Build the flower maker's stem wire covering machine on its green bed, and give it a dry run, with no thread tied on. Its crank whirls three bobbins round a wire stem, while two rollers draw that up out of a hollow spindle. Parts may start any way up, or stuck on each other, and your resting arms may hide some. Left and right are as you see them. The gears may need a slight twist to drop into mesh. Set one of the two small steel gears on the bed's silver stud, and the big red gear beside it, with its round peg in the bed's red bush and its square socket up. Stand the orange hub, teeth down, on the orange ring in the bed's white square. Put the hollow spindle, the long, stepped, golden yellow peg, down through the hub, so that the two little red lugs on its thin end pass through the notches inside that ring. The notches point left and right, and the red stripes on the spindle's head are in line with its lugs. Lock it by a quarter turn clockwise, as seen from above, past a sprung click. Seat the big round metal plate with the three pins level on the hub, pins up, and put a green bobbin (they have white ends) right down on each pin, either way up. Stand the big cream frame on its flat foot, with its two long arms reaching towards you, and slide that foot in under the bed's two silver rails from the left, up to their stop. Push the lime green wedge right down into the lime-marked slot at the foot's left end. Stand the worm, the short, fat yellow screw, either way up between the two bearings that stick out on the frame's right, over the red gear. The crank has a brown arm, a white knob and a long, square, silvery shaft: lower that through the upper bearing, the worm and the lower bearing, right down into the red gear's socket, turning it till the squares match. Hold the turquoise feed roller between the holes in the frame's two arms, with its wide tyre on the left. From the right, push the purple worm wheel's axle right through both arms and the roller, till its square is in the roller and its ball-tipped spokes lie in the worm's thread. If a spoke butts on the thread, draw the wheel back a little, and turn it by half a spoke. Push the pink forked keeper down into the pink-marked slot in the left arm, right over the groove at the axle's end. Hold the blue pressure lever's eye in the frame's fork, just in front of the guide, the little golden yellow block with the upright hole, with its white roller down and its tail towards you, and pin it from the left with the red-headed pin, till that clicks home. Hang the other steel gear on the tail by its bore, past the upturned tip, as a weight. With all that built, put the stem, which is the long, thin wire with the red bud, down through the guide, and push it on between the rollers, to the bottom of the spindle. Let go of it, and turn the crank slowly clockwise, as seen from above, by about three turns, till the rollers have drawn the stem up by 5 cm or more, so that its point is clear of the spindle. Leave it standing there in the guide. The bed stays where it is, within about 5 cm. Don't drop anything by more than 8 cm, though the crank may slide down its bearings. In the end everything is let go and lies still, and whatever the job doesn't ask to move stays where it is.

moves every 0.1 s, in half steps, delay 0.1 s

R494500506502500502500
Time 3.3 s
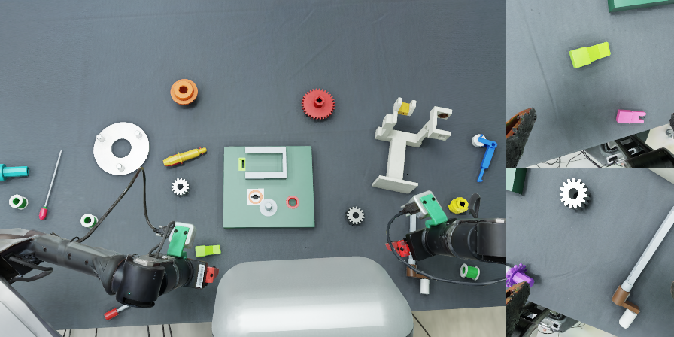C575 R584728274476596515593518533098 L473733259521596517597482483099

R475498521510496509500
R452496541521492517500
R427492554527486523500
R409488555531482528500
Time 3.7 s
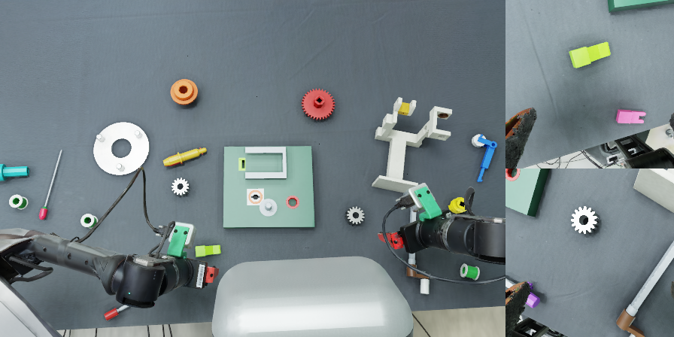C575 R578727280469592525590521538098 L473733259521596517597482483099

R395480554534478534500
R390472542534474536500
R392468530532474534500
R399466515528474532500
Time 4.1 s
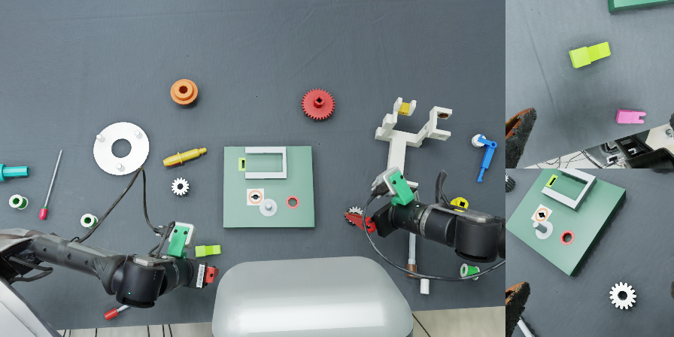C575 R558722292445573540577527557098 L473733259521596517597482483099

R412468503525474527500
R432474496519480521500
R458486496509488513500
R480496493502494506500
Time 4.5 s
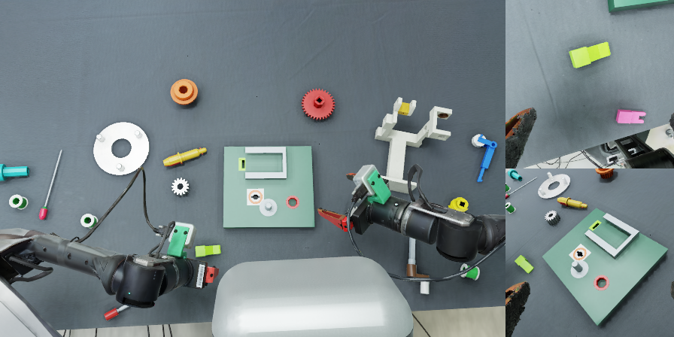C575 R543715294428555542563528572098 L473733259521596517597482483099

R492498498
R496500498
R496500498
R496500498
R496500498
hold
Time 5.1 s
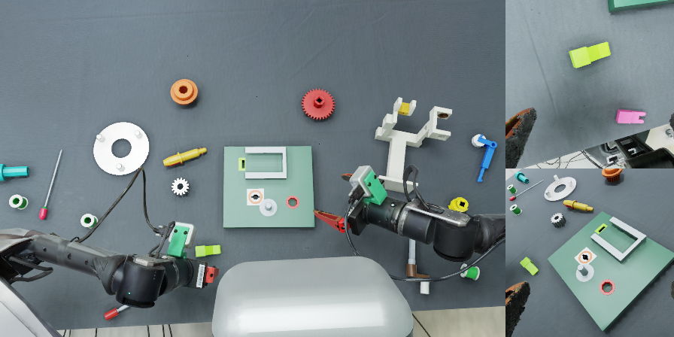C575 R542715294426554541562529573098 L473733259521596517597482483099

hold
L501504512502500498500
L506518544508502496500
L501536586516502497500
L488554616524502497500
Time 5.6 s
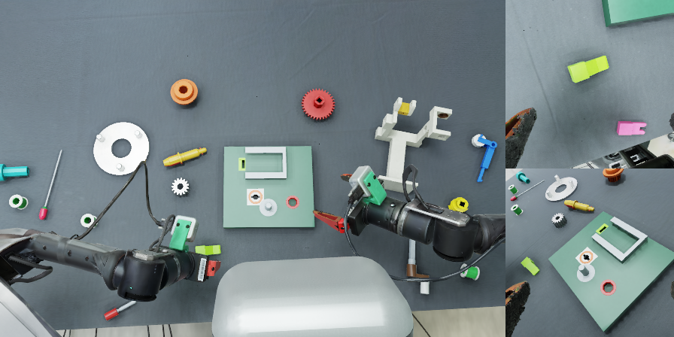C575 R542715294426554541561529574098 L474735266523595521596482479099

L465566630530502504500
L439572627529504512500
L428570610527506515500
L427560584523504517500
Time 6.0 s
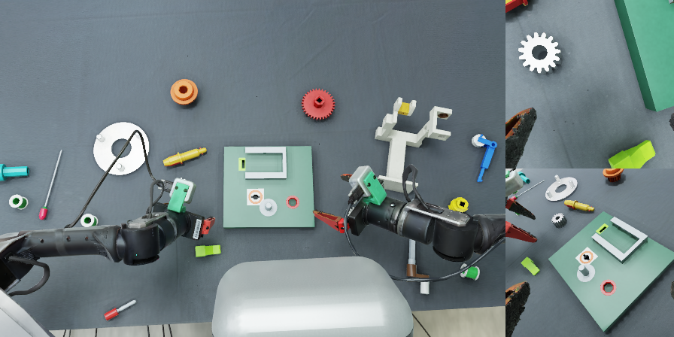C575 R542715294426554541561529574098 L468746292522589541595491469099

L445540547513502513500
L475520517504500506500
L492508504
L498504500
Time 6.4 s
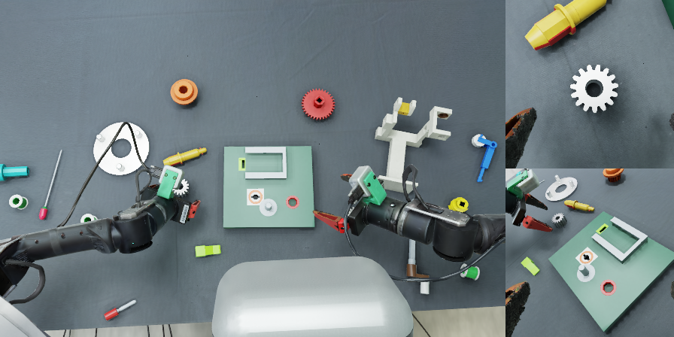C575 R542715294426554541561529574098 L460752301517586548594500467099

L498504500
L496504500
L496504500
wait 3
L501504510500502498472
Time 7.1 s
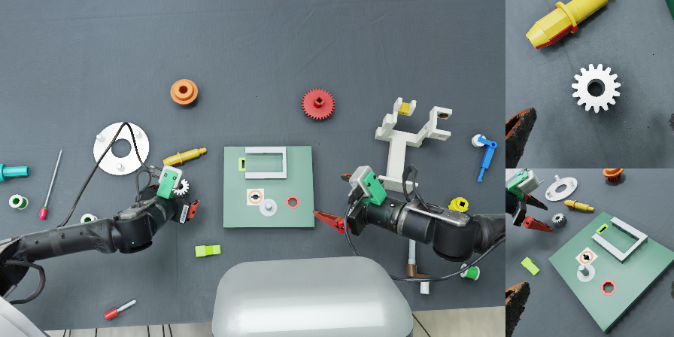C575 R542715294426554541561529574098 L459753301516586548594501467099

L505508522500504498472
L504508528500504498485
L509504523
L509510517
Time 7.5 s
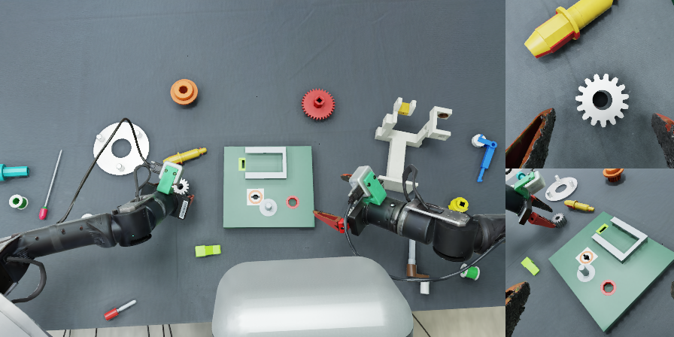C575 R542715294426554541561529574098 L459755304518586547594500465071

L511516515
L511522515
L511526513
L510520507
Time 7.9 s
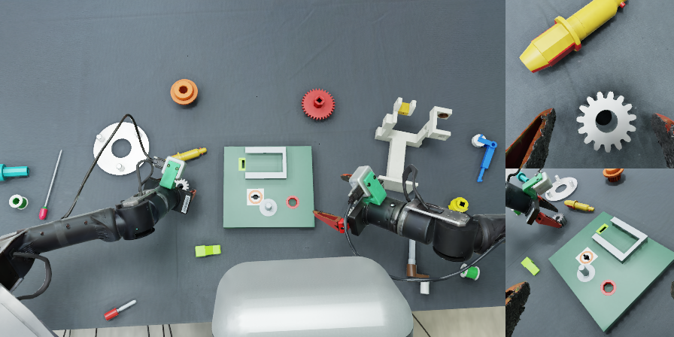C575 R542715294426554541561529574098 L460758308518586548594500465071

L508512502
L506504500500502500460
L506500500500500500460
L506500500500500500460
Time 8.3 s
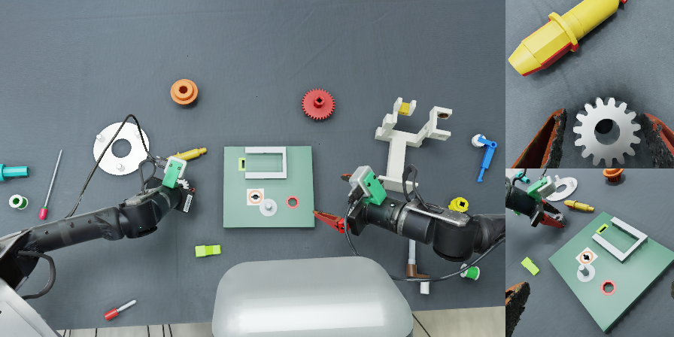C575 R542715294426554541561529574098 L461761308518586548594500465049

L506500500500500498460
L506500500500500498460
L504500500500500500460
L502474500
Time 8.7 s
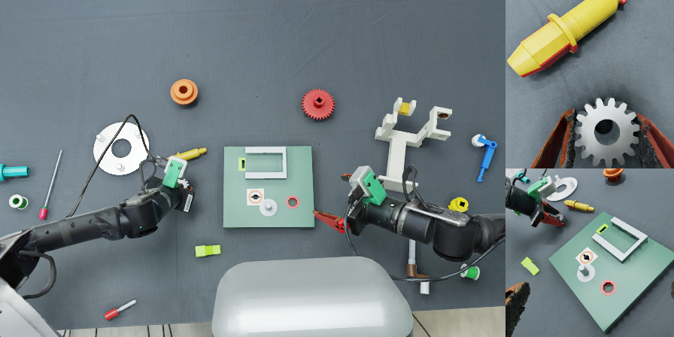C575 R542715294426554541561529574098 L461761308518586548594500465042

L500450500
L500410504
L493380514
L493414516506500500490
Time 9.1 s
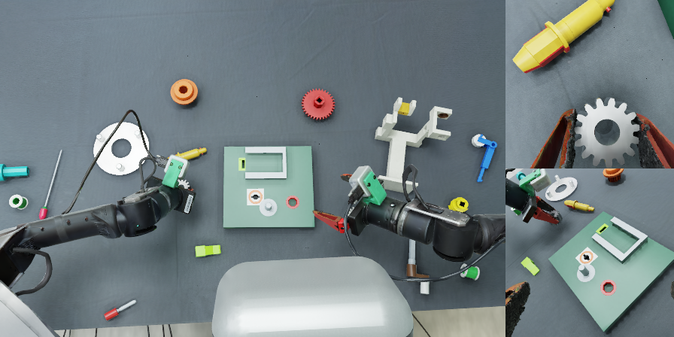C575 R542715294426554541561529574098 L462752306518588545594498465042

L493460514506500500490
L494488504
L496490504
L496490504
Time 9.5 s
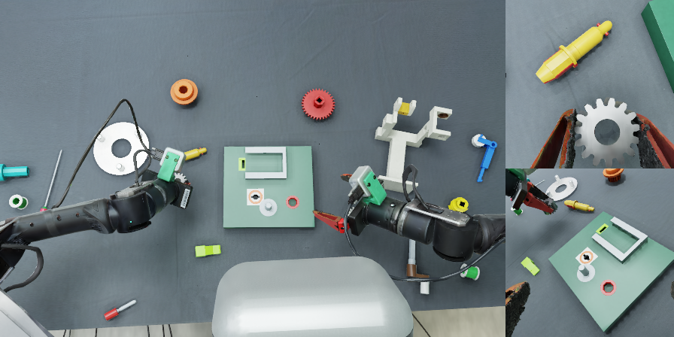C575 R542715294426554541561529574098 L462745308518587546594499465042

L498490504
L498492504
L498494502
hold
hold
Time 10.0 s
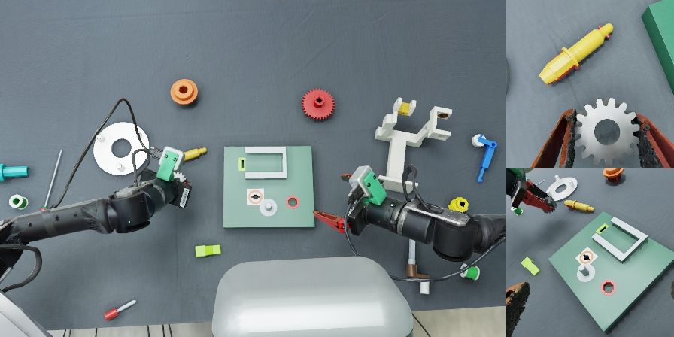C575 R542715294426554541561529574098 L461744308518586547594499465042

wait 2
L524502499502504500490
L585508493502520500490
L665512477500538498490
L731508454500552494490
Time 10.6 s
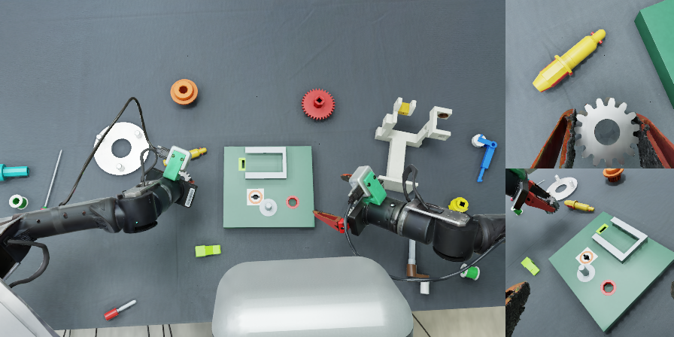C575 R542715294426554541561529574098 L468744308519586547591502459042

L746500437502556492490
L716492428502548492490
L647490442502532494490
L572494468500516496490
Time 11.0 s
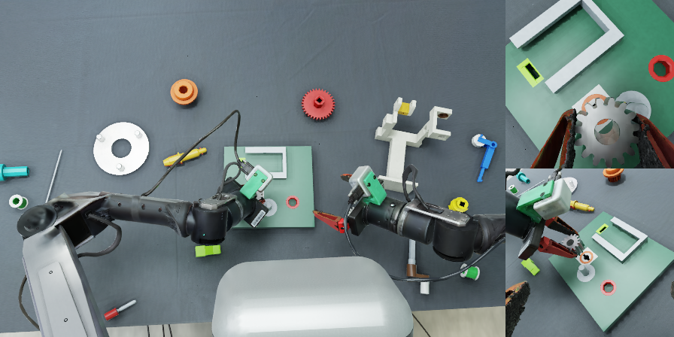C575 R542715294426554541561529574098 L508743298536584540574500433042

L521500489
L504504494
L502504496
L502504496
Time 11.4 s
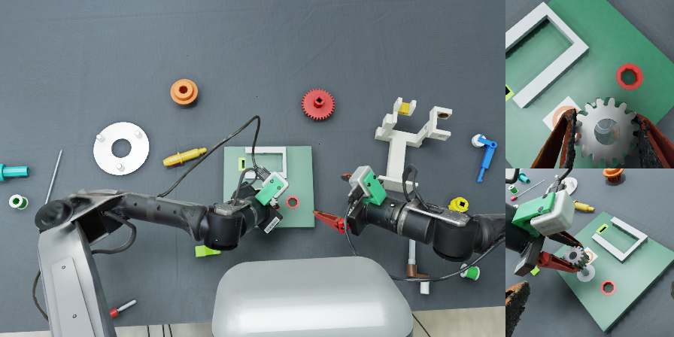C575 R542715294426554541561529574098 L513742296538584539572500430042

L502504496
L502504496
L502504496
hold
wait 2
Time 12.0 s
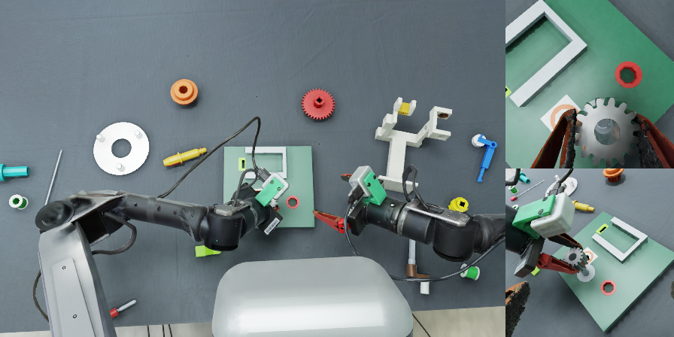C575 R542715294426554541561529574098 L513743296538584539572500430042

hold
L502502500
L502506500
L502508500498500502490
L500510500
L500508502
L500510502498500504490
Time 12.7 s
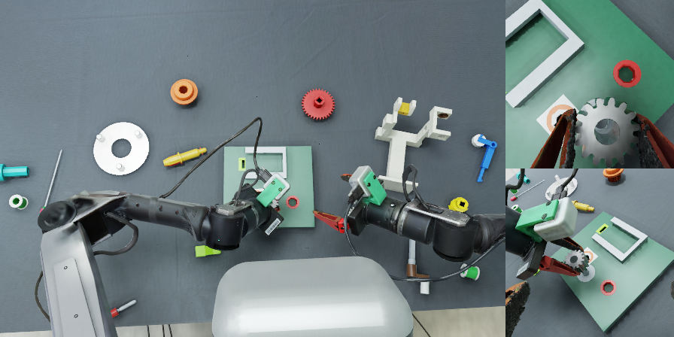C575 R542715294426554541561529574098 L514744295538585538571500430042

L500510502
L500508500
L500510500498498502490
L500508502
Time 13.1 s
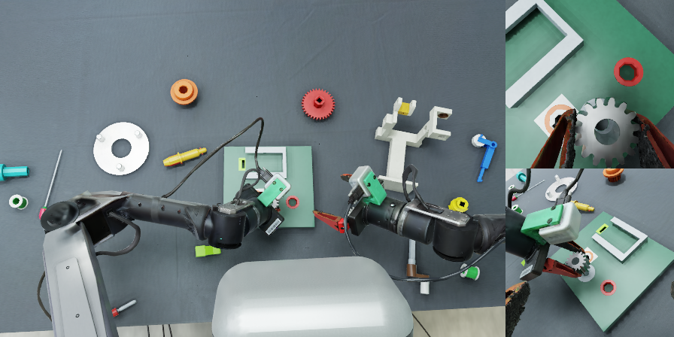C575 R542715294426554541561529574098 L514746295536586537571500430042

L500504500
hold
hold
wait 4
L498500504
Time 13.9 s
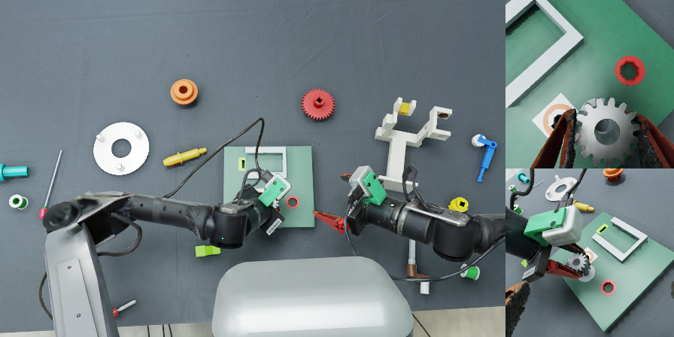C575 R542715294426554541561529574098 L514747295535586536572500430042

L498498506502500502490
L498502504
L500504504
L500508502
L500508502
L498508502
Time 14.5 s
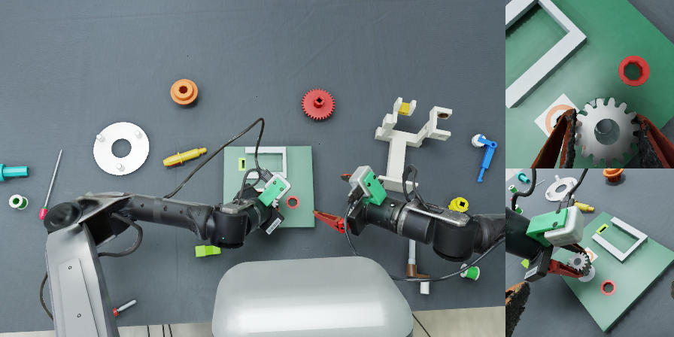C575 R542715294426554541561529574098 L513748296535586537572501430042

L498508502
L498508502
L498510502
L498510502
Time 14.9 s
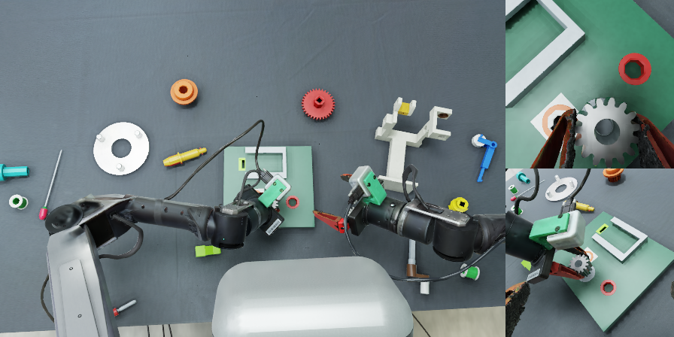C575 R542715294426554541561529574098 L514749296535586537571501430042

L498510502
L496508502
L496508502
L498510502
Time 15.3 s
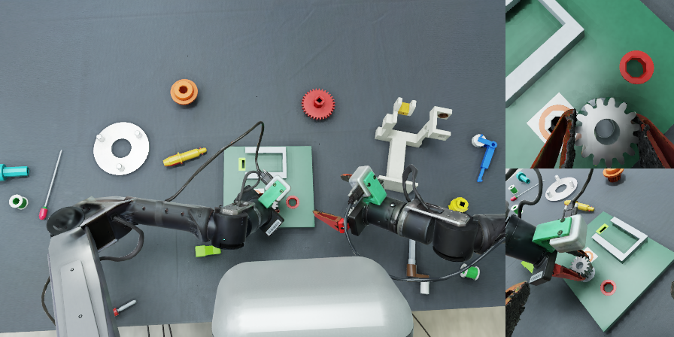C575 R542715294426554541561529574098 L514751296535586537571501430042

L498510502
L498510502
L498508502
L500508502
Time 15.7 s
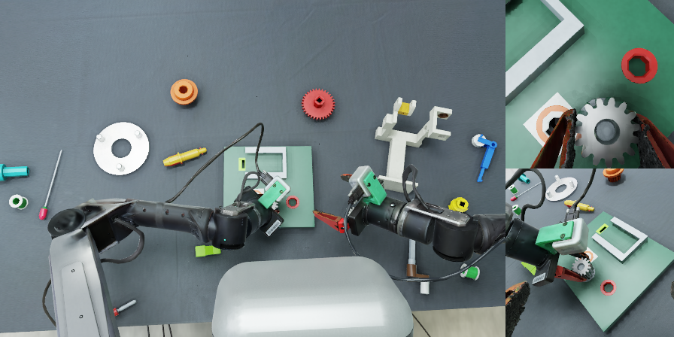C575 R542715294426554541561529574098 L514753296535586537571501430042

L500508502
L498510502
L498510502
L498508502
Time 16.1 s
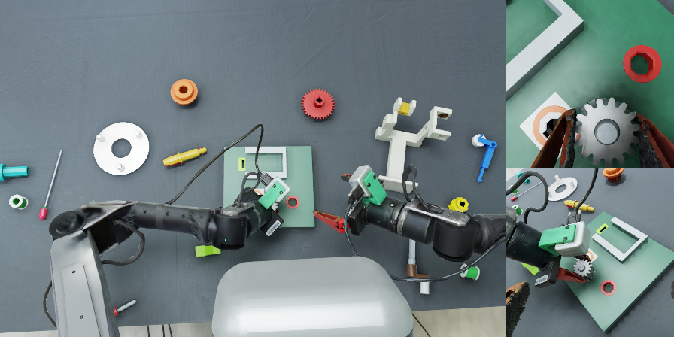C575 R542715294426554541561529574098 L514754296535586537571501430042

L498506504
L498504506
L496504506
L496502506
L500500500
hold
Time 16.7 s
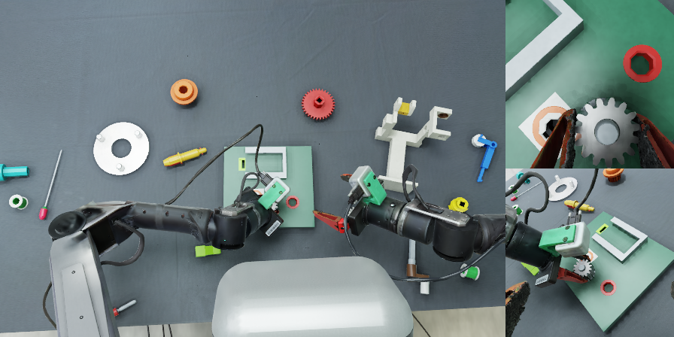C575 R542715294426554541561529574098 L514755296535586537571501430042

hold
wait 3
L498500498
L498500498500500500519
L500500500498500500519
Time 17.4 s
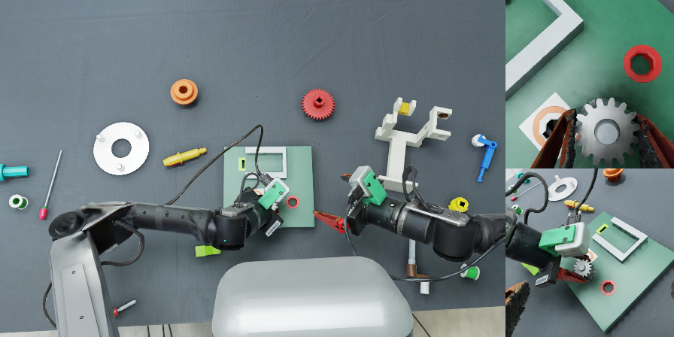C575 R542715294426554541561529574098 L514754296535586537571501430043

L498502498498500500516
hold
hold
hold
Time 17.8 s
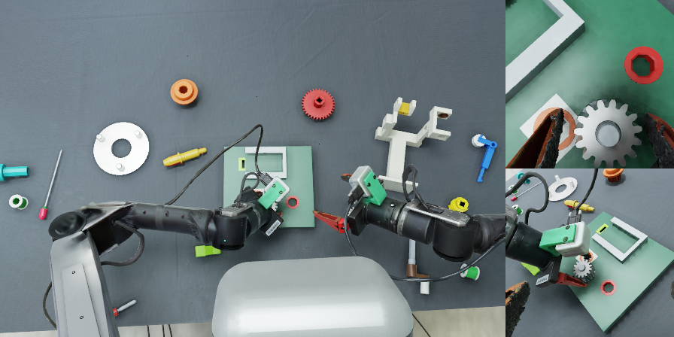C575 R542715294426554541561529574098 L514755296535586537571501430060

hold
L494484496
L486468491
L482462491
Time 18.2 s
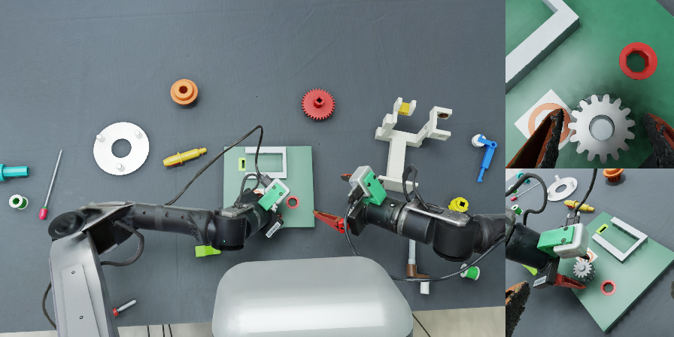C575 R542715294426554541561529574098 L514753294536586536571499430060

L480462493
L460446492506504494539
L442426493509510484539
L422424502513512479524
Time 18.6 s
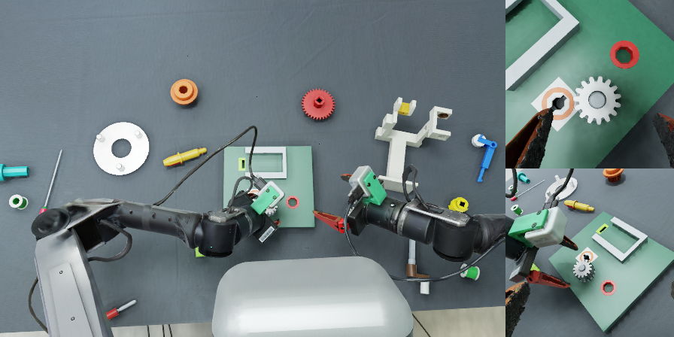C575 R542715294426554541561529574098 L510744291541584536569498427084

L415430509517512477505
L418436506517510477500
L424436502519508479500
L434436494521508479500
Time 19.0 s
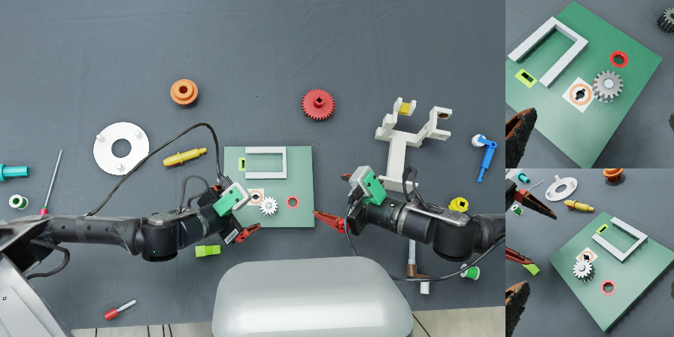C575 R542715294426554541561529574098 L498730290560571538559494419098

L441434489521508479500
L445432483523508481500
L447428477523508481500
L465456484515502489500
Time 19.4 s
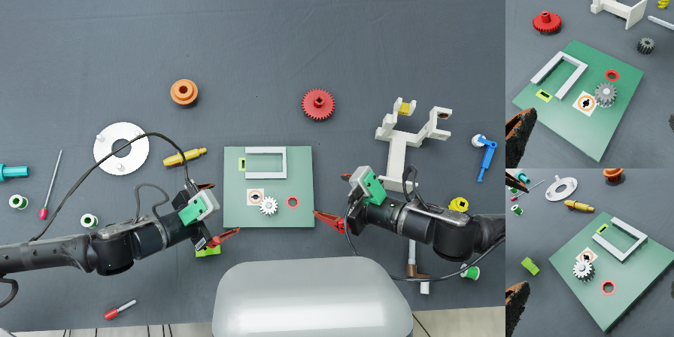C575 R542715294426554541561529574098 L489716287574553542550498414098

L478488499
hold
hold
R501506510500502498500
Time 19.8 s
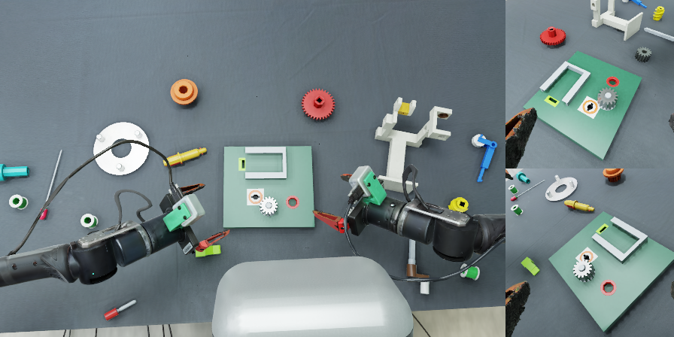C575 R542715294426554541561529574098 L485712286575549544551501414098

R502520540500508494500
R504542578501516490500
R502560610501522484500
R501570632501528482500
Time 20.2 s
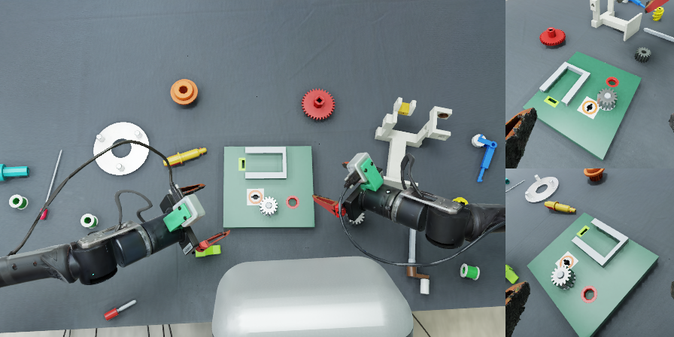C575 R543721305433557547569525568098 L486712286575549544550501414098

R496572642499532480500
R496572642499534478500
R493566634501532480500
R489558622501532482500
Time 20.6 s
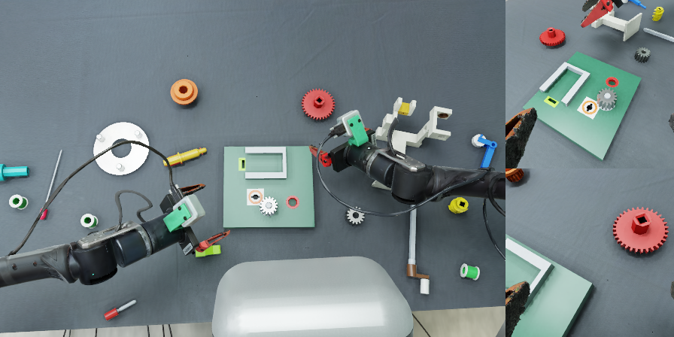C575 R547736333456567560587513548098 L486712286575549544550501414098

R490546604501530482500
R486534581501524484500
R485522559501518490500
R486512535502510494500
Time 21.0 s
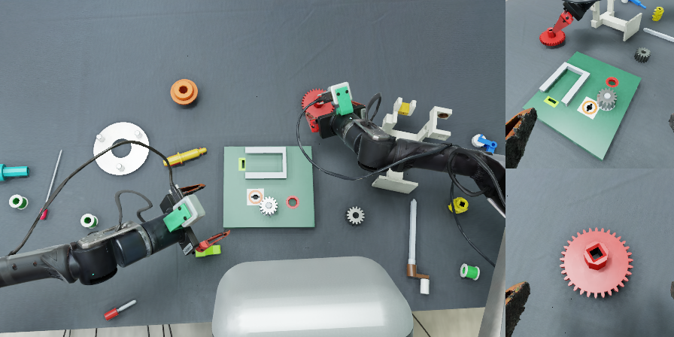C575 R548746353478571567596502529098 L486712286575549544550501414098

R491502516
R496500504
hold
hold
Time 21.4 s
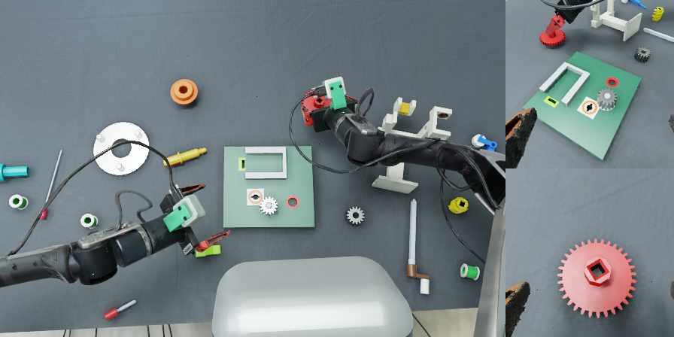C575 R546747356481570568596500527098 L486712286575549544550501414098

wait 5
R500510502498492500460
R500520504498482500460
R502522508498480502470
R507522510498482502489
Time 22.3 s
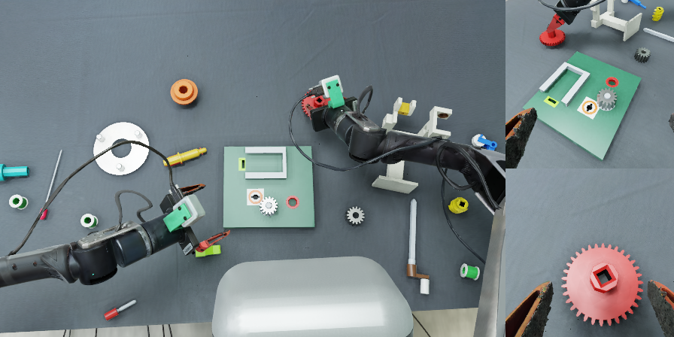C575 R544748357475570567594500535060 L486712286575549544550501414098

R507522514498490500500
R503524518
R491524516
R479522511
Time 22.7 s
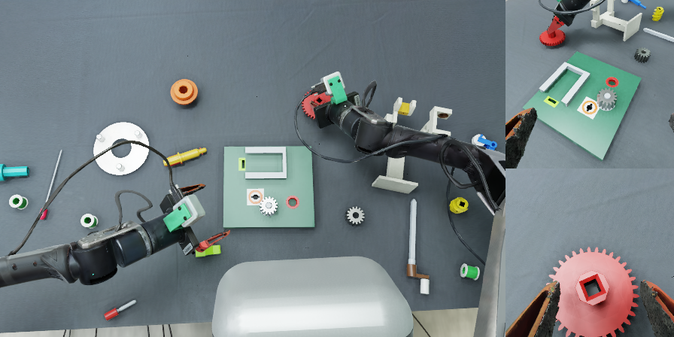C575 R546752361472570565592499540054 L486712286575549544550501414098

R482516505
R488512501
R494508500500498500460
R496506498500498500460
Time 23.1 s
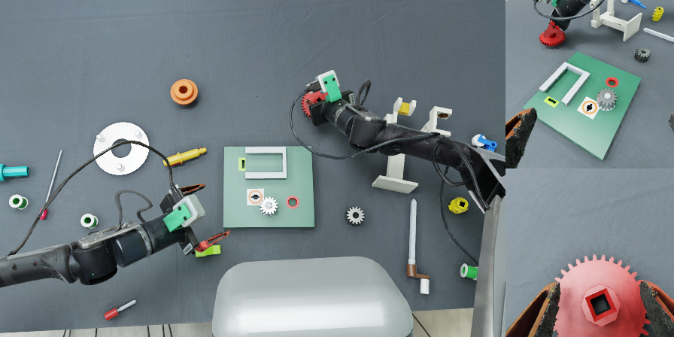C575 R544754363472570565592499540047 L486712286575549544550501414098

R496504496500498502460
R498502498500498502474
R498502498498500500474
R500502498498500500474
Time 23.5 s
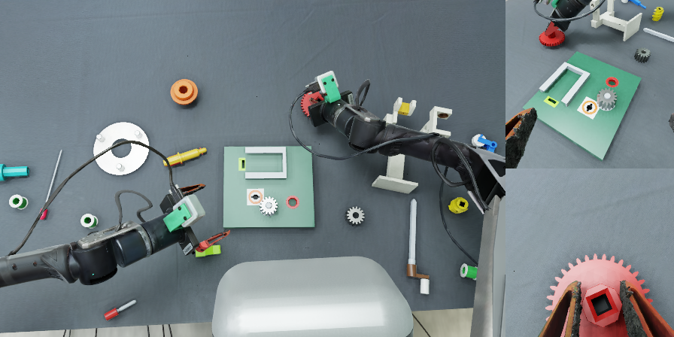C575 R543755362471570565591500541026 L486712286575549544550501414098

R502476498
R504452500
R506416504
R511388513
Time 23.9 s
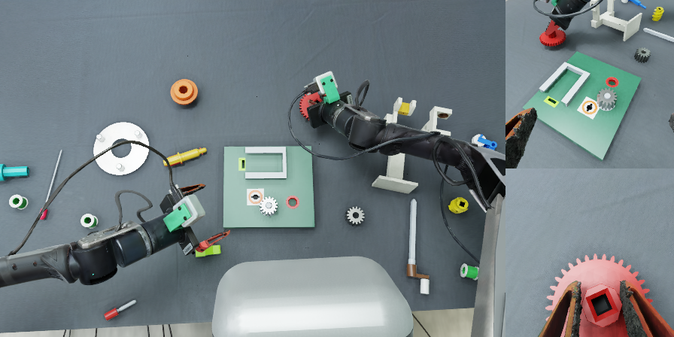C575 R542751360470572563591502541026 L486712286575549544550501414098

R511376515506502498490
R511376515506502498490
R507378512
R509378511
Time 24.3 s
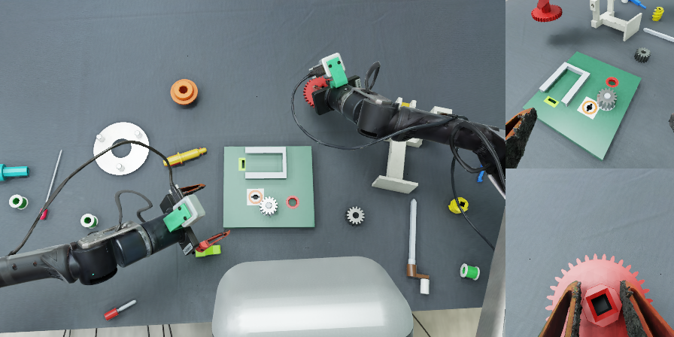C575 R543731361471572563591501541026 L486712286575549544550501414098

R507418510
R509460511
R508490504
R508496502
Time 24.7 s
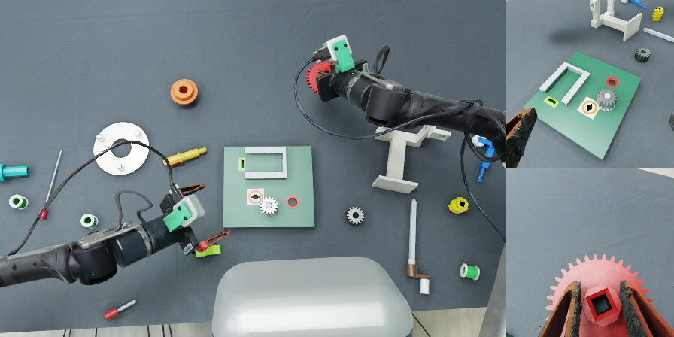C575 R543718362471571565591500541026 L486712286575549544550501414098

R506496502
R506496502
R506496502
R504496502
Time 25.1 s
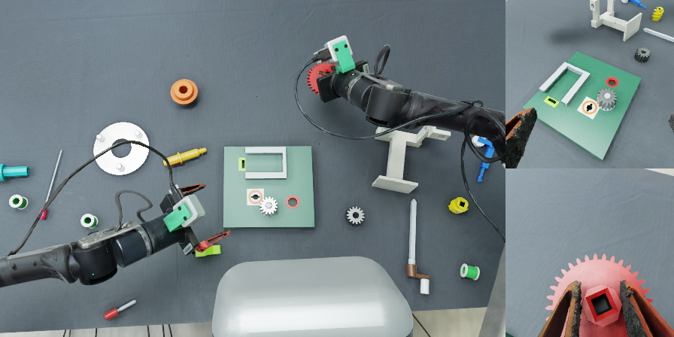C575 R543719362471571564591500541026 L486712286575549544550501414098

R502496502
hold
hold
hold
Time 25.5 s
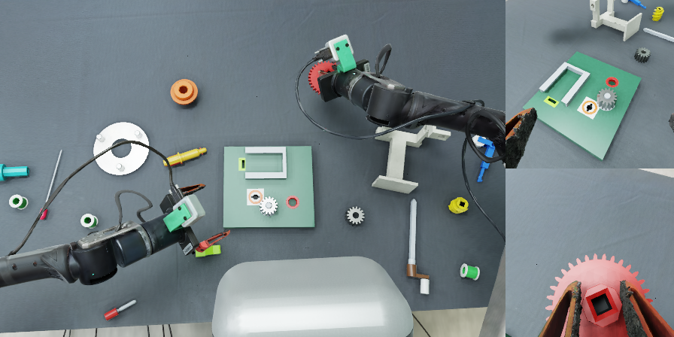C575 R544718362471571565591500541026 L486712286575549544550501414098

hold
R495512484498496498490
R477544443498484496490
R456584385496468492490
R443614329492456492490
R441612295490452495490
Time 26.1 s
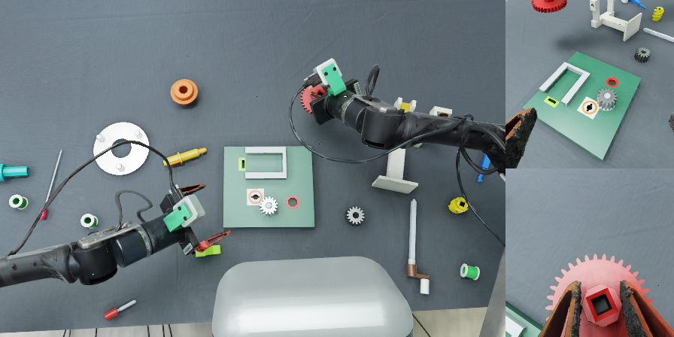C575 R538726348465572560584495554026 L486712286575549544550501414098

R446590283492454500490
R457562293494458506490
R467536328494466508490
R486520391494482506490
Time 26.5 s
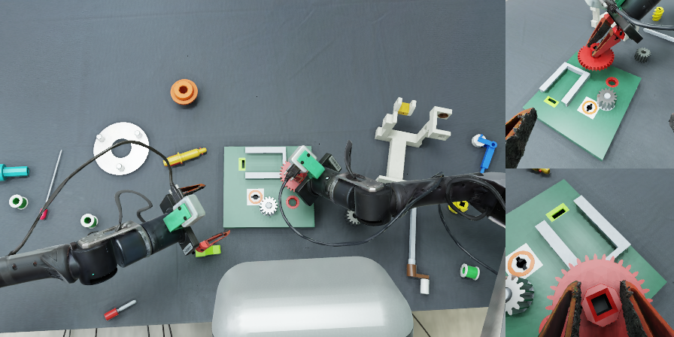C575 R527740309448573544563497578026 L486712286575549544550501414098

R495510452496494502490
R501504488
hold
R498500496
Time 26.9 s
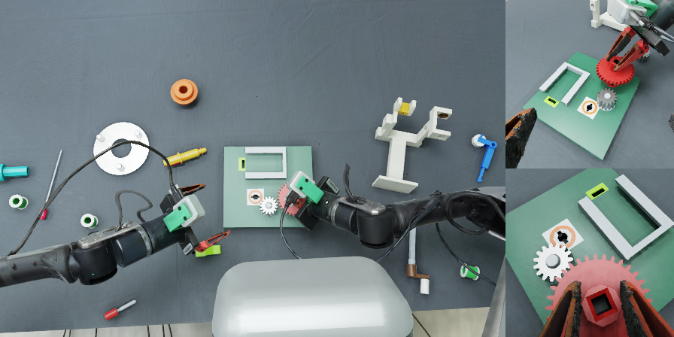C575 R526742299445573540559500581026 L486712286575549544550501414098

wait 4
R500504500500496502490
R502506502500494502490
R506510502500494502490
R508512502500496502490
R506512500498496502490
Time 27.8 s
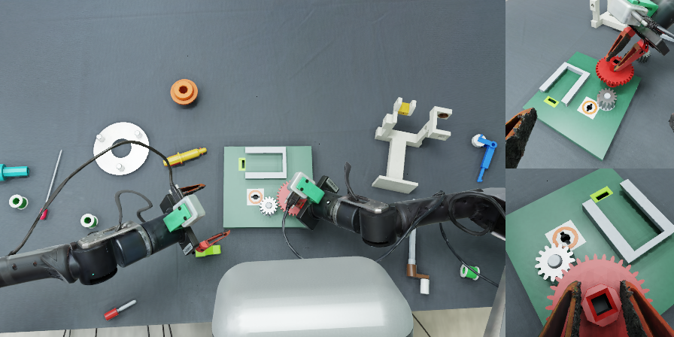C575 R526742299442572539555499584026 L486712286575549544550501414098

R506510500498494502490
R506510500498494502490
R506508502
R502510502
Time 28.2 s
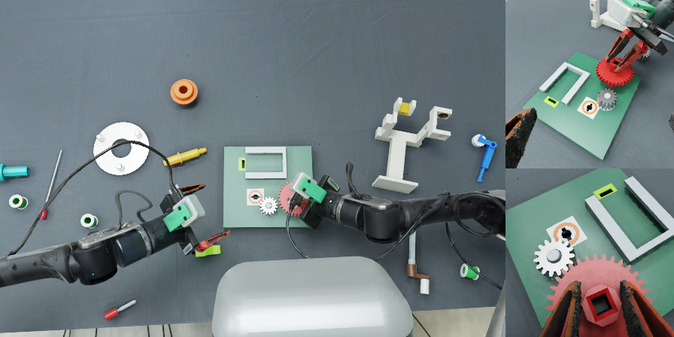C575 R527744300440571536551500586026 L486712286575549544550501414098

R498510500
R496510496498498502490
R494510496
R496510498
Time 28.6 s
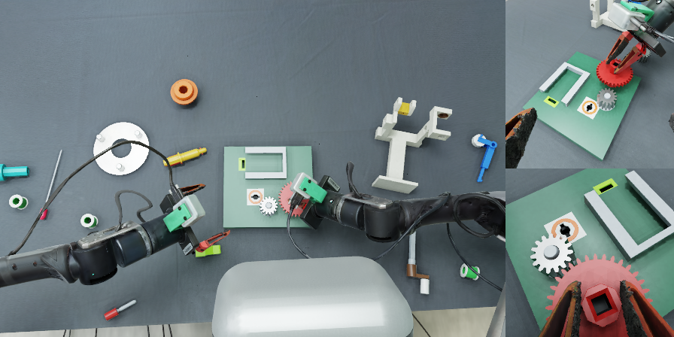C575 R527745300439571535551501586026 L486712286575549544550501414098

R496506500
R494504500
R492506500
R490508497
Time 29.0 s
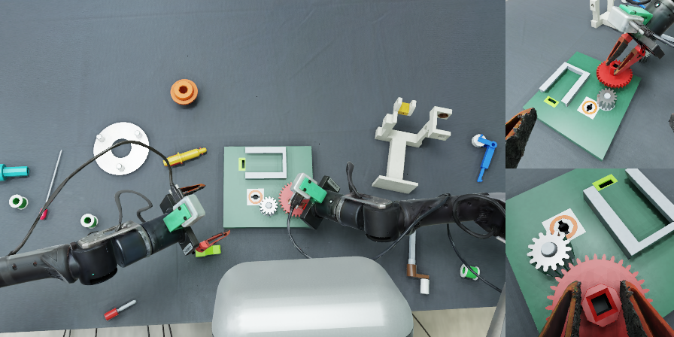C575 R527747300440572535552501586026 L486712286575549544550501414098

R488508495
R488506495
R488504497
R490506497
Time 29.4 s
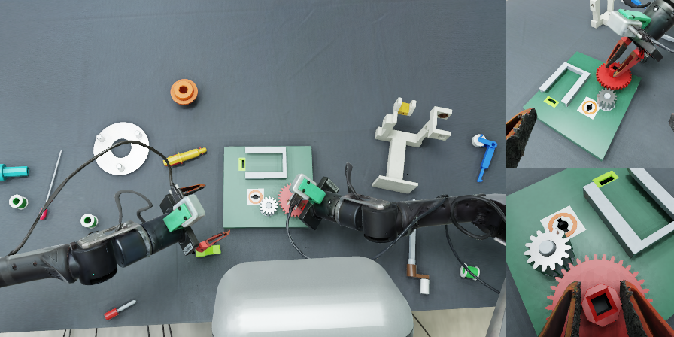C575 R527748300440572535552501586026 L486712286575549544550501414098

R490506497
R492510496
R494512496
R496516494
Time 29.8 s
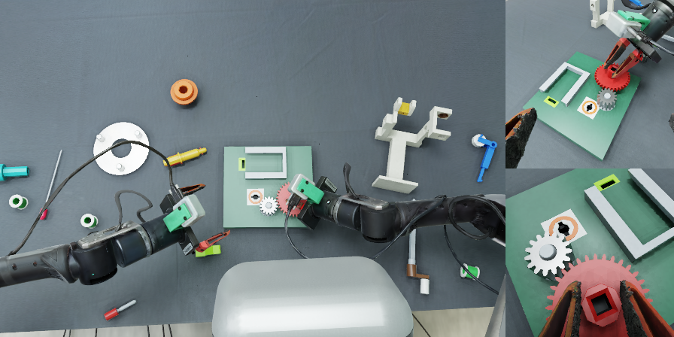C575 R526748300439570536551500586026 L486712286575549544550501414098

R496518494
R498520494
R500500500500500500490
hold
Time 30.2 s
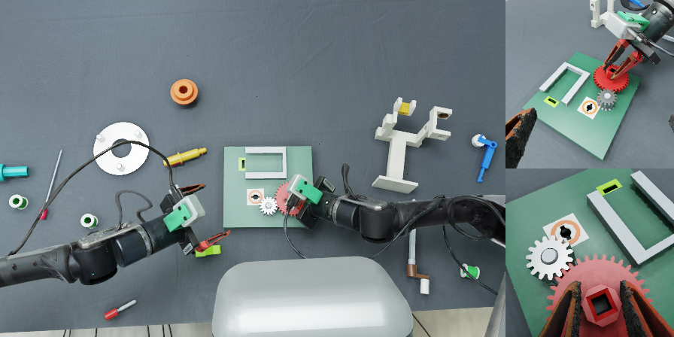C575 R525748300438569536550500586026 L486712286575549544550501414098

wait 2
R502498496496500498490
R504492492494500496490
R504494494496488496490
R498496500498476500490
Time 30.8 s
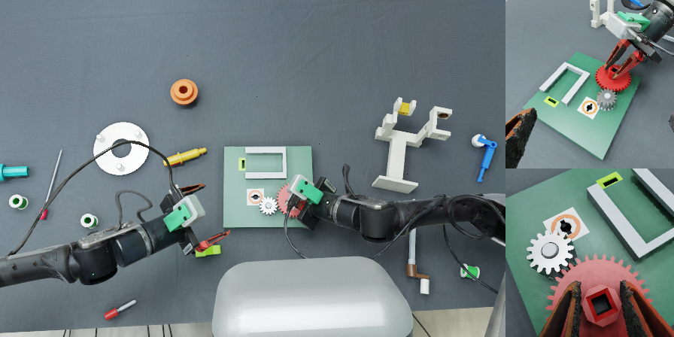C575 R526748299439572533549501587026 L486712286575549544550501414098

R500496506500488502490
R501496510
R502498504
hold
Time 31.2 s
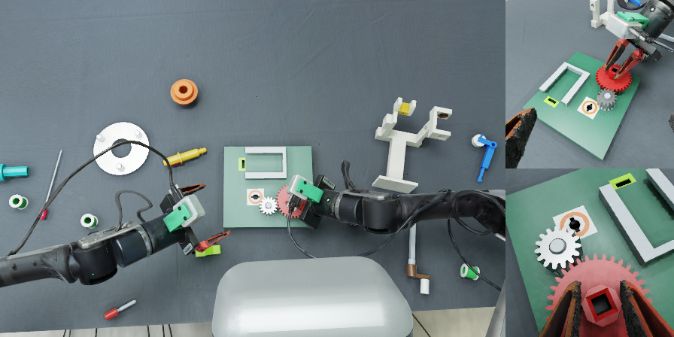C575 R526748299437572528542501591026 L486712286575549544550501414098

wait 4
R498498502498500498490
R496496502496500496490
R496500502
R494504500
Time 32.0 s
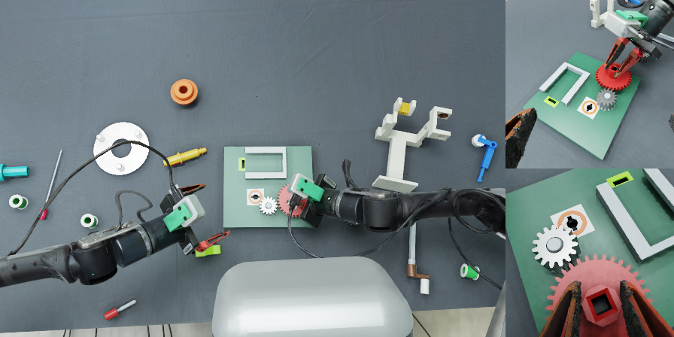C575 R526748300438573528542502591026 L486712286575549544550501414098

R494508496
R494510494
R494510494
R494512494
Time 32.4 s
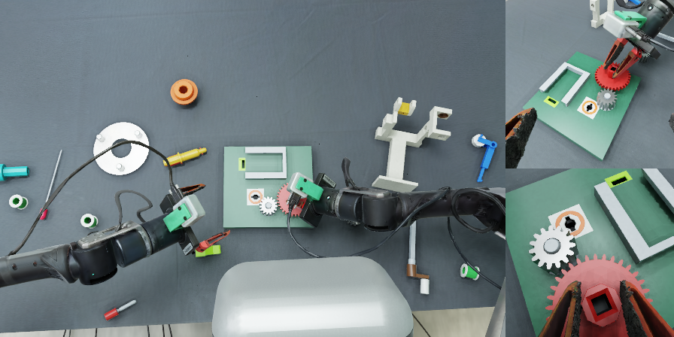C575 R526748300438573528543501590026 L486712286575549544550501414098

R494514494
R500500500
R500500500500500500490
hold
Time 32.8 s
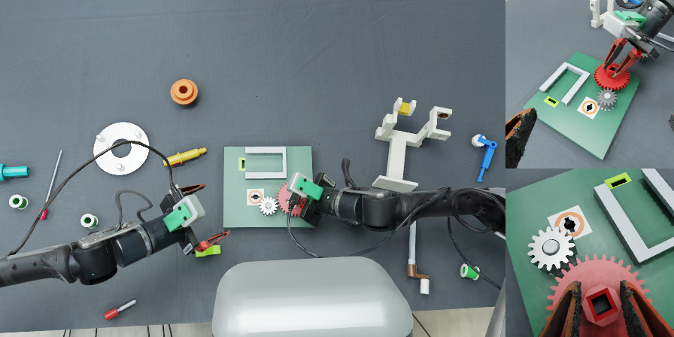C575 R526748300438573528542501591026 L486712286575549544550501414098

R498502498
hold
R498502498
R496498492
R495494486496500500490
R495496488496504500490
R494500492498510500490
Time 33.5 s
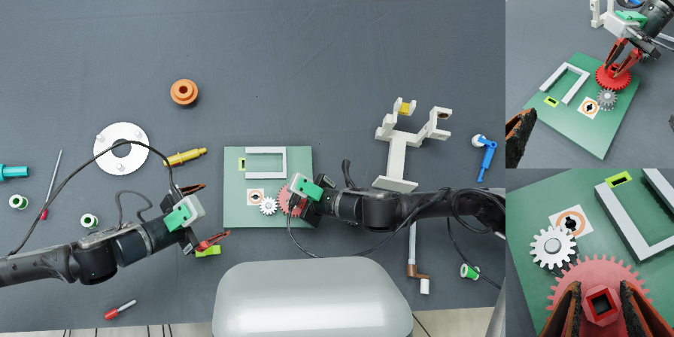C575 R526748299438573528544502590026 L486712286575549544550501414098

R492500496
R492500492
R494498496
R494498496
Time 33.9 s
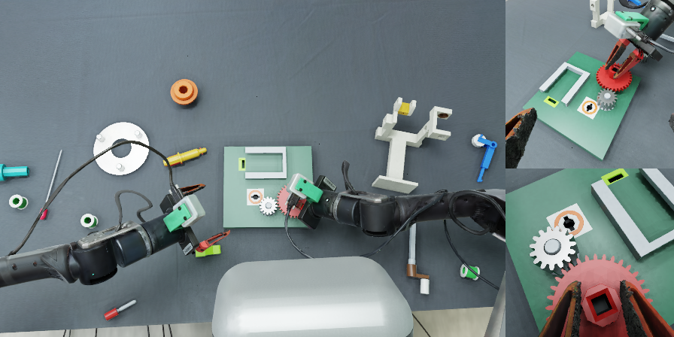C575 R526748299440574531547502588026 L486712286575549544550501414098

R496498498
R496498498
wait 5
R500500502502500502490
R502500506502500504490
R504500504
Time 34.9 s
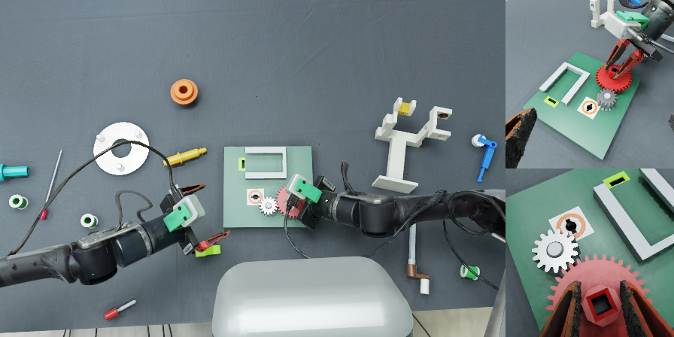C575 R525748299439573531547502588026 L486712286575549544550501414098

R504500504
R504500504
R504502502
R504502502
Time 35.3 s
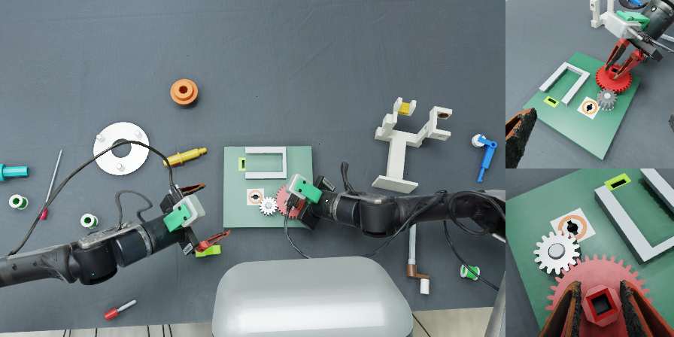C575 R525748299438572531547503588026 L486712286575549544550501414098

hold
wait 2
R502502502
R504502502
R502504502
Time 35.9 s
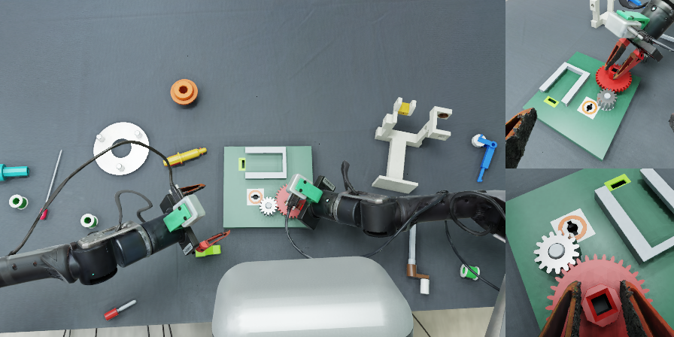C575 R525748299438572531546503589026 L486712286575549544550501414098

R502508502
R498508500
R498508498502500502490
R496508498
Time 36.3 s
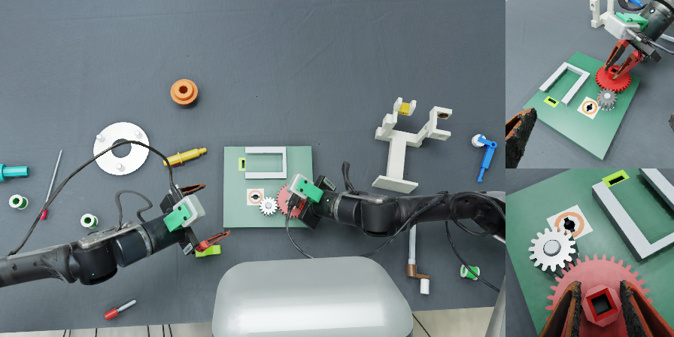C575 R526749299438572531547502588026 L486712286575549544550501414098

R498510498
R498510500
R496510500
R496508500
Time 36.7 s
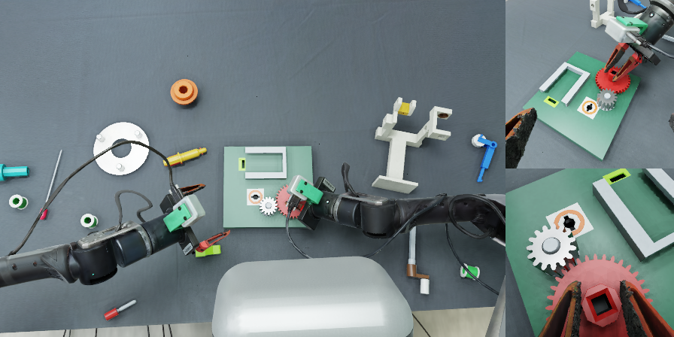C575 R526750299437571531547502588026 L486712286575549544550501414098

R498506500
R500506500
R500500500
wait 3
R498500500500500500519
R498500500500500500519
R498500500500500500515
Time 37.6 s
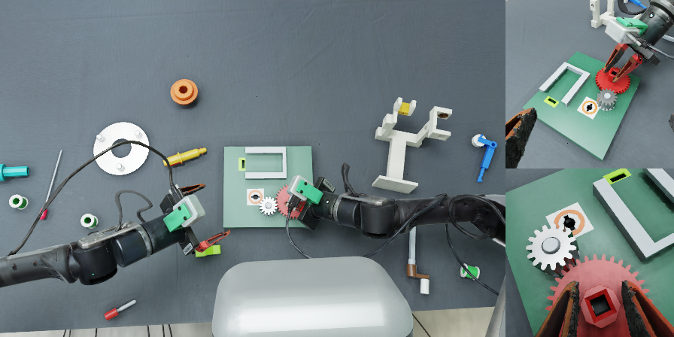C575 R526751299437571531547502588035 L486712286575549544550501414098

hold
hold
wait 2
R510488495
R521474491
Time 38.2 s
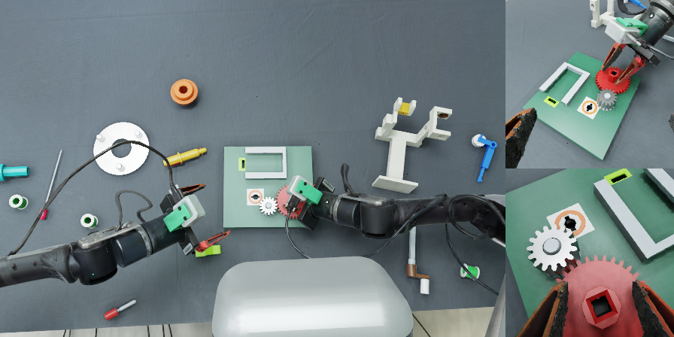C575 R525750299437571531546502589043 L486712286575549544550501414098

R529470488
R534472494
R543444486504502506540
R549412481507502512540
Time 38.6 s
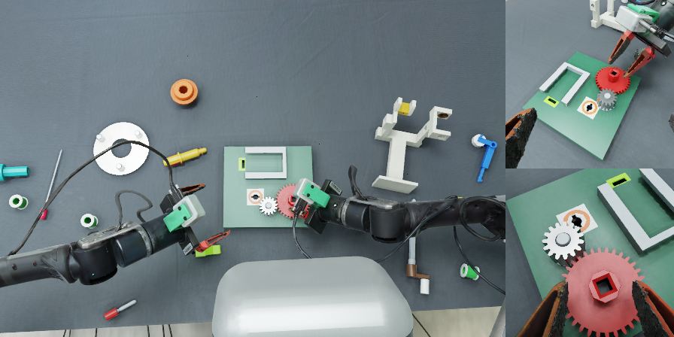C575 R529744296436570531546503589050 L486712286575549544550501414098

R549394483513504517540
R543390488517506519521
R535388488517506521509
R531388488517506523500
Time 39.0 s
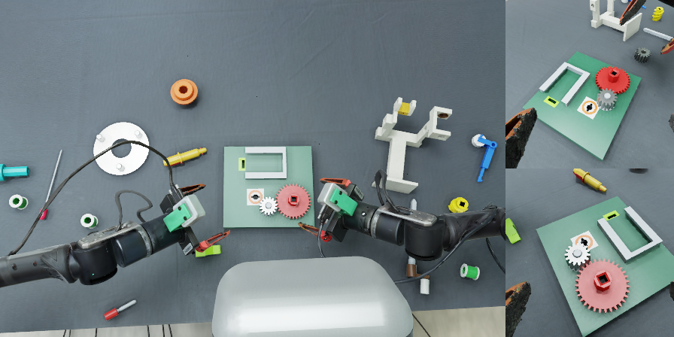C575 R535724291428558537547502588097 L486712286575549544550501414098

R522432495511504515500
R516478501506502502500
R508498504
hold
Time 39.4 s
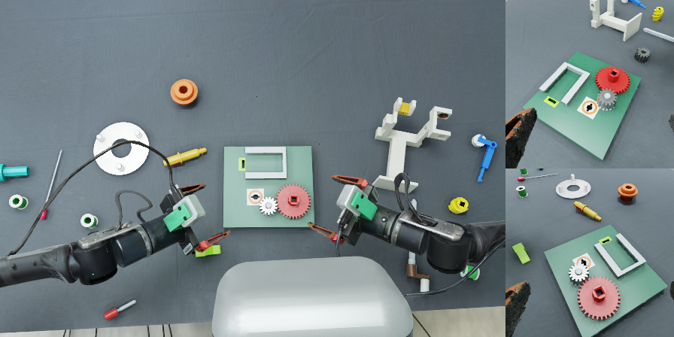C575 R538713290424550542549501587097 L486712286575549544550501414098

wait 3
L498504506500500502500
L493512522498498504500
L484528545498494508500
L476540571497490512500
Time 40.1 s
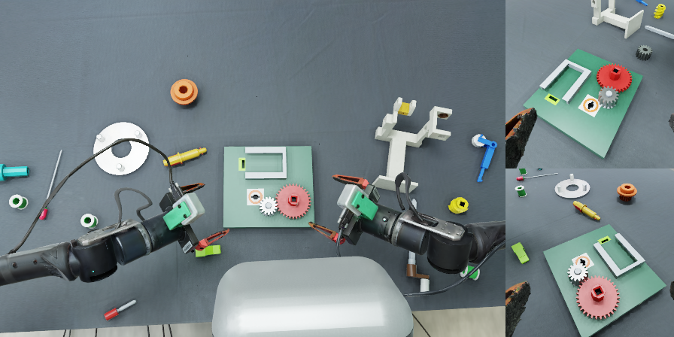C575 R538713290424550542549500587097 L485714288574551544551501414098

L471548589495488516500
L466554602495488518500
L464556614493488518500
L459558620491484520500
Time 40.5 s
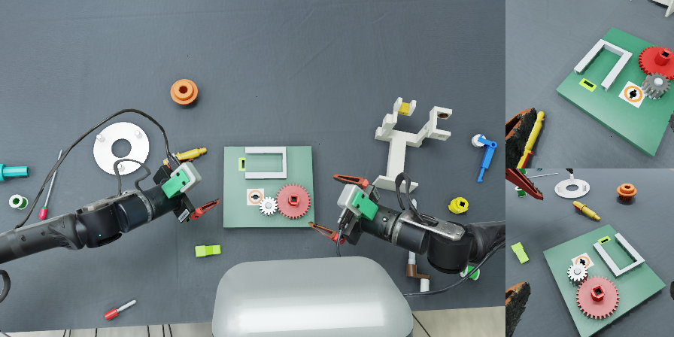C575 R538713290424550542549500587097 L478725305564561548557504418098

L459556622491484520500
L461552620489486517500
L462548618487484515500
L466540614489484515500
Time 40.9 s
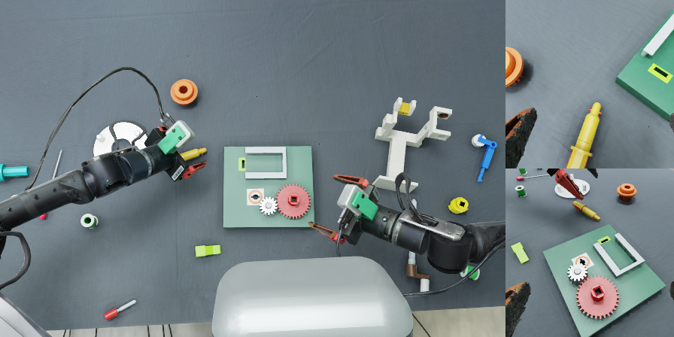C575 R538713290424550542549500587097 L468737328549572548566505425098

L472532605487486513500
L477526595487488511500
L481518587487488509500
L486512577488490505500
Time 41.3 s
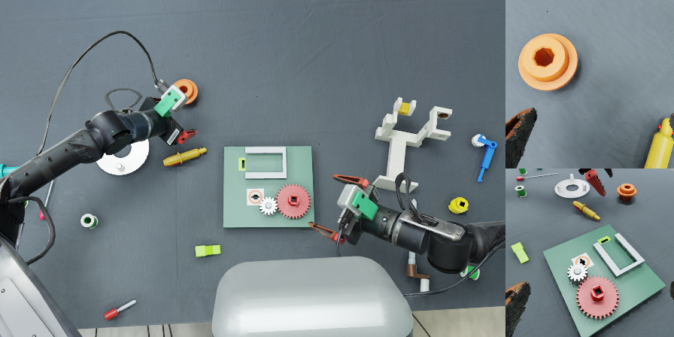C575 R538713290424550542549500587097 L460744348537581545572505431098

L492506568490490503500
L495502558492490504500
L502498546494494502500
L502496536494494500500
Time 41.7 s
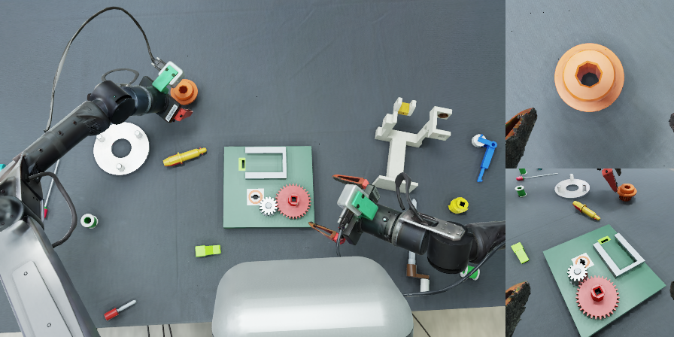C575 R538713290424550542549500587097 L457747360532585541576502436098

L503496526496496500500
L503496516
L502496508
L500496504
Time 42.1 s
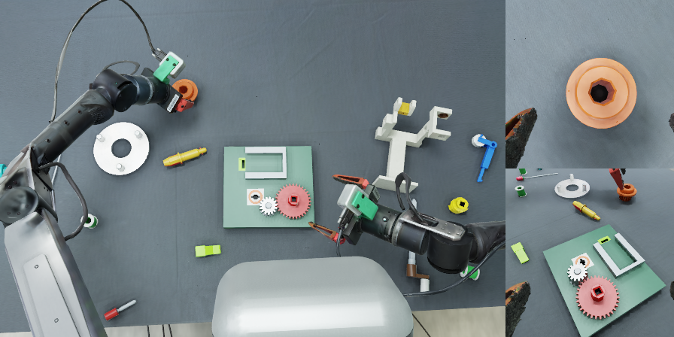C575 R538713290424550542549500587097 L457747364532586540578501437098

L498496504
L500496504
L500496502
L500498502
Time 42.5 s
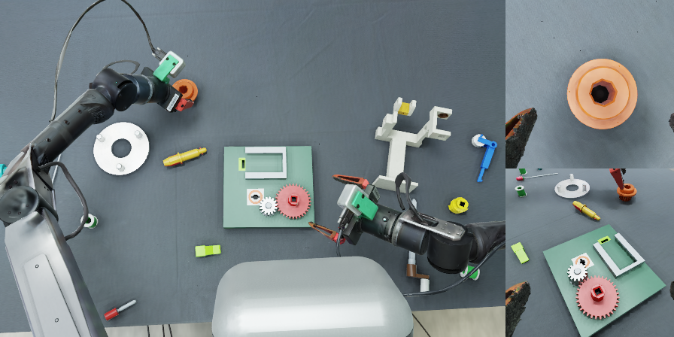C575 R538713290424550542549500587097 L457746364531586540578501437098

hold
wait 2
L504510504
L510520507500498500500
L516528507
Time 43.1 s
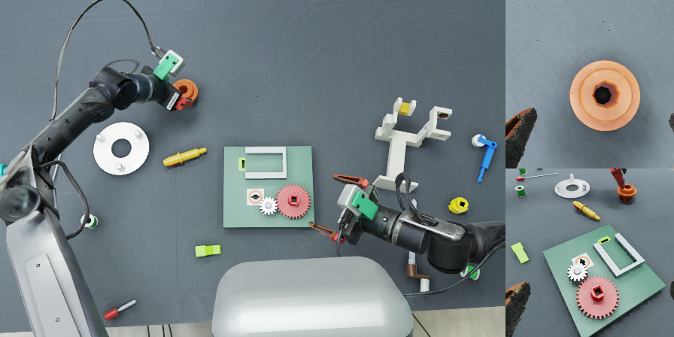C575 R538713290424550542549500587097 L457746365531586540578501437098

L518532507
L516538505498498500500
L516536507
L516534507500498500500
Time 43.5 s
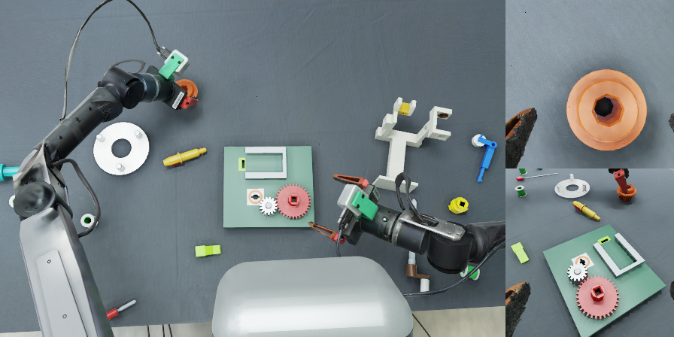C575 R538713290424550542549500587097 L459751367530586541579502438098

L514530505
L510522501
L508516500
L504512500498498500460
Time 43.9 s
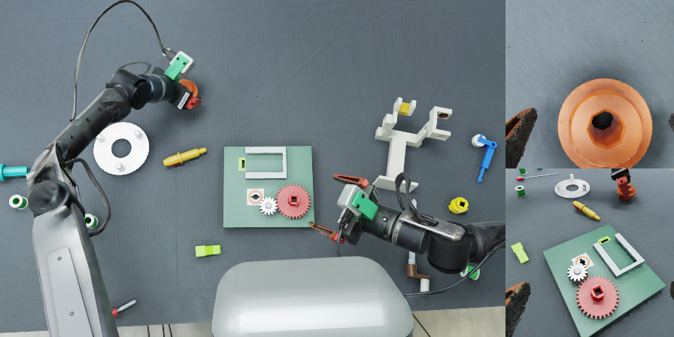C575 R538713290424550542549500587097 L461754369529586541579502439098

L504510496498498500460
L502508494498500500460
L502508496500500500460
L502508496500500500460
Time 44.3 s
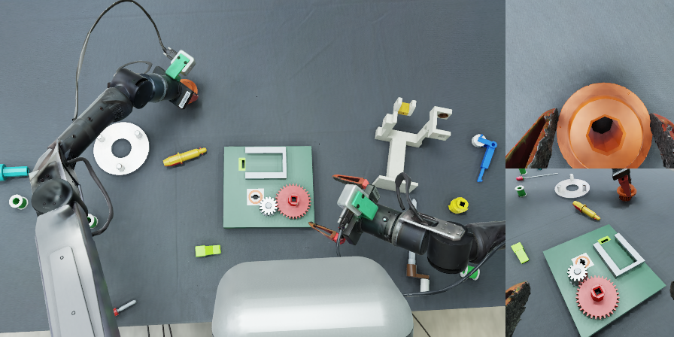C575 R538713290424550542549500587097 L461755369529586541580502440067

L500508494500502500460
L496484496
L492458496498498500490
L490422501
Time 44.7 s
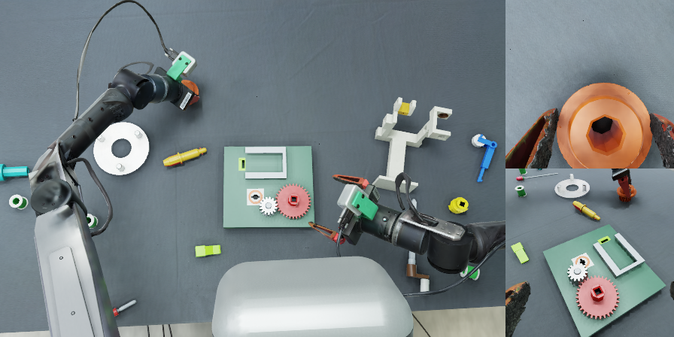C575 R538713290424550542549500587097 L462754368530587540579501439067

L489390511
L491376516506500500490
L491378512
L493422510
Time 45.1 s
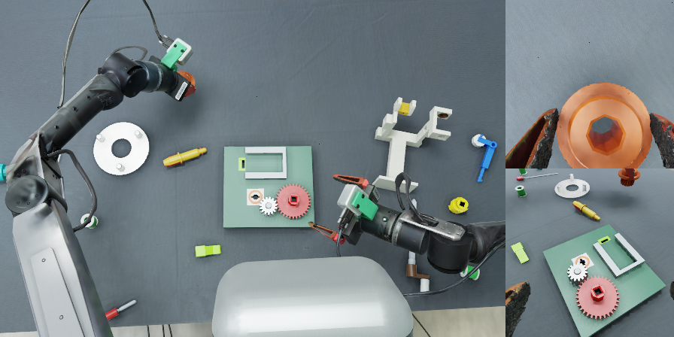C575 R538713290424550542549500587097 L462738367529587539580500440067

L493462510
L496488504
L496492502
L496494502
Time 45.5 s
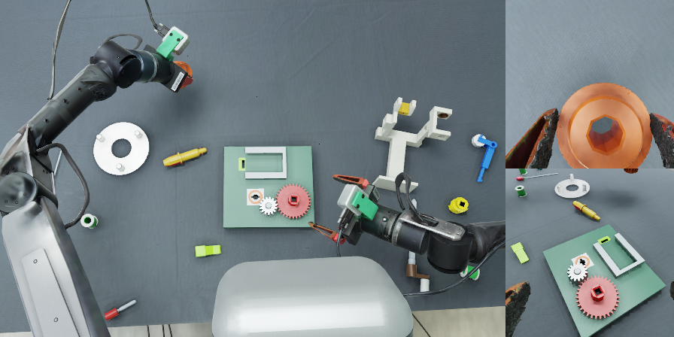C575 R538713290424550542549500587097 L461730368529587540580501440067

L496494502
L498496500
hold
hold
hold
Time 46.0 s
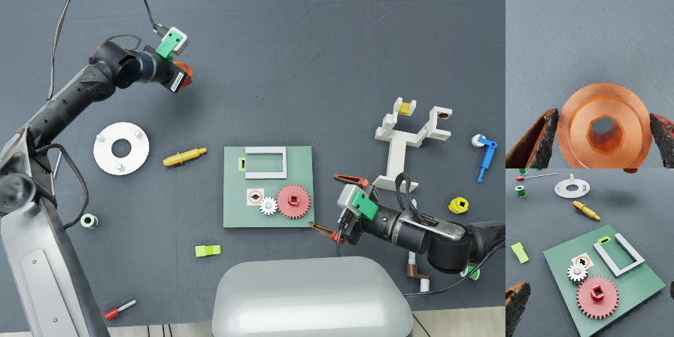C575 R538713290424550542549500587097 L461730368529587540580501440067

hold
L508502494500504500490
L531512476500512502490
L561524447498524502490
L589534417496538502490
L602544387494546504490
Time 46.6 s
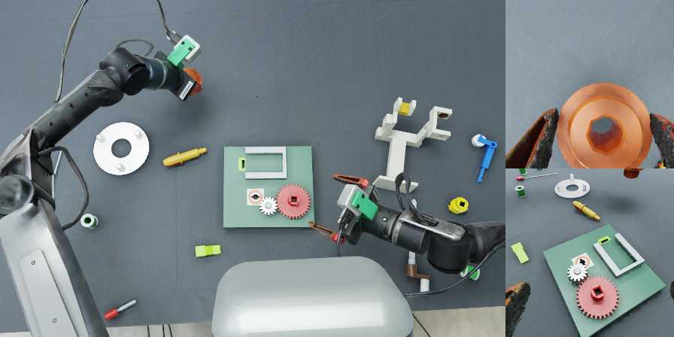C575 R538713290424550542549500587097 L470732362533587537572502431067

L609542368496550504490
L610534352496554502490
L601526341498554498490
L587516340500550496490
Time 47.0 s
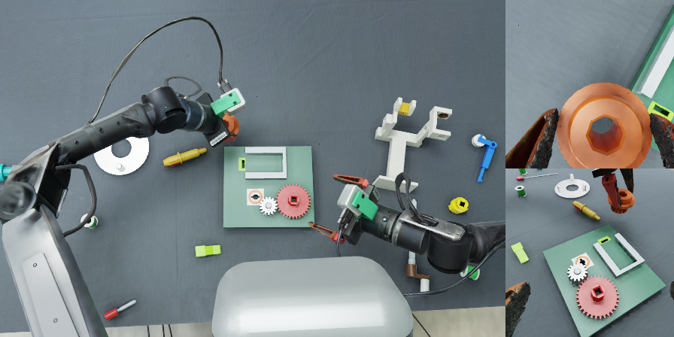C575 R538713290424550542549500587097 L491738335542588521543501410067

L568510347500546496490
L553504367500540496490
L538500398500530496490
L521500437500518498490
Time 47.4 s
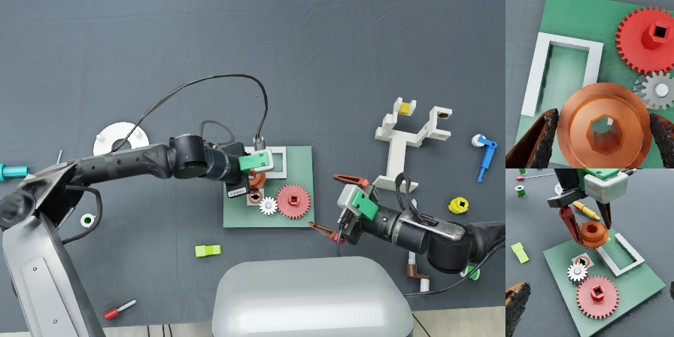C575 R538713290424550542549500587097 L505739307549587508515501401067

L505502474500508500490
L500502494
hold
hold
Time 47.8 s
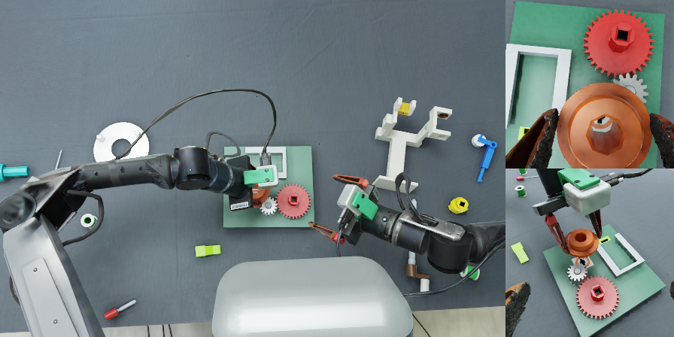C575 R538713290424550542549500587097 L507739301550587505509501400067

hold
L498504500500498500490
L498508500500496498490
L498510500
L496510500500496498490
L498508502
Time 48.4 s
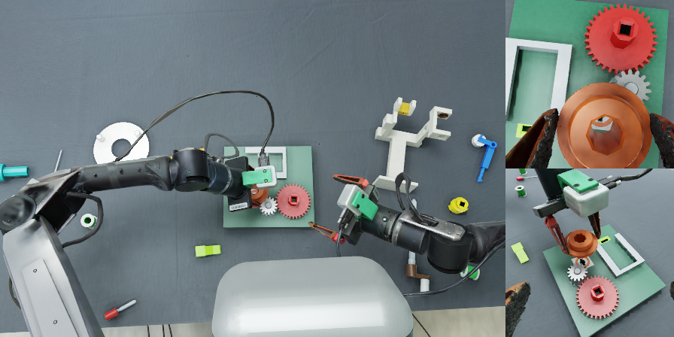C575 R538713290424550542549500587097 L506741302550587506511501401067

L498508502500496498490
L500506500
L500506500
L502508500
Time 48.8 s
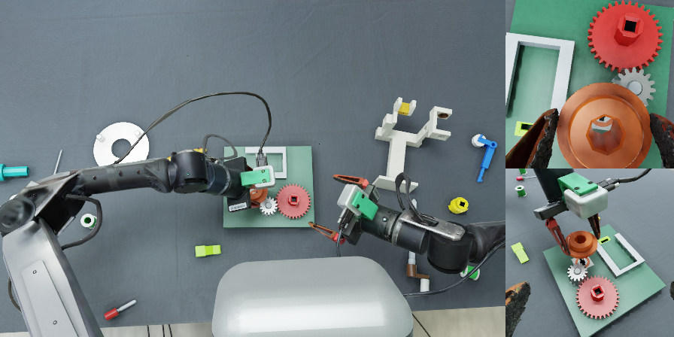C575 R538713290424550542549500587097 L505742302550586507513501401067

L504508502
L504508502
L504510504
L504510504
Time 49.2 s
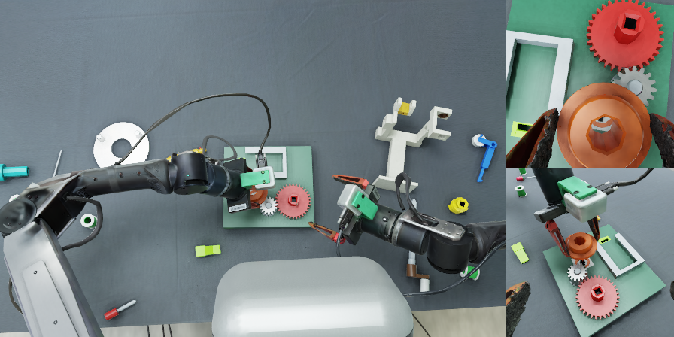C575 R538713290424550542549500587097 L505743302550586507513501401067

L504510502
L506510502
L506510502500502498490
L508506502
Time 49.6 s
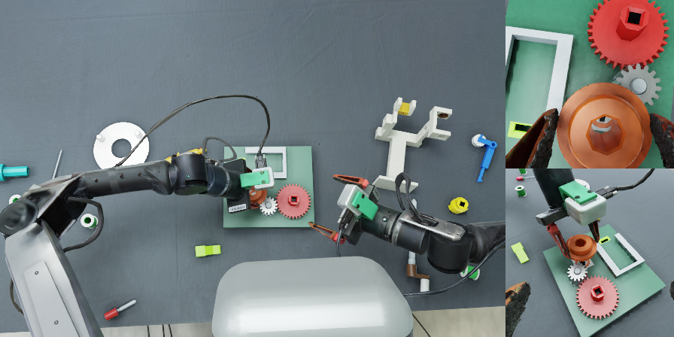C575 R538713290424550542549500587097 L505745302550586507513501401067

L508506500
L508506498
L508508498
L508508498
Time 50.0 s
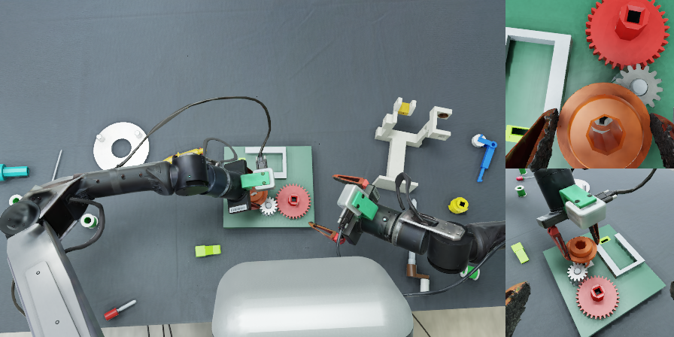C575 R538713290424550542549500587097 L505746301550586507512501401067

L510508499
L508506498
L508508500
L506508502
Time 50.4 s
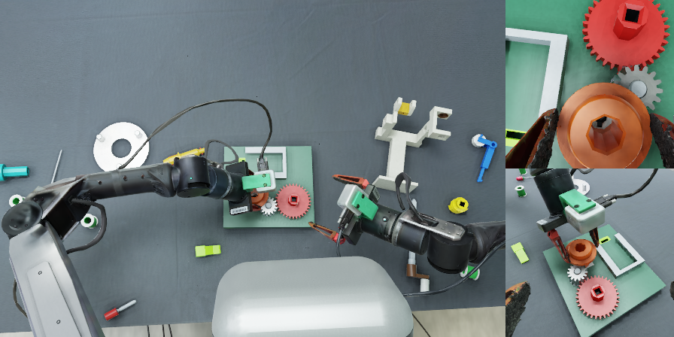C575 R538713290424550542549500587097 L506748301550586507512501401067

L506508502
L506504502
L506502502
L506502502
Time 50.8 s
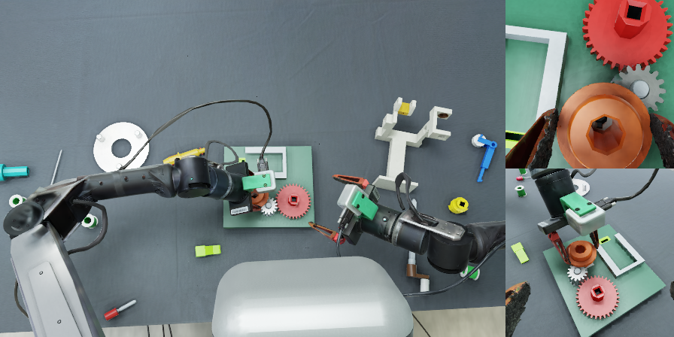C575 R538713290424550542549500587097 L506749301550586507512501401067

L506502502
L504502500
hold
hold
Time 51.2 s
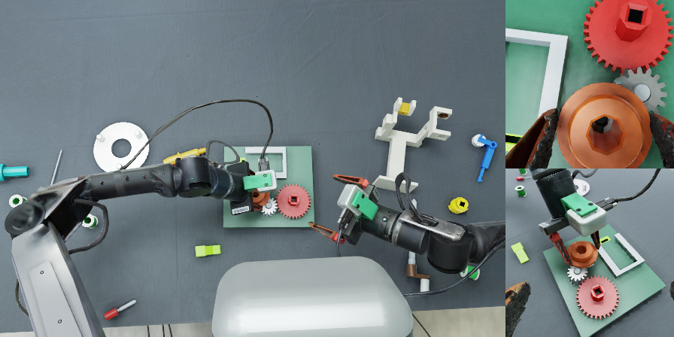C575 R538713290424550542549500587097 L507749301551586507512501401067

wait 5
L500500498500500500519
L500500498500500500519
L500500498500500500515
hold
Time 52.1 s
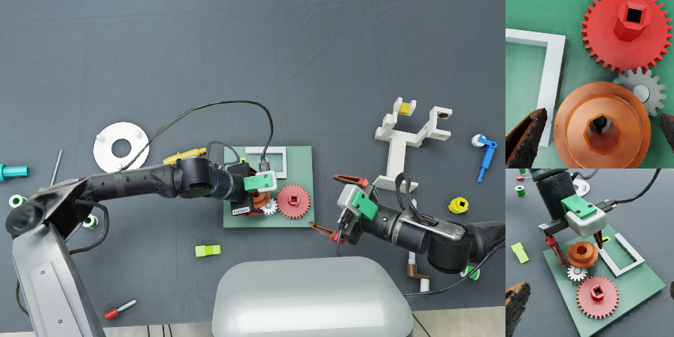C575 R538713290424550542549500587097 L507749301551586507512501401084

L500496502
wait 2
L488484503
L478470503500498500500
L472462502
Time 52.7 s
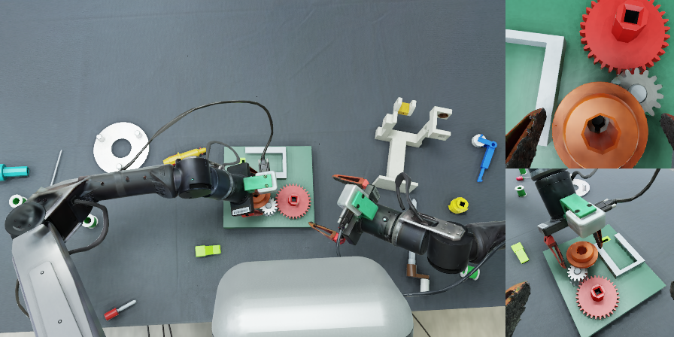C575 R538713290424550542549500587097 L506748300551586507512500401085

L472464502
L470456498502500502465
L466446498502500502465
L474464503502500500479
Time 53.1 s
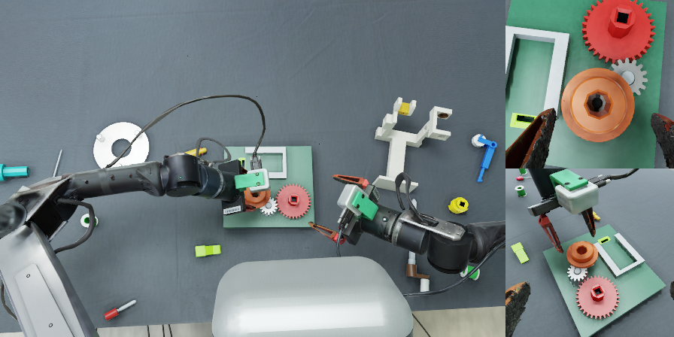C575 R538713290424550542549500587097 L502740300551586507512501401062

L484486505
L494496500
hold
hold
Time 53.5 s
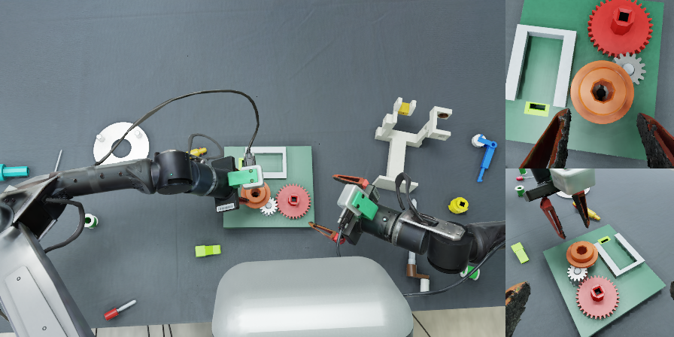C575 R538713290424550542549500587097 L499737301551586508512502401050

L481508513498496502500
L433526548498490508500
L371548589495480512500
L316560608495470514500
L292560597495466514500
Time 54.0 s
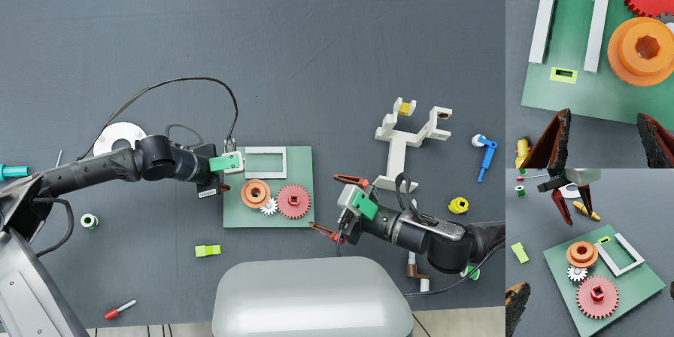C575 R538713290424550542549500587097 L484742312546588509517501402050

L306548570495470512500
L364530541496478508500
L439514517498488502500
L486506503
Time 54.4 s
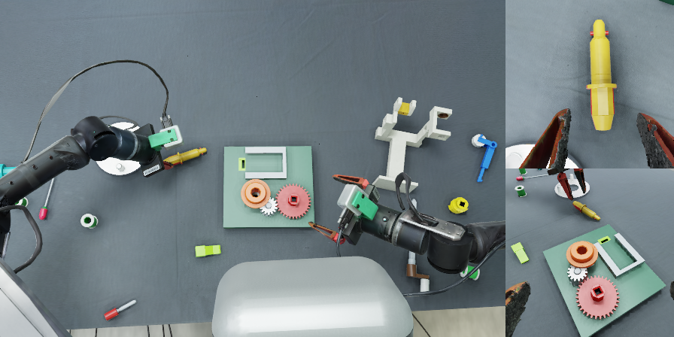C575 R538713290424550542549500587097 L452750324538592514533501406050

hold
hold
hold
L510500503496500506500
L516498505493500512500
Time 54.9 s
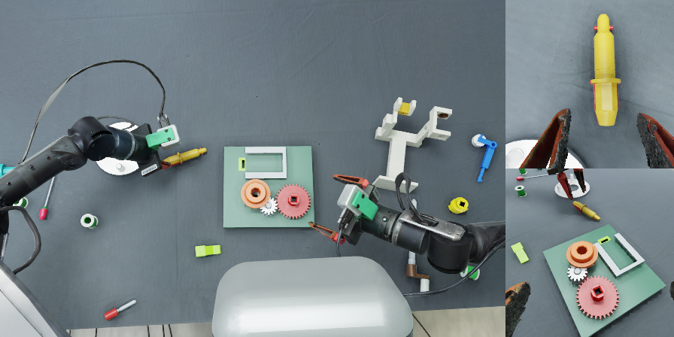C575 R538713290424550542549500587097 L452750324537592514534500406050

L526496507495502512500
L527490511497502510500
L521490511497500510500
L517492511498500508500
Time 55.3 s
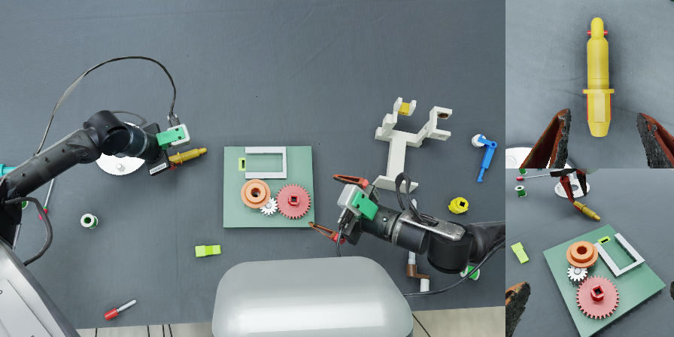C575 R538713290424550542549500587097 L455751324531595509534498406050

L515492511500500508500
L510494509500500506500
L512494509500502506500
L510496509500500508500
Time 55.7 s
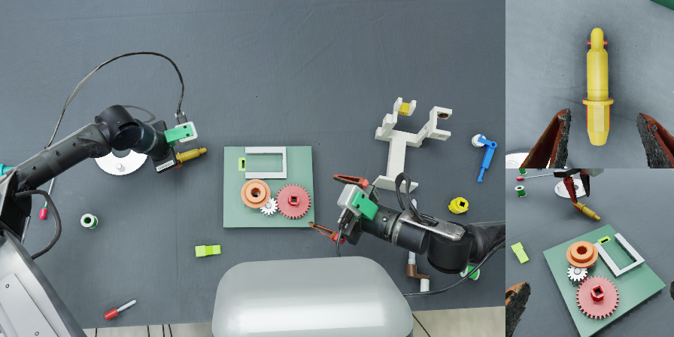C575 R538713290424550542549500587097 L458750324527596508534498406050

L511494511500498508500
L512494509500500506500
L510494509502500506500
L510496509502498506500
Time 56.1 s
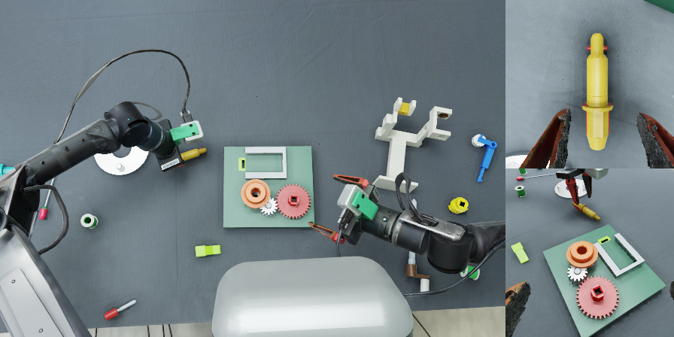C575 R538713290424550542549500587097 L460750325522597507535498406050

L510496509500500506500
L512496507500500506500
L510494509500500506500
L510494509500500506500
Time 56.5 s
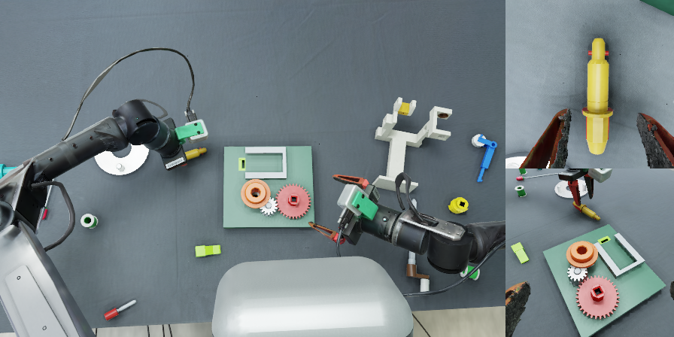C575 R538713290424550542549500587097 L461751325519598506536499407050

L509494511500498506500
L510496509502500506500
L510496509502500506500
L506496506
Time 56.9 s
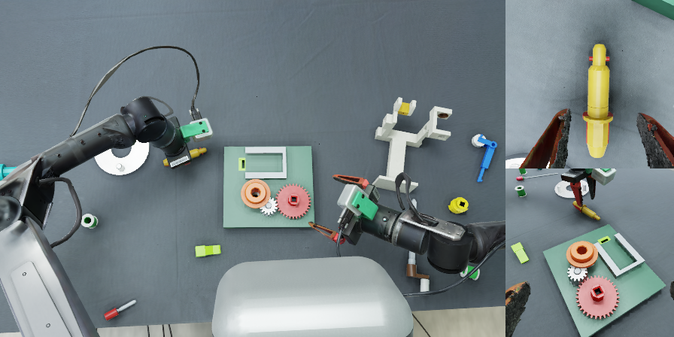C575 R538713290424550542549500587097 L462751326515599505537500407050

L504494506
L500494506
L500494506
L500496506
L500496506
L500496504
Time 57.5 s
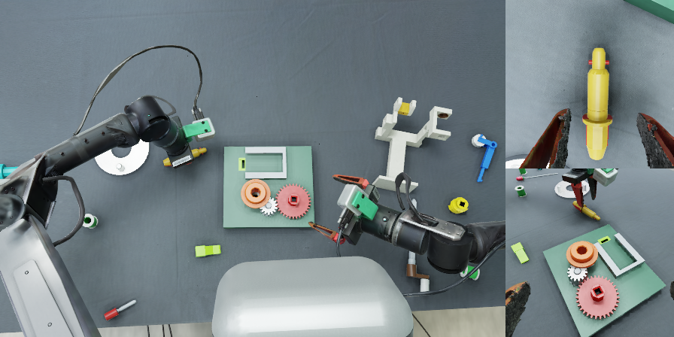C575 R538713290424550542549500587097 L463751326514599506537500407050

hold
hold
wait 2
L502512500
L504524500
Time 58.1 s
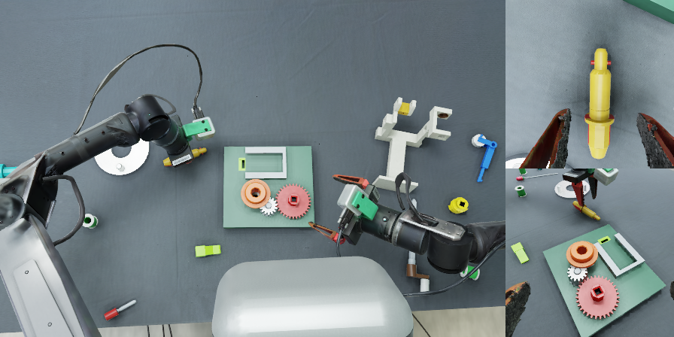C575 R538713290424550542549500587097 L463750327513599506537501407050

L506532496
L508536492
L506528492
L506526494
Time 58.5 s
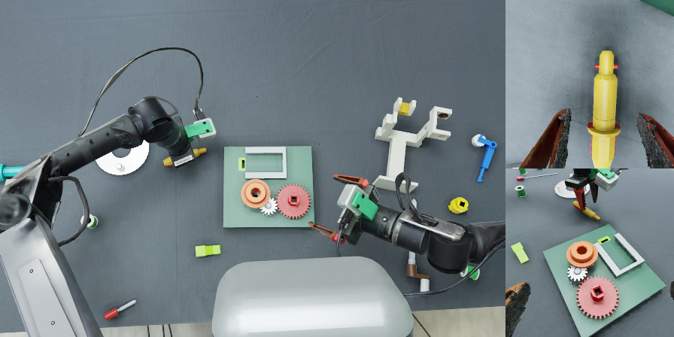C575 R538713290424550542549500587097 L463754328513599507537501407050

L504526496
L504528496
L506528496
L506526496
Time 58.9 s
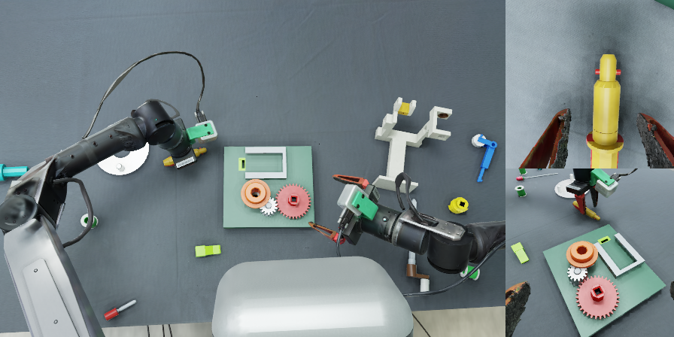C575 R538713290424550542549500587097 L464758328513599507537501407050

L506520494
L504516496
L502514496
L502510496498502498460
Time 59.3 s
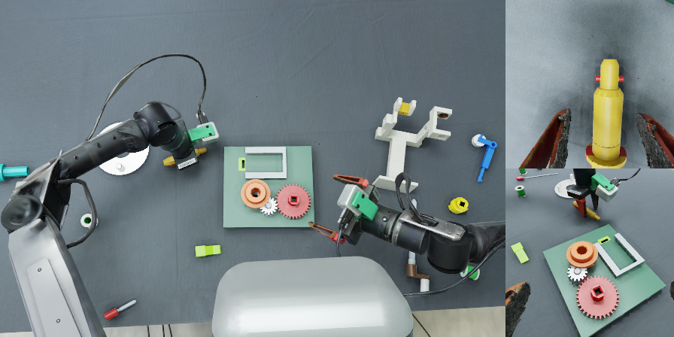C575 R538713290424550542549500587097 L464761328513599507537501407050

L504508494498502498460
L504506496500500498465
L504506496500500498481
L504506494500500498481
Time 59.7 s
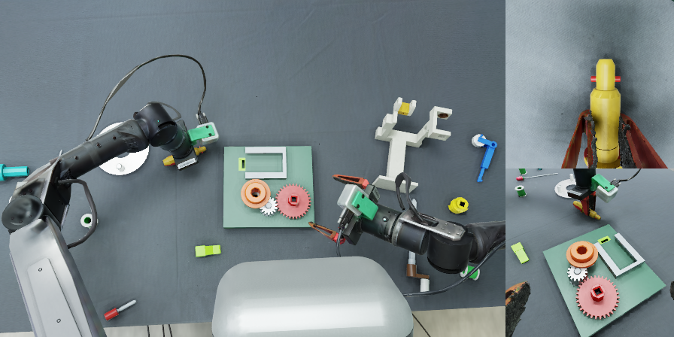C575 R538713290424550542549500587097 L464761328513599506537501407020

L502506494498500498481
L498480494
L496456496
L494460502
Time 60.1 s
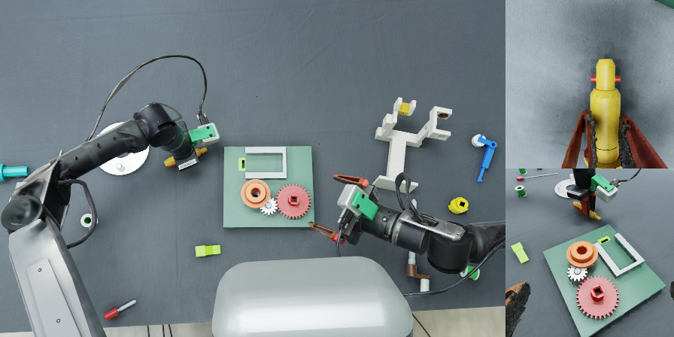C575 R538713290424550542549500587097 L465760327515599505536499407020

L489472511
L492486508
L494490504
L496490504
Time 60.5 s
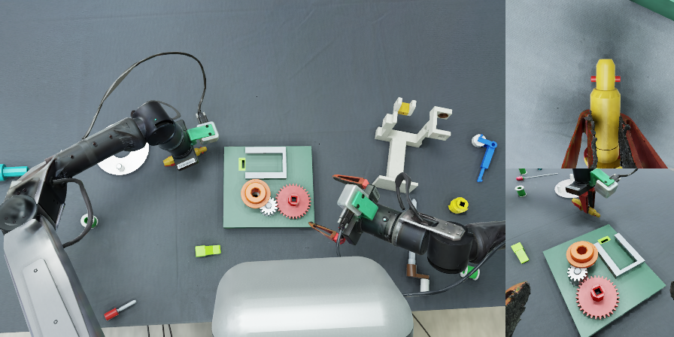C575 R538713290424550542549500587097 L465757327515599505536499407020

L496490504
L496490506
L496494504
hold
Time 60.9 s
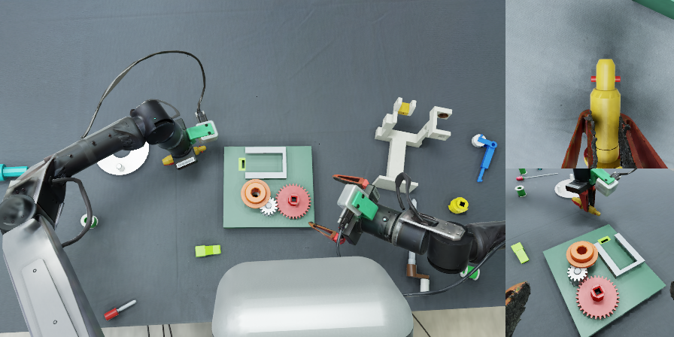C575 R538713290424550542549500587097 L464756327514599506537500407020

hold
hold
hold
R492502508500496494460 L508490496498492500490
R483502513503492490460 L516484493494486498490
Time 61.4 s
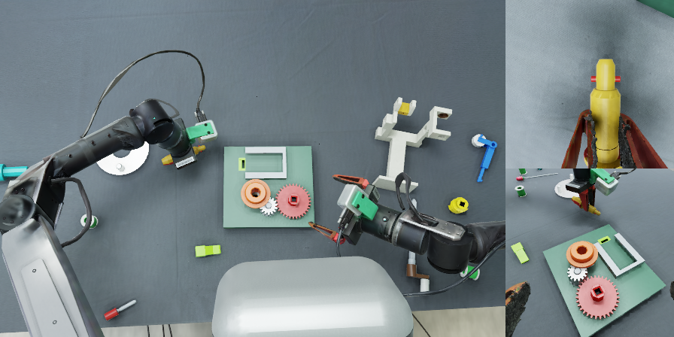C575 R538713290425550542549500587090 L464756327514599505538500408020

R473500519503490488463 L522478495494486496490
R469500518503488488482 L522480495494486496490
R465494516505486486493 L524480493492486494490
R465492514505486484500 L525482491492484494490
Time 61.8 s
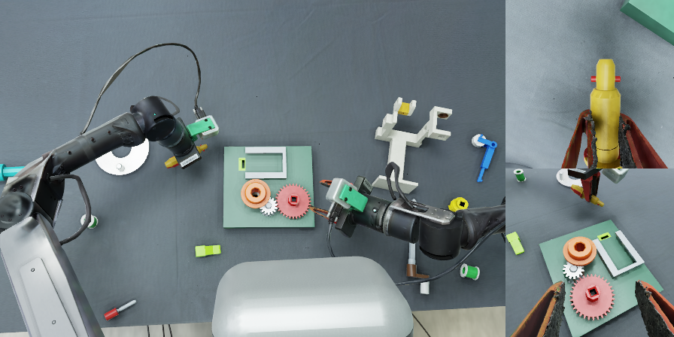C575 R535714294427557538543494590047 L467752326516599502549494413020

R461490512505484486500 L523482491492482496490
R472492508502488492500 L518488495494490498490
R472492506503488490500 L520490493494488498490
R472492504503484484500 L525488491490478495490
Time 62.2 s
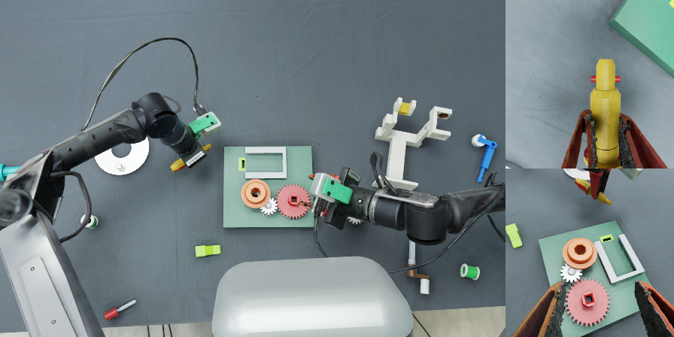C575 R530713296430563533534489593046 L470749324519598499559488420020

R468488504505484484500 L525488491490482495490
R468484502505484484500 L525486491490482497490
R466484498503480482500 L527486489488476497490
R470486500503484486500 L523490491490482497490
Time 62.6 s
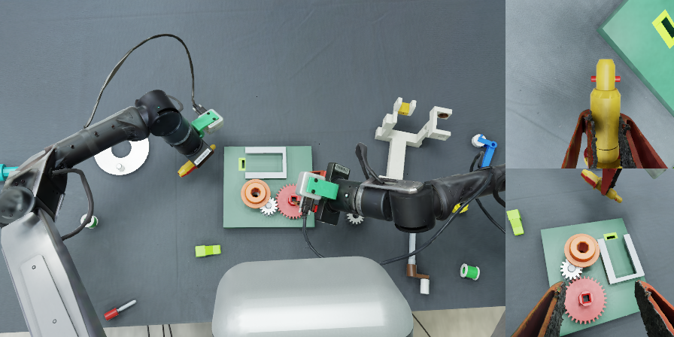C575 R526712296435571527522484596046 L474747322522597495571480432020

R472484498505484486500 L523490491490482497490
R474484493505480482500 L525490489486476497490
R474484495505482486500 L522490493490484497490
R474482493503482484500 L522492493490480497490
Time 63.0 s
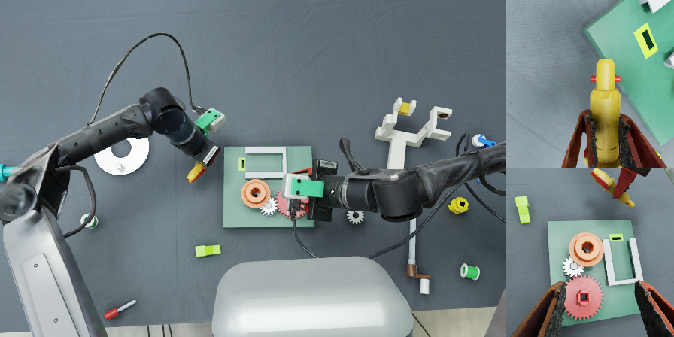C575 R522710296440578521509480598046 L478745319525596490579474445020

R477482489503480480500 L523490491486472497490
R478482491505484488500 L518492495490484497490
R484490495502492496500 L518492495490484499490
R494498498 L525490491486476499490
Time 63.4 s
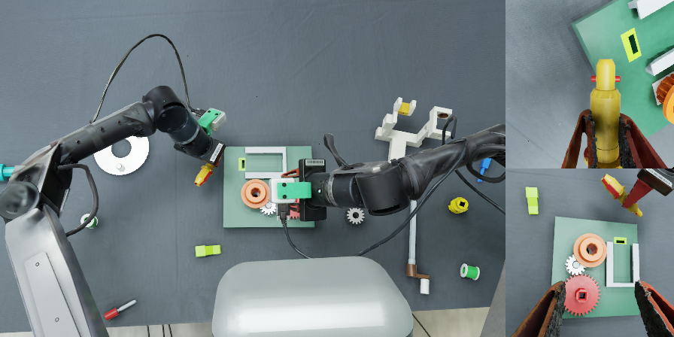C575 R519707295446583517497478598046 L481743317528595486586469460020

L521492491490482499490
L521492491488482499490
L525490489484476499490
L523494491488484499490
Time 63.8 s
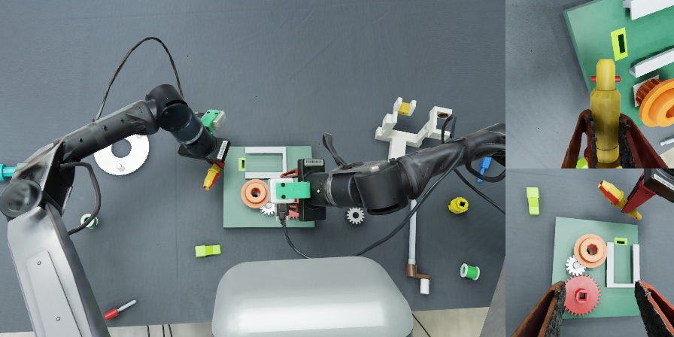C575 R519707294446583516497479598046 L485741315531593482591466478020

L520494493490484501490
L523492489484476501490
L519492491488484499490
L520492493488484501490
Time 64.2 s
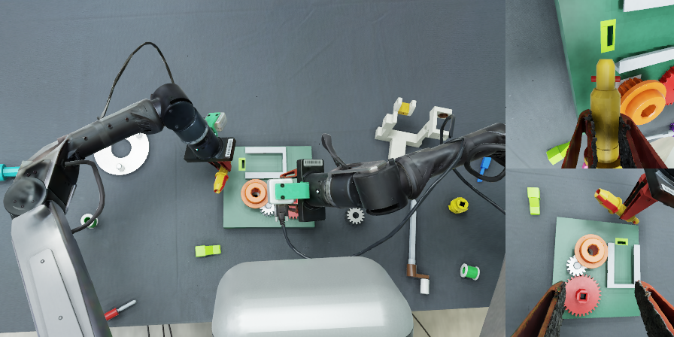C575 R519707294446583516496479598046 L488739312533592477593465494020

L523490489484476503490
L521492491488484501490
L521492491488484501490
L523490487482476503490
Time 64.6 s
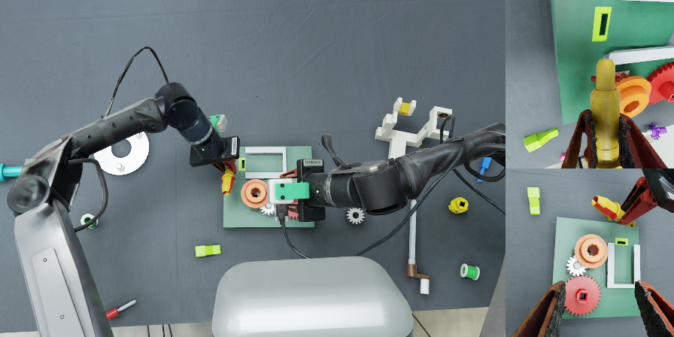C575 R519707294446583516496479598046 L492737310535590473594467511020

L519494491488484501490
L519494491488484501490
L523490487482476503490
L521492491488486501490
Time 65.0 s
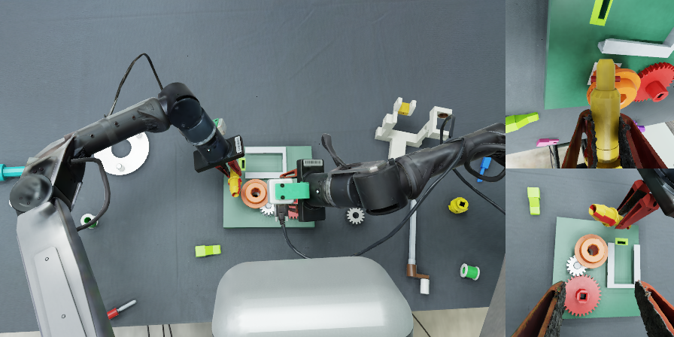C575 R519707294447583516496479598046 L495736308537587469591471528020

L521492491488486503490
L523490489482478505490
L519492491486484503490
L519492491486484503490
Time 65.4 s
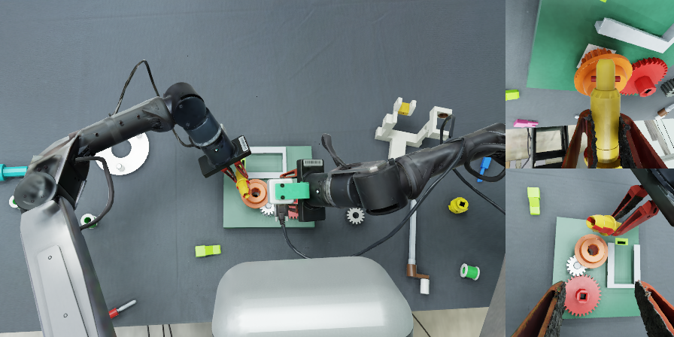C575 R519707294447583516496479598046 L498734305539585465588477543020

L521490487482478505490
L519492491486486503490
L519492491488488503490
L519492491484482505490
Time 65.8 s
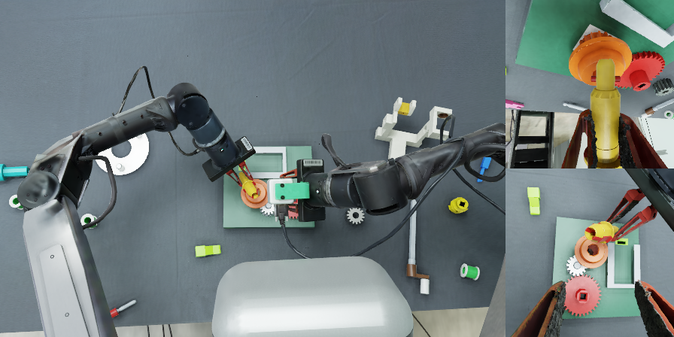C575 R519707294447583516496479598046 L501732303541582461582485555020

L519492491486486505490
L517492491486486505490
L517490491486486505490
L517492491488488505490
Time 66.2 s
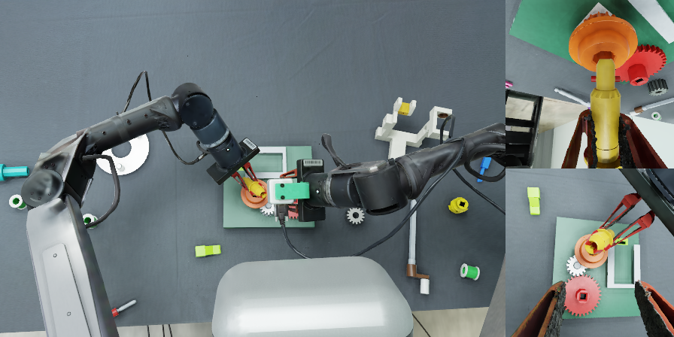C575 R519707294447583516496479598046 L504730301542580457576495565020

L514494493490490503490
L514494493490492503490
L512494495490490503490
L512494495492492504490
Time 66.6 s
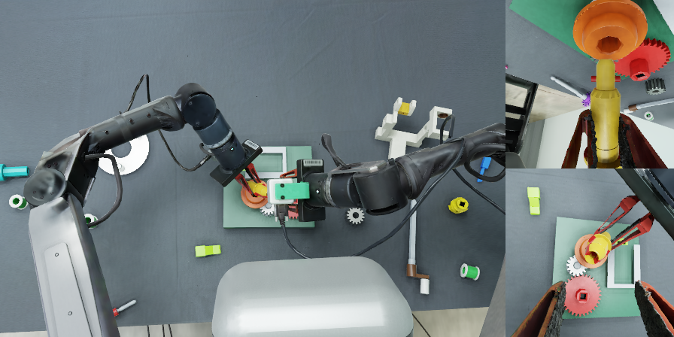C575 R519707294447583516496479598046 L506729299543578454570503571020

L510494495492492502490
L512494495492492502490
L510496497492494504490
L508498496496496502490
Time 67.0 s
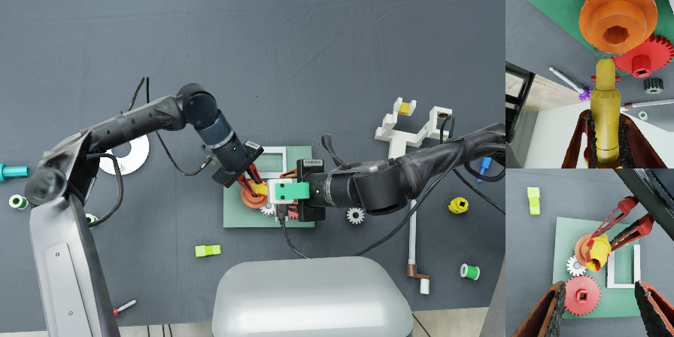C575 R519707294447583516496479598046 L507727298544576452566509575020

L510496497496496502490
L508496496494494502490
L510494495494494502490
L510494495494494502490
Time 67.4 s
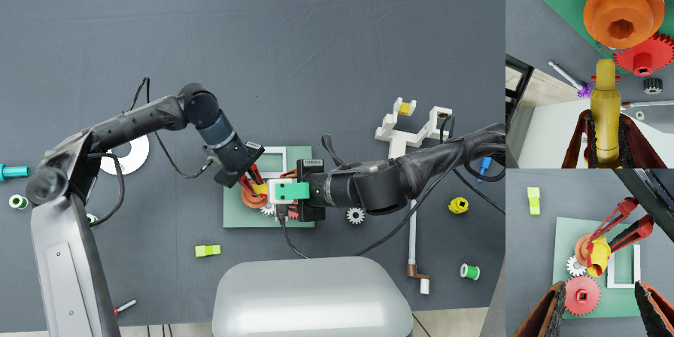C575 R519707294447583516496479598046 L507727298544575451563513577020

L510494493492496502490
L512494495492496502490
L512494495494494502490
L510496497494494504490
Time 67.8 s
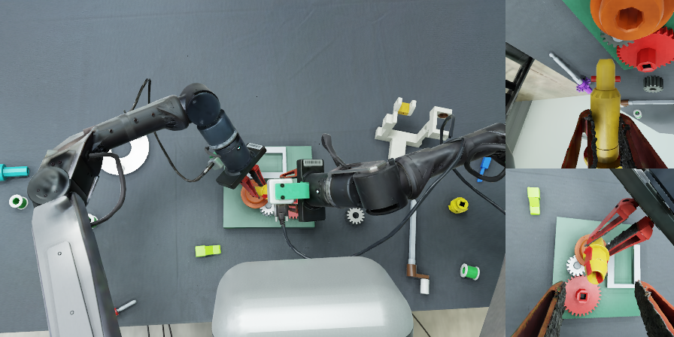C575 R519707294447583516496479598046 L509726296545574449560518578020

L506496498
L506498498
L506500498
L506500500
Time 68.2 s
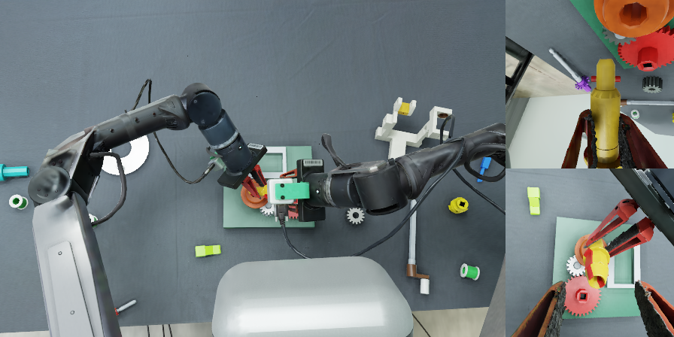C575 R519707294447583516496479598046 L509725296545573449558520579020

L504500500
hold
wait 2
R498510502502500502500
R496518502504498504500
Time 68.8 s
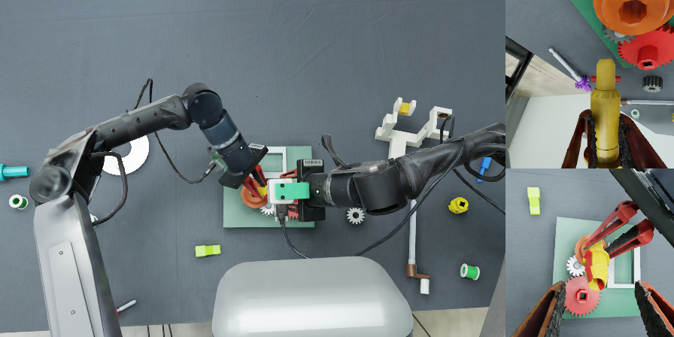C575 R519707294446583517496478598046 L510725296545573449558520579020

R496524500
R496524500502498504500
R496520502
R498518500500498504500
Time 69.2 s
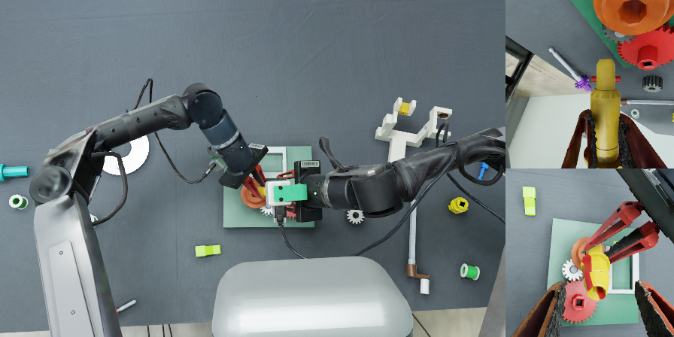C575 R517711295444581518495476597046 L510725296545573449558520579020

R496514502
R496512504
R496512504
R494510502
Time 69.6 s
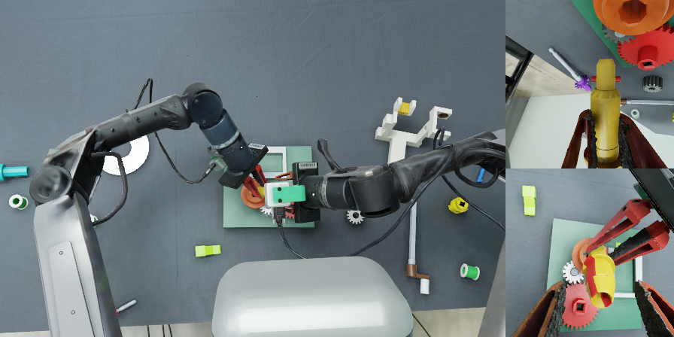C575 R517713295443581517495476597046 L510725296545573449558520579020

R492510500
R492508500
R492506500
R494506502
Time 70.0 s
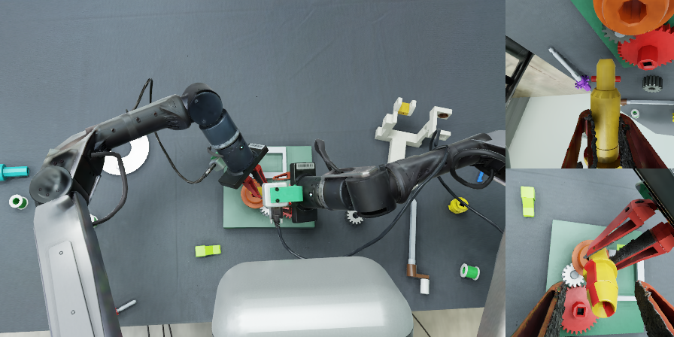C575 R516715295443580517495476597046 L510725296545573449558520579020

R494508502
R494508502
R494508502
R494508502
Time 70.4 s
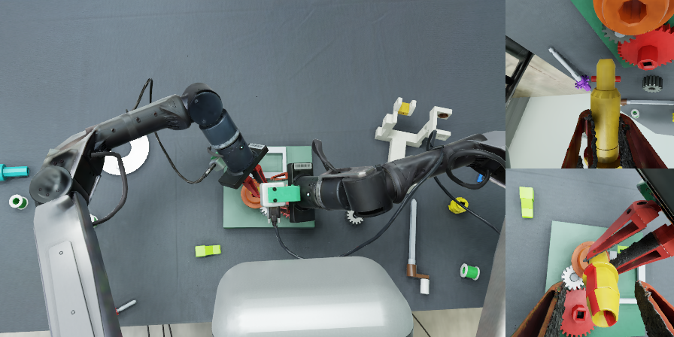C575 R515716296443580517495476597046 L510725296545573449558520579020

R494508502
R494508502
R494508502
R496506502
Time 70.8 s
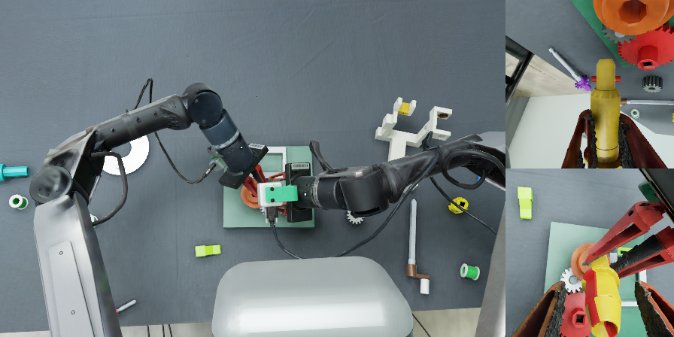C575 R514718296443580517495476597046 L510725296545573449558520579020

R498504500502500500460
R500502500502500500460
R500500500500500500468
R498500500500500500478
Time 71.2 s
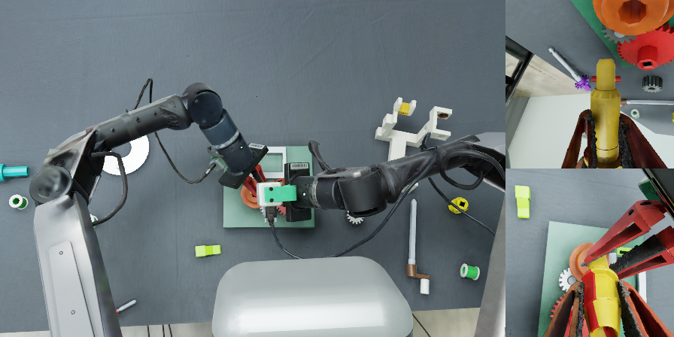C575 R513718296443580518495475597022 L510725296545573449558520579020

R498500500500498500478
R498500498500498500478
hold
hold
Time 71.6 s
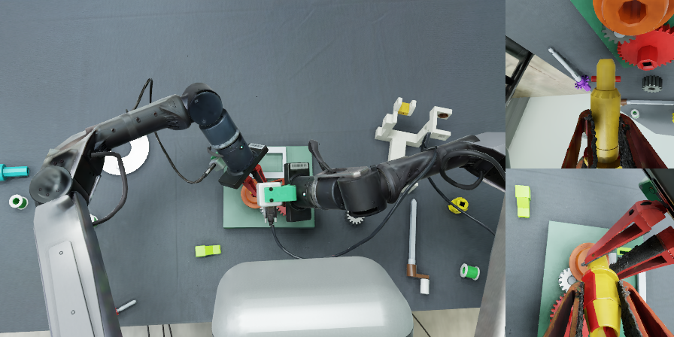C575 R513718296443580518495475597022 L510725296545573449558520579020

hold
hold
L500500500500500500522
L500500500500500500522
L500500500500500500517
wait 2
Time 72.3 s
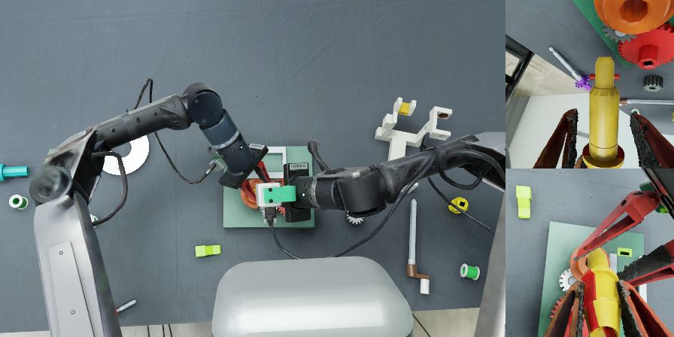C575 R513718296443580517494475597022 L510725296545573448558520579040

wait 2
L494494508
L487486513
L485482517
L485480517
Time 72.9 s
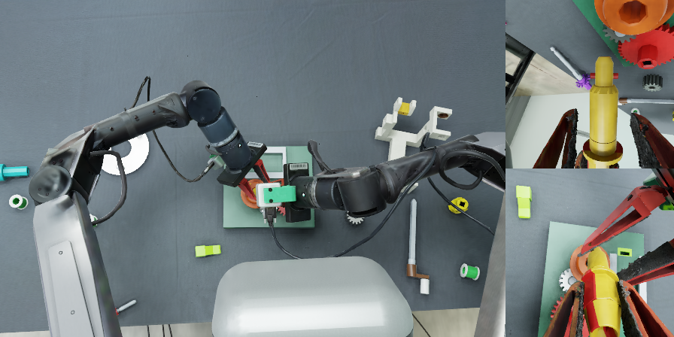C575 R513718296443580517494475597022 L509724297545573448558521579040

L489488511
L489488511
L487486511
L487484515
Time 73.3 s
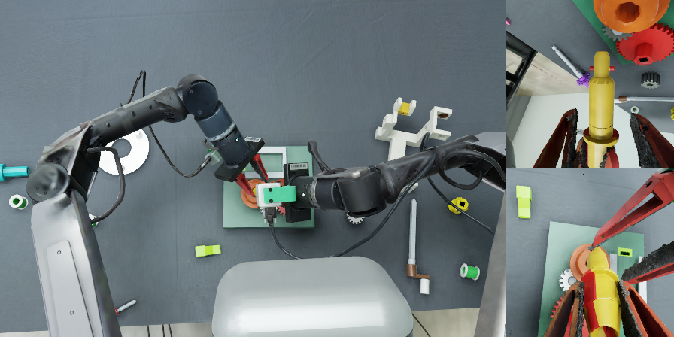C575 R513718296443580517494475597022 L507721299545573448558521579040

L487486513
L487488511
L487488509
L489490509
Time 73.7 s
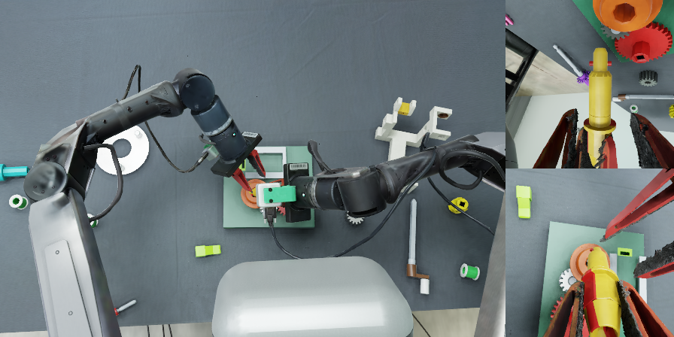C575 R513718296443580517494475597022 L506719300545573448558521579040

L492490508502498500540
L494490506502498500540
L494488504500498500540
L496488500500500500524
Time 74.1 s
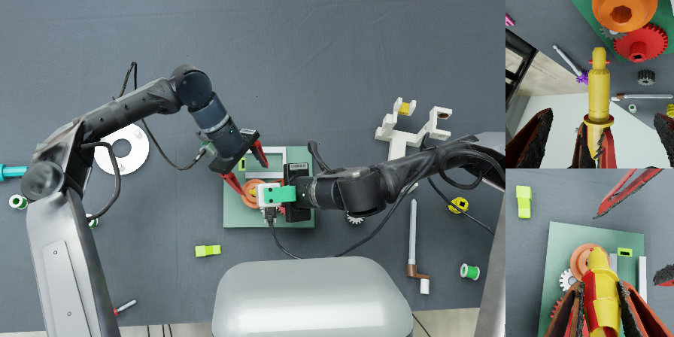C575 R513718296443580517494475597022 L505718301545573448558520579081

L496488500500500500511
L496488500
L496488500
L496488498
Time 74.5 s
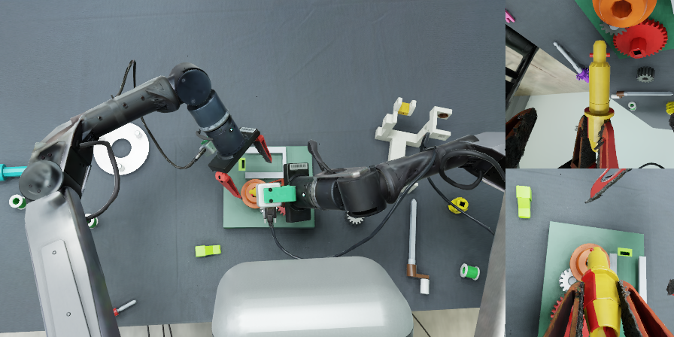C575 R513718296443580517494475597022 L505716302545573448558520579098

L496488498
L496488500
L496488500
L496490498
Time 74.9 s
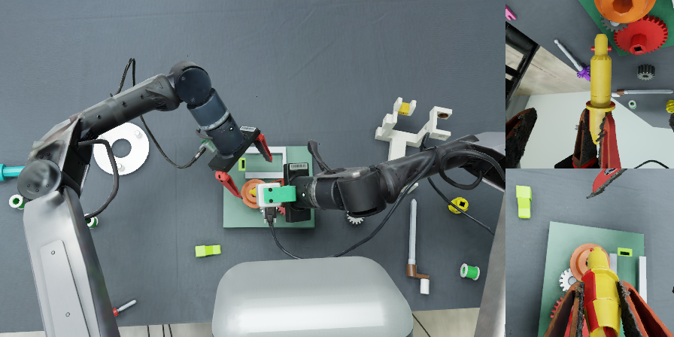C575 R513718296443580517494475597022 L506714302545573448558520579098

L494492498
L494496500
L496496500
L496496500
L496498500
L496498500
hold
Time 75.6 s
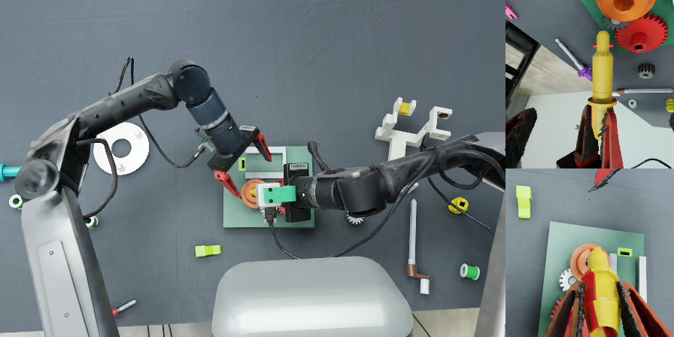C575 R513718296443580517494475597022 L505713301545573449558520579098

hold
L485504509504494502500
L446514531514478503500
L401522557526460501500
L364520565532450502500
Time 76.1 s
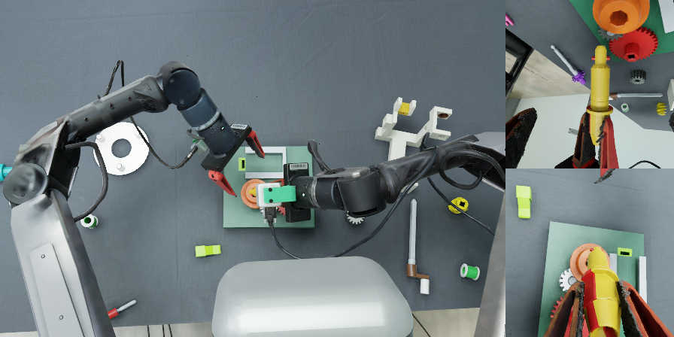C575 R513718296443580517494475597022 L500715305548576457550516585098

L363512555530454502500
L402504533522468501500
L453500514510484501500
L490500503
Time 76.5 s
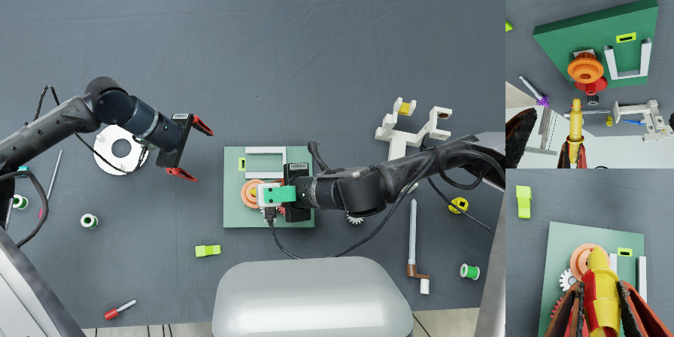C575 R513718296443580517494475597022 L478717314555582485526500597098

hold
hold
hold
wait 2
R496500504494514494490
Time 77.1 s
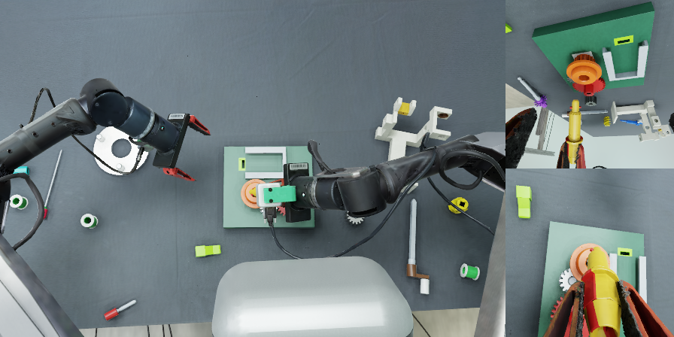C575 R513718296443580517494475597022 L478717314555582486525500597098

R494502508487526485490
R484498503487526483490
R476494503489526485490
R476496503487526485490
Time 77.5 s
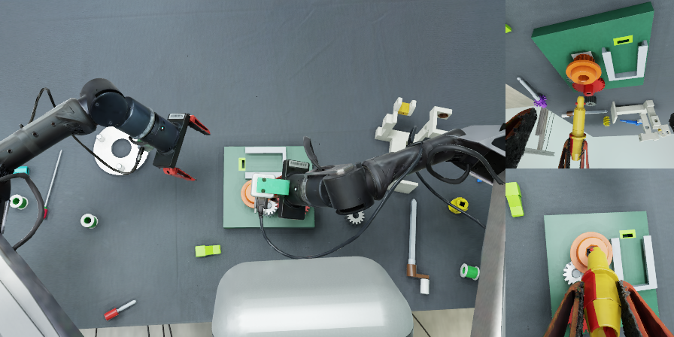C575 R513720297455587519512485598022 L478717314555582486525499597098

R478498503487526483490
R478496503487526483490
R478496503487524485490
R478498503487526485490
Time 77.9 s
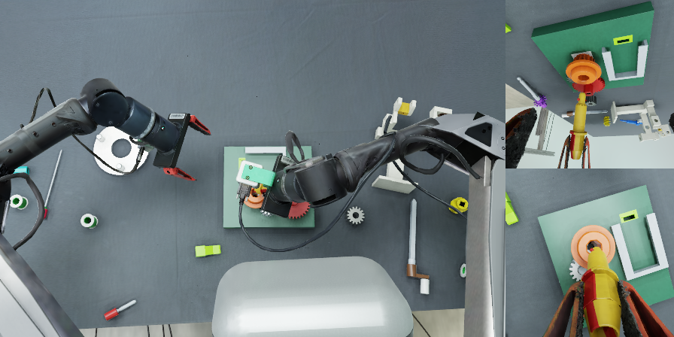C575 R511720298470594517531493595022 L478717314555582486525499597098

R480500505489526483490
R484498501495514490490
R484498499494512492490
R490502501491518489490
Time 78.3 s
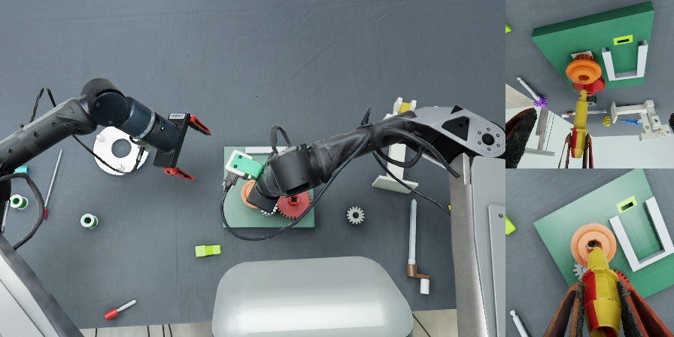C575 R509721299481597513546497589022 L478717314555582486525499597098

R486500503491518489490
R486500499492514492490
R488502499494512492490
R492504500494512492490
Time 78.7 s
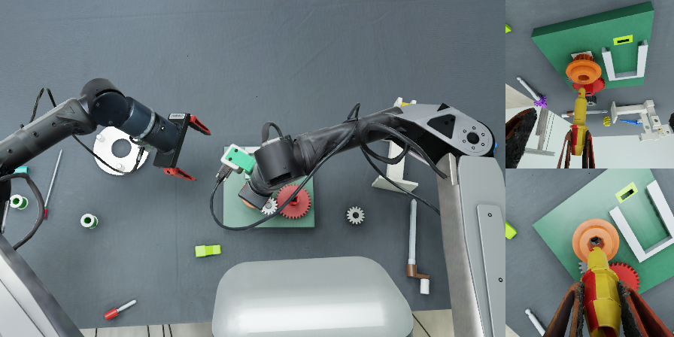C575 R507722300489599509556499583022 L478717314555582486525499597098

R490504499492512492490
R492504498494510494490
R492506498494508496490
R492506496494508496490
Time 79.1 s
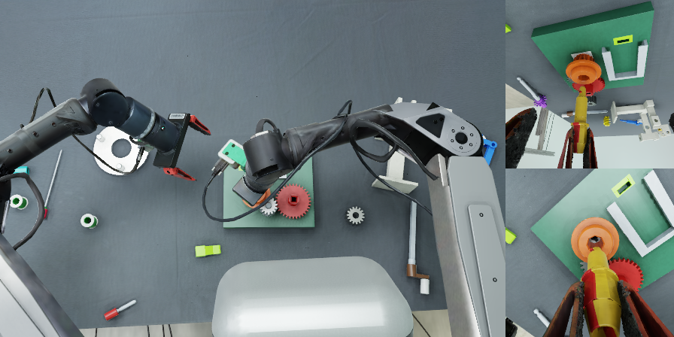C575 R506722300494600505563500578022 L478717314555582486525499597098

R494508498494510494490
R494508498494510494490
R492508498494510494490
R492506498494508494490
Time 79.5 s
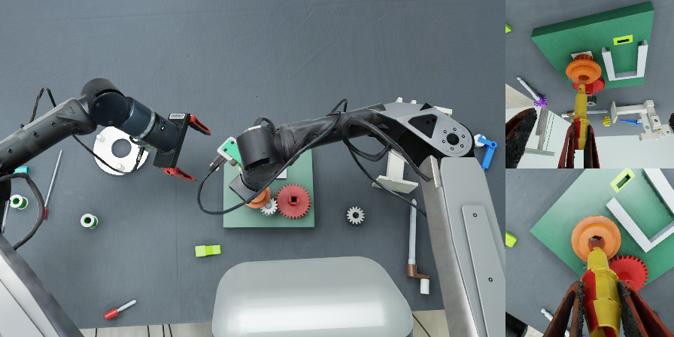C575 R506723301498600502568500573022 L478717314555582486525499597098

R494504496496504496490
R496502496
R498500496
hold
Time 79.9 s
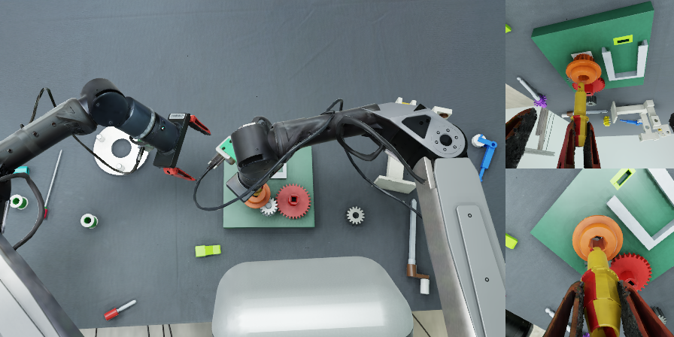C575 R505724301500600500570500571022 L478717314555582486525499597098

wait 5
R498508504502496500490
R497516510504492498490
R498522508502494498490
R498522502
R500520500
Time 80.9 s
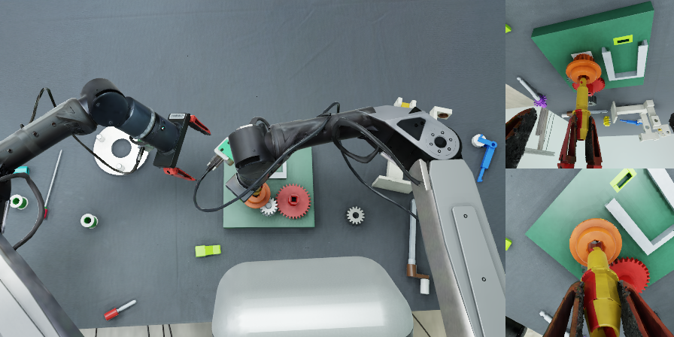C575 R505727302501600501568498573022 L478717314555582486525499597098

R500518500
R500518502
R500516502
R500510500
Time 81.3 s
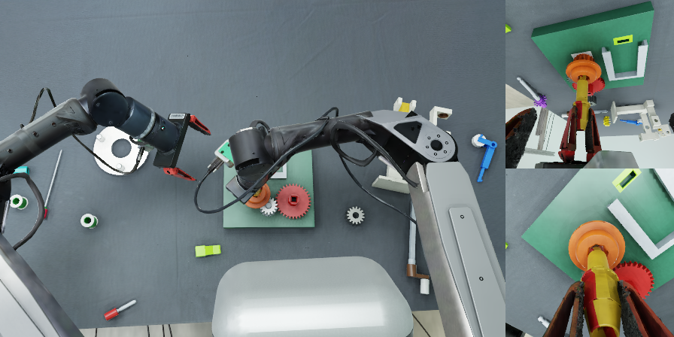C575 R505730301501600501568499573022 L478717314555582486525499597098

R500508500
R500510502
R500512502
R500510502
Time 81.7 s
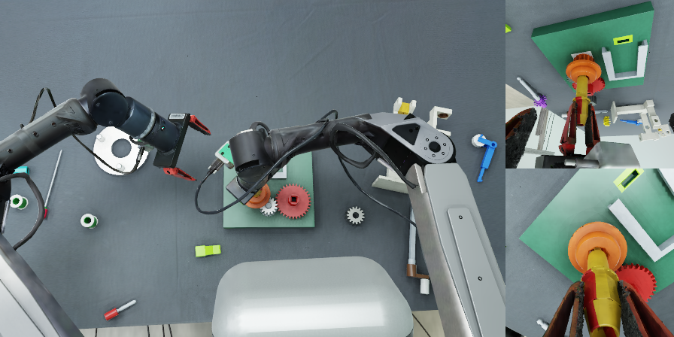C575 R505732301501600501568499573022 L478717314555582486525499597098

R500510500
R500510500
R500510500
R500510500
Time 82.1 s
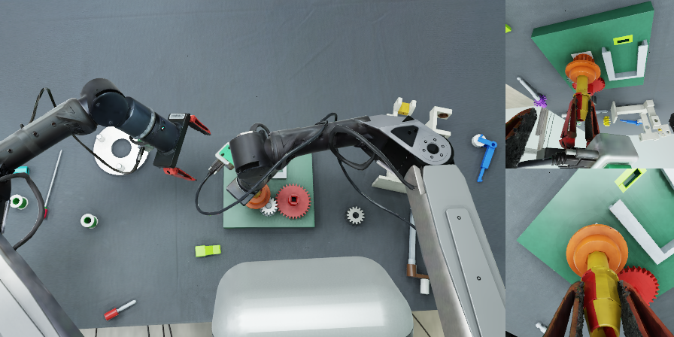C575 R505734301501600501568499573022 L478717314555582486525499597098

R500508502
R500510500
R500510500
R500510500
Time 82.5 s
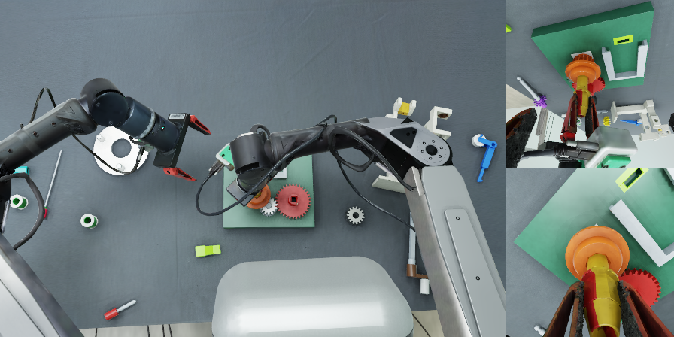C575 R505736301502600501568498573022 L478717314555582486525499597098

R500510502
R500506502
hold
hold
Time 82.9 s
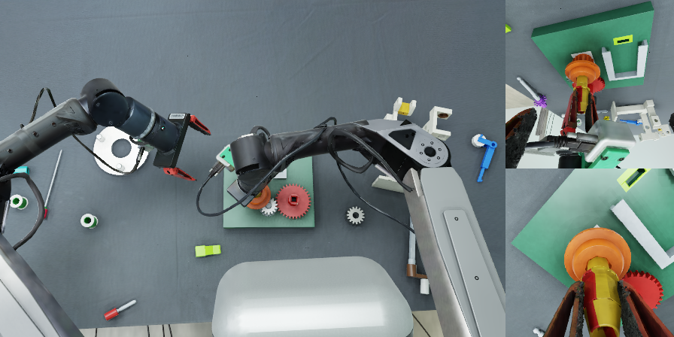C575 R505737301502600500568499573022 L478717314555582486525499597098

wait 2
R502504502502498502490
R502506500
R502508500
R502508500
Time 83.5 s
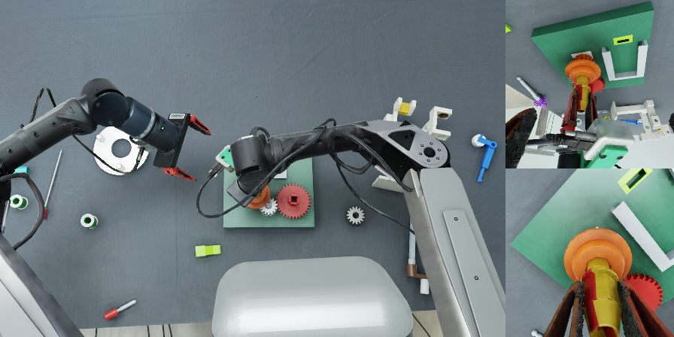C575 R505738301501600501567498574022 L478717314555582486525499597098

R502510502
R502510502
R502510500
R502510500
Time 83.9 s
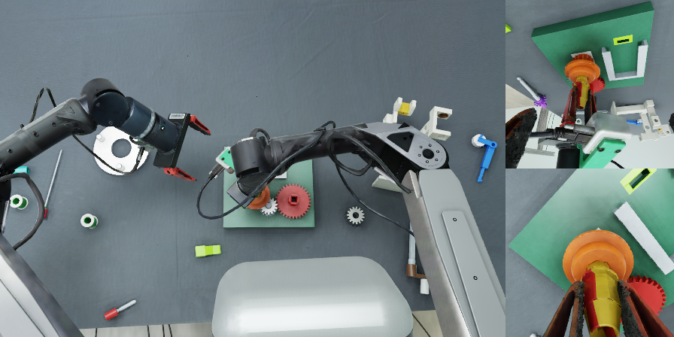C575 R505739301501600502567498574022 L478717314555582486525499597098

R502510500
R502510500
R502510500
R502510500
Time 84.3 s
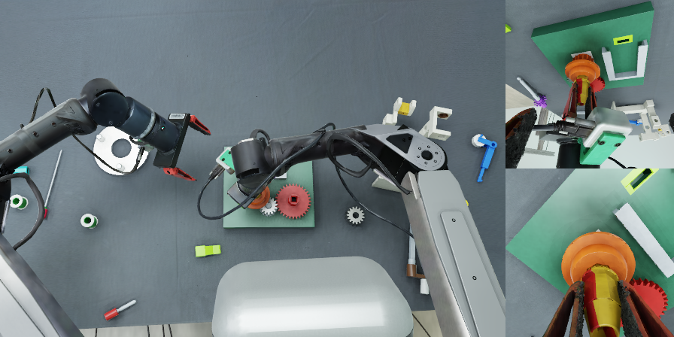C575 R505741301501600502567498574022 L478717314555582486525499597098

R500510500
R500512500
R502514500
R500500500
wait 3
R504496502
R506492502498498502490
R504494500498484502490
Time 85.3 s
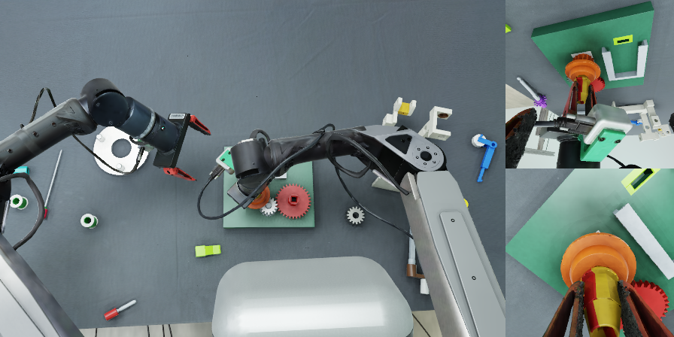C575 R505741301501600502567498574022 L478717314555582486525499597098

R504496500500472502490
R504498500500482500490
hold
hold
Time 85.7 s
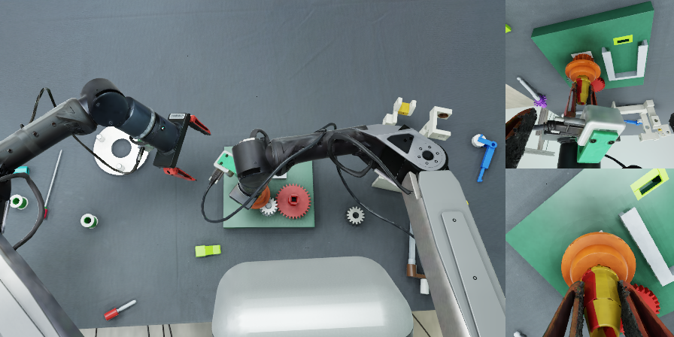C575 R505741301500600501557499582022 L478717314555582486525499597098

hold
R502498502500502504490
R504496504502502506490
R504496504
R502498504
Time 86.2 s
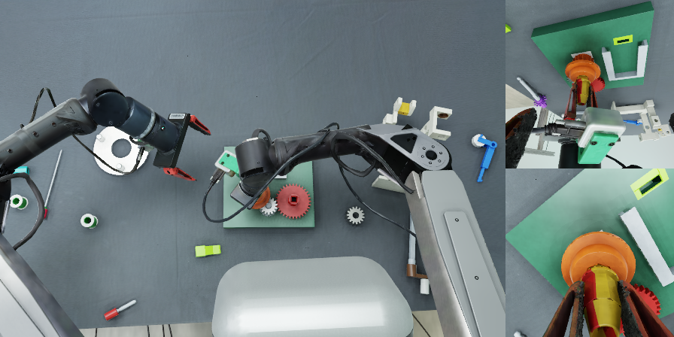C575 R505741301498600501557500582022 L478717314555582486525499597098

hold
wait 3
R500502500
R498504500
R498508500
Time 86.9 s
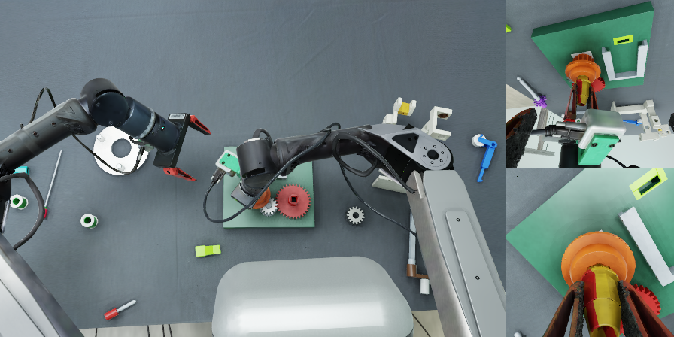C575 R505741301498600501557500582022 L478717314555582486525499597098

R498510500500500498490
R498512498
R498512500
R498514500
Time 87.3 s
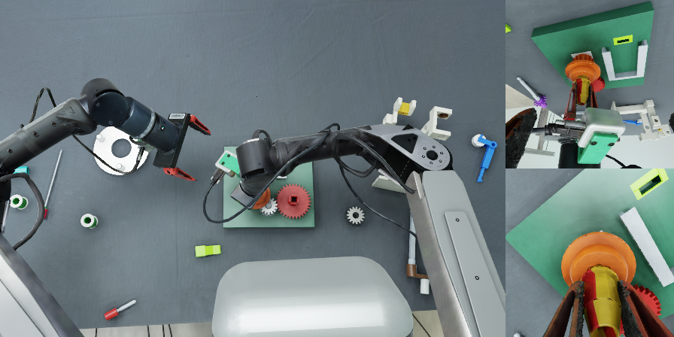C575 R505741301498600502557500582022 L478717314555582486525499597098

R500500500
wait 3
R498500500
R498496500498498500490
R498496500498512500490
R498498502500528500490
R496498500500532500490
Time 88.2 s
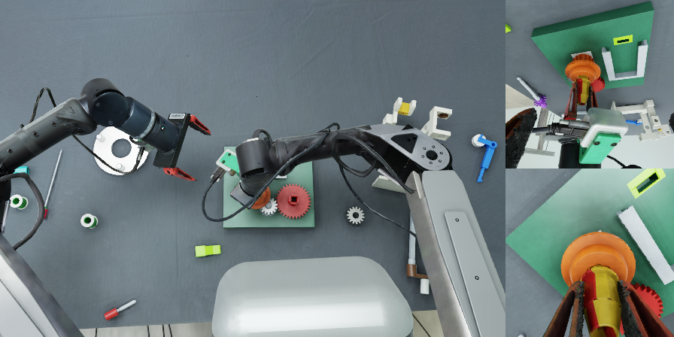C575 R505741301498600501563500578022 L478717314555582486525499597098

R496496498500530500490
R498496498500516500490
R498498498
R498498498
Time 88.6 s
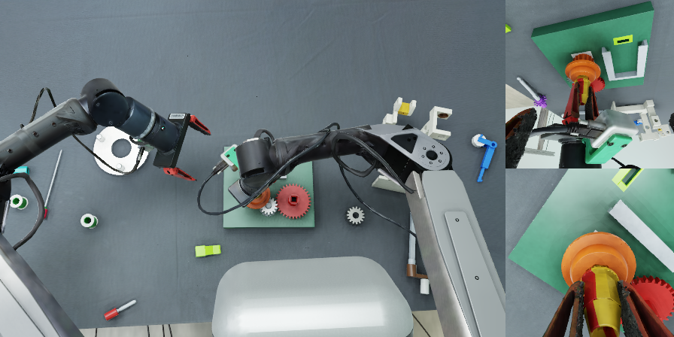C575 R505741301498600501575500566022 L478717314555582486525499597098

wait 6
R498500500498502498490
R498502500
R498506498
R498508498
R500512498
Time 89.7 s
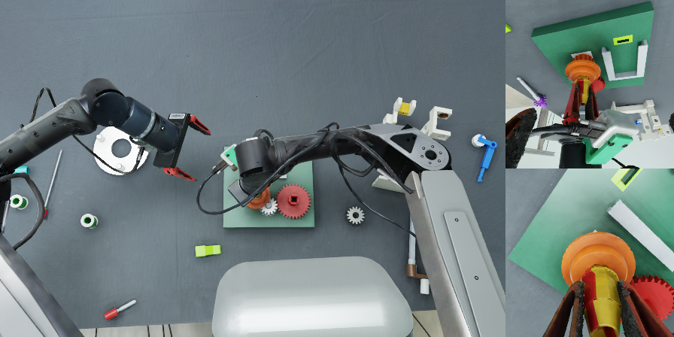C575 R505741301499600501576500565022 L478717314555582486525499597098

R500514498
R500514498
R500512498
R500512498
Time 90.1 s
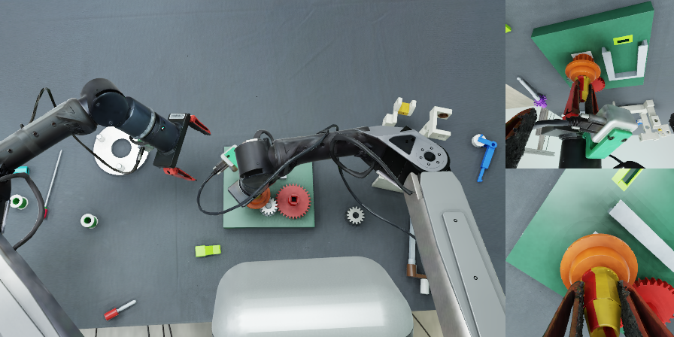C575 R505742301499600501576500565022 L478717314555582486525499597098

R498508498
R498506498
R498506498
R500506498
R500504500
R500504500
R500504500
R500504500
R500504500
R500500500
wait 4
R500498500
R500498500500500500519
R500498500500500500519
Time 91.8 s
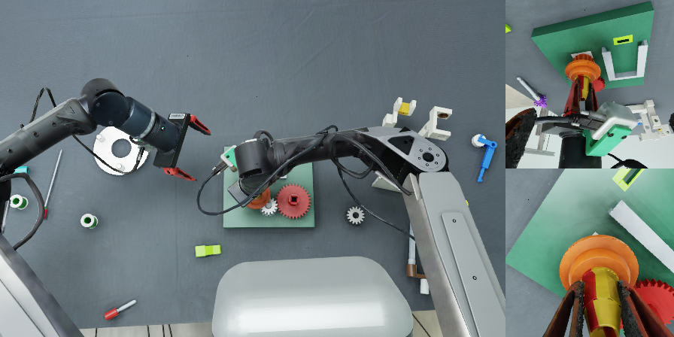C575 R505743301500600501576499565023 L478717314555582486525499597098

R500498500500498500515
hold
hold
hold
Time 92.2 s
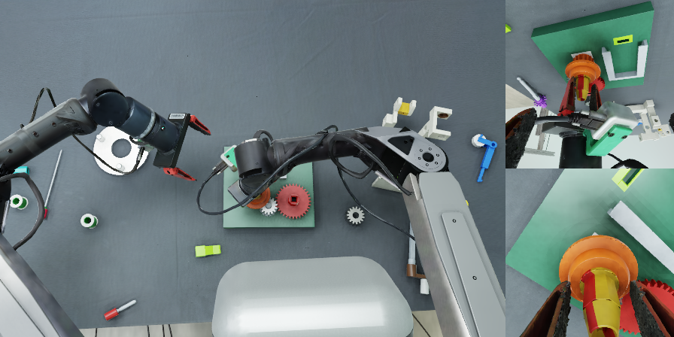C575 R505743301500600501576499566039 L478717314555582486525499597098

hold
R502482500
R504466500
R502458502
R500458504502502500500
R500476504500506500509
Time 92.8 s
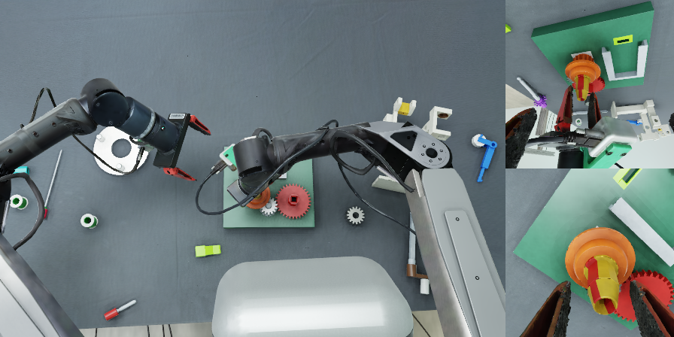C575 R505738301500600501575500566039 L478717314555582486525499597098

R498494502498508500509
R498502500496508500505
R498504498
hold
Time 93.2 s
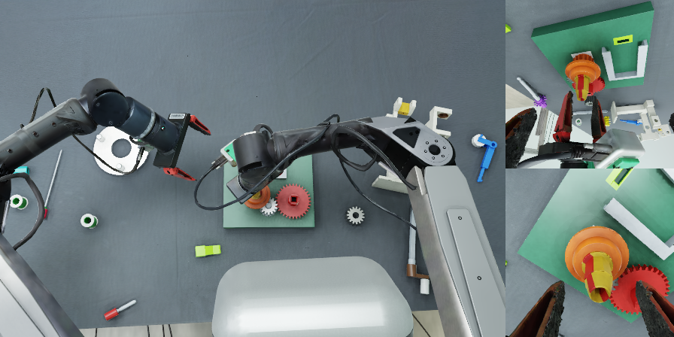C575 R505735302500600500578500563048 L478717314555582486525499597098

R498502498
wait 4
R498508498
R500514498502500500500
R500516498
R500514500
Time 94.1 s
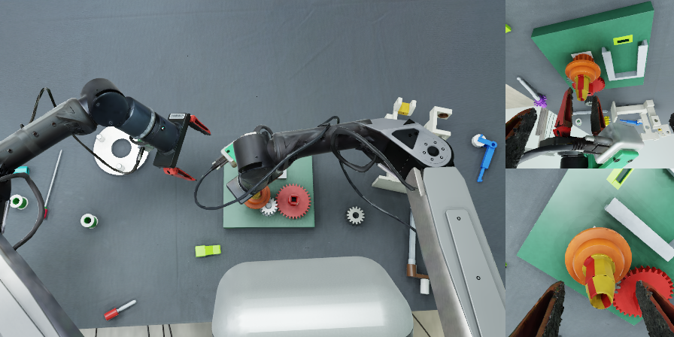C575 R505737301500600500579500562048 L478717314555582486525499597098

R502514500502498498500
R500510500
R500508500
R500508502
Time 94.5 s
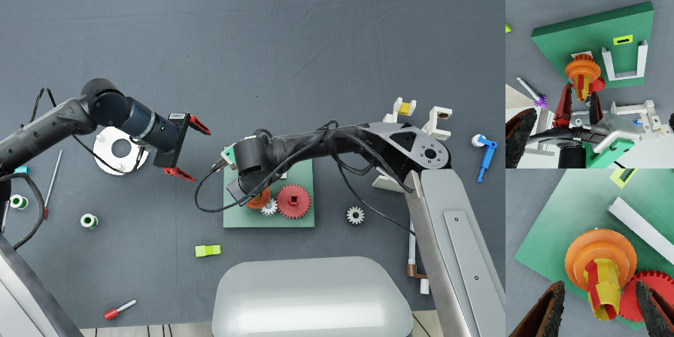C575 R504739301500600500578500562048 L478717314555582486525499597098

R502510502
R502510500
R502508502
R502508502
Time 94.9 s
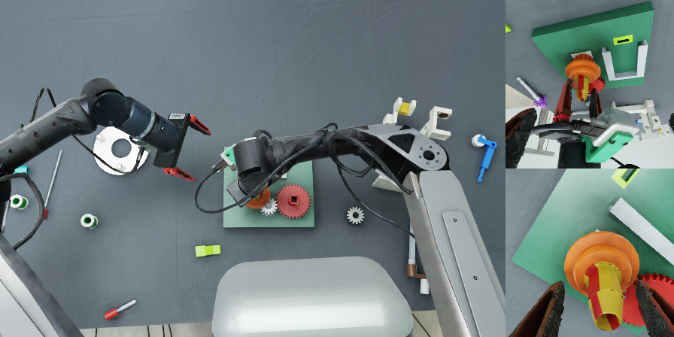C575 R504741301500600500578500562048 L478717314555582486525499597098

R502508502
R502510502
R502510502
R500508502
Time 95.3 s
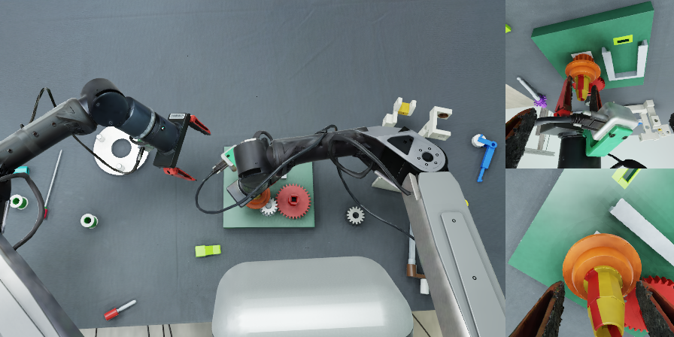C575 R505743301500600500578500562048 L478717314555582486525499597098

R500508502
R500508502
R502506500502498500460
R502502502502498500460
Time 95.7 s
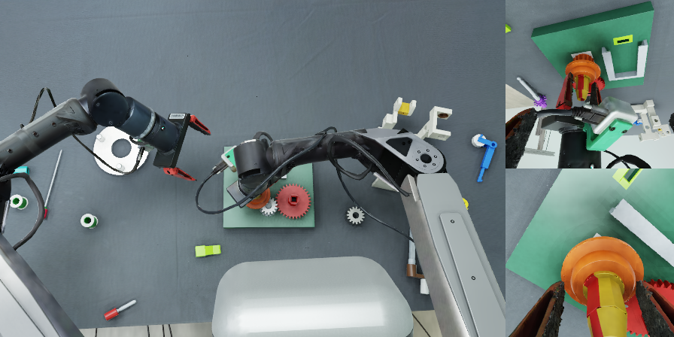C575 R504744301500600500578500562041 L478717314555582486525499597098

R502500502500500500466
R502500502500500500478
R502498502500500500478
R500498500500500500478
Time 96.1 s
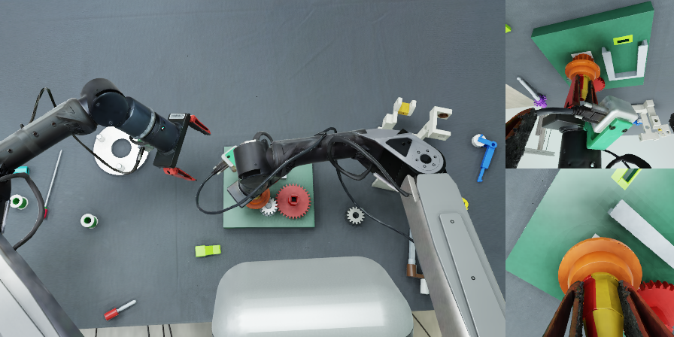C575 R505745301500600501578499562022 L478717314555582486525499597098

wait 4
R502504500500508500490
R504506500498518502490
R502504502498526502490
R502504502500532502490
R502504500500534500490
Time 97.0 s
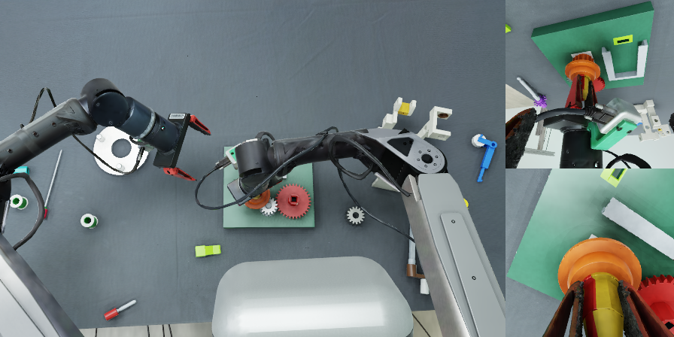C575 R505745301500600500587500550022 L478717314555582486525499597098

R504504500500536500490
R504504500500536500490
R502504500500534500490
R502504500500534500490
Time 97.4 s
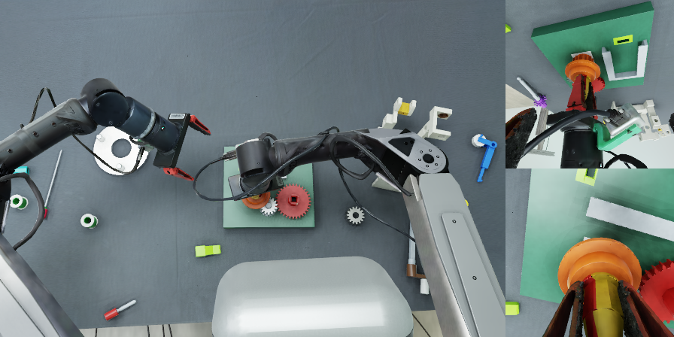C575 R505745301499600500597500525022 L478717314555582486525499597098

R502504500500534500490
R504504500500534500490
R502504500500536500490
R502504500500536500490
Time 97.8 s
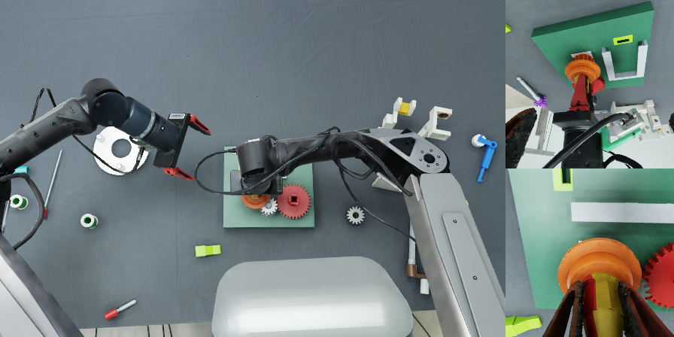C575 R505745301499600500600501499022 L478717314555582486525499597098

R504504500500534500490
R504504500500534500490
R502504500500534500490
R502504500500534498490
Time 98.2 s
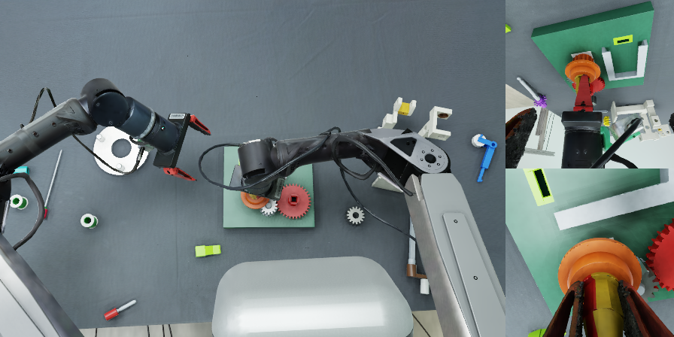C575 R505745301499600501596501473022 L478717314555582486525499597098

R502504500500534498490
R502504498500534500490
R502504498500534500490
R500504498502534500490
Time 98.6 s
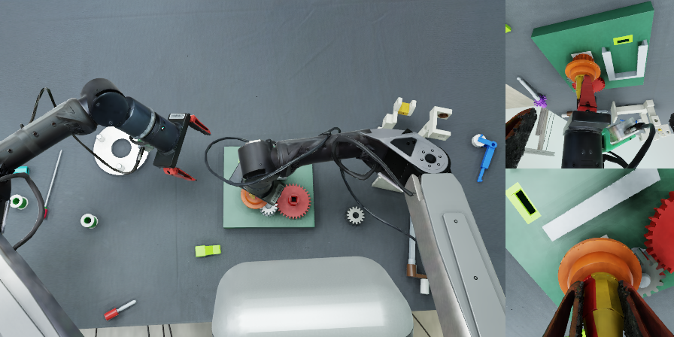C575 R505745301500600501586501449022 L478717314555582486525499597098

R498504496500534500490
R498504496500534500490
R498504498500534500490
R500504498500534500490
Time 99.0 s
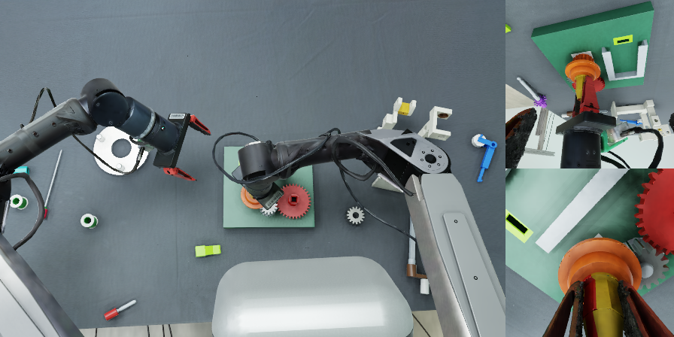C575 R505745301500600501569501428022 L478717314555582486525499597098

R500504498500534500490
R498504496500522500490
R498504498500506500490
R500504498
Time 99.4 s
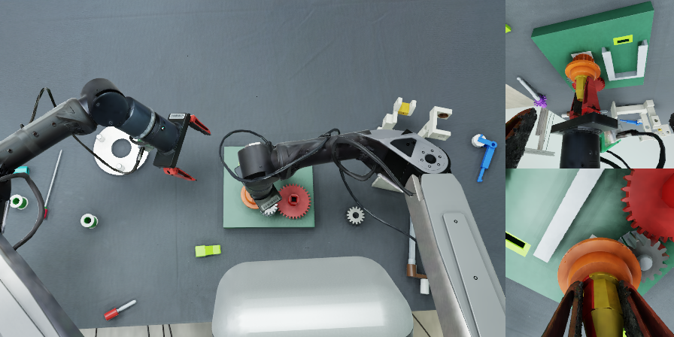C575 R505745301500600501556501417023 L478717314555582486525499597098

R500504498
R500504498
R500504498
R500504498
R500504498
R500504498
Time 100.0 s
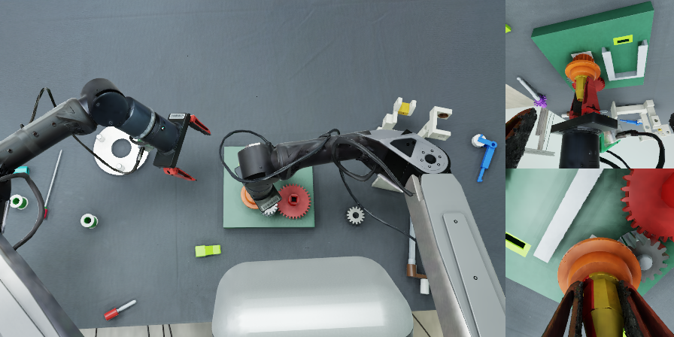C575 R505745301500600502556501417023 L478717314555582486525499597098

R500504498
R500502498
R500500498498498502490
R502498500498494504490
R500498500500496504519
R500498502500498502519
R502498502500498500515
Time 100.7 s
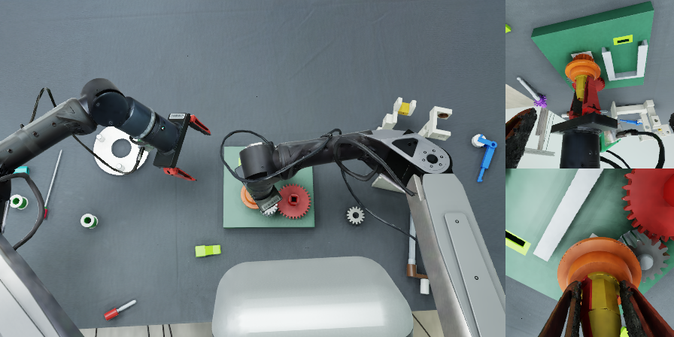C575 R505745301499600501556501417032 L478717314555582486525499597098

R502496504
R502492508
R502492508
R502494506
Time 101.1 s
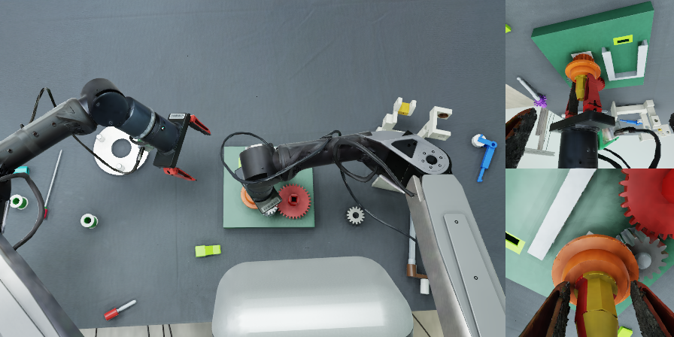C575 R505745300499600500557501418040 L478717314555582486525499597098

R502480504
R502466504
R502458504
R502458504
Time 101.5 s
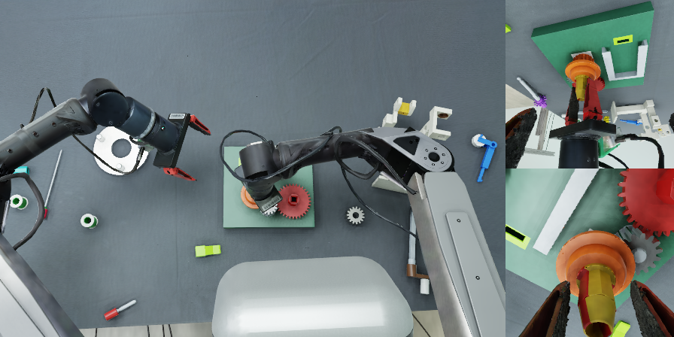C575 R505742300499600500557501418040 L478717314555582486525499597098

R512468509506496502540
R521478513512494505540
R529486518514492507540
R531488518512492507524
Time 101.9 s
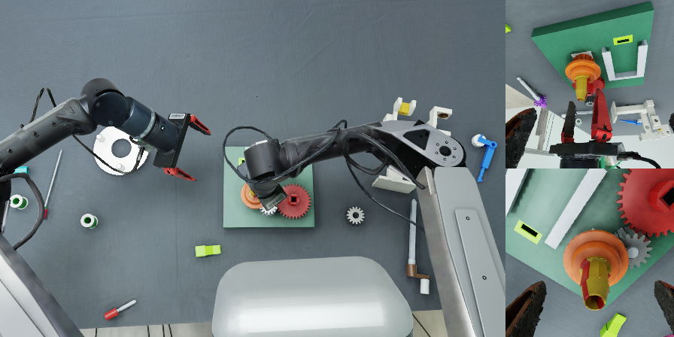C575 R507736301496600505560506420080 L478717314555582486525499597098

R527490515510494505511
R527494511512494507500
R528498507514492509500
R536502506514490507500
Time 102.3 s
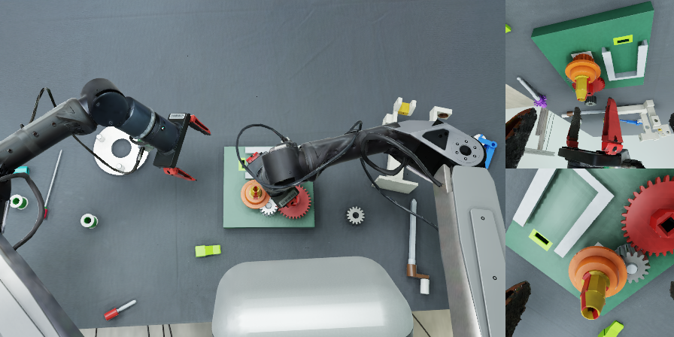C575 R511734304491599513564516425097 L478717314555582486525499597098

R534504506510492507500
R532504502510492507500
R534502502514492507500
R536502500516492509500
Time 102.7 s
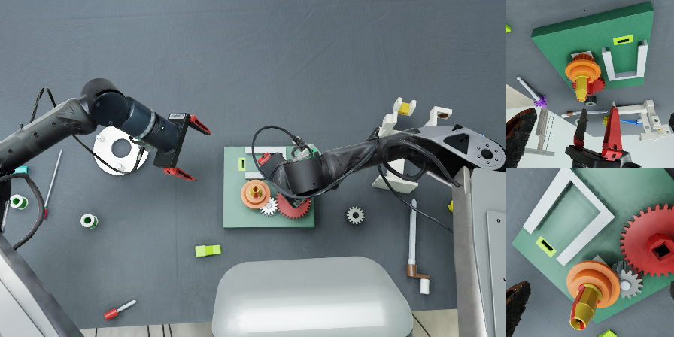C575 R517734305485597521568526431097 L478717314555582486525499597098

R530504500512494507500
R530502496510494507500
R528498494514490509500
R534498492516490509500
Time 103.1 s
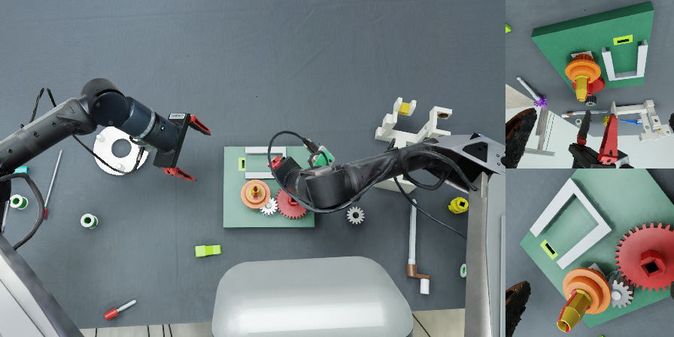C575 R521733305478593530570536439097 L478717314555582486525499597098

R528500494510494505500
R526498491508494504500
R525492489514492509500
R531492488514492509500
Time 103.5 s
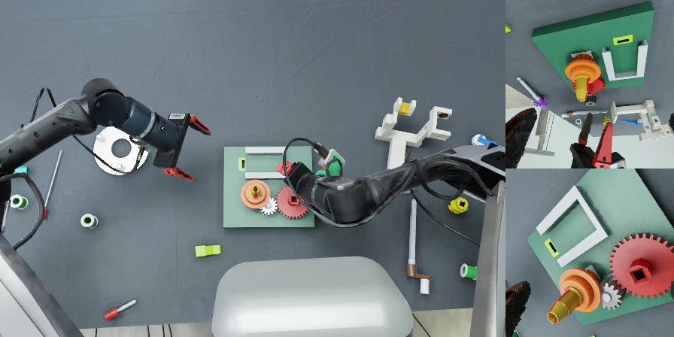C575 R526732303471588536572545447097 L478717314555582486525499597098

R529496488510494507500
R535486482516492509500
R540476470523488513500
R548470461525488515500
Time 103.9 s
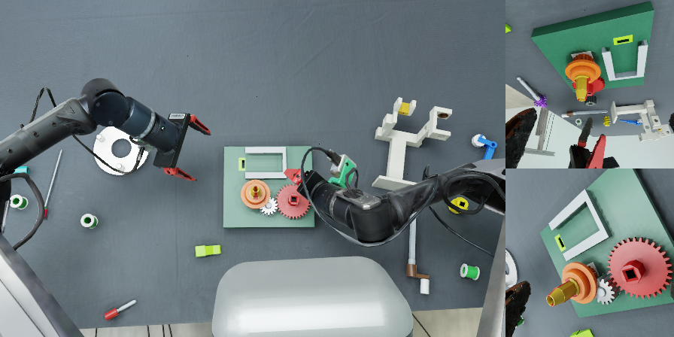C575 R530728300461581544572557459097 L478717314555582486525499597098

R551466455525488513500
R551456451525490513500
R549446447525490515500
R534470466514496509500
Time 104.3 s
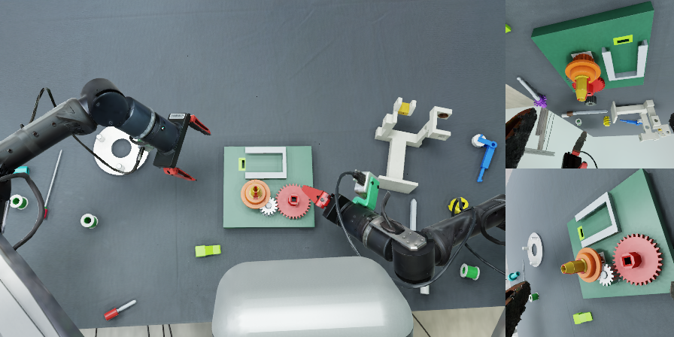C575 R537719291448565555567571480097 L478717314555582486525499597098

R523496489
R506502500
hold
L471518510500494504500
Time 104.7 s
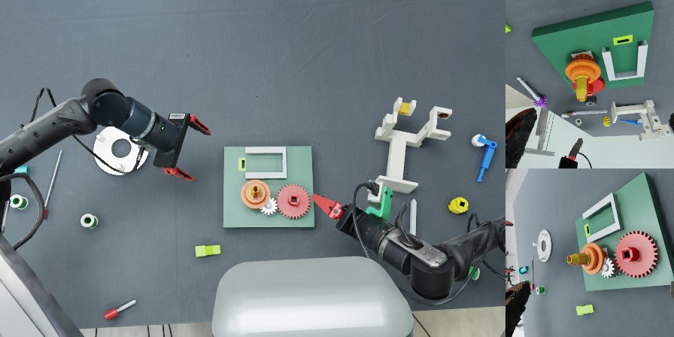C575 R541717288446562556566573483097 L478717314555582486525499597098

L396568532503478518500
L299626547504458534500
L226658525500446544500
L316600498496464528500
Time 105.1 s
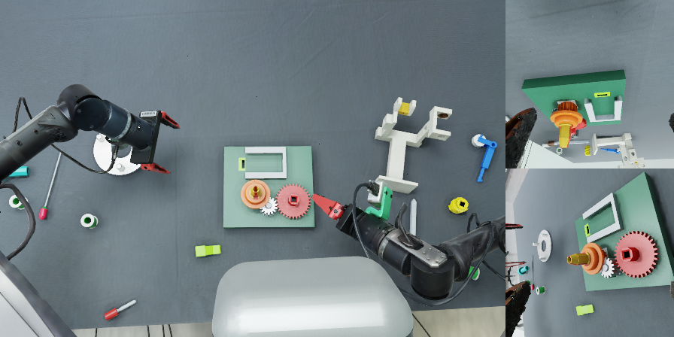C575 R541716288446562556566573483097 L454732322543590499509497600098

L335580477495470526500
L367562481499478524500
L409540481497484516500
L469514488498494504500
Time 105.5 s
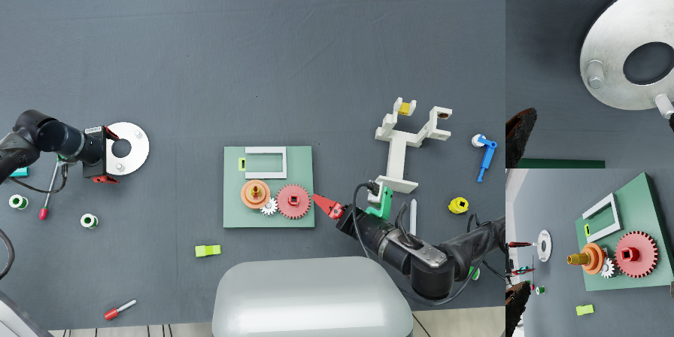C575 R541717288446562556566573483097 L423748320526597504490498600098

L496504498
hold
hold
L502510500500500500460
L506522502500502500460
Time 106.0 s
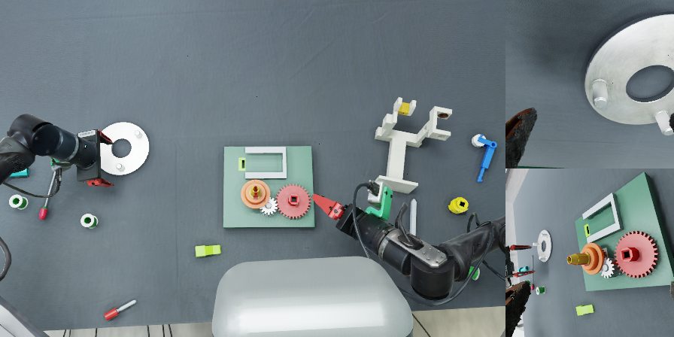C575 R541717288446562556566573483097 L421749319525597504489499599091

L510532501498504500460
L512530501498504500477
L512530501500504498490
L510532501
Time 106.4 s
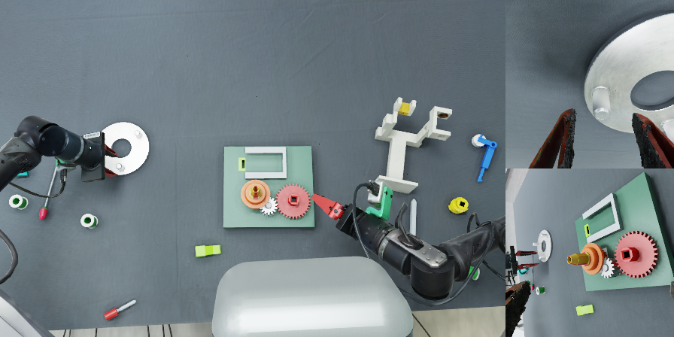C575 R541717288446562556566573483097 L423753319525597503491499600042

L508536498498502500500
L506530498
L506520500
L504514500
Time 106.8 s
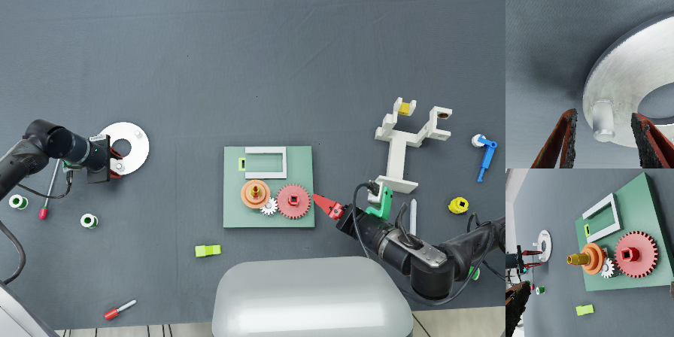C575 R541717288446562556566573483097 L424758319526597502492500600042

L502508500500502500460
L502504500500502500460
L502504500500500500474
L502502500500500500487
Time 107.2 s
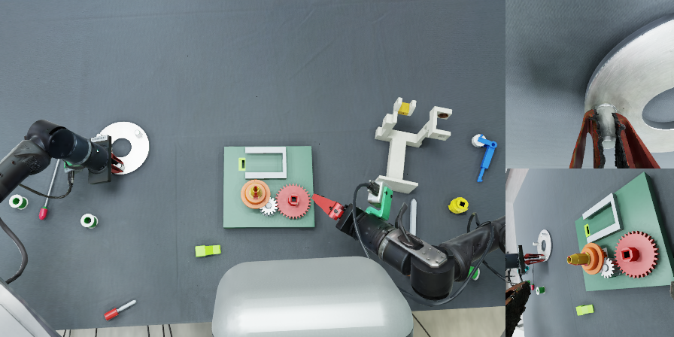C575 R541717288446562556566573483097 L424759319526597502493500600014

L502502500500500500487
L502502500500500500487
L500478500
L498452500
L496416498
L493384510
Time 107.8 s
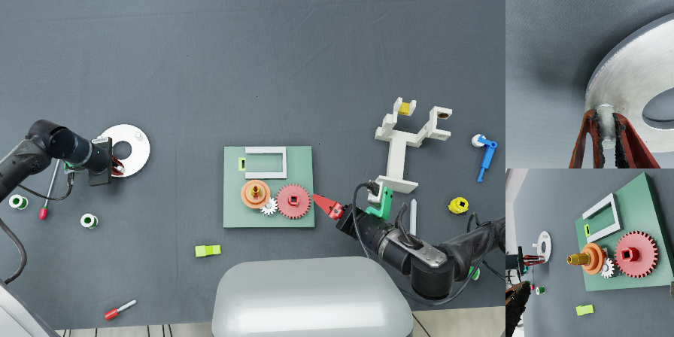C575 R541717288446562556566573483097 L424757317525597499494503600014

L493370518508498500490
L495370514506498500490
L495374510
L495374512506500498490
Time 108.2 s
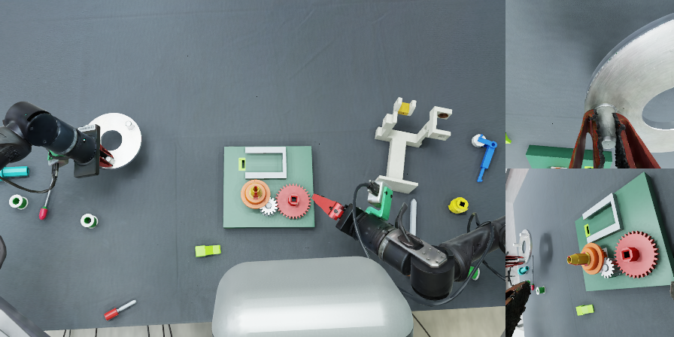C575 R541717288446562556566573483097 L424736317525597499493503600014

L495416510506500498490
L497456510506500498490
L498484502
L500486502
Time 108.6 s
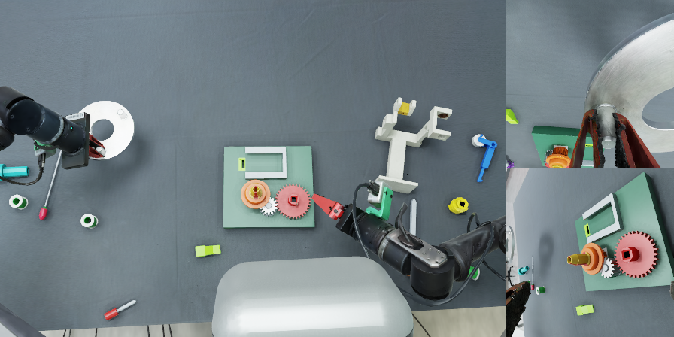C575 R541717288446562556566573483097 L424725319525597500493502600014

L500486502
L500486502
L500486504
L500490504
L500494502
hold
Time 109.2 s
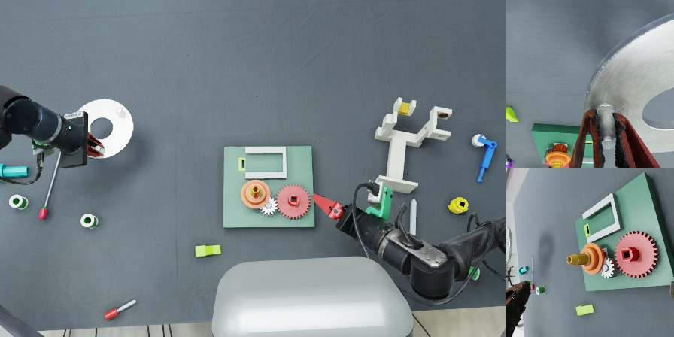C575 R541717288446562556566573483097 L424723319525597501493501600014

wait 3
L500480500
L500460500
L498468502
L498488504
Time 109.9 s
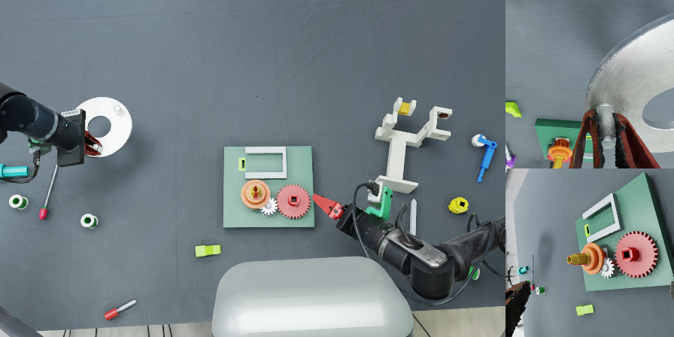C575 R541717288446562557566573483097 L424719319526597501493501600014

hold
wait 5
L522506497498510502490
L580514494498534504490
L659526485498570504490
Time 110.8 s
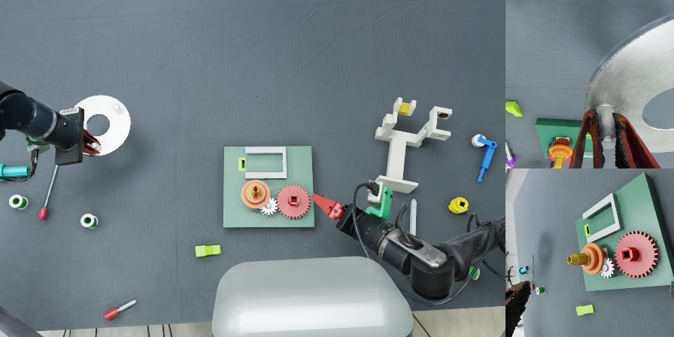C575 R541717288446562557566573483097 L425718319524597500497501600014

L728532464498600500490
L756534436496614500490
L747532409496616500490
L714526397498606498490
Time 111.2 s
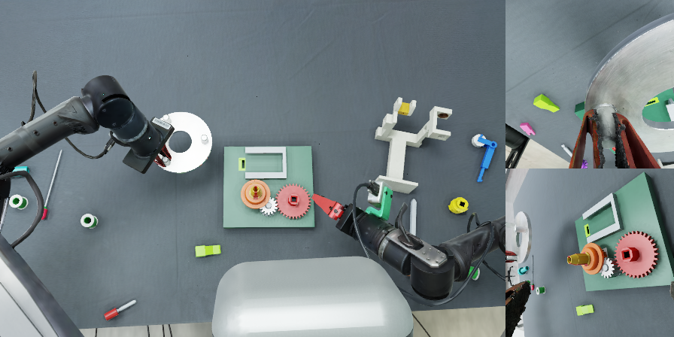C575 R541717288446562557566573483097 L464724310518597485559502581014

L665518403498586496490
L602510431498556496490
L542506468498524500490
L508504492
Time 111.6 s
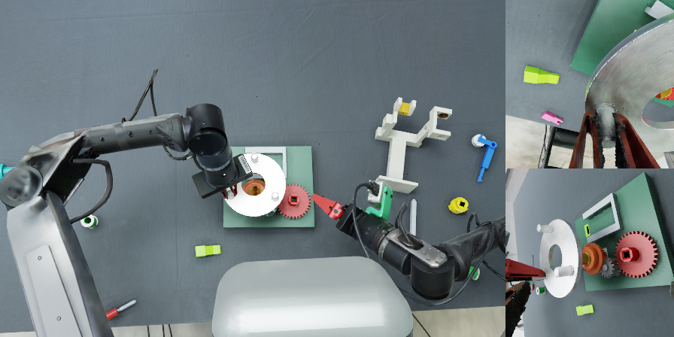C575 R541717288446562557566573483097 L493726295511597477591500542014

hold
L502502498
L502502496
L502502496
hold
L504512498
L506522500500500498490
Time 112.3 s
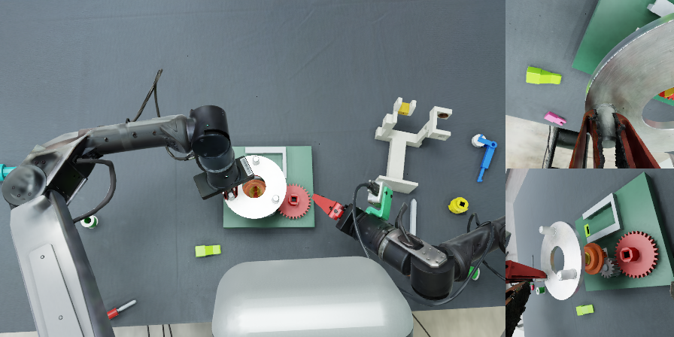C575 R541717288446562557566573483097 L492727294509597477591501541014

L506526498
L506524498
L506522500
L506520500
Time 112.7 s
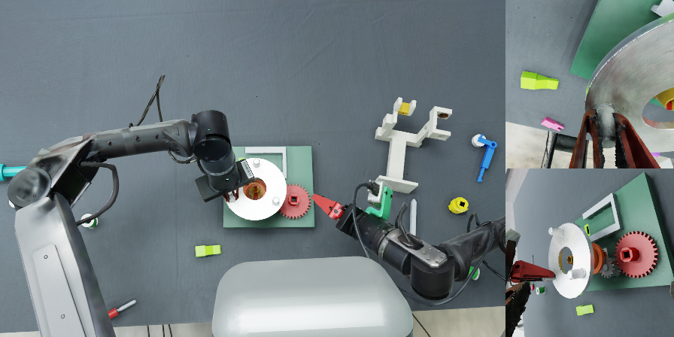C575 R541717288446562557566573483097 L493732294510597477591501541014

L504518500
L504516500
L504514500
L504512500
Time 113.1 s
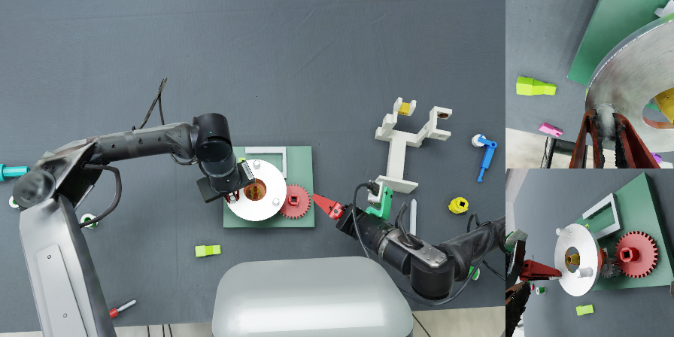C575 R541717288446562557566573483097 L493735294510597477591501541014

L504510500
L504508500
L504508500
L504510500
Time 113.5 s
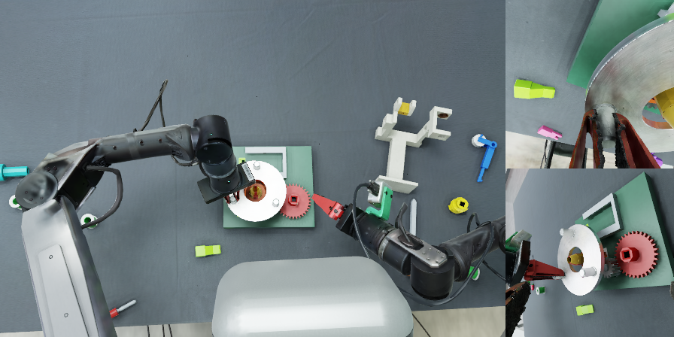C575 R541717288446562557566573483097 L493737294510597477591501541014

L504510500
L504510500
L504508500
L504508500
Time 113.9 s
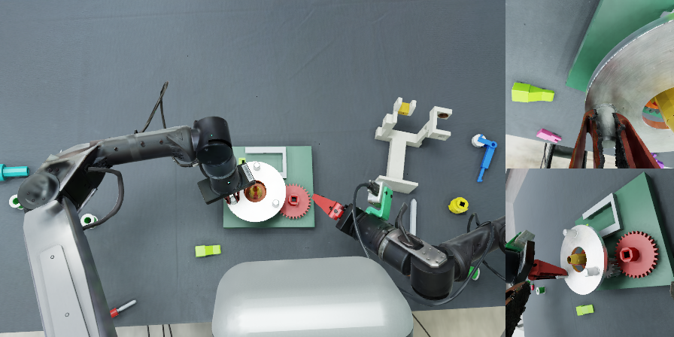C575 R541717288446562557566573483097 L493739294510597477591501541014

L504508500
L504510500
L504510500
L504508498
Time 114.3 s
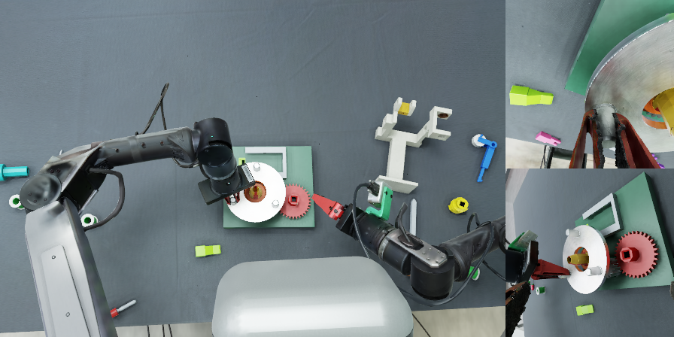C575 R541717288446562557566573483097 L493740294510597477591501541014

L504506500
L504502500
L504502500
L504500500
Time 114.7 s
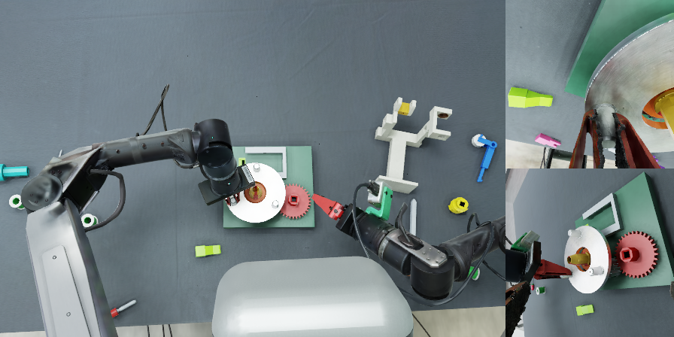C575 R541717288446562557566573483097 L493741294510597476591501541014

L504500500
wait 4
L500502500
L498502500
L500506498
L500508500
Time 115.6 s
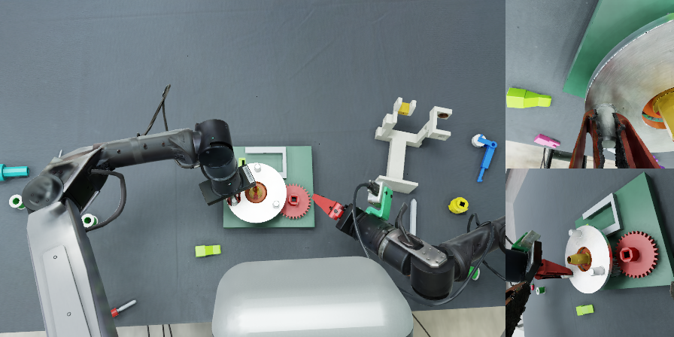C575 R541717288446562557566573483097 L493741294510597477591500541014

L500510500
L500510500
L500508498
L502508498
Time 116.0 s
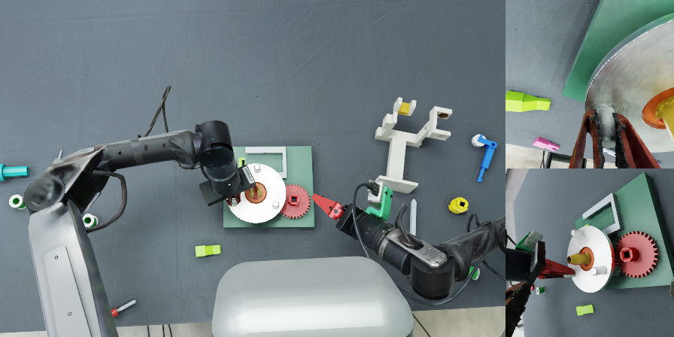C575 R541717288446562557566573483097 L493743294510597477591500541014

L502508500
L502510500
L502510500
L502508498
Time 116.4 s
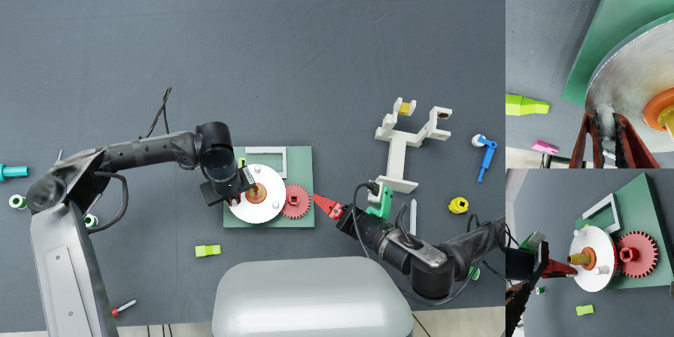C575 R541717288446562557566573483097 L493744294510597477591500541014

L502506498
L502506500
L502504500
L502504500
L502504500
L500500500
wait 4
L500498500
L498498500500500500519
L500498500500500500519
L498500500500500500514
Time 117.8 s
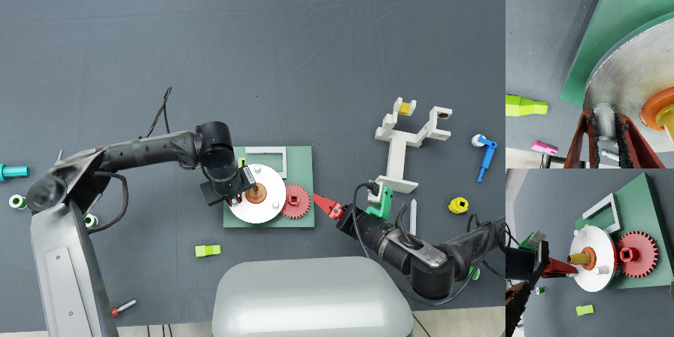C575 R541717288446562557566573483097 L494744295511597477591500541024

L496500498
L496500498
L494500500
L496498498
L494482504
L490468507500500502500
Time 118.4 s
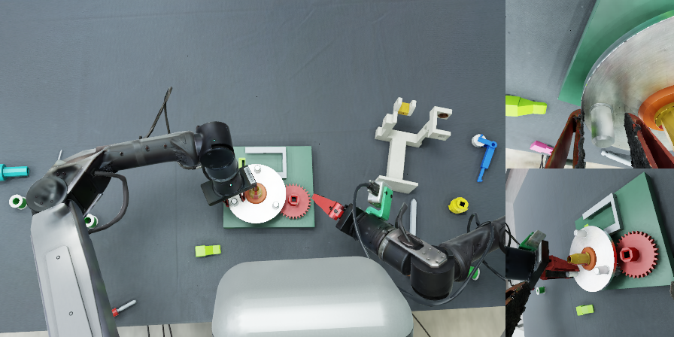C575 R541717288446562557566573483097 L494744294511597477591500540032

L487458513
L491458514
L483454515511492489540
L475446515519486477540
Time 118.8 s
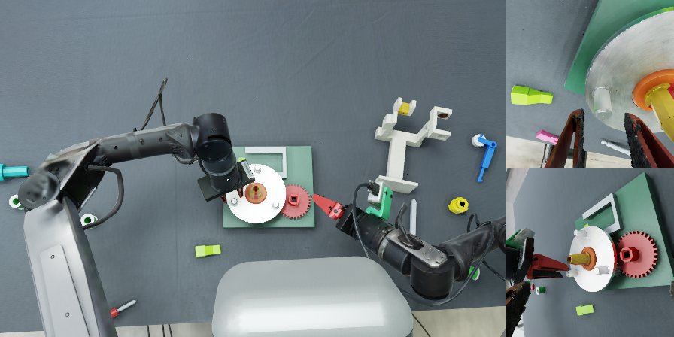C575 R541717288446562557566573483097 L493737296512597478591498541039

L461452514521482473540
L459462512521482475532
L460472506519482475519
L464476502517482473506
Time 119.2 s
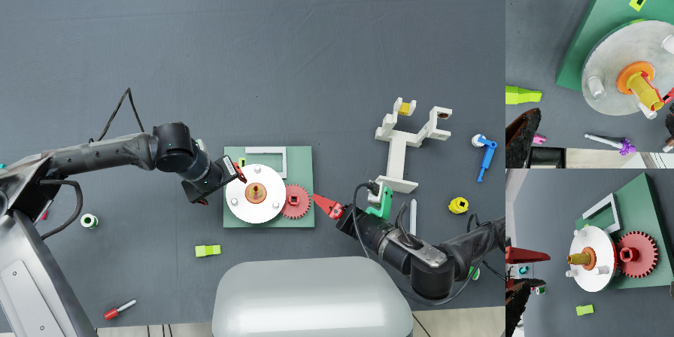C575 R541717288446562557566573483097 L489729297532595493584475548095

L462480502517480473500
L462482502519480473500
L462484498519482473500
L464486496517482473500
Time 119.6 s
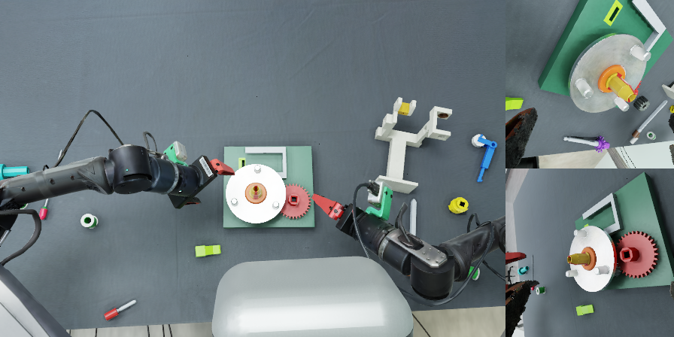C575 R541717288446562557566573483097 L484723299550586512571452552098

L464488496517482473500
L464488496517482473500
L462488496515480473500
L462488496515480475500
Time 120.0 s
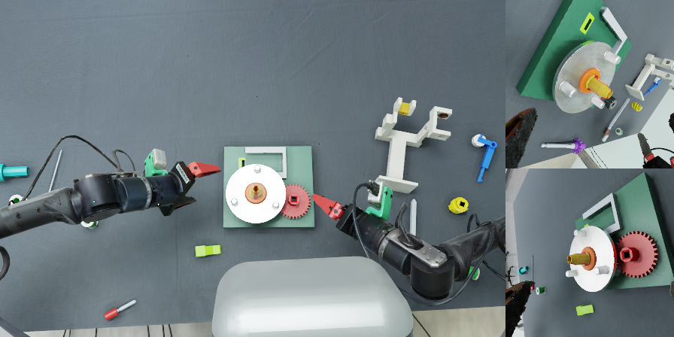C575 R541717288446562557566573483097 L480719299564571529552431550098

L474496495509488486500
L486504493
L498502498
hold
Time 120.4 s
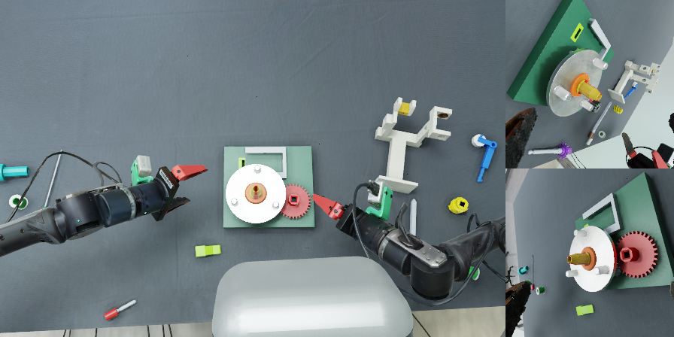C575 R541717288446562557566573483097 L476718299568563538543425550098

hold
R502502500
R504504500500498496500
R510510503503496490500
R516514503503494488500
R524518503503494484500
R530522504505494480500
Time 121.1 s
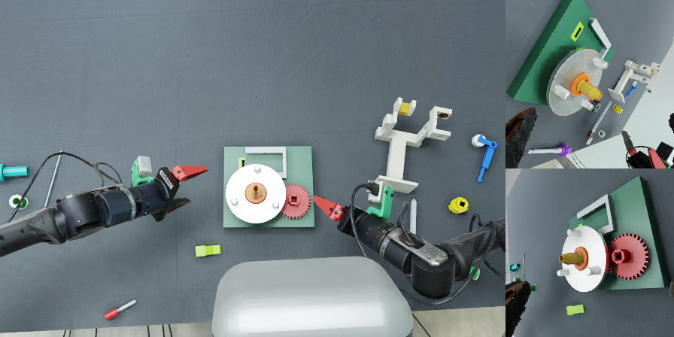C575 R543718288448564556571569487097 L476718299568563538543425550098

R534526504505492478500
R540532502503490474500
R546534502504488472500
R548536501502486470500
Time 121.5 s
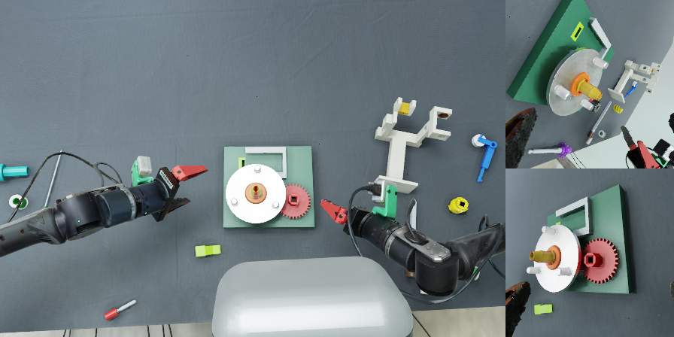C575 R549723289454570555583556497097 L476718299568563538543425550098

R554538499502484468500
R556536499502482466500
R562538495500482466500
R564538493500480466500
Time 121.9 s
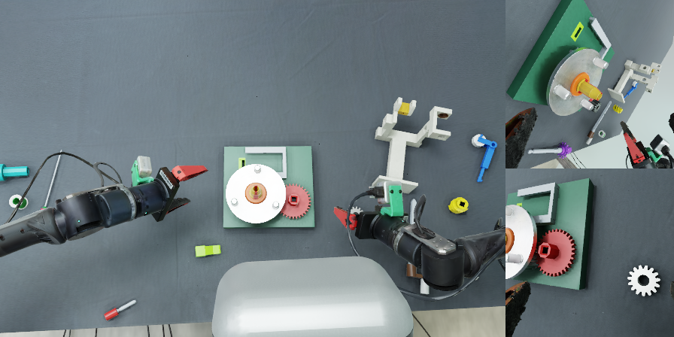C575 R559730288465578551593535511097 L476718299568563538543425550098

R569538492498478464500
R571538488494478464500
R573536486494476466500
R577534482494474466500
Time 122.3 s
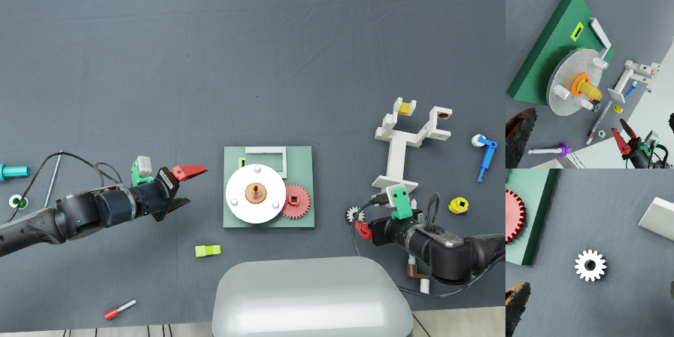C575 R572738286477587544595511529097 L476718299568563538543425550098

R577532478490476465500
R577528476488474467500
R575526476488472469500
R578524474488474471500
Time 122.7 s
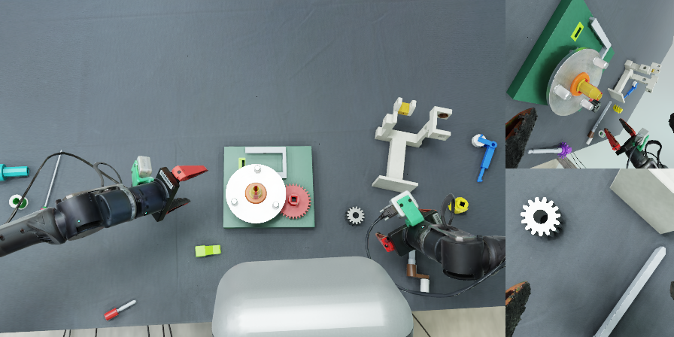C575 R586744282490593535586491550097 L476718299568563538543425550098

R574522470485472473500
R572518468483472475500
R570516468483474477500
R568514466483474479500
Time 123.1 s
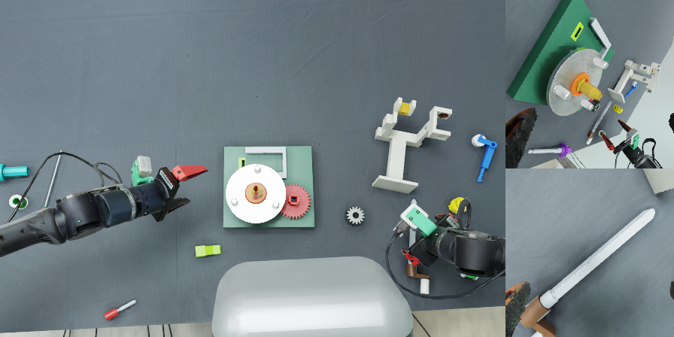C575 R599748277500597524569482570097 L476718299568563538543425550098

R568512466481474481500
R564508465481476483500
R560506467483478485500
R554504467483478487500
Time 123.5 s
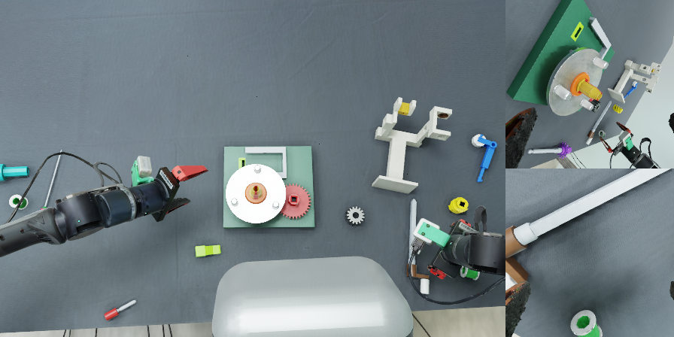C575 R611750270509599513550484585097 L476718299568563538543425550098

R552502467483480489500
R546502468482482491500
R542500470484484491500
R537500474486486493500
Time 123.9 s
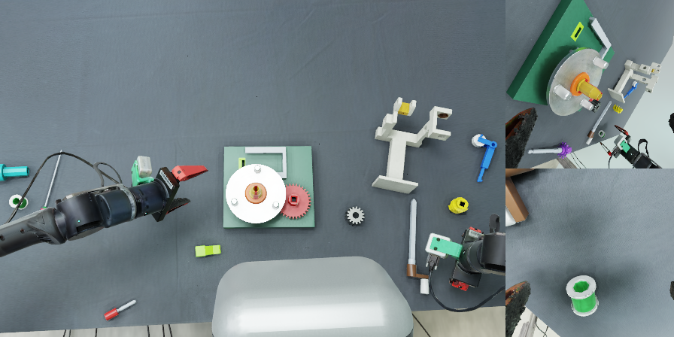C575 R620750264514599504534492594097 L476718299568563538543425550098

R531500478488488495500
R527500481490490495500
R521498483492492498500
R515498487494496498500
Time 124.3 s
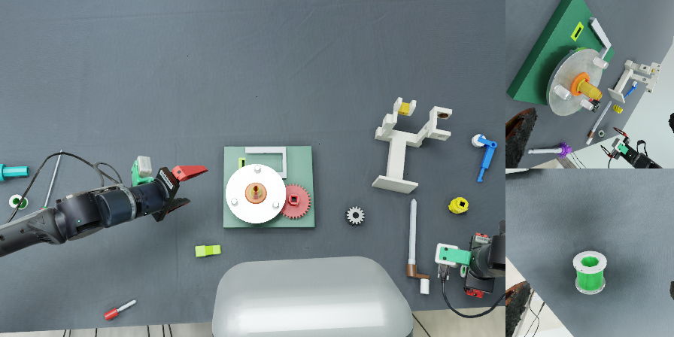C575 R625750260518598498524498597097 L476718299568563538543424550098

R511500491
R504502496
R504500498
hold
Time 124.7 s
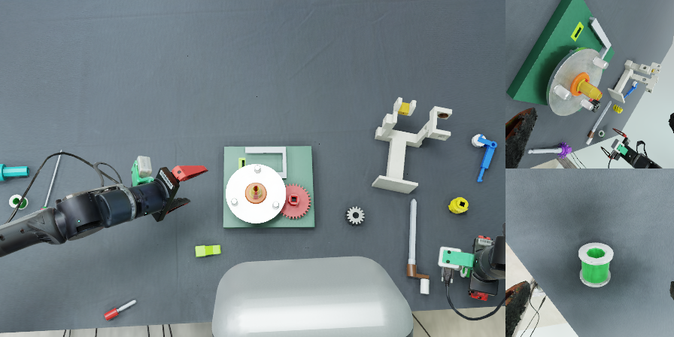C575 R627750259518598496523499597097 L476718299568563538543424550098

hold
hold
hold
R502512500500500502460
R502524500500500502460
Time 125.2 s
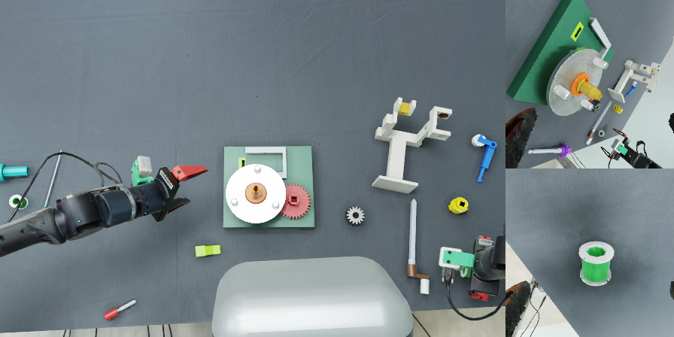C575 R627750259518598496523500597090 L476718299568563538543424550098

R502530498500500500471
R498530498500500500490
R494532498
R496532496
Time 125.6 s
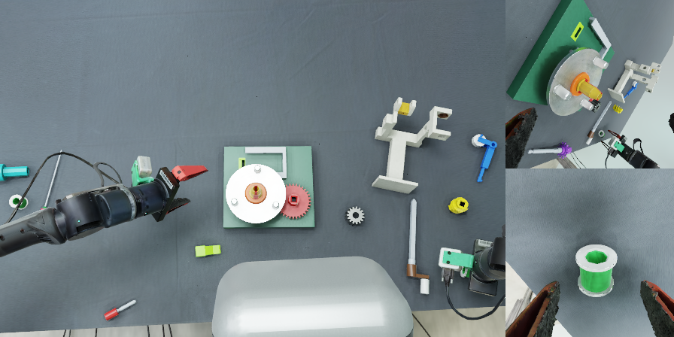C575 R629755259519598496524499597054 L476718299568563538543424550098

R496534496498500504500
R496530496
R496522498
R494514500
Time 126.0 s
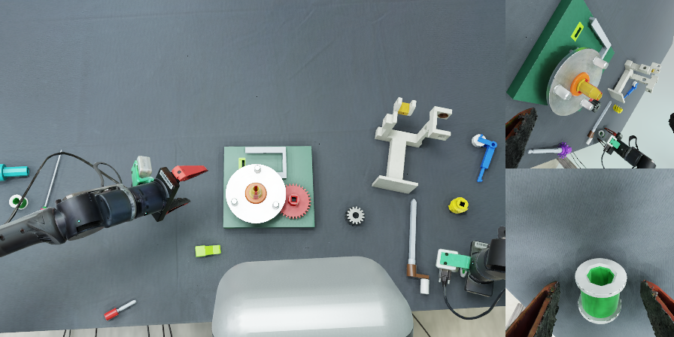C575 R629760258518598495525501597054 L476718299568563538543424550098

R494508502500498500460
R494506504502500500460
R494504502502500502460
R494502502500498502475
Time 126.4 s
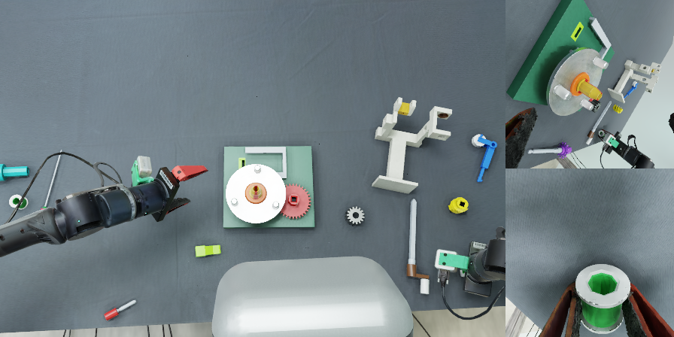C575 R629761258518598495525500597025 L476718299568563538543424550098

R496502502500498502475
R496502502500500500475
R496478500
R498454500
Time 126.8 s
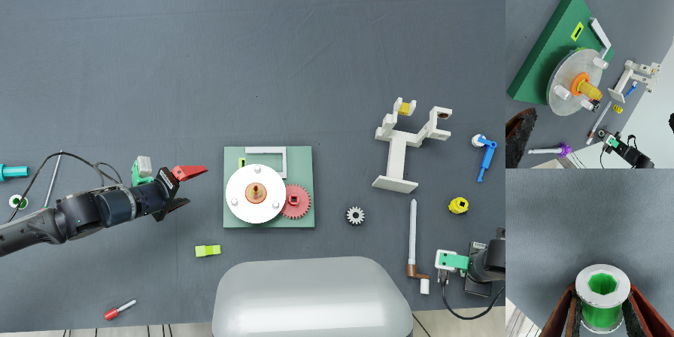C575 R629761258518598495525501597025 L476718299568563538543424550098

R500418504
R510392507
R510426509
R509468511506502498490
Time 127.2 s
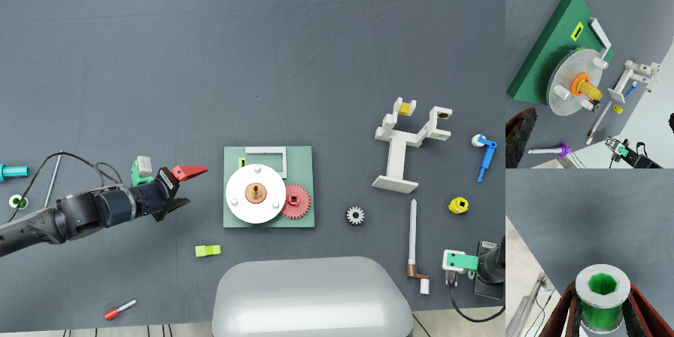C575 R628747257517598493524502597025 L476718299568563538543424550098

R506490504
R504496500
R504496498
R504496498
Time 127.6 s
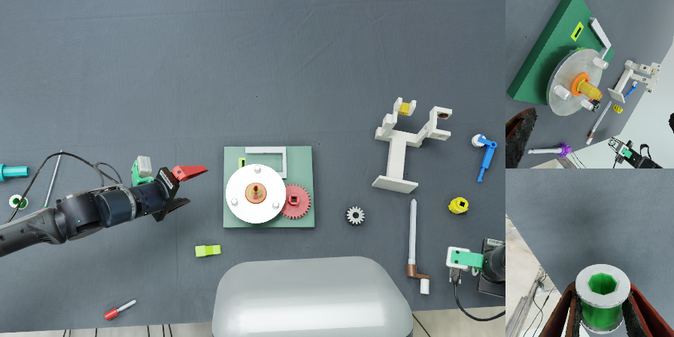C575 R628745258517598495525501597025 L476718299568563538543424550098

hold
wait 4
R494502506502500502490
R481510523510500505490
R459518548520502509490
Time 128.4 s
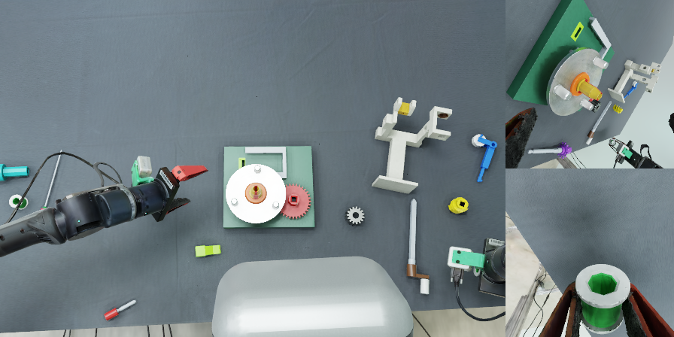C575 R629745259517598496525499597025 L476718299568563538543424550098

R432526566527502517490
R406530581533502526490
R383528588536502532490
R361522589538502540490
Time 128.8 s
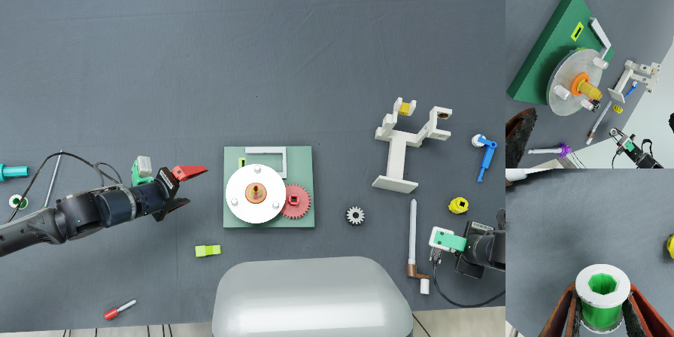C575 R616748273505598518531482593025 L476718299568563538543424550098

R337514581535500548490
R322502569531496554490
R309488554527492560490
R306474536523490563490
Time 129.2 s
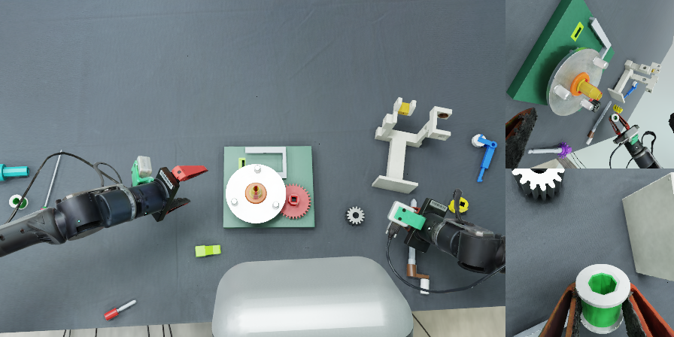C575 R586749290475587543543470585025 L476718299568563538543424550098

R311464516517488563490
R322456496511486561490
R339452483509484557490
R363452473505484550490
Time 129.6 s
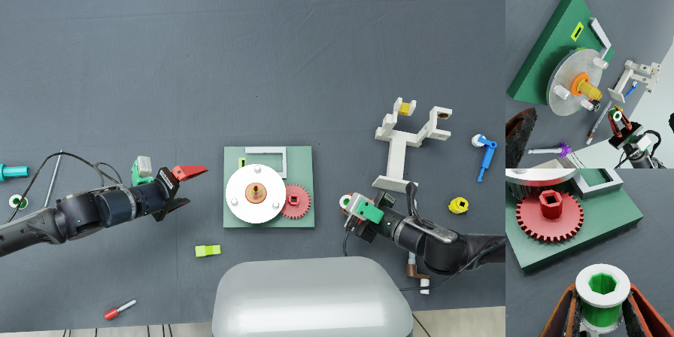C575 R552740295440562550549479585025 L476718299568563538543424550098

R390458468502484540490
R417468474500486530490
R447480481499490518490
R475492489500496508490
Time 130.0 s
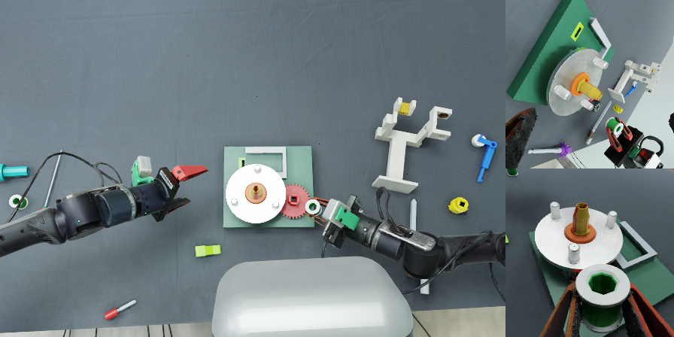C575 R534732290422544545546490588025 L476718299568563538543424550098

R488496493
R492500496
R492500496
R492500496
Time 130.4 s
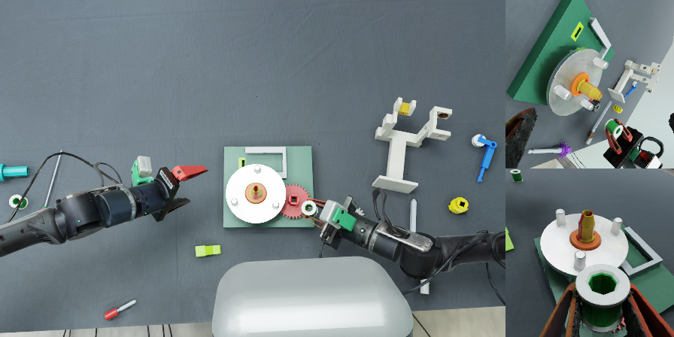C575 R532732290421542545545490589025 L476718299568563538543424550098

R494500496
hold
hold
R490500505500498504490
R463504518499494514490
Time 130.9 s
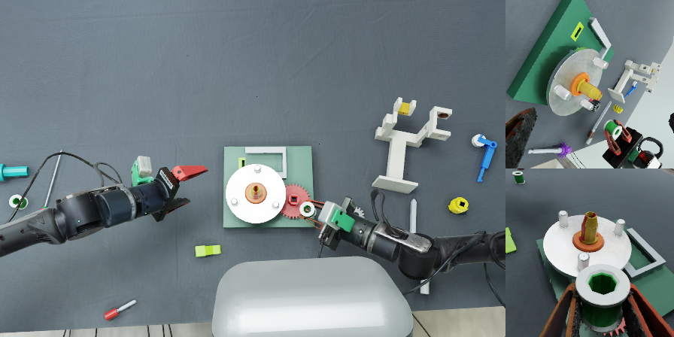C575 R531732289420541544545491589025 L476718299568563538543424550098

R434510529501488524490
R419514526501482526490
R423516516499480522490
R443510509499484514490
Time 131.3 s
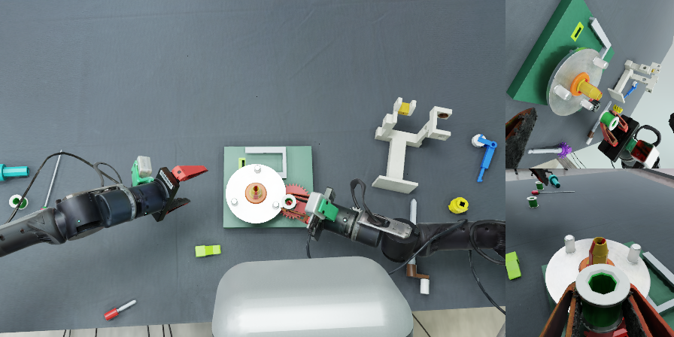C575 R520734294411529536537499593025 L476718299568563538543424550098

R472504504502494506490
R492500502
hold
hold
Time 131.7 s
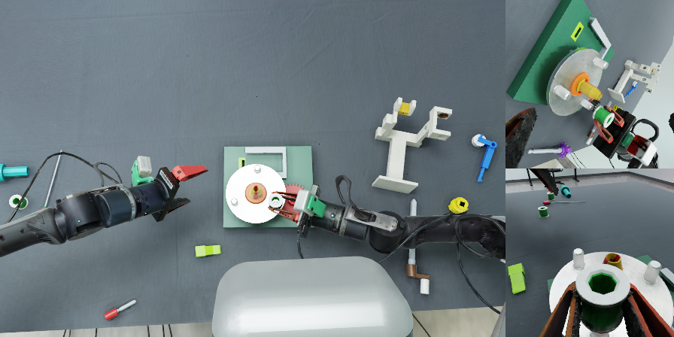C575 R514734294408524532533500594025 L476718299568563538543424550098

hold
R500504502
R500506502500500504490
R500508500
R500510498502498504490
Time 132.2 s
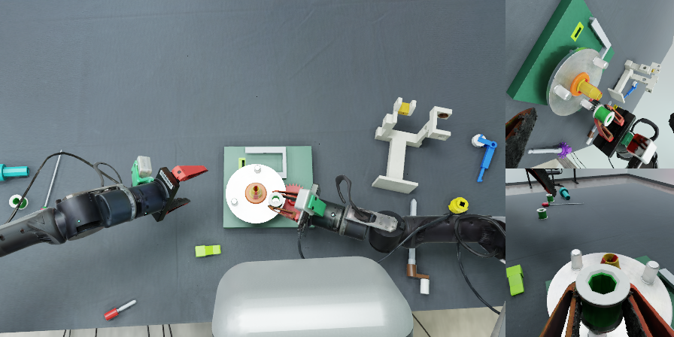C575 R514735295408523533533500594025 L476718299568563538543424550098

R500510498
R500512498500500504490
R500510498500500506490
R500510496
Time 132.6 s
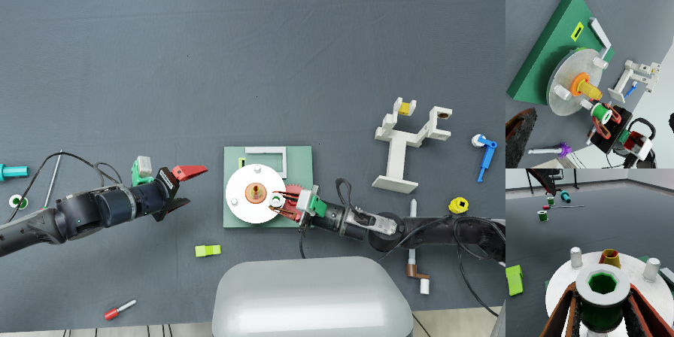C575 R514736295407519532533501594025 L476718299568563538543424550098

R500508498
hold
hold
hold
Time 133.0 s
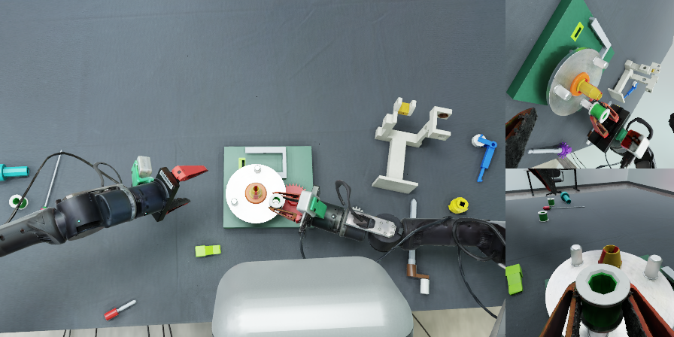C575 R515737295407518532533501594025 L476718299568563538543424550098

hold
R502502498500500502490
R502506498
R502510500
R500510500
R498508500
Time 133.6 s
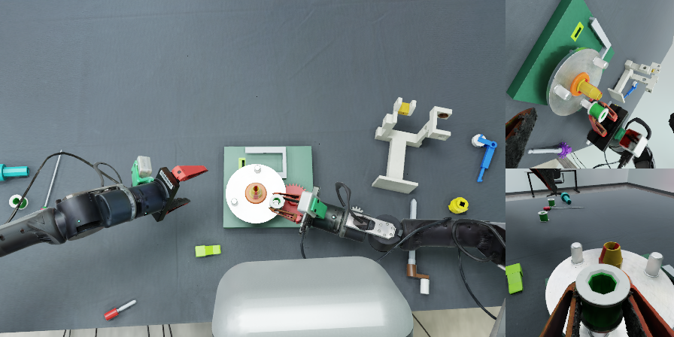C575 R515738295407518532533501594025 L476718299568563538543424550098

R500510498
R500510500
R500512500
R502514502
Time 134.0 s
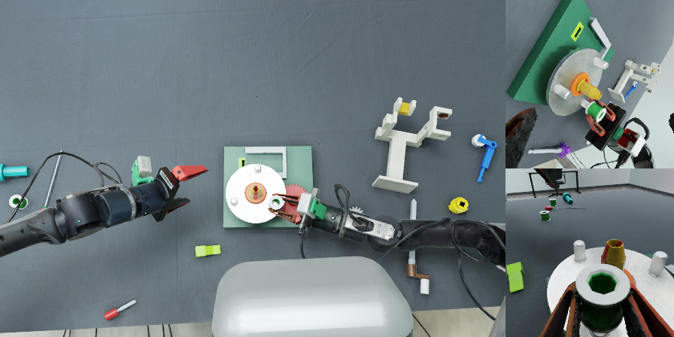C575 R514739294407517531532501595025 L476718299568563538543424550098

R502516502
R502516502
R500500500500500500490
hold
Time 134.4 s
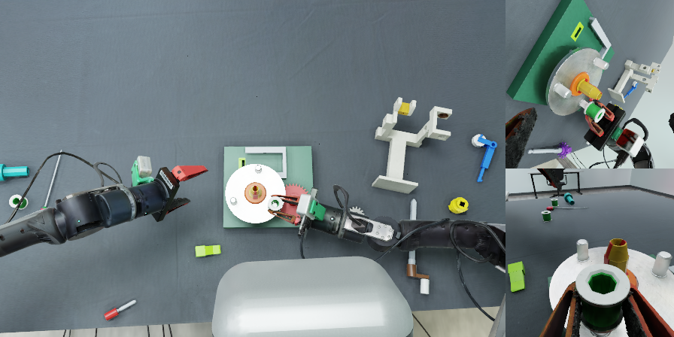C575 R514739294406516531531500595025 L476718299568563538543424550098

hold
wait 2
R502498504
R502492506498500498490
R502494506
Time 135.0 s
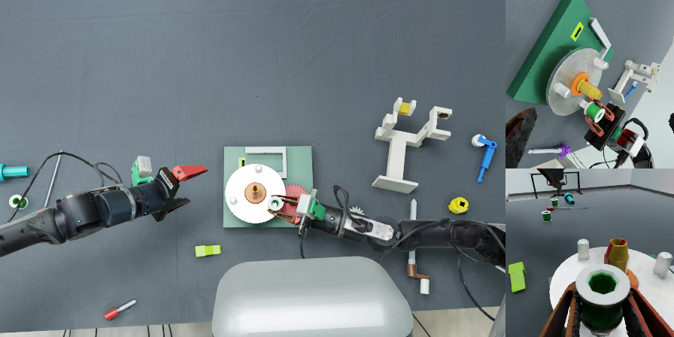C575 R514740294406517531531501595025 L476718299568563538543424550098

R504494506
R504496504
R502496502
R502496502
R502496502
R502496502
hold
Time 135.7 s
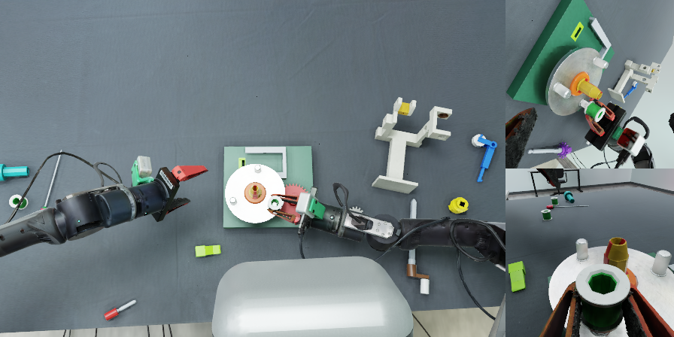C575 R514739294406518530531502595025 L476718299568563538543424550098

hold
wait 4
R502500498502502500490
R500504498
R500510496
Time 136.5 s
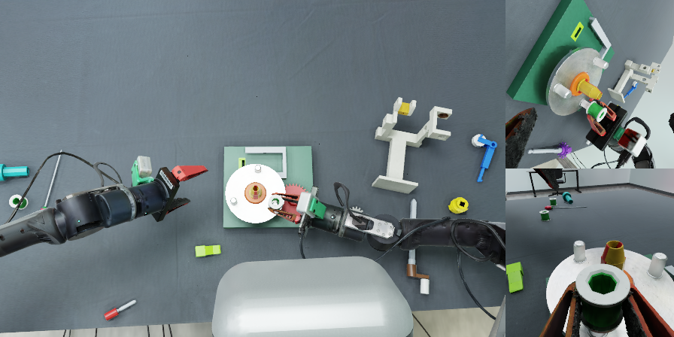C575 R514739295407517531532501595025 L476718299568563538543424550098

R500512498
R498512496
R498514496
R498516498
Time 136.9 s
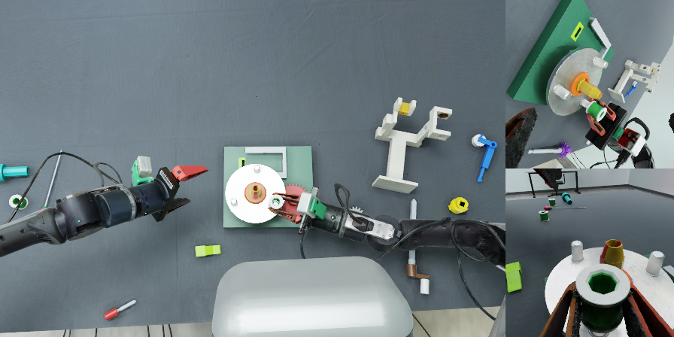C575 R514739295407517532532500595025 L476718299568563538543424550098

R498520498
R498520498
R500500500500500500490
hold
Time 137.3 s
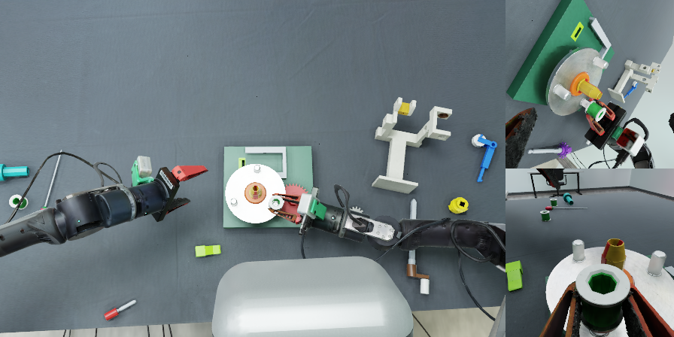C575 R514739294406516531531499595025 L476718299568563538543424550098

hold
hold
hold
R498498500
R496492502496500500490
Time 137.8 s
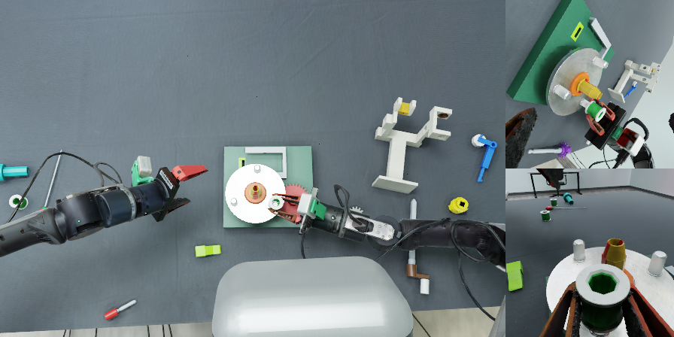C575 R514739294406516531531500595025 L476718299568563538543424550098

R498494500
R498494502
R498496500
hold
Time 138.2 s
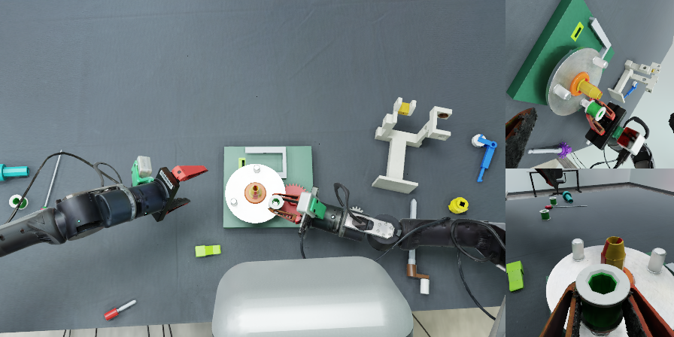C575 R514739294407517531532502595025 L476718299568563538543424550098

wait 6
R500498500502500500490
R500496502504500500490
R500500500
R500506500
R500510498
R498512498
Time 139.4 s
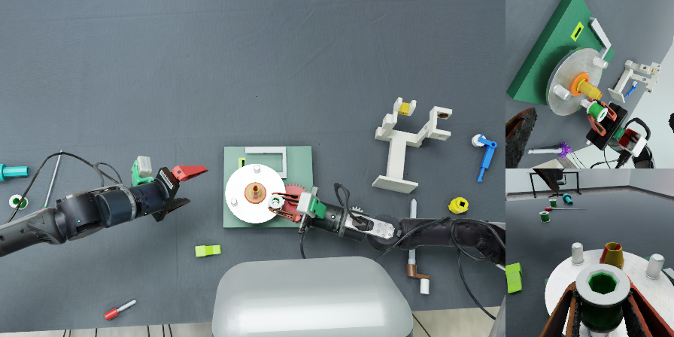C575 R514739295406516531532499595025 L476718299568563538543424550098

R498512498
R498514496
R498518496
R498520496
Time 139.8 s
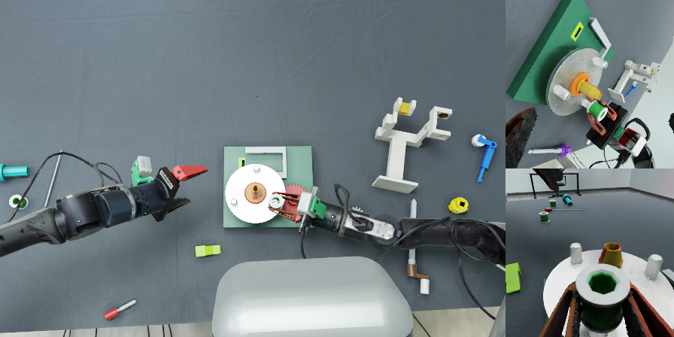C575 R514739295406515531531498595025 L476718299568563538543424550098

R500500500500500500490
hold
hold
R500504498
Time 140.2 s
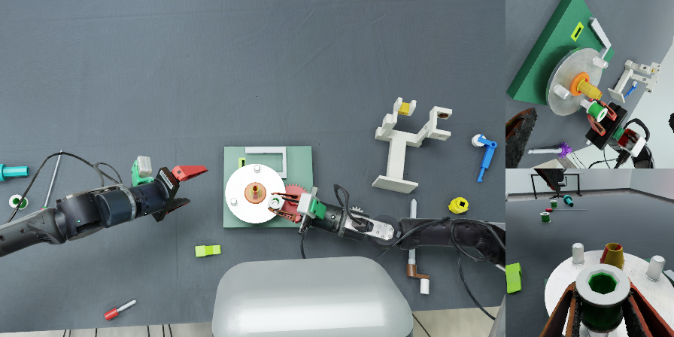C575 R514739295406515531531498595025 L476718299568563538543424550098

R502502498496500498490
R504496498492500498490
R504496500
R506498502
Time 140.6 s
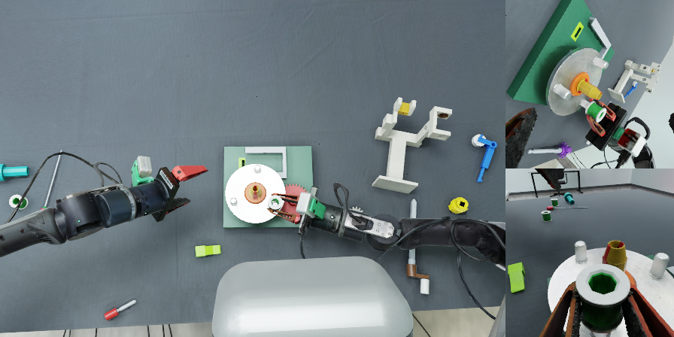C575 R514739294406517530531501595025 L476718299568563538543424550098

R504500502
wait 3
R502500498
R502502494502500500490
R500506494
R500508498
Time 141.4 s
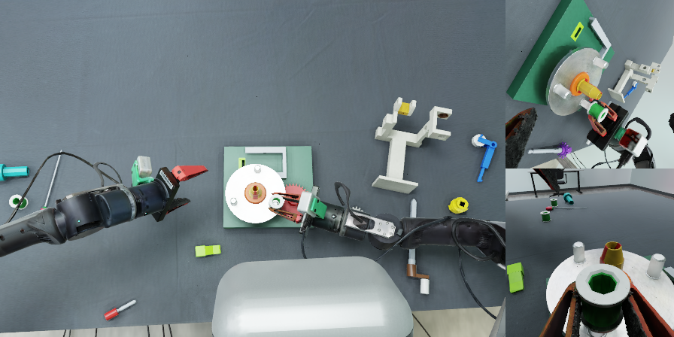C575 R515738295406517531531500595025 L476718299568563538543424550098

R498512498
R498512498
R496512496
R496512496
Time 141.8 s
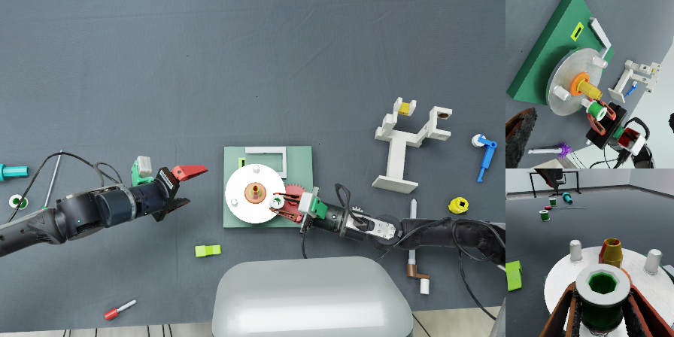C575 R515739295407517531532500595025 L476718299568563538543424550098

R494512496
R494512496
R494510494
R494510494
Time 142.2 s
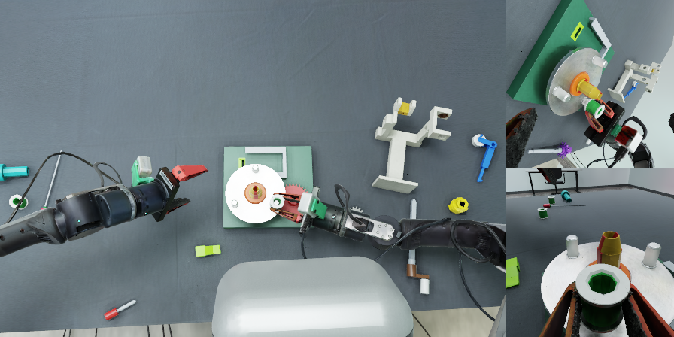C575 R515741295407517532532500595025 L476718299568563538543424550098

R494510494
R494512494
R494512494
R494512494
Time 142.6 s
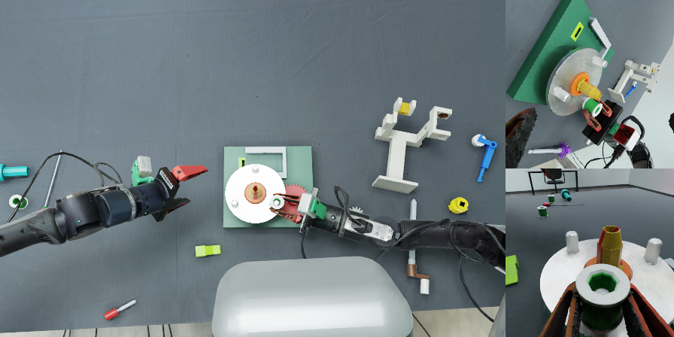C575 R515743295407517532532500595025 L476718299568563538543424550098

R494512494
R494512494
R494512494
R494508494
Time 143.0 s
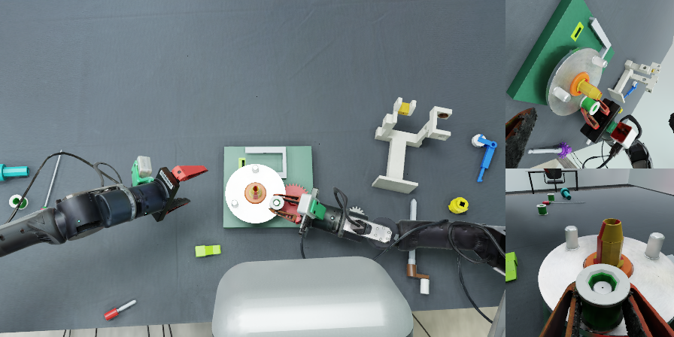C575 R515744295407517532532500595025 L476718299568563538543424550098

R494506494
R494504494
R494504494
R494506494
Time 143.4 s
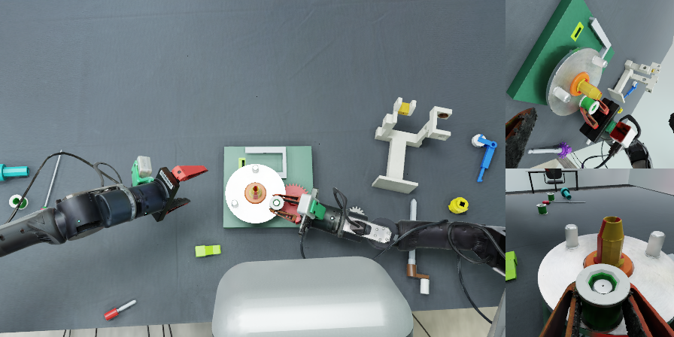C575 R515745295407516532532500595025 L476718299568563538543424550098

R494504494
R496504494
R496504496
R496504498
R500500500
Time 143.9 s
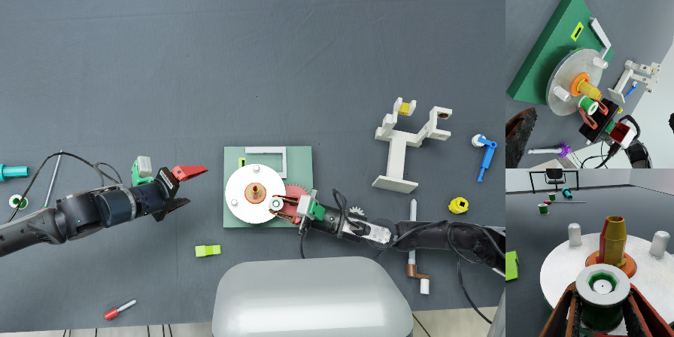C575 R515745295406516531532500595025 L476718299568563538543424550098

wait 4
R500498500
R500498500500500500519
R500498500500500500519
R500498500502500500515
hold
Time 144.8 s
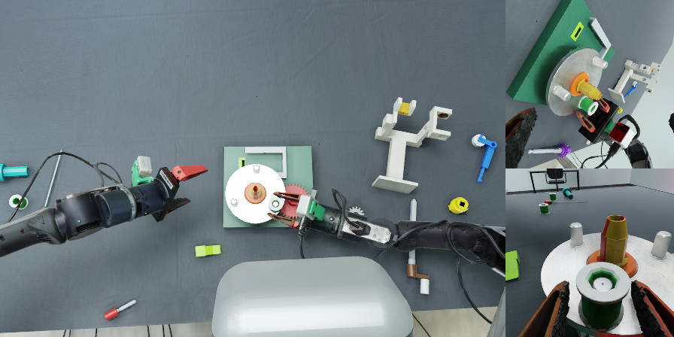C575 R515745294406517531532500595042 L476718299568563538543424550098

hold
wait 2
R510496499
R518496495
R524498493
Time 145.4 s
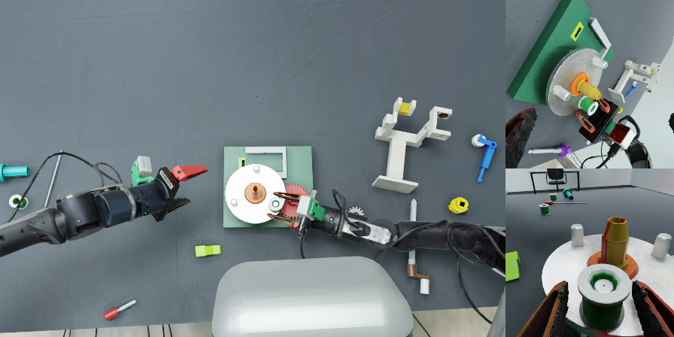C575 R515744294406516531531500595043 L476718299568563538543424550098

R524500495
R524500495
R522500495
R522500495
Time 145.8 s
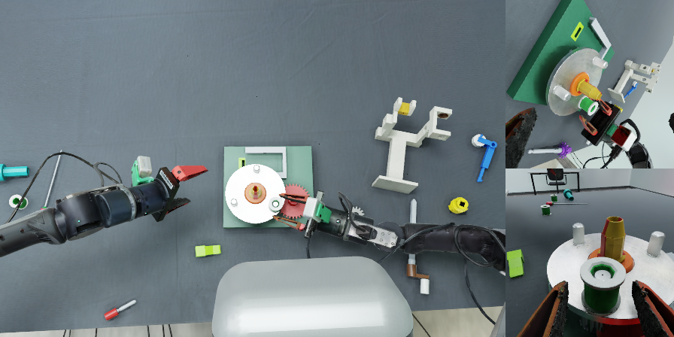C575 R518744293406516531531499595043 L476718299568563538543424550098

R522500497
R520500497
R514480501500502498540
R510458505500502498540
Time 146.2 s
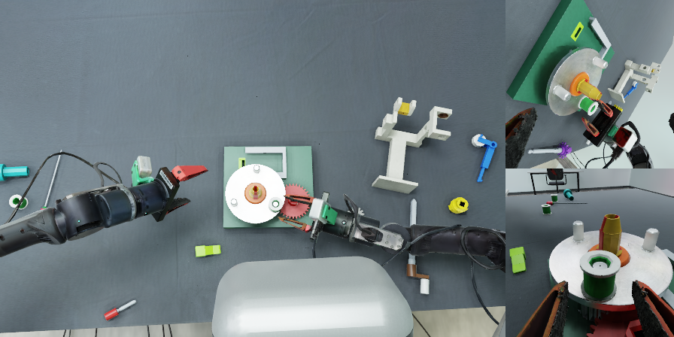C575 R521743292406516531531499595050 L476718299568563538543424550098

R508466506500502500540
R507484510502502500521
R508498506500502500509
R506500506
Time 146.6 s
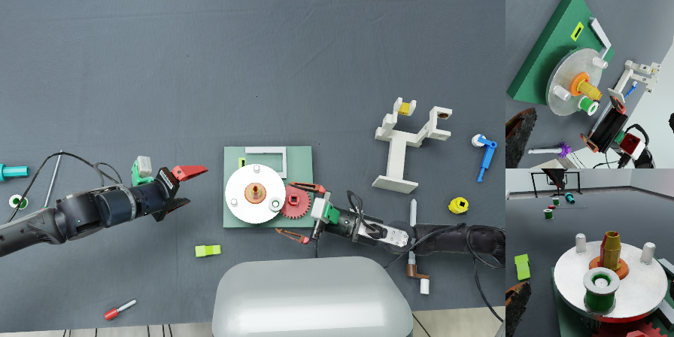C575 R521738292406516531531499595097 L476718299568563538543424550098

R506502504
R506500504
R506500502
R504500502
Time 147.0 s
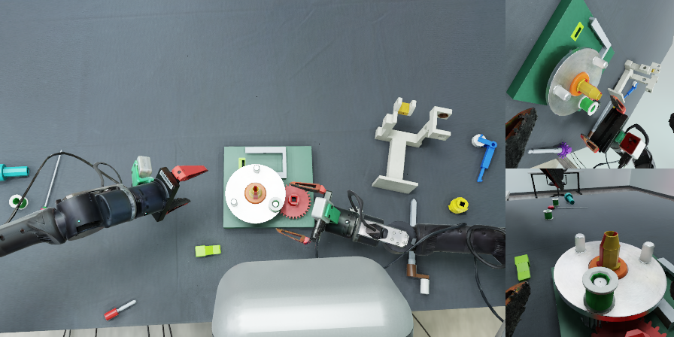C575 R521738292406516531531500595097 L476718299568563538543424550098

hold
hold
R510500495494506502500
R535496482481520509500
R568488464465538518500
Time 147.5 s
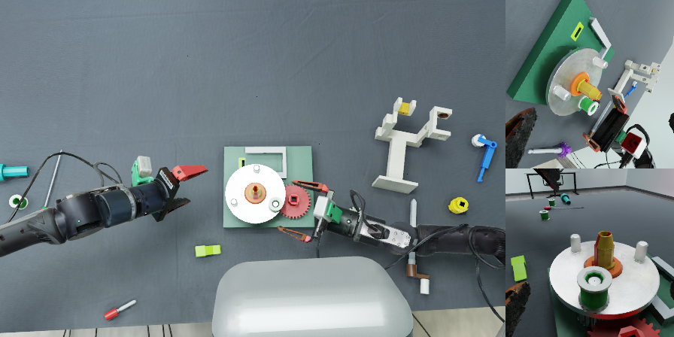C575 R523737292408515535536503593097 L476718299568563538543424550098

R595482449457548522500
R605474446455550526500
R597472453463544524500
R568482466475530513500
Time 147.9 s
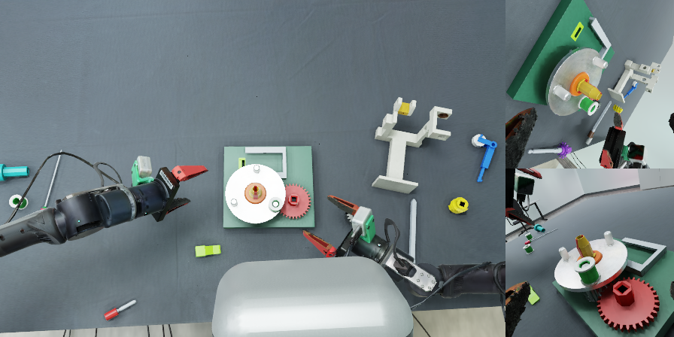C575 R540731285421512560560536572097 L476718299568563538543424550098

R531496480488512503500
R509500490
hold
hold
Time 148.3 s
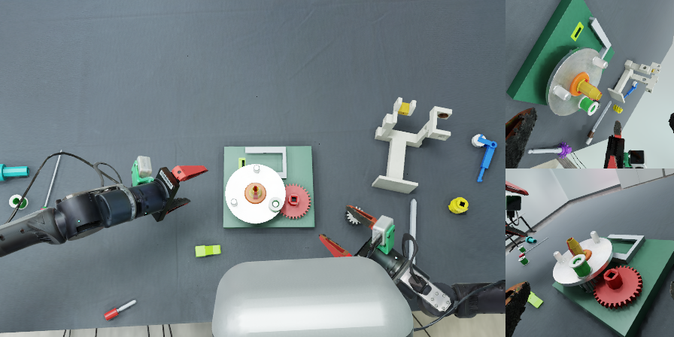C575 R546730282426514566564544563097 L476718299568563538543424550098

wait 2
L490508501498498504500
L462530508493494514500
L423558516487486527500
L381580520478478537500
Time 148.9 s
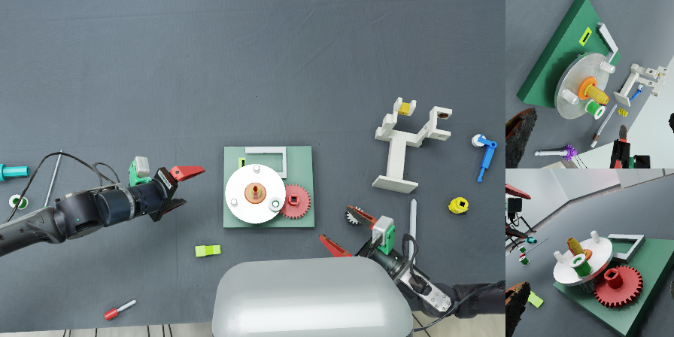C575 R546730282426514566564544563097 L472722299563568537546429553098

L353588510472474545500
L332588495465472548500
L327578477463474548500
L328564461462474544500
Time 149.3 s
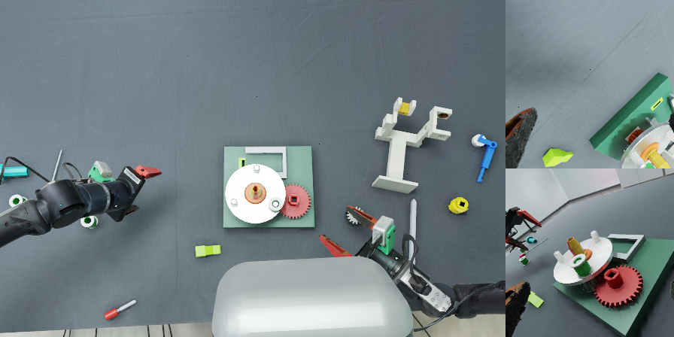C575 R546730282426514566564544563097 L442739300531591528554459573098

L343548447462476538500
L367532445464478532500
L400518453473482525500
L440510469483490515500
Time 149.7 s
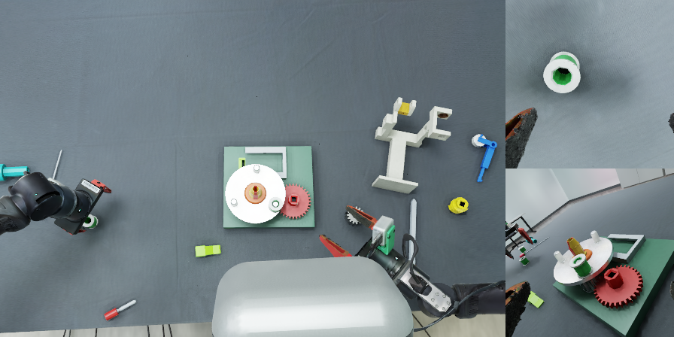C575 R546730282426514566564544563097 L414748290504600506549493587098

L473504485492496506500
L490502495
L494502500
L494502498
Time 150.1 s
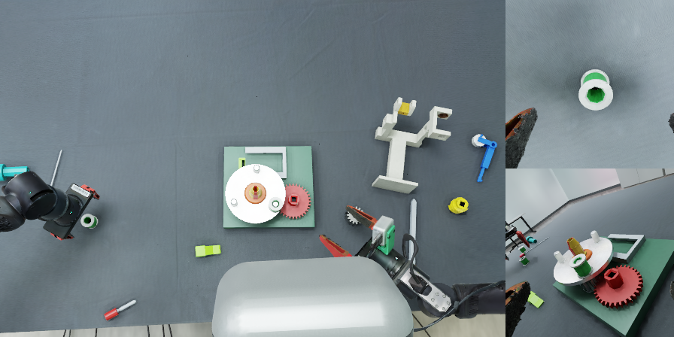C575 R546730282426514566564544563097 L409748287499600501546500589098

L496500498
L496500498
L496500500
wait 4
L500512500502500500462
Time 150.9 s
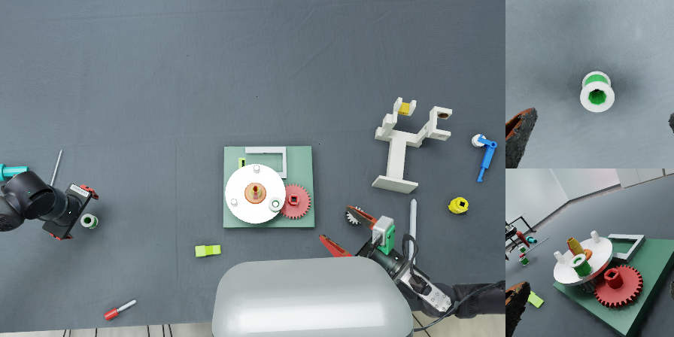C575 R546730282426514566564544563097 L408749287499600500546500589098

L500524502502500500462
L502532502500502498477
L504530504500502498495
L508530504
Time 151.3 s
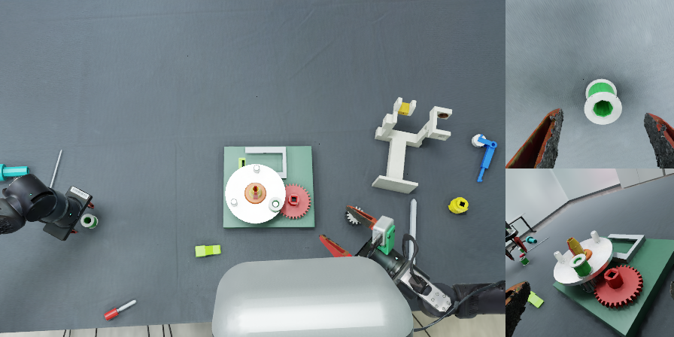C575 R546730282426514566564544563097 L407753287499600500546500589060

L506530502
L504532502
L504530502
L506520502
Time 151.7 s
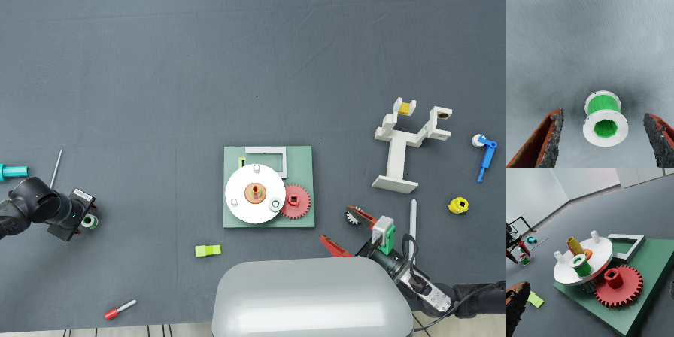C575 R546730282426514566564544563097 L407758287499600500546500589060

L508512502
L508506504500502498460
L508504504500502498460
L508502504502500498460
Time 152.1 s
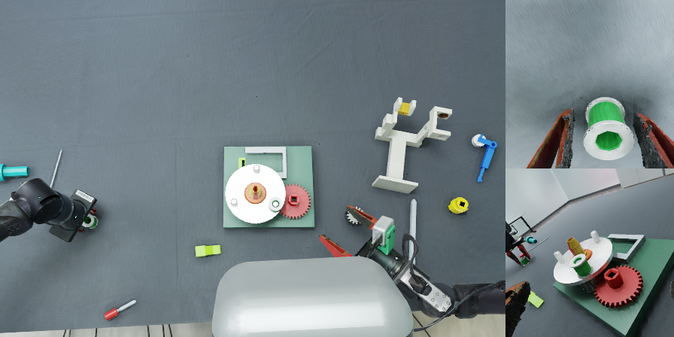C575 R546730282426514566564544563097 L406760287499600500546501589037

L508502504502500498471
L508502502500502498471
L506502502500502498471
L504478502
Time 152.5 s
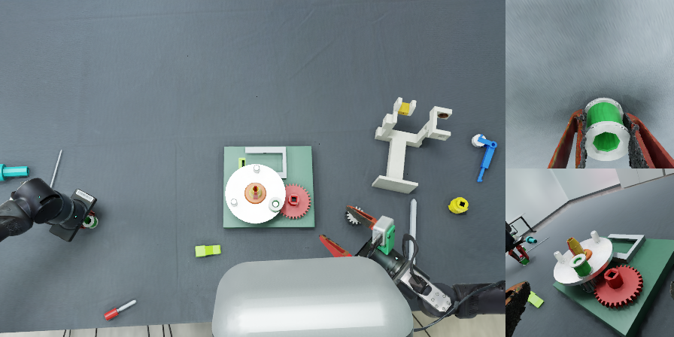C575 R546730282426514566564544563097 L407760287499600500546500589030

L502452500
L496440502
L490438503
L492462502
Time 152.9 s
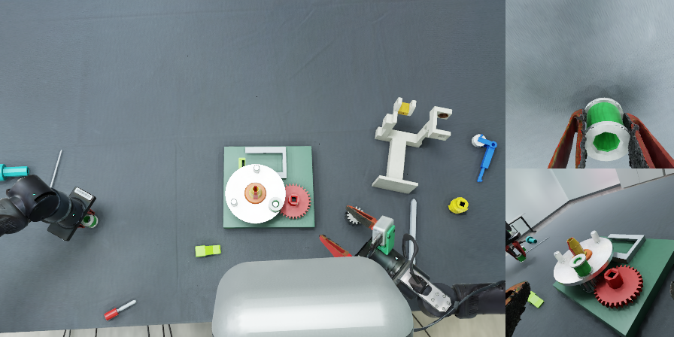C575 R546730282426514566564544563097 L408754286501600499547500588030

L494480502
L494492498
L494492498
L494492500
L494494500
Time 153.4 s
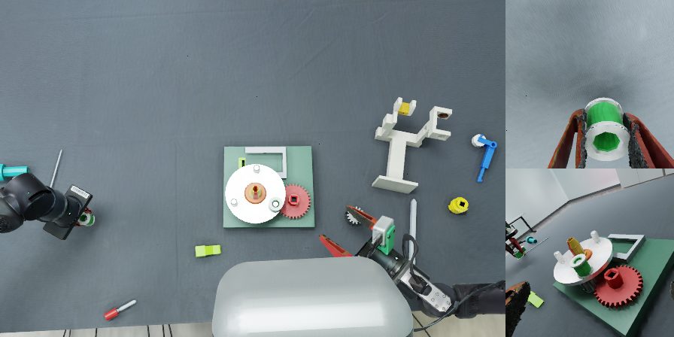C575 R546730282426514566564544563097 L408751287501600500547500588030

L496496500
hold
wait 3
L512498507
L541496524500510500490
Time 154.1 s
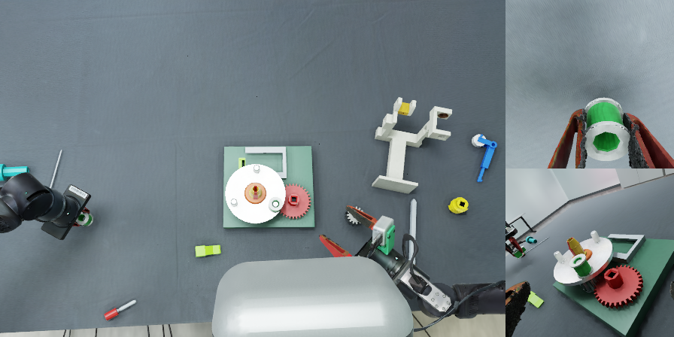C575 R546730282426514566564544563097 L407750287500600500547500588030

L583492551500522498490
L630484573502532494490
L662476583502540494490
L682466582502546496490
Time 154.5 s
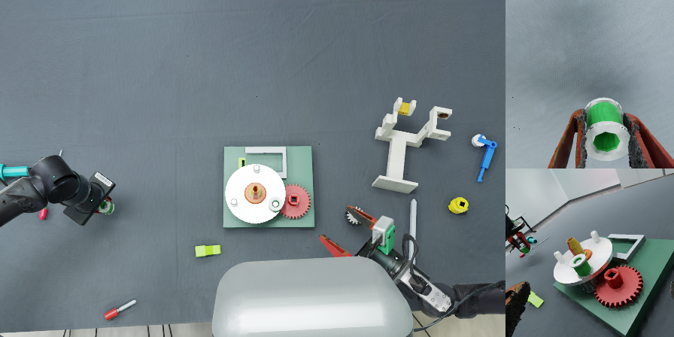C575 R546730282426514566564544563097 L423747295501600500559500581030

L696456575504550498490
L699448561506552500490
L694446542506550502490
L677448526506546504490
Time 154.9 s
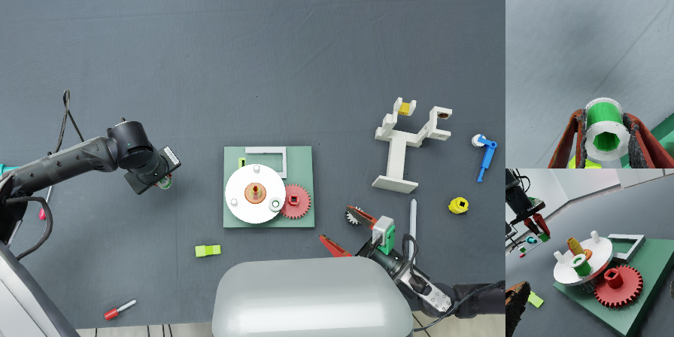C575 R546730282426514566564544563097 L458739307501600501582498558030

L652452510506540506490
L616462502506530506490
L574478500504518502490
L534492502502508500490
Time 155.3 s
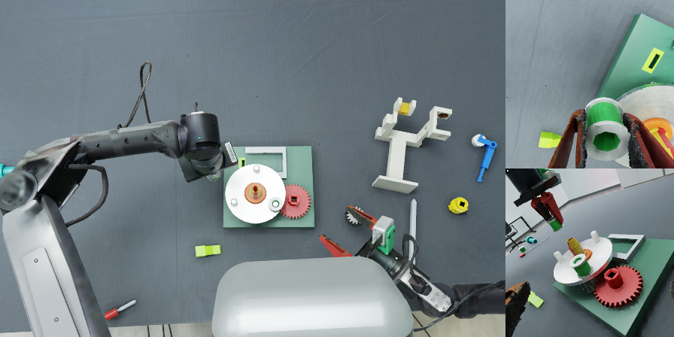C575 R546730282426514566564544563097 L483730309498600505593500536030

L508498502
hold
hold
hold
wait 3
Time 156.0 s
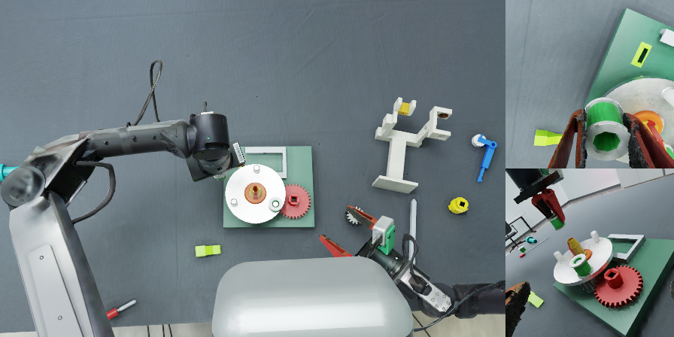C575 R546730282426514566564544563097 L486730309498600505594500534030

L514502505500502500490
L524504507500506500490
L532506506500508500490
L534508504500508500490
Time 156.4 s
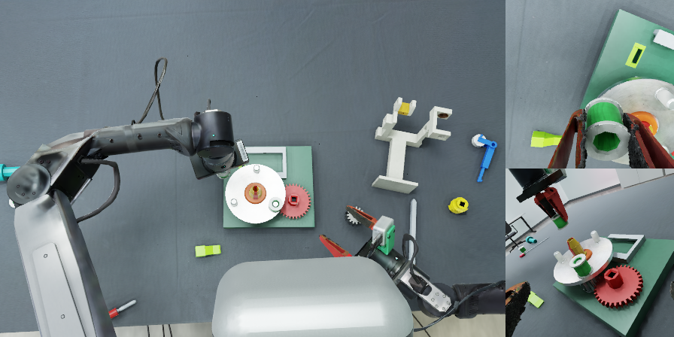C575 R546730282426514566564544563097 L488730310498600505595500533030

L534508506500508500490
L532508506498508500490
L530508504498508502490
L526508501
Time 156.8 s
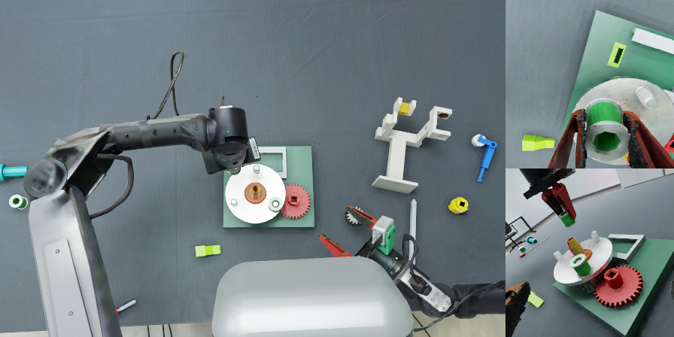C575 R546730282426514566564544563097 L494730313498600506596501528030

L526510499500506500490
L522512501500506500490
L520512501
L518512501498504498490
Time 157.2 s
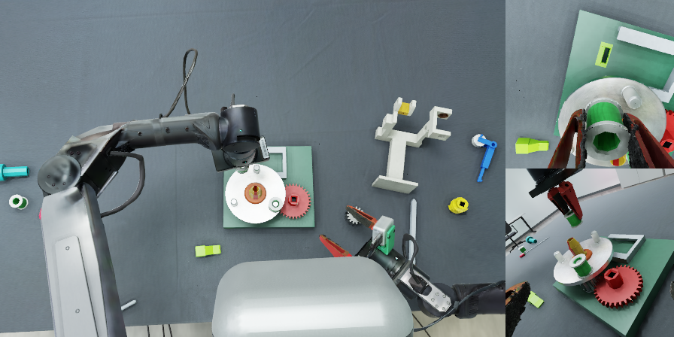C575 R546730282426514566564544563097 L498731314497600506597501525030

L518512501498506498490
L514510501
L516510499500504500490
L514510499
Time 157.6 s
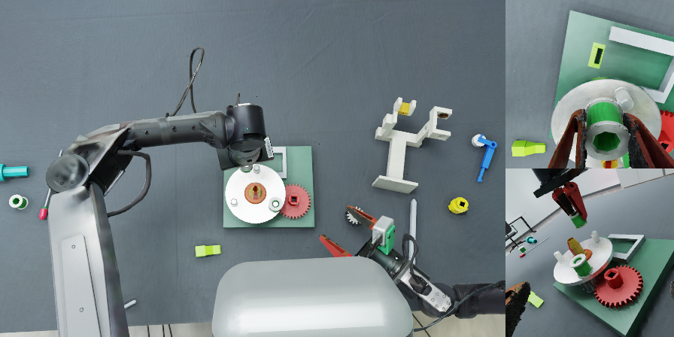C575 R546730282426514566564544563097 L500732314497600506598501522030

L514510497
L512508499
L512508499500504498490
L510508499
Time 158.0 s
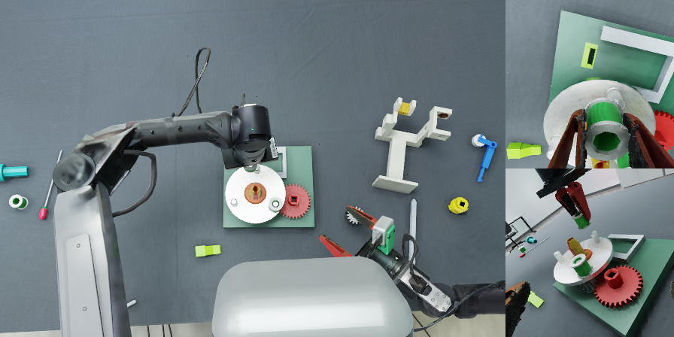C575 R546730282426514566564544563097 L502733315497600506598501521030

L510510499
L512510499
L512508499498504500490
L512508499
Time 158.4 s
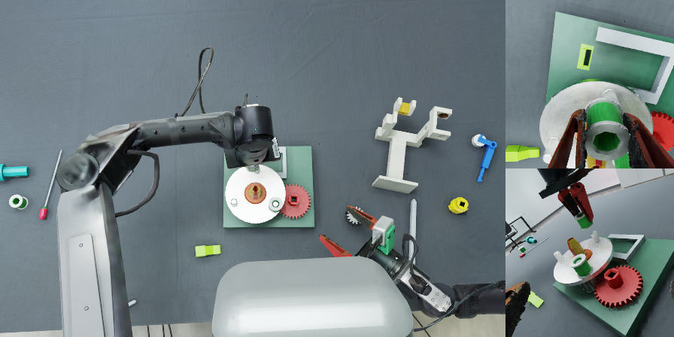C575 R546730282426514566564544563097 L503734315497600507598501519030

L512508499
L512508499
L512508499500504498490
L508508496
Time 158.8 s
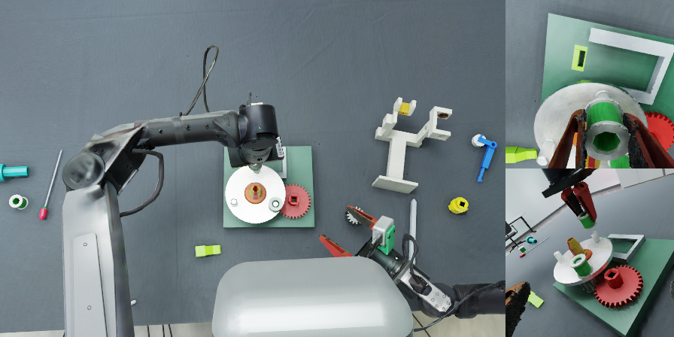C575 R546730282426514566564544563097 L505734316497600507598502518030

L504508496
L504506494
L504506496
L504506496
L504504496
L502504496
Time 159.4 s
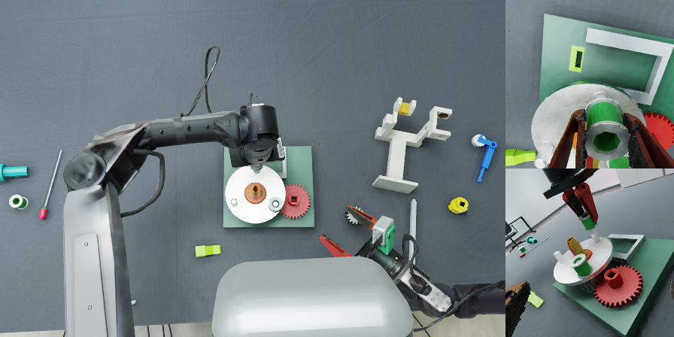C575 R546730282426514566564544563097 L505735316498600507598501517030

hold
hold
hold
hold
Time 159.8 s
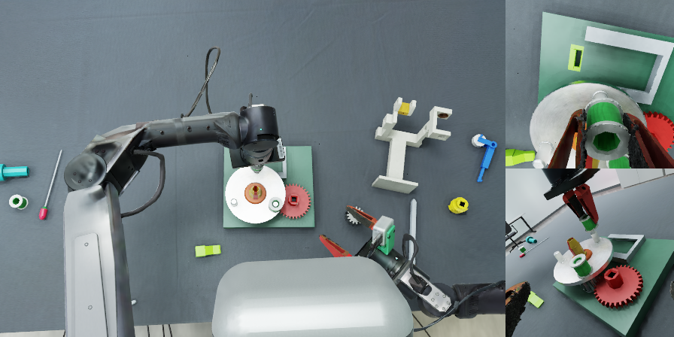C575 R546730282426514566564544563097 L506735315498600506599501517030

L500502498494500500490
L502506496488500499490
L502508498488498497490
L502504500494498498490
hold
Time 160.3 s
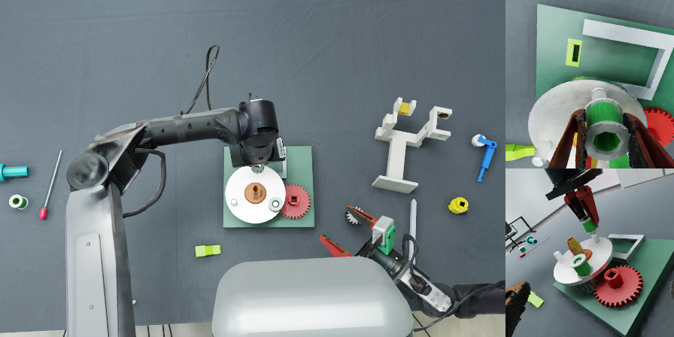C575 R546730282426514566564544563097 L506736315499600501599501516030

hold
hold
hold
hold
hold
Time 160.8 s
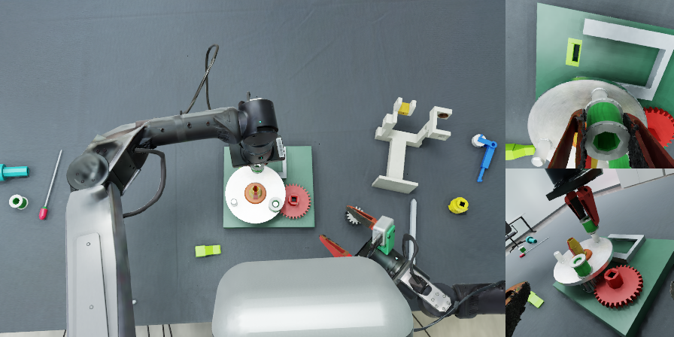C575 R546730282426514566564544563097 L506736315499600500599501517030

hold
L496502502
L494502504
L494502504
L496506502
L498510502
L498512500
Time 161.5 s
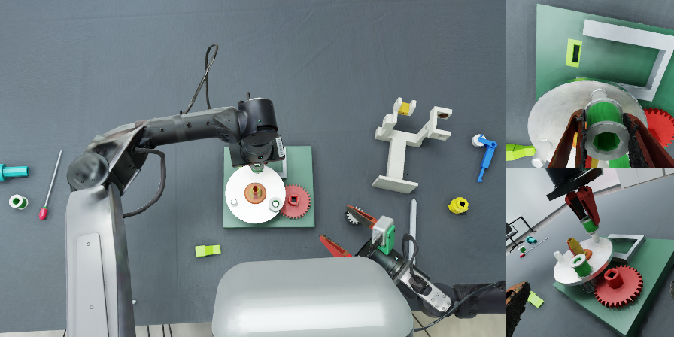C575 R546730282426514566564544563097 L506736315499600500599501517030

L498510500
L498510500
L498510502
L500512500
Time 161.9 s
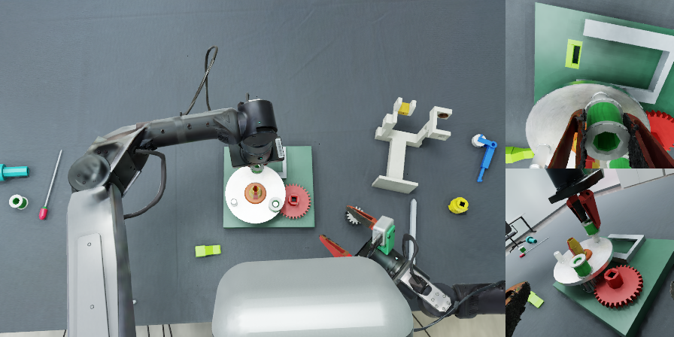C575 R546730282426514566564544563097 L506738315499600500599501517030

L500512500
L502512500
L502508500
L502508502
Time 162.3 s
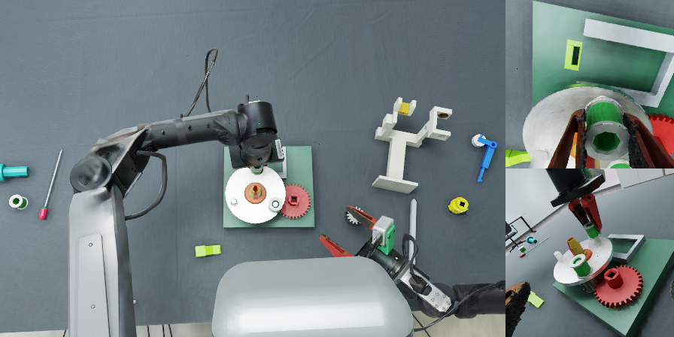C575 R546730282426514566564544563097 L506740315499600500599501517030

L500508502
L500510502
L500510502
L500512502
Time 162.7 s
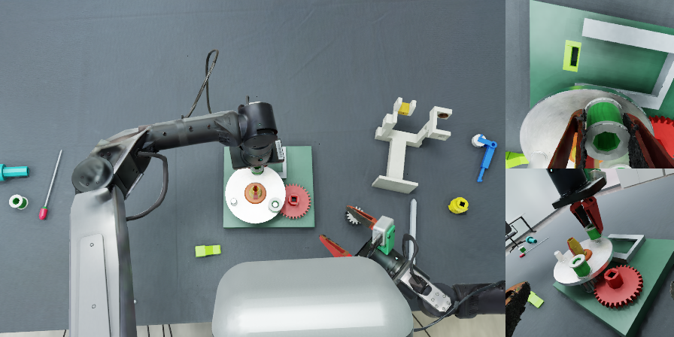C575 R546730282426514566564544563097 L506741315499600500599501517030

L500510502
L500510502
L500510502
L500512502
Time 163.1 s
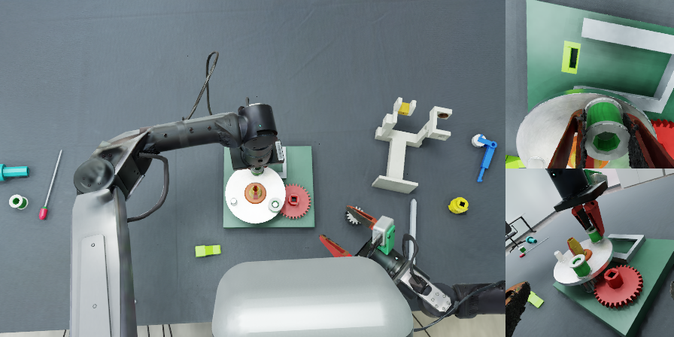C575 R546730282426514566564544563097 L506743315499600499599501517030

L500508502
L500504502
hold
hold
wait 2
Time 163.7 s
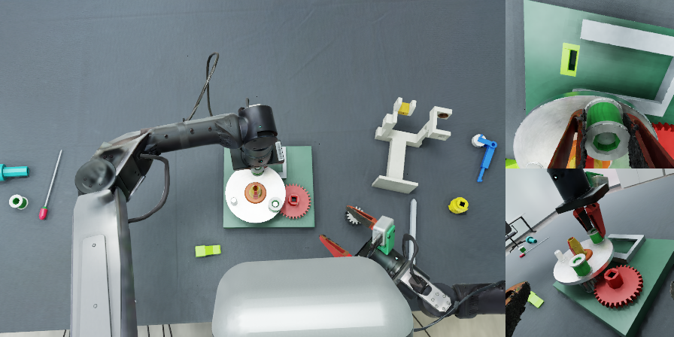C575 R546730282426514566564544563097 L506744315499600500599501517030

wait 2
L498502498502500500519
L498502498502500500519
L500502498500500500515
hold
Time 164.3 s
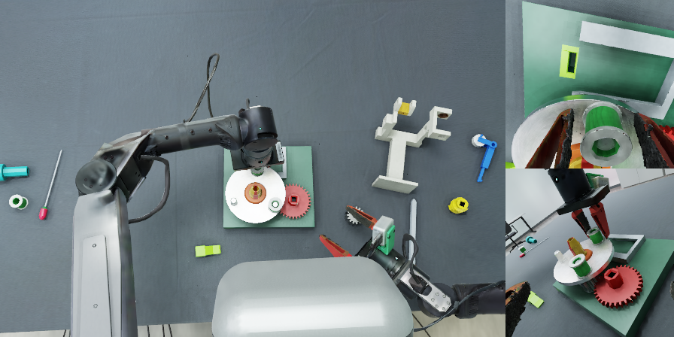C575 R546730282426514566564544563097 L506744315499600501599501517046

hold
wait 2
L498480502
L494462502498498502500
L492454506
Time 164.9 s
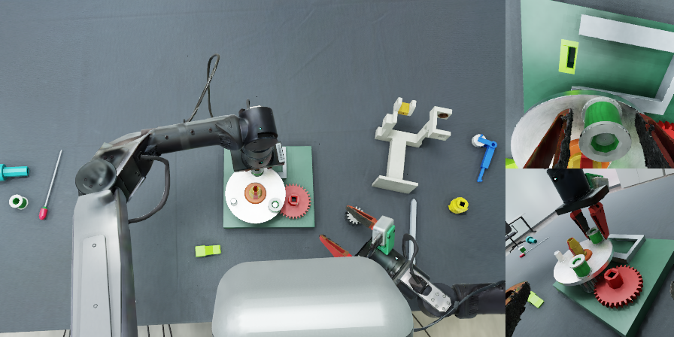C575 R546730282426514566564544563097 L506743314500600499599500517047

L493454510
L496452506502500500512
L496448504502500500512
L494466506502500502506
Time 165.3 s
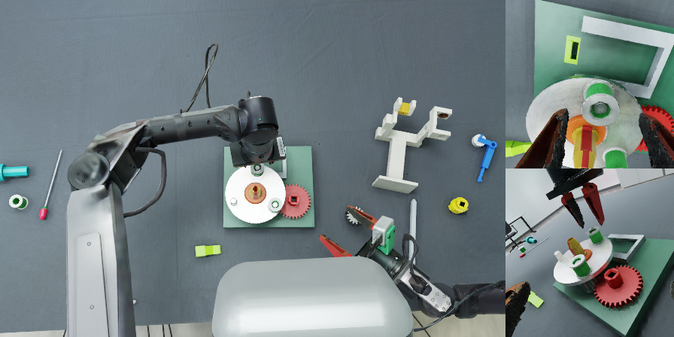C575 R546730282426514566564544563097 L506734315500600499598500518056

L494486506
L496496502
hold
L490502503
L471510512500498498500
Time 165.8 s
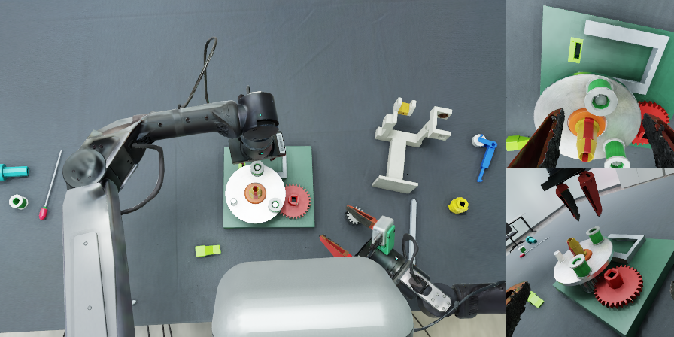C575 R546730282426514566564544563097 L506731315499600500598501517059

L441518525500496494500
L404528535500492492500
L372540539501490490500
L342548538503490490500
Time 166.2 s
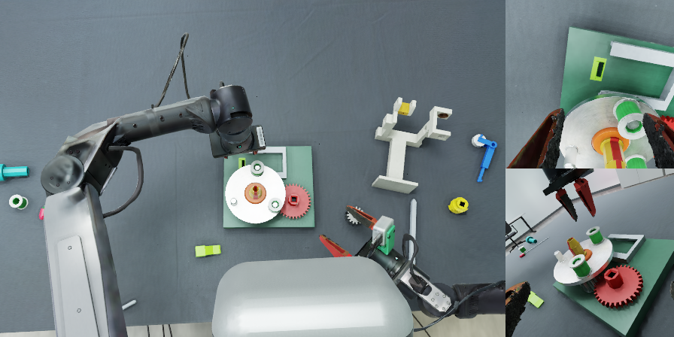C575 R546730282426514566564544563097 L494734320504600500598496518059

L312552532506486492500
L289552521508484492500
L267552504508484496500
L254548485510484501500
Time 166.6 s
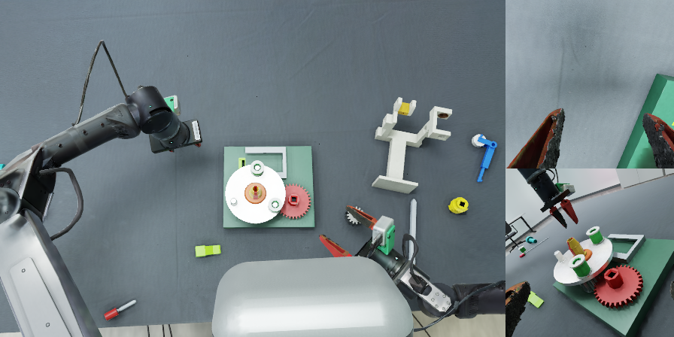C575 R546730282426514566564544563097 L460743326511599506597488521059

L246542464512484505500
L243532444514484509500
L250522426513486513500
L266512413511486515500
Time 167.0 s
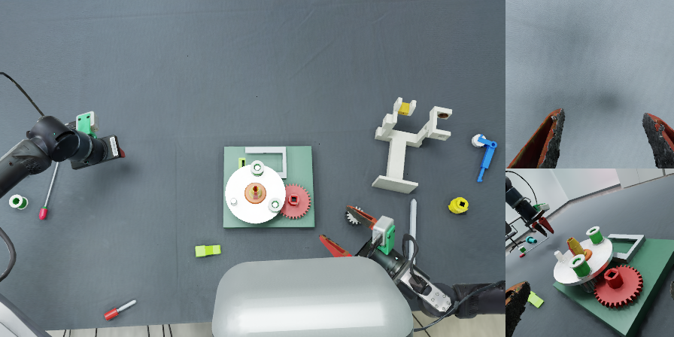C575 R546730282426514566564544563097 L414750320508598516596488525059

L289502407509488517500
L317494408509490517500
L350490416507492514500
L390490430503494512500
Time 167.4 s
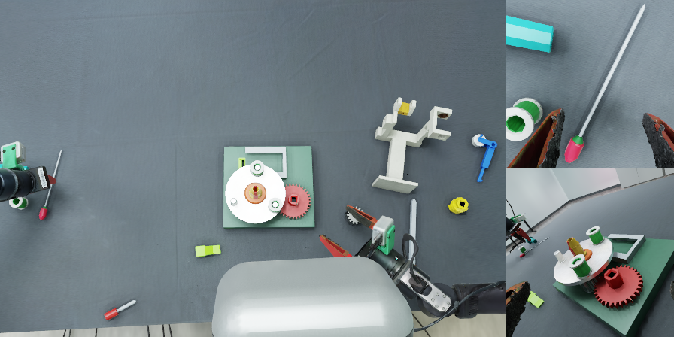C575 R546730282426514566564544563097 L377750304497597524596496528059

L432494454502496508500
L469498480
L490500493
L496502500
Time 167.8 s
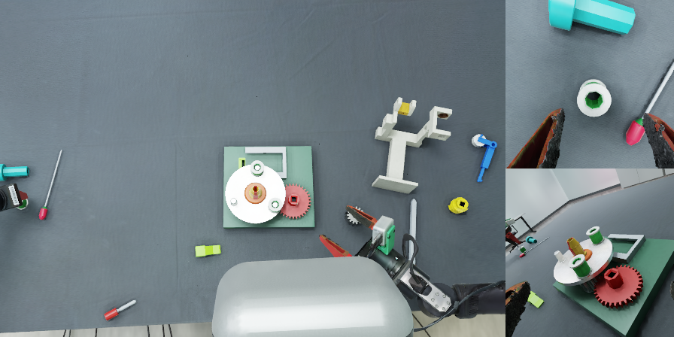C575 R546730282426514566564544563097 L366749297493597525595500530059

hold
hold
L496502500
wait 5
L500512502
L500522506
L504530508
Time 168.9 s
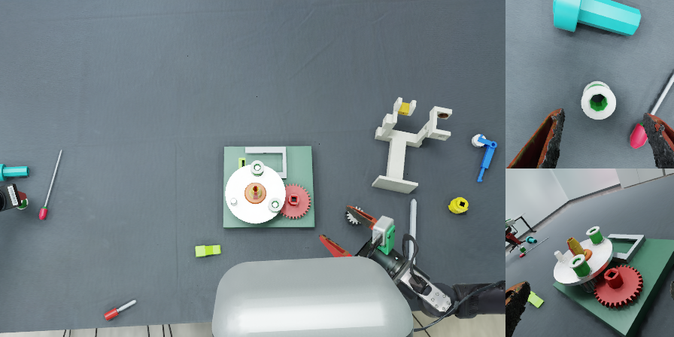C575 R546730282426514566564544563097 L365750297492596525595500531059

L505530510
L503530510
L502530508
L502530508
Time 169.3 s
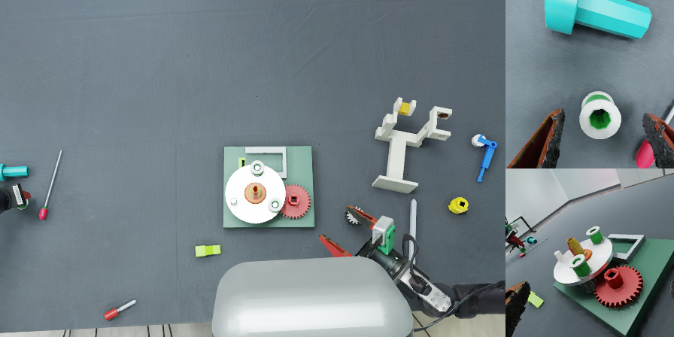C575 R546730282426514566564544563097 L364756298492596525595500530059

L502526506
L502518506
L504512504
L504506504500500500460
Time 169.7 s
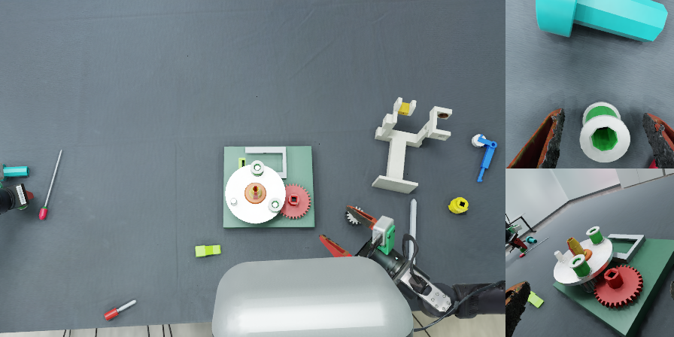C575 R546730282426514566564544563097 L363760299492596525595500530059

L506504502500500500460
L504502502500500500460
L506500502500500500471
L506502502500500500471
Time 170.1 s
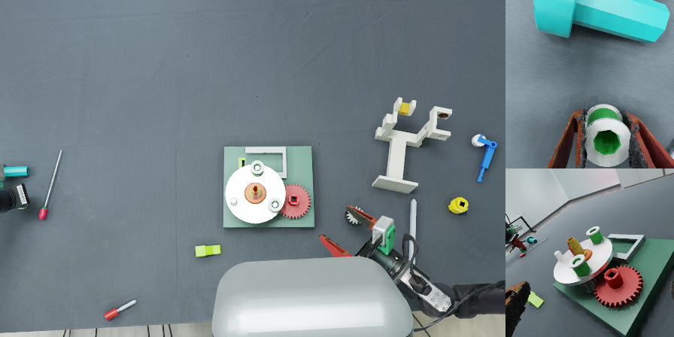C575 R546730282426514566564544563097 L363760300491596525595501530030

L506502500500502500471
L504476498
L502450498500500498490
L496418500
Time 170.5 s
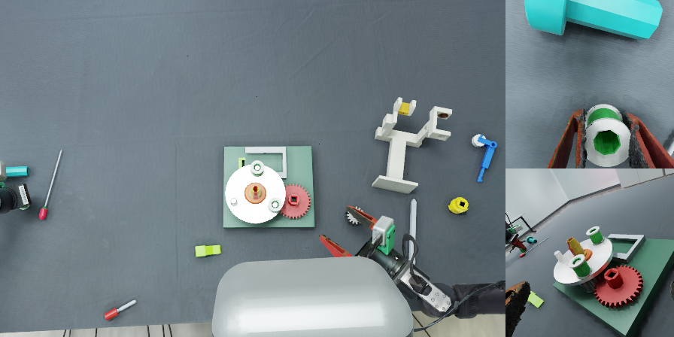C575 R546730282426514566564544563097 L365759299492597524596501529030

L490396501
L492388504
L494386504
L496428504
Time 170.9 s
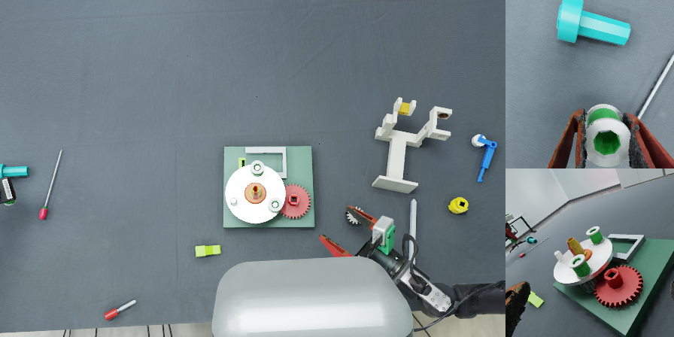C575 R546730282426514566564544563097 L365741299492597523595500530030

L496468504
L498492500
L498494498
L498496496
L498496496
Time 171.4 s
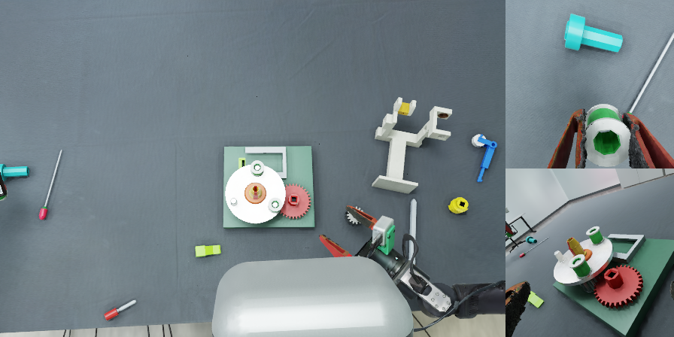C575 R546730282426514566564544563097 L364735300492596525595500530030

L498496498
hold
hold
hold
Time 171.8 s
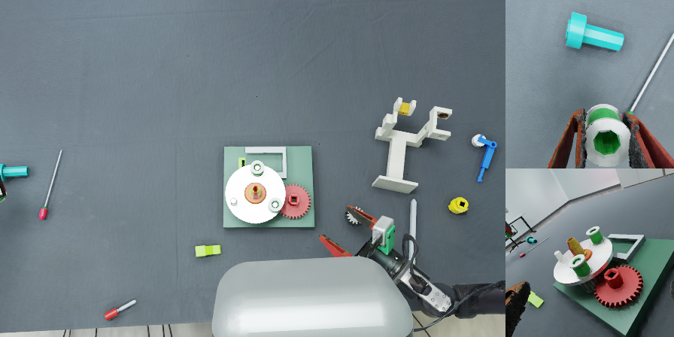C575 R546730282426514566564544563097 L364735299492596525595500530030

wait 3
L500480500
L500462500
L500470502
L500488502
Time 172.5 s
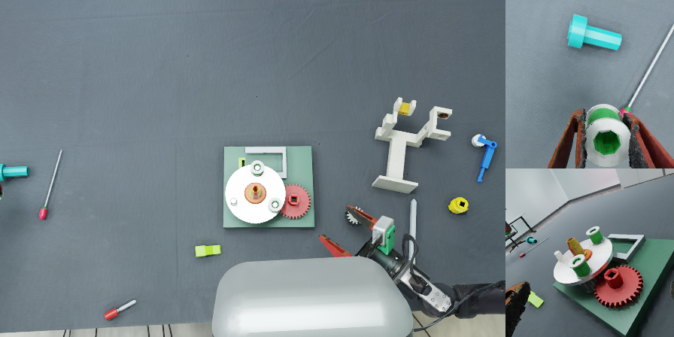C575 R546730282426514566564544563097 L364731299492597525595500530030

hold
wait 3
L514502507498502502490
L553508527496510500490
L609516554496524500490
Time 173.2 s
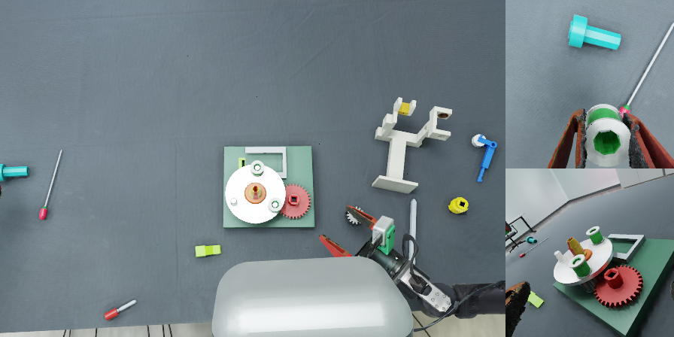C575 R546730282426514566564544563097 L365730299492597524595501530030

L672524573494536500490
L722528574492546500490
L757528564494552500490
L778524543496556500490
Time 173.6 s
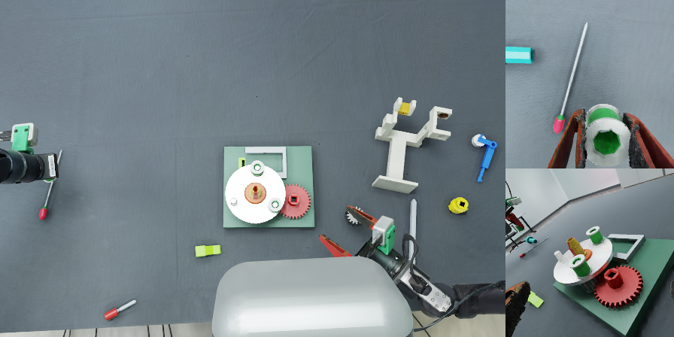C575 R546730282426514566564544563097 L398733311496597522600502509030

L790520514496560500490
L787512485500560500490
L773504461504558498490
L746496439506554496490
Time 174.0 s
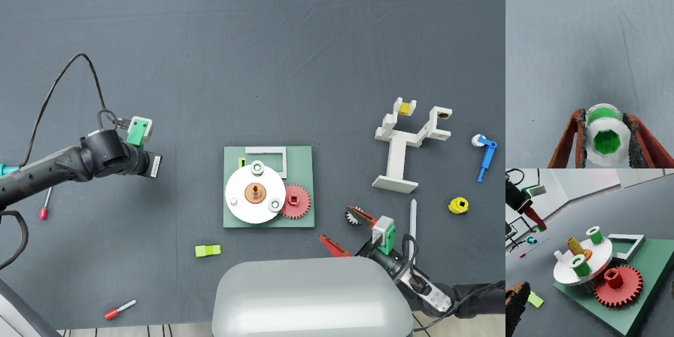C575 R546730282426514566564544563097 L450735313503598522596503474030

L710492429506548494490
L670488429506540492490
L623490439504530494490
L576494458502520496490
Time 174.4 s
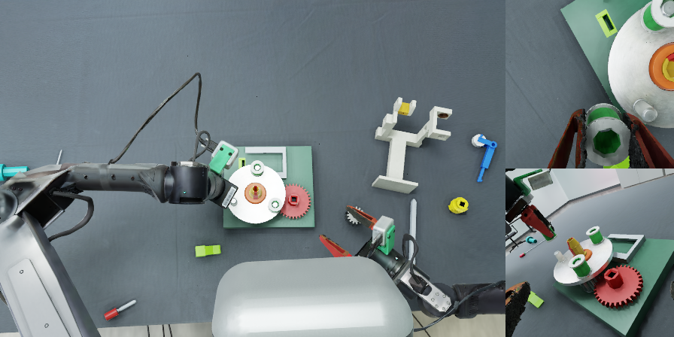C575 R546730282426514566564544563097 L487732301512596525585502448030

L535502480500510498490
L512504493
L504504496
L504504498
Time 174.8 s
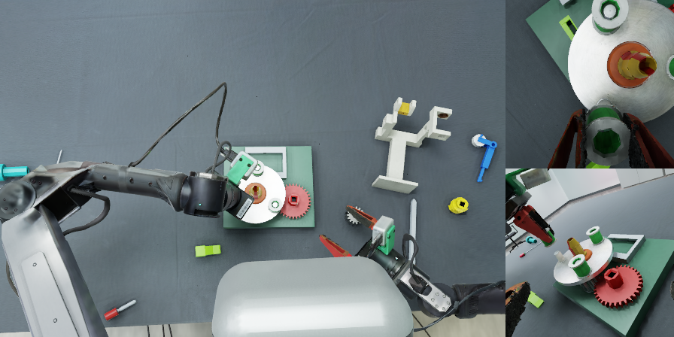C575 R546730282426514566564544563097 L493732297515596524582502443030

L504504498
L504504498
L504504498
L504502498
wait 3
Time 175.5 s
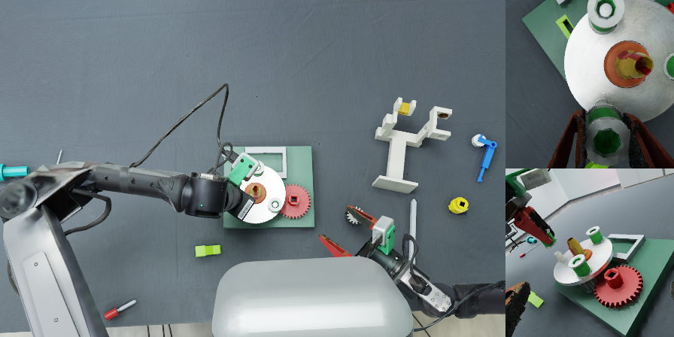C575 R546730282426514566564544563097 L493732297515596524582502442030

hold
L500504500
L500508500
L500508500502500500490
L498508500
L500508498
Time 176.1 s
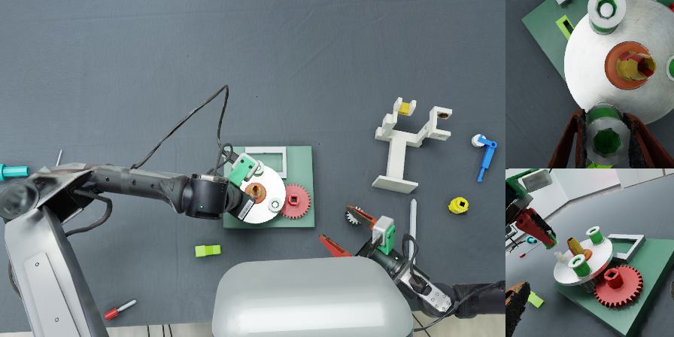C575 R546730282426514566564544563097 L494733297515596525582502443030

L500510498
L498510498
L500510498502500500490
L500508498
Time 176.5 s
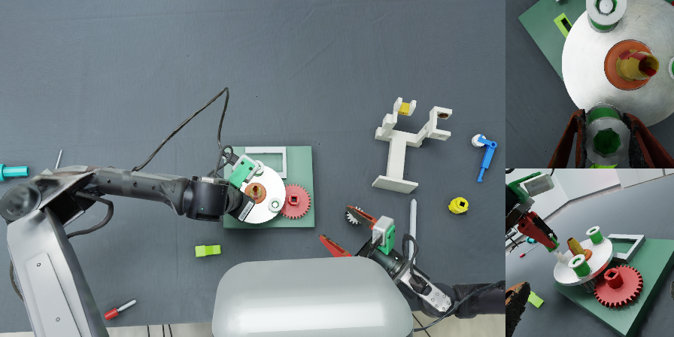C575 R546730282426514566564544563097 L494735297515595526582502443030

L500508496
L500506496
L500506498
L500508500
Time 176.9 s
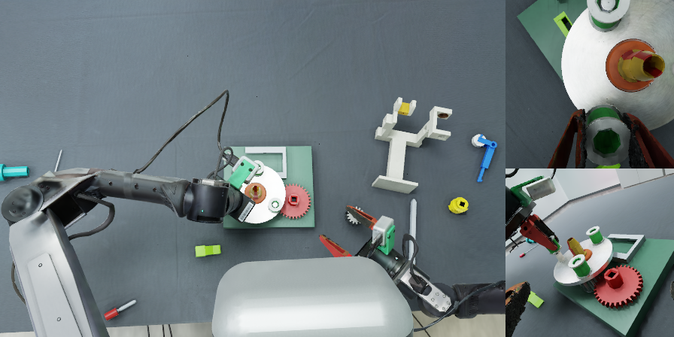C575 R546730282426514566564544563097 L494736297515595526582503443030

L500508500
L500508500
L500510502
L500510502
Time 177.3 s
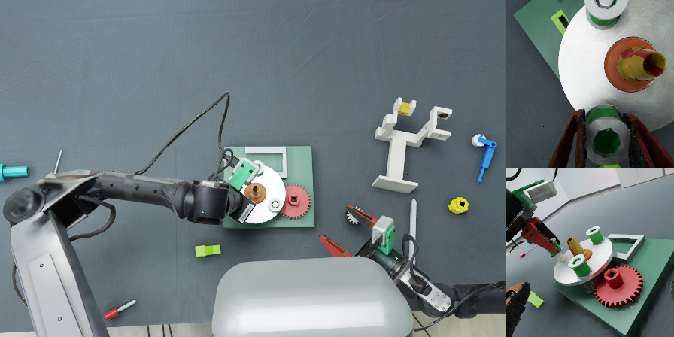C575 R546730282426514566564544563097 L494738297515595526582503442030

L500510502
L500510502
L500510502
L500508502
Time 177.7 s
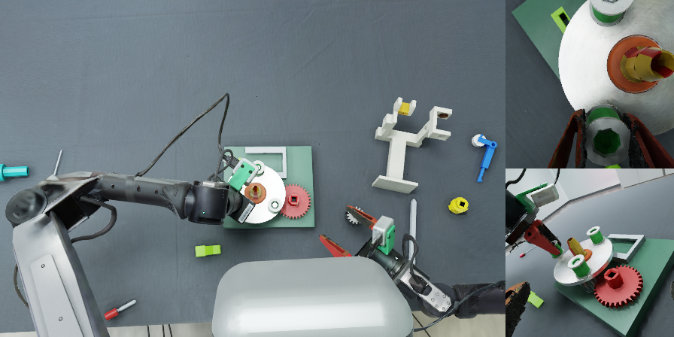C575 R546730282426514566564544563097 L493740297515595526582503443030

L500508502
L500510502
L500510500
L500510500
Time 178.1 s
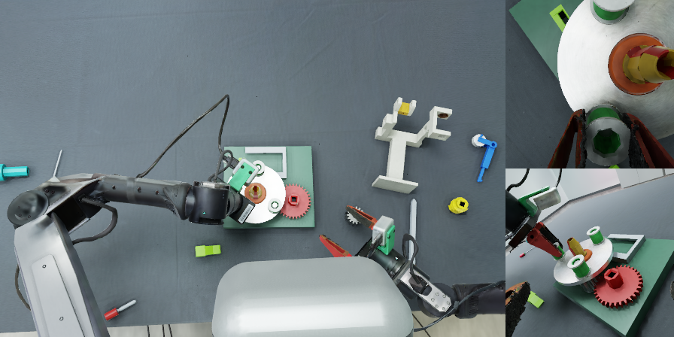C575 R546730282426514566564544563097 L493741297515595526582503443030

L500510502
L500510502
L500510500
L500510500
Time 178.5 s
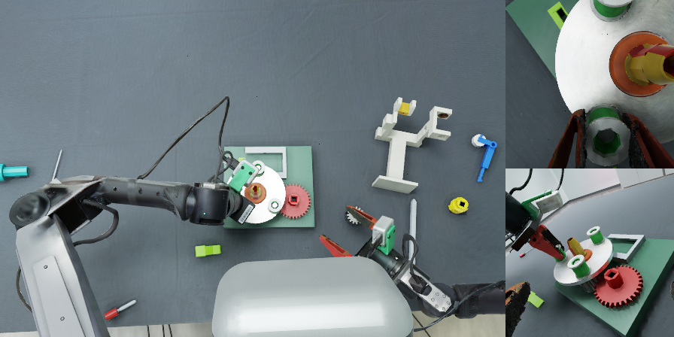C575 R546730282426514566564544563097 L493743297515595526582503443030

L500510500
L500510502
L500506502
L502506502
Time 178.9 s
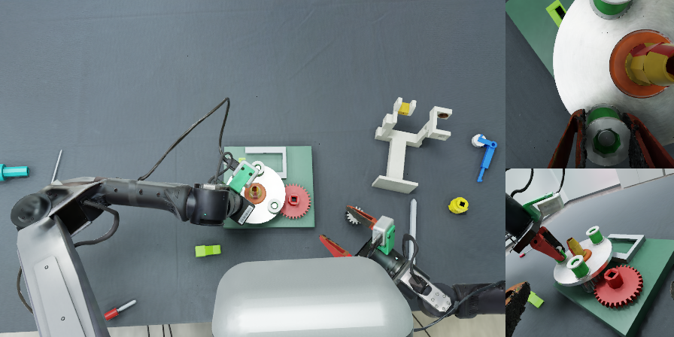C575 R546730282426514566564544563097 L493744297514595526582504442030

L502506502
L500500500
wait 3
R508496508496506498463
R517490515492512496463
R523486517492514494478
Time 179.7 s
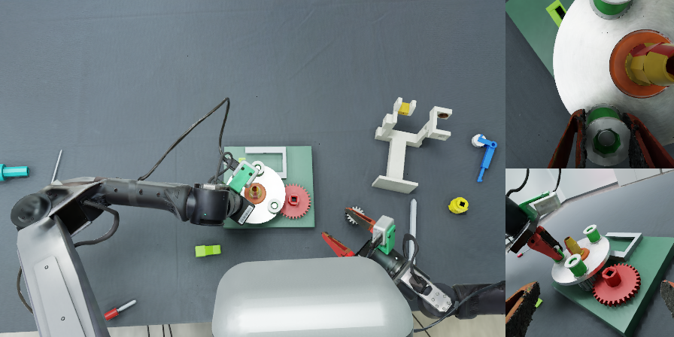C575 R547730282428517567566545560074 L493744297514595526582504442030

R523484519492514494495
R525488519490514493500 L500500500500502500519
R525490521490514491500 L500498500500502500519
R527492521490516491500 L500500502500500500515
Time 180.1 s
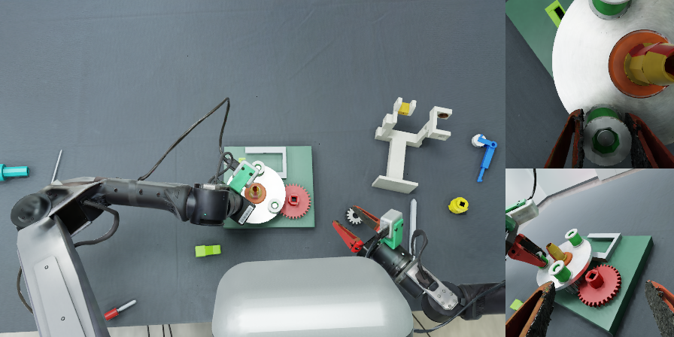C575 R552728286436526573574546549061 L494744297515595526582503442039

R519490517492512494500
R519494517492510494500 L494490500
R523496519490512491500 L492480496
R527496521491514489500 L490474495
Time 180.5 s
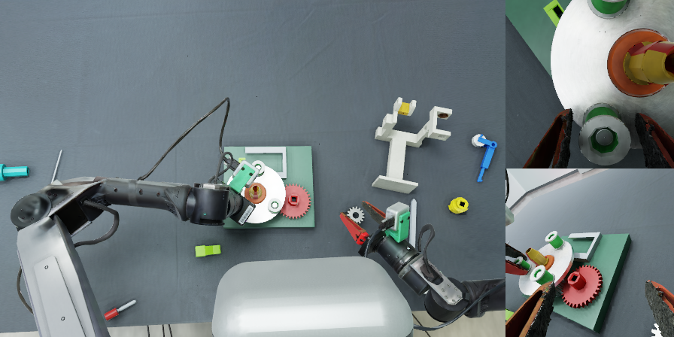C575 R556728289445535576581545539061 L493743296515596525582502442047

R517492517494512494500 L492476500504500502500
R517494519492512494500 L492476500
R519498519488512491500 L494474494
R519494523489512489500 L494470496
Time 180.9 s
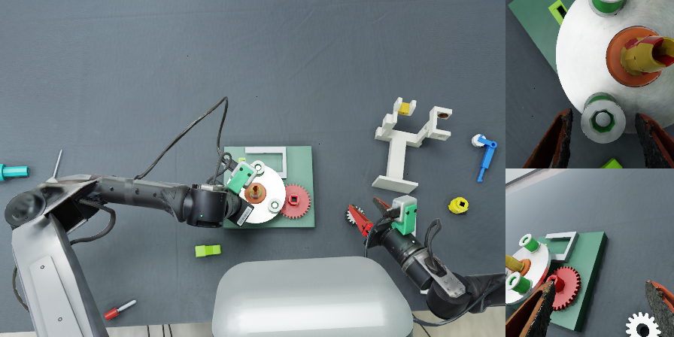C575 R562729292455544577587541527061 L493740295515595526582503443047

R507492516494508494500 L494480500
R505492516496506496500 L502482494496508500500
R513502515488508493500 L509482484488514499500
R519500521488510491500 L513476487488516497500
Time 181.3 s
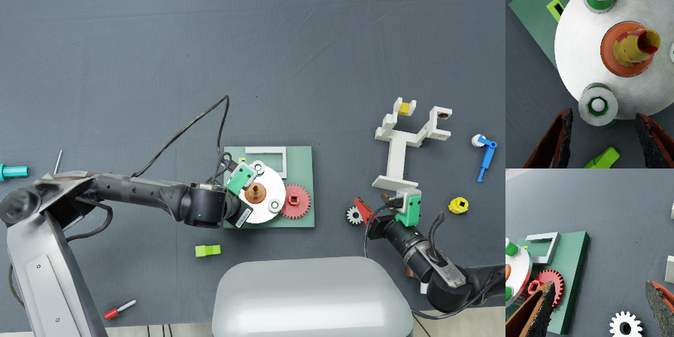C575 R565729295464553577591538517061 L493736293516596522580501439047

R513494521494508494500 L510480495492512498500
R511496519492508494500 L510486495492512498500
R515504519488510491500 L514490493490514497500
R515502523490510491500 L516490493488514497500
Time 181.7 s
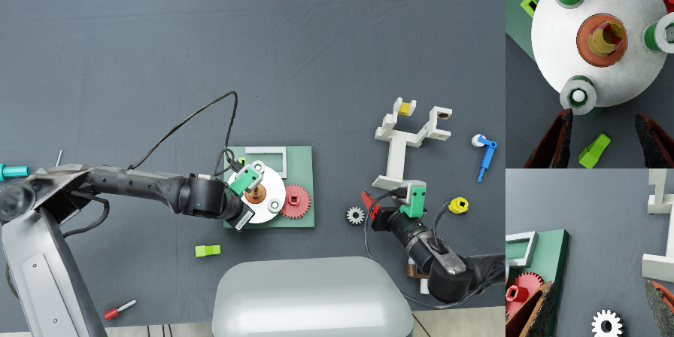C575 R570730297473561574594533508061 L495734290519597512573494432047

R513500525490508491500 L516490495490514495500
R515502525490508491500 L518490497490512493500
R517504525490508491500 L518490495490512493500
R517506523488508491500 L520490495490512493500
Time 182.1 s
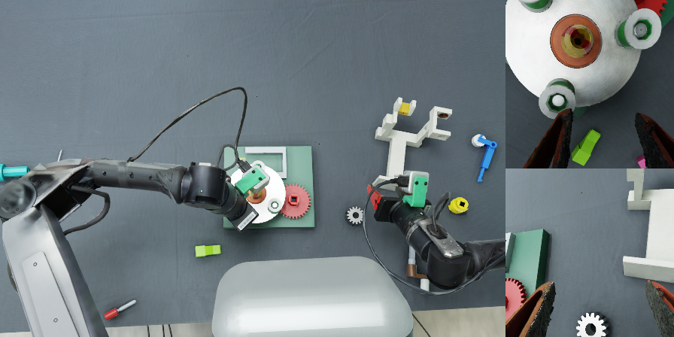C575 R574732301481569570596527499061 L498733288523597502566486426047

R515504523490508491500 L520490495490512493500
R515506525490506493500 L520490497490512491500
R513510523488506493500 L522490499493512490500
R517510523488506491500 L522490501493510490500
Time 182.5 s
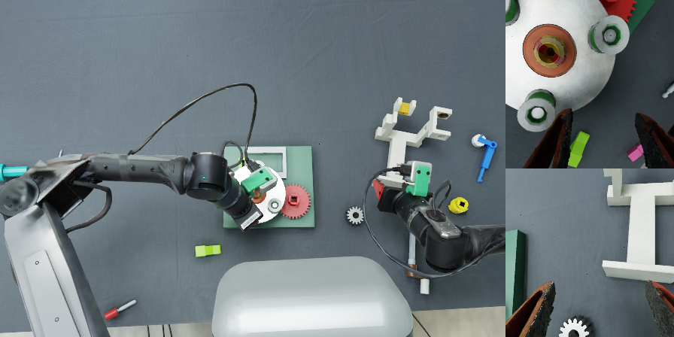C575 R578735304490577563598520491061 L502731286529595492557476422047

R513510523488504491500 L522488499491510489500
R509504519494504494500 L516490501494506494500
R507506518494502496500 L516490503496504494500
R509514517490502495500 L520488503495508490500
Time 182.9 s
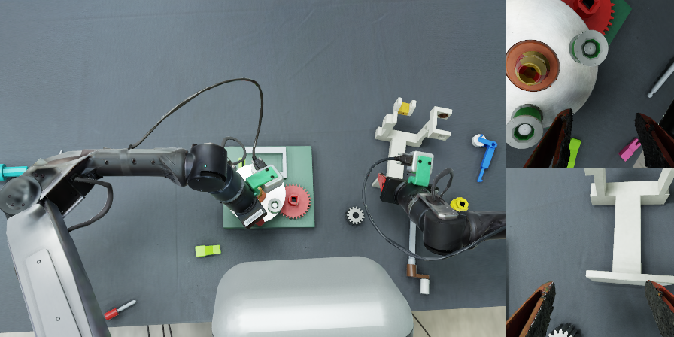C575 R581737307496582558598514486061 L505730286534593485551468420047

R511516521490504493500 L522488505495508490500
R509516521488504493500 L522488505495506490500
R509518521488502495500 L522486503495508488500
R503508516494502498500 L514490503498504494500
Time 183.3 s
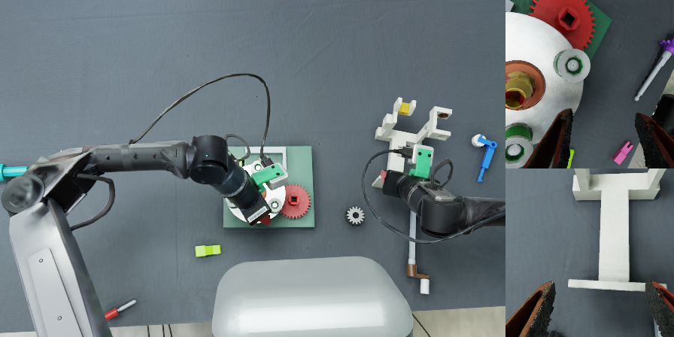C575 R585741310502586551598508483061 L509728286541589478544460419047

R501512512496502498500 L512492505498502496500
R501520512494500498500 L516488505498504492500
R505524512492500496500 L518488509499504490500
R505526510492500498500 L516488507498504492500
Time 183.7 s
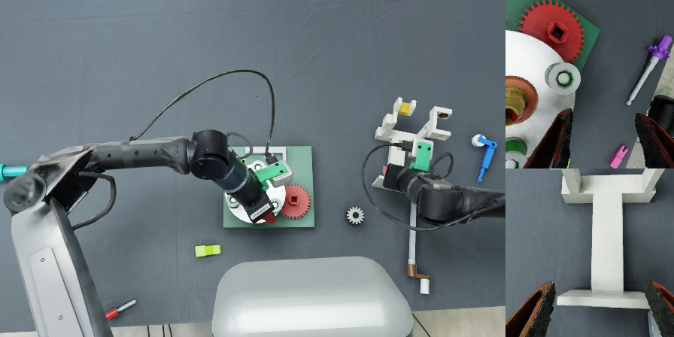C575 R587743313505588547598505481061 L512727286545586476540456419047

R503528510490500497500 L516488507496504492500
R505528510490502497500 L518486507497504490500
R503526512492502498500 L518488509499502490500
R500520506494500498500 L512490505500502494500
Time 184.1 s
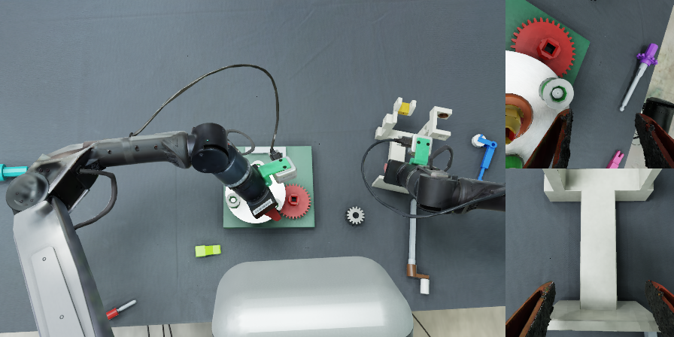C575 R589748315508590542598501479061 L515725287550582472534452419047

R494510502 L516488507498502492500
R492504500 L521484511499504488500
R494502500 L523482515499504486500
R496502500 L523480515497502486500
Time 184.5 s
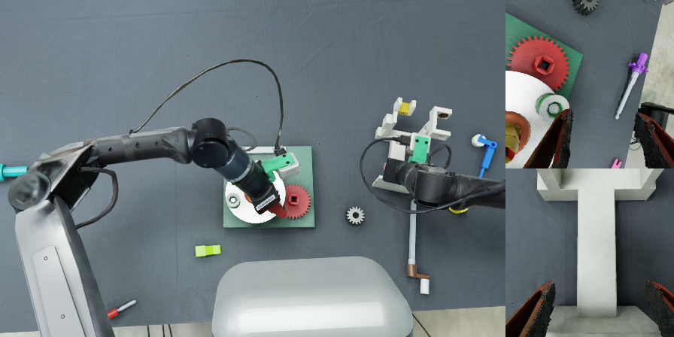C575 R589750316509591541598500479061 L518723289555578470529448419047

R496502500 L525480515497502486500
R496502500 L515488511500502492500
R496500500 L515488511500500492500
L517482515501500488500
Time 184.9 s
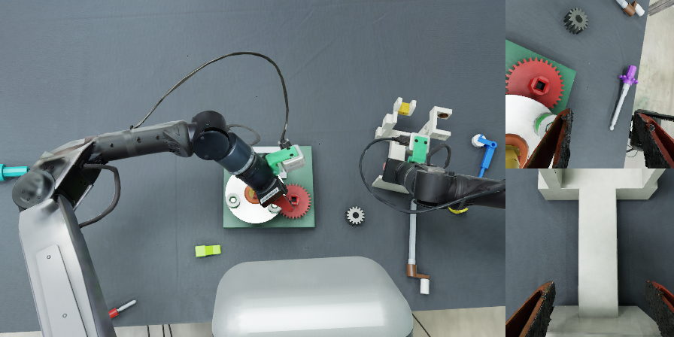C575 R589750316508591540598500479061 L522720291561572468524445420047

L519480519501500488500
L519482517501500488500
L519482517501500488500
L517484515501500490500
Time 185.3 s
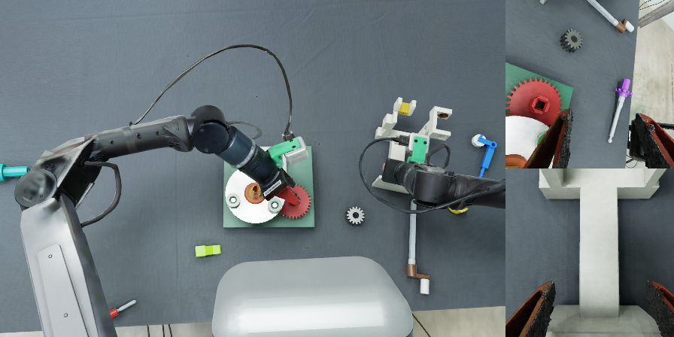C575 R589750316508591540598500479061 L525717294567567468519443420047

L513488511500500494500
L512488509502500494500
L511486511502500494500
L509486513500500494500
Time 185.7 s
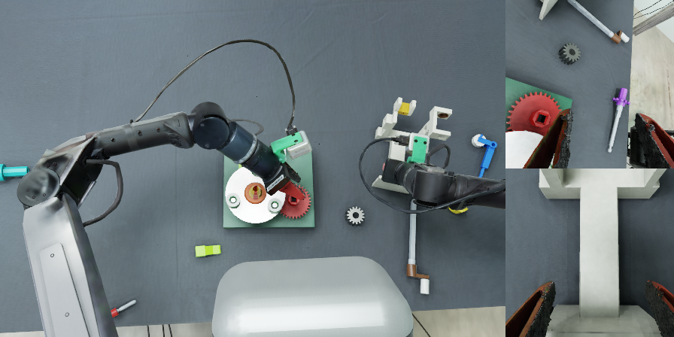C575 R589750316508591540598500479061 L528716296571563469516442420047

L509486513502500494500
L509488511502498494500
L510488509
L508490508502500496500
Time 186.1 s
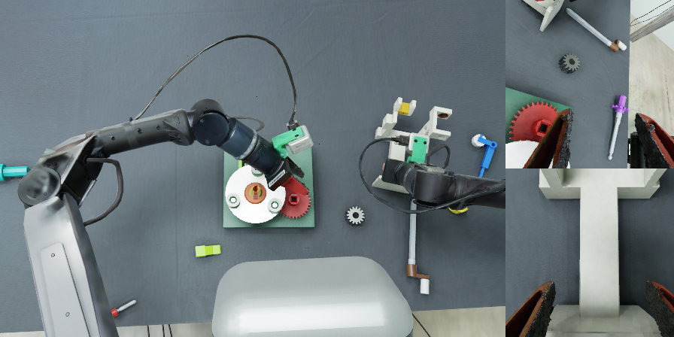C575 R589750316508591540598500479061 L529714298574560470515442420047

L508490508502500494500
L506490506
L506492506
L506492506502500496500
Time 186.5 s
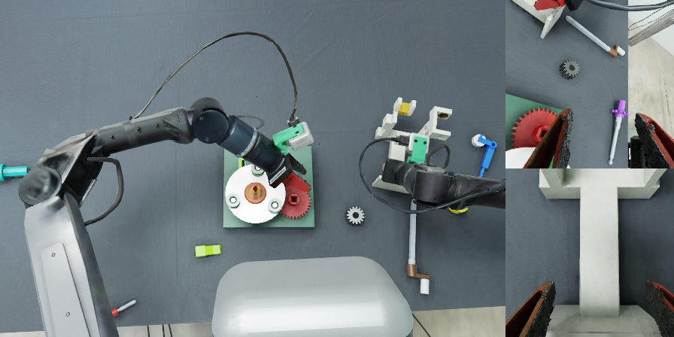C575 R589750316508591540598500479061 L530713300575559470514442420047

L506490506
L506490506500500496500
L506490508
L508490506502500496500
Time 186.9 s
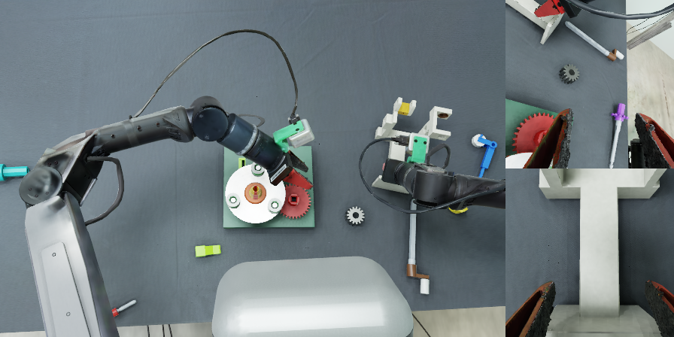C575 R589750316508591540598500479061 L531712301577557471512442420047

L508490506
L506490506500500496500
L506492506
L504494504
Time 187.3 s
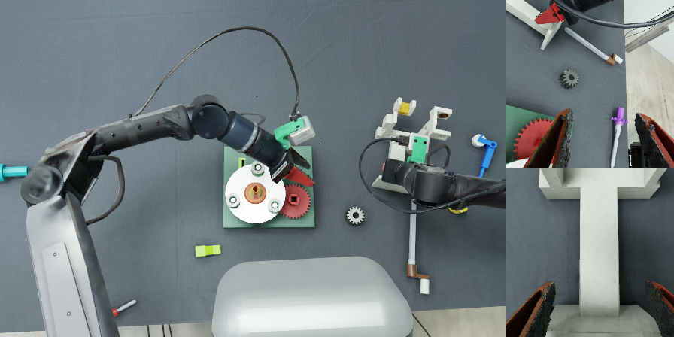C575 R589750316508591540598500479061 L532711302578555471511441420047

L504496500
L502496500
L502496500
L502496500
L502496500
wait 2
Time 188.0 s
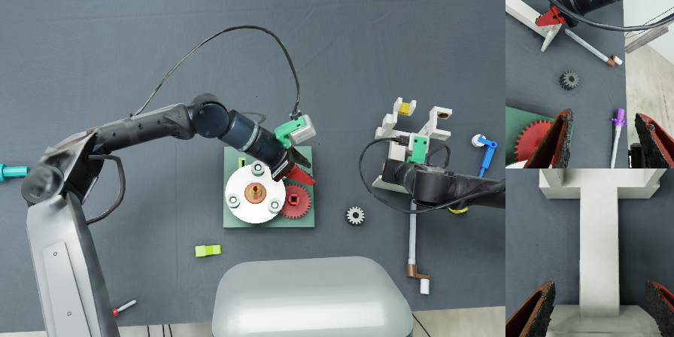C575 R589750316508591540598500479061 L532710302579555471511442420047

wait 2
R502512504
R501522510
R503528512
R501526510
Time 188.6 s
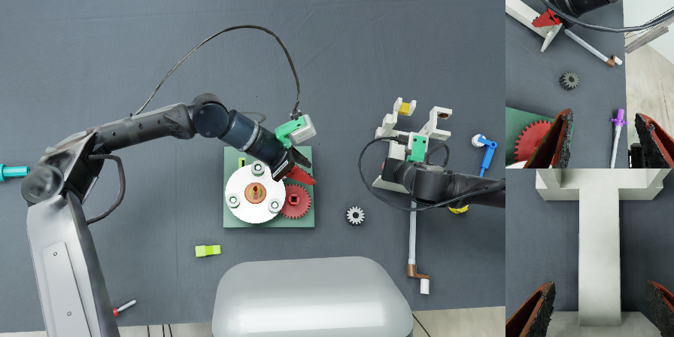C575 R589753317508591540598500479061 L532710302579555471511442420047

R502524508
R502524508
R502524508
R502522508
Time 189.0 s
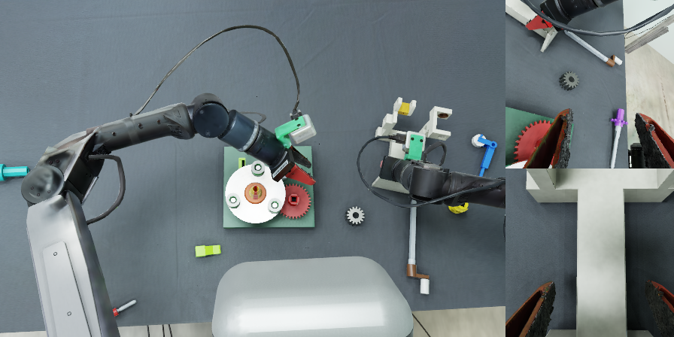C575 R590757319508591540598500479061 L532710302579555471511442420047

R502520508
R500514506
R500510502
R500506502502500500460
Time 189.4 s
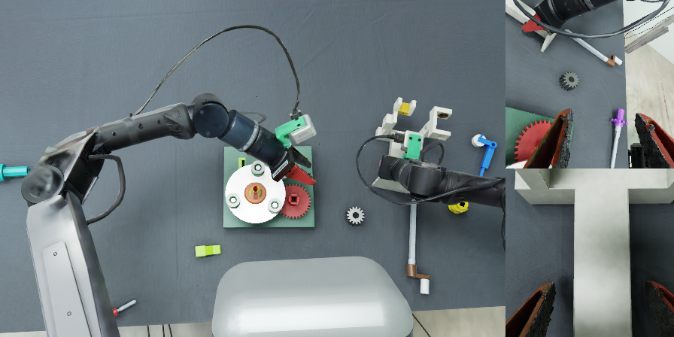C575 R590760320508591540598500479061 L532710302579555471511442420047

R502502502502500500460
R500502500500500500460
R500502500500500500466
R500500500500500500466
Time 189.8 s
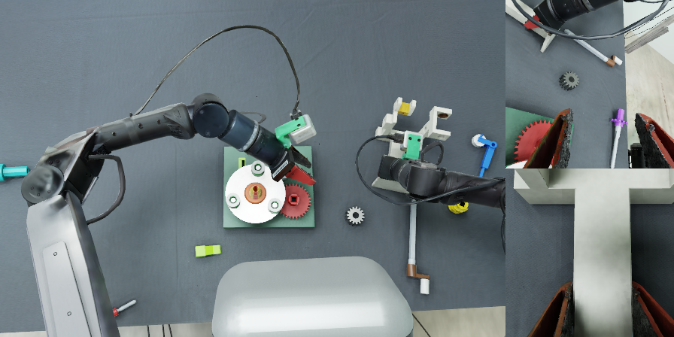C575 R590761320508591540598500479034 L532710302579555471511442420047

R500500500500500500466
R502472504
R504444508502500498490
R503452510
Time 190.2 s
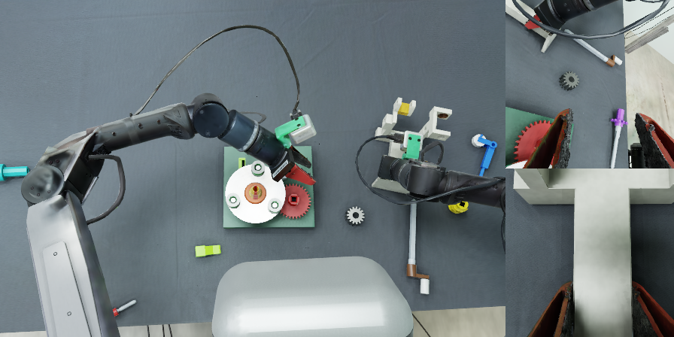C575 R589759319508592538598500479034 L532710302579555471511442420047

R509466521508502498490
R511482515506502498490
R509486511
R509486511
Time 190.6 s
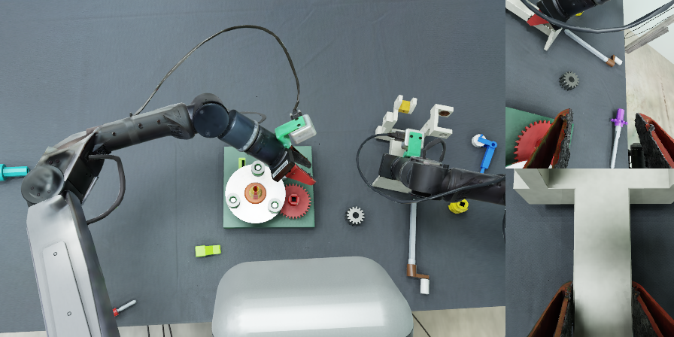C575 R589756320508592539598501480034 L532710302579555471511442420047

R507486510
R507488510
R504492508
R502496504
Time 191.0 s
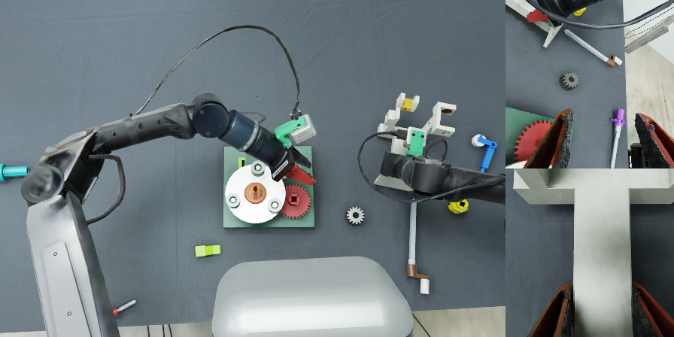C575 R590755321508591540598500479034 L532710302579555471511442420047

hold
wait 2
R498498500502498500490
R494494496508490498490
R486492491514478499490
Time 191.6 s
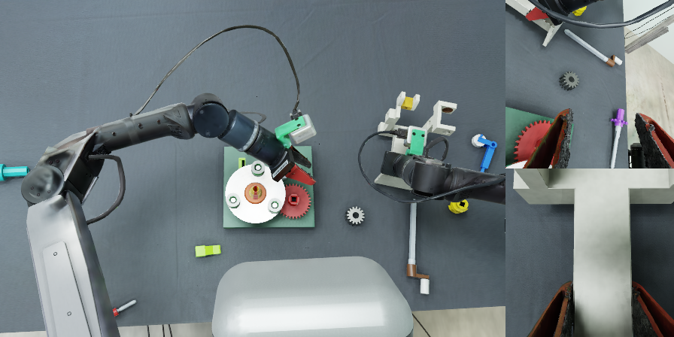C575 R590754321508590542598500481034 L532710302579555471511442420047

R477488483518468499490
R467482472522462499490
R460470466528456498490
R452460457532452498490
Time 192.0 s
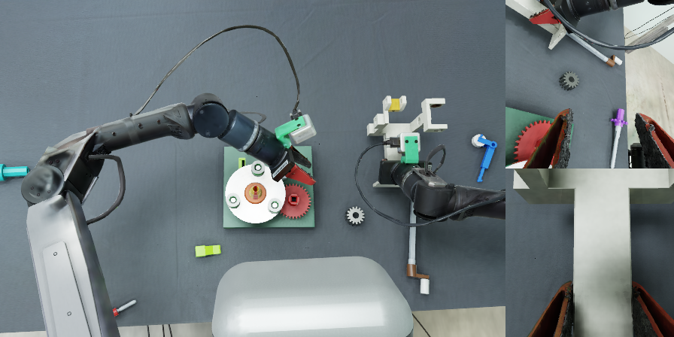C575 R584749320498582558600499505034 L532710302579555471511442420047

R449450451534452500490
R445440443534454502490
R447432439534458502490
R449428439534462502490
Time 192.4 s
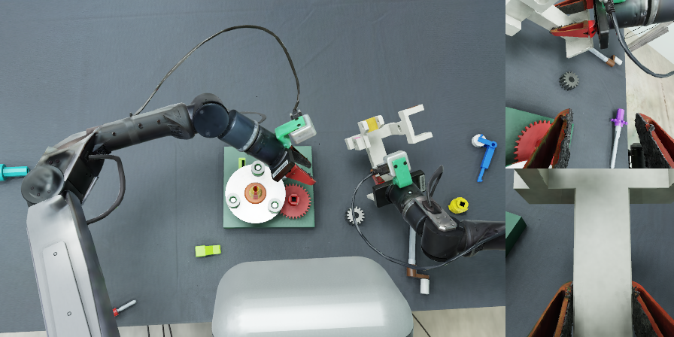C575 R574736312477564573593492536034 L532710302579555471511442420047

R455430442532466502490
R463438446526472501490
R472450456518480503490
R484470471510488503490
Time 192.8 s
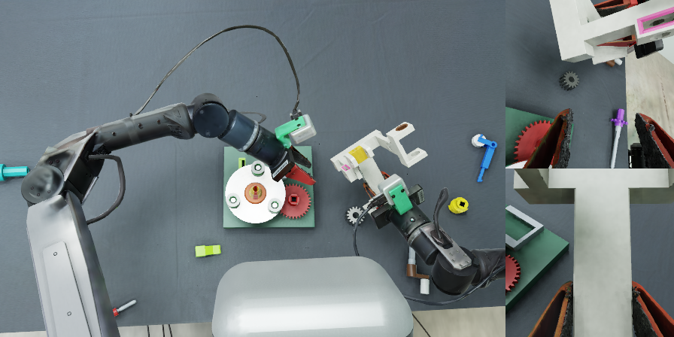C575 R566722302460547579583482553034 L532710302579555471511442420047

R491488483504494502490
R494500492
R492502494
R492500494
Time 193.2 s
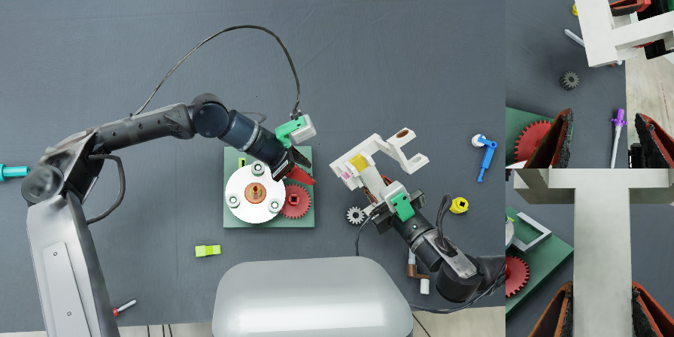C575 R565719300458544579582480554034 L532710302579555471511442420047

R492500494
R492500494
R494500496
R496498496
R498498498
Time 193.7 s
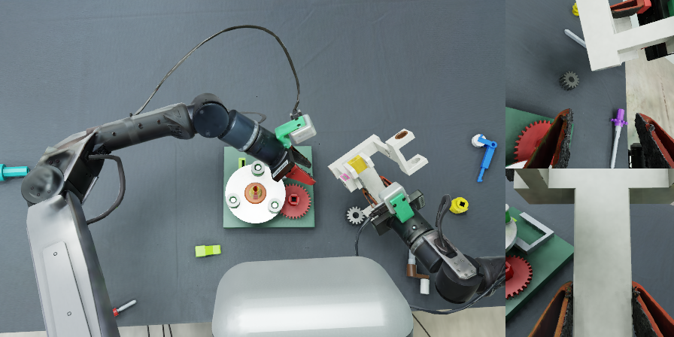C575 R564720300457544579581481555034 L532710302579555471511442420047

hold
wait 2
R497502488 L500500500496500500500
R493502478 L500502500492498502500
R492504470 L500504504490498501500
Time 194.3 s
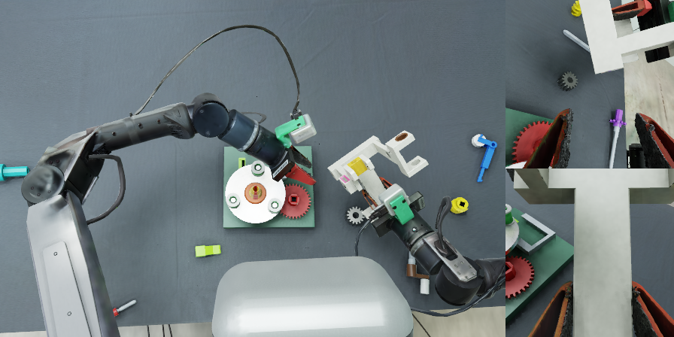C575 R564719298457544579581481555034 L533710302579554471511441420047

R490504467500498500490 L500506500490500501500
R488504467 L500506500490498501500
R490506467 L500506498488498503500
R491504475 L498506498490500501500
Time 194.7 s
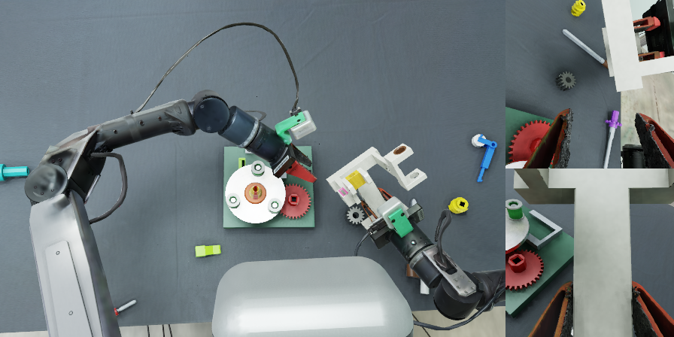C575 R563719293457543579581479555034 L533709303579553469513436424047

R483506477500498502490 L500506500490500501500
R479506479 L500508500490498501500
R473510473500496502490 L502506500488498501500
R471508472 L500506498488498501500
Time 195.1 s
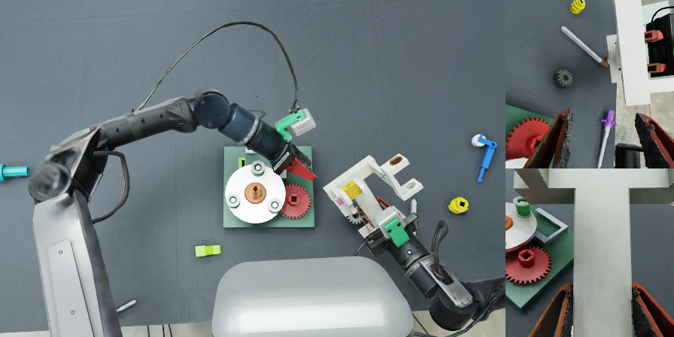C575 R561720289457542580581478555034 L533710304579552466514432428047

R473508473498496502490 L500506500488498501500
R471508472 L500508500488500503500
R481504481 L500508500492500502500
R478506495500498502490 L502506498492500502500
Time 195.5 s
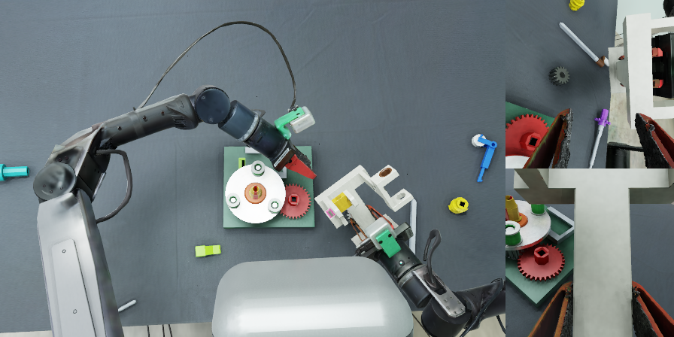C575 R557722285455542579579478557034 L532710304578551464515428432047

R474506509502496500490 L500506498488498501500
R467508514 L500506500488498501500
R467504514502496502490 L500506500488498501500
R469502514 L500506500488498501500
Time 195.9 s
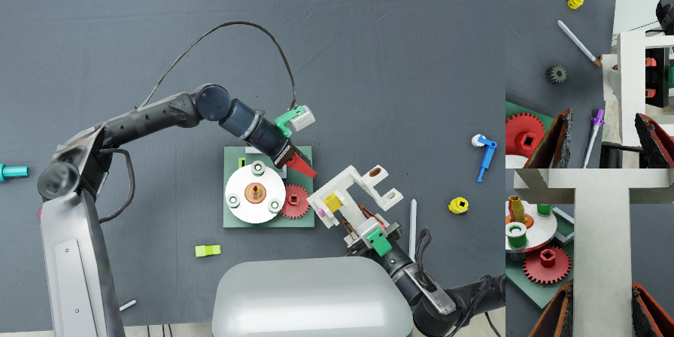C575 R554723286454542578579478558034 L533710305578549462517424437047

R471504512 L500506498490500501500
R477504511502498500490 L500506498492500502500
R481502513 L500506498494500502500
R485500515 L500506498
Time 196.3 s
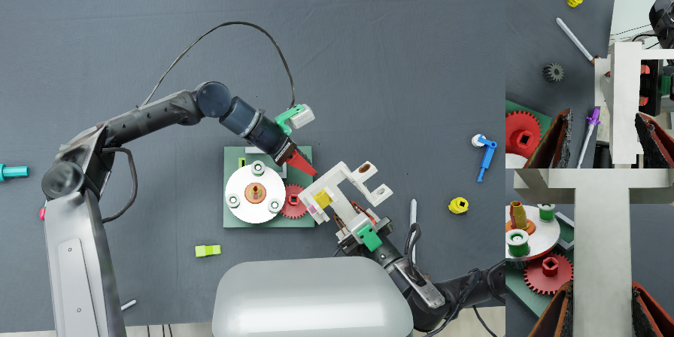C575 R550724288454541579578477558034 L533710305578548460518422440047

R487498515 L500504496
R487498515 L500504496
R489500513 L498504496
R489498513
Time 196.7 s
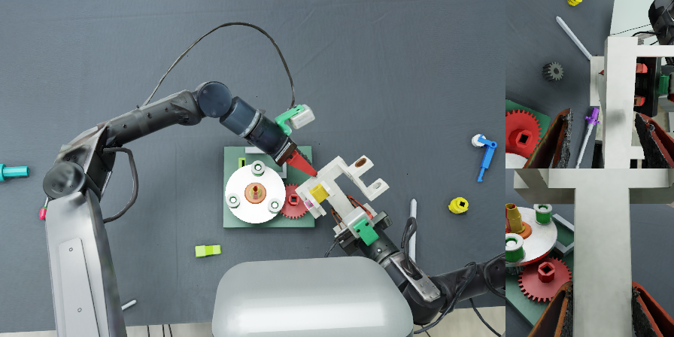C575 R549724291454541579578476558034 L533711305578548460518421441047

R489498511
R489498509
R490500507
R490500507
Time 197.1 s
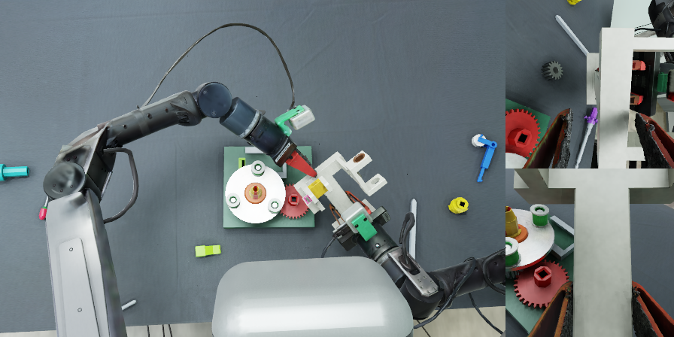C575 R548724293454541579578476558034 L533711305578548459518421442047

R489498509
R489498509
R489498509502496502490
R490498507
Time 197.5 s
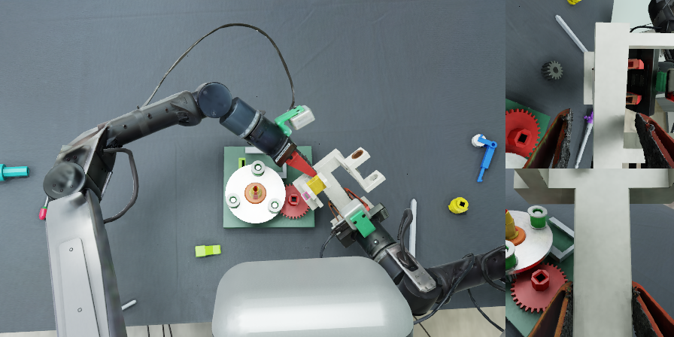C575 R547724295453541579578476558034 L533711305578548459518421442047

R493500510
R495500510
R493500510
R492498508
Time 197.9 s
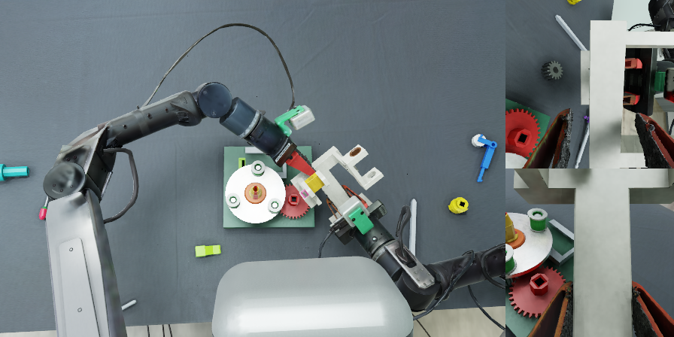C575 R547725296453540579577476559034 L533711305578548459518421442047

R492498506
R492498502
R492500502
R492500500
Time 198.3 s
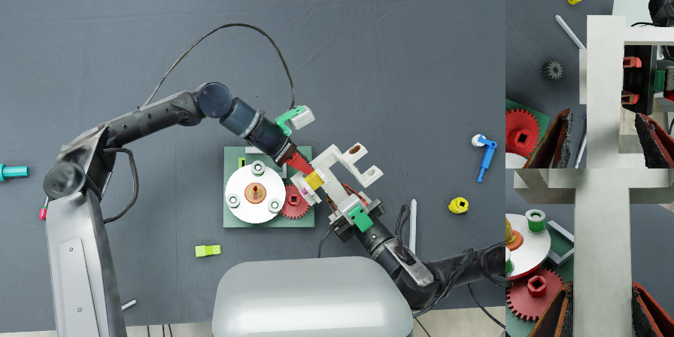C575 R547724297453540579577476559034 L533711305578548459518421442047

R494500500
R496498500
hold
hold
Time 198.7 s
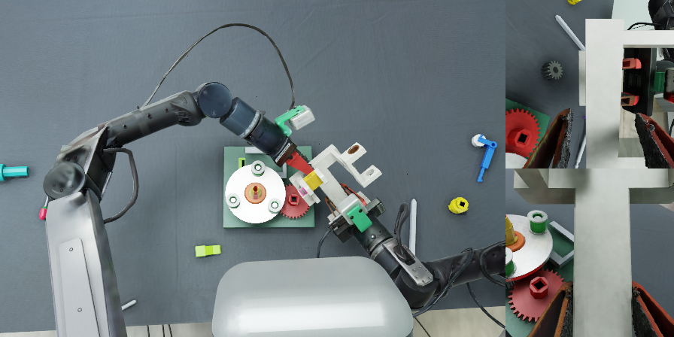C575 R546724297452540578577476559034 L533711305578548459518421442047

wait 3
L508506496
L516510495502498500500
L521512491
L521510489
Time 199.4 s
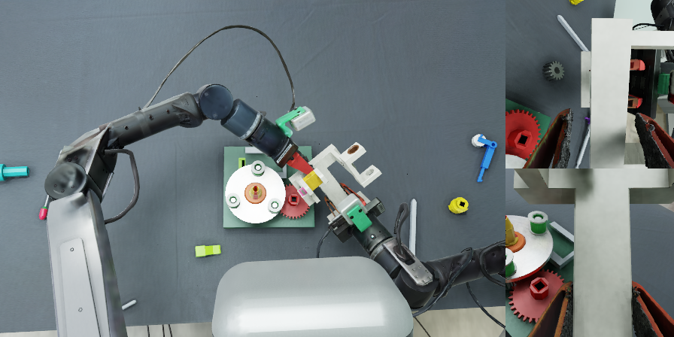C575 R546724297452540578577476559034 L534712304578548460519421442047

L519508489
L517508491502500500500
L514506493
L514506493
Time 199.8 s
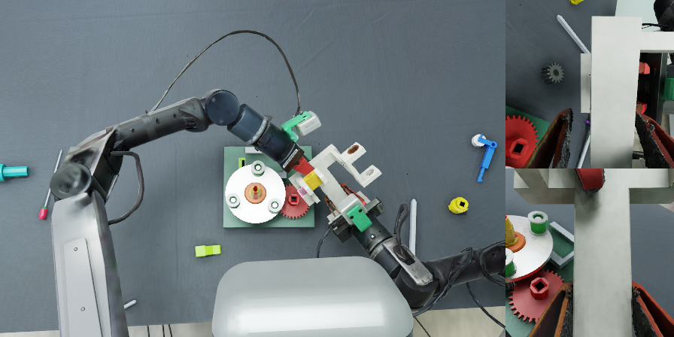C575 R546724297452540578577476559034 L536714303578548460519421442047

L514506493
L514506493
L512504493
L512504493
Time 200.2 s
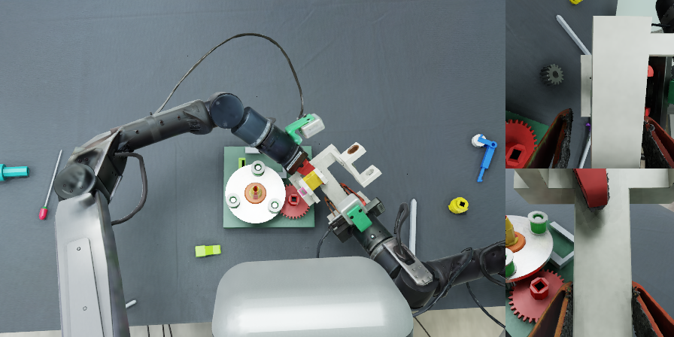C575 R546724297452540578577476559034 L538715302578548460519421442047

L510502495
L510502495
L510502495
L512504495
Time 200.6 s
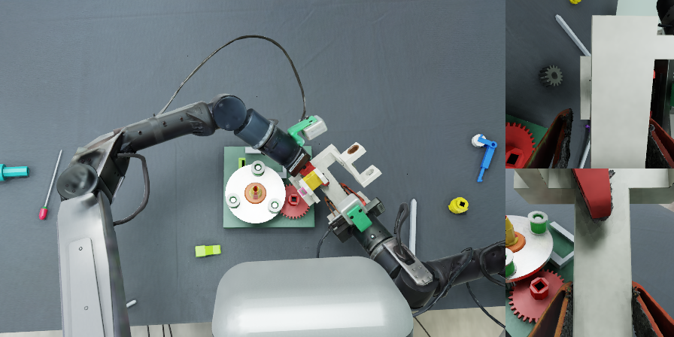C575 R546724297452540578577476559034 L539716301578549460519421442047

L512504495
L512504495
L510504497
L510504495
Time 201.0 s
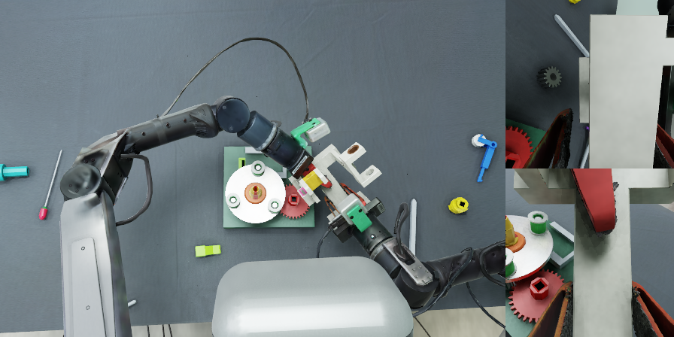C575 R546724297452540578577476559034 L541717301578548460519421442047

L510504495
L510502495
L508500496502500500460
L506500498502500500460
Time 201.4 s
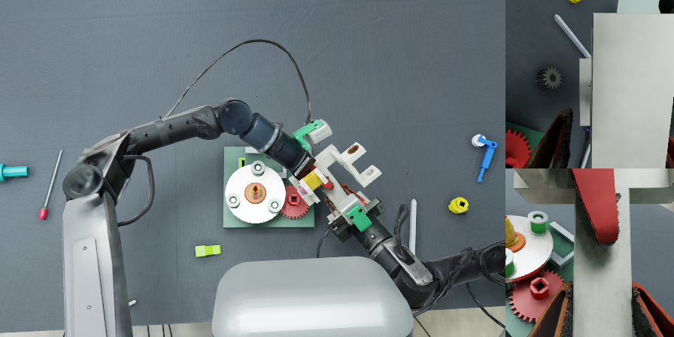C575 R546724297452540578577476559034 L542717300578549461520421442040

L504498498500500498468
L504498500502500498479
L502500500502500500479
L502500500500500500479
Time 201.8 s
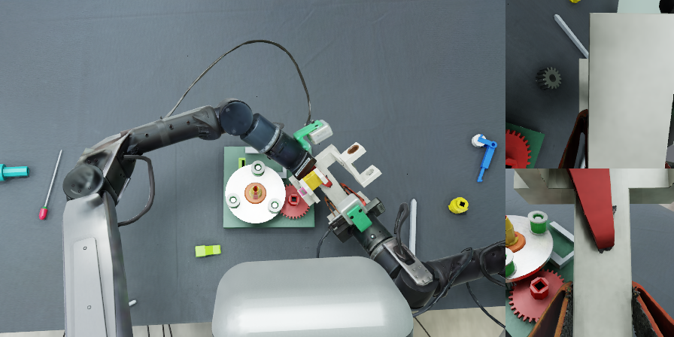C575 R546724297452540578577476559034 L542717300578549461520421442022

L502498500
L502498498
L502500500
L502500500
R500500500500500500522
R500500500500500500522
R500504500498500500518
R502514498 L502490500
R502512498 L500490502
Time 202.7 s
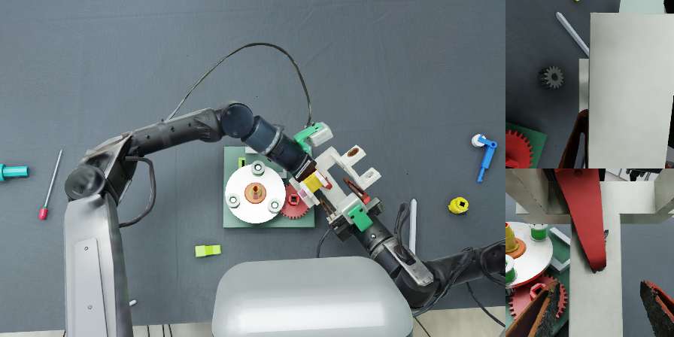C575 R545723297451538579577477559054 L542719299578549461520421441022

R502508498 L500492502
R502508498 L500494502
R509504490 L500496502
R517500481498502498500
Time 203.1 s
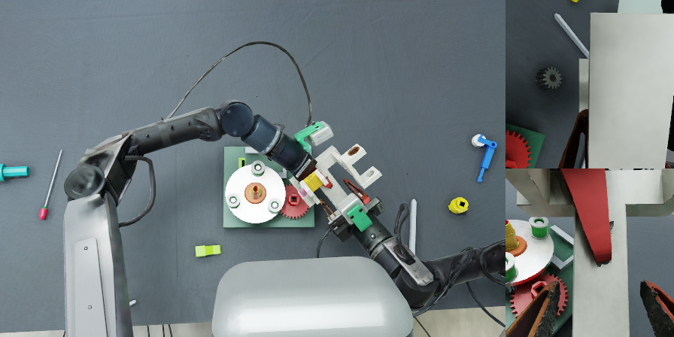C575 R545723297451539578577477559054 L542718299578549461520421442022

R523498477
R523498479498502496500
R523496479
R521490477
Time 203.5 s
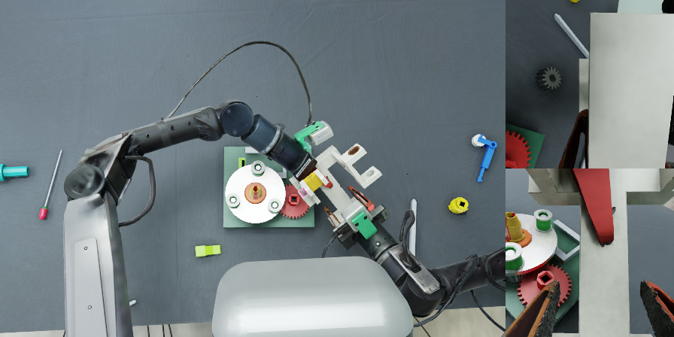C575 R548723293452540578577477560054 L542718300578549461520421442022

R523490477
R519494485
R509498486500500502540 L491498510506500500490
R501498486500498504540 L485498519510500501490
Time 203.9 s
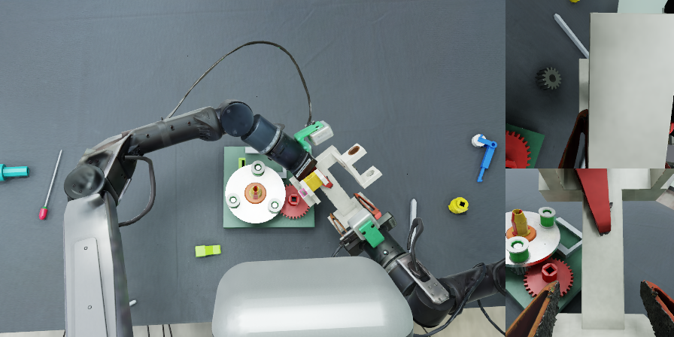C575 R550721289452540578577477560062 L542718300578549461520421441022

R495500484498498506529 L479498525514500503490
R493498484498498508510 L474498529514498505490
R491498483498496508500 L472498531514498505490
R491498483498494508500 L474496529514500503490
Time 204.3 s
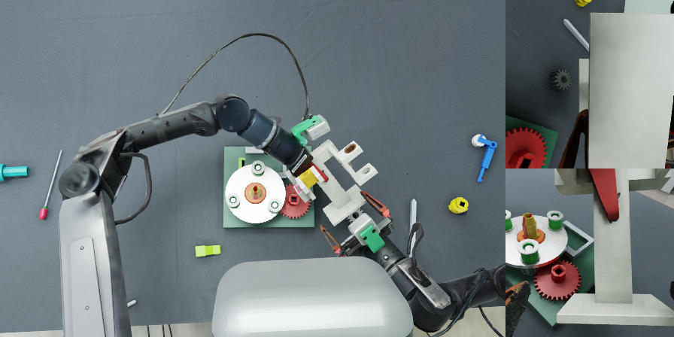C575 R548721286448539576577481561097 L540717303577553464520427435022

R499498490498498506500 L483498519510500503490
R498502494498498506500 L481500521510498503490
R490502491498496506500 L477500525512498503490
R488504491498496506500 L472500531514498505490
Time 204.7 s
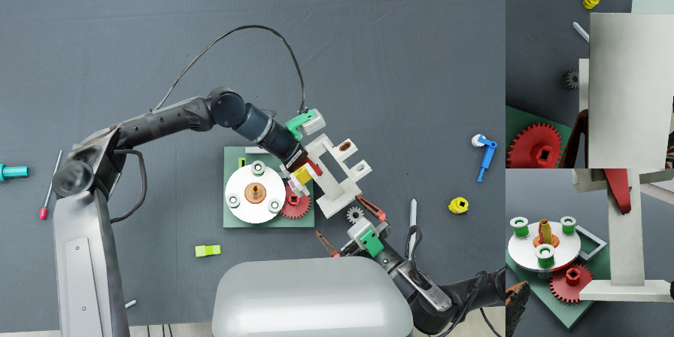C575 R546720284444537574575487564097 L537717307576556468521432430022

R486504491498496508500 L472498531516500505490
R484504491497496510500 L474498531516500505490
R488504493498496506500 L479498525510498503490
R488504491498496506500 L479498525510498503490
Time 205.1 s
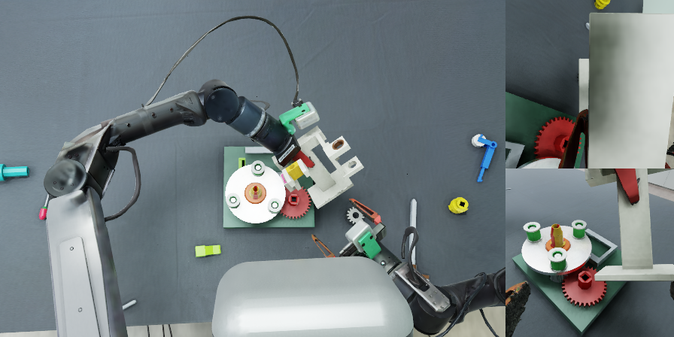C575 R543721282439535571574492567097 L533716311574561472521439424022

R486502491498496508500 L475498527512498505490
R485504489498496508500 L472496531514498505490
R485502489498496508500 L472494533516498505490
R485502489498494508500 L472496531516500505490
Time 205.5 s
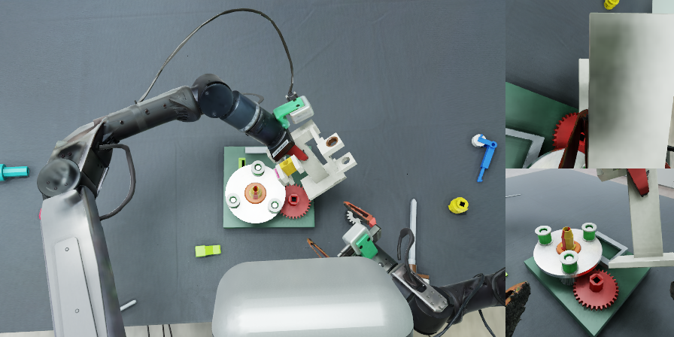C575 R541721281436534569572497569097 L530715315573565477522445419022

R488502491498496506500 L475496527512500505490
R496502498 L475496527510498505490
L472494531514498505490
L470494532516498505490
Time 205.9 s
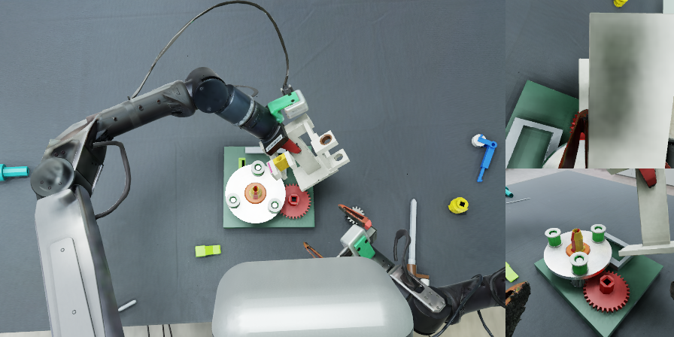C575 R539721279433532567571501571097 L526715318571568481523452415022

L470492530514498505490
L472492531514498505490
L474494529514498505490
L472492529514498505490
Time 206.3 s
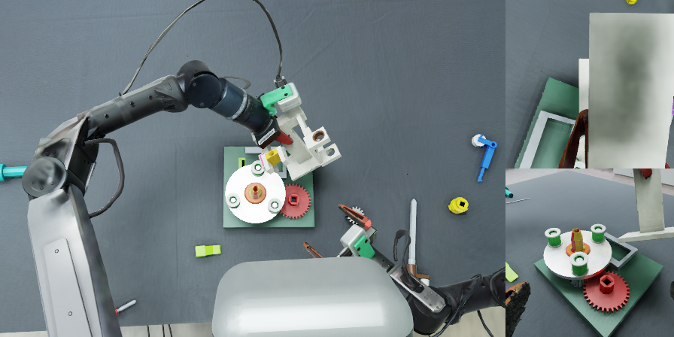C575 R539722279433532567571501571097 L522713323568572486524461411022

L470492528514498505490
L470490528514498505490
L471490526514500505490
L473490525512500505490
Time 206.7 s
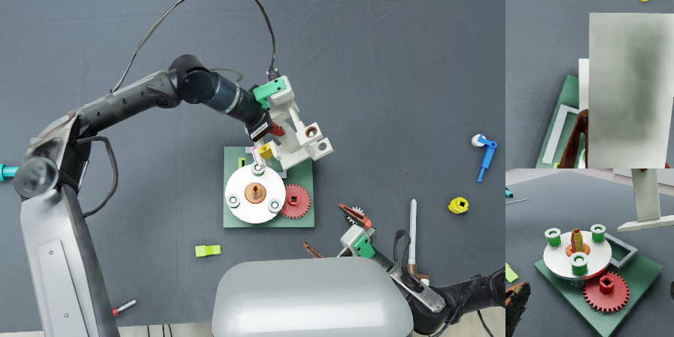C575 R539721279433532567571501571097 L518712327566574492525468408022

L475490525512498505490
L477492525510498503490
L477492523510498503490
L479492521508498504490
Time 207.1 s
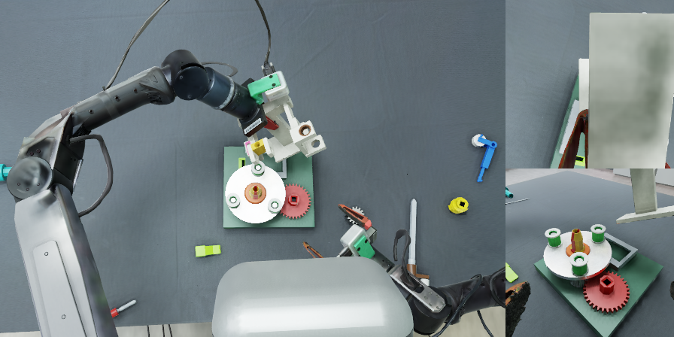C575 R539721279433532567571501571097 L515711330565576496524474406022

L479492521510498505490
L481492521510498503490
L481492521508498502490
L483492519508498502490
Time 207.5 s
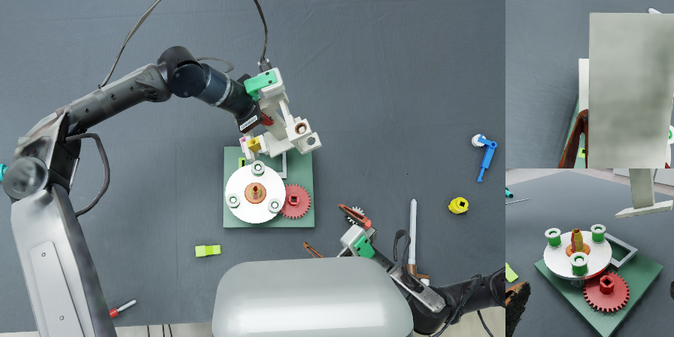C575 R539721279433532567571501571097 L513710332563578498524479405022

L483492517508498502490
L481494517506496502490
L483494517506496502490
L485494517506498502490
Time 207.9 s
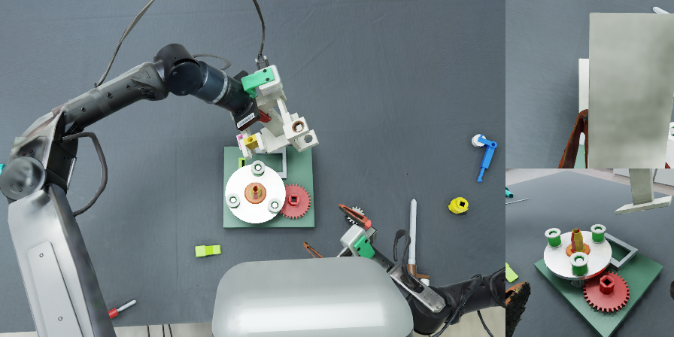C575 R539721279433532567571501571097 L511709334562578501524481405022

L485494515506498502490
L483496515506498502490
L483494517508498502490
L483494517508498502490
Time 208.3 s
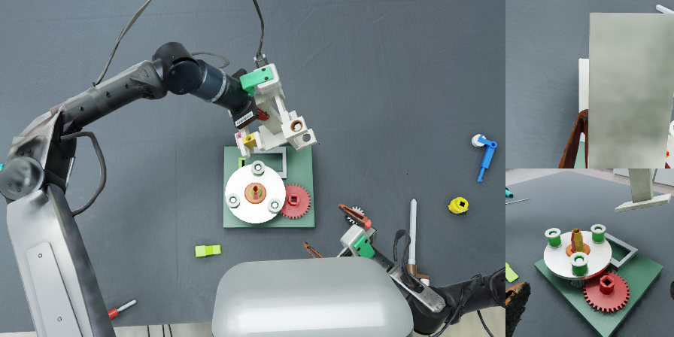C575 R539721279433532567571501571097 L510708334561579502524483404022

L483494517506498502490
L483494515506498500490
L483494517506498500490
L485494517506496502490
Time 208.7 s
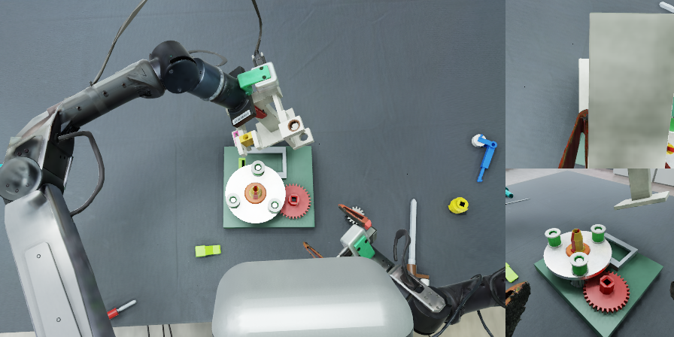C575 R539721279433532567571501571097 L509708335561579503524486404022

L489494515506496502490
L489496511
L491496510
L491496510
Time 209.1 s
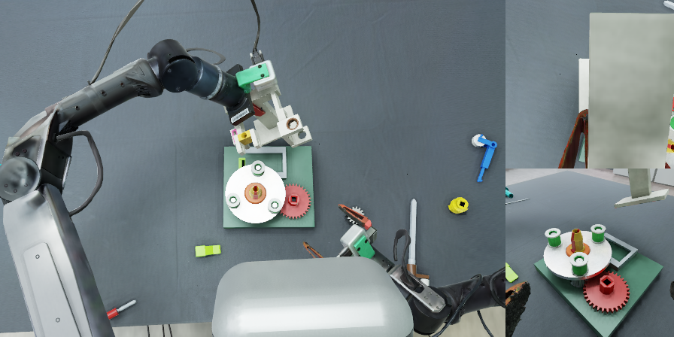C575 R539721279433532567571501571097 L508708336560580505524487404022

L491496510
L494498508
L496498504
hold
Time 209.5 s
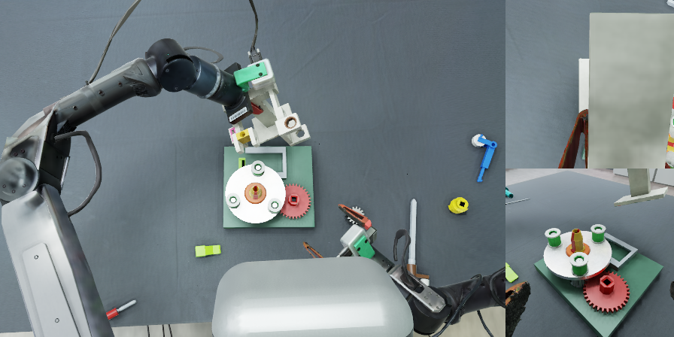C575 R539721279433532567571501571097 L507707337560580506525488404022

hold
L456540492501506514490
L369614469504520542490
L338638457499522548490
L398590468495506526490
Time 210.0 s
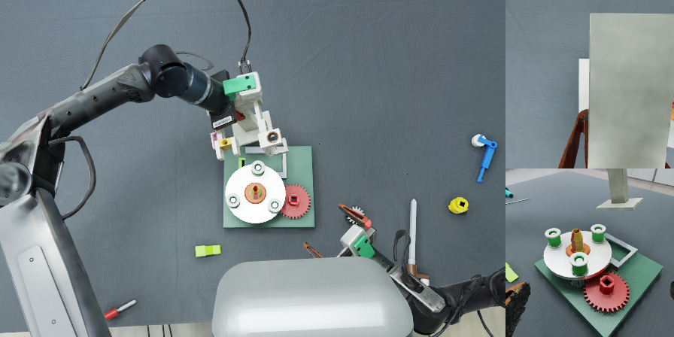C575 R539721279433532567571501571097 L493718335546589505517497402022

L473528485496500506490
L510498495
L508500496
L504502496
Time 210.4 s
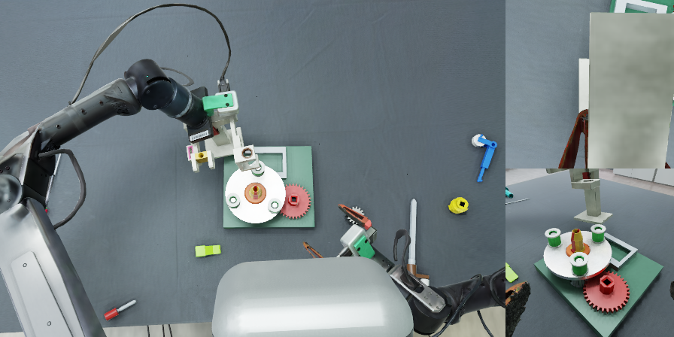C575 R539721279433532567571501571097 L484726332539592503517496402022

L502502496
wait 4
L503506488500504504490
L505512478500508508490
L507514474500510508490
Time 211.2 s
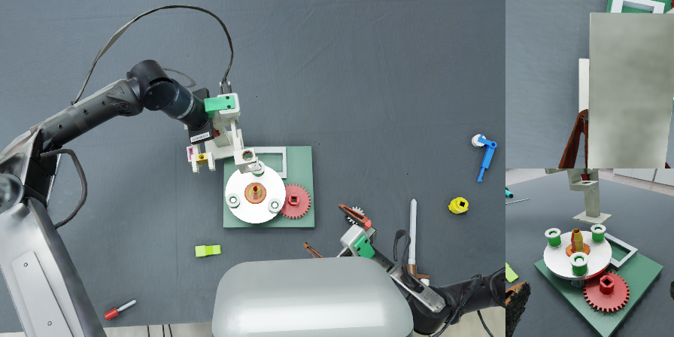C575 R539721279433532567571501571097 L484726331537593502515496401022

L507516476500510508490
L505516478500508508490
L503512484500506504490
L503510484502506504490
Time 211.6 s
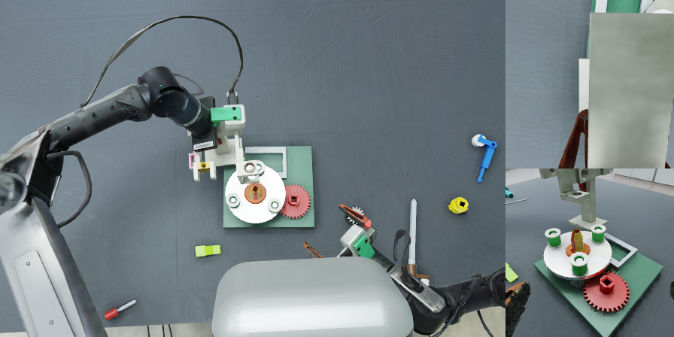C575 R539721279433532567571501571097 L485728327533595500509497400022

L501510484502506506490
L499510482502508508490
L499510484502508506490
L503510484502506506490
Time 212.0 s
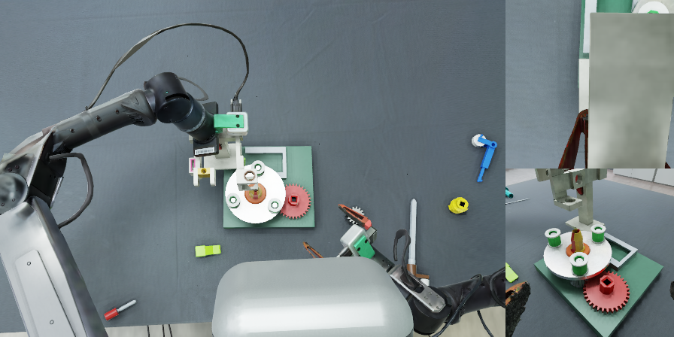C575 R539721279433532567571501571097 L485729325529596500504499400022

L503510482500506506490
L503510486500506504490
L501508490
L498510496
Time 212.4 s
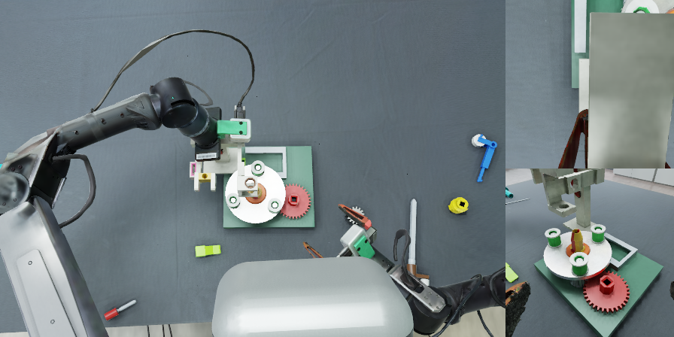C575 R539721279433532567571501571097 L486729323526597500501499400022

L498514498
L496516498
L498516500
L498514500
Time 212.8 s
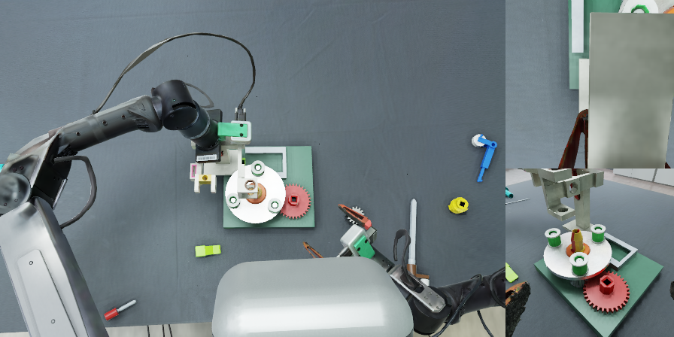C575 R539721279433532567571501571097 L486731322526597499500499400022

L500514502
L500514502
L500516502
L498516502
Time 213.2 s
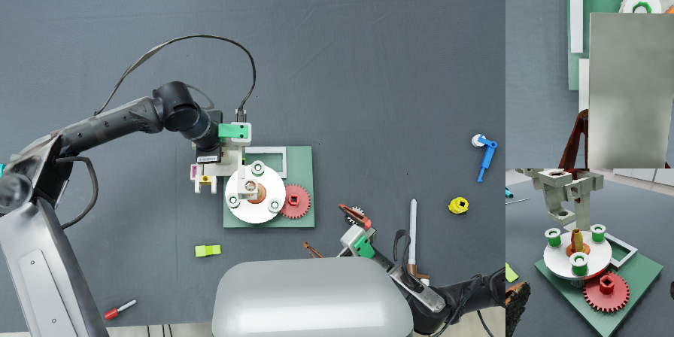C575 R539721279433532567571501571097 L486732322526597499500499400022

L498516502
L498512502
L500508502
L500506502
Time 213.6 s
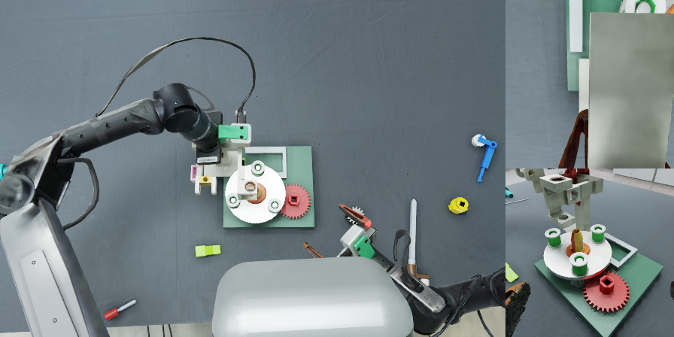C575 R539721279433532567571501571097 L486734322526597499500499400022

L500506502
L498506502
L498506502
L498504500
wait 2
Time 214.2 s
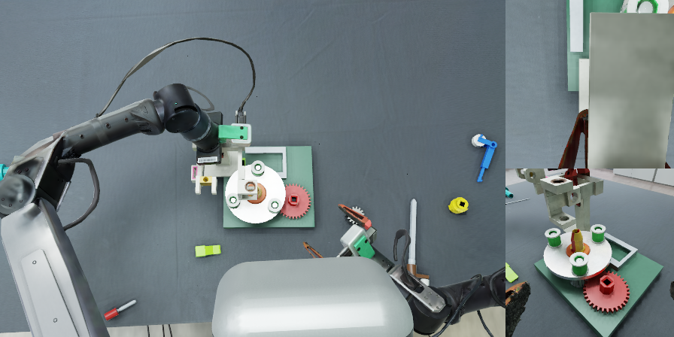C575 R539721279433532567571501571097 L486734322526597499500499400022

hold
L500504500
L502506502502500500490
L502508500
L504506500
L506506498
L510506499
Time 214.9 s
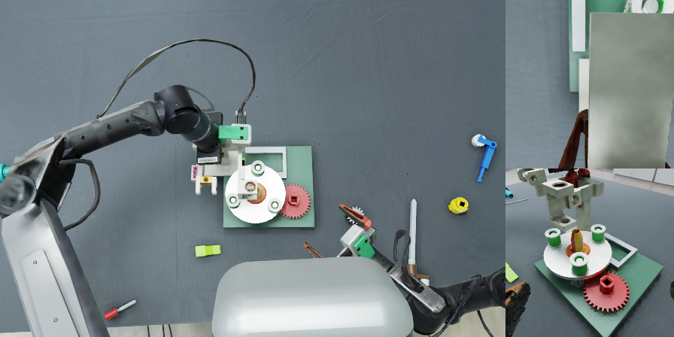C575 R539721279433532567571501571097 L486735323526597500500500400022

L512504497
L500500500
L500500500
hold
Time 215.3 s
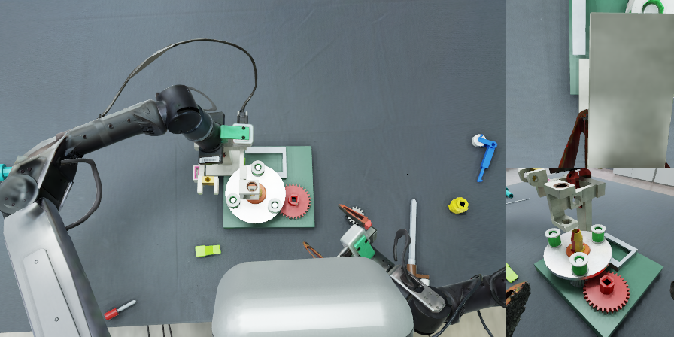C575 R539721279433532567571501571097 L487735323526597500500500400022

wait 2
L496500498
L494500498500498502490
L492500496
L490500495
L490500495
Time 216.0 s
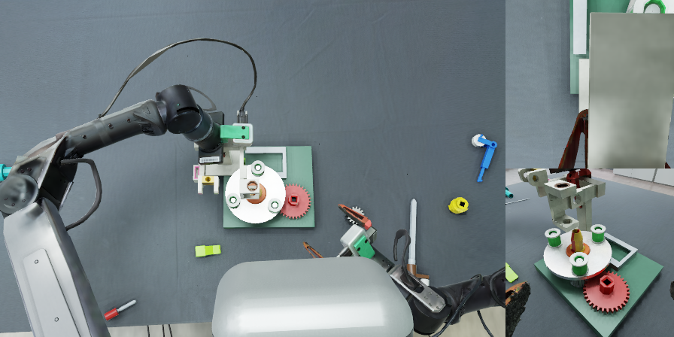C575 R539721279433532567571501571097 L486735323526597501501500400022

L492500496
L494502496
L496500496
L496500498
L494500498
L496500498
hold
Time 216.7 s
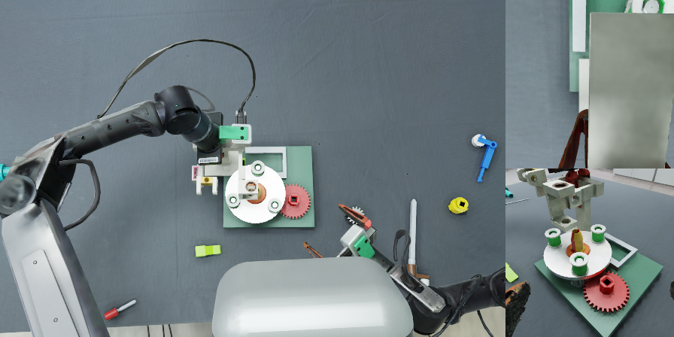C575 R539721279433532567571501571097 L486735323525597501501501400022

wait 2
L504500498
L506500498498500500490
L508502498
L508504500
L510506503
L510506501
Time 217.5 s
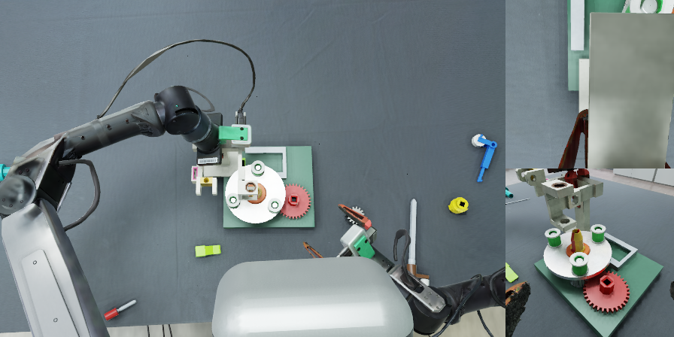C575 R539721279433532567571501571097 L486735322525597500501500400022

L512506501
L512506499
L516506499
L516506499
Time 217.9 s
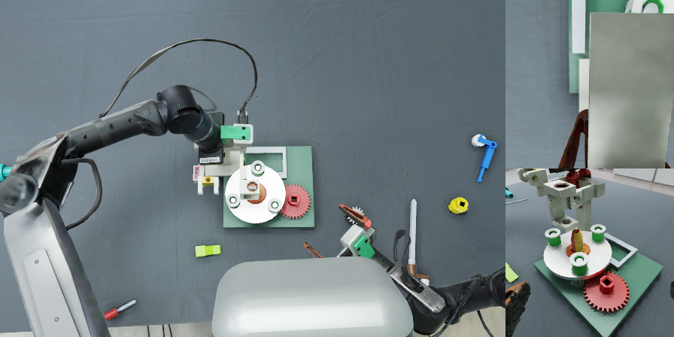C575 R539721279433532567571501571097 L487735323525597500501500400022

L516506499
L516506499
L516506499
L516506497
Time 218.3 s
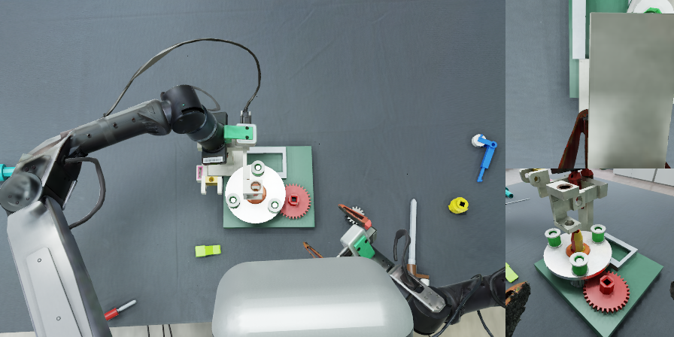C575 R539721279433532567571501571097 L488735323525597500501500400022

L500500500
L500500500
hold
hold
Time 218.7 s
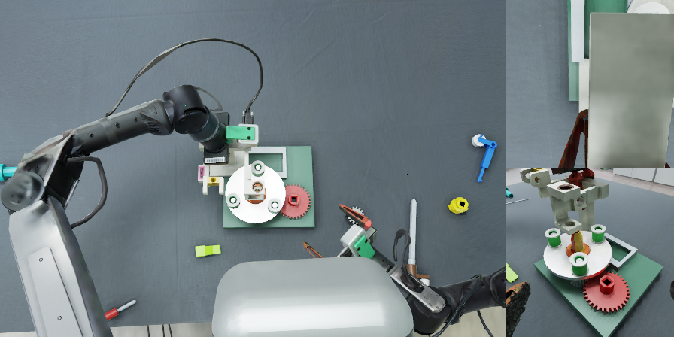C575 R539721279433532567571501571097 L489735322525597500500500400022

hold
L504502500
L506502500
L510502499502500498490
L512504499
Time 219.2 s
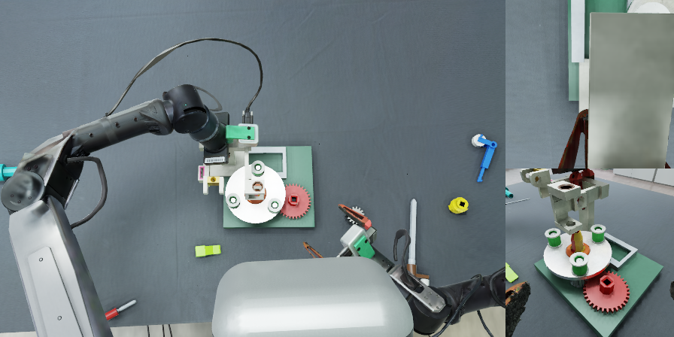C575 R539721279433532567571501571097 L489735322525597500501500400022

L514504499
L516504497
L518504495
L522506495500504496490
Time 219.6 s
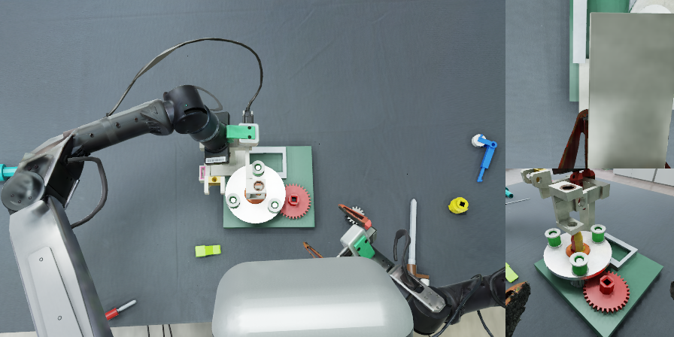C575 R539721279433532567571501571097 L489735323525597501502500400022

L522506495
L524504497
L524504499
L522504497
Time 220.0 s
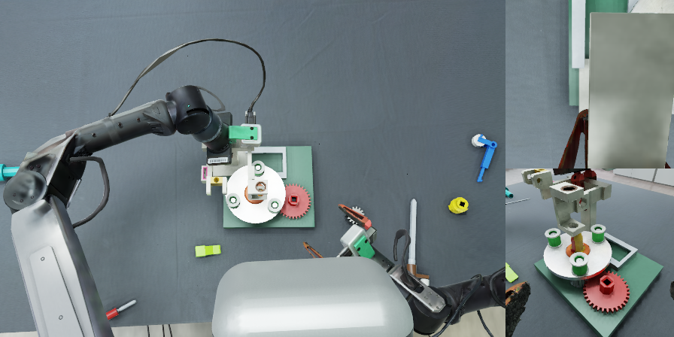C575 R539721279433532567571501571097 L491735322526597500501500400022

L520504499
L520506497
L522506497
L520504499
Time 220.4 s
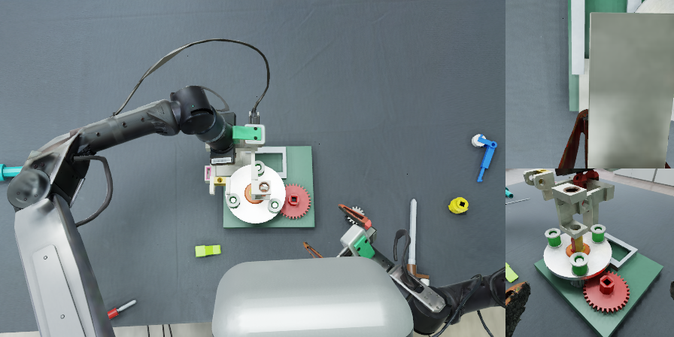C575 R539721279433532567571501571097 L493735322526597501500500400022

L522504499
L520504497
L520506497
L520506497
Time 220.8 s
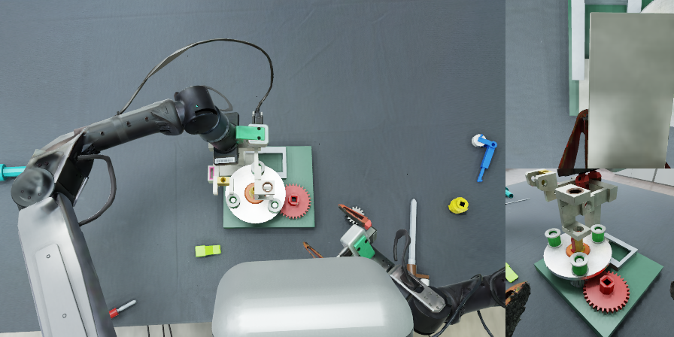C575 R539721279433532567571501571097 L494735322526597501500500400022

L522504497
L522504499
L522504499
L522504499
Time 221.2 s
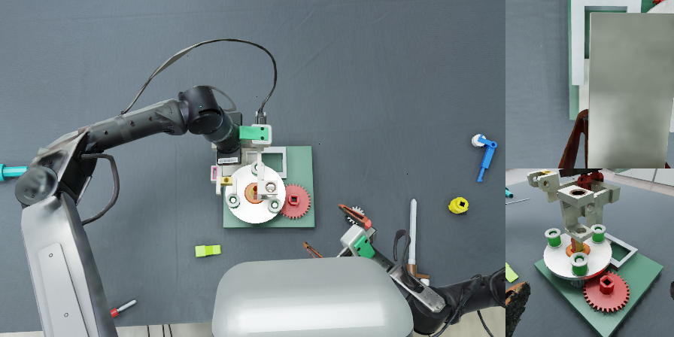C575 R539721279433532567571501571097 L496735322526597501500500400022

L522504497
L524504497
L526504497
L522506497
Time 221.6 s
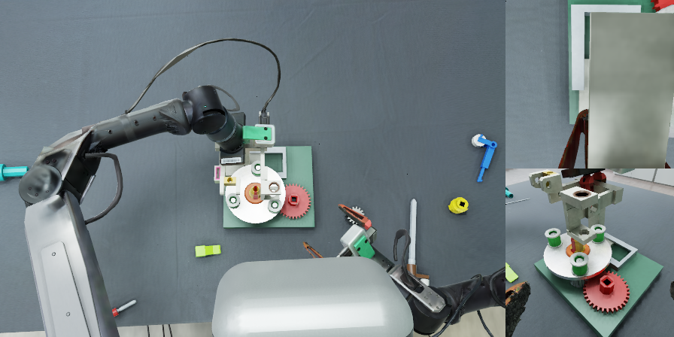C575 R539721279433532567571501571097 L498735322526597501500501400022

L520506497
L520504499
L520504499
L520504499
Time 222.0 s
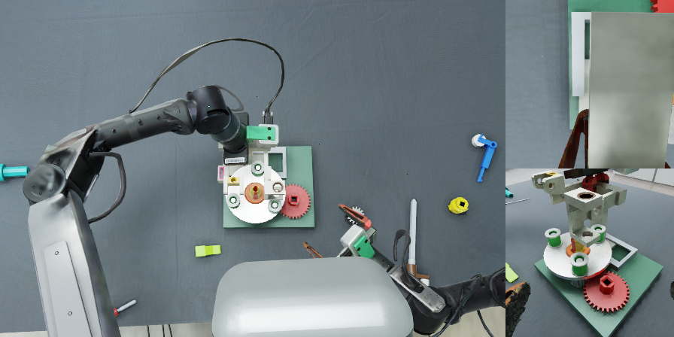C575 R539721279433532567571501571097 L500735323526597501500501400022

L518506497
L516506497
L518504499
L518504499
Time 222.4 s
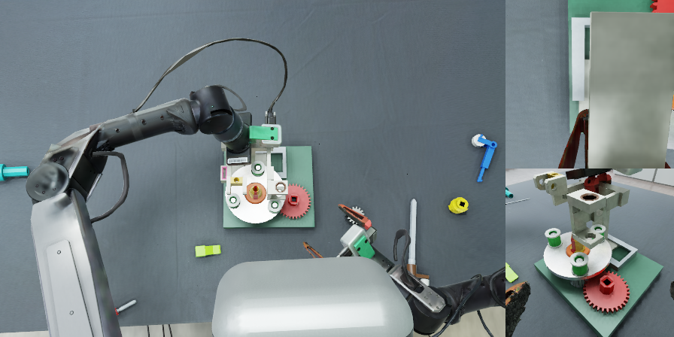C575 R539721279433532567571501571097 L501735323526597501500501400022

L520504497
L520506497
L520506497
L520504499
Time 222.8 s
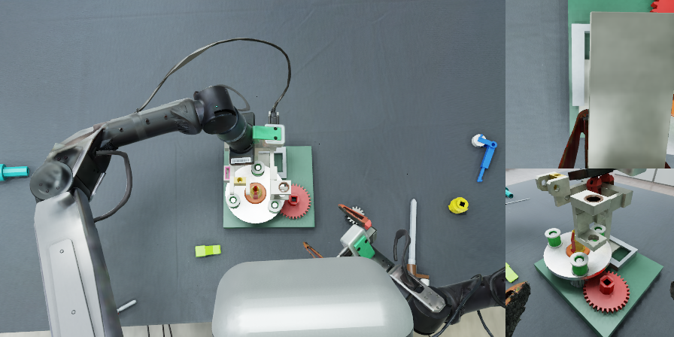C575 R539721279433532567571501571097 L503735323526597501500501400022

L520504499
L520504497
L518506497
L518506497
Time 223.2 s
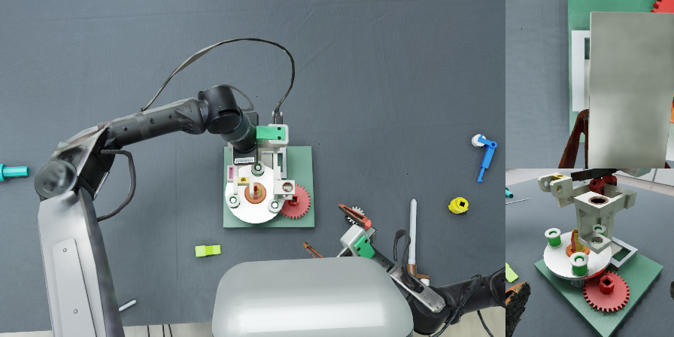C575 R539721279433532567571501571097 L505735323526597501500501400022

L518504499
L520504499
L520504499
L520506497
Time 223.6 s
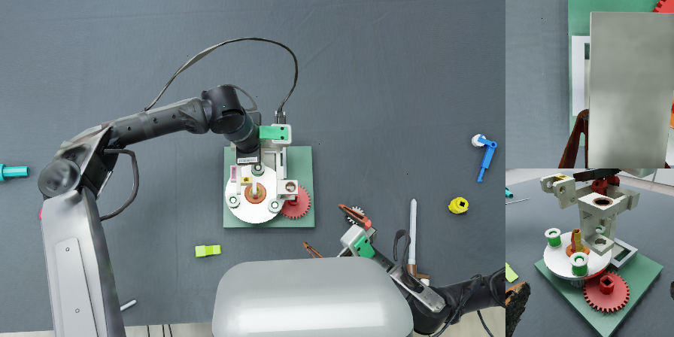C575 R539721279433532567571501571097 L506735323526597500500500400022

L518506497
L520506497
L518504499
L520504499
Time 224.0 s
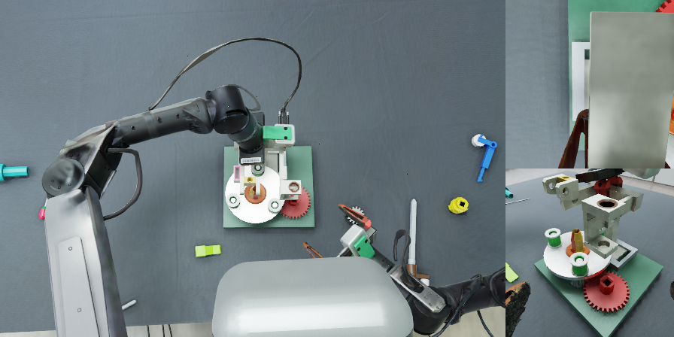C575 R539721279433532567571501571097 L508735323526597501500500400022

L518504499
L520504497
L520506497
L520506497
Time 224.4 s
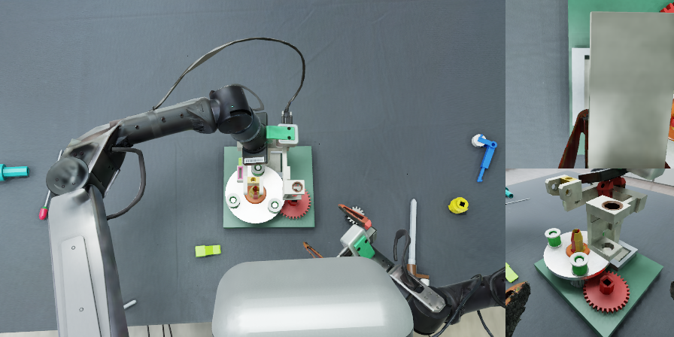C575 R539721279433532567571501571097 L509735323526597501500500400022

L518504499
L518504499
L518504497
L522504495
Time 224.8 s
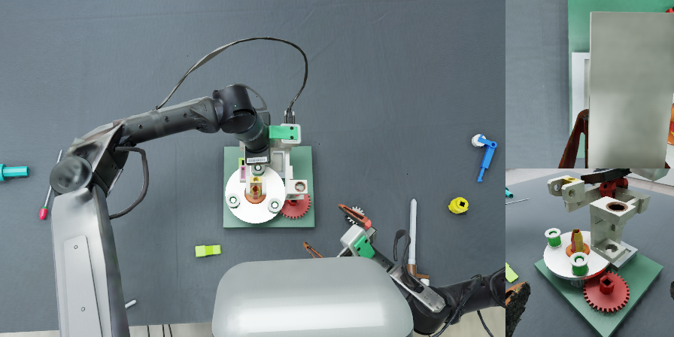C575 R539721279433532567571501571097 L511735323526597500501500400022

L524504495
L526504495
L500500500500500500490
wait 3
L502502500500500500519
L502502500500500500519
L502502500500500500515
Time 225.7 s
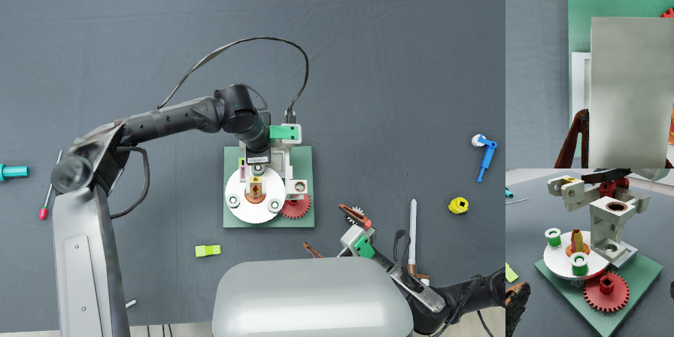C575 R539721279433532567571501571097 L511735323525597500501500400031

hold
hold
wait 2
L490480499
L478460497
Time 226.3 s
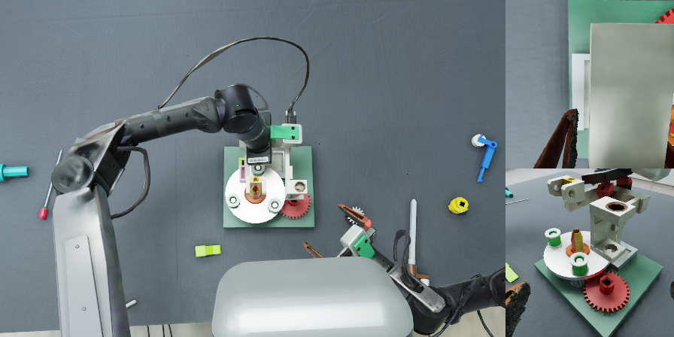C575 R539721279433532567571501571097 L511735322526597500501500400040

L476444501
L474440505
L484418503500498502513
L490394501500500502513
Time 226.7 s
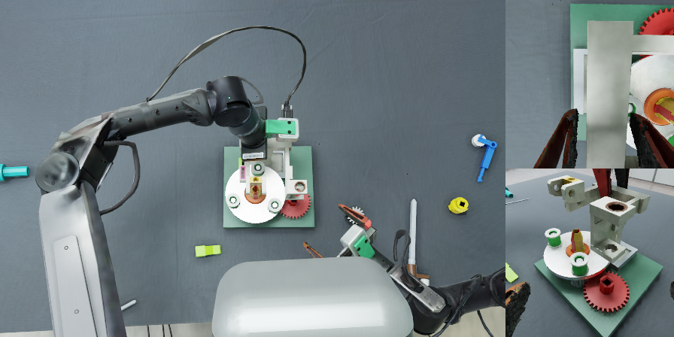C575 R539721279433532567571501571097 L508725322526597499501499400043

L496424506504500502507
L496470506
L496500496
L496504494
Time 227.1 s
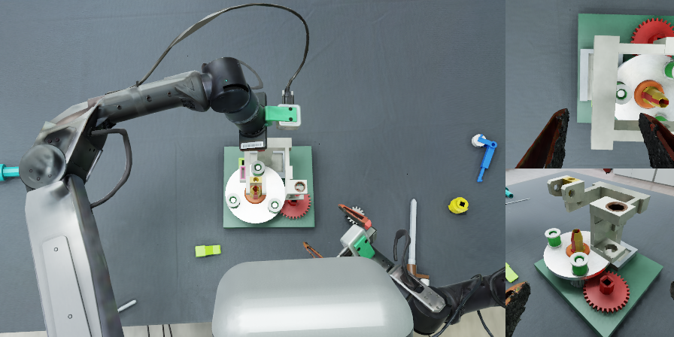C575 R539721279433532567571501571097 L508713323526597501502500400053

L496504496
L494504498
L496502498
hold
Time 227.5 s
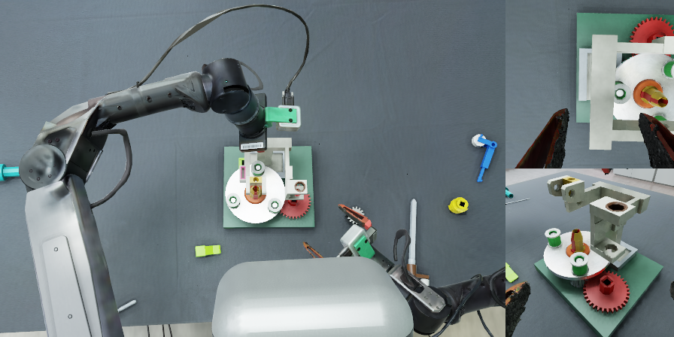C575 R539721279433532567571501571097 L508713323525597501501500400053

hold
L468494492
L403478471
L350466452502496498500
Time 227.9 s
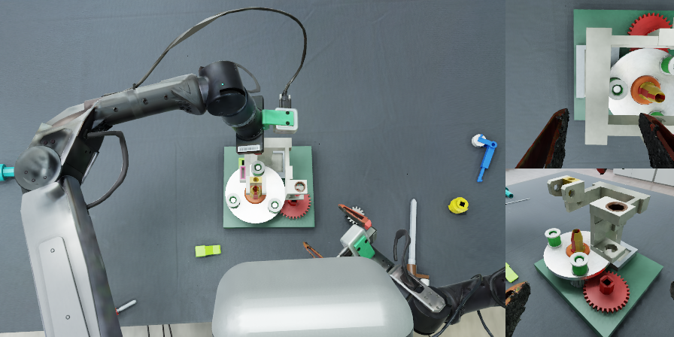C575 R539721279433532567571501571097 L504713320525597500500500400053

L362466459504494498500
L425478482502494498500
L480490497
L502494500
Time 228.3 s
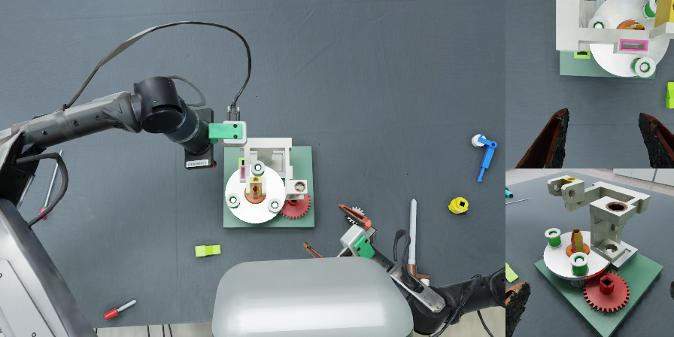C575 R539721279433532567571501571097 L484709314526597501503500400053

L504494500
L504494500
L504494500
L504496502
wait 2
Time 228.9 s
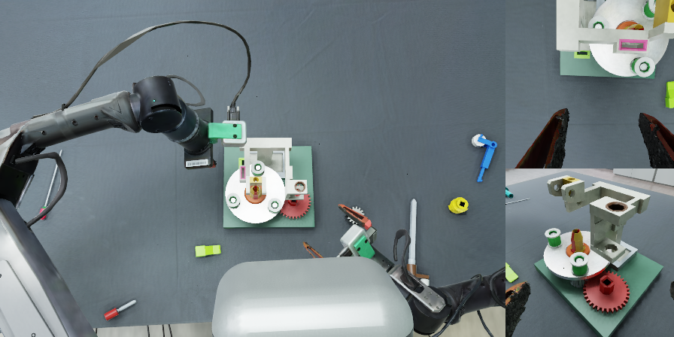C575 R539721279433532567571501571097 L484709314526597501503500400053

L494514496
L479554479502498500500
L459604452502494498500
L440646415498490496500
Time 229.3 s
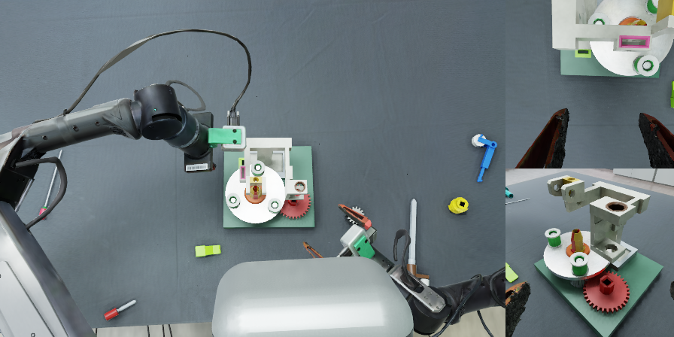C575 R539721279433532567571501571097 L482714312526597504502504400053

L434656382496490494500
L440644355494492492500
L450618341495490490500
L462586348495490490500
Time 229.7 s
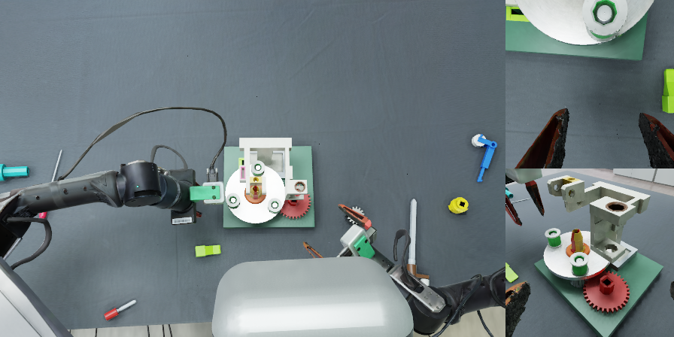C575 R539721279433532567571501571097 L473741290530595507508505400053

L473554372494494492500
L483530415496496494500
L490514459
L495506488
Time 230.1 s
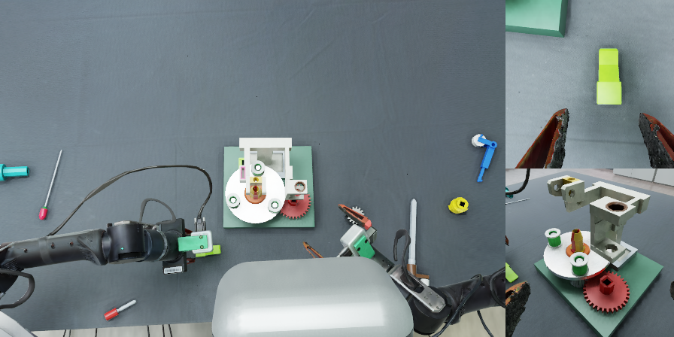C575 R539721279433532567571501571097 L469750270535593507511503401053

L498504498
L498502496
L498502496
L498504496
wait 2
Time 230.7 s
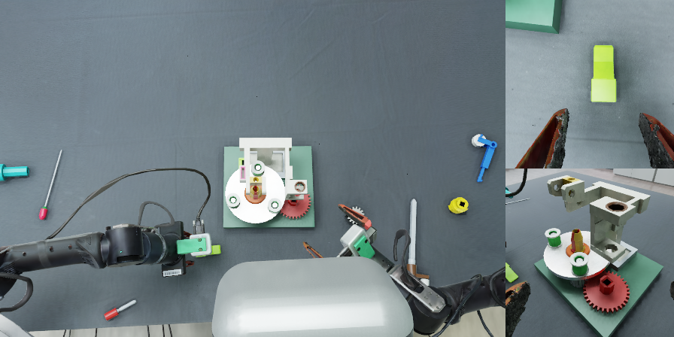C575 R539721279433532567571501571097 L469750269535593506511503401053

hold
hold
L504510500
L510522503
L512528503
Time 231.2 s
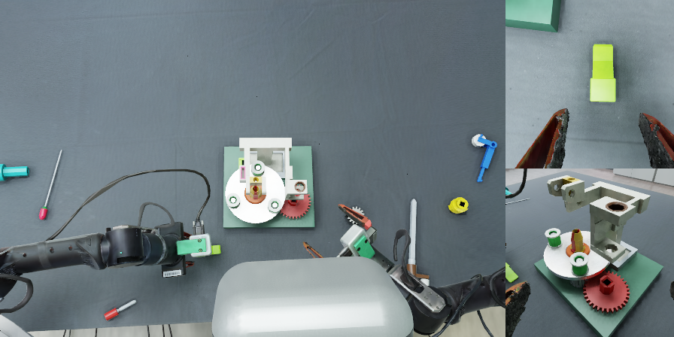C575 R539721279433532567571501571097 L469751269535593507512503401053

L514528503500502498500
L514528503
L512530503
L512532501
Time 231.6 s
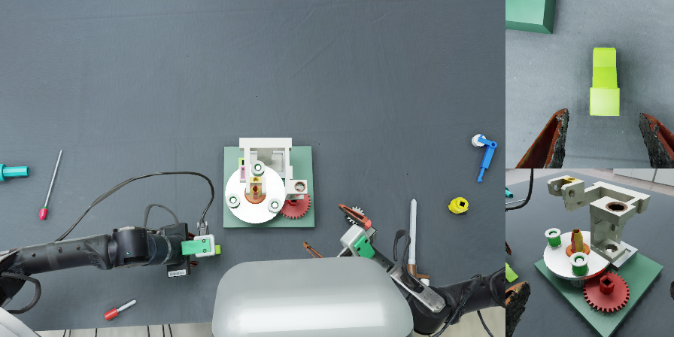C575 R539721279433532567571501571097 L471756269536593507512503401053

L510526501
L508518500
L508512502
L506506502500502500460
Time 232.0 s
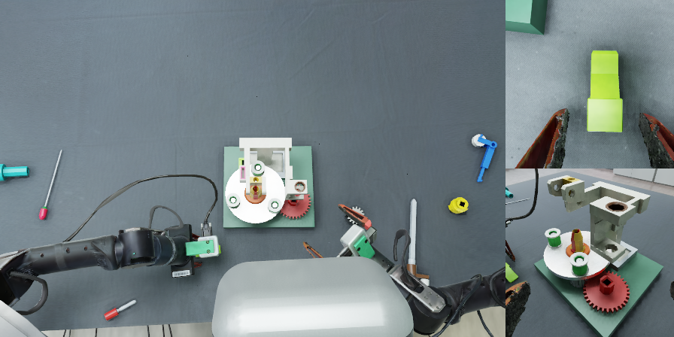C575 R539721279433532567571501571097 L472760269536593507511503401053

L504504502500502498460
L502502504500500500462
L498504504498500500477
L500502504500500500477
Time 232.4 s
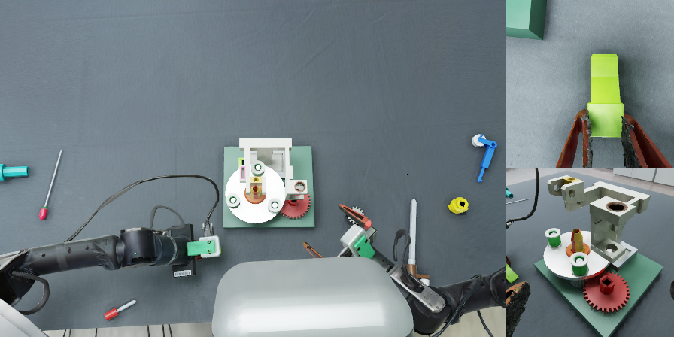C575 R539721279433532567571501571097 L473761269537593507510503401024

L498502504500498502477
L496478502
L494454502
L498416502
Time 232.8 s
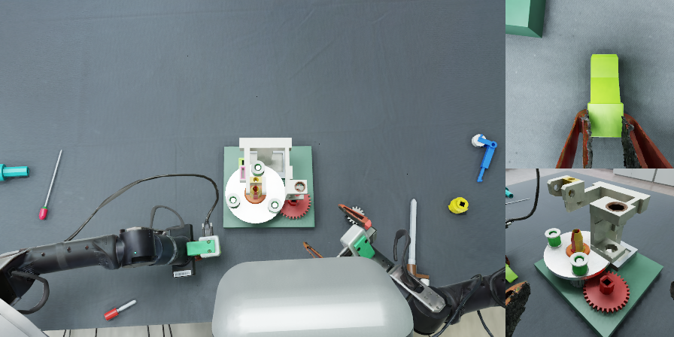C575 R539721279433532567571501571097 L473759269537593505511501401024

L496392506
L497426510
L497470510
L498494502
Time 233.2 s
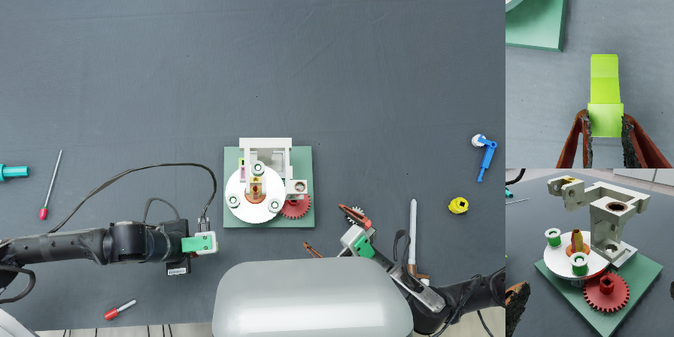C575 R539721279433532567571501571097 L472745270537593506511502401024

L500496498
L500496496
L500496496
hold
hold
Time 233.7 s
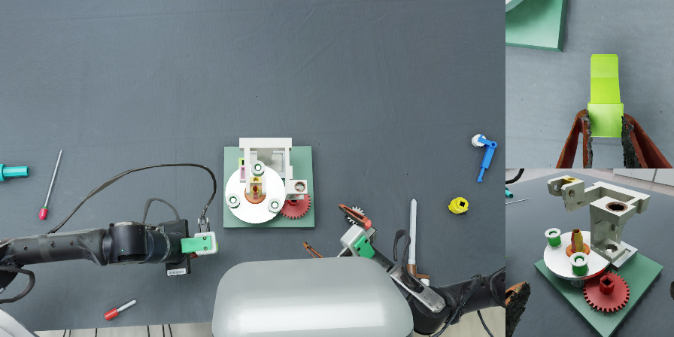C575 R539721279433532567571501571097 L472745269537593506511502401024

hold
L498500502498496502490
L494506504490488501490
L492510508480478501490
L487518517472462502490
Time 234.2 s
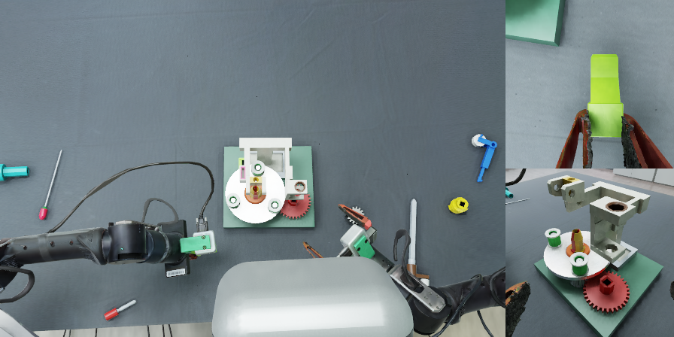C575 R539721279433532567571501571097 L471745268536593503517497401024

L489518521464452502490
L491516526458444502490
L490512532452436501490
L494506538448430501490
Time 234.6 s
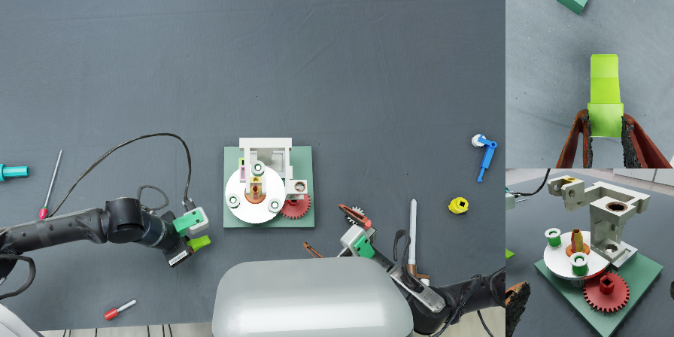C575 R539721279433532567571501571097 L468748271535593489551470419024

L498500544446424503490
L503490552442420503490
L509482561442418499490
L512474571442416499490
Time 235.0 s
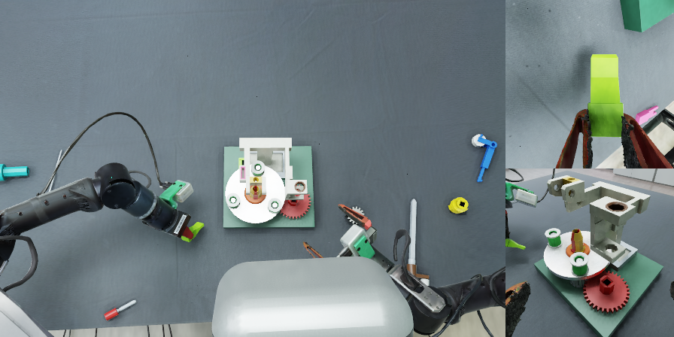C575 R539721279433532567571501571097 L467747278545585473583449478024

L512468577442418497490
L511464585444422495490
L509460589446428493490
L507458589450434491490
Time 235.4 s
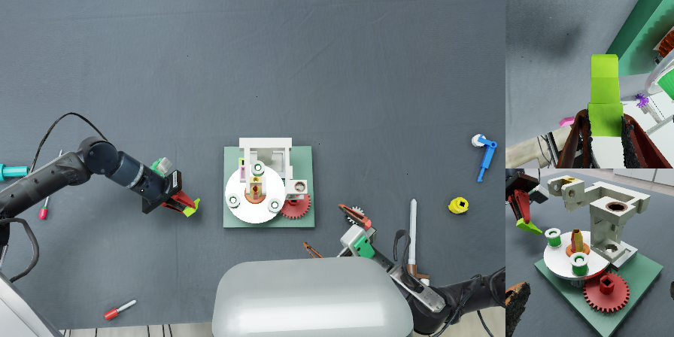C575 R539721279433532567571501571097 L469740292564571471574453548024

L505458584456440492490
L502462576462450490490
L500468566468460490490
L499476552476470493490
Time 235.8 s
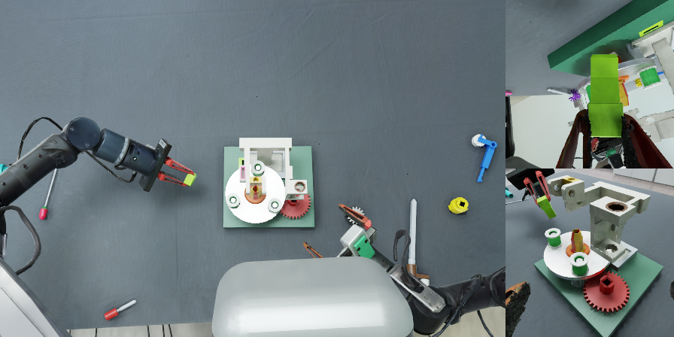C575 R539721279433532567571501571097 L470732307579558479544471585024

L502484534488482495490
L503492516496492498490
L504496508
L504498506
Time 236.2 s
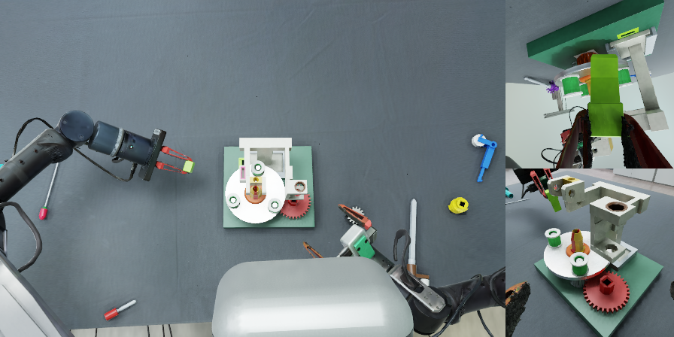C575 R539721279433532567571501571097 L470730312582554483534477591024

L504498506
L502498504
L502498504
L502498504
L502500504
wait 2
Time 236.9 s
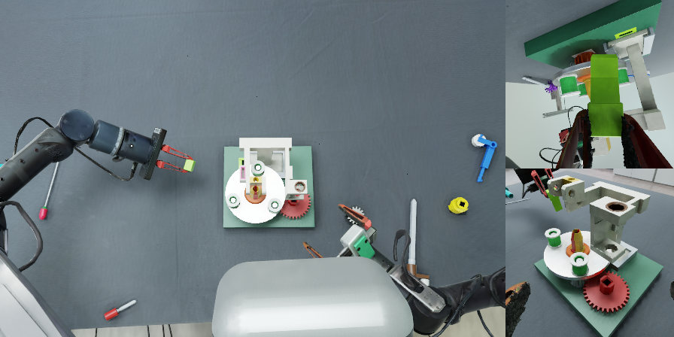C575 R539721279433532567571501571097 L470730313582554484533477592024

hold
L512506505494494500490
L541520520480480497490
L576538532466466492490
L598552531456462490490
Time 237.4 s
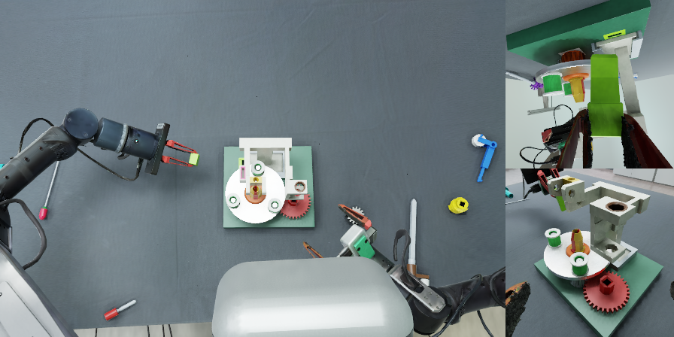C575 R539721279433532567571501571097 L474731318585552489521485597024

L595552521459466488490
L567538512472478493490
L530522498486492497490
L506510494
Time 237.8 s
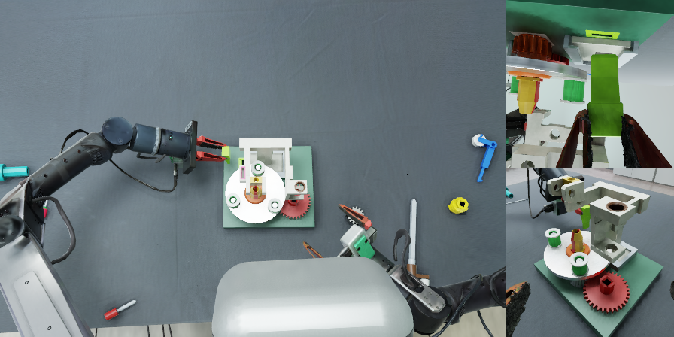C575 R539721279433532567571501571097 L490738322589545496500508600024

L498506498
L498506498
L498506498
L496506498
L498502498
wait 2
L506504498
L512506497
L514506497
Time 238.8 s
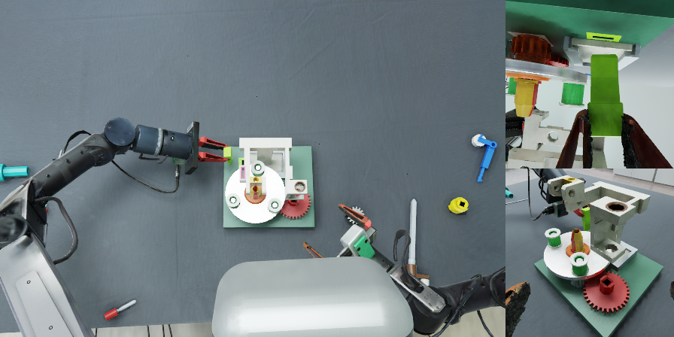C575 R539721279433532567571501571097 L490739323589545497499509600024

L518504495
L520504493502502500490
L520502493
L516502493
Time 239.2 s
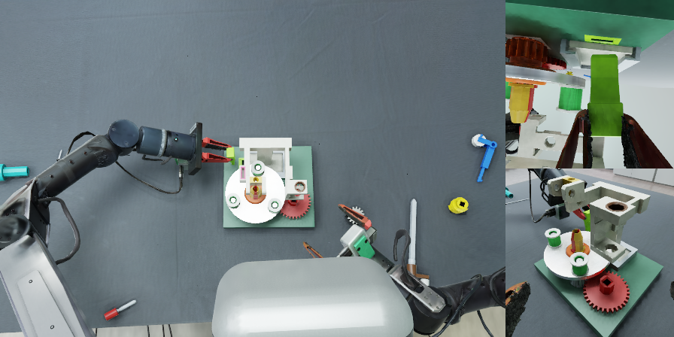C575 R539721279433532567571501571097 L492740322589545497499509600024

L514502495
L514502495
L514502497
L514502497
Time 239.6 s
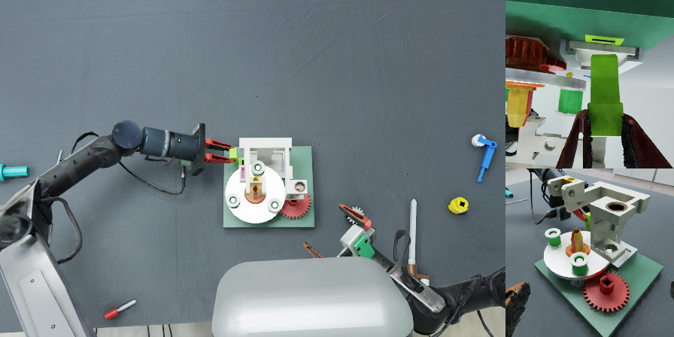C575 R539721279433532567571501571097 L493740322589545497499509600024

L514502497
L514504499
L514504499
L514504499
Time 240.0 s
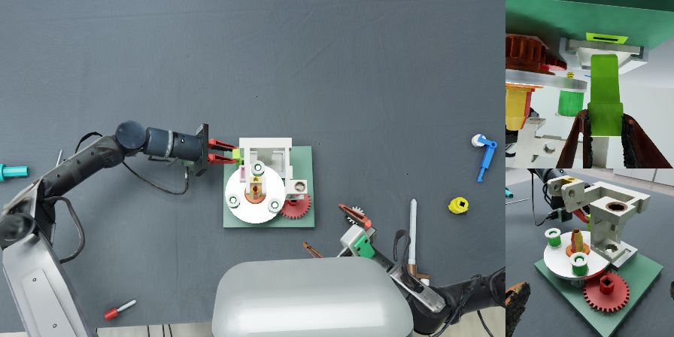C575 R539721279433532567571501571097 L495741322589545497499509600024

L512504499
L512504501
L510502501
L508502500
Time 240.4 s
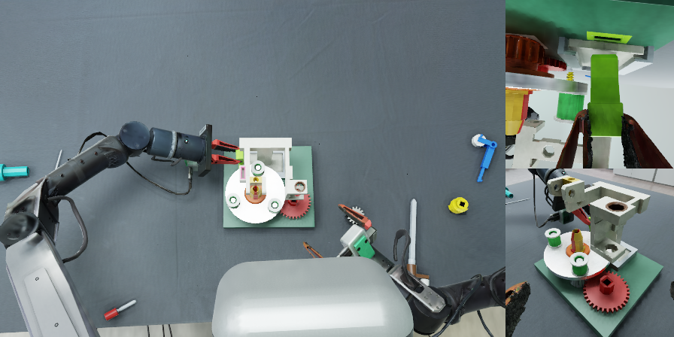C575 R539721279433532567571501571097 L497741322589545496500509600024

L504502500
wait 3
L502504500
L502508500502500502490
L500508500
L500508498500502502490
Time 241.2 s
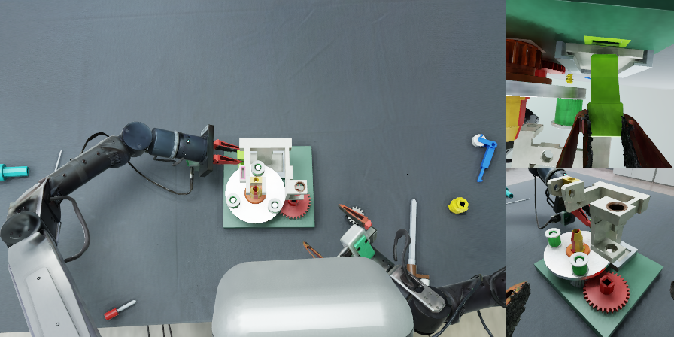C575 R539721279433532567571501571097 L498742322589546497499508600024

L500508498
L502508500500502504490
L502508498
L502506498
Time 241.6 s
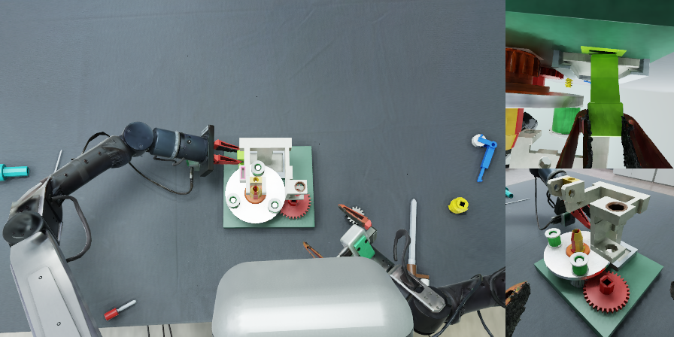C575 R539721279433532567571501571097 L498744323588547497499508600024

L500508498
L500510498
L500510498
L498510498
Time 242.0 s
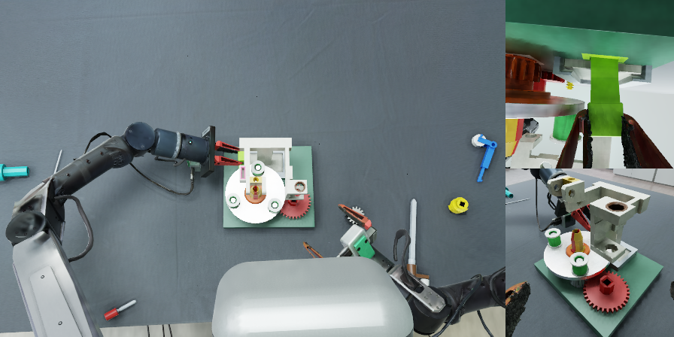C575 R539721279433532567571501571097 L498746322588548496500508600024

L498510500
L498510500
L500508500
L500508498
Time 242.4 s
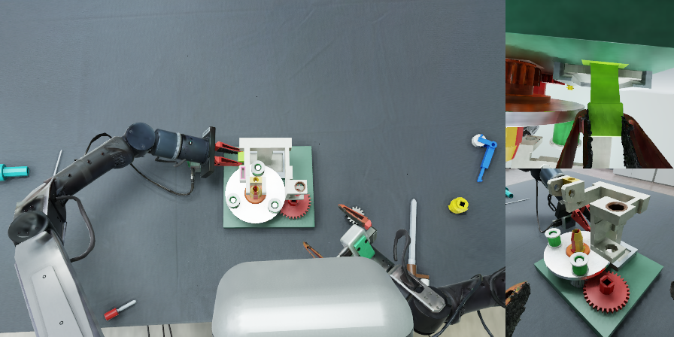C575 R539721279433532567571501571097 L498747322588547496500508600024

L500506498
L500506498
L500506498
L500506498
L500506500
L498506500
L500500500
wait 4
L500498500
L500498500500500500514
L500498500500500500509
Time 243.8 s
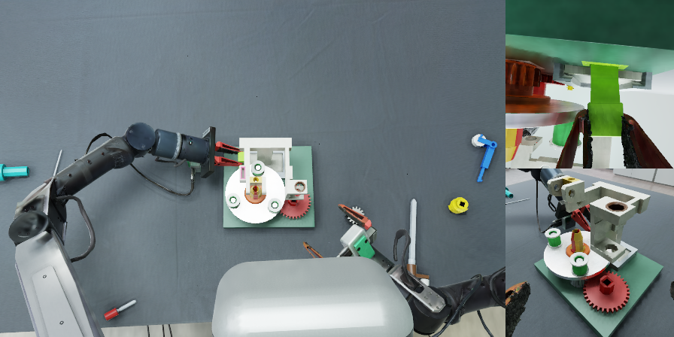C575 R539721279433532567571501571097 L498747322588547496500508600024

L500498500500500500506
L500494496
L500494498
L500494498
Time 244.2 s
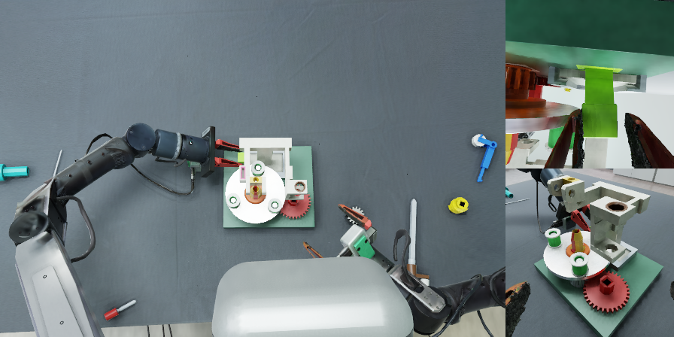C575 R539721279433532567571501571097 L498747323588548497499507600032

L478482501
L456468504
L464476504
L481486511
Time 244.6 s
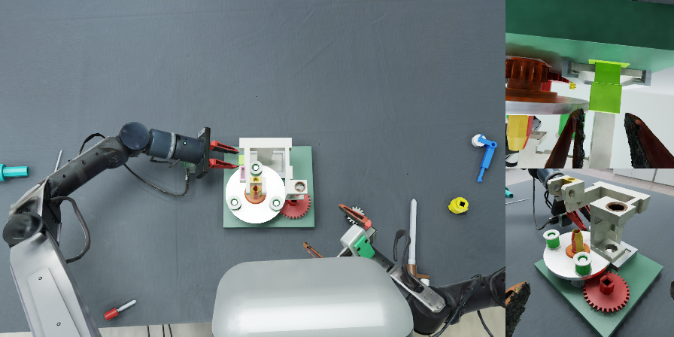C575 R539721279433532567571501571097 L494745322588548495501509600032

L496494506
L500494504
L500494504
L500496506
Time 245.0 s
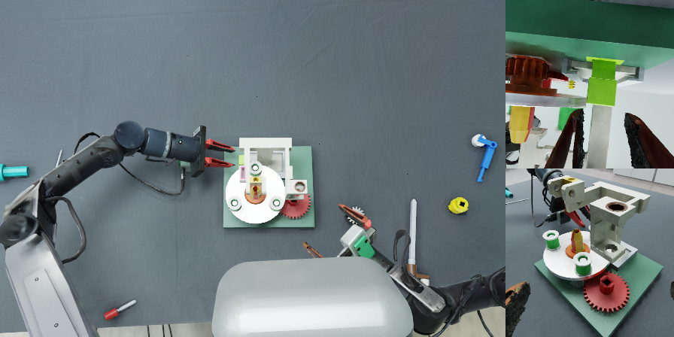C575 R539721279433532567571501571097 L493744322588548495500509600032

L498496506
L498498504
hold
hold
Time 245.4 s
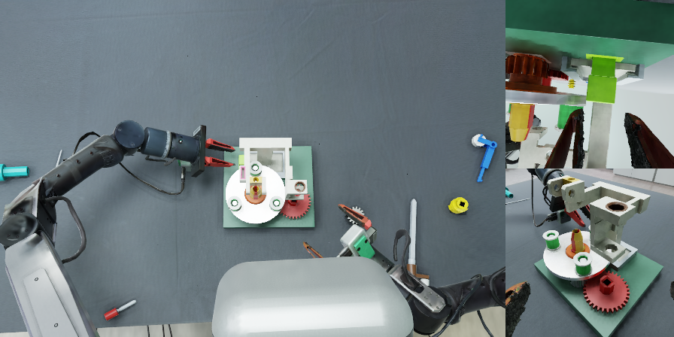C575 R539721279433532567571501571097 L493744322588548495501509600032

hold
L498498502
L500494504
L500496502502500500468
L500498502502500500468
L500500498500500500484
hold
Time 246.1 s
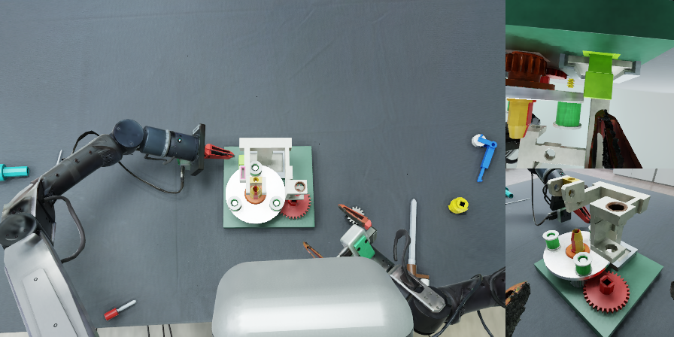C575 R539721279433532567571501571097 L492743323588548496500508600000

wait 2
L510504499
L518506495
L524508493
L526508491
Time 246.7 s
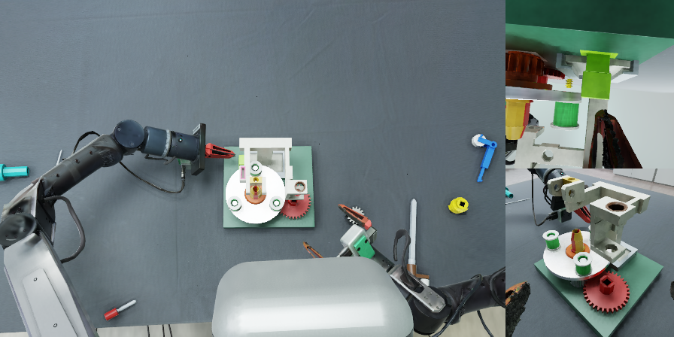C575 R539721279433532567571501571097 L493743323588548497499507600000

L526508491
L523508489
L521508489
L519508491498502498500
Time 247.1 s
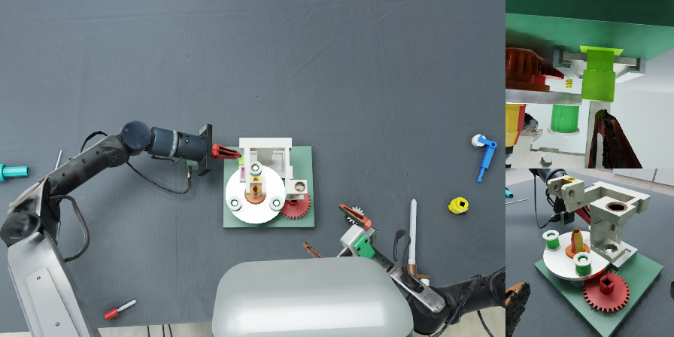C575 R539721279433532567571501571097 L497744323588548497500507600000

L513512491
L506514492
L500516494
L500516496496500502500
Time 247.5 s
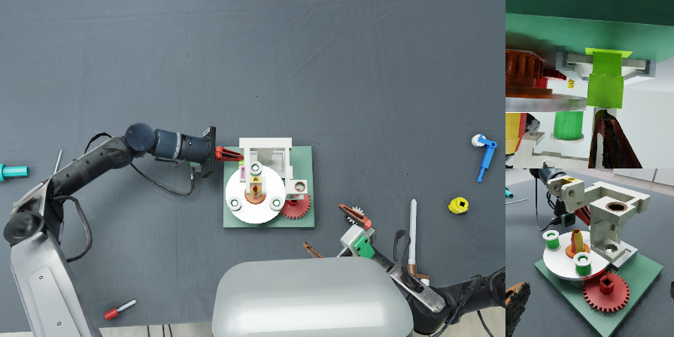C575 R539721279433532567571501571097 L498745322588547496501507600000

L500516494
L502514494
L500516494
L498518494
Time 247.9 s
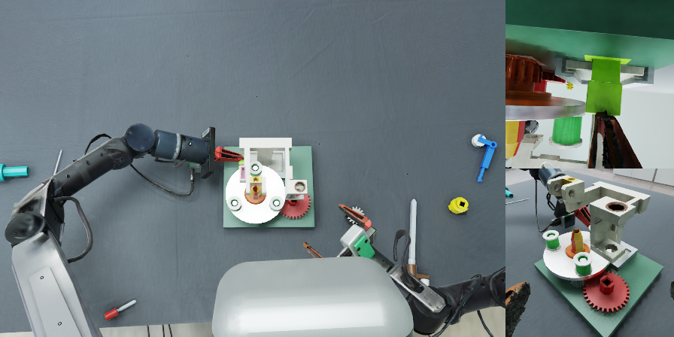C575 R539721279433532567571501571097 L498746322588547496500508600000

L498520494
L496522492
L496526492496500504500
L494528492
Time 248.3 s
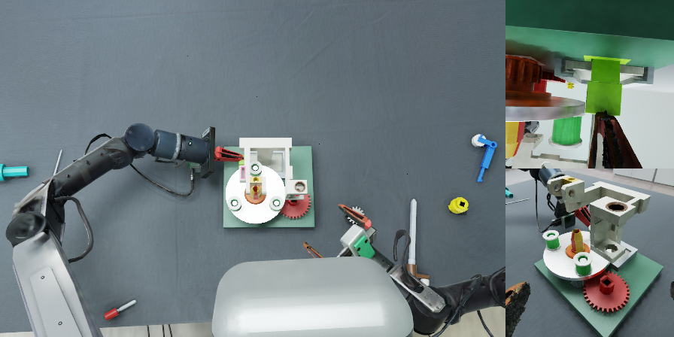C575 R539721279433532567571501571097 L498746322588547496500508600000

L495530490
L495530490
L495530490
L495530490
L495530490
L495530490
L495530490
L495530490
L495530490
L494486498500498502500
L494444506502498498500
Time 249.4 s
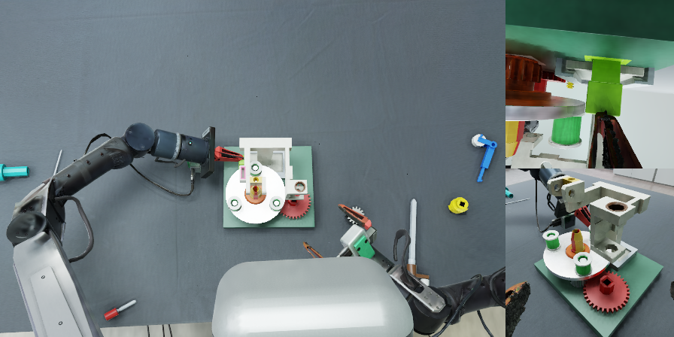C575 R539721279433532567571501571097 L498746322588547496500509600000

L494450506
L493474512
hold
L500502498
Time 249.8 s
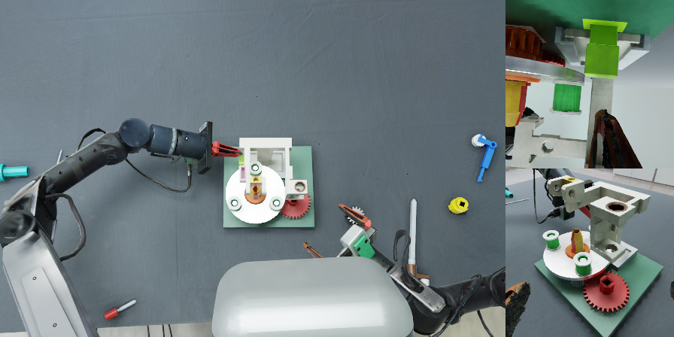C575 R539721279433532567571501571097 L497739323588546497500507600000

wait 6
L466468498496504504540
L434434496492506504540
L414410505491508510540
L413406507489510517540
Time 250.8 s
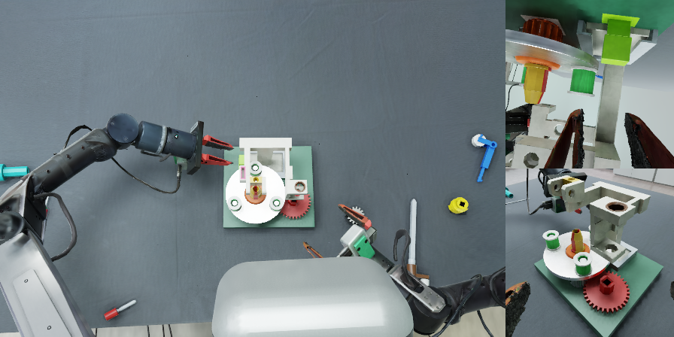C575 R539721279433532567571501571097 L490733320587548490503514599039

L430410506487512523540
L442414505487512525537
L456424504486510529521
L464432504486508531507
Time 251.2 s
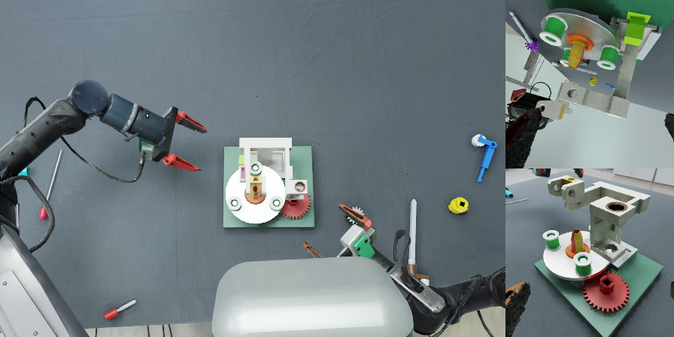C575 R539721279433532567571501571097 L476717318577559475508529595094

L482438503490506532500
L494442502490504534500
L526442499492504532500
L554442501494502532500
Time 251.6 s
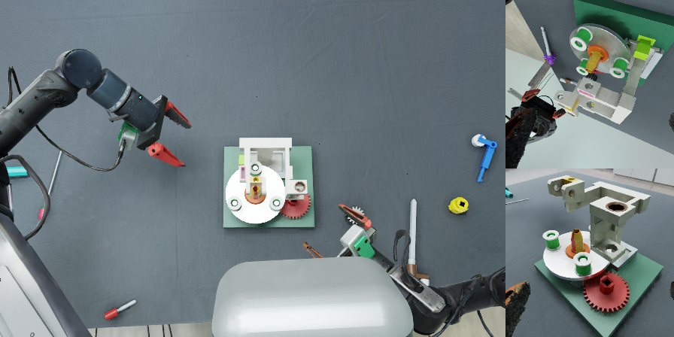C575 R539721279433532567571501571097 L472706317561571467501542591098

L544462498499506518500
L522482499504508504500
L502496502
hold
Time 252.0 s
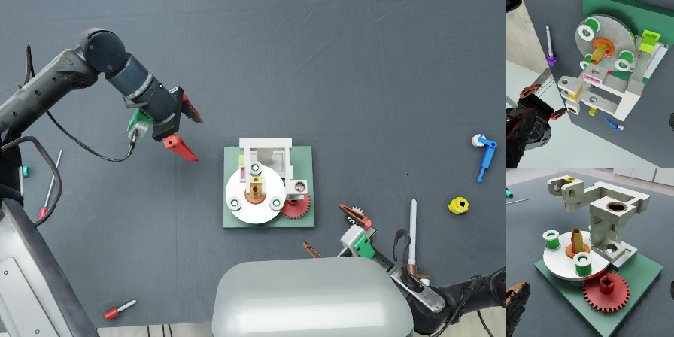C575 R539721279433532567571501571097 L478700317553577465498543590098

R510504503498498496500
R538514508493498486500
R577518518487498475500
R611512526486502467500
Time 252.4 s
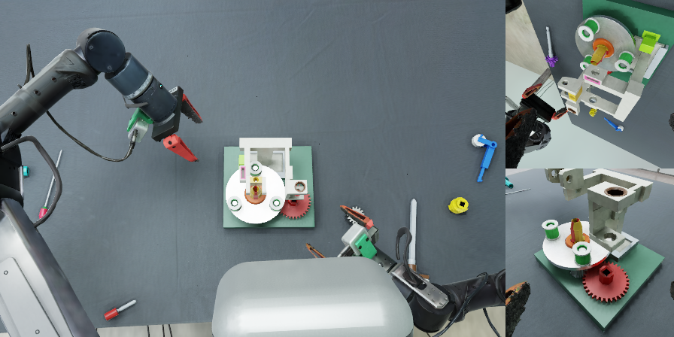C575 R542724279433540563569501572097 L478700317553577465498543590098

R627500529486508467500
R615490522489512475500
R583486518495512484500
R544490510498506492500
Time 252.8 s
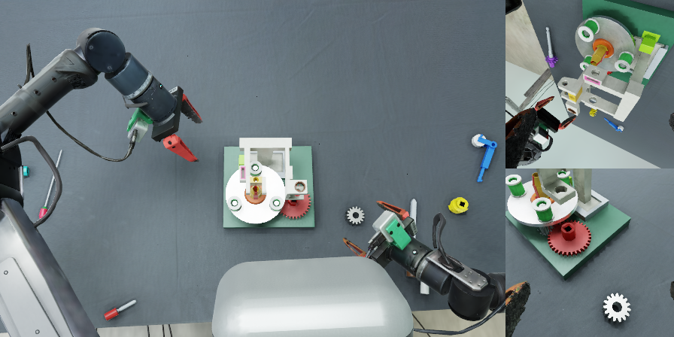C575 R562726282444558560572497570097 L478700317553577465498543590098

R514494505
R504498500
R502498500
hold
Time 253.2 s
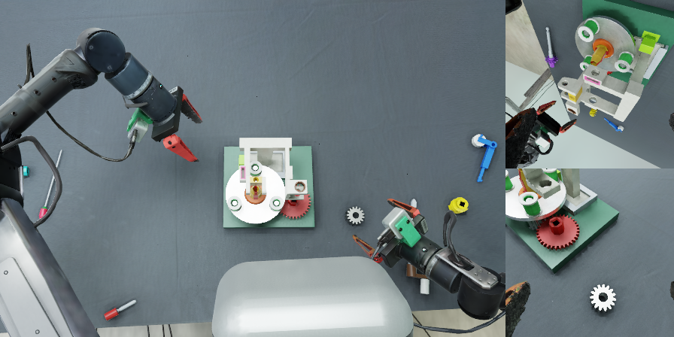C575 R565725283446559560572496569097 L478700317553577465498543590098

R516510505496504496500
R555544517487512487500
R608578532477522481500
R664594541469534476500
R704586539465546476500
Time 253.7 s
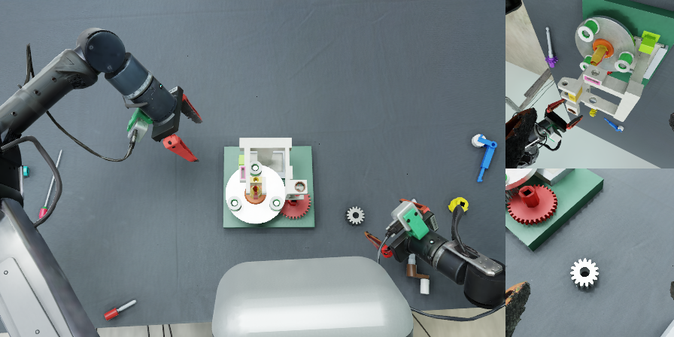C575 R577736286456570556578499563097 L478700317553577465498543590098

R725564532469554480500
R715538524477554487500
R682518514484548491500
R620504506492532494500
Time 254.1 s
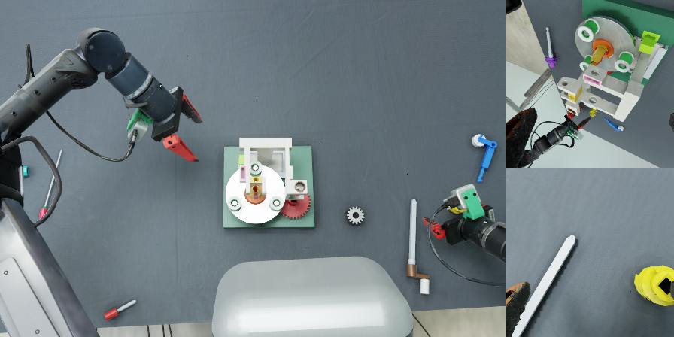C575 R616748291482585549594501533097 L478700317553577465498543590098

R552498503498512498500
R512496501
hold
hold
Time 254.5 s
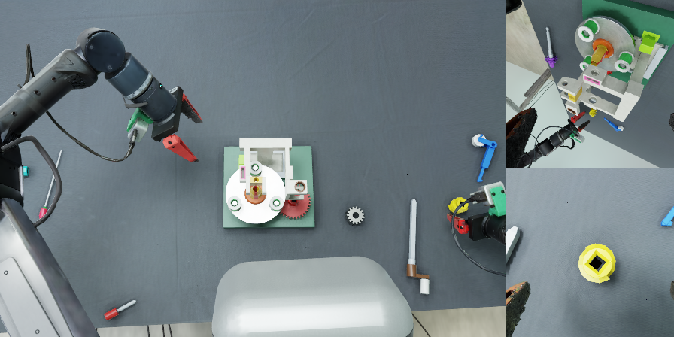C575 R627748291488587549597500524097 L478700317553577465498543590098

hold
hold
R498510506500492500465
R495522510500482500465
R496524508498486500479
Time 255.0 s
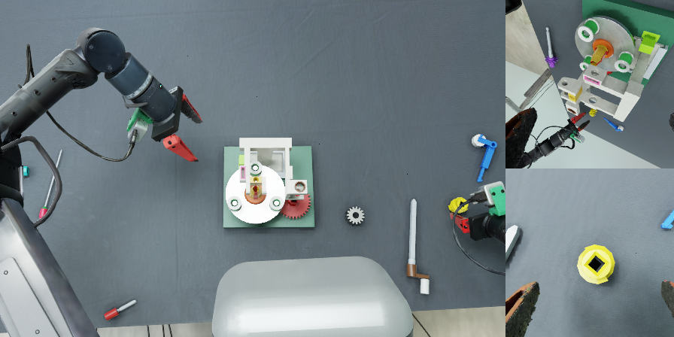C575 R627749292486586549596500528075 L478700317553577465498543590098

R489526509498484502500
R487528513498478502500
R491522510498484502500
R489522511
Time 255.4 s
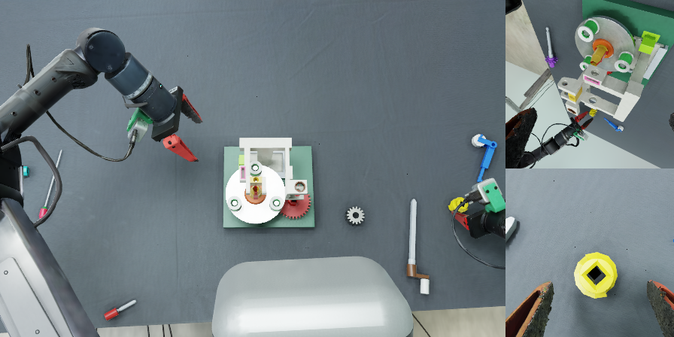C575 R627753294480587546591500541063 L478700317553577465498543590098

R489526513
R485532513
R483530513
R486524507
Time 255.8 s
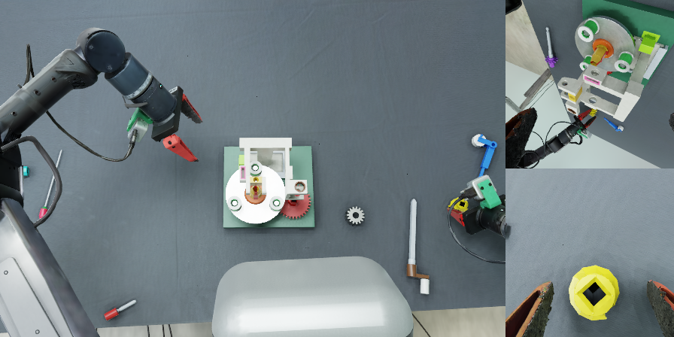C575 R626757297479587545591500542063 L478700317553577465498543590098

R488516503
R492510502500500500460
R494506500500500500460
R494506498500498500460
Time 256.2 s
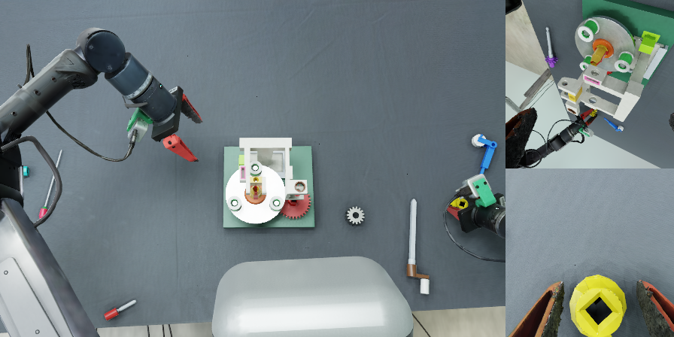C575 R625759298479586546591500541042 L478700317553577465498543590098

R494506498500498500465
R496506498498500500466
R496504498498500500466
R496480498
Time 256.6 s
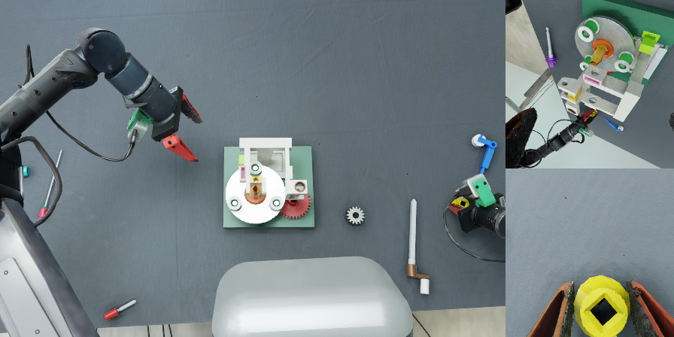C575 R625759298479586546591500542034 L478700317553577465498543590098

R496456500
R502440504
R514434509504502498490
R514456507504504498490
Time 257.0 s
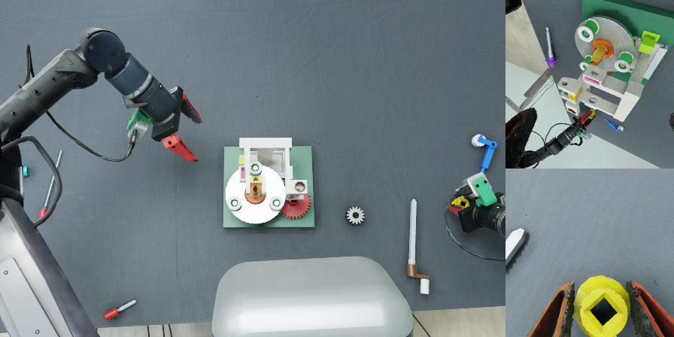C575 R623753297478587543590502543034 L478700317553577465498543590098

R512478507504504498490
R510492503
R508492502
R508492502
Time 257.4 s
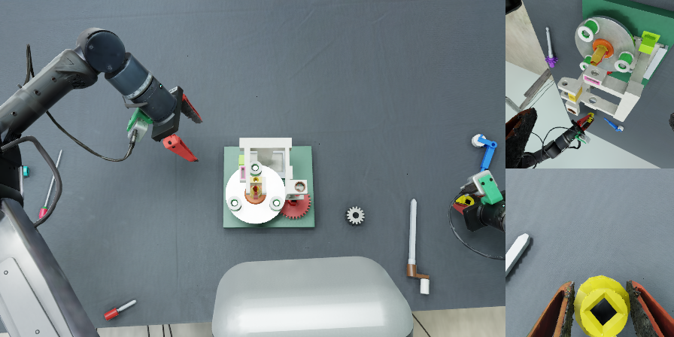C575 R624750297478587544591501542034 L478700317553577465498543590098

R510492503
R508494502
R504496502
hold
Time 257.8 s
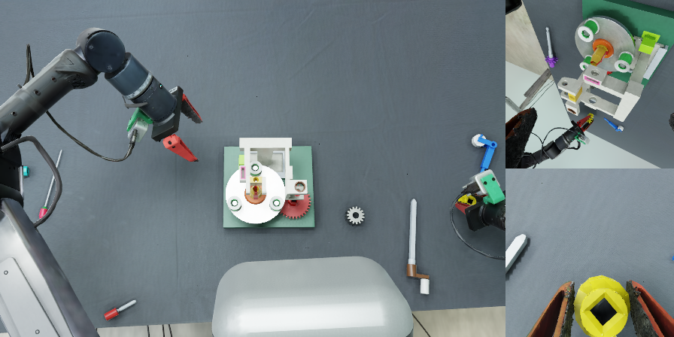C575 R625749297479587545591500542034 L478700317553577465498543590098

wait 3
R488502505500496502490
R451502517500488504490
R398498537500476508490
R339490549499460512490
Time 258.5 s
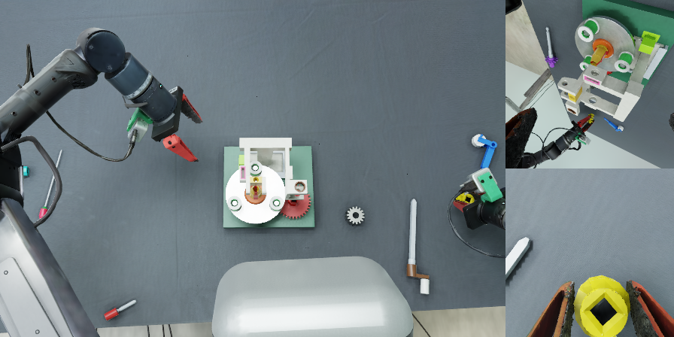C575 R621749299477587544589500546034 L478700317553577465498543590098

R295476553501446516490
R267460546501436514490
R258444529503428512490
R259428507505422510490
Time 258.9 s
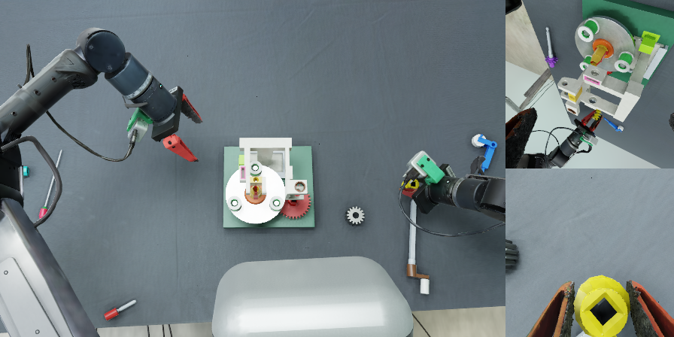C575 R586745306459586531567506574034 L478700317553577465498543590098

R281422484508422504490
R309422468508424500490
R344432460508432498490
R386446462508448498490
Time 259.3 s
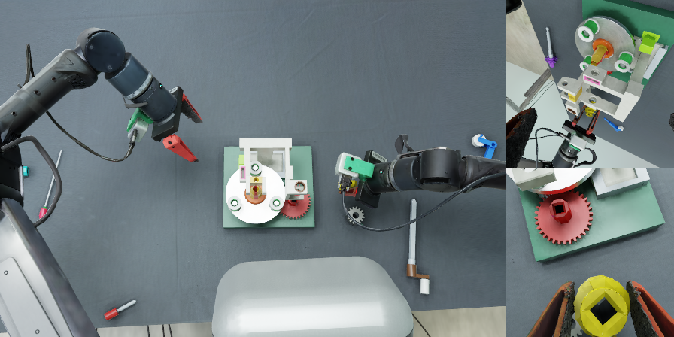C575 R550731303448585509523503597034 L478700317553577465498543590098

R427466472504468500490
R465484486502484500490
R488496495
R494498498
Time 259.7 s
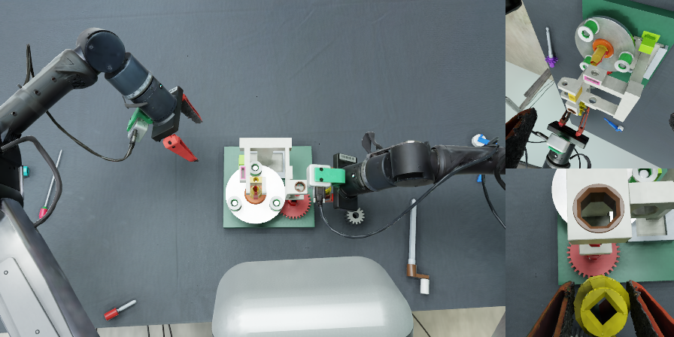C575 R538726299448585502504500600034 L478700317553577465498543590098

R494500498
R494500498
R496500498
hold
hold
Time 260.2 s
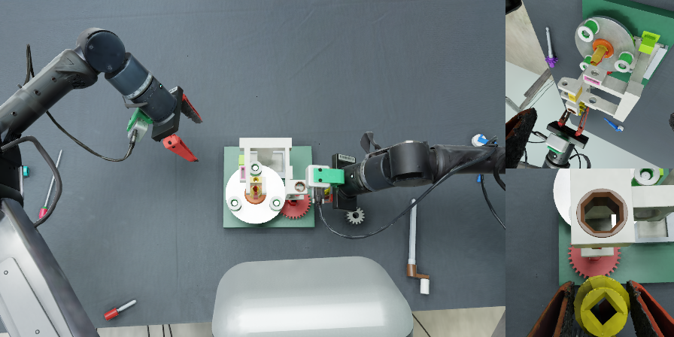C575 R537726298448585501503500600034 L478700317553577465498543590098

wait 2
R496500500
R492498500
R490498499
R490498501498502502490
R492498502
R492498504
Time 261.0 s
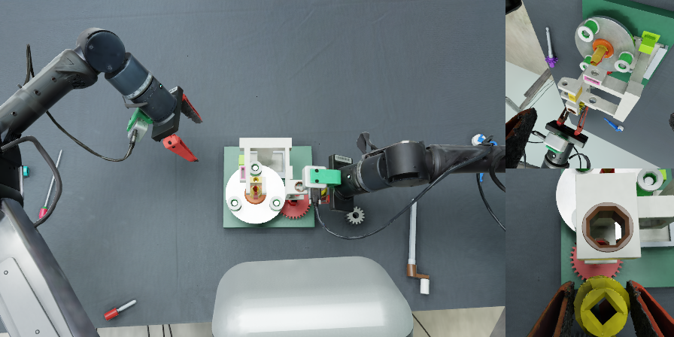C575 R536725298447585500502501600034 L478700317553577465498543590098

R490496501
R490496501
R490496503
R490498503
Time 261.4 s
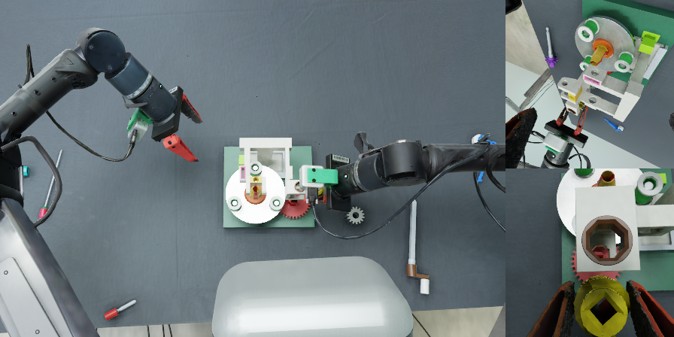C575 R534725298447585500503502600034 L478700317553577465498543590098

R490498503
R492498502
R496498504
R500498504
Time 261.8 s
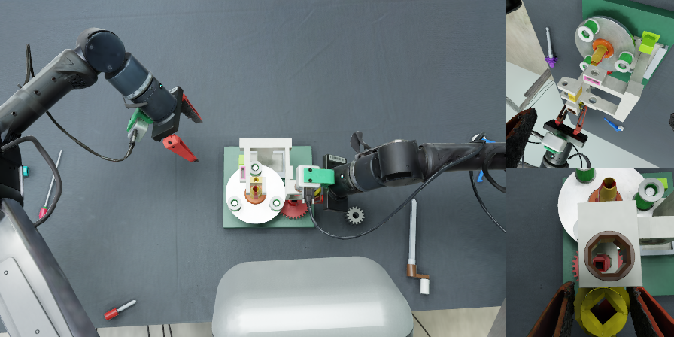C575 R533725298447585499503502600034 L478700317553577465498543590098

R500498504
R500498504
R500498504
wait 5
R500502502
R498502504500500496490
R496502502
R490500499
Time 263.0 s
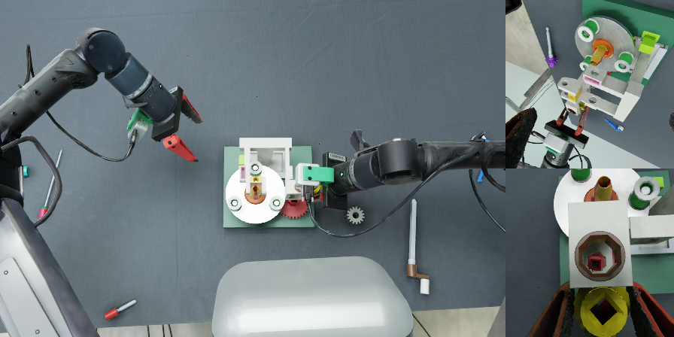C575 R533725299448585500503502600034 L478700317553577465498543590098

R490500497
R490500497
R490500499
R490500499
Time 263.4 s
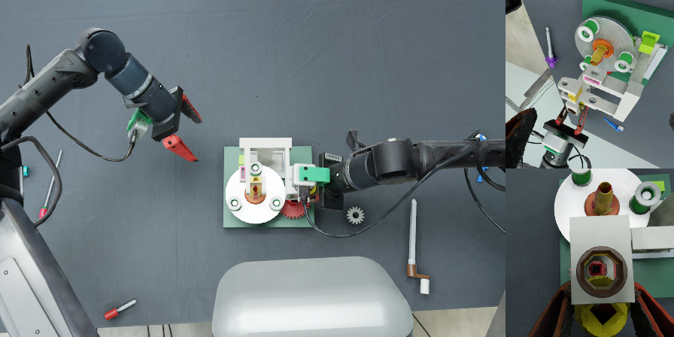C575 R531725298448585500503502600034 L478700317553577465498543590098

R490500499
R490500499
R490500499
R490500499
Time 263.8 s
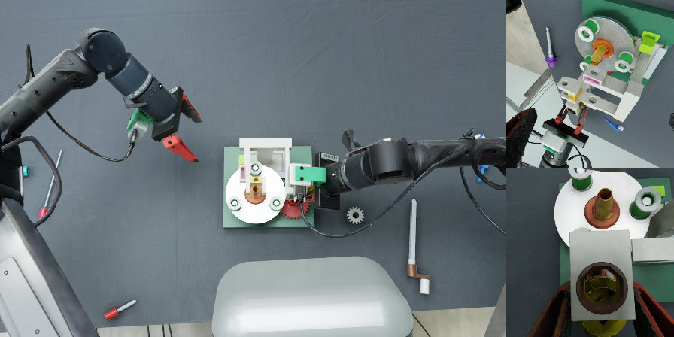C575 R529725299448585500503502600034 L478700317553577465498543590098

R492500500
R492502498
R490502499
R490502497
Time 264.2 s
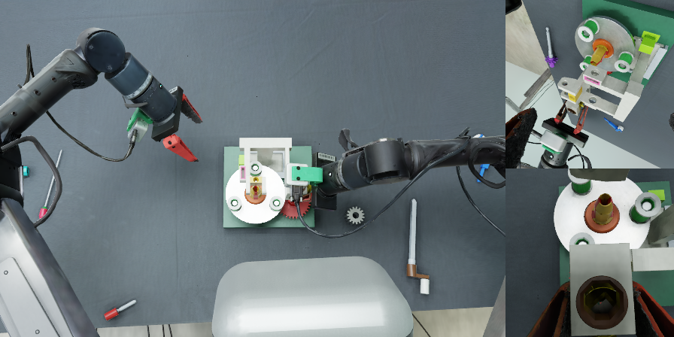C575 R528725299448585500503501600034 L478700317553577465498543590098

R490502497
R492502498
R494502498
R498500498
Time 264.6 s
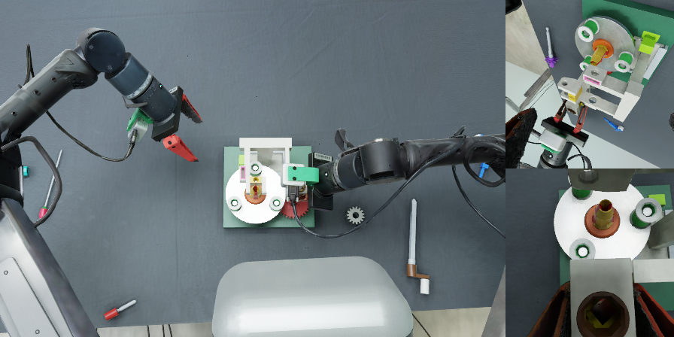C575 R526725299448585500503501600034 L478700317553577465498543590098

R500502498
R500502500
R500502500500500500519
R500500498500500500519
R500500498500500500515
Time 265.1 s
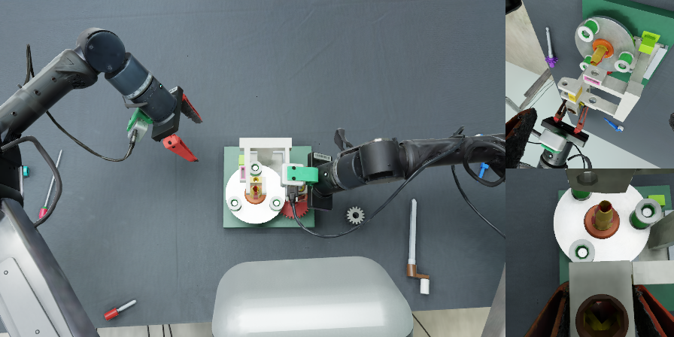C575 R526725299448585501503501600043 L478700317553577465498543590098

hold
hold
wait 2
R510484499
R518468497500498502500
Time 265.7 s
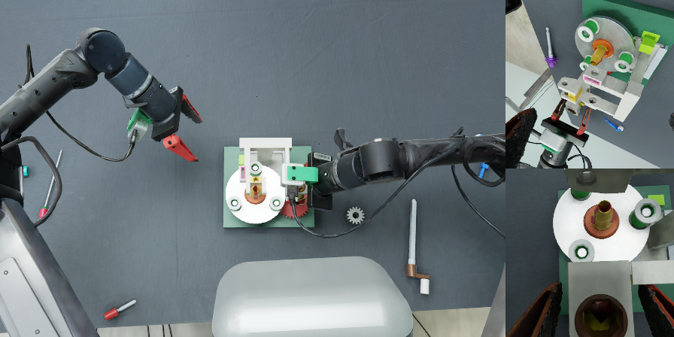C575 R526724299448585501503501600052 L478700317553577465498543590098

R524460501
R528458505
R532452504
R536444506
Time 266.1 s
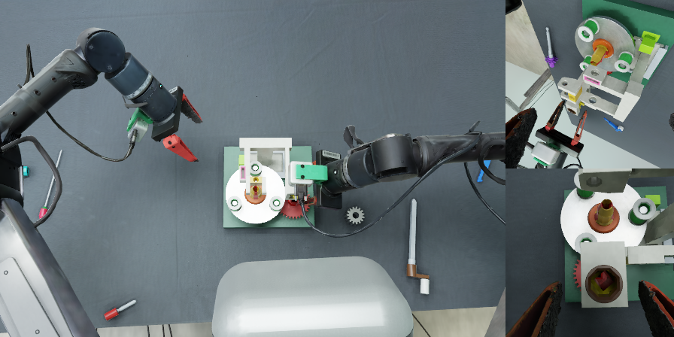C575 R530718298448586499502502600052 L478700317553577465498543590098

R524462507
R510482507
R502496500
hold
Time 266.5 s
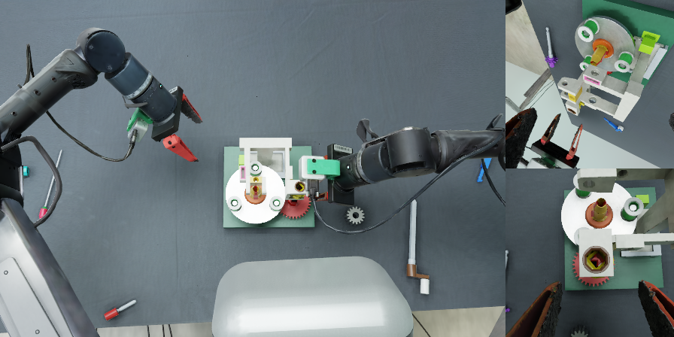C575 R533712299448585501502501600052 L478700317553577465498543590098

R504500498
R510504499500498500500
R518514497502492496500
R526524493504488494500
R535532490506484492500
R545538488508480492500
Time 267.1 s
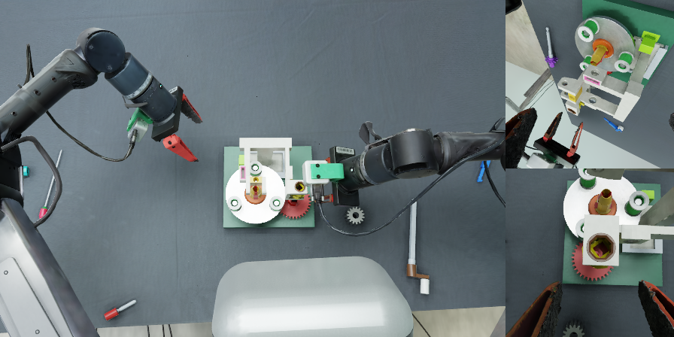C575 R536714298450587500494497600052 L478700317553577465498543590098

R551542487509476490500
R559548483509474488500
R561550479509472488500
R567552476507470488500
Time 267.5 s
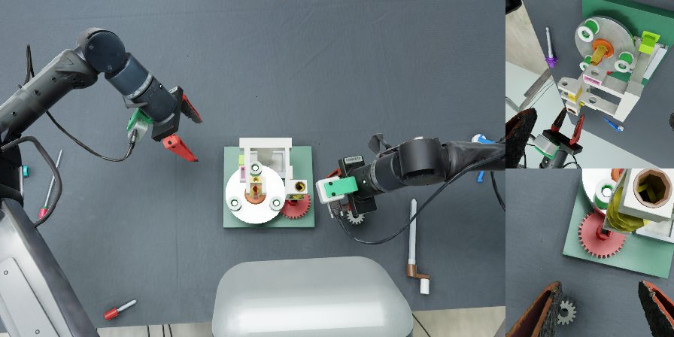C575 R546722295456590497474490596052 L478700317553577465498543590098

R572552472507466486500
R574554466507464486500
R574554460505462488500
R576552456503462488500
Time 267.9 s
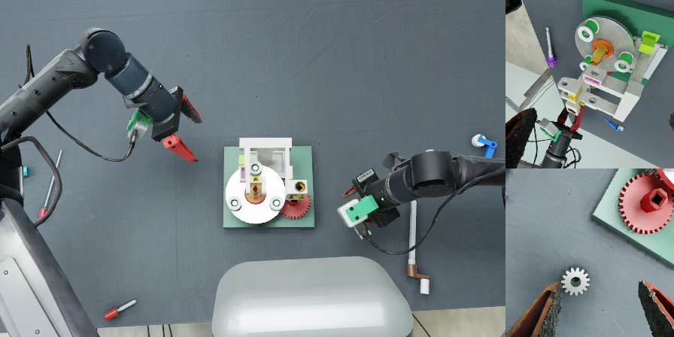C575 R559732290466594492446487583052 L478700317553577465498543590098

R579548454501462486500
R577544452499460488500
R573542450499460490500
R573538450497462490500
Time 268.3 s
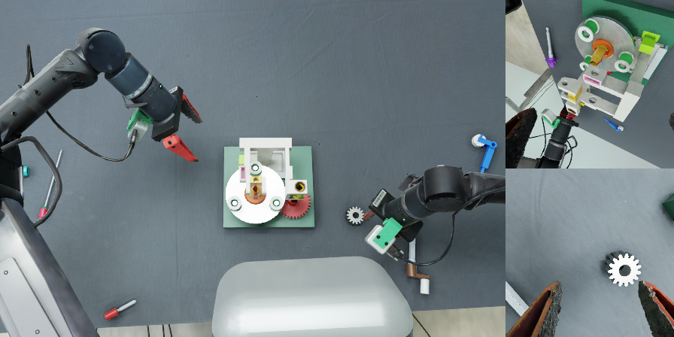C575 R573741282477596485422491562052 L478700317553577465498543590098

R571534448494462492500
R565528449494464492500
R561524449494468494500
R555520453494470496500
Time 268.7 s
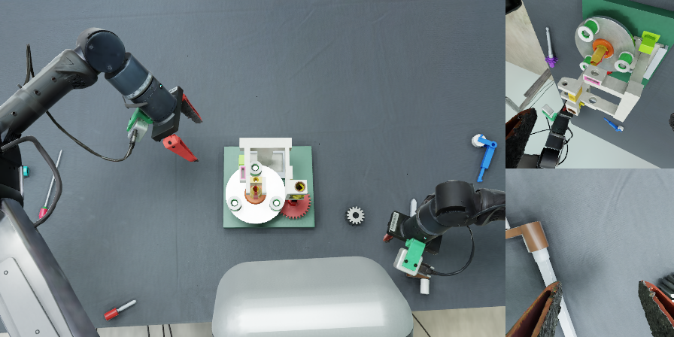C575 R585747272487597478407496536052 L478700317553577465498543590098

R550518459494474494500
R542514462494478496500
R534510468494482498500
R527506475494488498500
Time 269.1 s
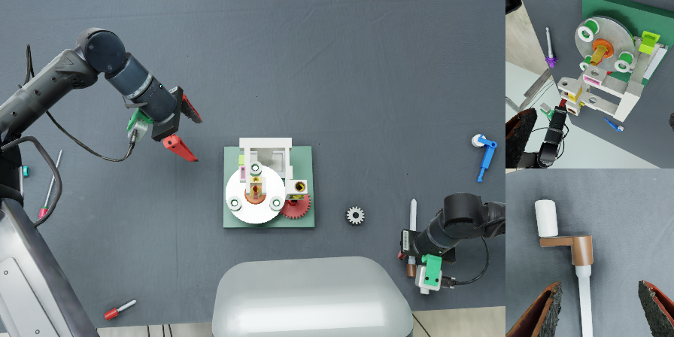C575 R593750265494596473402499517052 L478700317553577465498543590098

R519504485496494498500
R508502492
R504500496
R504500498
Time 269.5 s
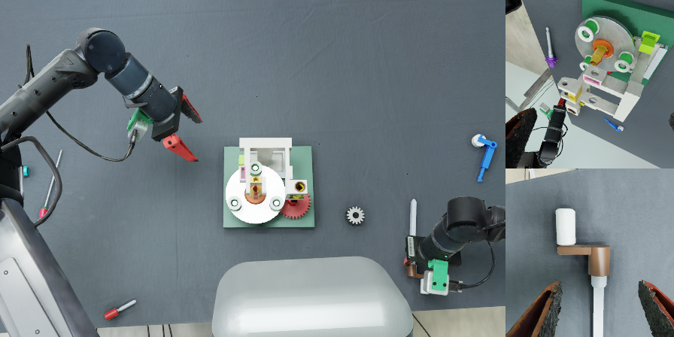C575 R596751263496596471401500513052 L478700317553577465498543590098

R504500498
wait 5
R498512496
R496524494
R492530492498502500500
R490528493
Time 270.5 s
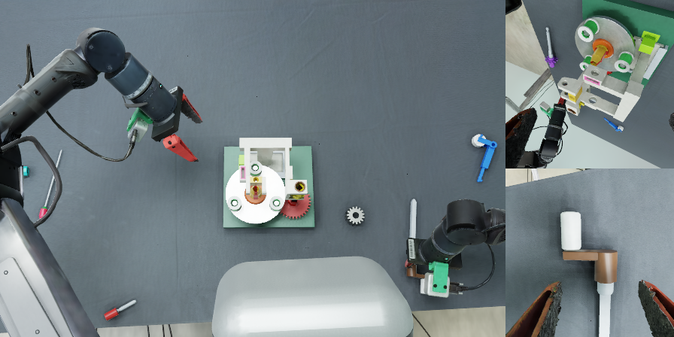C575 R597753262498596471401502513052 L478700317553577465498543590098

R488528493
R488526493
R490524493498502502500
R490522493
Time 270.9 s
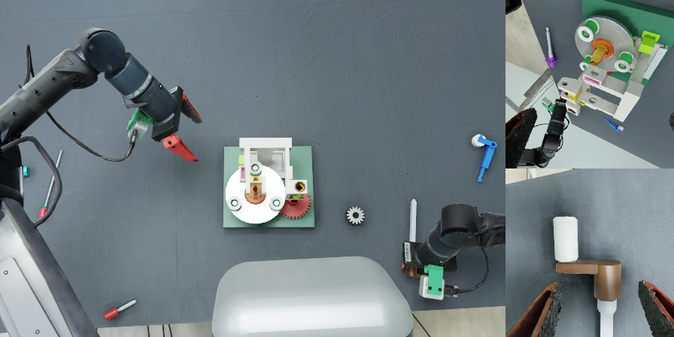C575 R596758260497595470401502514052 L478700317553577465498543590098

R492520496
R490516495
R490512499
R492510500
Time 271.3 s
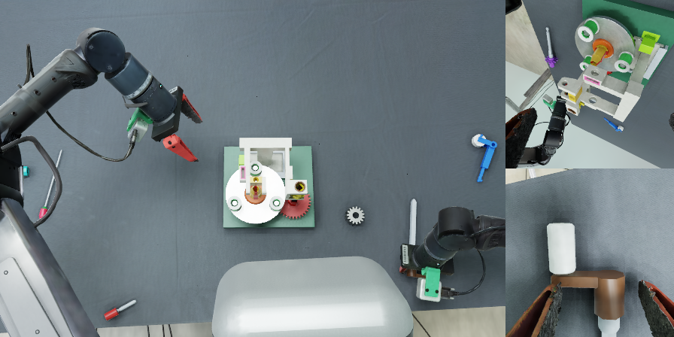C575 R596761259497595469401502515052 L478700317553577465498543590098

R492506502500500502460
R492504502500500502460
R492502504502500502462
R492502502502500502480
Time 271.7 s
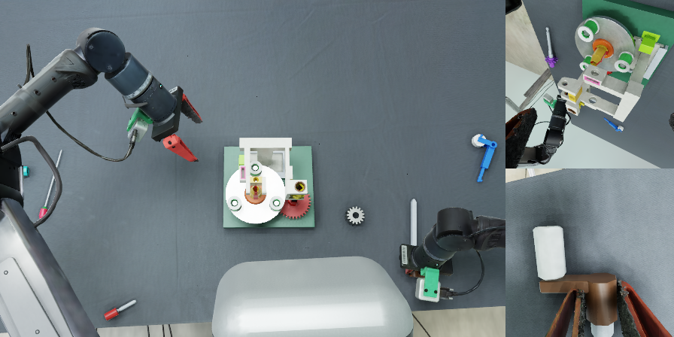C575 R596762259497595469401502515020 L478700317553577465498543590098

R492502502500500502480
R494502504500500502480
R494476502
R496452502
R500462504
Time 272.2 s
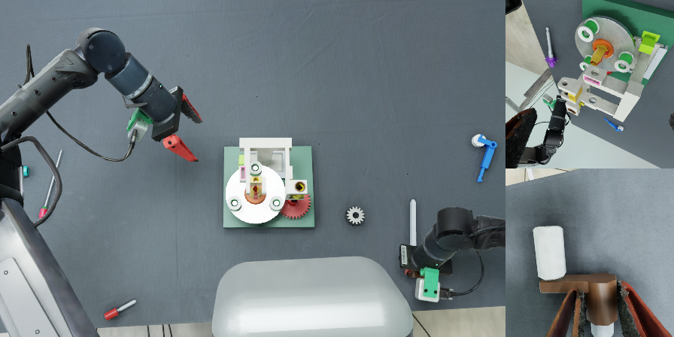C575 R595760258496595468401501515020 L478700317553577465498543590098

R510484507
R508494502
R508494500
R508494500
R508496500
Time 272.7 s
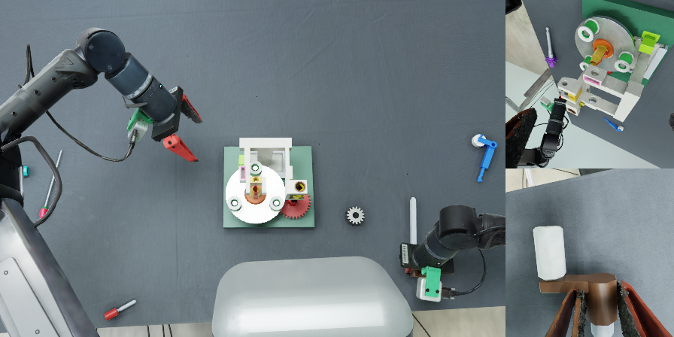C575 R595757259495595469401500515020 L478700317553577465498543590098

R506498500
hold
hold
hold
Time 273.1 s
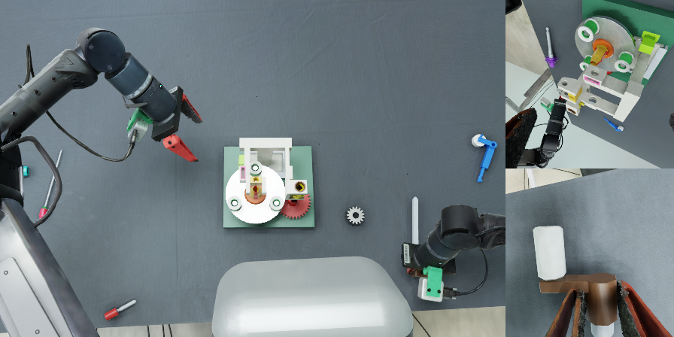C575 R595757259496595469401501515020 L478700317553577465498543590098

hold
R483462519492502504490
R468426536484506507490
R453412556481508511490
R443410553477510515490
R437414547475510515490
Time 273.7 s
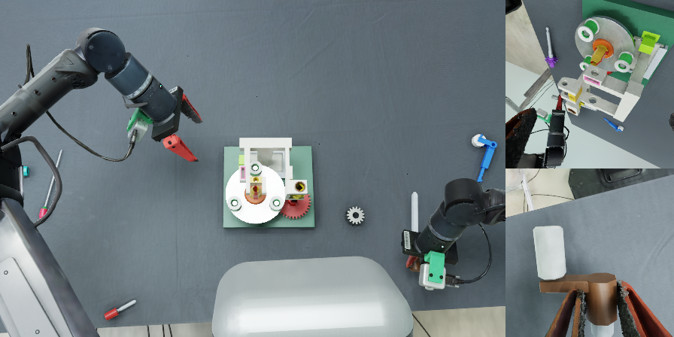C575 R590743262489588455402498521020 L478700317553577465498543590098

R436420541475510515490
R432424536475512517490
R430426534475512517490
R430426532475512517490
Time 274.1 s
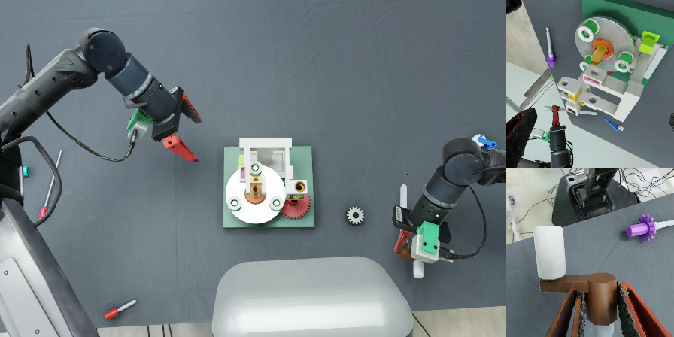C575 R578726268475575439405494531020 L478700317553577465498543590098

R428426532475514517490
R428428532475514517490
R430428534473514517490
R430428534473514517490
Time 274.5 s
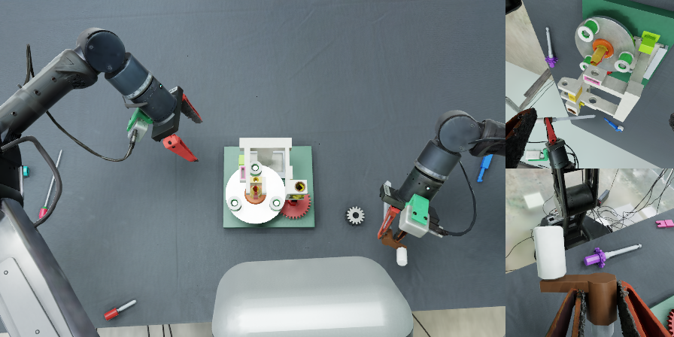C575 R566711274460558429410491543020 L478700317553577465498543590098

R430428534475514517490
R430428536475514517490
R432428536473514517490
R434430538473516517490
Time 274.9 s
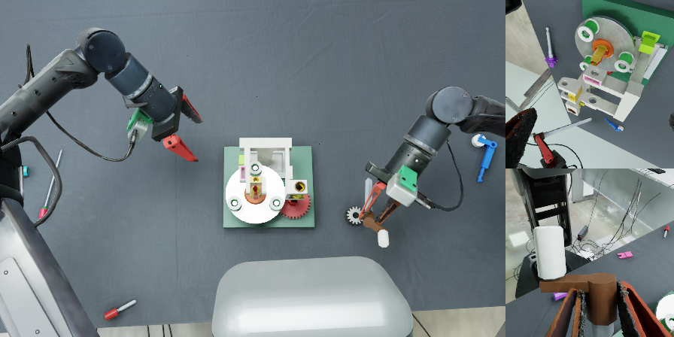C575 R553696280446537424417490554020 L478700317553577465498543590098

R434430538473516519490
R438434539473514519490
R438436541475514519490
R440442541473514517490
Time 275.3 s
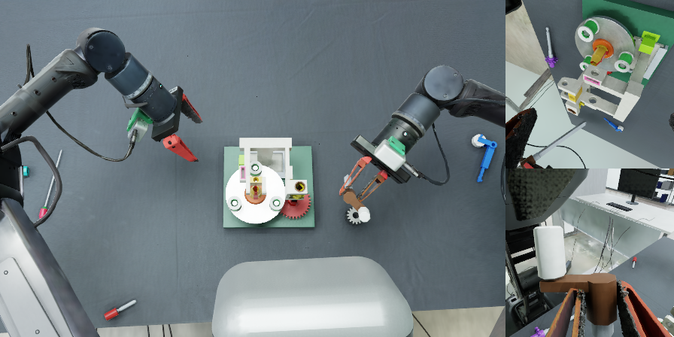C575 R542682288434514426425492566020 L478700317553577465498543590098

R444446539473514517490
R446456535473516517490
R450462533471516516490
R465484518479510513490
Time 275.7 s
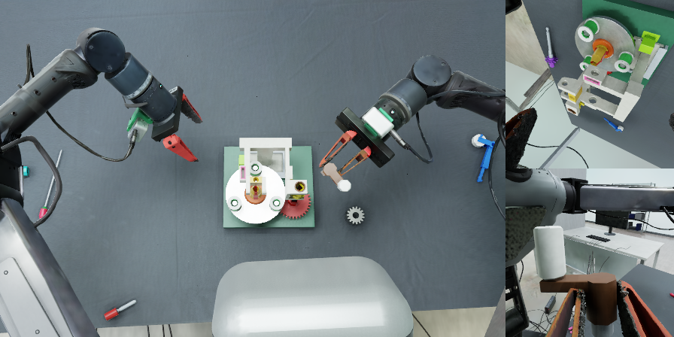C575 R532670296425492434434497575020 L478700317553577465498543590098

R478502505490504507490
R484506499492502504490
R486504499492502504490
R486504499492504506490
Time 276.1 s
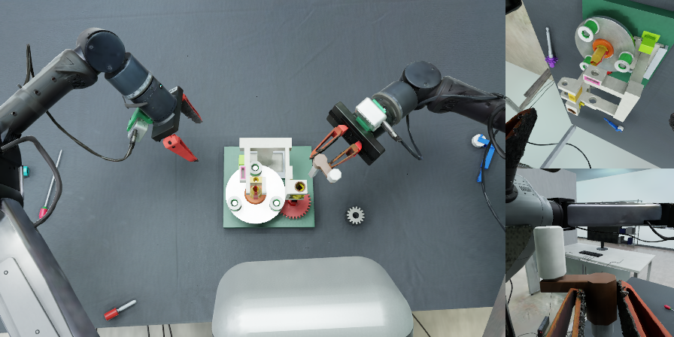C575 R529669298423483438437499578020 L478700317553577465498543590098

R484506497492502506490
R486506497492502504490
R484504497492502504490
R488504497494502504490
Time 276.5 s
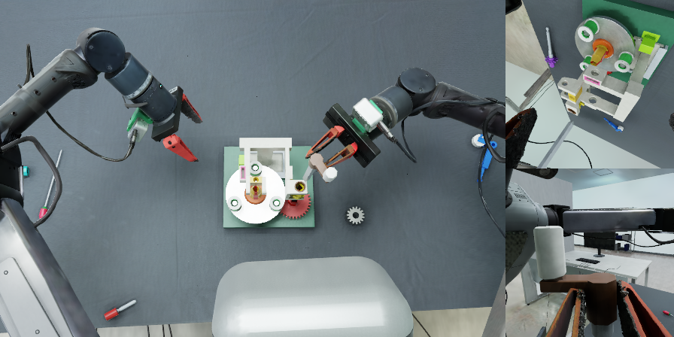C575 R527669298422478441439501579020 L478700317553577465498543590098

R490504497
R492504498
R494502498
R494502498
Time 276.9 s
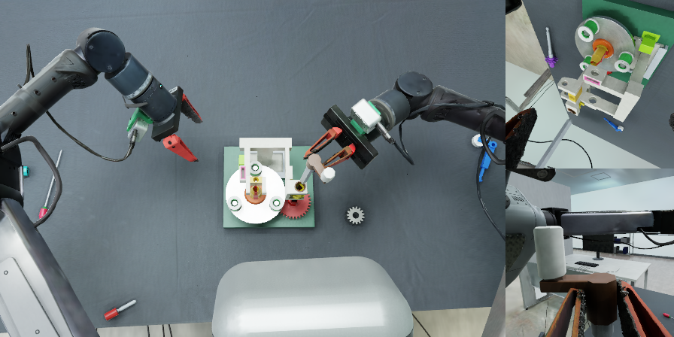C575 R527670298422476442440502580020 L478700317553577465498543590098

R494500500
R494500500
R496500500
hold
hold
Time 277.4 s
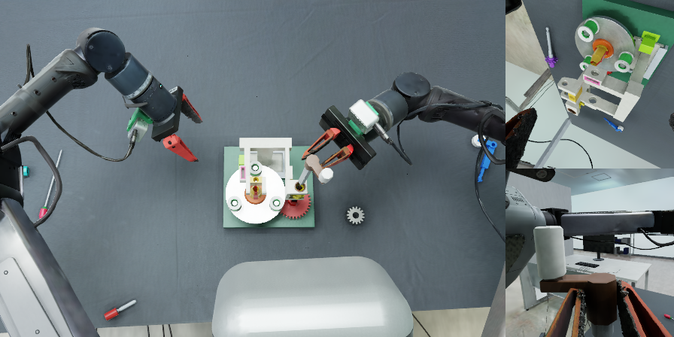C575 R526670297422475442440502580020 L478700317553577465498543590098

hold
R500504500
R502508500498500500490
R502508500496500500490
R502508502
R502508502496500502490
R502510502
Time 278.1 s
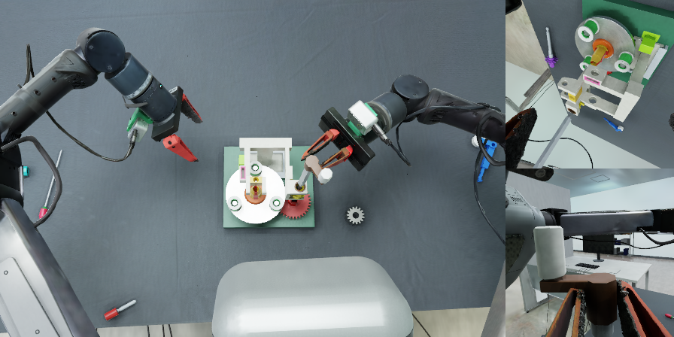C575 R526671298422474443440504580020 L478700317553577465498543590098

R502508500
hold
hold
hold
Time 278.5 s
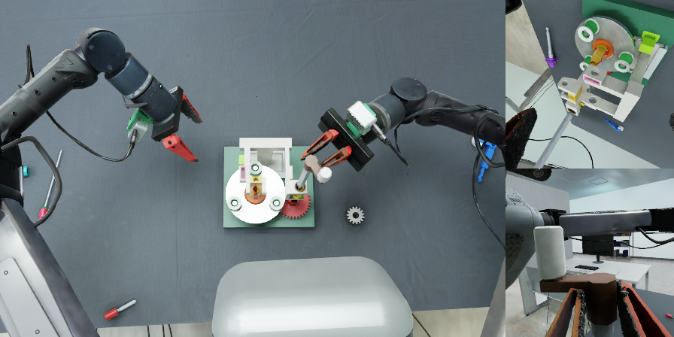C575 R526672298422473443440504580020 L478700317553577465498543590098

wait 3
R502502498
R502502500
R502506500
R502508500
R500510498
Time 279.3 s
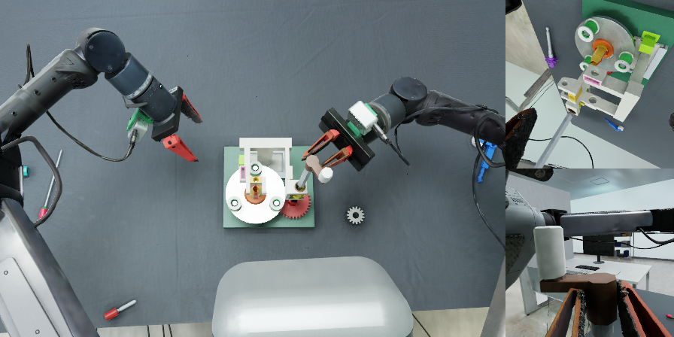C575 R526672298422473443440504580020 L478700317553577465498543590098

R500510500
R500510500
R500510498
R500510498
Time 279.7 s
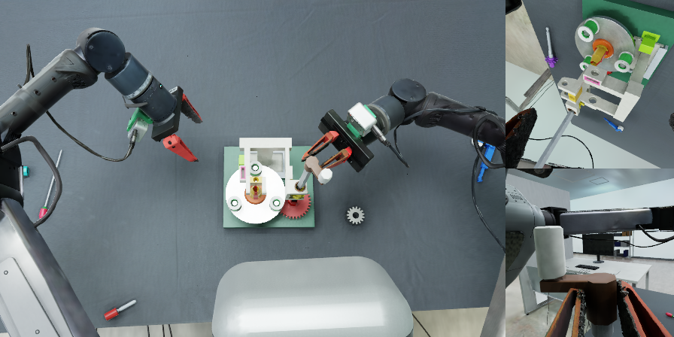C575 R526674298422473443440504580020 L478700317553577465498543590098

R500510500
R500510500
R500510498
R500506498
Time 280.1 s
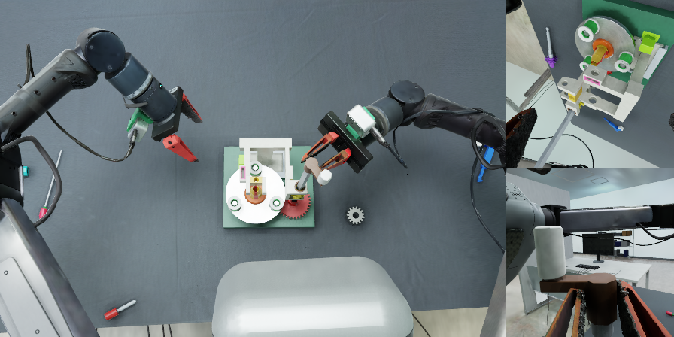C575 R526676298422473443440504580020 L478700317553577465498543590098

R500506498
R500508500
R500510500
R498510498
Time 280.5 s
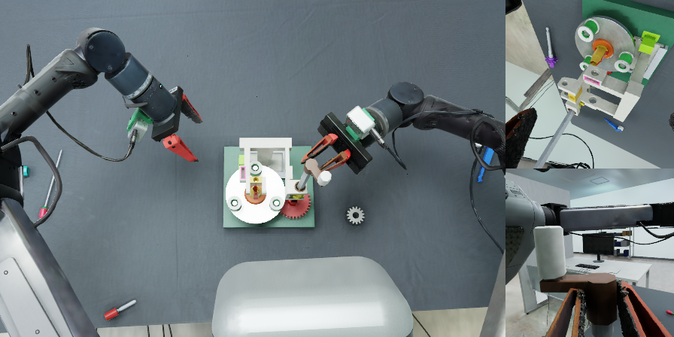C575 R526677298422473443440504580020 L478700317553577465498543590098

R498510498
R500510498
R500510500
R500510500
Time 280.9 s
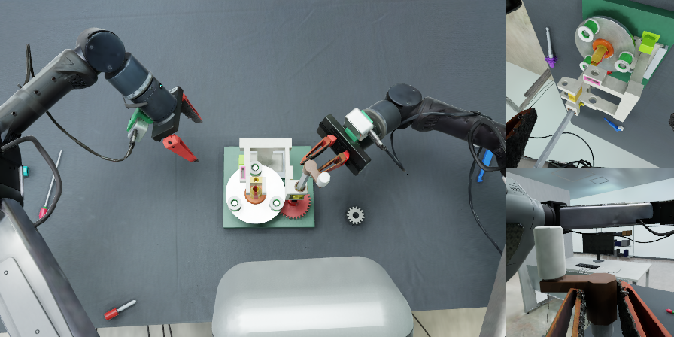C575 R526679298422473443440504580020 L478700317553577465498543590098

R500510500
R500508498
R500504498
hold
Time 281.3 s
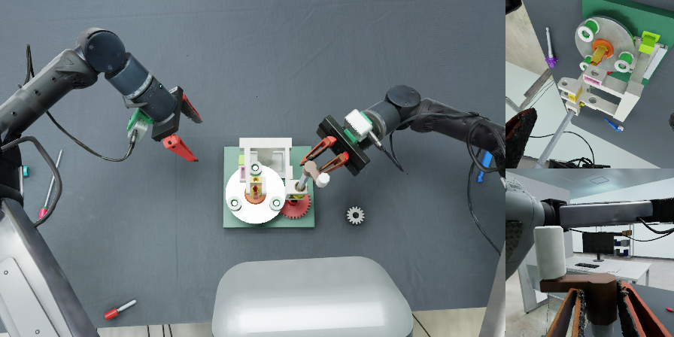C575 R526680298422473443440504580020 L478700317553577465498543590098

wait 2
R500514500500510500490
R500524500500520500490
R504532502498526498490
R508524504496518498490
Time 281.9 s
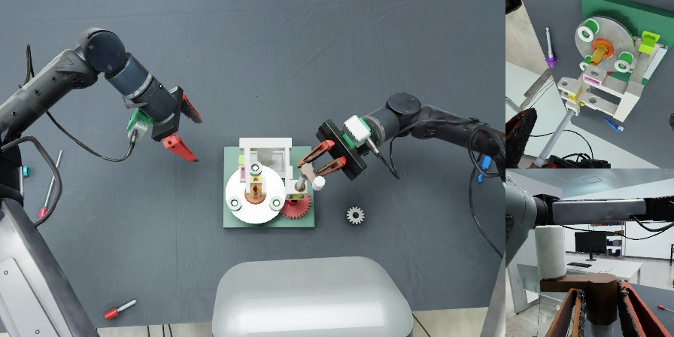C575 R525683297418473449446503584020 L478700317553577465498543590098

R510522503496518500490
R506526502498522500490
R508530502496524498490
R508526502496518498490
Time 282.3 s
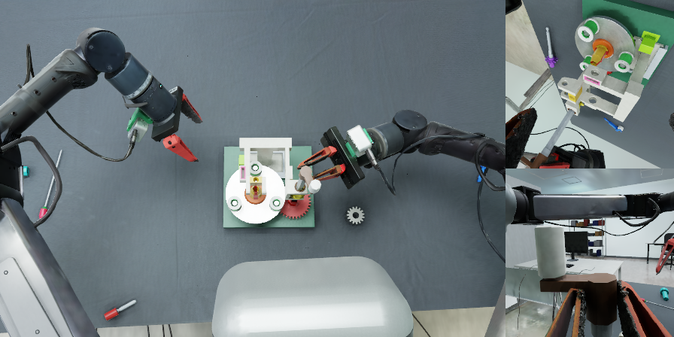C575 R525688298412473461458503591020 L478700317553577465498543590098

R508524500498518500490
R506526502498522500490
R506530500496522498490
R506526500496518498490
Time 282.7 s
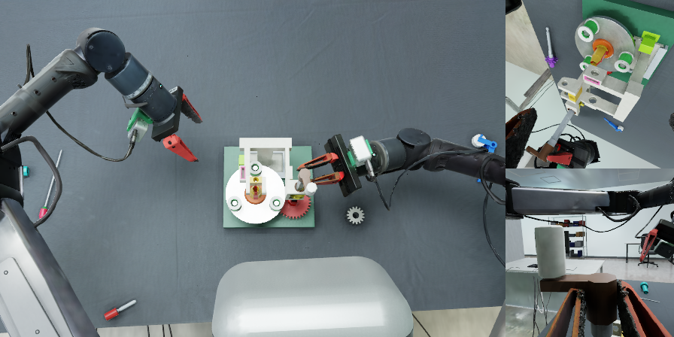C575 R525693298408473473471503596020 L478700317553577465498543590098

R508522500496516500490
R508520500498514500490
R506522500498514498490
R504518500496514498490
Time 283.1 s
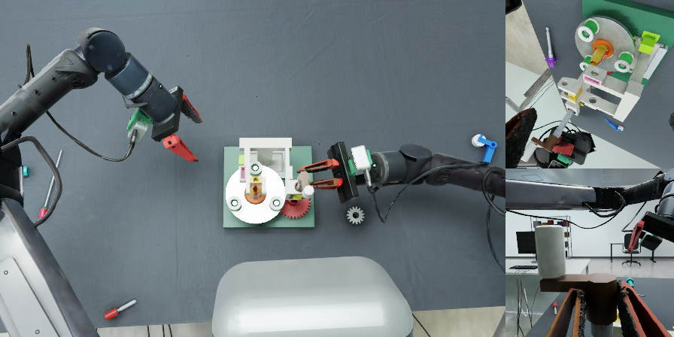C575 R526697298405472483482503598020 L478700317553577465498543590098

R506516500496512498490
R506514500498510500490
R506512500498508500490
R504512500498508498490
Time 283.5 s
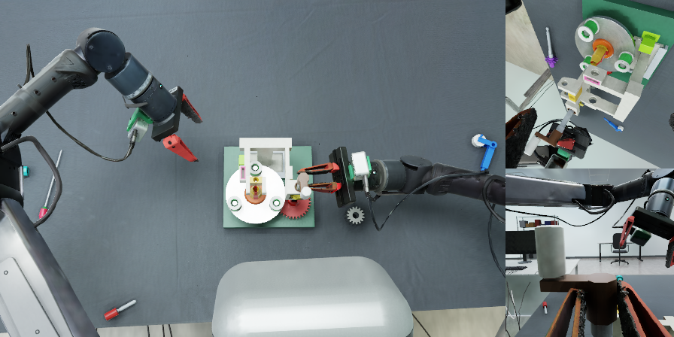C575 R526700298404472490489503599020 L478700317553577465498543590098

R504510500498508498490
R506510500498508500490
R506510500498506500490
R504512500496506498490
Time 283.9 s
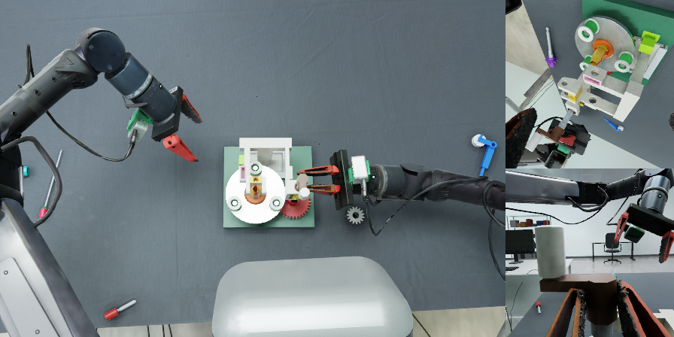C575 R526701298404473495494503600020 L478700317553577465498543590098

R504510502498508498490
R506510500498508500490
R506510500498506500490
R504512500498506498490
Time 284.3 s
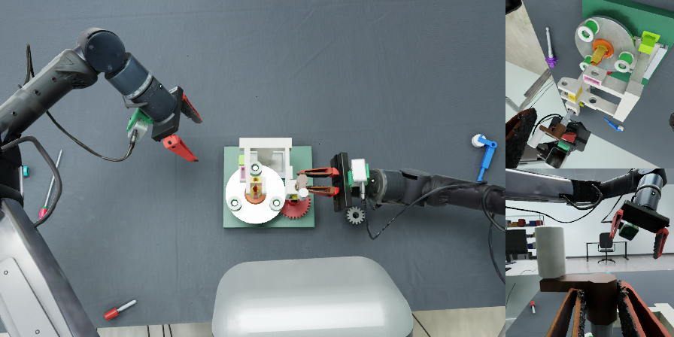C575 R526703298404473500499503600020 L478700317553577465498543590098

R504510500498508498490
R504510500498508500490
R506508500498506500490
R504506500
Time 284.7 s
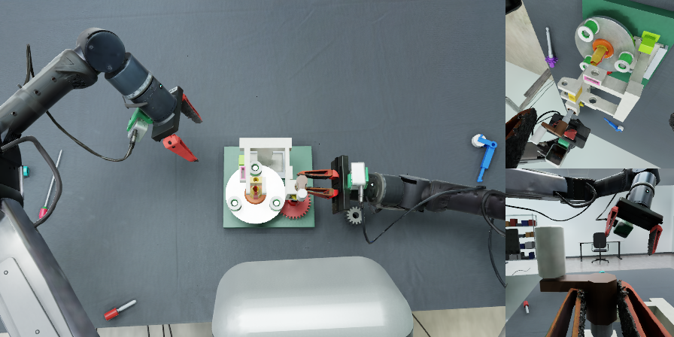C575 R526705298404473504503504600020 L478700317553577465498543590098

R504502500
R504502500
R504502500
R504502500
R504500500
hold
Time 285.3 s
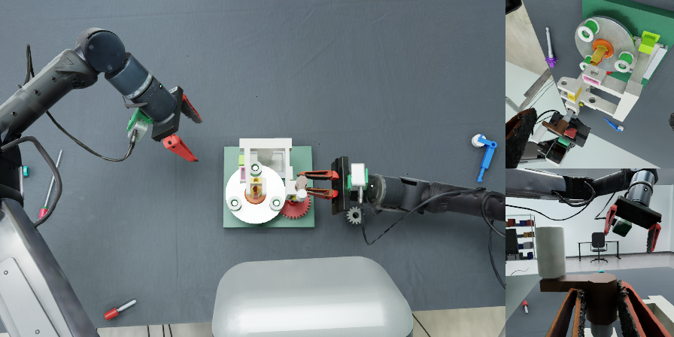C575 R526705298404473505504504600020 L478700317553577465498543590098

hold
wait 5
R500502500502496502490
R500506498502494506490
R496508498502496504490
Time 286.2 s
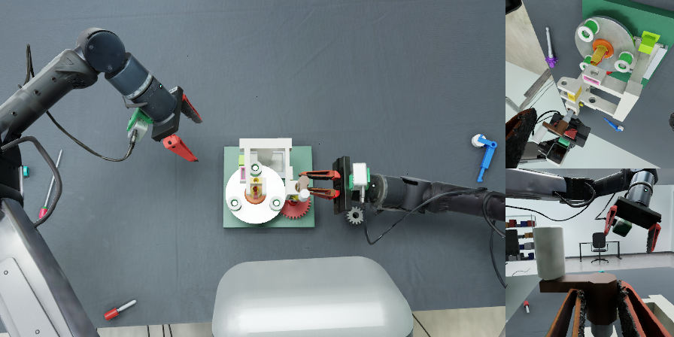C575 R527705298404472504503504600020 L478700317553577465498543590098

R494510498
R496508498
R496510498
R496510498
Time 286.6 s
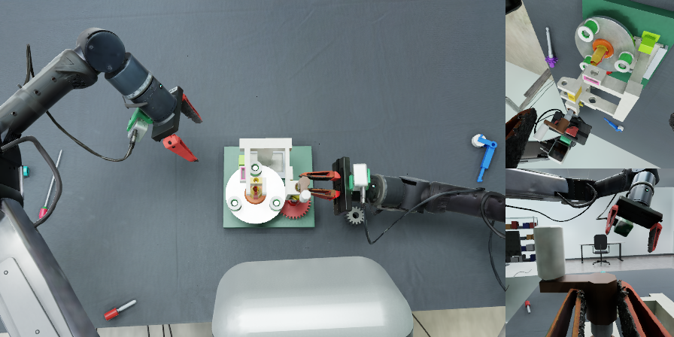C575 R527707298404471503502504600020 L478700317553577465498543590098

R496512498
R496510498
R494512498
R494508498
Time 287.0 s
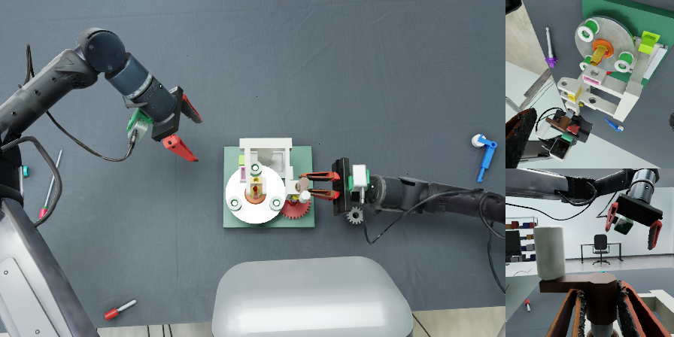C575 R527708298404471503502504600020 L478700317553577465498543590098

R496508498
R496508498
R494510498
R494512498
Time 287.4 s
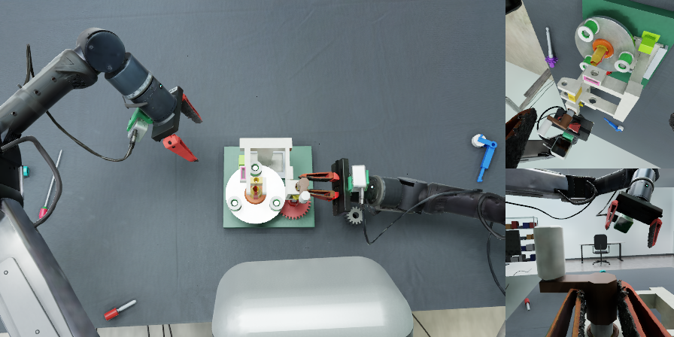C575 R527709298404471503502504600020 L478700317553577465498543590098

R494516498
R496516498
R496520498
R494522498
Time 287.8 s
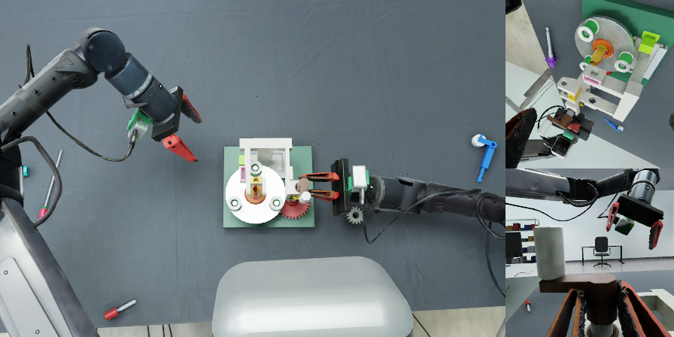C575 R527709298405469502501503600020 L478700317553577465498543590098

R494522498
R496522498
R500500500500500500490
hold
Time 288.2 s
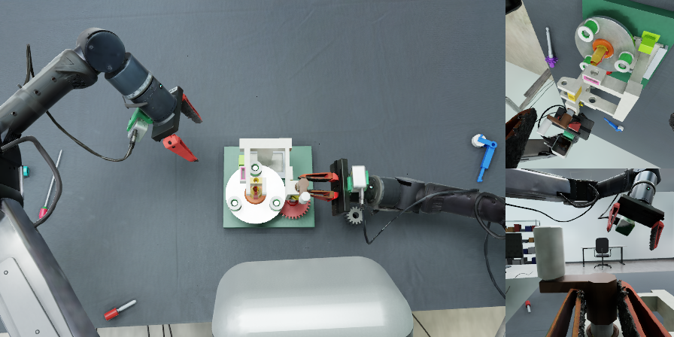C575 R527709298405469502501503600020 L478700317553577465498543590098

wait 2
R498496502500500496490
R496490504500502492490
R498486502502486496490
R498482500504468502490
R496482500506462506490
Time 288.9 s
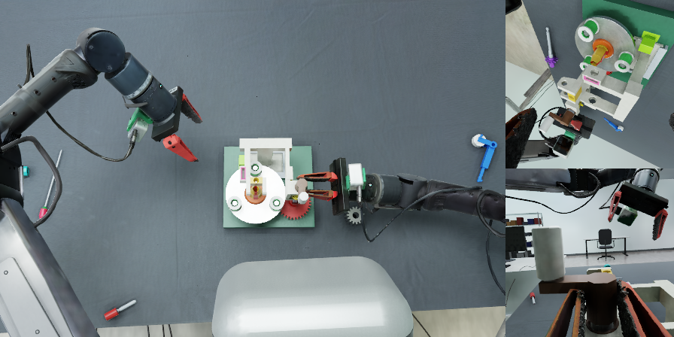C575 R526711298403474497496506600020 L478700317553577465498543590098

R494482500506462506490
R494482498504462504490
R494482498504462504490
R494482498504476504490
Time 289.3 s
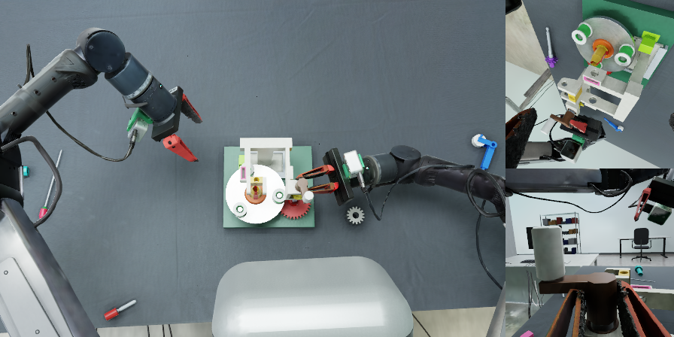C575 R526711298407474474471505596020 L478700317553577465498543590098

R494482498504490504490
R496488500
R498488500
R496488498
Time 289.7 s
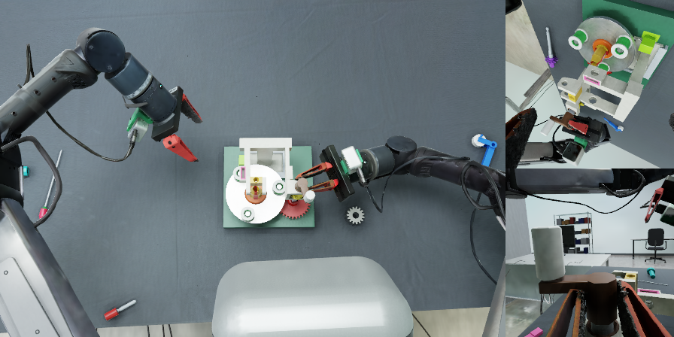C575 R526710298409473468466505594020 L478700317553577465498543590098

R496488498
R498490498
R498494500
R498498500
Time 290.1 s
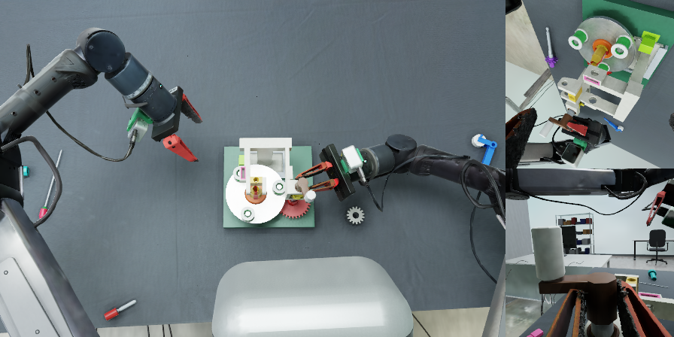C575 R526709298410473467465504593020 L478700317553577465498543590098

hold
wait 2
R498498500500500498490
R498496500500500496490
hold
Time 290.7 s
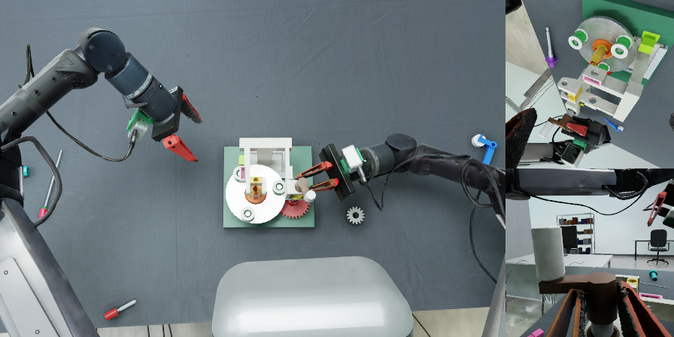C575 R526709298410473466464504593020 L478700317553577465498543590098

hold
hold
hold
hold
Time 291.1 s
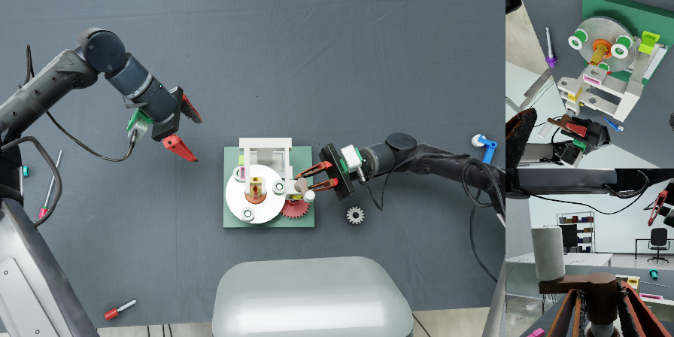C575 R526709298410474466464504593020 L478700317553577465498543590098

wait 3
R502502502
R502502502498500498490
R500506502
R500508500
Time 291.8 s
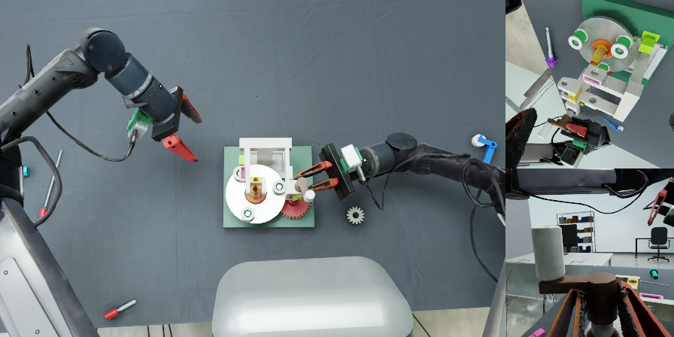C575 R526709298409474466464505593020 L478700317553577465498543590098

R500512500
R500514500
R500514498
R498514498
R498514498
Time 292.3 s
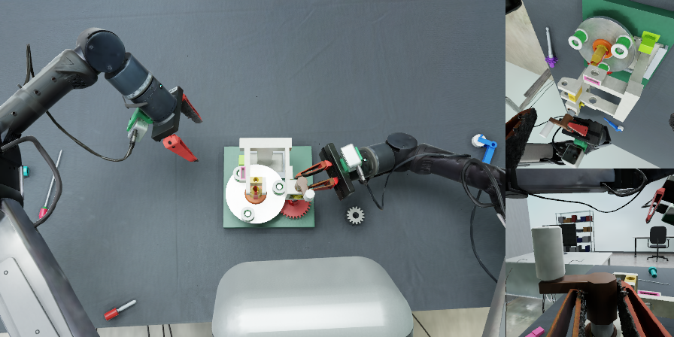C575 R526709298409475467464505593020 L478700317553577465498543590098

R498516498
R498516498
R498514498
R498512498
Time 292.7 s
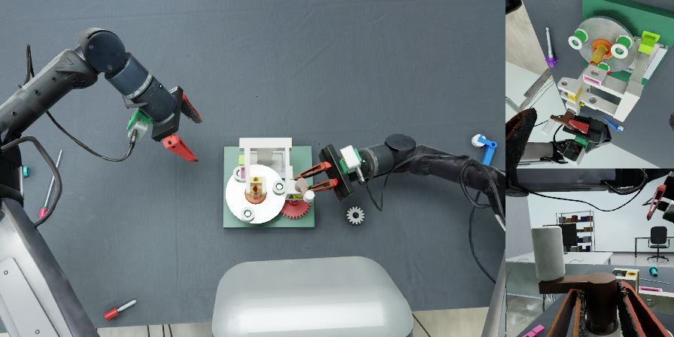C575 R526711298409475466464505593020 L478700317553577465498543590098

R498508498
R498506498
R498506498
R498506498
R498506498
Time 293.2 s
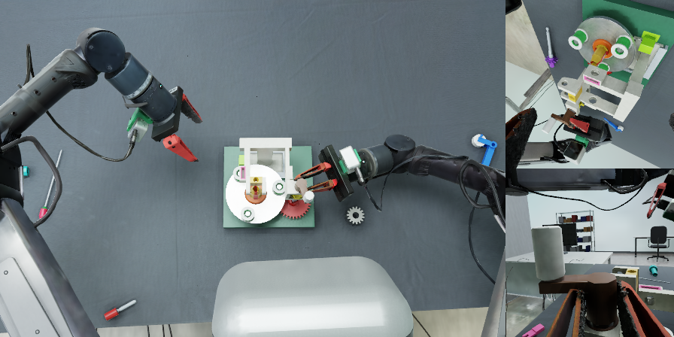C575 R526712298409475467464505593020 L478700317553577465498543590098

R498504498
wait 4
R498500498500500500519
R498498496500500500519
R510500503500500500515
R523502511
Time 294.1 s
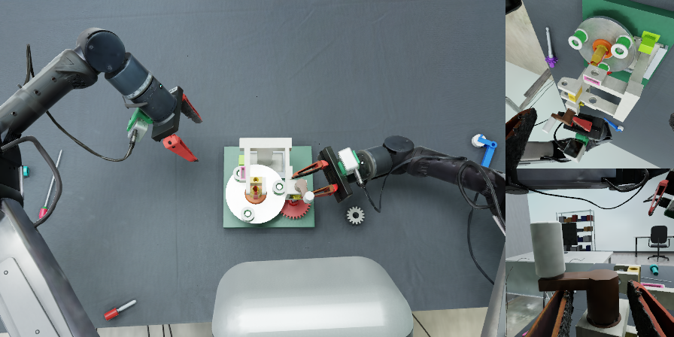C575 R526713297409475466464505593037 L478700317553577465498543590098

R529504514
R529504516
R523502511
R523500511
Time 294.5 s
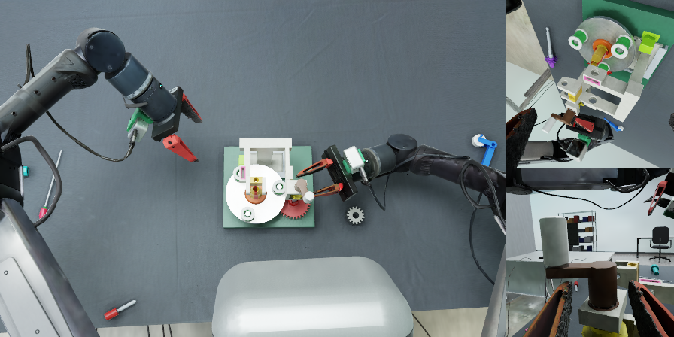C575 R529714299410474465463504593038 L478700317553577465498543590098

R525500511
R529502514
R527502513
R525502511
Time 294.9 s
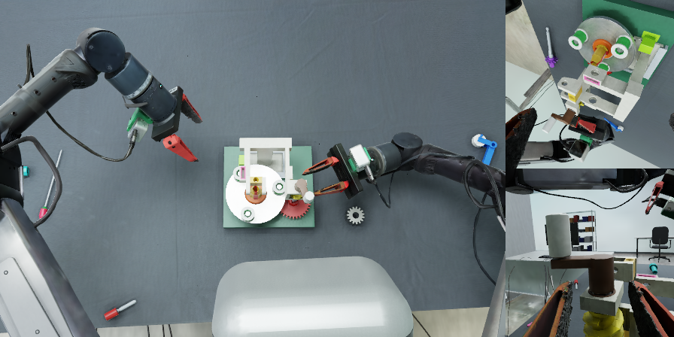C575 R532714300410474465463504593038 L478700317553577465498543590098

R521500511
R516476509498502500540
R510450509498502500540
R509458511500502500540
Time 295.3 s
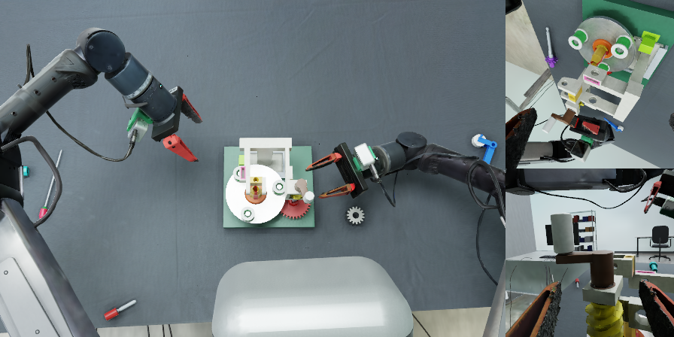C575 R534713300410474466463506593062 L478700317553577465498543590098

R509476513502502500526
R508490508502502500514
R508492506
R508492506
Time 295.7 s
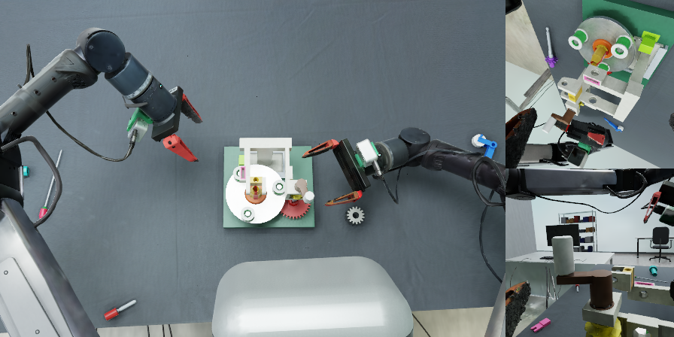C575 R534710300410474465463505593097 L478700317553577465498543590098

R508494506
R508496506
R504496504
R502496502
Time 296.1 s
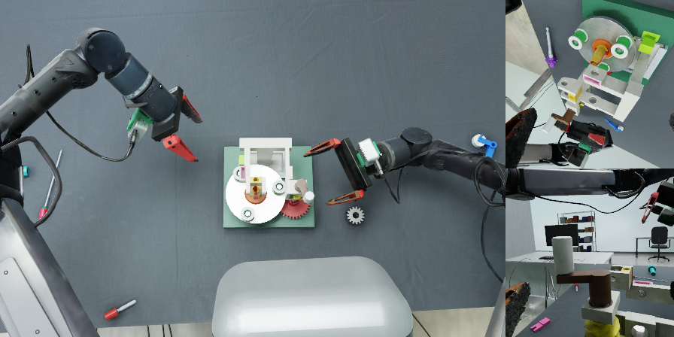C575 R535710301410474466464505593097 L478700317553577465498543590098

hold
hold
R515504519505502488500
R555512563518508463500
R594512605529518443500
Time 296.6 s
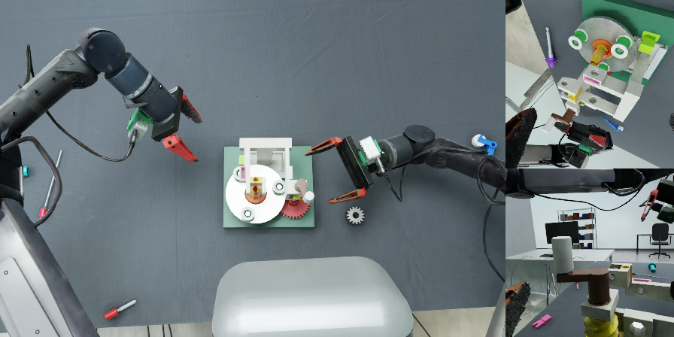C575 R537710303408481465463506593097 L478700317553577465498543590098

R594498605527522453500
R555488559515512479500
R517496517504504494500
hold
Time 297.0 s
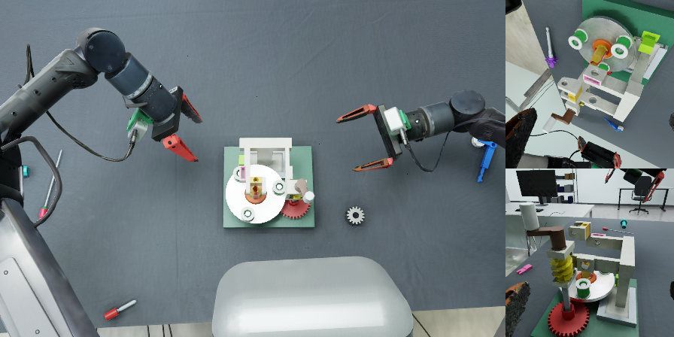C575 R550710319404509475475501597097 L478700317553577465498543590098

R498504498
R496504498
R496504498
R498502498
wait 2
L490508507504498500500
L460530528512494503500
L413560551520490507500
L360592569527486511500
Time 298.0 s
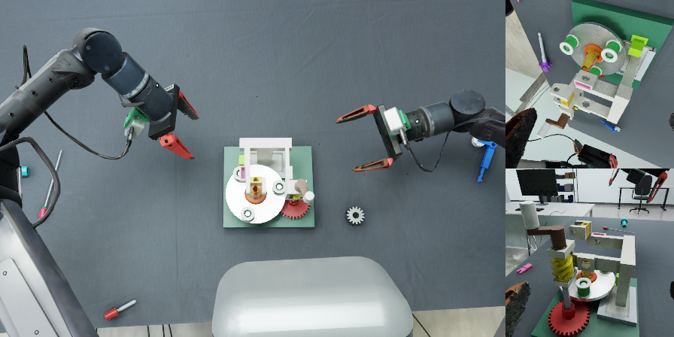C575 R550711318404509474474501597097 L473703321551580470498536593098

L312616568531484520500
L269630550531486528500
L238632522526488537500
L218626489520490545500
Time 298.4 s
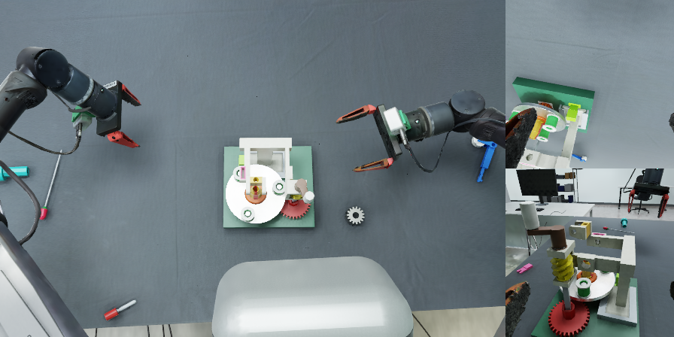C575 R550711318404509474474501597097 L436726334538592493490511599098

L218612455512494547500
L234590428504498546500
L270568416498500540500
L324544422496500532500
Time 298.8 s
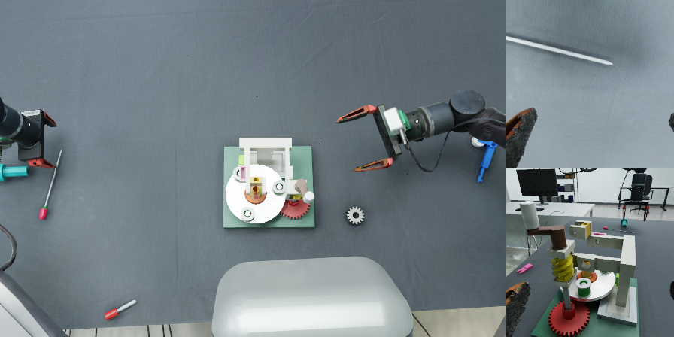C575 R550711318404509474474501597097 L383746327507600502490499599098

L393524446495500520500
L455510474498498508500
L490504493
L498504498
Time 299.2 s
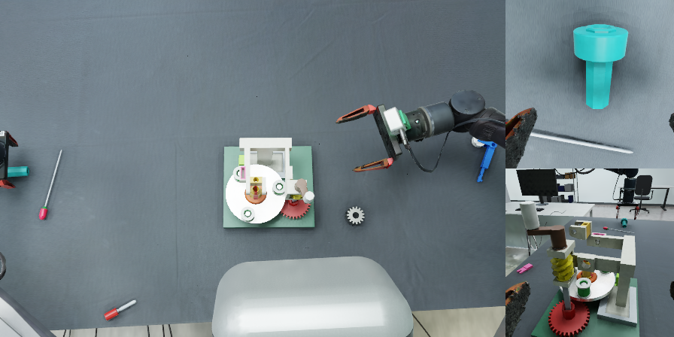C575 R550711318404509474474501597097 L364750318495600500489500599098

L500504498
L500504498
hold
hold
hold
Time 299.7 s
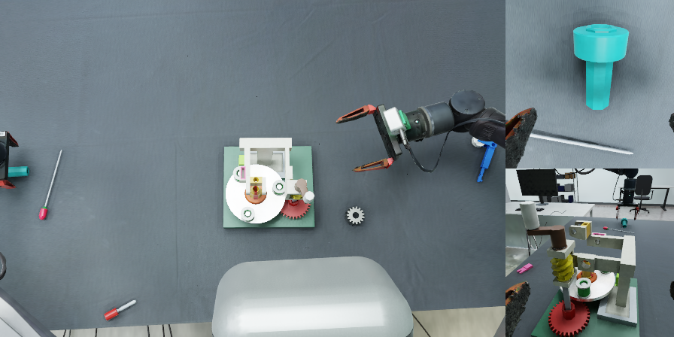C575 R550711318404509474474501597097 L364750318495600500490500599098

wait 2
L500512500500500498460
L502522500500500498460
L504530498498500498467
L510532505498502498486
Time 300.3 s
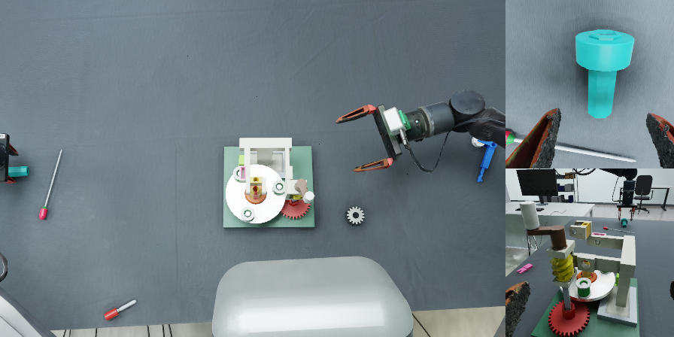C575 R550711318404509474474501597097 L363753317495600500489499599059

L508530504500500498495
L508528502
L502526500
L502522500
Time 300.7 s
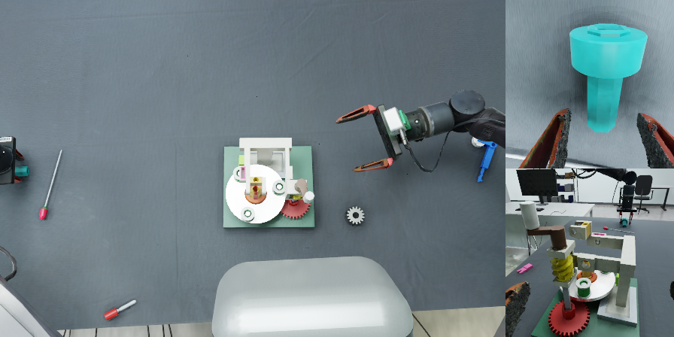C575 R550711318404509474474501597097 L364758317496600500490499599050

L504520500
L504516502
L504512502
L506508502
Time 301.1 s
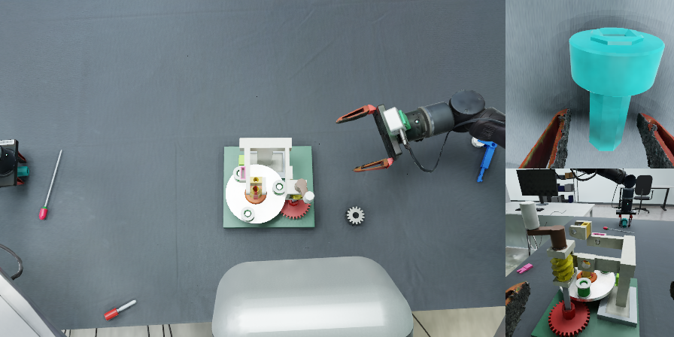C575 R550711318404509474474501597097 L363762317496600500489500599050

L504506502500500498460
L504504502500500498460
L504502504500500500465
L504500504500500500480
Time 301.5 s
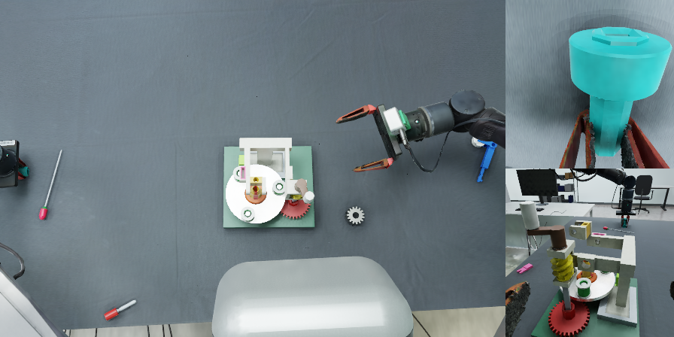C575 R550711318404509474474501597097 L363762317496600500489500599021

L506500504500502498479
L506500504500502498479
L500476502500500500490
L496450502
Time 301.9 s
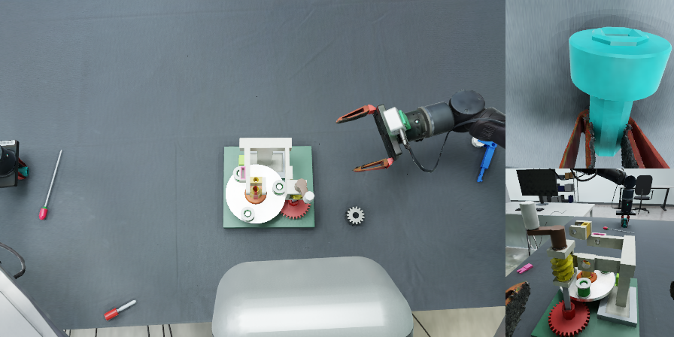C575 R550711318404509474474501597097 L364762317496600500490500599021

L494456502
L484472501
L490492495
L496494498
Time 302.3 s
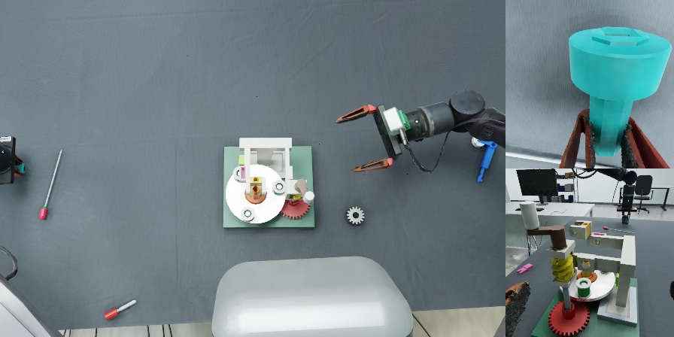C575 R550711318404509474474501597097 L364757318497600500490500600021

L496494498
L496494498
L496496498
L496496500
hold
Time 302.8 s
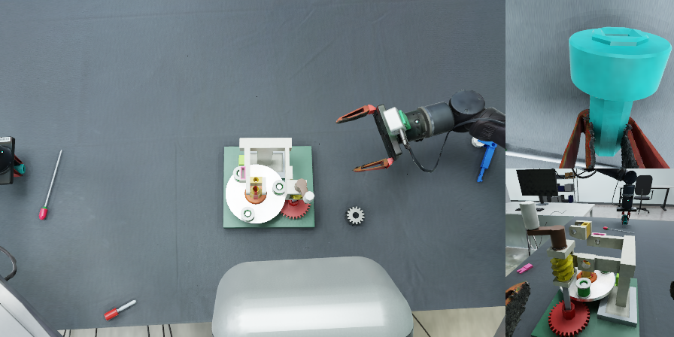C575 R550711318404509474474501597097 L364757317497600500490500600021

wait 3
L510498509502500498490
L536490536510508493490
L578476574525518485490
L624458607537526476490
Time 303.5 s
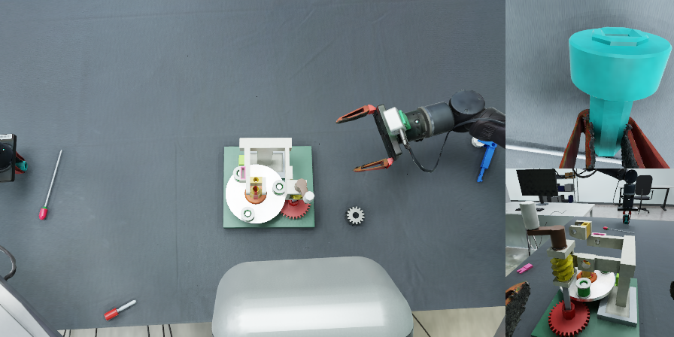C575 R550711318404509474474501597097 L367756321500600504493496600021

L662434623544532466490
L693404631552536461490
L724372626556538457490
L749340606559540451490
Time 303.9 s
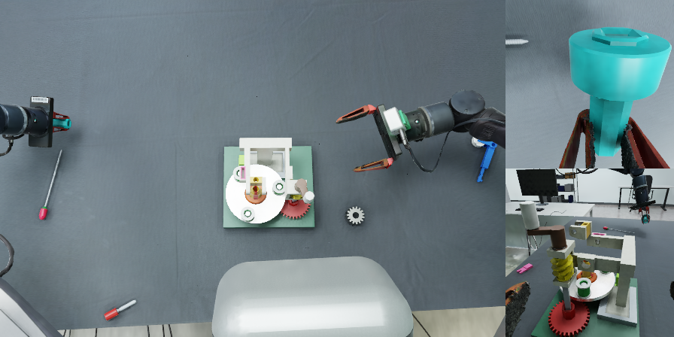C575 R550711318404509474474501597097 L400741345527590534509463592021

L756312578559538449490
L752294542555534447490
L740282505551532447490
L720284472543528446490
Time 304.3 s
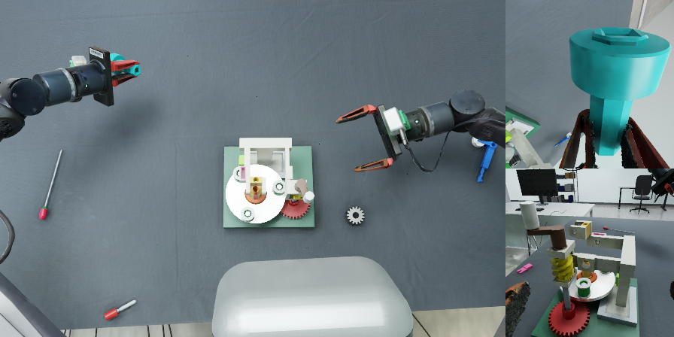C575 R550711318404509474474501597097 L450702359566554553507426567021

L693292446537524450490
L668312427529520453490
L641336415520516459490
L617364410512512467490
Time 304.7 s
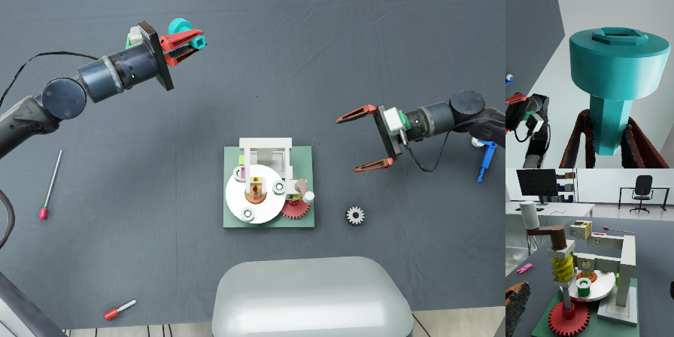C575 R550711318404509474474501597097 L486662349585513551485413547021

L595390413507510474490
L574414420507508480490
L558438435503506486490
L541460450499504490490
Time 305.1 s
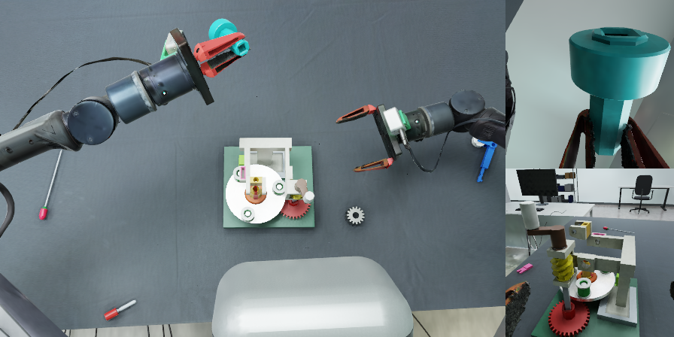C575 R550711318404509474474501597097 L503641334588495547472414543021

L526478467498504494490
L513492485
L506498496
L506500498
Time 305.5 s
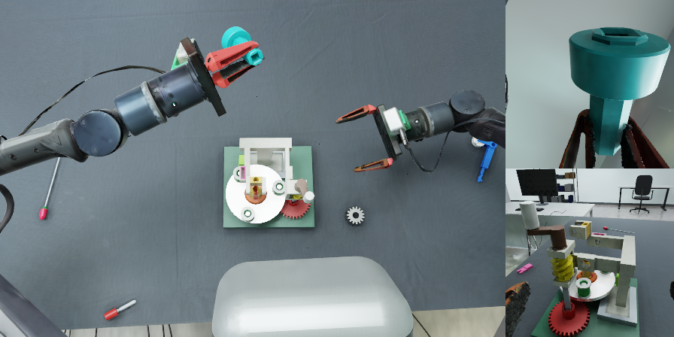C575 R550711318404509474474501597097 L506637328589492545470415544021

L506500498
L504500498
L504500498
L504500498
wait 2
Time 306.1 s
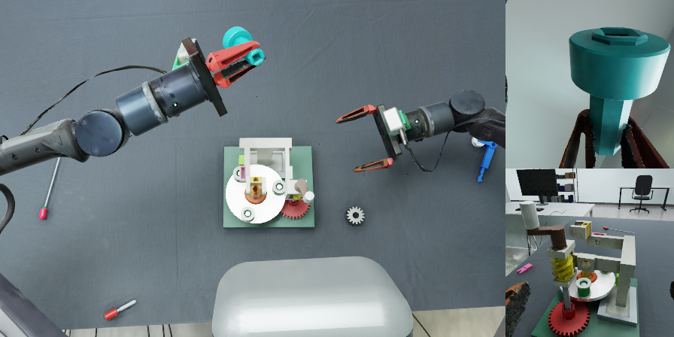C575 R550711318404509474474501597097 L507637328589492545470415544021

hold
L502500502498498500490
L508498506496496496490
L517498513492494494490
L525504521490492493490
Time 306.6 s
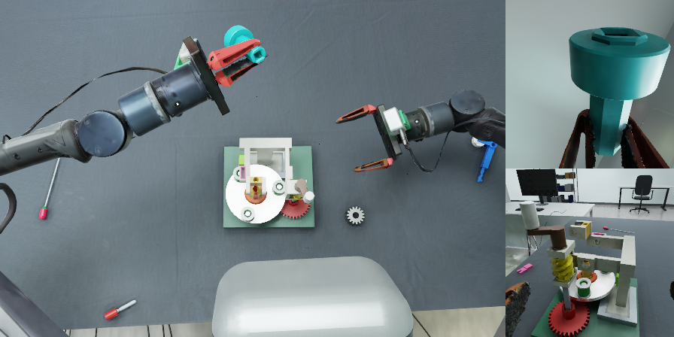C575 R550711318404509474474501597097 L507636330588491547467417545021

L533512526484488493490
L538522532480484495490
L544536530474484497490
L549556529470482502490
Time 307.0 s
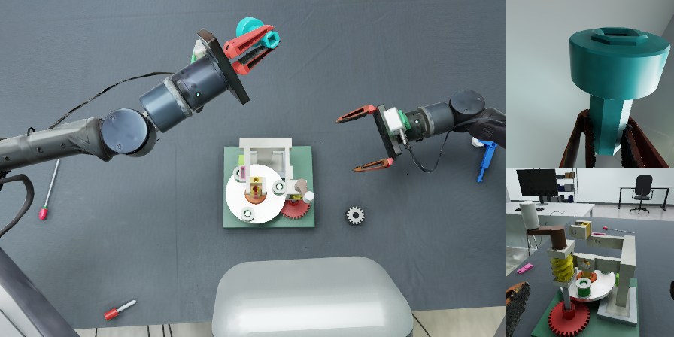C575 R550711318404509474474501597097 L513638336581492557458424549021

L551576523467480510490
L553594513465482518490
L554610499463484524490
L549622485462486532490
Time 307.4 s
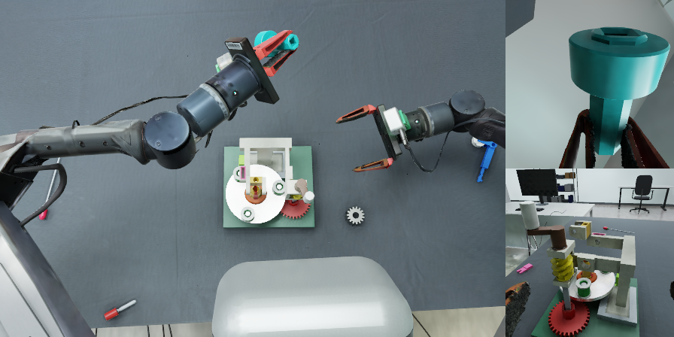C575 R550711318404509474474501597097 L520653342571513570455433558021

L544630466462492538490
L535632450462496544490
L526628435463498548490
L516618425467502548490
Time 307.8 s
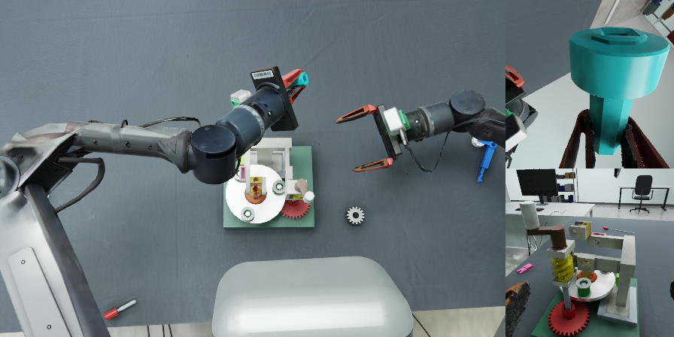C575 R550711318404509474474501597097 L526678336555549567467439572021

L510604418469508546490
L500590420472510545490
L494572428476512541490
L491556437480512535490
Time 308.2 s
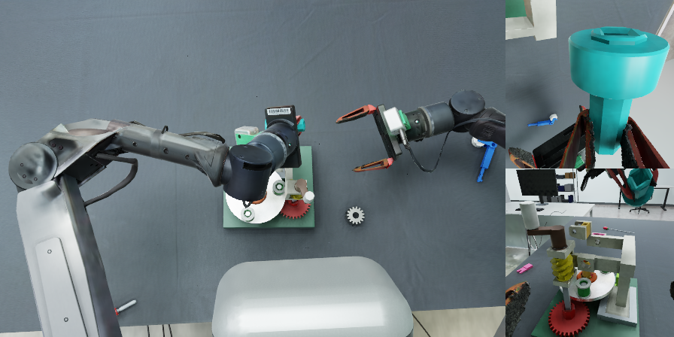C575 R550711318404509474474501597097 L526697322536576554487447584021

L493542452485510525490
L496526468491506516490
L497516482496504508490
L499510488496504504490
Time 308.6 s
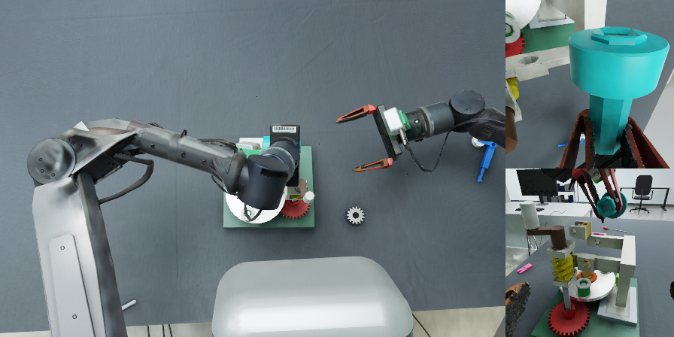C575 R550711318404509474474501597097 L525703315527584547498452588021

L498508492
L498508494
L498506494
L498506494
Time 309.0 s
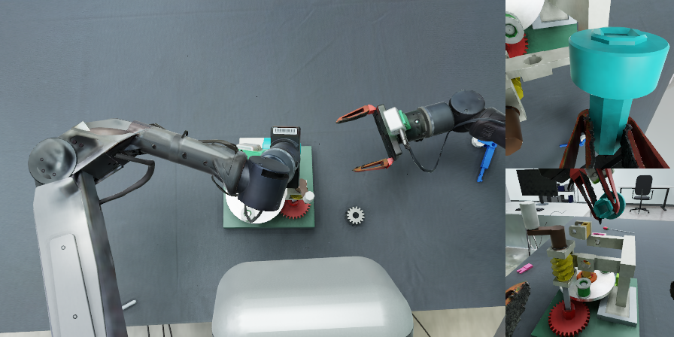C575 R550711318404509474474501597097 L525703314526585546499452588021

L498506496
L498504498
hold
hold
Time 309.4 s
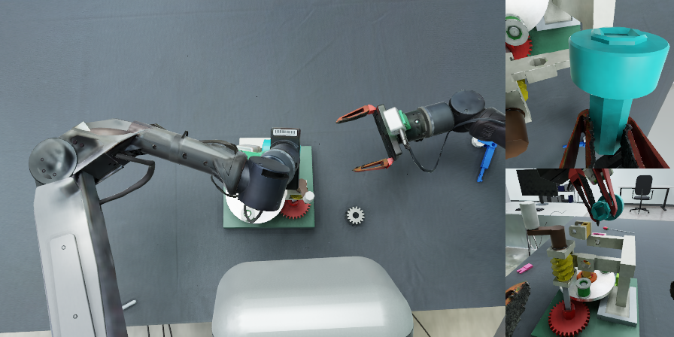C575 R550711318404509474474501597097 L524704314526585545500453588021

L494512498496498504490
L490522493494498506490
L490526493492496506490
L490524493492496506490
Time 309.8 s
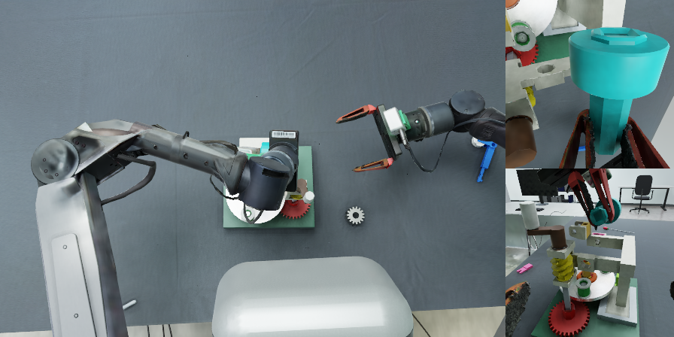C575 R550711318404509474474501597097 L523706313524587543501456590021

L492522496494498506490
L492520496494498506490
L494516496494498504490
L496512500496498504490
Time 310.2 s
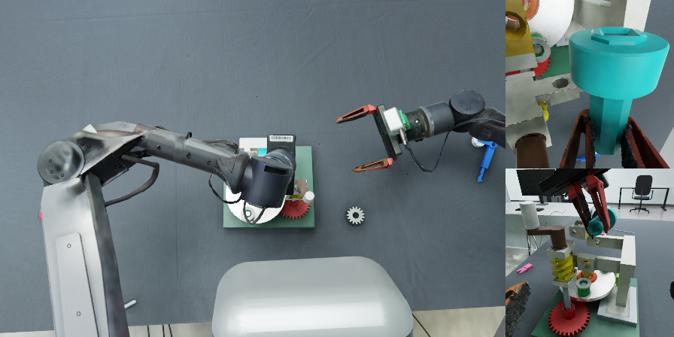C575 R550711318404509474474501597097 L522711311520590539501460592021

L494514500496498504490
L496514500496496502490
L494514500496496502490
L494512500496498504490
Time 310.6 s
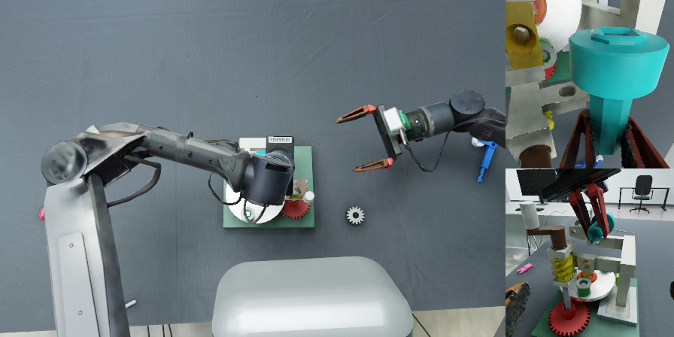C575 R550711318404509474474501597097 L521713311518591536500463593021

L496510500
L498508500498498502490
L496510500496498502490
L496508500
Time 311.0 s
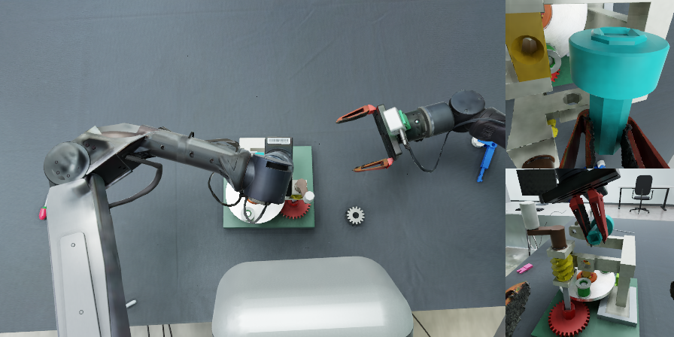C575 R550711318404509474474501597097 L520715310516593534500465594021

L496508502498498502490
L496508502
L496510500498496502490
L496510500496496502490
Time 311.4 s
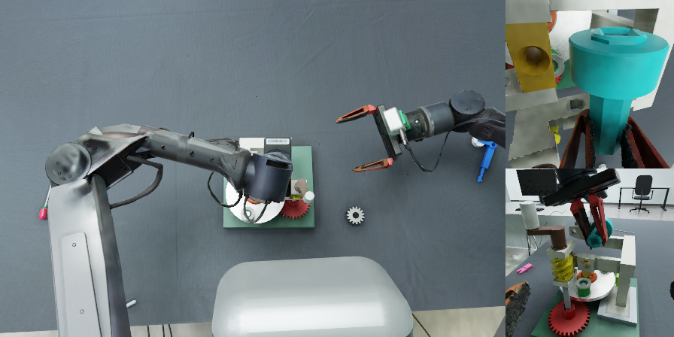C575 R550711318404509474474501597097 L519717310515593533500467594021

L496508500
L496508502498498502490
L496508502
L496506500
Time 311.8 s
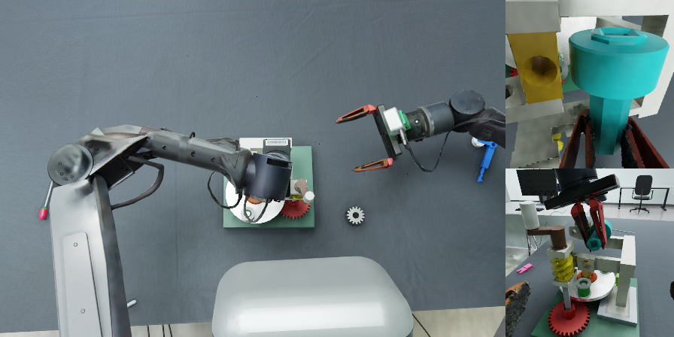C575 R550711318404509474474501597097 L519718310514594531499469595021

hold
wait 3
L496502504
L496504504
L494506506
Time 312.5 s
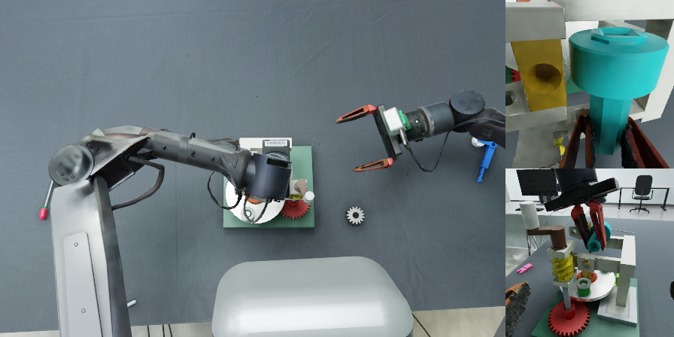C575 R550711318404509474474501597097 L519719310513594531499469595021

L496506506
L496508504
L498508504
L496508504
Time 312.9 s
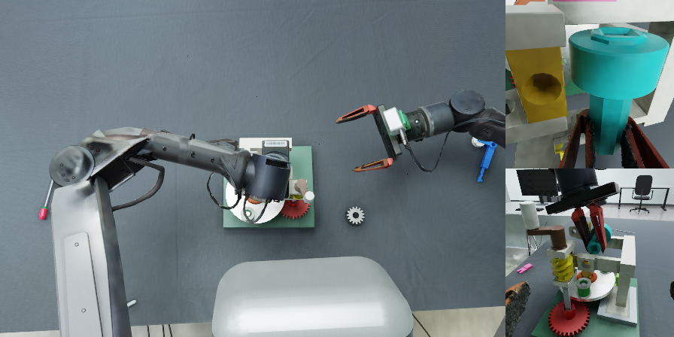C575 R550711318404509474474501597097 L518720310514594531499469595021

L496508504
L496510504
L496510504
L498510504
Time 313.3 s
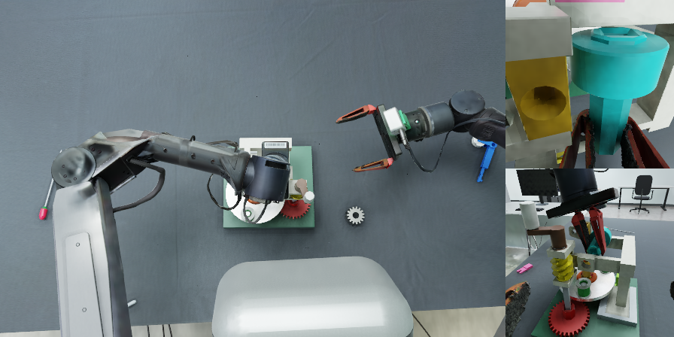C575 R550711318404509474474501597097 L518722310514594531499469595021

L498508504
L496508504
L498508504
L496510504
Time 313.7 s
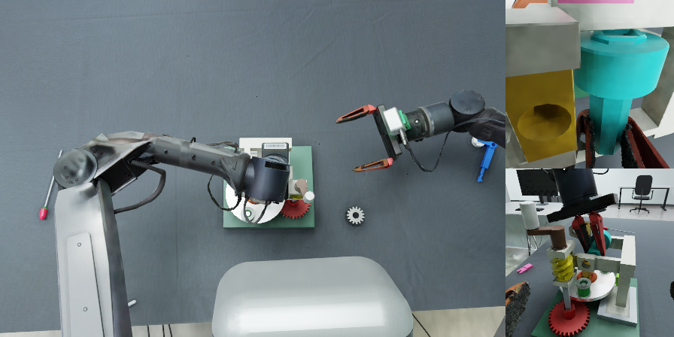C575 R550711318404509474474501597097 L518723310514594531499469595021

L496510504
L496510504
L498506504
L498504504
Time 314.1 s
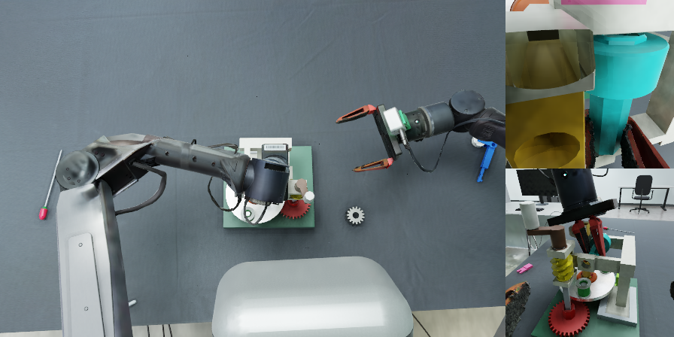C575 R550711318404509474474501597097 L518725310514594531499469595021

L498500506
L498500506
L498500504
L498500504
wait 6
L500500496
L500500494
L501502490
L503502488
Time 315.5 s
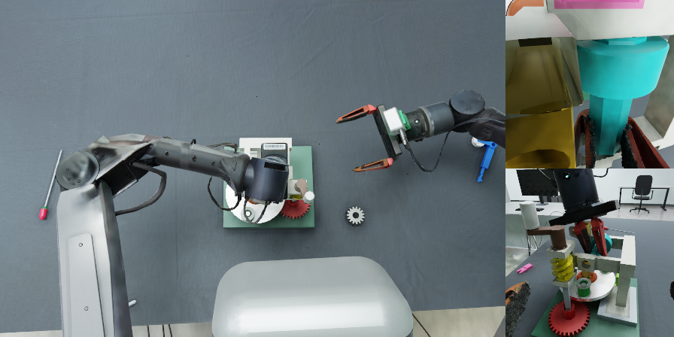C575 R550711318404509474474501597097 L518725310513594531498469595021

L503502486500502502490
L505502484
L503502484
L503502484
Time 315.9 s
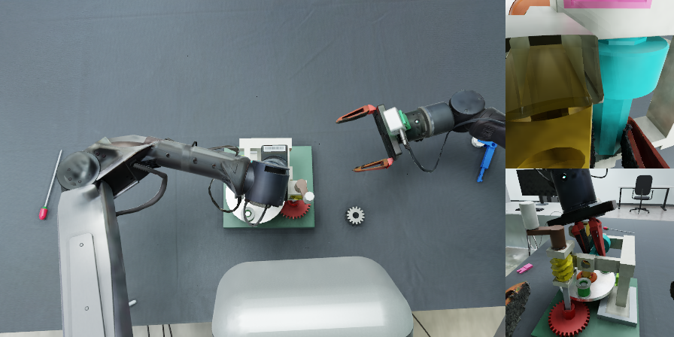C575 R550711318404509474474501597097 L518726309513594532498468595021

L505502484
L505502486
L505502488
L505500490
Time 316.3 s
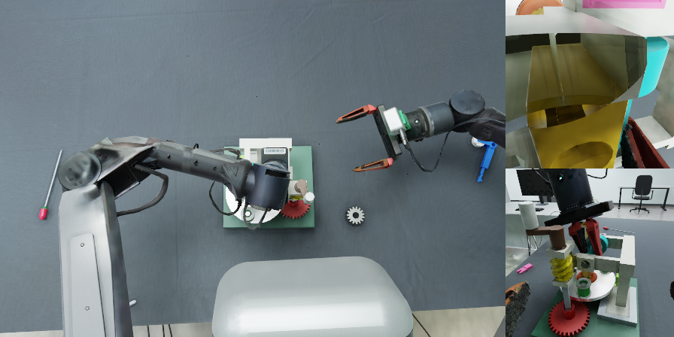C575 R550711318404509474474501597097 L518726308513594532498468595021

L504500492
L504500494
L504500496
hold
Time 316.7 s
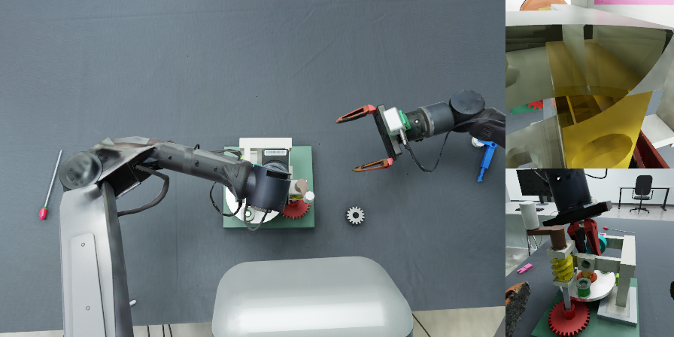C575 R550711318404509474474501597097 L518726308513594532499468595021

hold
R502512492
R507542474500506498500
R517584445498512494500
R533618408497518488500
R545634378497522484500
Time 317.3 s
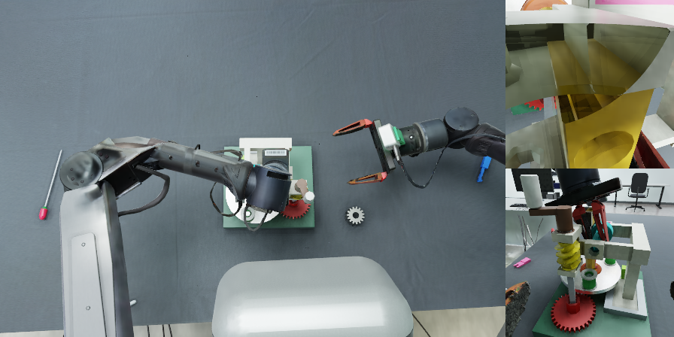C575 R550721311403511479479500598097 L518726308512594532499468595021

R552632349495522480500
R557620329495520478500
R558596319495518476500
R556570323495516474500
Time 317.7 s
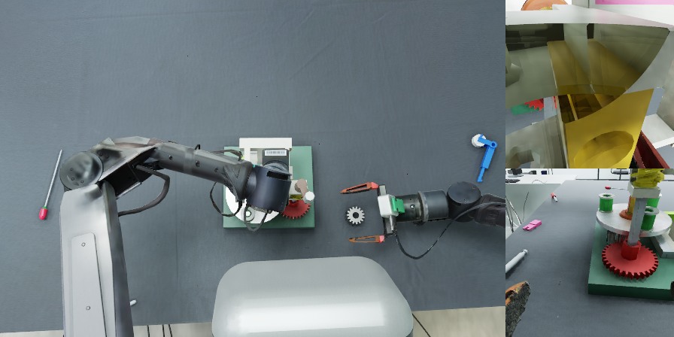C575 R556744283403524493493500600097 L518726308512594532499468595021

R551544335497512476500
R544522360495510478500
R536510392495508482500
R526502433499504488500
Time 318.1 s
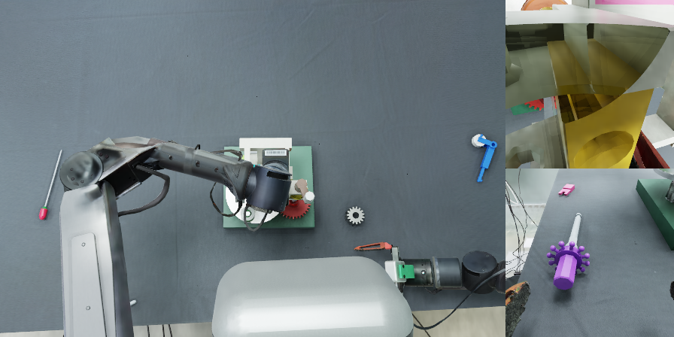C575 R563752255407537501500499600097 L518726308512594532499468595021

R516502469496502494500
R508502492
R506502500
R506500500
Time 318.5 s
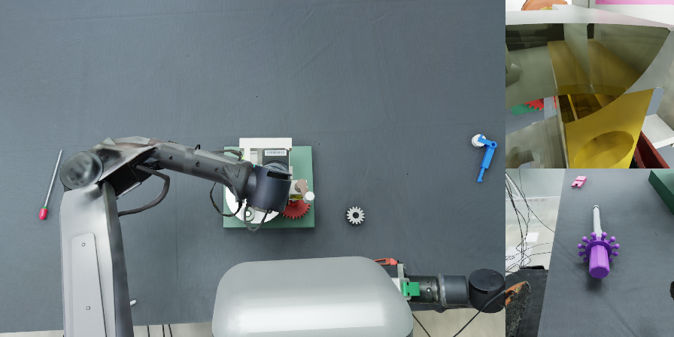C575 R565752249409540501501501600097 L518726307512594532499468595021

R506500500
R506500500
hold
hold
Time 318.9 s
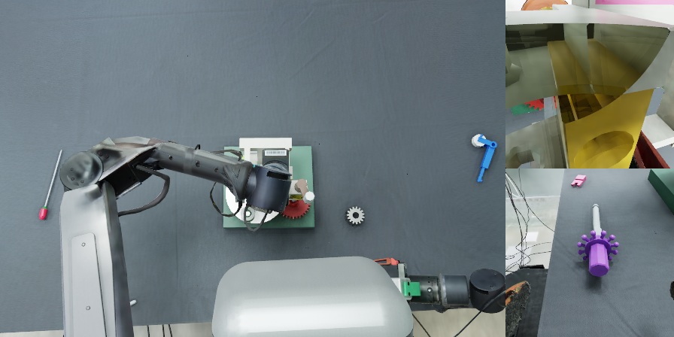C575 R565752249409541501502501600097 L518726307512594532499468595021

hold
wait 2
R488506499500500500460
R478510499500500500460
R468510498498500502464
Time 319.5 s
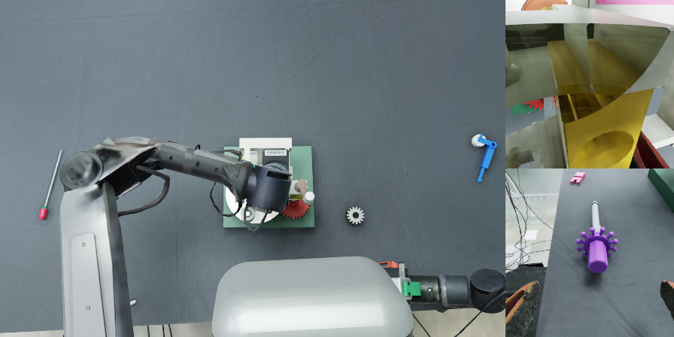C575 R565753249409542502502500600073 L518726307512594532499468595021

R472504496498500504483
R472506498500500502494
R472510498
R466510496
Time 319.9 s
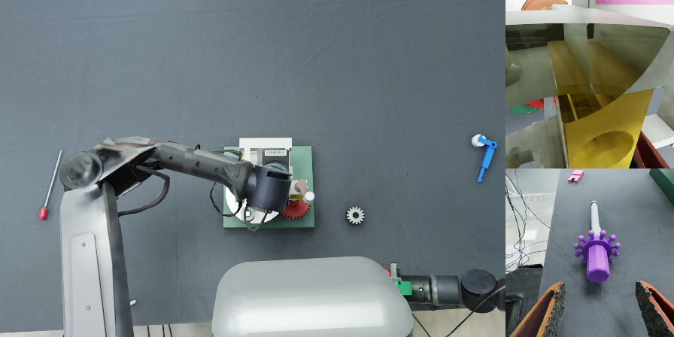C575 R561755249410543502503501600048 L518726307512594532499468595021

R474504497
R478504499
R478508501
R476510501
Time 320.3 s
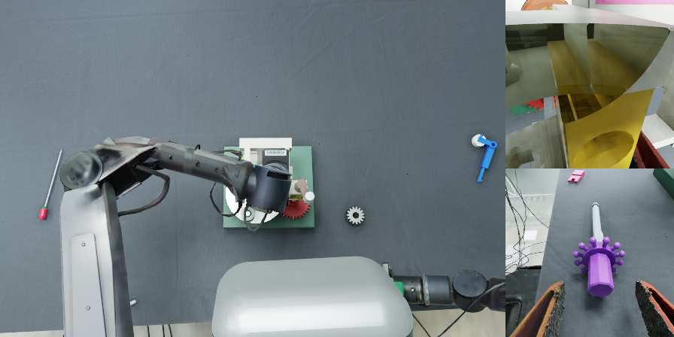C575 R558756249409542502502501600048 L518726307512594532499468595021

R476510499
R482508499
R486506499
R488504499
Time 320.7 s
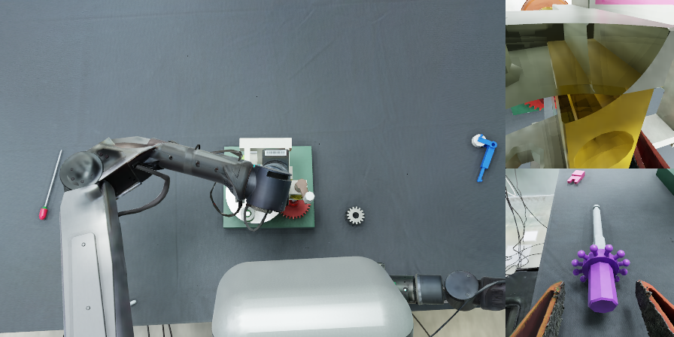C575 R555757249409542501502501600048 L518726307512594532499468595021

R490504499500502500460
R492502500500500500460
R494500498500500502467
R494500500500500502481
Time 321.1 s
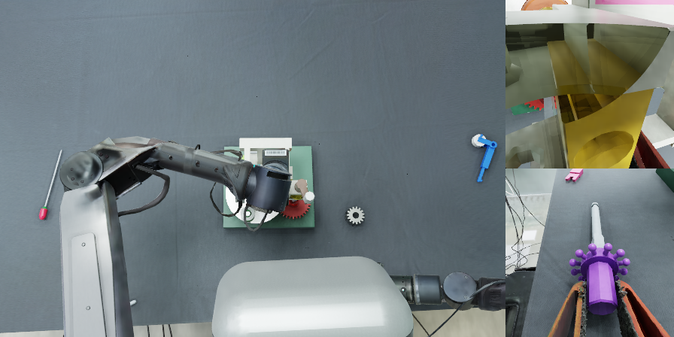C575 R554758249409542502503501600019 L518726307512594532499468595021

R494500498498500502481
R494500498500500502481
R496486502
R498474504
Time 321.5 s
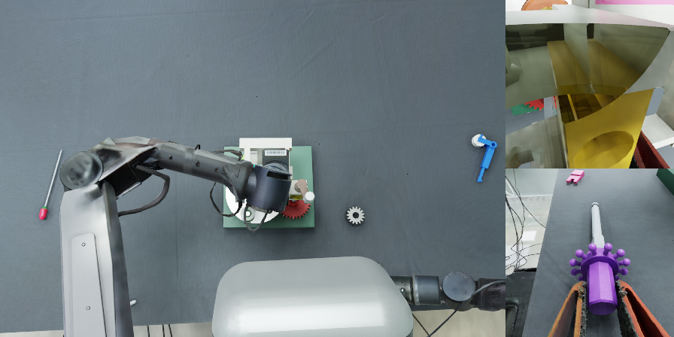C575 R554758249409542502503501600019 L518726307512594532499468595021

R500468504
R504468506
R506480506
R506492506
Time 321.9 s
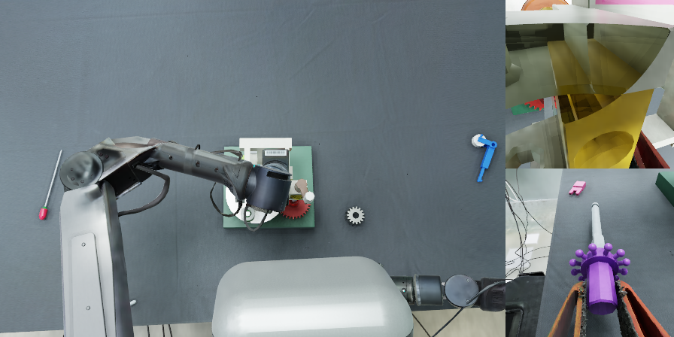C575 R553753248409541501503502600019 L518726307512594532499468595021

R504498504
R504496504
R504496504
R504498504
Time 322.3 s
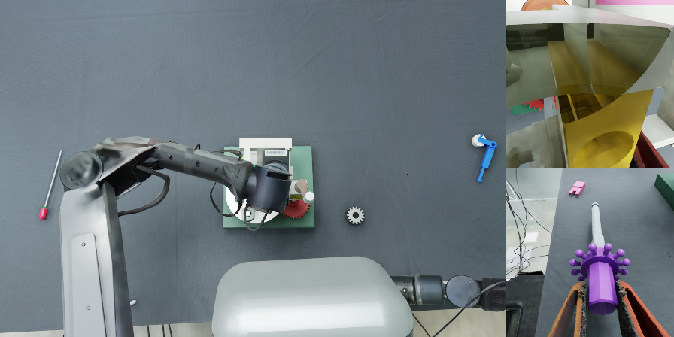C575 R553753249409541502502502600019 L518726307512594532499468595021

hold
hold
hold
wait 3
R504500504498500500490
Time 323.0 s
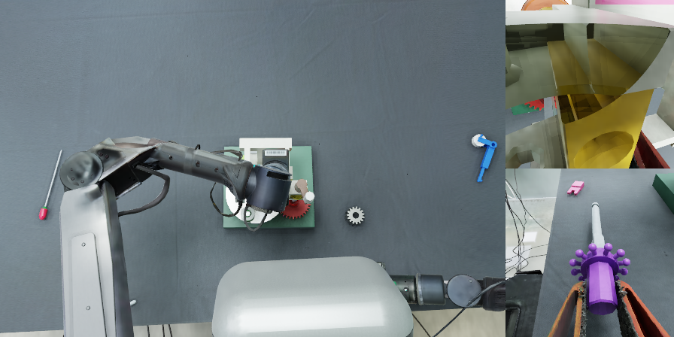C575 R553753249409542502503501600019 L518726307512594532499468595021

R517500517492498496490
R534498534484498491490
R553488557479498489490
R566472574473502489490
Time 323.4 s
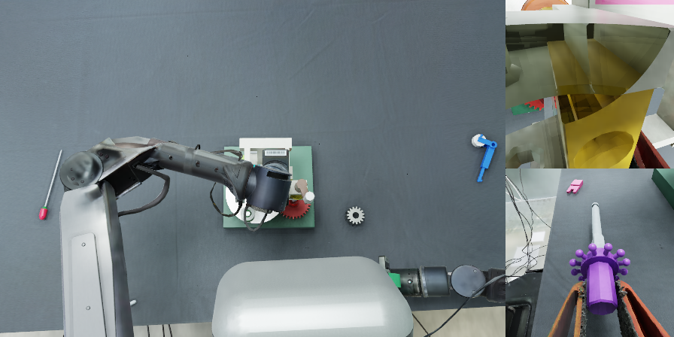C575 R557751252410544496501511599019 L518726307512594532499468595021

R571450588473504489490
R573426590472506493490
R571404590474508497490
R570390582476510501490
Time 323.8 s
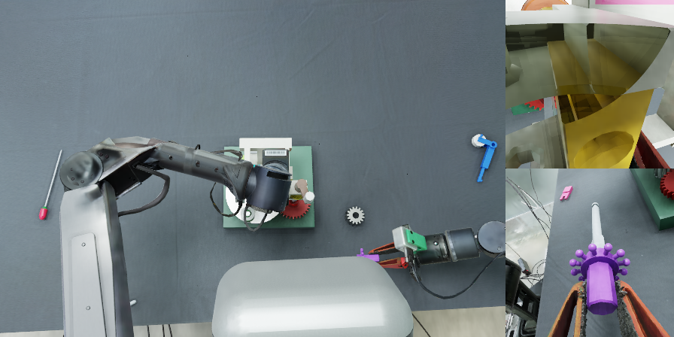C575 R570740266412546487504535593019 L518726307512594532499468595021

R560386567480510505490
R551392553484508507490
R540412538490506507490
R525444523496504506490
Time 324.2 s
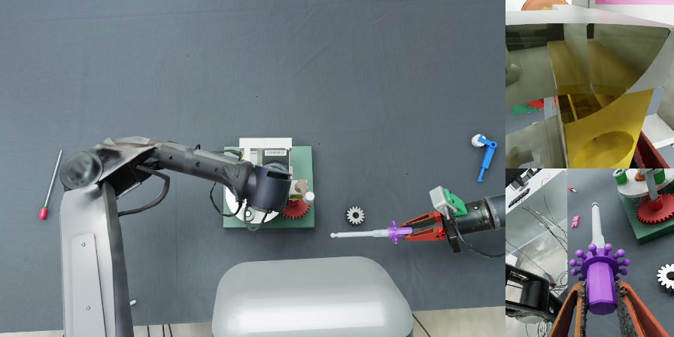C575 R580719277410540484507551586019 L518726307512594532499468595022

R513476511
R506494502
hold
hold
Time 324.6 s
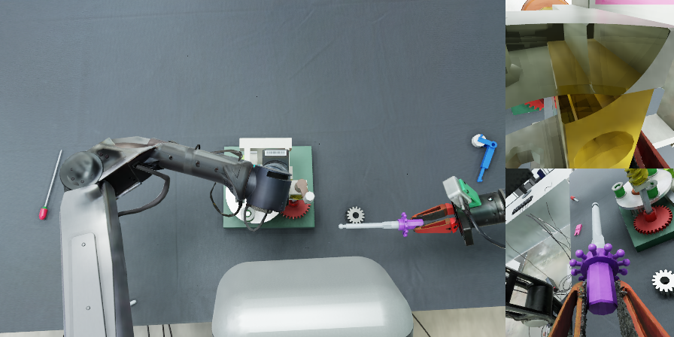C575 R582714279409538485507551586019 L518726307512594532499468595022

hold
R500504508496500502490
R492514530486502503490
R479526557474502509490
R458536576465500514490
R439544585461500516490
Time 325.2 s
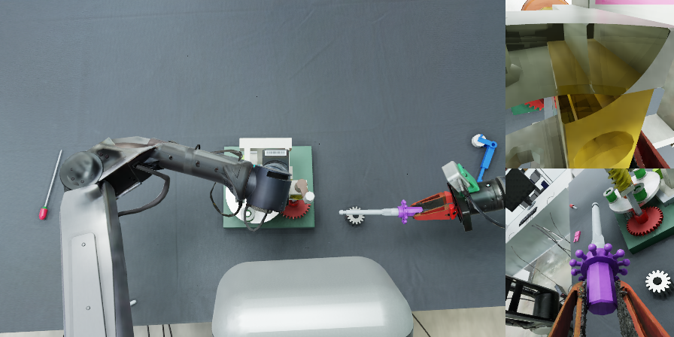C575 R582716287407533484509562578019 L518726307512594532499468595022

R427544582459500516490
R422540572463498516490
R427534556471498514490
R444524533481498511490
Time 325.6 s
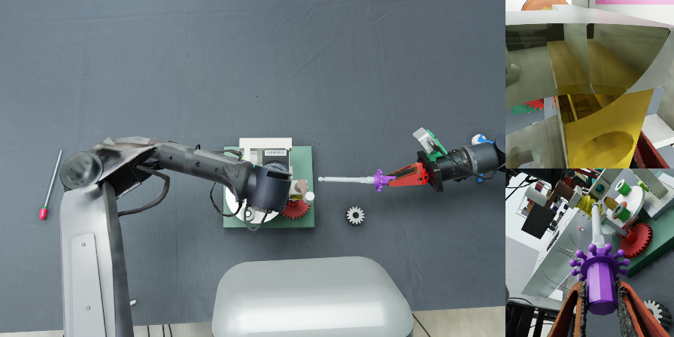C575 R572723304404519480504581559019 L518726307512594532499468595022

R468512508492496506490
R486506497
R494502498
R496504498
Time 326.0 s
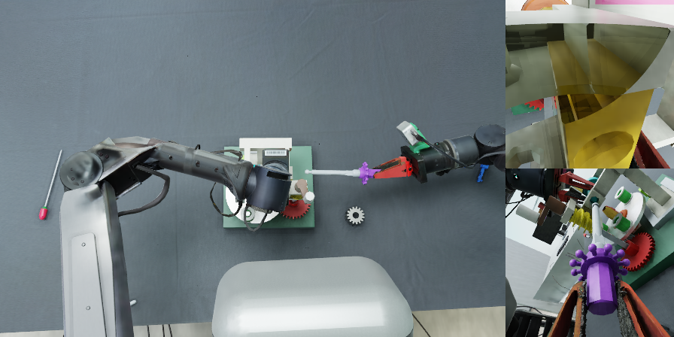C575 R567725306403515478500584555019 L518726307512594532499468595022

R496504496
R496502496
R496502498
hold
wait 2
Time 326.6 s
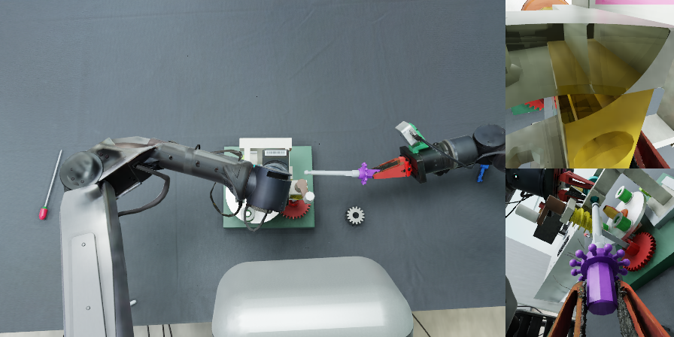C575 R567725306404514478500584554019 L518726307512594532499468595022

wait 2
R488500499
R476500499502498500490
R468498498
R466496500502496498490
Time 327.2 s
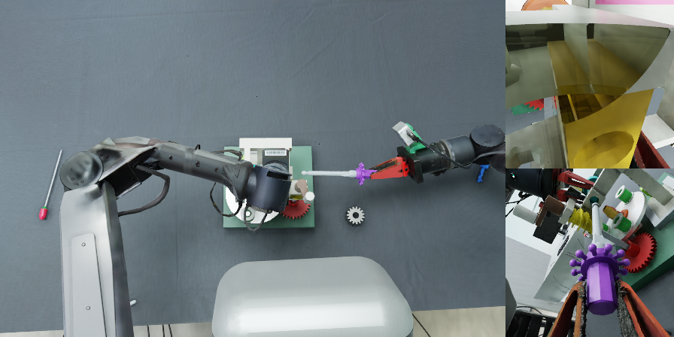C575 R565726306404514477500584554019 L518726307512594532499468595022

R478498501
R476496503
R472496502
R466496500
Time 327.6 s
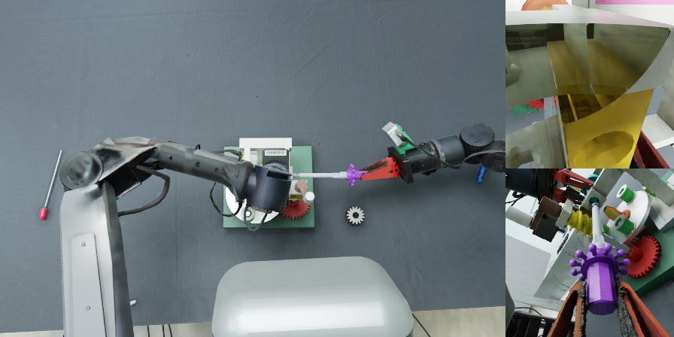C575 R560726306404515476500584554019 L518726307512594532499468595022

R466496500
R466496500
R472496500
R470498500
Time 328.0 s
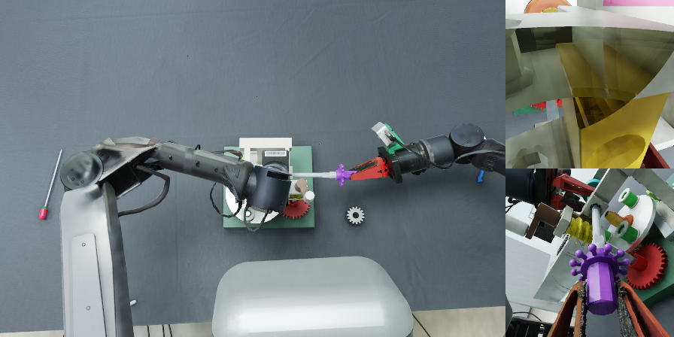C575 R554726306404515476500584554019 L518726307512594531499469595022

R468498500
R466498500
R468498500
R472498500
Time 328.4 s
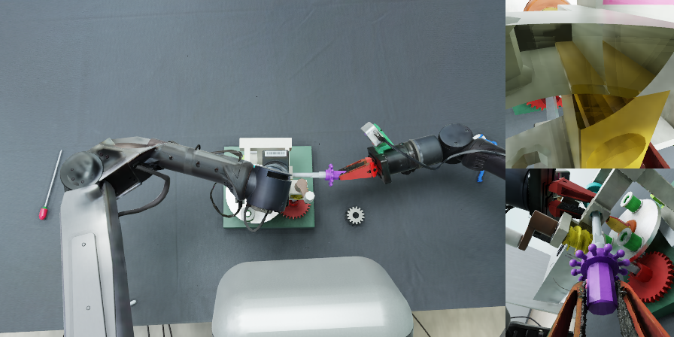C575 R549726306404515476500584554019 L518726307512594531499469595022

R474498501
R480498501
R480498501
R482498501
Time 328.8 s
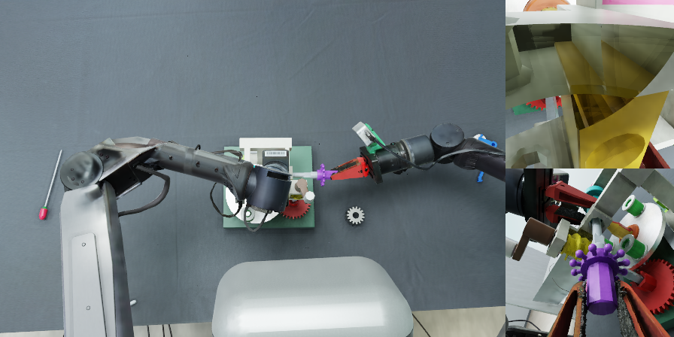C575 R545725306404515476500584554019 L518726307512594531499469595022

R482498499
R484498499
R484498499
R484498501
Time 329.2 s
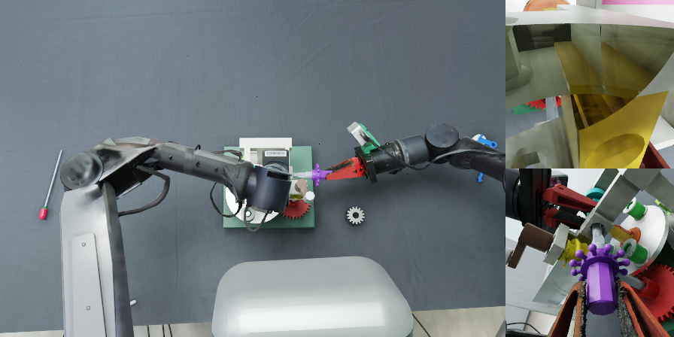C575 R542725306404515476500584554019 L518726307512594531499469595022

R486498501
R488498499
R488498499
R488498499
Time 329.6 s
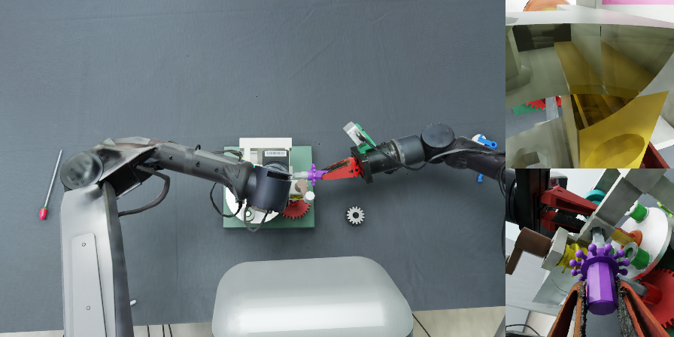C575 R540725306404515476500584554019 L518726307512594531499469595022

R488498499
R488498501
R488498499
R488498499
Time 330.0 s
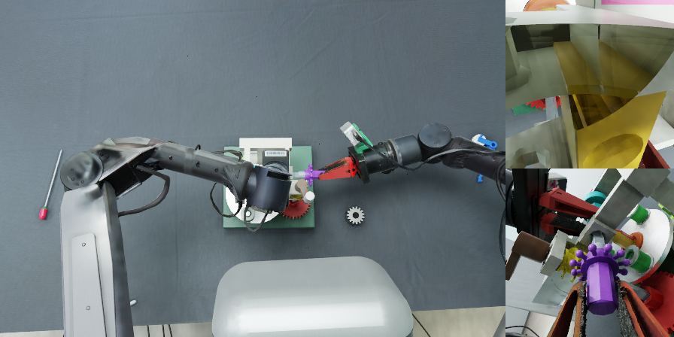C575 R539725306404515476500584554019 L518726307512594531499469595022

R488498499
R486498499
R488498499
R490500499
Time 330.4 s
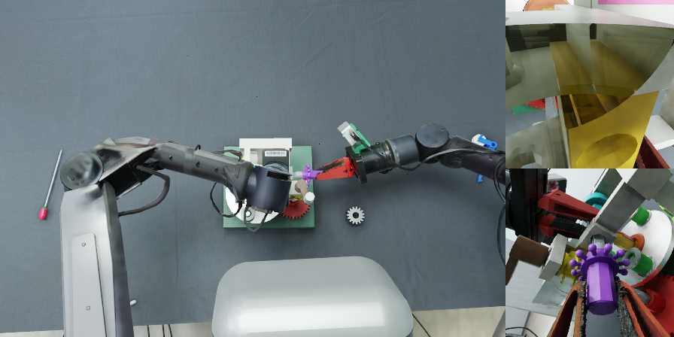C575 R538725306404515476500584554019 L518726307512594531499469595022

R490500499
R490498499
R490500499
R490500499
R490500499
R492500500
hold
R508500500
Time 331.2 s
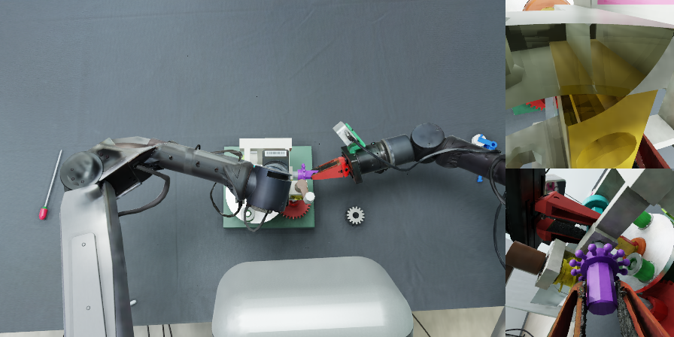C575 R535725306404515476500584555019 L518726307512594531499469595022

R508500500
R506500500
R504498500
R506498500
R504500500
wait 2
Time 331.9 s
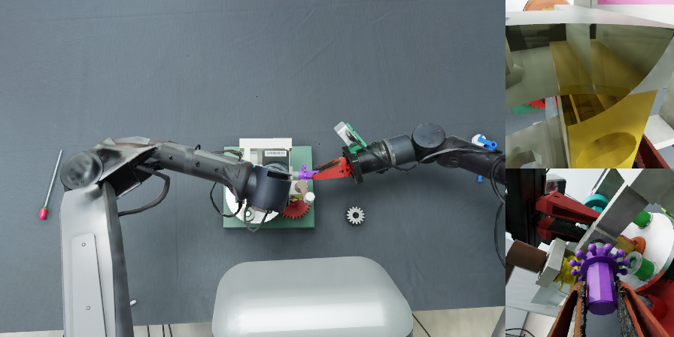C575 R536725306404515476500584555019 L518726307512594531499469595022

hold
L500500500500500502514
L498500500500500502509
L500500498500500500506
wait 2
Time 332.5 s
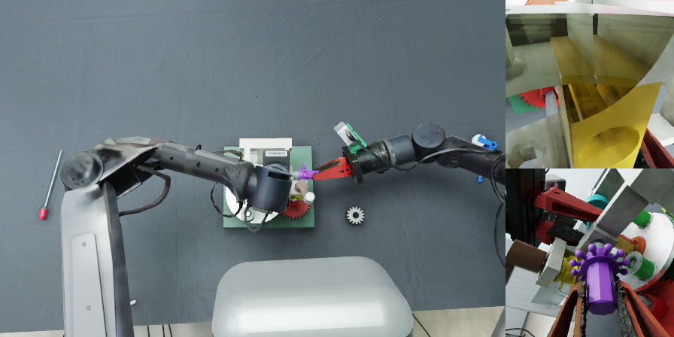C575 R536725306404515476500584555019 L519726307512594531499469595030

hold
L496490498
L494478494
L494470492
L492468496
L494476498
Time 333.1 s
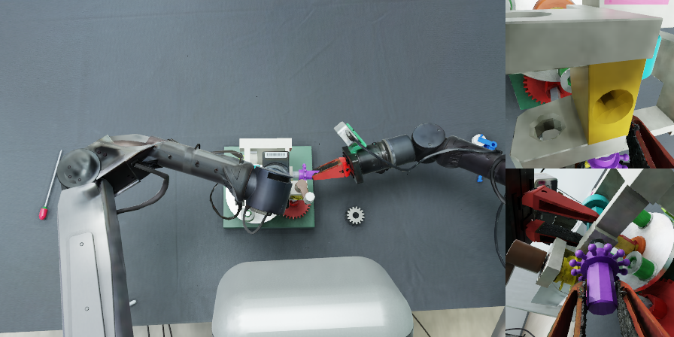C575 R536725306404515476500584555019 L518723305512594531499469595030

R502500500504500500490 L494478498
R502500500508500500490 L494478494
R504500502508502500490 L496478494
R502500502508502500490 L496480496
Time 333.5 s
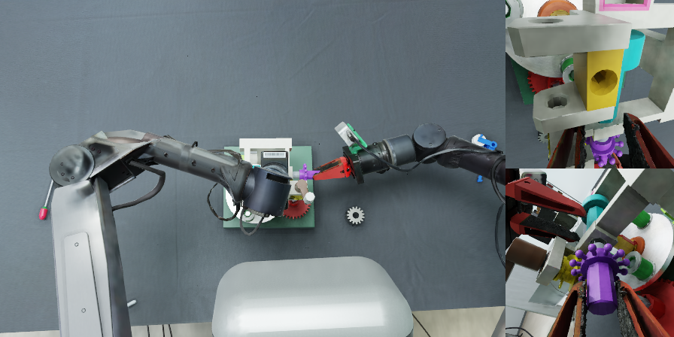C575 R536725306404516476499582557019 L517719304512594531499469595030

R502500502508502500490 L496482496
R502500502508502500490 L496482498
R502498502506502500490 L496484498
R502500502506502500490 L496486498
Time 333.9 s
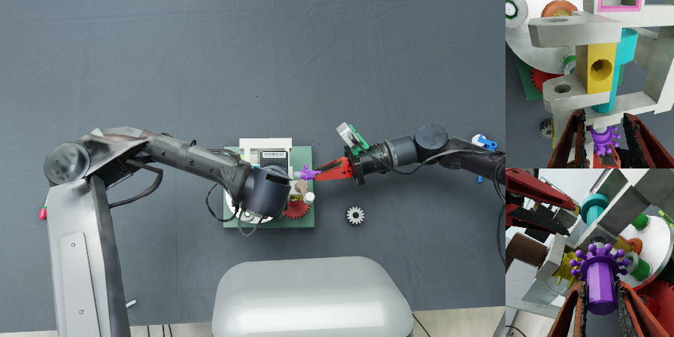C575 R537725306404517478499579561019 L517716303512594531499469595030

L498488498498500500540
L498488500498500500540
L498488504500498500540
L498488504502498500534
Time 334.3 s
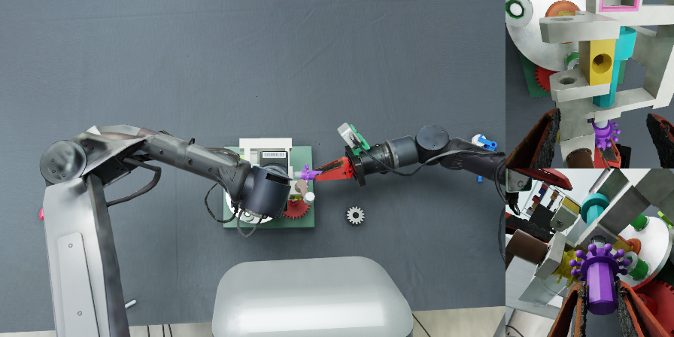C575 R537725306404517478499578562019 L517714302512595530500470595071

L500488504502500500522
L500490502500500500508
L500490502
L500488502
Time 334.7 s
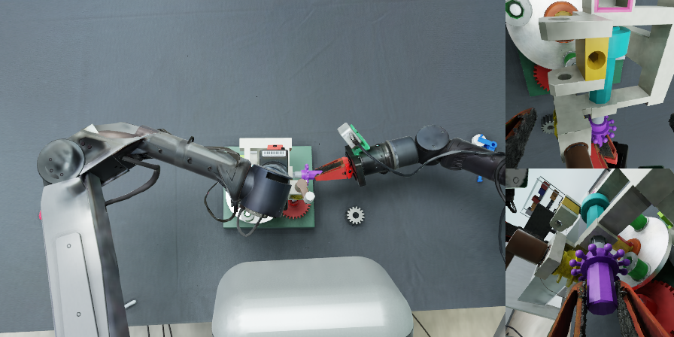C575 R537725306404517478500578563019 L517712303512595530499470595098

L500488504
L500488504
L500490502
L500490504
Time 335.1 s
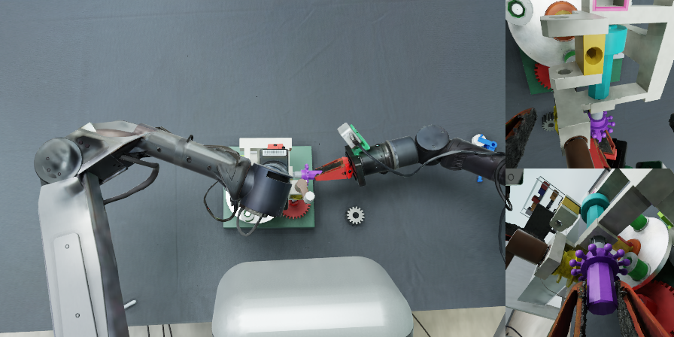C575 R537725306404517478500578563019 L517711303512595530500470595098

L500494502
L498496504
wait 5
L492494502502504498500
L468478502508514496500
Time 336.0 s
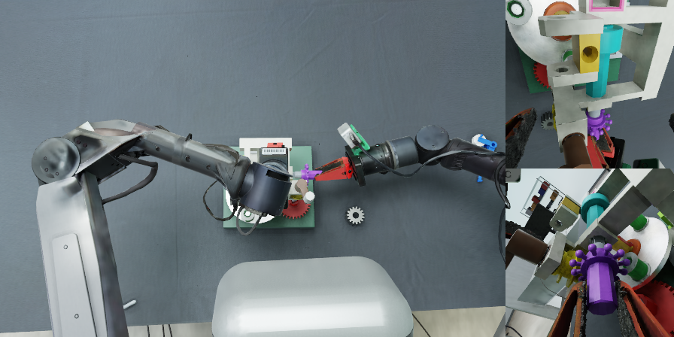C575 R537725306404517478500578563019 L517710303512594530500469595098

L438460501516526495500
L412442497522534493500
L399434485528538494500
L397434470532538494500
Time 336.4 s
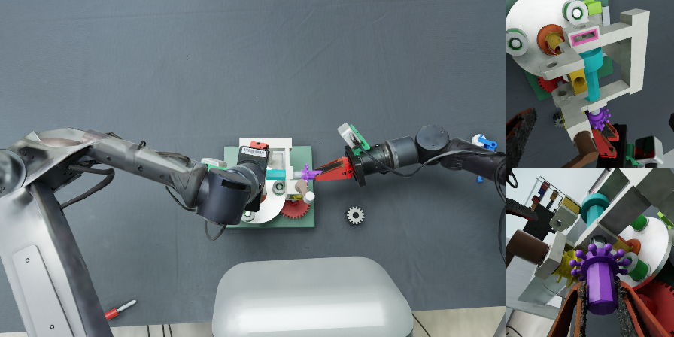C575 R537725306404517478500578563019 L506701301524590537520459589098

L412442459530534494500
L430454460524526495500
L455470472516516499500
L479488487508506500500
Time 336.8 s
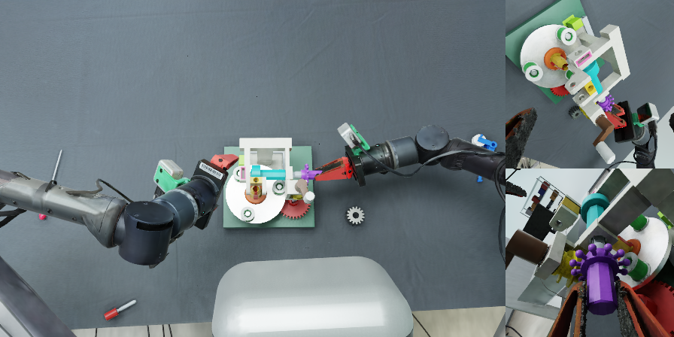C575 R537725306404517478500578563019 L491691294536581546537443573098

L496496494
L502500496
L502500496
L502502496
L502502496
hold
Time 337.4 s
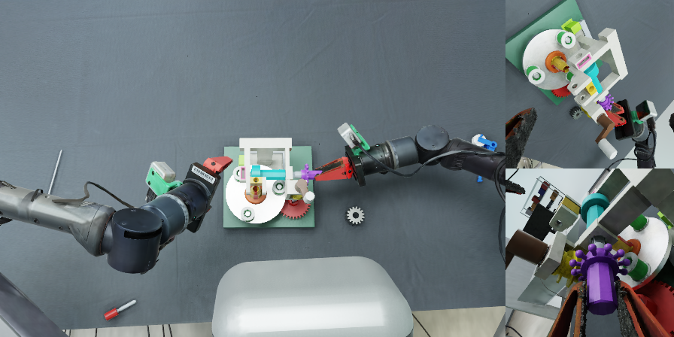C575 R537725306404517478500578563019 L490690293537580547538441571098

hold
L490506495504506498500
L473518489512514499500
L461524486510512499500
L473518489
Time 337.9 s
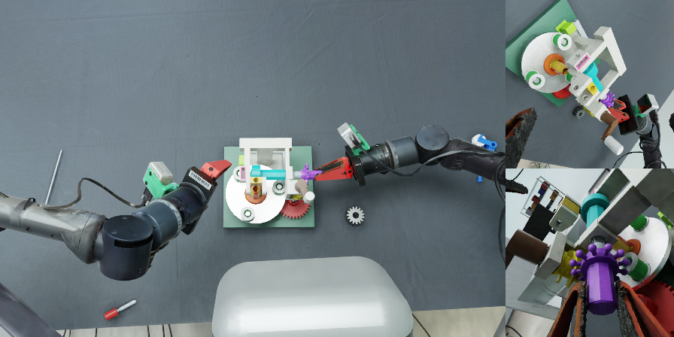C575 R537725306404517478500578563019 L487691292541577549544436563098

L488506497
hold
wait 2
R496500500496500500490
R492498502494498500490
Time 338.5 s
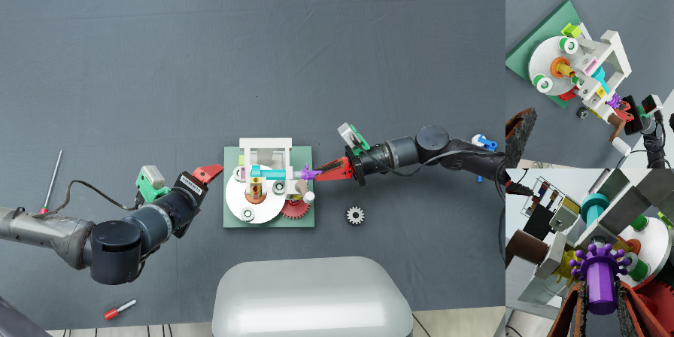C575 R537725306404517478500578562019 L485692291541577549544436563098

R492498502492500500490
R488498501492498500490
R488498501492498500490
R486498501492498500490
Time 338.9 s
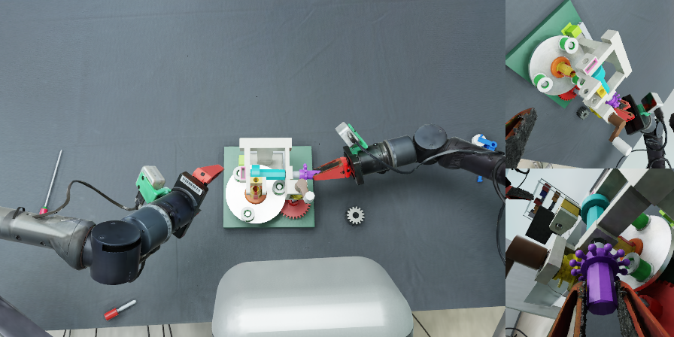C575 R536725306404516477500581558019 L485692291541577549544436563098

R488498501494498500490
R490500499494500502490
R488500499494500502490
R486500497492498502490
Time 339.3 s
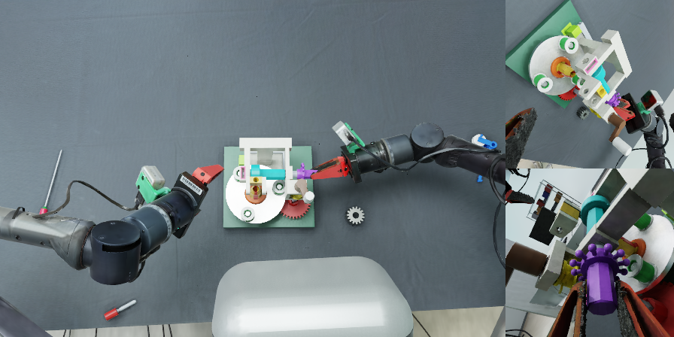C575 R535725306404516476500584555019 L485692291541577549544436563098

R484502495490498499490
R484502497492500500490
R486502497494500502490
R488502497492500502490
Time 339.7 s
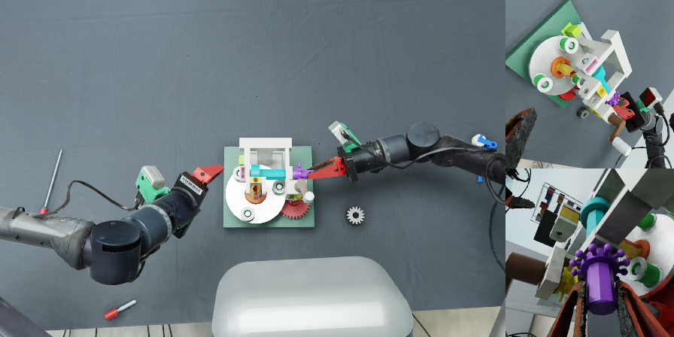C575 R533725306404514476500586551019 L485692291541577549544436563098

R490502497
R492502498
R494500498
R494500498
R494500498
R494500498
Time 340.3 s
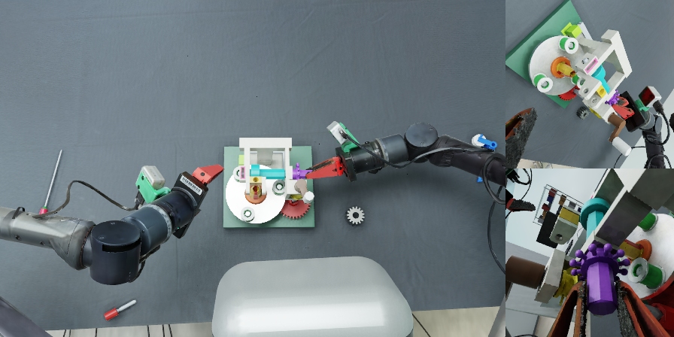C575 R532725306404513475500587549019 L485692291541577549544436563098

R496502498
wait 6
R498500500
R500500500
R500500500500500500514
R500500500500500500512
R500500500500500500509
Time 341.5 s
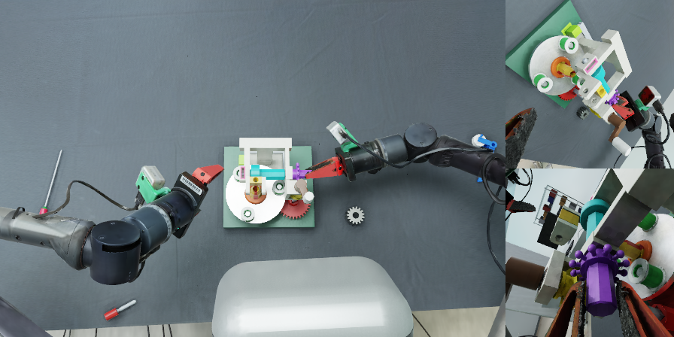C575 R531725306404513475500588548025 L485692291541577549544436563098

R510498503
R512498503
R508498502
R520498507
R528496509
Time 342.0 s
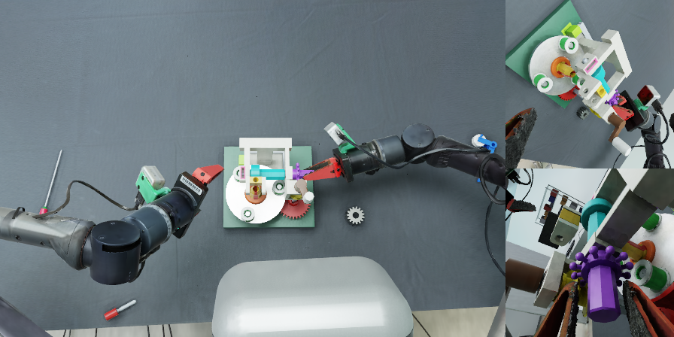C575 R531725305404513475499588548029 L485692291541577549544436563098

R533496512
R535494514
R525496511
R525496511
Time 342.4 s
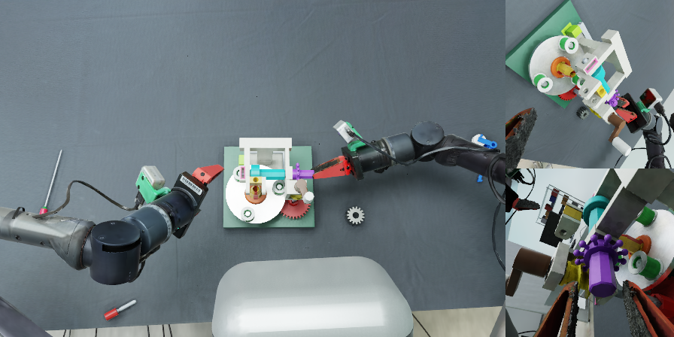C575 R536724306404512475499588547029 L485692291541577549544436563098

R530494510
R533494512
R531496512
R533486514518504501540
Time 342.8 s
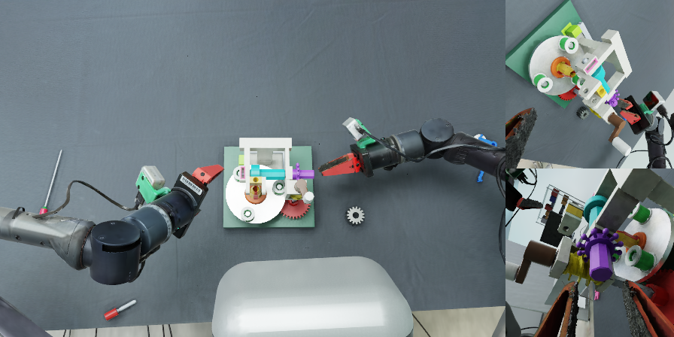C575 R541724308404512475499588547029 L485692291541577549544436563098

R535474516532506504540
R533468518534508504540
R527472517532508504535
R521472513532508504522
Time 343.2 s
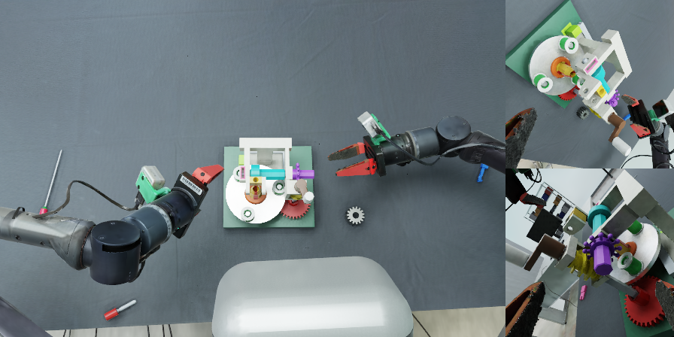C575 R546720310403514480498577564083 L485692291541577549544436563098

R519472513534508504508
R517472511534508504500
R515474511532508504500
R515474511532506504500
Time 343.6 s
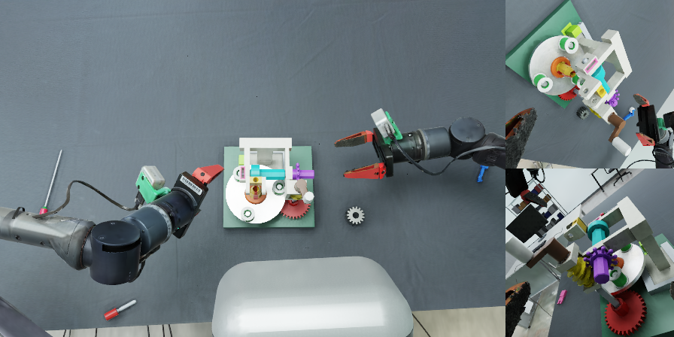C575 R549715312402514488499559581097 L485692291541577549544436563098

R515472511532506504500
R512482509520506501500
R508492504506502500500
R504498502
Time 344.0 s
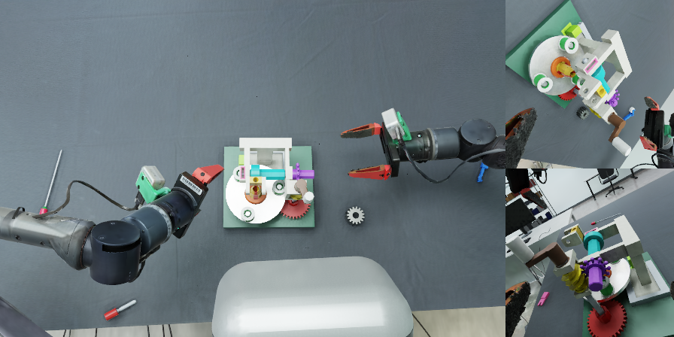C575 R551711314401514494501545590097 L485692291541577549544436563098

hold
hold
L500510498498498500500
L499536490490496499500
L497572474478496499500
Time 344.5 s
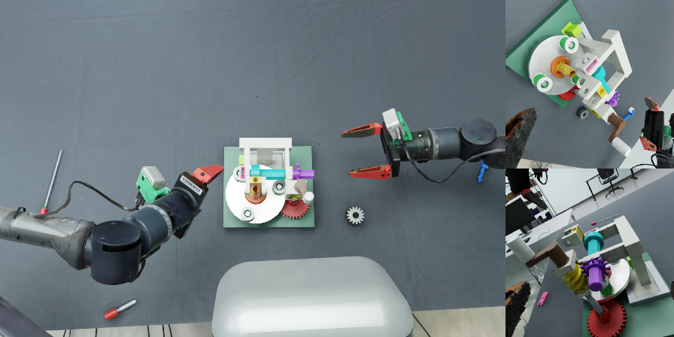C575 R551711314401514494501544590097 L485694291541577548543436564098

L496604456466494500500
L495628440456490500500
L498642422452488499500
L499646402450488501500
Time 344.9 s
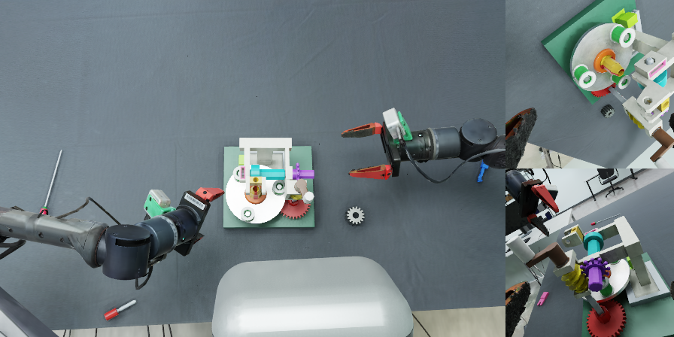C575 R551711314401514494501544590097 L484714281540586531539453579098

L500640384448490501500
L501628376448490503500
L501608376452490503500
L502586386460492502500
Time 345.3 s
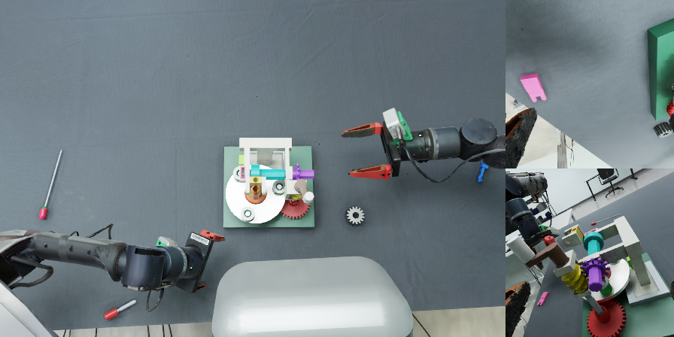C575 R551711314401514494501544590097 L484740259538593503533483593098

L501562408470494502500
L499538442482496503500
L499518478492498502500
L500506498
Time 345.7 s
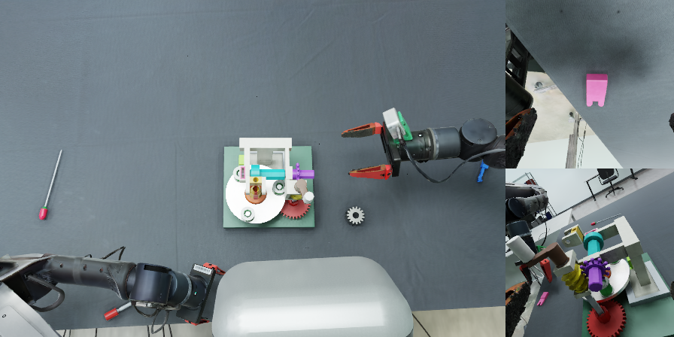C575 R551711314401514494501544590097 L484750243537592488530500595098

L500504504
L500502504
hold
hold
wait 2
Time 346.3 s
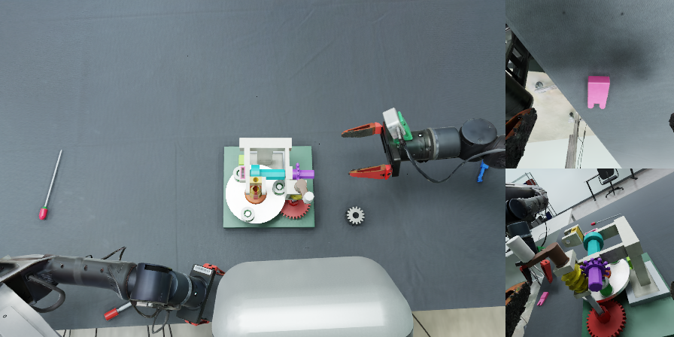C575 R551711314401514494501544590097 L484750243537592488529501596098

hold
L504512498502502502460
L508522496502502502460
L512528493500502500467
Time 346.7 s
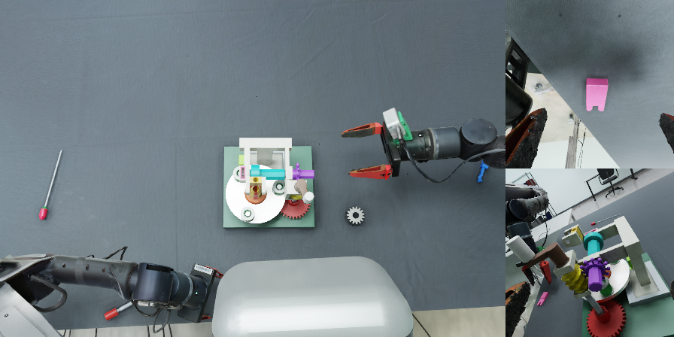C575 R551711314401514494501544590097 L485752244536593488530500596074

L510528493500502500486
L510526493500500500495
L508522492
L508520492
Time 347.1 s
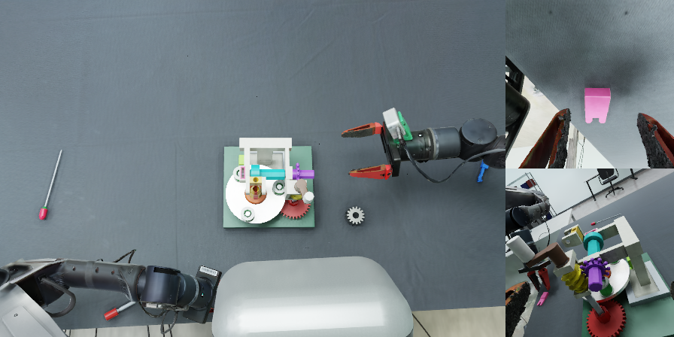C575 R551711314401514494501544590097 L487757243536593489530500595050

L506520494
L506518494
L506516494
L504512496
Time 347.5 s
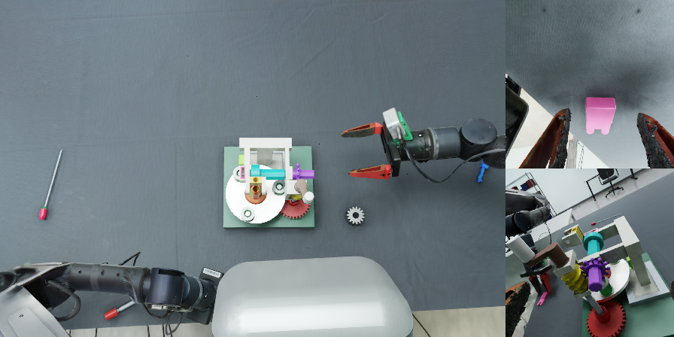C575 R551711314401514494501544590097 L488760242536593489530500595050

L502510496
L502506498500502502460
L502502498500502502460
L502500500502500500465
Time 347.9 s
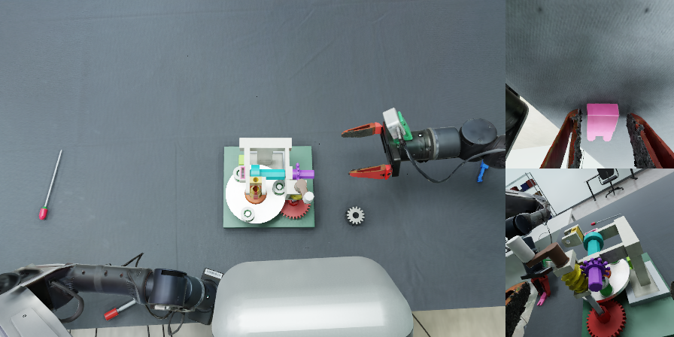C575 R551711314401514494501544590097 L488762242536593488530500595028

L500500500502500500480
L498500498500500500481
L498502500500500500481
L496478500
L494454498
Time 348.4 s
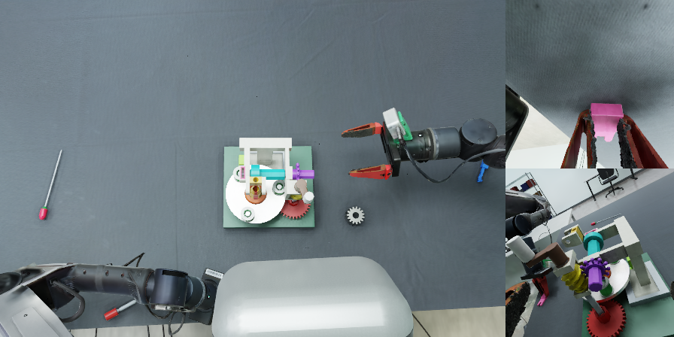C575 R551711314401514494501544590097 L489761242535593488531501595020

L496462502
L498484508
L498496504
L498496502
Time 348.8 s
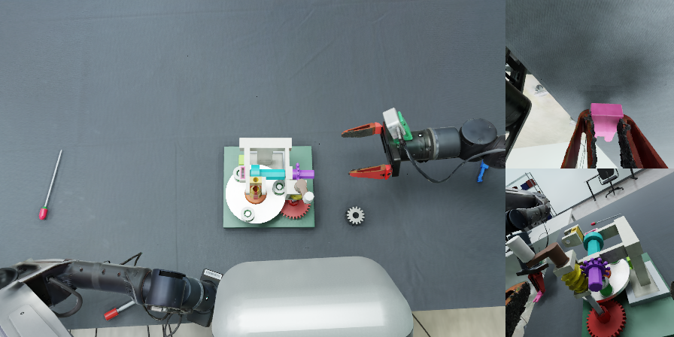C575 R551711314401514494501544590097 L488757242536593488531500595020

L498496502
L498496502
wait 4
L500498502502498498490
L499496512506496494490
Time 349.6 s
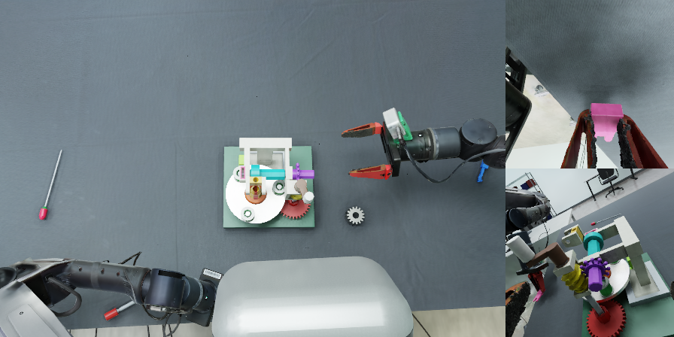C575 R551711314401514494501544590097 L488756242536593488531500595020

L497492524513496487490
L492486536519494481490
L482480545527494477490
L473472549533496476490
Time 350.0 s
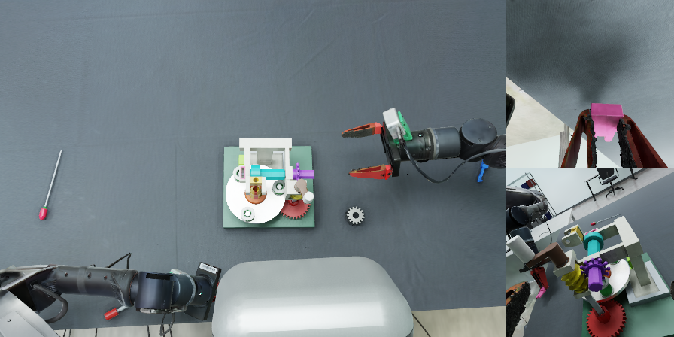C575 R551711314401514494501544590097 L488753248546589500528485595020

L465462546537496478490
L460454544541500480490
L456446536543506482490
L452442527543506486490
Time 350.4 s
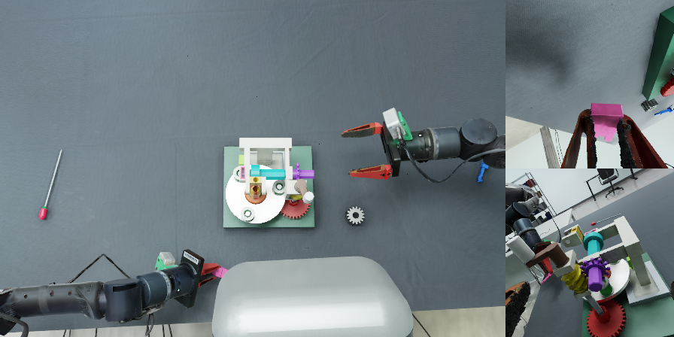C575 R551711314401514494501544590097 L484743259562575524524454585020

L455442516542508492490
L462446506538510494490
L470454498530510496490
L474466495522508499490
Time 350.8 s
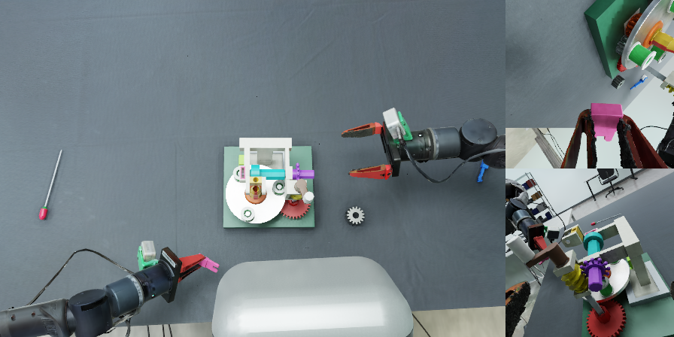C575 R551711314401514494501544590097 L477731262570560539525429566020

L484480493514506501490
L492494494
L500500496
L502500496
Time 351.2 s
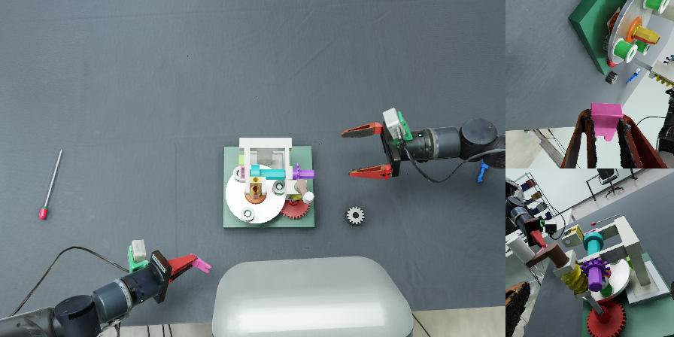C575 R551711314401514494501544590097 L475727262571557542527424558020

L502500496
L502500496
hold
L504496508504502498490
L510484533520510497490
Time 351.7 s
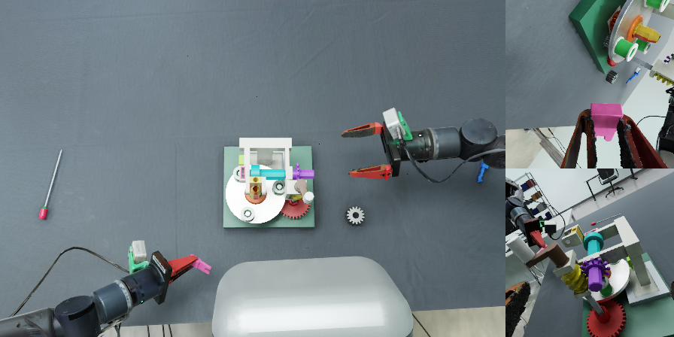C575 R551711314401514494501544590097 L475727262571557542527423558020

L521468565542518496490
L531452592560526495490
L543436602576536496490
L550422605588544499490
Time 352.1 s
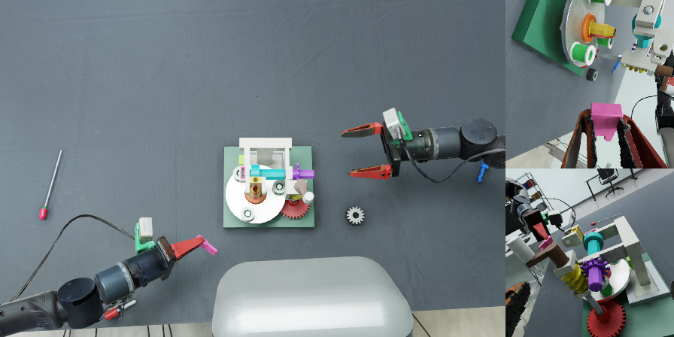C575 R551711314401514494501544590097 L480720273580540546532409525020

L557416597596550505490
L560418585600554511490
L558426575599558515490
L553440565597558523490
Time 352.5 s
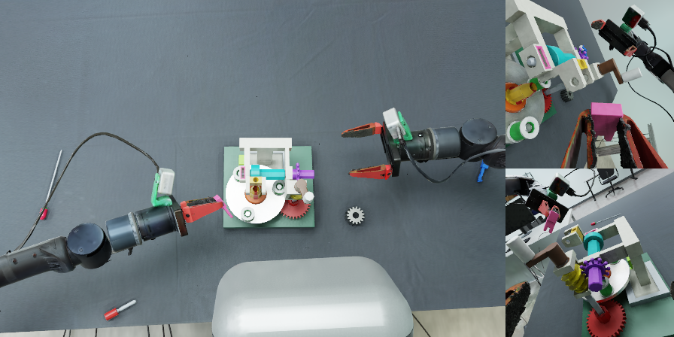C575 R551711314401514494501544590097 L490705289594517531531419450020

L545452560591554527490
L535464558583548528490
L525474557572540530490
L517480551559534529490
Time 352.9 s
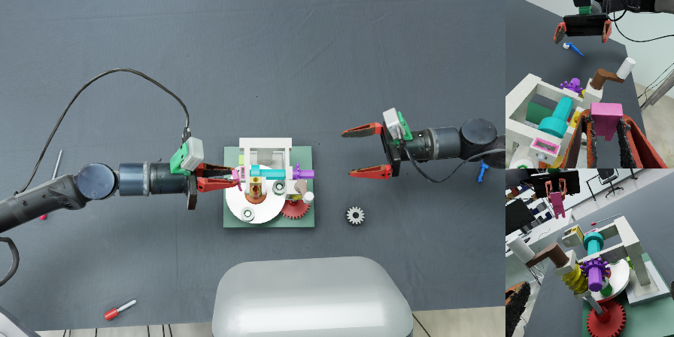C575 R551711314401514494501544590097 L497698299597525506514471405020

L512484543543524522490
L508488532525514513490
L505492518510504505490
L503494510
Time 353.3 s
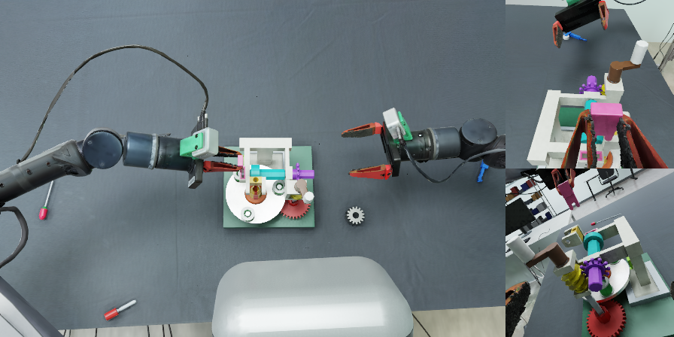C575 R551711314401514494501544590097 L498697305593537499501497400020

L502496506
L502496506
L502496506
L502496504
L502496504
L500496504
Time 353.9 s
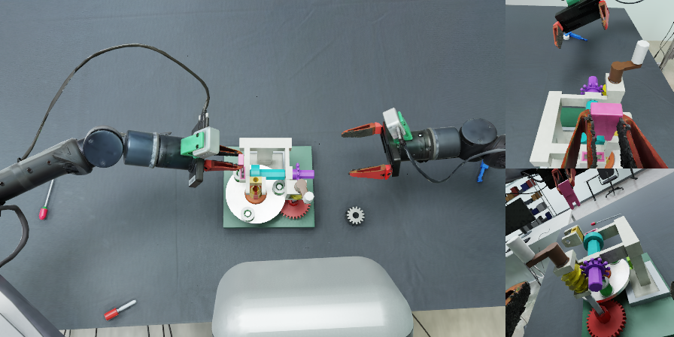C575 R551711314401514494501544590097 L498696306593538499500497400020

L500498504
hold
hold
hold
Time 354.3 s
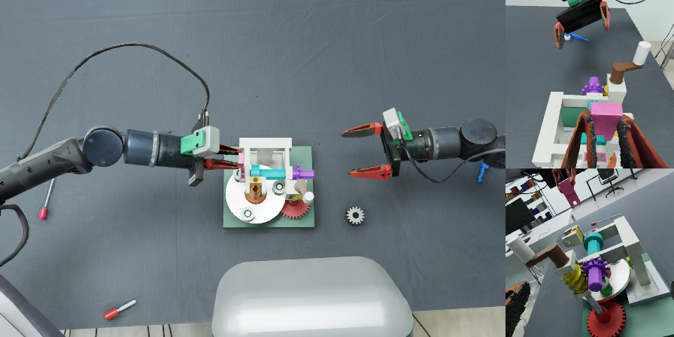C575 R551711314401514494501544590097 L498696306593538500501498400020

hold
L500510500
L500518500
L502524500
L502528498
L502526496
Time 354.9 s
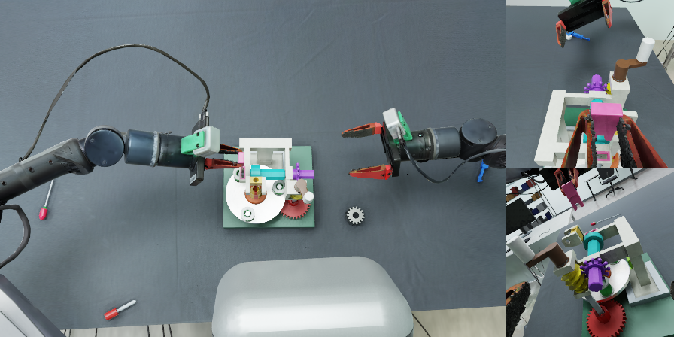C575 R551711314401514494501544590097 L498698307593538500501499400020

L500524496
L500520498
L500518498
L500518496
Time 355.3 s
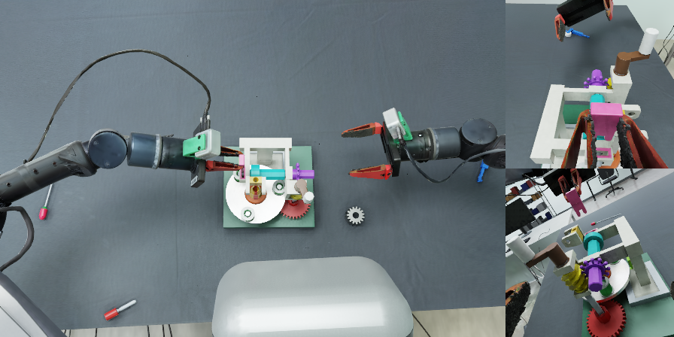C575 R551711314401514494501544590097 L499701307593538500501499400020

L500518496
L500516498
L500514498
L502514498
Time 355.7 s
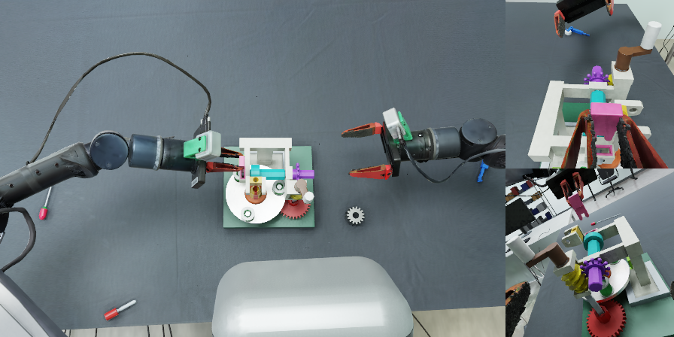C575 R551711314401514494501544590097 L498703307593538500501499400020

L502516496
L500516496
L500514496
L500514498
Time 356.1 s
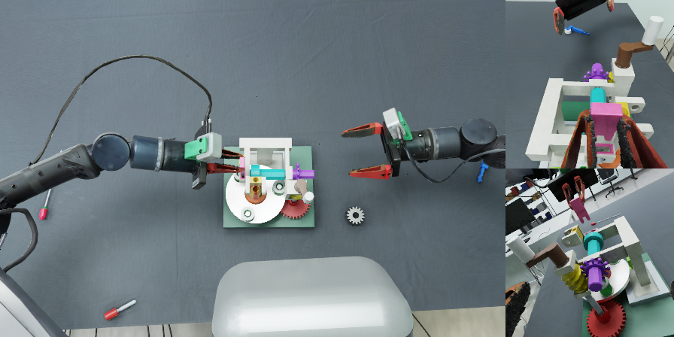C575 R551711314401514494501544590097 L499705307593538500501499400020

L500514498
L500514496
L500514496
L500514496
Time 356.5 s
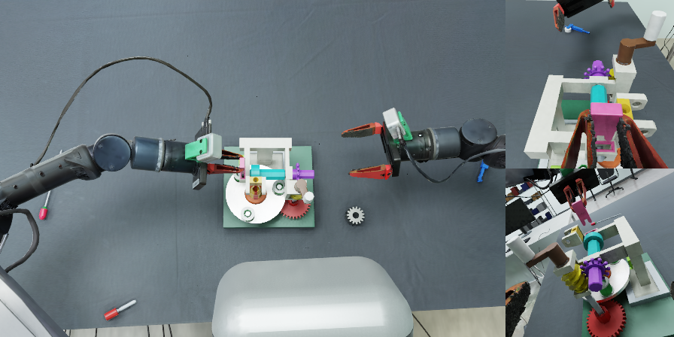C575 R551711314401514494501544590097 L499707307593538500501499400020

L500512498
L500508498
L500506496
L500506496
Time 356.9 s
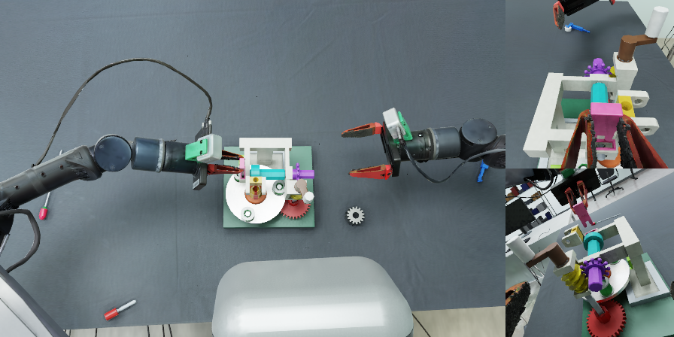C575 R551711314401514494501544590097 L499708307593538500501499400020

L500506496
L500504496
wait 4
L500502500
L500506500
L500508498
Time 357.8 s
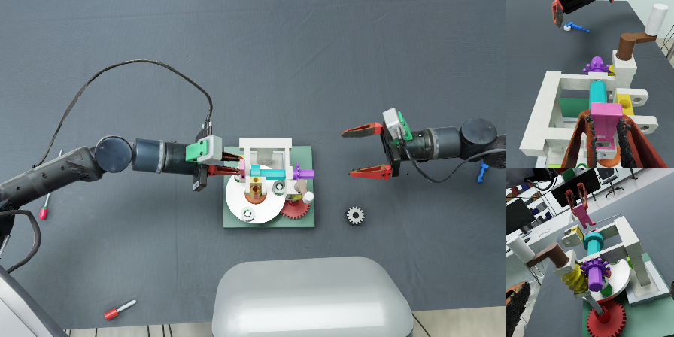C575 R551711314401514494501544590097 L499709306593538500501498400020

L500510500
L500510500
L500506502
L500506502
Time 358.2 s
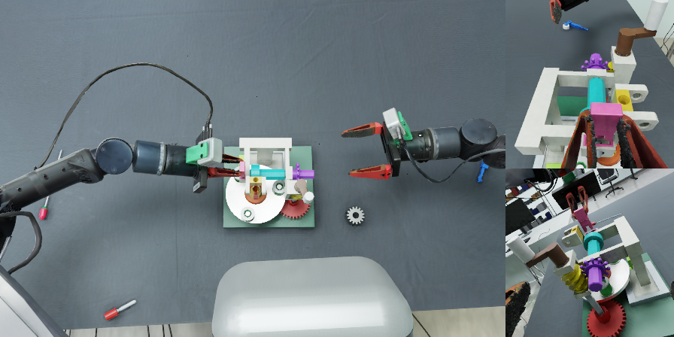C575 R551711314401514494501544590097 L499710306593538500500498400020

L500506502
L500508502
L500510502
L500510502
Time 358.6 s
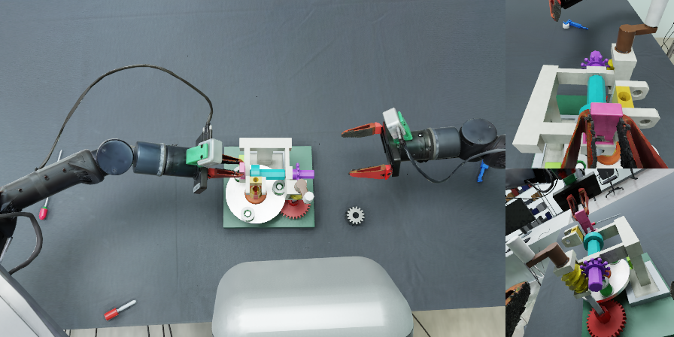C575 R551711314401514494501544590097 L498711306593538500500498400020

L502510502
L500510502
L500510500
L500508500
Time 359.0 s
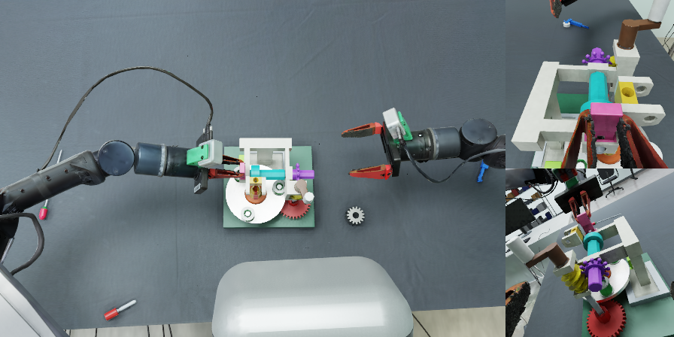C575 R551711314401514494501544590097 L499713306593537500501498400020

L500510500
L500510502
L500510502
L500510502
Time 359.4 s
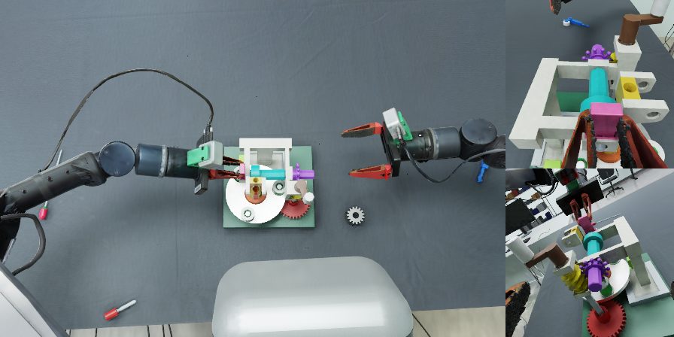C575 R551711314401514494501544590097 L499715306593538500501499400020

L500510500
L500510500
L500510502
L500506502
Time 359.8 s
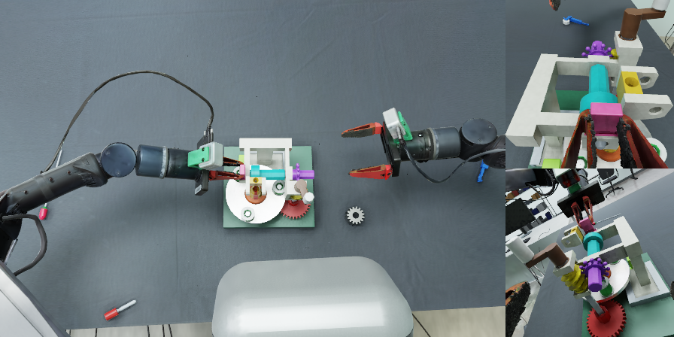C575 R551711314401514494501544590097 L499716306593538500501499400020

hold
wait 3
L500502502498500500514
L500502500498500500511
L500502500500500500508
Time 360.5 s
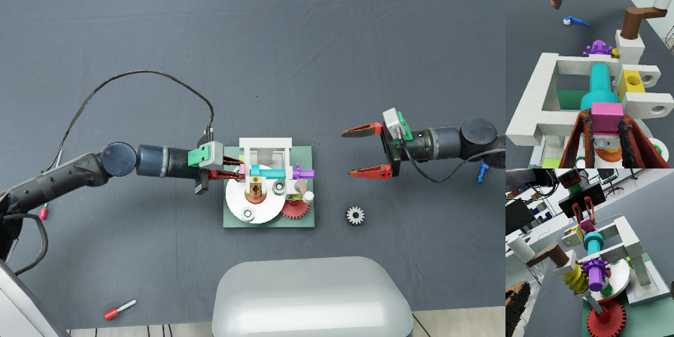C575 R551711314401514494501544590097 L499717307593537500501498400026

hold
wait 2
L490492499
L480488499
L472486502
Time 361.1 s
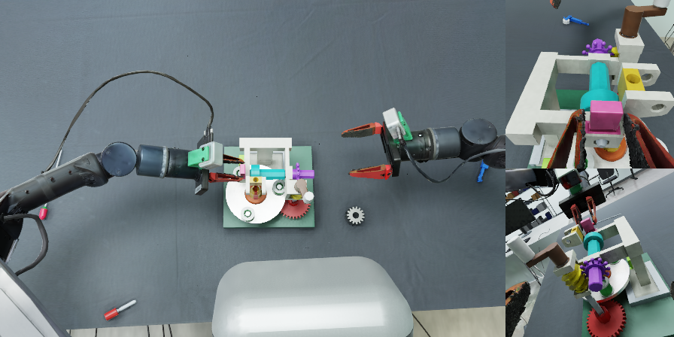C575 R551711314401514494501544590097 L498717306593537500501498400030

L476488503
L476486505
L472486502
L472486504
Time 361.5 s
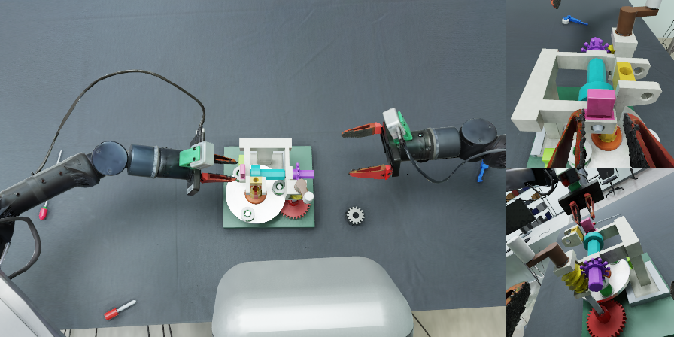C575 R551711314401514494501544590097 L494715306593537499500497400030

L473460515490504493507
L475432523479510483507
L488424537475510481500
L506432534473512481500
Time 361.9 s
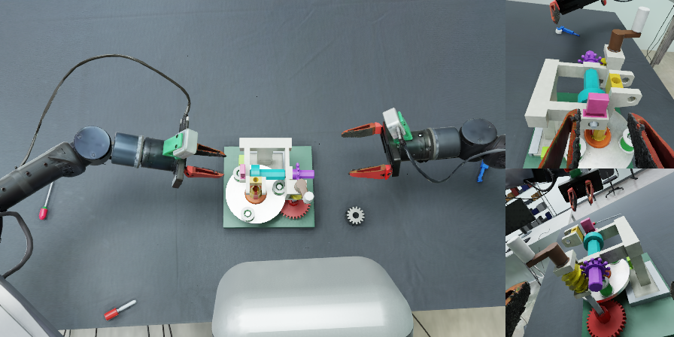C575 R551711314401514494501544590097 L489707308595529491495486401037

L520436533473514481500
L524440531473514481500
L530442532473514479500
L532442532471514478500
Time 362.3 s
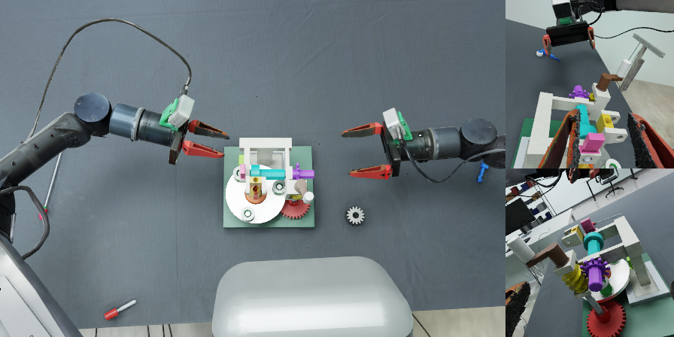C575 R551711314401514494501544590097 L491695313597512478482468407037

L536444530471514480500
L539444528473514481500
L537442528473514479500
L534442530473514479500
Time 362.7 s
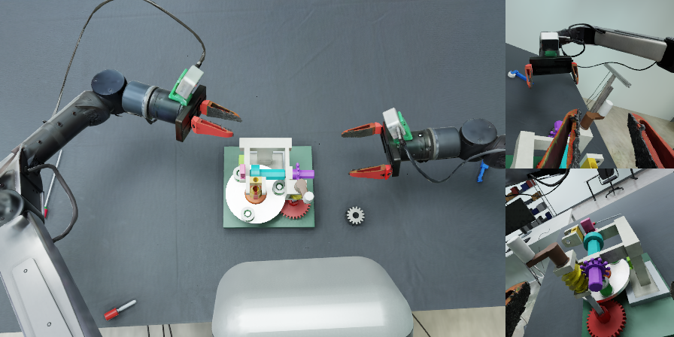C575 R551711314401514494501544590097 L497684319594492468468452418037

L523466517485508489500
L514488507
L502494502
L498494502
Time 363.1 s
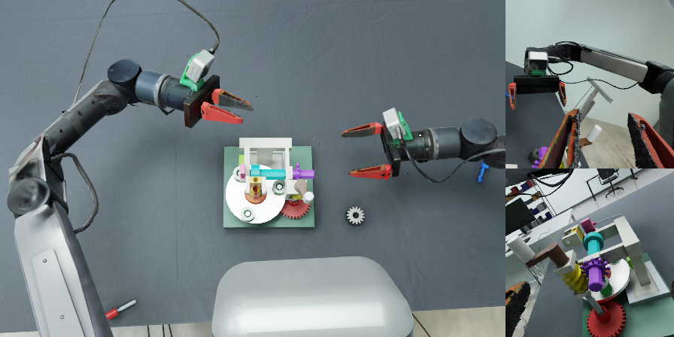C575 R551711314401514494501544590097 L501679321592481465461447425037

L498494504
L498494502
L498496502
hold
hold
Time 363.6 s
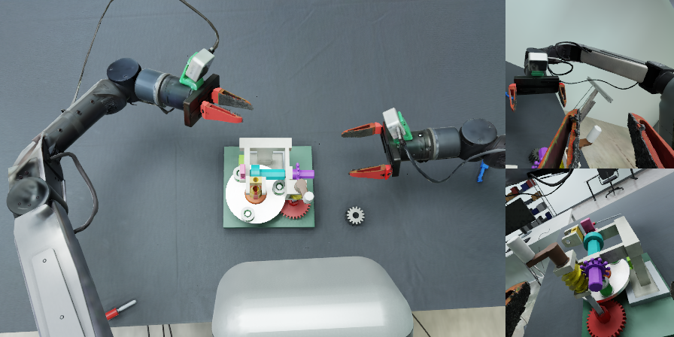C575 R551711314401514494501544590097 L501678321592482465461447425037

R502502500502500498500
R510510501512496495500
R520522501525492489500
R534534504535488484500
R548544507545482480500
R561554511551478475500
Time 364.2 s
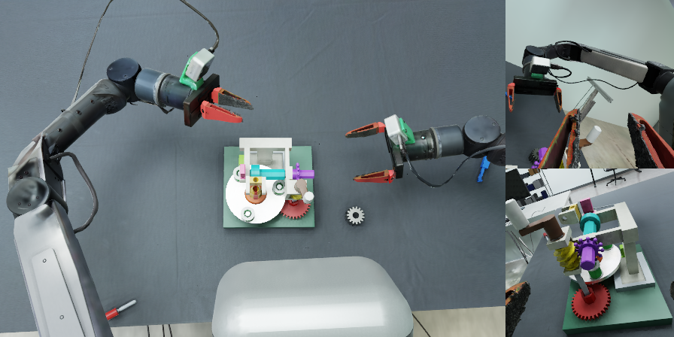C575 R555716314403524490496525597097 L501678321592482465461447425037

R573564514554476471500
R589568517556470467500
R605574520556466461500
R619574524554464457500
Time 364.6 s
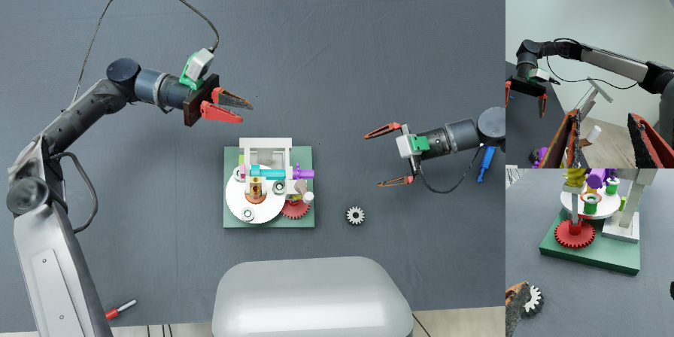C575 R571730316414549484475487596097 L501678321592482465461447425037

R633570525549462455500
R647562526541460452500
R655554524535460450500
R657542522529462451500
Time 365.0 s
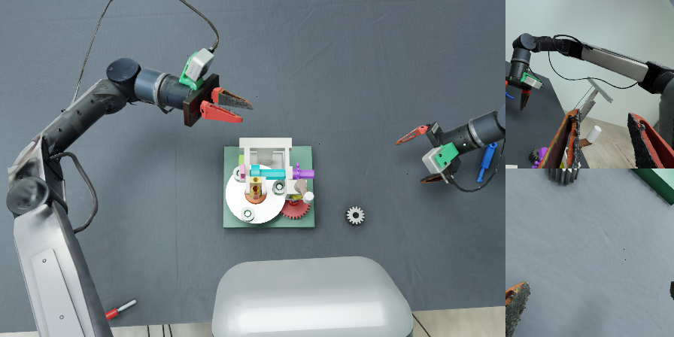C575 R598745320441579484440471574097 L501678321592482465461447425037

R655530518521464453500
R651518514514468455500
R638506509508472458500
R620500504504476464500
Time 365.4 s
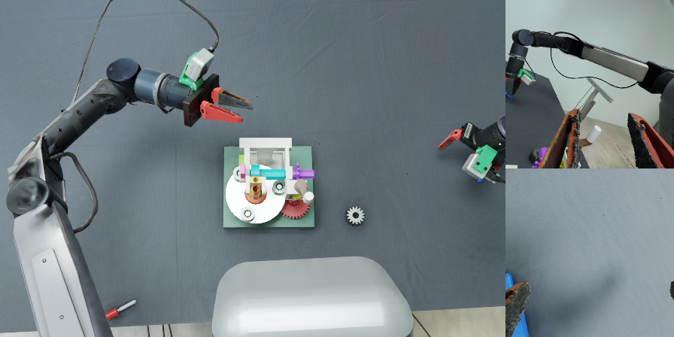C575 R628751323475596485415486550097 L501678321592482465461447425037

R598496501502482472500
R574494498501488478500
R546494498501494486500
R520496499
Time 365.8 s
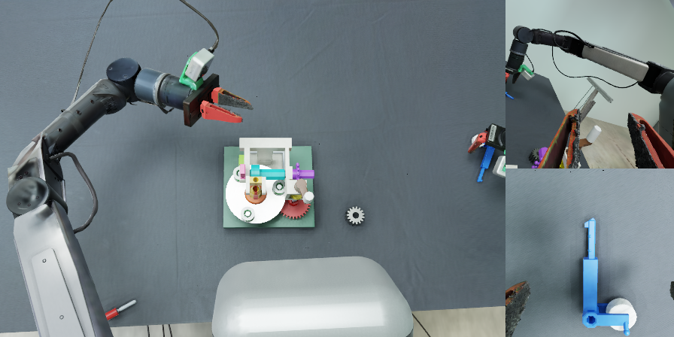C575 R646751324495599484408502539097 L501678321592482465461447425037

R508498498
R506498498
R506498498
R506500498
R506500498
R504500498
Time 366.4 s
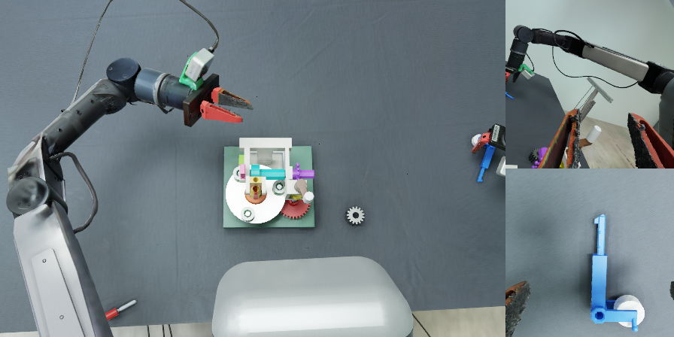C575 R647750324497599484408503539097 L501678321592482465461447425037

hold
hold
hold
hold
R496512498500500502460
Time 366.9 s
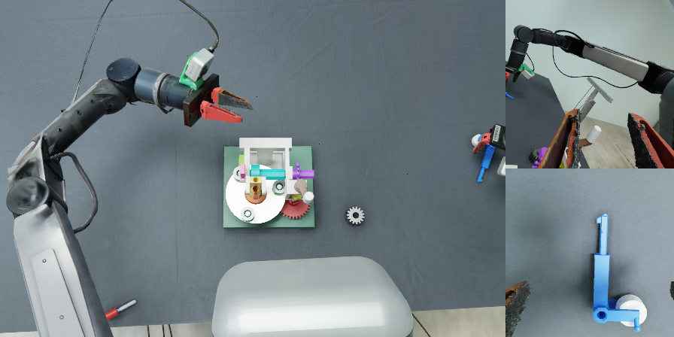C575 R648750324497599484408503539097 L501678321592482465461447425037

R494522496498500502460
R492530496498502502460
R486534495498502502478
R482528497500500504491
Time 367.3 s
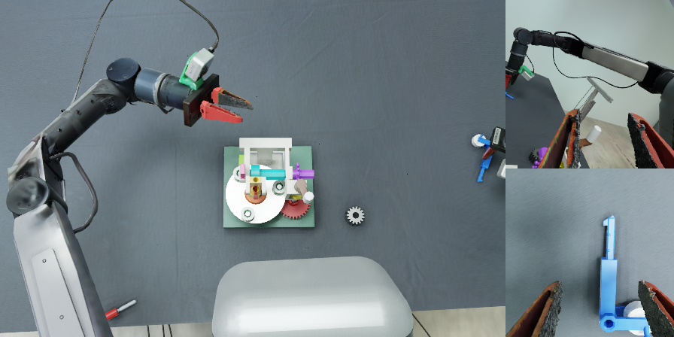C575 R649753323497599483408504540048 L501678321592482465461447425037

R484528497
R488530497498502502500
R486534495
R482534497
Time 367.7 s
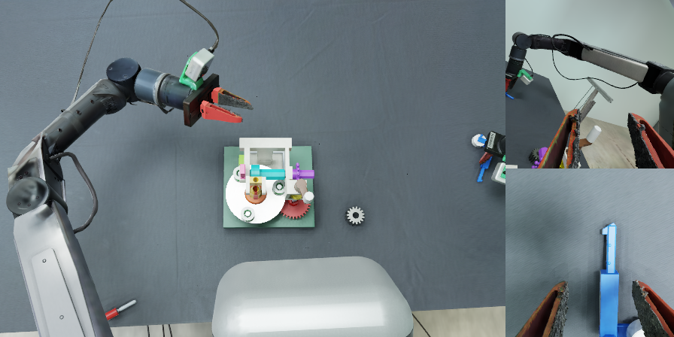C575 R648758322496598483409504540043 L501678321592482465461447425037

R486524497
R490516499
R492510502500500502460
R490506503500500502460
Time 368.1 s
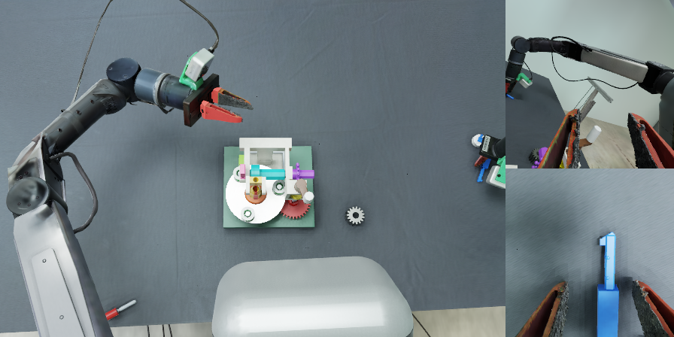C575 R647762321496598482409503541035 L501678321592482465461447425037

R490504503500500502472
R490504503500500502486
R490504503500500502486
R490504503500500502486
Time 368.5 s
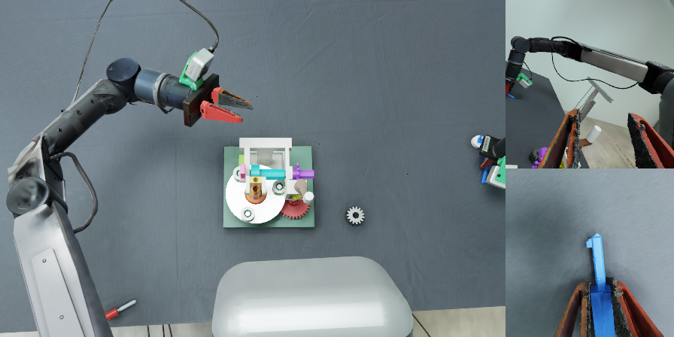C575 R647762321496598482409503541014 L501678321592482465461447425037

R492480502
R494454502
R502440502
R514436503
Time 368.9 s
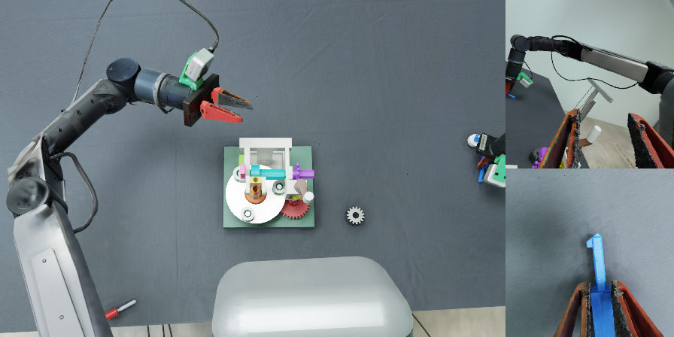C575 R644758321495598481408502540014 L501678321592482465461447425037

R516458499
R514478499
R510492497
R510492497
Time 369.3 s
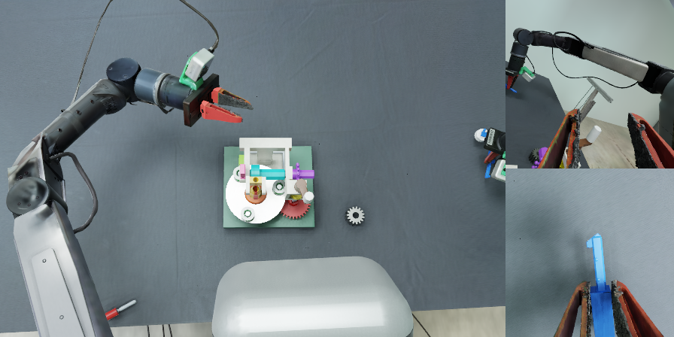C575 R645752322495598482408502540014 L501678321592482465461447425037

R508494496
R504496498
hold
hold
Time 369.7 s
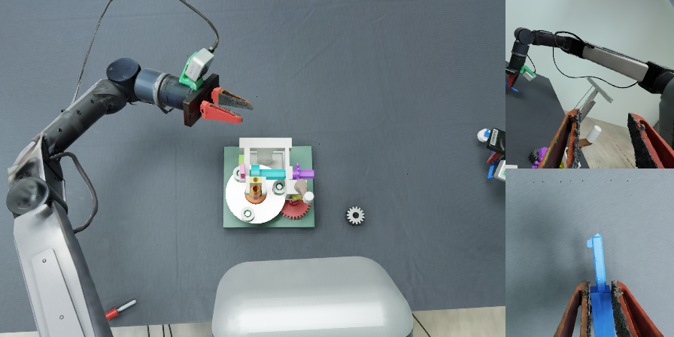C575 R646752321495598482409503541014 L501678321592482465461447425037

hold
R492500504
R465494516502502504490
R424488530503504510490
R381478546503504516490
R343468558503504520490
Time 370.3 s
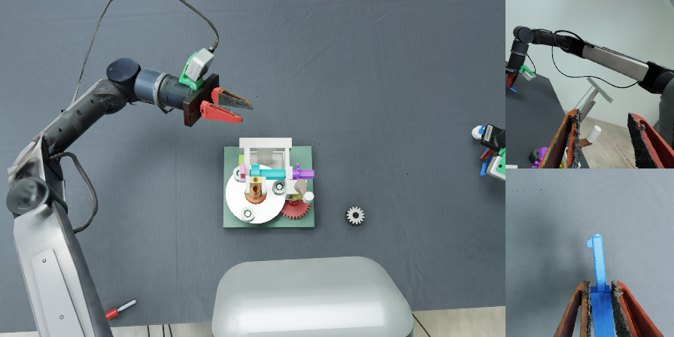C575 R638750323490598483411499546014 L501678321592482465461447425037

R313454560501504522490
R289440553499504524490
R274426540495502524490
R265414521493500524490
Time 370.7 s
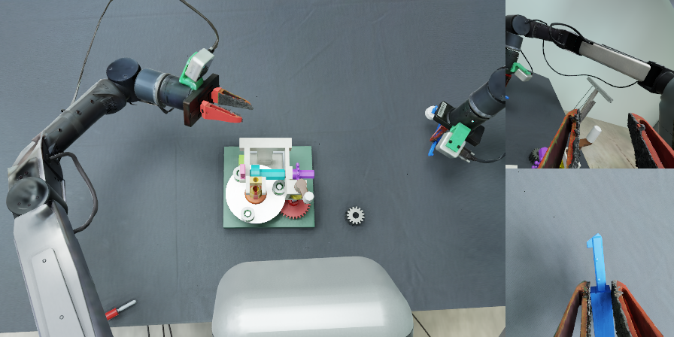C575 R604740332474595482417488554014 L501678321592482465461447425037

R262404501489500521490
R267398477485498519490
R278394458481496515490
R295396437479494509490
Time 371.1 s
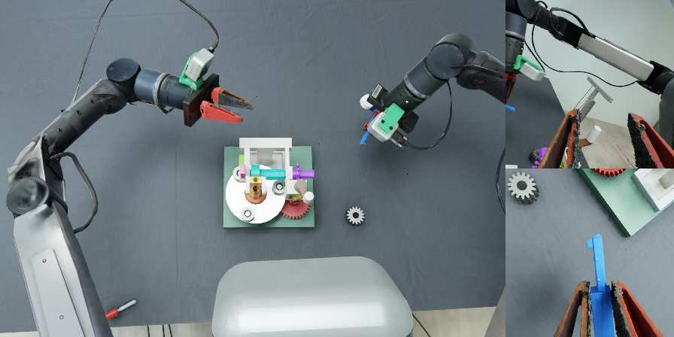C575 R561722330460588473422484561014 L501678321592482465461447425037

R314400422480492503490
R335408409480490501490
R359418404480490497490
R385430406482492493490
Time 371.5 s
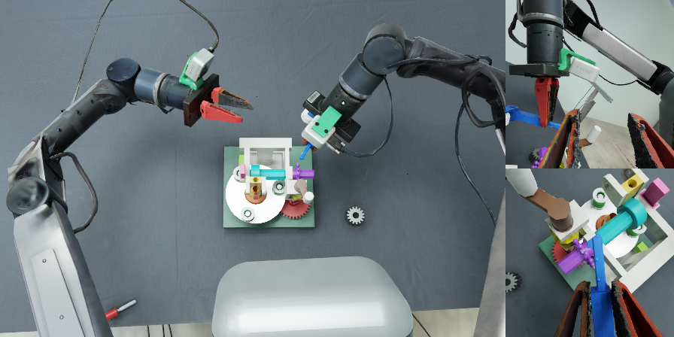C575 R528703315459581458423494563014 L501678321592482465461447425037

R407442413486492491490
R428454426488492491490
R447468443492494494490
R466482464496496496490
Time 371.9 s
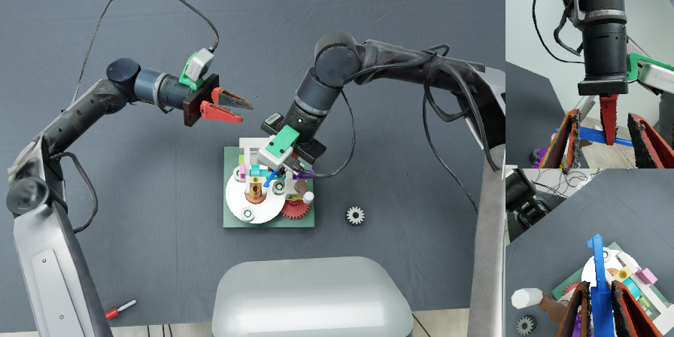C575 R513692299465578448421506561014 L501678321592482465461447425037

R481492483
R490498493
R494500496
R494500496
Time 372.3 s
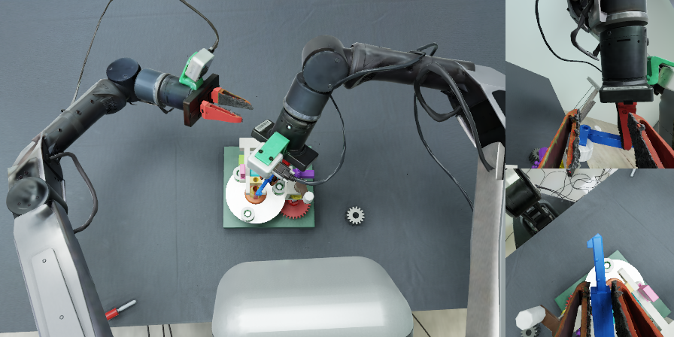C575 R510690296467578447421508560014 L501678321592482465461447425037

R494500498
R494500498
R494500498
R496500500
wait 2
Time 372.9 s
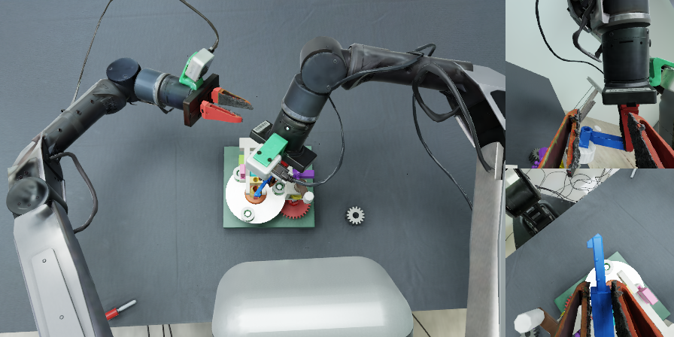C575 R510690296467578447420507560014 L501678321592482465461447425037

R500504500 L500496500500500500510
R500508500 L498492500500500500510
R500512500 L498490500500500500505
R500512502 L500490500
R502514502 L500492498
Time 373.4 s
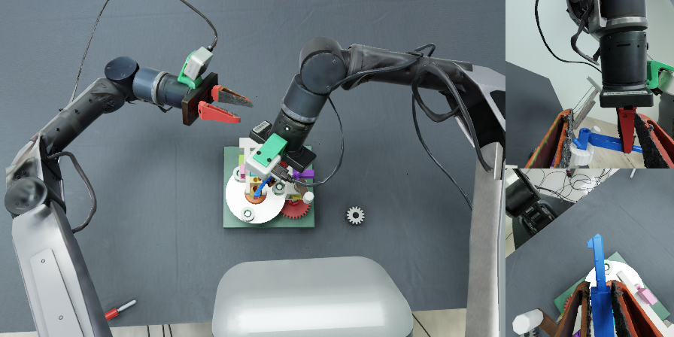C575 R510691296467578447420507560013 L500677322592482465461447425046

R502514502 L500492498
R502512502 L500490498
R502512500 L500490500
R502512500 L502490500
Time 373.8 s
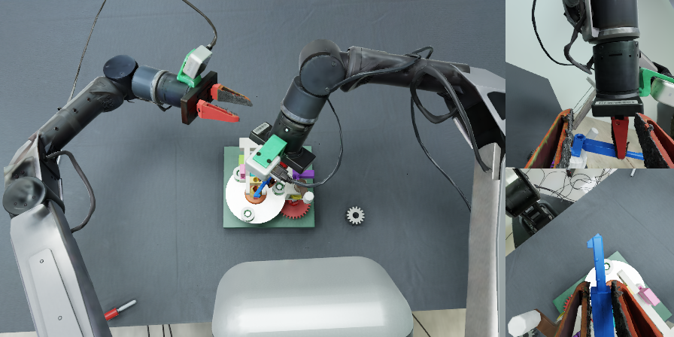C575 R510693296467578447420507560013 L500676321592482465461447425046

R502514502500500502490 L502492500
R502514502 L500492498
R502514502 L500492498
R504512502 L500490500
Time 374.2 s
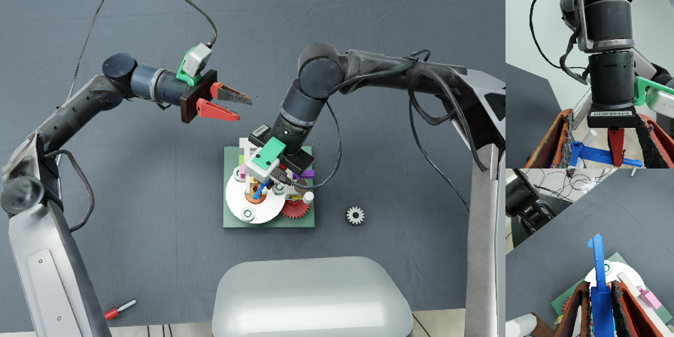C575 R509694296467578447420507560013 L500674321592482465461447425046

R504508504 L500494500
R504506504
R504504504
R504504504
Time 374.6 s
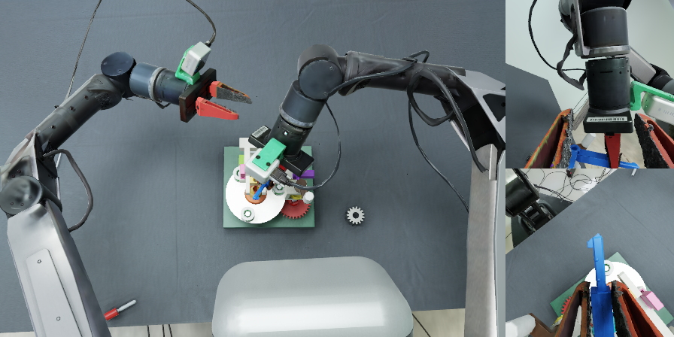C575 R509695296467578446420507560013 L500673322592482465461447425046

R504504504
R504502504
R502502502
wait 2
L500500500498498502500
L496502502492492504500
L488504501482488507500
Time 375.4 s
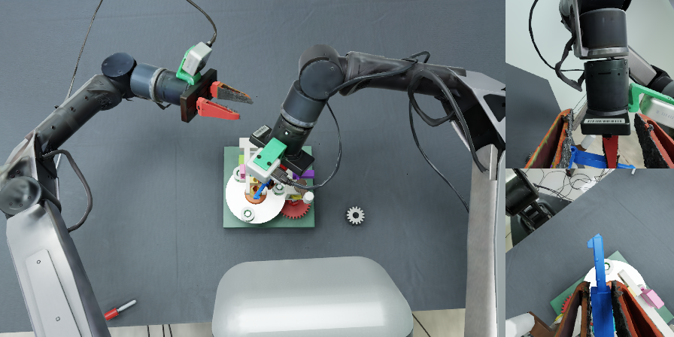C575 R510696296467578447420507560013 L500673322592482466462446425046

L478506499472482508500
L472510496465478510500
L464514490459476512500
L461518486455472512500
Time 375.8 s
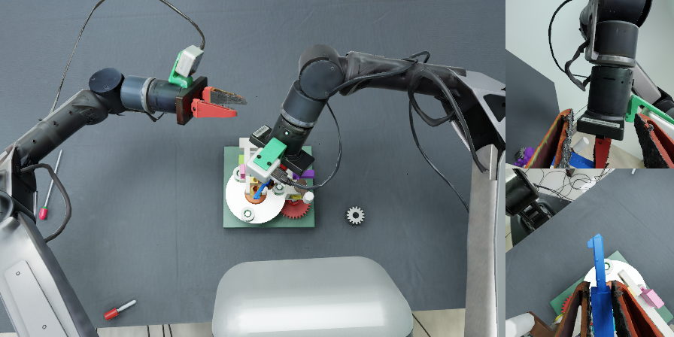C575 R510696296467578447420507560013 L498673322597483482475429434046

L459518480453470512500
L457520472451470509500
L458520466453472510500
L460522464456474508500
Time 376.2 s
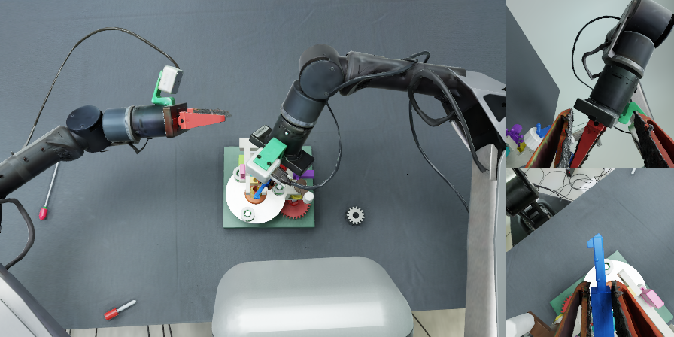C575 R510696296467578447420507560013 L492676318599489507493409460046

L464518464460476506500
L470518464466480504500
L476514471476484503500
L485510481486490501500
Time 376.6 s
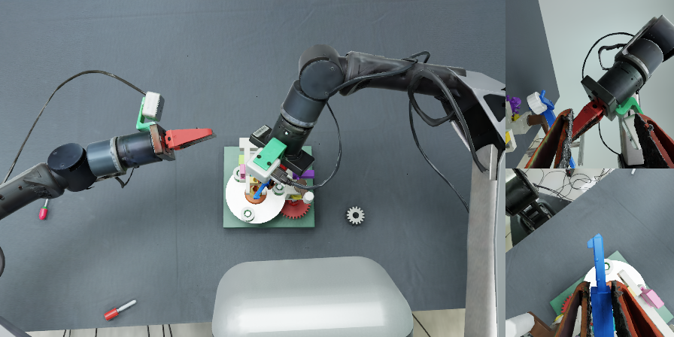C575 R510696296467578447420507560013 L486679312597497524501401485046

L492508492494496502500
L498506498
L500504498
hold
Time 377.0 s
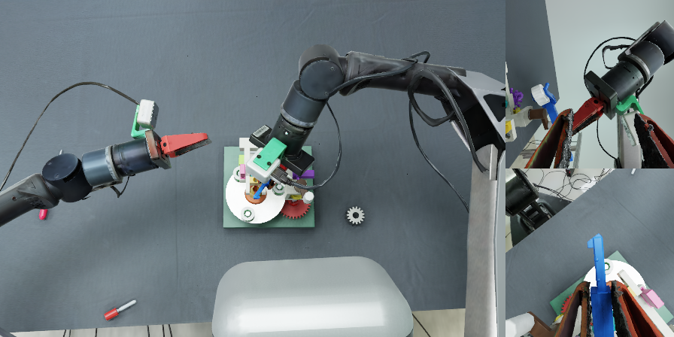C575 R510696296467578447420507560013 L485679310596498527501401489046

L500504498
hold
L506504502496498500500
L518510505490494499500
L536518506482490501500
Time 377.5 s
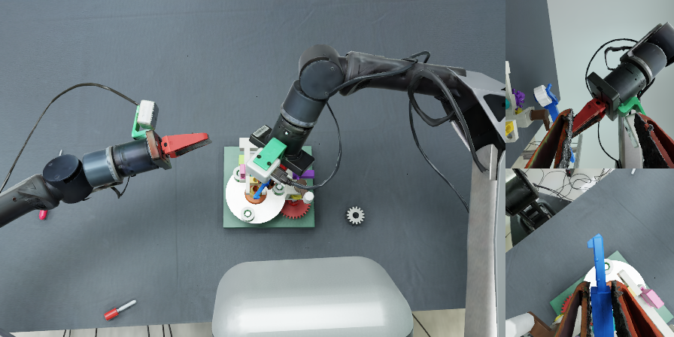C575 R510696296467578447420507560013 L485680311596499529502400491046

L554530501474488503500
L565538491470488506500
L565548481467490510500
L562550473467494512500
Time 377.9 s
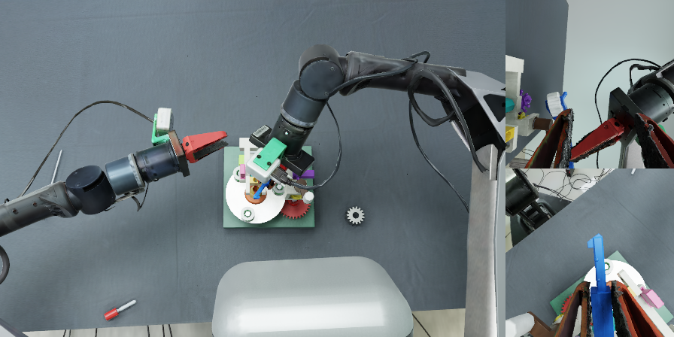C575 R510696296467578447420507560013 L493687312591510540507401510046

L554550467471496512500
L542542466477498511500
L527526473488500507500
L515510487494502502500
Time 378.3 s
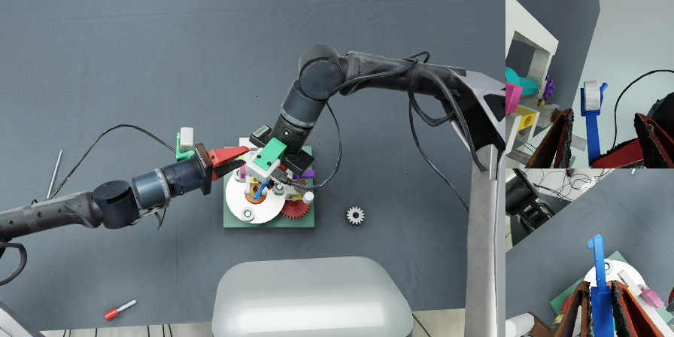C575 R510696296467578447420507560013 L501696307588526541514405528046

L508502494
L504500498
L504500500
L504500500
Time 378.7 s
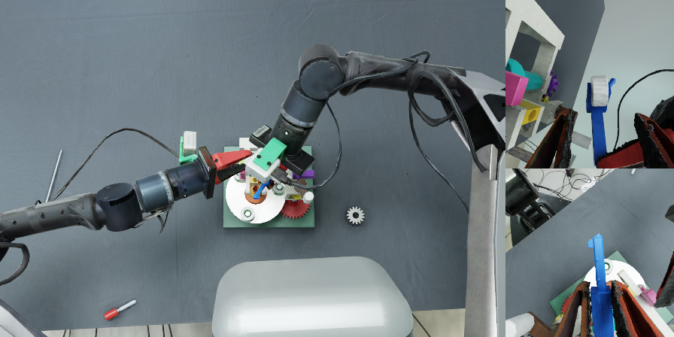C575 R510696296467578447420507560013 L502697306588527540515406530046

hold
hold
hold
hold
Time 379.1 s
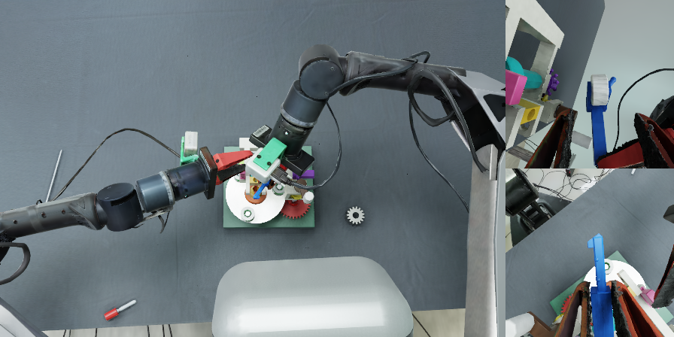C575 R510696296467578447420507560013 L503697306588527539515406530046

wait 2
L508504506498498504500
L515506511498498506500
L519502511498500506500
L517500511498500506500
L515498513
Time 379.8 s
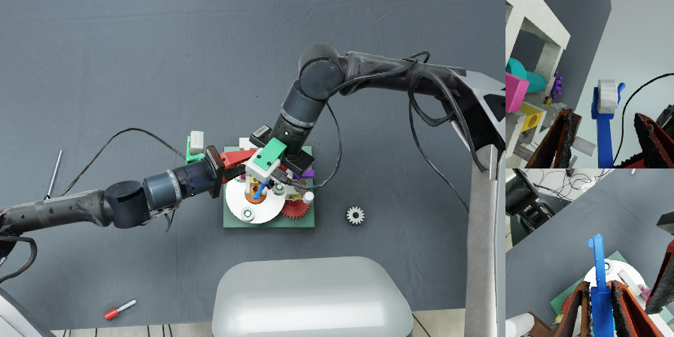C575 R510696296467578447420507560013 L505699307587531539518407533046

L512498509502500502500
L510500507
L510500507
L510502509
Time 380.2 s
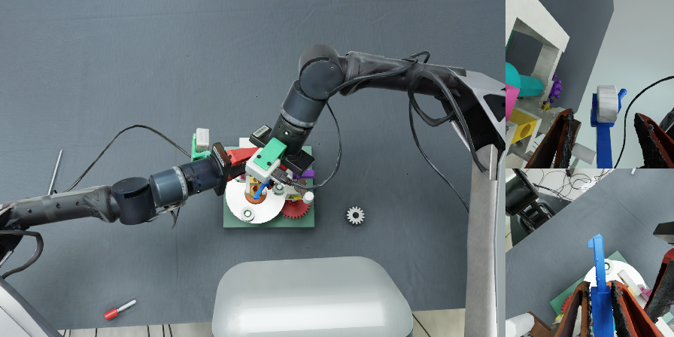C575 R510696296467578447420507560013 L508700308586532539519408533046

L510504507500498500500
L508504506
L508502502
L506504504
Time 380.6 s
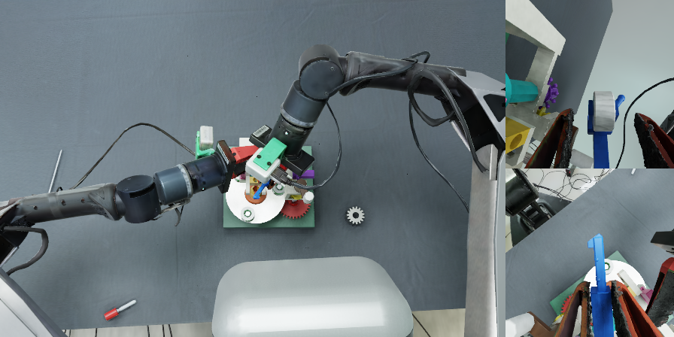C575 R510696296467578447420507560013 L509700310586532540519407533046

L506504504
L506504504
L508504504
L508504504
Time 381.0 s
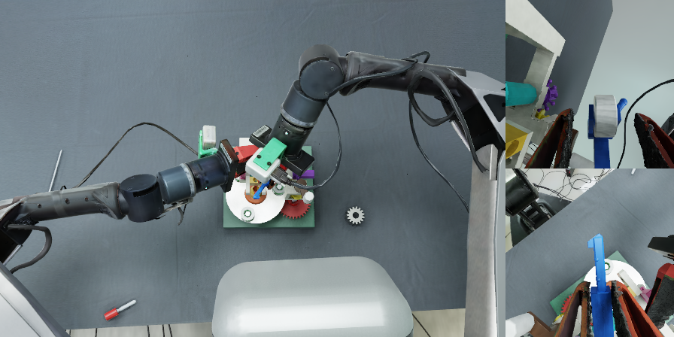C575 R510696296467578447420507560013 L511700310586532540519407533046

L508504504
L506504504
L506504504
L508504504
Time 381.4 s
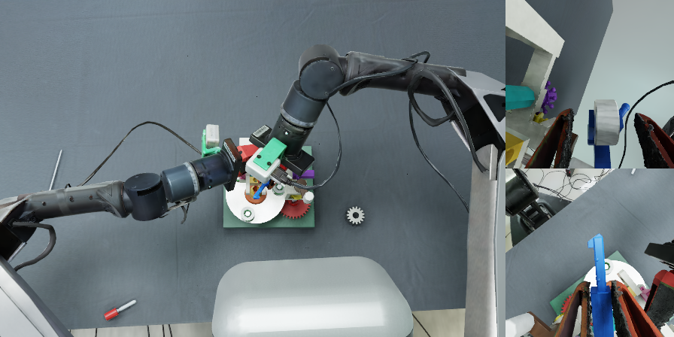C575 R510696296467578447420507560013 L512701311586532540519407533046

L506502504
L504502502498500502460
L500502502498500502460
L500498502500500500469
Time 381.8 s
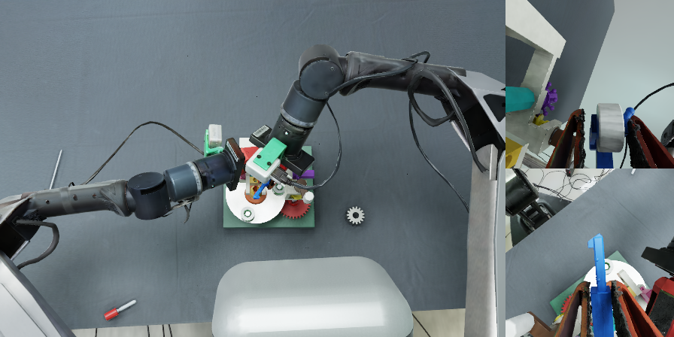C575 R510696296467578447420507560013 L513702311586533539519408534026

L498498504502500500479
L498498504502500500479
L498500504500498500479
hold
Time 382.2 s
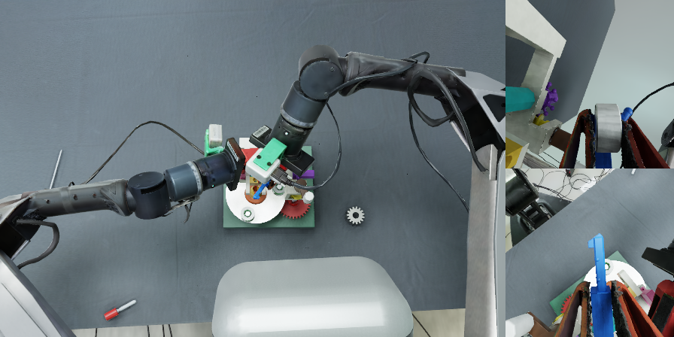C575 R509696296467578447420507560013 L513702311586533539520408534021

hold
hold
hold
R500500500500500500522
R500500500500500500522
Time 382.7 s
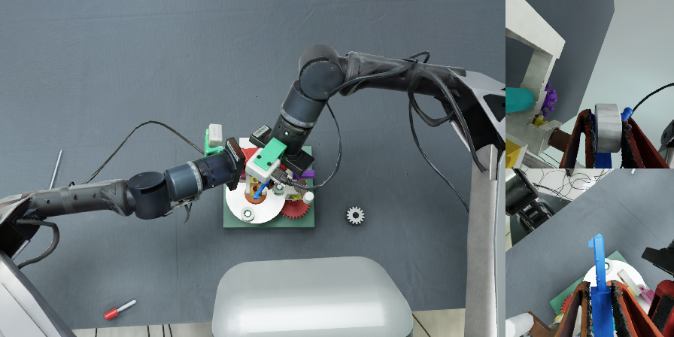C575 R510696296467578447420506560016 L513702311586532539519408534021

R500500500500500500516
hold
hold
hold
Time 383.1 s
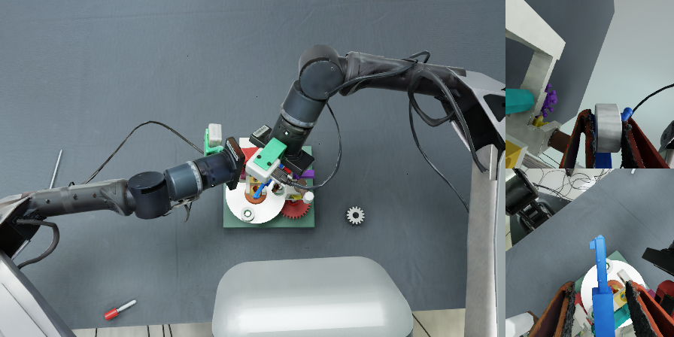C575 R510696296467578447420506560034 L513702311586533540519408534021

hold
R504490506
R507480512
R511476519
R509476519
R509476517
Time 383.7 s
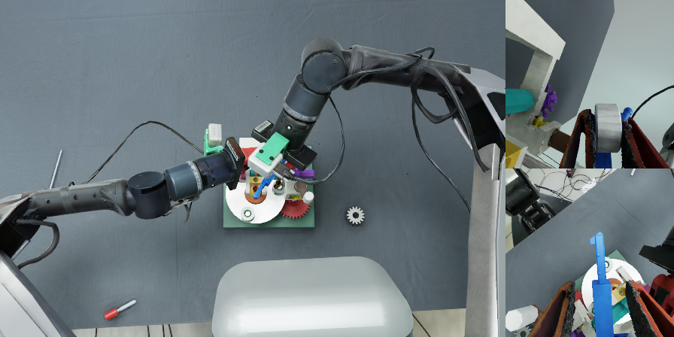C575 R511693298467578446420507560034 L513702311586533540519408534021

R511476517
R511474519
R509480515
R508484504502500504500 L490496493498498500490
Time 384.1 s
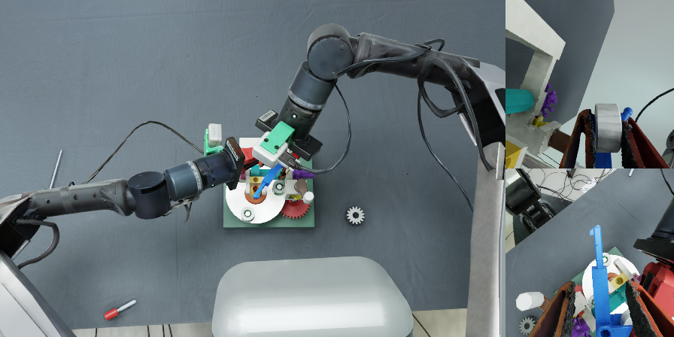C575 R512689301467578446420507560034 L513702311586533540519408534021

R508486496504498508500 L481492487494496500490
R508486494503500510500 L473492485494494500490
R508486494503500512500 L471490486494492500490
R510486495503500512500 L471488484494492500490
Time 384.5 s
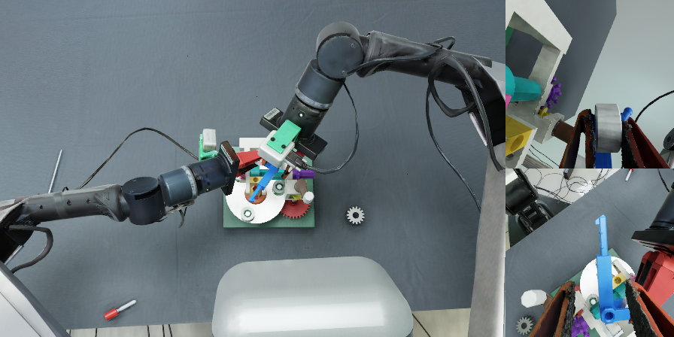C575 R513686300463577448419501559034 L510701309585534541518409538021

R510486495503500510500 L471488484494494502490
R508490496502500506500 L480492491
R507490490503500510500 L487496487492490498490
R507488482505498518500 L489502477488484493490
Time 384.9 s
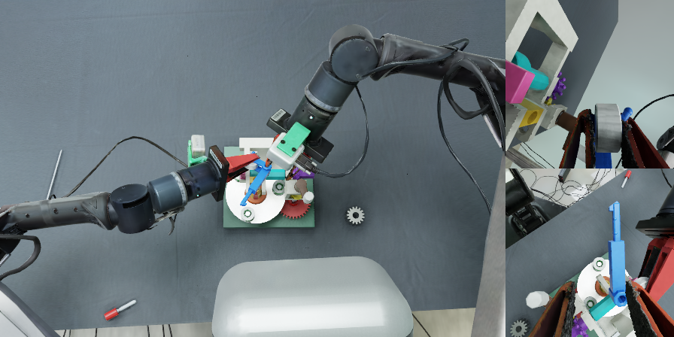C575 R515685299458575449419495559034 L505700307583536543516411543021

R513486481505498520500 L490504469488486491490
R513490491503500512500 L491508475490492495490
R511492487503500514500 L495504480490490493490
R507492478503500520500 L499500480489484489490
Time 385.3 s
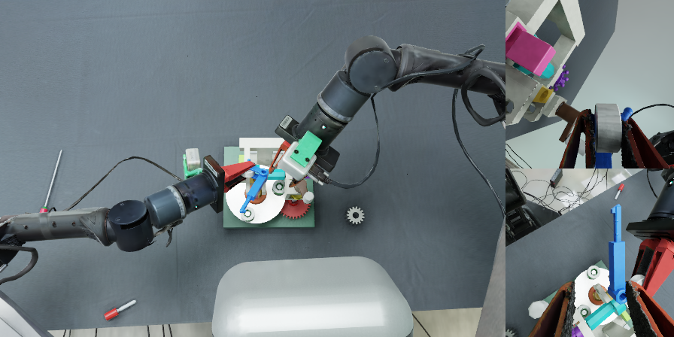C575 R516683295451571450419484557034 L504700303580535549507414551021

R513494475503500518500 L501502476491484487490
R515494477503500520500 L503500476491486485490
R513492477505498522500 L507498476489486485490
R513494479503500518500 L509496478489488485490
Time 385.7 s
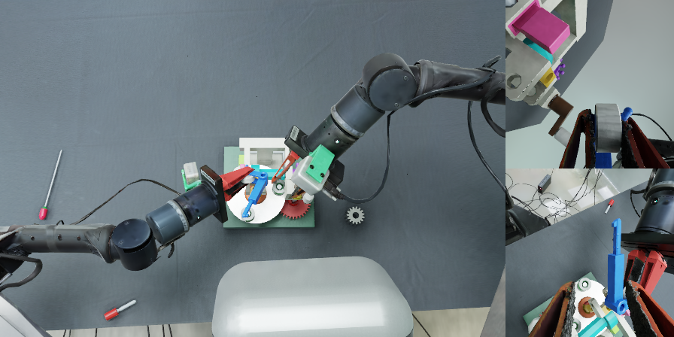C575 R517681290441565452422470555034 L504699300577531556492418556021

R509496488501502510500 L511492477489486481490
R506500496 L511492475489482477490
L515492473487482473490
L515492475488484471490
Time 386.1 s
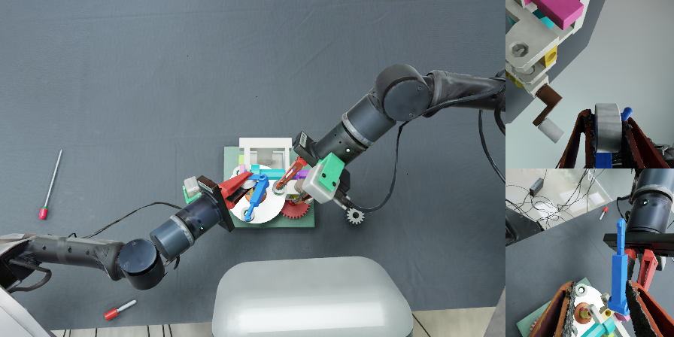C575 R518680288437562453424465555034 L504697298572525565472425560021

L515492479488484471490
L515494479488484471490
L519494479488484471490
L519496479488486471490
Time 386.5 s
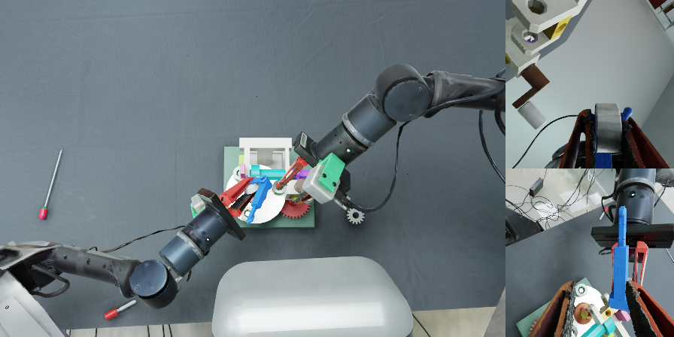C575 R518680288437562453424465555034 L505695295566516573450437559021

L517496483491494481490
L515502487493494484490
L512502493493488480490
L517508489491490481490
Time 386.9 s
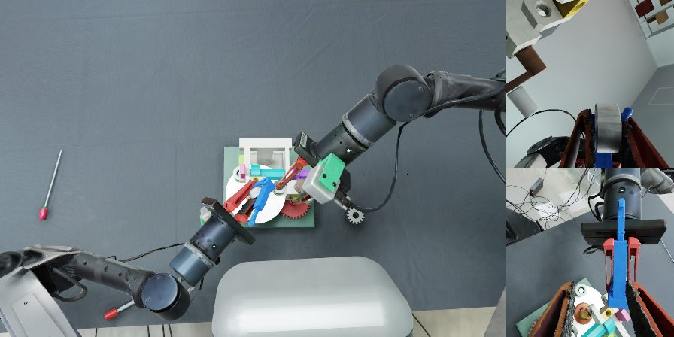C575 R518680288437562453424465555034 L507694294562510578436448557021

L517506491493496488490
L514506495496498492490
L510506499498498494490
L510510499496498494490
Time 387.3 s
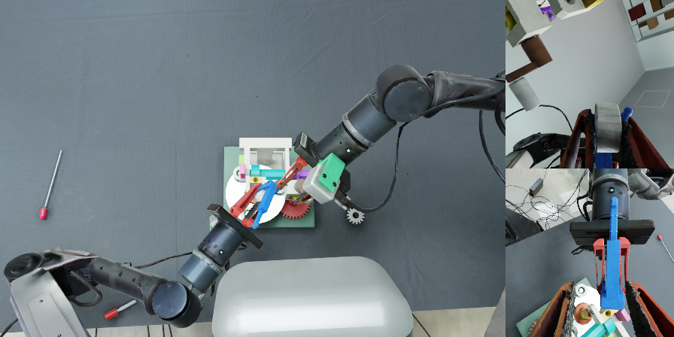C575 R518680288437562453424465555034 L509694292560508580430456557021

L508508498496496494490
L508508498496496494490
L510508499498498494490
L510508499498498494490
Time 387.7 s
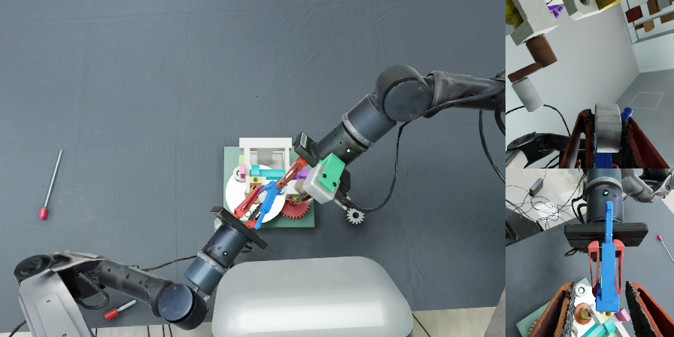C575 R518680288437562453424465555034 L510695292558506581427459555021

L510510499496498496490
L510508499496498496490
L510506499498496494490
L510506499498496494490
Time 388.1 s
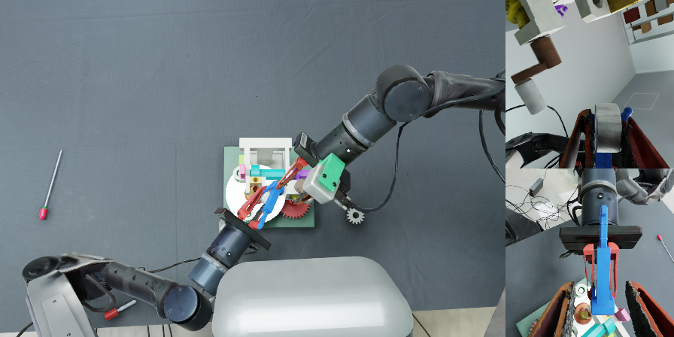C575 R518680288437562453424465555034 L512696292557505582425462555021

L508508498
L504504498
hold
hold
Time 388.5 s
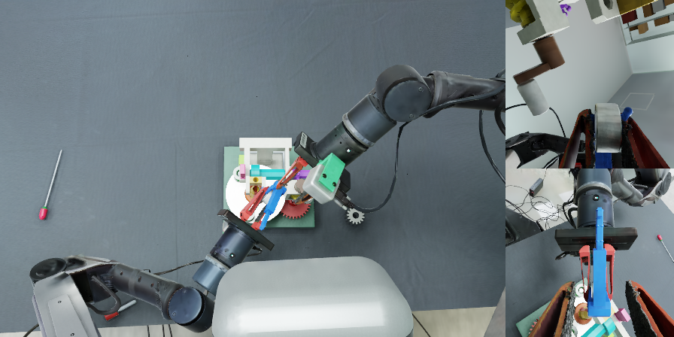C575 R518680288437562453424465555034 L513697292556505583424464554021

hold
R492506496
R486512491
R485516487
R485514487502498498500
R485512487
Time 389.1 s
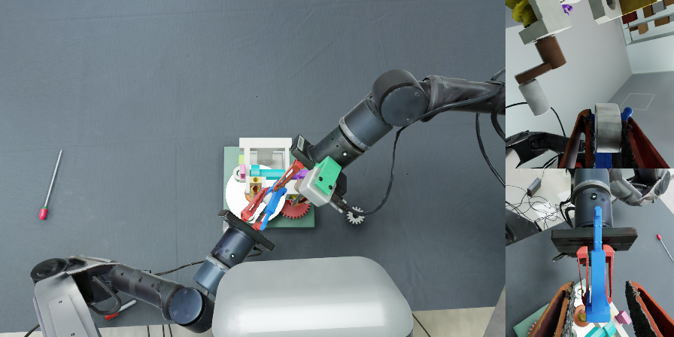C575 R517682287436562454425464556034 L513697292556505583424465554021

R485510487
R487510489
R487510489
R489510489
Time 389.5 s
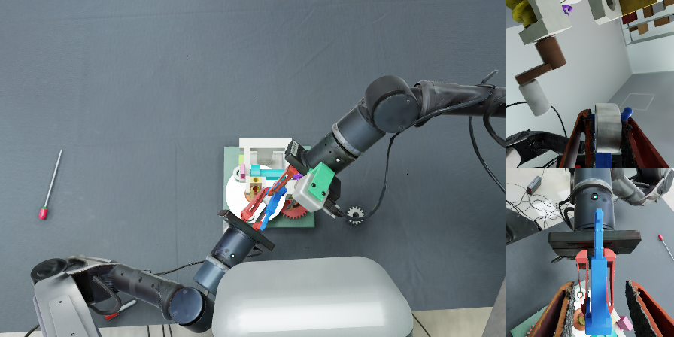C575 R515684286437562454425464555034 L513697292556505583424465554021

R489510489
R490508491
R490506491
R490506491
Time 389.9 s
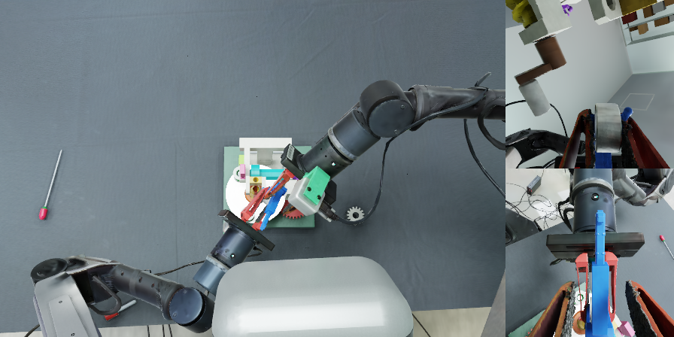C575 R513685285437562454425464555034 L513697292556505583424465554021

R490506493
R490506491
R490506491
R490506491
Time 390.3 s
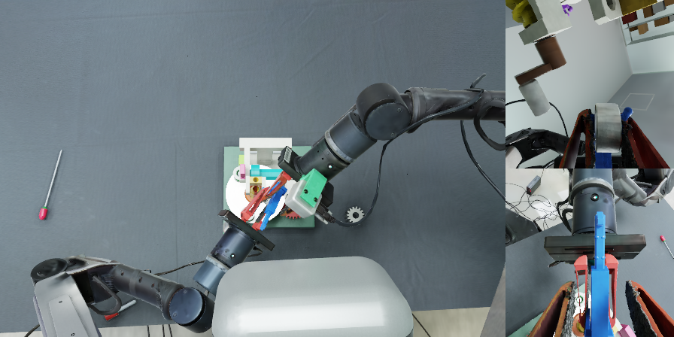C575 R512686284437562454425464555034 L513697292556505583424465554021

R490506493
R490506491
R490508491
R492508492
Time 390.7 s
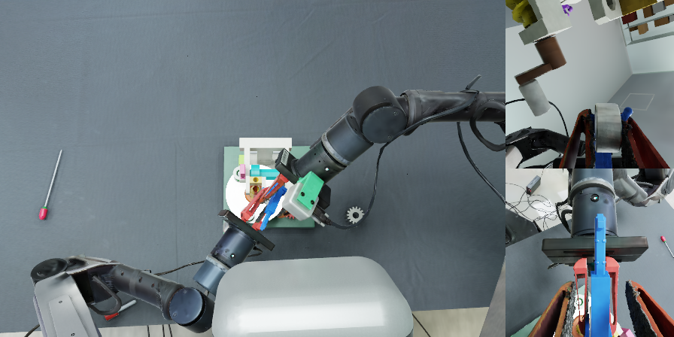C575 R511687283437562454425464555034 L513697292556505583424465554021

R492506494
R494502494500498500466
R494500496500498500466
R496500496500498500481
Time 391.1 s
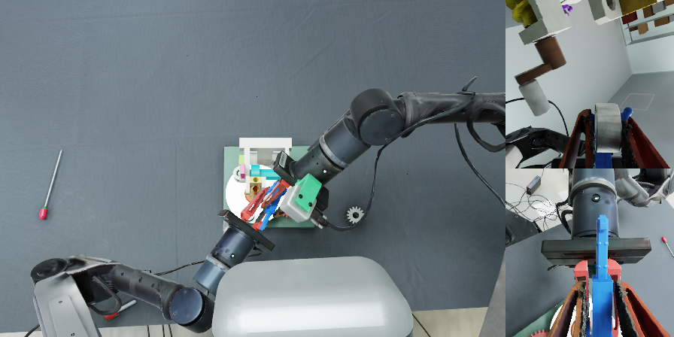C575 R511688283437562454424464555015 L513697292556505583424465554021

R496500496500498500488
R496502498500498500488
R496500498500498500488
R496500496
R498500496
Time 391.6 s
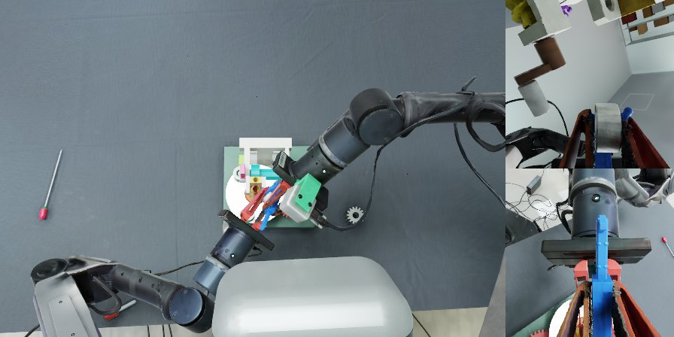C575 R510688283437562454424464555012 L513697292556505583423465554021

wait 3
L500500500500500500522
L500500500500500500522
L500500500500500500517
R504500506
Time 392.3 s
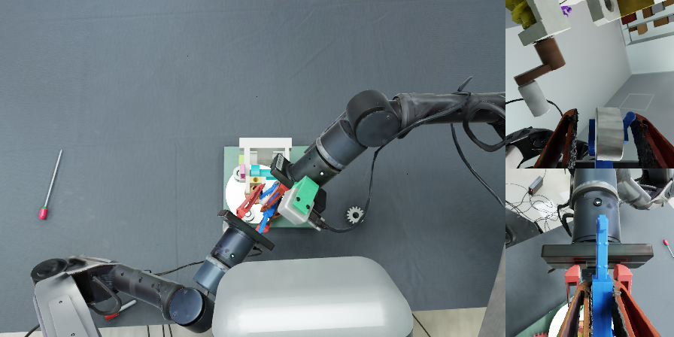C575 R510688282438562453423464554011 L513697292556505583423465554041

R504500506
R504500506
R502500504
L493498490
L487498481
L483498473
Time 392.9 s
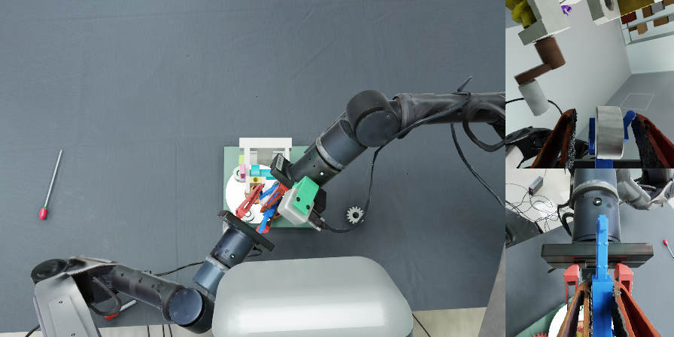C575 R510688282438562453423464554011 L512697291556505583423464554042

L483500477
L481500477
L481498473
L480498471
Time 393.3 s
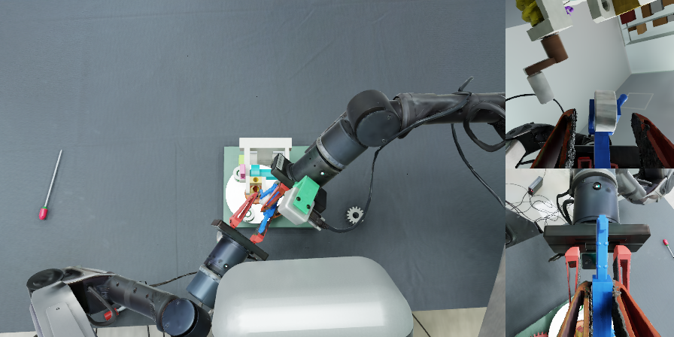C575 R510688282438562453424464554011 L509697287556505583423464553042

L485500479
R500512498504496494490 L487504485504504508540
R498524494511490489490 L489504487507506516540
R495530490513486485490 L484508491505506518540
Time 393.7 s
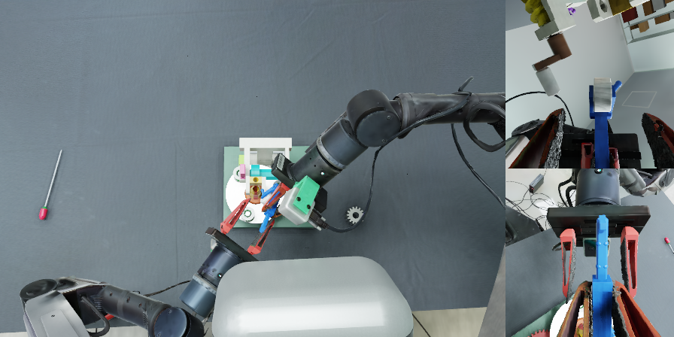C575 R510689282440565453422465552011 L507697284557505582426460554067

R491522487511486489490 L488504491503506514522
R489522487511486491490 L488504495505506514509
R489526487511486489490 L490502495507506514500
R487528483511486487490 L486504497509506517500
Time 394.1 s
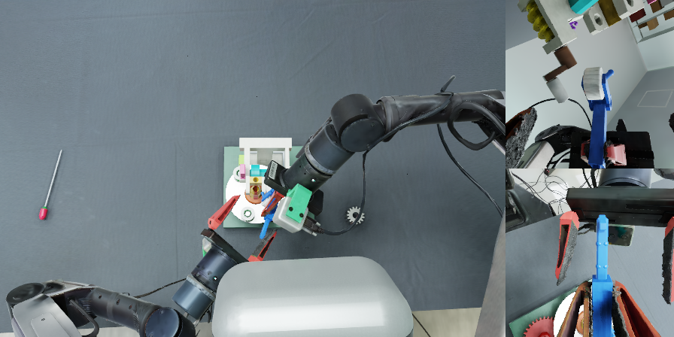C575 R510694281449573454416468543011 L506699282559509580433451556098

R489524483509488488490 L488502497507506514500
R489524481511486489490 L488502499507504516500
R489526483511486487490 L490500499507506516500
R487528481511484487490 L490502499507506516500
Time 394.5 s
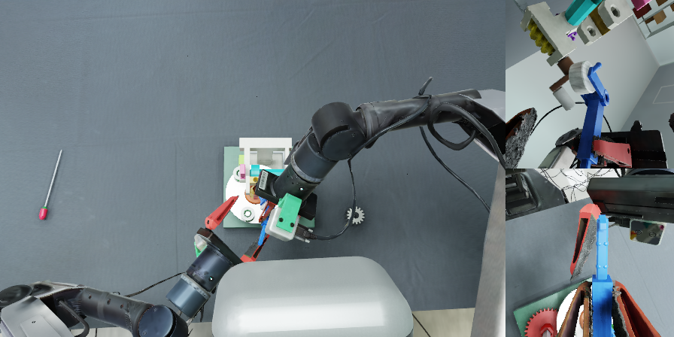C575 R509699279459580457410473535011 L504700282561512578442441555098

R489524483511486489490 L488500501507506514500
R489524485511486489490 L488502499505506514500
R489528485511484487490 L486504503507506518500
R487530483511484487490 L486504503509506519500
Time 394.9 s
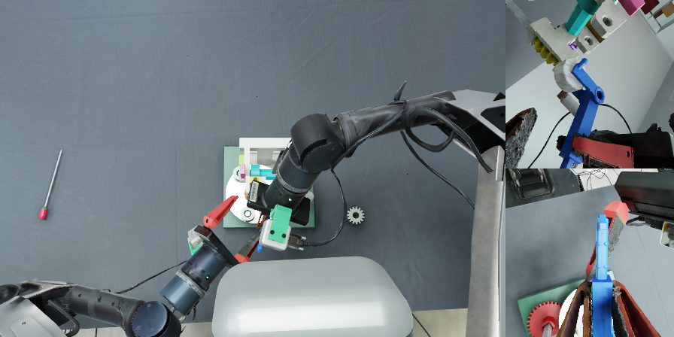C575 R508704277471587460405479525011 L503702282563516576451432555098

R487524485509488490490 L488502503507504514500
R489524487509488488490 L488504503507506514500
R490528493513486487490 L488502501507508516500
R484530491513484487490 L482504505509506519500
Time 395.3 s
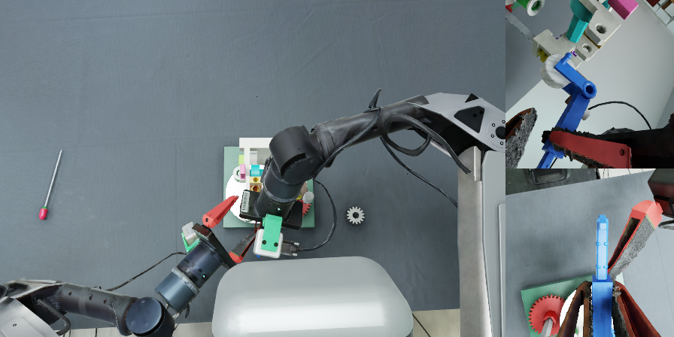C575 R508710276481592464402486516011 L501703282565520574462425554098

R487522489509486490490 L486502505507504514500
R486520495507488490490 L486502503505504512500
R490524505511486489490 L486502503507506514500
R485528509511486489490 L486502505507506516500
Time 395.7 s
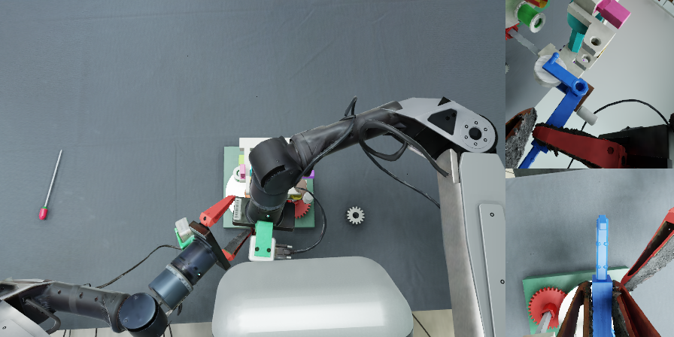C575 R507714276492595470400494507011 L499705282565524572472419552098

R484526507509486490490 L490498503507508514500
R486516501506492494490 L488498503511512521500
R490506493 L478502507515512527500
R494500496 L467502510514512529500
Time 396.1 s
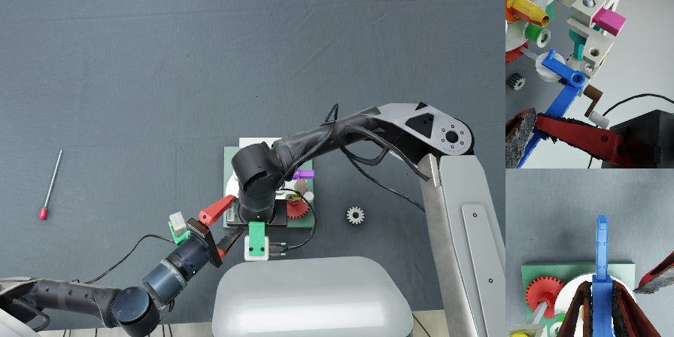C575 R505718278499597474400499501012 L497706283567528569488413548098

R496500498 L463504512514512531500
L461500516516510531500
L463498516515510527500
L473496511509506517500
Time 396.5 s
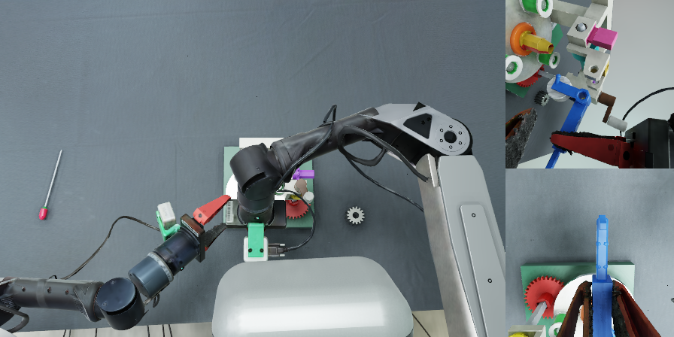C575 R505718278499597475400500500012 L491707284567536565511408538098

L473494511509504515500
L475494509509508519500
L471494510509506519500
L477494511507504510500
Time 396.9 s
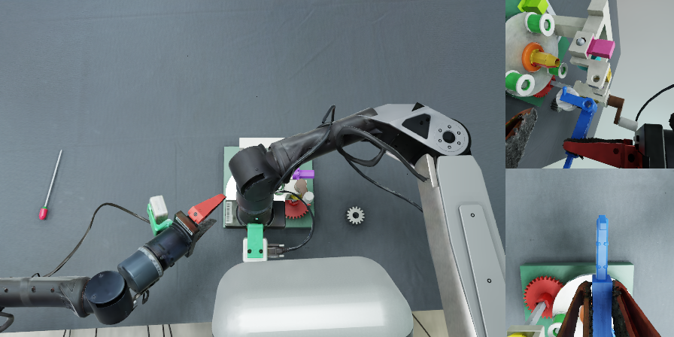C575 R505718278500597475400500500012 L487706285566540563525408532098

L482494507506504508500
L480494507507504510500
L480492507507504510500
L480494507507504510500
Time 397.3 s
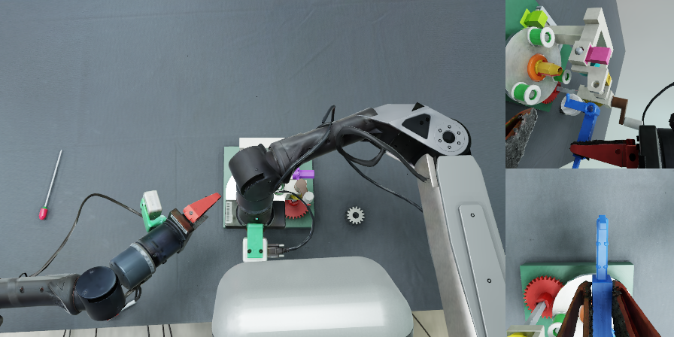C575 R505718278500597475400500500012 L484706286566542562532409526098

L482492507507502510500
L484494505506502508500
L488492503504502506500
L488492503504502504500
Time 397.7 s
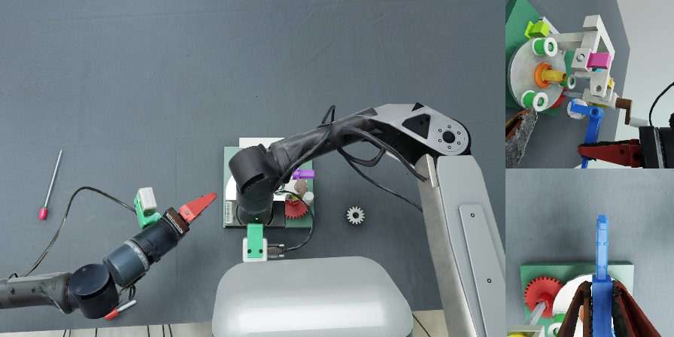C575 R505718278500597475400500500012 L482705286565543562539410522098

L488492503504502504500
L488494503504502504500
L488494505504502504500
L488494505504500504500
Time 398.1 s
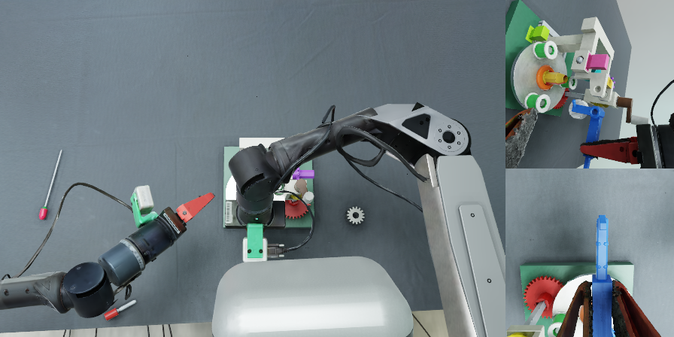C575 R505718278500597475400500500012 L481704287566544561542411518098

L488494503504500506500
L488494501504502506500
L490492501504502504500
L488492503506502504500
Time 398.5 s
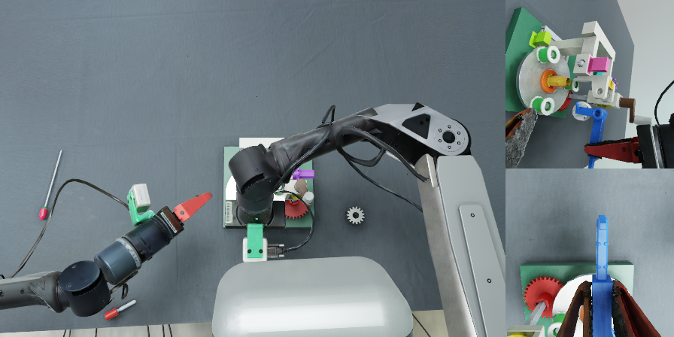C575 R505718278500597475400500500012 L479703287565545561545412516098

L488492503506502504500
L488494503
L492496502
L496498502
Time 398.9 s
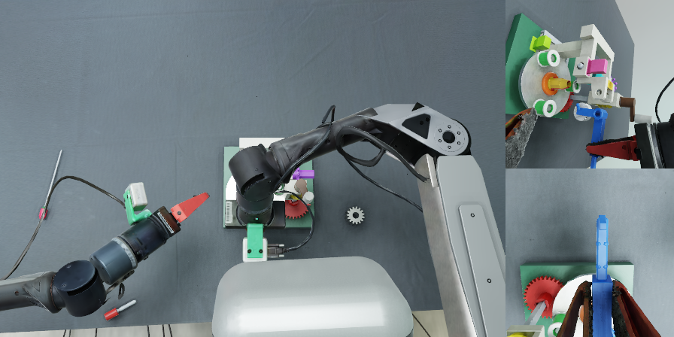C575 R505718278500597475400500500012 L478702287565545561547413513098

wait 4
R500500504
R502498506
R502498508
R504498508
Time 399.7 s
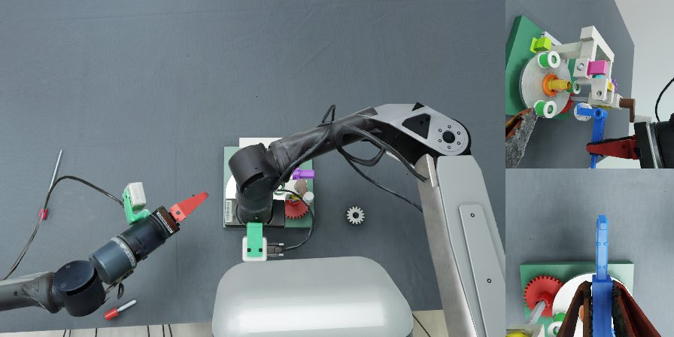C575 R504718278500597475400500500012 L477702287565544562547413513098

R504498508
R503498510
R505496510
R506496508
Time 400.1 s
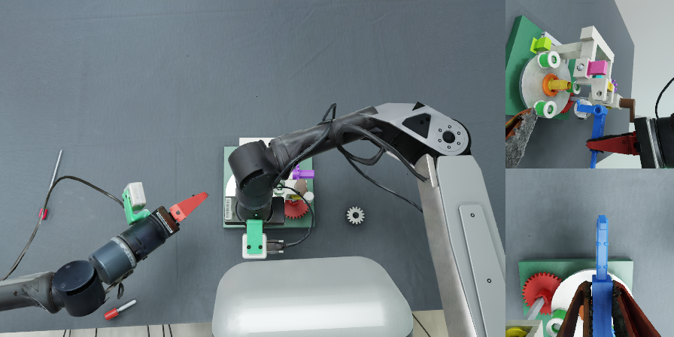C575 R504718279500597475400499500012 L477702287565544562547413513098

R506496508
R505498510
R505498512
R505498512
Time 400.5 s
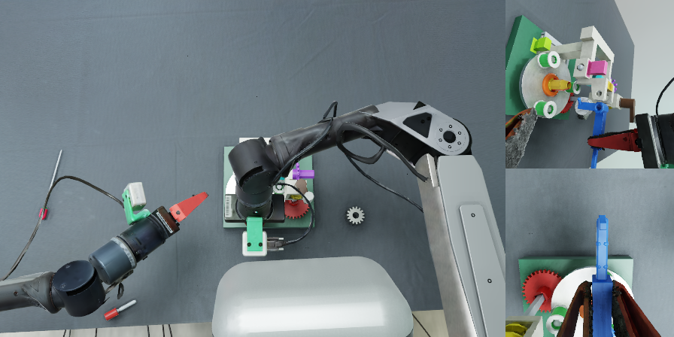C575 R504718281500597475400499499012 L477702287565544562547413513098

R505498512
R503498514
R505498516
R505500518
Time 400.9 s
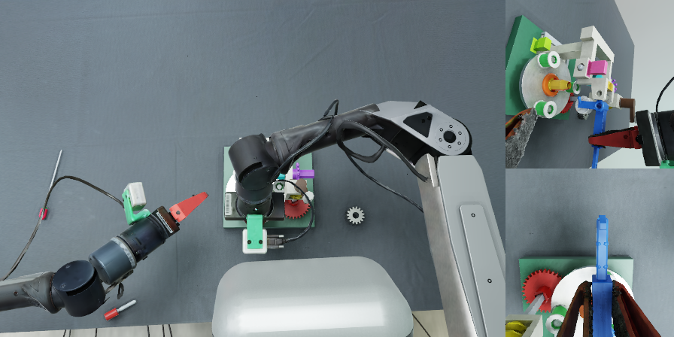C575 R504718281500596473400500499012 L477702287565544562547413513098

R505500520
R505500522
R505500526
R500500500500500500490
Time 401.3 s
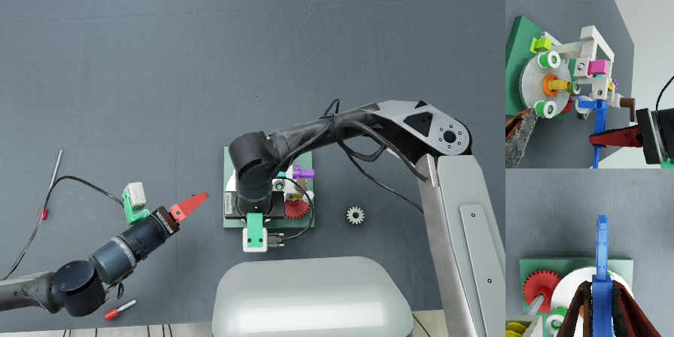C575 R504717281500596472400500498012 L477702287565544562547413513098

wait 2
R502500504
R502500506
R500500504
hold
R502498500502502500490
R502498498506504500490
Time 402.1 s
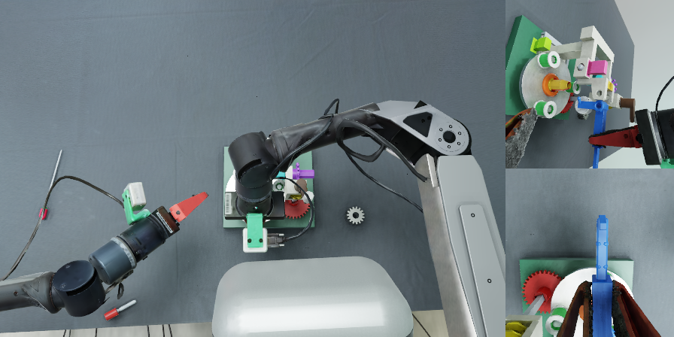C575 R504718281500596472400500498012 L477702287565544562547413513098

hold
hold
hold
hold
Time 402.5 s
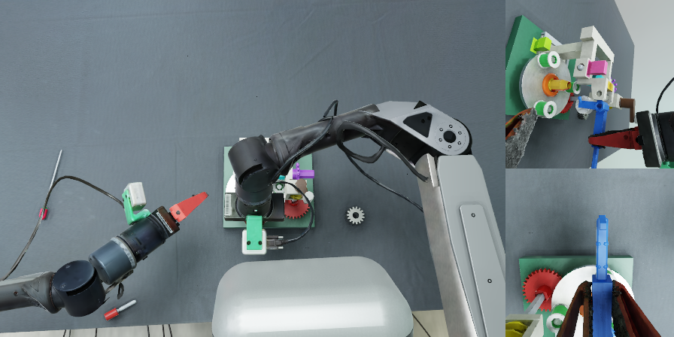C575 R504717281500597475400500500012 L477702287565544562547413513098

hold
hold
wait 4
R500502494
R500502492
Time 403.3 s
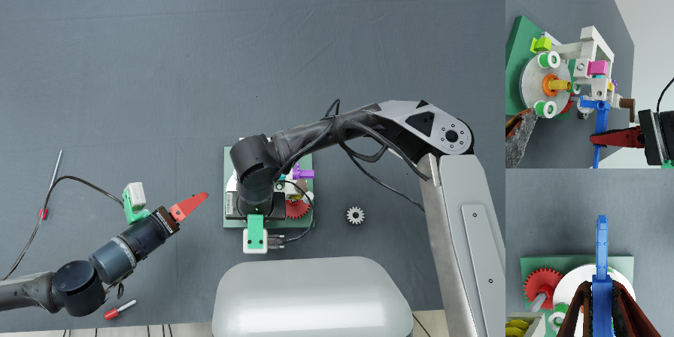C575 R505717281499597475400500501012 L477702287565544562547413513098

R500502492500498498490
R500502494
R498502496
R498500496
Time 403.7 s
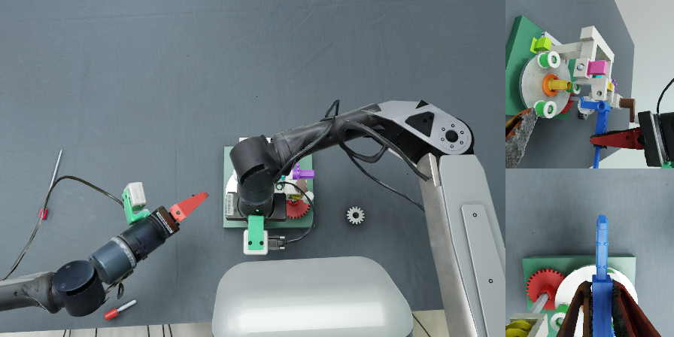C575 R505717281500597475400500500012 L477702287565544562547413513098

R498500496
R498502496
R498502496
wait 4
R498502500
R494504498496500502490
R496502502
R500502506
R500500508
R502500508
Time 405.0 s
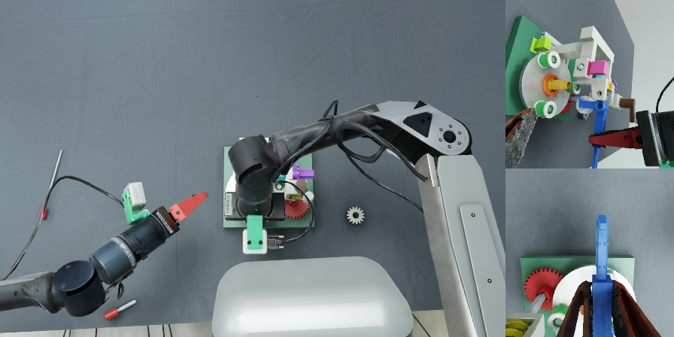C575 R505718281500597474400500499012 L477702287565544562547413513098

R501500510
R501500512
R501500514
R499500516
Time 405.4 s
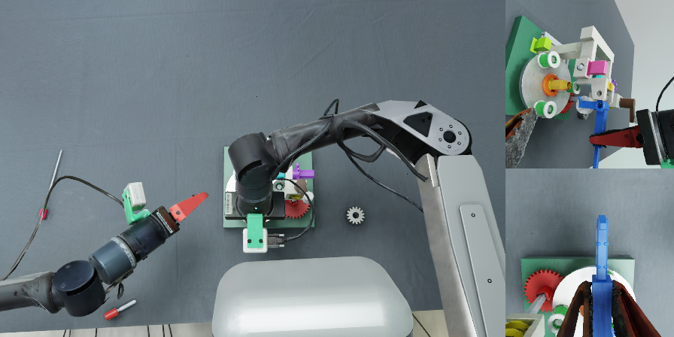C575 R505717281501596473400500499012 L477702287565544562547413513098

R499500518
R501500516
R501498516
R501498516502504500490
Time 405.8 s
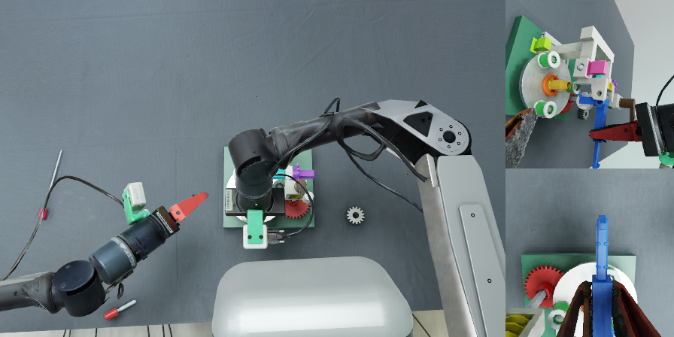C575 R505718283501596473400501499012 L477702287565544562547413513098

R501498514
R501498514
R501498512
R502498508
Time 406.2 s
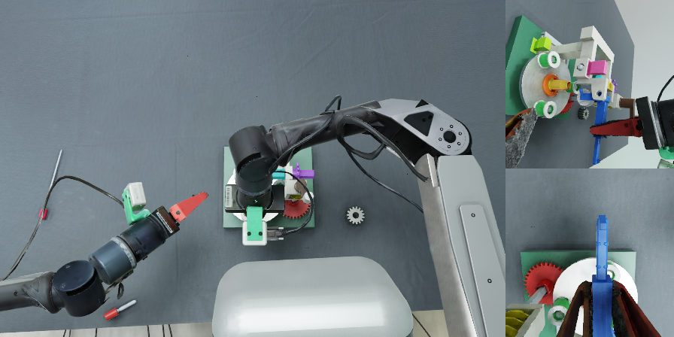C575 R505718285501596473400501500012 L477702287565544562547413513098

R502498506
R502498506
R502500506
R502500504
hold
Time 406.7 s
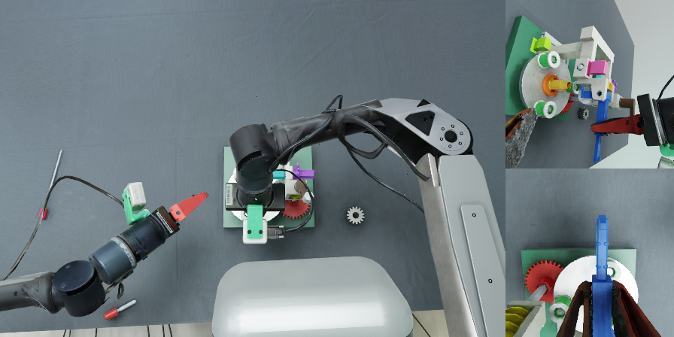C575 R505718285501597474400501500012 L477702287565544562547413513098

hold
hold
L500480498500500500460
L500460498500500500460
L500466498502500500463
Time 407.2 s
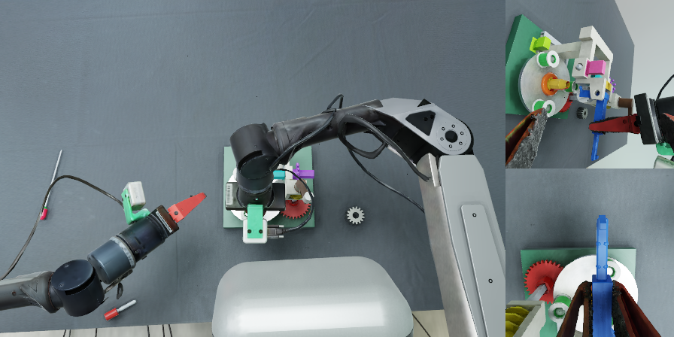C575 R505718285500597474400500500012 L477700287565545561547413514074

L500484500502500502483
L500498498500500502494
hold
L504500496
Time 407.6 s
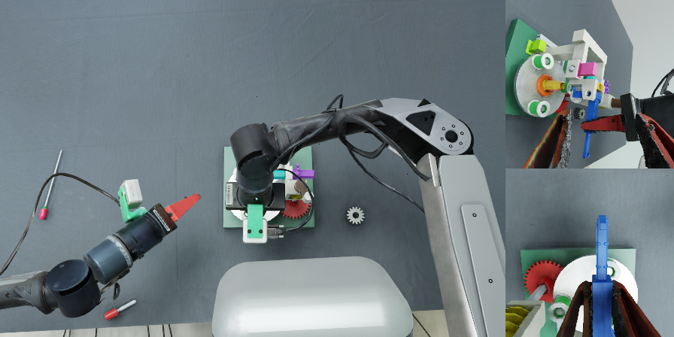C575 R505718285500597474400500501012 L477697287564545562548413513047

L504500496
hold
hold
L492512498492496498500
L468546490474484493500
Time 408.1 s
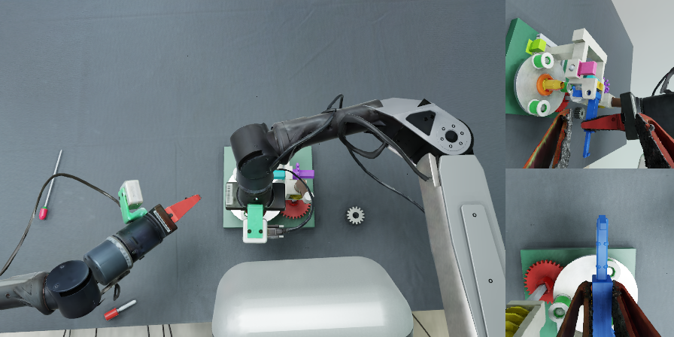C575 R505718286500597474400500501012 L477697287564545562548413514047

L435590478451468487500
L400632459429450484500
L374656429413436485500
L357664394407428487500
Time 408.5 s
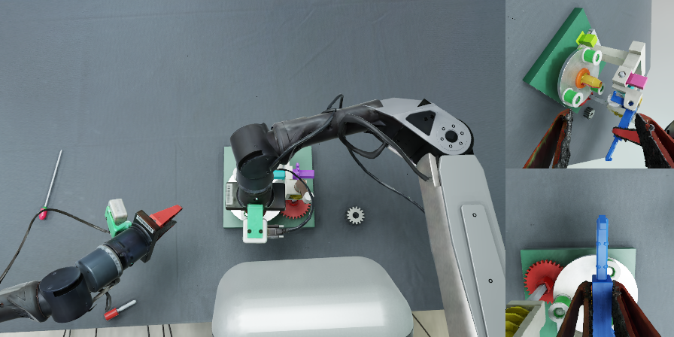C575 R505718286500597474400500501012 L465715281555562556530423556047

L349652364406420491500
L348632342410418497500
L359602334420424502500
L376572343434434506500
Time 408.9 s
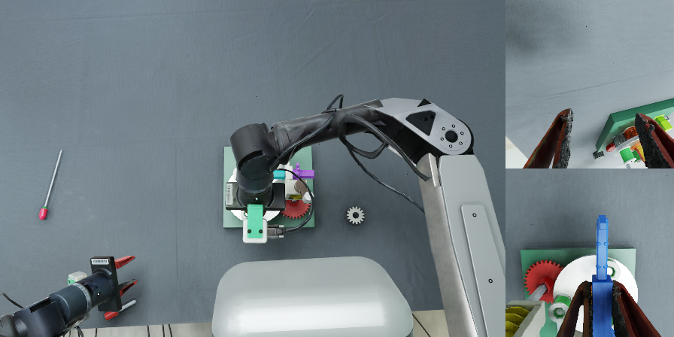C575 R505718286500597474400500501012 L438743255536587533481473594047

L401544372449448509500
L436522416470468508500
L468510462488486503500
L489504487
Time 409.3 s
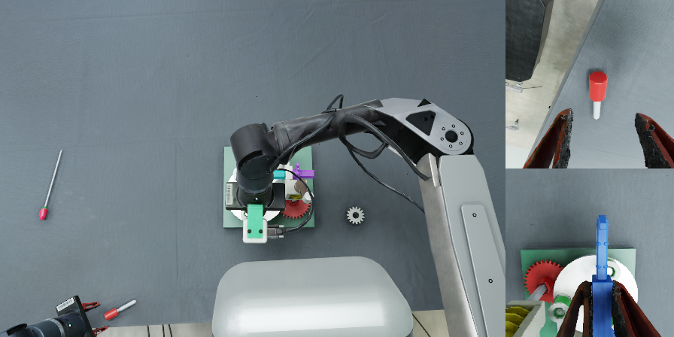C575 R505718286500597474400500501012 L422751234525596515453499588047

L492502498
L494502498
L494502500
L494502500
L494502500
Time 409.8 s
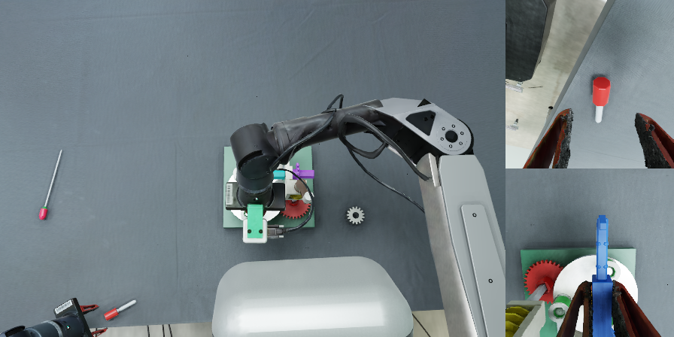C575 R505718286500597474400500501012 L422751233525596514452500588047

L496500498
hold
hold
hold
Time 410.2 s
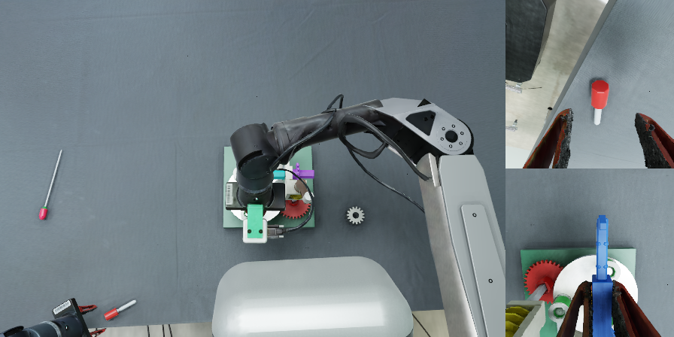C575 R505718286500597474400500501012 L421751233525596514452500587047

hold
L504512502496502506500
L508522506493502510500
L519528513496504508500
L525524515498506506500
L521524511
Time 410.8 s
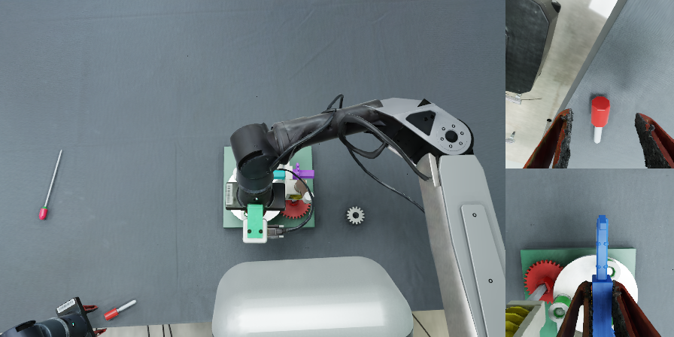C575 R505718286500597474400500501012 L420755233518598509451501587047

L518526509
L510530503
L508532498
L506520498
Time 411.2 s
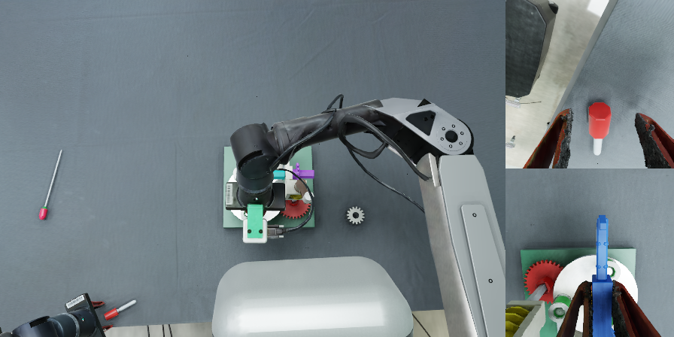C575 R505718286500597474400500501012 L422760234517598510453499588047

L506512500
L504510502
L506506502500500500460
L506504502500500500460
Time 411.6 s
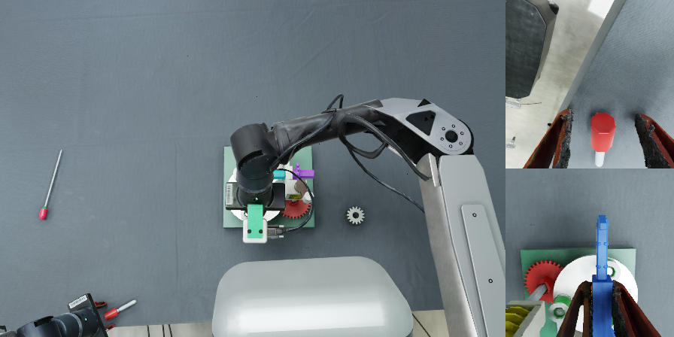C575 R505718286500597474400500501012 L423762234517598509453500588040

L504504504500500500468
L502504502500500500486
L502504502500500500486
L502504502500500500485
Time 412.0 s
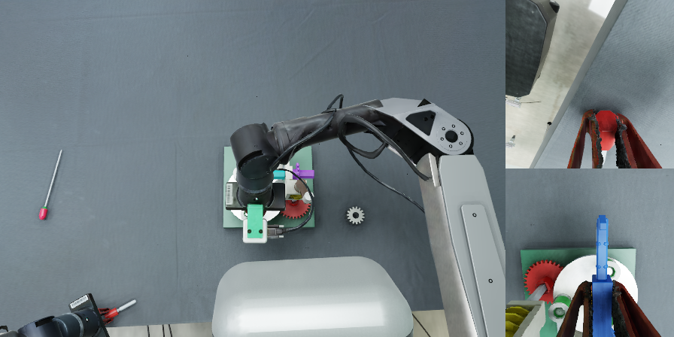C575 R505718286500597474400500501012 L423762234517598509452500588015

L500480504
L500454504
L500416506
L498392508
L493428510
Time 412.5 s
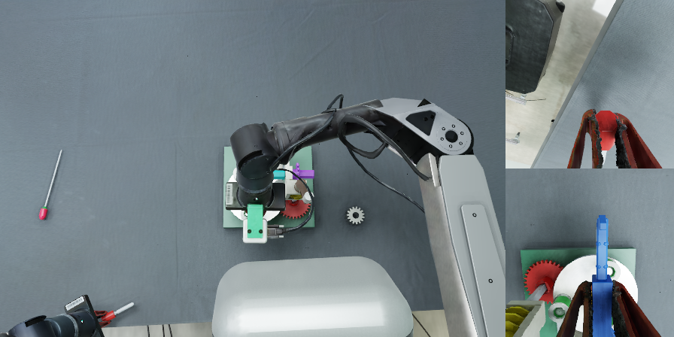C575 R505718286500597474400500501012 L424752233519598507453503588015

L491472512506498502490
L498494506
L502496504
L502496504
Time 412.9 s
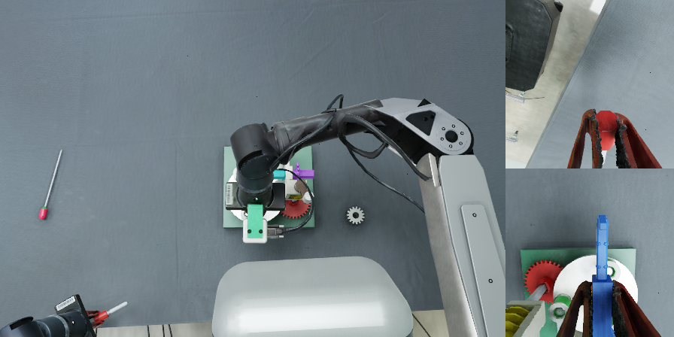C575 R505718286500597474400500501012 L423746234517598508452501588015

L502498504
L504498502
hold
hold
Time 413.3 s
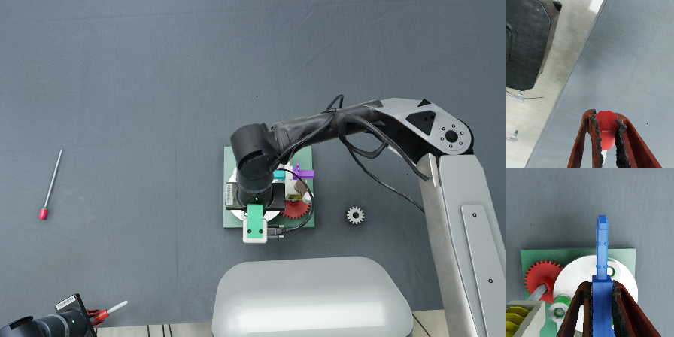C575 R505718286500597474400500501012 L423746234518598509452500588015

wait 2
L502502502502502500490
L501504510504506502490
L505510518508512504490
L510516533512518505490
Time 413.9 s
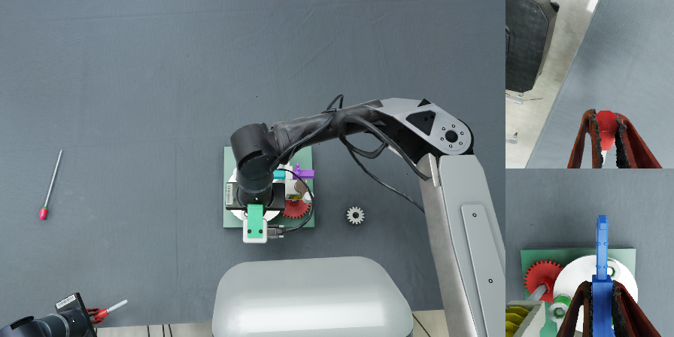C575 R505718286500597474400500501012 L423746236516598511455498589015

L518518543516524505490
L523520553522526507490
L529520564526528507490
L540520568528530507490
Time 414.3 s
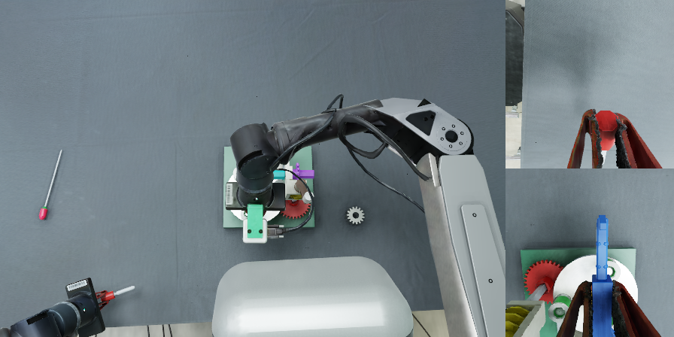C575 R505718286500597474400500501012 L425749246513597523471482594015

L548516577532532508490
L560510583534532506490
L567504588538530506490
L577494590542528504490
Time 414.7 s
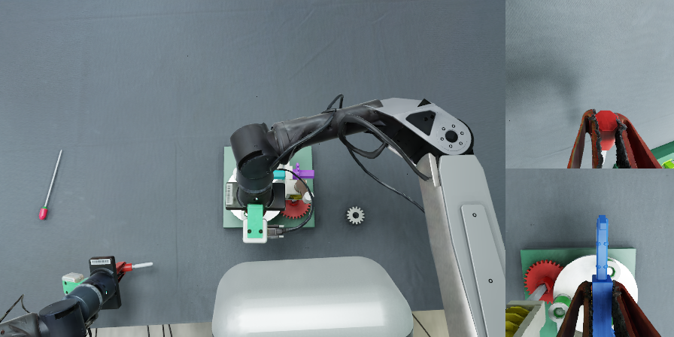C575 R505718286500597474400500501012 L434749263513589543493458590015

L587484587544526500490
L592474583546524498490
L594464577546520498490
L592456569544516496490
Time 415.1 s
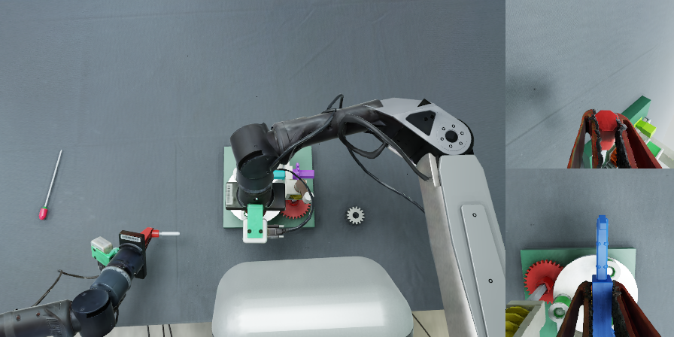C575 R505718286500597474400500501012 L450743281521571568508430571015

L593446559544514492490
L588442549543510490490
L580442540539506490490
L572442532537506490490
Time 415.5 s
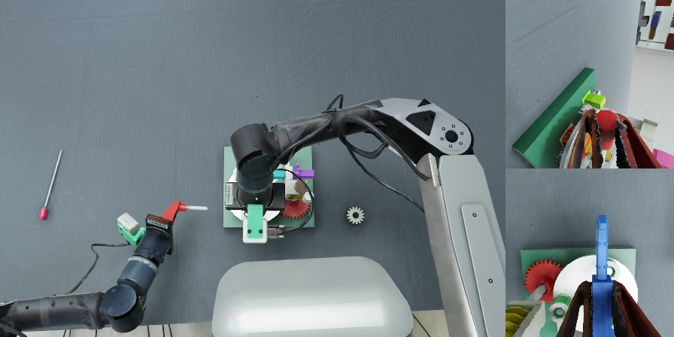C575 R505718286500597474400500501012 L466730293529545585510411544015

L563444523533504490490
L549452515527502489490
L540460510521500491490
L526474505514500495490
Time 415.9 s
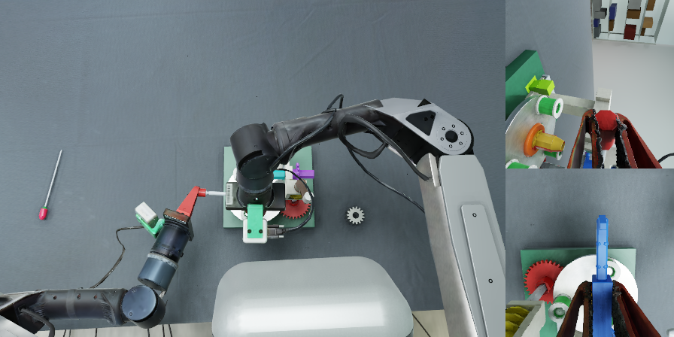C575 R505718286500597474400500501012 L477718298533522592504403522015

L518486501508500496490
L508498500
L504504500
L502504500
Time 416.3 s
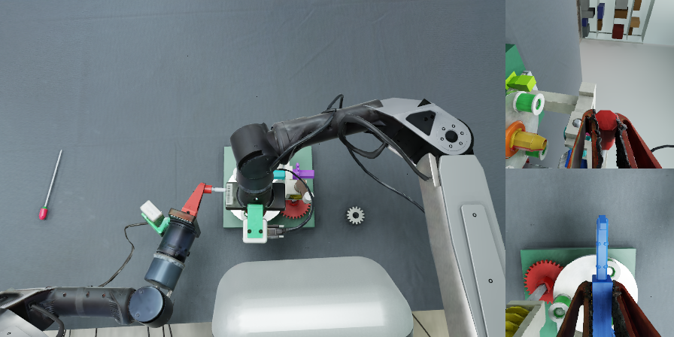C575 R505718286500597474400500501012 L479715299533517593502401517015

L500506500
L500506500
L500506500
hold
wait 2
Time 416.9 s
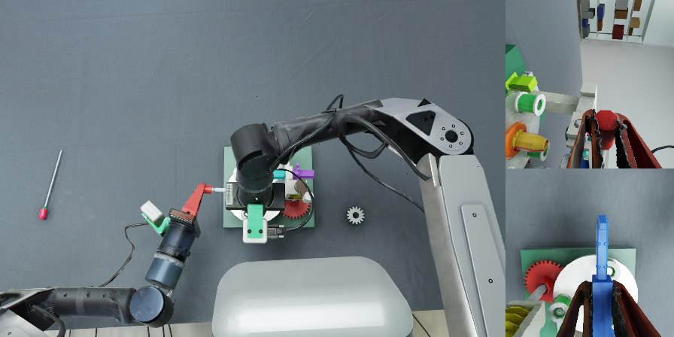C575 R505718286500597474400500501012 L479715299533517593502401517015

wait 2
L506498500500502498490
R498500498 L510498501500504498490
L510498503500506496490
R498502498 L508498502500506496490
R498502496 L506498504
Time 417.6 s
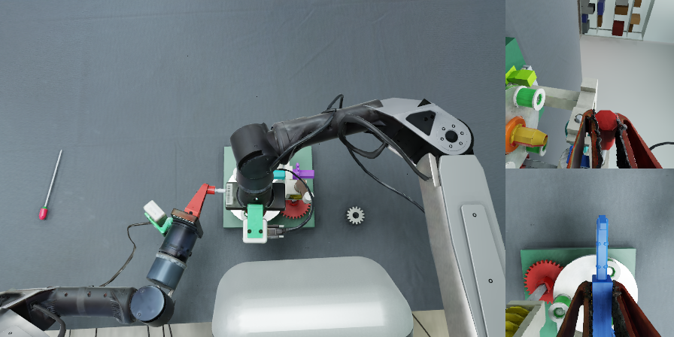C575 R505718286500597474400500501012 L481716298536516592500402517016

R498502496498498500490 L506498504500504500490
R498502496 L504496504
R498502496 L504496504500502498490
R496502496 L504496504500504498490
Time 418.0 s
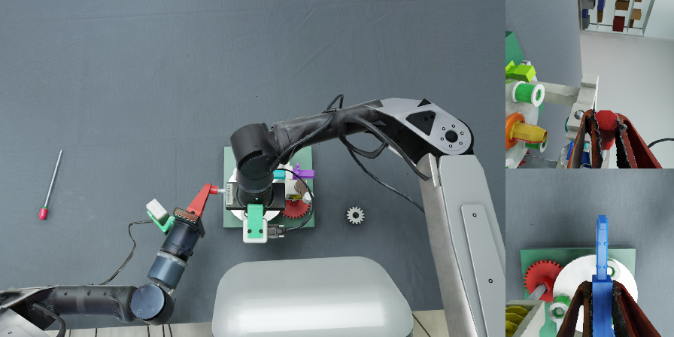C575 R505718286500597474400500500012 L482716298538516591500402518016

L508498504
L506496504502504498490
L506498504
L506496504502504498490
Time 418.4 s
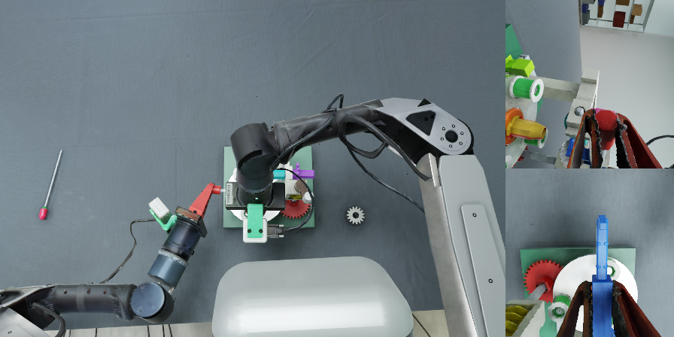C575 R505718286500597474400500500012 L484716299540516590499402518016

L506496504
L504494504
L502494502
L502494502
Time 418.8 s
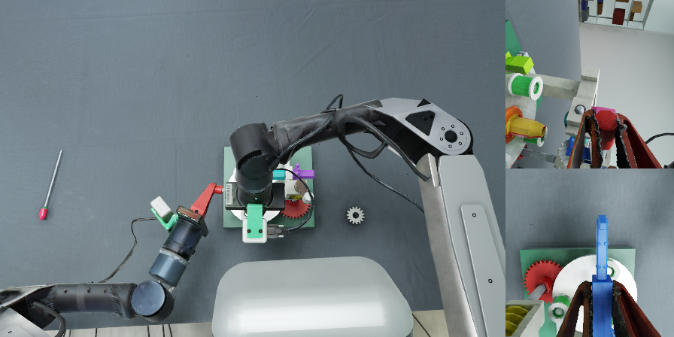C575 R505718286500596474400500500012 L485716299542515590499402518016

L500494502
L500494502
L500496502
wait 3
L502498500
L504496498
L506496498
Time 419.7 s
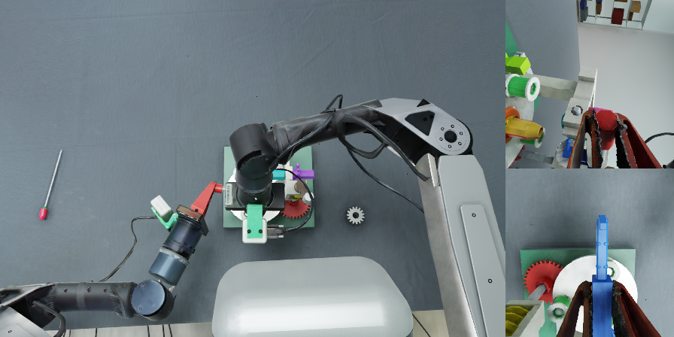C575 R505718285500596474400500500012 L485715299542515590499401517016

L510496497
L510498497
L514498495
L514498495
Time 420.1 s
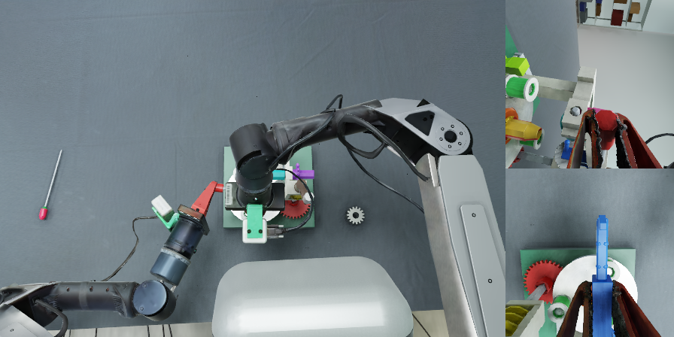C575 R505718285500596474400501500012 L485715300541515590499401517016

L516498493
L519498491
L521498491
L523496491498506496490
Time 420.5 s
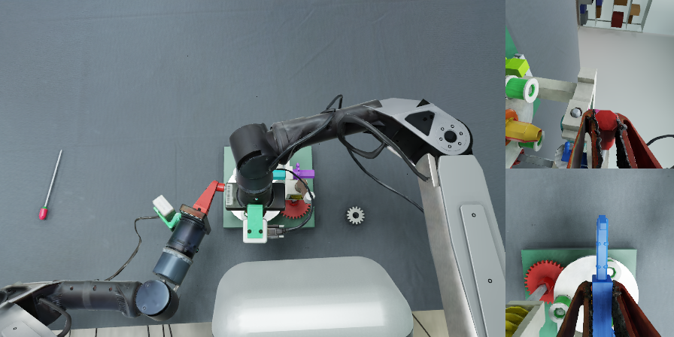C575 R505718285501596474400501500012 L486715300540515591500401517016

L525494491498506496490
L525494489500506496490
L527494487498506496490
L527494487498506494490
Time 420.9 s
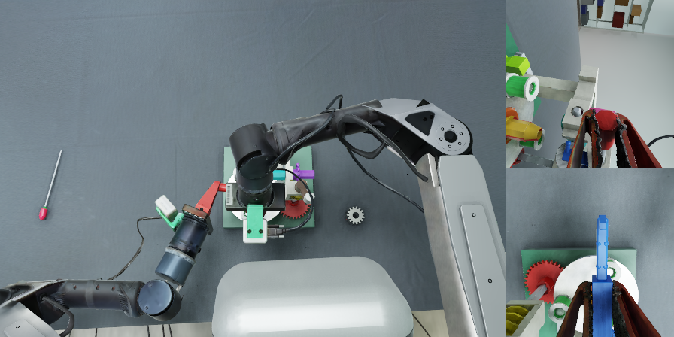C575 R505718285501596474400501500012 L487716300540516590500401517016

L525492489500506494490
L525494489500508496490
L527492489500508496490
L529492488500508494490
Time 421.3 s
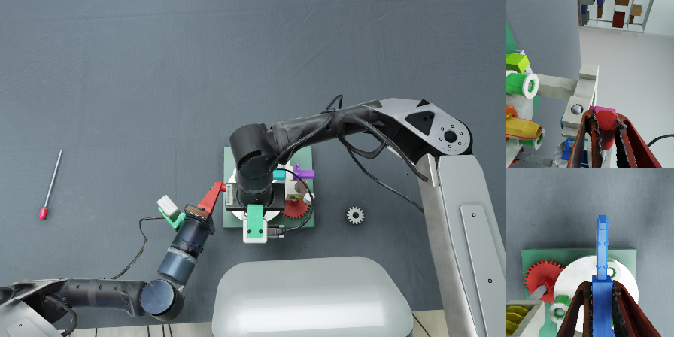C575 R505718285501596474400501500012 L488716300540516590500402517016

L533492488500508494490
L535492488500508494490
L537492486500508494490
L539494486498510494490
L541494486498510494490
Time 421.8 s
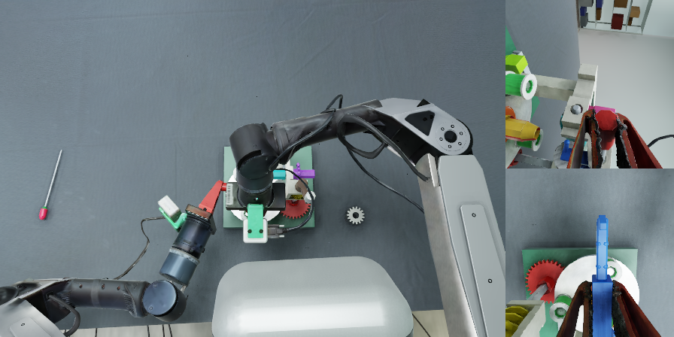C575 R505718286501596474400501500012 L488715300538515591500401517016

L545494486498512494490
L500500500500500500490
L500500500
L504500498
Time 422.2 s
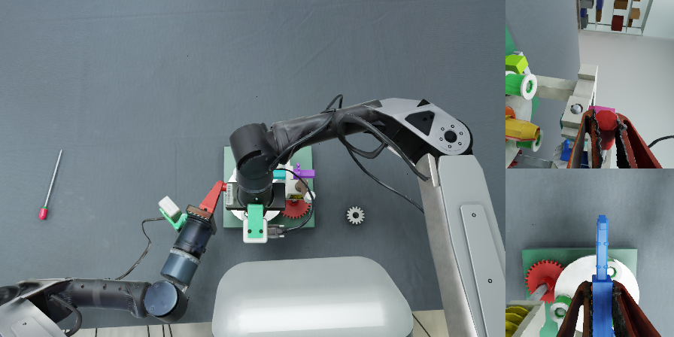C575 R505718285501596474400501500012 L488715300537516591500401517016

L506500498
L506500498
L506498498
L504500496500502496490
L500502496
L498502494500502494490
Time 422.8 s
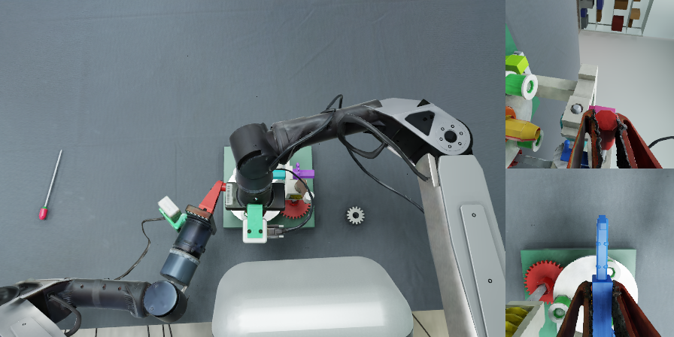C575 R505718285501596473400501500012 L488716300538515591499401517016

L494502494500502494490
L496500494
L496498494
L498498496
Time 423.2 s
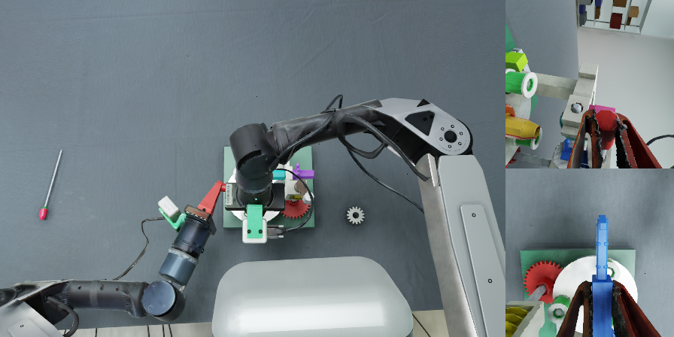C575 R505718285500596473400500500012 L488716300539514591497401517015

L498498496
L498498496
L498498496
L498498496
L498498496
L498498498
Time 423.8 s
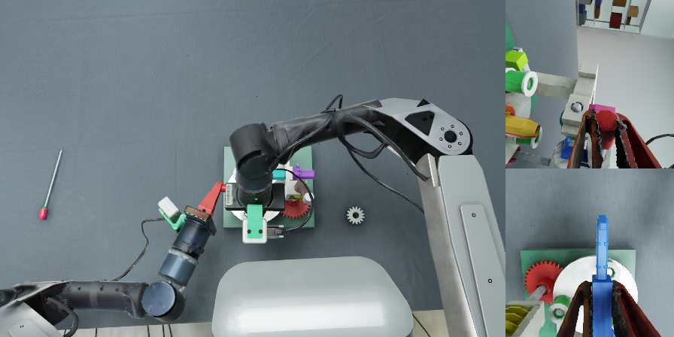C575 R505718285501596473400501500012 L488716299539514591497401517015

hold
hold
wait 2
L504498498
L506496496
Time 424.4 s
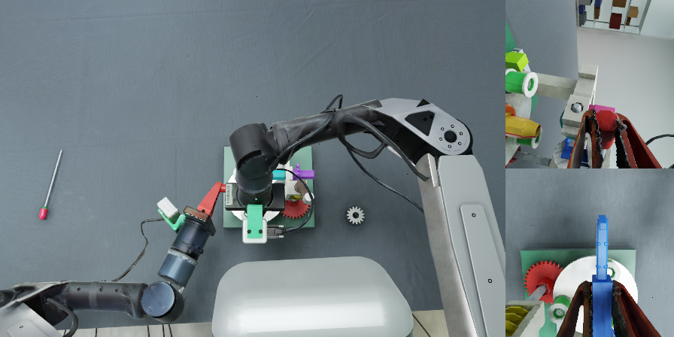C575 R505718285501596473400501500012 L487716299539514591497401517015

L508496496
L508498496
L508498498
L508498498
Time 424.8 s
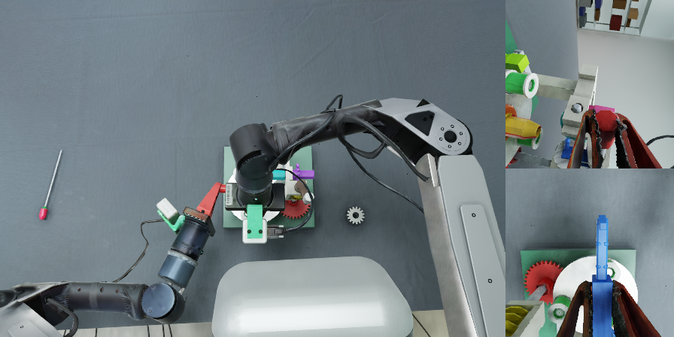C575 R505718285501596473400501500012 L487716299538514591497401517015

L508498498
L510498499
L508498498
L508498498
L506498498
L506498498
L504498498
L504498498500500498490
L504500498
L508500498
L510500499
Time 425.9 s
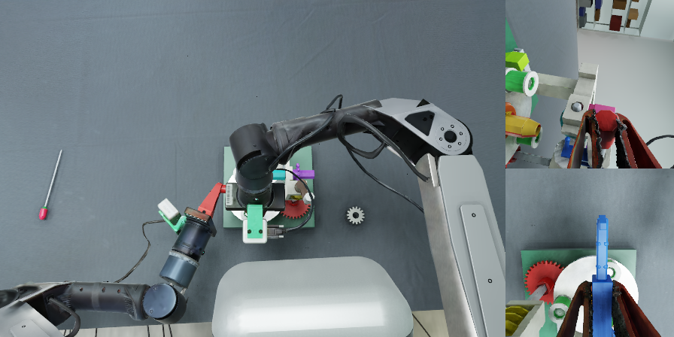C575 R505718285501596473400501500012 L488716299538514591497401517015

L510500499
L510500499
L510500499
L512500499
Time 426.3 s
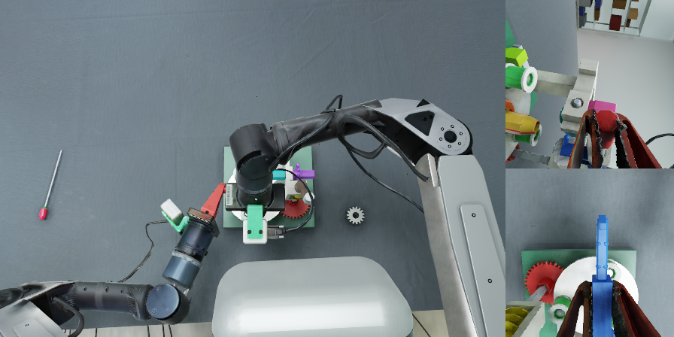C575 R505718285501596473400501500012 L489716299538514591496401517015

L512500499498502500490
L512500499
L510500499
L512500499
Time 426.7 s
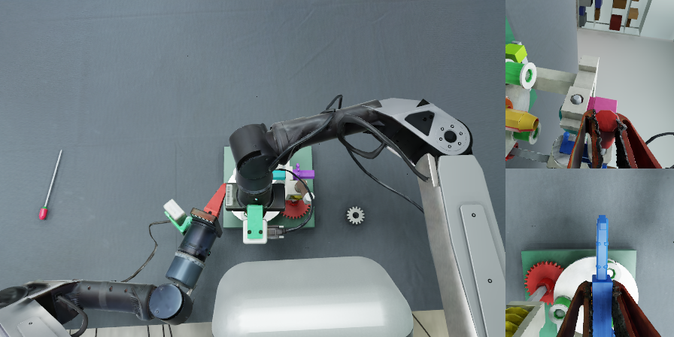C575 R505718285501596473400501500012 L491716299538514591496401517015

L512502497
L512502497498504498490
L514500499
L516500497
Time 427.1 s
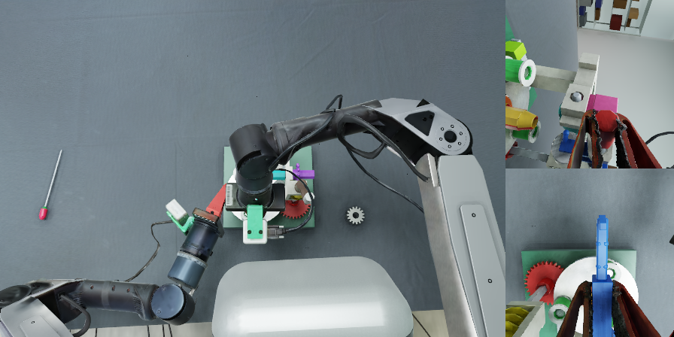C575 R505718285501596473400501500012 L492716299538514591496402517015

L518500497
L520500497
L522498497
L522498495500506496490
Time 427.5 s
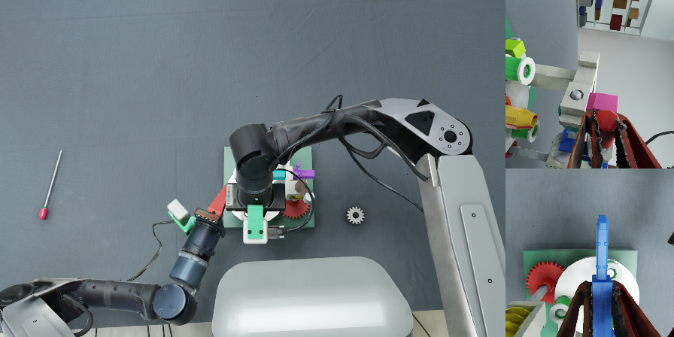C575 R505717285501596473400501500012 L493716299538515591497402517015

L522500495498506496490
L524498495500506496490
L528498496500506496490
L530498494498508496490
L528498494498508496490
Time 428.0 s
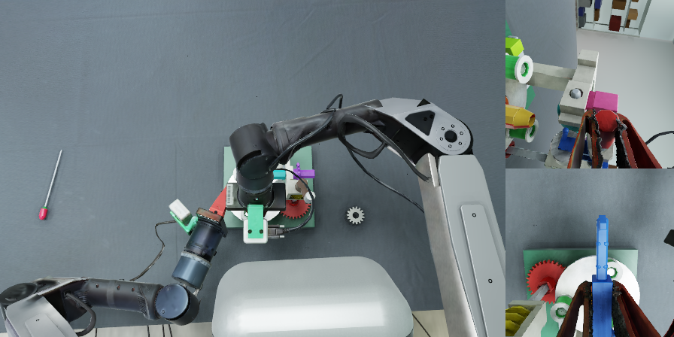C575 R505717285501596473400502500012 L493716299537514592496401517015

L528498494498508496490
L532498492498508496490
L534496492498508496490
L534496492498508496490
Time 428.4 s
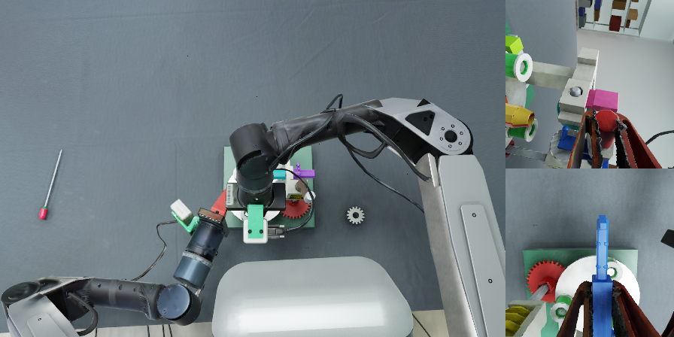C575 R505717285501596474400501500011 L494715299537514592496401517015

L536496492498510494490
L540496492498512494490
L500500500500500500490
hold
L504500500
L504498500
L512500499500504498490
L518498495
L522498495500506498490
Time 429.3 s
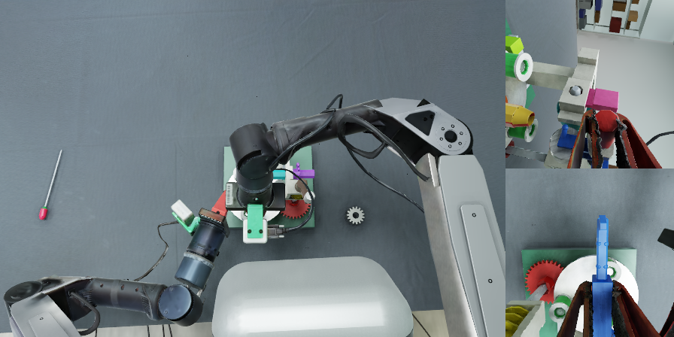C575 R505717285501596474400501500011 L494716299536514592497401517015

L528494494500508496490
L532494494498508494490
L534494492498510494490
L536494492498510494490
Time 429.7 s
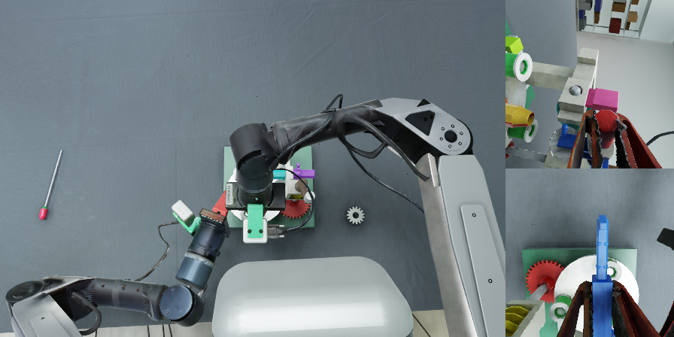C575 R505717285501596474400501500011 L494715299536514592497401517015

L539494490498512494490
L541494490498512494490
L545494488498514494490
L547492488498514492490
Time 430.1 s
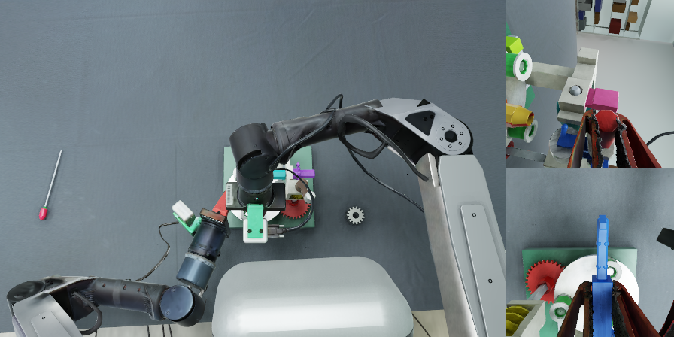C575 R505717286501596474400501500011 L495715299536514592497401516015

L549492489498514492490
L553492487498516492490
L555490487499516490490
L557490487499518490490
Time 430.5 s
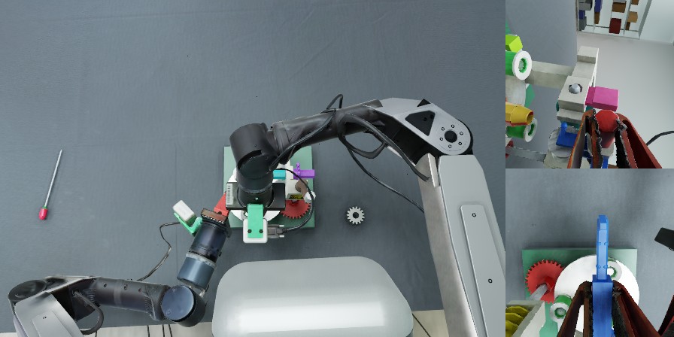C575 R505718285501596473400501500011 L496715298536514592497401517015

L547490488500514492490
L549488489500514492490
L551488487500516492490
L551488487500516492490
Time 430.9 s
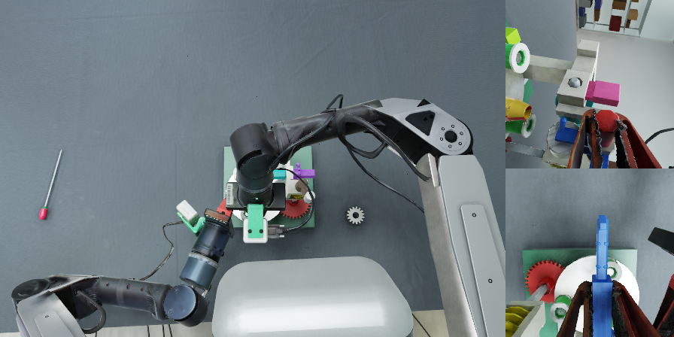C575 R505718285501596473400501500011 L497715298537514592496401517015

L551488487500516492490
L551488487500516492490
L551488487500516492490
L551488487500516492490
L551488487500516492490
L551488487500516492490
L551488487500516492490
L551488487500516492490
L539492490500512494490
L528496494500510496490
L518498497500506498490
L508502498500502500490
L502504500
L504504500498502500515
L504502502500502500515
L502504502498500502511
L486516507498494506500
L486516507498494504500
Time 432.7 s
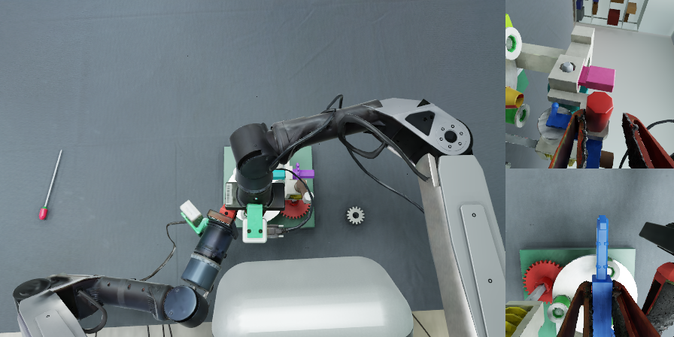C575 R505718286500596474400500500011 L499714297540513591495401516029

L485516509498494504500
R502498500 L480512499498494506500
R504498500 L473510489498494506500
R504500500 L471506478498494504500
R504500500 L475508485498494504500
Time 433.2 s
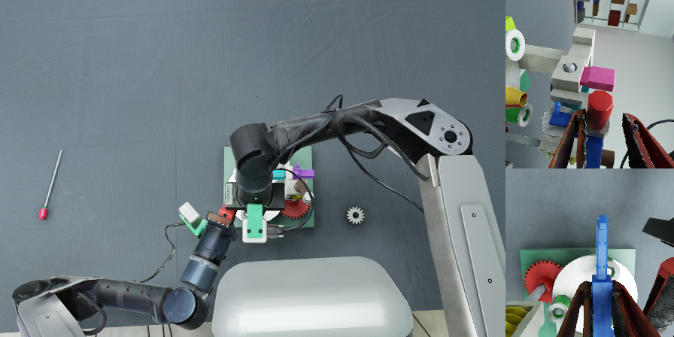C575 R505718286500596474400500500011 L498714296540513591496401516029

R504500500500500500519 L479508483
R504500500500500500519 L477504479
R504500502500500500514 L475504473
R504488506 L475504477500502508540
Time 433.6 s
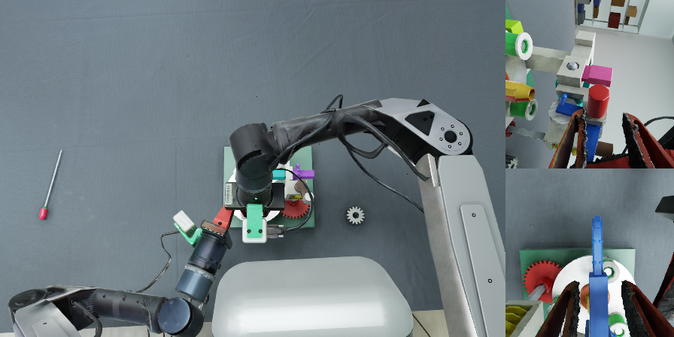C575 R505718286500596474400500500028 L496713292539513591496401516029

R504476508 L477504483501506514540
R501470510 L473502487503506518540
R499472512 L475502487503504516535
R499472512 L476502491503504518522
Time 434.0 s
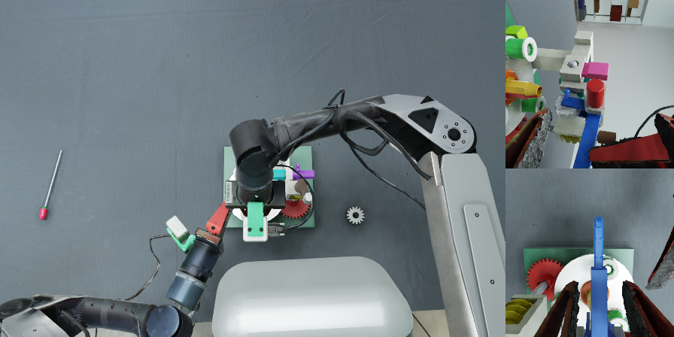C575 R505714286501596473400500499029 L493712288542514590505401514083

R501470510 L476500493505506520508
R501468512 L476496495505506518500
R501476510 L476498497503504514500
R504476508502502500540 L480498501503502512500
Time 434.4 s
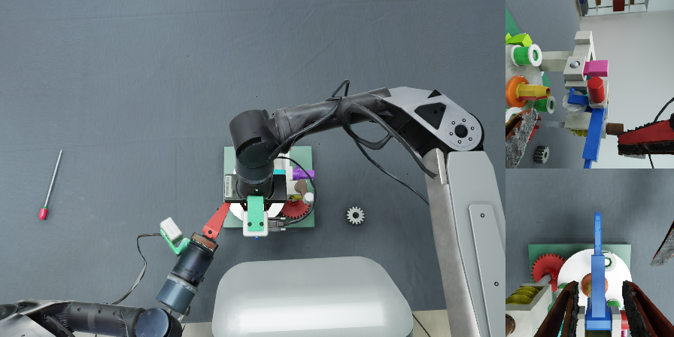C575 R505709288501596473400500499029 L491712286545517588516402510098

R506472506500502500540 L482500501503502512500
R508468508500502500526 L486498499503502510500
R509468511500504500507 L484498501503500510500
R511468511 L484500499503502510500
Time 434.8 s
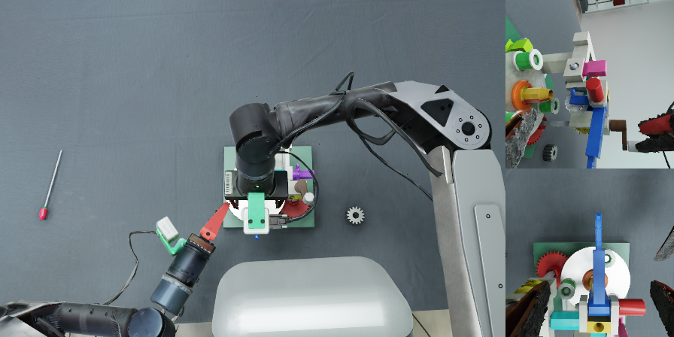C575 R505704288501596473400501499069 L490711285547518587523403507098

R511468511 L486500499503502510500
R511468511 L484500501503502510500
R509476511 L486498501502500508500
R511476511500504502500 L484500501501500510500
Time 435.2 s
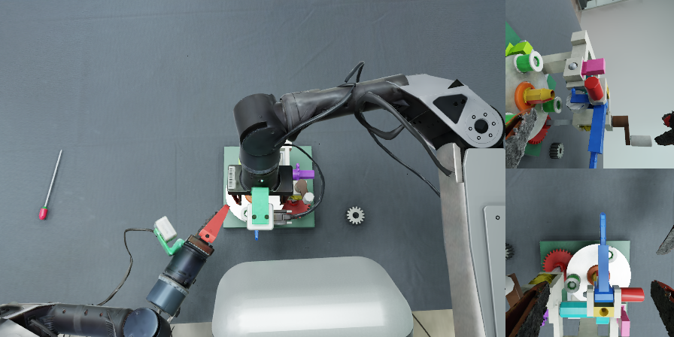C575 R507699289501596473400501500069 L489711285549518585528404504098

R516474509 L486498499503502510500
R519470511498504500500 L484498501503502510500
R519470511 L484498501503502510500
R519472511 L484498501503500510500
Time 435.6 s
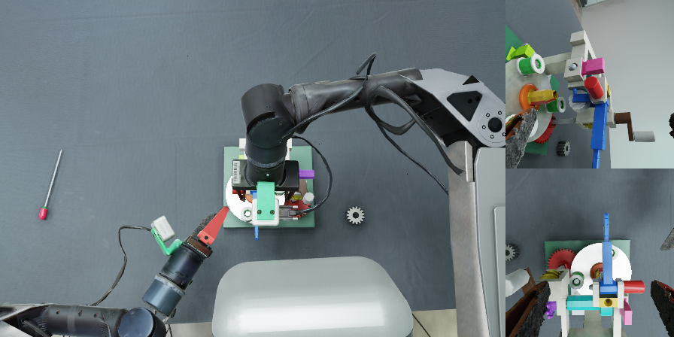C575 R509694289500596471400500501069 L488710284550519584533406502098

R521472511500504500500 L484500499503500510500
R522472509 L484498499501502510500
R518478509 L486500501502502508500
R522482509498504500500 L486498503504500508500
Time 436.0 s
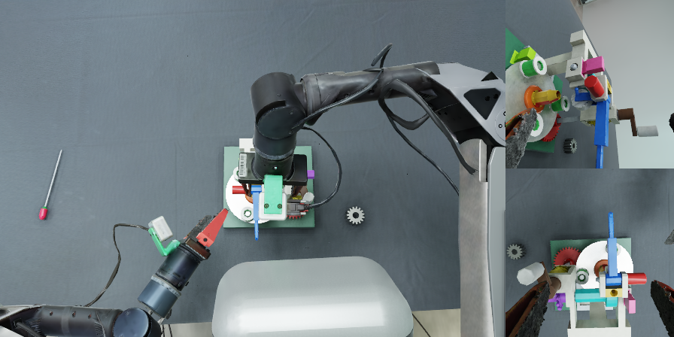C575 R511689291499596471400500503069 L487710283552520583538407499098

R528484507 L486500501503500510500
R534484510498504500500 L486498499503502510500
R532484510 L486498499504502508500
R528486509498504500500 L484498501504500508500
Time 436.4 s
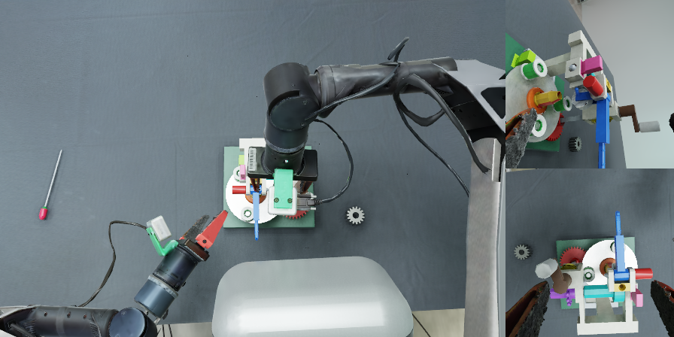C575 R515686292498595469400499504069 L486709283553521582542409496098

R526488507 L486498501502500508500
R524490507498504500500 L488498501502502508500
R522490505 L488498501504500508500
R522490505 L486500501502500508500
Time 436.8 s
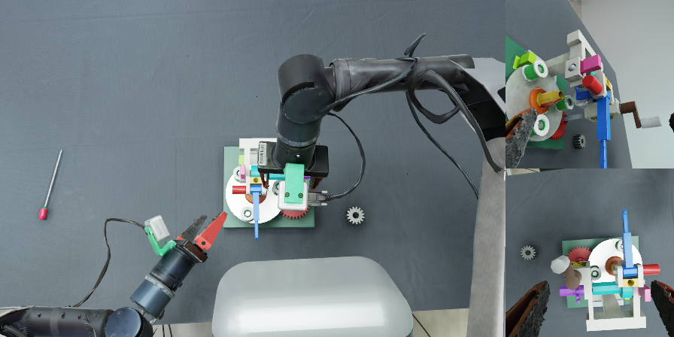C575 R519684293497595468400499506069 L486709282554522581546411493098

R520490505498502498500 L488500501
R514494503 L486498501504502508500
R508496502 L486496497505504512500
R506498502 L482496497505502514500
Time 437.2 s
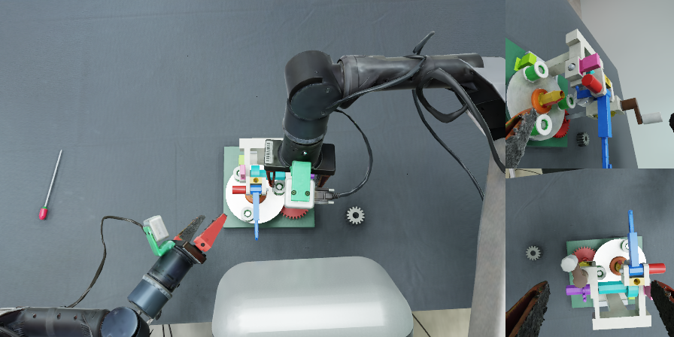C575 R521683293498594467400500506069 L485708281556523580549413491098

R506498502 L484496499505502512500
R506498502 L484496499505502510500
R506498502 L486496499503502510500
R504498502 L486498499503502510500
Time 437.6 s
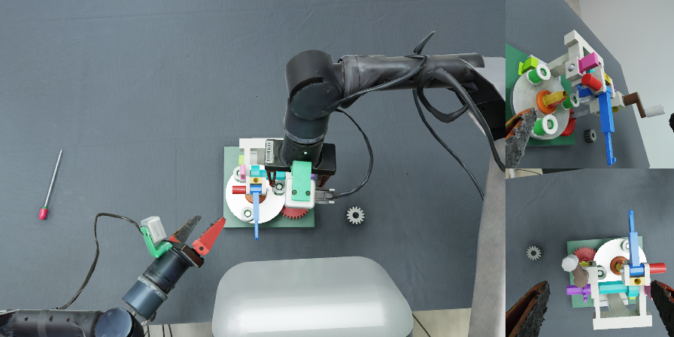C575 R521683293498594467400500507069 L484707280557524579554417486098

L486496499504502508500
L484496497503502510500
L486496497503502510500
L486496499503502510500
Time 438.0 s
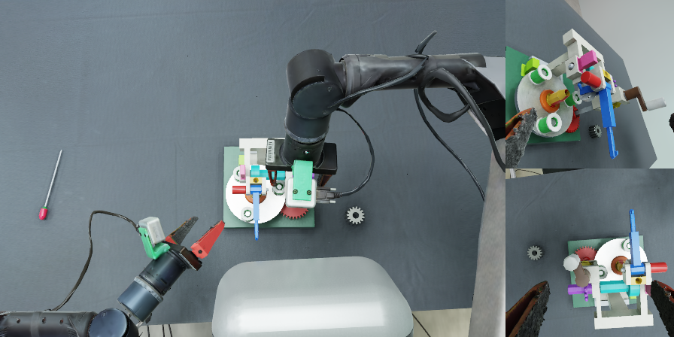C575 R522683293498594467400500507069 L483706279558525577558421482098

L486496499503502510500
L486496499506502508500
L486498499504500508500
L488500501502498506500
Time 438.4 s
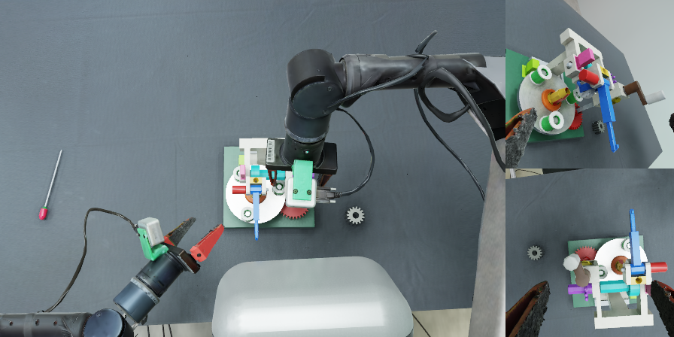C575 R522683293498594467400500507069 L483705278560526576561424478098

L490500503
L490502503
L490502505
L490502505
L492500504
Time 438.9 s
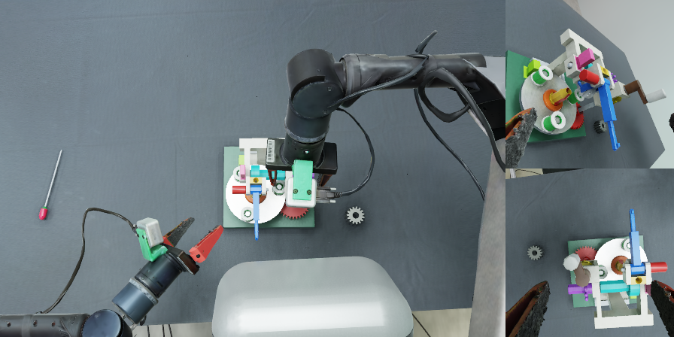C575 R522683293498594467400500507069 L482705278560526576562425477098

L494502502
hold
hold
R518516507498502502500
R561554521492508504500
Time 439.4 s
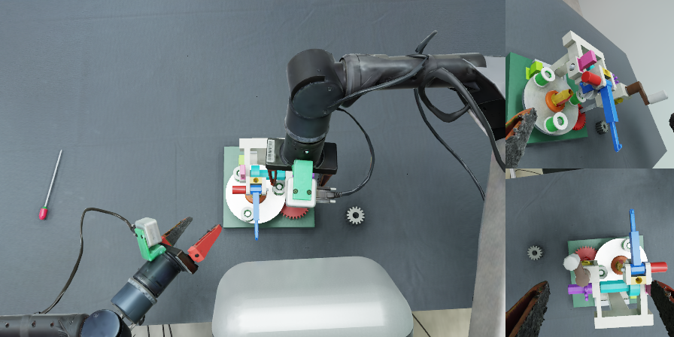C575 R522683293498594467400500507069 L482705278559527576562425478098

R616604532484516505500
R655640524478522503500
R658642504478522499500
R617604490484518497500
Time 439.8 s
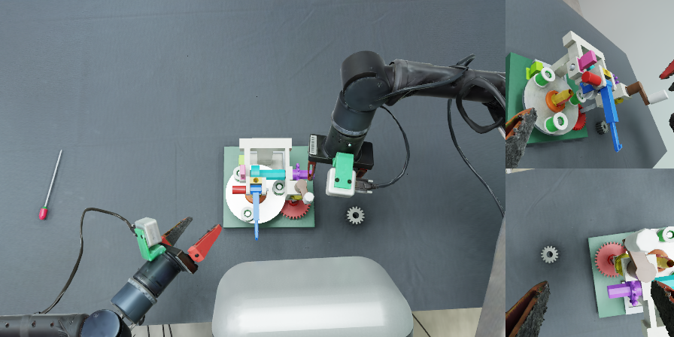C575 R543702298492591459401498515069 L481705278559527576562425478098

R557550489492510498500
R514514495
hold
hold
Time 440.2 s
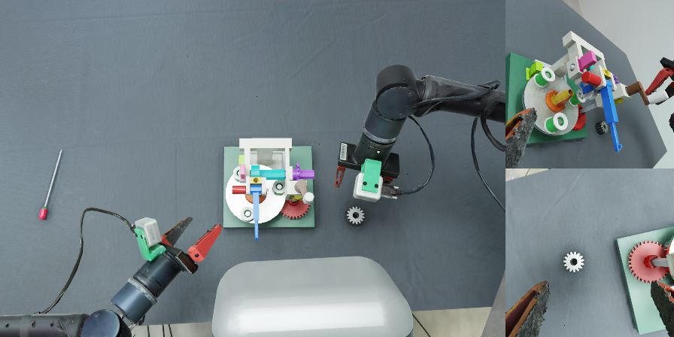C575 R554711297491589455402501521069 L481705278559527576562425478098

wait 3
R502524504500500502500
R514582509496504504500
R532650506492510504500
R555694489488512501500
R566690469488510497500
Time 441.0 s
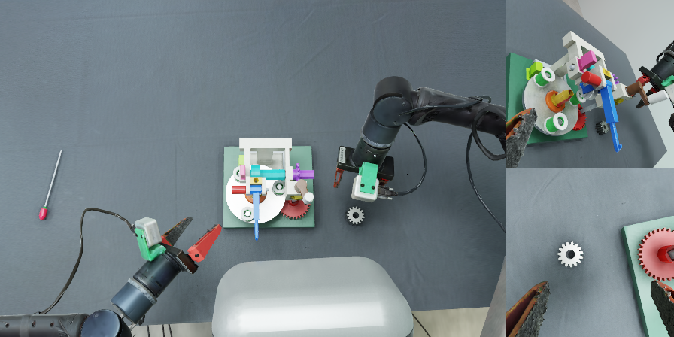C575 R557730300488589456402498521069 L481705278559527576562425478098

R554636463490510495500
R527564473492506498500
R508518492
hold
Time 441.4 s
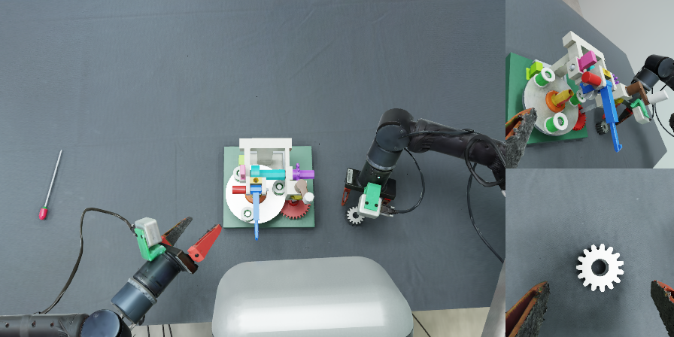C575 R565752295488586451403501525069 L481705278559527576562425478098

hold
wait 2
R498510494
R495518488
R493524482
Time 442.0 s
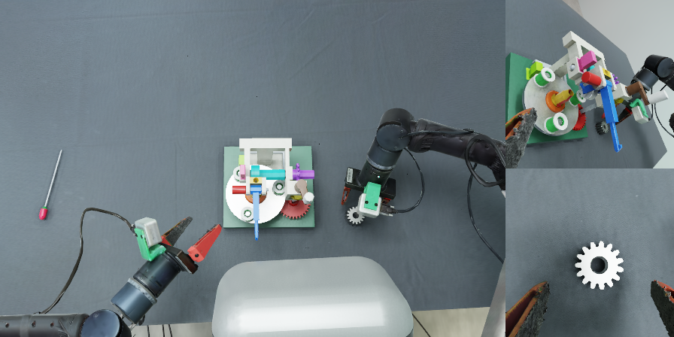C575 R565753295488587452403501526069 L481705278559527576562425478098

R491526479
R495518486
R495516488
R493518488
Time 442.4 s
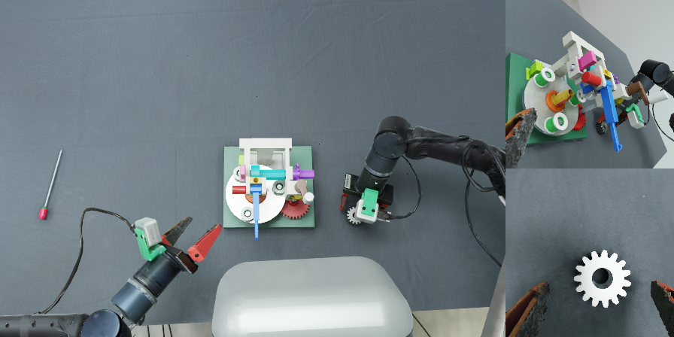C575 R565757293488587452404501527069 L481705278559527576562425478098

R491520485
R491520483500498502500
R493518486
R495512488
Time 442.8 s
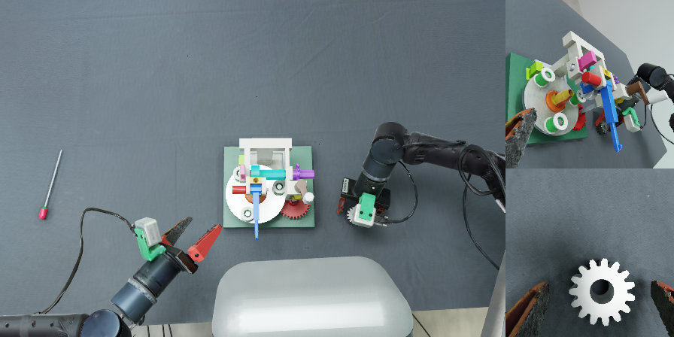C575 R564760291487587452404501526069 L481705278559527576562425478098

R496510492
R496508494
R496506494498500502460
R494502496498500502460
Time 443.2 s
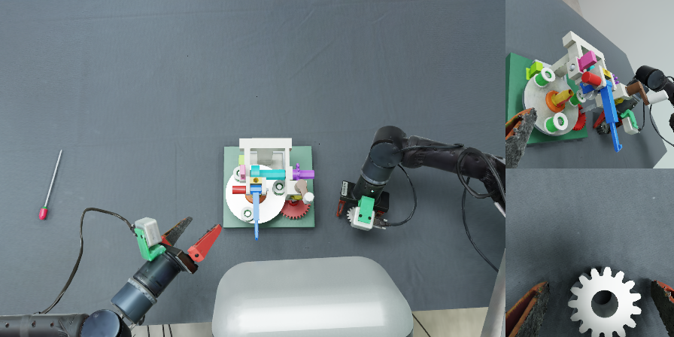C575 R564762290487587452403500526062 L481705278559527576562425478098

R496500498500500500460
R496500498500500500460
R496500498500500500460
R496500498500500500460
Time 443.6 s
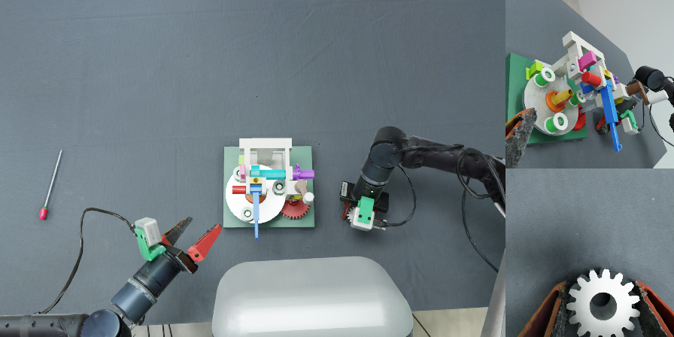C575 R564762290487587452404500526042 L481705278559527576562425478098

R500476500
R504452502
R506458504
R511478511
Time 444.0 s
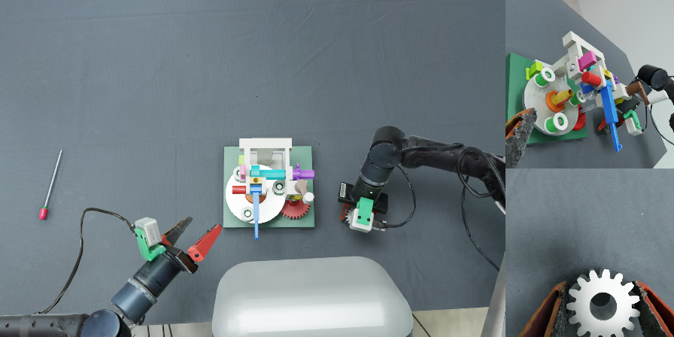C575 R562758289486586451403499526042 L481705278559527576562425478098

R510492505
R506494502
R506494502
R506494502
R506496500
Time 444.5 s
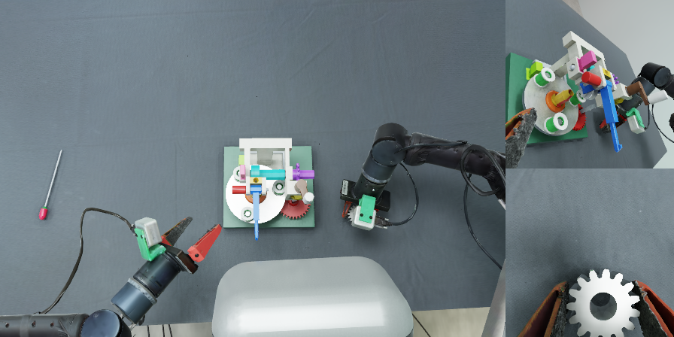C575 R563757290487587452403499526042 L481705278559527576562425478098

R504498500
hold
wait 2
R508474496512506507490
R515448491525514513490
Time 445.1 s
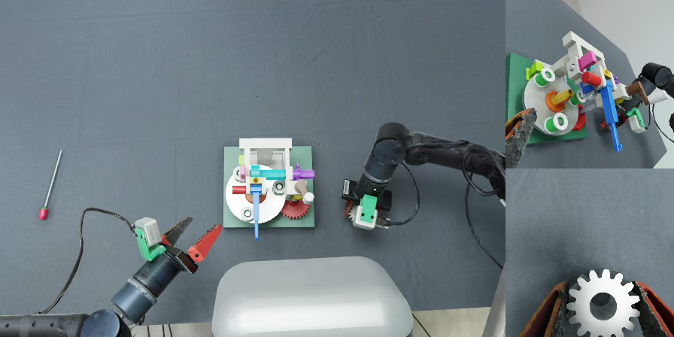C575 R563756289486587453404499527042 L481705278559527576562425478098

R515444491533516516490
R511452489533516516490
R497462480531514518490
R489468475529514518490
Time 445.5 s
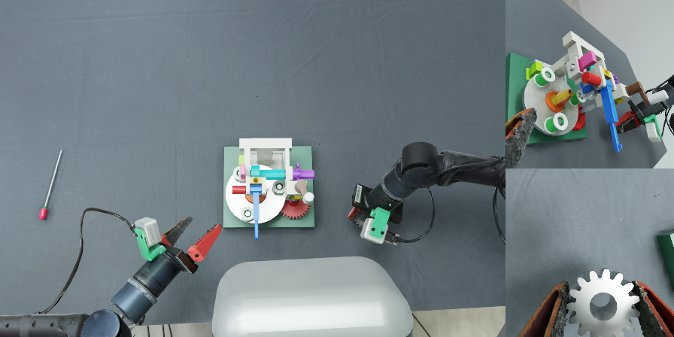C575 R563746286472592474408482535042 L481705278559527576562425478098

R483470475529514516490
R479472475531514518490
R473474473531512518490
R472476470529512518490
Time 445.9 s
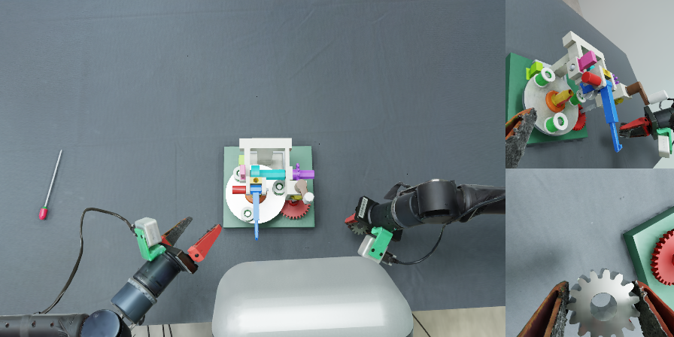C575 R559740282460592498415464539042 L481705278559527576562425478098

R469480474523508515490
R473486475517506513490
R475490481517506511490
R479492483514502509490
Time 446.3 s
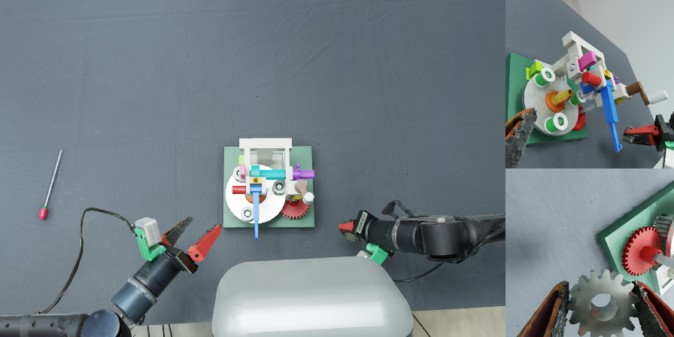C575 R555736279453587517422450538042 L481705278559527576562425478098

R477492483512502509490
R473488485515506511490
R467486480517506513490
R469490478511502511490
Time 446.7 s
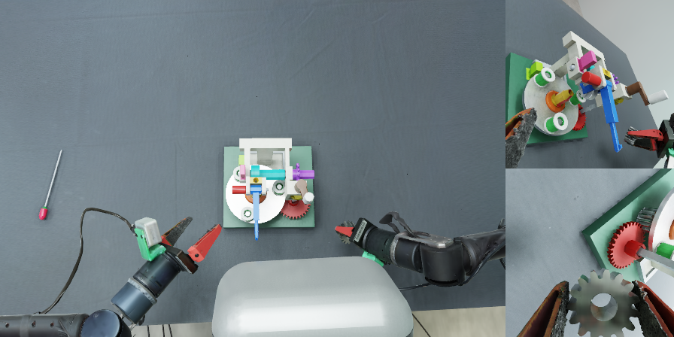C575 R552733278450582530427442537042 L481705278559527576562425478098

R469492478512500509490
R465488484515504511490
R461488478515504513490
R463490476511502513490
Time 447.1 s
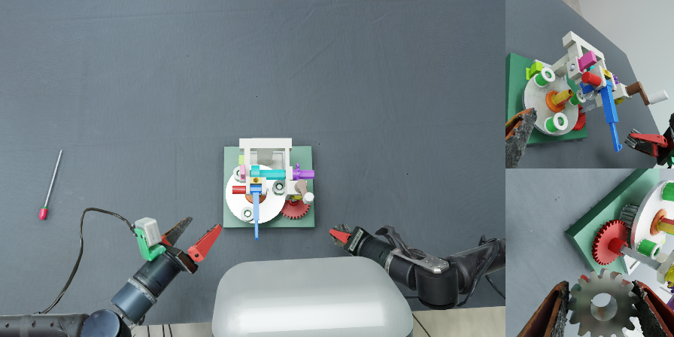C575 R548731276449575541431435533042 L481705278559527576562425478098

R463490476511502513490
R463488480515504513490
R459488478515504513490
R461490476509502513490
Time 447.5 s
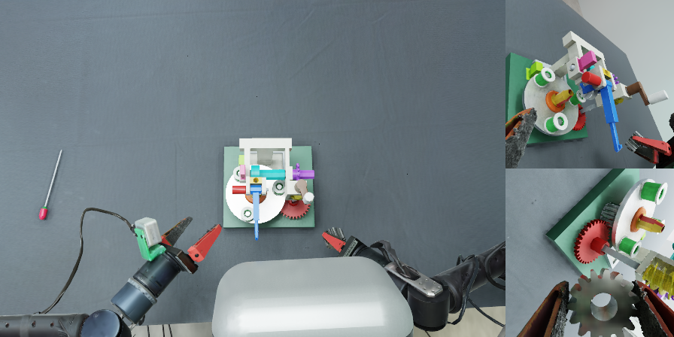C575 R544729274447567552436428528042 L481705278559527576562425478098

R459490478509502513490
R461486484515506513490
R457488482515506515490
R459494480509504513490
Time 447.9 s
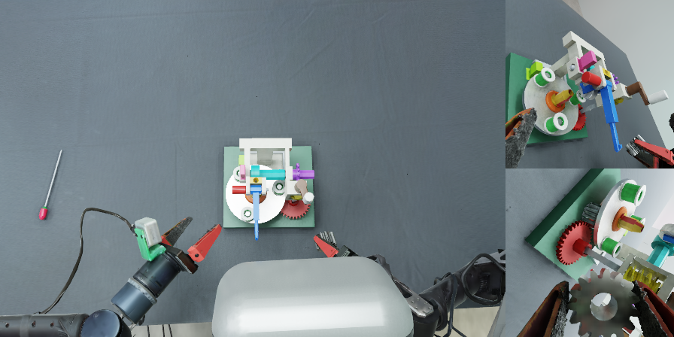C575 R539727272446558561442422523042 L481705278559527576562425478098

R463494482509504513490
R463486486513506513490
R461486484513506513490
R459488484511504513490
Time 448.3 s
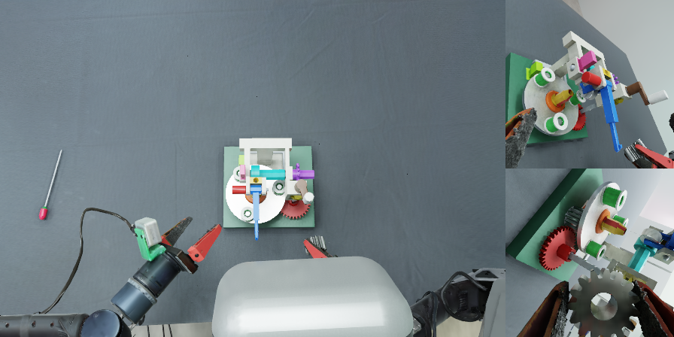C575 R533726270446550568447417518042 L481705278559527576562425478098

R467490486509502511490
R468488490509504511490
R466486492513506511490
R460484490513504513490
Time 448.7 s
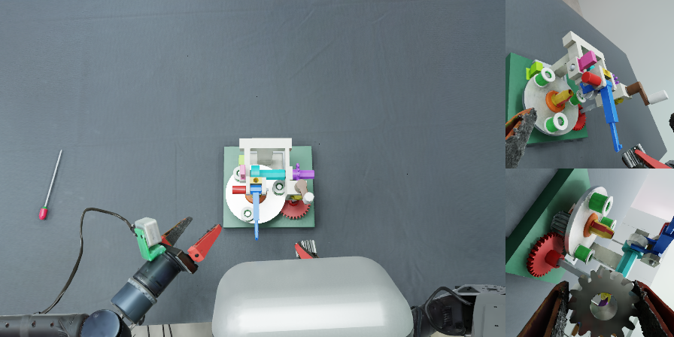C575 R529725269447542573451414513042 L481705278559527576562425478098

R459484488513504513490
R468486490511504511490
R466486492509504511490
R466484496511506511490
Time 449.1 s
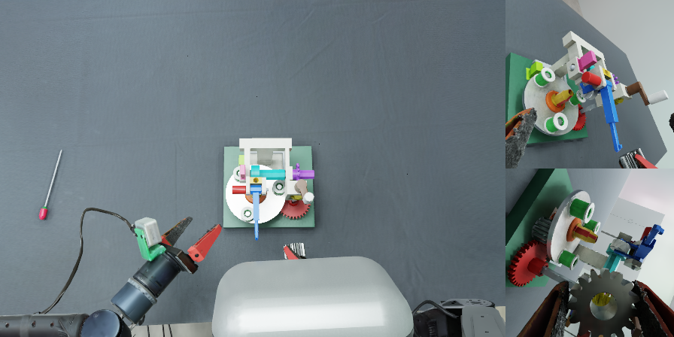C575 R523724268447533578456411508042 L481705278559527576562425478098

R460480496513506511490
R462480494513504511490
R464482494511504511490
R472484496510504509490
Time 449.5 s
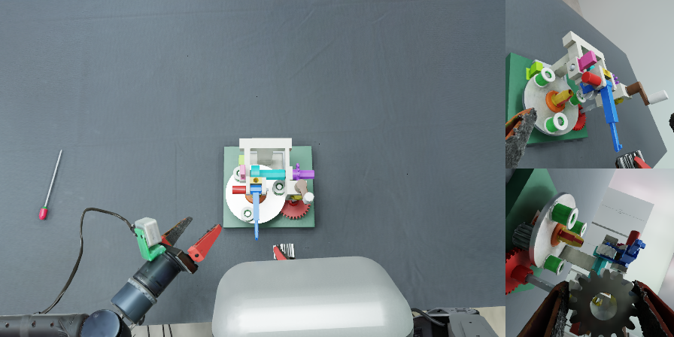C575 R518722268449525582459409503042 L481705278559527576562425478098

R472484498510502509490
R474484501508502508490
R476484501508502506490
R476482501508502506490
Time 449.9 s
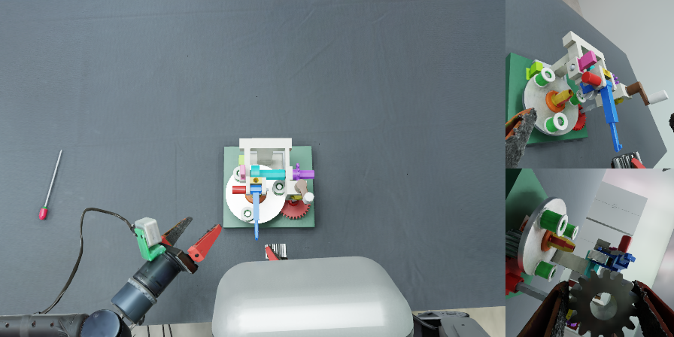C575 R514722268450520584462408500042 L481705278559527576562425478098

R478482501508502506490
R478482501508502506490
R480484501508500506490
R482484499506500506490
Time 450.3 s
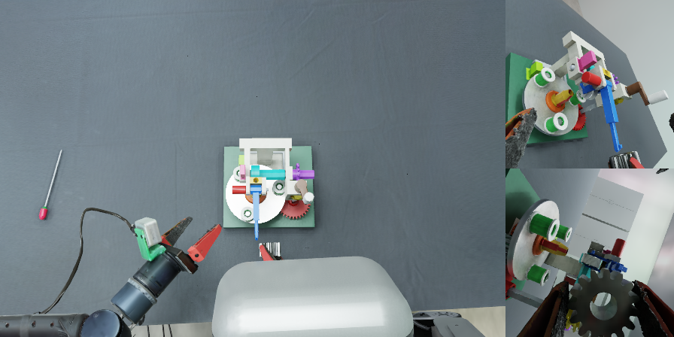C575 R511721269451517586463407497042 L481705278559527576562425478098

R486484501506502504490
R486482501506502504490
R486484501506502504490
R486484501506502504490
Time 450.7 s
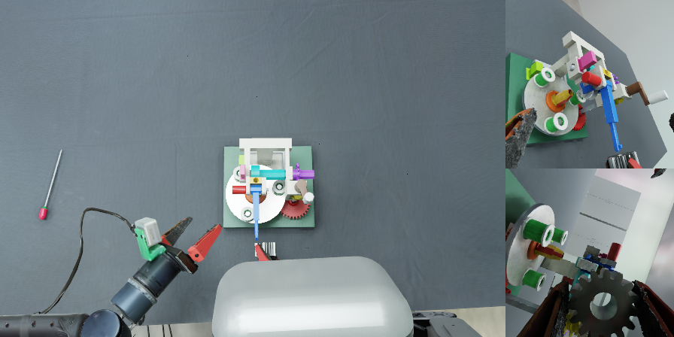C575 R509721269451515586464407496042 L481705278559527576562425478098

R486484501508500504490
R486482501508500506490
R486484501506502506490
R486484501506502504490
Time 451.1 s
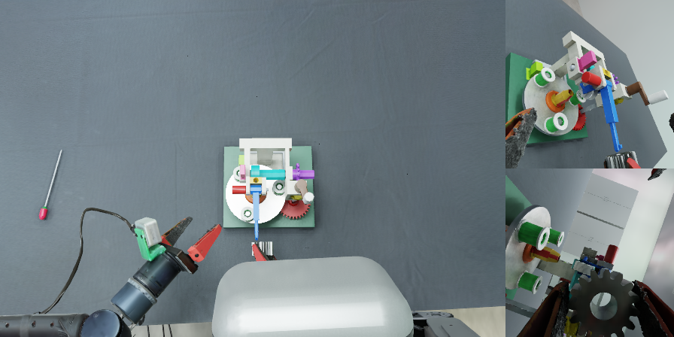C575 R507720269452513587465407495042 L481705278559527576562425478098

R486482501506502504490
R486482501508502504490
R488482501508500504490
R490484499506500504490
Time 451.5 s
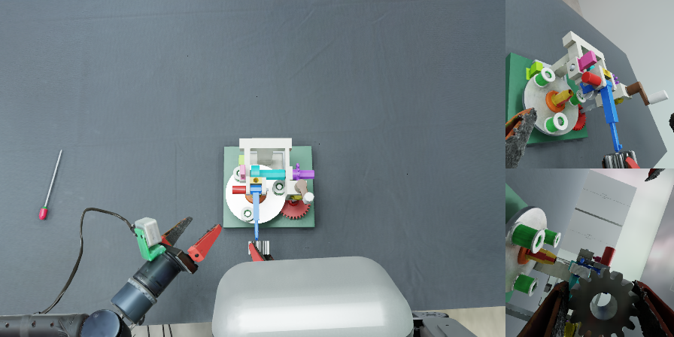C575 R506720270453512587465406494042 L481705278559527576562425478098

R492484500
R494486500
R494486500
R494486498
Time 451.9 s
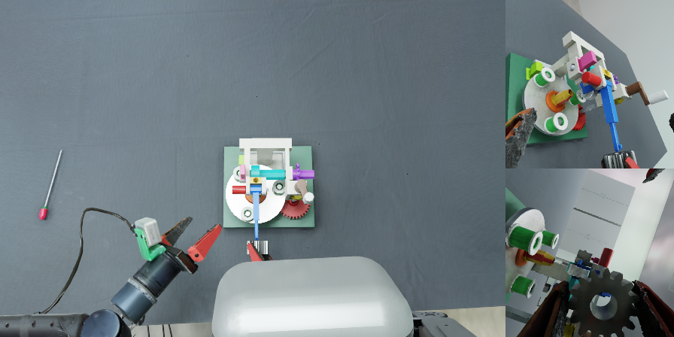C575 R505719270453511588466406493042 L481705278559527576562425478098

R494490498
R498494498
hold
hold
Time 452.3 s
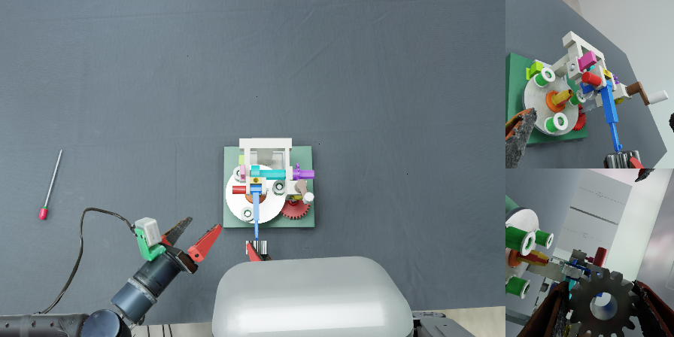C575 R505718270453509588467406492042 L481705278559527576562425478098

R500502500
R500504504
R502508504500498498490
R502508506
R502508504
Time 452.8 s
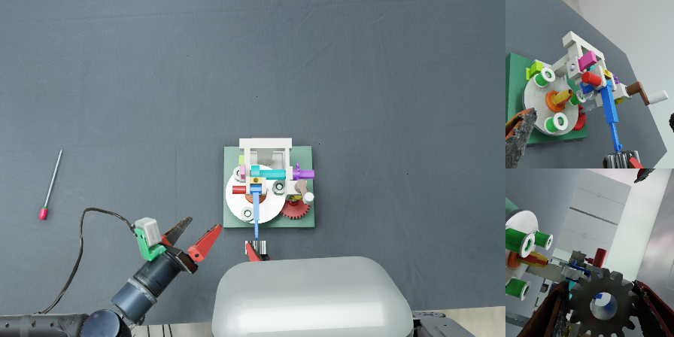C575 R504718270452508587468406491042 L481705278559527576562425478098

R504506502
R504504502
R504504502
R504504502
R502502502
hold
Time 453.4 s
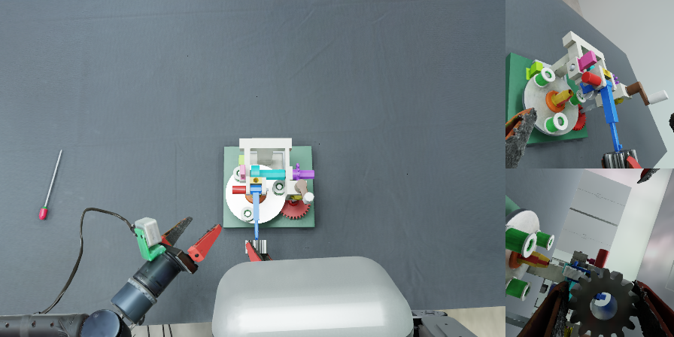C575 R504719270452509587467406491042 L481705278559527576562425478098

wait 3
R500498500
R500494502498500500490
R500496502
R500496504
R500498506
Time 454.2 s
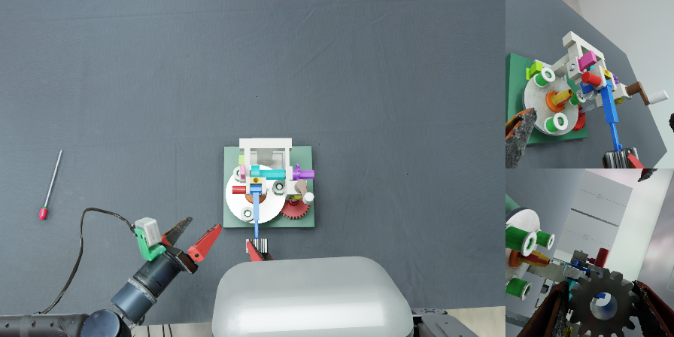C575 R505718271452510587467406492042 L481705278559527576562425478098

R500500508
R499500510
R501502510
R501502510
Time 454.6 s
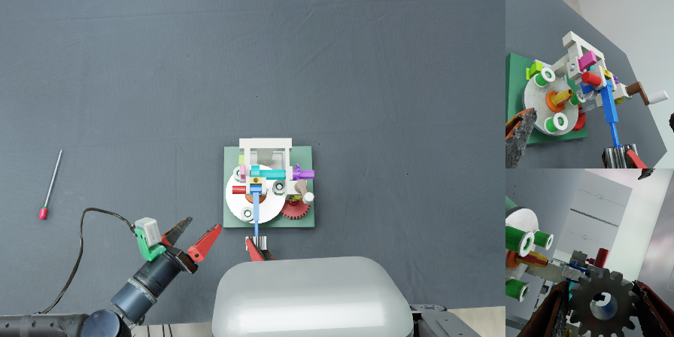C575 R504718272452509587467406492042 L481705278559527576562425478098

R501502510
R499502510
R499502510
R501502510
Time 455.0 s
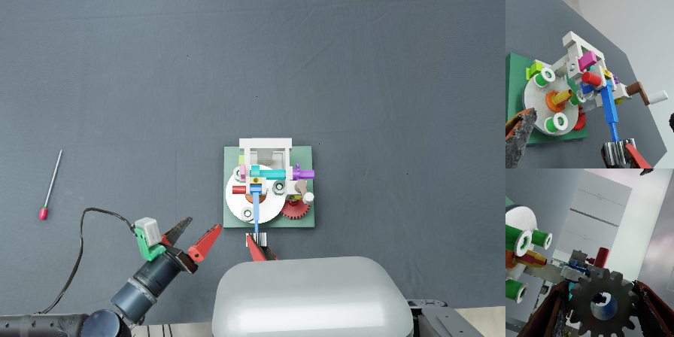C575 R505718274452509587467406492042 L481705278559527576562425478098

R501504510
R502504508
R500502508
R499502510
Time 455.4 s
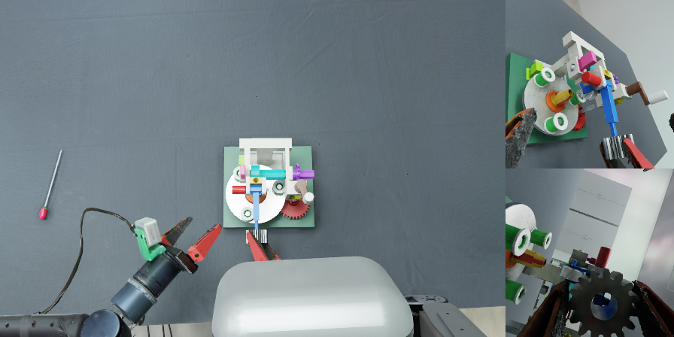C575 R505718275452509587467406492042 L481705278559527576562425478098

R499502510
R501502510
R501500510
R501500510
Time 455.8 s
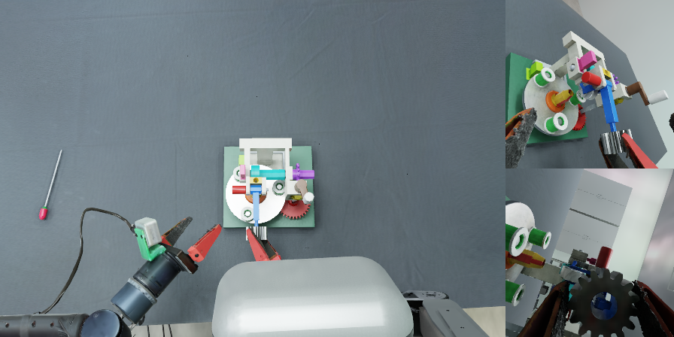C575 R505718277452509587467406492042 L481705278559527576562425478098

R499500510
R499500510
R501502510
R501502510
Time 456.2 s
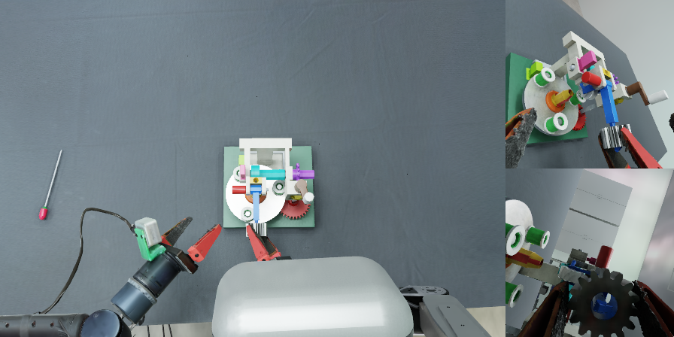C575 R505718278451509587467406492042 L481705278559527576562425478098

R501502512
R500500508
R500500504
R500502502
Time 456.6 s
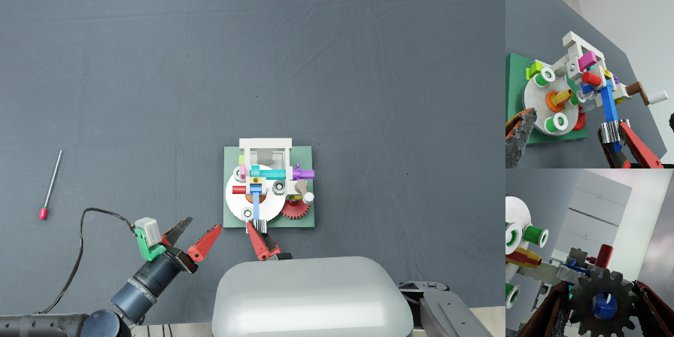C575 R505718280452509587467406492042 L481705278559527576562425478098

R502504502
R502504502
R498508498
R496514496498502500490
R496510496498500500519
R498504496498500500519
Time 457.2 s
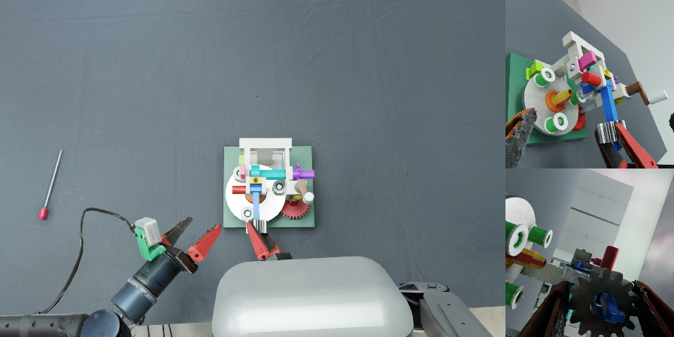C575 R505719280452510587466406492043 L481705278559527576562425478098

R498502496498500500516
R498504498
R498504498
R498504496
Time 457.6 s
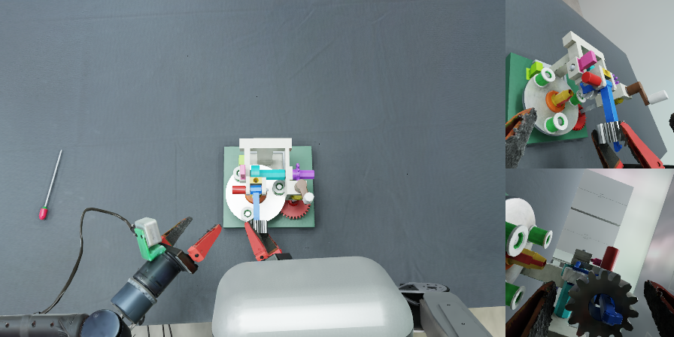C575 R504719280452510587467406492060 L481705278559527576562425478098

hold
R507500488
R513498479
R517500473
R517504473
R519504473
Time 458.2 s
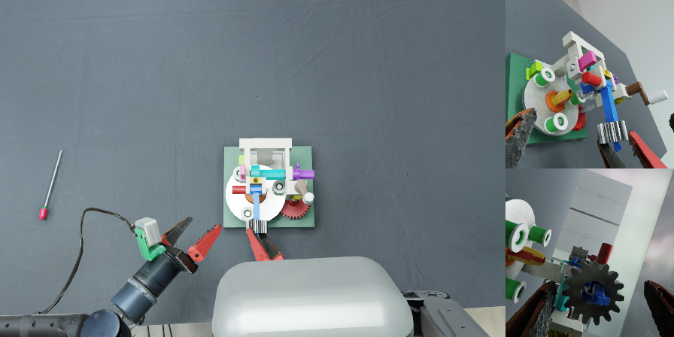C575 R506718276452509587468406492060 L481705278559527576562425478098

R519504473
R519504473
R519504475
R525506483500496500538
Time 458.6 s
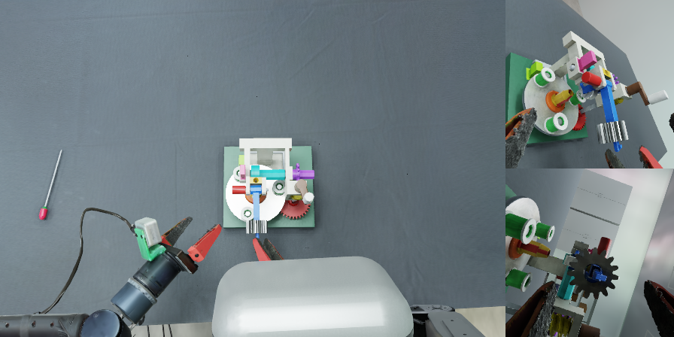C575 R509717271452509587468406492060 L481705278559527576562425478098

R530506492500492502538
R538508498500492502523
R538508498500492502505
R538510498498490500500
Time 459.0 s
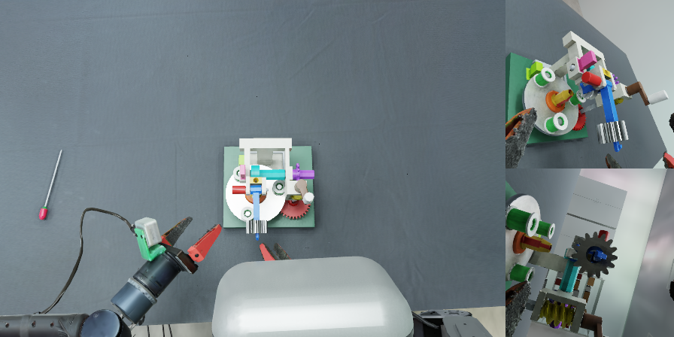C575 R513717269447507585472405491097 L481705278559527576562425478098

R538510498498490500500
R528508502
R528510504498492500500
R528508504496486504500
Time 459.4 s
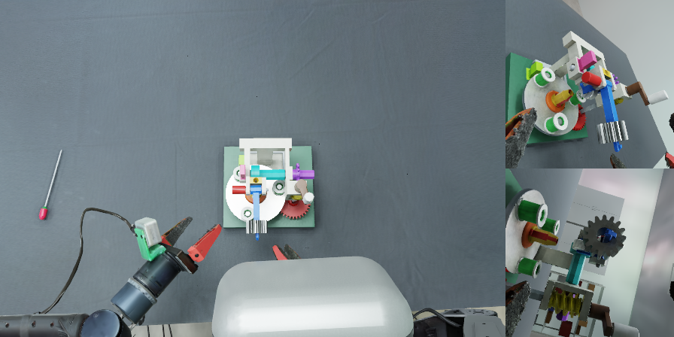C575 R518718269442508581475404491097 L481705278559527576562425478098

R538510508498486502500
R540510510498486502500
R537510512494486502500
R537510514492486500500
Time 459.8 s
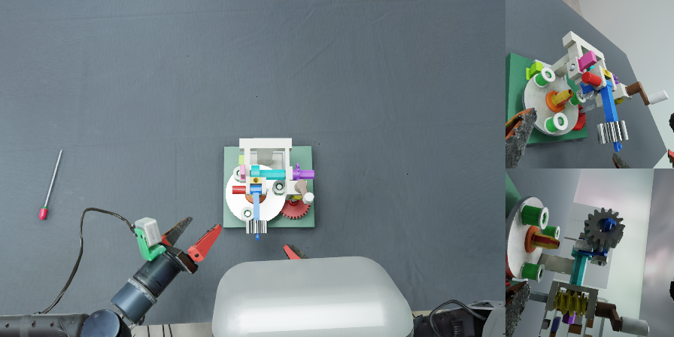C575 R523719269433507574482402493097 L481705278559527576562425478098

R537508514494486502500
R533506514496488500500
R533510516494490498500
R533508516490490499500
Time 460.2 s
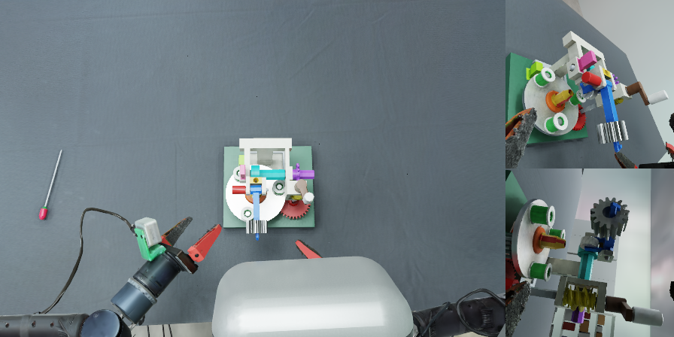C575 R528720271426509567486401497097 L481705278559527576562425478098

R535508518488488499500
R533506518492490500500
R535502520492492500500
R533502518486492501500
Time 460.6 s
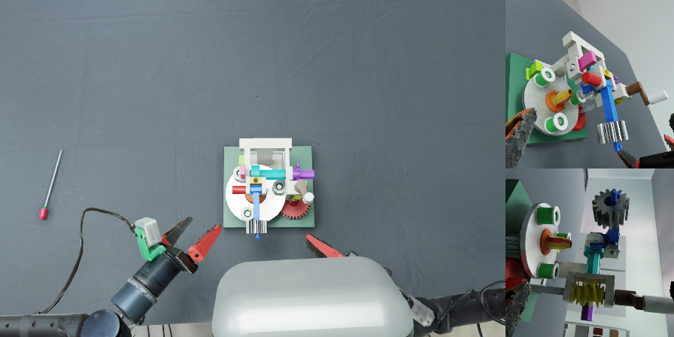C575 R532720273420512559489401505097 L481705278559527576562425478098

R537502522484492499500
R529500518490496497500
R531496520490496497500
R527496515484494503500
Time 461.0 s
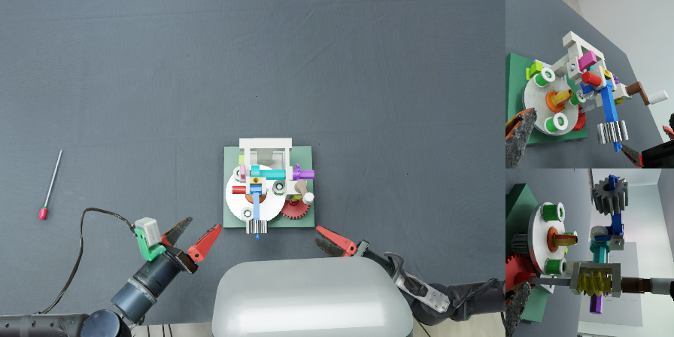C575 R537720275417516553491402515097 L481705278559527576562425478098

R535494522484496501500
R527498517490498499500
R529490520486498499500
R533486520474496505500
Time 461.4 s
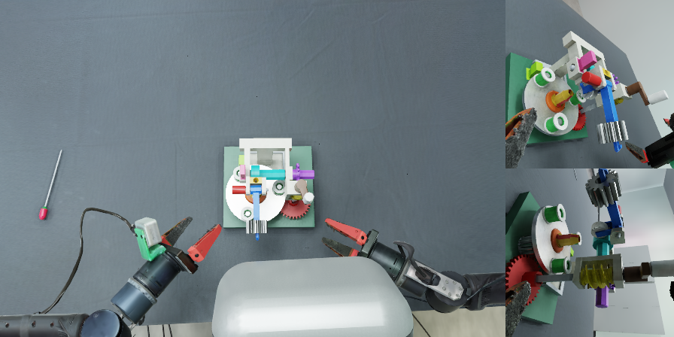C575 R540719277414519547493404527097 L481705278559527576562425478098

R537472524472498506500
R535468524472500504500
R525462521472502506500
R517460519472502506500
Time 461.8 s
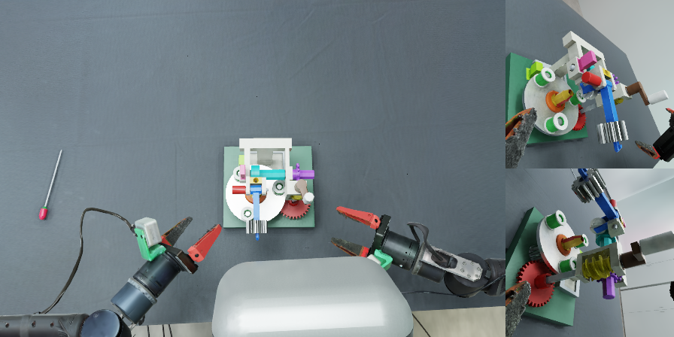C575 R545715280412525540498413549097 L481705278559527576562425478098

R495456514474502509500
R477452511473504511500
R482468505486502507500
R490482501
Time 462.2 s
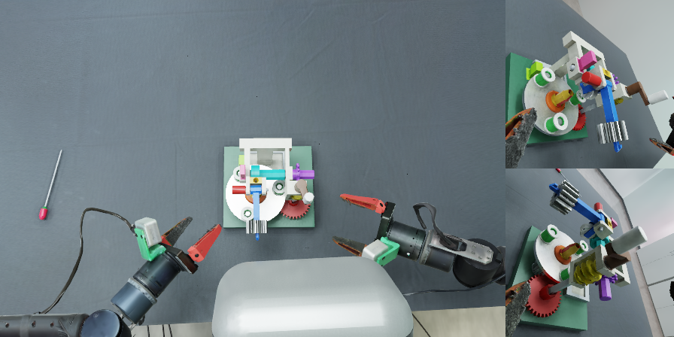C575 R544708282411527536504425566097 L481705278559527576562425478098

R498496502
hold
L500498504
L497496512506500498500
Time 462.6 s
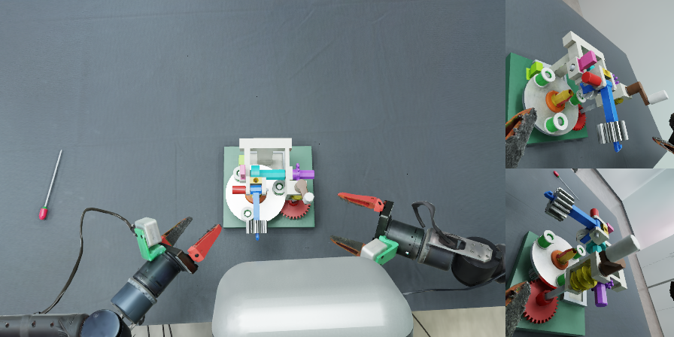C575 R543706282410526536504425566097 L481705278559527576562425478098

L493492522512502497500
L486494531514504497500
L480496539518506499500
L474500541522510503500
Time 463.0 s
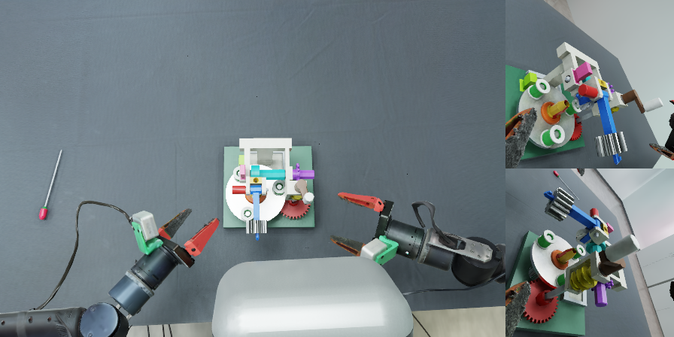C575 R543706282411526536505425566097 L480703282562519576559425471098

L468512536522514507500
L458526534517518515500
L446546529513520525500
L428562528508518532500
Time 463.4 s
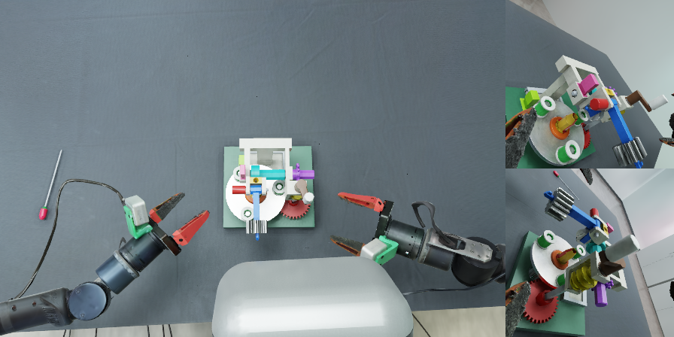C575 R543706282411526536505425566097 L475707288571513569557432454098

L409582525500516540500
L383598522491512550500
L355608520485506555500
L327606519479496557500
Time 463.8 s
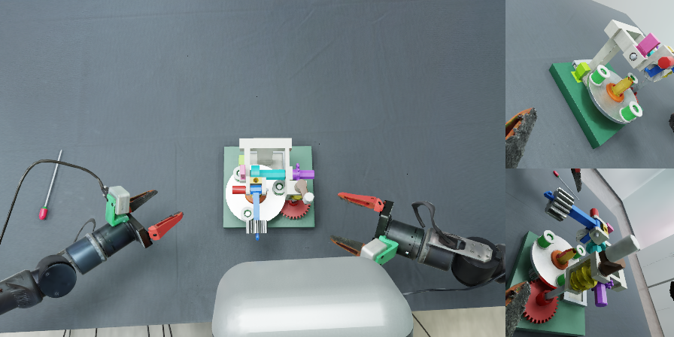C575 R543706282411526536505425566097 L457725291572536559568449448098

L303598513475488559500
L287584507473480561500
L282564498475474557500
L290544491479470551500
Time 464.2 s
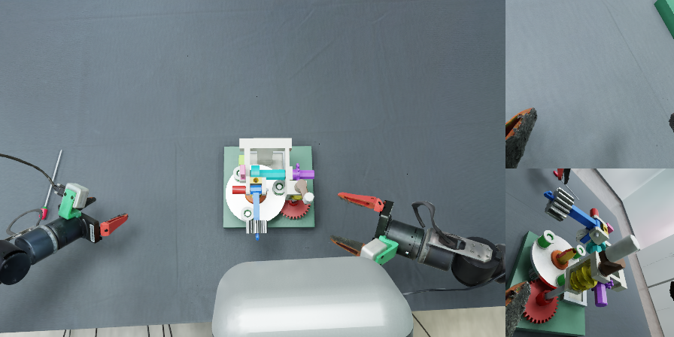C575 R543706282411526536505425566097 L419745291546572552588471462098

L309526484482470545500
L341512481484474537500
L379502483491480528500
L428498492495488516500
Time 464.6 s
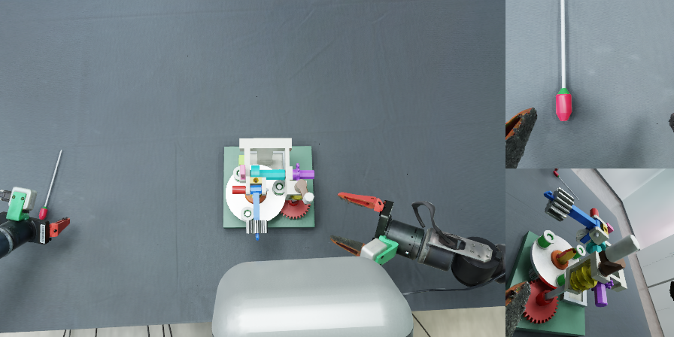C575 R543706282411526536505425566097 L384751288512587547598495482098

L468496496498494506500
L490496501
L496498502
L496498502
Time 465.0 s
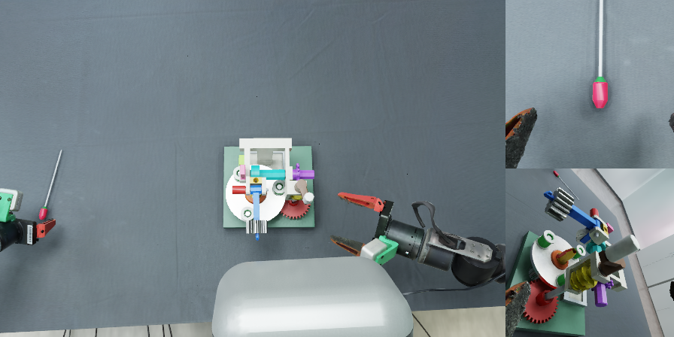C575 R543706282411526536505425566097 L378751287507589546599500486098

L496498502
L496498502
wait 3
L502512504500500500460
L505522510500500500460
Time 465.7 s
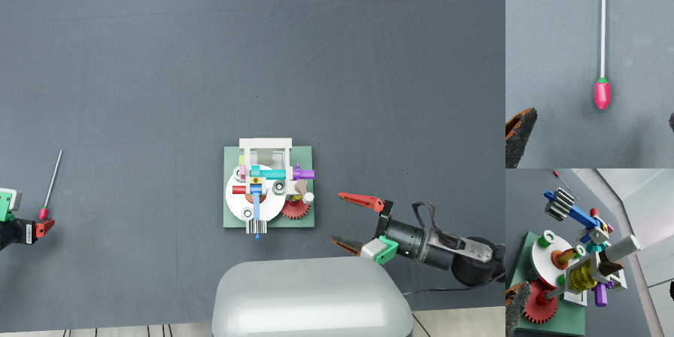C575 R543706282411526536505425566097 L377750287506589546599500487091

L511530513500502500461
L517526511500504498480
L514526509500504498493
L509530511
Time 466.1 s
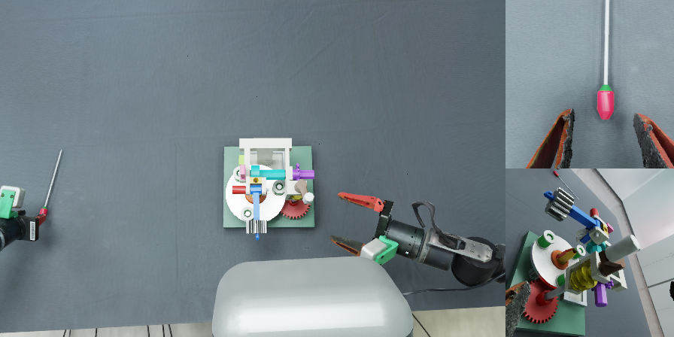C575 R543706282411526536505425566097 L377754289506588547599501487045

L511534511
L513534511
L513534513
L511532511
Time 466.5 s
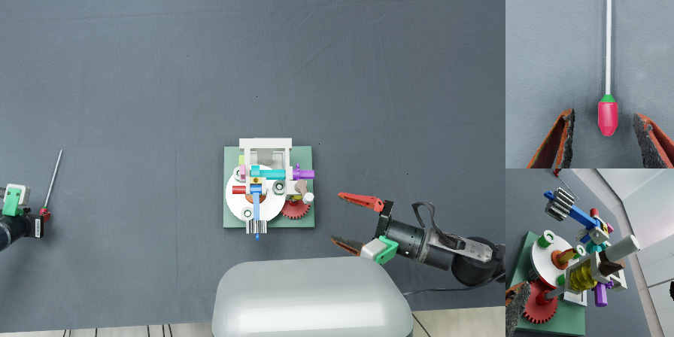C575 R543706282411526536505425566097 L377759292506588547599501487045

L512524509
L510518505
L508512502500502498460
L508508500500502498460
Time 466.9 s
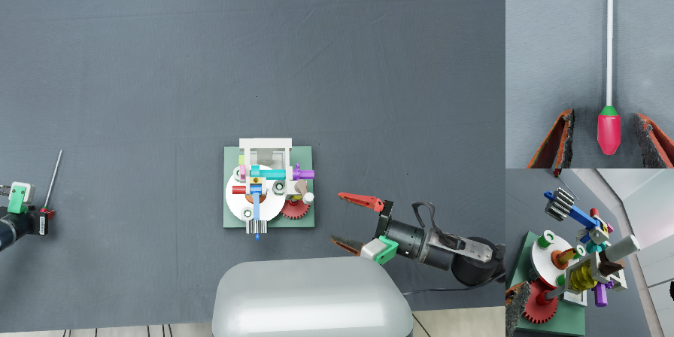C575 R543706282411526536505425566097 L378762293506588547599501486037

L506506496500502500471
L506506496500502500486
L508508496498502498486
L506506496498500500486
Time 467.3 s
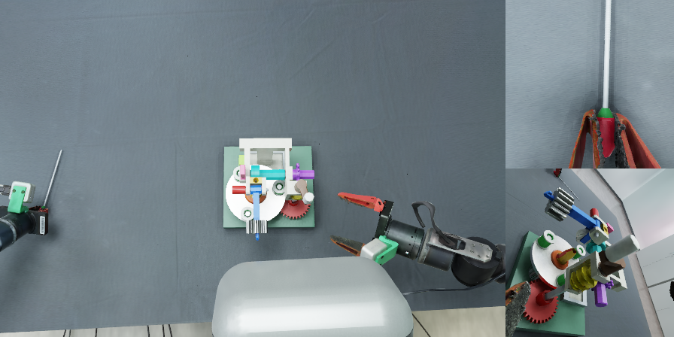C575 R543706282411526536505425566097 L378762294506588547599501486014

L502480496
L500456494
L498440498
L492432506
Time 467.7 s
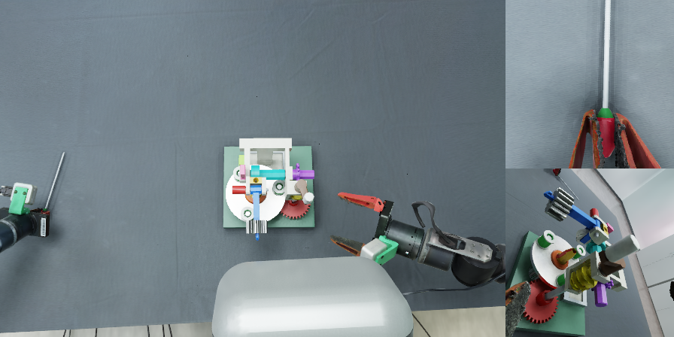C575 R543706282411526536505425566097 L379759292507589545599500485014

L494454508
L494476508
L496490504
L498490504
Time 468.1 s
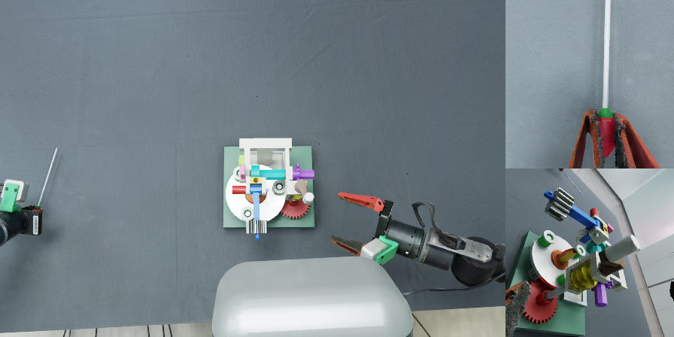C575 R543706282411526536505425566097 L379753292507589546599500485014

L498490504
L498490504
L498494504
L500496502
hold
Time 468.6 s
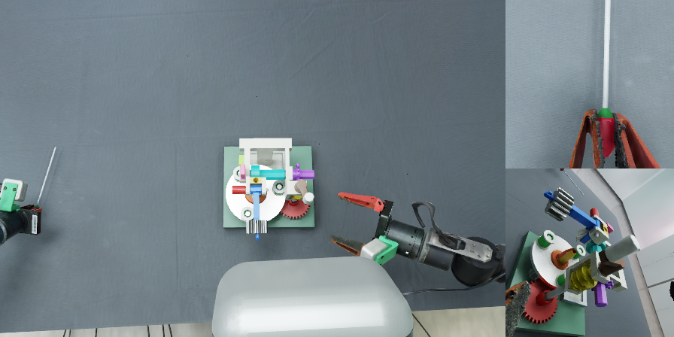C575 R543706282411526536505425566097 L378752293507588546599500486014

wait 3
L504500504500498498490
L515500515496492492490
L534498534495484482490
L559494555491478474490
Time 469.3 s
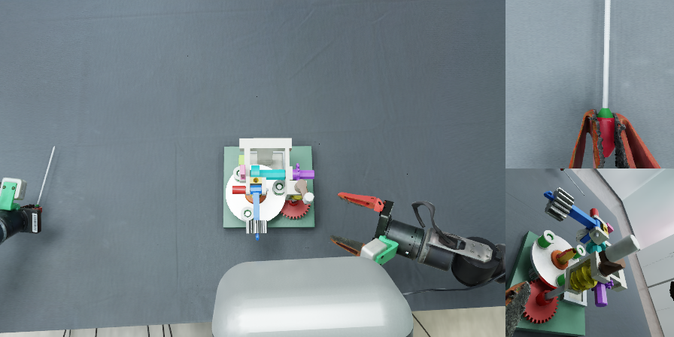C575 R543706282411526536505425566097 L380752294508589545599496491014

L580488570488474465490
L602476584486472459490
L621462591480472455490
L641446592475472453490
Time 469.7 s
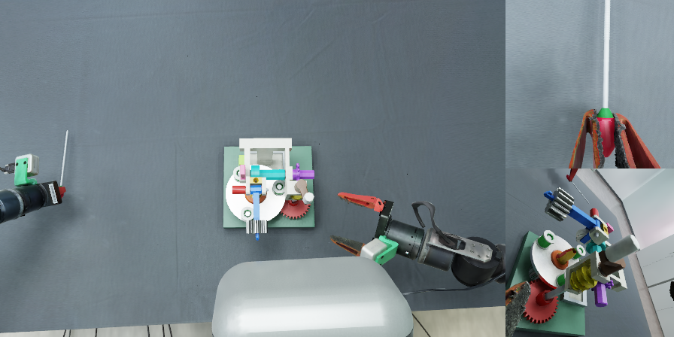C575 R543706282411526536505425566097 L396749305522590538594470515014

L659426591469474452490
L672404581465480452490
L680382572462484454490
L683366554458490458490
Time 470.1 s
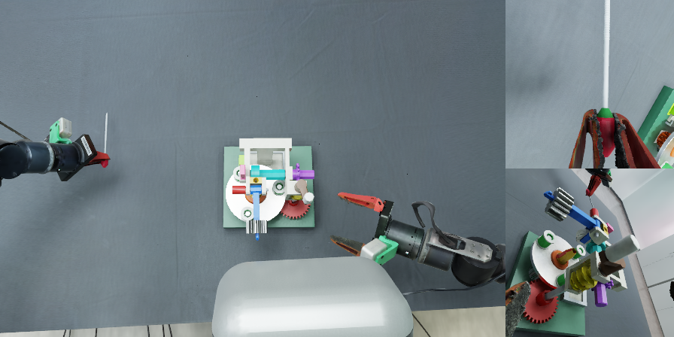C575 R543706282411526536505425566097 L426733319547585522573448545014

L682352534454496463490
L673344515454502469490
L662340497455506476490
L647344480455510484490
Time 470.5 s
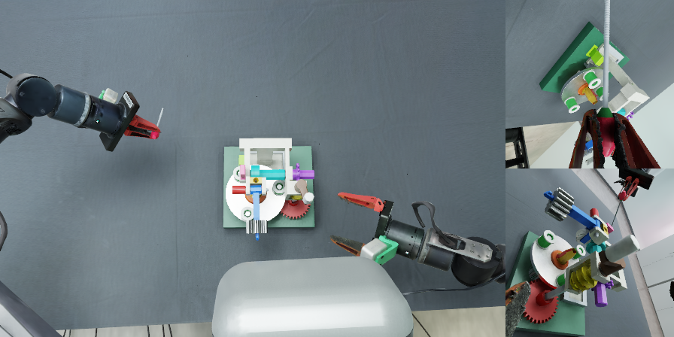C575 R543706282411526536505425566097 L460704323567574496556452567014

L630352469458514490490
L612366464464514494490
L592386461470514496490
L570408464476512499490
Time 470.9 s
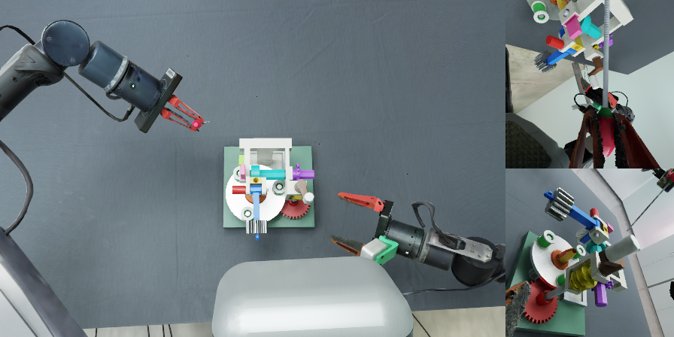C575 R543706282411526536505425566097 L483676315571563470558470576014

L552432473482510501490
L531460484490506501490
L516484495
L506496500
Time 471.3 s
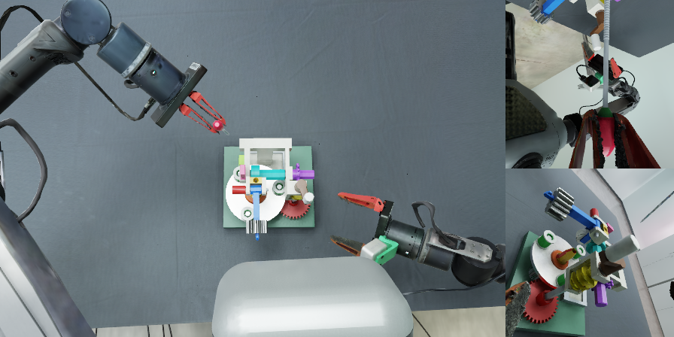C575 R543706282411526536505425566097 L491664310569559459562479575014

hold
hold
hold
hold
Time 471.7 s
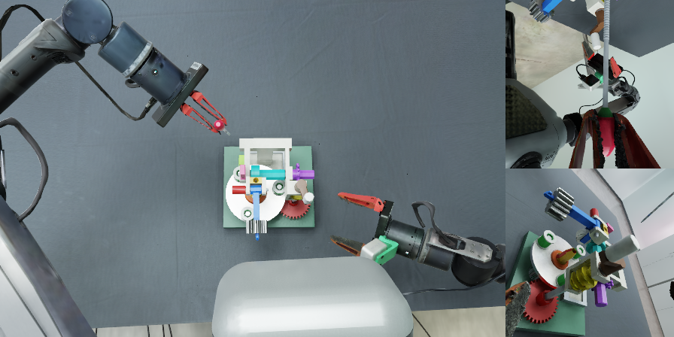C575 R543706282411526536505425566097 L492664310569559459562479575014

L531518482484506501490
L583548440454518506490
L600560423448524507490
L565544449470518504490
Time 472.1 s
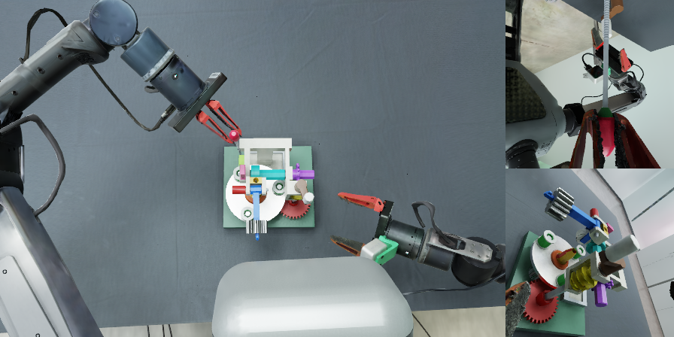C575 R543706282411526536505425566097 L501667304565552445567494574014

L519516483492508500490
hold
hold
hold
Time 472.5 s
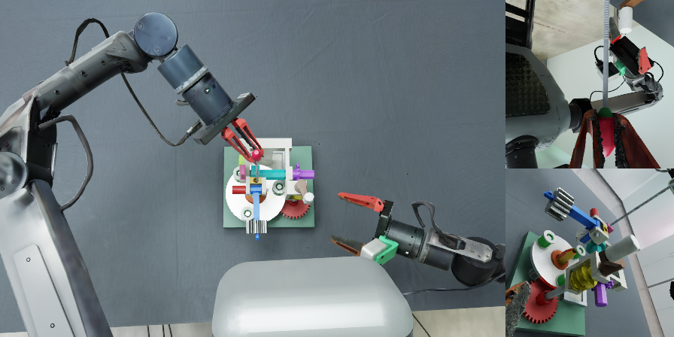C575 R543706282411526536505425566097 L506671299561548437571501570014

L498506500
L498508500502498502490
L498510500
L498512500
L498512500502500502490
L500512498
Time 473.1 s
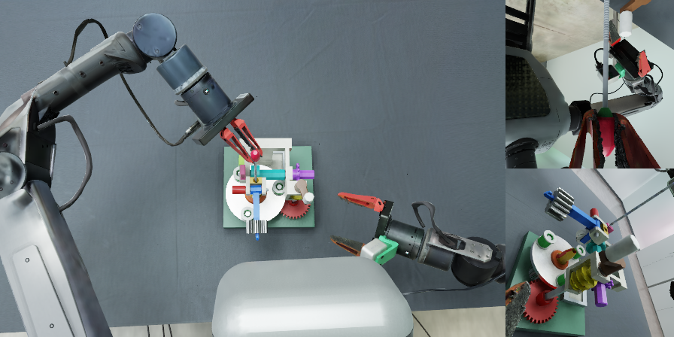C575 R543706282411526536505425566097 L506672299561549438571501571014

L500512498
L500510498502500500490
L500508498
L498506498
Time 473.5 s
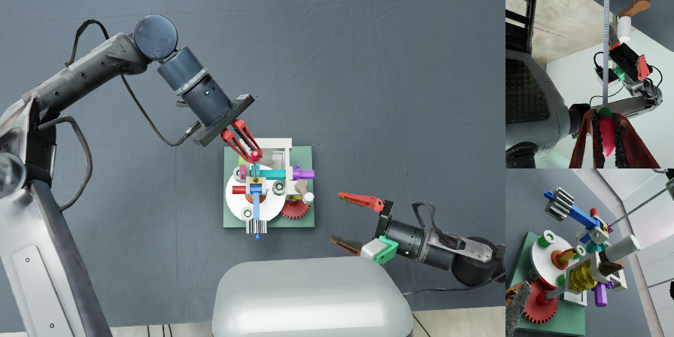C575 R543706282411526536505425566097 L506673299561550439571501571014

L498506498
L500504498
L500504498
L500504498
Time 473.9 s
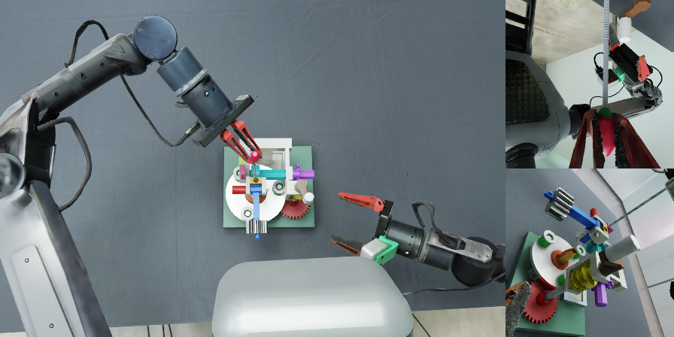C575 R543706282411526536505425566097 L506673299561551439571500571014

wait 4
L504502500
L508502502
L506514502
L504526500
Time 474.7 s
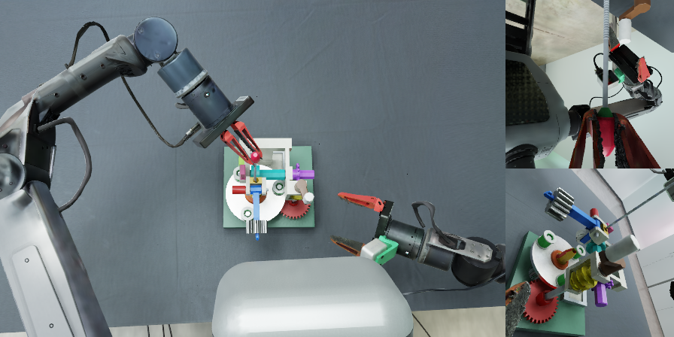C575 R543706282411526536505425566097 L506674299561551439571500571014

L502532500
L500530500
L498530500
L498530500
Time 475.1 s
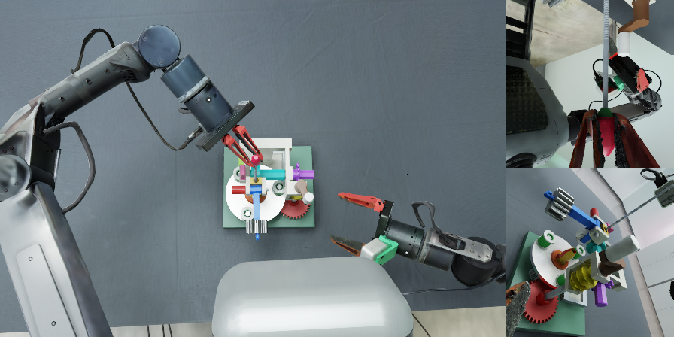C575 R543706282411526536505425566097 L506680300561550439571500571014

L500532500
L502532500
L502532500
L502538500
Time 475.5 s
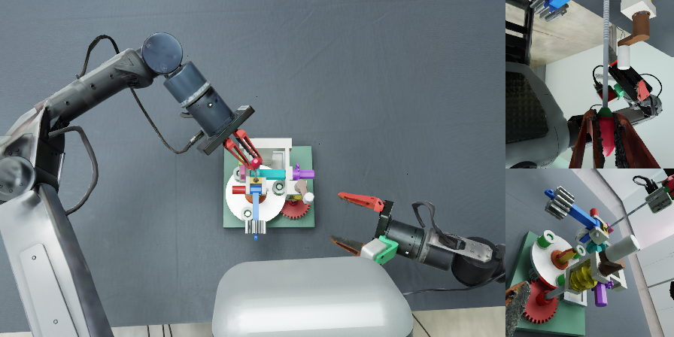C575 R543706282411526536505425566097 L506684300561550439571500571014

L504542500
L504540500
L502536500
L502536500
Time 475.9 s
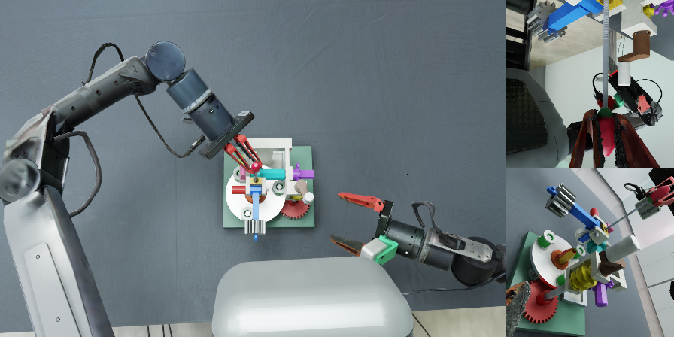C575 R543706282411526536505425566097 L506691299561550439571500571014

L502538500
L502536500
L504532500
L502530500
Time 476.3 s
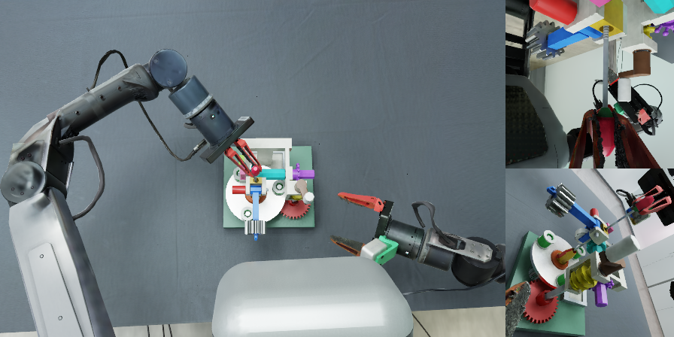C575 R543706282411526536505425566097 L506697300561550439571500571014

L502526500
L502524500
L504524500
L504524500
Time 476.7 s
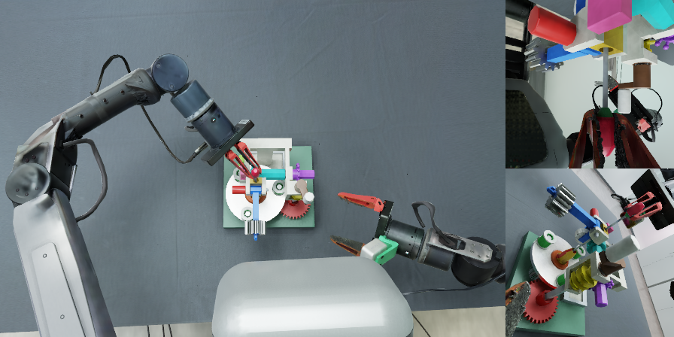C575 R543706282411526536505425566097 L506700300561550439571500571014

L502522500
L502518500
L502518500
L502518500
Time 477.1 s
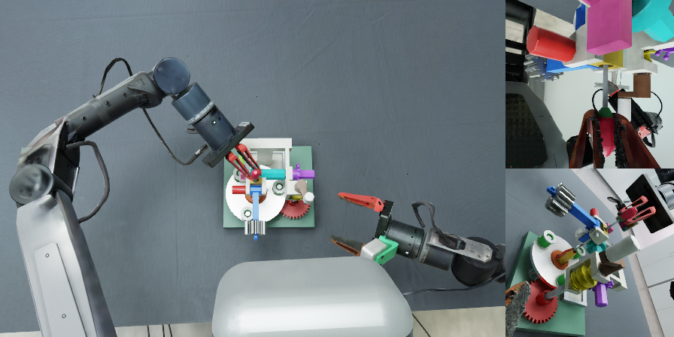C575 R543706282411526536505425566097 L506703300561550439571500571014

L502516500
L504514500
L504514502
L502516500
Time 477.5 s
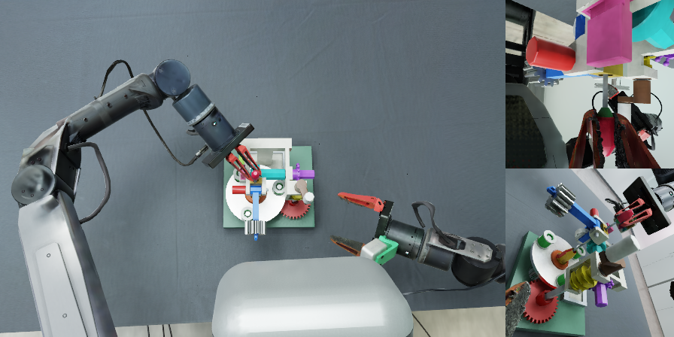C575 R543706282411526536505425566097 L506705300561550439571500571014

L502516500
L502516500
L502516500
L502516500
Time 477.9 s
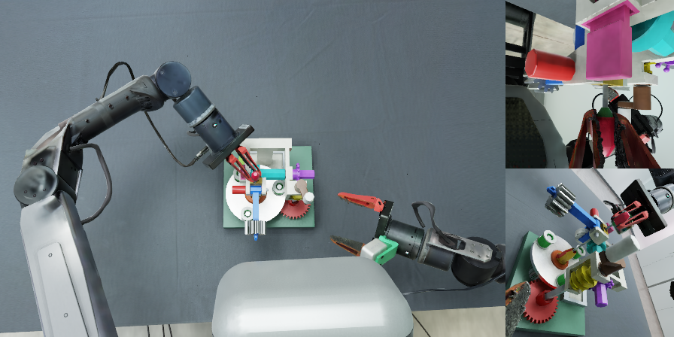C575 R543706282411526536505425566097 L506707300561550439571500571014

L502516500
L502516500
L502516500
L502516500
L502516500
L502516500
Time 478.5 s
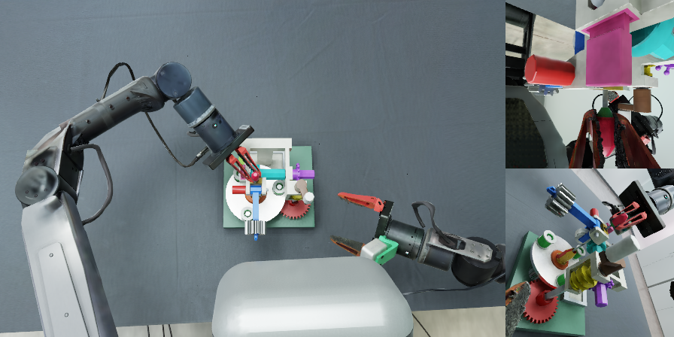C575 R543706282411526536505425566097 L506707300561550439571500571014

L502516500
L502514500
L502514500
L502514500
L502514500
R499492510498502500460 L502514500
R499486520496502500460 L502512500
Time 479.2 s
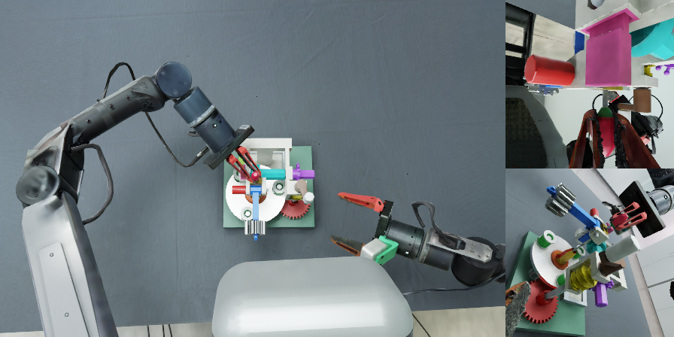C575 R543706282411527536505426567090 L506707300561550439571500571014

R499480524496502502465 L500510500
R497478526498502502484 L500508500
R498480528496504502494 L500506500
R496478528 L500504500
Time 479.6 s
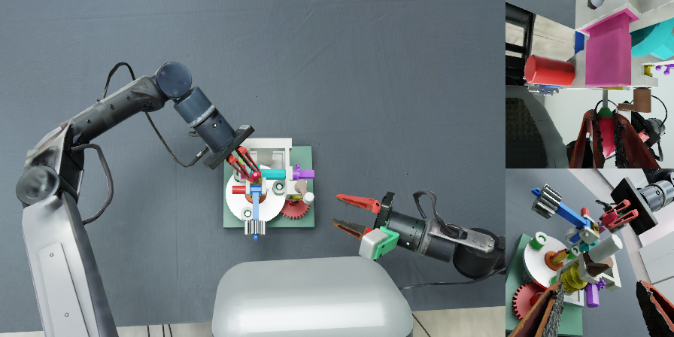C575 R543703286411527536506428570048 L506707300561550439571500571014

R498480528496504502500 L500502500
R499484522
R499484520496504502500 L498502500500500500519
R497482524490504503500 L498502502500500500519
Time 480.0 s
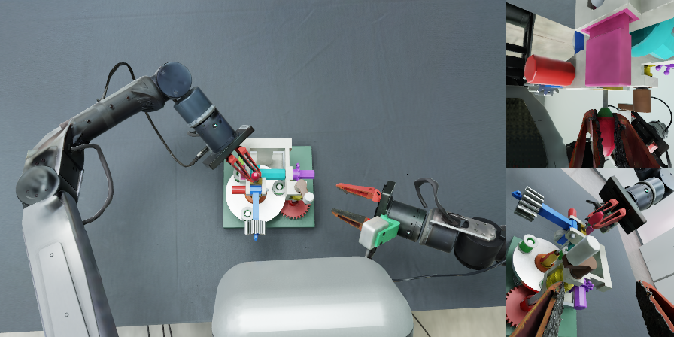C575 R542699290411527537509431572048 L506707300561550439571500571016

R497478526488506505500 L500500500500498500514
R497476526490506505500 L500494502
R497478524492506504500 L500494500
R497486518494504502500 L498496500
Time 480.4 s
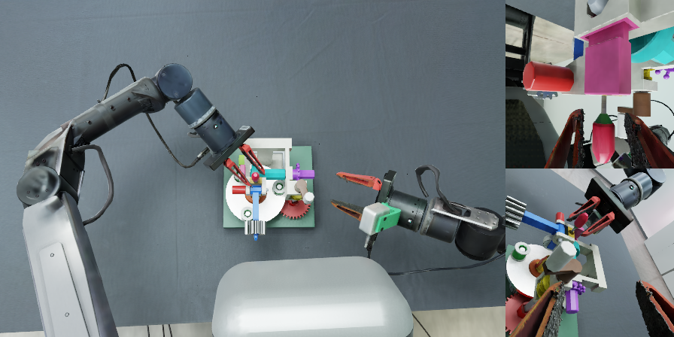C575 R542695294412527538514438577048 L506708300561550439571500571032

R495480520486506505500 L485484511
R495472528475512509500 L473472525500502500500
R493474524479510509500 L472470533
R493480514484506507500 L480476529
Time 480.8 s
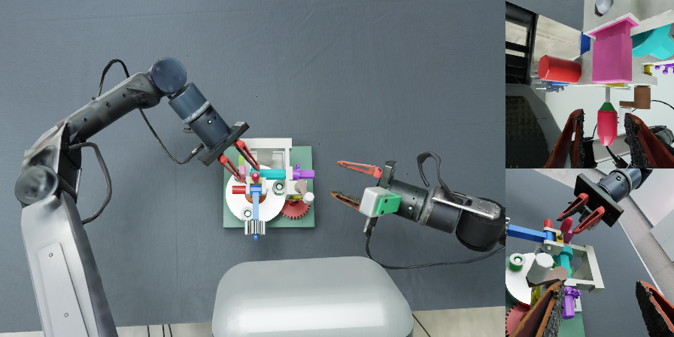C575 R541692298413529539521450584048 L502706302561550438571501570032

R494486508484506505500 L487480521
R496488508490506503500 L491486516
R496492504492504504500 L487492515506496502540
R498498502490506503500 L481496515510494505540
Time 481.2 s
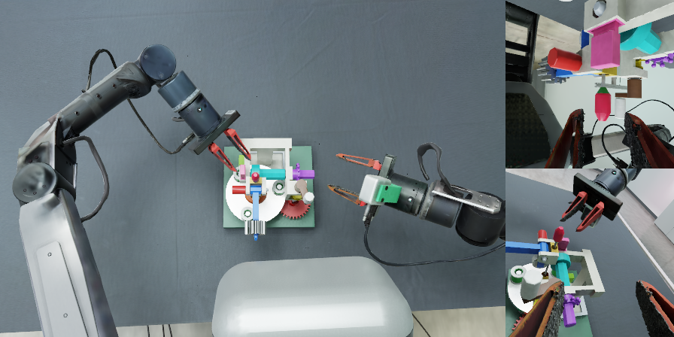C575 R540689300413529540527459587048 L499703306561550439571501571039

R498498500488506503500 L473496515512492507540
R496496498488504505500 L469498516512490507532
R496496498488504505500 L469498516514492507519
R498498500494502502500 L479496511508494504506
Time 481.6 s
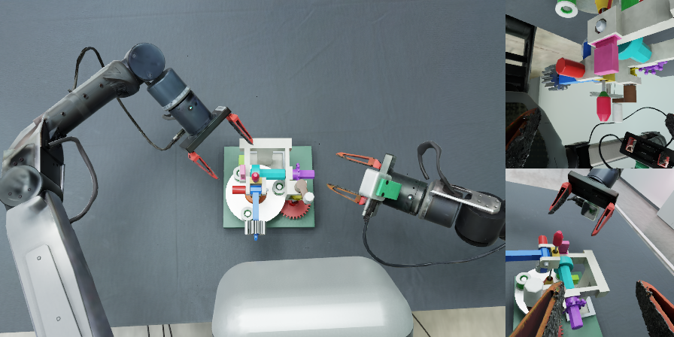C575 R540689300414530541532468589048 L495703308561557445567498574095

R498502494492504502500 L481496509512494505500
R497506490484508505500 L477500509518492505500
R495508486482508507500 L467498510520488507500
R497508490488504503500 L474496509512490505500
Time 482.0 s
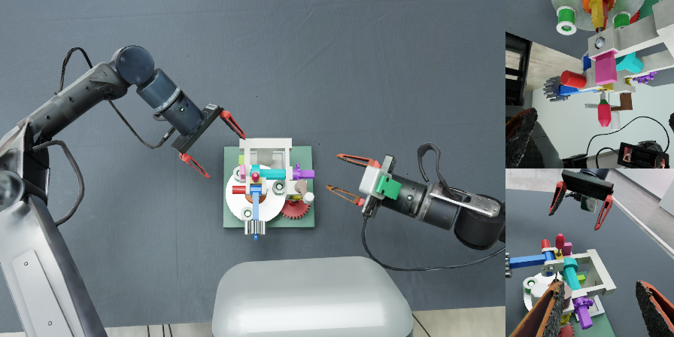C575 R539689299415531542537478590048 L491704310561564454564494577098

R497512486488504503500 L478496507512492503500
R497518480484506505500 L480498507518492505500
R495520474484506505500 L476496507520492505500
R495518478486504503500 L478494507516492503500
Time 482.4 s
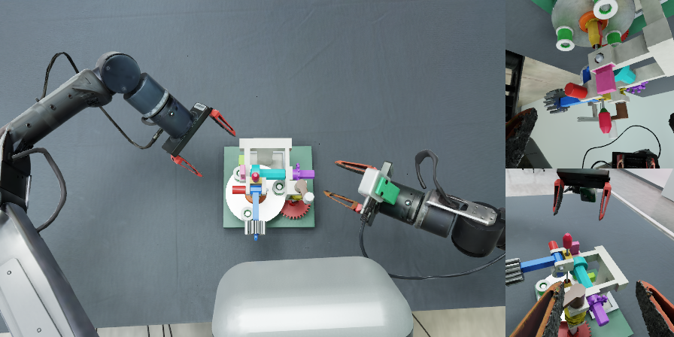C575 R539691296415532543541488590048 L487704311561570464560488579098

R495518478490502501500 L484494503512494501500
R497520478492504502500 L486494501510494501500
R497522474494502502500 L488494501510494501500
R497522476494502502500 L488494503510496501500
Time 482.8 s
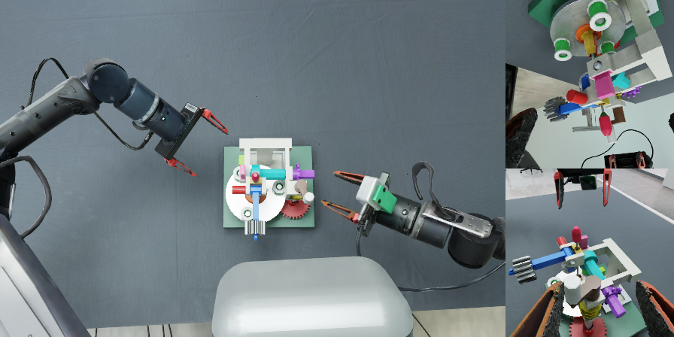C575 R538694292416533543544494590048 L484704311562574473556482581098

R497522478492502502500 L490494503508496500500
R497520480492502502500 L492494502508496502500
R499516482494502502500 L492494502508496502500
R499514484 L494494502508498500500
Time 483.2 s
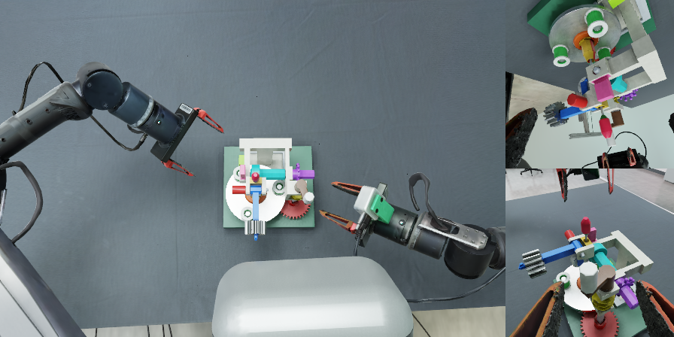C575 R538697288416534543545499589048 L482704312562576478555479581098

R499514486496502502500 L494494502506498500500
R498510492 L492492502508496498500
R498506496 L490490501512494499500
L488490501514494501500
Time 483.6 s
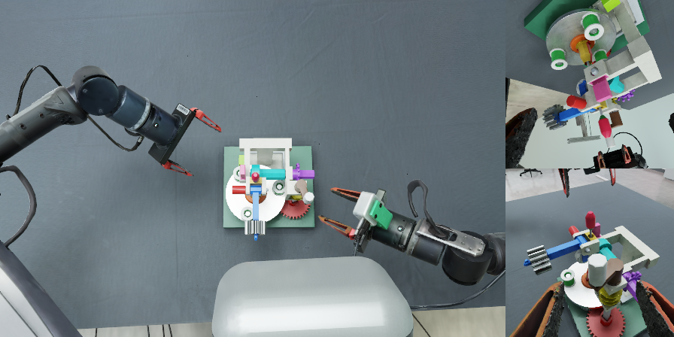C575 R537699286416534543546501589048 L481703312562576483553474581098

L488490499514494501500
L490490499512494499500
L490492499510496499500
L492492500508496500500
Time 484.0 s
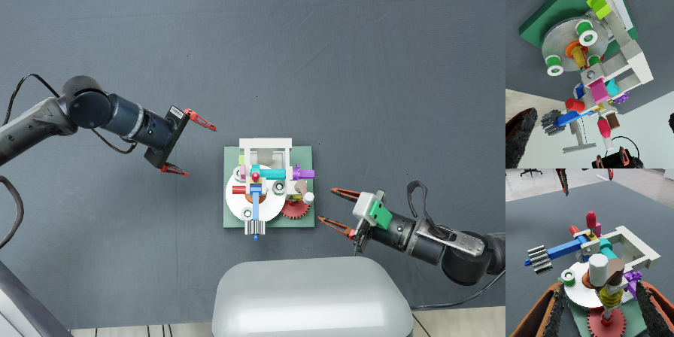C575 R537699286416534543546501589048 L479702312563577492550468580098

L494490500508496500500
L494488500510498499500
L494488500510498499500
L494490500508496498500
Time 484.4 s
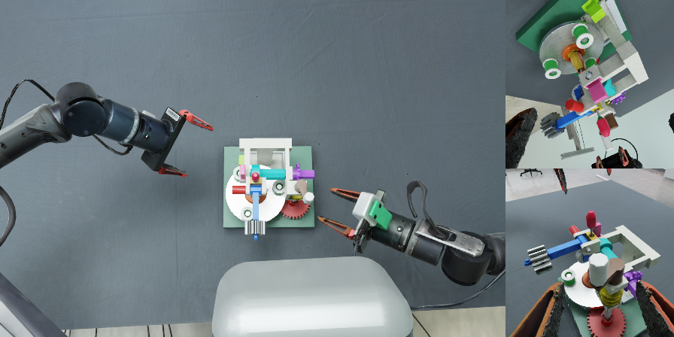C575 R537699286416534543546501589048 L478701311563578497549463579098

L494490498508496498500
L494490498508498498500
L494488500510498499500
L496490500508498498500
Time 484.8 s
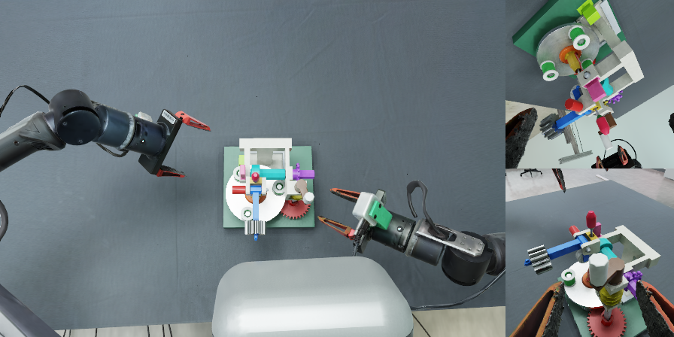C575 R537699286416534543546501589048 L477699311564577503547459578098

L496492500
L498494500
L500496502
L500496502
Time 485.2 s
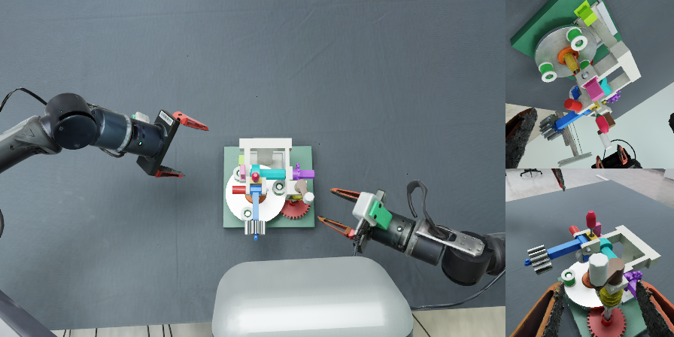C575 R537699286416534543546501589048 L477699311564577505546457578098

L500496502
L500496502
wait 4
R494504504
R486506507
R481508509
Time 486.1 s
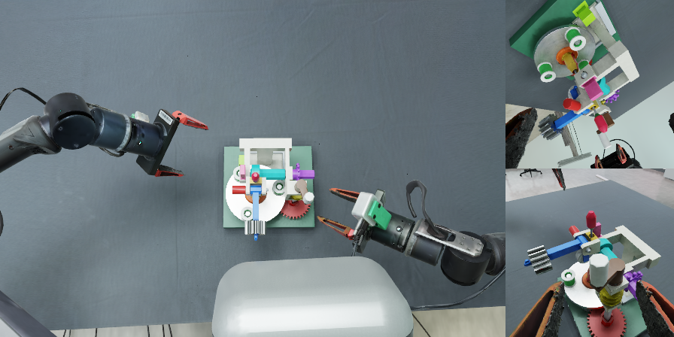C575 R537700286417534543546501589048 L477698311564577505546456577098

R481508509
R485508509
R486506507
R488506507
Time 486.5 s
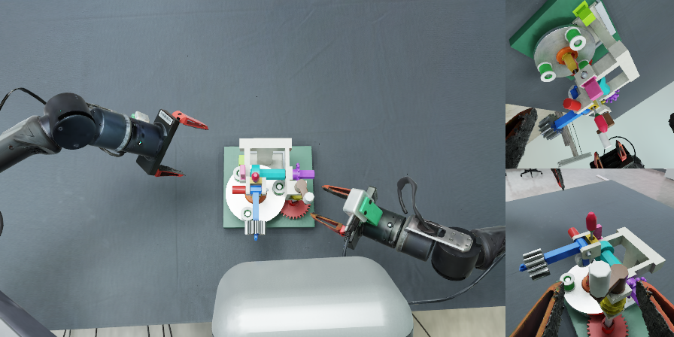C575 R534701288416534543546501589048 L477698311564577505546456577098

R490504503
R492504504
R492504506
R490504505
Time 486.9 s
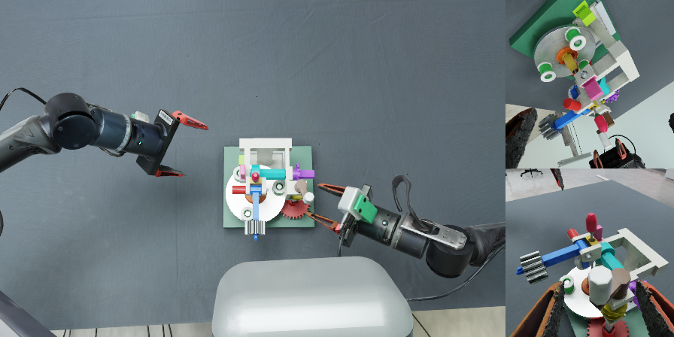C575 R532702289416534543546501589048 L477698311564577505546456577098

R490504503
R492502504
R494502504
R492504506
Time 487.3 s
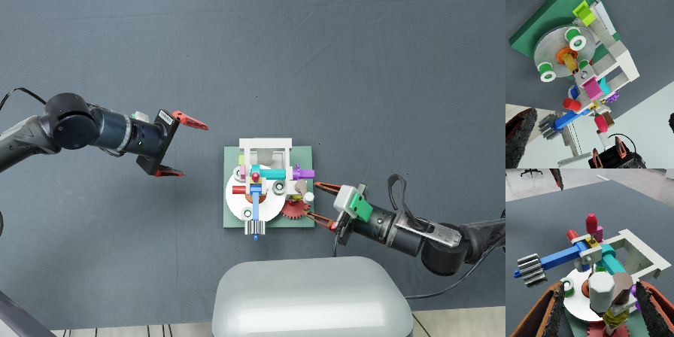C575 R530702290416534543546501589048 L477698311564577505546456577098

R492504506
R492504504
R492504504
R492502504
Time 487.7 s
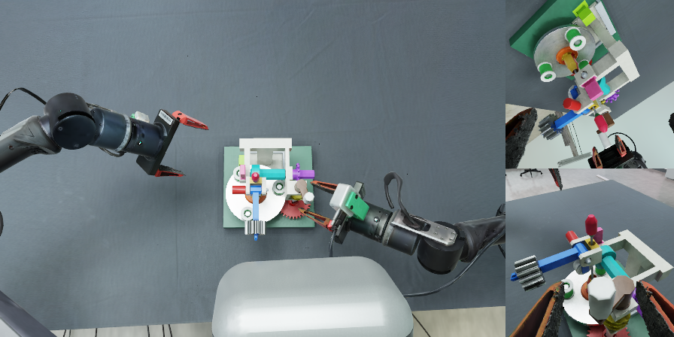C575 R529703290416534543546501589048 L477698311564577505546456577098

R494502504
R494502504
R496502504500500498460
R498502502500500498460
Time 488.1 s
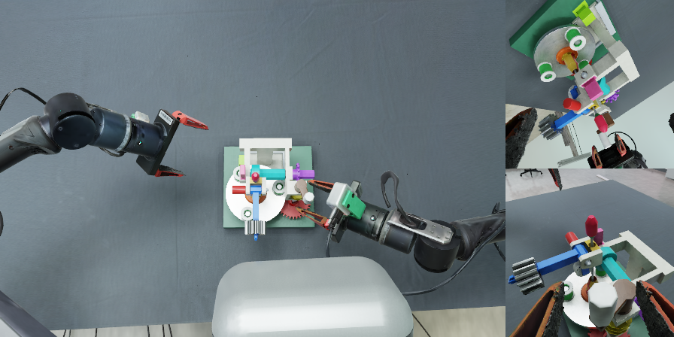C575 R528703291416534543546501589041 L477698311564577505546456577098

R498500502500500500466
R500500500500500500483
R500500500500500500483
R500500502500500500483
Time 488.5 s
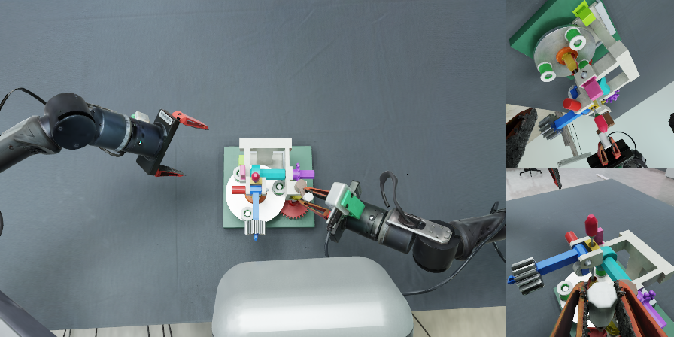C575 R528704291417535543546501589017 L477698311564577505546456577098

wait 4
R488500499
R476502499
R468502496
R474500497
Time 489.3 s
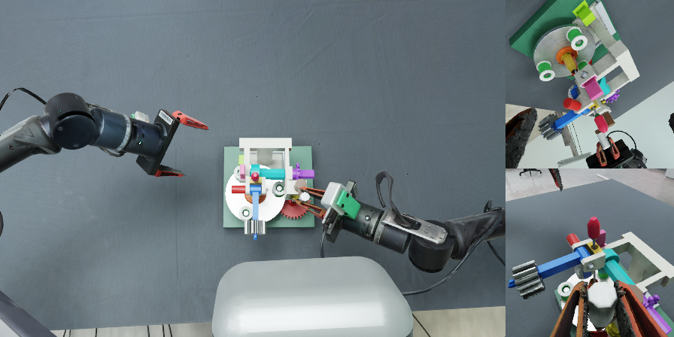C575 R525704291417535543546501589017 L477698311564577505546456577098

R474500503
R473500511
R473500517
R477500515
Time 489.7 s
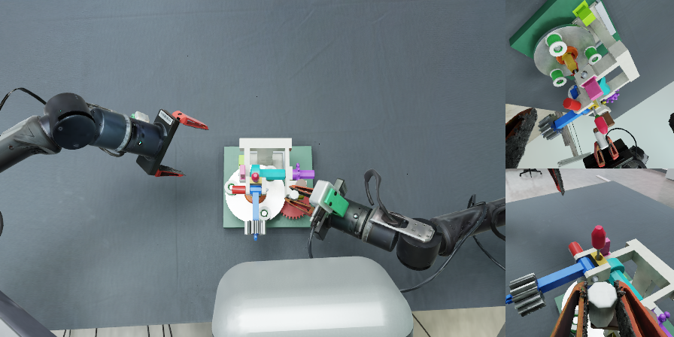C575 R520704292416534543546500589017 L477698311564577505546456577098

R483500519
R487500521
R489500525
R491500520
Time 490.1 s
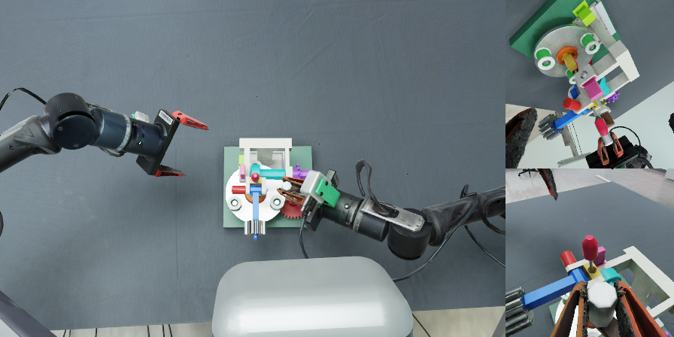C575 R517704297417534543546500589017 L477698311564577505546456577098

R499500522
R505500522
R511498525
R513498525
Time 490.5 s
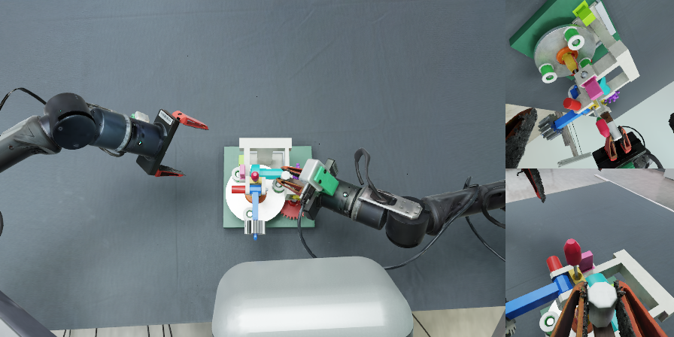C575 R517704302417535543546501589017 L477698311564577505546456577098

R519500523
R525500523
R531500524
R531500524
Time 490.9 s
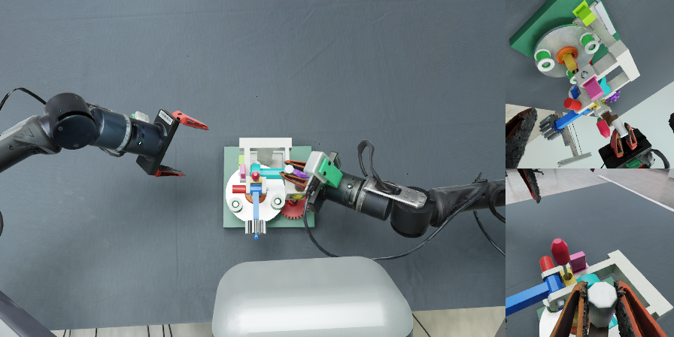C575 R519704304415534541544502590017 L477698311564577505546456577098

R535500516
R542500510
R544502504
R538504500
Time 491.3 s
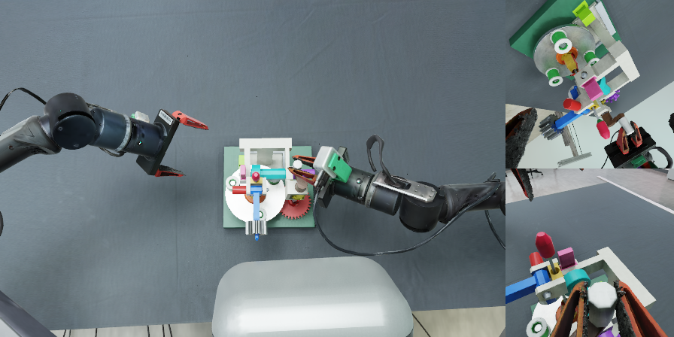C575 R524704307416534542545501589017 L477698311564577505546456577098

R534502492
R531500486
R533500482
R527500481
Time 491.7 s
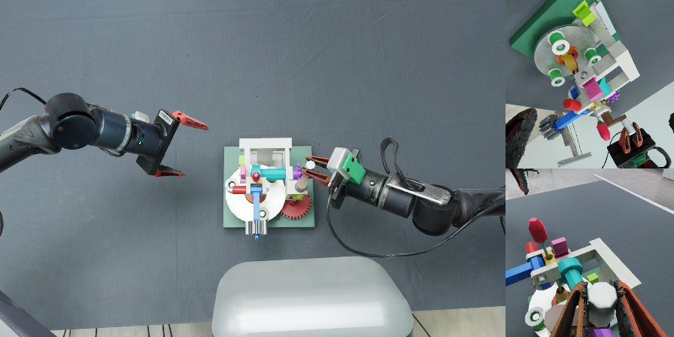C575 R530704306417535543546501589017 L477698311564577505546456577098

R519500477
R515502473
R516502469
R511502473
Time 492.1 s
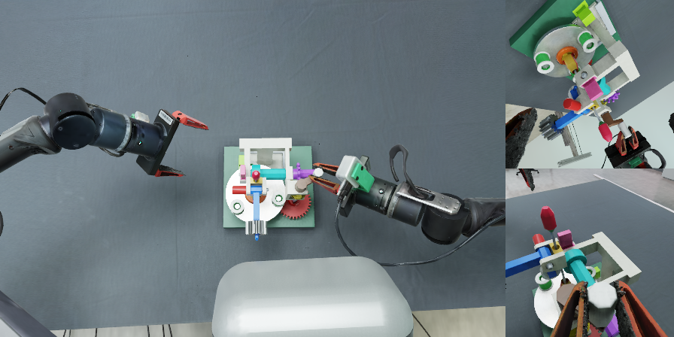C575 R533704302417535543547500589017 L477698311564577505546456577098

R502502470
R494500468
R490500463
R488500463
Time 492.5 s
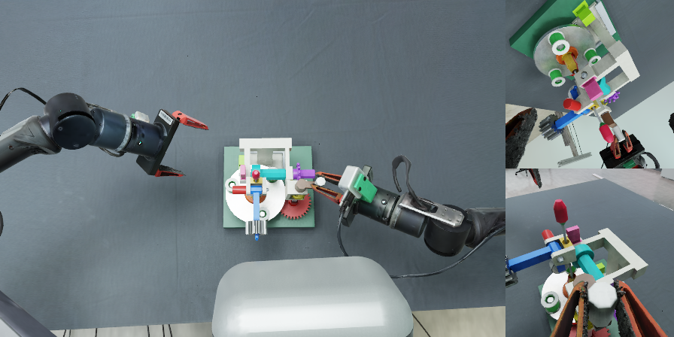C575 R533704298417535544547500588017 L477698311564577505546456577098

R480500467
R474500469
R470500470
R471500474
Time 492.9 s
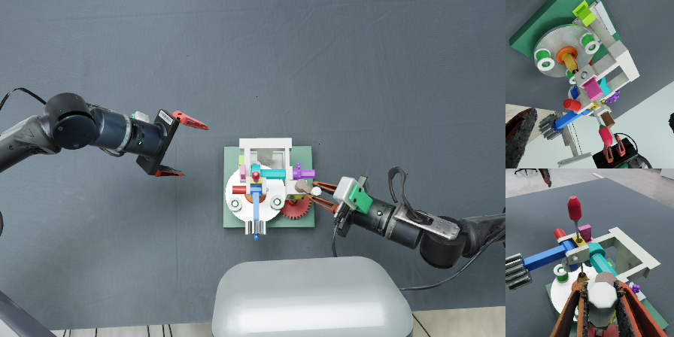C575 R531704293418535545548500588017 L477698311564577505546456577098

R469498484
R466498494
R464498498
R472498498
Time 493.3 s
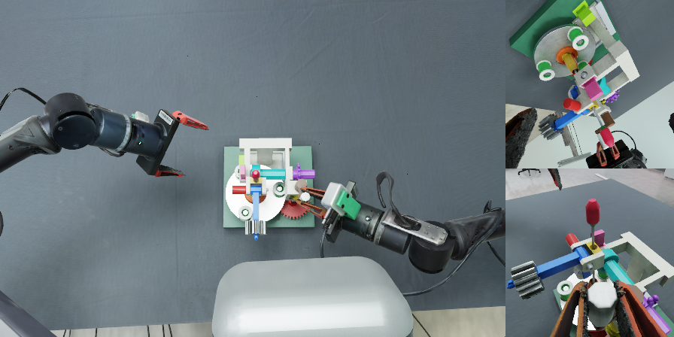C575 R525704291417535543546500589017 L477698311564577505546456577098

R474500505
R473500511
R471500514
R477500511
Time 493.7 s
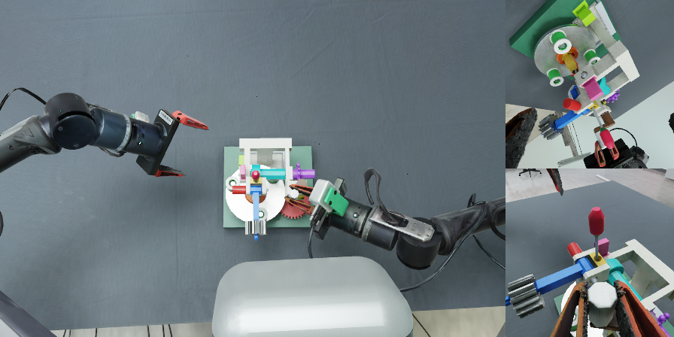C575 R520704293417534543546500589017 L477698311564577505546456577098

R483500515
R487498521
R487500525
R489498519
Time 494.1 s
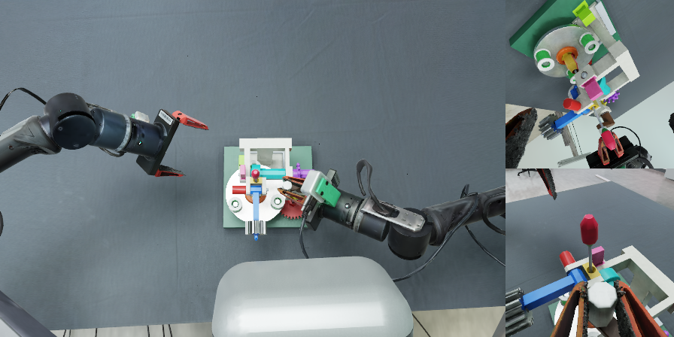C575 R518704297417535543546500589017 L477698311564577505546456577098

R497498520
R505498520
R509498523
R511500525
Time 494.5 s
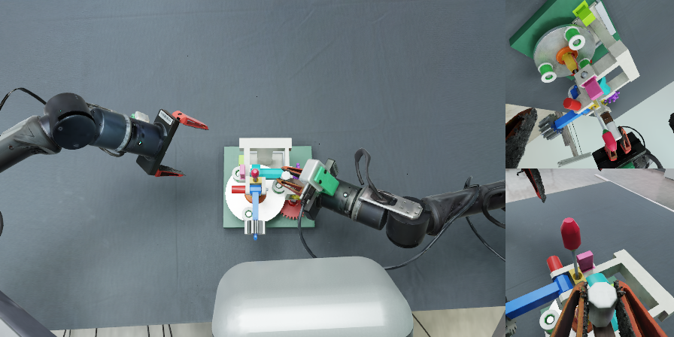C575 R517704301417535543546501589017 L477698311564577505546456577098

R519502527
R525500523
R531500526
R529500522
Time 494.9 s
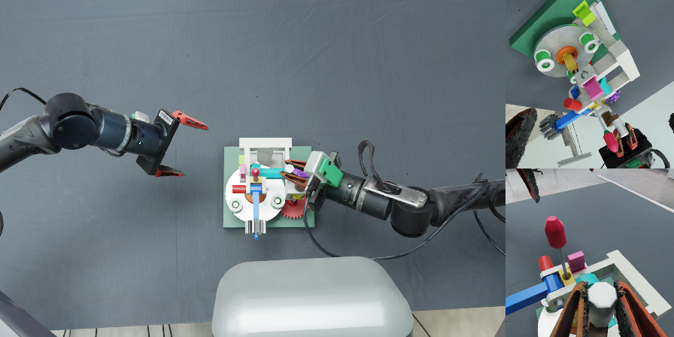C575 R519704305416534541544501590017 L477698311564577505546456577098

R533500514
R542500508
R546502504
R540504502
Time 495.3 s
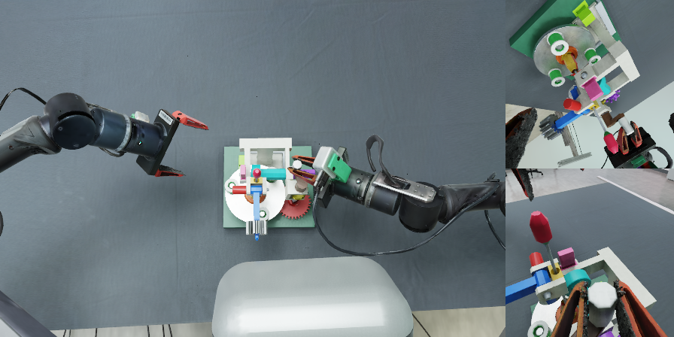C575 R524704307416534542545501589017 L477698311564577505546456577098

R534502492
R531500486
R531500482
R525500481
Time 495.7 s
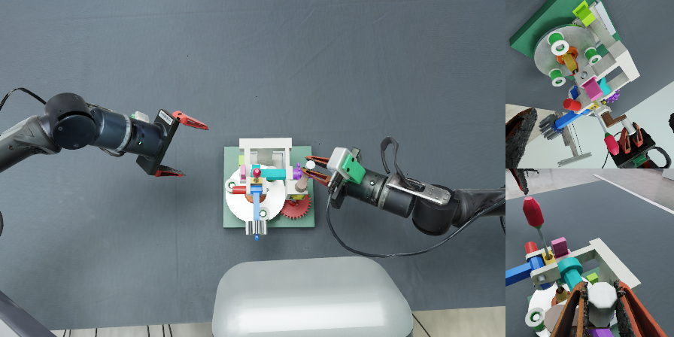C575 R530704306417535543546501589017 L477698311564577505546456577098

R519500477
R516502471
R516502467
R512502471
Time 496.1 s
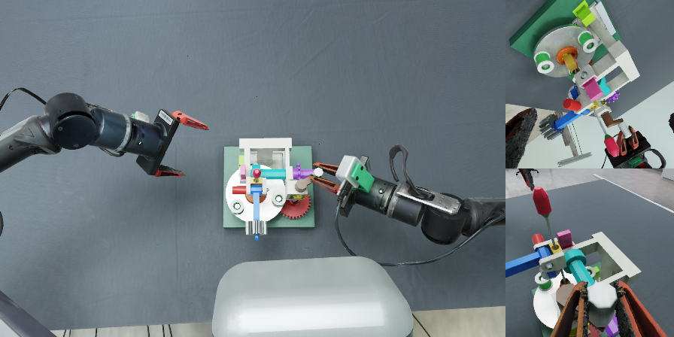C575 R533704302417535544547500589017 L477698311564577505546456577098

R502502472
R496500468
R490500463
R488500463
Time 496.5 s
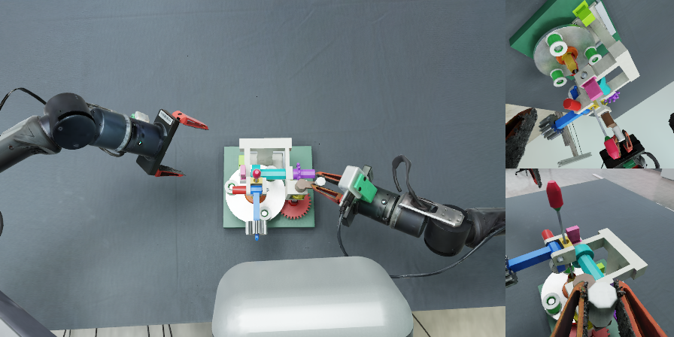C575 R533704298417535544547500588017 L477698311564577505546456577098

R480500467
R474500471
R470500470
R471500474
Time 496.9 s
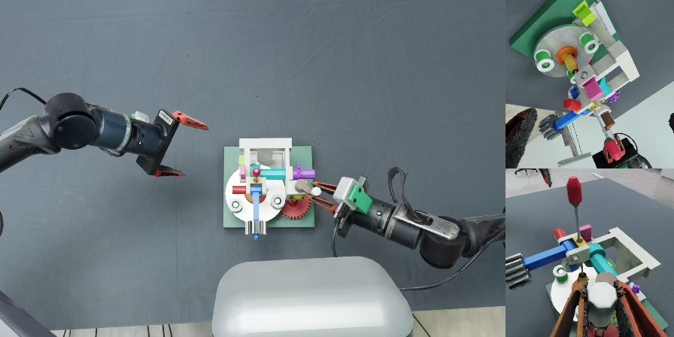C575 R531704293418535545548500588017 L477698311564577505546456577098

R469498484
R466498492
R464498496
R470498498
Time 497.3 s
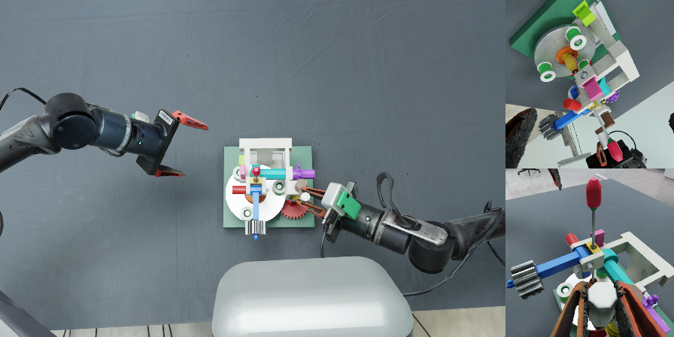C575 R525704291417535544547500589017 L477698311564577505546456577098

R474498507
R473500513
R473500515
R477500511
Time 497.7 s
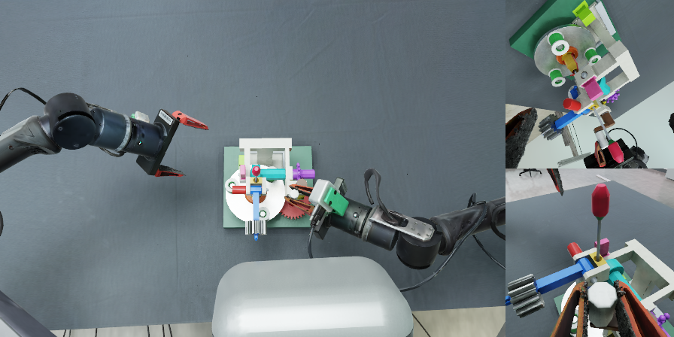C575 R520704293417534543546500589017 L477698311564577505546456577098

R483500515
R487500521
R489500525
R491500520
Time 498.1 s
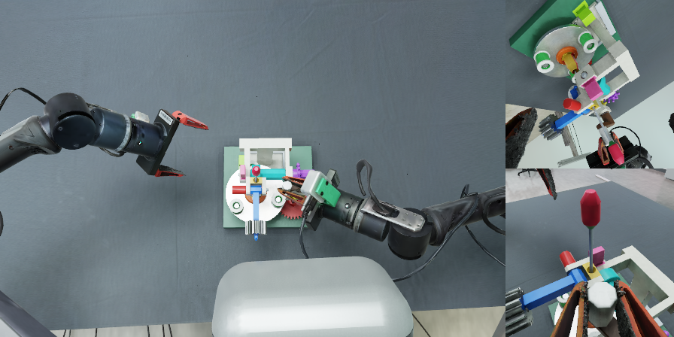C575 R518704297417535543546500589017 L477698311564577505546456577098

R497500520
R503500522
R509498525
R511498525
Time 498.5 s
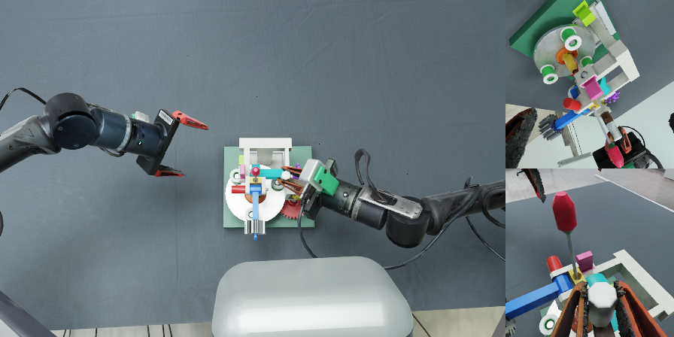C575 R517704302417535543546501589017 L477698311564577505546456577098

R519500525
R525500521
R531500524
R529500522
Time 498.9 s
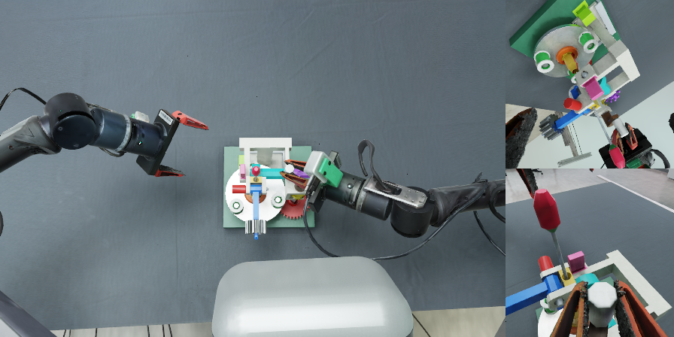C575 R519704305416534541544501590017 L477698311564577505546456577098

R533500514
R540502508
R544502504
R540504502
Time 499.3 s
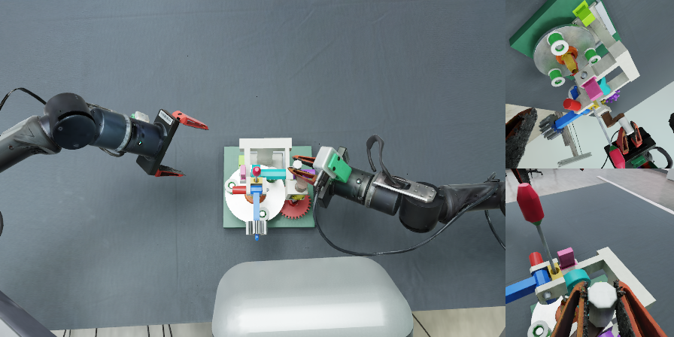C575 R524704307416534542545501589017 L477698311564577505546456577098

R536502492
R531500486
R531500482
R525500481
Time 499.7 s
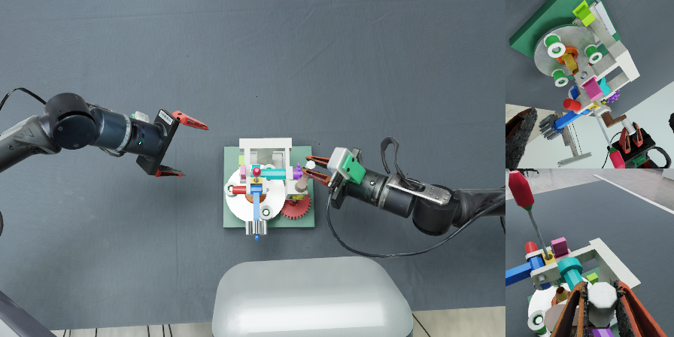C575 R530704306417535543546501589017 L477698311564577505546456577098

R519502477
R516502471
R516502469
R512502471
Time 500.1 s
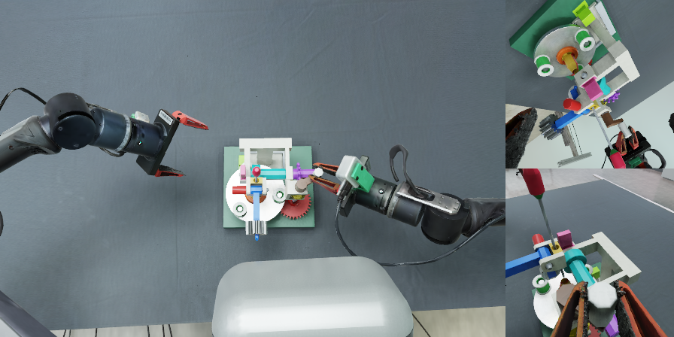C575 R533704302417534544547500588017 L477698311564577505546456577098

R503502474
R497502474
R495500474
R493500476
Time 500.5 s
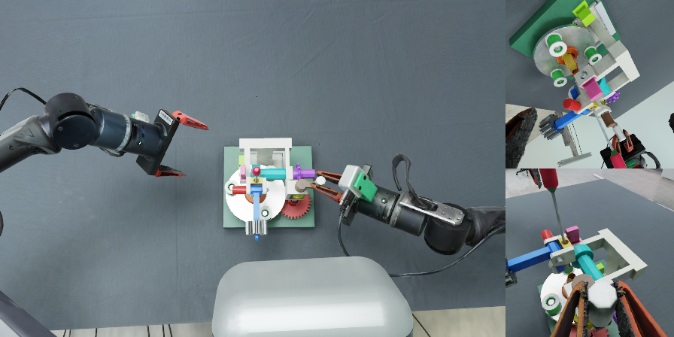C575 R533704298417535544547500588016 L477698311564577505546456577098

R493500478
R491500479
R491500479
R493500484
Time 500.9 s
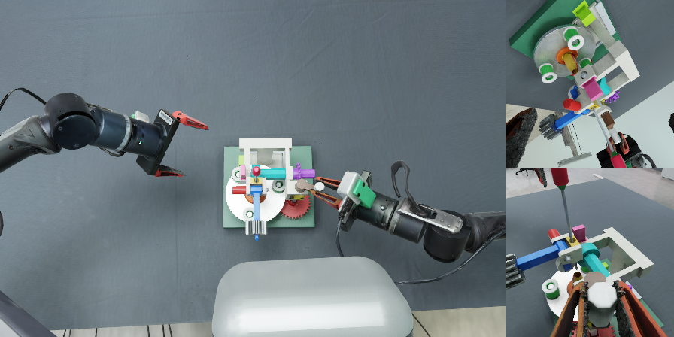C575 R533704296417535544547500588016 L477698311564577505546456577098

R491500485
R491500487
R489500487
R489500487
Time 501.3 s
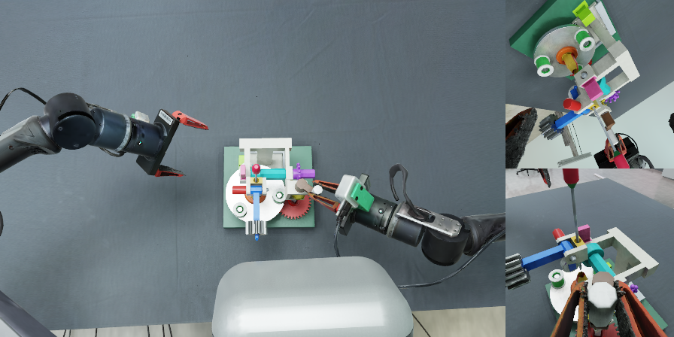C575 R532704294417535544547500588016 L477698311564577505546456577098

R487500487
R487500487
R485500487
R487500489
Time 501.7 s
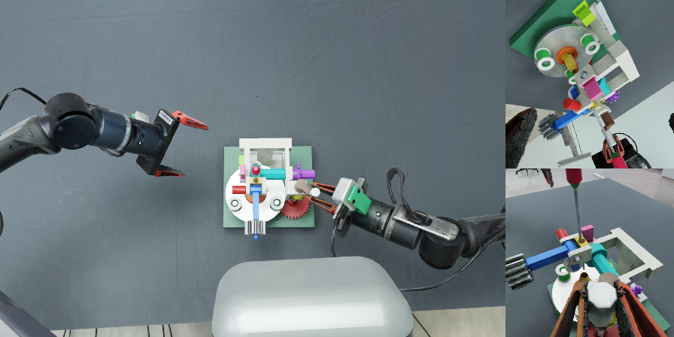C575 R531704293417535544547500588016 L477698311564577505546456577098

R485500487
R487500489
R488498491
R490498491
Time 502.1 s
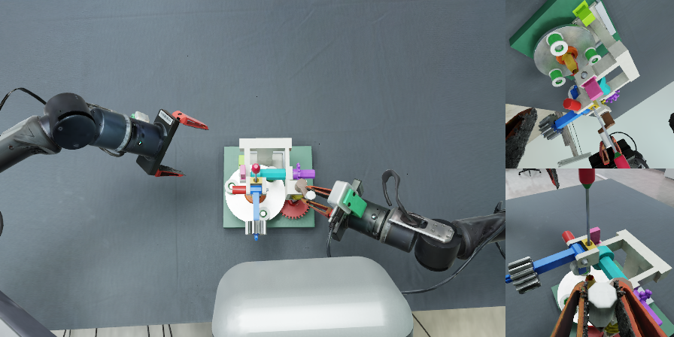C575 R528704292417535543546500589016 L477698311564577505546456577098

R494500494
R496500496
R498500496
R498500496
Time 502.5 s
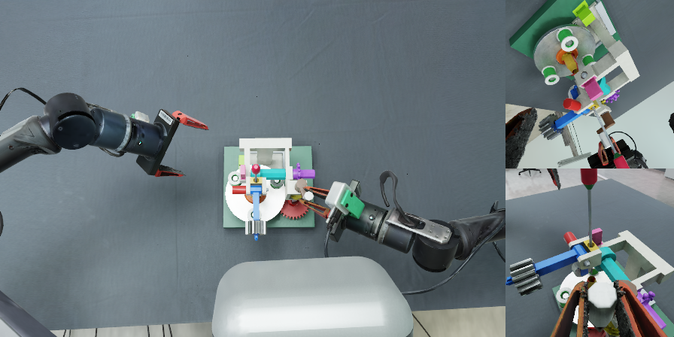C575 R528704291417535543546500589016 L477698311564577505546456577098

R498500496
R500500496
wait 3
R500500498498500500531
R500500500500500500531
R500500500500500500524
R500500500500500500506
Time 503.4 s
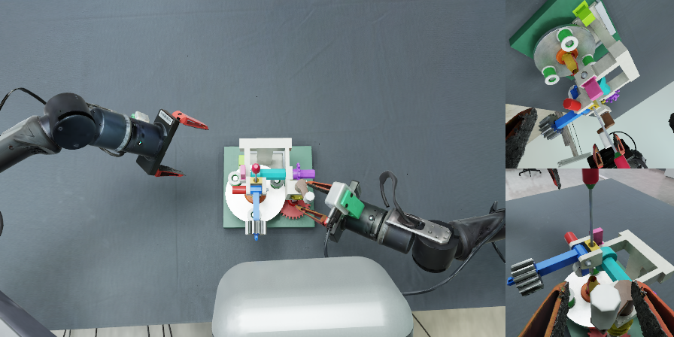C575 R527704291417535543546501589044 L477698311564577505546456577098

hold
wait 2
R510494497
R520490493
R526490493502500498500
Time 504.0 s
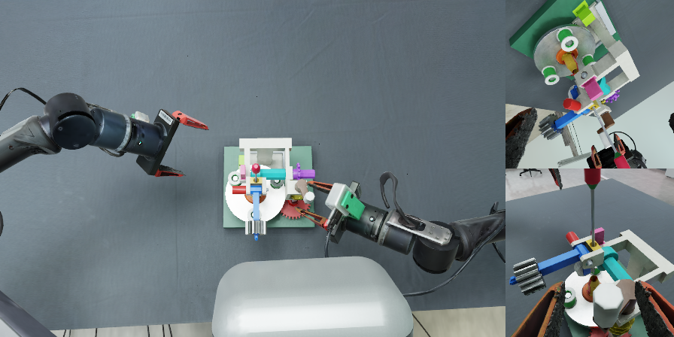C575 R528703290416535543546502589047 L477698311564577505546456577098

R526490495
R524490495
R522492495
R520492495
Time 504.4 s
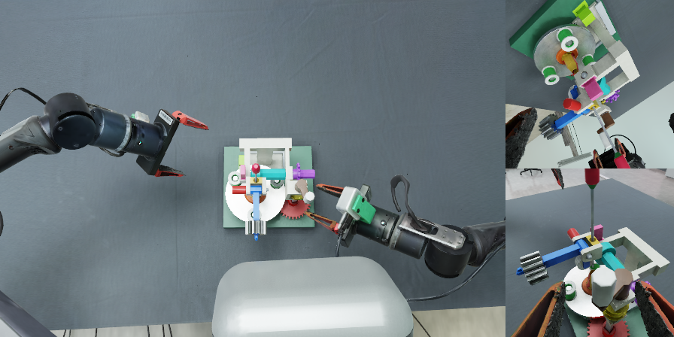C575 R532702289417535543546501589047 L477698311564577505546456577098

R518494495
R516494495
R514494497
R510494499
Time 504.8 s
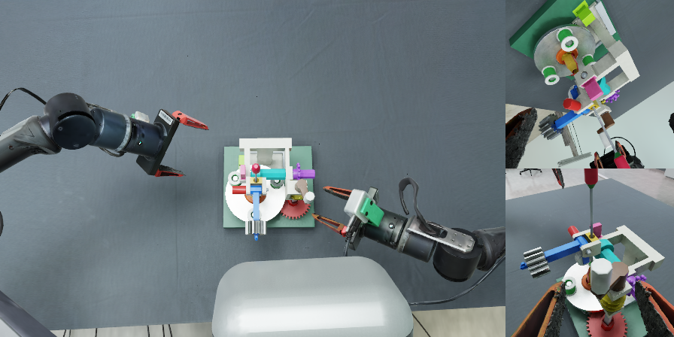C575 R535701287417535543546501589047 L477698311564577505546456577098

R510496499
R510496497
R510496497
R510496497
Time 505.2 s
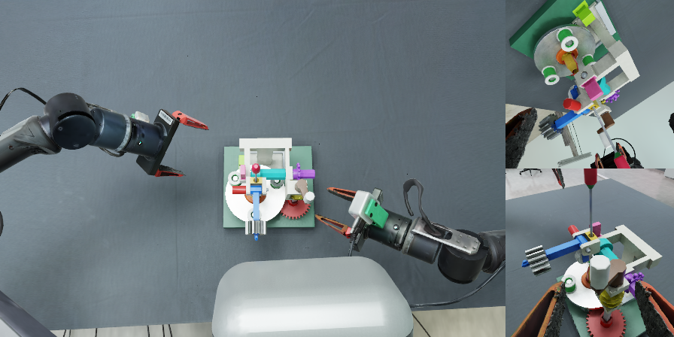C575 R536700287417535543546501589047 L477698311564577505546456577098

R510496497
R510496497
R510496499
R510494497
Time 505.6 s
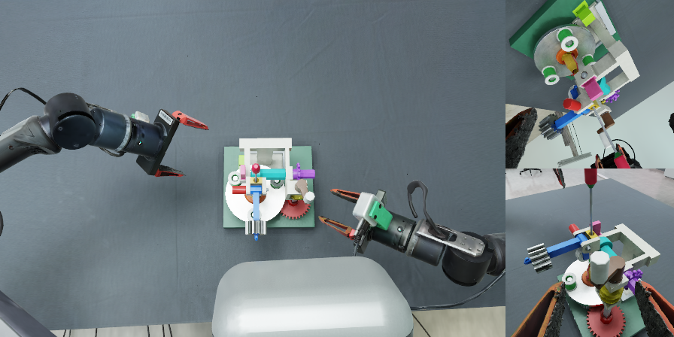C575 R538700286417535543546501589047 L477698311564577505546456577098

R510494499
R510494497
R510496497
R508496498
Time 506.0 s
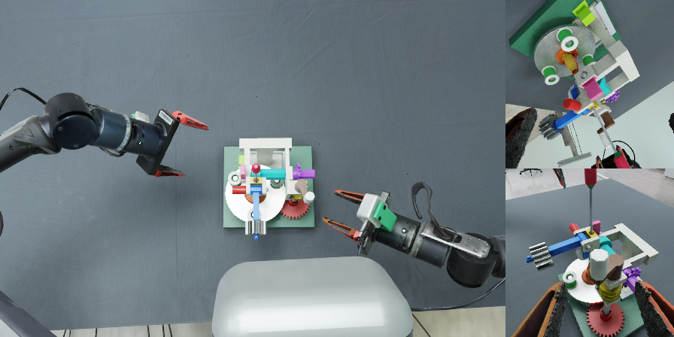C575 R539699285417535543546501589047 L477698311564577505546456577098

R506498500
hold
hold
hold
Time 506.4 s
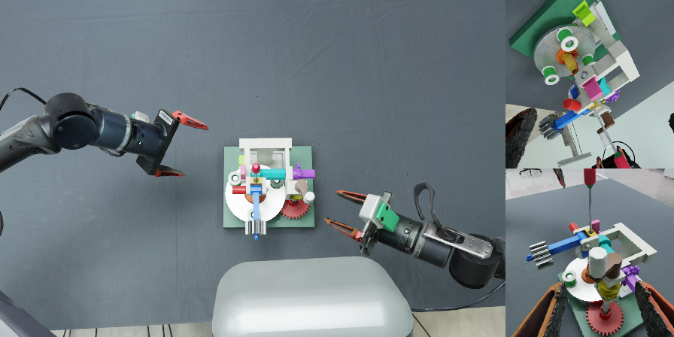C575 R540699285417535543546501589047 L477698311564577505546456577098

hold
hold
hold
hold
hold
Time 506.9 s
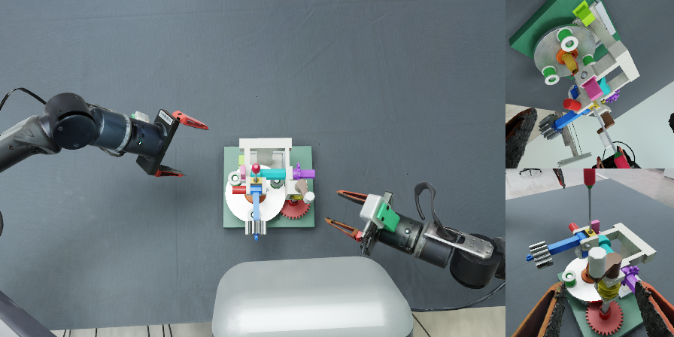C575 R540698285417535543546500589047 L477698311564577505546456577098

hold
hold
hold
hold
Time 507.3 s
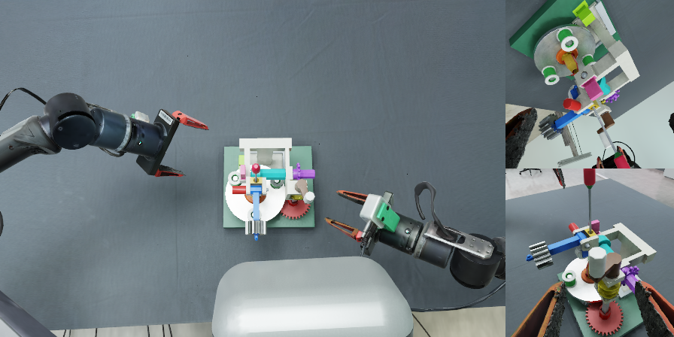C575 R540698285417535543546500589047 L477698311564577505546456577098

hold
hold
hold
hold
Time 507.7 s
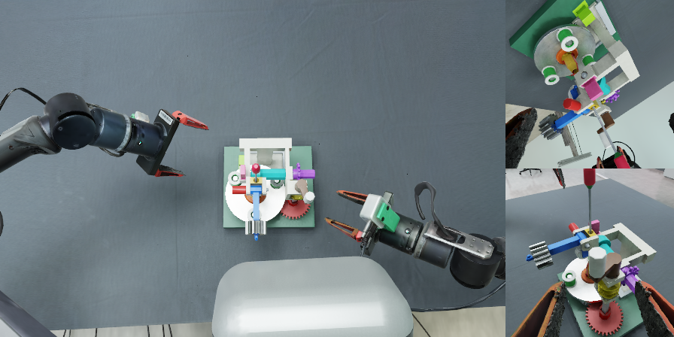C575 R540698285417535543546500589047 L477698311564577505546456577098

done
